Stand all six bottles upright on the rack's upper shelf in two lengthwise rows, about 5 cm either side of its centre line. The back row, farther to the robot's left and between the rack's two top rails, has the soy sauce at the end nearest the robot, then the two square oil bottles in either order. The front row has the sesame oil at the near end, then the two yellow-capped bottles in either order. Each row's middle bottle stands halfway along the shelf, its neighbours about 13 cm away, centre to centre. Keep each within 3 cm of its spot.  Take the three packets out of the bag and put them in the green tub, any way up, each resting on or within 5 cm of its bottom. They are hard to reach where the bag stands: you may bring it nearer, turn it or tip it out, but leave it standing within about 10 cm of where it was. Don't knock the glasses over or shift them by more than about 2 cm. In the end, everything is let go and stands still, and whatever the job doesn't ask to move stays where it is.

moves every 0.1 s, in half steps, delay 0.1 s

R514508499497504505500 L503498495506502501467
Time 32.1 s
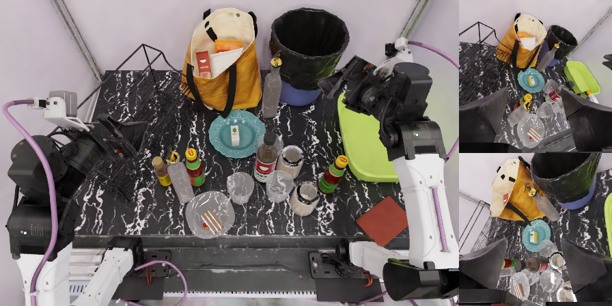C560 R560644382473530591585553508087 L444632346532509594589462473087

R527514497493510512500 L504496489514506503467
R551528492489518524500 L510492478526510508476
R566534484486524533500 L514478467541516514500
R571534476486526541500 L520470461551520520500
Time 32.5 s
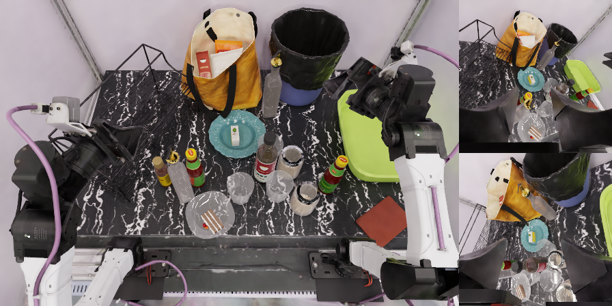C560 R566648382477534591582557500087 L445635345534508594588463471053

R569528472489526544500 L523470460556522522500
R561526470490526547500 L528484463556524527500
R557526468491526548500 L531496465554526530500
R549522470494524547500 L534522473548528534500
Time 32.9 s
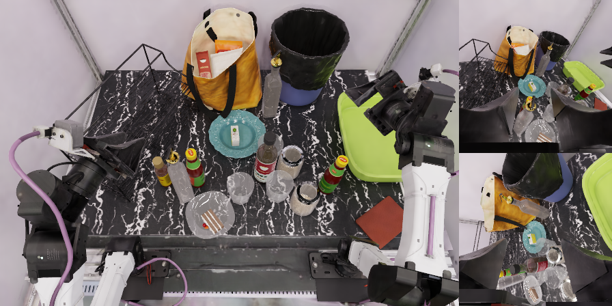C560 R581656378488538592566572479087 L447637340543491590588479456053

R543518469495522545500 L531540481542526535500
R528510475497516537500 L528544486535524531500
R524506477501514535500 L525550493525524525500
R523508476500512532500 L517552498519520522500
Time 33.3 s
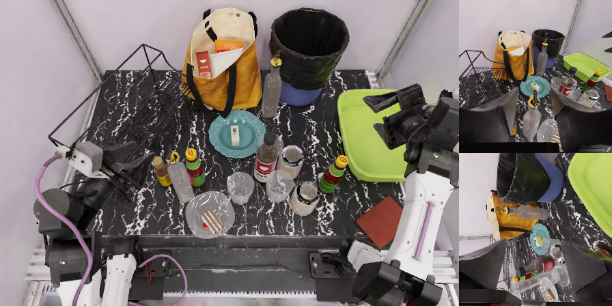C560 R588660375493540592549581469087 L450646339552486584585494447053

R526512474500516532500 L514564503512518520500
R514502483502510524500 L518544496509518517500
R513504482504510525500 L515546497507518513500
R516506479503512527500 L511554501503514511500
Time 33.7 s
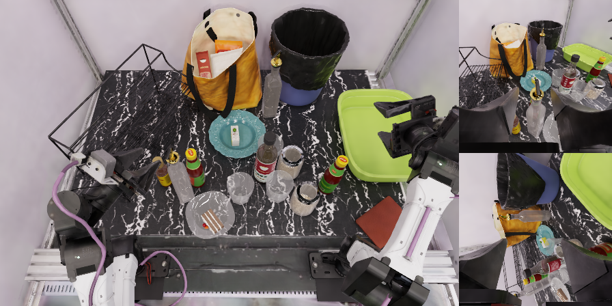C560 R593663371495540591535586464087 L451656340558488581581500442053

R525510475504516530500 L508570507500514509500
R533510470505520535500 L507572508495512509500
R535512467507522541500 L505562507496512507500
R538512462508526543500 L503536502501508507500
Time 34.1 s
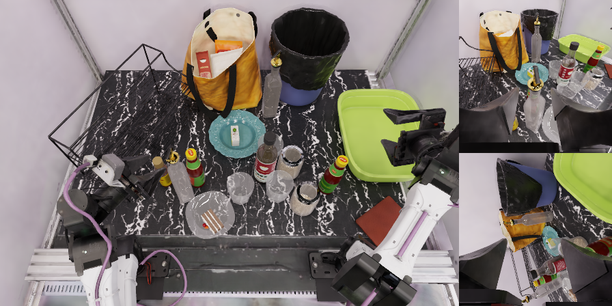C560 R598666367500541591517590460087 L452667342563493578578498437053

R536510461509526544500 L503516499505506507500
R531508460513526546500 L503498495508504507500
R529508461516526546500 L502496497509502505500
R527510460517526547500 L502496497507502504500
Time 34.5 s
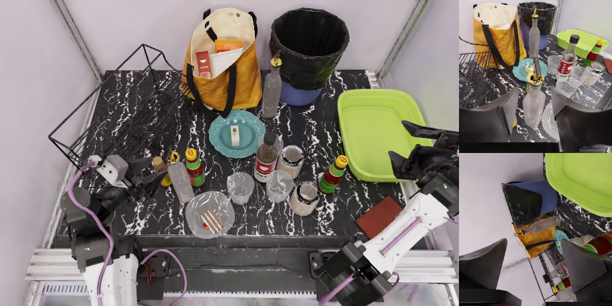C560 R607671359509540591487591461087 L452671342565495576576498435053

R527508460518524545500 L501496498507502504500
R525506459521524544500 L501498498505502503500
R525504459521524544500
R522506457524524543500
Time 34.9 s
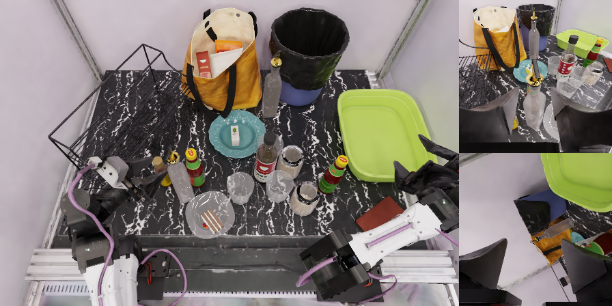C560 R613675353516537591464588471087 L452670342565494576576501435053

R519504458525524542500
R517506457528524541500
R514504459527520538500
R507498472523514529500
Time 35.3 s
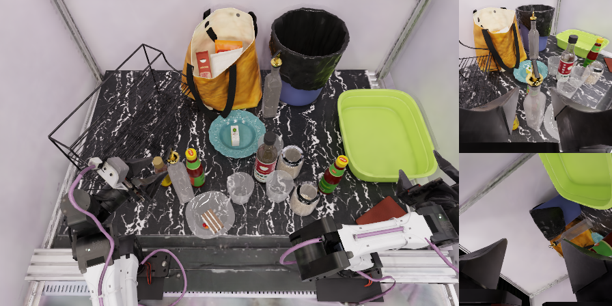C560 R618678346525533591443581487087 L452670342566494575575501434053

R504496477522510526500
R499496481520506521500
R502498480519508520500
R501496482516506516500
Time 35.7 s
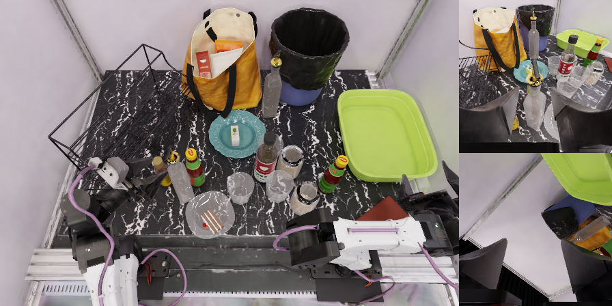C560 R621679341530529591432574499087 L452670342565494575576501434053

R497496489515504513500
R497496489514502512500
R498498487514504512500
R499496486514504512500
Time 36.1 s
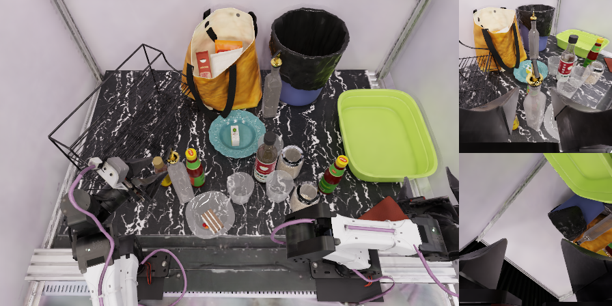C560 R622680339534526590429570506087 L452671342565494575576501434053

R497498489512502511500
R493498496511500509500
R491496500508496507500
R490496501509496505500
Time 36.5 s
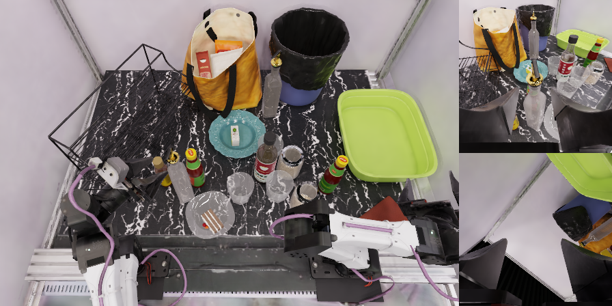C560 R622680337536525590427567511087 L452671342565494575576501434053

R493494501507496504500
R493494501507496504500
R495496502505496503500
R496498500
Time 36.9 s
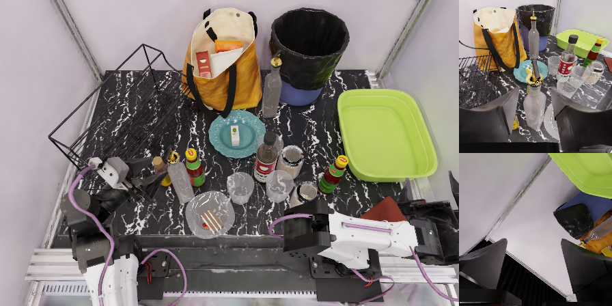C560 R622679337535523591426566512087 L452671342565494575576501434053

hold
hold
hold
hold
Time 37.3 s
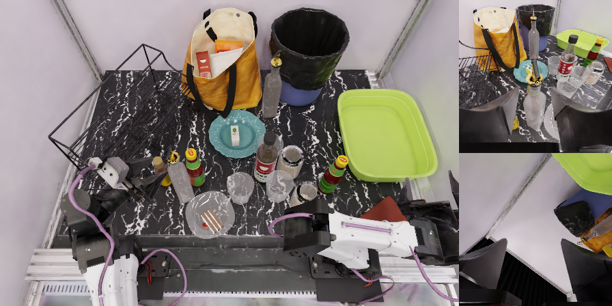C560 R621679337534522592426566512087 L452671342565494575576501434053

hold
hold
hold
hold
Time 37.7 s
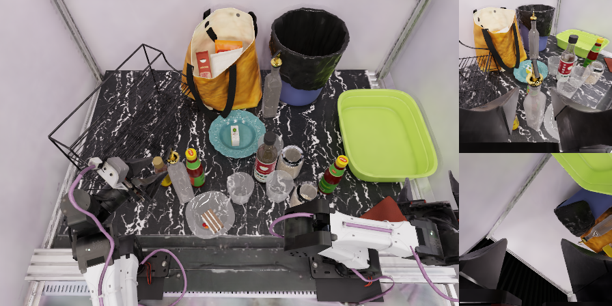C560 R621679337533522592425565512087 L452671342565494575576501434053

L508512511502498501500
L514522524
L526540535
L526544547506494501500
L520544557509488500500
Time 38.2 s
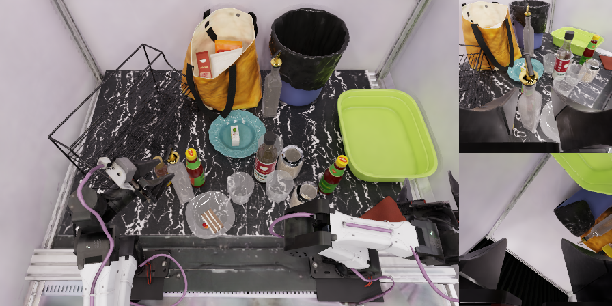C560 R621679337533522592425565512087 L457676343569495572572499431053

L516538562509484500500
L511524554511486501500
L512510544512490500500
L506492531514492499500
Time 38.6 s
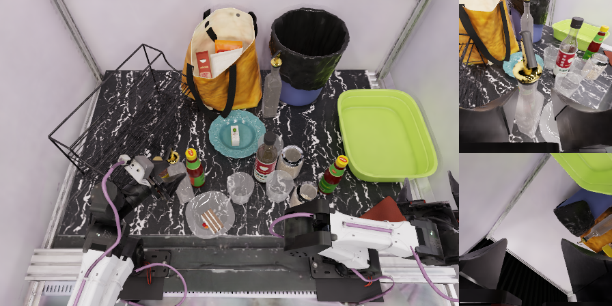C560 R621679337533522592425565512087 L461687349568499573573497432053

L504482518514494499500
L501474510514496499500
L501476507514498499500
L502480505512498500500
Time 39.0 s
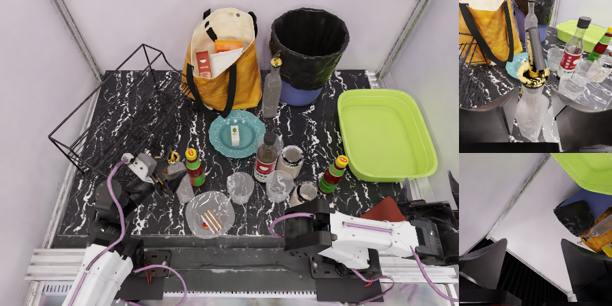C560 R621679337533522592425565512087 L462688352567498575575497433053

L503482504512500500500
L503486504507500499500
L501492503
hold
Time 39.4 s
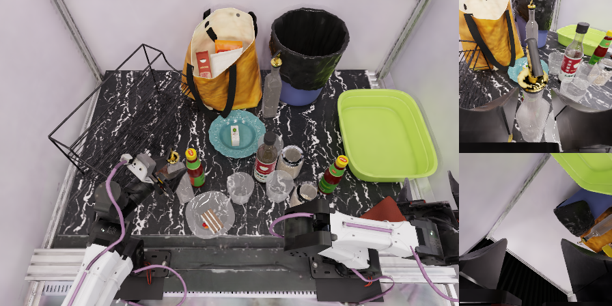C560 R621679337533522592425565512087 L462685352566494575575500434053

hold
hold
hold
L500502500499500502460
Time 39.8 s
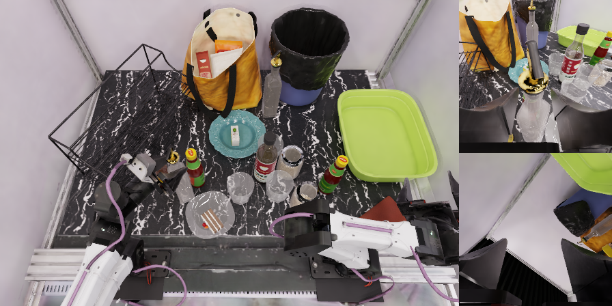C560 R621679337533522592425565512087 L462685353566493575575501434053

L500502500499500502460
L500502500499500502460
L501502498499500502474
L501502498499500502474
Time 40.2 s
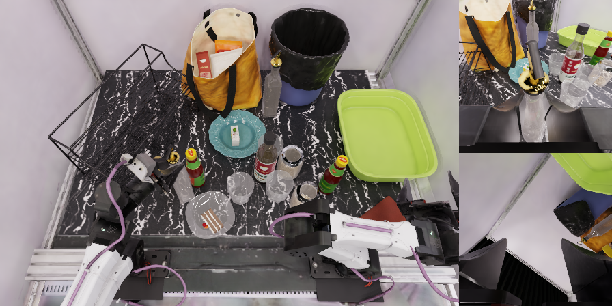C560 R621679337533522592425565512087 L462685353566493575575501434026

L501502498499500502474
L498462499505498498490
L497420498513498498490
L496374486517500498490
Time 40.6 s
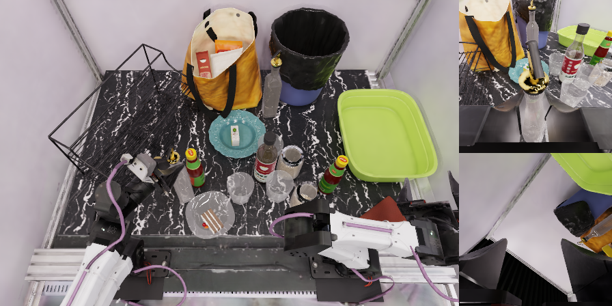C560 R621679337533522592425565512087 L462685353566494575575501434026

L497330473524504495490
L498302455526508494490
L499300440525510493490
L499318433516512495490
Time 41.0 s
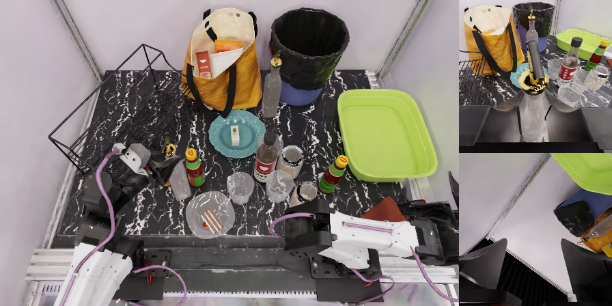C560 R621679337533522592425565512087 L461669350567494574575502433026

L498338435506510497490
L492344449501506498490
L488340464501500498490
L481338494504494497490
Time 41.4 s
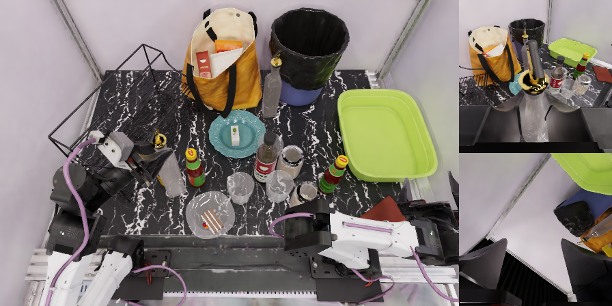C560 R621679337533522592425565512087 L461644342569495572572502431026

L479338513506488497490
L473346544509482496490
L471352564509480496490
L462364584512476495490
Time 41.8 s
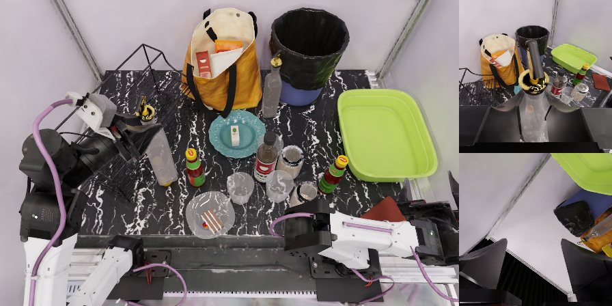C560 R621679337533522592425565512087 L459625349565499576576500435026

L457370597515472494490
L453382604518472496490
L452386606521474496490
L445394609523472497490
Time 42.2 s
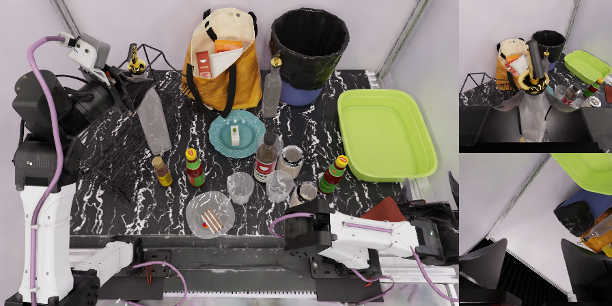C560 R621679337533522592425565512087 L454616367557503582582497443026

L442396607525472496490
L442400607527474497490
L440406611529474498490
L435418612529474498490
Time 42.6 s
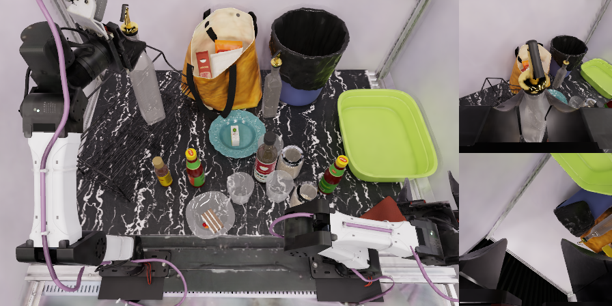C560 R621679337533522592425565512087 L446613392545506589589496455026

L435422612531474499490
L431426610532476500490
L430424608537476500490
L429426598538478501490
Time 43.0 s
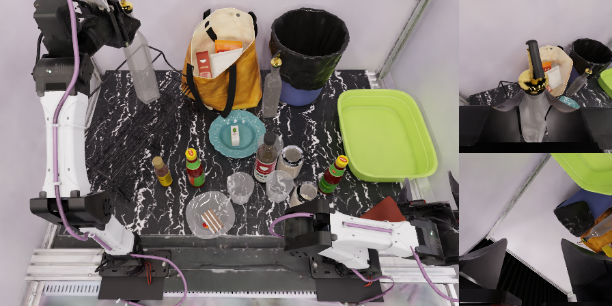C560 R621679337533522592425565512087 L439618412536510593593494464026

L431428590540478502490
L436424577540480502490
L440420565542482503490
L447414550542486503490
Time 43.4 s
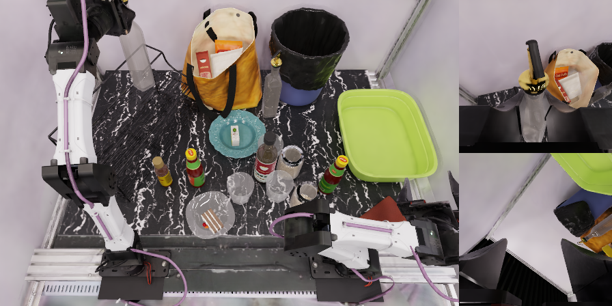C560 R621679337533522592425565512087 L430628432526513596596494474026

L449408542544486504490
L444398535545484505490
L442392529546484508490
L447384514546484508490
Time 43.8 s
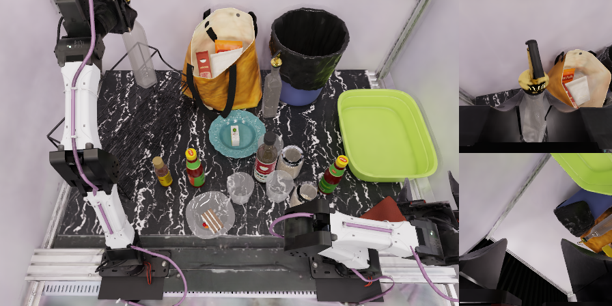C560 R621679337533522592425565512087 L428633439525514596597492475026

L453376499546486508490
L459372486545488509490
L464370482543490508490
L466370483543490508490
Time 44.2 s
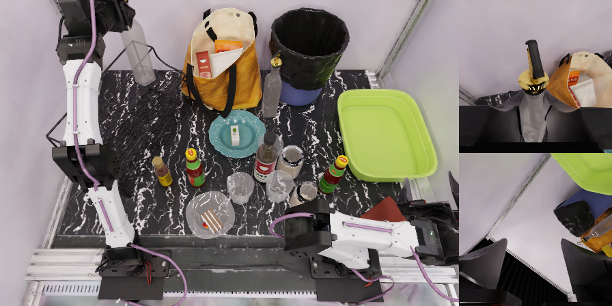C560 R621679337533522592425565512087 L426634442523513596597493477026

L466372483543490508490
L468386484540490506490
L475410488533492507490
L485426489528494507490
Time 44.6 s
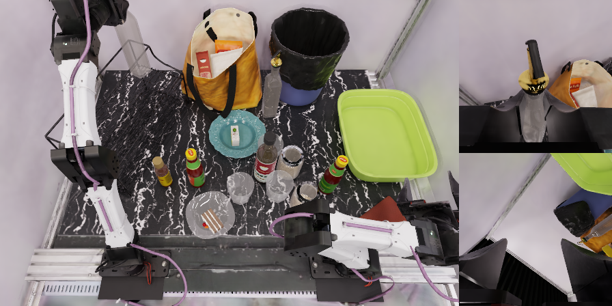C560 R621679337533522592425565512087 L423627442521506598598495480026

L498434487525498505490
L508444486520502505490
L511454485515504502490
L517476486505506498490
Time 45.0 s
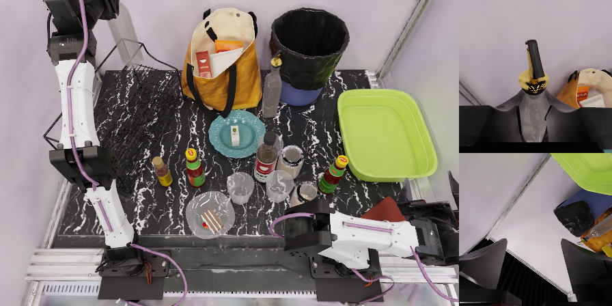C560 R621679337533522592425565512087 L419620442517496599599501484026

L519500495498506495490
L517520503492506493490
L516530509490506494490
L511532509490506494490
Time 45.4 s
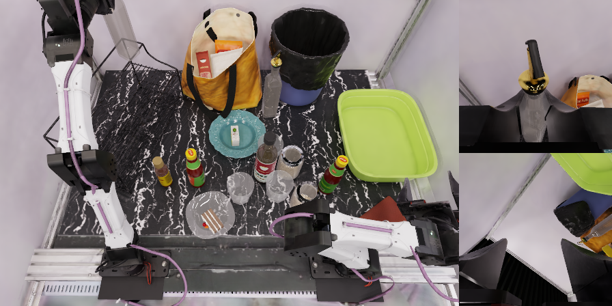C560 R621679337533522592425565512087 L419614440516491598599503484026

L508530509490504494490
L507530508490504494490
L505526507490502497490
L502522508492502498490
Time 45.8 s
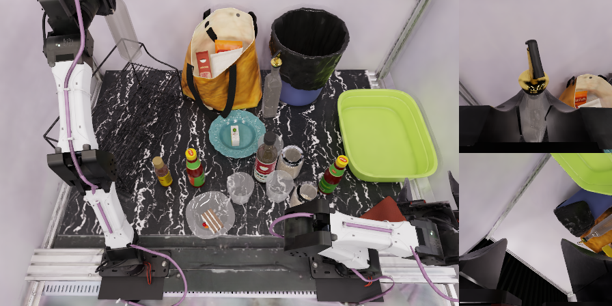C560 R621679337533522592425565512087 L420615440517492598598501483026

L501520507
L501514507
L500510509
L500508509
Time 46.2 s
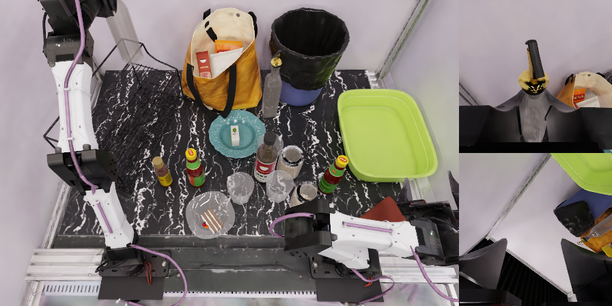C560 R621679337533522592425565512087 L420617439518495598598500482026

L500508509
L499506506
hold
L501492498
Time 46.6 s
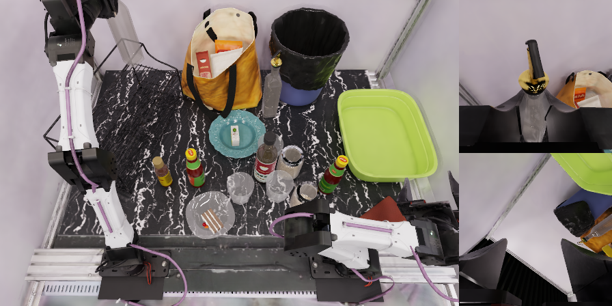C560 R621679337533522592425565512087 L420619441518496598598500482026

L499490497
L499490497
L482490495503494502490
L463490493502488501490
L440490492502482501490
L428490489502478501490
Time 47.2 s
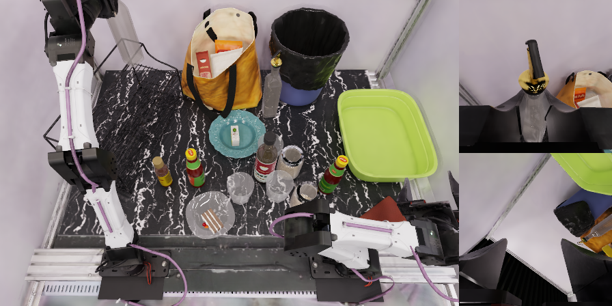C560 R621679337533522592425565512087 L420619441518496598598500482026

L411488487502474501490
L405486485502472501490
L415486484502474501490
L427484487502476501490
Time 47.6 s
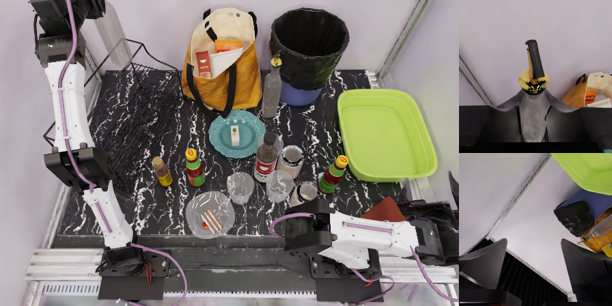C560 R621679337533522592425565512087 L410618440509496600600499491026

L449492492502482501490
L466496495499488502490
L478502499499492502490
L480502498499492502490
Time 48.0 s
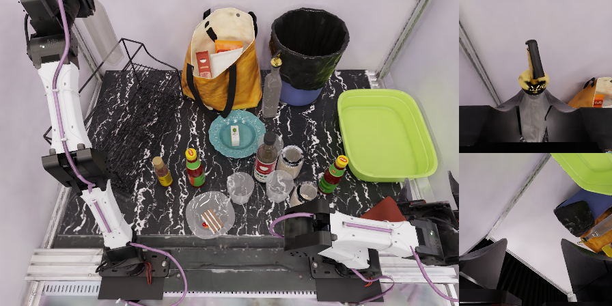C560 R621679337533522592425565512087 L404616439503495600600499497026

L480502498499492502490
L480502498499492502490
L482502499500494500490
L485502498
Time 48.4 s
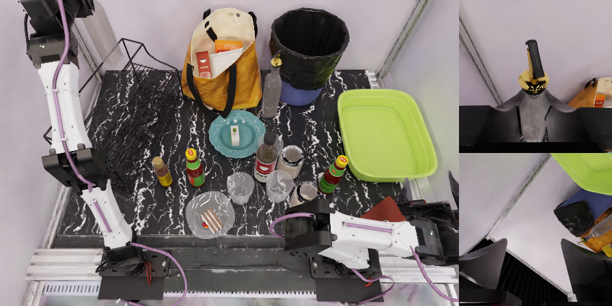C560 R621679337533522592425565512087 L403617439501496600600499499026

L491500500
hold
hold
L504500500
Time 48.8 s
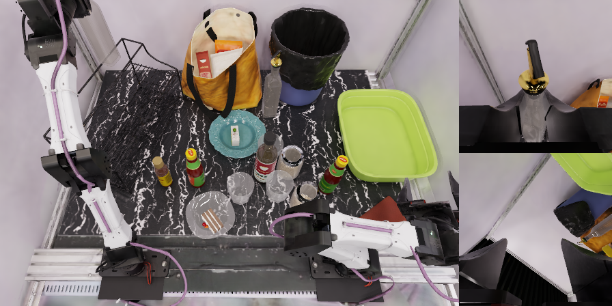C560 R621679337533522592425565512087 L401617438499496600600499501026

L504500500
L504500500
L504500500
hold
L504496500
L504492497
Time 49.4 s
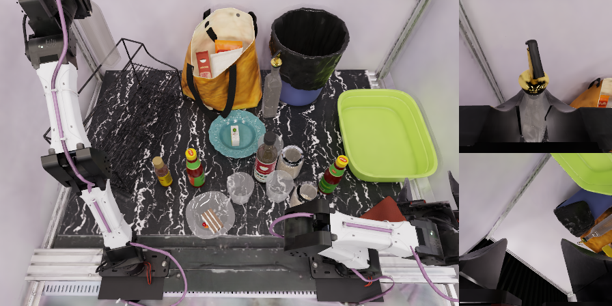C560 R621679337533522592425565512087 L401618439499497600600499501026

L504490497
L502492497
L502492497
L502492497
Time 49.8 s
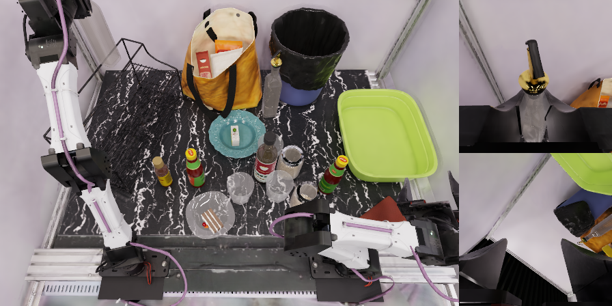C560 R621679337533522592425565512087 L401618439499496600600499501026

L502492497
L502494497
L500494496
L500508496
L502524497
L503538495
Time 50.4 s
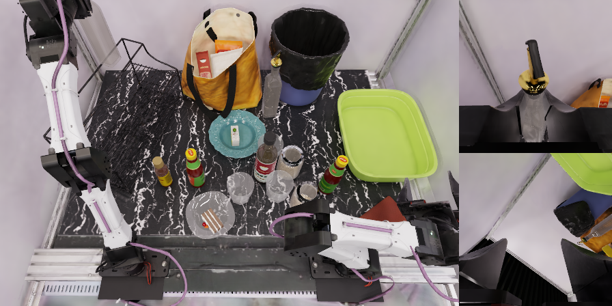C560 R621679337533522592425565512087 L401621439499497600600499501026

L504532493
L505518496510500503490
L507508499511500504490
L509508508513500505490
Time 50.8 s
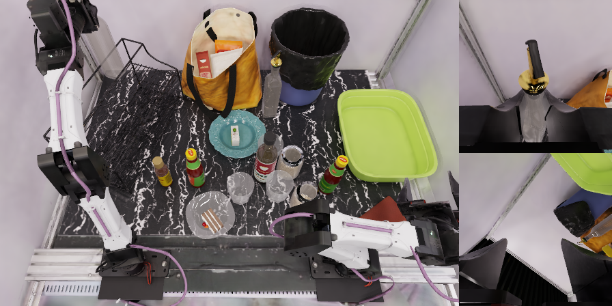C560 R621679337533522592425565512087 L401632440499501600600498501026

L514514517511500504490
L518524526511500501490
L522528531509500500490
L521532532509500500490
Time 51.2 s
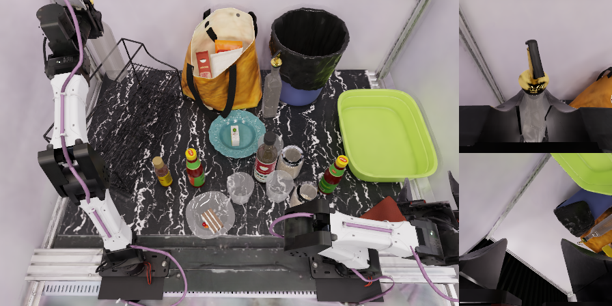C560 R621679337533522592425565512087 L402637443500498600600500500026

L517542535
L510552531
L505562528
L503554523
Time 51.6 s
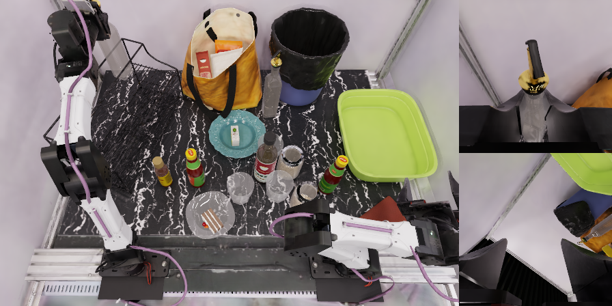C560 R621679337533522592425565512087 L404639445500494600600500500026

L501540519
L503526515
L503520515
L503524515
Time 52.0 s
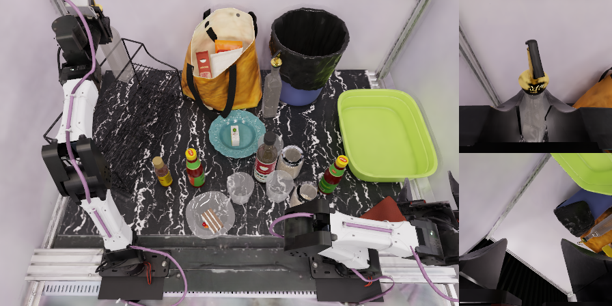C560 R621679337533522592425565512087 L404642446500494600600500500026

L503528515
L503528515494498499490
L504528514494500499490
L502520508
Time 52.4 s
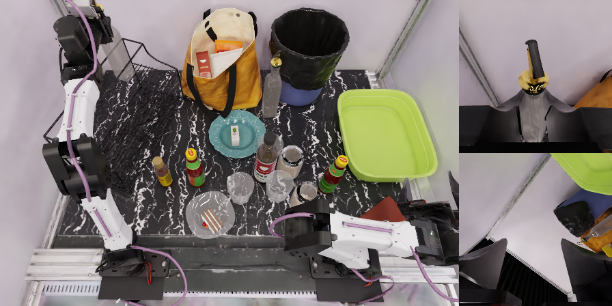C560 R621679337533522592425565512087 L404644447499494600600500501026

L500506500
L498496495
L498496495
L498496495
L498494495
L498494495
L500496496
L500494496
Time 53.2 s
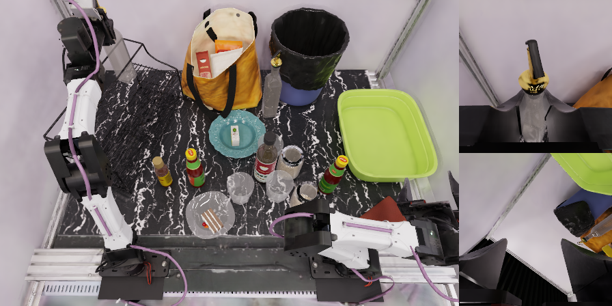C560 R621679337533522592425565512087 L405646448499496600600500501026

L500494496
L500492496
L500490496
L499490497
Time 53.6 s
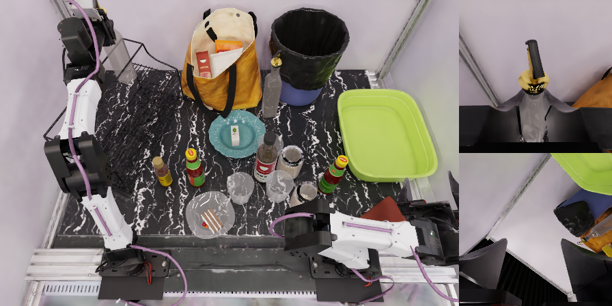C560 R621679337533522592425565512087 L405647448499497600600500501026

L499490497
L499490497
L499490497
L502490497
L501500498
L501512498
L499522497
L499530497
L500530500500500500490
L501538503494500499490
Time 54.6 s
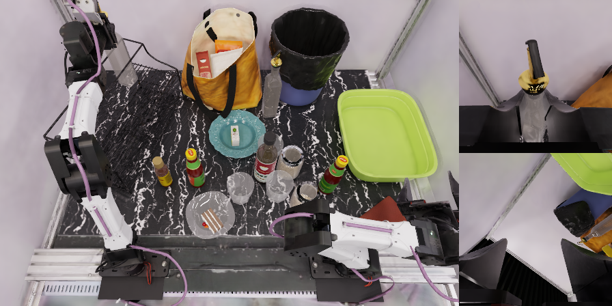C560 R621679337533522592425565512087 L405649448499496600600500501026

L500548504489500499490
L499558506486500497490
L499558506486500497528
L500558504486500497528
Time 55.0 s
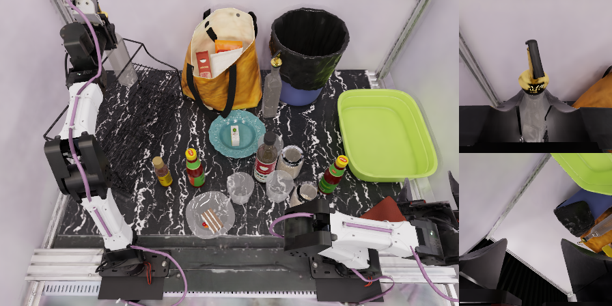C560 R621679337533522592425565512087 L405649448499496600600500501026

L500556504486500497526
L499566506481500496500
L498576508480500495500
L497584510477500496500
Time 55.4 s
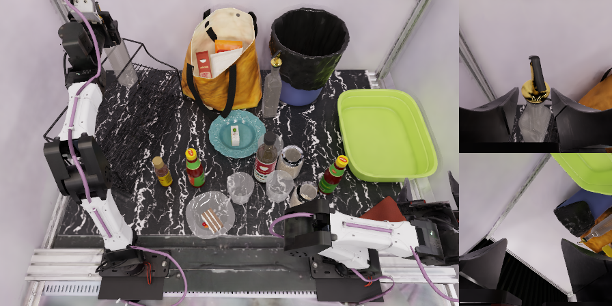C560 R621679337533522592425565512087 L405646447499492600600501501053

L497582510478500494500
L500540488488500498500
L499490465498500499500
L502462432
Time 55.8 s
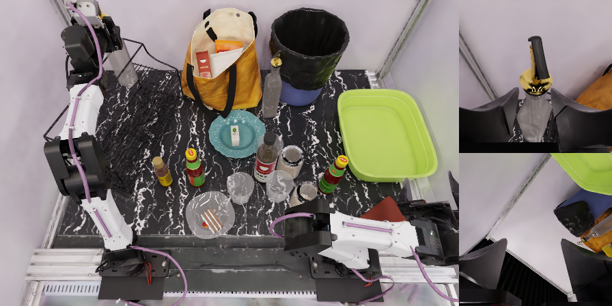C560 R621679337533522592425565512087 L405654446499499600600499501053

L505426402508500502500
L517424384498500503500
L530440381487504507500
L555496410470512508500
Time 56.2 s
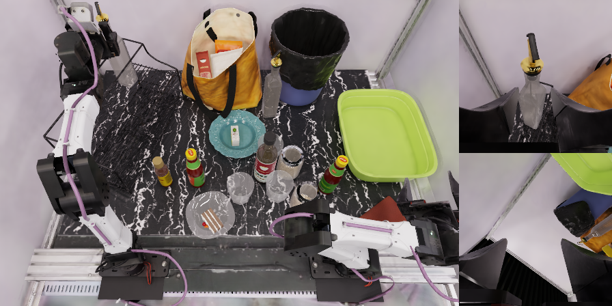C560 R621679337533522592425565512087 L407645433499497600600500501053

L575556436455518507500
L589610468444526505500
L601636483440530505500
L596638485441532506500
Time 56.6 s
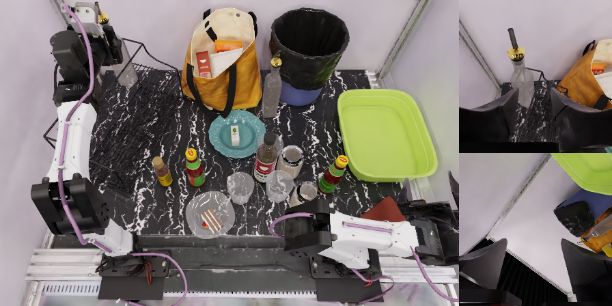C560 R621679337533522592425565512087 L418647422507514599600503492053

L587636487445530508500
L575636489448528507500
L565632491450526507500
L553618488455522507486
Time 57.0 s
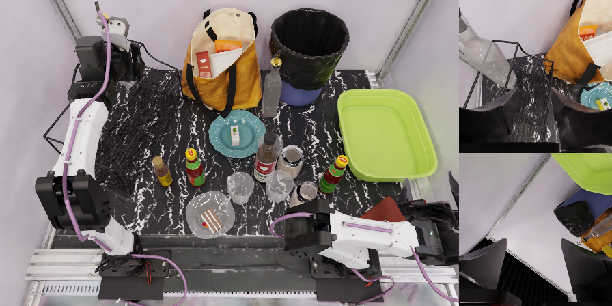C560 R621679337533522592425565512087 L428663420517535592598504481053

L544608488460520505486
L536592488465516505490
L534582489469516506500
L528570491473514503500
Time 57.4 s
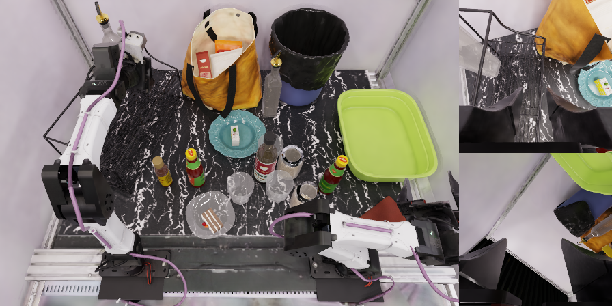C560 R621679337533522592425565512087 L433679417522554581596502473039

L525560491477512503500
L521540496486510501500
L519524499490508501500
L517516503494506499500
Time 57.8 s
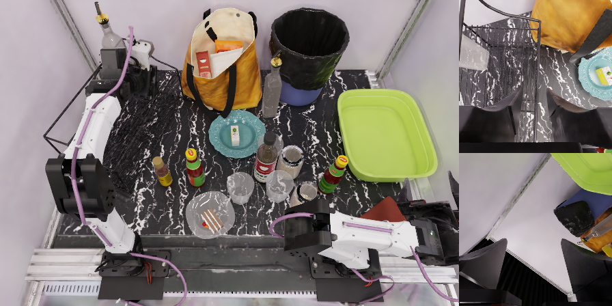C560 R621679337533522592425565512087 L434684416523560577595501470039

L514516503494506499500
L513514505494506499500
L513514505494506499500
L513510505497504498500
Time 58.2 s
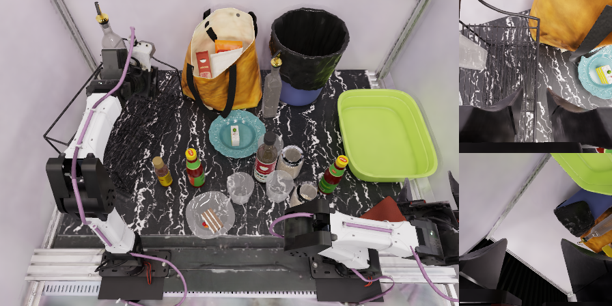C560 R621679337533522592425565512087 L435686416523561575595501469039

L510498503
L506488501
L503488504
L501488503
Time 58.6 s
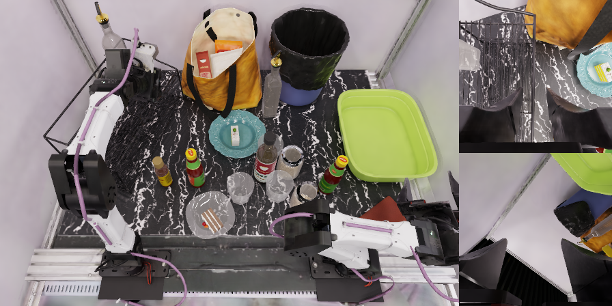C560 R621679337533522592425565512087 L436687416525563574595500468039

L499492502
L500496500
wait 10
L500510504
L502524508
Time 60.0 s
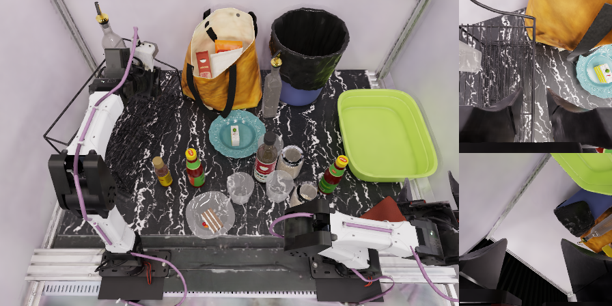C560 R621679337533522592425565512087 L436686417525562574595500468039

L505538512
L507550513
L504544514
L503544515
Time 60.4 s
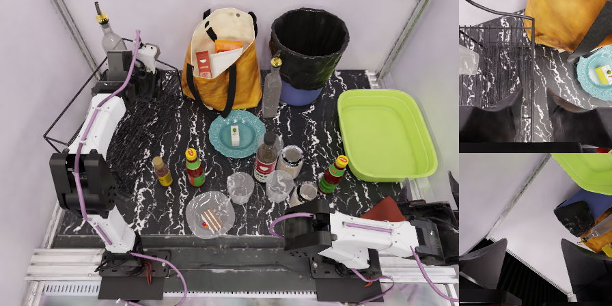C560 R621679337533522592425565512087 L438689418526560575594501467039

L500548516
L501556514493498501500
L500560512490498501500
L500560512490498501500
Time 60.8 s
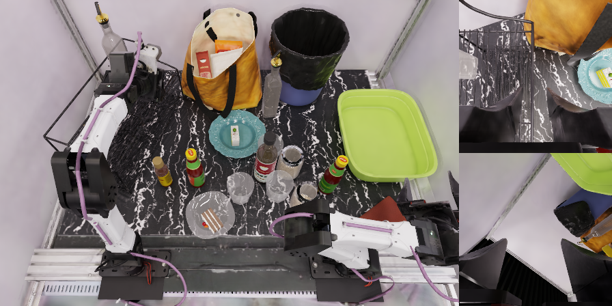C560 R621679337533522592425565512087 L438691419526559576594501466039

L499558511491498500500
L499556511493498501500
L500554509491498500500
L498548508491498500460
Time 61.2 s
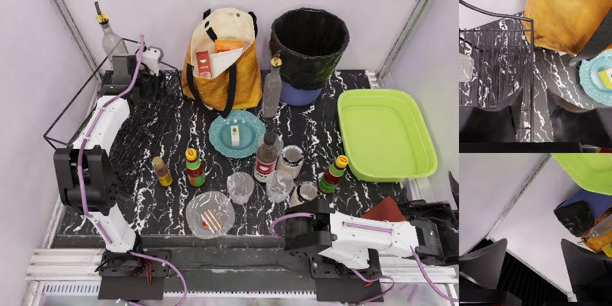C560 R621679337533522592425565512087 L439693421527559576594501466039

L499544506491498500460
L498540503491498500474
L499538502491498500500
L497540501490498501500
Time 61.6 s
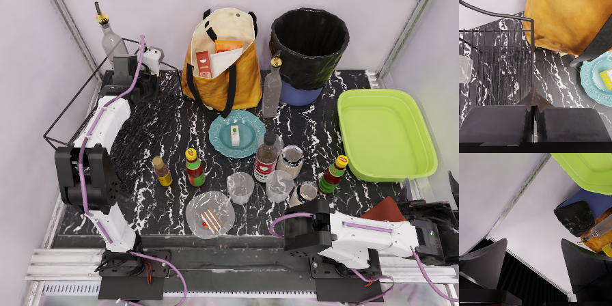C560 R621679337533522592425565512087 L439694421527559576594502466000

L497540501490498501500
L498538499490498501500
L498528499493498501500
L497528494493498501500
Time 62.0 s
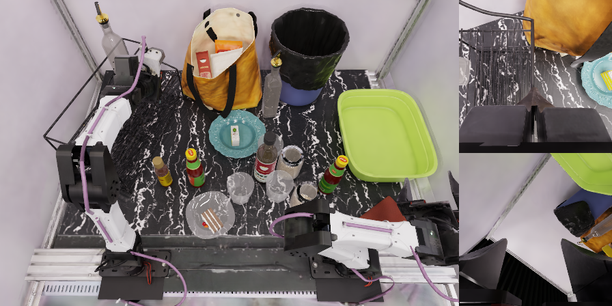C560 R621679337533522592425565512087 L439695422527559576594501466000

L496526491490498501500
L496528491490498501500
L495526488490498501500
L497526489490498501500
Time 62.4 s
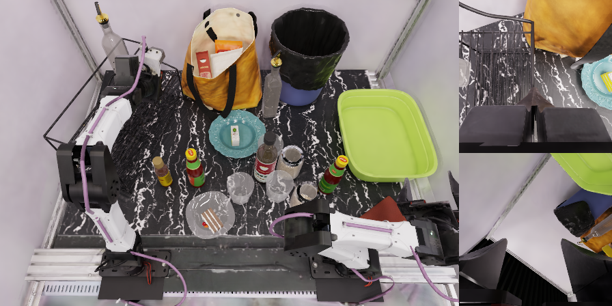C560 R621679337533522592425565512087 L439695423527558577594501466000

L497526489490498501500
L497522489490498501524
L497516489490498501524
L497520489490498501521
L494520490493498501500
L496496495
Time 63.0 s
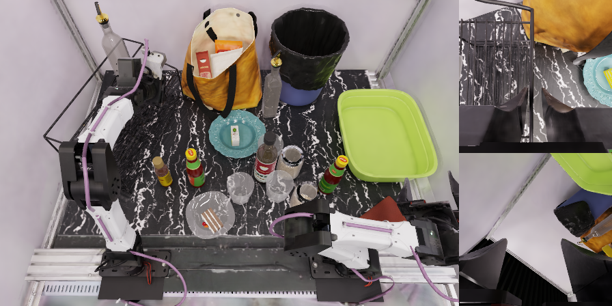C560 R621679337533522592425565512087 L439701421526563573594500467023

L498480503507500499500
L496480503507500499500
L497480501507500499500
L497480501507500499500
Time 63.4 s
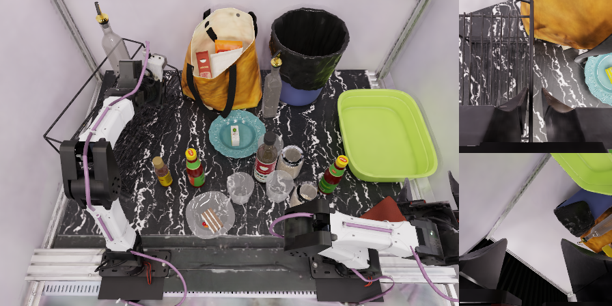C560 R621679337533522592425565512087 L439702421526564573594500467023

L497480501
L498480499
L497480498
L497480498
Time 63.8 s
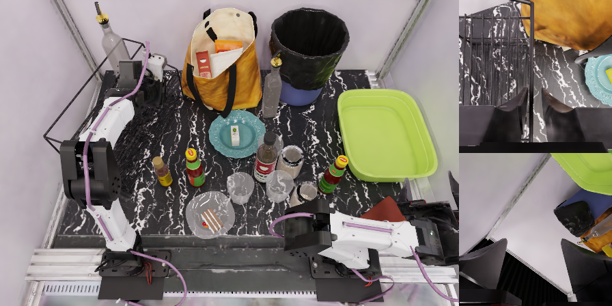C560 R621679337533522592425565512087 L439702421526563573594500467023

L497482498
L498482499
L498482499
L500482500
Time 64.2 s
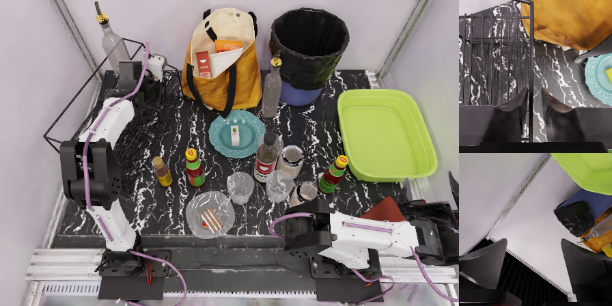C560 R621679337533522592425565512087 L439702421526563573594500467023

L500482500
L502482501
L501484503
L503490504
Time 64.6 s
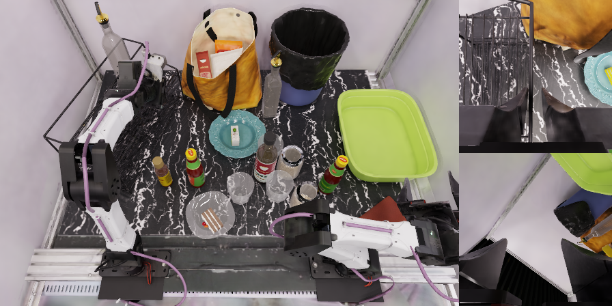C560 R621679337533522592425565512087 L439701421526562574594500467023

L503494504
L503496504
L500496504
L500496504
L500496504
L503496504
L503496504
L503496504
L500496504
L500496504
L497498505
L494500506
L494500506500500500476
L497500505500500500476
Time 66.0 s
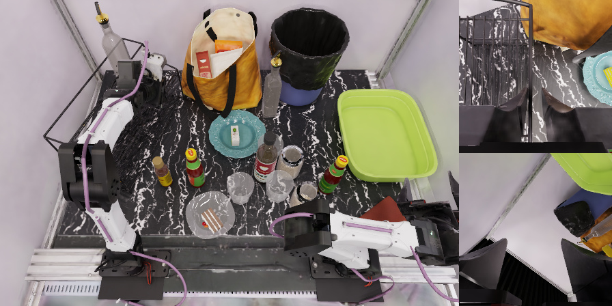C560 R621679337533522592425565512087 L439700421526562574594500467015

L497500505500500500485
L500500504500500500495
L502500505500500500495
L500500504500500500495
L500500504
L500500504
L502500505
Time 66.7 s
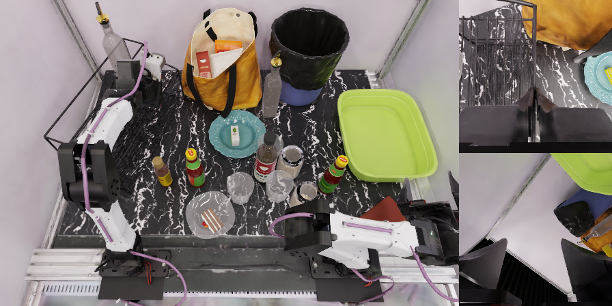C560 R621679337533522592425565512087 L438700421526562574594500467006

L500500504
L500500504
L500500504
L500500504
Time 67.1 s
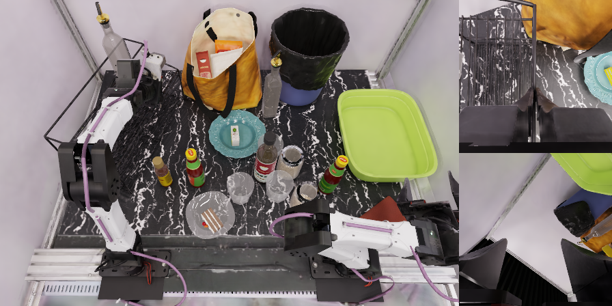C560 R621679337533522592425565512087 L438700421526563574594500467006

L500500504
L498500503
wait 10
L503500499
L505500496502502501495
L509500492500504500495
L509500489
L513500482500506500495
L517500478500508500495
L523500472500510500495
L529500466500512500495
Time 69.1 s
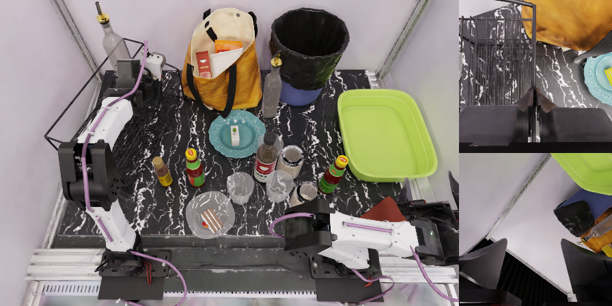C560 R621679337533522592425565512087 L438700421526562574594500467006

L532500459500514500495
L538500453497516501495
L543502448496518500495
L547502441493520501495
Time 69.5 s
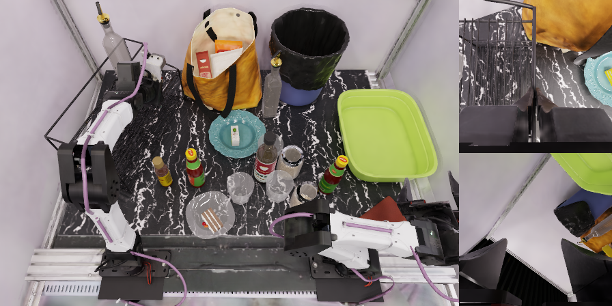C560 R621679337533522592425565512087 L439700421527560576594501466006

L548502440493522501495
L546502439493522501495
L541502443493520501495
L540502445491520500495
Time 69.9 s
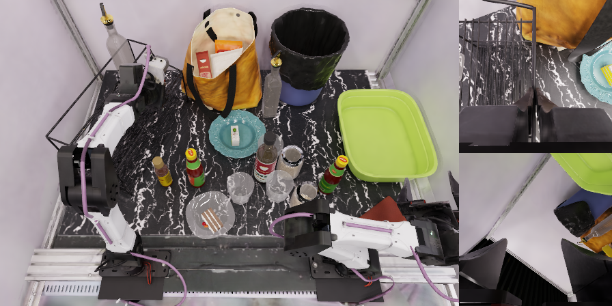C560 R621679337533522592425565512087 L441700419528560575593502463006

L540502445491520500495
L539502444491520500495
L542502441491520500495
L539502444491520500495
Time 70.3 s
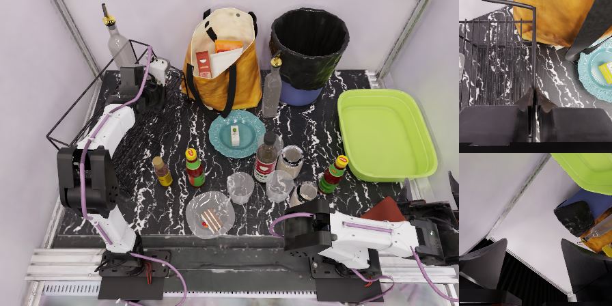C560 R621679337533522592425565512087 L442700417529560575592502462006

L536502449491518500495
L532502451491518500495
L532502451491516500495
L532502451491516500495
L532502451491516500495
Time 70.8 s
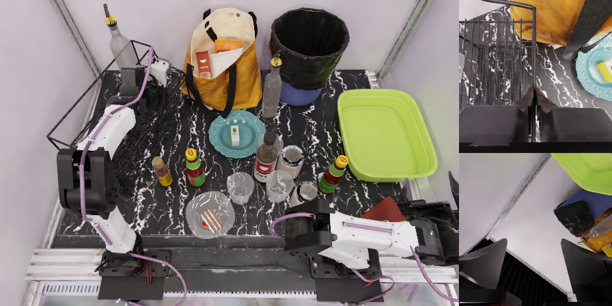C560 R621679337533522592425565512087 L443700416531560574592502461006

L527502456491516500495
L519502467493512501495
L505502482496506500495
L497502494
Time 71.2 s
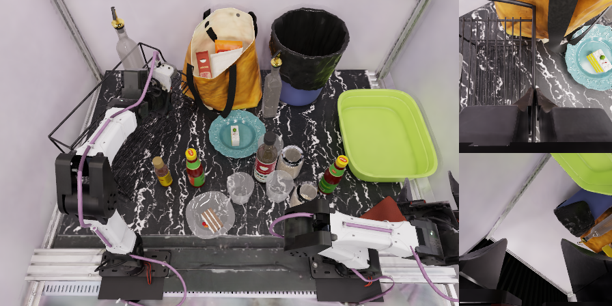C560 R621679337533522592425565512087 L448700411536562570589501454006

L494502499
L493502501
L492502502
L492502502
L492502502
L494502503
L495502502
L495502502
L495502502
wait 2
L499502502500498500525
L499502502500498500525
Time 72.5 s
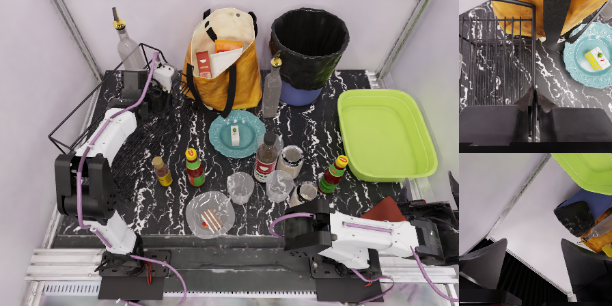C560 R621679337533522592425565512087 L448700410537562569588500453006

L499502502500498500522
L498504503
L496506503
L496506503
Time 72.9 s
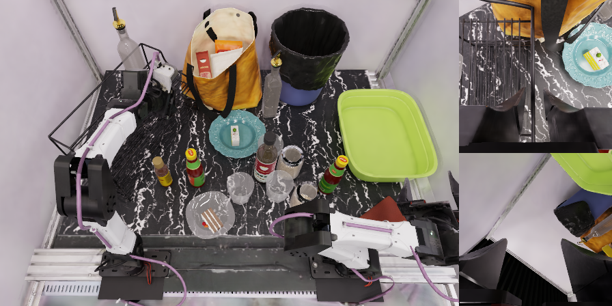C560 R621679337533522592425565512087 L448700410537561570588500452030

L496506503
L493484496
L489460487
L491428479500498500532
L495394472503500499532
L531372481515506497523
L568374485523510497500
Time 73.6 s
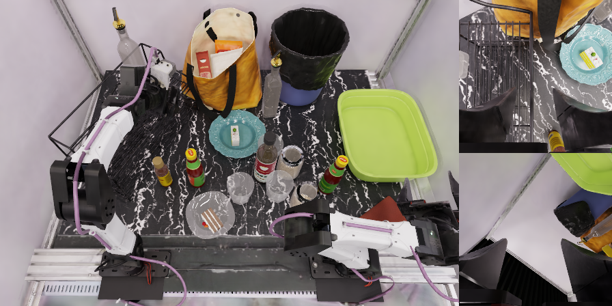C560 R621679337533522592425565512087 L448692408537561570588501452061

L605392485526516494500
L627404487527518492500
L629406487529516489500
L623394493534512485500
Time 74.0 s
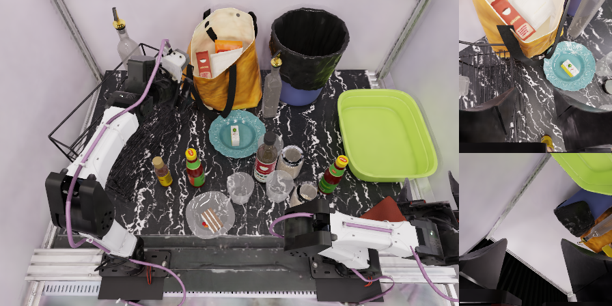C560 R621679337533522592425565512087 L463678405546552572582505443062

L624386492536512481500
L629384487537512479500
L631390480534512476500
L632398473533512475500
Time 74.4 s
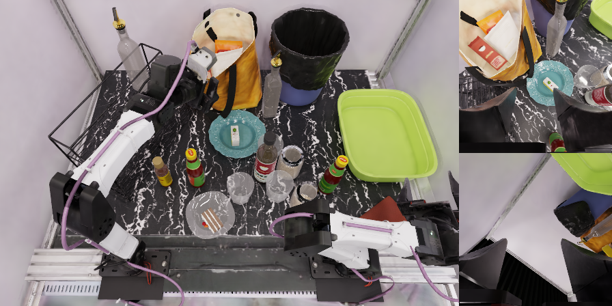C560 R621679337534522592425565512087 L484669401557540572576509435062

L632406466529512473500
L631410463526512471500
L632420457523512472500
L631430454518512471500
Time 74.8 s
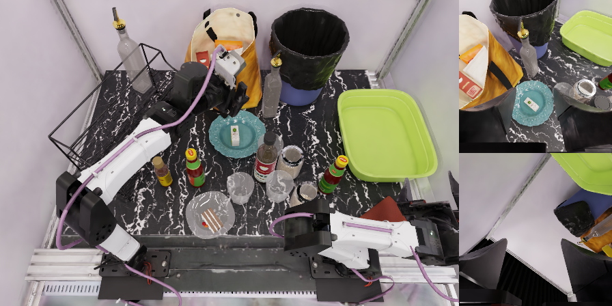C560 R621679337534522592425565512087 L508658392570523567567510427062

L632446448514512471500
L632460446510512474500
L628474439508512474500
L627484434505512475500
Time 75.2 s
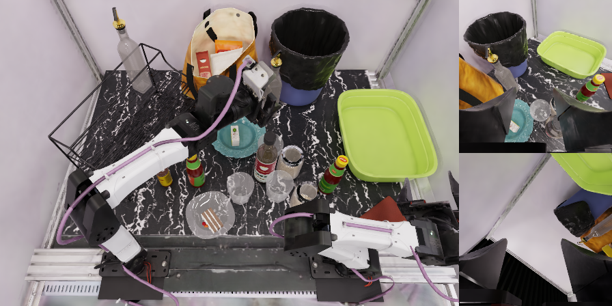C560 R621679337534522592425565512087 L528654380579512560559508420062

L620502430500510479500
L616520428496508482500
L605550431492506489500
L598576436490504494500
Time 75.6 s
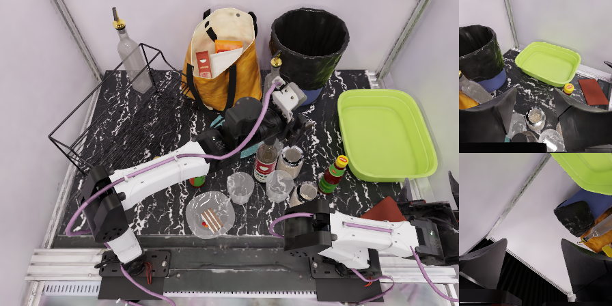C560 R621679337534522592425565512087 L544655368585506552552505415062

L580600444486500501500
L568612453484496507500
L551610462485494510500
L542604471488492509500
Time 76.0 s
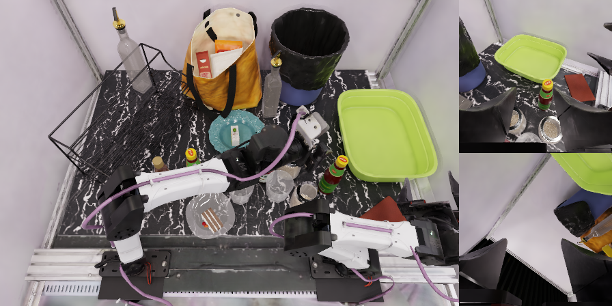C560 R621679337534522592425565512087 L557669356587511548548502412062

L532594476488492509500
L525588480491492508500
L520574484492494507500
L517566486493494508500
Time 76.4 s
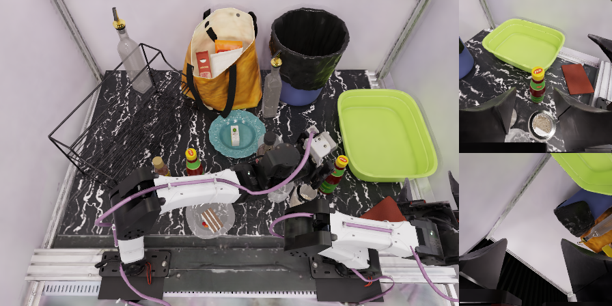C560 R621679337534522592425565512087 L561682351586518548548501412062

L515546494494494503500
L511532497495494502500
L509524500496494500500
L507520499497494501500
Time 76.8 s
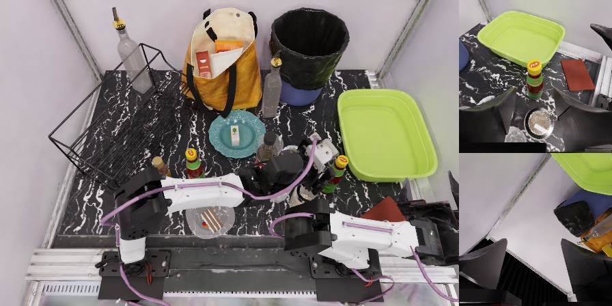C560 R621679337534522592425565512087 L562686350585520548549501413062

L507522499
L507524499
L507522499
L504516500
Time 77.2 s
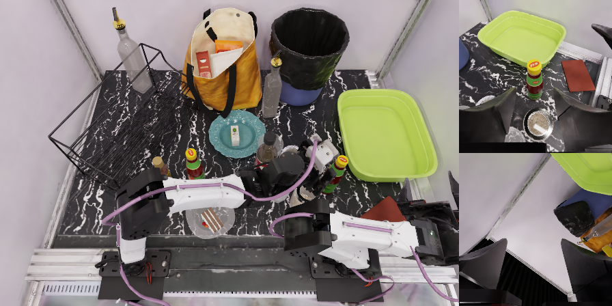C560 R621679337534522592425565512087 L562688350585521549550501413062

L502504501
L500496500
L500494500
L500494500
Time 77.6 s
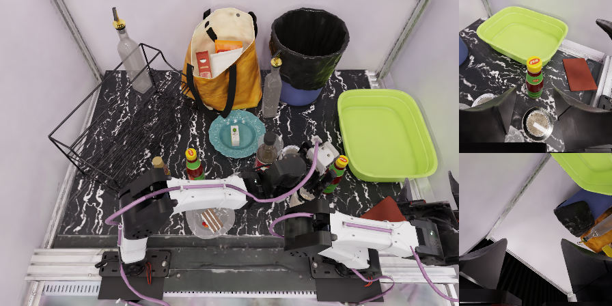C560 R621679337534522592425565512087 L562689350584522550551500414062

L500494500
L500496500
L500494500
L500496500
L500496500
L501496498
L500496500
L500496500
L501496498
L500496500
L500496500
L500496500
L500496500
L517504507
L532514516499502502500
L554524526
L569532537
L569540537
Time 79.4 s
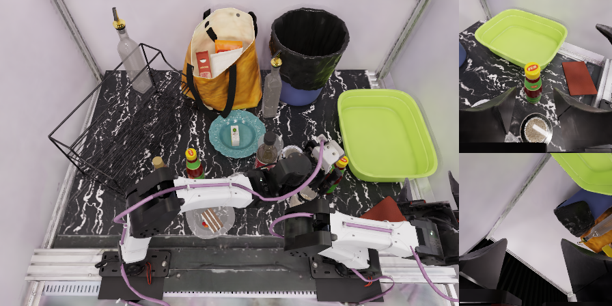C560 R621679337534522592425565512087 L568690352584521550551500414062

L564540536
L552532538
L541524537501498503500
L522518531
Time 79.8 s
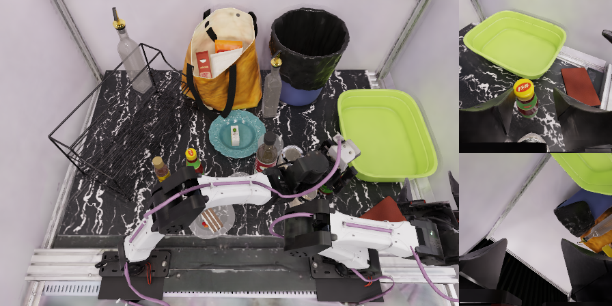C560 R621679337534522592425565512087 L578694355585520549550500413062

L508516523
L499514518
L499512518
L499512518
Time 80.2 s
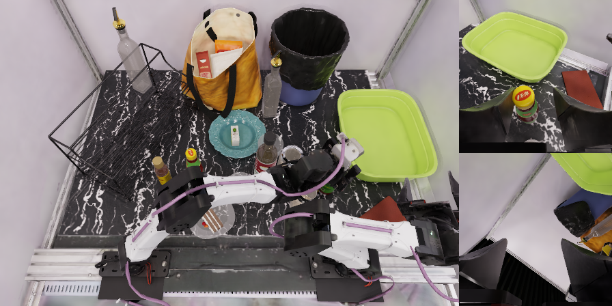C560 R621679337534522592425565512087 L580695356585520549550500413062

L498512515
L497514510
L498512503
L501504498
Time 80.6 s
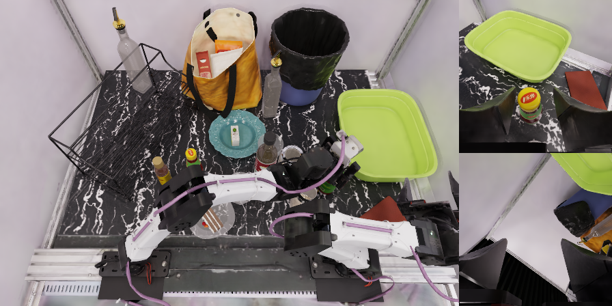C560 R621679337534522592425565512087 L580696359584521550551500414062

hold
L502496497
L502496497
hold
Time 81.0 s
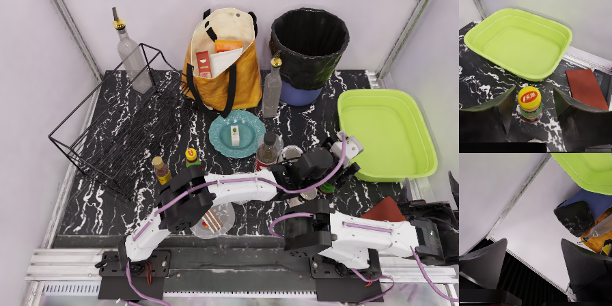C560 R621679337534522592425565512087 L580696359584522550551501414062

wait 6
L500498500498500499460
L500498500498500499460
L500498500498500499460
L501498498498500499471
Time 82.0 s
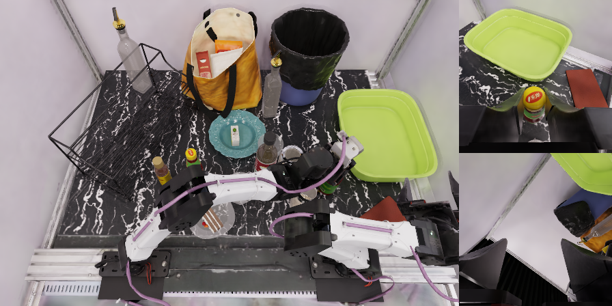C560 R621679337534522592425565512087 L580696359584522549551501414030

L500498500498500499471
L500498500498500499471
L504446497501502489490
L508394493504502481490
L505342498508502474490
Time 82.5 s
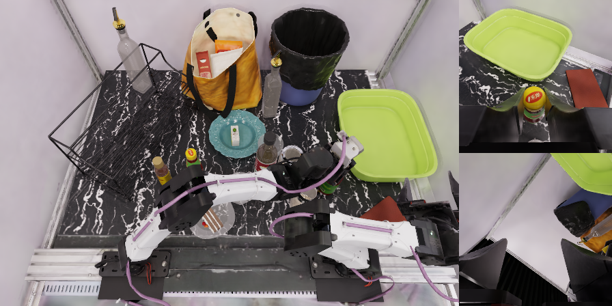C560 R621679337534522592425565512087 L580696359584522549550501414029

L503292504510500466490
L491272529511498467490
L479268546511496472490
L456274558508496477490
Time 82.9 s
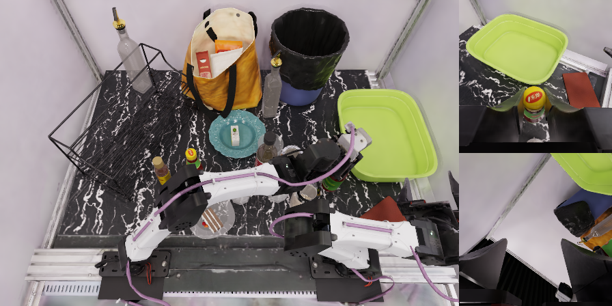C560 R621679337534522592425565512087 L582683359585522547548500413029

L439290564507496483490
L420314565507494488490
L409328559507496492490
L400346559507494492490
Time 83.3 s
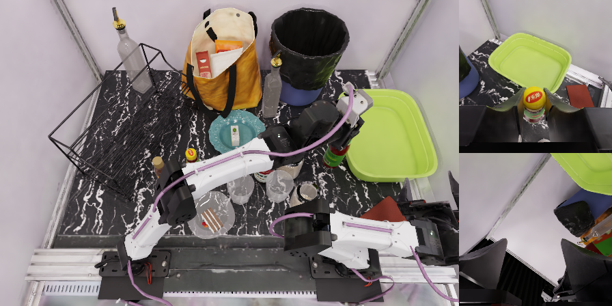C560 R621679337534522592425565512087 L575665370584522550552499415029

L391352563508492493490
L384360572509486492490
L376366577510482490490
L370368576513480489490
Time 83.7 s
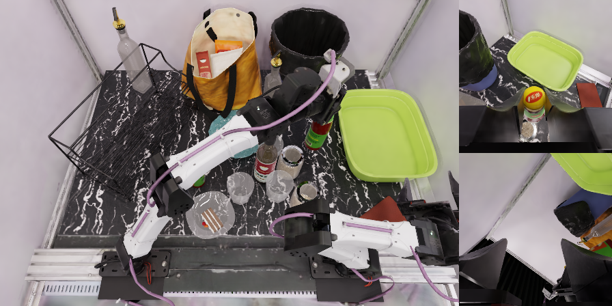C560 R621679337534522592425565512087 L559654384579527556558498419029

L370376572514480487490
L363374560516480488490
L359358551518480485490
L349334536521482482490
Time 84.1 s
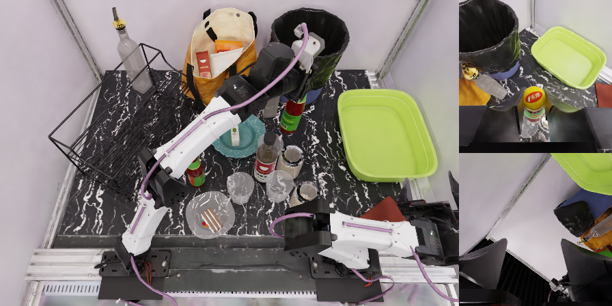C560 R621679337534522592425565512087 L542655398569535563568499426029

L344314525525482480490
L337310512528482479490
L336316502529482482490
L337332491528480483490
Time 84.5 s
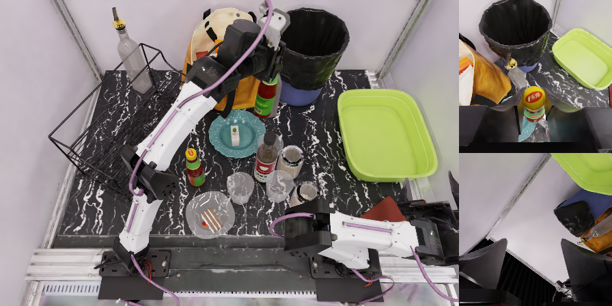C560 R621679337534522592425565512087 L524646406563534570575498434029

L341348489524480486490
L343364485523480488490
L344378483522478489490
L341388481523476492490
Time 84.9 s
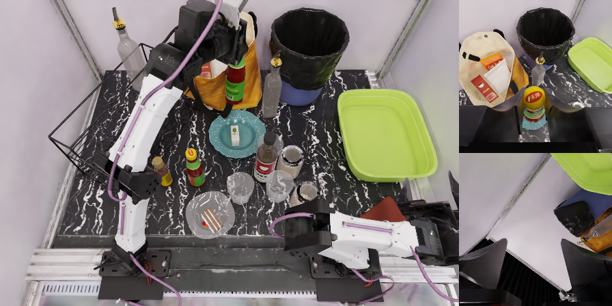C560 R621679337534522592425565512087 L498633409553531579583498445029

L340394479523474492490
L341406484522472494490
L344418492524472495490
L355442513523472497490
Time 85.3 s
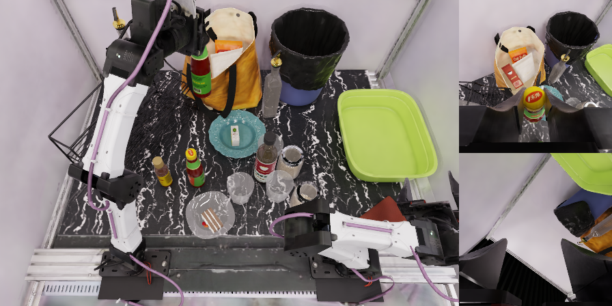C560 R621679337534522592425565512087 L476628409541531586590498457029

L363460526523472497490
L391470547527478497490
L417470559531484497490
L443468560534492496490
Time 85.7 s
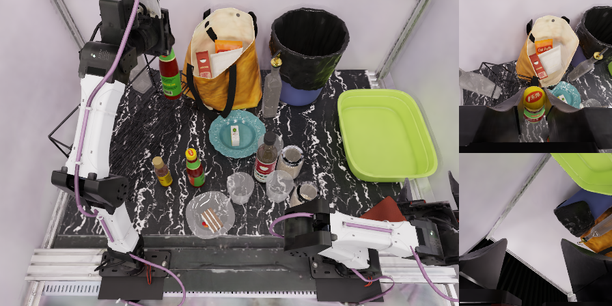C560 R621679337534522592425565512087 L455635415526536589596498473029

L460460558539498497490
L471460559539502497490
L477466561539504497490
L481472558538504498490
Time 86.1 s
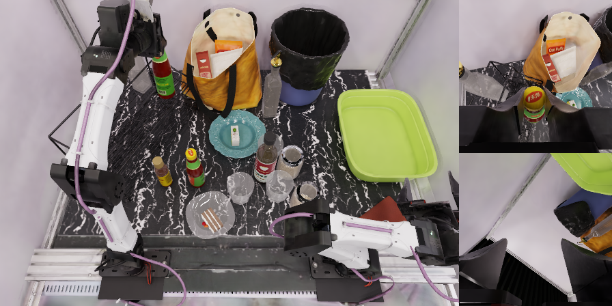C560 R621679337534522592425565512087 L447644423523535591597497476029

L485484560535504499490
L491494548532504500490
L493496537530504501490
L496498528530504501490
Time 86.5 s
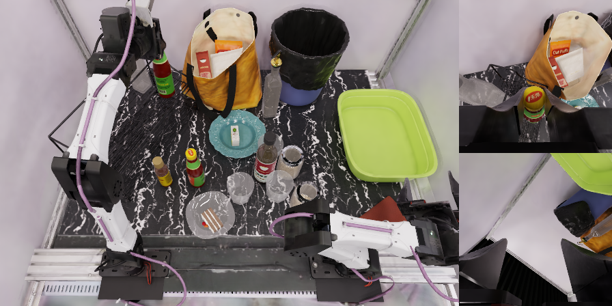C560 R621679337534522592425565512087 L446652429524534591597497476029

L496490516532502500490
L495474513535502499490
L493456508537502500490
L493458501528500500490
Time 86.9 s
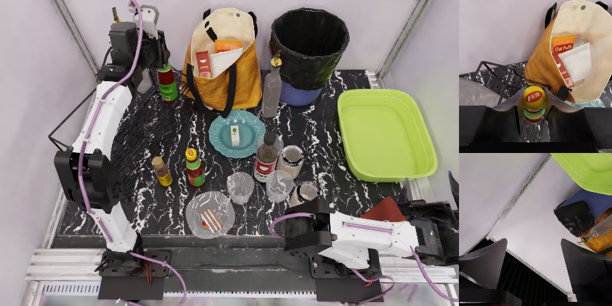C560 R621679337534522592425565512087 L446661432525531592597497474029

L492458498522500501490
L491460495520500502490
L490460494518500501490
L491460492517500503490
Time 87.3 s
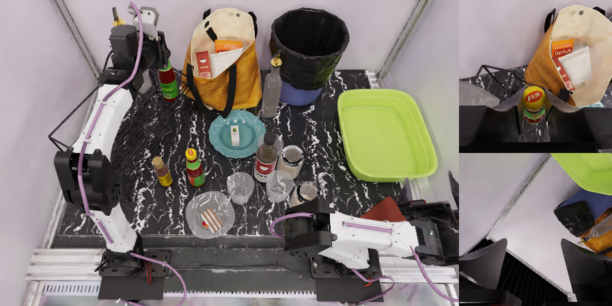C560 R621679337534522592425565512087 L447661433526528593597498474029

L491460492515500502490
L491460492515500502490
L491462495513498501490
L495462497513500501490
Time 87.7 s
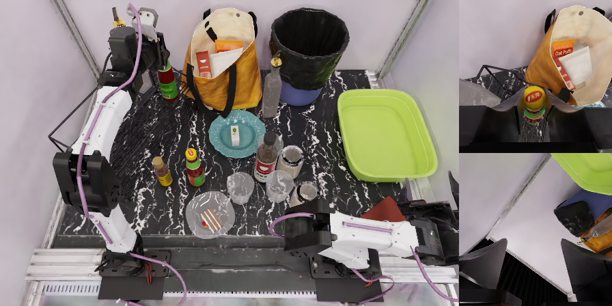C560 R621679337534522592425565512087 L445661432525527593597499474029

L500462500512500500490
L503464502512500500490
L503470502510500499490
L503476502507500499490
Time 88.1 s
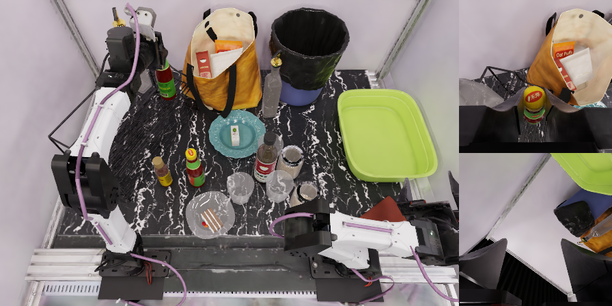C560 R621679337534522592425565512087 L445659432525524594597500474029

L503482502
L502490501
L502492501
L502492501
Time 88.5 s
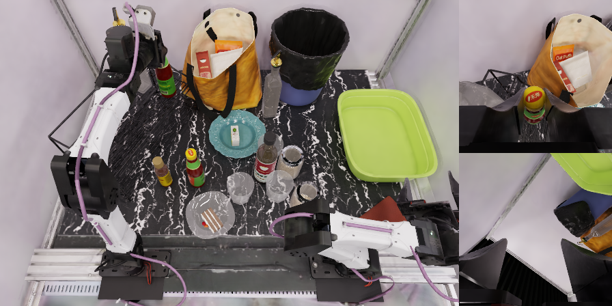C560 R621679337534522592425565512087 L445657432525522594597500474029

L502492501
L502492501
L499494502
hold
L497504501
L500508500
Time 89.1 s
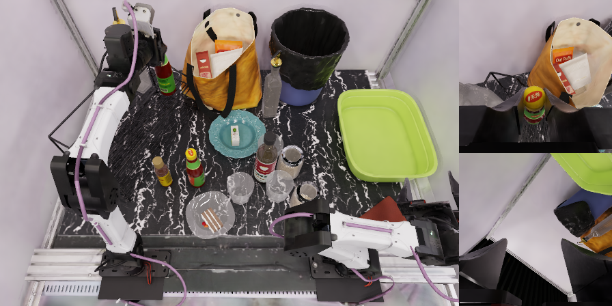C560 R621679337534522592425565512087 L445655432525521595597500474029

L500508500
L500508500
L500518500
L500528500
L500540500
L499550502
L501562498491500500490
L500560496488500500490
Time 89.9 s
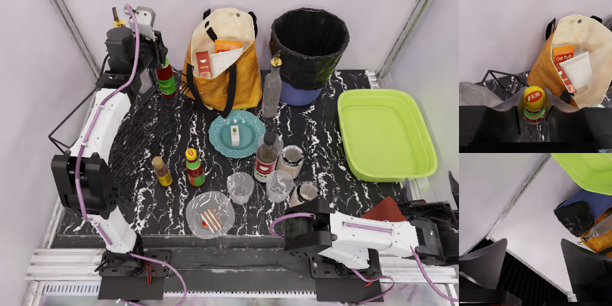C560 R621679337534522592425565512087 L445659432525522594597500474029

L500554496488500500490
L498556495486500501490
L498556495486500501533
L498556495486500501533
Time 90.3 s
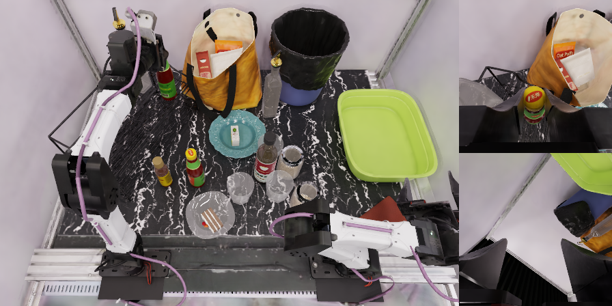C560 R621679337534522592425565512087 L445661432525523594597500474029

L501556494486500501531
L500570491481500501500
L499586493474500501500
L498598495471500502500
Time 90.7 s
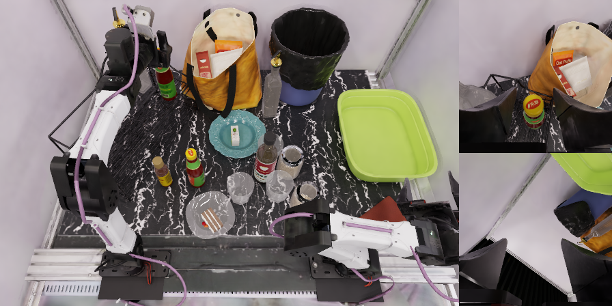C560 R621679337534522592425565512087 L445655432525516595597501474061

L501598494469500501500
L497556477481500501500
L490502460496500500500
L482466430
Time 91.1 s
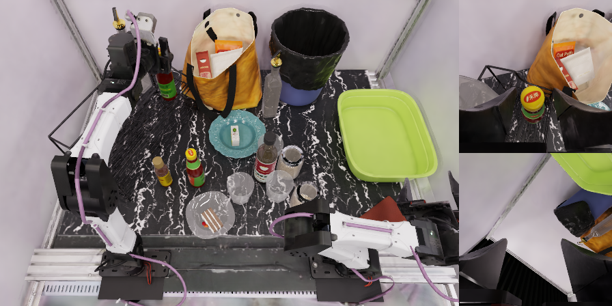C560 R621679337534522592425565512087 L445664430525524594597500474061

L477432402507500499500
L485394404517504498492
L499382419523508499492
L532386459528516500494
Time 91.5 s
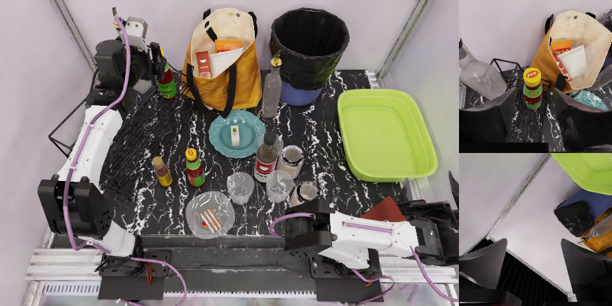C560 R621679337534522592425565512087 L442649417525515596597501475054

L557394488530520501500
L587394512532526500500
L612382522538532498500
L635406530534538496500
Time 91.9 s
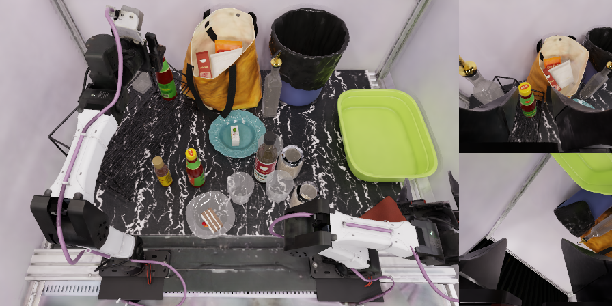C560 R621679337534522592425565512087 L449637415531504595595504468054

L642434537527540497500
L648470539518540496500
L650490539513540498500
L648514535508538498500
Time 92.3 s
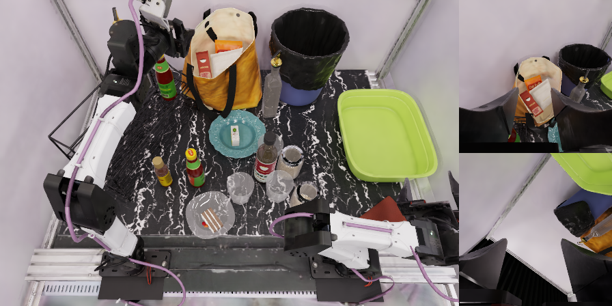C560 R621679337534522592425565512087 L470630420548494587587507452054

L644526530504536497500
L638542527501532498500
L633550524498530499500
L624564520496528500500
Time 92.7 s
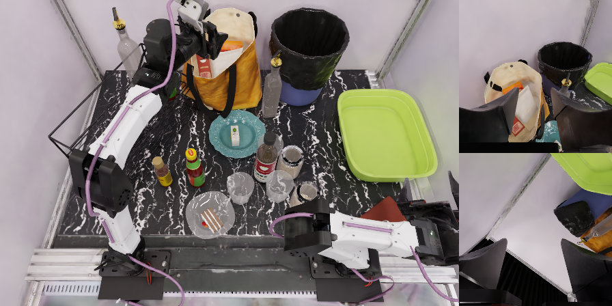C560 R621679337534522592425565512087 L491638426562495578578506438054

L618572518493526501500
L604576515493522501500
L596574513493520501500
L583568508493518501500
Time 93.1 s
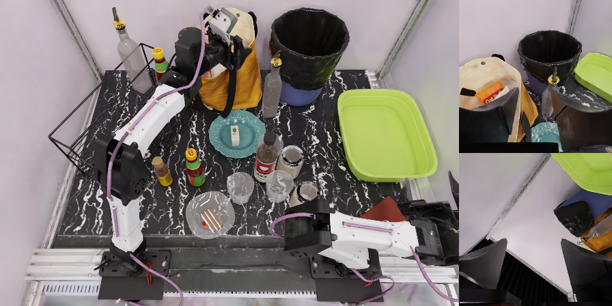C560 R621679337534522592425565512087 L507653429570502571571504429054

L575560505493516501500
L564550504496514500500
L558542503497512498500
L552532502497510498500
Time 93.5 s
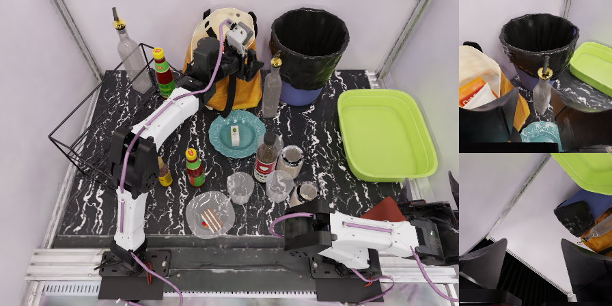C560 R621679337534522592425565512087 L516666430574509566567502425054

L546526500497510498500
L536510502499508497500
L526498499500506496500
L522492498502506497500
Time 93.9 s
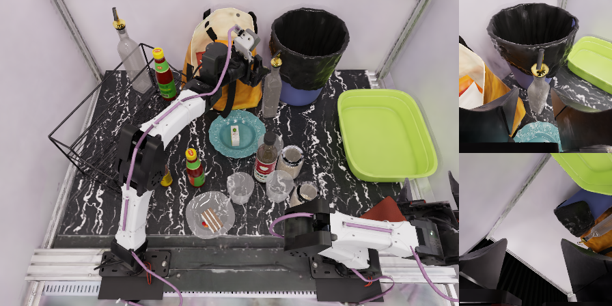C560 R621679337534522592425565512087 L520672430576512564565501424054

L520488497503506495500
L519488499503506495500
L519488499503506495500
L517490498502504497500
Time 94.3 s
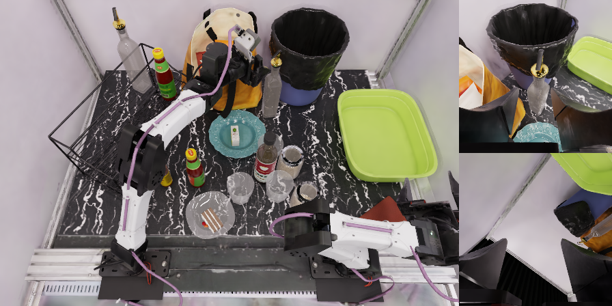C560 R621679337534522592425565512087 L521671430576510564564501423054

L513496498
L506500497
hold
hold
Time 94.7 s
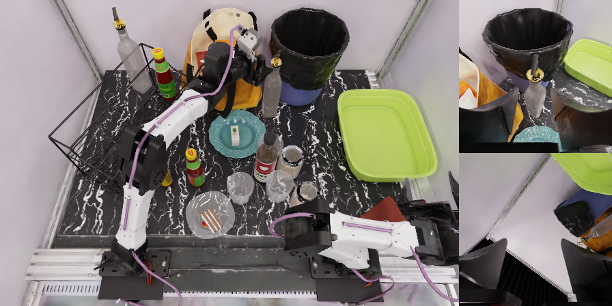C560 R621679337534522592425565512087 L523671429577509563563501422054

L496502503
L496502503
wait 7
L509512512
L519524522501496498500
L535542531
L545554534
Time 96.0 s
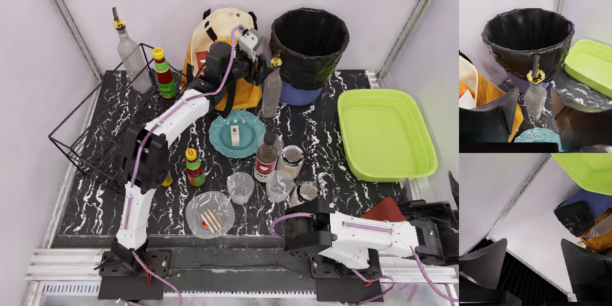C560 R621679337534522592425565512087 L524673431577509563563501422054

L551552531
L553542528
L544530520503500499500
L537522516501500498500
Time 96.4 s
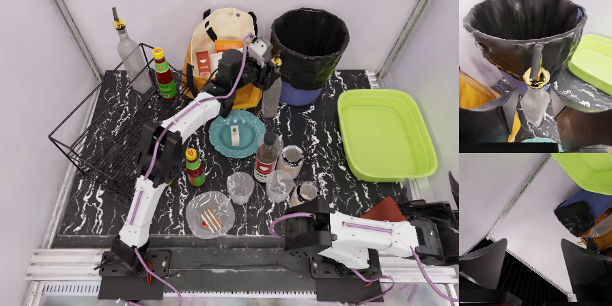C560 R621679337534522592425565512087 L532685437578510562563500422054

L523508508
L512498502
L508492498
L506488497
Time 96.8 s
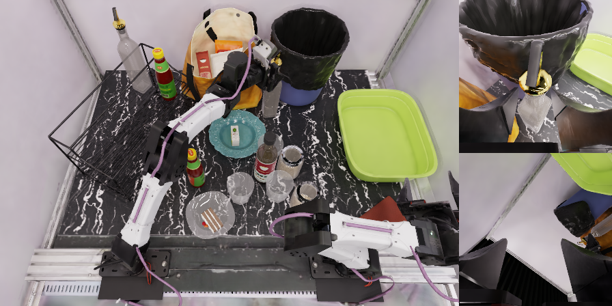C560 R621679337534522592425565512087 L534687439578510562562500422054

L507490495
L507490495
L506492497
L504492497
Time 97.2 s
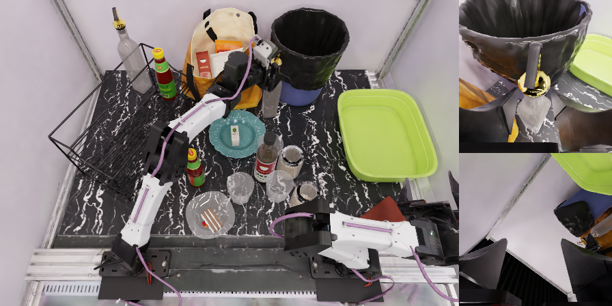C560 R621679337534522592425565512087 L535687438578510562563500422054

L500494500
hold
hold
hold
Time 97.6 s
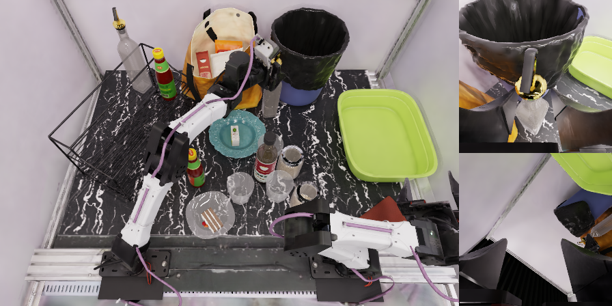C560 R621679337534522592425565512087 L535686438578509563563500422054

hold
hold
hold
hold
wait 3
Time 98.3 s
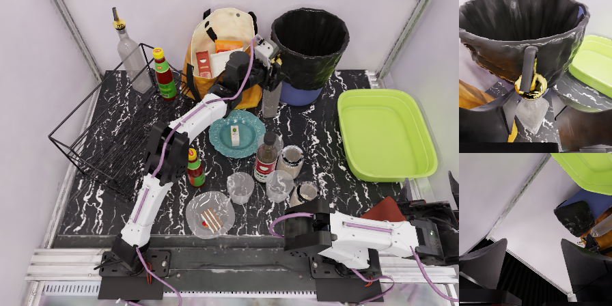C560 R621679337534522592425565512087 L535686438577510563563500422054

L498498499502500501460
L497498501502500501460
L498498499502500501460
L498498499502502501475
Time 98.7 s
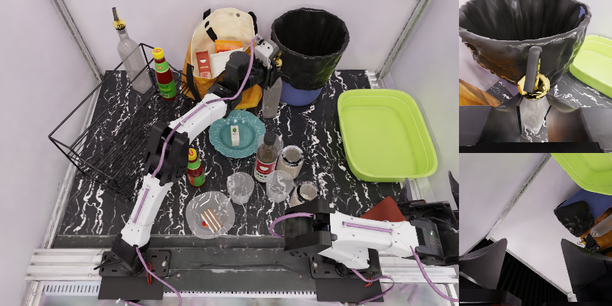C560 R621679337534522592425565512087 L535686438577510563563500423026

L500498500500502500475
L500498500500502500475
L500450496509502496490
L500400496516502493490
L495352481520506488490
L492304470525508484490
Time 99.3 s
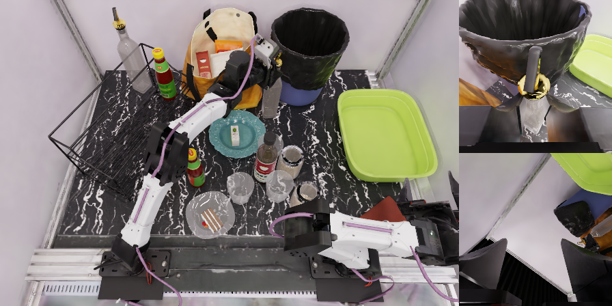C560 R621679337534522592425565512087 L535686438577512563563499423026

L486286448527514485490
L479272426524520486490
L469260409523522488490
L460252400524524486490
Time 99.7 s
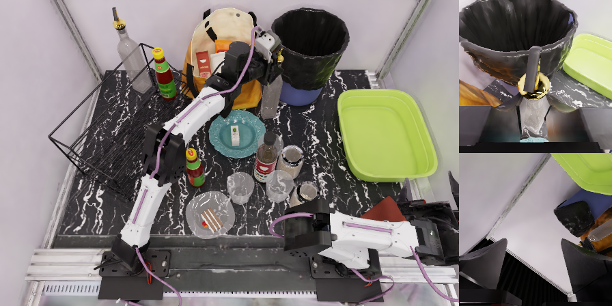C560 R621679337534522592425565512087 L534676432580517557559496419026

L447254399526520487490
L437268400524518486490
L423288404522514489490
L417304407521512491490
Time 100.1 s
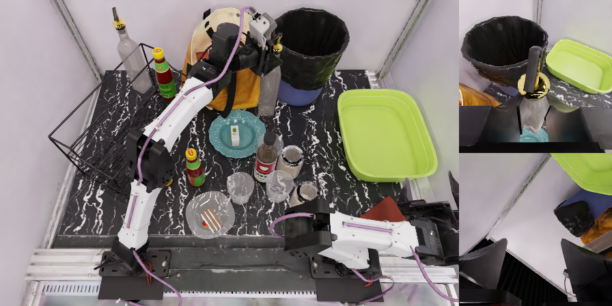C560 R621679337534522592425565512087 L528654420585515551552496415026

L407316409521510491490
L401322410521508491490
L392328410521504491490
L387332411521500491490
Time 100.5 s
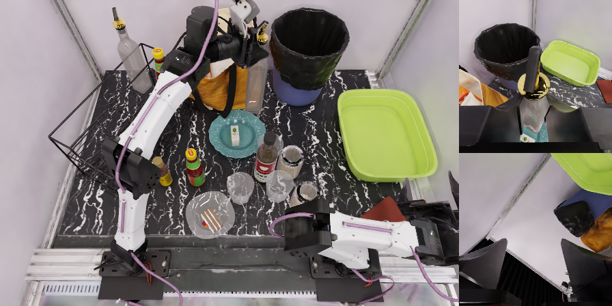C560 R621679337534522592425565512087 L517641412586517549550495414026

L380340416521494491490
L375350420520490493490
L367364430520484493490
L362376439519480495490
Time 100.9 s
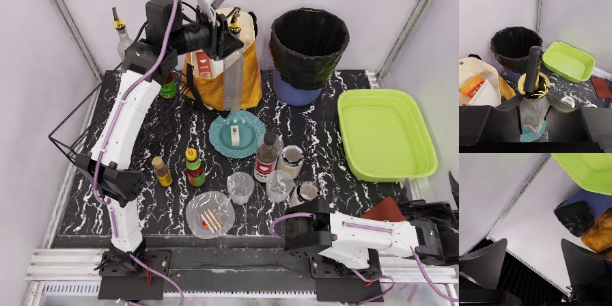C560 R621679337534522592425565512087 L497625403582516555557494418026

L358392450519474495490
L359400457520470497490
L358410463520464497490
L357416468519462499490
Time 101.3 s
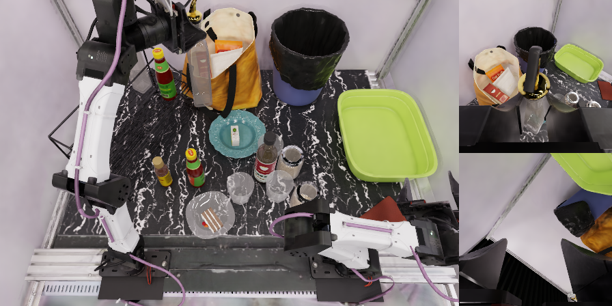C560 R621679337534522592425565512087 L475616400572516568569494428026

L355422476521456500490
L351426483521454500490
L351434492522452501490
L352440497521452503490
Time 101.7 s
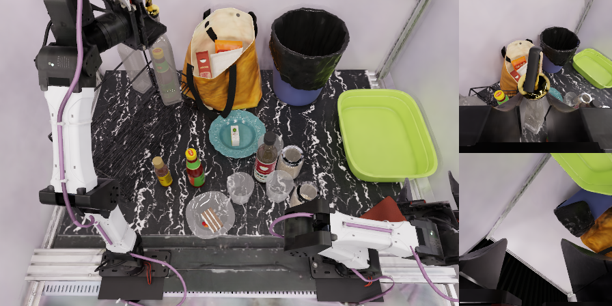C560 R621679337534522592425565512087 L452613400554517582584495446026

L357446509521452503490
L361452518521454503490
L372456524520458505490
L378460533520462505490
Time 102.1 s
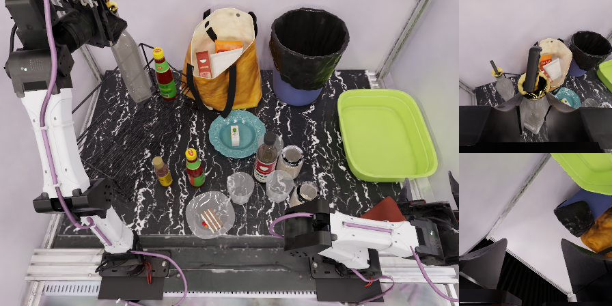C560 R621679337534522592425565512087 L430612402532517593595496468026

L392466540522468506490
L403474546520472505490
L413474548520476505490
L422474548522480506490
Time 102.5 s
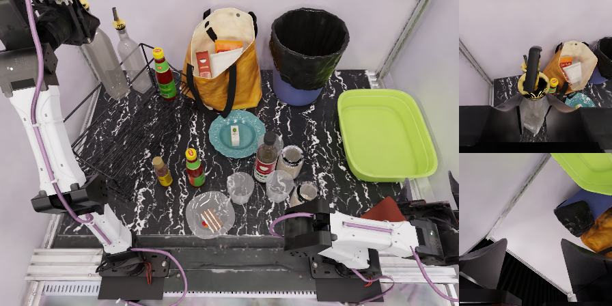C560 R621679337534522592425565512087 L417614406519517597598496481026

L433472545521482507490
L442468538521484507490
L461460529522490506490
L472454521522494506490
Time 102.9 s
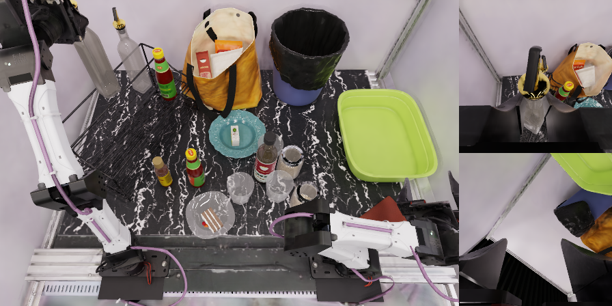C560 R621679337534522592425565512087 L408617410512519598599496489026

L483446514524496507490
L488442509526496508490
L491440508526496508490
L492440507526496508490
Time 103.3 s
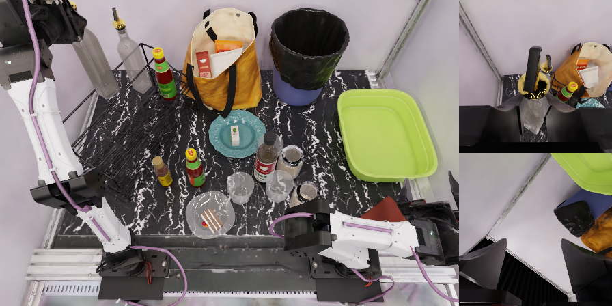C560 R621679337534522592425565512087 L406619412510520598599496490026

L493444505524498507490
L494450503522498506490
L495458502518500505490
L498468499514500503490
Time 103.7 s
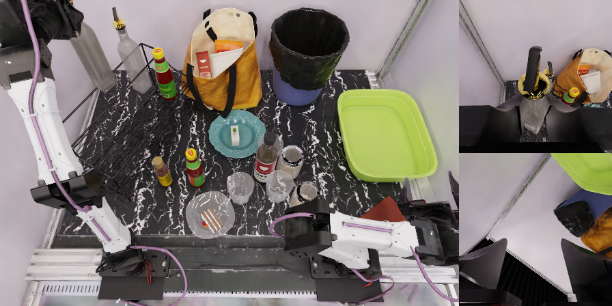C560 R621679337534522592425565512087 L405614413509512599600499491026

L500480496508500502490
L503488495
L504496493
L504500493
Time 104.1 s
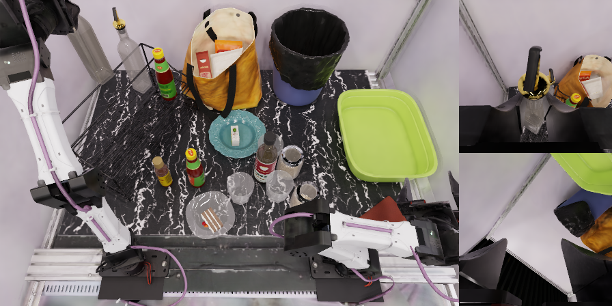C560 R621679337534522592425565512087 L405611414508509599600500491026

L504500493
L504500493
L504504497
L503506499
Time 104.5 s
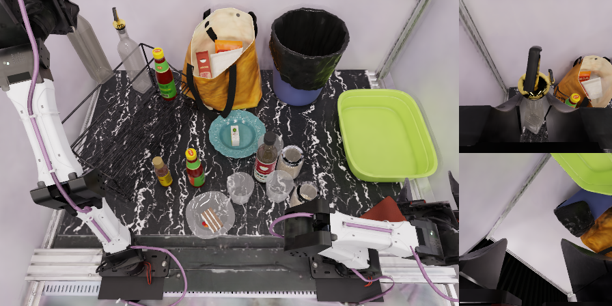C560 R621679337534522592425565512087 L405610413508508599600501492026

L502510501
L501510503
L501510503
L501508503
L501508503
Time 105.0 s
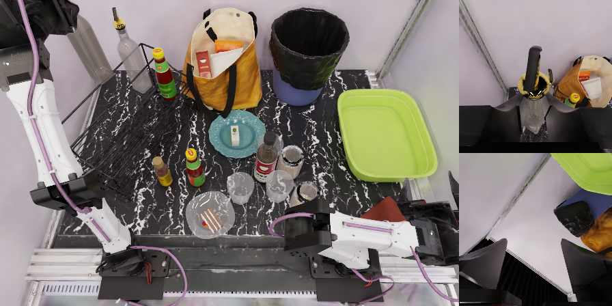C560 R621679337534522592425565512087 L405610412508508599600501492026

L501506503
L501504503
L501504503
hold
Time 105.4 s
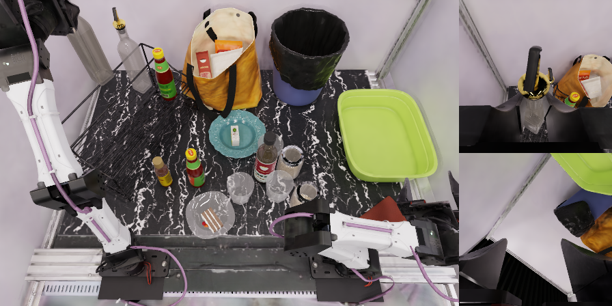C560 R621679337534522592425565512087 L405611412508509599600500492026

hold
L501518503
L500534504
L499546502
L501532498507500504490
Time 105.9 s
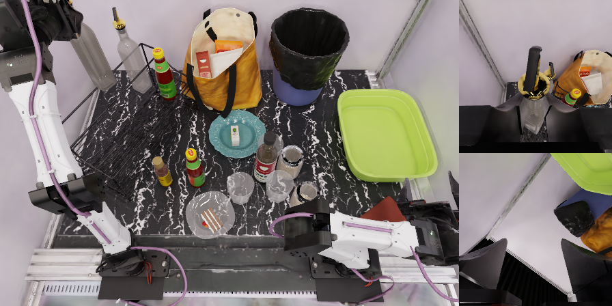C560 R621679337534522592425565512087 L405618413509514599600498492026

L502510497515500506490
L503500495519500506490
L499516497515500506490
L497536505510500503490
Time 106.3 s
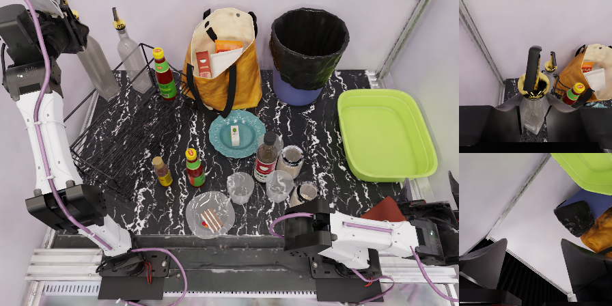C560 R621679337534522592425565512087 L405624411509511599600499491026

L496564511
L496592516
L496594516
L499568506505500503490
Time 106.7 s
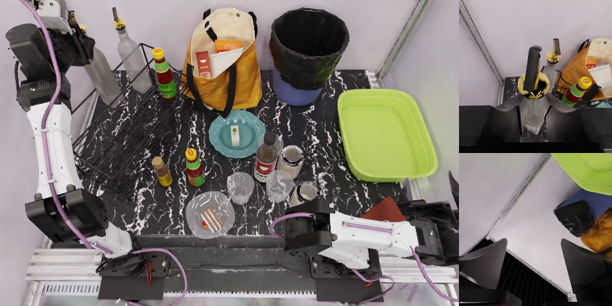C560 R621679337534522592425565512087 L405637413509514599600498492026

L501526498515500506490
L503498495519500506490
L503472495521500507490
L502466497519500506490
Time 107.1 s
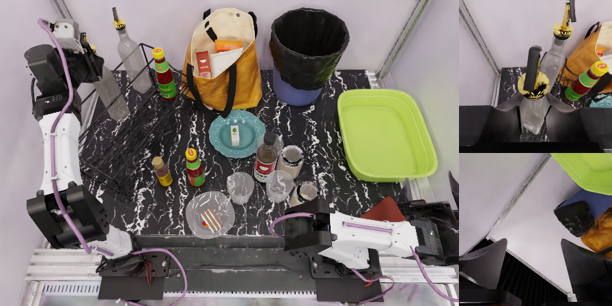C560 R621679337534522592425565512087 L405650413508517598600497492026

L500468500516500504490
L500472500511500504490
L501474498510500503490
L501476498510500503490
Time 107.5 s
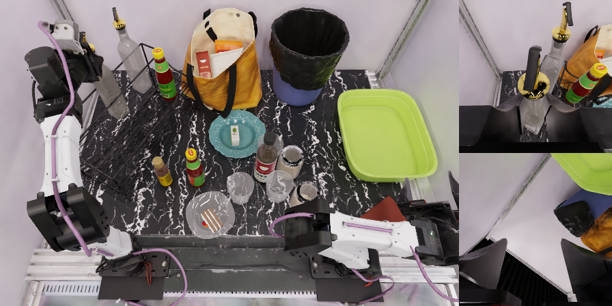C560 R621679337534522592425565512087 L405649413508513599600499492026

L501476498510500503490
L501480498508500502490
L501488498
hold
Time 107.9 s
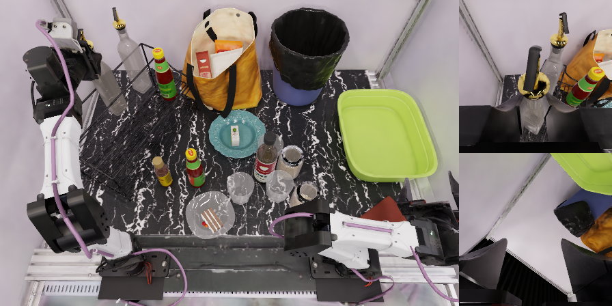C560 R621679337534522592425565512087 L405645413508508599600501492026

L499508502
L499510502
L499510502
L499506502
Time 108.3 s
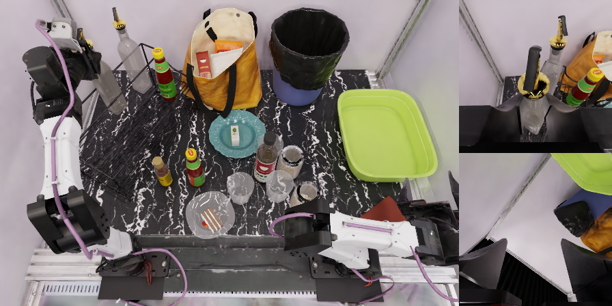C560 R621679337534522592425565512087 L405645413508508599600501492026

L499506502
L502506501
L502506501
L502506501
L499506502
L499506502
L499504502
L499504502
L499504502
L500504500
L500504500
L500514500
L499526502
L499534502
L499530502
L500518500502500501490
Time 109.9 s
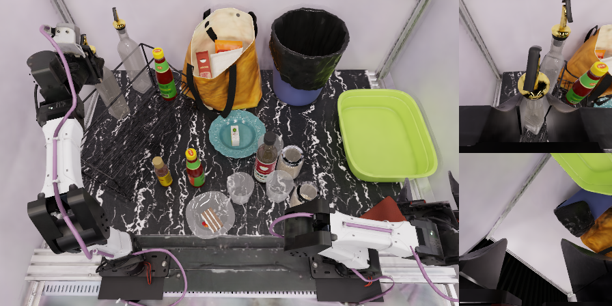C560 R621679337534522592425565512087 L405650413508510599600500492026

L501528498494500499490
L500536496489500496490
L500544496486500497490
L500544496486500497528
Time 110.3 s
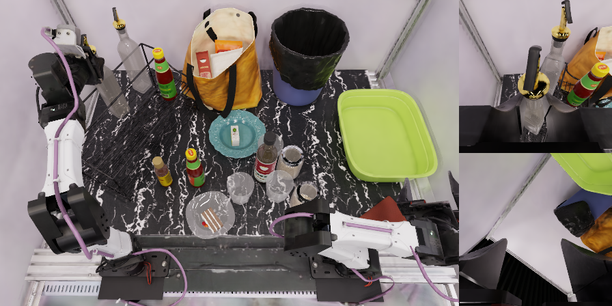C560 R621679337534522592425565512087 L405650413508509599600500491026

L502544497486500497528
L500542496486500497526
L501546494484500496500
L501548494484500496500
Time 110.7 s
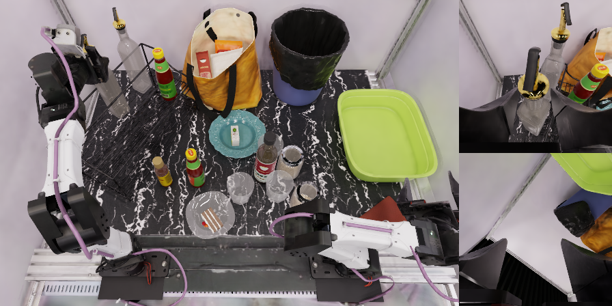C560 R621679337534522592425565512087 L405650413509508599600501491053

L501548494484500496500
L501544494484500496500
L499506474494500499500
L498470455503500502500
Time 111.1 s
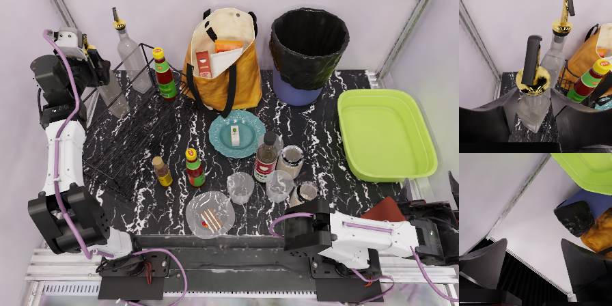C560 R621679337534522592425565512087 L405653413509511599600499491053

L495450424505500503500
L492440399507498504500
L518460395499498497500
L546492402492500491500
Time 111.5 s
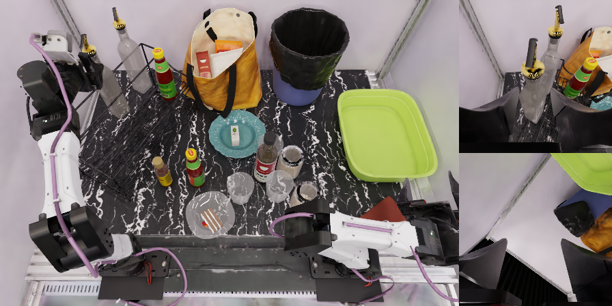C560 R621679337534522592425565512087 L404645402508507599600501492053

L581534422481500485500
L600566437473496478500
L608588443468492475500
L592598442465486476500
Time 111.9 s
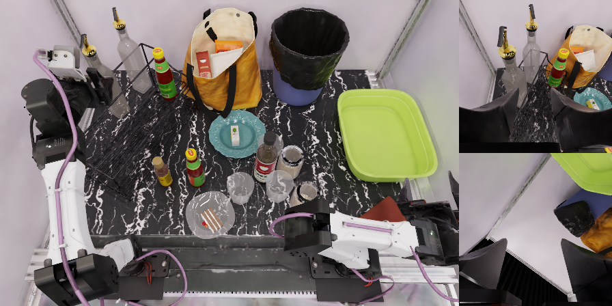C560 R621679337534522592425565512087 L419644387512509599599497488053

L567604434465478480500
L554608429466476483500
L543612423466474488500
L533616420465474492500
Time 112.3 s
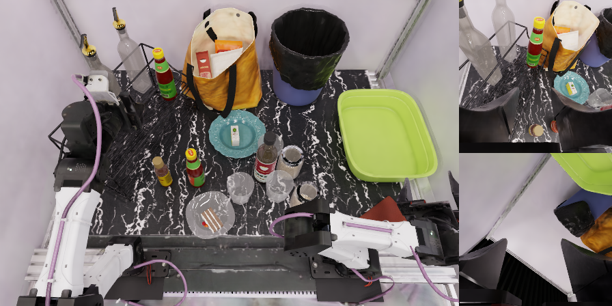C560 R621679337534522592425565512087 L435657376514521597598486489053

L519620421466474499500
L507624422468474505500
L496624426472474509500
L488618431476474514500
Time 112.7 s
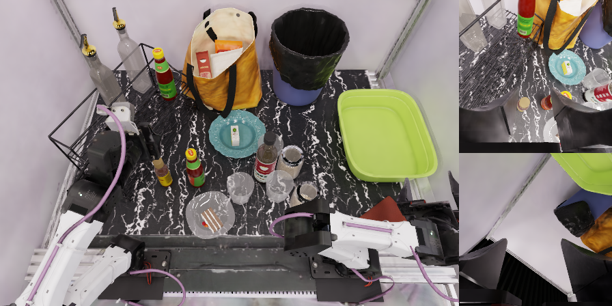C560 R621679337534522592425565512087 L444673362512534593598484493053

L480608443480476516500
L475596451485478519500
L471586461486480520500
L473576466488482521500
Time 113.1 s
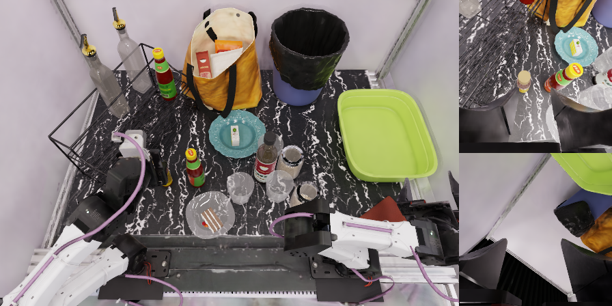C560 R621679337534522592425565512087 L445690351507543590599489497053

L474560474492484518500
L474552481495484518500
L475536488497486514500
L477520496498486512500
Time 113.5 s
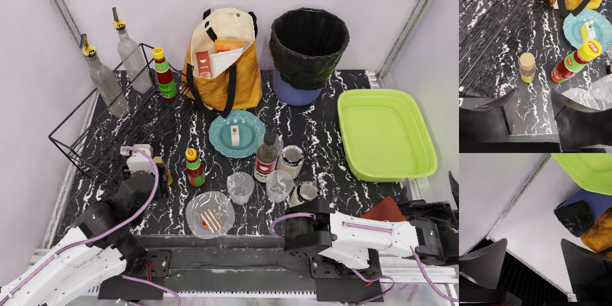C560 R621679337534522592425565512087 L444698347503546589600495499053

L479508500500488509500
L483504502500490509500
L486506501498490508500
L486506501498492508500
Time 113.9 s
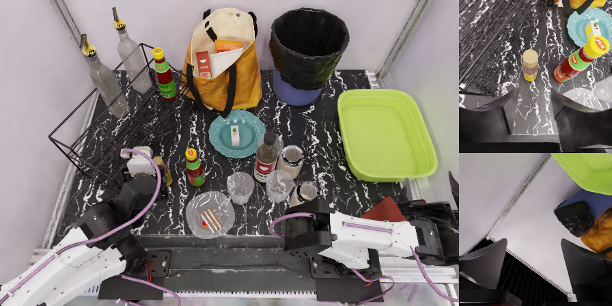C560 R621679337534522592425565512087 L443699347501546589600495501053

L488506500498492508500
L493504501499496506500
L496502500
L497498501
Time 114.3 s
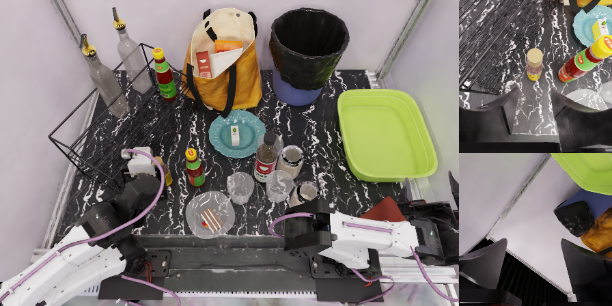C560 R621679337534522592425565512087 L442700347496547588600499505053

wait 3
L505502519
L509508537501504498500
L511516561
L517524576504508497500
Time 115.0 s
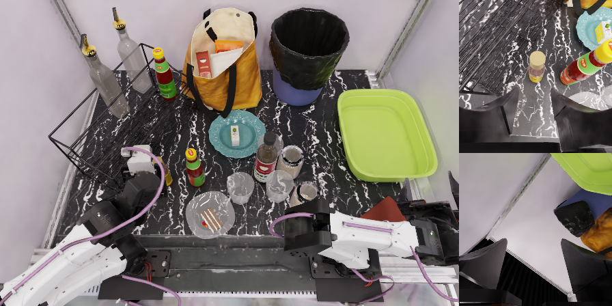C560 R621679337534522592425565512087 L440701350492547588600500509053

L526524581504514497500
L533516580507516495500
L530506572510516494500
L525500562510512494500
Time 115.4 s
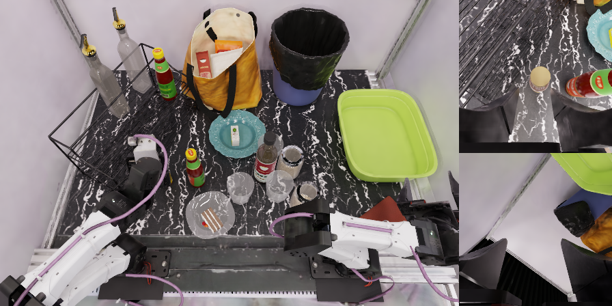C560 R621679337534522592425565512087 L440707360491550586600502509053

L521492544510512494500
L518490529510510494500
L516484516510510494500
L515486511509508496500
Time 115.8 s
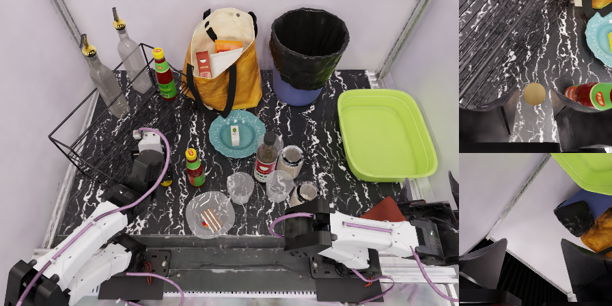C560 R621679337534522592425565512087 L441708364493549587600501508053

L511492509506508497500
L510492506506508497500
L509494505505506498500
L505494503
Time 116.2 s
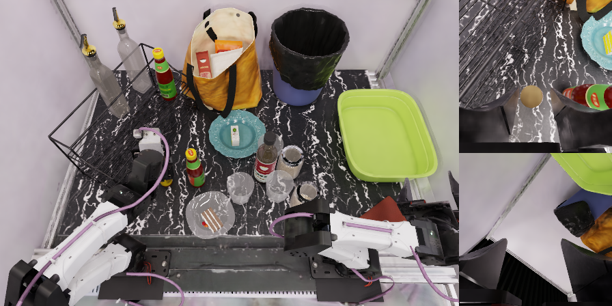C560 R621679337534522592425565512087 L443708365495548588600500505053

L503496504
hold
hold
hold
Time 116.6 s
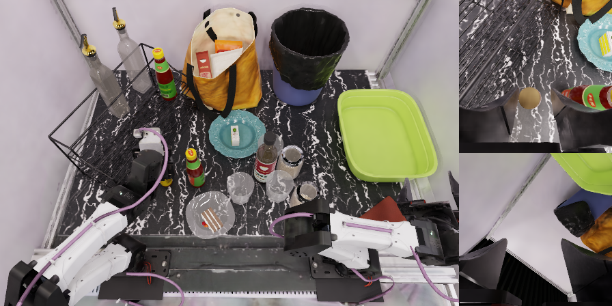C560 R621679337534522592425565512087 L443707366496546589600500504053

hold
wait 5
L498502499498500499460
L498502499498500499460
L498502499498500499460
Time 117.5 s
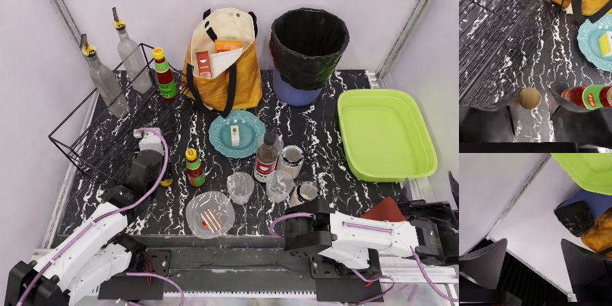C560 R621679337534522592425565512087 L443707366496546589600500504028

L499502497498500499472
L501502498498500499472
L499502497498500499472
L497480496
L496458495
L499418493500504500490
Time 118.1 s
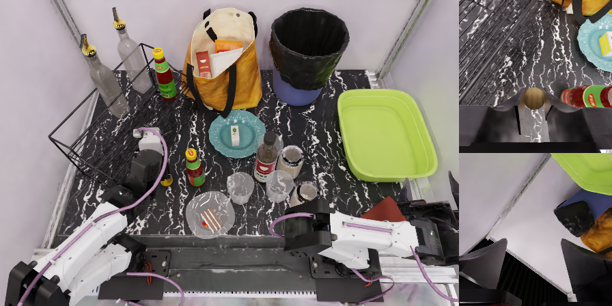C560 R621679337534522592425565512087 L442707365496548588600500504028

L503380495504510497490
L509342492509518496490
L508332482508528498490
L508338465503534502490
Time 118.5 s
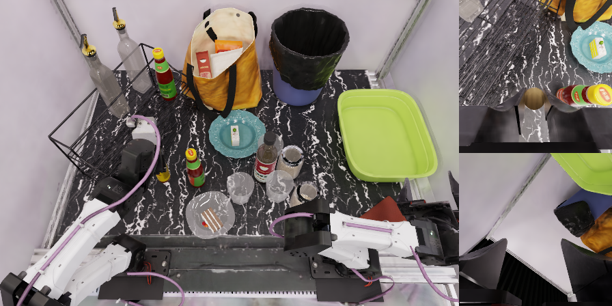C560 R621679337534522592425565512087 L443692365500547588600498501028

L506350453500538504490
L498358446499536506490
L491362447497534505490
L464380470497516505490
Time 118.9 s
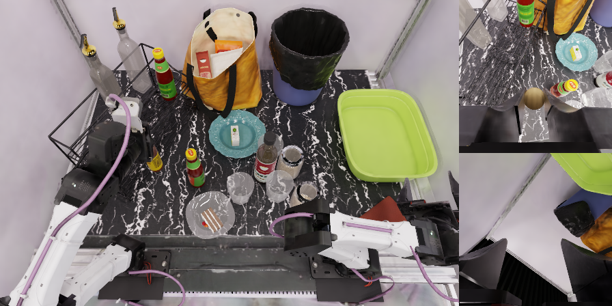C560 R621679337534522592425565512087 L441664359513544589599498487028

L444396494494500506490
L433440522494486506490
L430466539495480504490
L434488548499478502490
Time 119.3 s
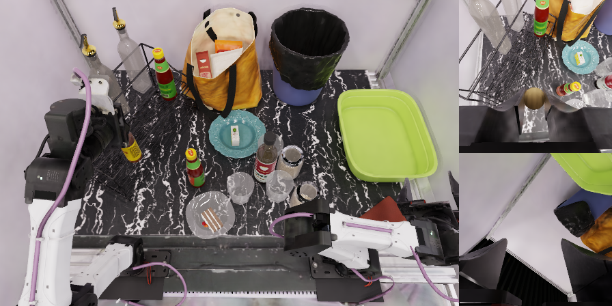C560 R621679337534522592425565512087 L430652360505547588600499494028

L433488550503476502490
L437482552511478501490
L437476554517478503490
L448482551520482505490
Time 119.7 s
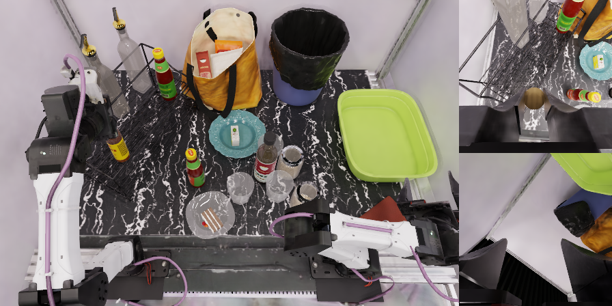C560 R621679337534522592425565512087 L418658367491554583599499511028

L459498548520486505490
L475520536516492504490
L484528528516494504490
L491516520518496505490
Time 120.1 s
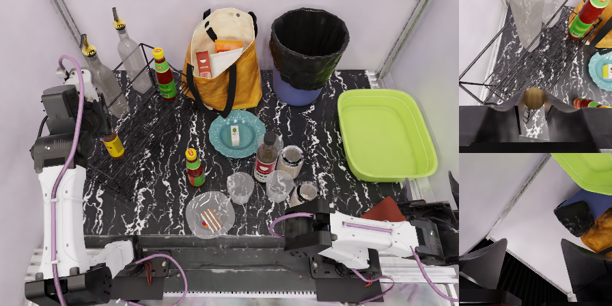C560 R621679337534522592425565512087 L414665371487555583599499516028

L493502517522498506490
L495478518524498507490
L495466518522498506490
L495462518519498504490
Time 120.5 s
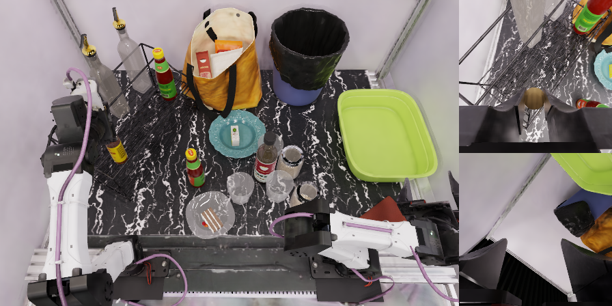C560 R621679337534522592425565512087 L413671371486554583599500516028

L496464516517498503490
L495466513516498504490
L495468513516500504490
L496470511514500503490
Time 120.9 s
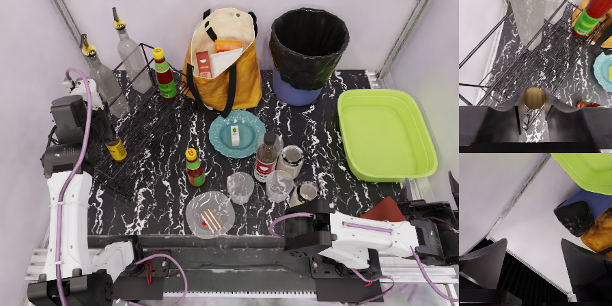C560 R621679337534522592425565512087 L413670372486552584599500516028

L498476508511500501490
L498484503506500501490
L499492502
L498496499
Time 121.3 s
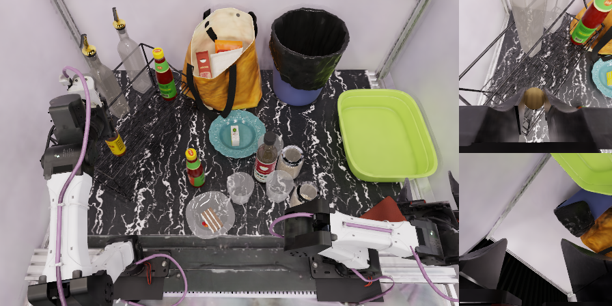C560 R621679337534522592425565512087 L413667373486547587599500516028

hold
hold
hold
hold
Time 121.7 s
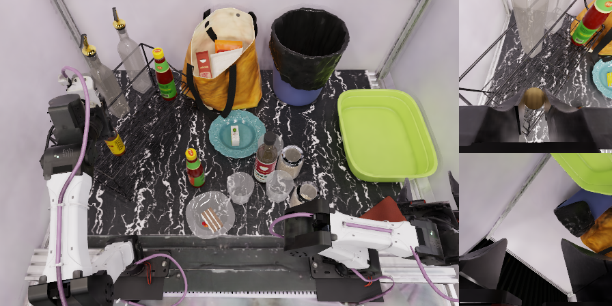C560 R621679337534522592425565512087 L413667373485547587599500517028

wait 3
L501508498
L501520498
L500530500
L502544501
L501542503
L500532504
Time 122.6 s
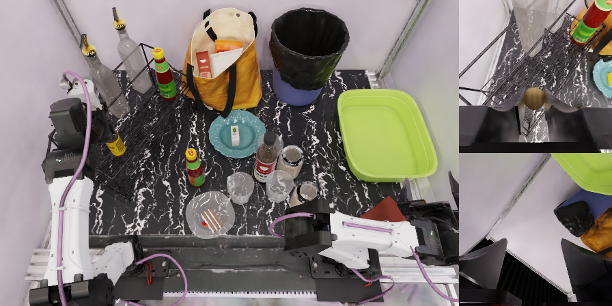C560 R621679337534522592425565512087 L413670372485547587599500517028

L500520504
L501516503
L501518503496500500524
L502520501496500500524
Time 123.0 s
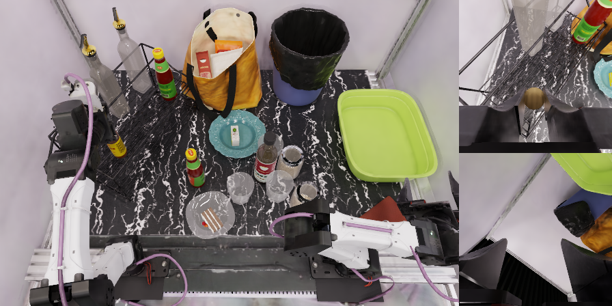C560 R621679337534522592425565512087 L413670373485546588599500517028

L501520503496500500523
L502522501
L503524499494500499500
L504524497492500498500
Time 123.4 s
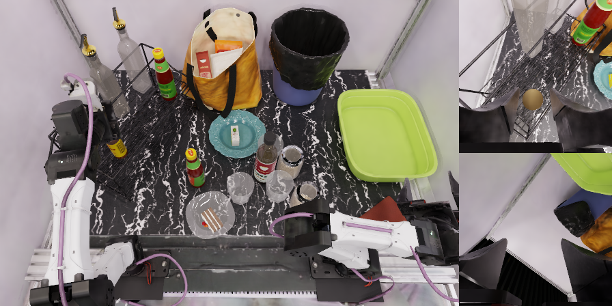C560 R621679337534522592425565512087 L413671373485545588599500517051

L501516498494500499500
L503500479
L506490460497500501500
L513478427
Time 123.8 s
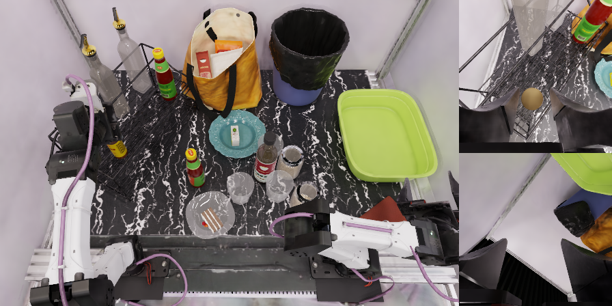C560 R621679337534522592425565512087 L413671372485546587599500517051

L516464401
L535464393502504501510
L549470397506510501510
L573488427512522502508
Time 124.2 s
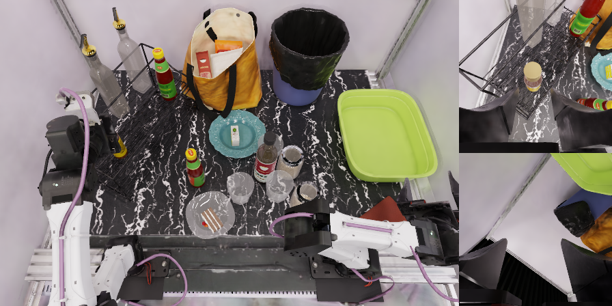C560 R621679337534522592425565512087 L417666358486542590599501515061

L585506451516530500500
L591530480516532495500
L589538502517532494500
L593532511524530490500
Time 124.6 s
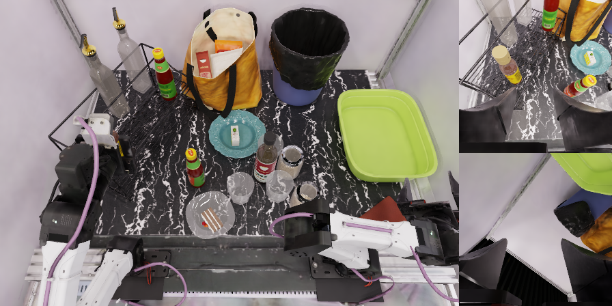C560 R621679337534522592425565512087 L433669351507535594600502492061

L596522513527530488500
L594522512527526485500
L588524511524522486500
L575528505520516486500
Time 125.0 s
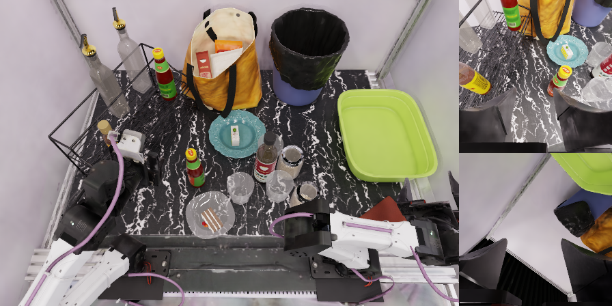C560 R621679337534522592425565512087 L447677352525528593596501474061

L564528501516514488500
L548524500511510488500
L539524499508506491500
L533520498507504492500
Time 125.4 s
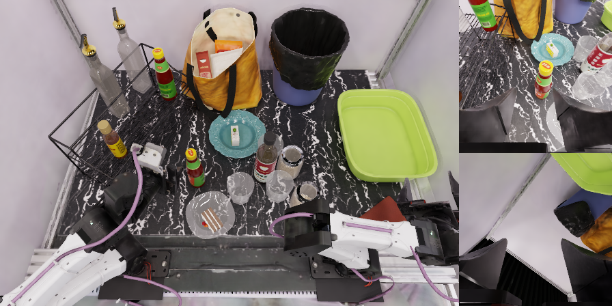C560 R621679337534522592425565512087 L458686351536523590593502463061

L530518496504504493500
L517506498504500493500
L508496502502498492500
L503492504502496492500
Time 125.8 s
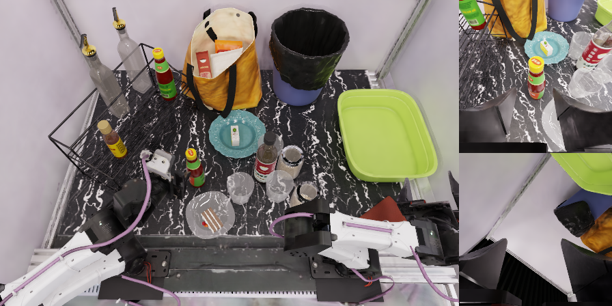C560 R621679337534522592425565512087 L461689350539521590592502460061

L503492504501498494500
L502496501
hold
hold
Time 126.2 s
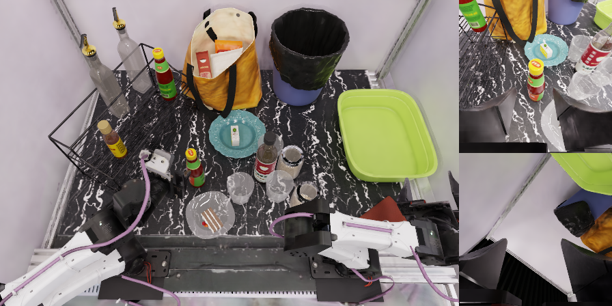C560 R621679337534522592425565512087 L462689350539520590592501460061

hold
hold
hold
hold
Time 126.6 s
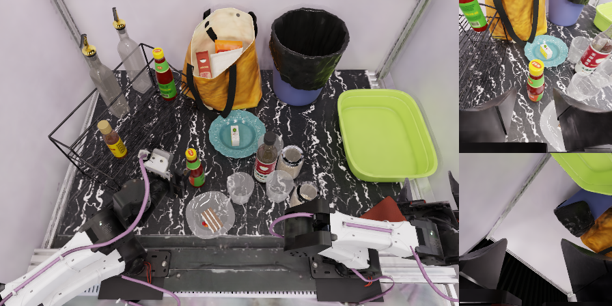C560 R621679337534522592425565512087 L462688350538520590592500461061

L512506516
L524510532503504499500
L533518551
L538522563
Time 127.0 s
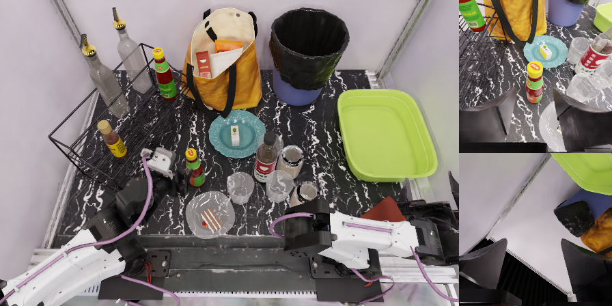C560 R621679337534522592425565512087 L463690353538520590592500461061

L541512566505504498500
L543502566509506496500
L535496556509506496500
L525492549509504496500
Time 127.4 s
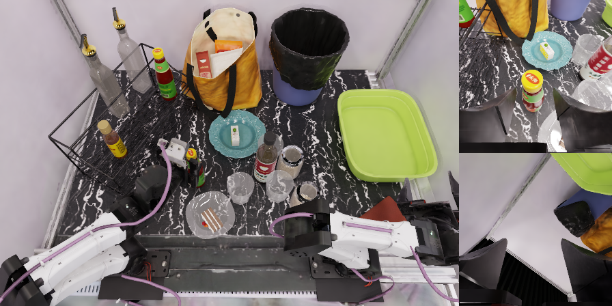C560 R621679337534522592425565512087 L469697362537525590593500462061

L515486531509504496500
L508474518512504495500
L506474510511504497500
L501480507507504499500
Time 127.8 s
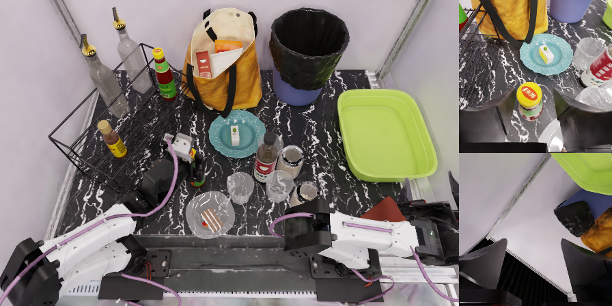C560 R621679337534522592425565512087 L471698366537523590592498462061

L500486504505504503500
L498490503505504503500
L500490504
L501490503
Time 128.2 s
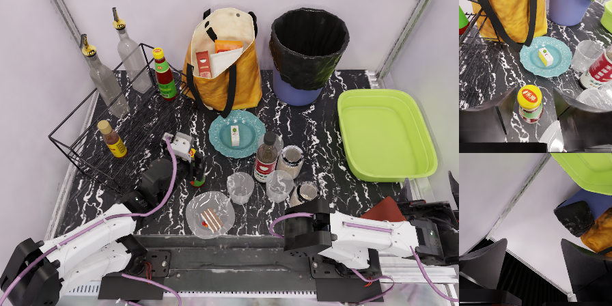C560 R621679337534522592425565512087 L471697367538522590592499461061

L500492500
L500494500
L500496500
hold
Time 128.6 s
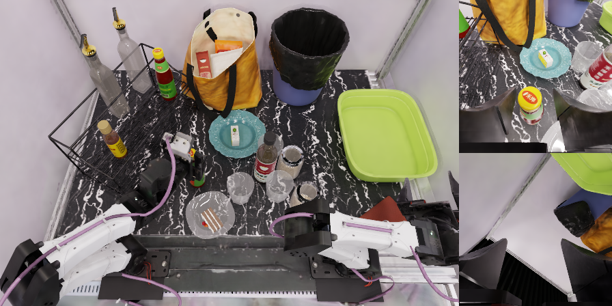C560 R621679337534522592425565512087 L471697367539521590592500460061

hold
hold
L500500500498498499460
L500500500498498499460
L500500500498498499460
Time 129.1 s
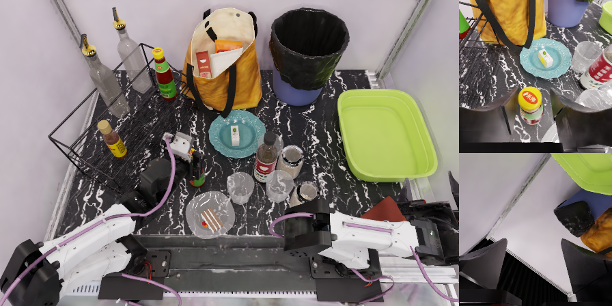C560 R621679337534522592425565512087 L471696367539520590592500460029

L502500501498500499471
L502500501498500499471
L502500501498500499471
L503456504505498496490
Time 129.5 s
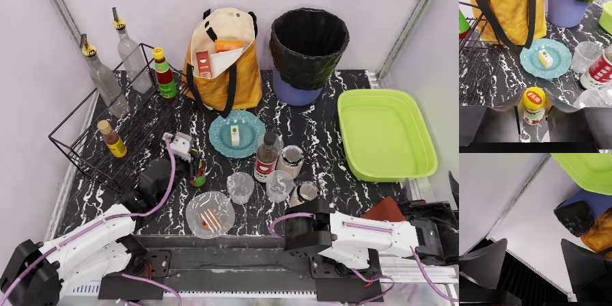C560 R621679337534522592425565512087 L471696367539520590592500460029

L505414507510498490490
L505370507515498486490
L505328512523498479490
L498308520525500480490
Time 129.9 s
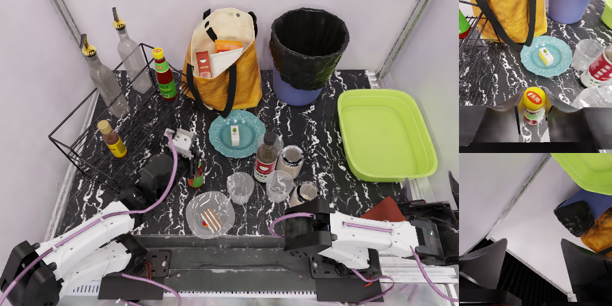C560 R621679337534522592425565512087 L471691367538524589592501460029

L491310527520502484490
L479326529515504490490
L474342529508506498490
L473356524506508501490
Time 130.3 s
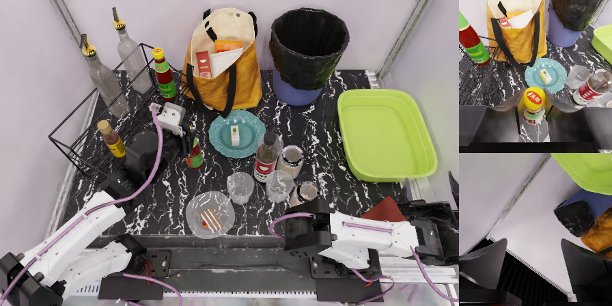C560 R621679337534522592425565512087 L468667372537517591593498462029

L471358518505510503490
L460358519506508501490
L450356520508506502490
L437368531508500502490
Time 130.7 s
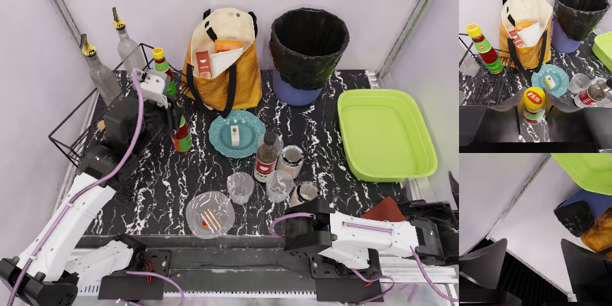C560 R621679337534522592425565512087 L461650378536522591593498463029

L431382541510496503490
L427410553510492503490
L426432562510490503490
L432448560511488501490
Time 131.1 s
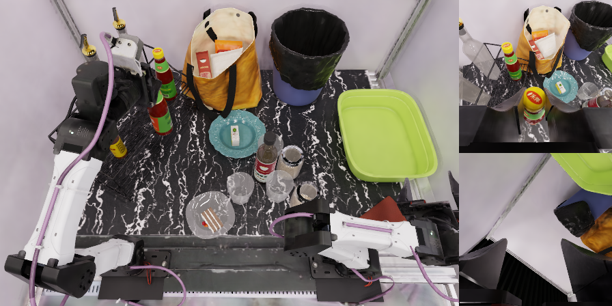C560 R621679337534522592425565512087 L449640385529525593596498471029

L437452559515490502490
L445450554520490502490
L446444552522492501490
L450442552526492503490
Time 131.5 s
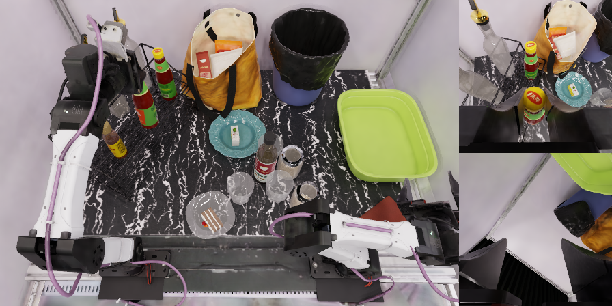C560 R621679337534522592425565512087 L436644395519532593598497481029

L452440553529492502490
L469454540530496503490
L483464530532500504490
L496480519532504504490
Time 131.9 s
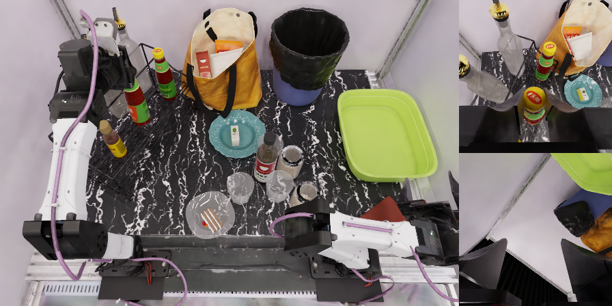C560 R621679337534522592425565512087 L429648401513533594599497487029

L501496510529504505490
L501492503530504503490
L502476501535504503490
L501458503539504504490
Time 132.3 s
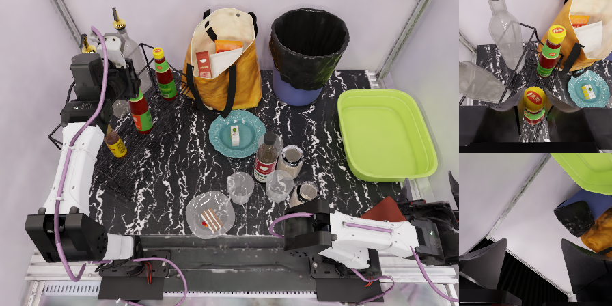C560 R621679337534522592425565512087 L430661402514537592599496487029

L500456504536504504490
L502458505530504503490
L499458506526504503490
L500458504521502503490
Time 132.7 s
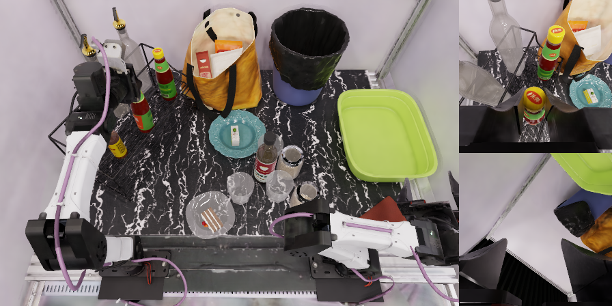C560 R621679337534522592425565512087 L430661402514530594599497486029

L499458502520502505490
L500460500519502504490
L500458500519502504490
L500460500519502504490
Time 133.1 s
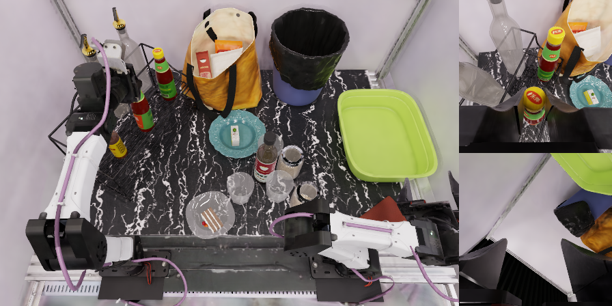C560 R621679337534522592425565512087 L430661403514529595599498486029

L499460502517502503490
L501462503517502503490
L501464503515502502490
L501472503511500501490
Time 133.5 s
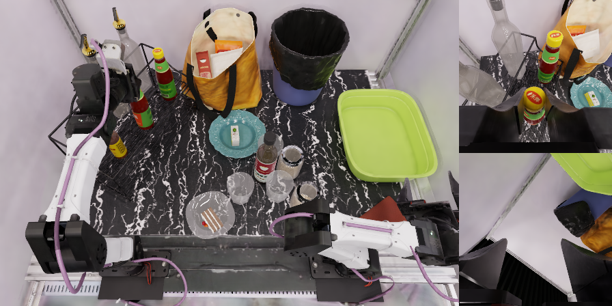C560 R621679337534522592425565512087 L430658403514523596599500485029

L499486502
hold
L499504502
L499504502
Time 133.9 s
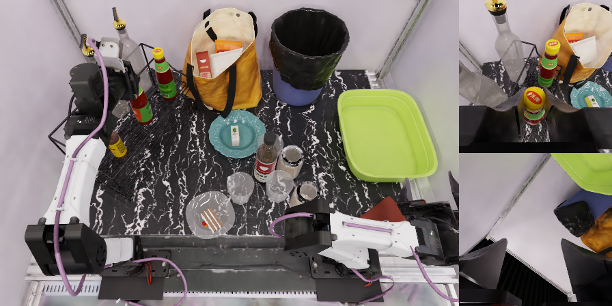C560 R621679337534522592425565512087 L430656403515520597599501485029

L499504502
L499504502
L499504502
L499504502
L499504502
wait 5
L500514500
L500526500
L502536501
L502546501
L501548498494502499490
L501540498494500499490
L500538496491500500490
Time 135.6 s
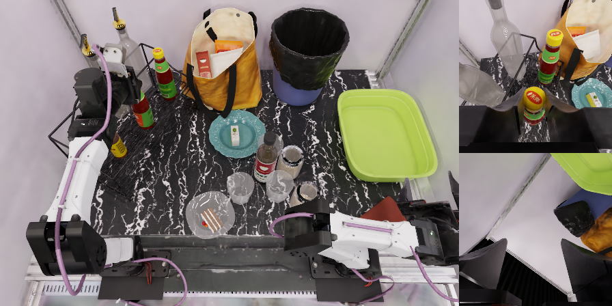C560 R621679337534522592425565512087 L430661403515523596599500485029

L498548495488500498490
L499546493488500498534
L501546494488500498534
L498546495487500499531
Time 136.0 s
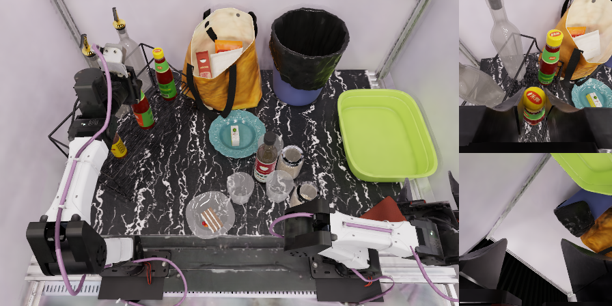C560 R621679337534522592425565512087 L430660403515522597599500485044

L499556490482500499500
L500562488480500498500
L500562488480500498500
L500562488480500498500
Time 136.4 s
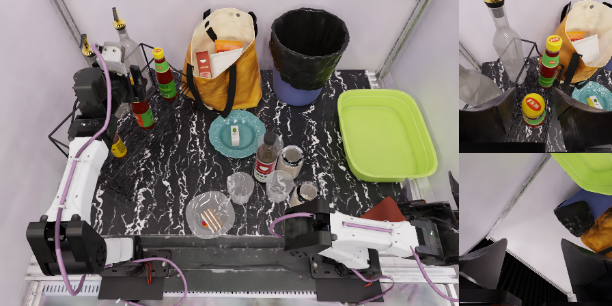C560 R621679337534522592425565512087 L430660404515520597599501485062

L497520473491500500500
L494474458503500499500
L491446426507500499500
L491434401509502500500
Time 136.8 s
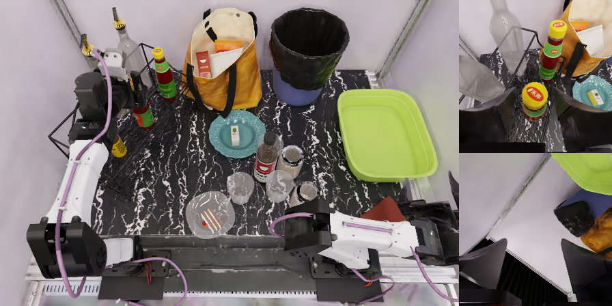C560 R621679337534522592425565512087 L428661399513522597599500486062

L509432399512508502524
L526438413514514503524
L555446446520522505518
L576450474525528505500
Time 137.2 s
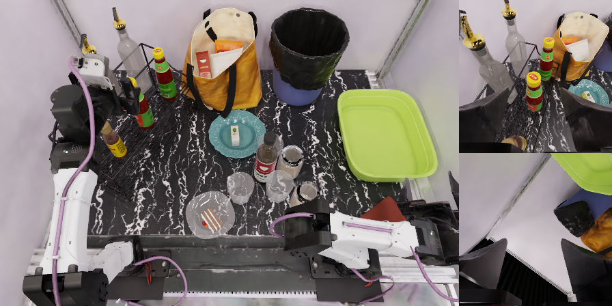C560 R621679337534522592425565512087 L428647385514511598599503486085

L602460491526536503500
L621458497531542502500
L632470494531546499500
L639482489527550497500
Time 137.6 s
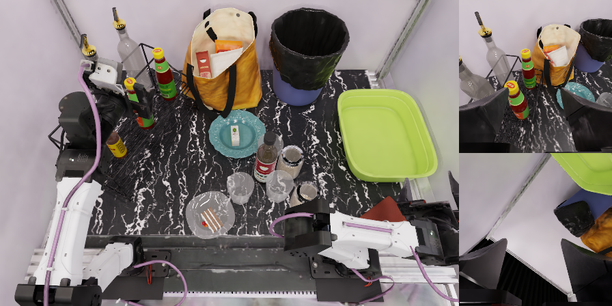C560 R621679337534522592425565512087 L442643383530501595595506470086

L643500482522550494500
L645512478516550493500
L643530475509550492500
L638544475504548493500
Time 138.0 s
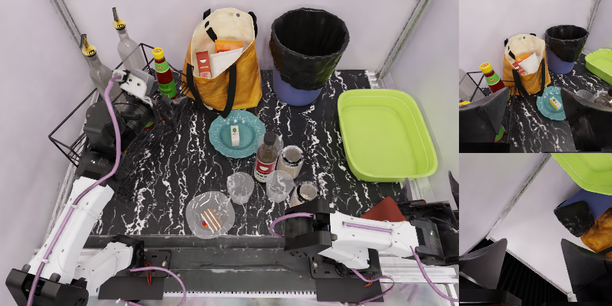C560 R621679337534522592425565512087 L466646380555493583583508445086

L631556468499546493500
L629560462497544494500
L624566455494542494500
L619570452494540494500
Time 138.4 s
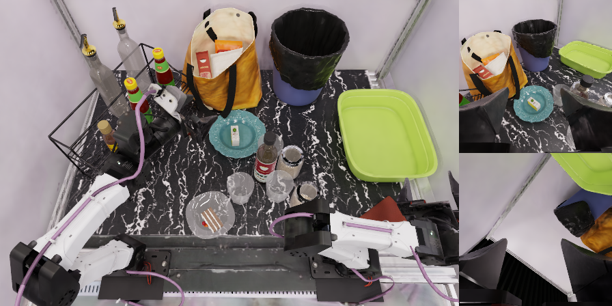C560 R621679337534522592425565512087 L485658374572496569570506428086

L608580451492534498500
L600586453491530500500
L588586458490524501500
L576586463489520503500
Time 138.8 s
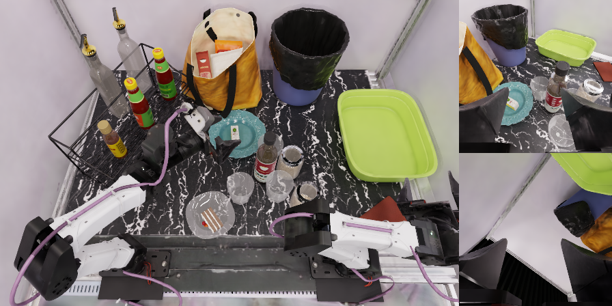C560 R621679337534522592425565512087 L500674367583502556556503417086

L561580470491514504500
L550576476493508505500
L539566483494504506500
L533560486494502506500
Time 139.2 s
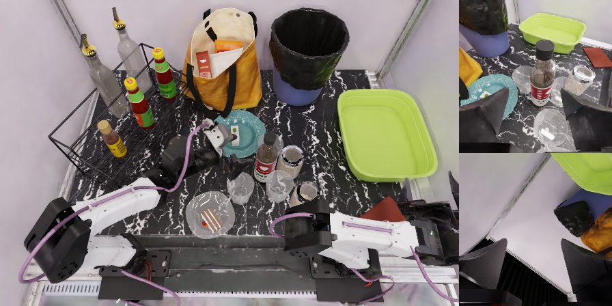C560 R621679337534522592425565512087 L507686363586510550550500414086

L525548491497500505500
L523542492498500503500
L517526494
L512512495
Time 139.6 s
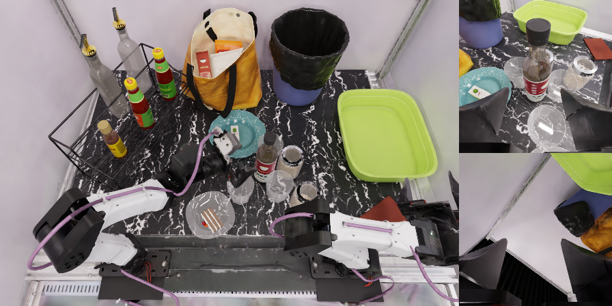C560 R621679337534522592425565512087 L510695361586515549550499413086

L509502496
L509498496
L509500496
L510502494
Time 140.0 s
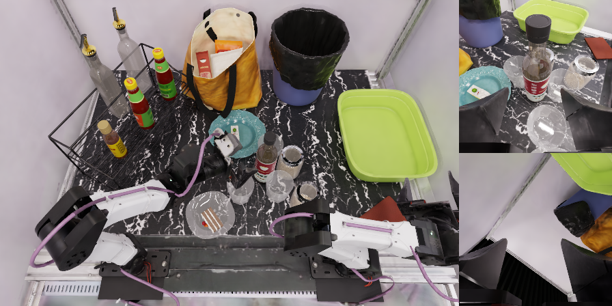C560 R621679337534522592425565512087 L510695361586514549550500413086

L507502495
L504504497
L502504501
L502502501
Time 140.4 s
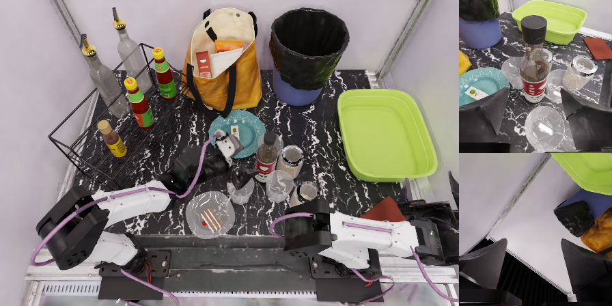C560 R621679337534522592425565512087 L511695361586514549550500413086

hold
hold
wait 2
L515502511
L531506522501498498500
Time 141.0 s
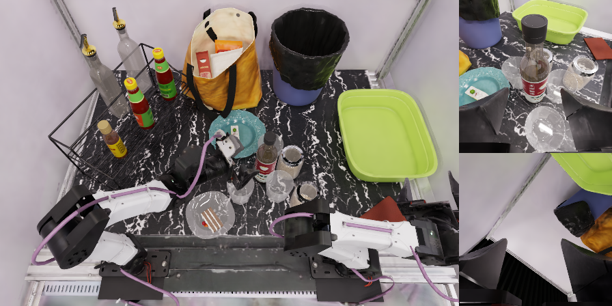C560 R621679337534522592425565512087 L511696361586514549550500413086

L552514534
L570504544505498496500
L574488548508498491500
L572480547509498489500
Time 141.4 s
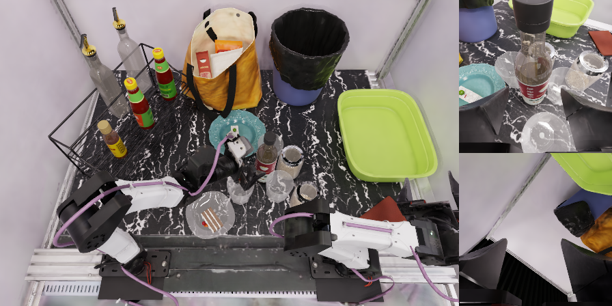C560 R621679337534522592425565512087 L519704365585519549550499413086

L563480540508498491500
L553482532507500492500
L536476522504500493500
L522472517504500493500
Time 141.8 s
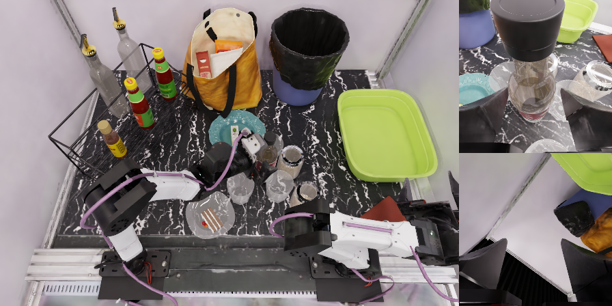C560 R621679337534522592425565512087 L526707368585518549549500413086

L514470512504500493500
L510470510504500493500
L510472510504500493500
L510472510504500493500
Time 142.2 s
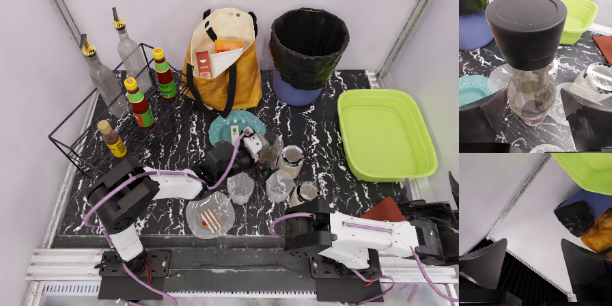C560 R621679337534522592425565512087 L527706369586517549549500413086

L509476508503500495500
L506484506
L501496503
hold
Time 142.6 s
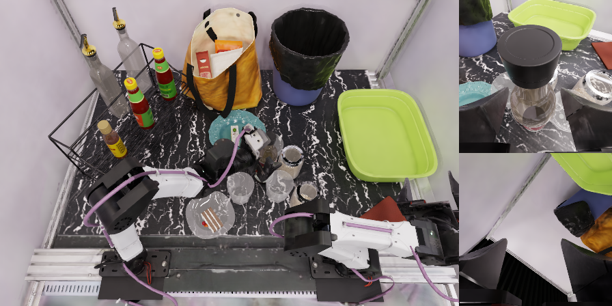C560 R621679337534522592425565512087 L529703370586514549549501413086

L498504499
hold
L498504499
hold
hold
L498504499
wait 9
L500504500500500500460
L500502500500500500460
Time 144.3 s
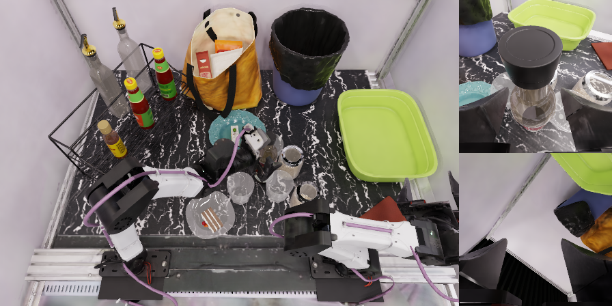C560 R621679337534522592425565512087 L529703370586514549549500413080

L500502500500500500460
L500502500500500500460
L500502500500500500460
L500502500500500500460
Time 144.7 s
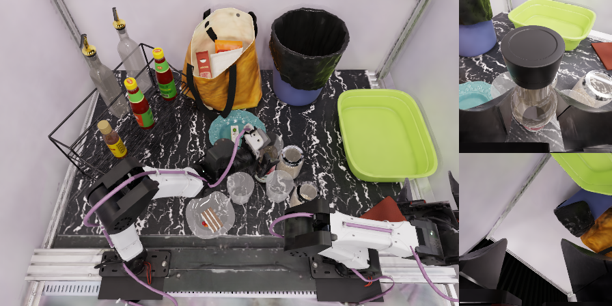C560 R621679337534522592425565512087 L529703370586514549550500413060

L496480500
L491456500
L487422499
L486390501502500497490
L487362502506500494490
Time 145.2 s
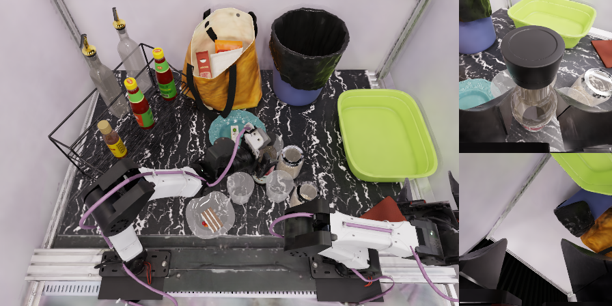C560 R621679337534522592425565512087 L527700369585518549550500413060

L486350504508500491490
L476360510506500494490
L467376514502498497490
L445382533500492500490
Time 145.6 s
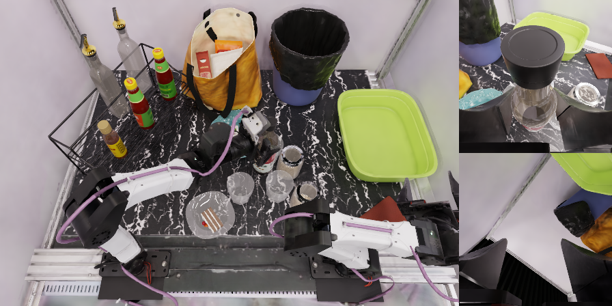C560 R621679337534522592425565512087 L526683371585514550551500414060

L425382547500486500490
L406376553503484499490
L397374548504482497490
L391374535504482497490
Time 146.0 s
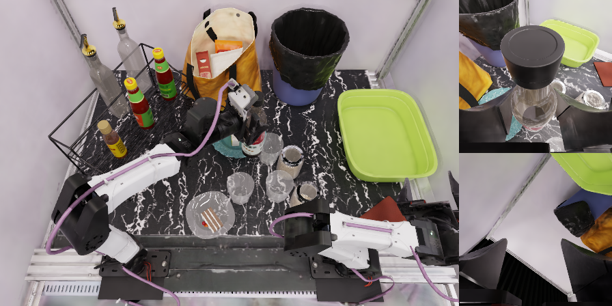C560 R621679337534522592425565512087 L513667382579516559560499420060

L392374524504484500490
L387376512504484500490
L383380503504484500490
L379386491504484500490
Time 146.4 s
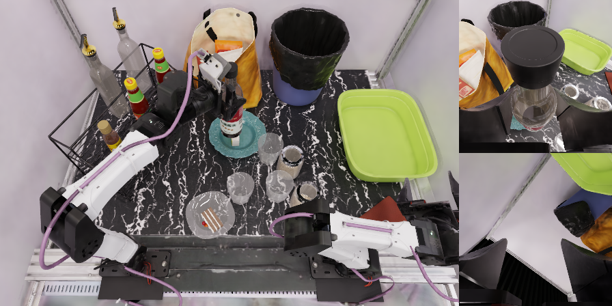C560 R621679337534522592425565512087 L496651388571515568569499428060

L377390481503482502490
L376392472503482502490
L377396461503482502490
L376404451503480502490
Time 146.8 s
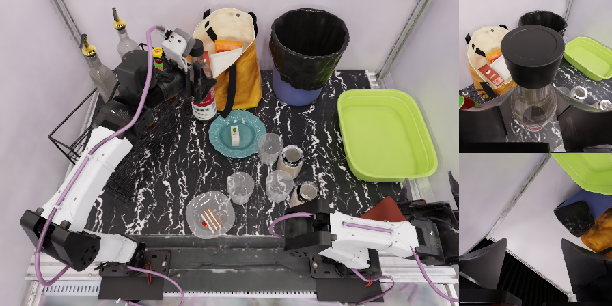C560 R621679337534522592425565512087 L477637389562515577578498438060

L378408443503480502490
L379416434503478504490
L379420430504476505490
L379428430503472504490
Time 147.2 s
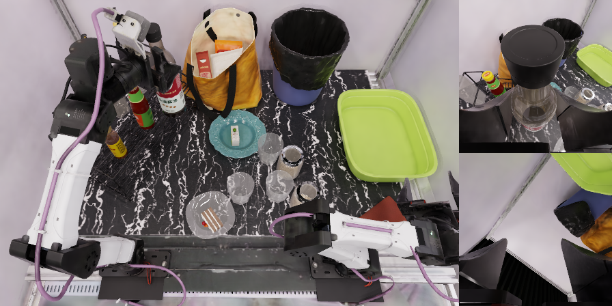C560 R621679337534522592425565512087 L459626385550514585586498449060

L379436430502470505490
L374446443502466505490
L371456455502462505490
L370474478500464504490
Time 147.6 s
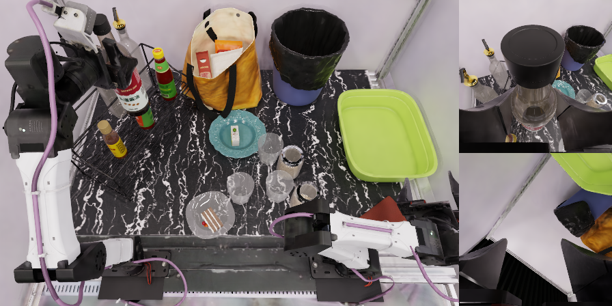C560 R621679337534522592425565512087 L437615378531514594595498469060

L372484499500466504490
L374500523500474504490
L377512539500480504490
L390522541502494505490
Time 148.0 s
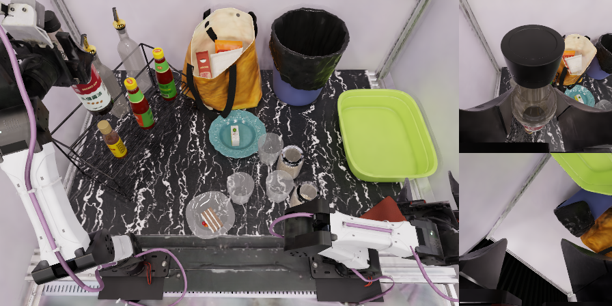C560 R621679337534522592425565512087 L414615378508516598600497492060

L401520541507504508490
L425530536510518510490
L443540532511530513490
L468540521511536513490
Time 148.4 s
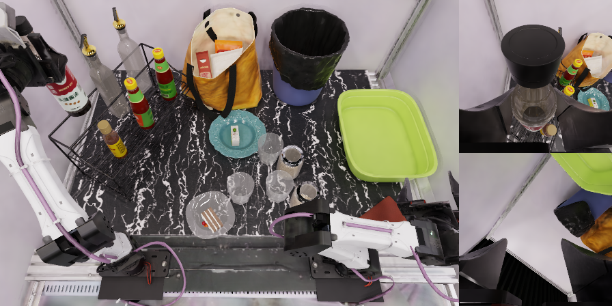C560 R621679337534522592425565512087 L396623384504519598600494498060

L483532514513540514490
L499520506513538514490
L505514503514536512490
L509504500512526511490
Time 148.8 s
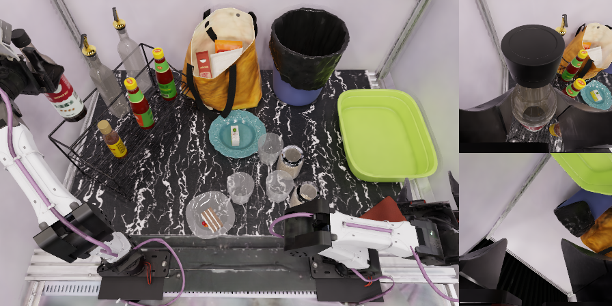C560 R621679337534522592425565512087 L390631386517518597598495483060

L509498500510520510490
L509492500510514510490
L507490499508510509490
L503494499507508508490
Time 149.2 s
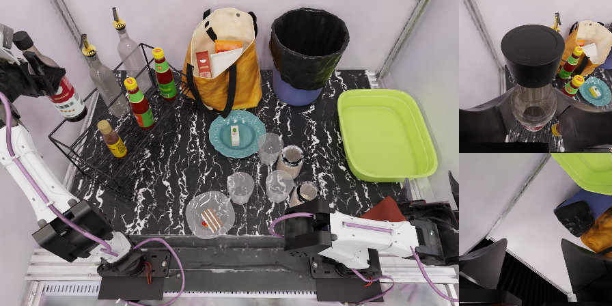C560 R621679337534522592425565512087 L391632386522516596597496478060

L503494499505506507490
L501496498503506506490
hold
hold
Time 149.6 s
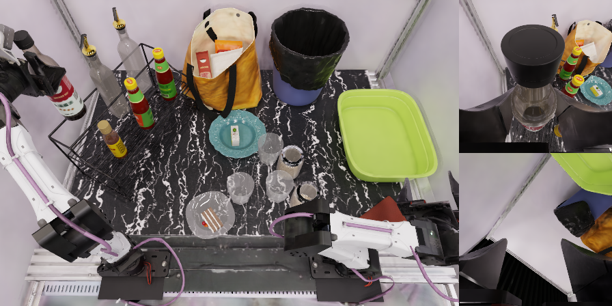C560 R621679337534522592425565512087 L392631386525515596597500475060

hold
hold
hold
hold
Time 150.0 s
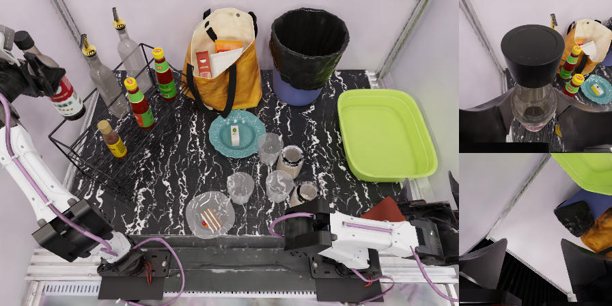C560 R621679337534522592425565512087 L391631386525514596597501474060

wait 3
L501514498
L501532498
L500550500
L502558497
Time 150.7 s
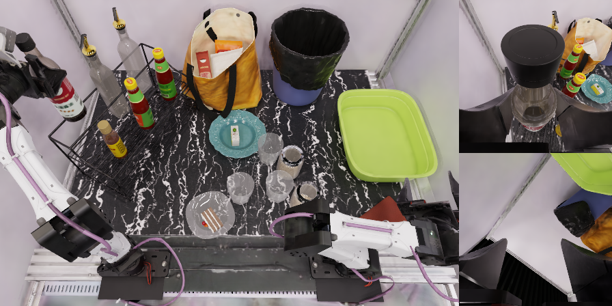C560 R621679337534522592425565512087 L391635387526516595597499474060

L505548496506498506490
L505540496509498508490
L505556496506498506490
L500570500505498503490
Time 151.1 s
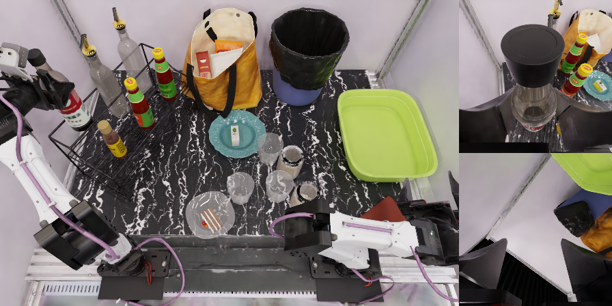C560 R621679337534522592425565512087 L391646386526516595597498474060

L500574500505498503490
L500568500506498506490
L501550498508498507490
L501536498509498508490
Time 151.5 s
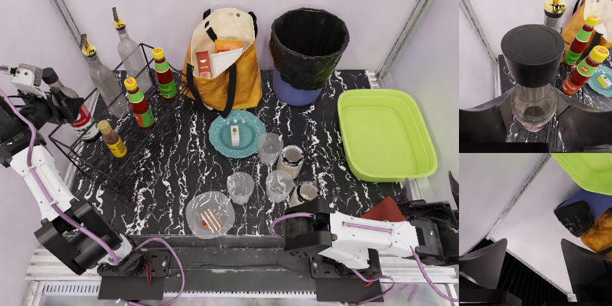C560 R621679337534522592425565512087 L391661386526518595597496474060

L501514498509498508490
L501498498509498508490
L502486497508498507490
L505488496506498506490
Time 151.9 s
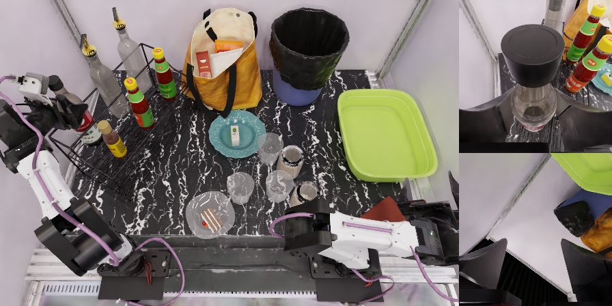C560 R621679337534522592425565512087 L391664387526516595597498474060

L506492494505498503490
L506492494
L505494496
L501496498
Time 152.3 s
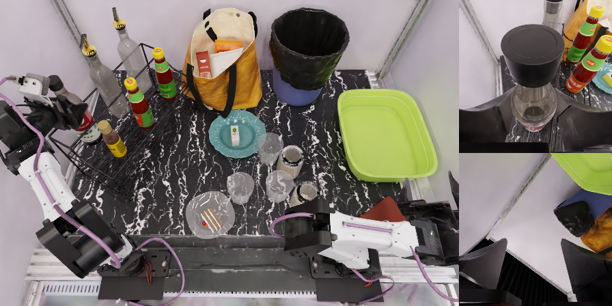C560 R621679337534522592425565512087 L391663386526514596597501474060

hold
L499506502
L499504502
hold
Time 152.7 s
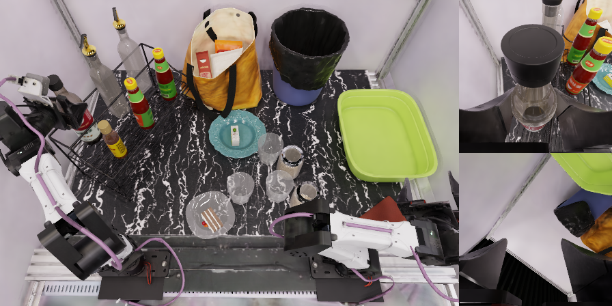C560 R621679337534522592425565512087 L391662386525514596597501475060

hold
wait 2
L500512500
L500522500
L499534502
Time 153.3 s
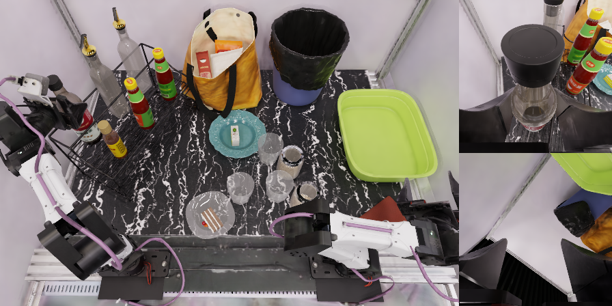C560 R621679337534522592425565512087 L391663386524514596597501475060

L499536502
R488502509501494503500 L499520502
R474506518502486508500 L498508503
R454512529503474515500 L500508500
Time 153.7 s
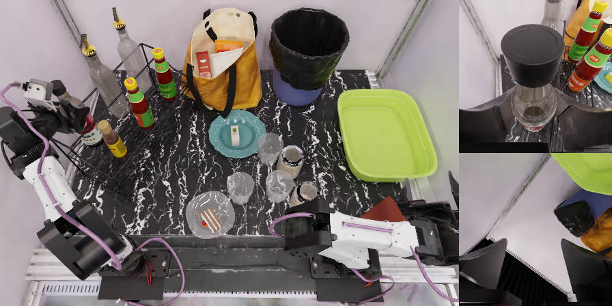C560 R621679338532522592425565511087 L391667386524514596597500475060

R436518540503464523500 L500508500
R425520540505458528500 L500508500497500501527
R418518539506454531500 L500510500497500501527
R415516533506454531500 L494500478497500501526
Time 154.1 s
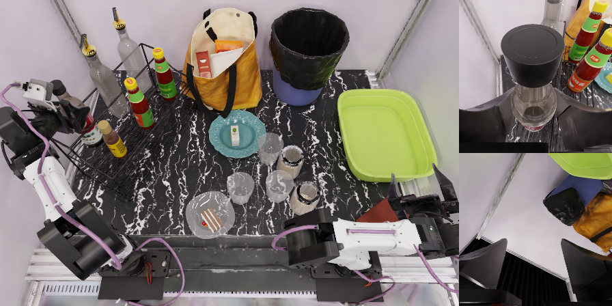C560 R612682344512524596418557496087 L391667386524513596597501475083

R413514529505454532500 L488492456
R409512522505454532500 L483476424
R407510519505456532500 L486460398
R406508512502456533500 L502424407504506509460
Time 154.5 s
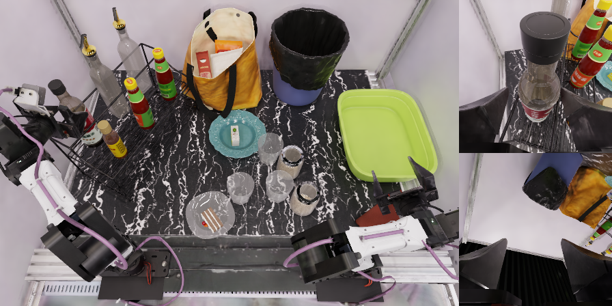C560 R601684348490524597414547479087 L387666380520515597598500479086

R404508508501456535500 L518390423510508519460
R405510502497456537500 L541356456517510530460
R407512498496456539500 L552340477521508537482
R406514491493458537500 L560338490523506536487
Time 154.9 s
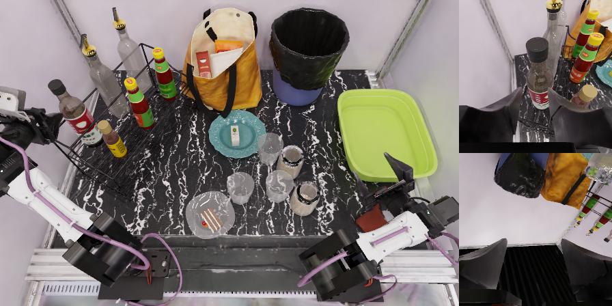C560 R588686350465523591416535459087 L386650369517510598597512482039

R408516485490458538500 L564340500524504534500
R407518478489458535500 L572350515522506526500
R407524473485458535500 L572354527522508517500
R407534466481460533500 L574374556517512503500
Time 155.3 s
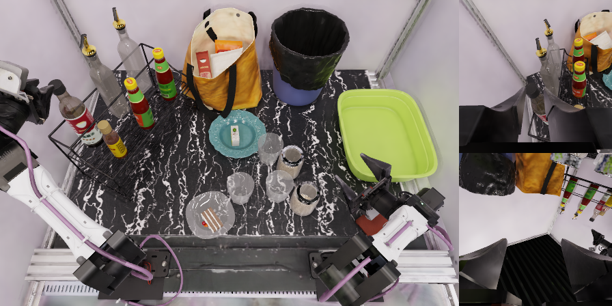C560 R573690349440521577425520437087 L399620370523498597590538480031

R406538459479460529500 L570400583509516492500
R416542453477464524500 L570438613500520479500
R426544452476466519500 L565468629491518475500
R439542454476472514500 L567504634482516471500
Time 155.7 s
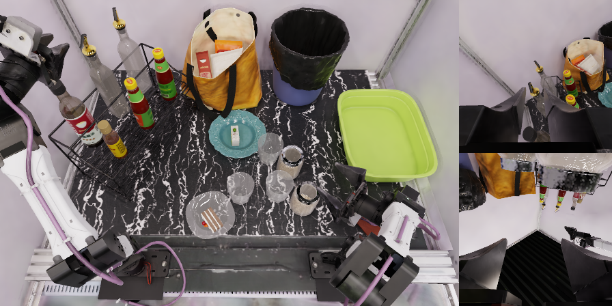C560 R561696344425522563437508423087 L412606382537491593586541470031

R445544455478474511500 L575518632479514472500
R461530467483484506500 L587524618481512478500
R476518477488490505500 L594530610480512479500
R489510487492496502500 L597544605478510483500
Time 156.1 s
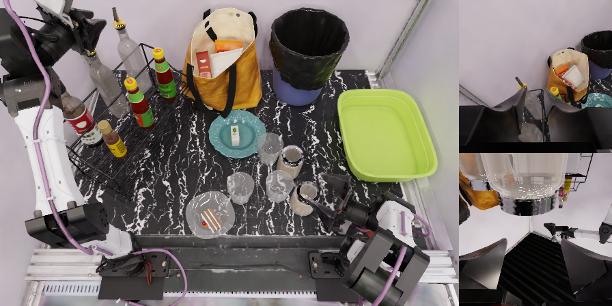C560 R554701339418523552447499416087 L427610403547495588585527455031

R492508491492498502500 L599554602477510485500
R492508491492498502500 L603566595474508485500
R493506492491498504500 L607570588475508488500
R495506493492498502500 L611574576475508491500
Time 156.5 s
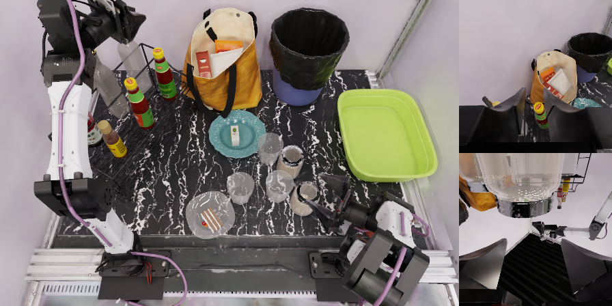C560 R554702339417523551447499415087 L446622421556503583582514444031

R496504495494500503500 L613576568476508493500
R496502495 L616580559475506495500
R497500496 L619580553477506496500
L618584543476506498500
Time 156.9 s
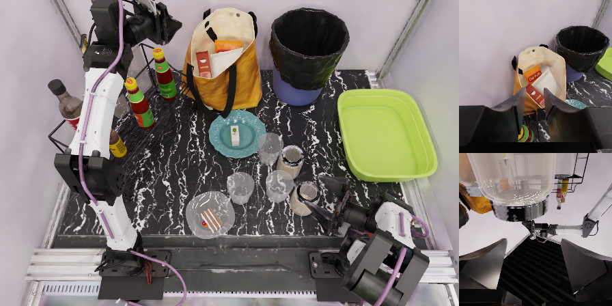C560 R553702338417524550448496415087 L463634430561511579578507438031

L617584536478506499500
L608580529479504500500
L601574520481504501500
L591562514486504501500
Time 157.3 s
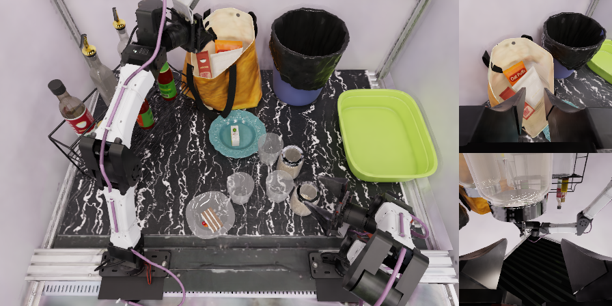C560 R553702338417524550448495415087 L482649435565521573575499434031

L582554509487504502500
L570546505490502501500
L564540504490502501500
L555532501491502500500
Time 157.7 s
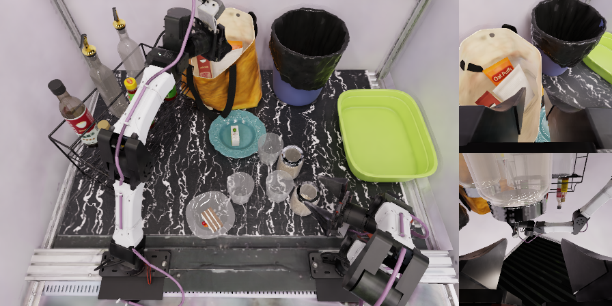C560 R553702338417524550448495415087 L494660436567527570573496432031

L546524503493502501500
L531514502
L518502501
L510496499
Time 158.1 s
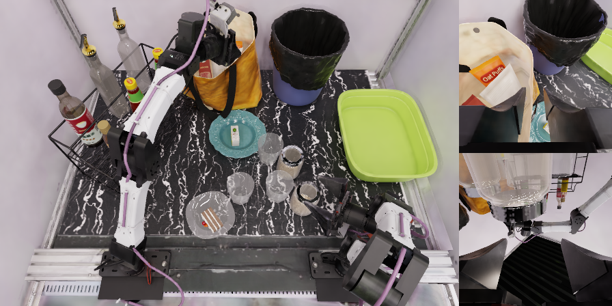C560 R553702338417524550448495415087 L501665437567530568572494431031

L507492499
L507492499
L508492498
L507492499
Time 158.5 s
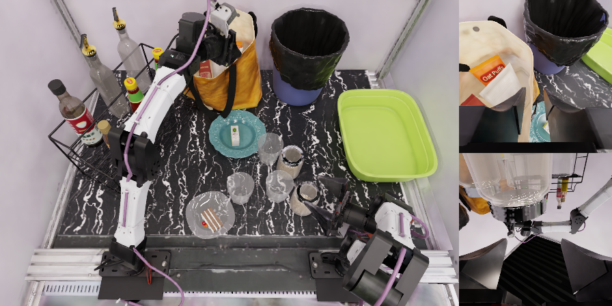C560 R553702338417524550448495415087 L500664437567530568573494431031

L507500499
L505502498
L503506499
L500506500
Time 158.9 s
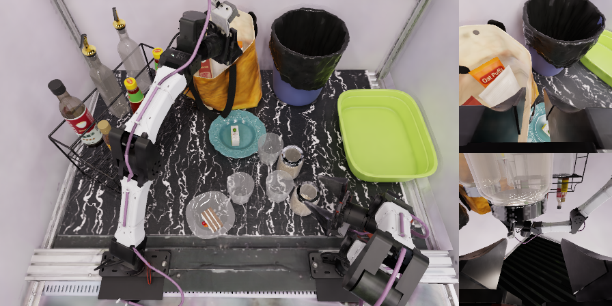C560 R553702338417524550448495415087 L501663436567530568572494431031

L500504500
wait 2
L507518508499500502500
L512534516495500504500
L519552524494500506500
L524558527493500508500
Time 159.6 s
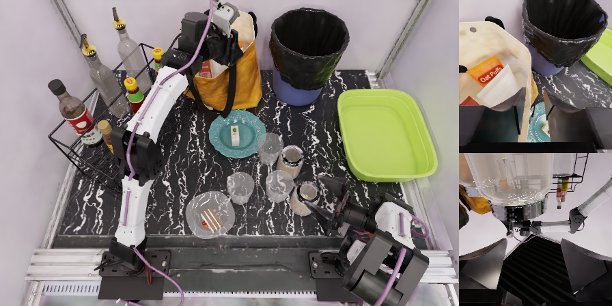C560 R553702338417524550448495415087 L503666438567531567572493431031

L515542518494500506500
L513530514496500507500
L509518512
L509514512502500505500
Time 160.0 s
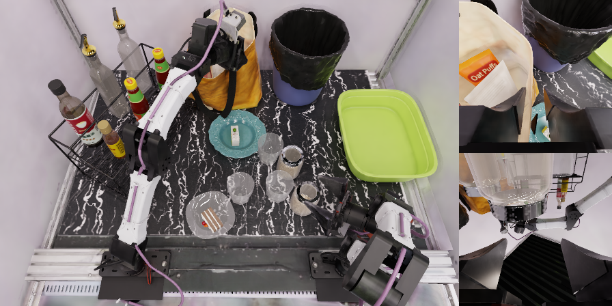C560 R553702338417524550448495415087 L506675441566536566573492432031

L507514508
L504518505
L503514504
L503510504
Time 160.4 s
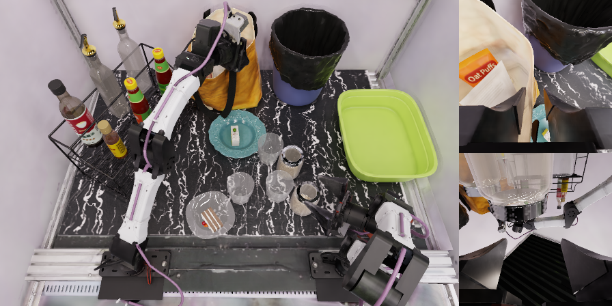C560 R553702338417524550448495415087 L507679443565538566573492433031

L503508504
L504508505
L503506506506502501500
L505510507506502501500
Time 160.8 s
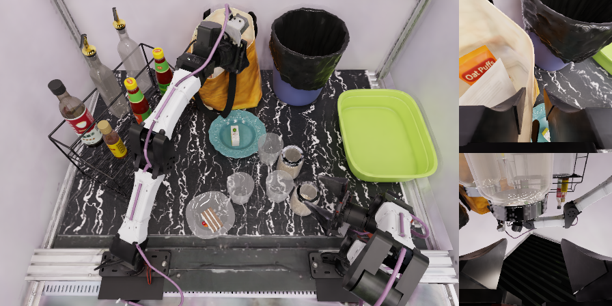C560 R553702338417524550448495415087 L507681443564539566574492433031

L503508504
L501510503
L500512500
L498514495
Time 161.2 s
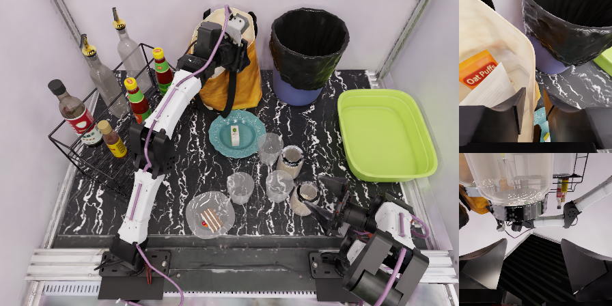C560 R553702338417524550448495415087 L508680444565536567573493432031

L498514495
L498514495
L498514495497502505500
L497516494497502505500
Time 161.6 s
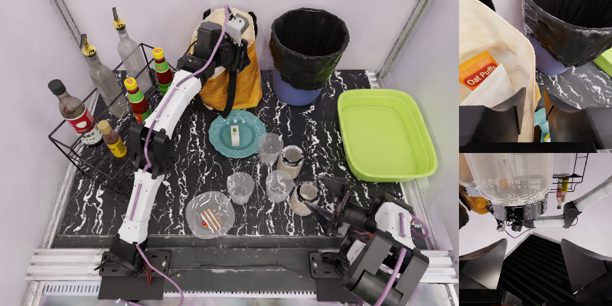C560 R553702338417524550448495415087 L508680444565536567573493432031

L498514495497502505500
L498514495495502504469
L498514495495500504469
L496514495494500503481
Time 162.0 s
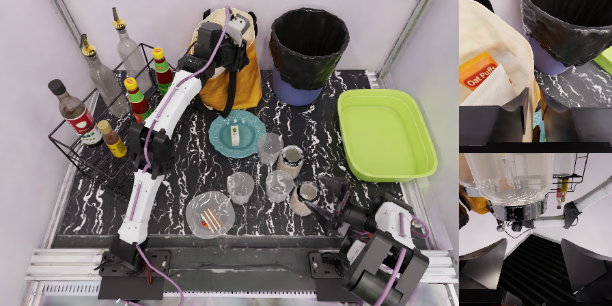C560 R553702338417524550448495415087 L508680444566535567573494431011

L495514497494500503500
L495514497494500503500
L495514497
L494464499510500499498
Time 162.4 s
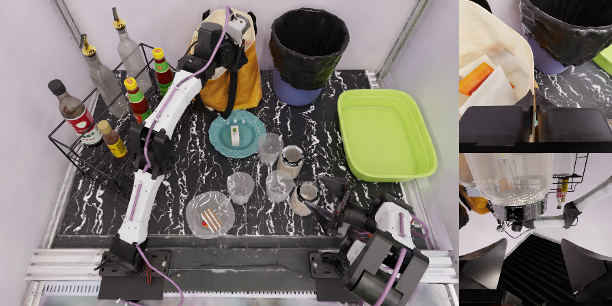C560 R553702338417524550448495415087 L509680444566536566572494431003

L493414501525500496498
L494366503541500493498
L492318507556502490498
L492318507556502490498
L491316508556502490498
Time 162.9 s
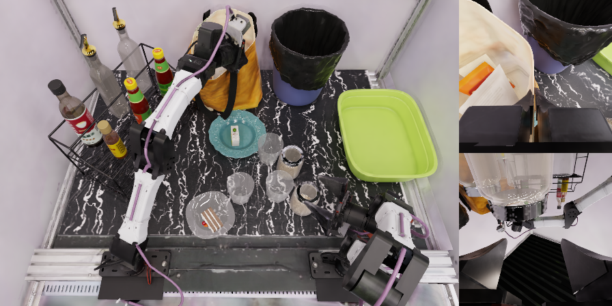C560 R553702338417524550448495415087 L509680443566537565572494431003

L493320512558504487498
L496324516558504487498
L498332520559506485498
L503342523557508484498
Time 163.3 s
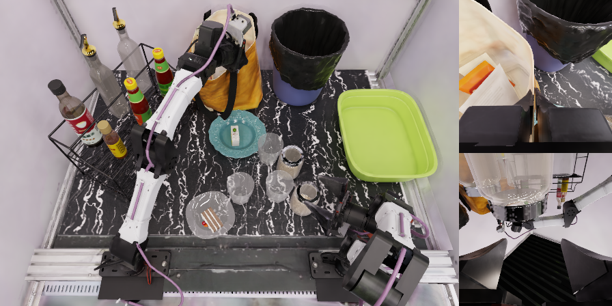C560 R553702338417524550448495415087 L509680443566539565572494430003

L503340520560512483498
L506336517563516482498
L505328512565520482498
L506320506567522483498
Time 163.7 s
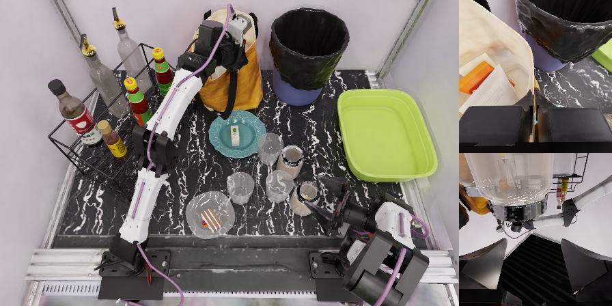C560 R553702338417524550448495415087 L509680443567539564571494429003

L507320508567520483498
L507322508567518483498
L507320508567516483498
L506322510567514483498
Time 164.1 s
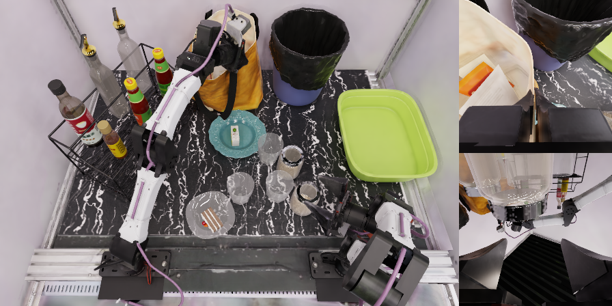C560 R553702338417524550448495415087 L509680442569538561568494427003

L506322510567512483498
L506322510565512482498
L505322512564510483498
L505324512563508482498
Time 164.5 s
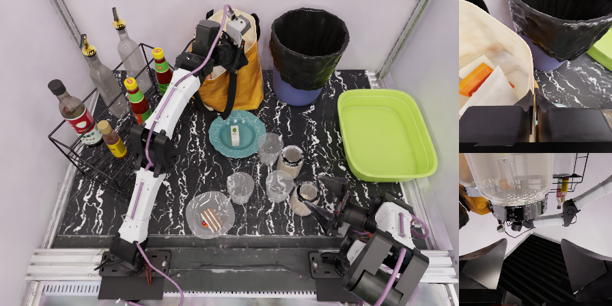C560 R553702338417524550448495415087 L509680442571537559566494425003

L504324514561504481497
L505326519560502479497
L505328519560500479497
L504330521558498478497
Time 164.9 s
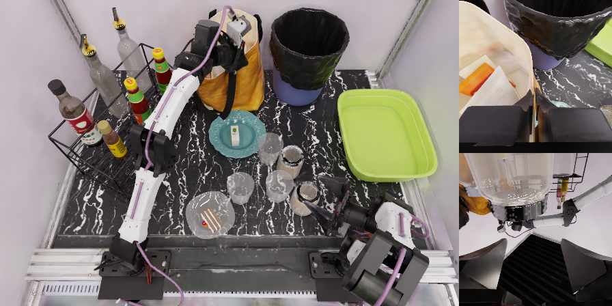C560 R553702338417524550448495415087 L509680441573538557563496422003

L506334522557498477497
L506336522556498479497
L505344524556498479496
L507354525553498479496
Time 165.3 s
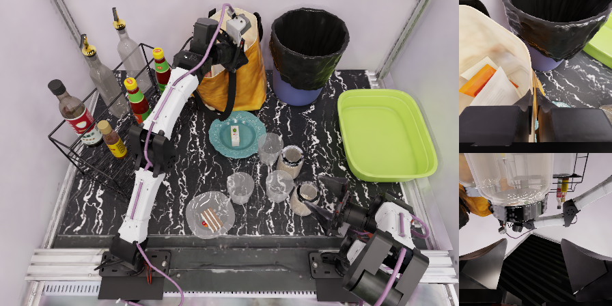C560 R553702338417524550448495415087 L509674441574534558562499422006

L508384527548498481494
L509412533541498484493
L512438536536498486492
L511454538530498487491
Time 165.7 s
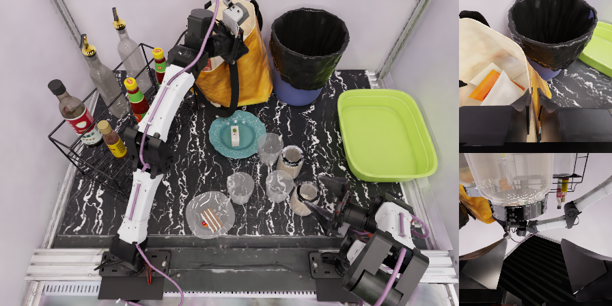C560 R553702338417524550448495415087 L508665439575527560562503422009

L512458536529498489491
L512458536529498489491
L511442525533506486491
L514430515538514485491
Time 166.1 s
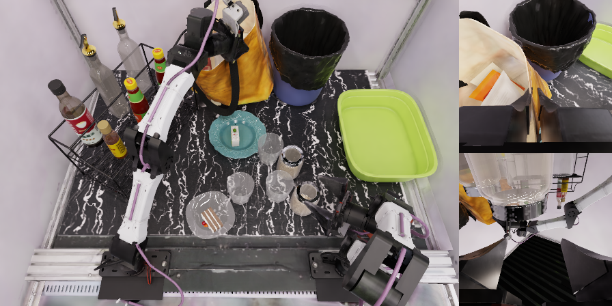C560 R553702338417524550448495415087 L508663439575526561562504422009

L511428501537522487491
L510422487536530488491
L505412466537538491491
L501400450539544492491
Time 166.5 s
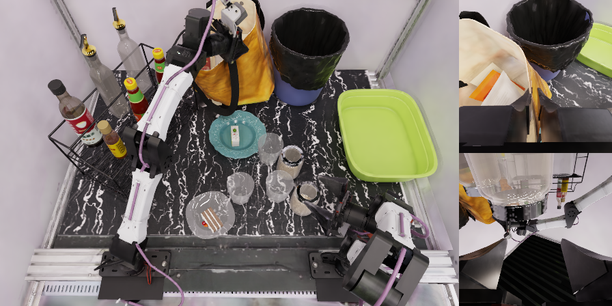C560 R553702338417524550448495415087 L508664439578525557558503419009

L504394431535548490491
L507388414532552488491
L511376407530548487491
L515370405530544487491
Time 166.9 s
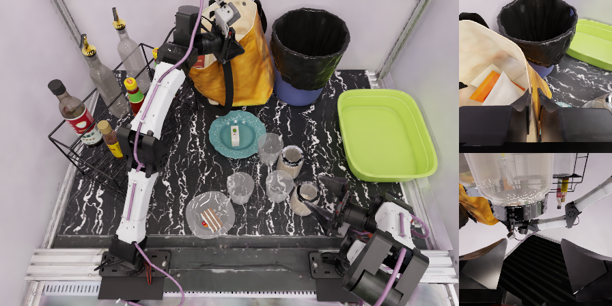C560 R553702338417524550448495415087 L505661435585524547547503412010

L515364408535536487491
L513358411536530488491
L513372427537524487491
L522376425533522486491
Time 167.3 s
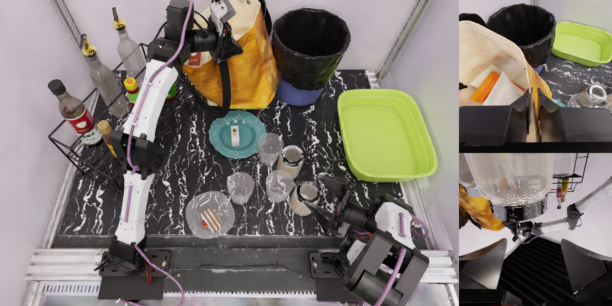C560 R553702338417524550448495415087 L504653426589523538539502408010

L531384421527522485491
L540408417511520485490
L545432413493518484490
L545442408481512485490
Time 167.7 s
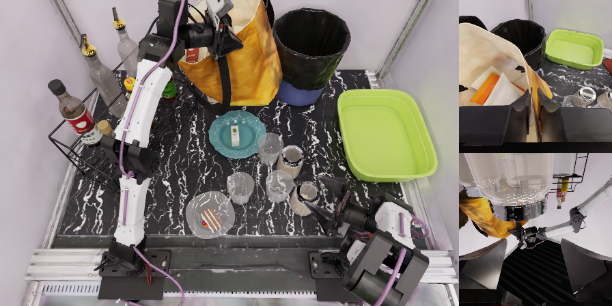C560 R553702338417524550448495415087 L504642418591519537537505407010

L543448407474508485490
L539446407473502487490
L536446412473496487490
L532446419472492484490
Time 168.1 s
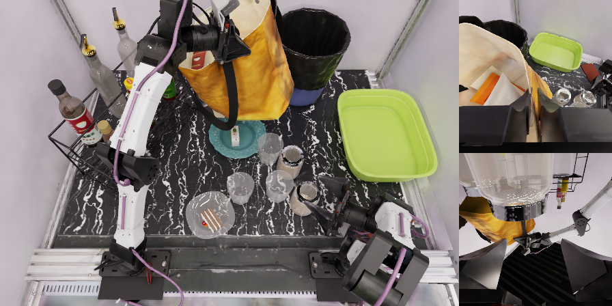C560 R553702338417524550448495415087 L509635404592521533536492407010

L529444420472488484490
L524456445477490485490
L529462445473488483490
L534468448468488480490
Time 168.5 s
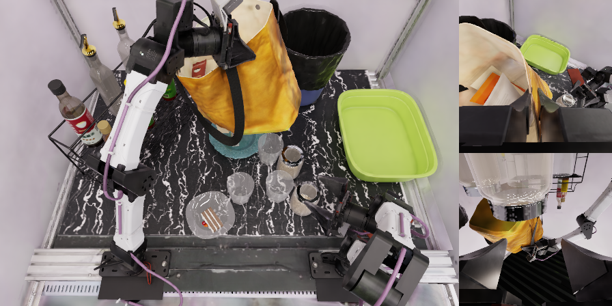C560 R553702338417524550448495415087 L511626391591521536540483410010

L535480462469488482490
L537478454464490478491
L541474452459490475492
L542478457459490475493
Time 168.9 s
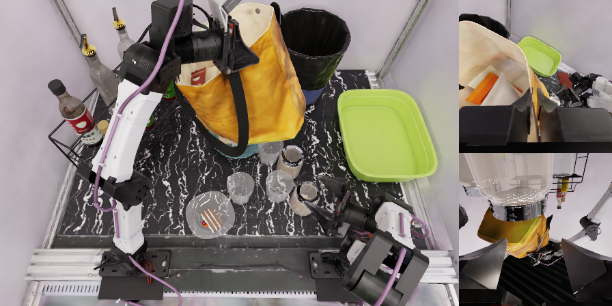C560 R553702338417524550448495415087 L512620380589521540545472415007

L549464445456490468494
L553454438453488462495
L562448434445486455500
L569446431441488451500
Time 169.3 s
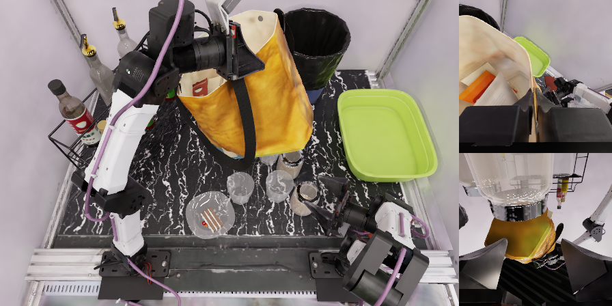C560 R553702338417524550448495415087 L514615371588519543547459422004

L563464462450490458497
L573472481447488456497
L584474494444486452497
L601472500443482447497
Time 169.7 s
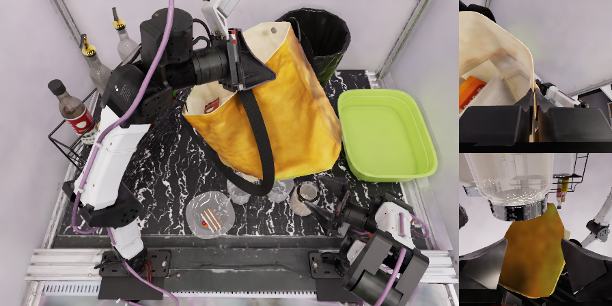C560 R553702338417524550448495415087 L518607356590514542542442430003

L614460498444480441497
L600456506453484444498
L606440500455486433498
L615436503456488427498
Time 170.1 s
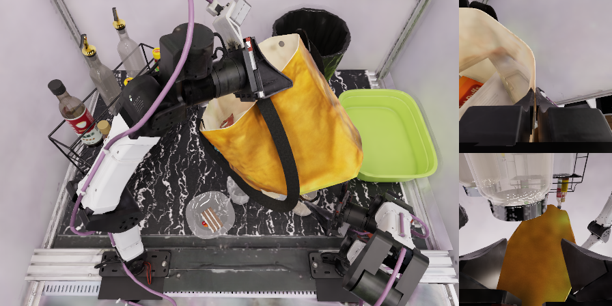C560 R553702338417524550448495415087 L525607351587513548542430442002

L608444512462486433498
L611434507462490428498
L609424502461492423498
L609416495462492417498
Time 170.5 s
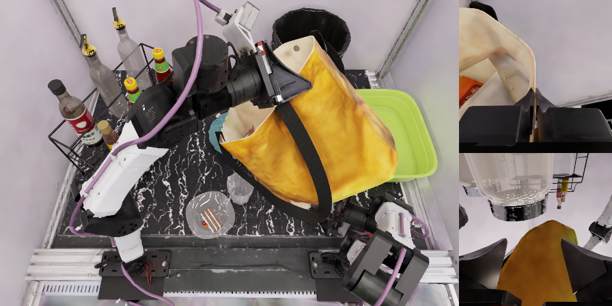C560 R553702338417524550448495415087 L532602347586505551536423448002

L613408488460496411498
L600416497464500418498
L583428508465502423498
L567438519467502433497
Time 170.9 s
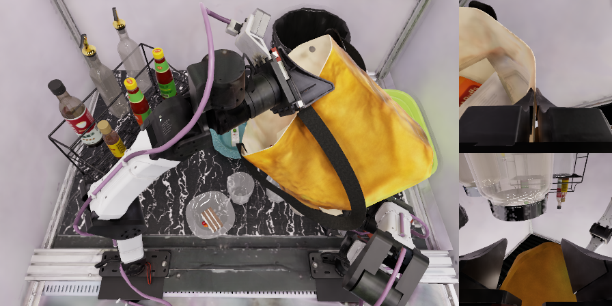C560 R553702338417524550448495415087 L540598341585496553527417451003

L557442521469502437497
L554444521470502439497
L555446520470502439497
L555444517472504440497
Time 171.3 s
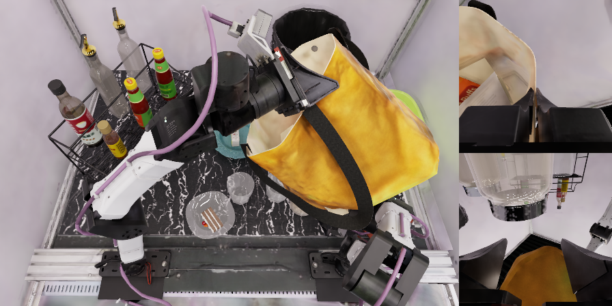C560 R553702338417524550448495415087 L541598343583496555527416453004

L547436510474506440496
L532418500480510438496
L508388486485510432496
L487358479490510428496
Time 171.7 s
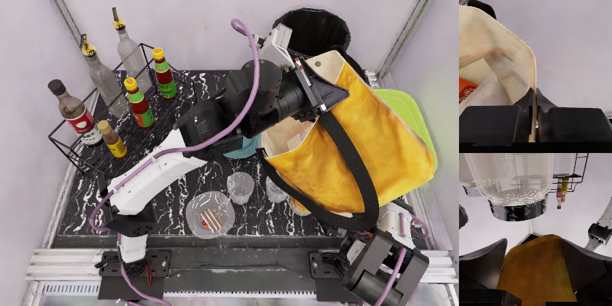C560 R553702338417524550448496415087 L549610347581505558534414461005

L476342477494508425496
L474340476496508426495
L476342477499506428495
L475344479503506430494
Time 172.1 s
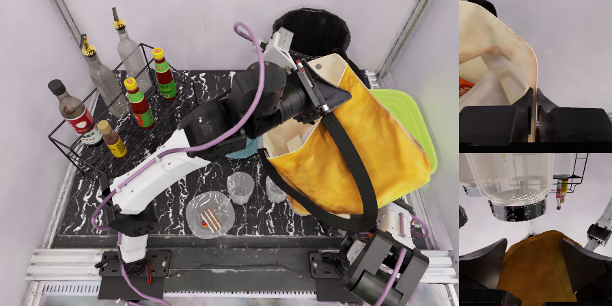C560 R553702338417524550448496415087 L550610347581506558531412465006

L475346479505506434494
L474350481510504437493
L474354481513504441493
L477358485515502444492
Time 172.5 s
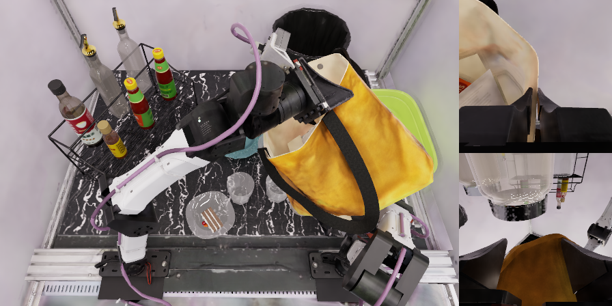C560 R553702338417524550448496415087 L550608347582505557526408470008

L482366487518502448492
L490380494520500452492
L495392502520498456492
L495402509521496459492
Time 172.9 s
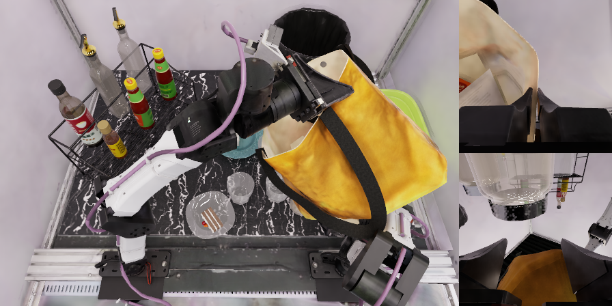C560 R553702338417523550448496415087 L548603344584500555519406472008

L497406510520494461492
L497406510520496461492
L516406520521490454492
L537406532521484450492
L551410536521482446492
L564416538520480445492
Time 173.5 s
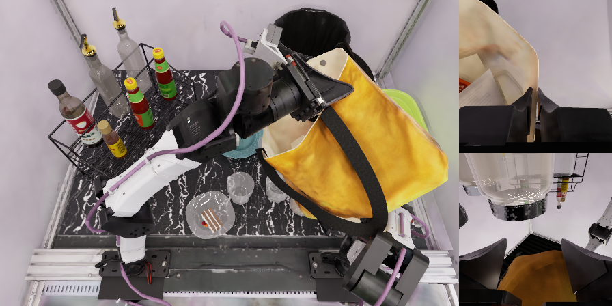C560 R553702338417523550448496415087 L548602344582499557519406471008

L558418532520486445492
L544414520520492445492
L532430516518500453492
R500504500 L529444514516504459492
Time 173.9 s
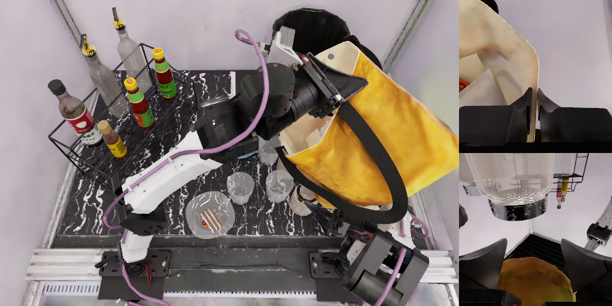C560 R553702338417523550448496415087 L555604349578495562517406471009

R501504498 L530468519515506465492
R501504498 L527488525511508472492
R499504497 L511482525511508472492
R501496498509500500500 L499484530509508475491
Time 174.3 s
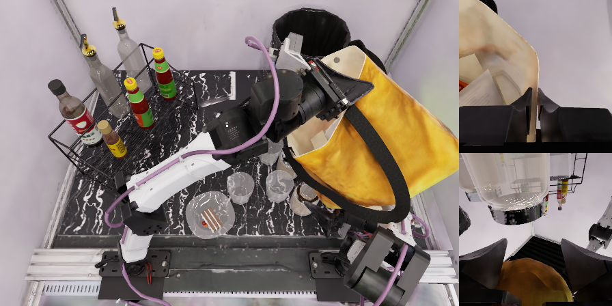C560 R553704338416526548448490415087 L559609351580494560515406470009

R501494498513500498500 L497486535507506479491
R504494497513500498500 L498494540506506481491
R505494496510500499500 L499520547500504491491
R507494495507500499500 L495546554495504502491
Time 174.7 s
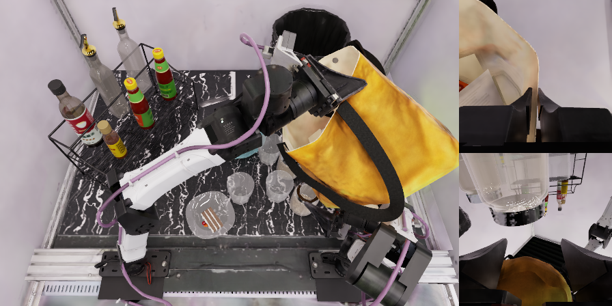C560 R553704337417526549448491415087 L557610354582493557510404473009

R508492493510500499500 L489560560492502509491
R510488494513498498500 L484570562491502516491
R509486496514498496500 L490562550494500515491
R505484498514498496500 L499552534499500513491
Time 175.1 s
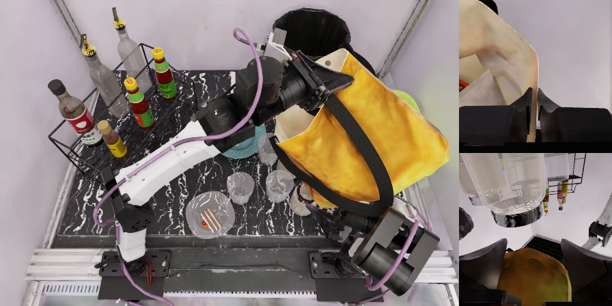C560 R554705336416526548448489415087 L553613360582498557512403479009

R503484499514500496500 L510546524501500510492
R502484501512500500500 L517542519502502508492
R503484504509502500500 L519542520503500506492
R503484504509502500500 L520544521503500506492
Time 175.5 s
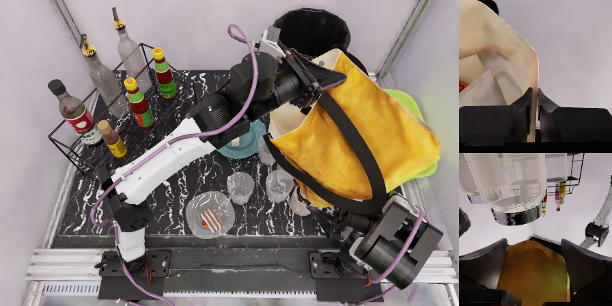C560 R555705336416526548449492414087 L551614361582500557514403480009

R504484505506502501500 L520544521503500506492
R504484505508502502500 L522540522503500506492
R503484506508502502500 L523540520502500508492
R502486505507502504500 L523540515501500510492
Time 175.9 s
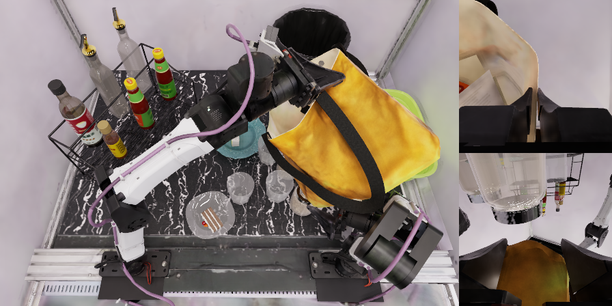C560 R555705336416527548449493414087 L550614362582498557512403479009

R502490505504502505500 L525542512501500510492
R502490505504504505500 L525542512501500510492
R503490506504504505500 L524542511500500512492
R503490506504504505500 L522540510499500511492
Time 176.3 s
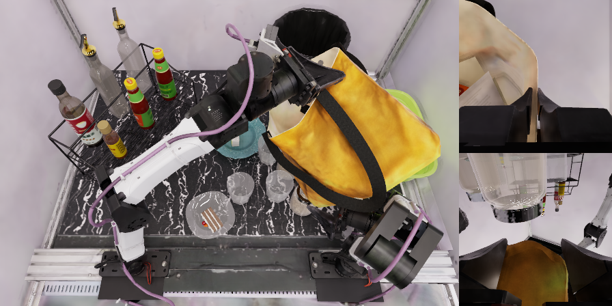C560 R555704336416527548449494414087 L551613362582496557511403477009

R503490506504504505500 L518540508496500511492
R502490505504504505500 L516540504494500510492
R502492505504504505500 L511538504491500511492
R502492505505504503500 L511538501491500511492
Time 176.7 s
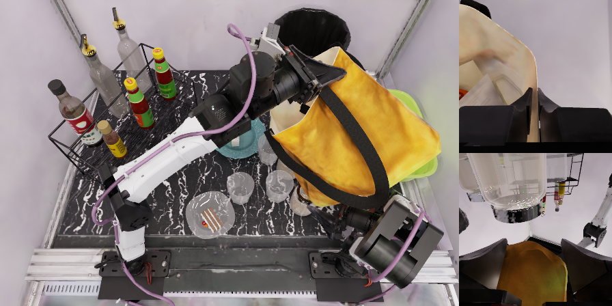C560 R555705336416526547449494414087 L551614364582495558511404475009

R503492504503504502500 L509536500491502511492
R503492504505504503500 L510536499493502512492
R503492504505504503500 L510534499494502510492
R503492504505504503500 L507534499494500510492
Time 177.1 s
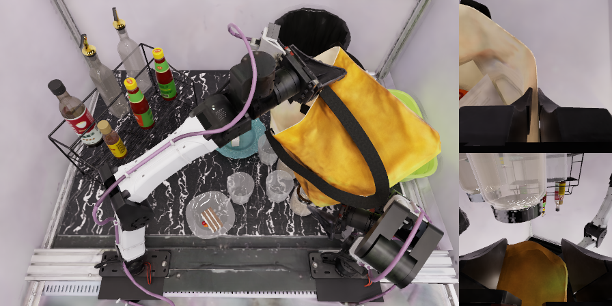C560 R555705336416526547449493414087 L552614364582495558511404476009

R503492504505504503500 L507534499494500510492
R503492504505504503500 L507534499494500510492
R503492504505502503500 L507534499494502510492
R501492503505502503500 L508532498494502510492
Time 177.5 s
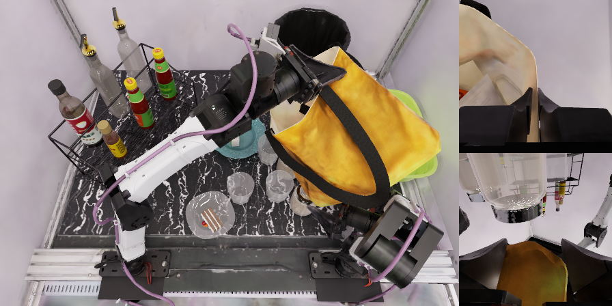C560 R555705336416526548449493414087 L552614365581495558511404476009

R501492503 L508532498494502510492
R502492505 L508534498494502510492
R502492505 L509534496494502510492
R502492505 L509534496494502510492
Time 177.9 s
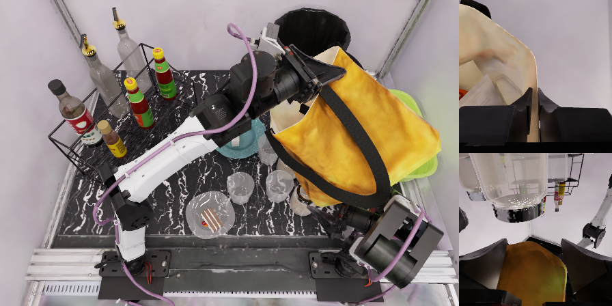C560 R555705336416526548449495414087 L551614365581495559511403477009

R502490505 L502488480503502499492
R502490505 L496442463510502487492
R502490505 L492418449516500484492
R502490505 L489394439521498480492
R502490508 L483380436524498477492
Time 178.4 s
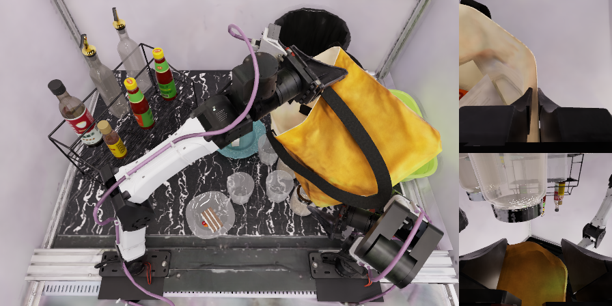C560 R555704336416526548449495414087 L552613363580496560513404475009

R504490509503504504500 L477370439525496473492
R504490509 L469364441524494470492
R505492507 L462356442524494465492
R505494507 L454352442522494464492
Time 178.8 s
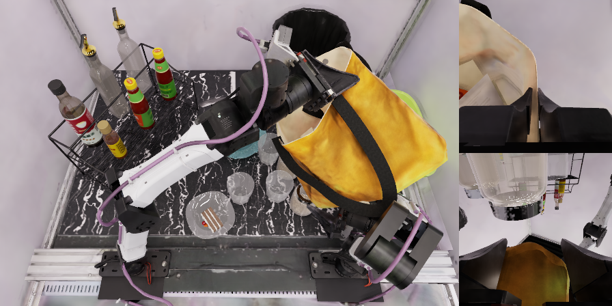C560 R555703336416525548449495414087 L555610357580494560517407468009

R504496505 L448348441521494463492
R504500505 L443354454519494462492
R503502504 L439358466515496460492
R503506502 L437362478515496458492
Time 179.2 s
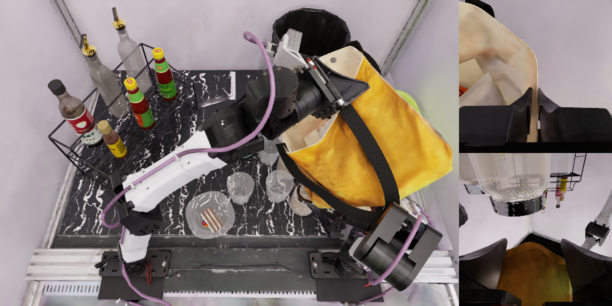C560 R555702336416523550448495415087 L558608350580494560520409465009

R502506501 L435362482515496458492
R502506501 L435362482515496458492
R502506501 L435362482515496458492
R502506501 L437364481515498458492
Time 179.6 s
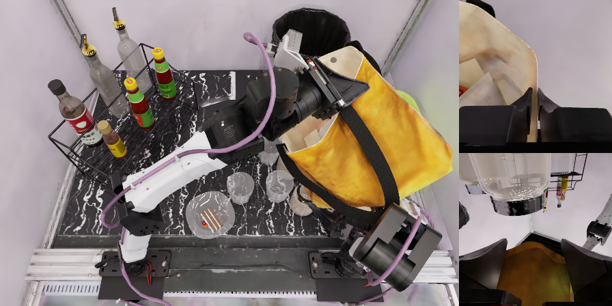C560 R555702337416523550448494415087 L557608351579494560520409465009

R501508498 L437366481514498459492
R499508497 L440368480514498459492
R497510496 L442372481514500459492
R497512494496496495500 L446374481514500459492
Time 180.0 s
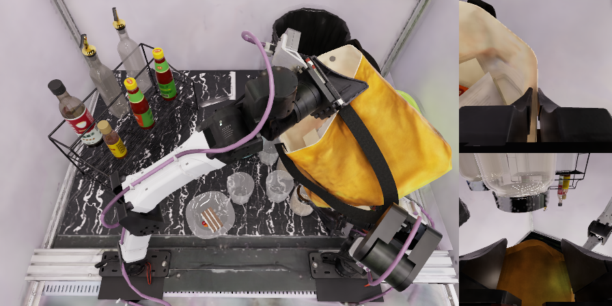C560 R556701338417521551447496415087 L556608351579495561521409465008

R495516493493496496500 L451376481515500458492
R494518490491496495500 L456378484515500458492
R492520489491494495500 L461380487514500455492
R492520489490494494500 L468382487512502454492
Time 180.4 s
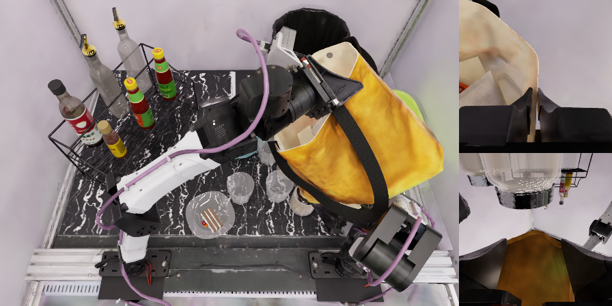C560 R556700338417520553446498416087 L553606350578496562523409464008

R492520489489494496500 L476388486512504454492
R492518489490494497500 L483396490511504456492
R495514493492496498500 L491404492512504458492
R497510494494498499500 L496412495511502460492
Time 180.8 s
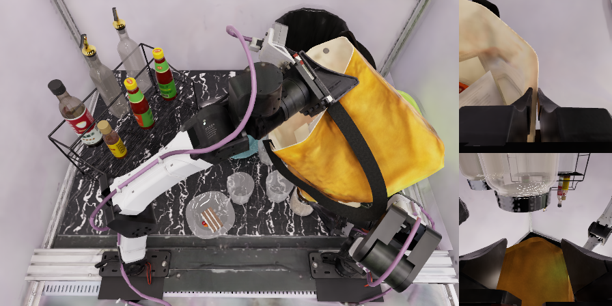C560 R556701337417523551447497415087 L551603349578493562521409464008

R497506496 L498416495513502461492
R497504496 L500418496512502463492
L499420497513502464492
L499420497513502464492
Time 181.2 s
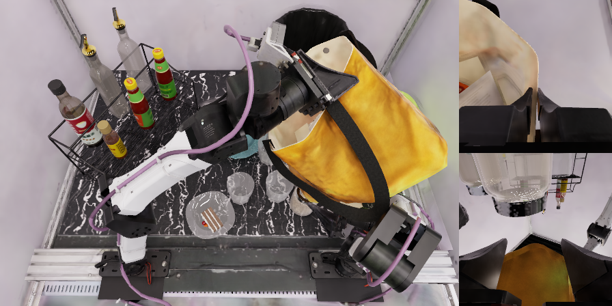C560 R555703337416524549448495415087 L550602349578493562520408465008

L501422498513502464492
L501422498513500464492
L501422498513500464492
L500422500515500465492
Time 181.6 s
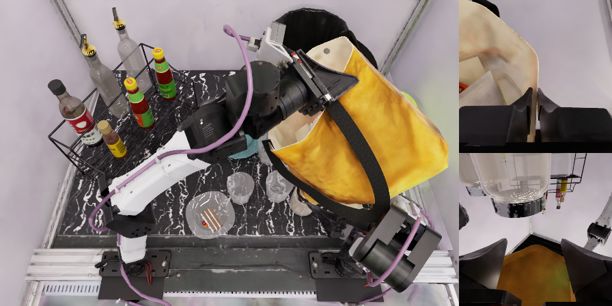C560 R555703337416524549448495415087 L550602348579493561519408465008

L499422502515500465492
R492498507 L516412500517500457492
R484496512 L537404496519502451492
R486496513 L550412493517504450492
R497492514501504507500 L552422490515506453492
R508492518496506511500 L534428485515506458492
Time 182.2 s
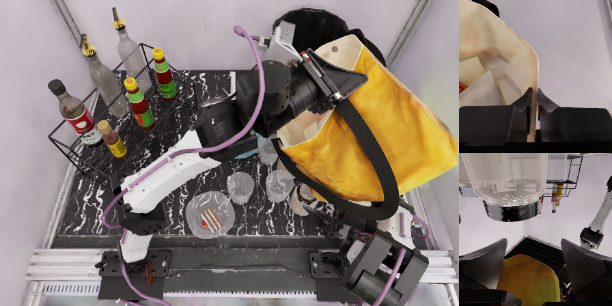C560 R552703336417527548450501413087 L556603350579491561517408465008

R507494513495504513500 L516422484515504458492
R504494509500504509500 L506426494514502459492
R503492506503504506500 L504438505513500461492
R503494504504502505500 L505462516511498465492
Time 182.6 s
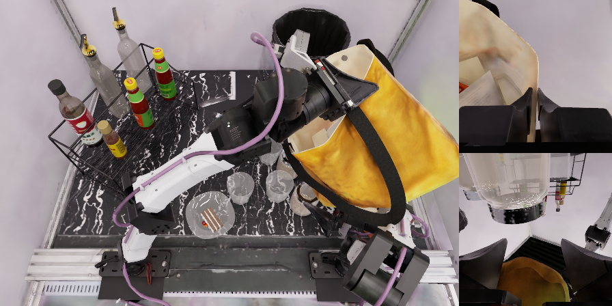C560 R553703338417526549448494415087 L561607349580493560518408466009

R502494501505502503500 L501482526510496469492
R502490501509500500500 L490486526509496475491
R502490501510500499500 L486494529505494482490
R504490500510500499500 L485498540502496485490
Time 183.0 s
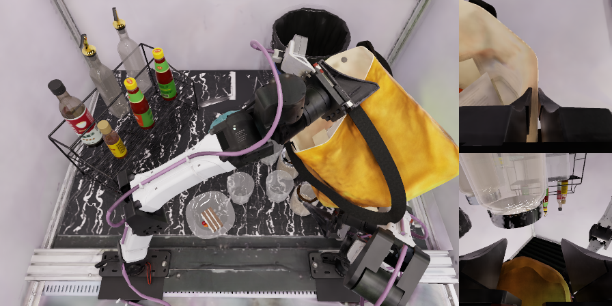C560 R553704337416526548448490415087 L561609351579489560512406467010

R505490498511500497500 L482502547497498485490
R508490498510500499500 L480526553489502491490
R509490496511498497500 L479548554481504501490
R509486496511498497500 L472560551475506507490
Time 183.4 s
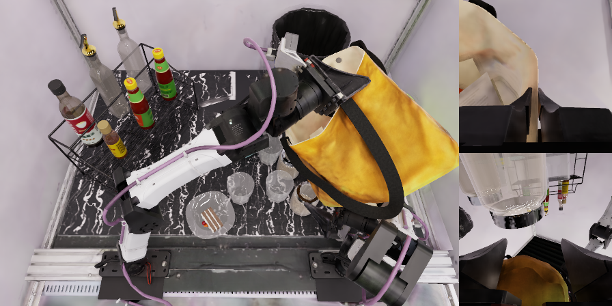C560 R553705337417525549447490416087 L559611357579491561509404473010

R511484497511498497500 L468572549473508512490
R508480498512498495500 L476560530480506512490
R508478502512498495500 L488550514487506511490
R503478502511498497500 L502542501494504510490
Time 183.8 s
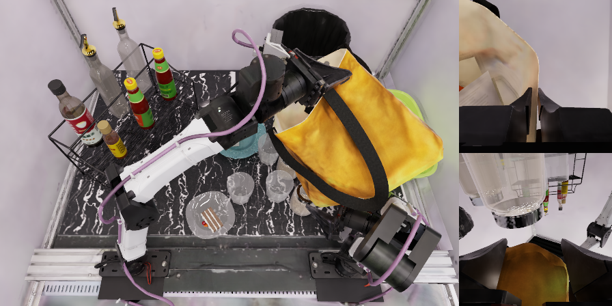C560 R554706336417526549448491415087 L553615364579499561510402485010

R504478505510498499500 L507540499498504508490
R506480506507500499500 L510540499498504508490
R506480506506500501500 L511540501498504508490
R506480506506502501500 L513542501498504508490
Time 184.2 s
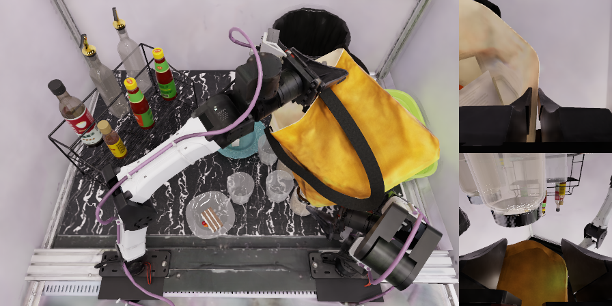C560 R554705336416526548449493414087 L552615364580499561510402486010

R504484505 L516544504497504510490
R503488504 L519548506497504510490
R501490503 L521548507496502511490
R501492503 L520548509496500511490
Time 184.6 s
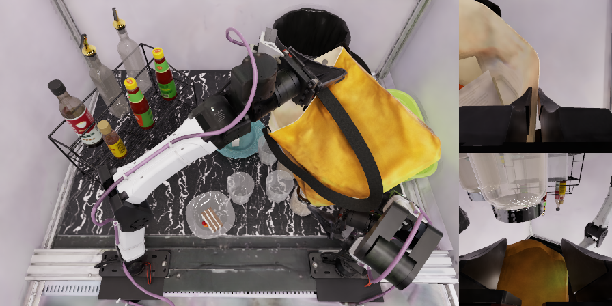C560 R555704336416526548449494414087 L551614363580497560508401485010

R501492503 L519546511498498512490
R501492503 L519546511498498512490
R501492503 L517546510498498512490
R501492503 L517546510497498514490
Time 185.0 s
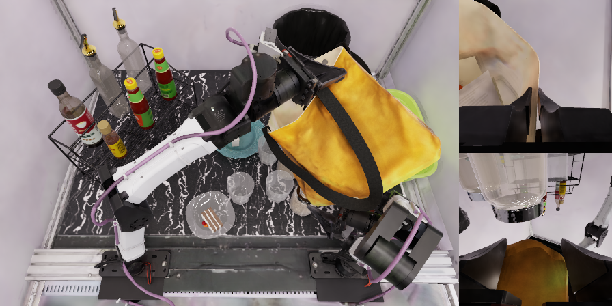C560 R555704336416526548449494414087 L551614364580497559507401485010

R503492504 L517544510497498514490
R503492504 L516544509497500514490
R503494504 L517544507497500514490
R503494504 L517544507497500514490
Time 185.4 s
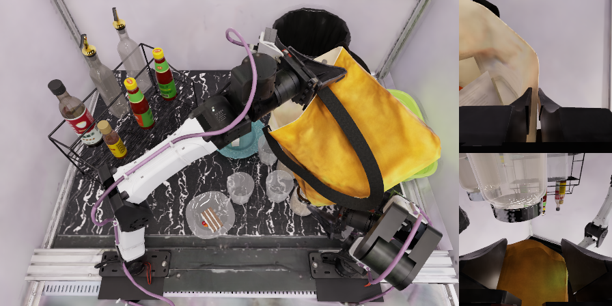C560 R555704336416526548449494414087 L551613364580496560507401484010

R503494504 L515542506495500513490
R503494504 L514542503495502513490
R503494504 L512540500495502513490
R503494504 L511540497495504513490
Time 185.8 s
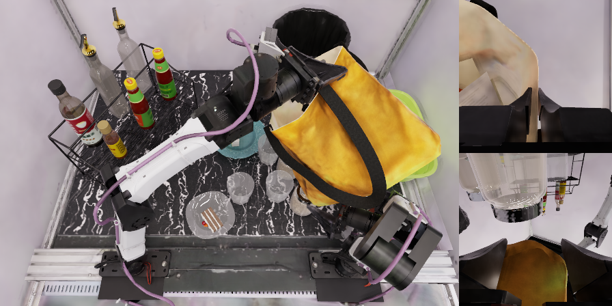C560 R555704336416526548449494414087 L552614365579496561507402484010

R503494504 L511540497495504513490
R502492505 L500494484503502502490
R502492505 L491448472514500492490
R502492505 L479406452522496485490
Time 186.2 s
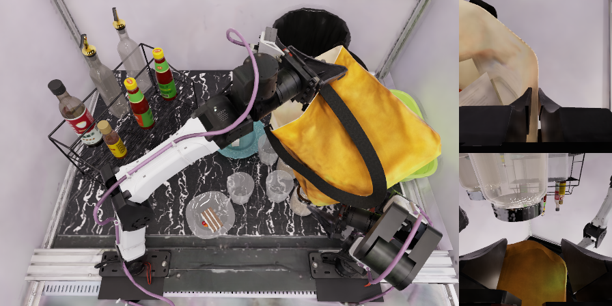C560 R555704336416526548449495414087 L552613365579495561506402483010

R500492504 L467366433532494479490
R498494503 L462354426537492479490
R496496503499502506500 L452348430539490480490
R496500503494502506500 L446358445534488480490
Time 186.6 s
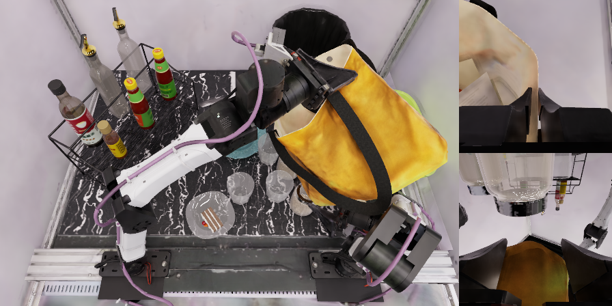C560 R555702337417525550448498414087 L555609357579492560509404474010

R497506501493502505500 L443368459531486481490
R496510500492500502500 L434366470525486475490
R496512500490500501500 L430360474524486470490
R496514500490500501500 L426352477521486463490
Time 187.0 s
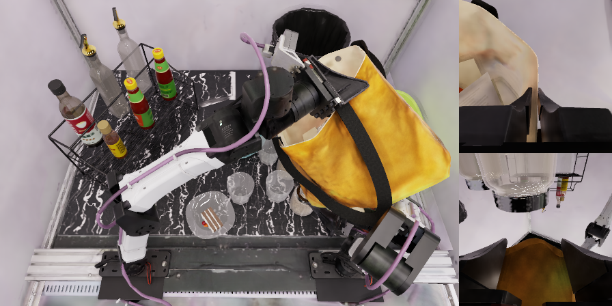C560 R555701337416523550448498415087 L557607350580492559516407466010

R496516500491500500500 L423342477519488458491
R495516502494500499500 L425340478517490454491
R493518501494500499500 L427336479516492452491
R490518501495500497500 L432340478514494451491
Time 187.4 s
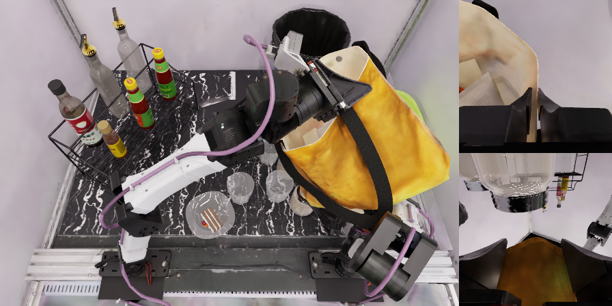C560 R554701338417523550448496415087 L558607349580493560519408465009

R490520501494502499500 L438342479512496450491
R488518500493502501500 L448350482509496448491
R489516503495502502500 L455356486507498447491
R490512506 L463362488505498446491
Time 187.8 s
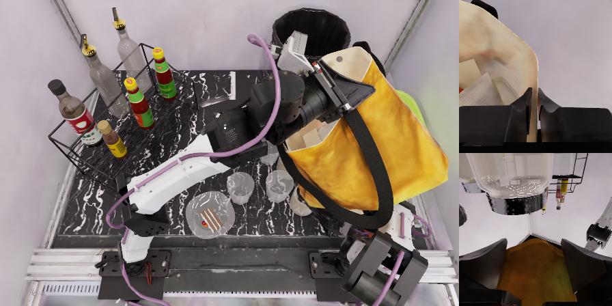C560 R553701337417525550448496415087 L559607348579494561521409464010

R490506510499500502500 L468370491504500447490
R496506511 L459368491504498447490
R502506513 L450366490504498447490
R507506516507502499500 L444366489505498450490
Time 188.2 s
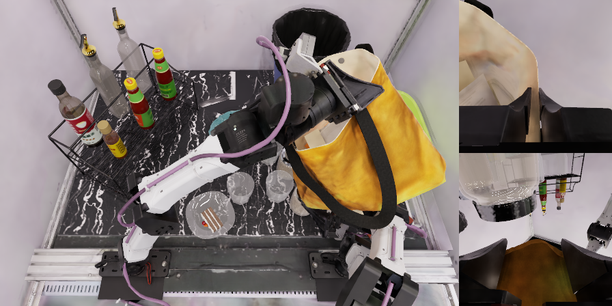C560 R550701337416526548448489415087 L563608349579493561519409464012

R507504513511502497500 L443364486505498450490
R507504513514502496500 L443364486505500450490
R506504510511502497500 L442362486505500450490
R504504509511500497500 L442364486505500450490
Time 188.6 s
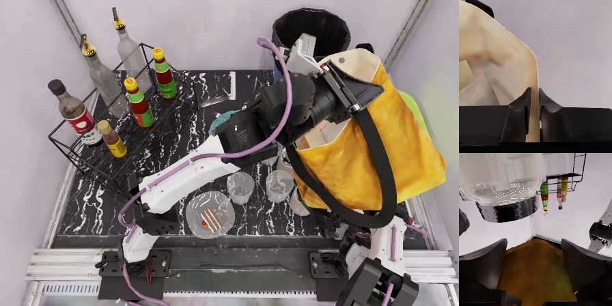C560 R551701338416525549448489415087 L563608349579493561519409464012

R503504506509500496500 L444366485505500450490
R502508505507500495500 L447370484506500453490
R501508503503500495500 L448374482507502456490
R502512501 L450378483510502458490
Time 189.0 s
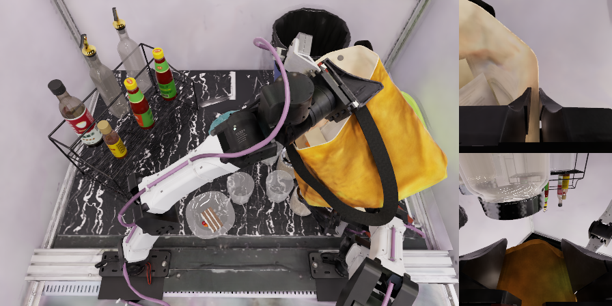C560 R551700338416521550448494415087 L562606349578492563517407466013

R500518500492502493500 L456390484511502460490
R500524500489502491500 L461398487512502463490
R500524500489502491500 L463400488512502466490
R501526498486502492500 L463402488512500466490
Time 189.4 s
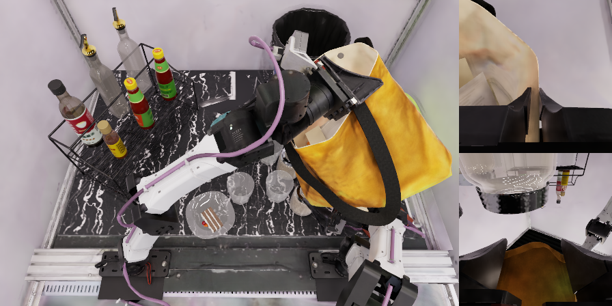C560 R551698339416518550448498414087 L561604349578490562514406468013

R501526498486502492500 L466404488514500467490
R501524498488502493500 L467406489516500468490
R500522500488502493500 L472406493517498466490
R500520500490502494500 L477410496517498466490
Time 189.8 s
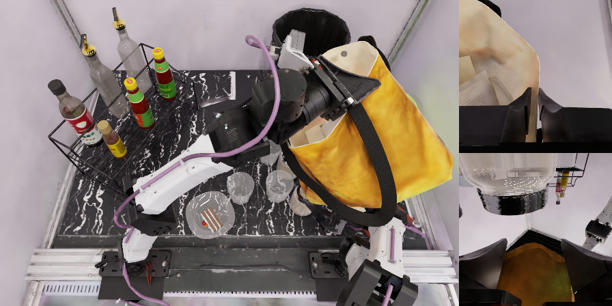C560 R551699339416520550448498414087 L559603348578491562513406469012

R500516500491502495500 L486418497516498468490
R501510498494502499500 L493428501515498469490
R501504498 L497434501514498471490
L499436502514498471490
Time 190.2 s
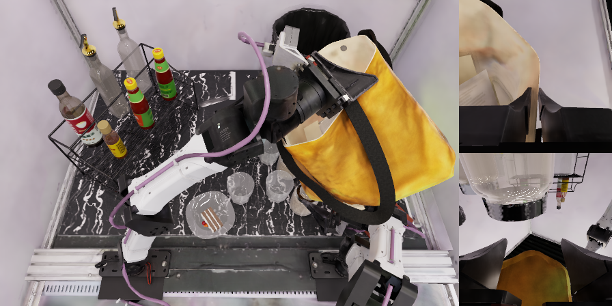C560 R551701339417524550448496415087 L557600347578489562512406468012

L499434502513498468490
L497430501513498468490
L497428501512500466490
L497426498512500466490
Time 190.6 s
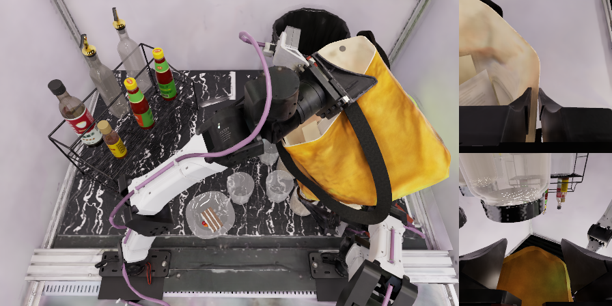C560 R551701338417524550448495415087 L557601347578490562514407467012

L498426499512500466490
L497426496512500466490
L497426498512500466490
L499426497511500465490
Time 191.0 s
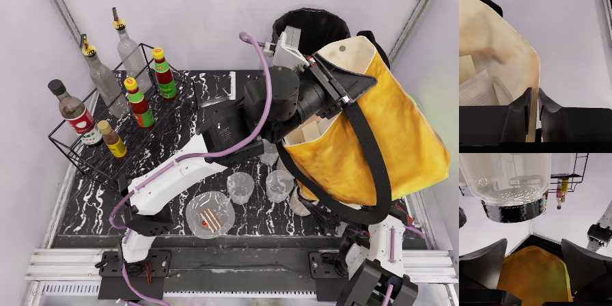C560 R551702338417524550448495415087 L557601347578490562514407467012

L501428498511500465490
L506430494510502462490
L511432492508502461490
L518436489508502461490
L519428483507504458490
L518422480507504456490
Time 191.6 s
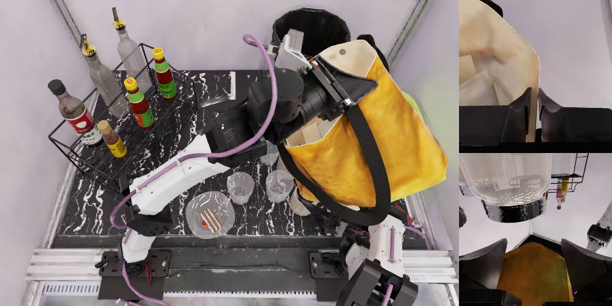C560 R551702338417524550448495415087 L558604347578492562516407468012

L520422481507504456490
L514418487506504453490
L506410490507502451490
L495400493508500449490
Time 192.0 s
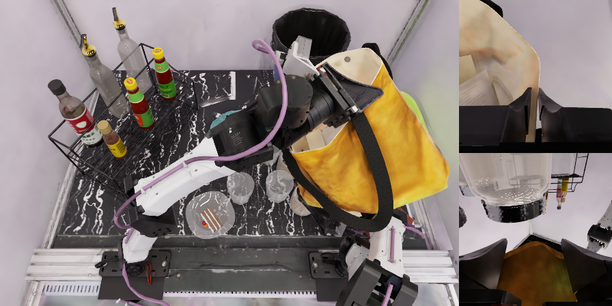C560 R551702338417524550448495415087 L562607346579495561517407469012

L491396492510500450490
L492398491510500450490
L492400491509502452490
L492400491509502452490
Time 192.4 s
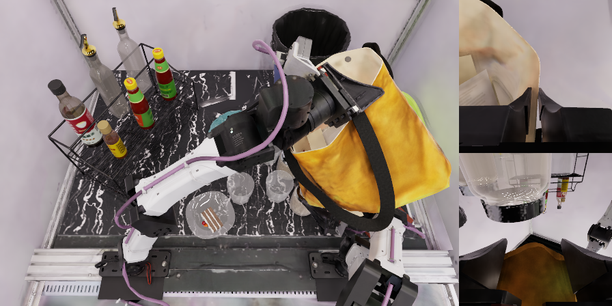C560 R551701338417524550448495415087 L562607346579494561517406469012

L490398490509502452490
L490398490510502453490
L490400490512502454490
L491400492512502454490
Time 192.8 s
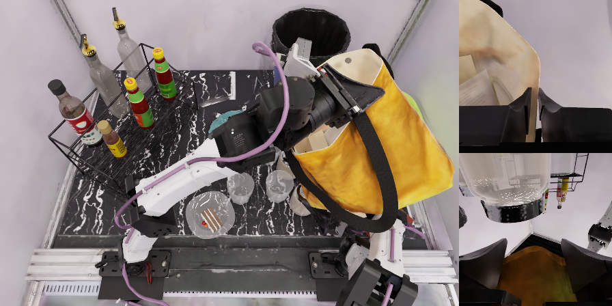C560 R551701338417524550448495415087 L562606345579494561515406471012

L490400494513502457490
L489402496513502457490
L488400498515500458490
L488400498513500457490
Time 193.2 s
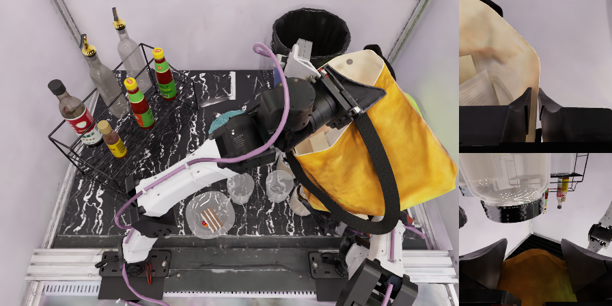C560 R551701338417524550448494415087 L562606345579494561515405471012

L488410500513500461490
L490420501511498465490
R500498500 L491434504508498470490
R500496500 L493448508508498474490
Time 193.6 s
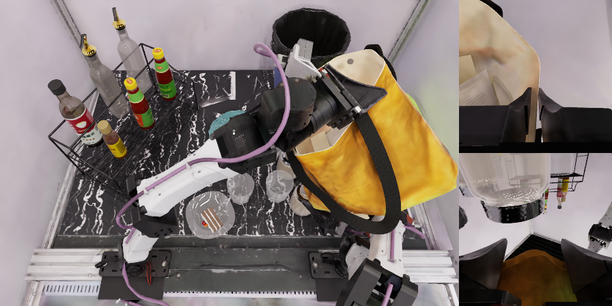C560 R551702338417524550447494415087 L563606345579493561515405471012

R500494500 L496462511505498480490
R501494498 L500478516502496485490
R501492498 L502488522501496487490
R500490500501500498500 L503498523499496490490
R502488501 L499502530495496488490
R505486503 L495504538493496487490
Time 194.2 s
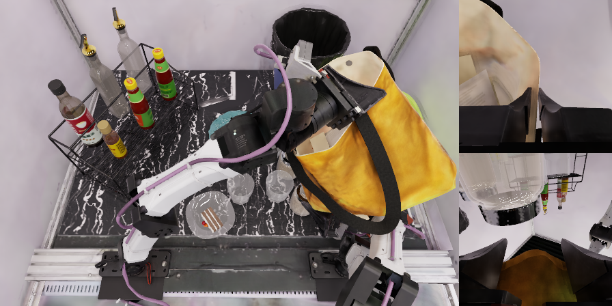C560 R551703337417525549447491415087 L563608346578495562515405473012

R508484502506500501500 L483506546492494486490
R510476503513500501500 L473506549492494486490
R511472504518498501500 L465506549493496487490
R513468505521498500500 L460504546498496487490
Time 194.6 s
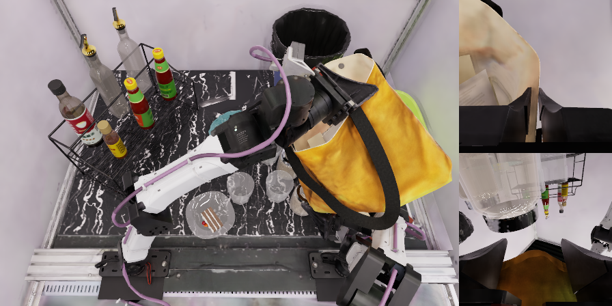C560 R551705337417529548447486416087 L561611352576497565513403480012

R515466506521498500500 L463504541502496492490
R512466507524500498500 L466508540505496496490
R511470504524500498500 L470510541507494499490
R511470504523500499500 L470512541507494499490
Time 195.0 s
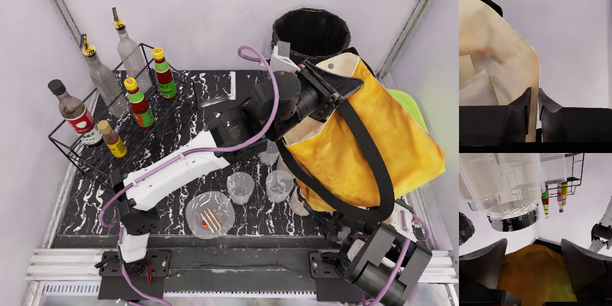C560 R553706336417529547448486416087 L557613357575497567510402485012

R511470504520500502500 L472514542510494503490
R510472506518500501500 L472520546509492505490
R510474506519500499500 L471520548510490506490
R510474506519502499500 L469518547510490506490
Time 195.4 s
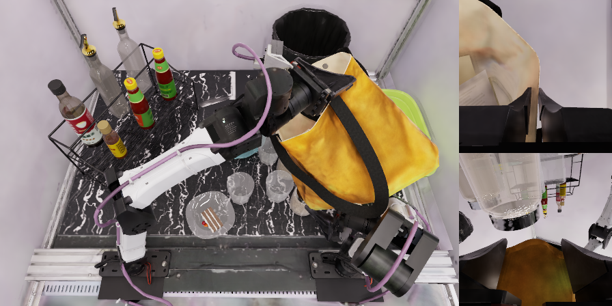C560 R554706336416528547449489415087 L554615361574498567509401487012

R509472508515502502500 L475516536510492506490
R507472508513502505500 L482512529510494506490
R507468508513504505500 L486506520511494504490
R508466511512504507500 L489504515511496504490
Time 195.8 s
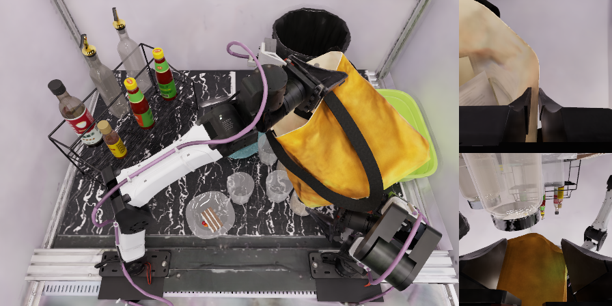C560 R554707335416529546450493414087 L552617364573499569510401488012

R508466511509506508500 L490504513511496504490
R506466510509504508500 L490504513511496504490
R506468510507506508500 L492506514511496504490
R504474509506506510500 L497510514510496506490
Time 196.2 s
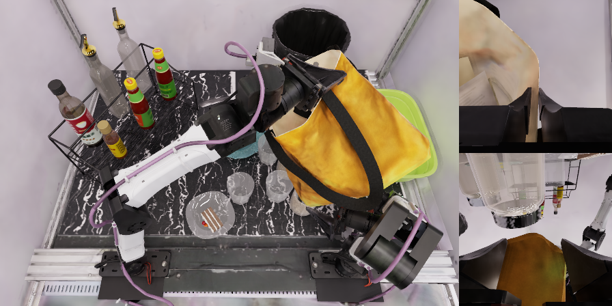C560 R555706335416528546451495413087 L551615364572497569508401486012

R502478508504506509500 L502514513508496507490
R503486506503506506500 L508514511506498506490
R497508496 L504486505503498495490
R494524490490494494500 L502442497504502477490
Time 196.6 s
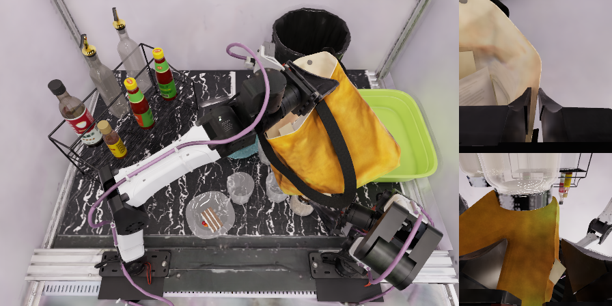C560 R556700338417519553446497416087 L550626368570507571525404486013

R492526489490494494500 L504412481508506465490
R492526489489492491500 L507402476509508464490
R492526489489492491500 L507404476511508465490
R492526489491492492500 L506404478511506465490
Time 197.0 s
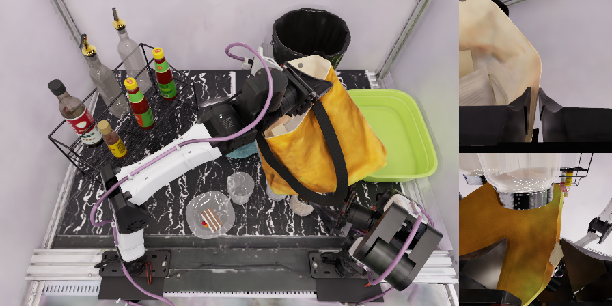C560 R556700338417519553446497416087 L549629370568511572527404489013

R494522490492494493500 L505410482512506466490
R495516493494496494500 L499418493513502468490
R497510494 L495426504515498474490
R499504497 L492432509515496477490
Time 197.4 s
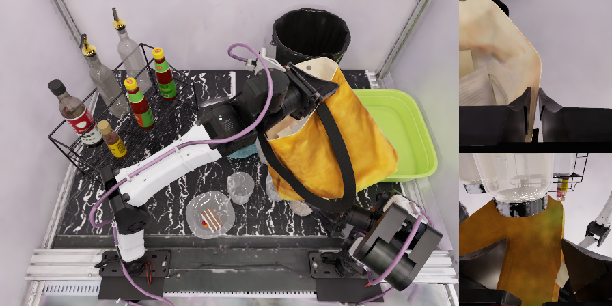C560 R555703337417524550448496415087 L551626366572509569523403490013

L491432511515494477490
L492432509515496477490
L494434510515496477490
L496434507515496477490
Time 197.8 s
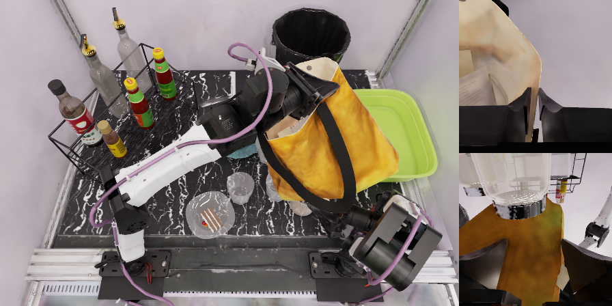C560 R555703336417525549448495415087 L551626365572509569522403490013

L498434503516498475490
L498434503516498475490
L498434503516498475490
L499434502516500475490
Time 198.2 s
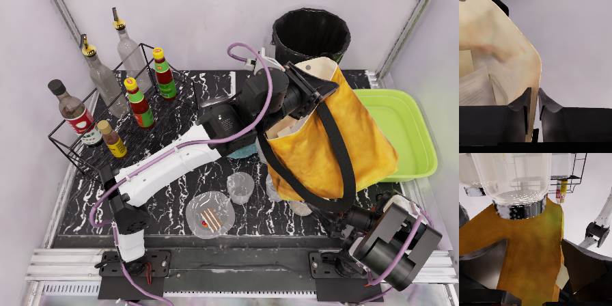C560 R555703337417525549448495415087 L551626366571510569523403490013

L500434500516500475490
L500434500516500475490
L500434500515500474490
L502434501515500474490
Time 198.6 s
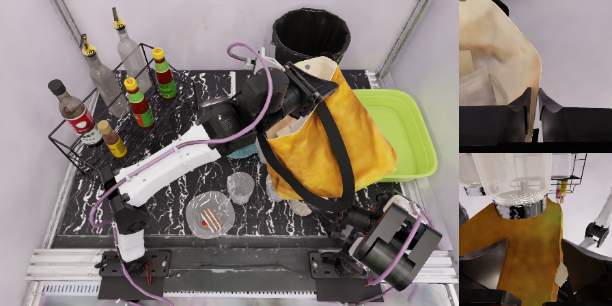C560 R555703336417525549448496415087 L551626366571510570524403489013

L502434501515500474490
L502434501515500474490
R499496502 L504414497515502469490
R501494503 L505396496514506467490
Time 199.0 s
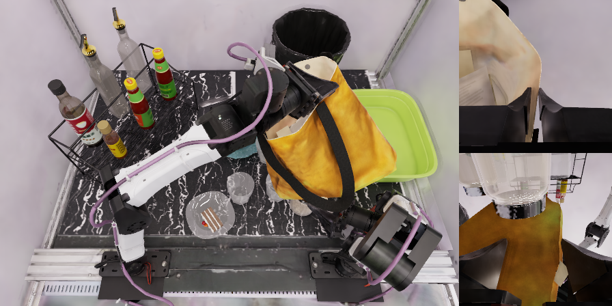C560 R555703336417525549448495415087 L551626366571510570524403489013

R501494503 L504376493521506463490
R501494503 L504358493524506461490
R501494503 L502352492528506458490
R501494503 L502354492528506458490
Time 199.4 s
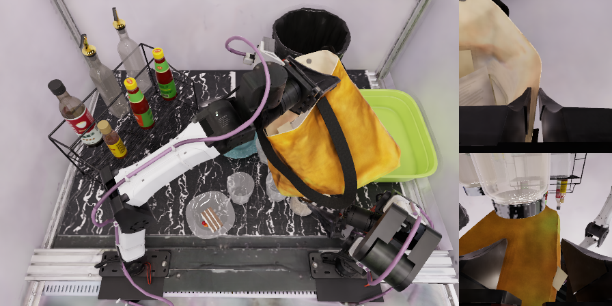C560 R555703336417525549448495415087 L550619365571506570521403487013

R500494504 L501364489530506459490
R500496504 L502372488529506461490
R500496504 L505378480531508462490
R499498506 L507376472533508461490
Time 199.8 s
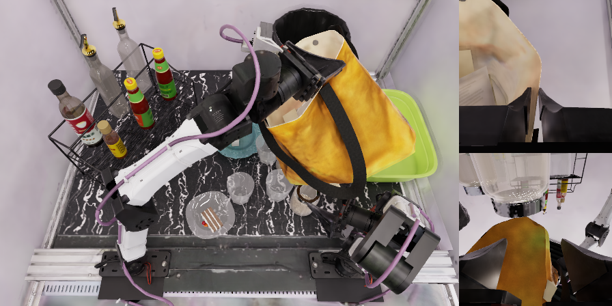C560 R555702336417525550447494415087 L549609364572497569514403481013

R499498506 L509376459532510459490
R496500507 L506370453533510457490
R496500507 L510368441531512453490
R496502507 L510364437530514450490
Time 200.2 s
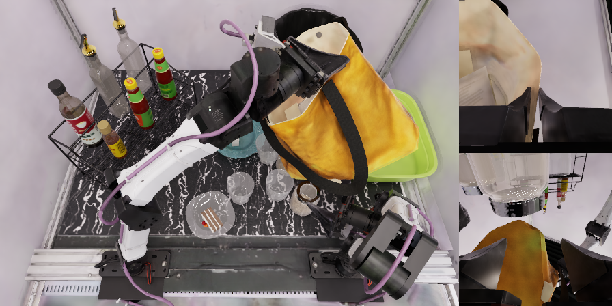C560 R554702337417525549448494415087 L550604362574492567513404475013

R496504507 L509366436527514448490
R497506505 L505368438524512449490
R495508504 L502374444523508451490
R493506505 L500380447520506452490
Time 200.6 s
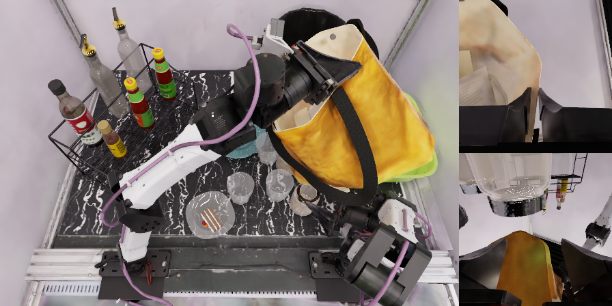C560 R553702337417525550448495415087 L553601354577489563508404472013

R493506505 L499390449517502454490
R493504505501502503500 L499400453515500458490
R495502509 L499406456511496460490
R495500509497502505500 L498412458509494464490
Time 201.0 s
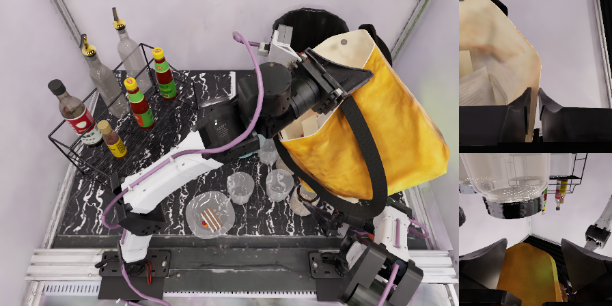C560 R552702337417525550448496415087 L556600348578488561507404472013

R497500510 L494414469509494464490
R501500510 L492418482511496465490
R503504506 L490420494511496465490
R503504504 L488420500512496463490
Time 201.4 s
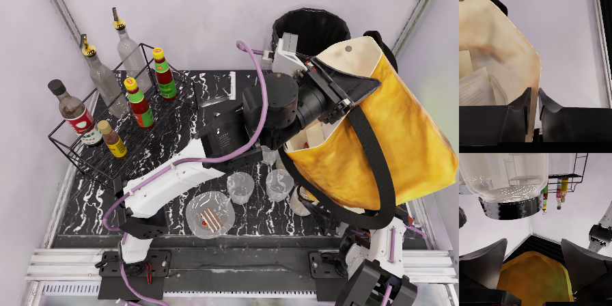C560 R551701338417525550447494415087 L557599343578488562507404473013

R501504503 L488416500512496463490
R501504503 L488414500513498461490
R501504503 L489414496513500461490
L490414494513502461490
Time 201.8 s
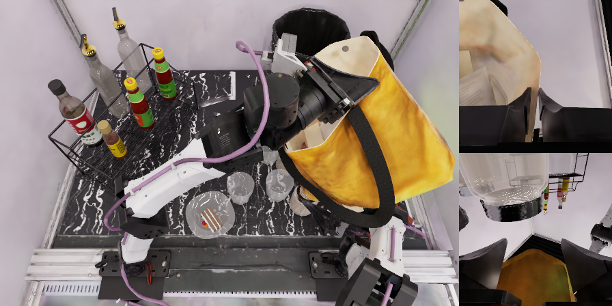C560 R551701338417524550447493415087 L557600344577489563509404473013

L488412493513502461490
L488412493513502461490
L486410492513502461490
L482408492513502461490
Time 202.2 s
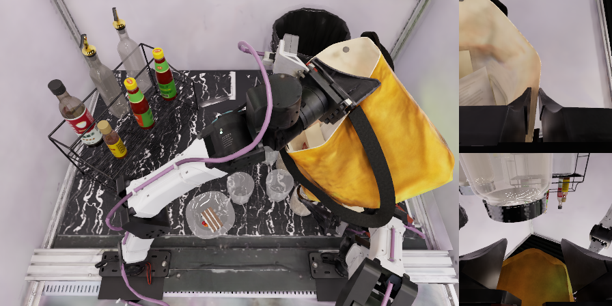C560 R551701339417524550447495415087 L558601345577490563509404473013

L479404493514500459490
L477404492512500458490
L478404490514500459490
L478404490512500458490
L479404488512502458490
L480404482510502458490
L482404479510504458490
L483404472508504457490
L486404467507504456490
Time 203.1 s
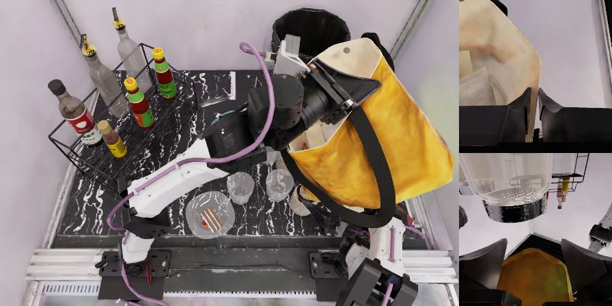C560 R551702338417524550447495415087 L558601344577490563509404473013

L486404467507504456490
R500498500 L485404469507504456490
R500492500 L482402479507504456490
R500486500 L478404486507502456490
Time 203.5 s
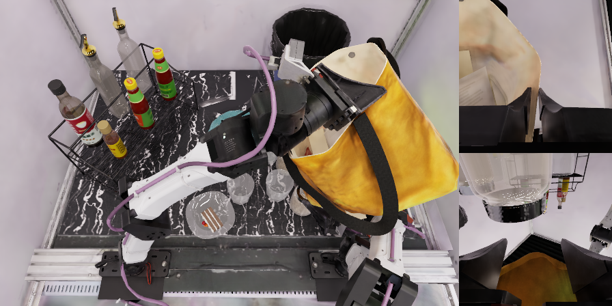C560 R551702338417524550447495415087 L559601341578490561509404473013

R498476499501500503500 L479408493506500457490
R497466501505500503500 L481416494505500459490
R497456501509500505500 L485434494503500465490
R499448502509500508500 L489452496502500471490
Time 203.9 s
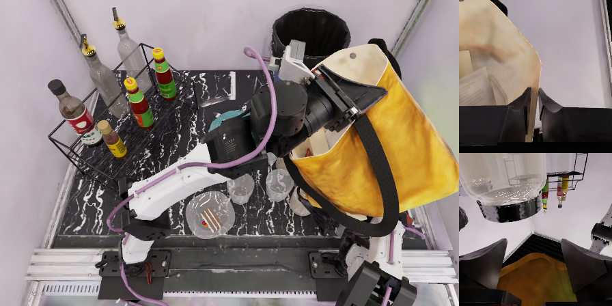C560 R551701338416523550448493415087 L559601340578490561509404473013

R501444503510498510500 L492476498498500478490
R501444503509498512500 L492488498498500483490
R499438502512498516500 L486488497497500485490
R501432503514498517500 L492502498497500489490
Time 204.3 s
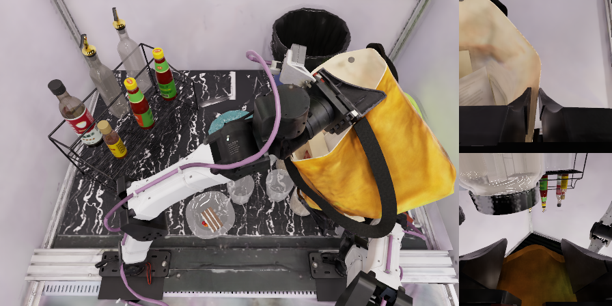C560 R550699337416523550448494415087 L560604341578491562510404474013

R503434504514498517500 L499506497498500492490
R504438505513498519500 L505514498
R504440505511496518500 L511514501
R504440505514498517500 L512514500
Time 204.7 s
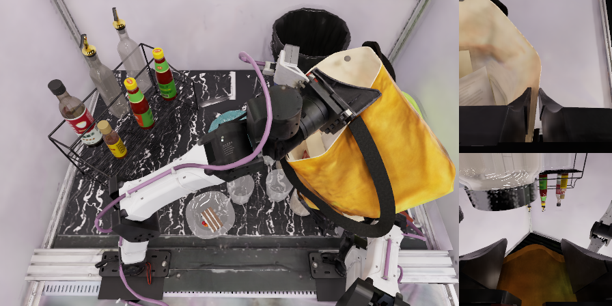C560 R550698337416522550448494415087 L558603341577490563508404475013

R504438505514498517500 L513514498
R504438505516498516500 L514516499
R503440504514498515500 L514518499
R502448501511498518500 L519522499
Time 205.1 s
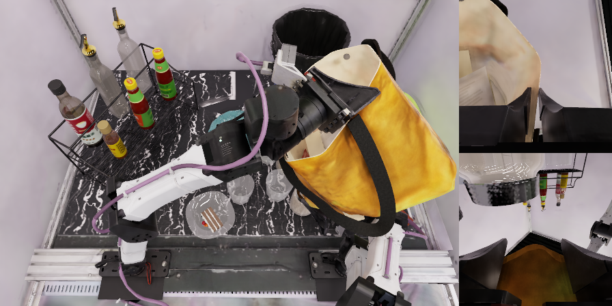C560 R550696337416522550448496415087 L556601341577488563506404474013

R499458497507496520500 L525532500
R498466495507496520500 L530538503496502507490
R498468495507496520500 L529538502496502507490
R498466495508496518500 L527538501499502511490
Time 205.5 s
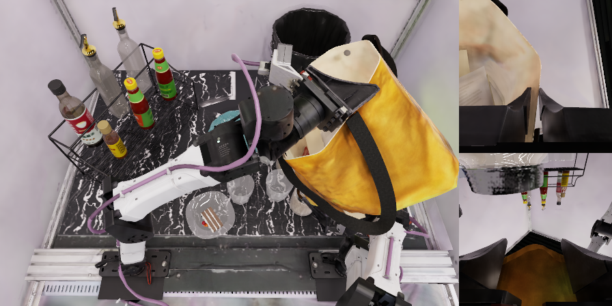C560 R550695338416522550448495415087 L556599341576485563502403474014

R498464495512496516500 L527538501499502511490
R498464495512496516500 L525536500499502511490
R497466496512498516500 L524536502499502511490
R498468495511498518500 L524536502499502511490
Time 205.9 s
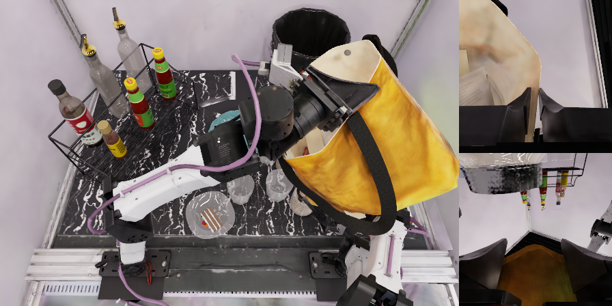C560 R550695338416522550448496414087 L556599341576484563501403475014

R497468496508498518500 L524536502499502511490
R497472496505496519500 L522538501498502512490
R499472497505496519500 L518538501498502515490
R498472495507496520500 L516538500498502515490
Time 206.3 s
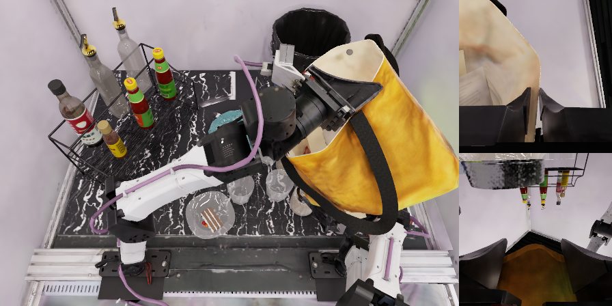C560 R550694338417522550448497415087 L557599341576483563499403475014

R498470495507496520500 L512536500498502515490
R497468494510496519500 L510534499498502515490
R497464494512496520500 L507530499498502515490
R495464493512496520500 L507530499499500513490
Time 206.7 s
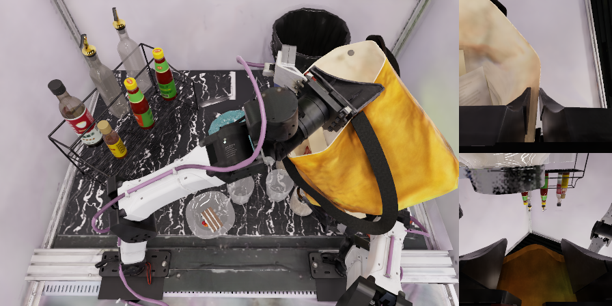C560 R550695338417524550448497415087 L558599341576483563499403475014

R496464491511496522500 L505530498499500513490
R496464491509496521500 L504530500499500513490
R497464494509494521500 L504528500499500513490
R497462494511494522500 L504526500500500512490
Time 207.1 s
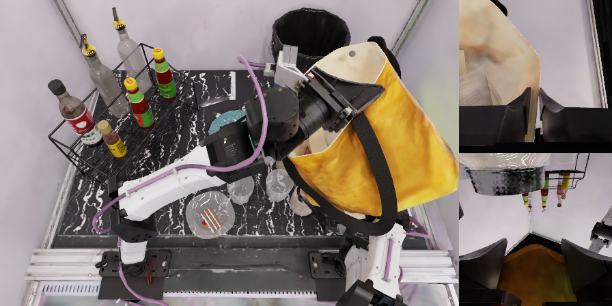C560 R550695338417524551447497415087 L558600341577484562500403475014

R497460494511494522500 L503524502499498511490
R496456491512494523500 L502520501500498509490
R496454491514494524500 L502520501500498509490
R495454493514496524500 L502518501500498509490
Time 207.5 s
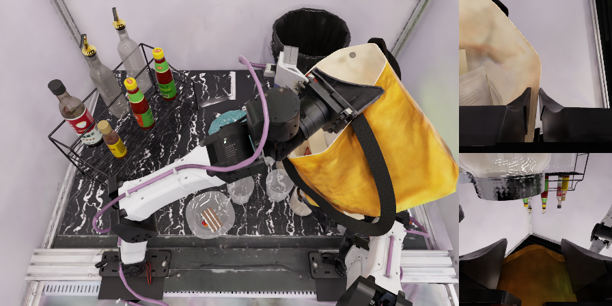C560 R550697338417525550447496415087 L558601341577485562501403476014

R497452494514496524500 L502516501501498507490
R497450494514496524500 L502514501501498507490
R497452494512496527500 L502514501501498507490
R497450494515494527500 L502514501501498507490
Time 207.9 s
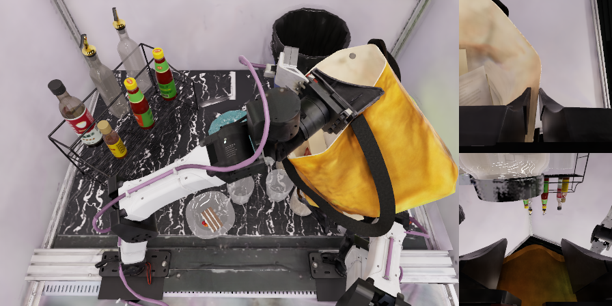C560 R550697338418527550447496415087 L558601341577486562502403476014

R497450494515494527500 L502514501501498507490
R497450494515494527500 L502514501501498507490
R497448494515494527500 L502514501501498507490
R495448493518494526500 L502512501502498505490
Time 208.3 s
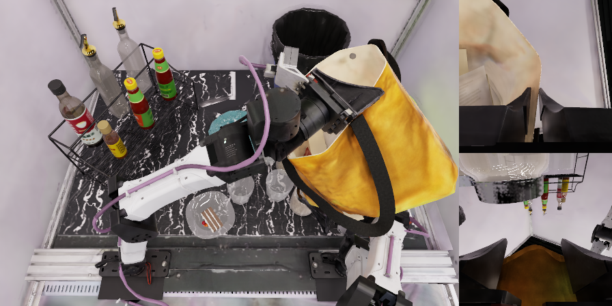C560 R551697338418527550447495415087 L558602341577486562502403476014

R495446493518496526500 L502512501502498505490
R495446493518496526500 L502512501502498505490
R497448494515494527500 L502512501502498505490
R495450493513494530500 L502512501502498505490
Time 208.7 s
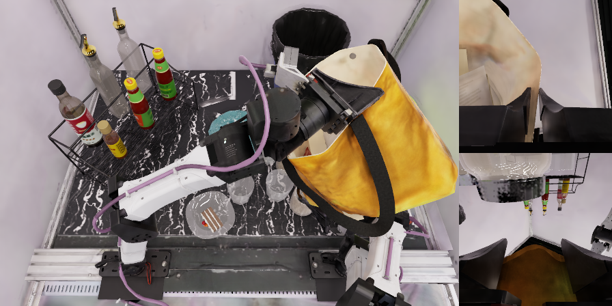C560 R551697338419528551446497416087 L558602341577486562502403476014

R495448493516492529500 L502512501502498505490
R493444492518492529500 L502512501
R494444490518492529500 L501510503
R494444490518492529500 L502512501
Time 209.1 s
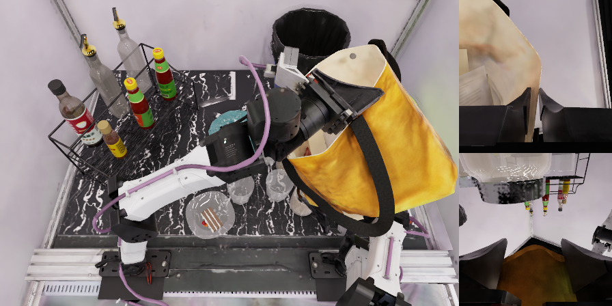C560 R551698338419528551446496416087 L558602341577487562503403476014

R494444490518492529500 L502510501
R494444490517494530500 L499510502
R494442490516494529500 L499508502
R493442492516494529500 L499508502
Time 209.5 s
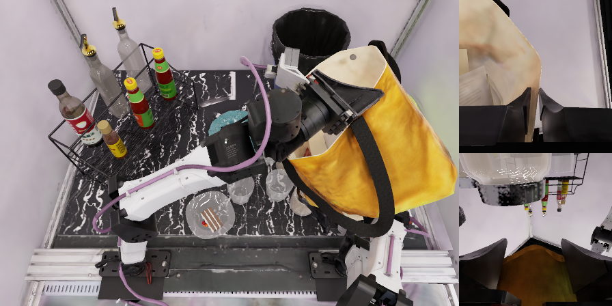C560 R551698338418528550447496415087 L559602341577487562503403476014

R495442493516494529500 L499506502
R495440493517494530500 L499506502
R495442493516494529500 L499506502
R495442493517494530500 L499506502
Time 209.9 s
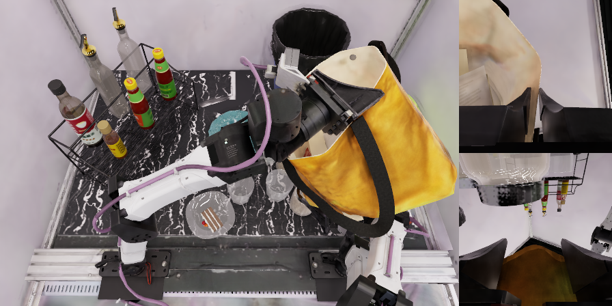C560 R551698338418528550447496415087 L559602341577487562503403476014

R495442493517494530500 L497518505498498508490
R495442493517494530500 L495530509494498510490
R495442493517494530500 L492540514491500511490
R495442493517494530500 L488548521488500514490
R495440493517494530500 L482550531486500513490
R495440493517494530500 L480554539484500512490
R495440493517494530500 L471556548482502511490
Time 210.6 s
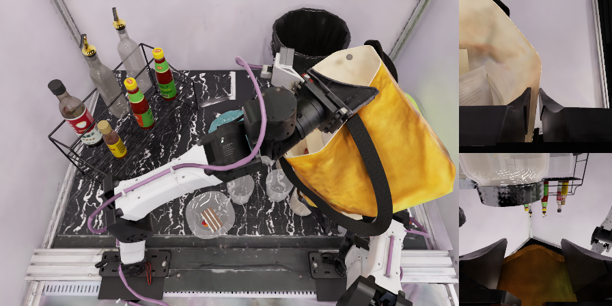C560 R551698338418529550447495415087 L556603343577487563501402479014

R495440493519494531500 L466558552482504511490
R497438494520494530500 L465560554484506512490
R497438494520494530500 L466562552487508511490
R495438493523494529500 L473564544490510513490
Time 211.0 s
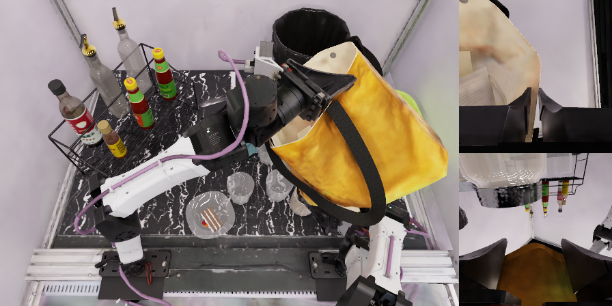C560 R551698338418529549447493416087 L549604351575489566499401485012

R496440495525494528500 L479568537494514515490
R496440495525494528500 L483568530496518516490
R496442495525494528500 L487568523498520515490
R495440493528494527500 L486568520498522515490
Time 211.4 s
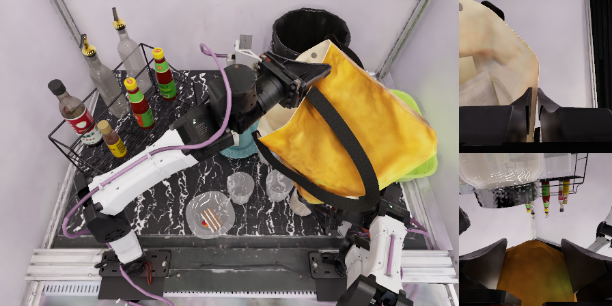C560 R551698338418530549446489416087 L541607361573489568498401486010

R495440493528492527500 L488570516500522516491
R493442492528492527500 L489570515500524516492
R492442491528490527500 L489570515500524516492
R492440491531490527500 L502562501498524515493
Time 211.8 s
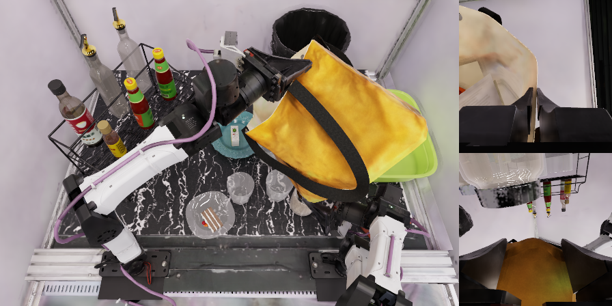C560 R551698338419530550445488417087 L534611368573489568498401486007

R491440488531490527500 L517552486498524515494
R491440488532490525500 L529544473499526513494
R491440488532490525500 L533542470499526513495
R491440488531490527500 L533542470499526513495
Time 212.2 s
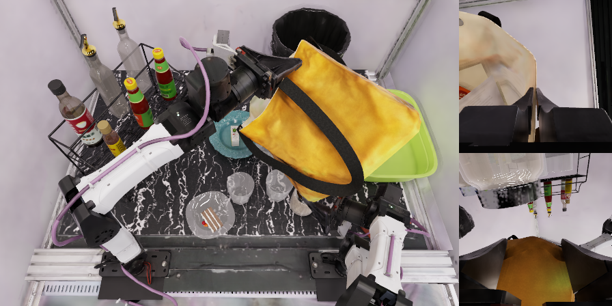C560 R551698339419530550445487418087 L531613371573490568499401486006

R491440488531490527500 L533542470499526513495
R491440488531490527500 L533542470499524513495
R491440488531490527500 L532544472497524514495
R492440489528490527500 L531546474497522514495
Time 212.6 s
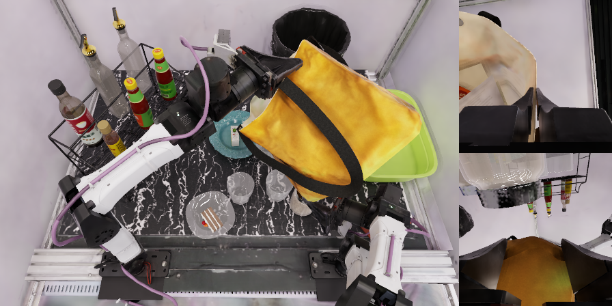C560 R551698339419530550445488417087 L531613370573489567499401485006

R492440491528492527500 L530546475497522514495
R492440491527492529500 L530546475497522514495
R492440491525492528500 L530546475497522514495
R492442489525490530500 L531550478494520515495
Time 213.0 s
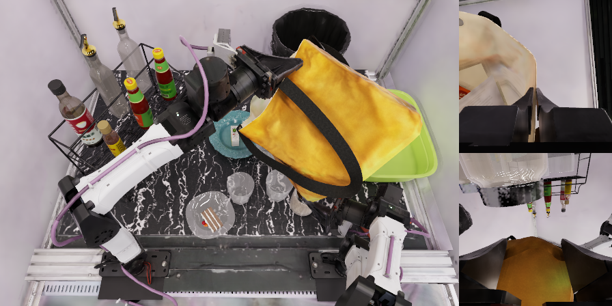C560 R551698339419530551445491417087 L531612370574488566499401484006

R492444489522490531500 L531552481494520515495
R492442489522490531500 L531552481494520515495
R491440488521492532500 L531550481494520515495
R491438488521492532500 L530548480495520513495
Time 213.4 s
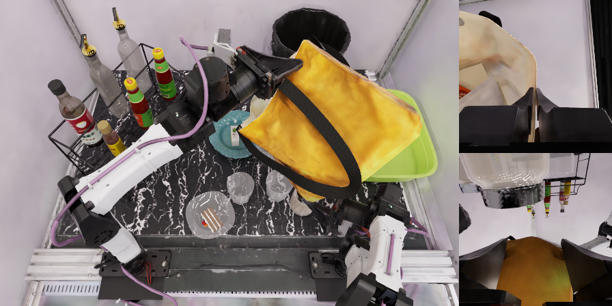C560 R551699339419530550445492417087 L531613370574488566499401484006

R491438488521492532500 L529546482495518513495
R492438489521492532500 L529546482493518512495
R492440489519492531500 L529548484493518512495
R492440489519492531500 L529548484493516512495
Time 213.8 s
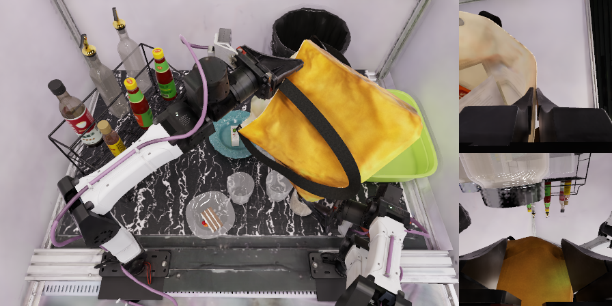C560 R551699339419530551445492417087 L531612369575488565499401483006

R492442491520492530500 L515536494493512508495
R492444491518492529500 L501524503493508501495
R492448491517492528500 L491518508492504498495
R492450491516492525500 L485512514491500495495
R493454492516492525500 L488506509494500494514
R493456492514494524500 L490500506497502494512
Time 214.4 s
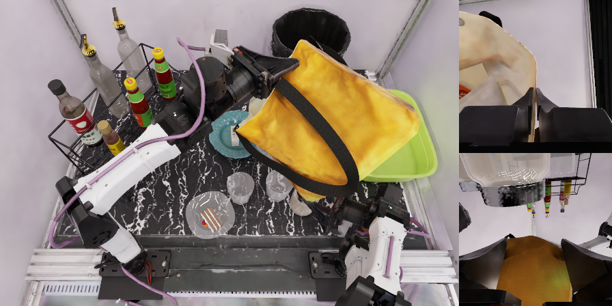C560 R551698339419530551445493417087 L529613371574489566497401486006

R493456492514494524500 L492496502500502496511
R493456492511494525500 L488478505506498494500
R493456492511494525500 L489476503508500498500
R493458492509494525500 L490472506512502500500
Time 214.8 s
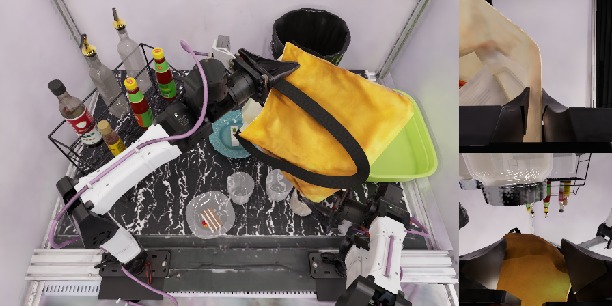C560 R551698339419529551446496416087 L530617370576493564498400492018

R493458492508494527500 L494468503514508503500
R493456492508494527500 L503458495519518504500
R493456492509494525500 L514448480523528504500
R493456492509496525500 L516446472525534505500
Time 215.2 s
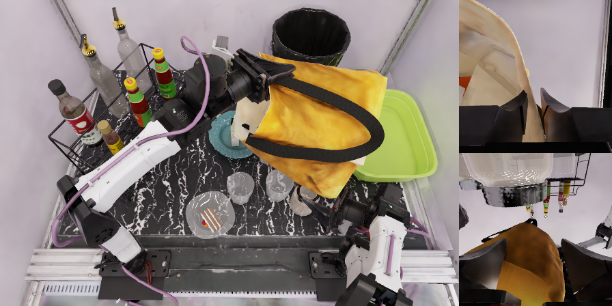C560 R551699339419529551446495416087 L529622373577502564505400497020

R493454492511496525500 L510444469526530503500
R492454493511496525500 L507444472527526501500
R494454494511496525500 L504450477527520497500
R494456494510494524500 L505454480529514493500
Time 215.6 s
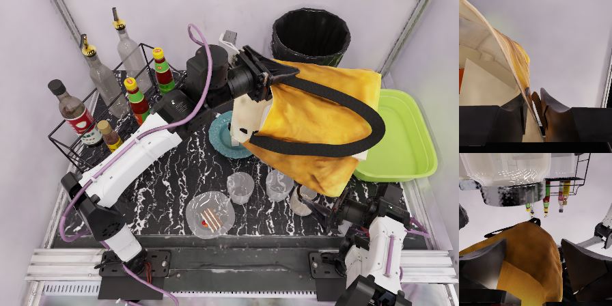C560 R551698338419529551445494416087 L531622371583507555510401498020

R494460494511494525500 L506458485528510491480
R494458494512494523500 L505462487528508491480
R492456493516494520500 L503460490529506489481
R493456492520492518500 L503458499529500489484
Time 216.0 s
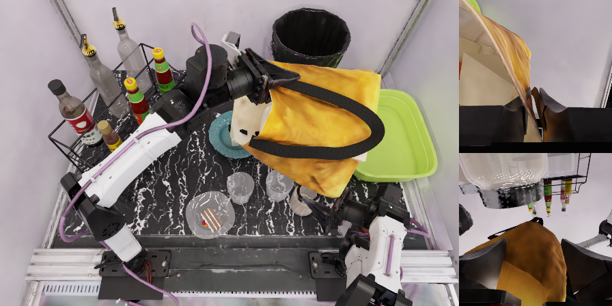C560 R551699339419529550445489417087 L531623368586508550511401498015

R492456491522492517500 L504458509529496489486
R492456491522492517500 L506458517529494489487
R492454491525492516500 L504456521531492490488
R492454491525492516500 L504456521531490490489
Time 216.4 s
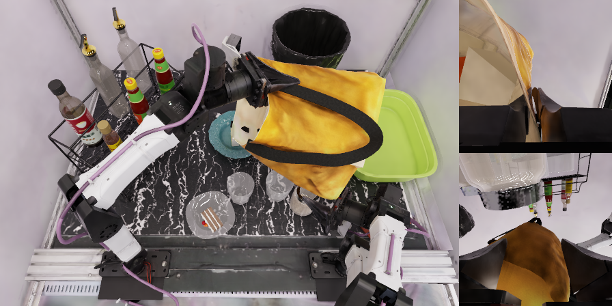C560 R552699339419530550445488418087 L531623366588509547511401498012

R492454491525492516500 L504456521531490490489
R492452491525492516500 L504456521532490488490
R492454491525492516500 L503456523532490488490
R492454491525492516500 L504456521532490488490
R490454490525492516500 L503456523531490490490
R490454490525492516500 L503456523531490490490
R490448490525492521500 L503444520533490486490
R489444487526490526500 L501432519535490483490
R492458491519492524500 L496408507532492476490
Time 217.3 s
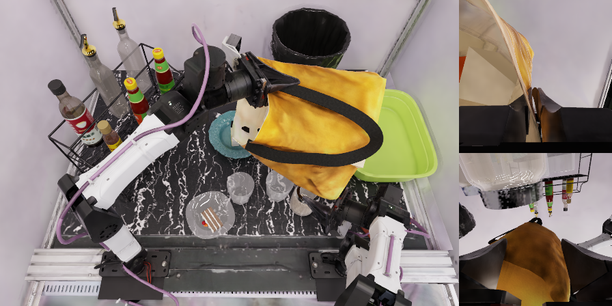C560 R552699339419530551444487418087 L531623366588509546511401499012

R492474491510494524500 L489382496530496471490
R493492492501494519500 L483350486531498465490
R493508492495496513500 L479316477535498458490
R493524492491496508500 L475296467538500453490
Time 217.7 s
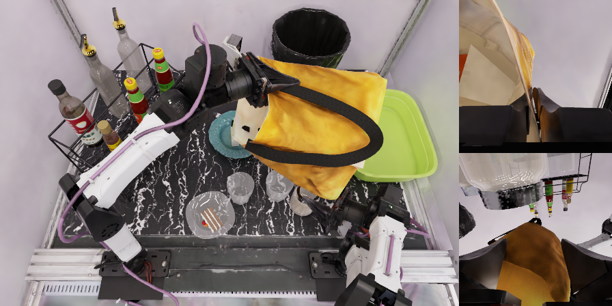C560 R552699339419529550444488418087 L532623366588511546512401501010

R496538491483498502500 L469278457541500447490
R496544491485496498500 L465266453547500441491
R494548490486496497500 L461258451550500439491
R493538492492494498500 L466268458553500438491
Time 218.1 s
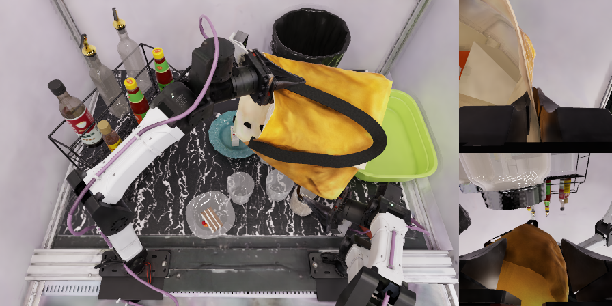C560 R552699339418528549447492416087 L534622365588516544516401504009

R492526491498494499500 L471276461555500439491
R492514491503492502500 L476294461552502444491
R487502490510490506500 L483312461550504448491
R485496489515486511500 L484322454546506450491
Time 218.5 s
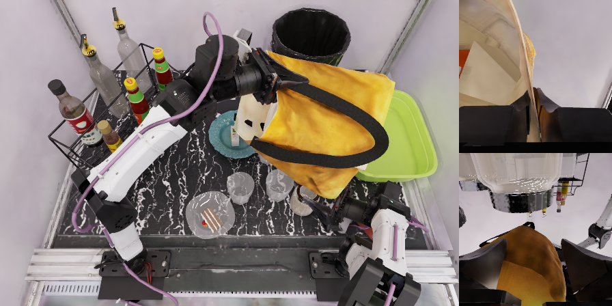C560 R552700340417528549449498414087 L535621364589516543517401502009

R484488491518484513500 L483330449543508453491
R483482490522482517500 L481332441542510455491
R484474488526482519500 L478334433539512455491
R484468488527484522500 L473330425537514454491
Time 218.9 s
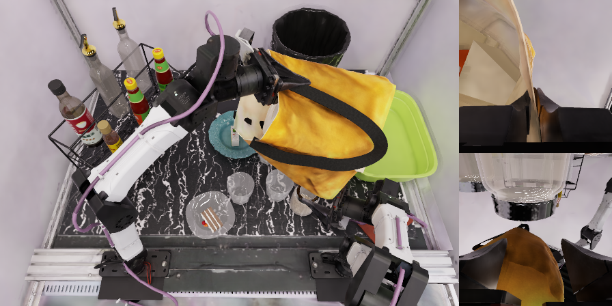C560 R551702340415528545454504411087 L536621363589516542518402499010

R486462488527484525500 L468330418534516455491
R486456488525488528500 L465326419533516454491
R488454489519490531500 L465328419531516453491
R492450491514494533500 L466326426532516451491
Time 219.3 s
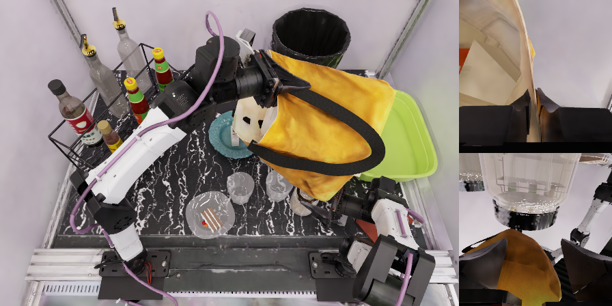C560 R550703340414528542461515409086 L536620361590517541520402497010

R492450489510494535500 L469330430530514450491
R493452487507494536500 L469332432530514450491
R493452487504496537500 L470334435529514452491
R493450487504496537500 L470332435529514452491
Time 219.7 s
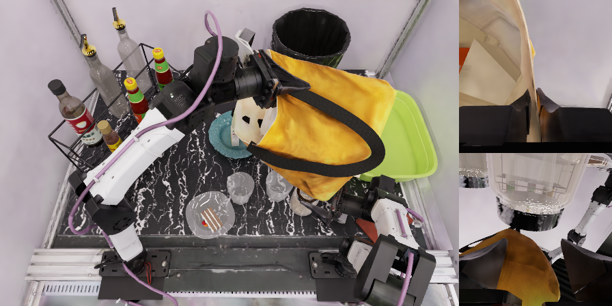C560 R549703340413527542462517409086 L535620360590517541520402496010

R494450490505498535500 L469332437528514449491
R494450490504498534500 L470334439530514450491
R496456491503498531500 L473342446527512451491
R498466492499498530500 L475352458526510453491
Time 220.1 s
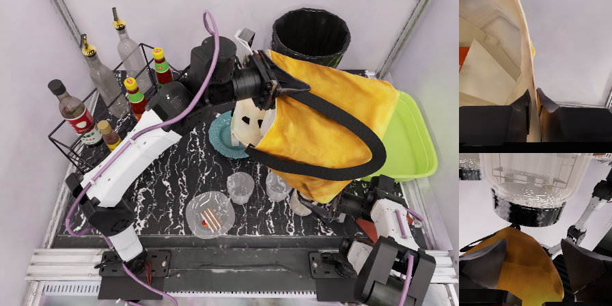C560 R549700340411521541462518409086 L535617356591516538519402495010

R499480493494500522500 L478364478527504456491
R500500496489500512500 L473358503533494454491
R501506498483502509500 L470354525539484451491
R501514498481502505500 L472356530541480452491
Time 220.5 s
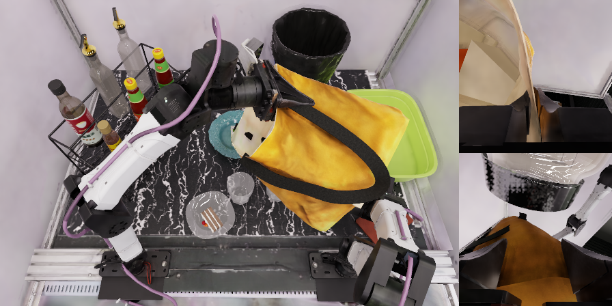C560 R549694339409509541462522410087 L535618347595519526519402501010

R499518497484502500500 L476362530541480452490
R499520497486502497500 L479364529541482452490
R497520496490502494500 L483368522540486454490
R498520499493502492500 L489372512539492455490
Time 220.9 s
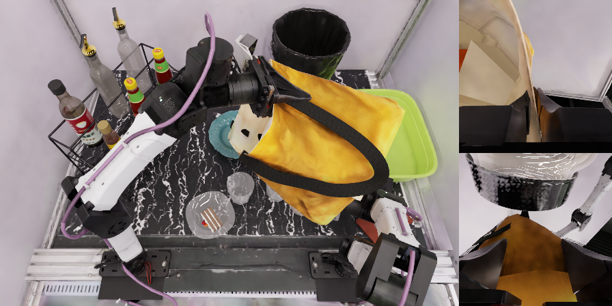C560 R549694339409506540461514409087 L533616350593517532518402500010

R498520499497502489500 L497380501538498457490
R499518502497502489500 L505390491534502460490
R500518504500502488500 L507400488532506463490
R502518505499502490500 L508408491531504465490
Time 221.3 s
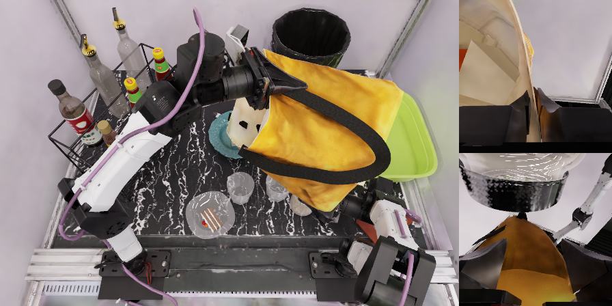C560 R548694338409506540461513409087 L531611352592512537515401497010

R502516505499500490500 L506412497529504466490
R502514505499500490500 L506412497529504466490
R501508503499500493500 L506412497529504466490
L506412497529504466490
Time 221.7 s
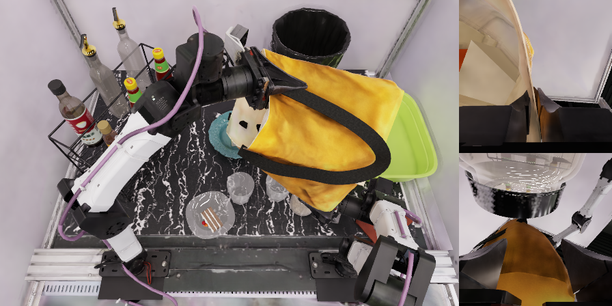C560 R548696339409510540461513409087 L531611352592512536514401497010

R499494502 L505412498529502466490
R499492502 L506412501529502466490
R499492502 L506412501529500466490
R501496503 L505412503529500466490
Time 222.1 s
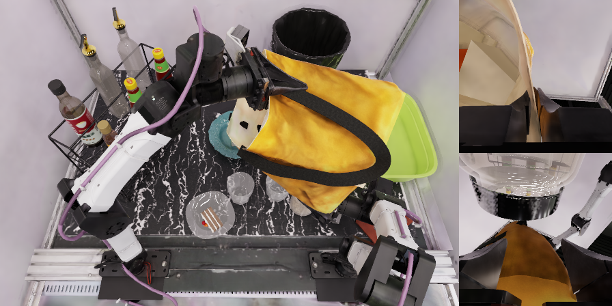C560 R548696339409511541461515409087 L531611351593512535514401497010

L505410503530500464490
L505412503529500466490
L505410503529500466490
L505410503530500464490
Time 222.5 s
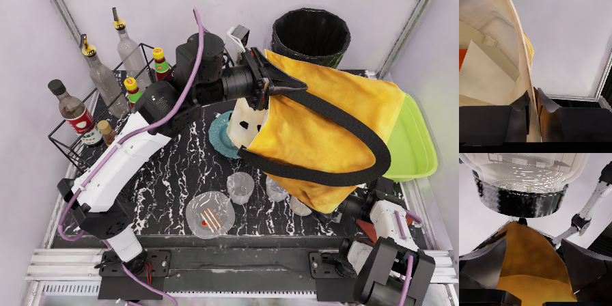C560 R549696339409511541461515409087 L531611351593512535514401497010

L505410503529500466490
L505410503529500466490
L504410505530500464490
L505410503530500464490
L505410503531500462490
L506420501527500465490
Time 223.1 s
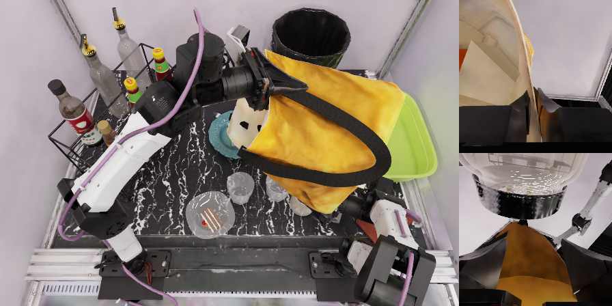C560 R549696339409511541461514409087 L532611351593512535514401497010

R500496500 L507432499522500464490
L506444497518500469490
L504448493513500468490
L499444490511498467490
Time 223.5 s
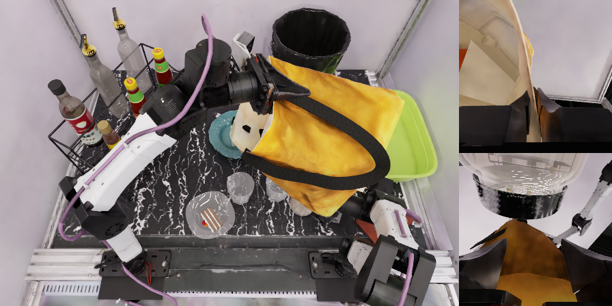C560 R549696339409511541461514409087 L534617352593515534517401499010

L496436491512498463490
R500492500 L499442493510498466490
R500490500 L506452497507500472490
R500488500501500507500 L512478511504500481490
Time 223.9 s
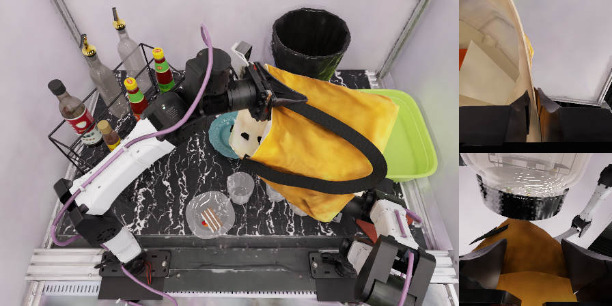C560 R549697339410512541461516409087 L533620352592515535515401503010

R502486501503500506500 L513506526499500490490
R502486501502500508500 L508532534492500498490
R501488498500500509500 L503556543485500506490
R501490498501500507500 L501564539480502507490
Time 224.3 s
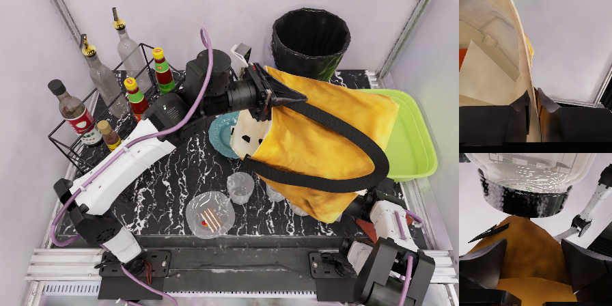C560 R549696339410512541461516409087 L533621353592516536514401507010

R501492498502500505500 L497570537478502511490
R499494497503498504500 L498558531480504507491
R497498496501498503500 L500546525484504505491
R499500497 L504534518487504502491
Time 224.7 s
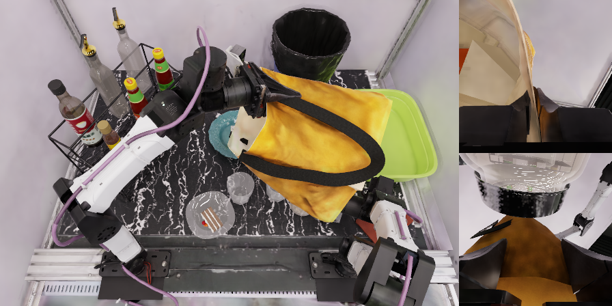C560 R549696339410512541461513409087 L531623356592518536514402513009

R499500497 L506524510491504500491
L509522508493506501491
R499496497 L509520508496506500491
R499496497 L509518508496506500491
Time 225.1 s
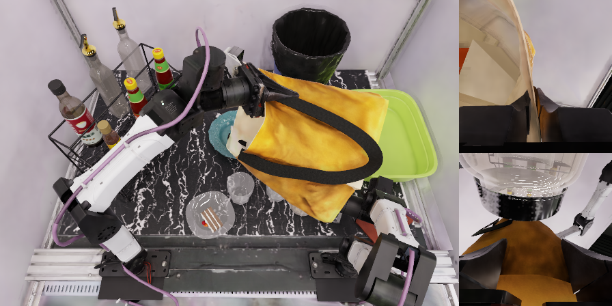C560 R549697339409512541461513409087 L530624357591519536514402516009

R499496497 L509518508496506500491
R499496497 L509518508496506500491
R500496500 L508518509496506500491
R500496500 L509518508
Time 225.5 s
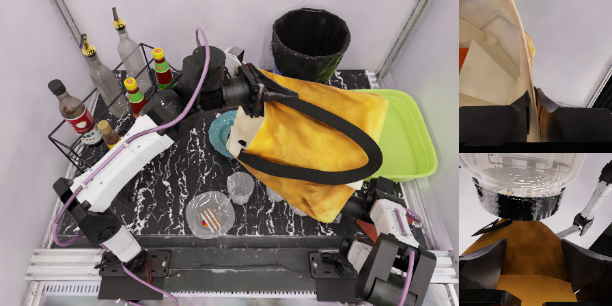C560 R549697339409512541461513409087 L530624357592519535514402517009

R500496500 L508516509
L511514509
L512514507
L512512507
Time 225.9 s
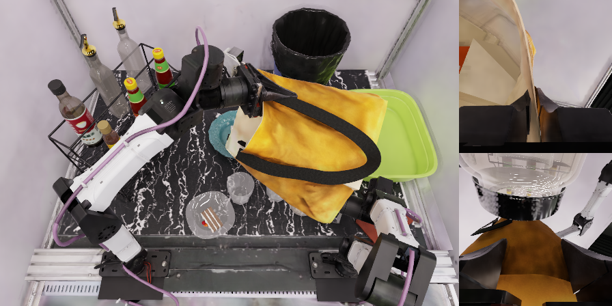C560 R549697339409512541461513409087 L530625357592520533514403518009

L512510507
L511510509
L511508509
L511508509
R500492500 L510520515503496506515
R503488499505500503500 L508532523502494513515
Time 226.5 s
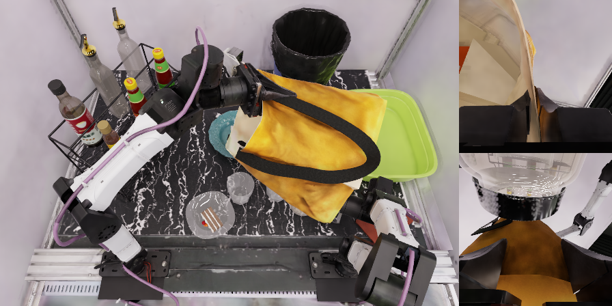C560 R549697339409512541461513409087 L530625358592519533513403519009

R501488498 L503526520500494512513
R501484498507500504500 L498534515499494518500
R500484500509500505500 L497526510498496515500
R502484501509500505500 L494516503499498513500
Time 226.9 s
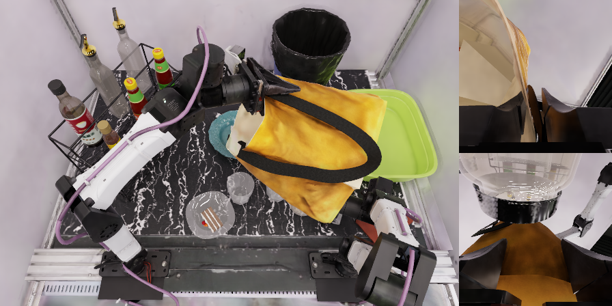C560 R548698339410514540461511409087 L531623359593516533511402518024

R503486499507500504500 L491514504499494513500
R501488498507500504500 L490512506501490514500
R501490498507500504500 L488512514502482517500
R500488500507498504500 L485508519504474518500
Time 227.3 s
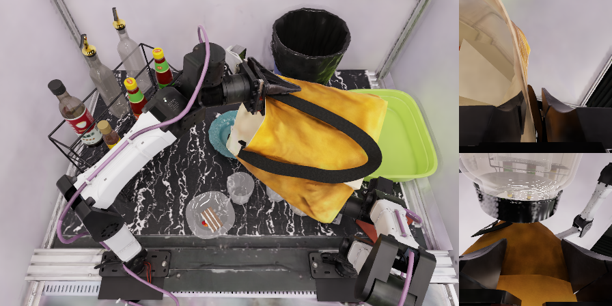C560 R548698339410514541461512409087 L531623358593517532511403520024

R500490500505500503500 L482508524503468520500
R500490500505500503500 L479510529504466521500
R500490500505500503500 L476510535503464523500
R501492498505500503500 L475512536505464524500
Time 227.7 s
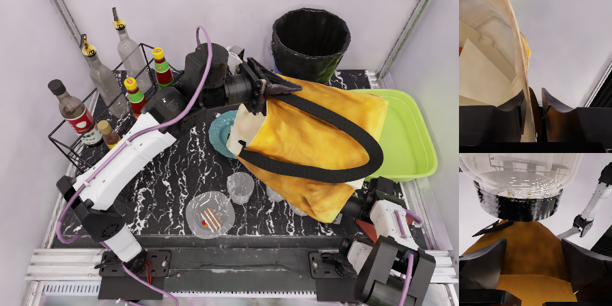C560 R549697339410514541461512409087 L531623359590520538512403521024

R501494498 L472516537505464524500
R501496498 L469518538504462525500
R501496498 L471520534505468524500
R499494497 L473520531506474522500
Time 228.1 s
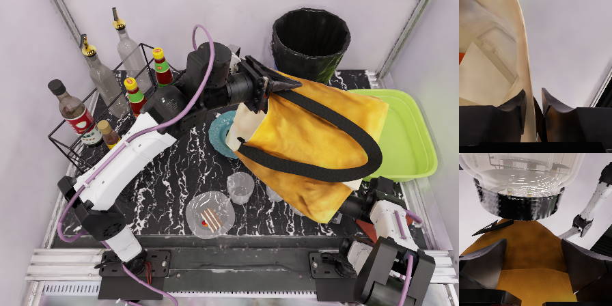C560 R549697339410513541461512409087 L531622360586523546514404523024

R499492497 L473522528505478519500
R499492497 L475522525505482519500
R501492498 L474522522505482519500
R500492500 L475522520505484519500
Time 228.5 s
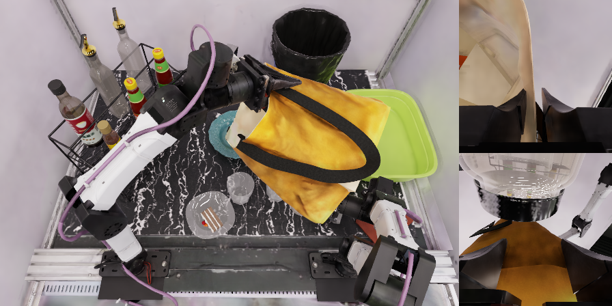C560 R548697339410513541461513409087 L530622361584524549514404523024

R500492500 L478522519505486519500
R500492500 L482520515505488516500
R502492501 L486520513502492513500
R502494501 L492520509501494510500
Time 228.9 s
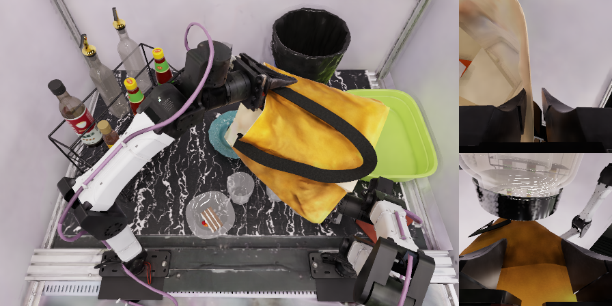C560 R548697339410514541461513409087 L528622363580526554517404522024

R500492500 L497518505499498506500
R500490500503498506500 L500516500
R502488501503498506500 L501514498
R502488501503498506500 L502512497
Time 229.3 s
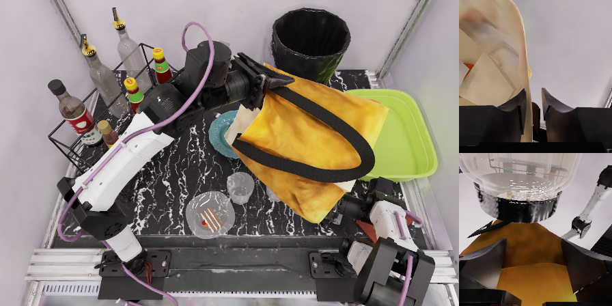C560 R548698339410515541461513409087 L527623364578527556519404521024

R502486501503500506500 L504510497
R500482500503500506500 L504506497
R500480500503500506500 L505504498
R500480500504500509500 L505504498
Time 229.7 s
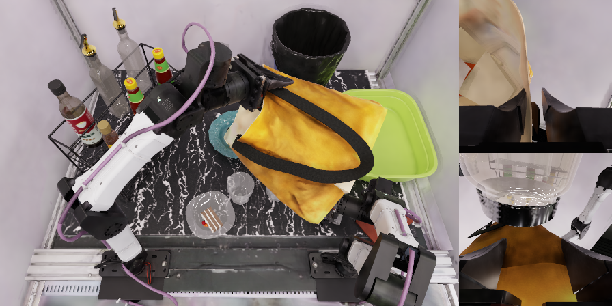C560 R548699339410516541461513409087 L527624364578528556520404521024

R502480501504500509500 L503506499
R502482501504498509500 L503508499
R501482498504498509500 L501508498
R501480498506498510500 L503508495
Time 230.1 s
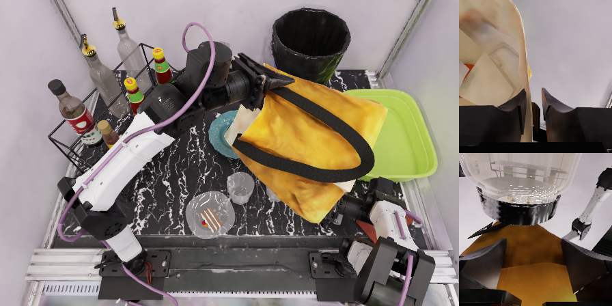C560 R548699339410517541461512409087 L527624364578528557519404521023

R502478501506500510500 L500504496
R502476501508500509500 L500502496
R502476501508500509500 L500502496
R502476501508500511500 L500502496
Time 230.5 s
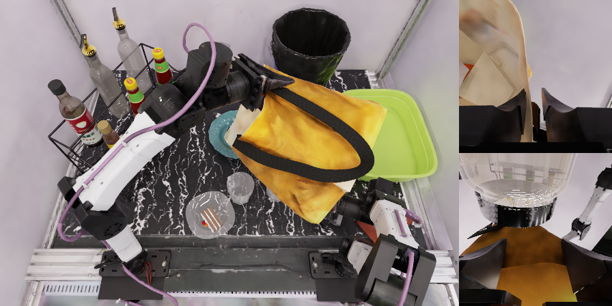C560 R548699339410517540461512409087 L527624365578528556519404521023

R502476501508498511500 L499502497
R502478501508498511500 L500502496
R502476501508498511500 L499502497
R503478499508500511500 L499502497
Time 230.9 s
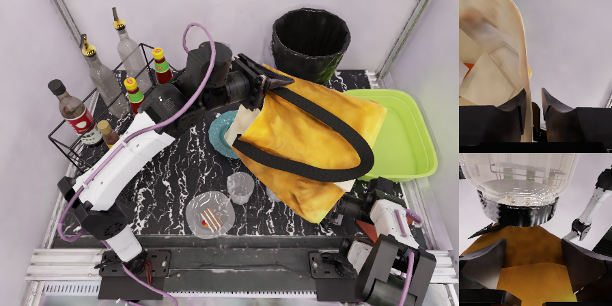C560 R548699339410518540461512409087 L527624365578528556519404522023

R501476498507500513500
R499476497507500513500
R499476497507498513500
R499476497507498513500
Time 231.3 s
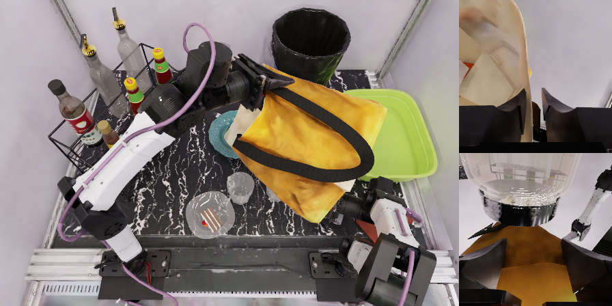C560 R548699339410518540461512409087 L527624364578528556519404522023

R501478498506498515500
R501476498506500515500
R501476498506500515500
R501474498506500515500
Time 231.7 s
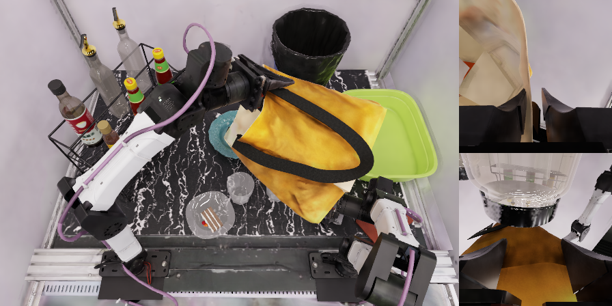C560 R548700339410519540462513409087 L527624364578529555519404522023

R499474497507498516500
R499474497507498516500
R501474498507500516500
R501474498507500516500 L498500503501494503500
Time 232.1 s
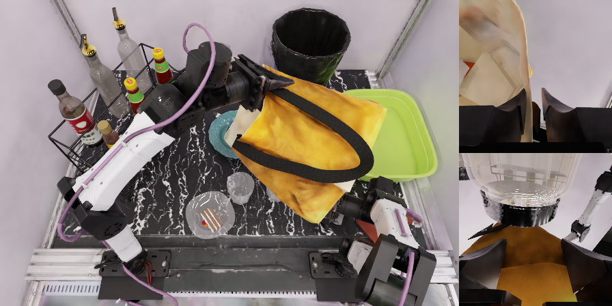C560 R549700339411519540461513409087 L527624364578529555519404522023

R500474496507498516500 L497500505503488504500
R500476496505498516500 L493502508502484505500
R498476495505498516500 L495504509503480506500
R500474496507498516500 L492504509502478505500
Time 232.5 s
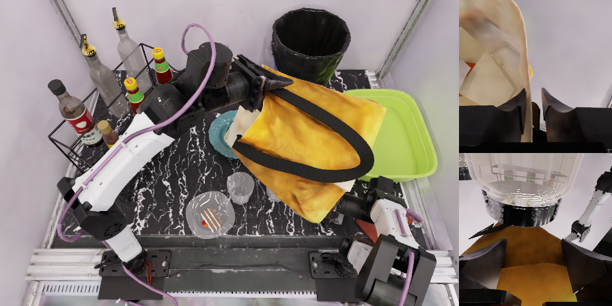C560 R549700339411519540461512409087 L527625364576530558520405522023

R500472496507498516500 L491502511502476505500
R500472496508498514500 L490504513500476504500
R499472497510498515500 L490504513498476503500
R501470498511500513500 L491504511499480502476
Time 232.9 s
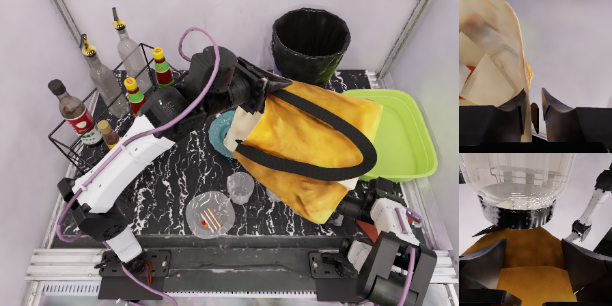C560 R548700339410519540462510408087 L526625364571531563521405523023

R502470501513500514500 L494506510500484500477
R502470501511500513500 L497502510502488497485
R500470500510498515500 L499496513504490493494
R499470497507498516500 L503494515505490491495
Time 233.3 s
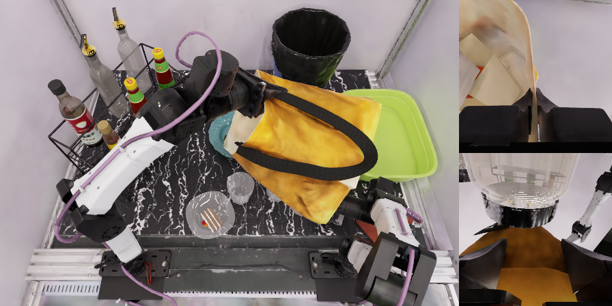C560 R549700339411519541461512409087 L524628363567536565525407526005

R499470497507498516500 L506492517505490491495
R499470497507498516500 L508490518505490491495
R499470497509498517500 L510490519505490491495
R499470497509498517500 L510490519505490491495
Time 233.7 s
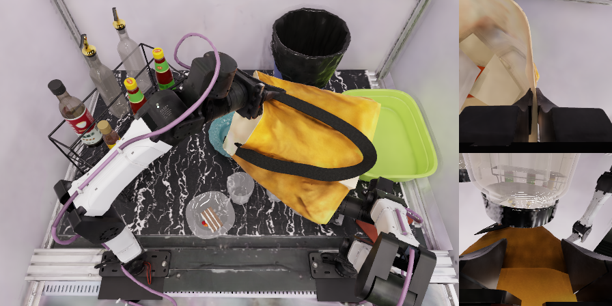C560 R549700339411519541461512409087 L524628363567536565524407526005

R499470497507498516500 L510490519505490491495
R499470497507498516500 L510490519505492491495
R499470497509498517500 L510490519505492491495
R499470497509498517500 L510488519505492491495
R501470498509498517500 L510488519505492491495
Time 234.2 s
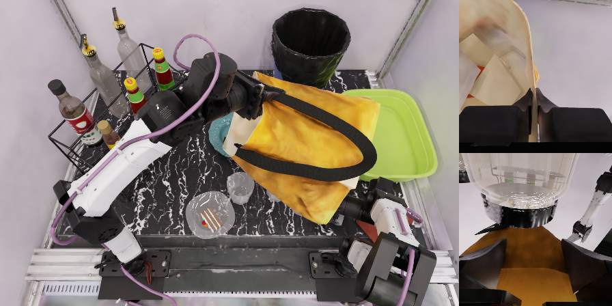C560 R549700339411520541461512409087 L523628363567536565524407527005

R500472500507500516500 L508486514507496492495
R500476500504500514500 L508486507507498492495
R501480498500502512500 L507476495512504491495
R501488498497502510500 L505468482515508490495
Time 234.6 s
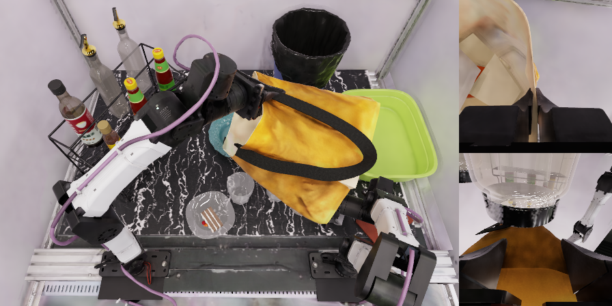C560 R549700339411520541461512409087 L523628363567535566524407526005

R502490497494504510500 L508460470523514488495
R504492497489506512500 L509448459529520484495
R504494497486508513500 L514442455535524483495
R505496498481508513500 L520440456536526481495
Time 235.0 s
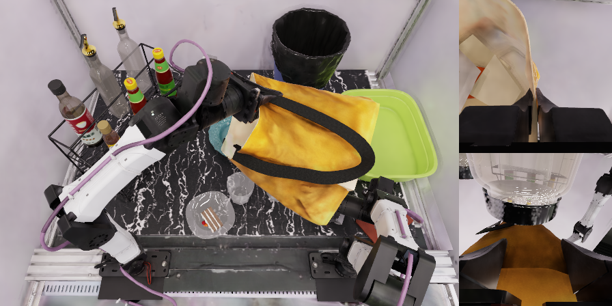C560 R549700339411520541461515409087 L522627361568531566523405521005

R505496498478508515500 L528442463537528479495
R504498497477508517500 L536448469537528479495
R504496497473508519500 L537448479538528478495
R504492497468510524500 L539448488540528479495
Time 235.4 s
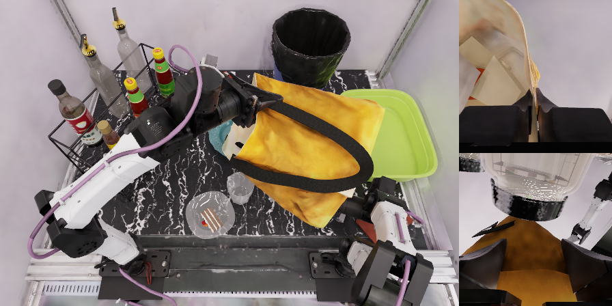C560 R549699339412520543461522411087 L522626357573523564521403510005

R505492496465510526500 L536452493540528479495
R503492495461510529500 L534456501541526477495
R502492492456510533500 L530464501542524478494
R500490491453510538500 L528466500542520478494
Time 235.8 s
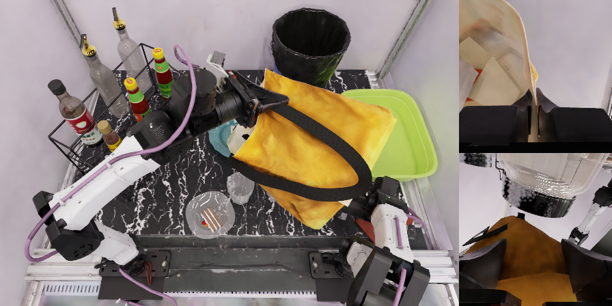C560 R550699340414521546460529413087 L525623355582512556516401498006

R500488491450510543500 L520468493547518478494
R500486488446510547500 L516474488548516479493
R500488488442510550500 L510480490546512480492
R498488487438510553500 L508482493541508484491
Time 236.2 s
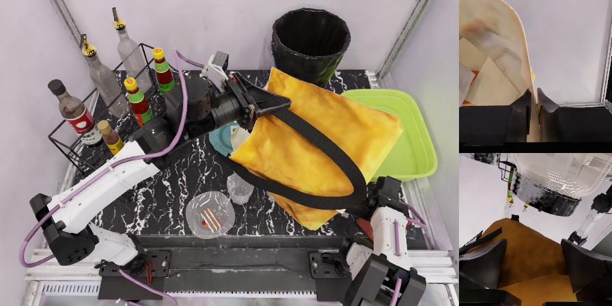C560 R551698340416523549460535415087 L525622352588499548506401487010

R496488486439508555500 L512484502536504488490
R494488485439506555500 L512488511530500492490
R496492486437506554500 L514494517525496496490
R496492486439506555500 L513498521523494497490
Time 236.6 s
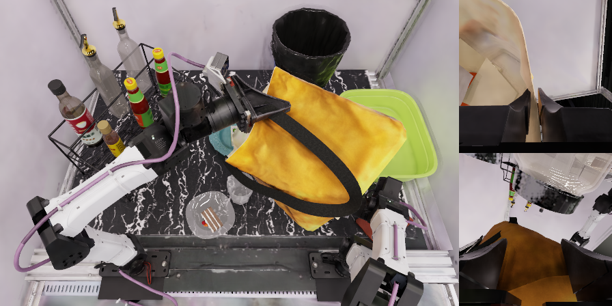C560 R551698340416523550459534416087 L525620349590491543500402479012

R496490486440506553500 L512498523522492498490
R494488485443506553500 L512498523522492498490
R494488485443506553500 L512498523522492498490
R494488485443506553500 L512498523522492498490
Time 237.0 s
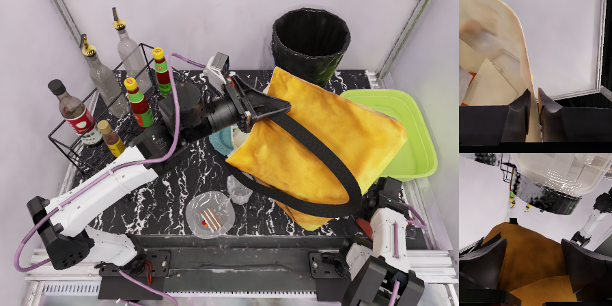C560 R551698340416523550459533415087 L525620349590490543499402479012

R496492486443506553500 L512500523522492498490
R496492486440504553500 L512500523521492500490
R496492486443504553500 L512502523521492500490
R494492485443504553500 L512502523519492499490
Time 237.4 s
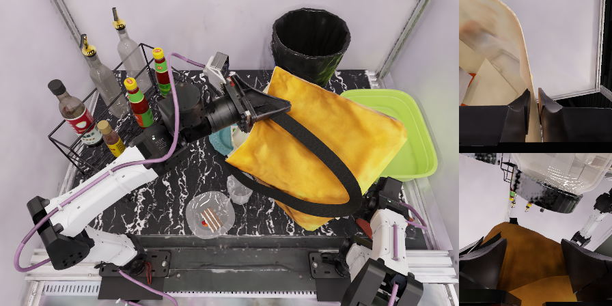C560 R551698340416523549458532415087 L525620348590490543499402479013

R496488486447506550500 L512500523519492499490
R496486486449506549500 L512498523519492499490
R496486486449506549500 L512498523519492499490
R496486486449506549500 L512498523519492499490
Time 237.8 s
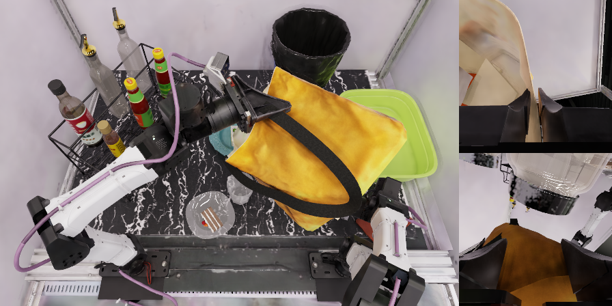C560 R551698340416523549458530414087 L525620349590490543499402478013

R496486486449506549500 L512498523519492499490
R496486486450506548500 L512494520517494498490
R495486488454504545500 L510492519515494497490
R495488488458504543500 L511480513513496498490
R495490488460504539500 L510468510510498499490
R494494485454506541500 L511454509511498497490
R494500485446508543500 L511442504511498497490
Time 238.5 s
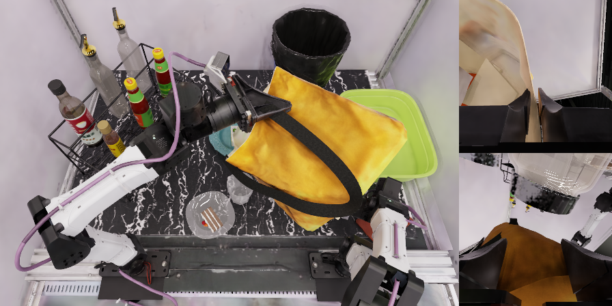C560 R551698340416523550458532415087 L526620349590491543500402479013

R493506484437508547500 L510434503513498493490
R493510484428510551500 L509428500516498493490
R493512484425510552500 L509430500519498490490
R494512483428508551500 L508434502519496490490
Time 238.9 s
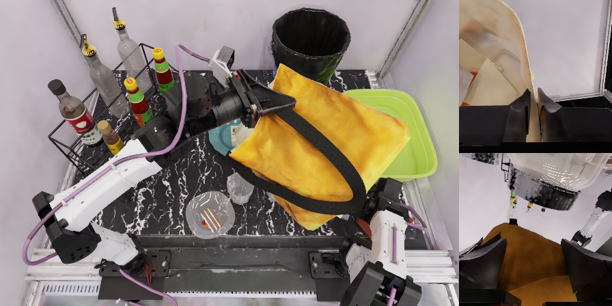C560 R551697340417523550456528415087 L528618350590497543505402482011

R494506485438506550500 L504444505521494487490
R494502485446504547500 L503456506523494488490
R497496489455504543500 L501468510525494484490
R497492489460504542500 L499480511528494483490
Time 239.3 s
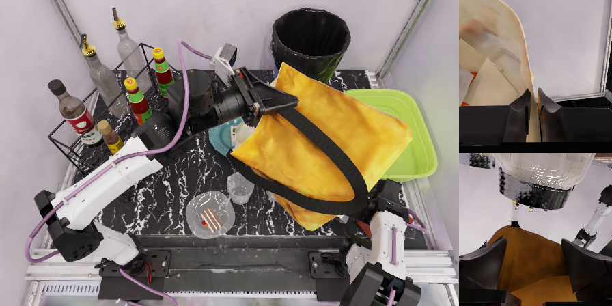C560 R550698339416523550455524414087 L528618350590497543506402482011

R498490492462502543500 L496490511529494482490
R498488492462502543500 L496498516529492482490
R498490492458502545500 L503500520528492483490
R499488490457504544500 L505502524526492487490
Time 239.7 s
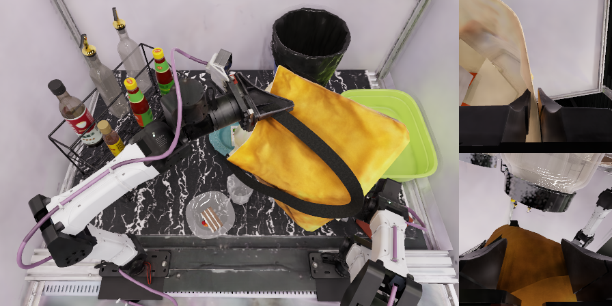C560 R551698340416523550457528414087 L526619348590492542501402478012

R497486489453504547500 L510498526522492489490
R495486488450504548500 L510498526520492493490
R495484488449504549500 L509496528519490495490
R495484488449504549500 L509496528519490495490
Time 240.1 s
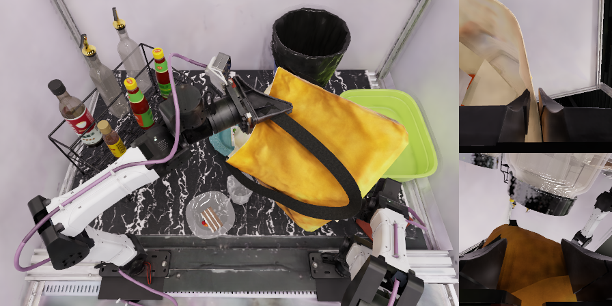C560 R551699340416523550458531415087 L526620348590488541498403476014

R495484488448504551500 L508496530519490495490
R495484488447504550500 L509496528519490495490
R495484488447504550500 L508496530518490496490
R495484488447504550500 L508496530518490496490
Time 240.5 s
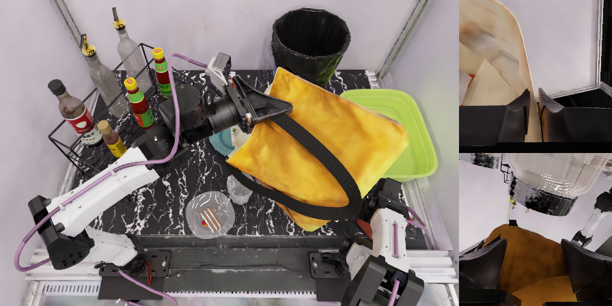C560 R551699340416523550458531415087 L526620348590488541498403476014

R495484488449504549500 L508496530518490496490
R495484488449504549500 L508496530518490496490
R495486488447506548500 L509484525517490494490
R495490488447506548500 L506474522519492490490
R496502491459506532500 L499444502515498486490
R498514492466504520500 L492414482514504480490
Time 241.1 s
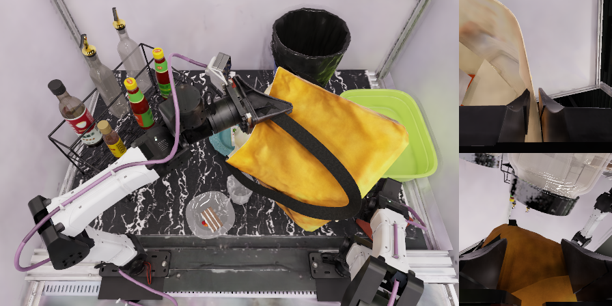C560 R551699340417523550458532415087 L526619348590487541497403476014

R498522495467506514500 L490396469513508477490
R500530496468506507500 L486376455512512475490
R501528498467508509500 L485360450518512469488
R501530498464508512500 L480346450523510463490
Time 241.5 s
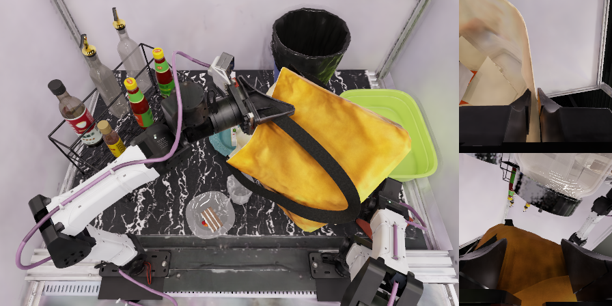C560 R551698340417523550460537416087 L527620346592492538501402479010

R501528498461508512500 L478334453529508457492
R502528497458508513500 L474324453532508451492
R500526496455508518500 L473322455532508451492
R500522496452508521500 L473322458535508451492
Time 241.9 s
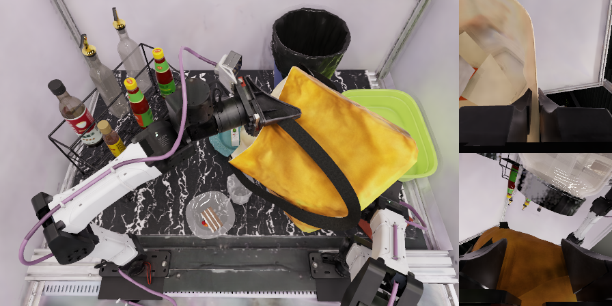C560 R551698340416521550461540417087 L530618343593495535502402479009

R498516495447508530500 L475324467534504452492
R498512495442508534500 L477328476533502454492
R498510492436508540500 L478324483532498456492
R498510492430508543500 L476322489533496454492
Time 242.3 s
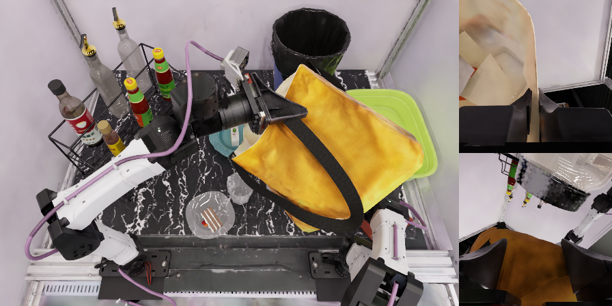C560 R551696340415519550460539417087 L532616342594496533503402478009

R498510492430508543500 L478320494531494453492
R498508492433508542500 L475318500533492450492
R499508493438506541500 L477318503533490450492
R499510493442506538500 L477320508536488449492
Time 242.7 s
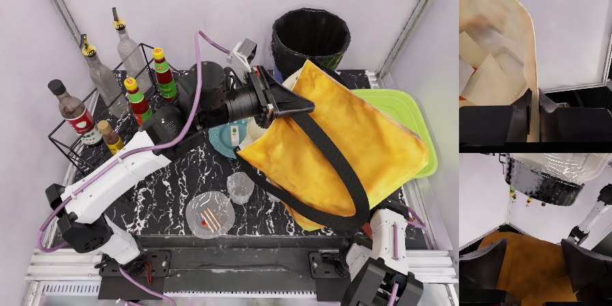C560 R550695339415518549457529415087 L535613344595500532507402480009

R499510493445506536500 L479324513536486449492
R499508493452506533500 L478326519537482447492
R499508493453506531500 L479330525537480447491
R499510493453506531500 L481336533536478449491
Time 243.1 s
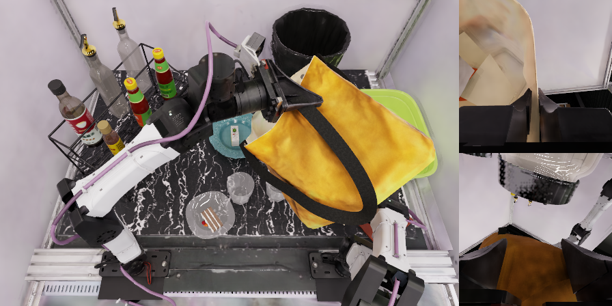C560 R550695339414517548456525414087 L539612346595501532508402480009

R498512495452506528500 L485346542533476450491
R498514495455506527500 L488356546532476451491
R500516496457506524500 L480358535531480453491
R500518496459504520500 L473358524533484454491
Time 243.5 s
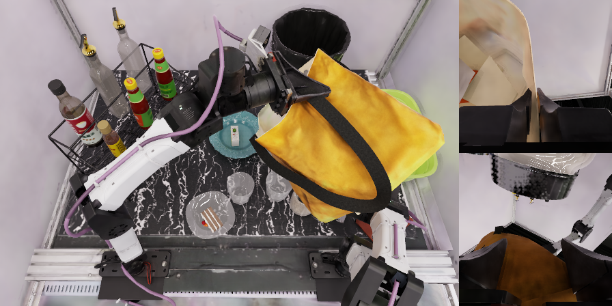C560 R550695339413514548455519413087 L542611351593500537508402480009

R501514498465504517500 L467356514533486454491
R501510498474502513500 L462354506534486452491
R500506500484502507500 L462354502534488455491
R500502500492502502500 L462356502534488455491
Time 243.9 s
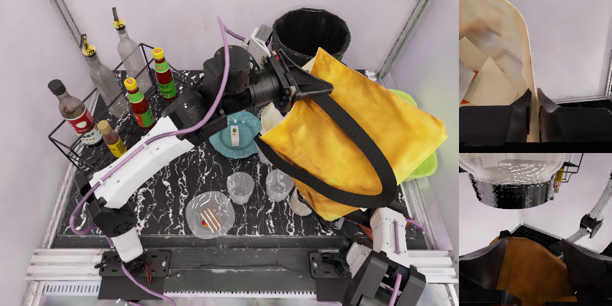C560 R550696338413514547453504412087 L544612353592500538508402481009

L462356502534488455491
L464362498533490454491
R500508500 L467368497532492456491
R499518502508500486500 L463364488526496453493
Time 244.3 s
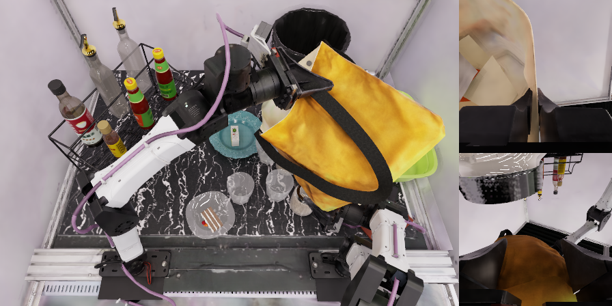C560 R550694338412511547453494412087 L544611355591500541510403477007

R499518502513498482500 L464362482526500453493
R499520502513500482500 L464364482525500455493
R501520503507500483500 L467366481525500455493
R501520503504500484500 L469370482525500455493
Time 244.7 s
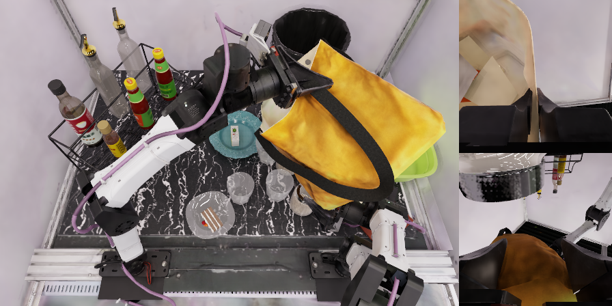C560 R550694338412510547453497412087 L543610355591499542510403476008

R499520502498500487500 L473380483522502457493
R501518503496500491500 L480386470521508459493
R501514503495502493500 L485388462521512459493
R501512503494502494500 L488388456521514459493
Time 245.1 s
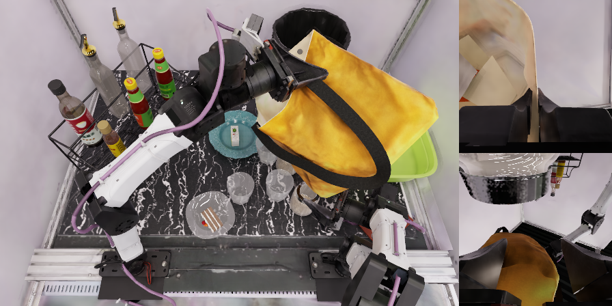C560 R550695338412512547453503412087 L541609359588498548511404476008

R501508503495502497500 L486388460522514457493
R501504503494500499500 L485388466524512458493
L483388470524508458493
L481388476525504459493
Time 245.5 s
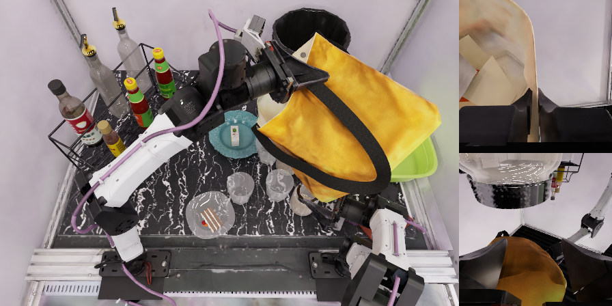C560 R550696338413515547453503412087 L541609357590498544509403477008

L480390482527500460493
R498496499 L482394487527498460493
R498496499 L486400492526498462493
R500496500 L490408497525498464493
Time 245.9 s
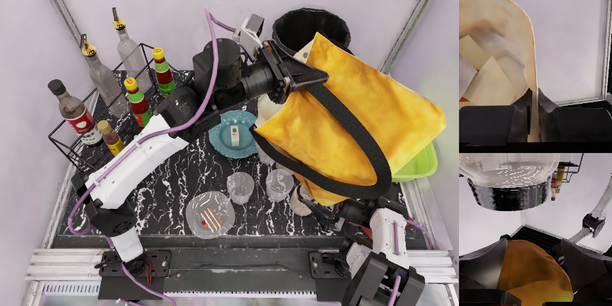C560 R550697338413515547453501412087 L540606354591496542506403477008

L496414500524498465493
L499418502526498466493
R500496500 L499418502526498466493
R500496500 L499418502526498466493
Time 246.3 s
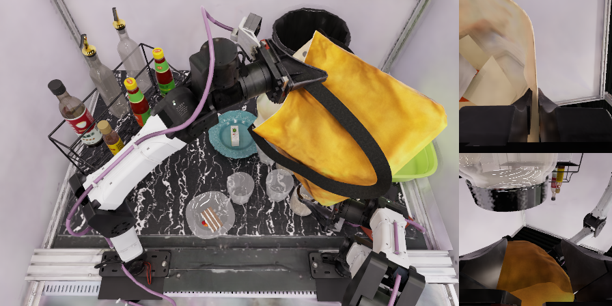C560 R550697338413515547453500412087 L539605354591495542506403477008

R500496500 L497418501526498466493
L497416501526498466493
L497416501526498466493
L498416499526498466493
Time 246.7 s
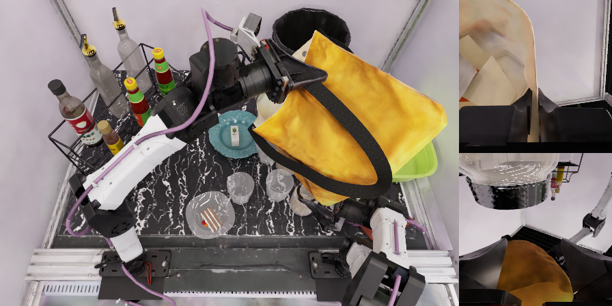C560 R550696338413515547453501412087 L539605354590495543506403477008

L498416499526500466493
L497416496526500466493
L497416496526500466493
L497416496526500466493
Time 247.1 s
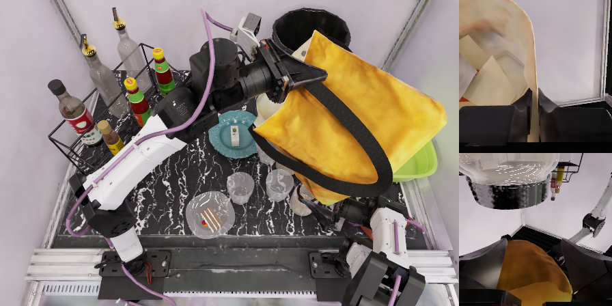C560 R550696338413515547453501412087 L539605354590495543506403477008

L494402494530500459493
L491390492535500453493
L489398496535500453493
R500500500 L487408495534500452493
L486422497533498454493
L481430494531498458493
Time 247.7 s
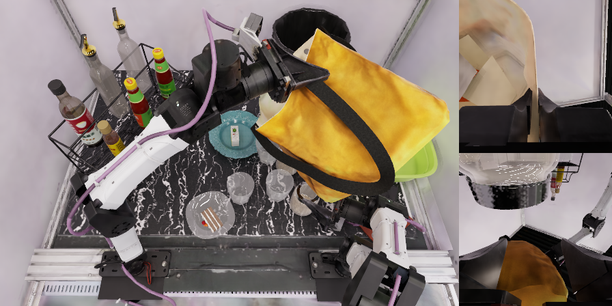C560 R550696338413515547453502412087 L541606355590493543504403475008

R500498500 L471426486530498459493
L460408477532496456493
R500488500508500502500 L457406474532496456492
R502488501510500503500 L459414475530496459492
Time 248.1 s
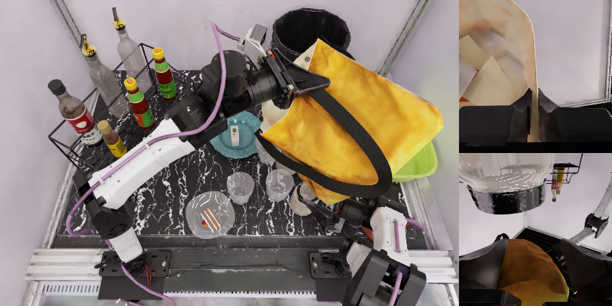C560 R550697338413517546453497412087 L542612356590493544504403476008

R502484501510500503500 L465430480527496465492
R502484501510500506500 L468448487527496469492
R500480500513500505500 L472472496523496476492
R502476501514500508500 L476494505520496484492
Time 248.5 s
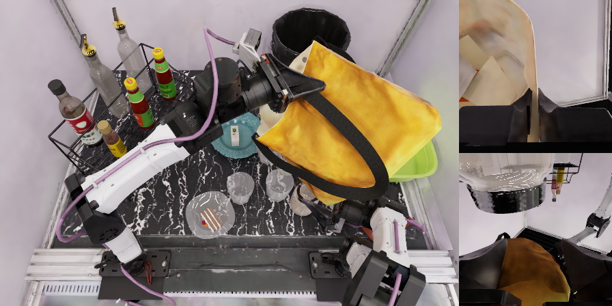C560 R550697338413517546453497412087 L540613355589490544502403474008

R500478500515498506500 L475504509518496489492
R500482500513498505500 L476518514515496494492
R500486500510498506500 L474524513511498497492
R501488498511498504500 L473528512510498499492
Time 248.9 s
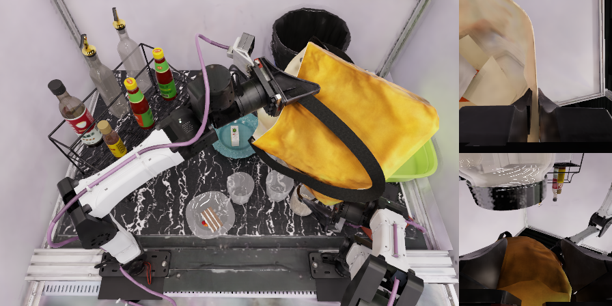C560 R550697338413517547452497412087 L537613354589487544499404473008

R501492498510498503500 L472528509510500499493
R501494498511500501500 L471530507512500500493
R498492499509500500500 L471528507512500500493
R498492499509500500500 L471524507513500498493
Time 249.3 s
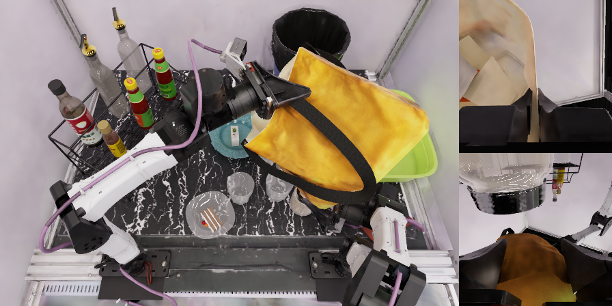C560 R550698338413517546452496412087 L534616354589488544500403475008

R498492499511500501500 L476520505514500499493
R500496500508498502500 L485520506513500501493
R500494500507498504500 L495520509513500501493
R500494500507498504500 L497520510513500501493
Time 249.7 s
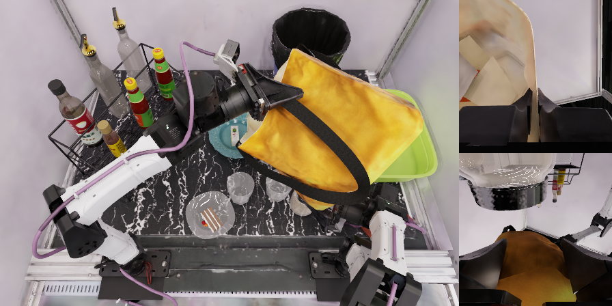C560 R550697338414518547452499412087 L531616354589488545499403475007

R500492500507500504500 L497518510513500501493
R500490500507500504500 L497516510514500499493
R501492498504500505500 L498514508513500501493
R501492498504498505500 L500512504513500501493
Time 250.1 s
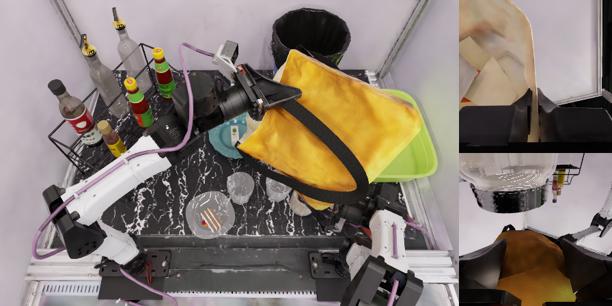C560 R550698338414517547452499412087 L530617355588487545498403475007

R500492500504498505500 L505508503512500500493
R498490499505498503500 L508504502510500499494
R498486499507500504500 L509500500507500499494
R499486497 L509498500507500499494
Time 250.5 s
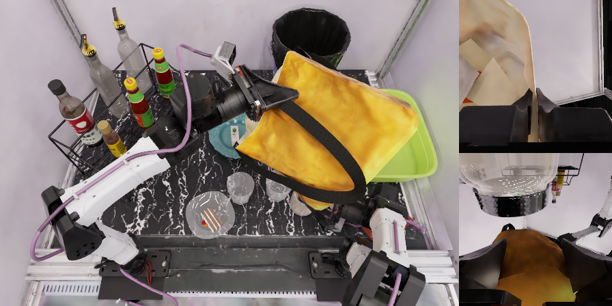C560 R550698339413518547452500412087 L529618355588486545499404473007

R499490497 L510502503507500499494
R500492500501498507500 L507504508
R500492500 L508504509
R501490498 L507504508
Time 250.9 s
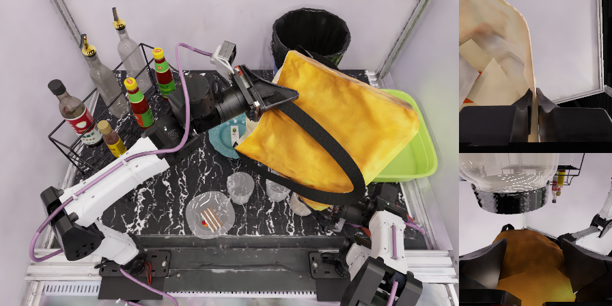C560 R550698338414517547452501412087 L529618354589486543499404471006

R501488498 L508502507
R499486497 L507500508
R500484500 L505496507
R500482500 L503494506
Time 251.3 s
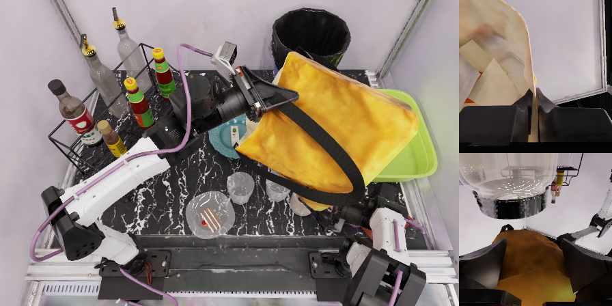C560 R550699338413517547453500412087 L529619355589486543500405470006

R500482500 L503494506
R502484501 L505494507
R502486501 L505496507
R502486501 L504496509
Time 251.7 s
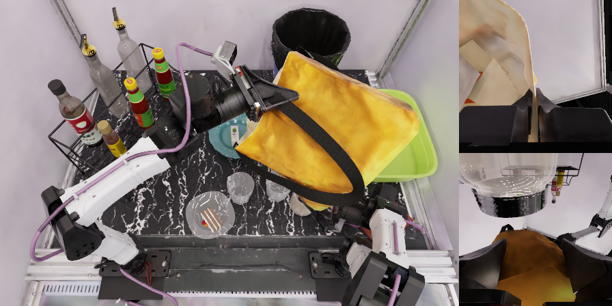C560 R550699338413517547452500412087 L529619354589486543499405470006

R502484501 L504496509
R502484501 L503494506
R502484501 L503494506
R512486507501506503500 L515500506497502496494
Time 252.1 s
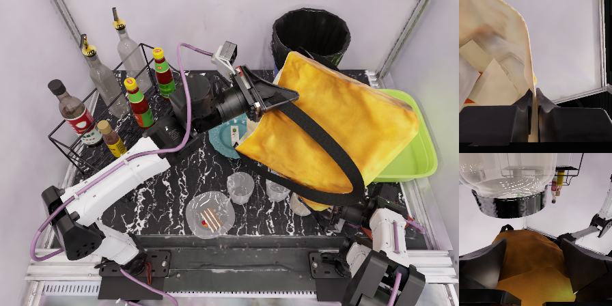C560 R550699338413517547452500412087 L529619355589486543499405470006

R524486511500512500500 L528506504494508499494
R540492515496518495500 L545510509492514498494
R550500517492522491500 L560516511489518499494
R558508514487522486500 L575520510485524498494
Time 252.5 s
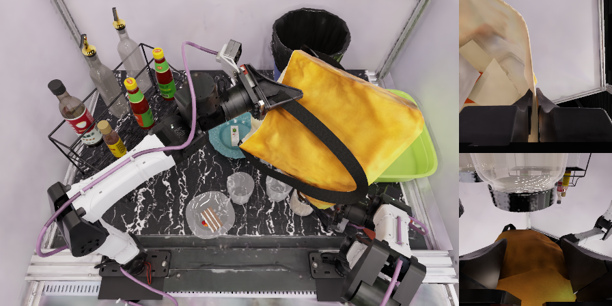C560 R554698340417518553446500416087 L532619356590484541497405469006

R561518507483522481500 L585526509482528499494
R564526501480522479500 L592530508483532497494
R564532500479522477500 L596536508484532496494
R564538497477520476500 L599544508484532496494
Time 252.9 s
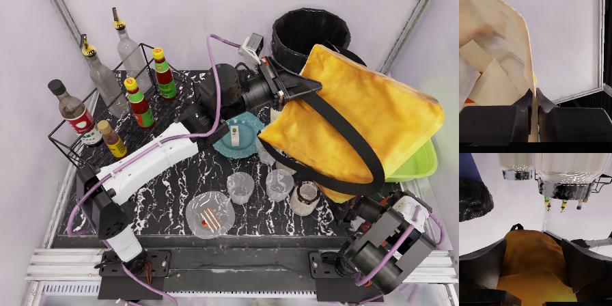C560 R570699345432525569429502430087 L545621363592480534490405471006

R563544494474518476500 L599548508484532496494
R566546493475518479500 L600554506484530496494
R567548492473518483500 L601562509483526497494
R564546488474516485500 L595564507483524497494
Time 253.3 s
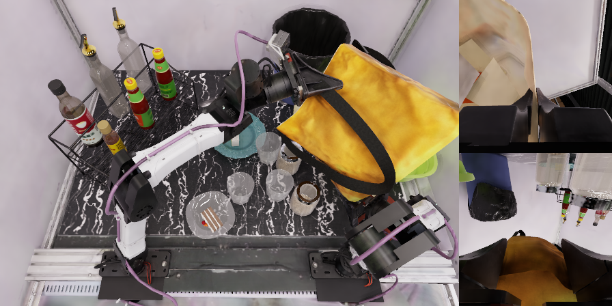C560 R582703347446535577420507440087 L556624366594475522482406473006

R561540486475516488500 L590562503481520496494
R553534479476516493500 L587564492482520499494
R545530473477514496500 L589566481481520501494
R533524466477512501500 L585562467483520502494
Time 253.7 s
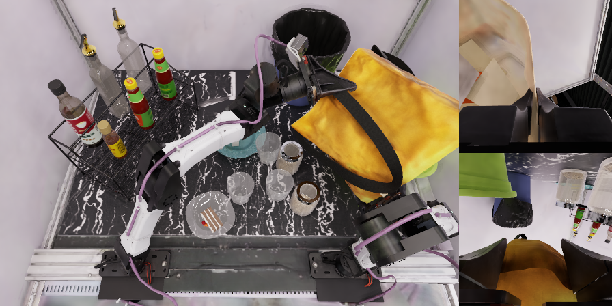C560 R595708346461544580414513451087 L565630371594471515474406477006

R523520463476510505500 L584558453485520503494
R507514463479504509500 L576550442486520504494
R494512467480502514500 L571542435487520507495
R475508475482496520500 L560534435489518508495
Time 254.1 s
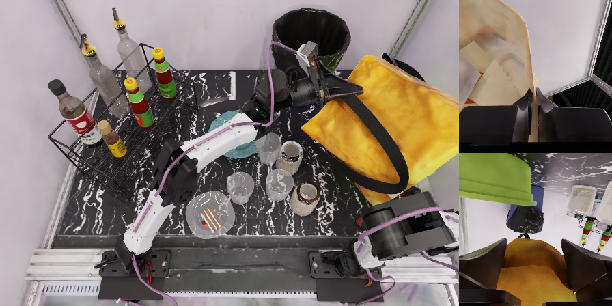C560 R606711342473551582410518460087 L572636373594467511469407480006

R462504481485494523500 L550528439487516511495
R455502486485492526500 L544526442489514512495
R453502485485492526500 L544526442489514512495
R453502485485492526500 L543526444489514512495
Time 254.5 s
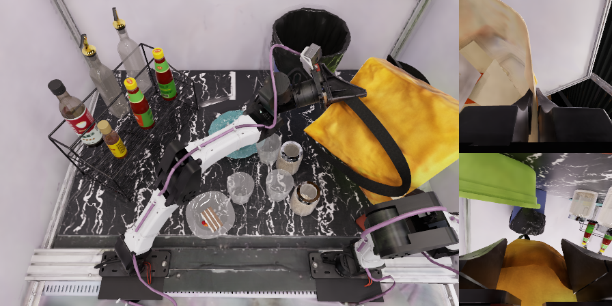C560 R607711341475552582410519460087 L573637372593466510468407480006

R453502485485492526500 L544526442489514512495
R452502487485492526500 L543526444489514512495
R452502487485492526500 L543526444489514512495
R465500480485498526500 L556544433487520515495
R475496475486502524500 L571564423483526518495
R490494460486510524500 L588586405479536520495
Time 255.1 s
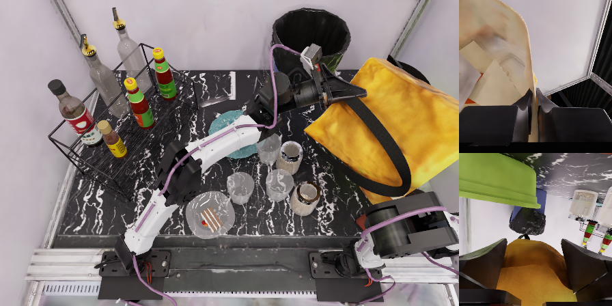C560 R608711341476552582410520461087 L574637372593466510468407481006

R497492452485516526500 L601606389478542522495
R495492440482518531500 L612624366475550525495
R488490436484520537500 L618636344474558526495
R472490431484518544500 L615632324475562525495
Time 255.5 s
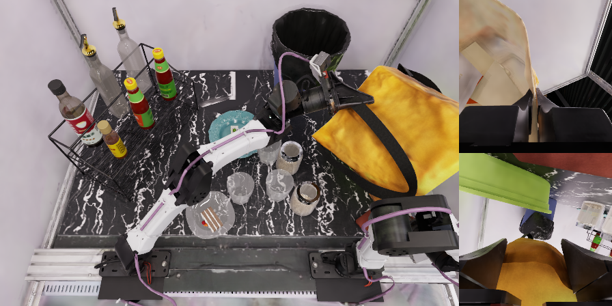C560 R618712331493557582408528473087 L581644370592462506463408485005

R457488434487518552500 L614626305478568522496
R436484443492514560500 L603616292479570520496
R420478455499512566500 L598606282484570521496
R400472474506508575500 L584596281486570522496
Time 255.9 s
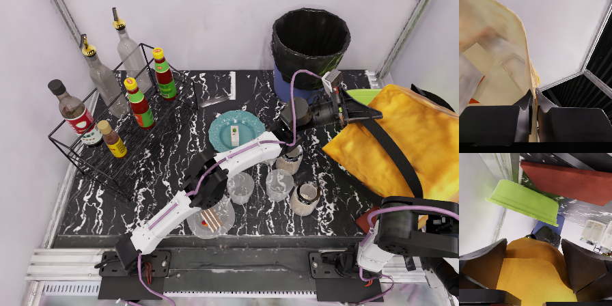C560 R626714316511565576408536482087 L588653365590457500457410496004

R389464490514506581500 L579588283489568524496
R380454508518504586500 L570580289492566523496
R374444521523504589500 L567576292493562524496
R374438532527502591500 L565570295496560523496
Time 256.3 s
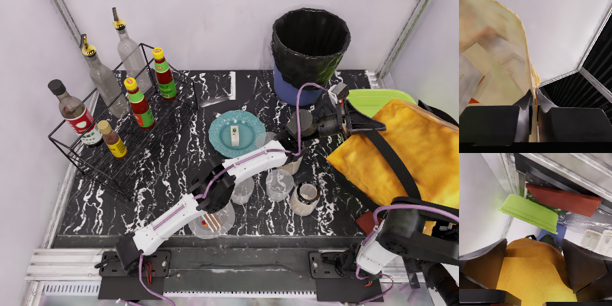C560 R627716308517568571408537486087 L591658362590456498456410503004

R373432539529502592500 L565566295499558522496
R375432547530500593500 L564564297502556522496
R374430553532500594500 L564562297502556522496
R375432558533498592500 L563558299503554523496
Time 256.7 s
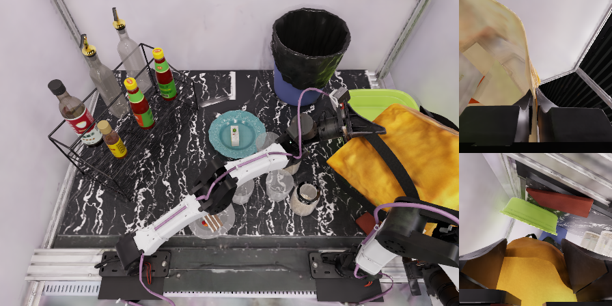C560 R626715304519570569408537488087 L591660362589455497455411508004

R375434563535498593500 L561554298506554522496
R376434566536498591500 L561552298508554523496
R376436566536498591500 L561552298508554523496
R376436566536498591500 L561552298508552523496
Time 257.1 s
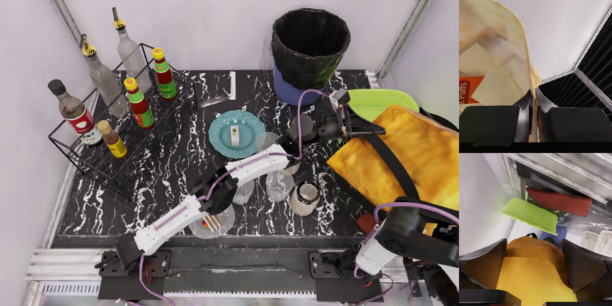C560 R626715303519570569408537488087 L592661362589454497455411510004

R375436567536498591500 L561552298510552524496
R375436567536498591500 L561552298510552524496
R375436567536498591500 L561552298510552524496
R378430567533498588500 L563554299508552523496
R381426569530498581500 L563558302507552525496
R388416568525498574500 L561554305506548522496
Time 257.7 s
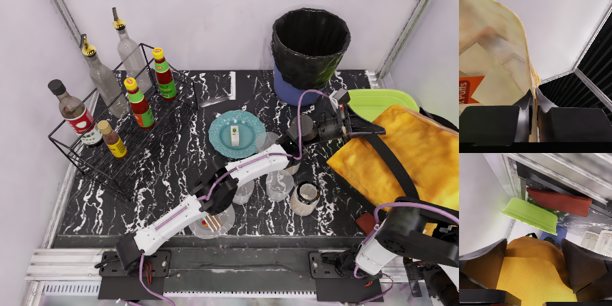C560 R627715303519570568408537488087 L591661362589454497455411510004

R393408568520500566500 L564552309506546522496
R401400570516502557500 L566550314507542520496
R405396571514502552500 L567550320509540521496
R403394574516506553500 L569546325510536519496
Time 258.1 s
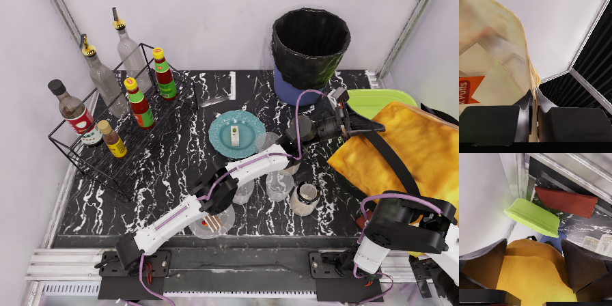C560 R630707302528574561413546485087 L590657363586449500449415511004

R400396579520508555500 L571544329513534519496
R397400582523512557500 L574546333514530520496
R394404587525514558500 L575546334517528519496
R392412591530516561500 L580552338516524520496
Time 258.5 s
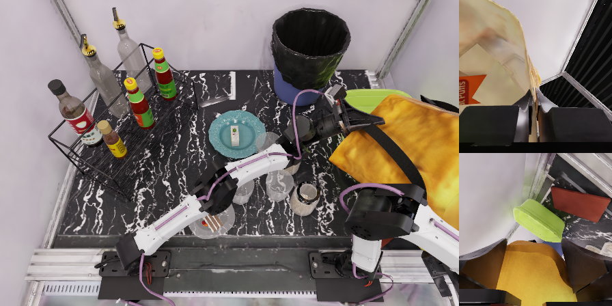C560 R633697302538575555419556481087 L588654365583444506444418512005

R391420592533518564500 L584554343517524523495
R390428597540518568500 L587554342516524525495
R390434597546520569500 L588552339516524525495
R391442595550520570500 L590552335516524525494
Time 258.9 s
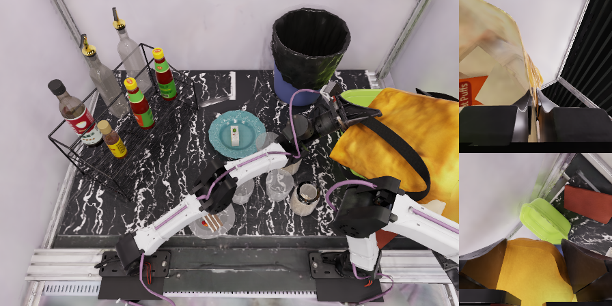C560 R635687305545573551425562478087 L587652370580442513441420511006

R392446593551520568500 L594552333518524526494
R396452586551518568500 L594550328518526526494
R398454587552516566500 L596550325519528527493
R397460582551516568500 L598552319519530527493
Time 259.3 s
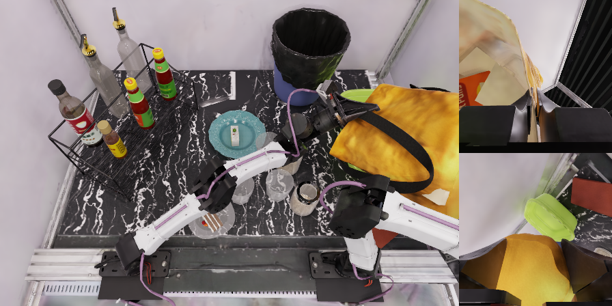C560 R635682308547571552425563482087 L586652374579442519439421511008

R396466579550514567500 L599552315521532528493
R396468579551512565500 L600550311521532528492
R395470576549512564500 L599550308524534527492
R395470576549510564500 L597548307524534527492
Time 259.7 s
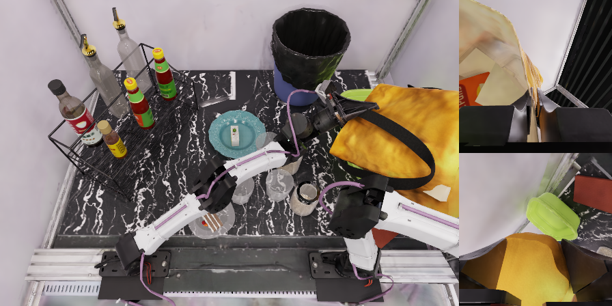C560 R635681308547571552424563483087 L586652375579442521440421511008

R395470576547510563500 L596546304524534527492
R395470576547510563500 L596544304525534525492
R395470576547510563500 L596544304525534525492
R395470576547510563500 L595542303526534526492
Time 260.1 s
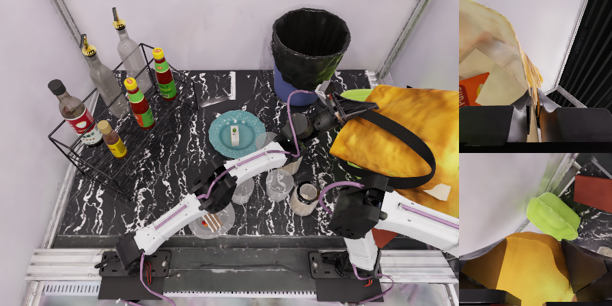C560 R635681308547571552424563484087 L586653375579443521440421512009

R395470576547510563500 L595542303526534526492
R394480574549510569500 L595544299526536526492
R393488568551512572500 L597546295528540527492
R390504564553512581500 L597548286529542530491
R389520559556514589500 L597550279531546531491
R387538554560516598500 L598556273532552532491
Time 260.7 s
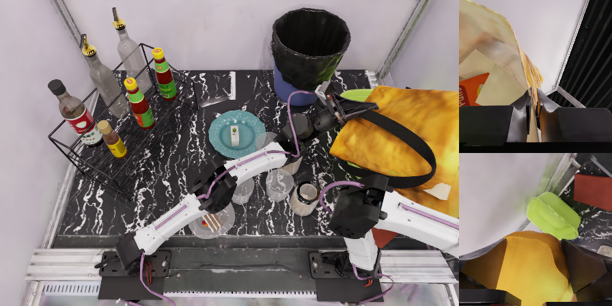C560 R632681310543571556420559487087 L588654373580444521441420512007

R422556520542518588500 L583556295530552533500
R437584494520506578500 L546536349512552527490
R500500500500500500500 L500500500500500500489
R500500500500500500500 L500500500500500500491
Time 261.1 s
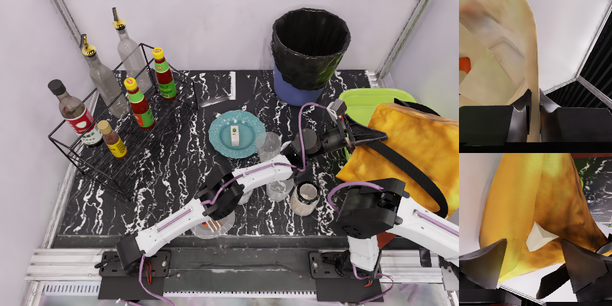C560 R625685314528564572407536503087 L596668362586451510450413503009

R500500500493498496500 L501502510492500502491
R492520498498502512500 L503502506490502501491
R491538492493502521500 L504500505486504504491
R486546488486500524500 L506500506486504504491
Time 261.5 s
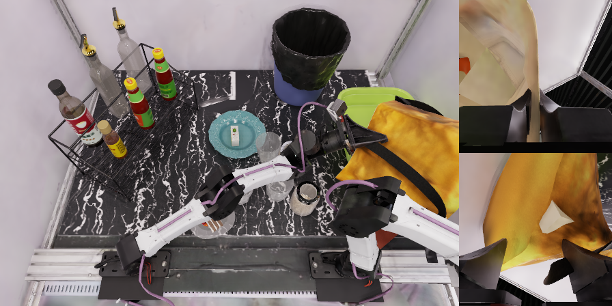C560 R627679316535557574412547505087 L595668361585449508448414499009

R486548488486500524500 L506498506485504506491
R486548488486500524500 L506498506485504506491
R486546488486500524500 L506498506485504506491
R486544488486500522500 L506500506485504506491
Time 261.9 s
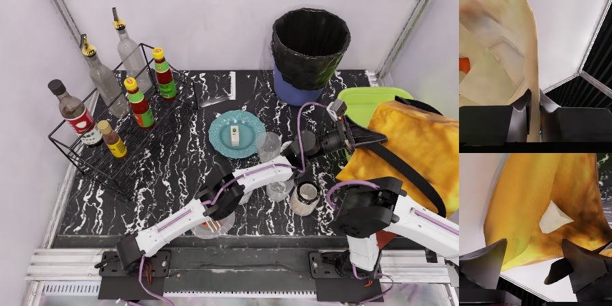C560 R627679316534557575411545506087 L595668361585449509448414499009

R485542489483500518500 L506500506485504506491
R485540489483498514500 L507500504486504504491
R485538489480496512500 L505500503488504505491
R486538488479494509500 L505500503488504505491
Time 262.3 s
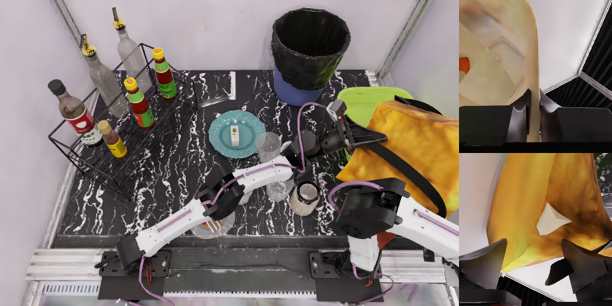C560 R627680316532557576409540509087 L595668362585449510449414500010

R486536488479494509500 L504500500491504504491
R486536488477494508500 L505500498493504505491
R487536486478494506500 L505498496495504504491
R487536486478494506500 L506498494498504503491
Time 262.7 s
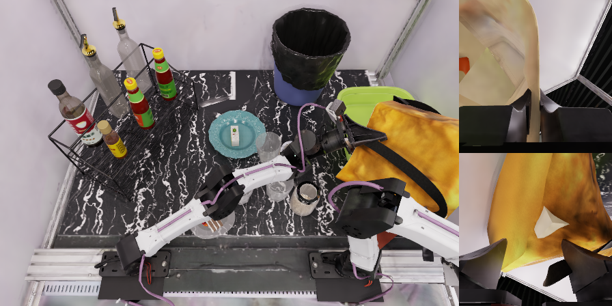C560 R626680316532557576409540509087 L595668363585449511449414503010

R489534487480494507500 L504498493
R489534487480496507500 L505498491
R489532487481496505500 L505498491
R491526488484496505500 L504498489
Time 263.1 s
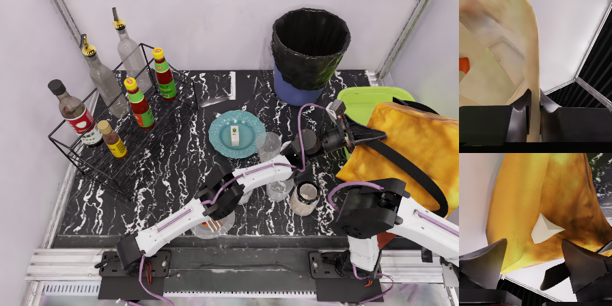C560 R626682316530560574408538506087 L595668364586451512450414507010

R494518490487496502500 L502498488506502501491
R497510494490498501500 L501498489507500499491
R497504496 L500498491507500499491
L499498493505498498491
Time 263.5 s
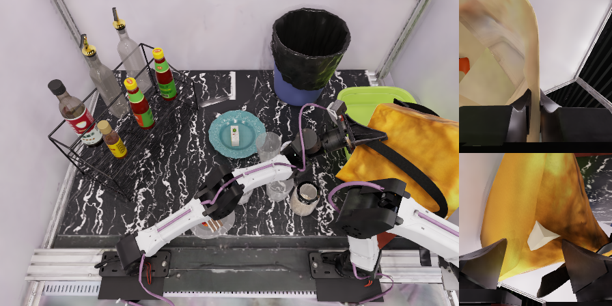C560 R625684315528564571407537503087 L596668363587452511451413507010

L500498496
L499498497
R502496501
R502496501
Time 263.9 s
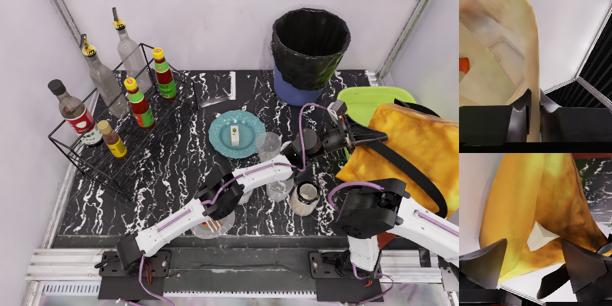C560 R625685314528565571407537502087 L596668363587452510451413506010

R503498490499506497500
R509506468496518491500
R512518438492534486500
R511528415486546483500
R505534413484544484500 L500498504
R502530435485530487500 L498498508
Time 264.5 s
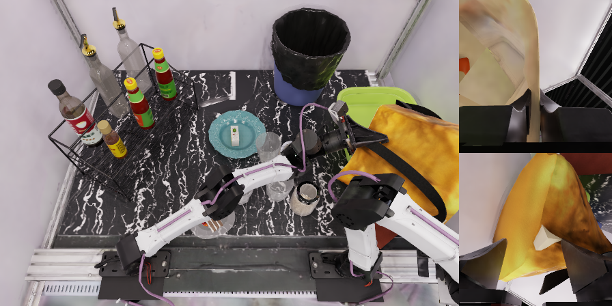C560 R627687303547566559412544521087 L596668361587452508451413505010

R500520463488514493500 L499496511
R499514486493504496500 L499498511
R499510493 L499496511
R497508496 L499496511
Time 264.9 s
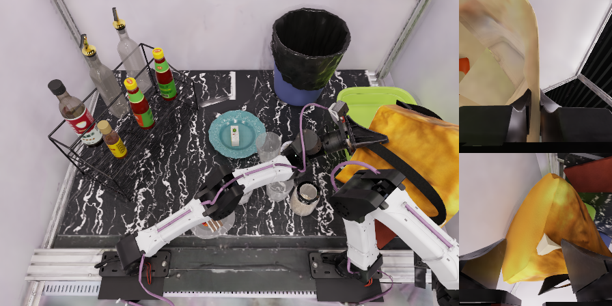C560 R627689299553567553416548524087 L596668361587451508451413505010

R497508496 L499498511
R497508498 L499498511
R497506498 L499498511
R499504497 L500498509
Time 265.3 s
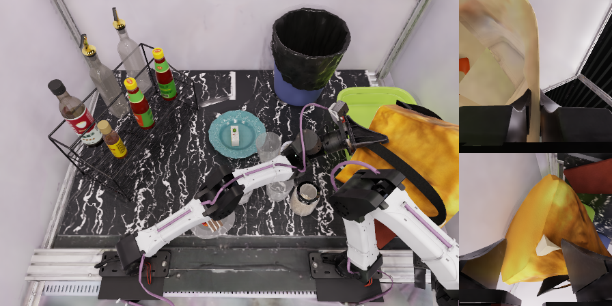C560 R627690299553567552415548524087 L596668361587451508451413505010

L500498509
L498498508
L498498508
L504494518492488502491
L513492535479474509491
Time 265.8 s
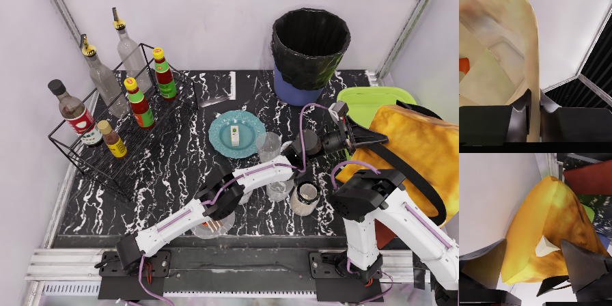C560 R627690299553567552416548524087 L596668361587451508451413505010

L515494543473468512491
L514494540475470511491
L513492535480474507492
L513490530484476505493
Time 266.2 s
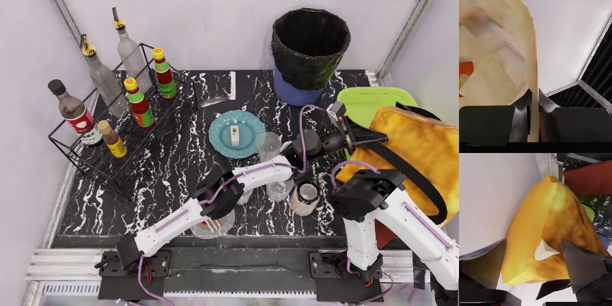C560 R627690299553567552416548524087 L596669363588455514454412507008

L511490529485476506493
L511490529485476506493
L511490529485476506493
L511490529485478506493
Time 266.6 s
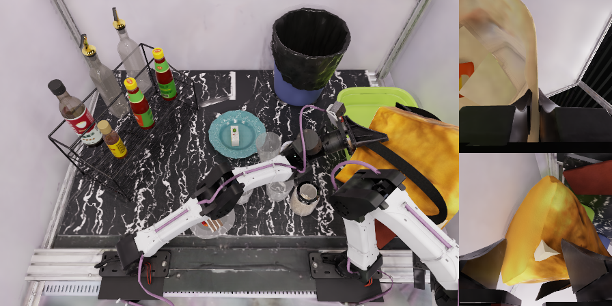C560 R627690299553567552416548524087 L596669363588455514454412507008

L511490529486478504493
L511490529486478504493
R502500492502502501500 L497458521491482500493
R506498485503506502500 L483426514497486496493
R507500479504506505500 L469398506504490493493
R510498478504506505500 L456368496510494490493
R512500479506504506500 L457372487516498493493
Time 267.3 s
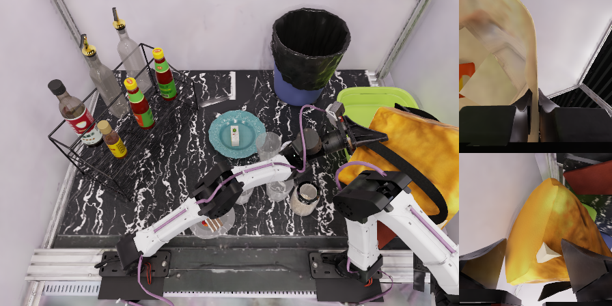C560 R627691296552567553415544528087 L596668363590459516457410508007

R513498477506504506500 L458376481521504496493
R513500477508502507500 L456378475524506498493
R514502478508502507500 L456380468528510500493
R517510478507498504500 L450374463531512499493
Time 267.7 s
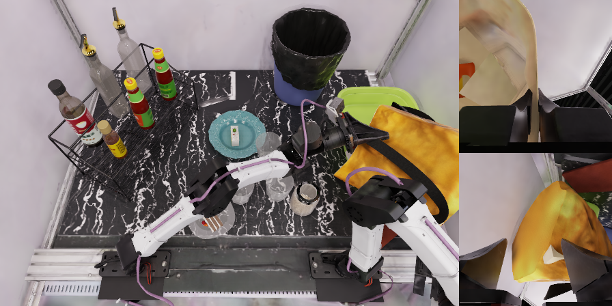C560 R629693294550566556413538532087 L596666362593467516466406505007

R518516476507496504500 L445370460533514498493
R522524473503494502500 L439366461534514496493
R525528473503492499500 L435360465535512495493
R524528477501490498500 L430354477537506491493
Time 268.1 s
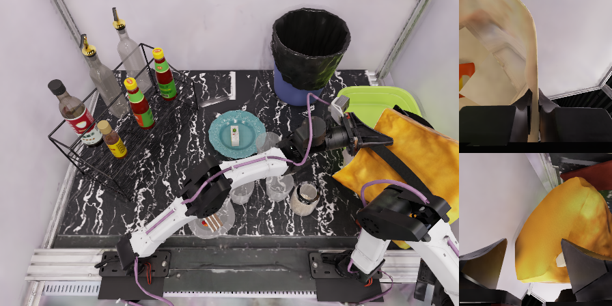C560 R631698291546564561411531533087 L595664355597479509479402499007

R522528481499488497500 L430346486539502488493
R522528489499486497500 L430332490545498482493
R520528497501484498500 L429312492550496476493
R518528505499482497500 L426284493552496469493
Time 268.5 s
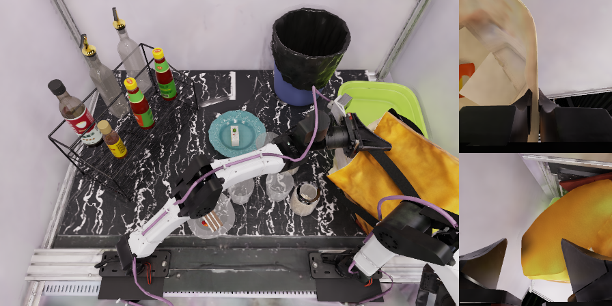C560 R633704289542563565409529530087 L594666354599493511494401491007

R516526512499482497500 L420260483556500465494
R513518519497480496500 L416236474557502461495
R510512526496480495500 L411216466552504456496
R504508534497478496500 L406186454552506449496
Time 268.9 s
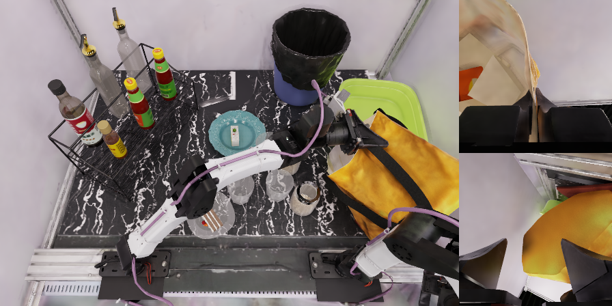C560 R635707290537563568407529524087 L593666357599503517505401486004

R500508541497476498500 L402160442553506443496
R496510548498472499500 L396140432551506437496
R494510552497472501500 L389122424551506430496
R491510552497472501500 L379116425547508425496
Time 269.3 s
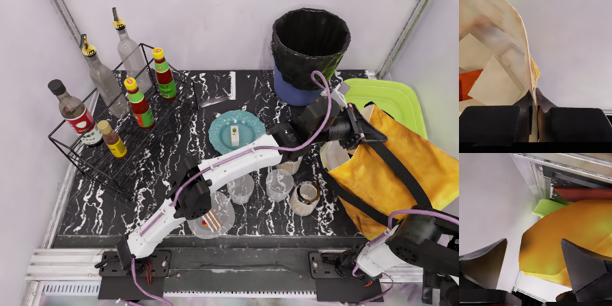C560 R636709296530564571406531512087 L591662358596513524517403482004

R488510550499472502500 L376112419544512422496
R485510551499474502500 L366110420543514419495
R483510550501476503500 L361110424543514416494
R487506536501484503500 L373116424541518411494
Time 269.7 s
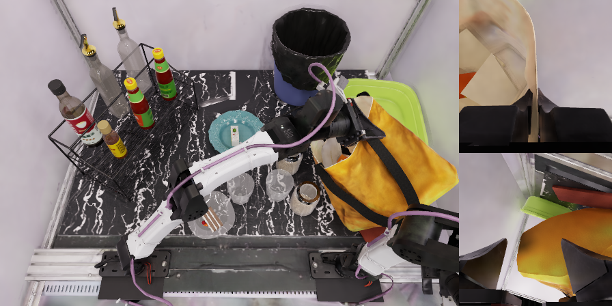C560 R635710304520564574405531498087 L586657357593521531527406481006

R488504534501484503500 L365100422542520404494
R492500523501490503500 L379106421543524400494
R486502533501486503500 L368096421543524398494
R488500525501492503500 L377108421543526398494
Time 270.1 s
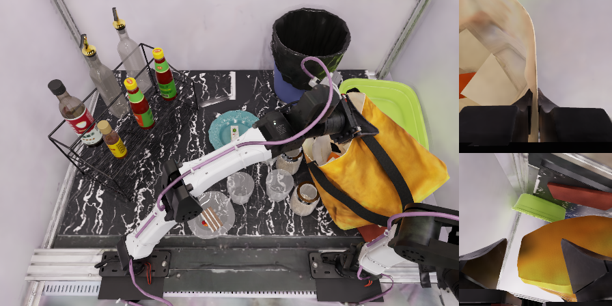C560 R633711309514564575405531491087 L581652357591524534532407482006

R483502534502488505500 L361104422543524398494
R482500540502488505500 L348102419544522401494
R486496533502490505500 L358120422543522403494
R481496538502490505500 L347128430542520404494
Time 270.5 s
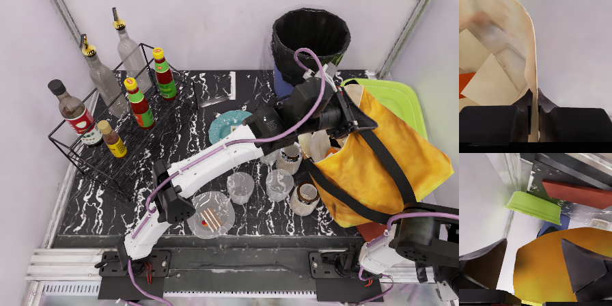C560 R630713314506564577406529483087 L575641354591520535529406480006

R480494539502490505500 L341142436544518405494
R481494533503492504500 L360170439542518409494
R489490524503496504500 L379194441540520412494
R497490510 L404210439542522413494
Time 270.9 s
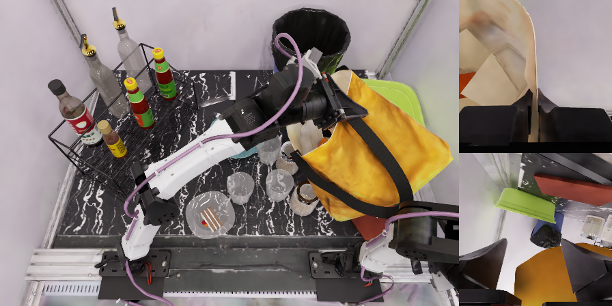C560 R628714318500564577406527478087 L566631354591517538526406479006

R501488507 L419222436542524413494
R499488506 L423226434541526415494
R499488506 L423226434541526415494
R500488504 L424226432541526415494
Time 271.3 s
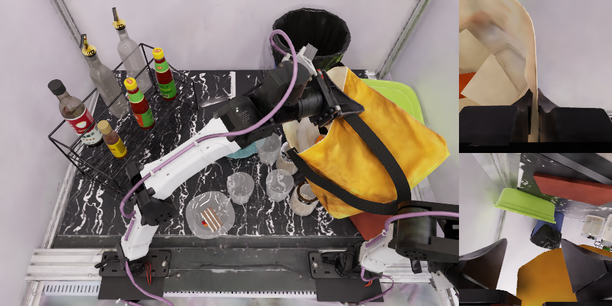C560 R628714318501564577406527478087 L564630355590517539526406479006

R500490504 L426228431541526415494
R500492504 L435240429540526417494
R498494503 L448262429540524421494
R498496503 L467300436537524429494
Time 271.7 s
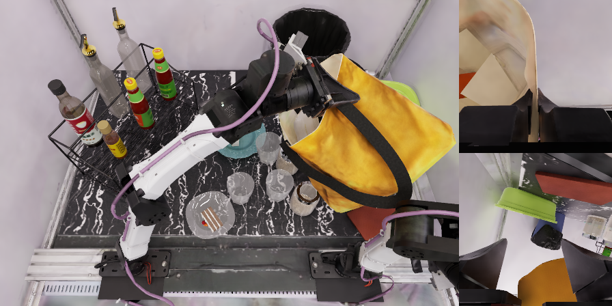C560 R628713319502564577406527479087 L558618354592507538517404477006

R498496503 L490348453533520441494
L509396480529512452494
L523438504523504463494
L527460522521494471494
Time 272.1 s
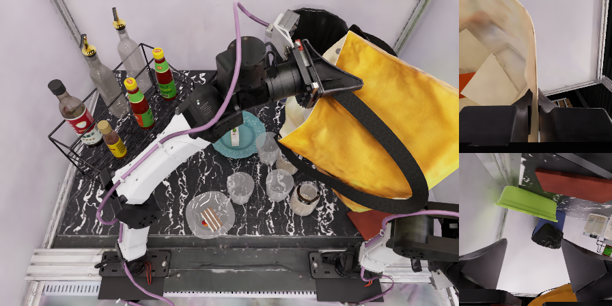C560 R628712319501563578406526480087 L552599344596489527497405470006

L526464524520492472494
L524464523520494472494
L522460522520494472494
L521456519521494471494
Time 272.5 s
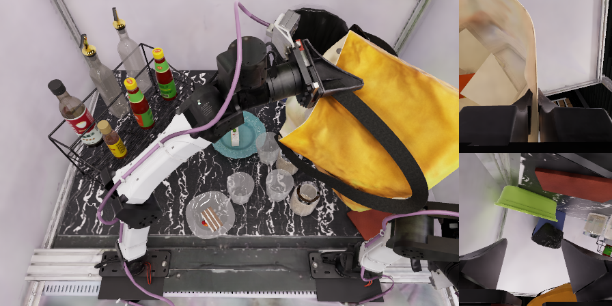C560 R628712319501563578406526480087 L552600345596490527498404471007

L517450514521494471494
L511440504522496469494
L505430496521498466493
L489406487524500461494
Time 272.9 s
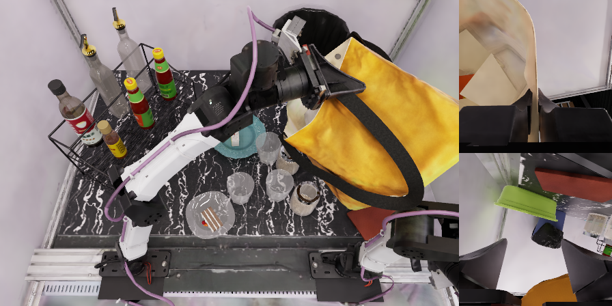C560 R628712319501563578406526480087 L559611350595497530506404473007

L470374481525502455493
L456348475528502449494
L456340475529502445494
L456342475529502445494
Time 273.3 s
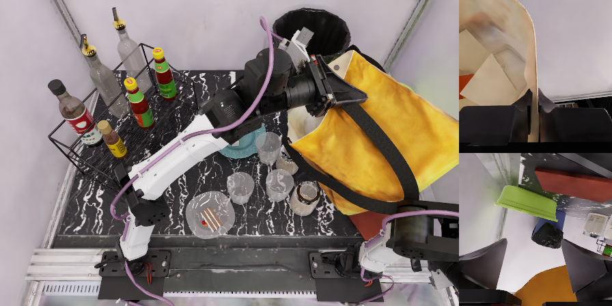C560 R628712319501563578406526480087 L560615350595501531510404474007

L450342483529502448493
R500500500 L441342490529502448494
L429350508530500450493
L418366527529498457493
R488486509482484479491 L399380549529496461494
R477470521464466457491 L389398564528492467494
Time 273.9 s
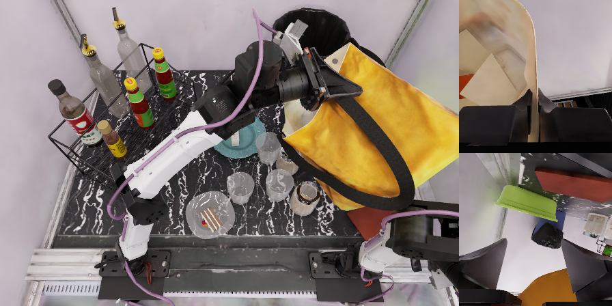C560 R628712319501563577406527479086 L555611352596498529507404472007

R467462530450450442484 L383420569524492474494
R469464526445446439490 L389438566523494479494
R475488520445448455485 L400454556521498482494
R479508518445450471491 L409468547519502487494
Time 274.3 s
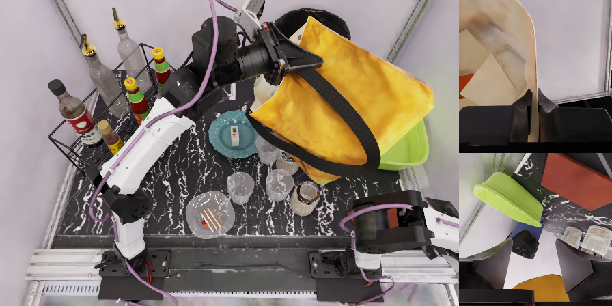C560 R622704326504576565427547450068 L537606366593497537508404472007

R482522524443450484485 L422474532518504489494
R485524531441452487490 L433476522518506489494
R488522542442456488484 L452482512517508491494
R494522547445462487490 L467484506517508491494
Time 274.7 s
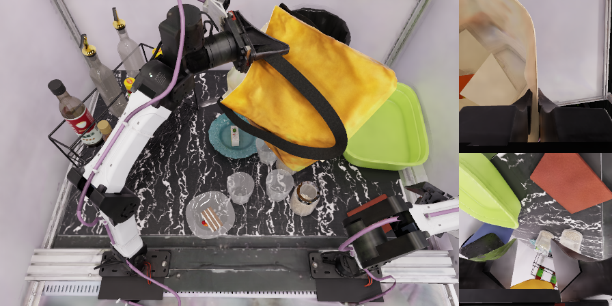C560 R615704334495589546453538421051 L523606373591498540510404473007

R503520559454468483493 L488484505517508491494
R511518570462474478500 L502490505515506490494
R516522589471478474500 L508494509515506490493
R520526608479478472500 L510496515514504492494
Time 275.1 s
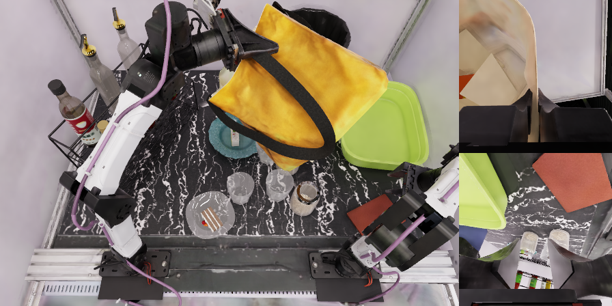C560 R610705346490596526476523406043 L519605372593498538509404472007

R520534631487482470500 L509494517515502490494
R520540651496484470500 L508490518515500490494
R526532613500494475500 L509490521515500490494
R532520569503502479500 L507488520515500490493
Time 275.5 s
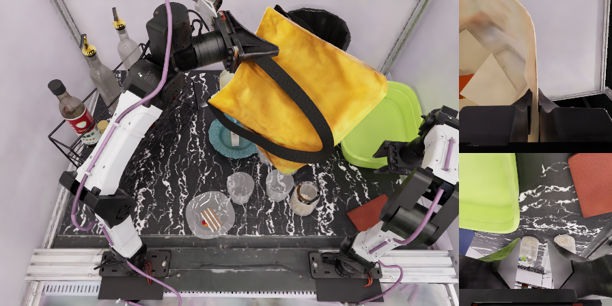C560 R606709364493598517493517402043 L519606372593498536509404472007

R539508529503508483500 L507488520515500490494
R541502514502508485500 L508488518516498488494
R537502512501506487500 L506484517516498488494
R534504510501504487500 L504470514519498487494
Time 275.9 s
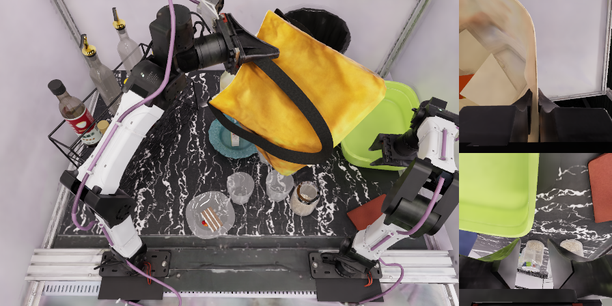C560 R607711369496598518493517402043 L521611373593502536511404476007

R529506509501504489500 L498448503525500484494
R521508507499502493500 L498436499527500481494
R513506505 L499436497527500481494
R505504503 L500436496527500481494
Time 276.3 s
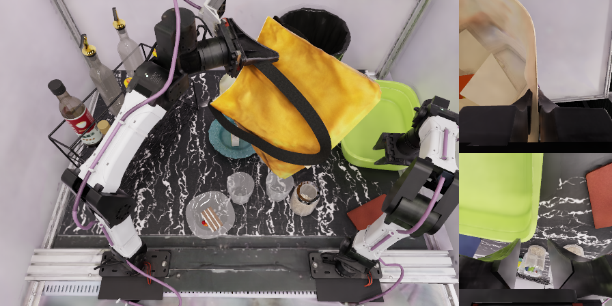C560 R610711370501598518493518402043 L520613375593503537513403477007

L500436496527500481494
L500436496527502481494
L500436496527502481494
L500436496526502482494
L500436496526502482494
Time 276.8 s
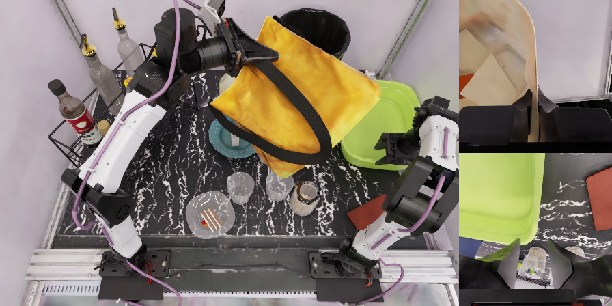C560 R611712371502598518493518402043 L520612375593503538513403477007

L500438496526502482494
L503450499525502484493
L505464503521502487494
L506468506519500487494
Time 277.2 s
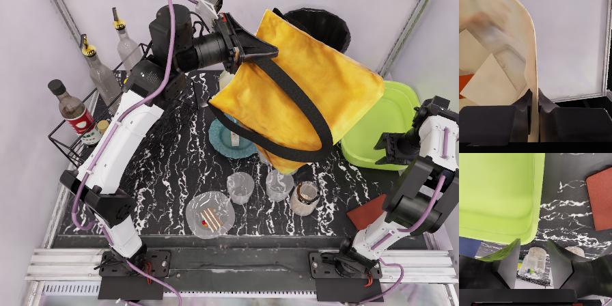C560 R611712371502598518493518402043 L519609373593500537510404474007

L506468506519500487494
L505468507520500486494
L505468507520500486494
L505468507520500486494
L505466507520500486494
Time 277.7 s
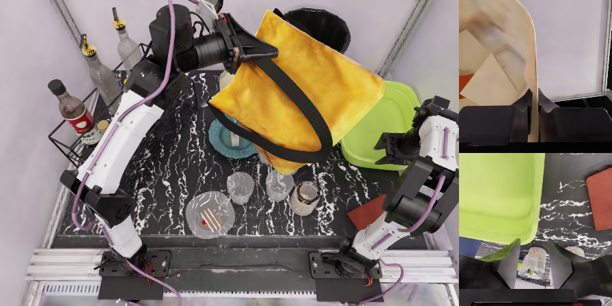C560 R611712371502598518493518402043 L520609373593500537510404474007

L504464505521500487494
L503458504522500485494
L501454503522500485494
L501452503522500485494
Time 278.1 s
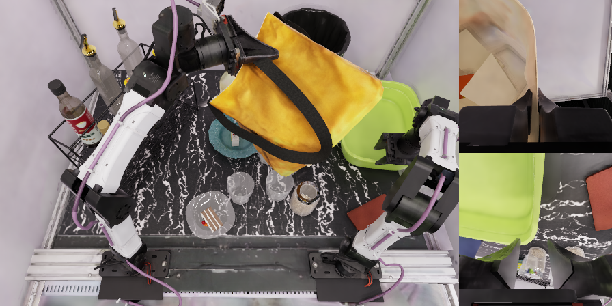C560 R611712371502598518493518402043 L520611374593501537511404476007

L502450501525500484494
L500448500525500484494
L499444497525500484494
L497444496525500484494
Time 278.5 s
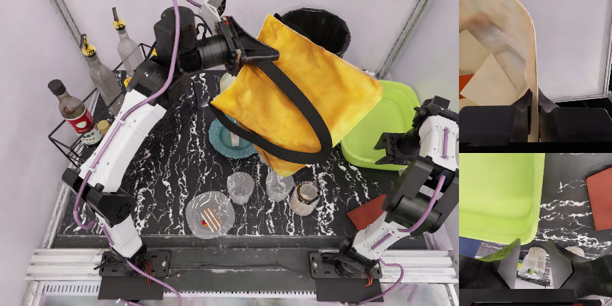C560 R611712371502598518493518402043 L520612375593502537512404476007

L497444496525500484494
R499516502501502498500 L497442496526500482493
R498534503501504498500 L497442496526500482494
R495548504 L497442496525500484494
R495552504502506501500 L497442496525500484494
R499544511503506499500 L497442496526500482494
R499534511503506499500 L497442496526500482494
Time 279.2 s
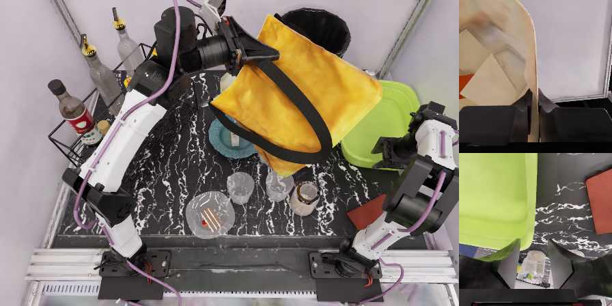C560 R610717370501599517491517402043 L521612375593502537512403477007

R498530512 L496442495526500482494
R497530510 L497442494526500482494
R496534507 L497442494526500482494
R495536504 L496442495526500482494
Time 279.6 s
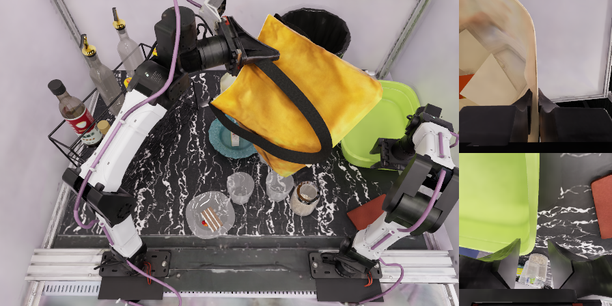C560 R610719371502598519490519402043 L521612375593502537512403477007

R496538503497504501500 L496442495526500482494
R495538504 L497442494526500482494
R496534503 L497442496526500482494
R496528503 L496442495526500482494
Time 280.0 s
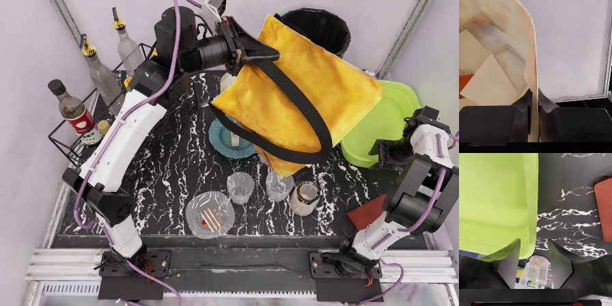C560 R610722372503598519489520403043 L521612375593502537512403477007

R497524501 L497442496526500482494
R497524498 L497442496526500482494
R497524498 L497442496526500482494
R497524498 L497442496526500482494
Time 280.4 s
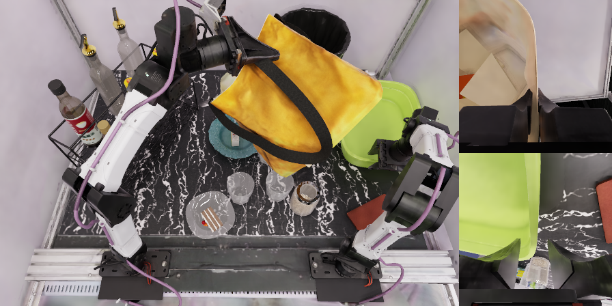C560 R610722372503598520489520403043 L521612375593502537512403477007

R497520498 L497442496525500484494
R499512497 L497442496525500484494
R503504499 L497442496526500482494
L497442496526500482494
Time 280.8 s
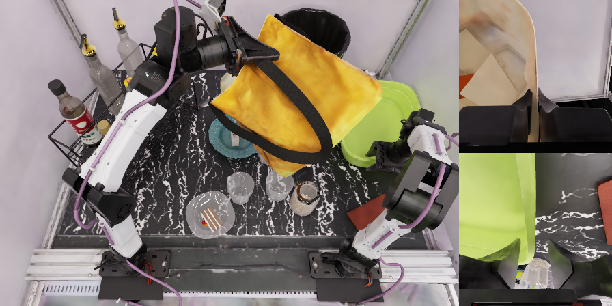C560 R609725372502598518488518402043 L521612375593502537512403477007

L497444496525500484494
L497444496525500484494
L497444496525500484494
L497444496525500484494
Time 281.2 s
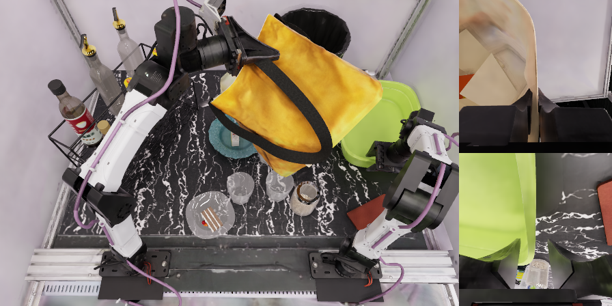C560 R610725372502598518488518402043 L520612375593502537512404476007

L497446496525500484494
L499448497525500484494
L499450497522500485494
L499452497522500485494
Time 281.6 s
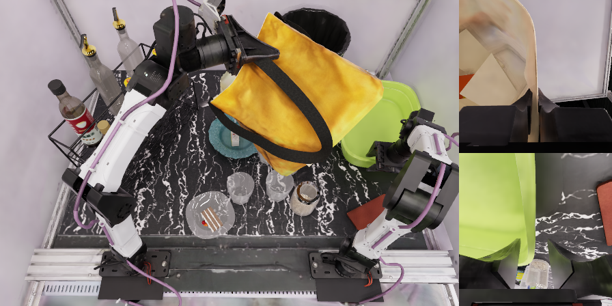C560 R610725372502598518488518402043 L520611374593501537511404476007

R500500500500500500460 L499452497522500485493
R500500500500500500460 L499452497522500485493
R500498500500500500470 L499452497522500485494
R497500496500498500488 L498452499522500485494
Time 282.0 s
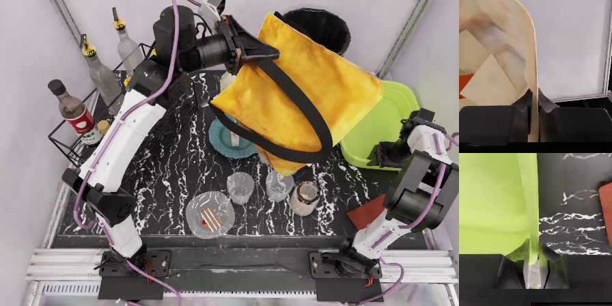C560 R610725372503598518487519403012 L520611374593501537511404476007

R497500496500498500489 L498452499522500485494
R497500496500498500489 L499452497522500485494
R502500485500496500490 L498452499522500485494
R503500474499492502490 L499452497522500485493
R506500464500490500490 L498452499522500485494
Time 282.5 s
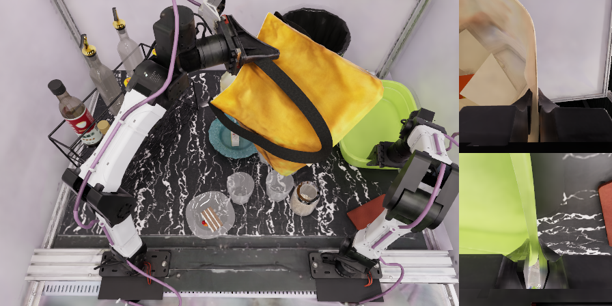C560 R610725372503598519488519403012 L520611374593501537511404476007

R508500457500488500490 L499452497522500485494
R510500453500488500490 L499452497522500485494
R510500453498488499490 L499452497522500485494
R509500455498486499490 L498452499522500485494
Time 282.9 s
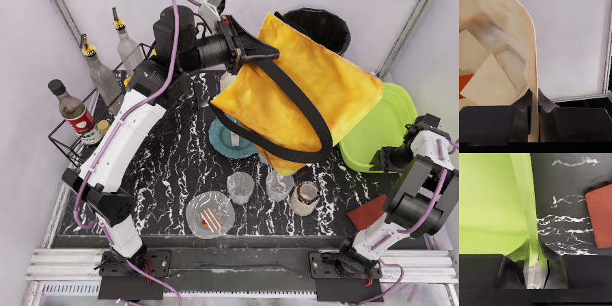C560 R611725367502598519492519402012 L520611374593501537511404476007

R508500454498486499490 L498452499522500485494
R509500452498486499490 L499452497522500485493
R509500452497486501490 L499452497522500485494
R505500462497490501490 L499452497522500485494
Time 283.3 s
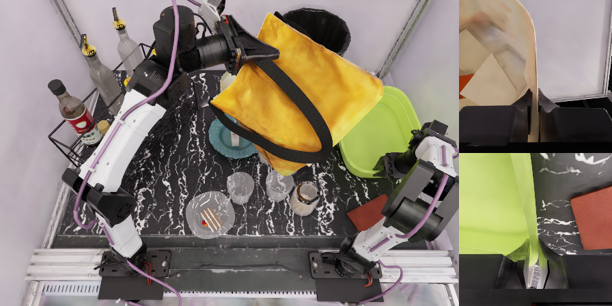C560 R613725362502598520497520402012 L520611374593501537511404476007

R501500473497492501490 L498452499522500485494
R496502482497496501532 L498452499522500485494
R496500486497498501532 L499452497522500485494
R496500486497498501529 L499452497522500485494
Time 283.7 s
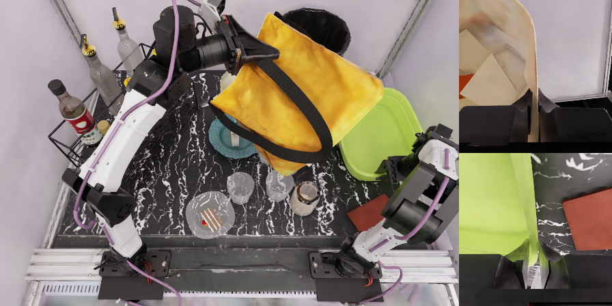C560 R614725359501598519501519402041 L520611374593501537511404476007

R499496493 L499452497522500485494
R500496496 L498452499522500485494
R502496497 L499452497522500485494
R503494499 L499452497522500485494
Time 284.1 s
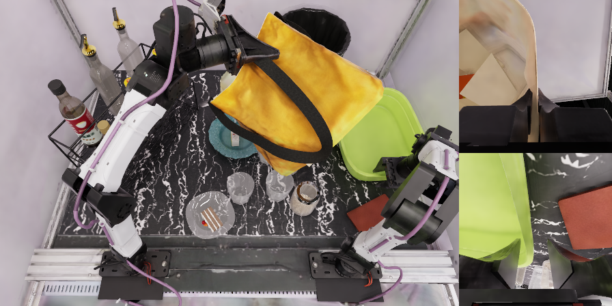C560 R613726358500598518501518402043 L520611374593501537511404476007

R501478498 L499452497522500485494
R500462496 L498452499522500485494
R499440493 L498452499522500485494
R506422494 L498452499522500485494
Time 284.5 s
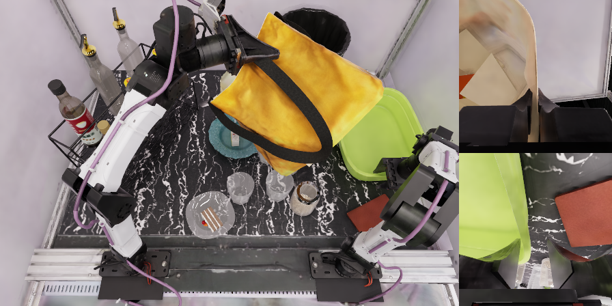C560 R613724357500599517501517401043 L520611374593501537511404476007

R506418497 L499452497522500485494
R503426495 L499452497522500485494
R497452494 L499452497522500485494
R497472496 L498452499522500485494
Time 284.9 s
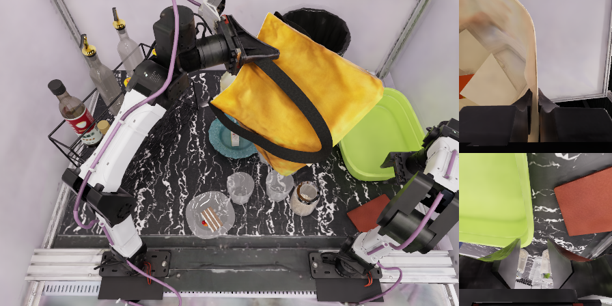C560 R614713356501598519501519402043 L520611374593501537511404476007

R498486499 L498452499522500485494
R503488504 L499452497522500485493
R506488510 L499452497522500485493
R508488511 L499452497522500485494
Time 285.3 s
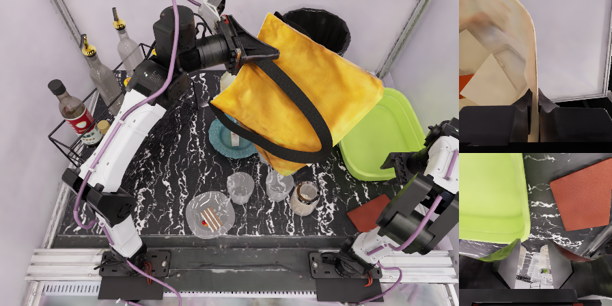C560 R613712354500599517501517401043 L520611374593501537511404476007

R508490511 L498452499522500485494
R504494509 L498452499522500485494
R502498505 L499452497522500485493
L499452497522500485494
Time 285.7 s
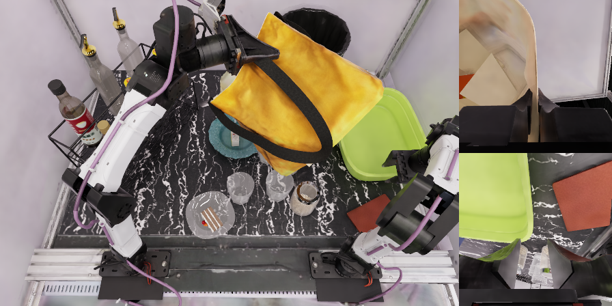C560 R613710355501598518501518402043 L520611374593501537511404476007

L499452497522500485494
L498452499522500485493
L498452499522500485494
L498452499522500485494
L499452497522500485493
L499452497522500485494
L499450497525500484494
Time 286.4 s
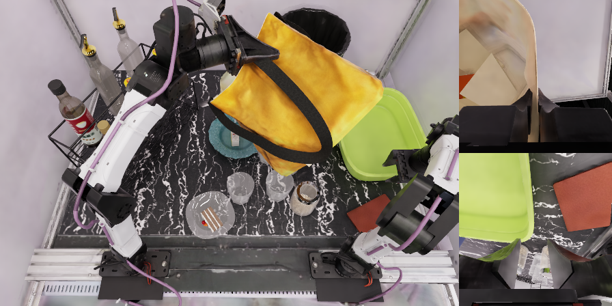C560 R614710355501598519501518402043 L520611374593502537511404476007

L498450499525500484494
L498450499525500484494
L500448500525500484493
L501448498525500484494
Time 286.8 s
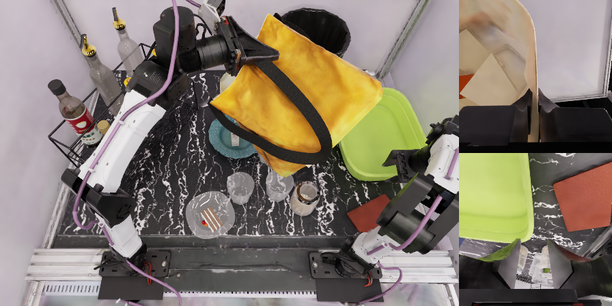C560 R614710355501598518501518402043 L520611374593502537511404476007

L501448498525500484494
R461506487505508516500 L500448500525500484494
R424512476509514533500 L499448502525500484494
R386518461510520552500 L500448500525500484494
R367514455513524562500 L500446500525500484494
R363502457517524572509 L501446498525500484494
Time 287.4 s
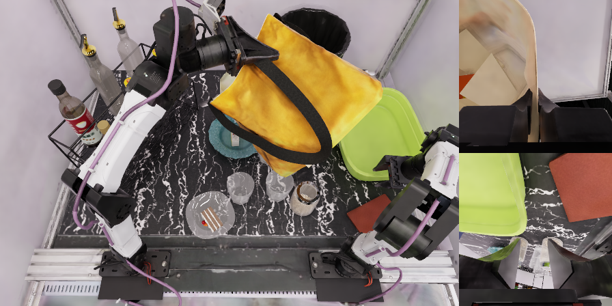C560 R604713352488597520494520402043 L520611374593502537511404476007

R358498459517524581509 L500446500525500484494
R359482462523528593515 L500446500525500484494
R360466467527532603509 L498446499525500484494
R379442478534542606515 L505442498526500482494
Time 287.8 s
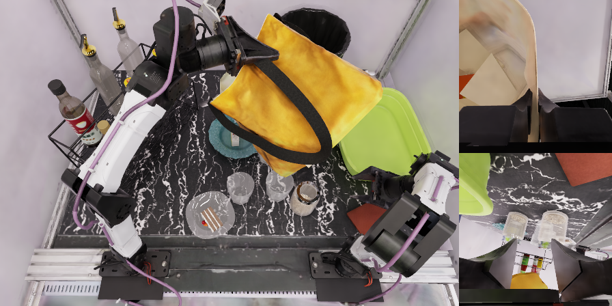C560 R584714344454583532472521406059 L520611374593502537511404476007

R396424490540548608510 L512438495526500482493
R421418502540546596516 L525430491527500481494
R441418506538544588510 L535422490528500479493
R462424511534540574515 L566408477528502475494
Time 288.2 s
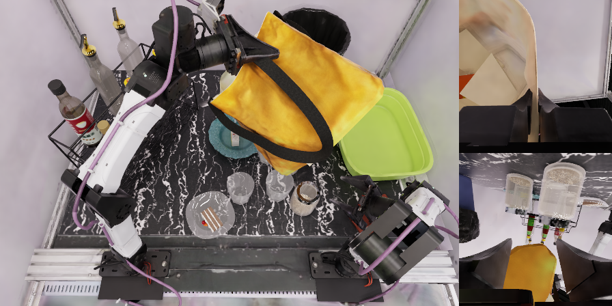C560 R571708342434551555444515418077 L521607373592499538510404473007

R475430509531538568509 L591408473526504474494
R485440506527534559507 L614432468518504476494
R493446505521532553500 L623458468513500477494
R498458503514524540500 L619480468506496478493
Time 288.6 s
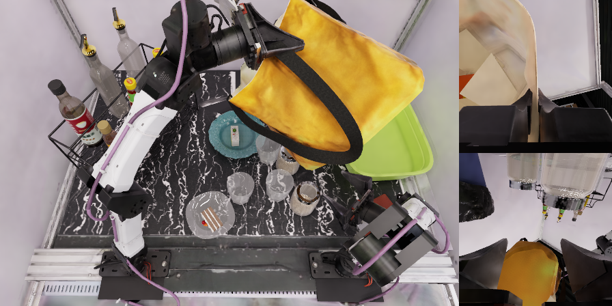C560 R568702343433529568431510428085 L532597364594490532502406465007

R499468502509516528500 L615486471504492477494
R499476502506512522500 L599476475507490472493
R498484499504508518500 L581456479511486465493
R497488498502508517500 L552436490515484460494
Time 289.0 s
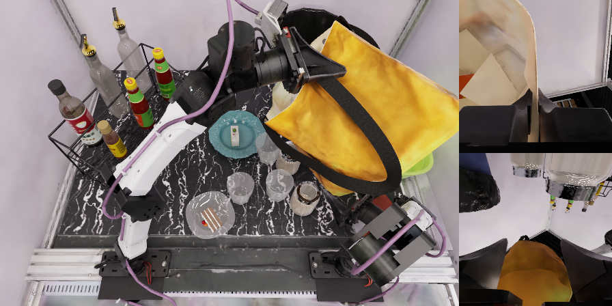C560 R569698343435520573427507432085 L551605353596495528504405470007

R497490498500506516500 L529420498517484457493
R497492498499506513500 L516416509517486457493
R498492499501504507500 L514414512520488456493
R498496499 L510416515519490458493
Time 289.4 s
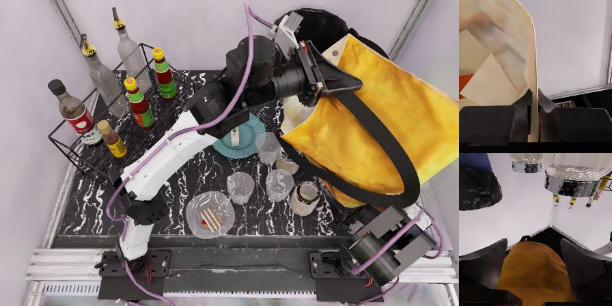C560 R568698343435516574425504434085 L554605349595495531504404471007

L507416516519492458493
L508416511520494456493
L508414507522496457493
L509414505522498457493
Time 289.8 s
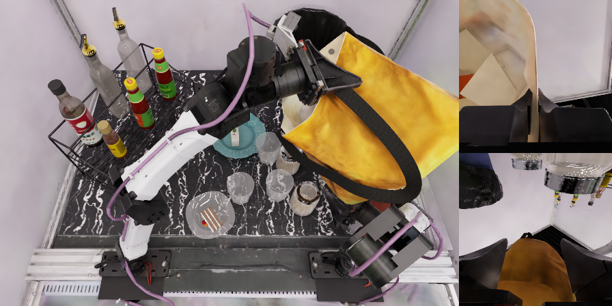C560 R568697343436515575424503435085 L554605351594495534505404471007

L507412504522498457493
L507412504522498457494
L504408500522498457494
L497400496523500455493
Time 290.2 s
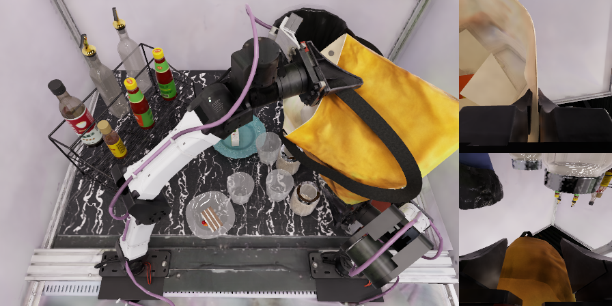C560 R568697343436515575424502435085 L557609353594498535508404473007

L490388490525500455493
L481376485527502451493
L478372483527502451493
L479372481527504451493
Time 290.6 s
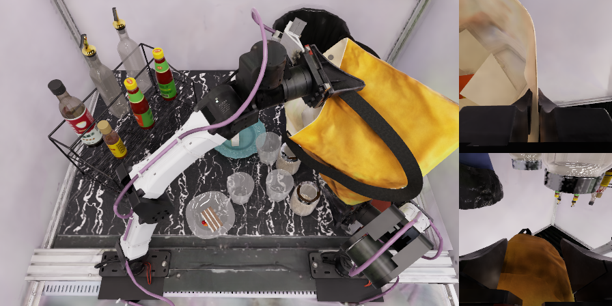C560 R568697343436515575424502435085 L558611354593499536509404474007

L478372483527504451493
L479372481529504452493
L478372483529502452494
L478372483529502452493
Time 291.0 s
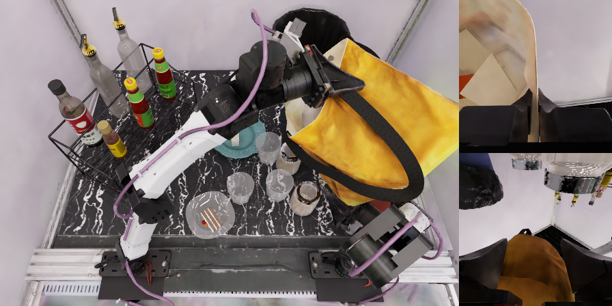C560 R568697343436515575424502435085 L558611354593499536509404475007

L478374483529502452494
L476366482531502449493
R500502500 L475360479533502445493
R502500501 L478370478533500445493
R502500501500500500500 L479378477530500446493
L478388478529498448493
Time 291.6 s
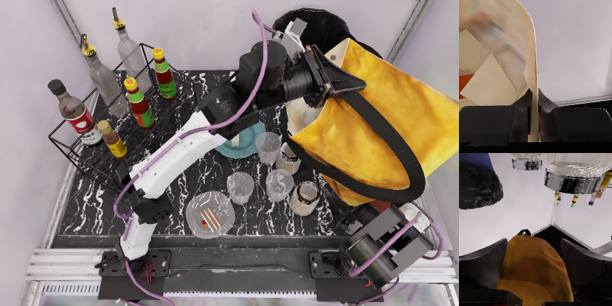C560 R568697343436515575424503435085 L559611354594498535507404474007

R502498501 L472388480527498451493
R501494503 L471388482526498453493
R501494503 L478398483525498455493
R501492503503502502500 L480408486526498457493
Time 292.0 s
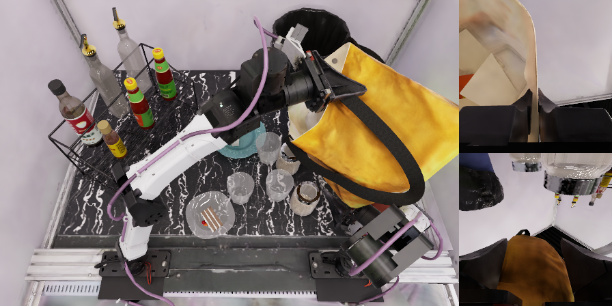C560 R568697343436516575424501435086 L559613353594496535506404474007

R503492502 L484416488524498461493
R503488502506502501500 L490438494521498466493
R503486502505502503500 L496460500519500474493
R503484504507504504500 L498486508515500481493
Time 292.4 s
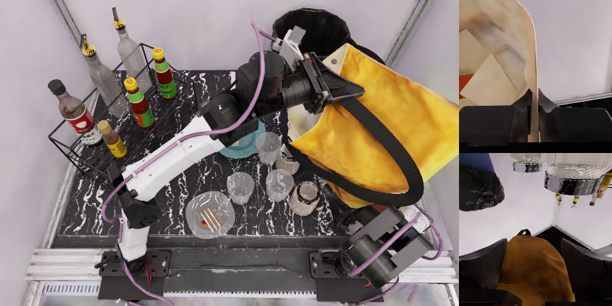C560 R568698343436516575424501435086 L558613352594495535504404473007

R504480505507504504500 L502510517511500488493
R504482505507504504500 L498518524507498492493
R503484502506504506500 L495528529505498496493
R503488502504502505500 L493534528503498499493
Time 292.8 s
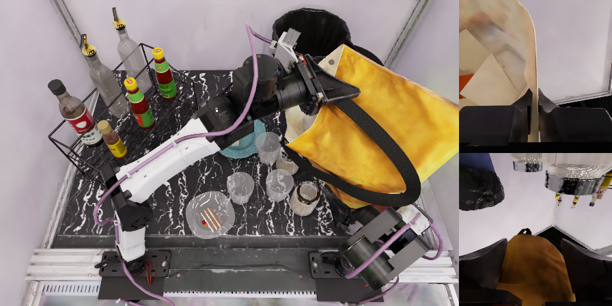C560 R568697343436516575424502435086 L556614353593493535503404474007

R502490501504502505500 L491538525503498502493
R502492501 L489538524503500502493
R502490501506502501500 L487536523503500502493
R503490502505502503500 L487530523507498499493
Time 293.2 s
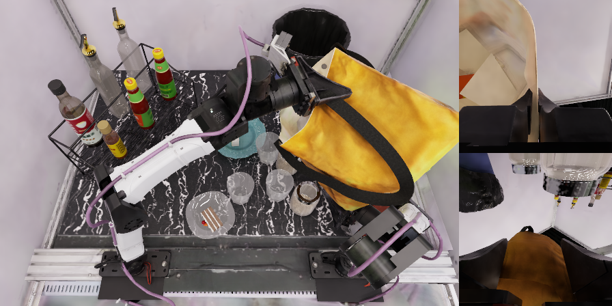C560 R568698343436517575425501434086 L553616354593495536503403478007

R503490504505502503500 L489522524509498496493
R503490504504504505500 L496518523512498495493
R503488504504504505500 L501514519514498496494
R503488502504504505500 L504514518513500498494
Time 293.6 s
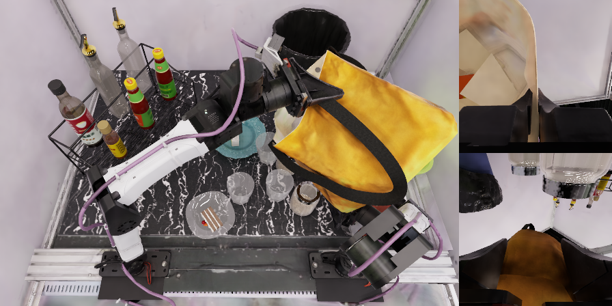C560 R568698343435518574425503434086 L550618355593495537503402480007

R505488503504504505500 L506514517514500499494
R505488503504504505500 L506514517514500499494
R503488504503502506500 L506514517513498498494
R503488504503502506500 L507512516513498498494
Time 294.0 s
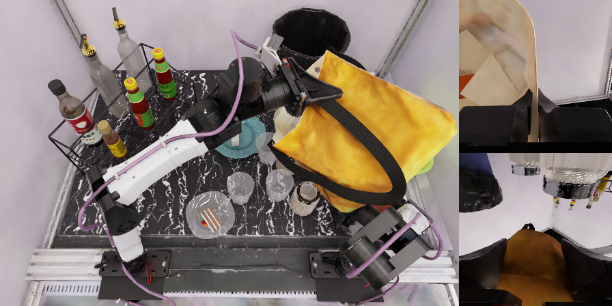C560 R568698343436518574425503434086 L550618355593495536503402480007

R503488502503504506500 L510510515513498498494
R503490502503504506500 L512508511513498498494
R503490502504504505500 L512506511513498498494
R503490502504502505500 L513504510511498497494
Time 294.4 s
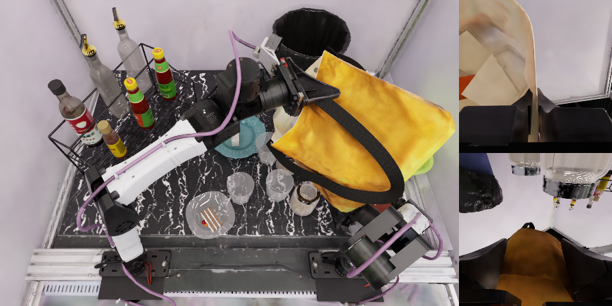C560 R568699343436518574425502434087 L549619356593494536502402478006

R503490502504502505500 L512502507508498498494
R502490501 L512502507508498498494
R500490500 L511500509506498497494
R500492500 L510500510505498496495
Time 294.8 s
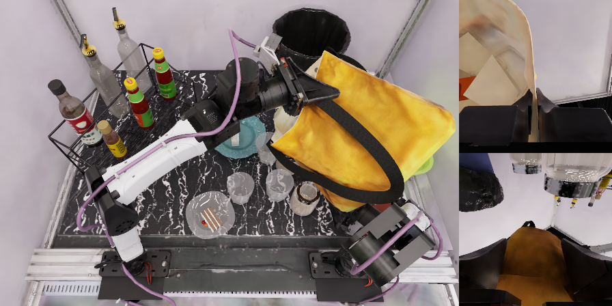C560 R568698343436516575424502435087 L549619356593494536502403476006

R500494500 L510502510
R498496499 L510502510
L510502510
L510502510
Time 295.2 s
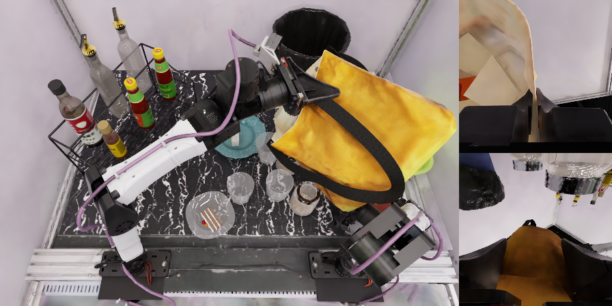C560 R569697343436515576424501435087 L549618356593493536502403476006

L510504510
L509504512
R502504497498498495500 L515506513
R507506495494498494500 L520508514502502497495
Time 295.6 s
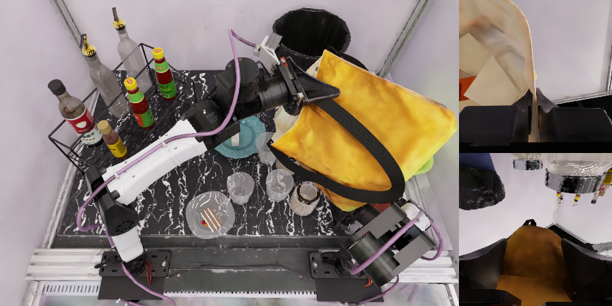C560 R569697343436514576423500436087 L549618356593493536502403476006

R517508494491500492500 L529510514500506496495
R525512493489500491500 L536510513499510493495
R533512491485500489500 L545514514498512492495
R536514486483500490500 L551516515495514493495
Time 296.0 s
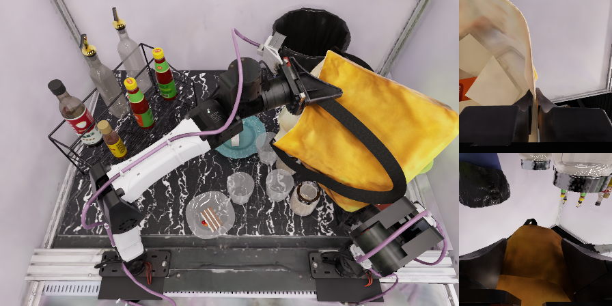C560 R573697343440515579420502439087 L551619357594491533500403474005

R539516483480500491500 L557522514492518493495
R537516479480500491500 L558528514491520495496
R533520477477498492500 L559536513490520494496
R533524475476498493500 L560542511487522495496
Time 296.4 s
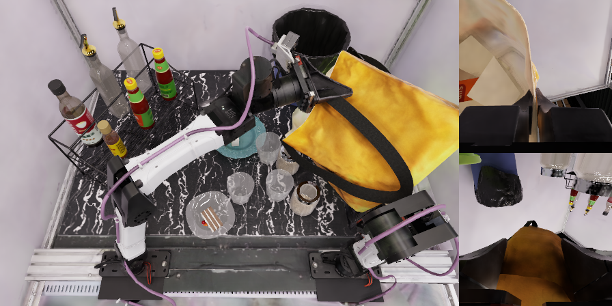C560 R582699343449521583416506447087 L558621359596487525494404473004

R529528473474498492500 L561548509486522497496
R527532472474498492500 L562554508487524499496
R523536472474496492500 L562558505487522499496
R522538473473496494500 L561560502487522499496
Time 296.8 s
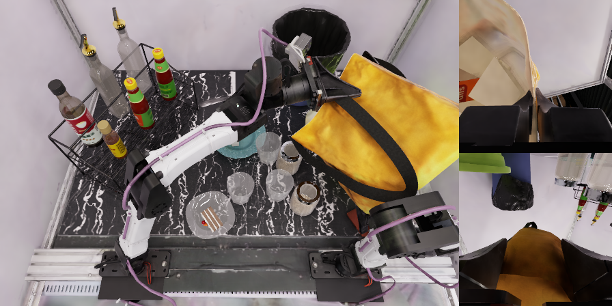C560 R591701341458528586412510454087 L564625362597483517488404476004

R518540476472494493500 L557560500488520500496
R515542477472494493500 L556558499488520500496
R510540478472492493500 L551554499491518500496
R507542479472492496500 L548548497492516498496
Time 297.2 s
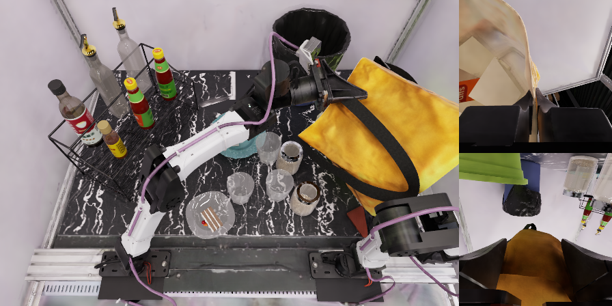C560 R599705339467536587409514460087 L570630365597479510481404480004

R502538480473492499500 L543544497494512499496
R498536483474492501500 L539536497495510497496
R493532484476492502500 L535530495497506498496
R492526486476490505500 L532522493497504496496
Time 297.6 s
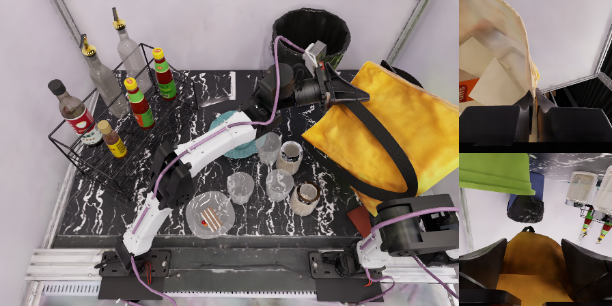C560 R602708338470541586409516461087 L573634366597477507478404481004

R486522488478490506500 L528518491
R482518487480490507500 L526512490
R479516488482490511500 L525510489
R476514489482490511500 L523510488
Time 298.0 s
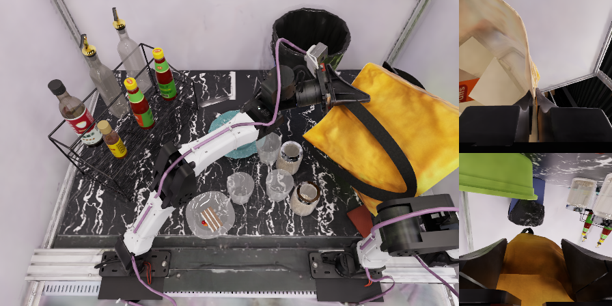C560 R604709338472544585409517461087 L574635367597475505477405481004

R476514489482490511500 L522508489
R476514489482490511500 L523508488
R476514489482490511500 L523508488
R476514489482490511500 L523508488
R478512486482490511500 L527512485496502503496
R481510485483492509500 L528514483495504502496
R486506480482494508500 L533518477495506502496
R488502480483496506500 L538522473492508502496
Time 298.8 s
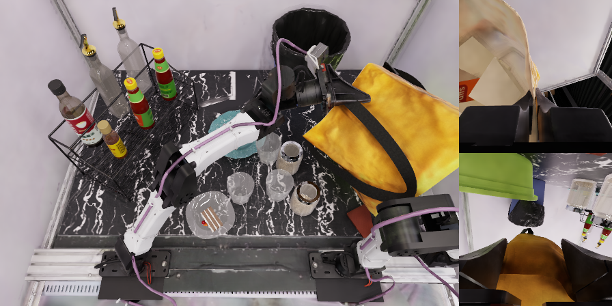C560 R604709337472544585409517462087 L574636367597475505476405482004

R495496476483498506500 L544524467492510502496
R496490475484500505500 L548528460491512504496
R497484473484500505500 L553534452491516504496
R497482473484502505500 L555542446489518508496
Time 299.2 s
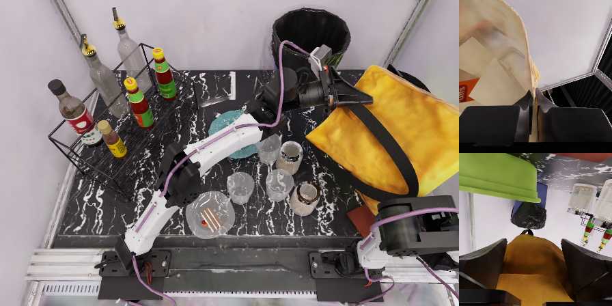C560 R607709335476547585409519464087 L576636366596473503474405483004

R497480473485502506500 L561554440486520508496
R495480472486504508500 L567566434484522512496
R494482469488506509500 L571578427482526515496
R493480468488506509500 L577590420480528516496
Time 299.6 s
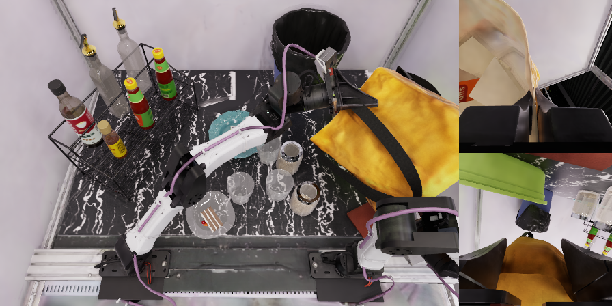C560 R612708331485552584408525469087 L579636364595469498469406485004

R494482467488506509500 L579598413479530518496
R493482468490506510500 L582602408479532518496
R489482466490506513500 L584608400478534519496
R486484467492506514500 L587614395478536519496
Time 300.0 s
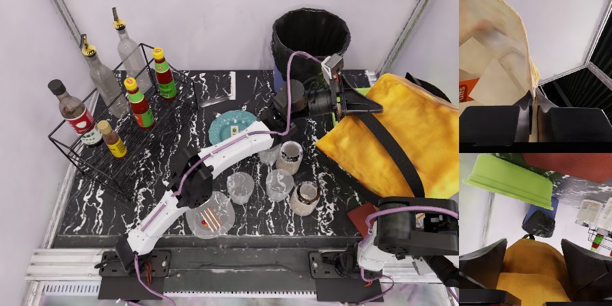C560 R616708325495555583408529475087 L581639361593464495464408488004

R482486467493504517500 L588620389478536522496
R478486469495504520500 L590626381477538524496
R475490472500502525500 L591632375478538527496
R468492475502500529500 L594638369478540527496
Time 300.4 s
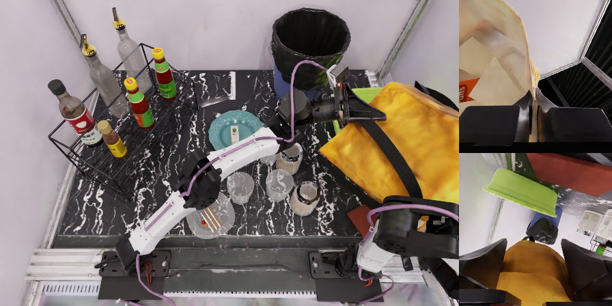C560 R621709317505560580409535480087 L584643358590458490458410493004

R466490479504498530500 L595640368479540529496
R466488483506498531500 L595644368479538529496
R465480489507496529500 L595640368481536530496
R464476494508494530500 L596638366481534530496
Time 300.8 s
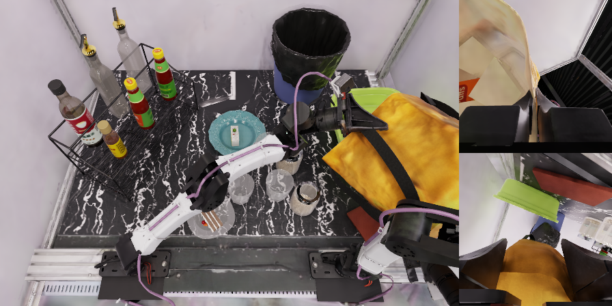C560 R624711312510560579409537483087 L586648356588455487454411498004

R467470497508494530500 L597636369482532531496
R465466501507494532500 L597636369482532531496
R462464506509492533500 L596634370482530531496
R458462509508492534500 L597634373483530534496
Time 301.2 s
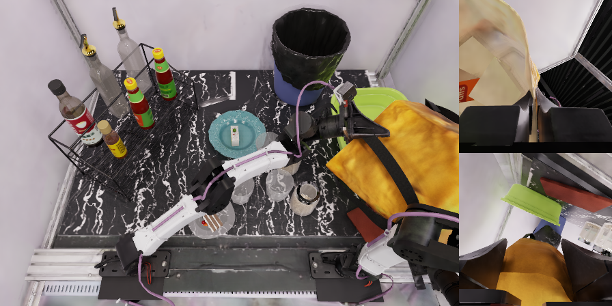C560 R628711307514561578410541484087 L588651354585450487449414501004

R454462513509492537500 L597634373483528534496
R450460515511492538500 L597630373484528537496
R446462518511490541500 L594628374486528538496
R443462523513490542500 L594626374487528539496
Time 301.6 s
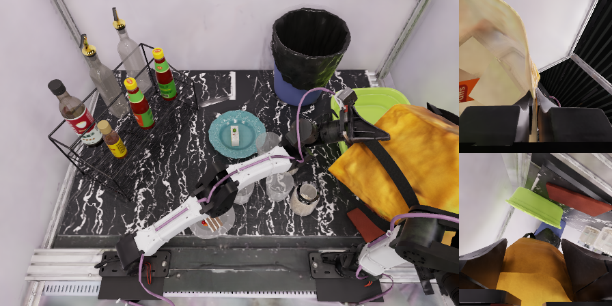C560 R631710304517562577412544483087 L589654353583446488446416505004

R440462526514490545500 L593622376489528540496
R436462528514492545500 L590620376491528541496
R432464531514492545500 L590618376491528541496
R432464531514492545500 L591616375493528542496
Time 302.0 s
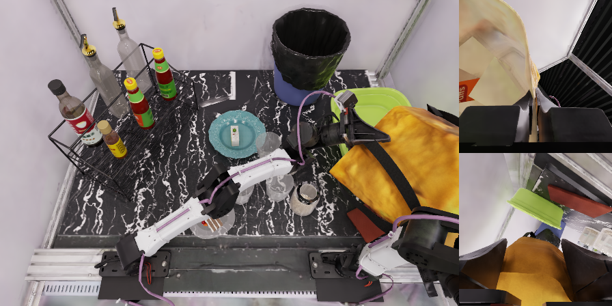C560 R632710304517562576412545483087 L590655353583445489445417506004

R432464531514492545500 L590616376493528542496
R432464531514492545500 L590616376493528542496
R432464531514492545500 L590614376493528542496
R431464532514492545500 L590614376493528542496
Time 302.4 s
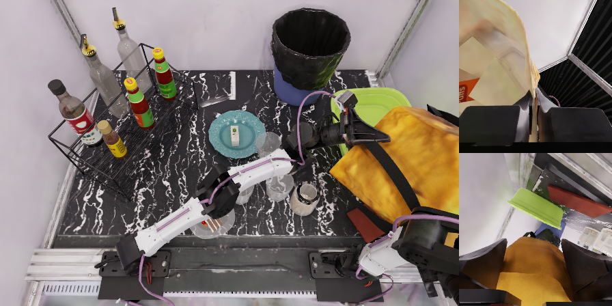C560 R632710304517562576412545483087 L590655353582444489445417506004

R437454538517492547500 L591614375490528542496
R441444543520492546500 L591612375489528544496
R450428552524494548500 L593610376486528545496
R457414561528496548500 L593610376483528546496
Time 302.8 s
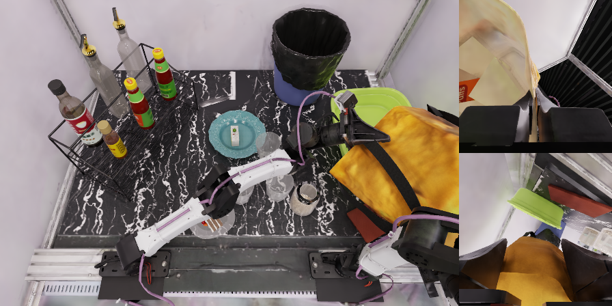C560 R633709304517562576412545483087 L590655353582444489444417506004

R458408566530498549500 L594610374483530546496
R457404568532502550500 L595612368483532546496
R450410564533504551500 L594608362487534548496
R448412560535506552500 L594608358487536548496
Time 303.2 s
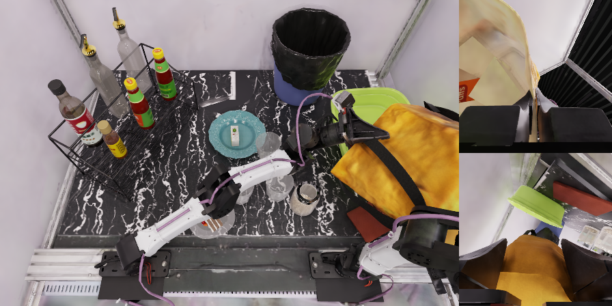C560 R635707306515563576413546479087 L590655355581442494443418508004

R444418555535508552500 L595610356489538549496
R441418556534508554500 L594604353491538548496
R441420556534506554500 L594600349493540549496
R439420555534506554500 L594602349493540549496
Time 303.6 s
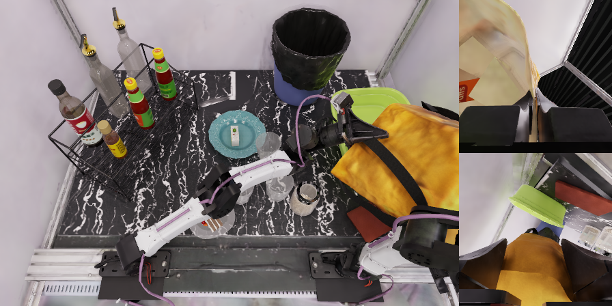C560 R636706306515563577414546479087 L590656356581442497443419509004

R439420555534506554500 L594602349493540549496
R439422555534506554500 L594602349493540549496
R439420555534506554500 L594602349493540549496
R439420555534506554500 L594602349493540549496
R439422555534506554460 L594602349493540549496
R439422555534506554460 L594602349493540549496
R437424554531506554465 L593602346496540548496
R500500500500500500500 L589598341500542546496
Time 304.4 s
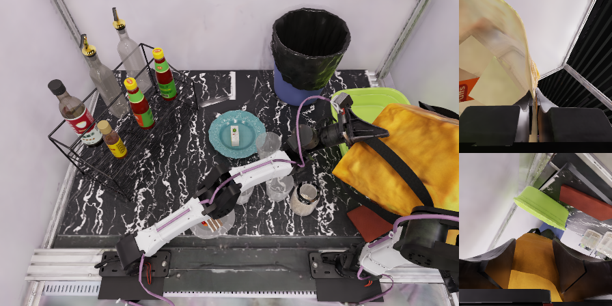C560 R639706305520561577416552481055 L591656357582443499444418511004

R500500500500500500507 L580594345500542541496
R501502498500500500507 L581594344502542542496
R495498504502500505507 L579592347500542541496
R488496509505500512500 L573588358497542542496
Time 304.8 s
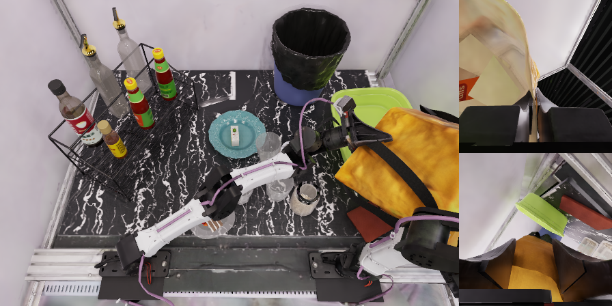C560 R641708303525562575420556480059 L593658355583445498445417510004

R483492514507500516500 L571588366495542541496
R480492514509500517500 L569586369494540540496
R480492514508500518500 L569586369494540540496
R480492514508500518500 L566584370494540540496
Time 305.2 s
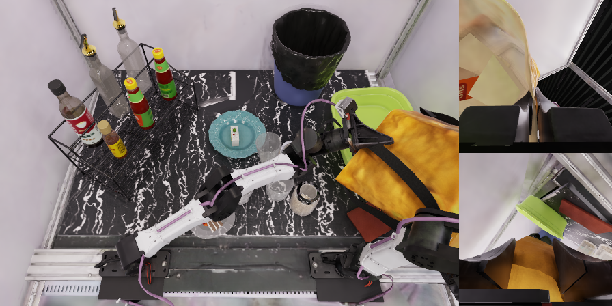C560 R642709302526562574421557480060 L593658354584445497446416509004

R482492515508500518500 L566582370494540540496
R483492514508500518500 L565582372495540538496
R481492513508500518500 L565576372495540538496
R481492513508500518500 L564574371496540536496
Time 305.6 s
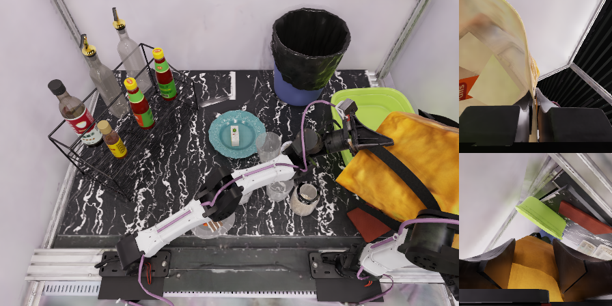C560 R642710301525562574421557479060 L594659353584446497447416510004

R481492513506500517500 L563572372494540536496
R483490514507500516500 L563570372494538536496
R483488514507500516500 L562570374494538536496
R482488515507500516500 L562570374495538534496
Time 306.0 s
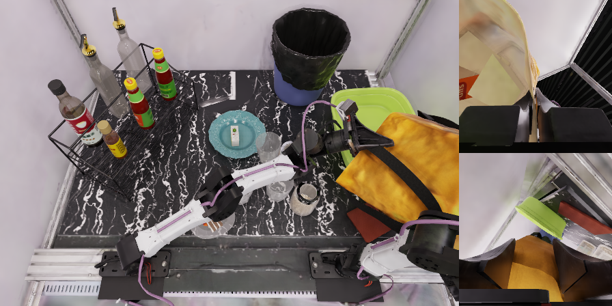C560 R642710301525562575421557479060 L594660353585447496448415510004

R480488514506500517500 L562570374494538536496
R480486514506500517500 L561568376495538534496
R480486514506500517500 L561568376495538534496
R474482522510500524500 L559564375495538534496
R466478531514498528500 L556558376496538532496
R456470546517496539500 L552550375498538529496
R443462560522494551500 L549542376499538527496
R429448573526492563500 L545532376501538526496
R413438584531492575500 L540524376502538524496
R403428587533492585500 L541518369503540523496
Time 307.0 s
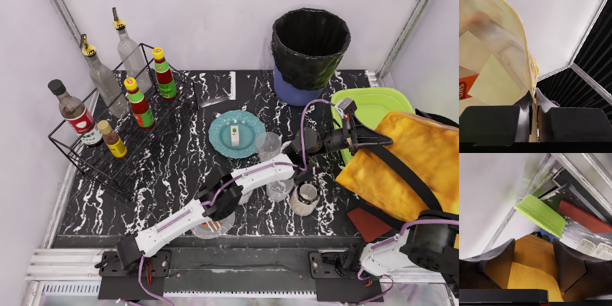C560 R642710304522562576420555478061 L593660355585447497448415510004

R397418589534494590500 L542512361504540521496
R397414585531494591500 L544510353507542520496
R395410581530496590500 L549510344507542520496
R399412574527496586500 L553512337507542520496
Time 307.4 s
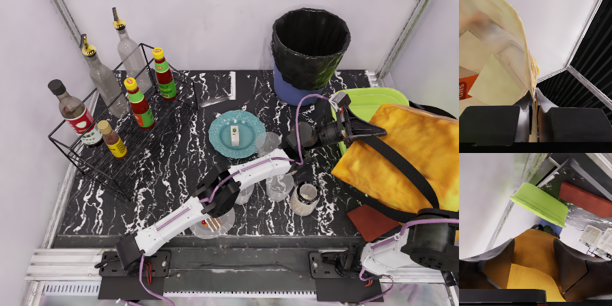C560 R639707310512559580414546478062 L590658360584446499446416510004

R400414568524496584500 L556516334506544522496
R403416562521498581500 L558520331505544524496
R402414560521498581500 L559520329507544525496
R402416555519498580500 L561522326507546525496
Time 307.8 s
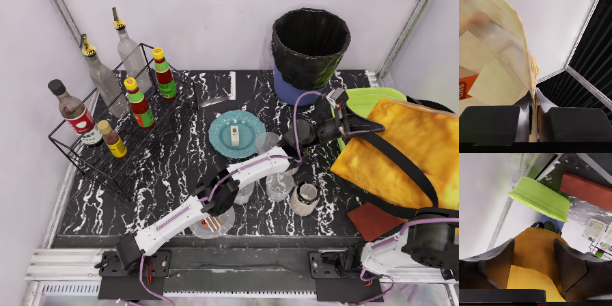C560 R638706313508558581412543478062 L589657362583445500445417509004

R404418552520500578500 L563522322507546525496
R404420549520500578500 L563522322507546525496
R404420549520500578500 L564522320507546525496
R404420549520500578500 L564522320507546525496
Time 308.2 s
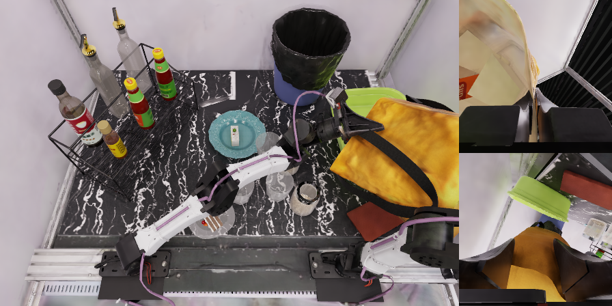C560 R638706314508558581412542478062 L589657363583445501445417509004

R404420549520500578500 L564522320507546525496
R404420549520500578500 L564522320507546525496
R404420549520498578500 L564522320507546525496
R406412553522502575500 L565526323504546525496
R410404555524504571500 L569530325503548527496
R413390561529508567500 L570536331498548529496
R414380567534510563500 L573542334495548534496
R418372573537512560500 L579558343488546537496
R420364577544514557500 L586570347484546541496
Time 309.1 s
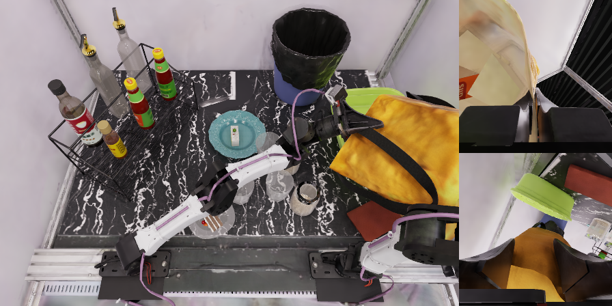C560 R638702315511557581412544481062 L588654363582443501443418509004

R418360580547512554500 L593578348483546546496
R415358581549510548500 L597588348484546548496
R419352583552508546500 L605594346484546553496
R422348582554508542500 L614600342486544554496
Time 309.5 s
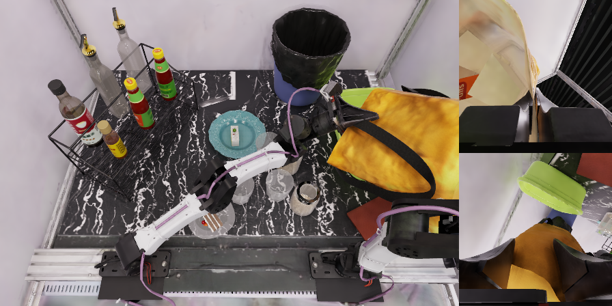C560 R637693319516553583412546488061 L584652369580440507440421513004

R425344580556504536500 L618602335489544556496
R430336580556504531500 L625610334488544558496
R432334576555500529500 L630616330489546560496
R431336574554498526500 L636624328491546561496
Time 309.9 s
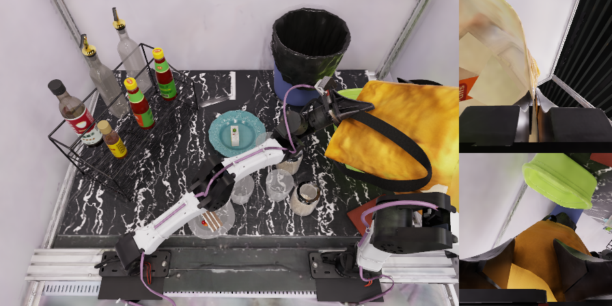C560 R636687322518551584413549489061 L582648372578438511437424513004

R430348568553498528500 L642634325490548563496
R427358564552498527500 L647644324490548568496
R425370559551498528500 L651652321489550569496
R427376556550498530500 L653654318490552570496
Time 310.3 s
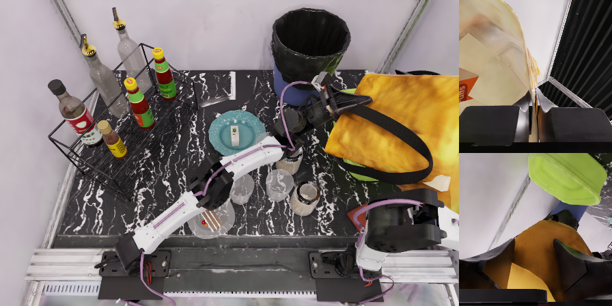C560 R636681325519550585415552489061 L580645374575435514434426512005

R429382552551496528500 L655656314490554570496
R429384552551496528500 L656658312491554569496
R429386552551496528500 L656658312491554569496
R429386552551496528500 L656658312491554569496
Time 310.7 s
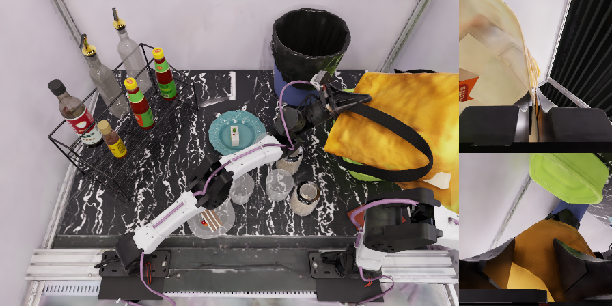C560 R636680325520549585415551490061 L579645375575436514434426511005

R429386552551496528500 L656658312491554569496
R429386552551496528500 L657658311491554569496
R431386549552496527500 L659668312492552571496
R433386545551498524500 L663676312494552572496
R438384541550498521500 L667694309496548573496
R440384537550500517500 L672710308498546577496
R444384530549502514500 L678730306502542579496
R449384526550502510500 L682744304505540581496
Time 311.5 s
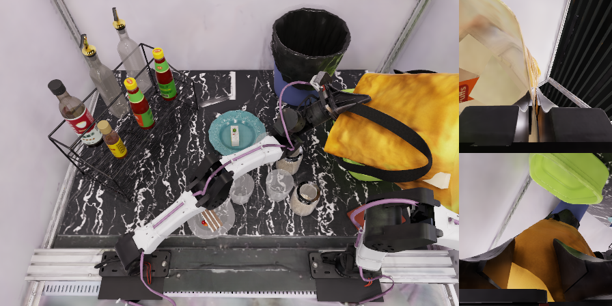C560 R636680325520549585415552490061 L579645375575435515434426511005

R451382525552504506500 L684752303510536584495
R453380526551502503500 L685760301515534584495
R455380527550502501500 L683758300519532584495
R456378526550504501500 L686756300525528585495
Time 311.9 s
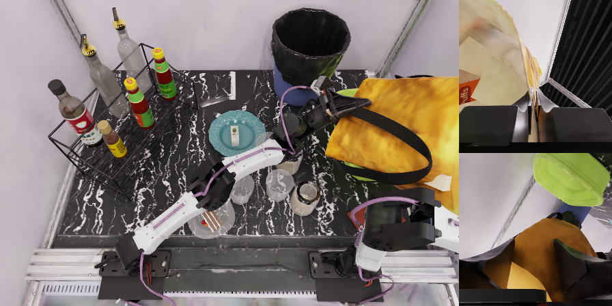C560 R636679322524548584416554493062 L580647373574434516433427511006

R456380526548504500500 L686756300529526587494
R453382526548504500500 L688754301532524587494
R451382530547504501500 L687752302532524587493
R447380532547502501500 L686748304533524588492
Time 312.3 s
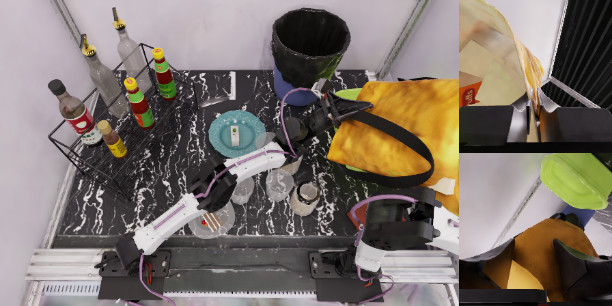C560 R638676318531545584420560498061 L581648371572432516431428505010

R444382538546500503500 L684746308531526588491
R441382540545500502500 L683744309529526587490
R439384544545498505500 L681742313526528588490
R437386547543496506500 L681742313524528587490
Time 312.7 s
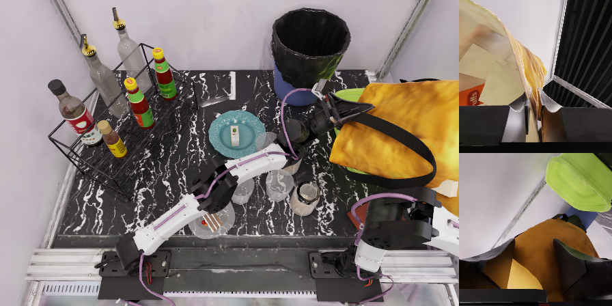C560 R639675317534543583422562500061 L581648370571432516431428501012

R437386547544496507500 L680742314524528587490
R436390549544496507500 L679742316523528589490
R435392551543496508500 L681744317523530589490
R435394551543496508500 L681744317522530591490
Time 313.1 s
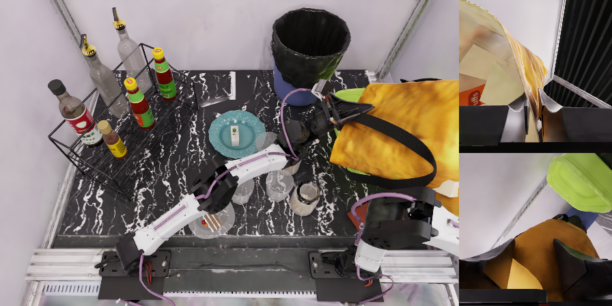C560 R639674317535543583423563500061 L581647370570431516430429500013

R436394549542496510500 L682744315522530591490
R436394549542496510500 L681744317522530591490
R435394551542496510500 L681744317522530591490
R435394551542496510500 L681744317522530591490
R436390549545496509500 L684748312520532591490
R437388547546496508500 L688752305520534591490
R437382547550498505500 L691758295517536592490
R440376546552498502500 L694766286516540594490
R437370547553498500500 L698772274512544596490
R436364549556498499500 L701776264510548597490
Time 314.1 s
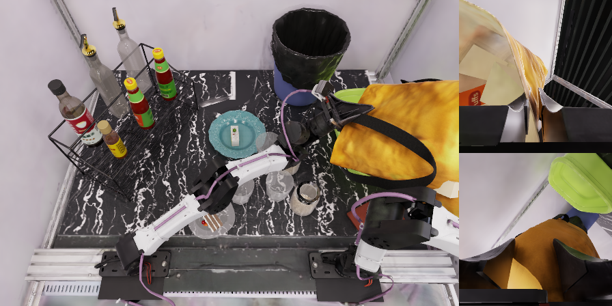C560 R640674316536542583424565501061 L581648369570430516429429500013

R435366551555498501500 L700776266511548598490
R434372552554496503500 L701776269510548600490
R430368555552496502500 L703776261509552602490
R430368555554496503500 L702774260511552603490
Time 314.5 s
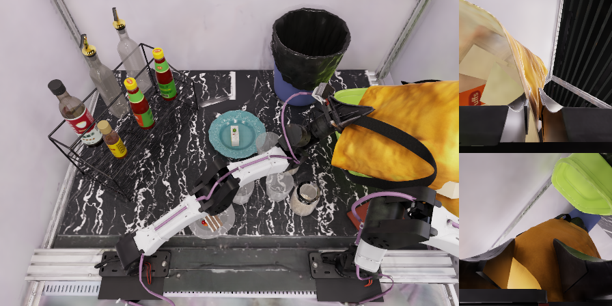C560 R640672315538540583426567502061 L582648368569429518428430500013

R430368555554494503500 L702774260511552603490
R427372556553494504500 L702774260511552603490
R427374556553494504500 L702774260513552604490
R427376556553494504500 L702774260513552604490
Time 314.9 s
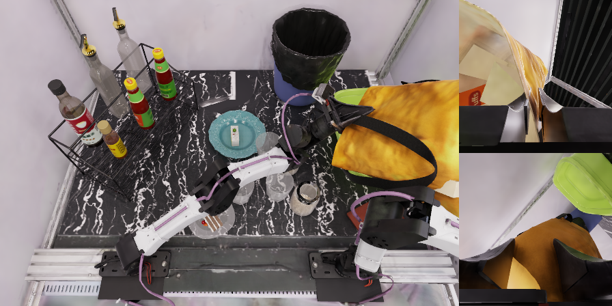C560 R641671315539539583426568503061 L582648369568429518428431501013

R427378556552494506500 L702774260513552604490
R427378556552494506500 L702774260513552604490
R427378556552494506500 L702776260513552604490
R427378556552494506500 L702776260513552604490
R427378556552494506500 L702776260513552604490
R427378556552494506500 L702774260514552602490
R427378556552494506500 L702774260513552604490
R427378556552494506500 L702774260513552604490
R500500500500500500500 L500500500500500500490
hold
R499498502 L505498496
R500492504505502503500 L518484489505504507490
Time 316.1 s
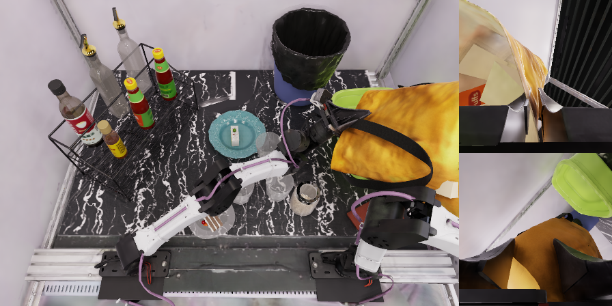C560 R641672315539540583428570501061 L580650368566427519425433504011

R501494503506502506500 L524496490505500512490
R503496504507504508500 L534514501502496517492
R503498504507504508500 L541522509500492521494
R503500502506504510500 L542524510499492522494
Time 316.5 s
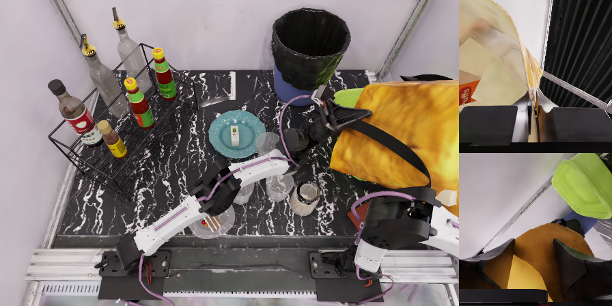C560 R641672315539539583430571500061 L578646365563424514423437505006

R505502503506504510500 L542524512497492521494
R503500502506504510500 L541528514494492522495
R503500502506504510500 L542530515494492522495
R503500502506504510500 L540530515494492522494
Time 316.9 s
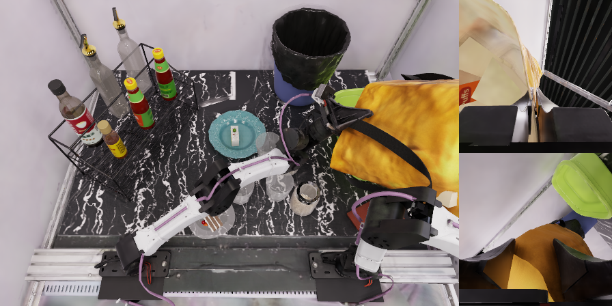C560 R641672315539539583430571500061 L578646365563424513423436503006

R503500504506504510500 L540530515493492521495
R503498504507504508500 L539530517494492519495
R503496504507504508500 L537530516494492519495
R500496504507504508500 L537530516494492519495
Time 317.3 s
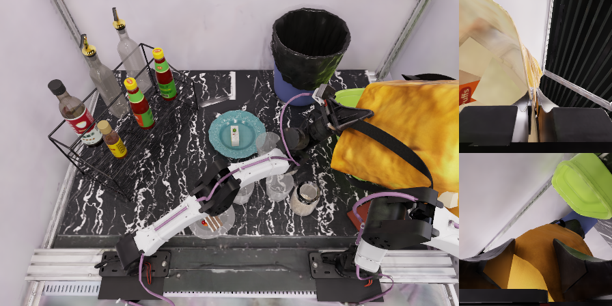C560 R641672315539539583429571500061 L579645364564424513423436503006

R500496504505504507500 L536534518492492518495
R500496504505504507500 L536534518492492518495
R500494504505504507500 L535534520492492518494
R500494504505504507500 L535534520492492518494
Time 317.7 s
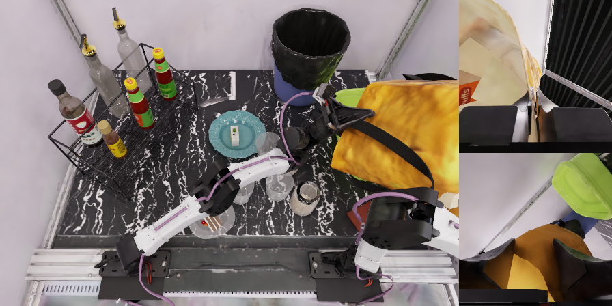C560 R641673315539539583429571501061 L579645364564424512424435502006

R491508516505498516500 L539536504494498519495
R483520527505492524500 L543540492496504523495
R467540543504482537500 L553548470500516528494
R449556558505474549500 L562558447504526534495
R430560564501470556500 L571568427503536540495
R416558563496468560500 L579578404501546544495
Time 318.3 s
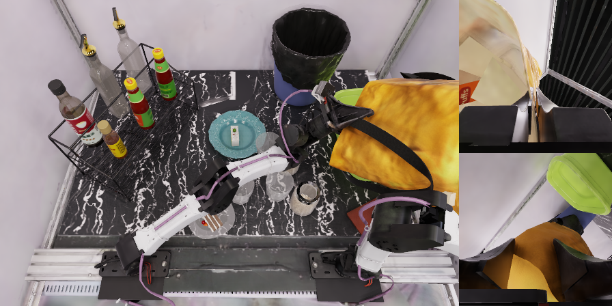C560 R640679320528540587422563496062 L579646367567427510426432499006

R412542554495470557500 L588584393497548546495
R411530548495472554500 L597590380493552549495
R415516541496478548507 L600592375490552550495
R416508535495480545500 L601592369490552550495
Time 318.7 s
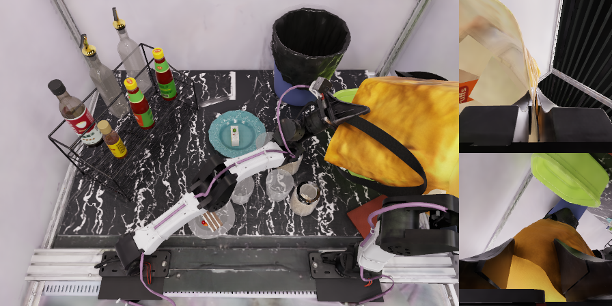C560 R637685323518543589417555490063 L578648369570430509429429500005

R420500533497482542500 L600588363491552545495
R422496532498482540500 L599586361492550543495
R422494532499482538500 L597584360494550543495
R422494532499482538500 L597584360494550543495
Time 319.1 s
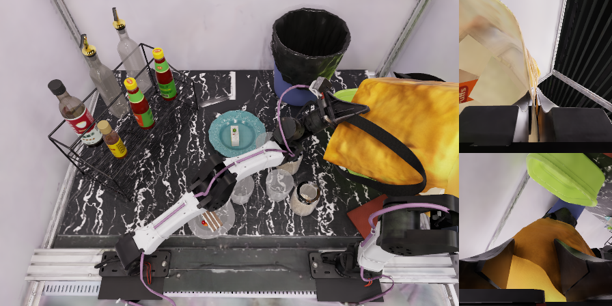C560 R637686323516544588416552489063 L579649371572431510431428502005

R422494532500482537500 L597584360494550543495
R422494532500482537500 L598584358494550543495
R422492532500482537500 L597584357495550541495
R422492532500482537500 L597584357495550541495
R420498536502480545500 L595578356495550541495
R418504539503478552500 L593572355498550540495
R414510543505476565500 L591566351500550537495
R410512546506476575500 L587556349503550536495
R408508545508478580500 L584550347505550532495
R407500542508478583500 L578542344507550529495
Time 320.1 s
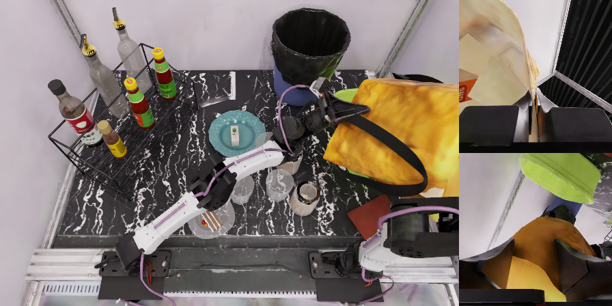C560 R636690325509544589412546486063 L580651371574434510433426502005

R409490539507482582500 L577540343506550526496
R410484537506482579500 L574542344502550524496
R410476534503484575500 L570544347502550522496
R411474532502486574500 L569548348500550521496
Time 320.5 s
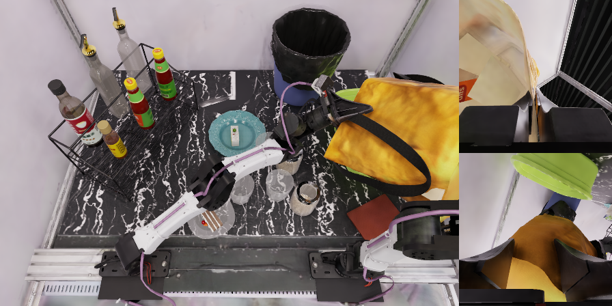C560 R636693327503542591409539485063 L581650372577437509436423500005

R410472530503486573500 L567548347500552521496
R410472530501486572500 L567550347498552520496
R411472528501486572500 L567552347498552520496
R411472528501486572500 L567554347498550520496
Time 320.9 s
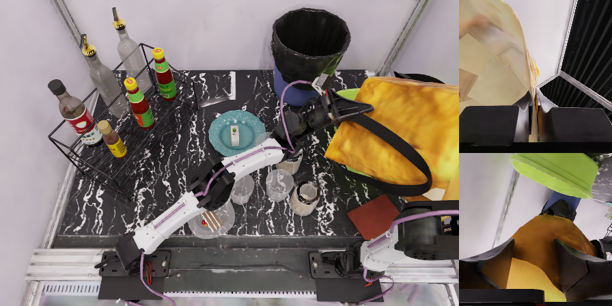C560 R636693327503542591409539485063 L582650372577437509437423500005

R411472528501486572500 L567552347498550520496
R411472528502486570500 L567554347498550520496
R411472528501486572500 L567554347498550520496
R411472528501486572500 L567554347498550520496
R413472529504486571500 L568562350496552523496
R413472529505486569500 L571568354495552525496
R417472529508486567500 L574582360492552530496
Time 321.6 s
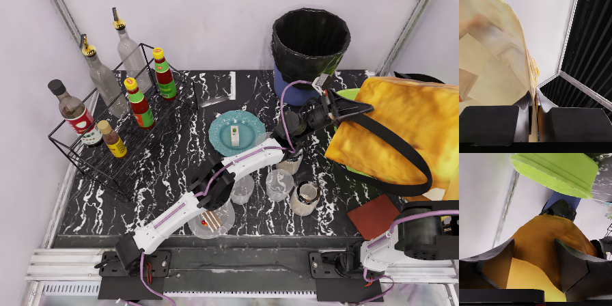C560 R636693327503541591409538485063 L582650372577437509437422500005

R420472528513486562500 L576594366490554534496
R424468529516486557500 L580610370486554541496
R428464526519488552500 L583624377483554546496
R433456525522492547500 L587636386479554550496
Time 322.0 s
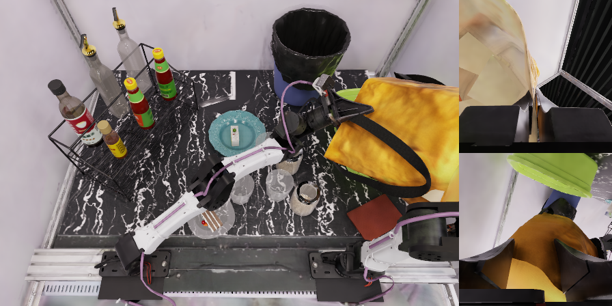C560 R636695327501540592408537485063 L582651371578438508437422500004

R442448522524496543500 L591644391476554555496
R450438520528500541500 L598648392473552560496
R459432516530506537500 L603658395469552563496
R468422512533512535500 L609664396466552568496
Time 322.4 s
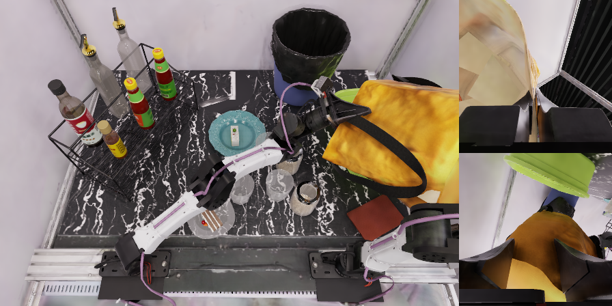C560 R634696327500538592408537485063 L581653372578438508438422502004

R478408506535520531500 L613664396463550569496
R484394500536528525500 L620668397462548572496
R487380495538534522500 L623670395459546573496
R483370497538536519500 L621664391461544570496
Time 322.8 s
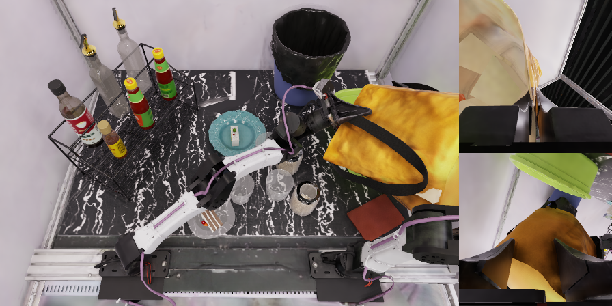C560 R635695324506536593409541490062 L584656373581443511442419509005

R481364501539536517500 L618662388467542566496
R474370510539530520500 L613660385475540564495
R470378517540524523500 L612660382482538565495
R469390522540518527500 L612664379485540563494
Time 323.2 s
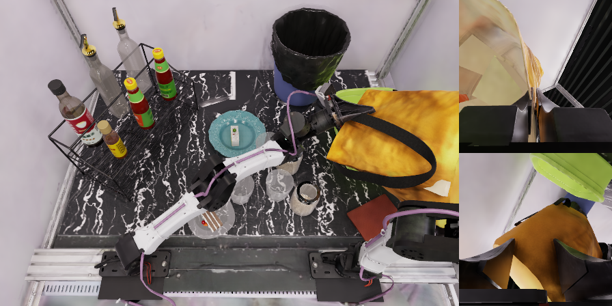C560 R637689320520534592413549501061 L586657375583447517445419519007

R467400525539514529500 L610662374486540561493
R466408527538510531500 L605656366490544559492
R465412529536508530500 L601650362492546555491
R465418529535508531500 L598646355494546552490
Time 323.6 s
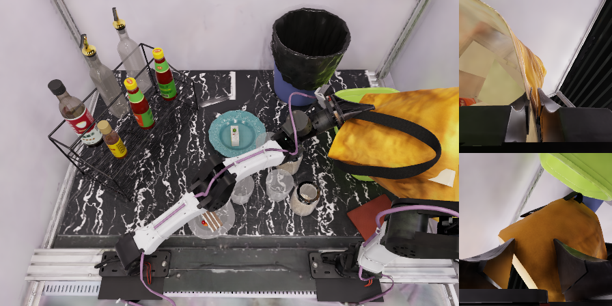C560 R637685319525531592414550506061 L588660378585453522448417522011

R464420528533506530500 L597642352497548551489
R464420528533506530500 L595642352497548551490
R465420529533506530500 L595642352497548551490
R465420529533506530500 L595642352497548551490
R465420529533506530500 L595642352497548551490
R459424532530504533500 L593634346499548547490
R454428536527500538500 L592624341501550544490
R446432543517496547500 L591610331505550540490
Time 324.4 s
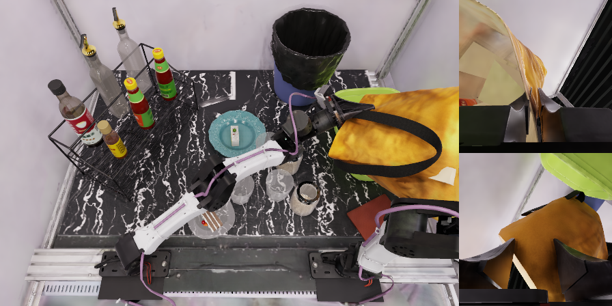C560 R637685319525531592414550506061 L588660379585453523448417522011

R438440550509492553500 L589598321508552534490
R428446554499488559500 L587586313511552529490
R420452556491484566500 L585574300516554525490
R415456553485484567500 L585568291519556522490
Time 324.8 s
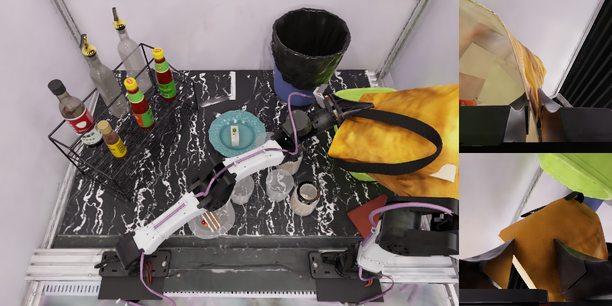C560 R637684321524535591413549503060 L587659380584452525447418521011

R410460550482486568500 L586566282520558521490
R412452547486490561500 L589570281519558522490
R414444543491492552500 L592578283519560524490
R416432542497494542500 L600600294512558532490
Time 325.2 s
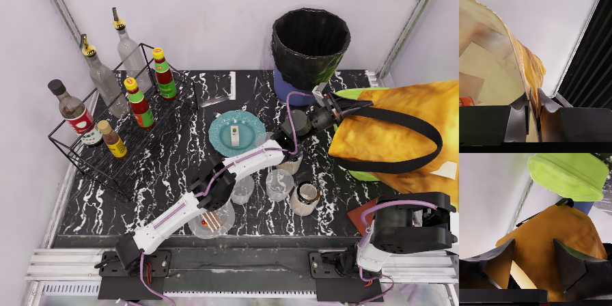C560 R637684322519549585410543495061 L586657380582449525444419520011

R420424540501494535500 L606622303508556539490
R420418540502494529500 L612646313502554545490
R423416539505494524500 L618668323498554549490
R422414541509494521500 L620676327497552554490
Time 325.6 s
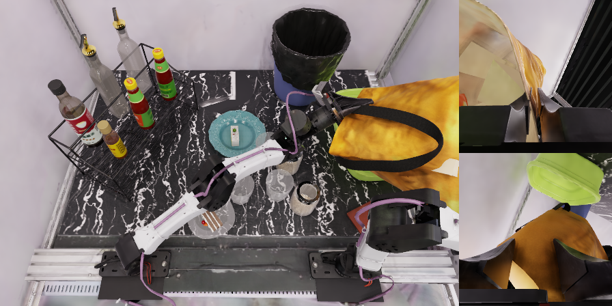C560 R637681322520557580410542493061 L586656380581448527442421519011

R422414541511494518500 L622684332496552555490
R423416544514492517500 L622684332496552555490
R423418544515492518500 L622686332496552555490
R424424545518492517500 L620684331496554555490
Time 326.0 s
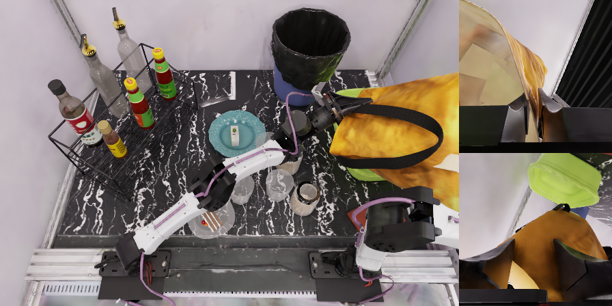C560 R637678321521560578410543491061 L586656381581448528442421519013

R424426545520492518500 L621680330496554555490
R422428545521492519500 L619678329496554555490
R423430546521492519500 L620678327496556555490
R422430545521492519500 L619678329496556555490
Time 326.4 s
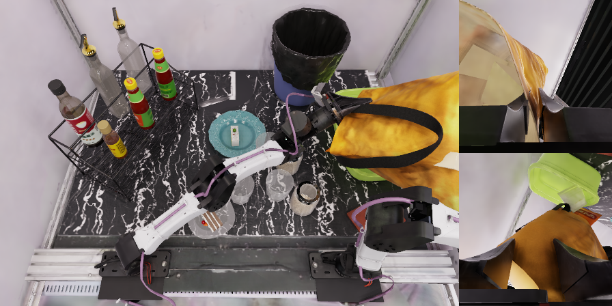C560 R637678321521560577410543491061 L586657381581448529442421519014

R422430545521492519500 L619680329496556555490
R422430545521492519500 L620680327496556555490
R423430546521492519500 L620678327496556555490
R422430545521492519500 L619678329496556555490
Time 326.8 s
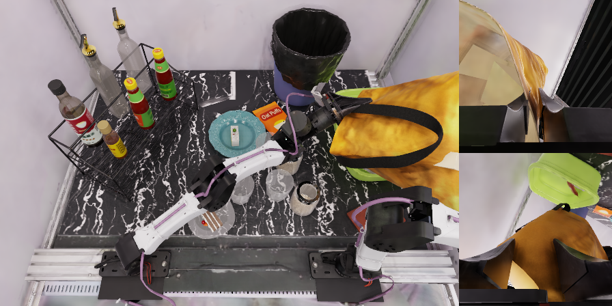C560 R637678321521560577410543491061 L586657381581448529442421519014

R422430545521492519500 L619680329496556555490
R423430546521492519500 L619678329496556555490
R422430545521492519500 L620678327496556555490
R420438544522492522500 L615676328502556554490
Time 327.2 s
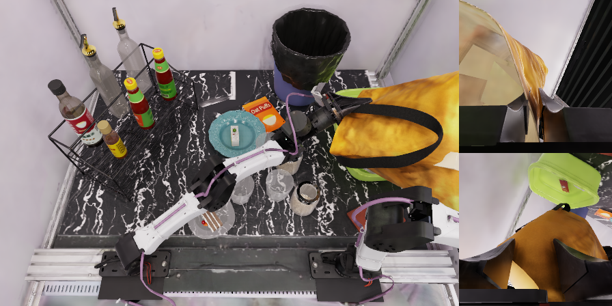C560 R637678321521560577410543491061 L586657381581448529442421519014

R417444545523492524500 L612674329506556554490
R412458547527492529500 L605668330515558554490
R406472546529490535500 L596662329522560554490
R397486548530490540500 L588656331531560554490
R393492548534488542500 L578648328539560554490
R392492549533488544500 L569636328546560553490
R392490549535488545500 L563622327552560550490
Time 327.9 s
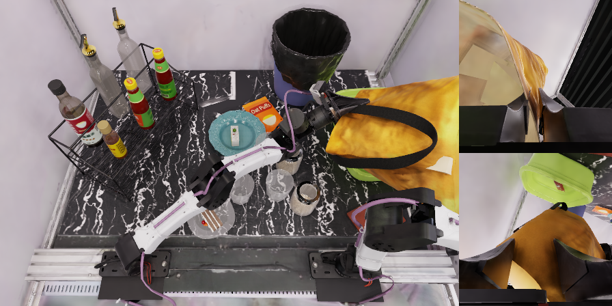C560 R634685322516560578407537491061 L585660383583451525446418518014

R392486549533488544500 L557602321557560550490
R393484548532488545500 L551586315559562547490
R393482548527484545500 L549582314557562550490
R394482546525480546500 L547586318550562553490
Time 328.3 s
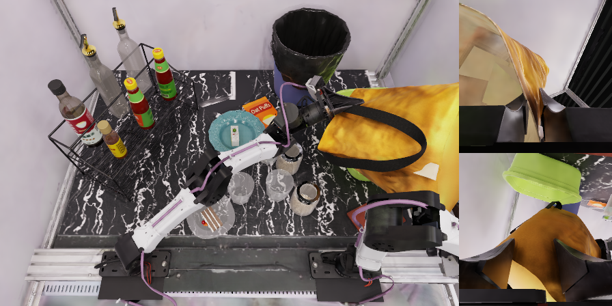C560 R628693324508558581404527489062 L583660383586453518451413508015

R396478547523476545500 L548590325539560557490
R396478547521474544500 L549598335531558559490
R401474545520472541500 L551600345521556560490
R404470545520470541500 L550602354512552560490
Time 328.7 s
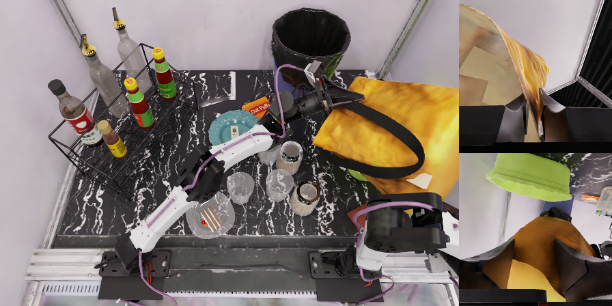C560 R622697327499557582403521485061 L579651380589455510456411491015

R407464544520470541500 L549600360503550559490
R407462542520470541500 L546598365500546557490
R409458539518472542500 L543598370496546555487
R413454536518476542500 L544600378496542553488
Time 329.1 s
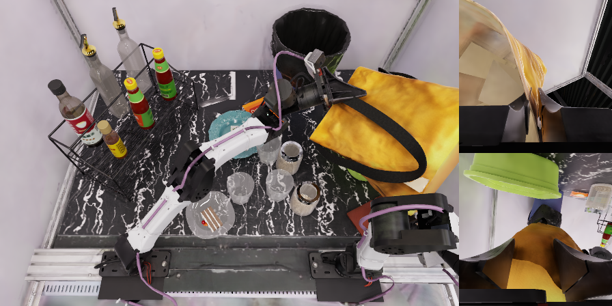C560 R618699330488555583405519474062 L576642376592460507462409484011

R418452532517480544500 L547608384492542551489
R423452528516486546500 L548614390489540549491
R430450523513490546500 L553628397488538546492
R436448519513494546500 L557636406486538545493
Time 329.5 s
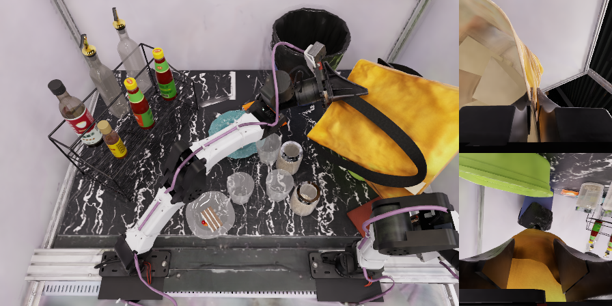C560 R614700333481554582408520465062 L574636372593464505466408482007

R440446517513496546500 L559642412487538543493
R443446516512498548500 L560644414485538542494
R443446516512498548500 L561646415485538542494
R443446516512498548500 L561644415485538542494
R443446516512498548500 L561644415485536542494
R443446516510498547500 L561644415485536542494
R441444519512496548500 L557636415485536542494
R436444524514494549500 L554628413485534542494
R432444531516492548500 L547614412484532544494
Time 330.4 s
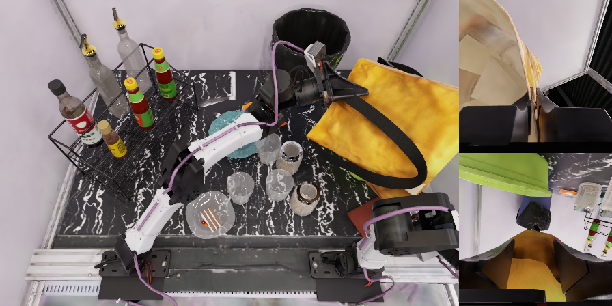C560 R613701333480554582409520464062 L574635371593465504466408481006

R430442534520490550500 L541600411484530544494
R426442538522488551500 L535586409485526542495
R425442540521488553500 L529574411482524540495
R418444539519486552500 L520556411480520539495
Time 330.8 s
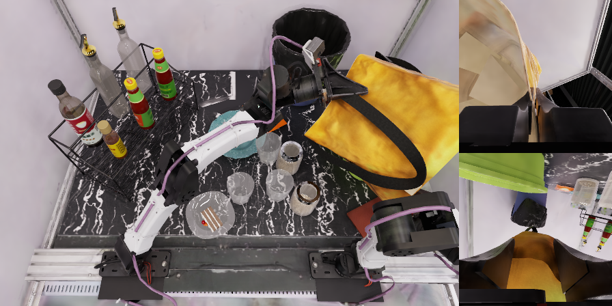C560 R610700336473551582411520459062 L571632369594467505469407478005

R417446538516484553500 L513540411480516535495
R409454531512480553500 L502520414481512530496
R403462526507476552500 L491498414479510525496
R389474518498472552500 L473468414480508519496
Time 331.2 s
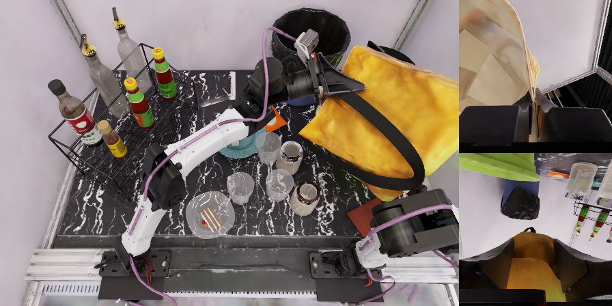C560 R603698342462542582414518452062 L566625365596472509476408471005

R380484510492466551500 L457438414482504511496
R378492500488466546500 L438418419486498504495
R381498491485466540500 L419398427489492496495
R402504486482470529500 L406390443492486491494
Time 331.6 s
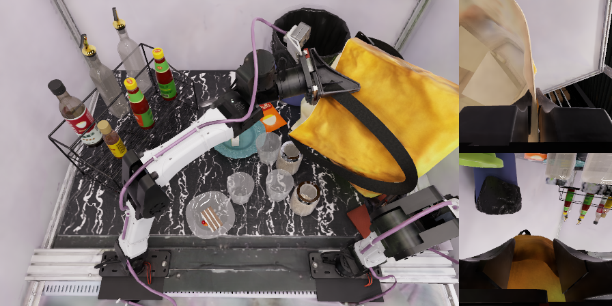C560 R585697345441532574424507436060 L558617358597480515487408464006

R421508485482472520500 L396378457494482485494
R441514487481476513500 L380366474499476481494
R453524490482478508500 L364352485504472477494
R465528492485482503500 L349348495506470478495
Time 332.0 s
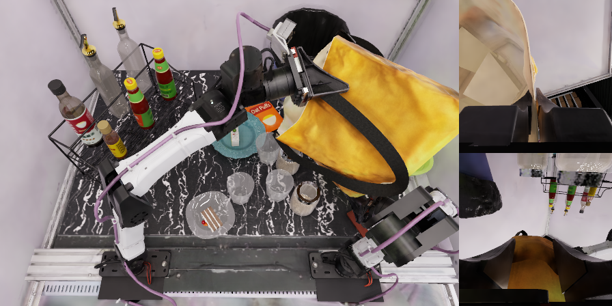C560 R575696344430528566432503427060 L552614356596487524498408461005

R472532493484484500500 L340342495511470476495
R480532495486488497514 L337354505511468481496
R483532497486490497500 L338360507514468483496
R486534497486490492496 L342372507513468485496
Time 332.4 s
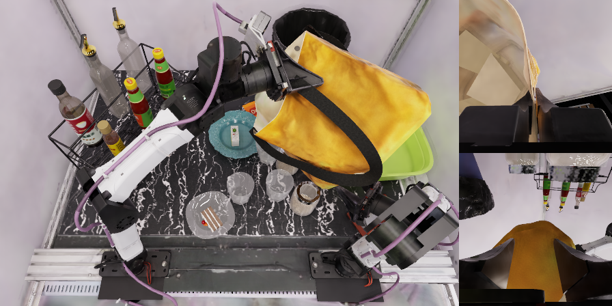C560 R572694345426525563435501424073 L537617362592504538521411460005

R487540495487488490487 L346364505517468482495
R488542493485488489489 L355344489521474475495
R490544494486488488500 L361326474527480469495
R490546494486488488500 L371316460527484465495
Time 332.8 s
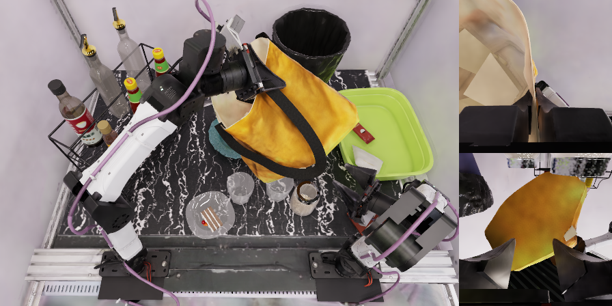C560 R571693346425522563436501423060 L521630372580528553550419468005

R490546494486488488500 L382320452528488463495
R491546492486490488500 L396332453527490465495
R491546492485490487500 L406350459523490467495
R492546491486490485500 L423366461520492468496
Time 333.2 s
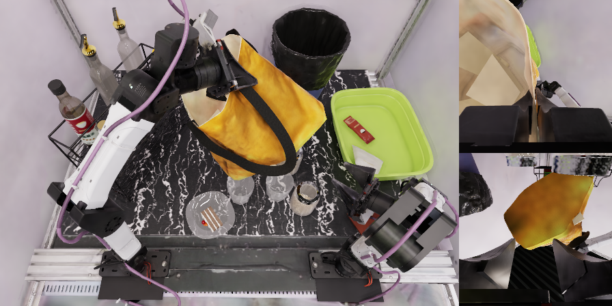C560 R570693347425521563436501423060 L507627372574534559559425469004

R490546490486488485500 L434380467517494470496
R490548490485490487500 L445382471519494467496
R492548491485490487500 L453378474518494464496
R492548489485490487500 L468370471521496459496
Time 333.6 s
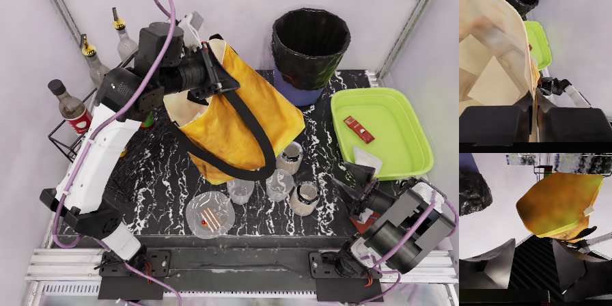C560 R570693347425521563436501423060 L500630371569541560566430472004

R492548489484490484500 L480364470521498454496
R493546487486490485500 L487358470520498452496
R493544487486488485500 L491356472521498450496
R493536487488488484500 L491356472521498450496
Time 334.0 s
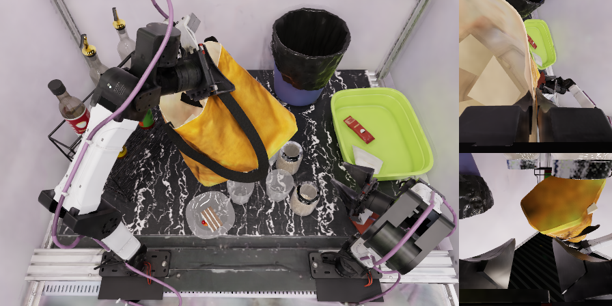C560 R570694347425522562436499423060 L498631371567543560568432472004

R494530490491490488500 L493360475521498450496
R496522491492492491500 L495368476520498452496
R495514493494494494500 L502380480517500454496
R496508495 L512402491514500459496
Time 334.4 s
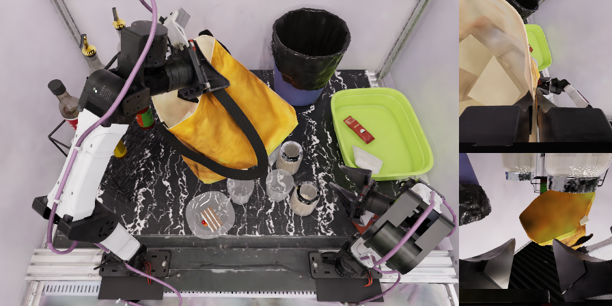C560 R569698346424528559439500421060 L494624368569537562565430470004

R497502498 L523428508510500466496
R500500500 L527456525506498473496
L526472535505496482496
L522476538508496486496
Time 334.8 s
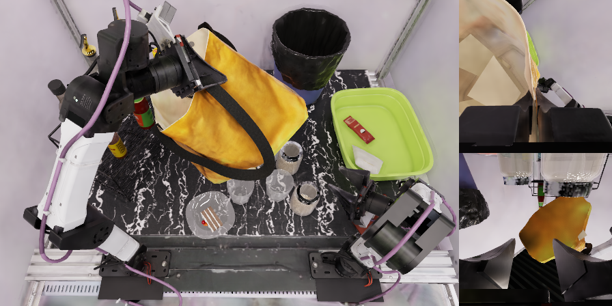C560 R569699346424530557440500420060 L494616363574528561556424468004

L521478537510496487496
R500496500 L519476536513496489496
R500496500 L516472532515496490496
R500496500 L512466527518498489496
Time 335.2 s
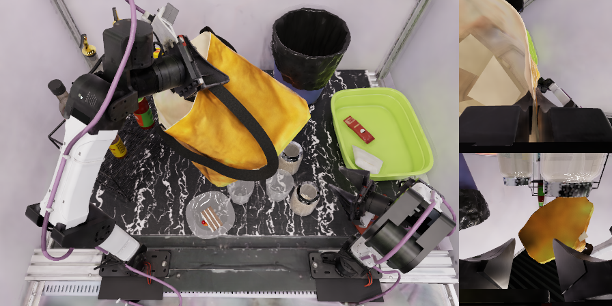C560 R569699346424530557440499420060 L495618364573530561556422472004

L510460524520498488496
L508454518521498487496
L507450516521498487496
L507444513524498486496
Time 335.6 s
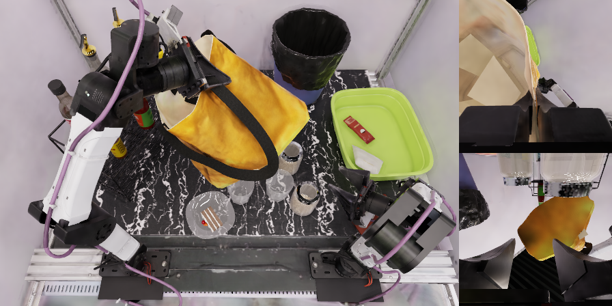C560 R569699346424530557440499420060 L496621366572533561557422474004

L508440511524500486496
L508440509524500486496
L508440509522502485496
L508440509522502485496
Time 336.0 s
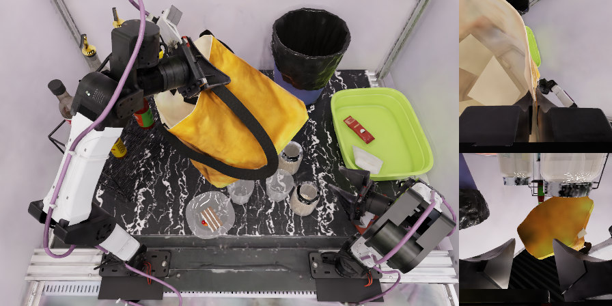C560 R569699346423530557440499420060 L495621367571533562558422475004

R501494510505500496472 L506440510522502485496
R504490518510498490472 L508440509522502485496
R507484536519496479480 L508442509522502485496
R513478551527494469500 L508444509522502485496
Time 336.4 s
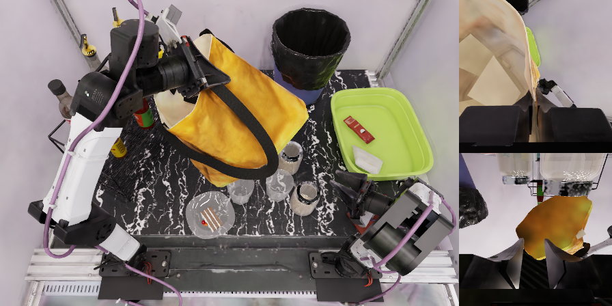C560 R568698346423531556442503419032 L495619366572532562557422474004

R520472566533494461500 L510452510521502487496
R525470574536494461500 L512454511521502487496
R528472577536494461500 L510454510520502486496
R528474577537494459500 L511454513520502486496
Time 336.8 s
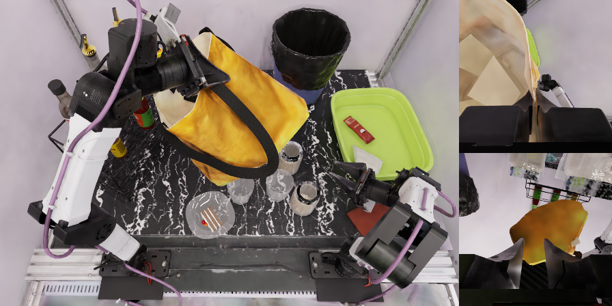C560 R568695352425535556448522417032 L495619366572531562557422473004

R527476579539494455500 L511454513519502487496
R527478579538494453500 L511454513520500488496
R522482583537494450500 L508454514520500488496
R519484589538494448500 L507454516520500488496
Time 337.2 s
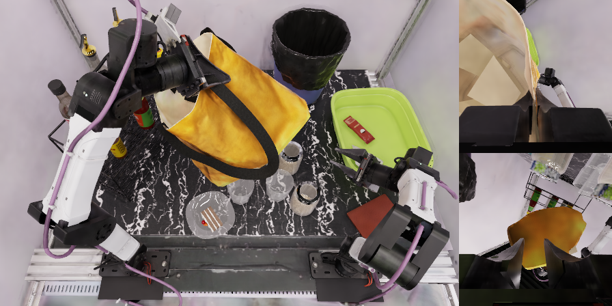C560 R569691361428538558458542420032 L495619366572531561557422473004

R509492594538494448500 L508454514520500488496
R502496598540494449500 L508454514520500488496
R491502605540494449500 L508454514520500488496
R484506610542496450500 L508454514520500488496
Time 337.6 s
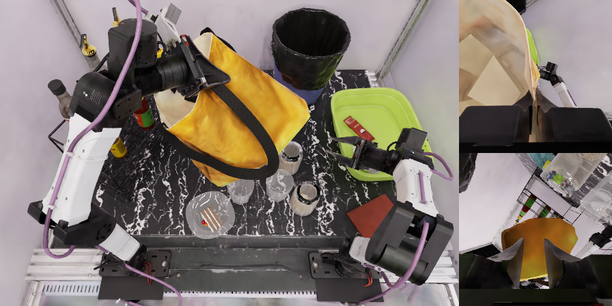C560 R566691371431544557477562425032 L495619366572531561557422473004

R492502596537500459500 L508454514520500488496
R486502598536502461500 L508454514520500488496
R483502600537502463500 L508454514520500488496
R473504604537502463500 L508454514520500488496
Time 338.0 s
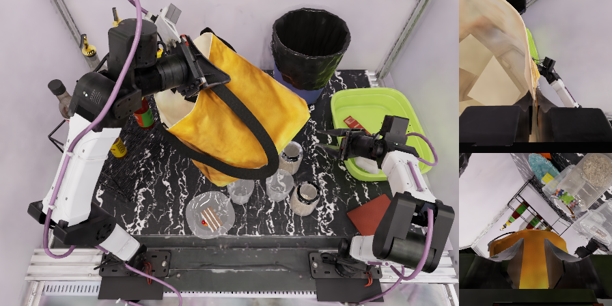C560 R560695379434549557492571430032 L495619366572531561557422473004

R465506607537500463500 L508454514520500488496
R468504610538502464500 L508454514520500488496
R469498611540502465500 L508454514520500488496
R467498612543502464500 L508454514521500487496
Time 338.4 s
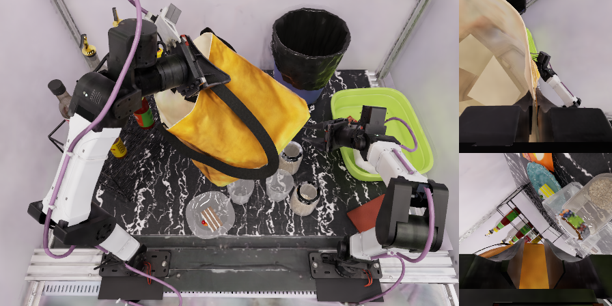C560 R552700387436553556504575434032 L495619366572531561557422473004

R464500613543500464500 L508454514520500488496
R463498610545500465500 L508454514520500488496
R465510607544500467500 L508454514520500488496
R468520601543500469500 L508454514520500488496
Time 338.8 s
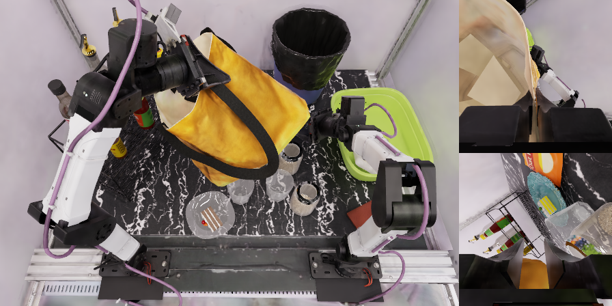C560 R544705396440556557518579441032 L495619366572531561557422473004

R481508586538502478500 L508454514520500486496
R487514580536504481500 L508454514520500486496
R491514573537504484500 L510454515520500486496
R492504567535504487500 L510454515519500487496
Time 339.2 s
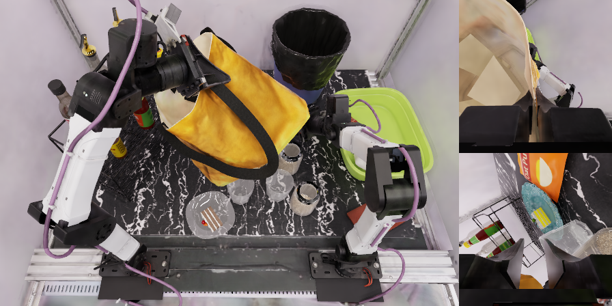C560 R539713402443558558527580447032 L495619366572531561557422473004

R491512561531504490500 L508454514520500486496
R494512556530504492500 L510454515520500486496
R495514554530504492500 L510454515520500486496
R496514548527504492500 L508452514520500486496
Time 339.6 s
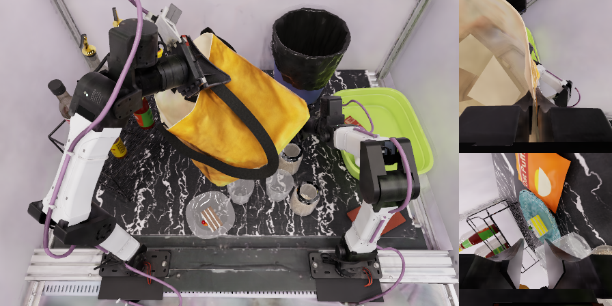C560 R537719406444557559530581450032 L496620366572532561557422473004

R496512544525504493500 L507448513521500487496
R498508540524506495500 L508448511521500487496
R497506537524506495500 L507448513521500487496
R498506536522506494500 L507448513521500487496
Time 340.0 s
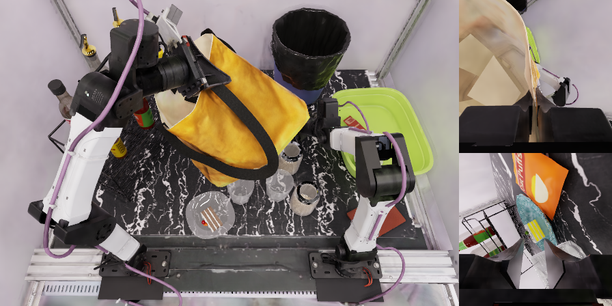C560 R536722407444557560531582452032 L496620366572532561557422473004

R498506536522506494500 L508448511521500487496
R498506536522504494500 L508448511521500487496
R498504536521504496500 L509448512521500487496
R502500533519506495500 L508448511521500487496
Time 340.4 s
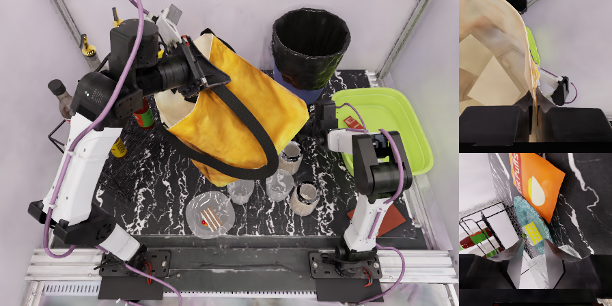C560 R535725407444556561532582453032 L495620366572532561557422473004

R502494533519506495500 L508448511521500487496
R503488531521506496500 L509448512521500487496
R501488531521506496500 L509448512521500487496
R503488531520506497500 L509448512521500487496
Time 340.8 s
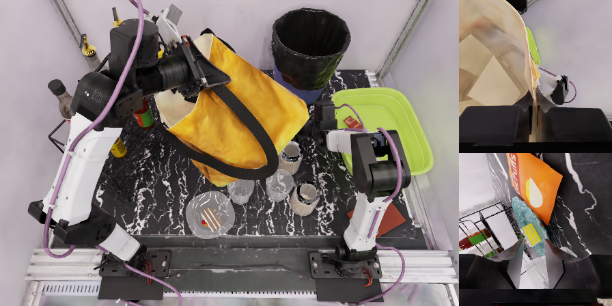C560 R535726408444556561532582453032 L495620366572532561557422473004

R501488531518506496500 L509448512521500487496
R502488529518504496500 L509448512521500487496
R501488523515504497500 L509448512521500487496
R501486519512502500500 L508448511521500487496
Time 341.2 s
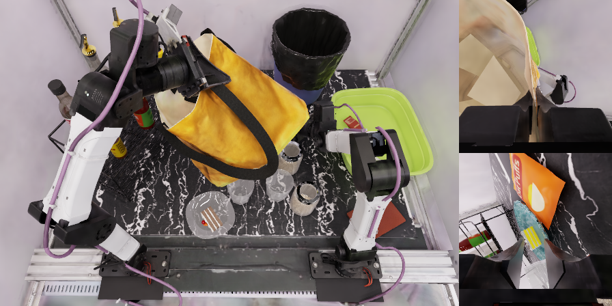C560 R535726410446555564533584456032 L495620366572532561557422473004

R500488512509502500500 L507448513521500487496
R499492506 L507448513521500487496
R499496502 L508448511521500487496
L509450512521500487496
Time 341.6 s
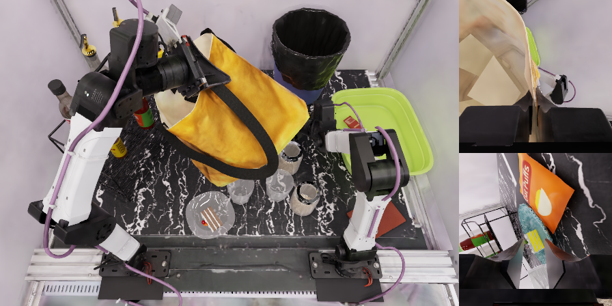C560 R535724412447552567533586460032 L495620366572532561557422473004

R499502497 L509452512520500486496
R499502497 L508452514520500486496
L508452514520498486496
L509452512520500486496
L508452514520500486496
L507454516519498487496
L511456518519500487496
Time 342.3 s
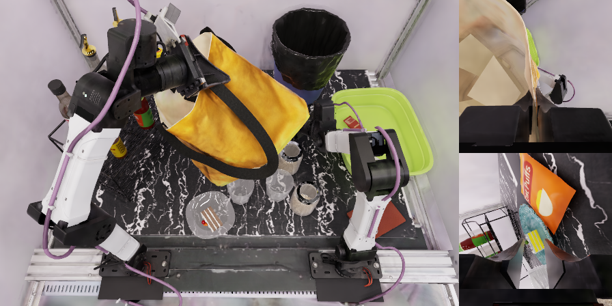C560 R535724412447551567533586461032 L495619366572531562557422473004

L511458518519500487496
L511456518519500487496
R498518499504500505500 L511458518519500487496
R498530499507500508500 L511456518519500487496
R497532501508500509500 L511456518519500487496
R495524504512500511500 L512456516519500487496
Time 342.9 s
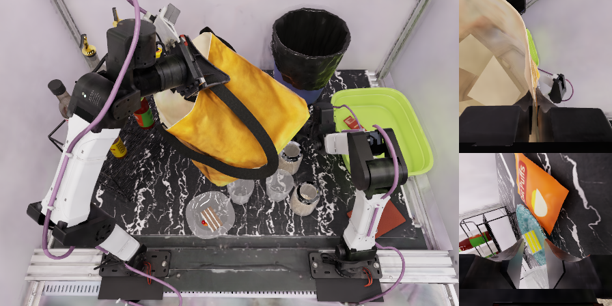C560 R536730410447552567532585459032 L495619366572531562556422473004

R493502512518498513500 L511456518519500487496
R494492515521498512500 L511456518520500488496
R495488513517498510500 L511458518520500488496
R495490509514498508500 L511456518520500488496
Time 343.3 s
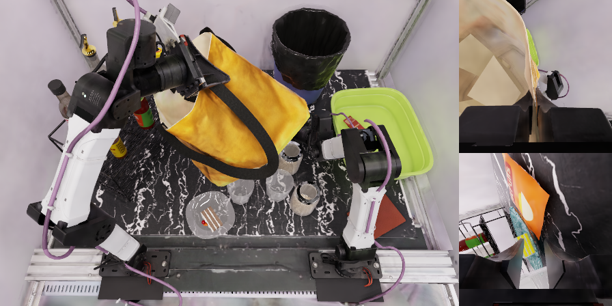C560 R535733411446548569530588462032 L495619366572531562556422473004

R496492507512498507500 L511456518520500488496
R496496507509496508500 L512456516520500488496
R497504505506496506500 L511456518520500488496
R498500503506496506500 L511456518520500488496
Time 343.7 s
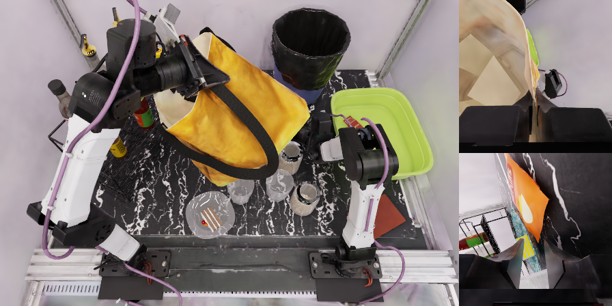C560 R535735411445545570528589465032 L495619366572531562556422473004

R498490503507498504500 L511456518520500488496
R498486503507498504500 L512456516520500488496
R498488503505498503500 L511456518520500488496
R501488503505498503500 L511456518520500488496
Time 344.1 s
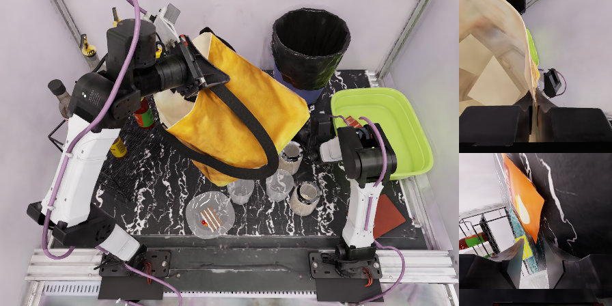C560 R535735412444545570528589465032 L495619366572531562556422473004

R501488503505498503500 L510456519520500488496
R501490503505498503500 L511456518520500488496
R499492502 L511456518520500488496
R498496499 L512456516520500488496
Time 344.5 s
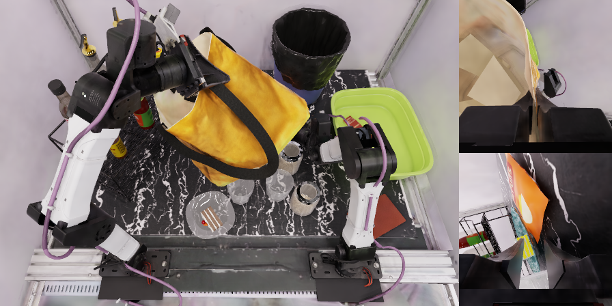C560 R534734412443543571527591467032 L495619366572531562556422473004

R500498500 L511456518520500488496
L511456518520500488496
L508456518520500488496
L509456517520500488496
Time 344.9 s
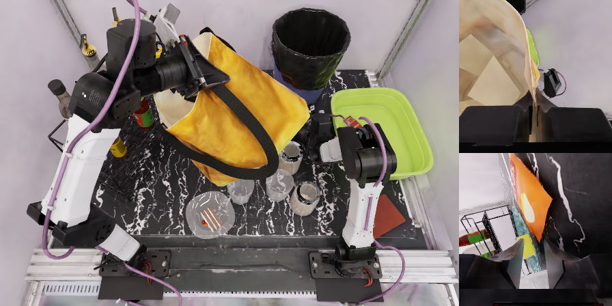C560 R534734412443542570527591468032 L495619366572531562556422473004

R503506502 L509456517520500488496
R503512504 L512456516519500487496
R503516506 L511456518519500487496
R505520507 L511456518519500487496
R504510509 L509454517519500487496
R505508507 L510454515519500487496
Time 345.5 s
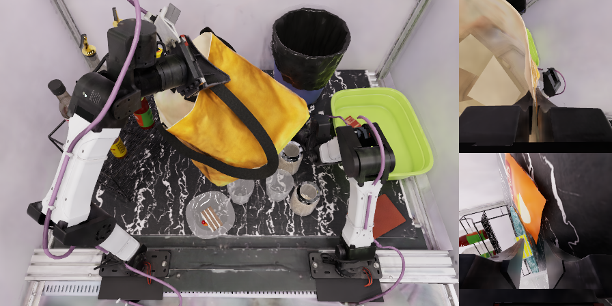C560 R534735412442541570527591468032 L495619366572531562557422473004

R502508513 L509452512520500486496
R499508518 L508450511521500487496
R498508524 L508450511521500487496
R495508529 L508450511521500487496
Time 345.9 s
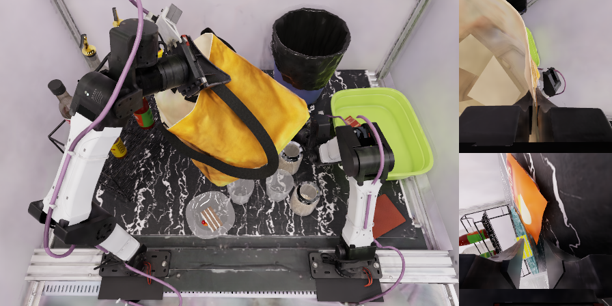C560 R534735412442541570526591469032 L496620366572532561557422473004

R493508528 L508450511521500487496
R492508526495502497500 L508450511521500487496
R497508521495504497500 L508450511521500487496
R495508520495504497500 L508450511521500487496
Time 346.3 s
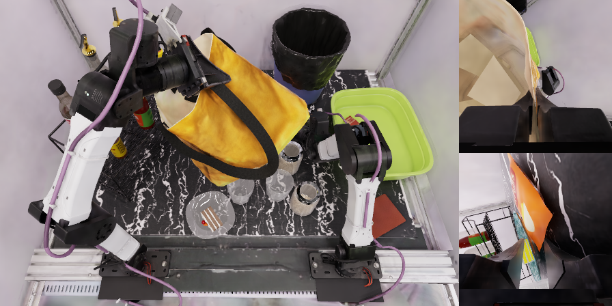C560 R533735416441540571526592469032 L496620366572532561557422473004

R493508521495504497500 L508450511521500487496
R491508520 L508448511521500487496
R493508517 L506446510521500487496
R494508510 L506446510521500487496
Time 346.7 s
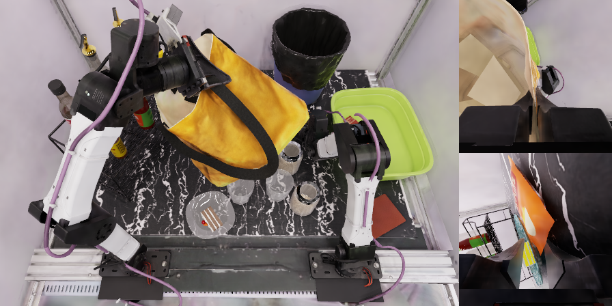C560 R532735418441540571525592469032 L496620366572532561557422474004

R497508510 L506446510522500485496
R498508508 L506446510522500485496
R498508508 L508446511522500485496
R496508507 L507446508521500487496
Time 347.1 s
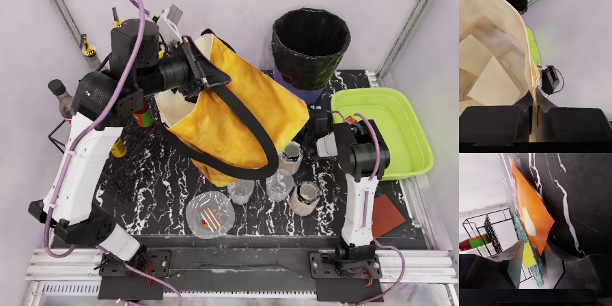C560 R532735418442540570525592469032 L496620367572532561557422474004

R498508503 L506444510521500487496
R500508500 L506444510522500485496
R501508498 L506444510522500485496
R502508497 L507444508521500487496
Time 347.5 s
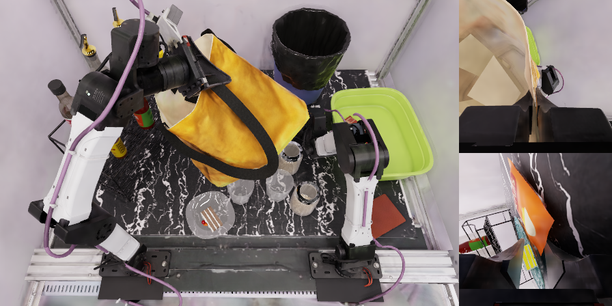C560 R532735419443541571526591468032 L496620367572532561557422474004

R502508497 L508446511521500487496
R502508497 L509448512521500487496
R502508497 L508448514521500487496
R502508497 L508448514521500487496
R501506498 L508448514521500487496
R501506498 L509448512521500487496
R501506498 L509448512521500487496
R501506498 L508450514521500487496
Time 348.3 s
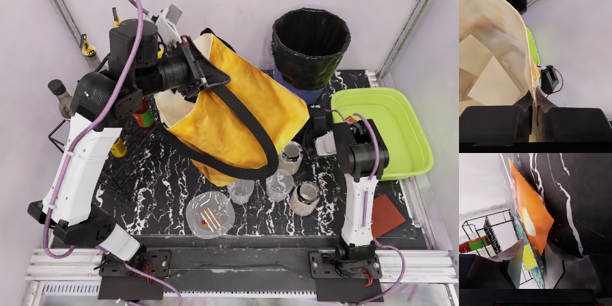C560 R532735419443541571526591468032 L495619366572532561557422473004

R501506498 L507452516520498486496
R501506498 L508454514519500487496
R501506498 L508454514519500487496
R501506498 L508454514519500487496
R501506498 L508454514519500487496
R501506498 L510456515519500487496
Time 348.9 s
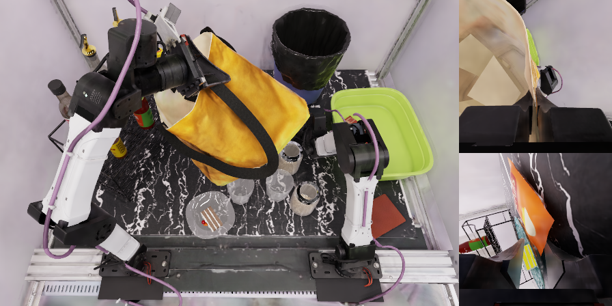C560 R532735419443541571526591468031 L495619366572531562557422473004

R501506498 L510456515519500487496
R501508498498500499495 L510456515519500487496
R504512497497500498495 L510456515519500487496
R504514497497500496490 L510456515519500487496
R503512499497500496493 L510456515519500487496
R503512499496500495488 L510456515519500487496
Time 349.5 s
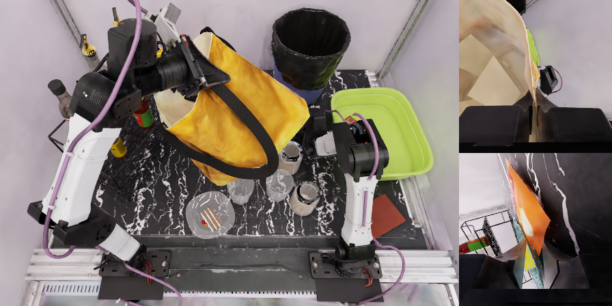C560 R532737419443542570526591467019 L495619366572531562557422473004

R503510499496498495493 L510456515519500487496
R503508499496498495491 L510456515519500487496
R500504500497498496495 L510456515519500487496
R500504500497500496488 L510456515519500487496
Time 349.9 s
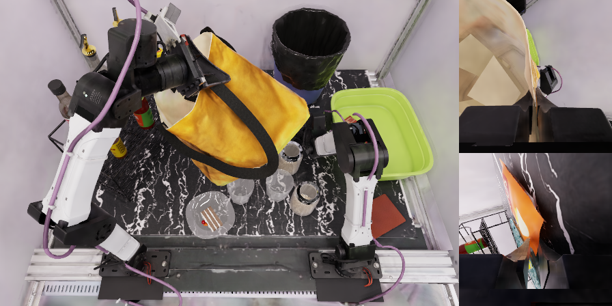C560 R532738419444545569528589465010 L495619366572531562557422473004

R500502500498500499490 L510456515519500487496
R500500500498500499492 L510456515519500487496
R501500498500500500493 L510456515519500487496
R501500498500500500493 L510456515519500487496
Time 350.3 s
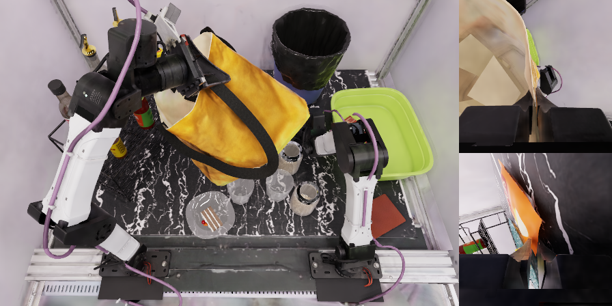C560 R532738419444545569529589465008 L495619366572531562557422473004

L508456514519500487496
L508456514519500487496
L510456515519500487496
L511456513519500487496
L510456515519500487496
L508456514520500488496
L507456516520500488496
L510456515520500488496
R511496501503496495493 L508456514520500488496
R519494504508494491493 L508456514520500488496
R527490506512490486493 L508456514520500488496
R530484508514488483493 L510456515520500488496
R536476504514488483493 L510456515520500488496
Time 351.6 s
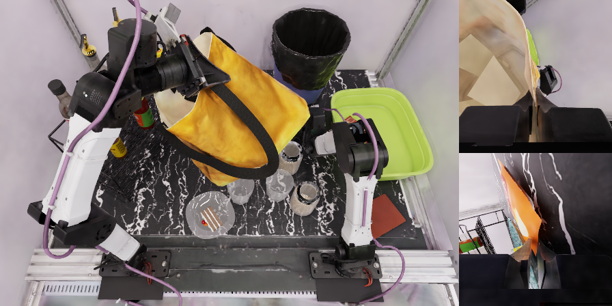C560 R532738419443545569534589470007 L495619366572531562556422473004

R540468502513490485493 L507456516520500488496
R540454495513492489493 L507456516520500488496
R535442490512492495493 L508456514520500488496
R530432483510492499493 L509454512520500488496
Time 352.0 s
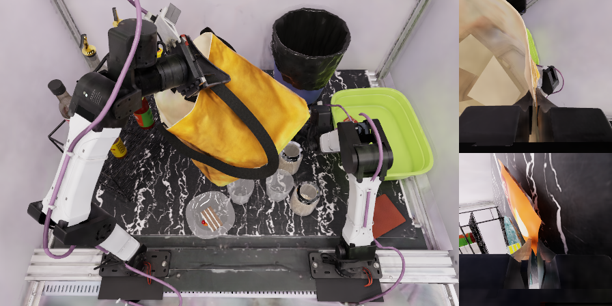C560 R537737418444547568540588474007 L495619366572531562557422473004

R525420480512492502493 L509452512521500487496
R523408479516492504493 L508450514521500487496
R519394479519490506493 L508450514521500487496
R520376477525490509494 L508448514521500487496
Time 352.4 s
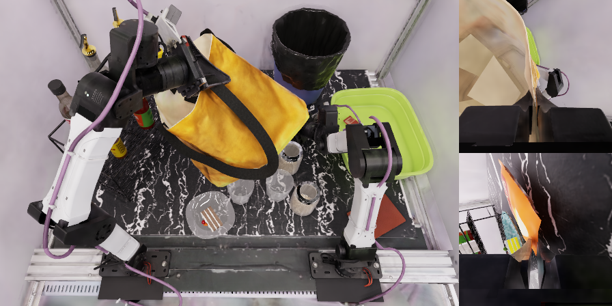C560 R542735414445551566543585471007 L495620366572532562557422474004

R523360476527492513494 L509446512521500487496
R522346473531492515495 L509446512521500487496
R524340474532494516495 L508448514521500487496
R527342472533496514495 L507448513521500487496
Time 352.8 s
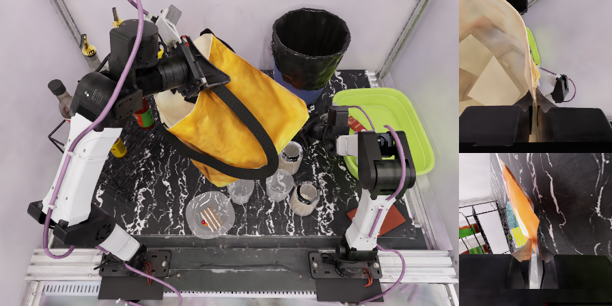C560 R546727407445551566542585470006 L495620366572532562557422474004

R528350467531496515495 L507448513521500487496
R531362458529500514495 L509448512521500487496
R534370452529504514495 L509448512521500487496
R539380446528510511495 L509448512521500487496
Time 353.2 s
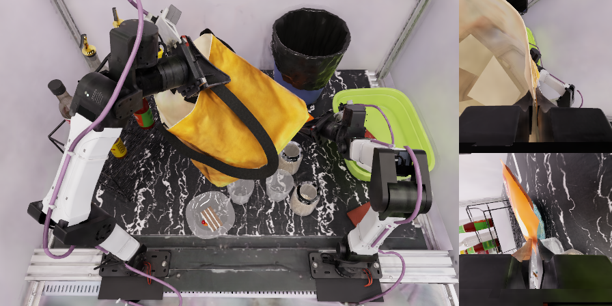C560 R553714401446546571539588472006 L495620366572532562557422474004

R541384447528514511495 L507448513521500487496
R529398466526510510495 L507448513521500487496
R526406474525512509495 L507448513521500487496
R525416480523512508495 L509448512521502487496
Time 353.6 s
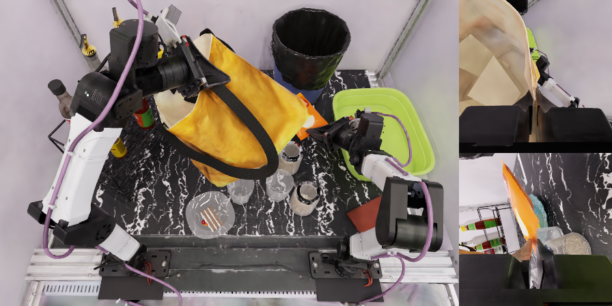C560 R559706392452543576536589473006 L495620366572532562557422474004

R527422476521512507495 L509448512521502487496
R526420482523512508495 L509450512521502487496
R520420488524510507495 L511454513519502487496
R516428493524508507495 L511458513519502487496
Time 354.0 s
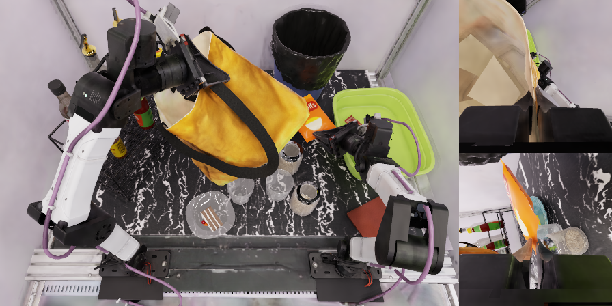C560 R563703387457543580534589470005 L495619366572531562557422473004

R513432493522506506495 L511458513519502487496
R512432495524504507495 L511458513519502487496
R511430497524504507495 L511458513519502487496
R511430497525504505495 L511458513519502487496
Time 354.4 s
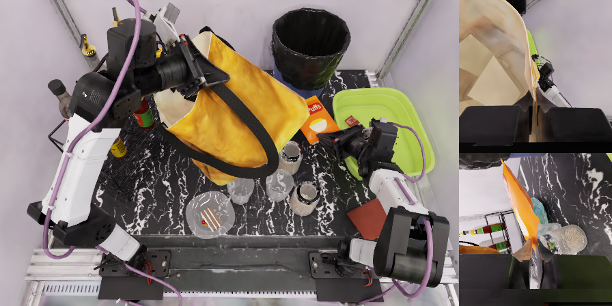C560 R566702384461542582532590469005 L495619366572531562557422473004

R508430498525502505495 L511458513519502487496
R505434503525502505495 L511458513519500487496
R503438506523500504495 L510458515519500487496
R500440509523498504495 L510458515519500487496
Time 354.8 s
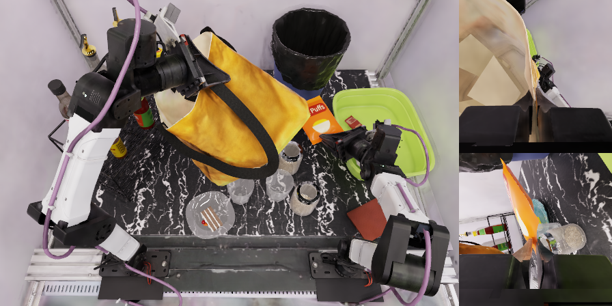C560 R567700383462542582531590469005 L495619366573531562556422473004

R500438509523498504495 L510458515519500487496
R500438512526498503495 L510458515519500487496
R500436512526498503495 L510456515519500487496
R500438512526498503495 L508452514520500488496
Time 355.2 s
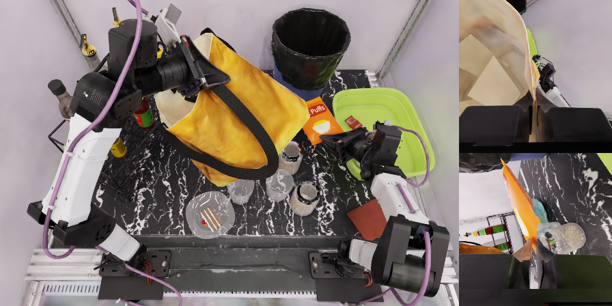C560 R567700382462542583530590468005 L495620366572531561557422473004

R496446511524496502495 L508450514521500487496
R496458511518496501495 L508450514521500487496
R497474510513496501495 L508450514521500487496
R499484506507498499495 L508450514521500487496
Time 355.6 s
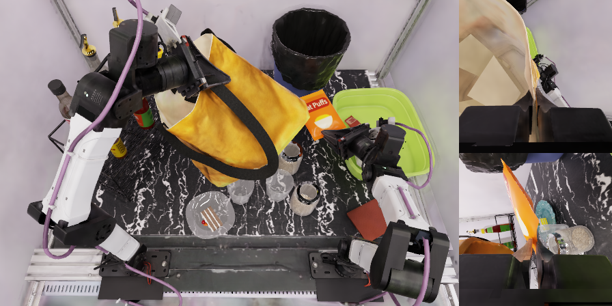C560 R567694383461535585529593476005 L495620366572532561557422473004

R501488507 L508450514521500487496
R503496504 L508450514521500487496
R503498504 L508450514521500487496
R503498504 L508450514521500487496
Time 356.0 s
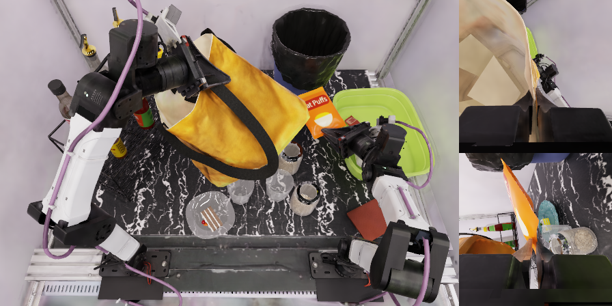C560 R567693383460533586529593478005 L495620366572532561557422473004

R503498504 L508450514521500487496
L510450515521500487496
L510452515520500488496
R502504501 L510452515520500488496
R500506500 L510452515520500488496
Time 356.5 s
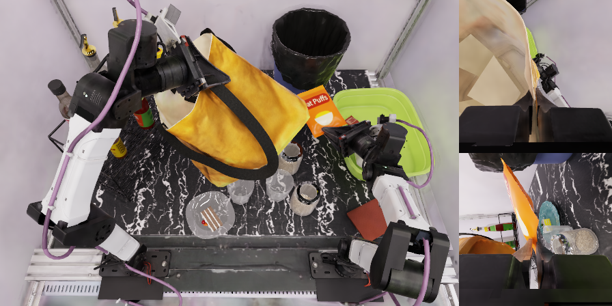C560 R567692384461532586529593479005 L495619366572531561557422473004

R500506500 L510452515520500488496
R500506500 L510452515520500488496
R501506498 L510452515520500488496
R501504498 L510452515520500486496
R501504498 L510452515519500487496
L510452515520500486496
L510452515520500486496
L512456516519500487496
L512456516519500487496
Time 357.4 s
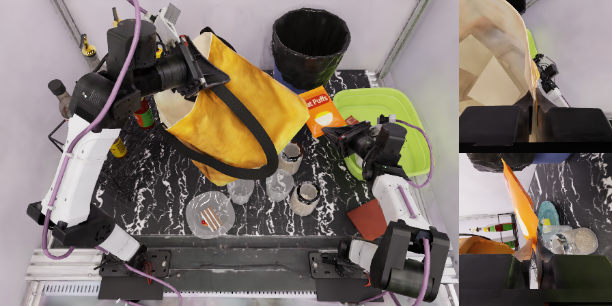C560 R567693384461533586529593478005 L495619366573531562556422472004

L510456515519500487496
L509456517519498487496
L509456517519498487496
R521502503498510499496 L509456517519500487496
R541504505496518500496 L509456517519498487496
R570508507490532501496 L509456517519498487496
R587506508487540502496 L510456515519500487496
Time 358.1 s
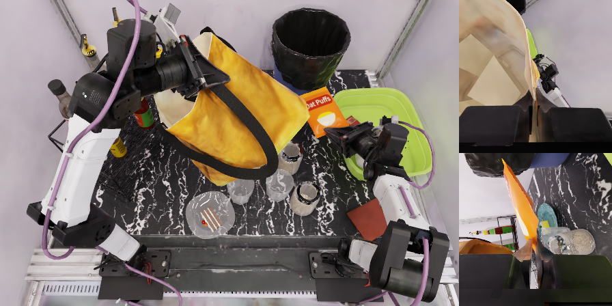C560 R570694384465534587528593475005 L495619366573531562556422472004

R572502506489534503496 L508456518519498487496
R575500510489536503496 L508456518519498487496
R578502512489536503496 L510456515519500487496
R569504511489532503496 L509456517519500487496
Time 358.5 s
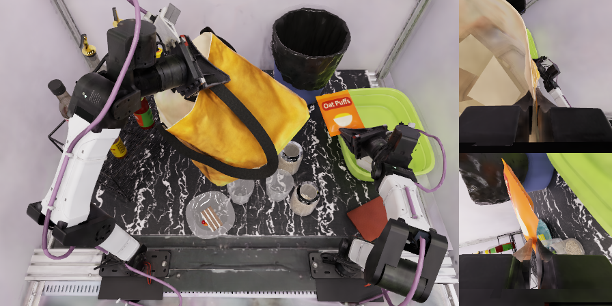C560 R584695385483540590522591464005 L495619366573531562556422472004

R574514516488536505496 L509456517519498487496
R576526520485538506496 L510456515519500487496
R561524518488532505496 L510456515519500487496
R567530524488534505496 L509456517519498487496
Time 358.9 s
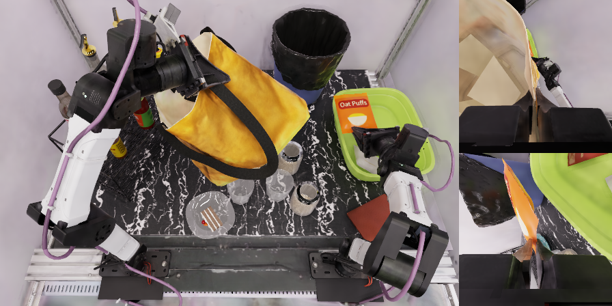C560 R594699388498546589514588454005 L495619366572531562556422472004

R568534529490536506496 L509456517519500487496
R558526528493530505496 L510456515519500487496
R564530534494532506496 L509456517519500487496
R566528537498534503496 L510456515519500487496
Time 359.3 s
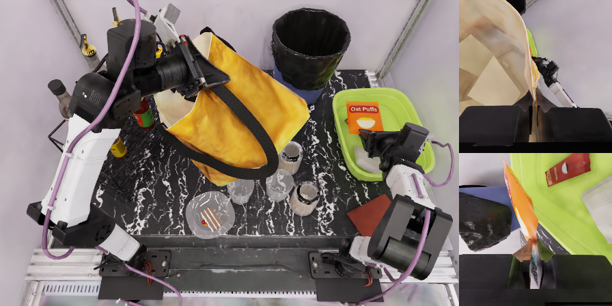C560 R602706390508554584504584445005 L495619366572531562556422473004

R557514537502528501496 L510454515519500487496
R559524538501528503496 L510456515520500488496
R561526539501530503496 L510456515520500488496
R557528541502528501496 L510456515520500488496
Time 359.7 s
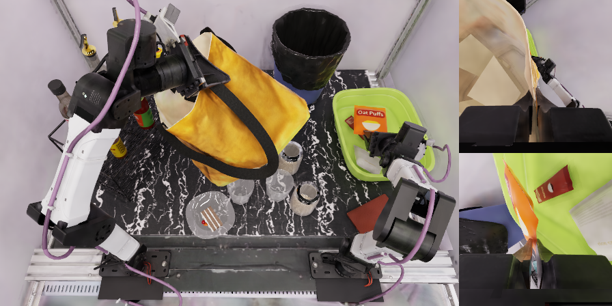C560 R609713394516558579495581441005 L495619366572531562556422473004

R548532534502524501496 L509456517520500488496
R535528527505518498496 L509456517520500488496
R529524526508514498496 L509454517520500488496
R522512522508512498496 L510456515520500488496
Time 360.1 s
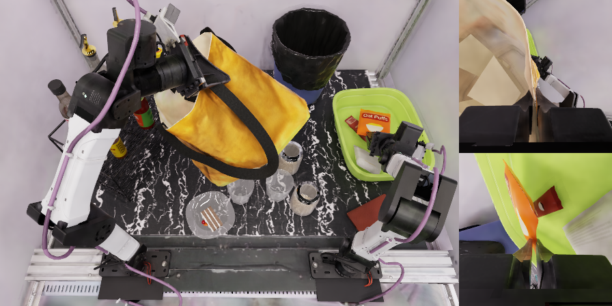C560 R614720397522561576489579440005 L495619366572531562556422473004

R517514519508510498496 L510454515520500488496
R514516515507508499496 L510456515520500488496
R513520514507506499496 L509456517520500488496
R507520508504504500496 L509456517519500487496
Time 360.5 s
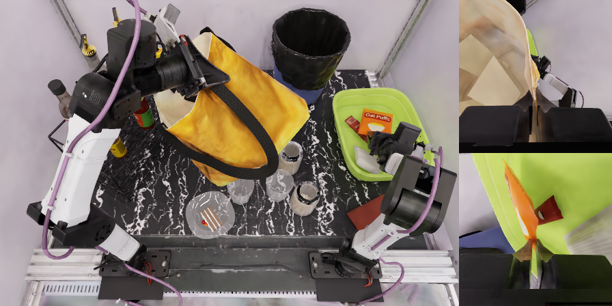C560 R616723400525560576488580441005 L495619366572531562556422473004

R506516506504504500496 L510454515519500487496
R506514506504506500496 L510456515520500488496
R507518504503506499496 L511454513520500488496
R505524503502506501496 L508454514520500488496
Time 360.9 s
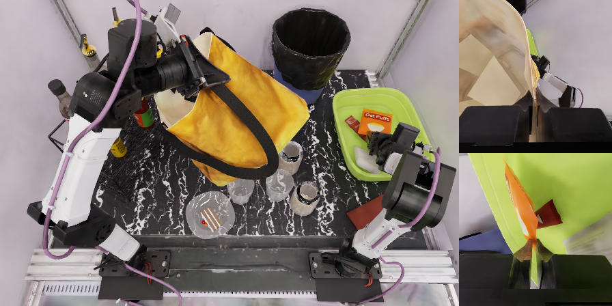C560 R617725401525559576487580442005 L495619366572531562557422473004

R503526502 L508452514520500488496
R502520501 L508452514520500488496
R501514498 L509452512520500488496
R499510497 L508450511521500487496
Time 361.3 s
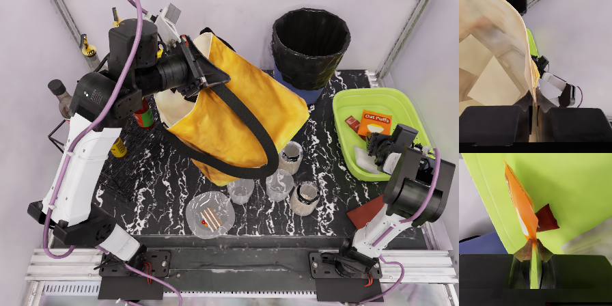C560 R617727401526559576487580442005 L495620367572531562557422474004

R500508496 L506450510521500487496
R498510495 L506448510521500487496
R498510495 L506448510521500487496
R498510495 L507448508521502487496
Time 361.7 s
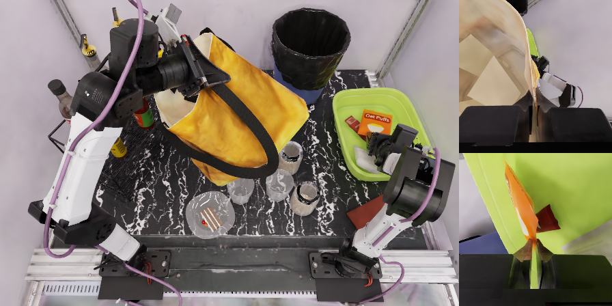C560 R617727401526559577487581443005 L495620367572532562557422474004

R497508496 L506448510521502487496
R498504499 L507448508521502487496
L508448507521502487496
L509448508521502487496
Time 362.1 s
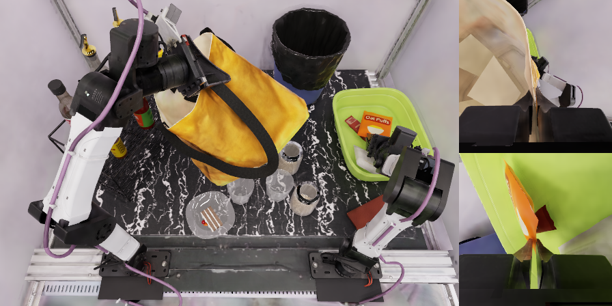C560 R617728401527559576486581443004 L495620367572532562557422474004

L509448508520502486496
L507450508520502486496
L507448508520502486496
R500502500500500500522 L509450508520502486496
R500502500500500500522 L509450508520502486496
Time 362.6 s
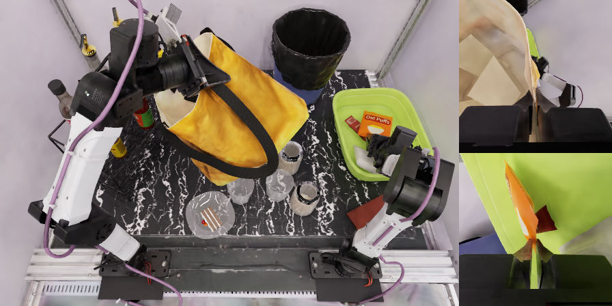C560 R618728401527559576486581443005 L495620367572532562557422474004

R500502500500500500519 L509450508520502486496
L508450509520500486496
R497506496 L508450509521500487496
R497506496 L508450511521500487496
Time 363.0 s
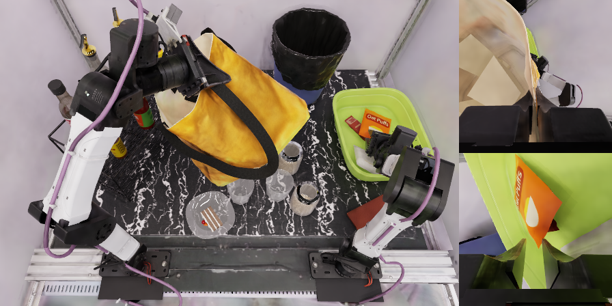C560 R618727401527558577486582444025 L496620367572532562557422473004

R497506496 L507450513521500487496
R495498484 L505450512521500487496
R491490472 L508450511521500487496
R487466465 L508450511521500487496
R487434470 L508450511521500487496
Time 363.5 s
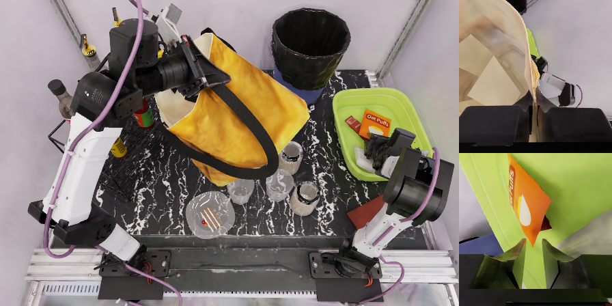C560 R616730399527560576485580442025 L495620366572531562557422473004

R490400476 L508452514519500487496
R489392475501498498500 L510454515519500487496
R478394465497494498500 L511456518519500487496
R470392463493488496500 L512456516519500487496
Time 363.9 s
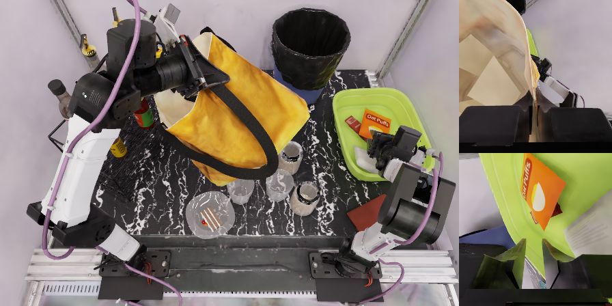C560 R615717395527557577486582444025 L495619366572531562556422473004

R455390454493480492500 L512456516519500487496
R441394446491474488500 L512456516519500487496
R438410447489472487500 L511456518519500487496
R438426451488472489500 L509456517519500487496
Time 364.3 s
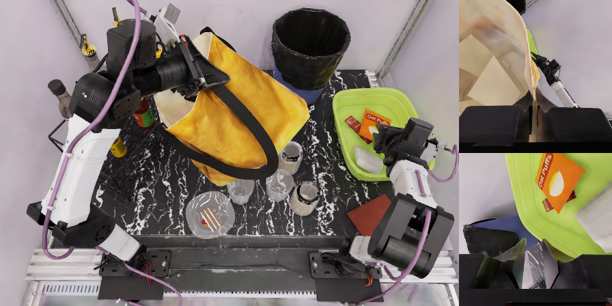C560 R610699388526556579494582443025 L495619366572531562556422473004

R455456466491478492500 L509456517519500487496
R470480476490484497500 L512456516519500487496
R480490486494490499500 L512456516519500487496
R483486493497492498500 L512456516519500487496
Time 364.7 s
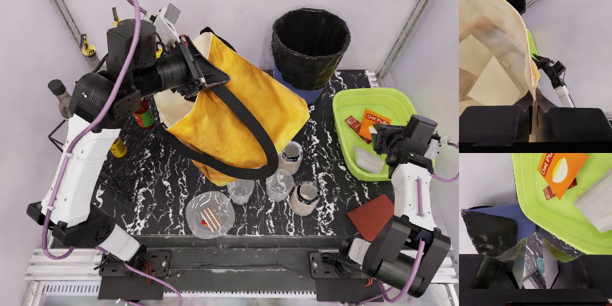C560 R606696385523559578499580440025 L495619366572531562556422473004

R488480498501492498500 L509456517519500487496
R488476500502492497500 L509456517519498487496
R491476500504494497500 L509456517519500487496
R493478501504496497500 L512456516519500487496
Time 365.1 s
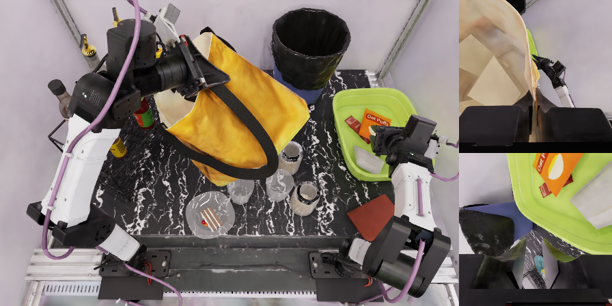C560 R605695384521560577501579438025 L495619366572531562556422473004

R496486500 L509456517519500487496
R497496501 L512456516519500487496
L509456517519500487496
L510456515519500487496
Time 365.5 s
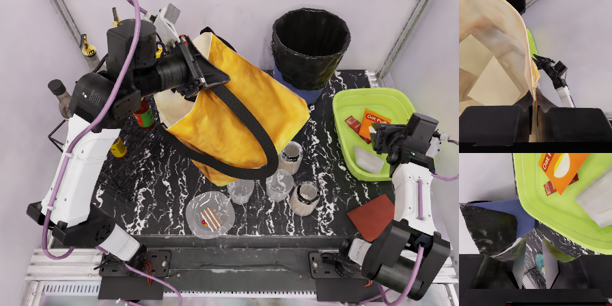C560 R604693384521559578502580440025 L495619366572531562556422473004

L509456517519500487496
L512456516519500487496
L510456515519500487496
L515466522520502493496
L519474527522504498496
L525484530528512504496
L528492532531518510496
L531498531535524515496
L531500531540528518496
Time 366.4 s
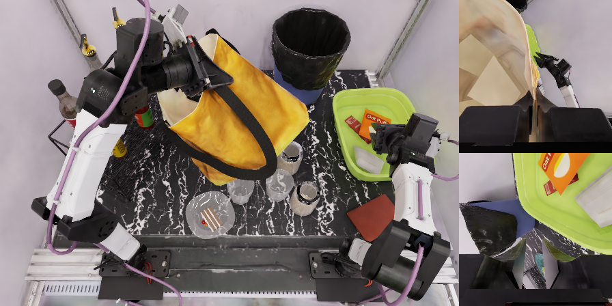C560 R604693384521559578502580440025 L498622368574534559558425470004

L529502530544532520496
L527506529546534521496
L526506531549538523496
L524510532552540522496
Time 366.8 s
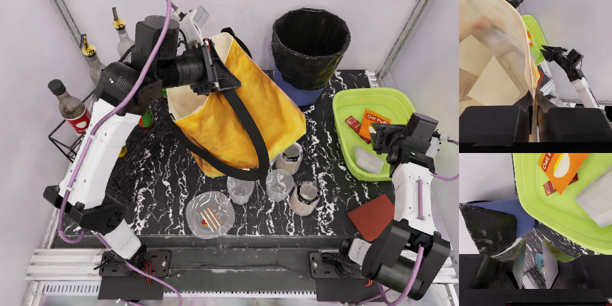C560 R604693384521559578502579439025 L502630371578538550561435455004

L522512535555544524496
L517516535556544522496
L516514537561546523496
L513512537563546522496
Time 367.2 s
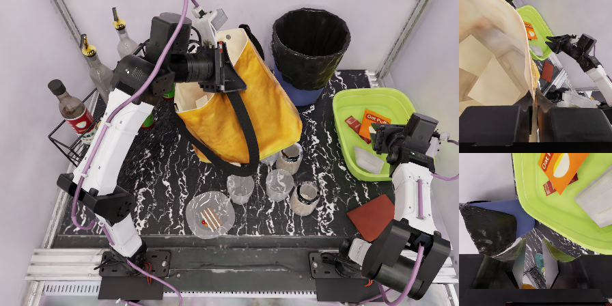C560 R604693384521559578502579439025 L505635375581541541558445440004

L511506538567546519496
L508502539570548519496
L503498540574546516496
L501494539575546514496
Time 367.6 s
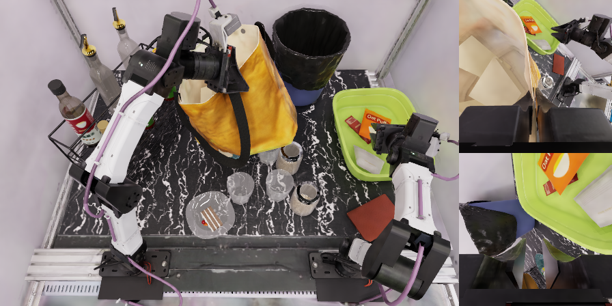C560 R604693384521559578502579439025 L507642380584543533551458425004

L497492542577544514496
L498486545578544512496
L496484548577542509496
L497480546578540507496
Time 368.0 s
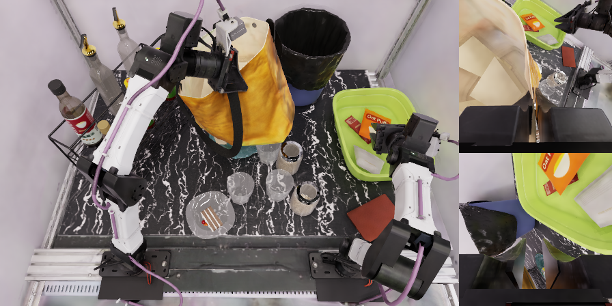C560 R604693384521559578502580439025 L507646385586543527540474412005

L494480543575538505496
L493474542576534504496
L493474542571534503496
L496476544571532503496
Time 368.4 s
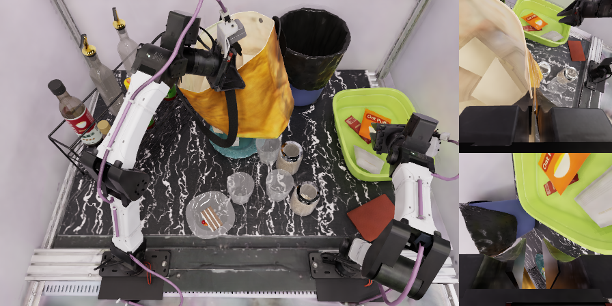C560 R604693384521559578502580440025 L505649389587542524533484407005

L500478541568530502496
L501472539566528501496
L501462531563526499496
L504458525561524498496
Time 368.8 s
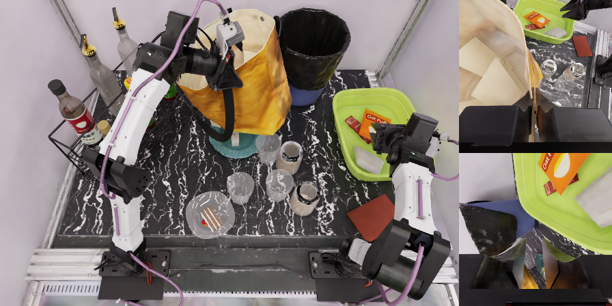C560 R604693384521559578502580440025 L504651392587543522530489405005

L506458522558522498496
L506458522558522498496
L506458522558522498496
L506458522558522498496
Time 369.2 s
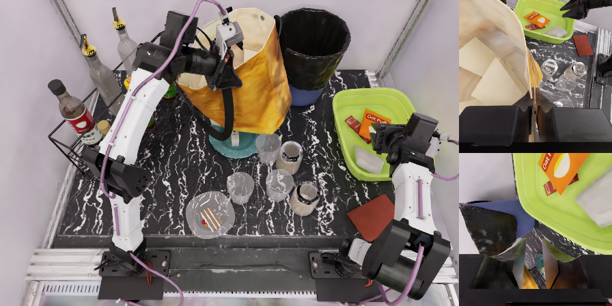C560 R604693384521559578502580439025 L504651392588543522529490405005

L506458522557520497496
L505460524554518498496
L504460525551514499496
L504462525549512498496
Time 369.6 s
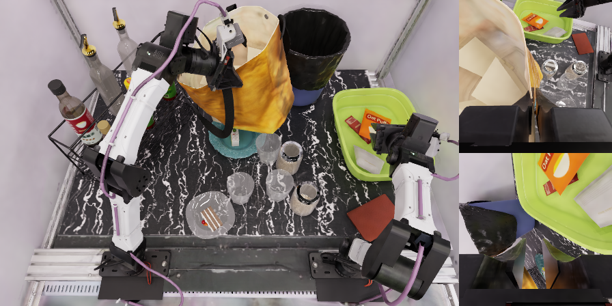C560 R604693384521559578502580439025 L504651391589541520524494403005

L503462527545510498496
L504464525540508497496
L505464524539506497496
L506464522534504496496
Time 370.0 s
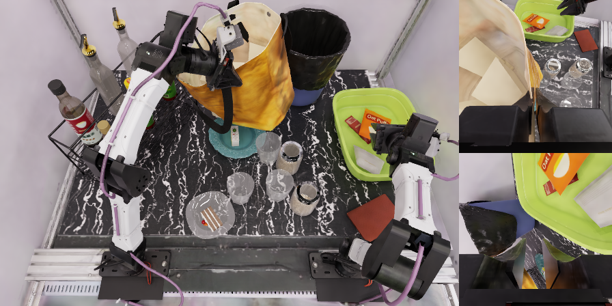C560 R604693384521559578502580439025 L504651392589541519521500402005

L507464520531504494496
L507464520527502492496
L508464518525500493496
L508464518521500491496
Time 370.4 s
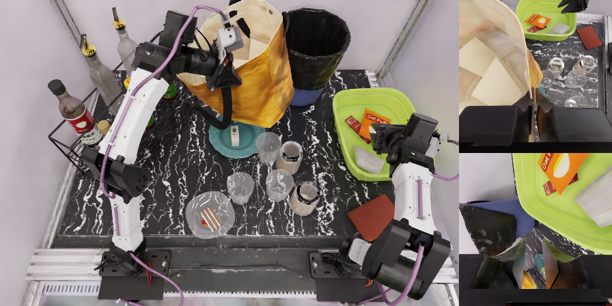C560 R604693384521559578502580439025 L504651392589541520519505402005

L508464518520500493496
L509464517520500493496
L509464517520500493496
L508464518519498490496
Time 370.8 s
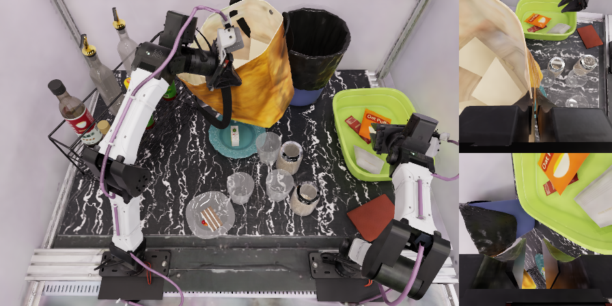C560 R604693384521559578502580439025 L504651392589542519519506402005

L510462519519498490496
L509462521519498490496
L510464519519498490496
L509464521519498490496
L509464521519498490496
L508466523519498490496
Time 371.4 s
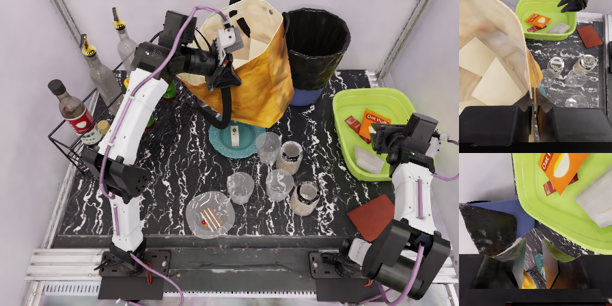C560 R604693384521559578502580439025 L503650392589541520519506402005

L509472525518498492496
L512478527517498491496
L514482528516498493496
L513482530516498493496
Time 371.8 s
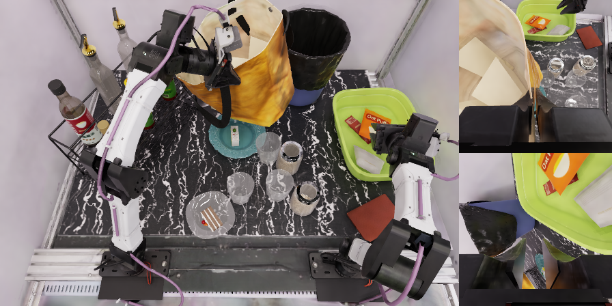C560 R604693384521559578502580439025 L503649391589541520519507402005

L512476532518498492496
L512472532521500491495
L513472530521500491495
L513472530521500491495
L512466544533502491495
L510460556543504490495
L505468556545508493495
L501476556547512494495
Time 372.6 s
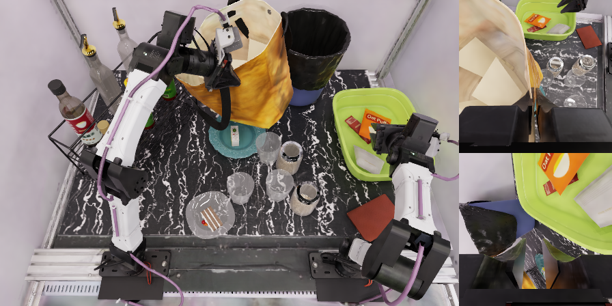C560 R604693384521559578502580439025 L503650391589541520519507402005

L493484561548514497495
L492492562548516497495
L493500565548518500495
L496508564549520502495
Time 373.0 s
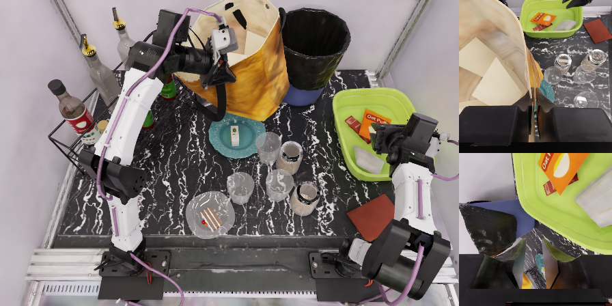C560 R604693384521559578502580439025 L500650395588541523517516403005

L501518567548520504495
L505526572547518506495
L510532579545514509495
L514536588544510511495
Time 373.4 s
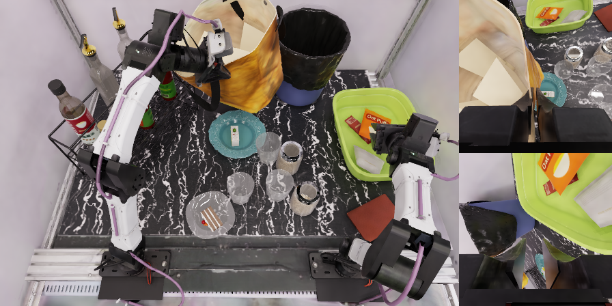C560 R604693384521559578502580439025 L496651398587542524513528405006

L518536599545502514494
L518536607547494518494
L523526614547484519494
L526518620547478518493
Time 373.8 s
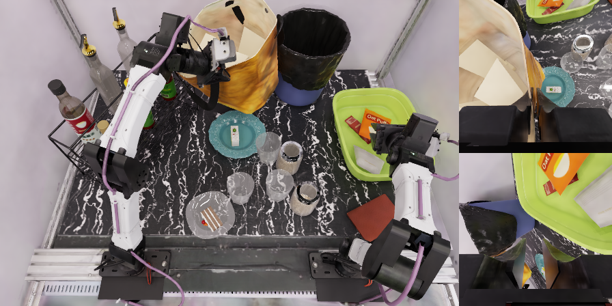C560 R604693384521559578502580439025 L496659404584548526511532406007

L536510624544474511493
L541500626541468505493
L534486632536460493493
L531472632532454484492
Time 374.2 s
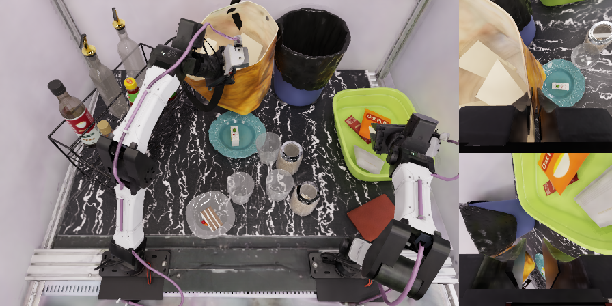C560 R604693384521559578502580439025 L500669411576556532515533407008

L528464630528452475492
L528460626526452471492
L527464619524456470492
L528466610523458472492
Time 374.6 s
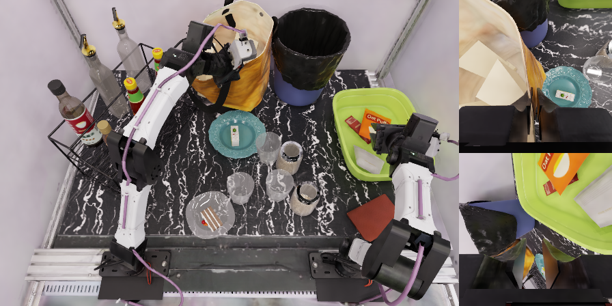C560 R604693384521559578502580439025 L503674420573553543533528410008

L526470597523464476492
L524470587523468479492
L522466579526472482492
L521462576528476483492
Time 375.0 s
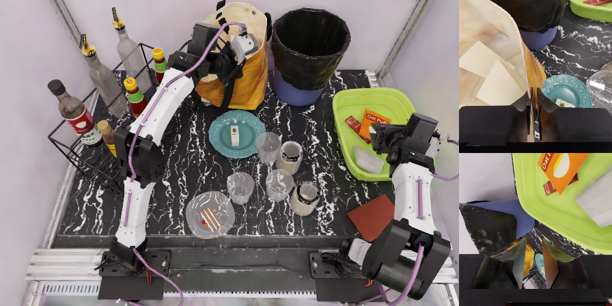C560 R604693384521559578502580439025 L505678425571551549545520413008

L518454570532480488492
L515452568534484489492
L514450565534486492492
L513446562534486492492
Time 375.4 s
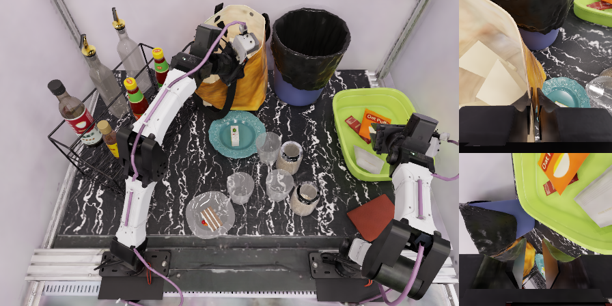C560 R604693384521559578502580439025 L506679426570551550548518414008

L513446562534486492492
L512444560534486492492
L510444556534488492492
L508444551533490491492
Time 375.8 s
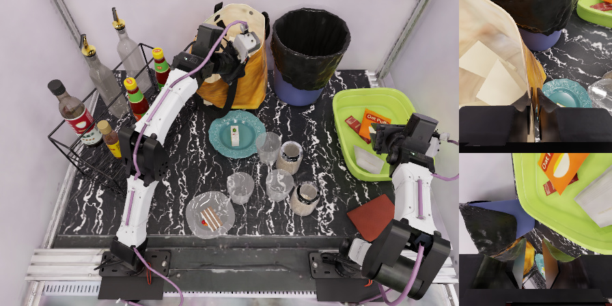C560 R604693384521559578502580439025 L507679428568551552550520416008

L508444546533492491492
L510444543531494490492
L512444539529498489492
L514444536530498487492
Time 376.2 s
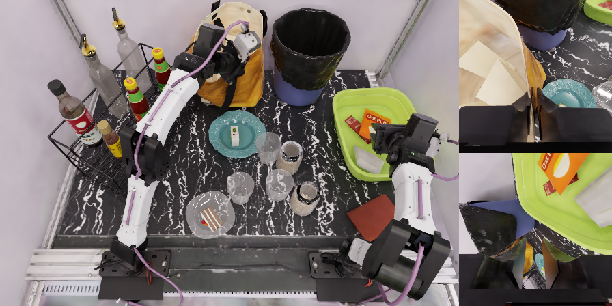C560 R604693384521559578502580439025 L506679430566551555552522417008

L513444535528500486492
L514446533527500488492
L515448531526502487492
L516448529526502487492
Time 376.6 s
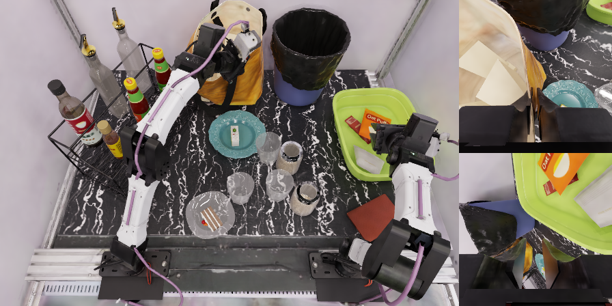C560 R604693384521559578502580439025 L506679430565550556553523418008

L516448529526502487492
L518440545530498483492
L523434557535494478492
L526448556531492478492
L528464552525490480492
L528478548520490481492
L528492543514488483492
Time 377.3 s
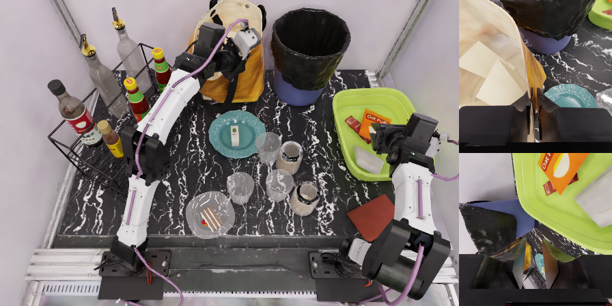C560 R604693384521559578502580439025 L506678432565548559555523420008

L531504543512488484492
L536510543510488483492
L536506541512490484492
L535498540513492482492
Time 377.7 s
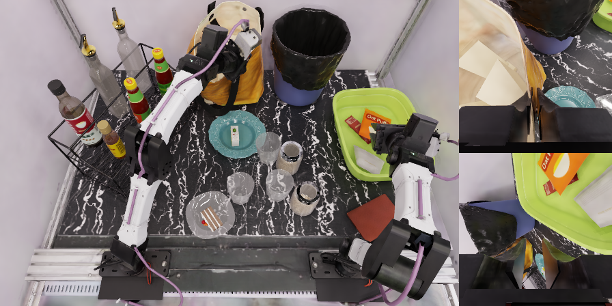C560 R604693384521559578502580439025 L507681434563549560560519422008

L531510534508492482492
L525522528501494482492
L519550520491494483492
L512584507477494487492
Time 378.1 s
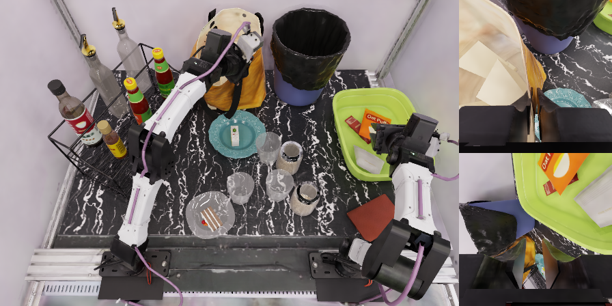C560 R604693384521559578502580439025 L509685435563549560562515423008

L507582504476496489492
L499580497473496491492
L498572495473498491493
L499564497475498488493
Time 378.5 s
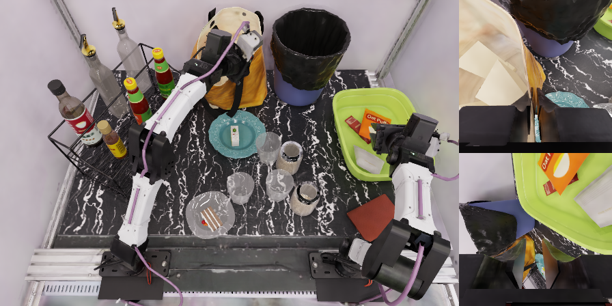C560 R604693384521559578502580439025 L510685436563547561563514424008

L498554503477498485493
L497546510479498484493
L498538515483498481493
L503530520485500478493
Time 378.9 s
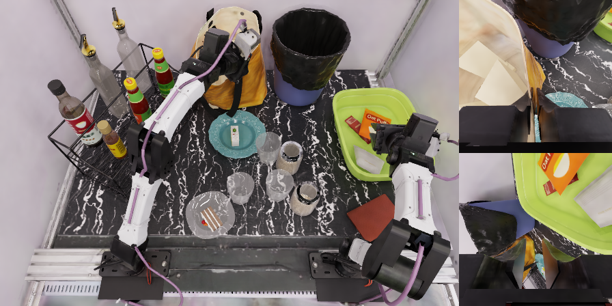C560 R604693384521559578502580439025 L509685436564546561565511424007

L506530517486500480493
L511532513486502483493
L515534511487502486493
L514534512489502487493
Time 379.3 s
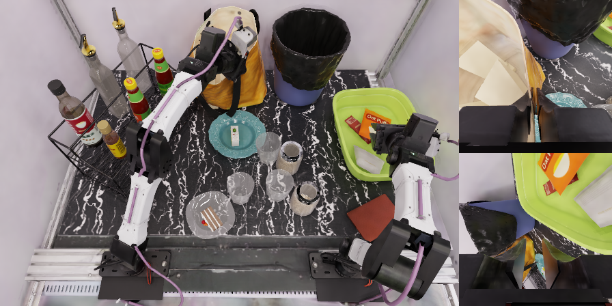C560 R604693384521559578502580439025 L507684437565545561565508425007

L514534512489502487493
L514534512489502487493
L512534511489502487494
L511534509492502491494
L509534508494502494495
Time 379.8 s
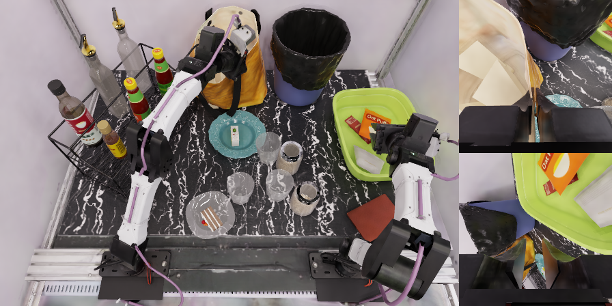C560 R604693384521559578502580439025 L508684438567544560566504425005

L510534506493502496495
L509534505495502497496
L507534504
L506534501
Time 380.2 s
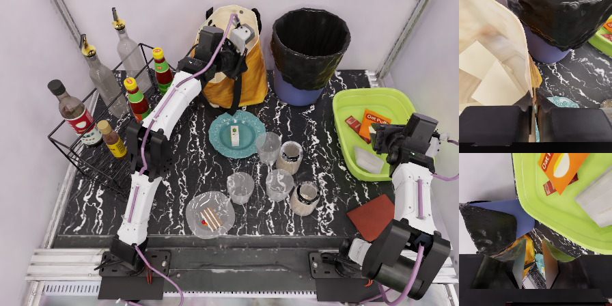C560 R604693384521559578502580439025 L508684439568542560565503424005

L504534500495500502496
L503534499494500503496
L502534497493500505496
L498534495490500506496
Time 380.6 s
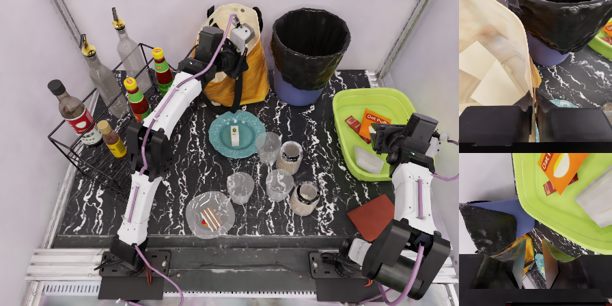C560 R604693384521559578502580439025 L509683440569540561565503424004

L498534495490500506496
L498534495490500506496
L497508489495498509496
L495482484501496510496
L500478484506498515496
L498474487509498517496
L499472490513498519496
L501468489516500520496
L503466490519500522496
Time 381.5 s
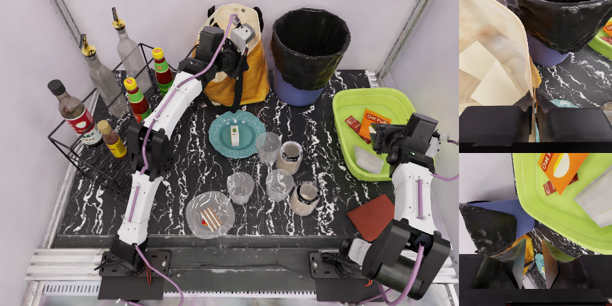C560 R604693384521559578502580439025 L510684439569540560565503424004

L502462492520498521496
L500460496521498519496
L498458499522496517496
L495458502521496516496
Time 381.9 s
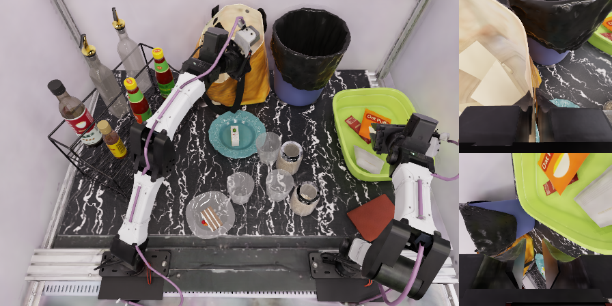C560 R604693384521559578502580439025 L512684438569542560563507423004

L494460503519496515496
L494464503519496515496
L492468502518496513496
L492472502517496514496
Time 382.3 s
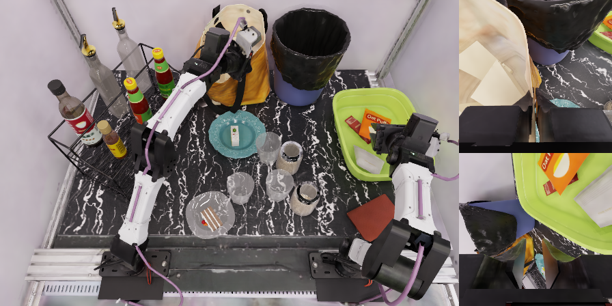C560 R604693384521559578502580439025 L512684438568542560563508423004

L493476501515496513496
L491482500513496514496
L490488497510496515496
L488498493506496515496
L486506488500494516496
L483516481495494518496
L480524475489494519496
L479524477489494519496
L479524477489494519496
L480524475489494519496
L479524477489494519496
L480524475489494519496
L479522477489494519496
L476522477490494517496
L476522477487494515496
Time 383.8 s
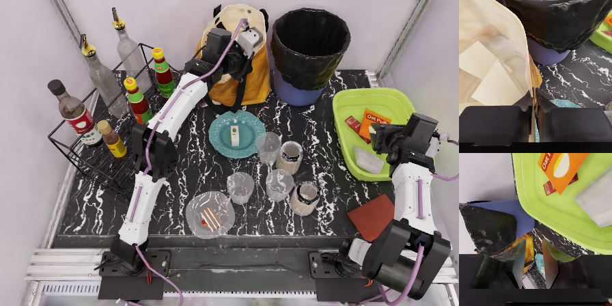C560 R604693384521559578502580439025 L513685438567542561563510423005

L476522477488496514496
L476522477486496513496
L476522477486496513496
L475522479486496513496
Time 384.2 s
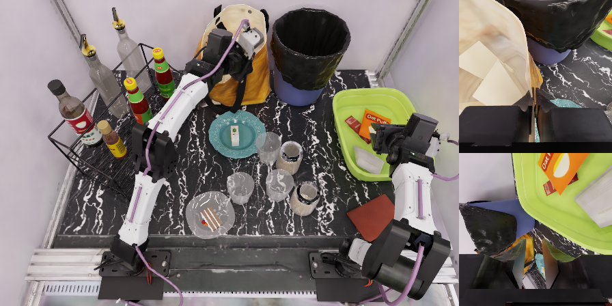C560 R604693384521559578502580439025 L513685438566543561563511423005

L478522483487496511496
L481522485488498509496
L486522488489498508496
L492520491491498504496
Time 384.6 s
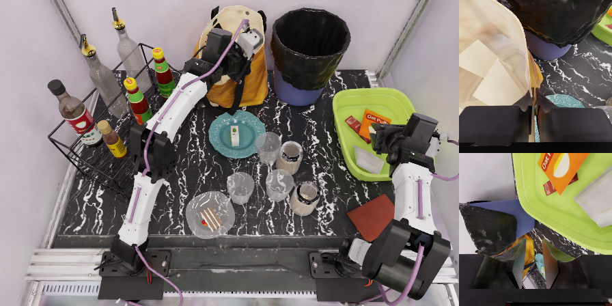C560 R604693384521559578502580439025 L511685436564546561564511424005

L497520494492500502496
L497518496494500503496
L499518497495500502496
L501518498495500502496
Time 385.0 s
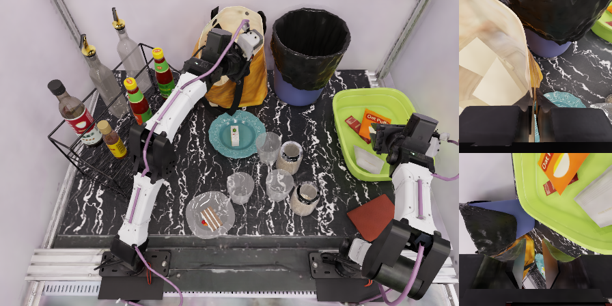C560 R604693384521559578502580439025 L510685435564548560564511424005

L501516498
L501516498
L501516498
L501514498
L500514500
L499512502496498500514
L496512503495498497505
L496510503494498494511
L513500498490504481500
L516502495487504474514
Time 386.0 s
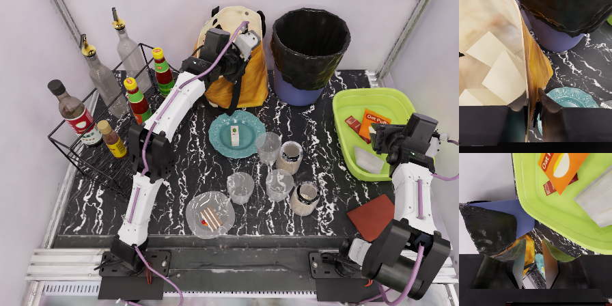C560 R604693384521559578502580439025 L505686438556551565566520427017

L520500493485504469511
L523498492485504466518
L523496497485504462512
L521494503486502460513
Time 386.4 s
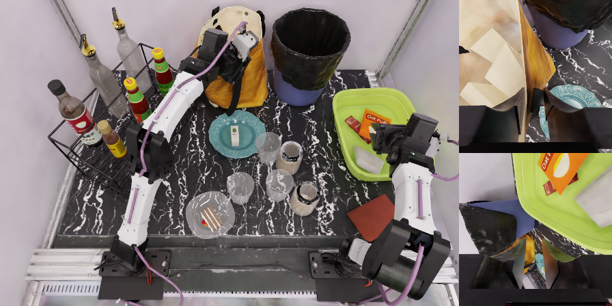C560 R604693384521559578502580439025 L503686437556552565566519428033

L521492503488502461506
L518476496488502464500
L515458490487504465500
L508432482488504468500
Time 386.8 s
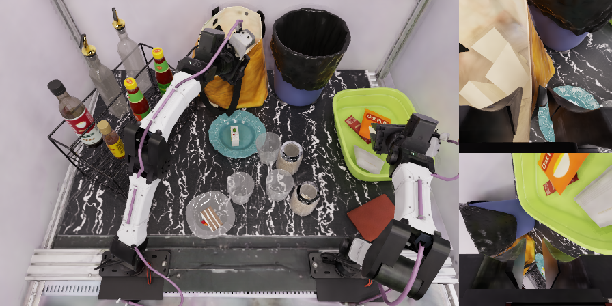C560 R604693384521559578502580439025 L502686437557550565568516428042

L500404475490504469500
L500376472496506466500
L506366469503506463500
L508378457500506463500
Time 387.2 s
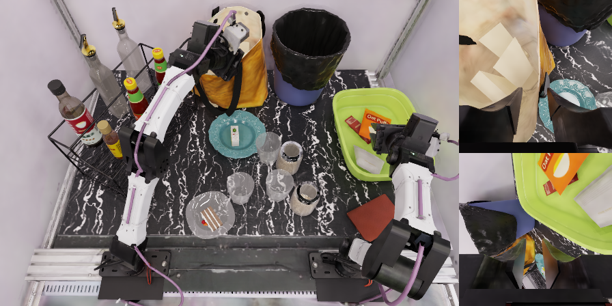C560 R604693384521559578502580439025 L497679435555553564569514429042

L508378445499506465500
L507358426503502463500
L514364442507502463500
L513362432508500461500
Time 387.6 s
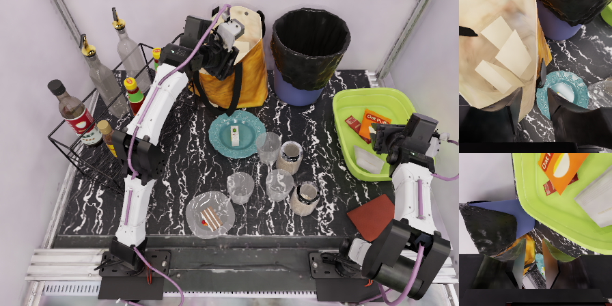C560 R604693384521559578502580439025 L492670426554556562570511429042

L515376433508498461500
L513400425502496464500
L516408438503496463500
L522404444507496463500
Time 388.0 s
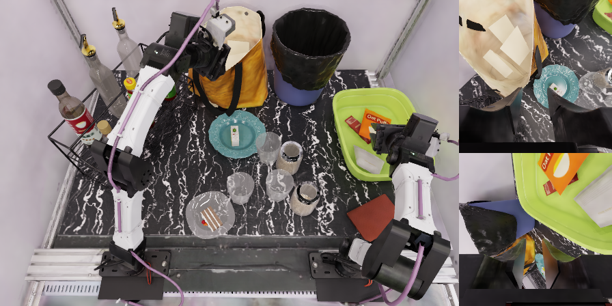C560 R604693384521559578502580439025 L487661416552555565573511432042

L529410448507498463500
L534420452504500464500
L534422460504500464500
L537430470504502464500
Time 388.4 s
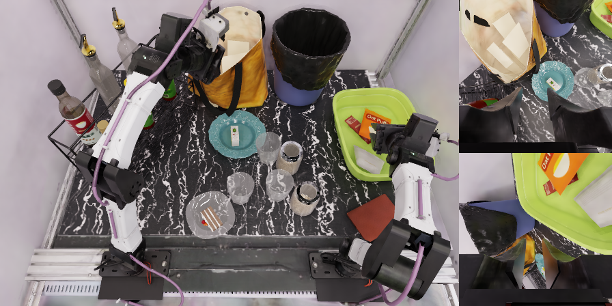C560 R604693384521559578502580439025 L485655409551554567575511435042

L538438473504502464500
L541442477504502464500
L541440477504502464500
L541434480506504464500
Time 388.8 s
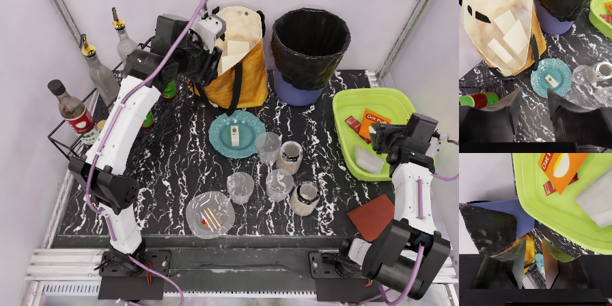C560 R604693384521559578502580439025 L483654405549554568576510436042

L540432481506504464500
L540436481506504464500
L542436482506504464500
L545436486507504463500
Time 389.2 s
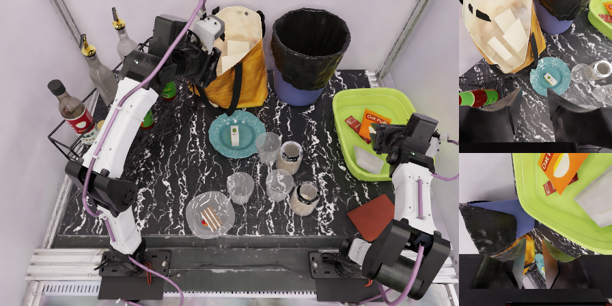C560 R604693384521559578502580439025 L482652403549554568577510437042

L545440489507506463500
L547446494506506464500
L548448497506506464500
L548448500506506464500
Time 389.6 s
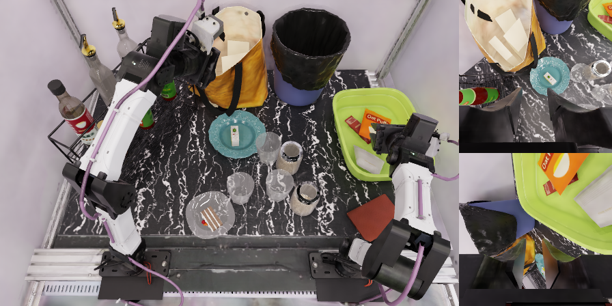C560 R604693384521559578502580439025 L482651402549554569577510437042

L548448500506506464500
L546448500508506465500
L540448502509506468500
L532454504509504473500
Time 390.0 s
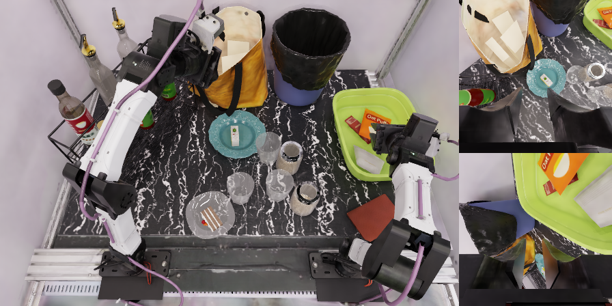C560 R604693384521559578502580439025 L484650401552552568577506437042

L526462508507504479500
L517474510506502485500
L511486509505502491500
L505492507
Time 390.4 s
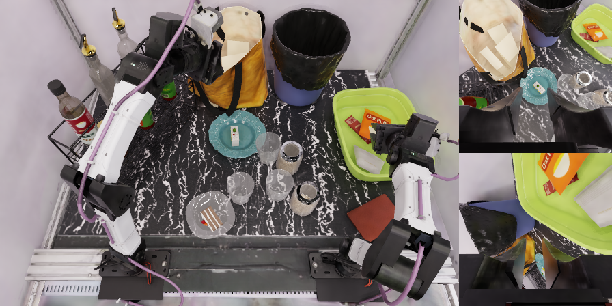C560 R604693384521559578502580439025 L488645401558544568576499435042

L499500506
L495506504
L496508503
L495508502
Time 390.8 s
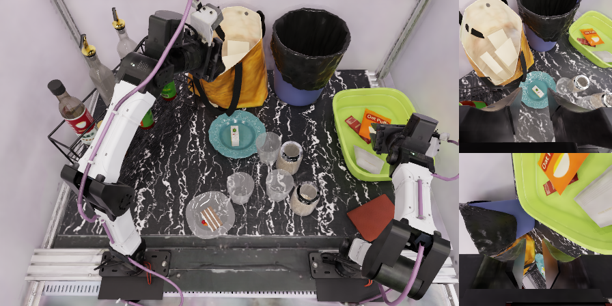C560 R604693384521559578502580439025 L489644401559542569576499435042

L495508502
L495506502
L495506502
L495504502
L497504501
L497504501
L497504501
L497504501
R498504487492498498524 L498504499
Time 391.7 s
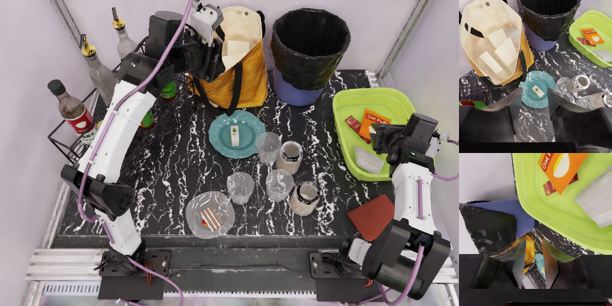C560 R604693384521559578502580439025 L489644401559542569576499435042

R497508473482496495524
R495514451468492491518
R495514435458490488500
R498512423453488482500
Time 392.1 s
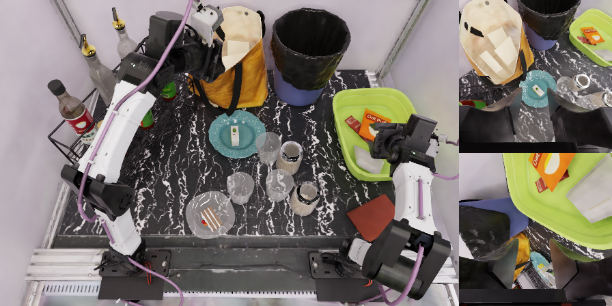C560 R603696381519565573503574433049 L488645401559543568576499435042

R499518412446488481500
R498526402442488481500
R497526400439488482500
R495528399437486481500
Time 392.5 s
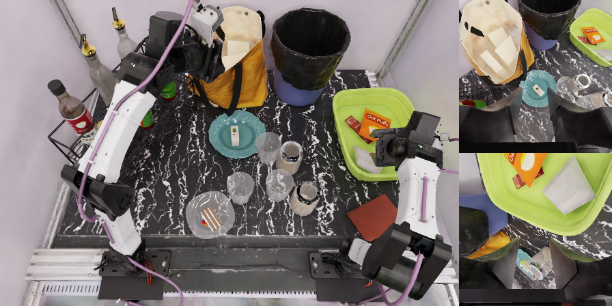C560 R602698370520580557513555418049 L488645401559543569576499435042

R496530397435486482500
R499532396435486482500
R500532394435486482500
R500536394435486482500
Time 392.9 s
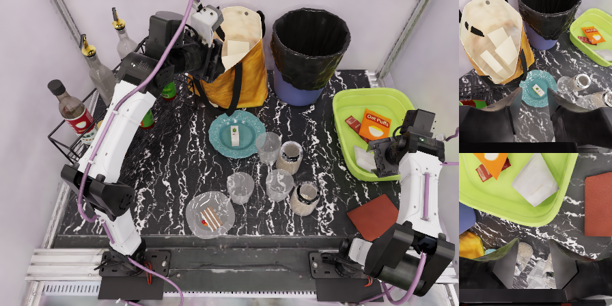C560 R600702359523591536522531407049 L488645401559543569576499435042

R499538396437486481500
R499548403441488483500
R499556408444490482500
R498574414449492485500
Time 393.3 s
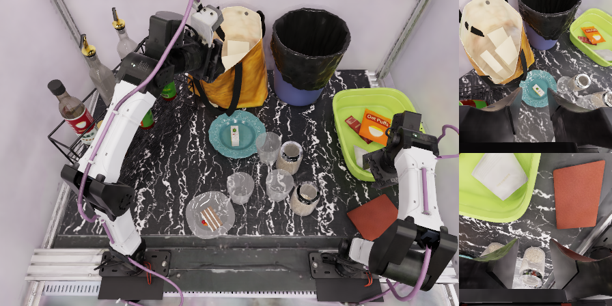C560 R599708349527595516529508405049 L488645401559543569576499435042

R498582423453494485500
R502558444467496489500
R504548461476498489500
R508542474484500488500
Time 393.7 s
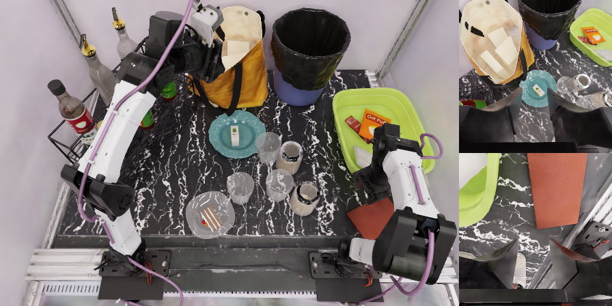C560 R597718341529596501534491406049 L488645401559543569576499435042

R506546473484500488500
R506540473485502489500
R506532478487502490500
R507524479489502491500
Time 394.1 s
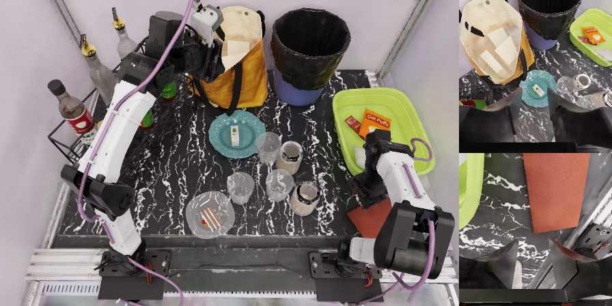C560 R596724339530595497535486407049 L488645401559543569576499435042

R507524479489502491500
R507522476487502490500
R507522476487502490500
R507520476487502490500
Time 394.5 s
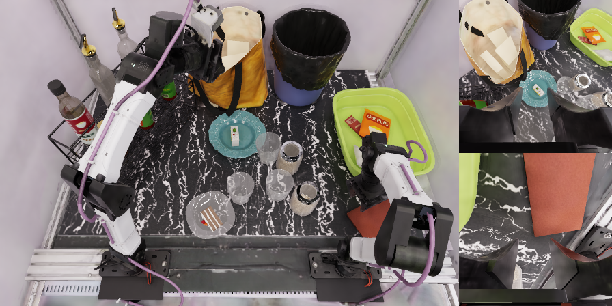C560 R595728339531595496535485407049 L488645401559543569576499435042

R508518474488502493500
R508512477489502491500
R510508478491502492500
R509504480491502492500
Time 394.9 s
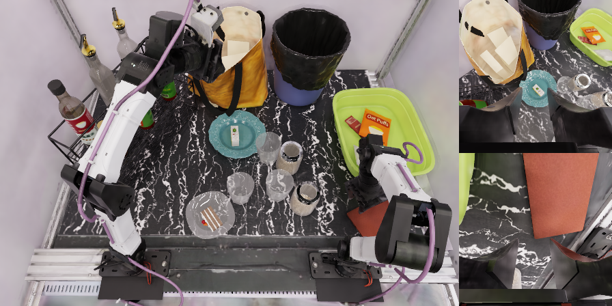C560 R595730339532595495535484408049 L488645401559543569576499435042

R510504478490502494500
R509502475490502494500
R509502475488502493500
R508502477490502494500
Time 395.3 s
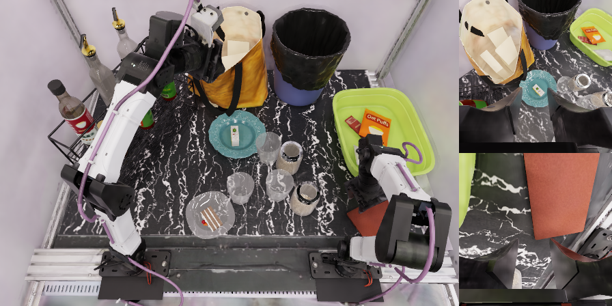C560 R595730339532594495535483408049 L488645401559543569576499435042

R506500481491502495500
R503500483492502498500
R500498488
R498500495
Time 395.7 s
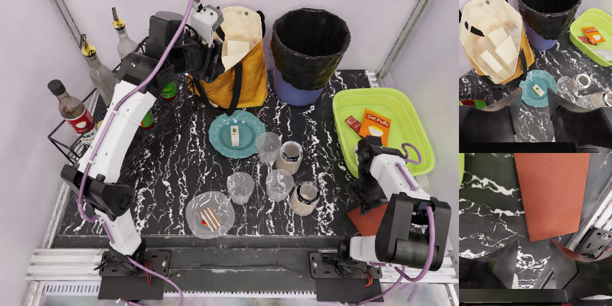C560 R596731337535593492533479408049 L488645401559543569576499435042

hold
hold
hold
hold
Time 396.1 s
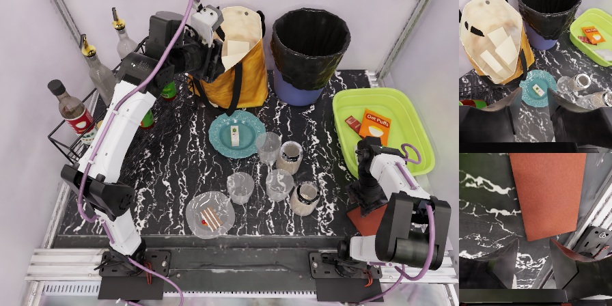C560 R596731336535593490533478408049 L488645401559543569576499435042

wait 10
R501504503
R501510503
R501512503
R502516501
R501522498
R500522496
R501524494
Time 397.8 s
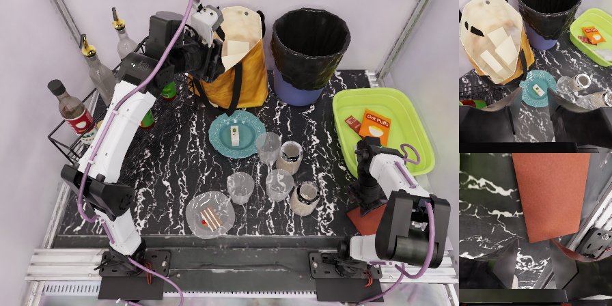C560 R596732336535593490533478408049 L488645401559543569576499435042

R502524497
R502520497
R502522497
R502524497
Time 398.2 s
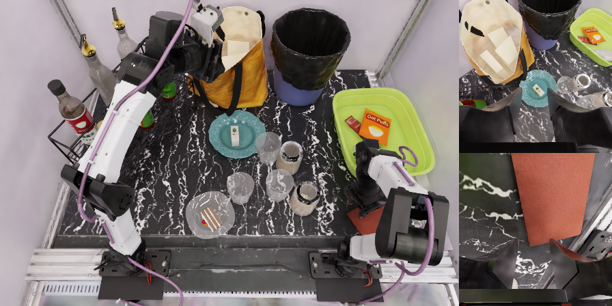C560 R596735336535593490533478408049 L488645401559543569576499435042

R503522495
R503524495
R505522496
R503520495
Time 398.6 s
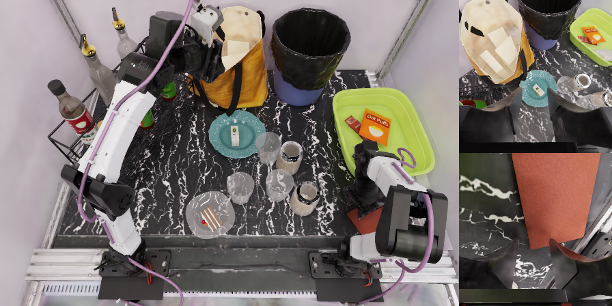C560 R596737336535593490533478408049 L488645401559543569576499435042

R503516495
R503512495
R500500500
hold
R500498500
hold
R505498496
R508498491
R506498490
R509498484
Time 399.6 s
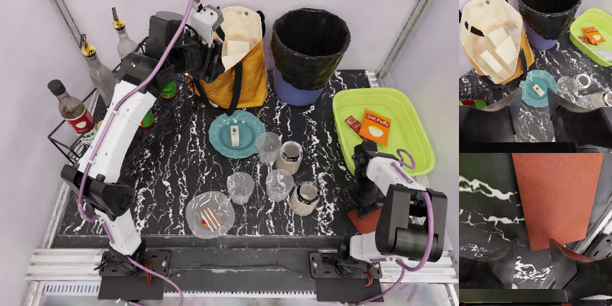C560 R596738336535593490533478408049 L488645401559543569576499435042

R511498481
R512498479
R511500476
R513500477
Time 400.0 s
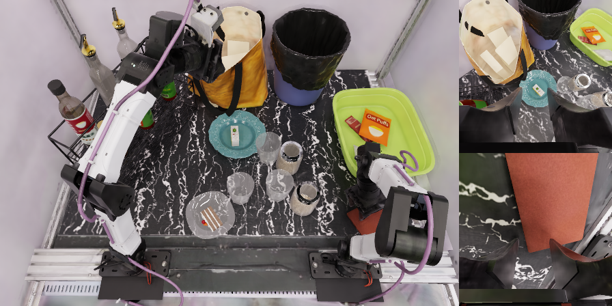C560 R598737335535593491532479408049 L488645401559543569576499435042

R512500479
R513500482
R514502480
R513502482
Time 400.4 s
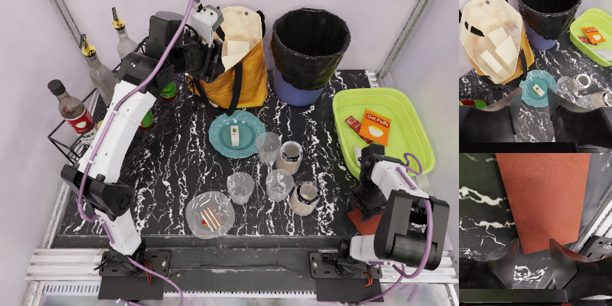C560 R599737333535593490532478408049 L488645401559543569576499435042

R514502483
R515502486
R512502486
R513502485
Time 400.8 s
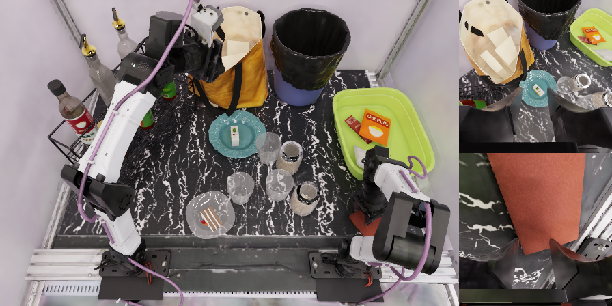C560 R601737332534593489532478408049 L488645401559543569576499435042

R515502486
R514504487
R510504490
R506504494
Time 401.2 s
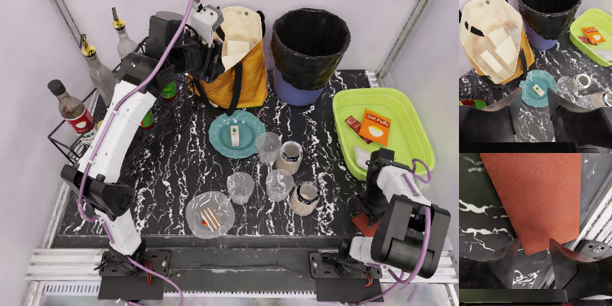C560 R603737330534593489532478408049 L488645401559543569576499435042

R503502495
R503502495
R503502495
R502502497
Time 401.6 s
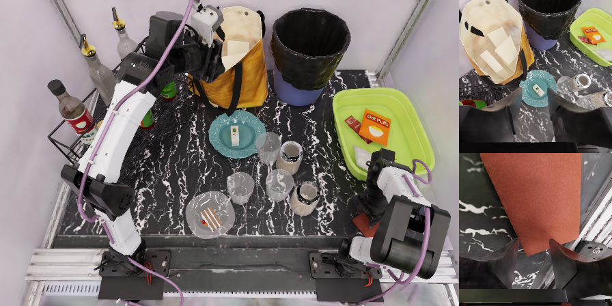C560 R603737330534593490533478408049 L488645401559543569576499435042

hold
hold
hold
R497484505
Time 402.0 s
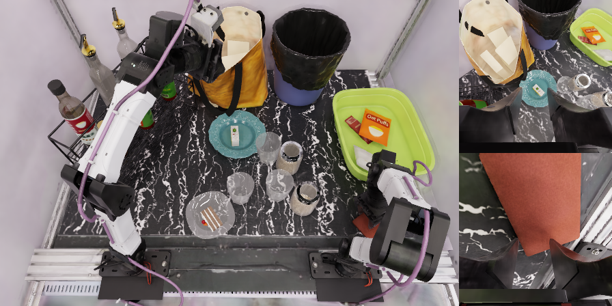C560 R603737329535593490533478408049 L488645401559543569576499435042

R494466510501500498500
R489446519505490498528
R483428530508480498528
R478414536512466495521
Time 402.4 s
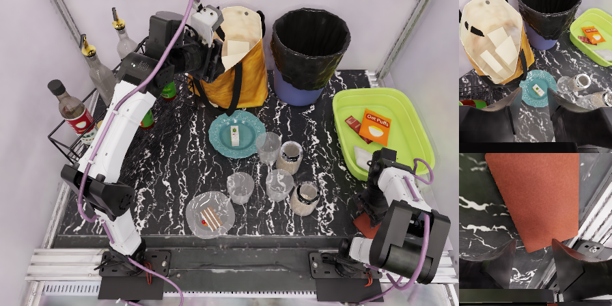C560 R603734331535593493535479409066 L488645401559543569576499435042

R472410533509458496500
R470410529507452495500
R471410527507448495500
R471410527507446495500
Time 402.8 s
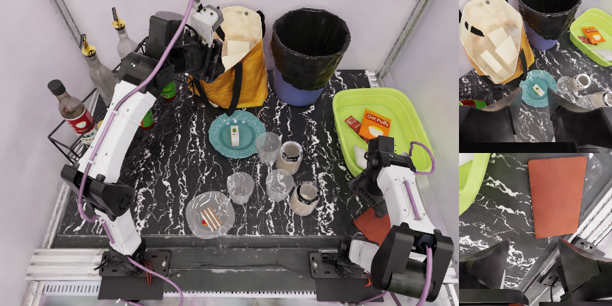C560 R599721337539592508552486416077 L488645401559543569576499435042

R471408527507446495500
R469408531507446495500
R468410532509446496500
R471422527506450497500
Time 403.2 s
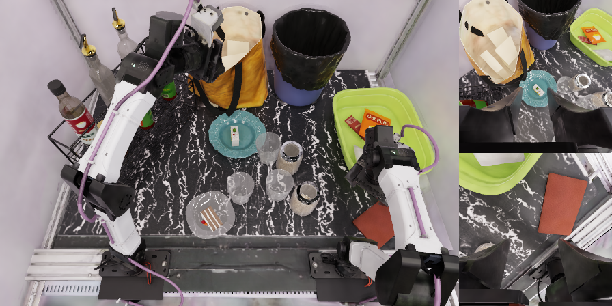C560 R595708341538590523571488431077 L488645401559543569576499435042

R476432523506456497500
R480454514504470497500
R485472510502480501500
R490484506502490501500
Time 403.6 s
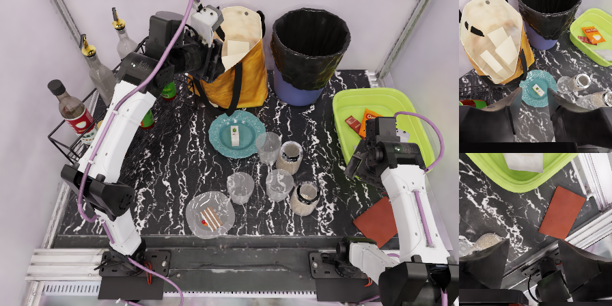C560 R593700344535588533583487445077 L488645401559543569576499435042

R492486507503494504500
R491486508503496502500
R491486508503496502500
R493486508
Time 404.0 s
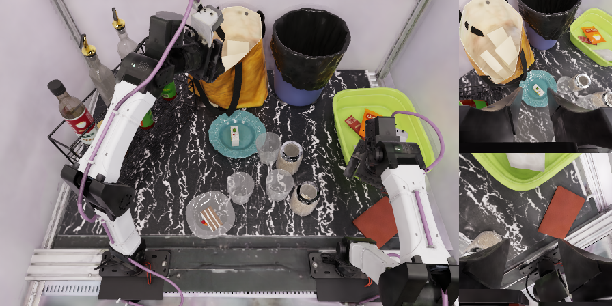C560 R592699344534588533584487447077 L488645401559543569576499435042

R494492506
R496498503
hold
hold
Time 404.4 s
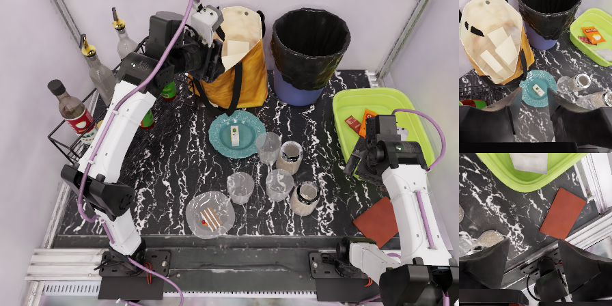C560 R592698345533588535585488448077 L488645401559543569576499435042

hold
hold
hold
hold
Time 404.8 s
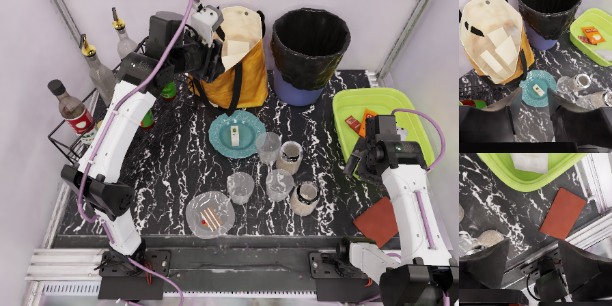C560 R592698345533588535585488448077 L488645401559543569576499435042

hold
hold
hold
hold
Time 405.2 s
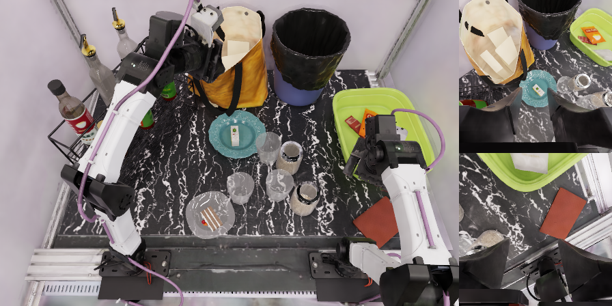C560 R592698345533588535585488449077 L488645401559543569576499435042

hold
hold
hold
hold
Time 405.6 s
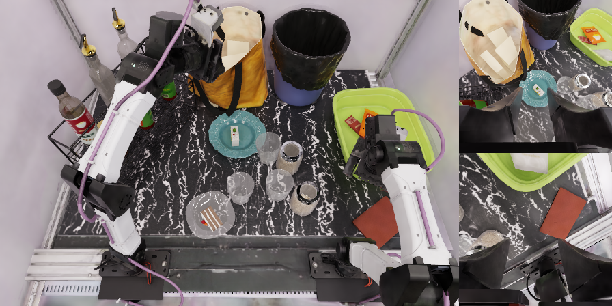C560 R592698345533588535585488449077 L488645401559543569576499435042

done
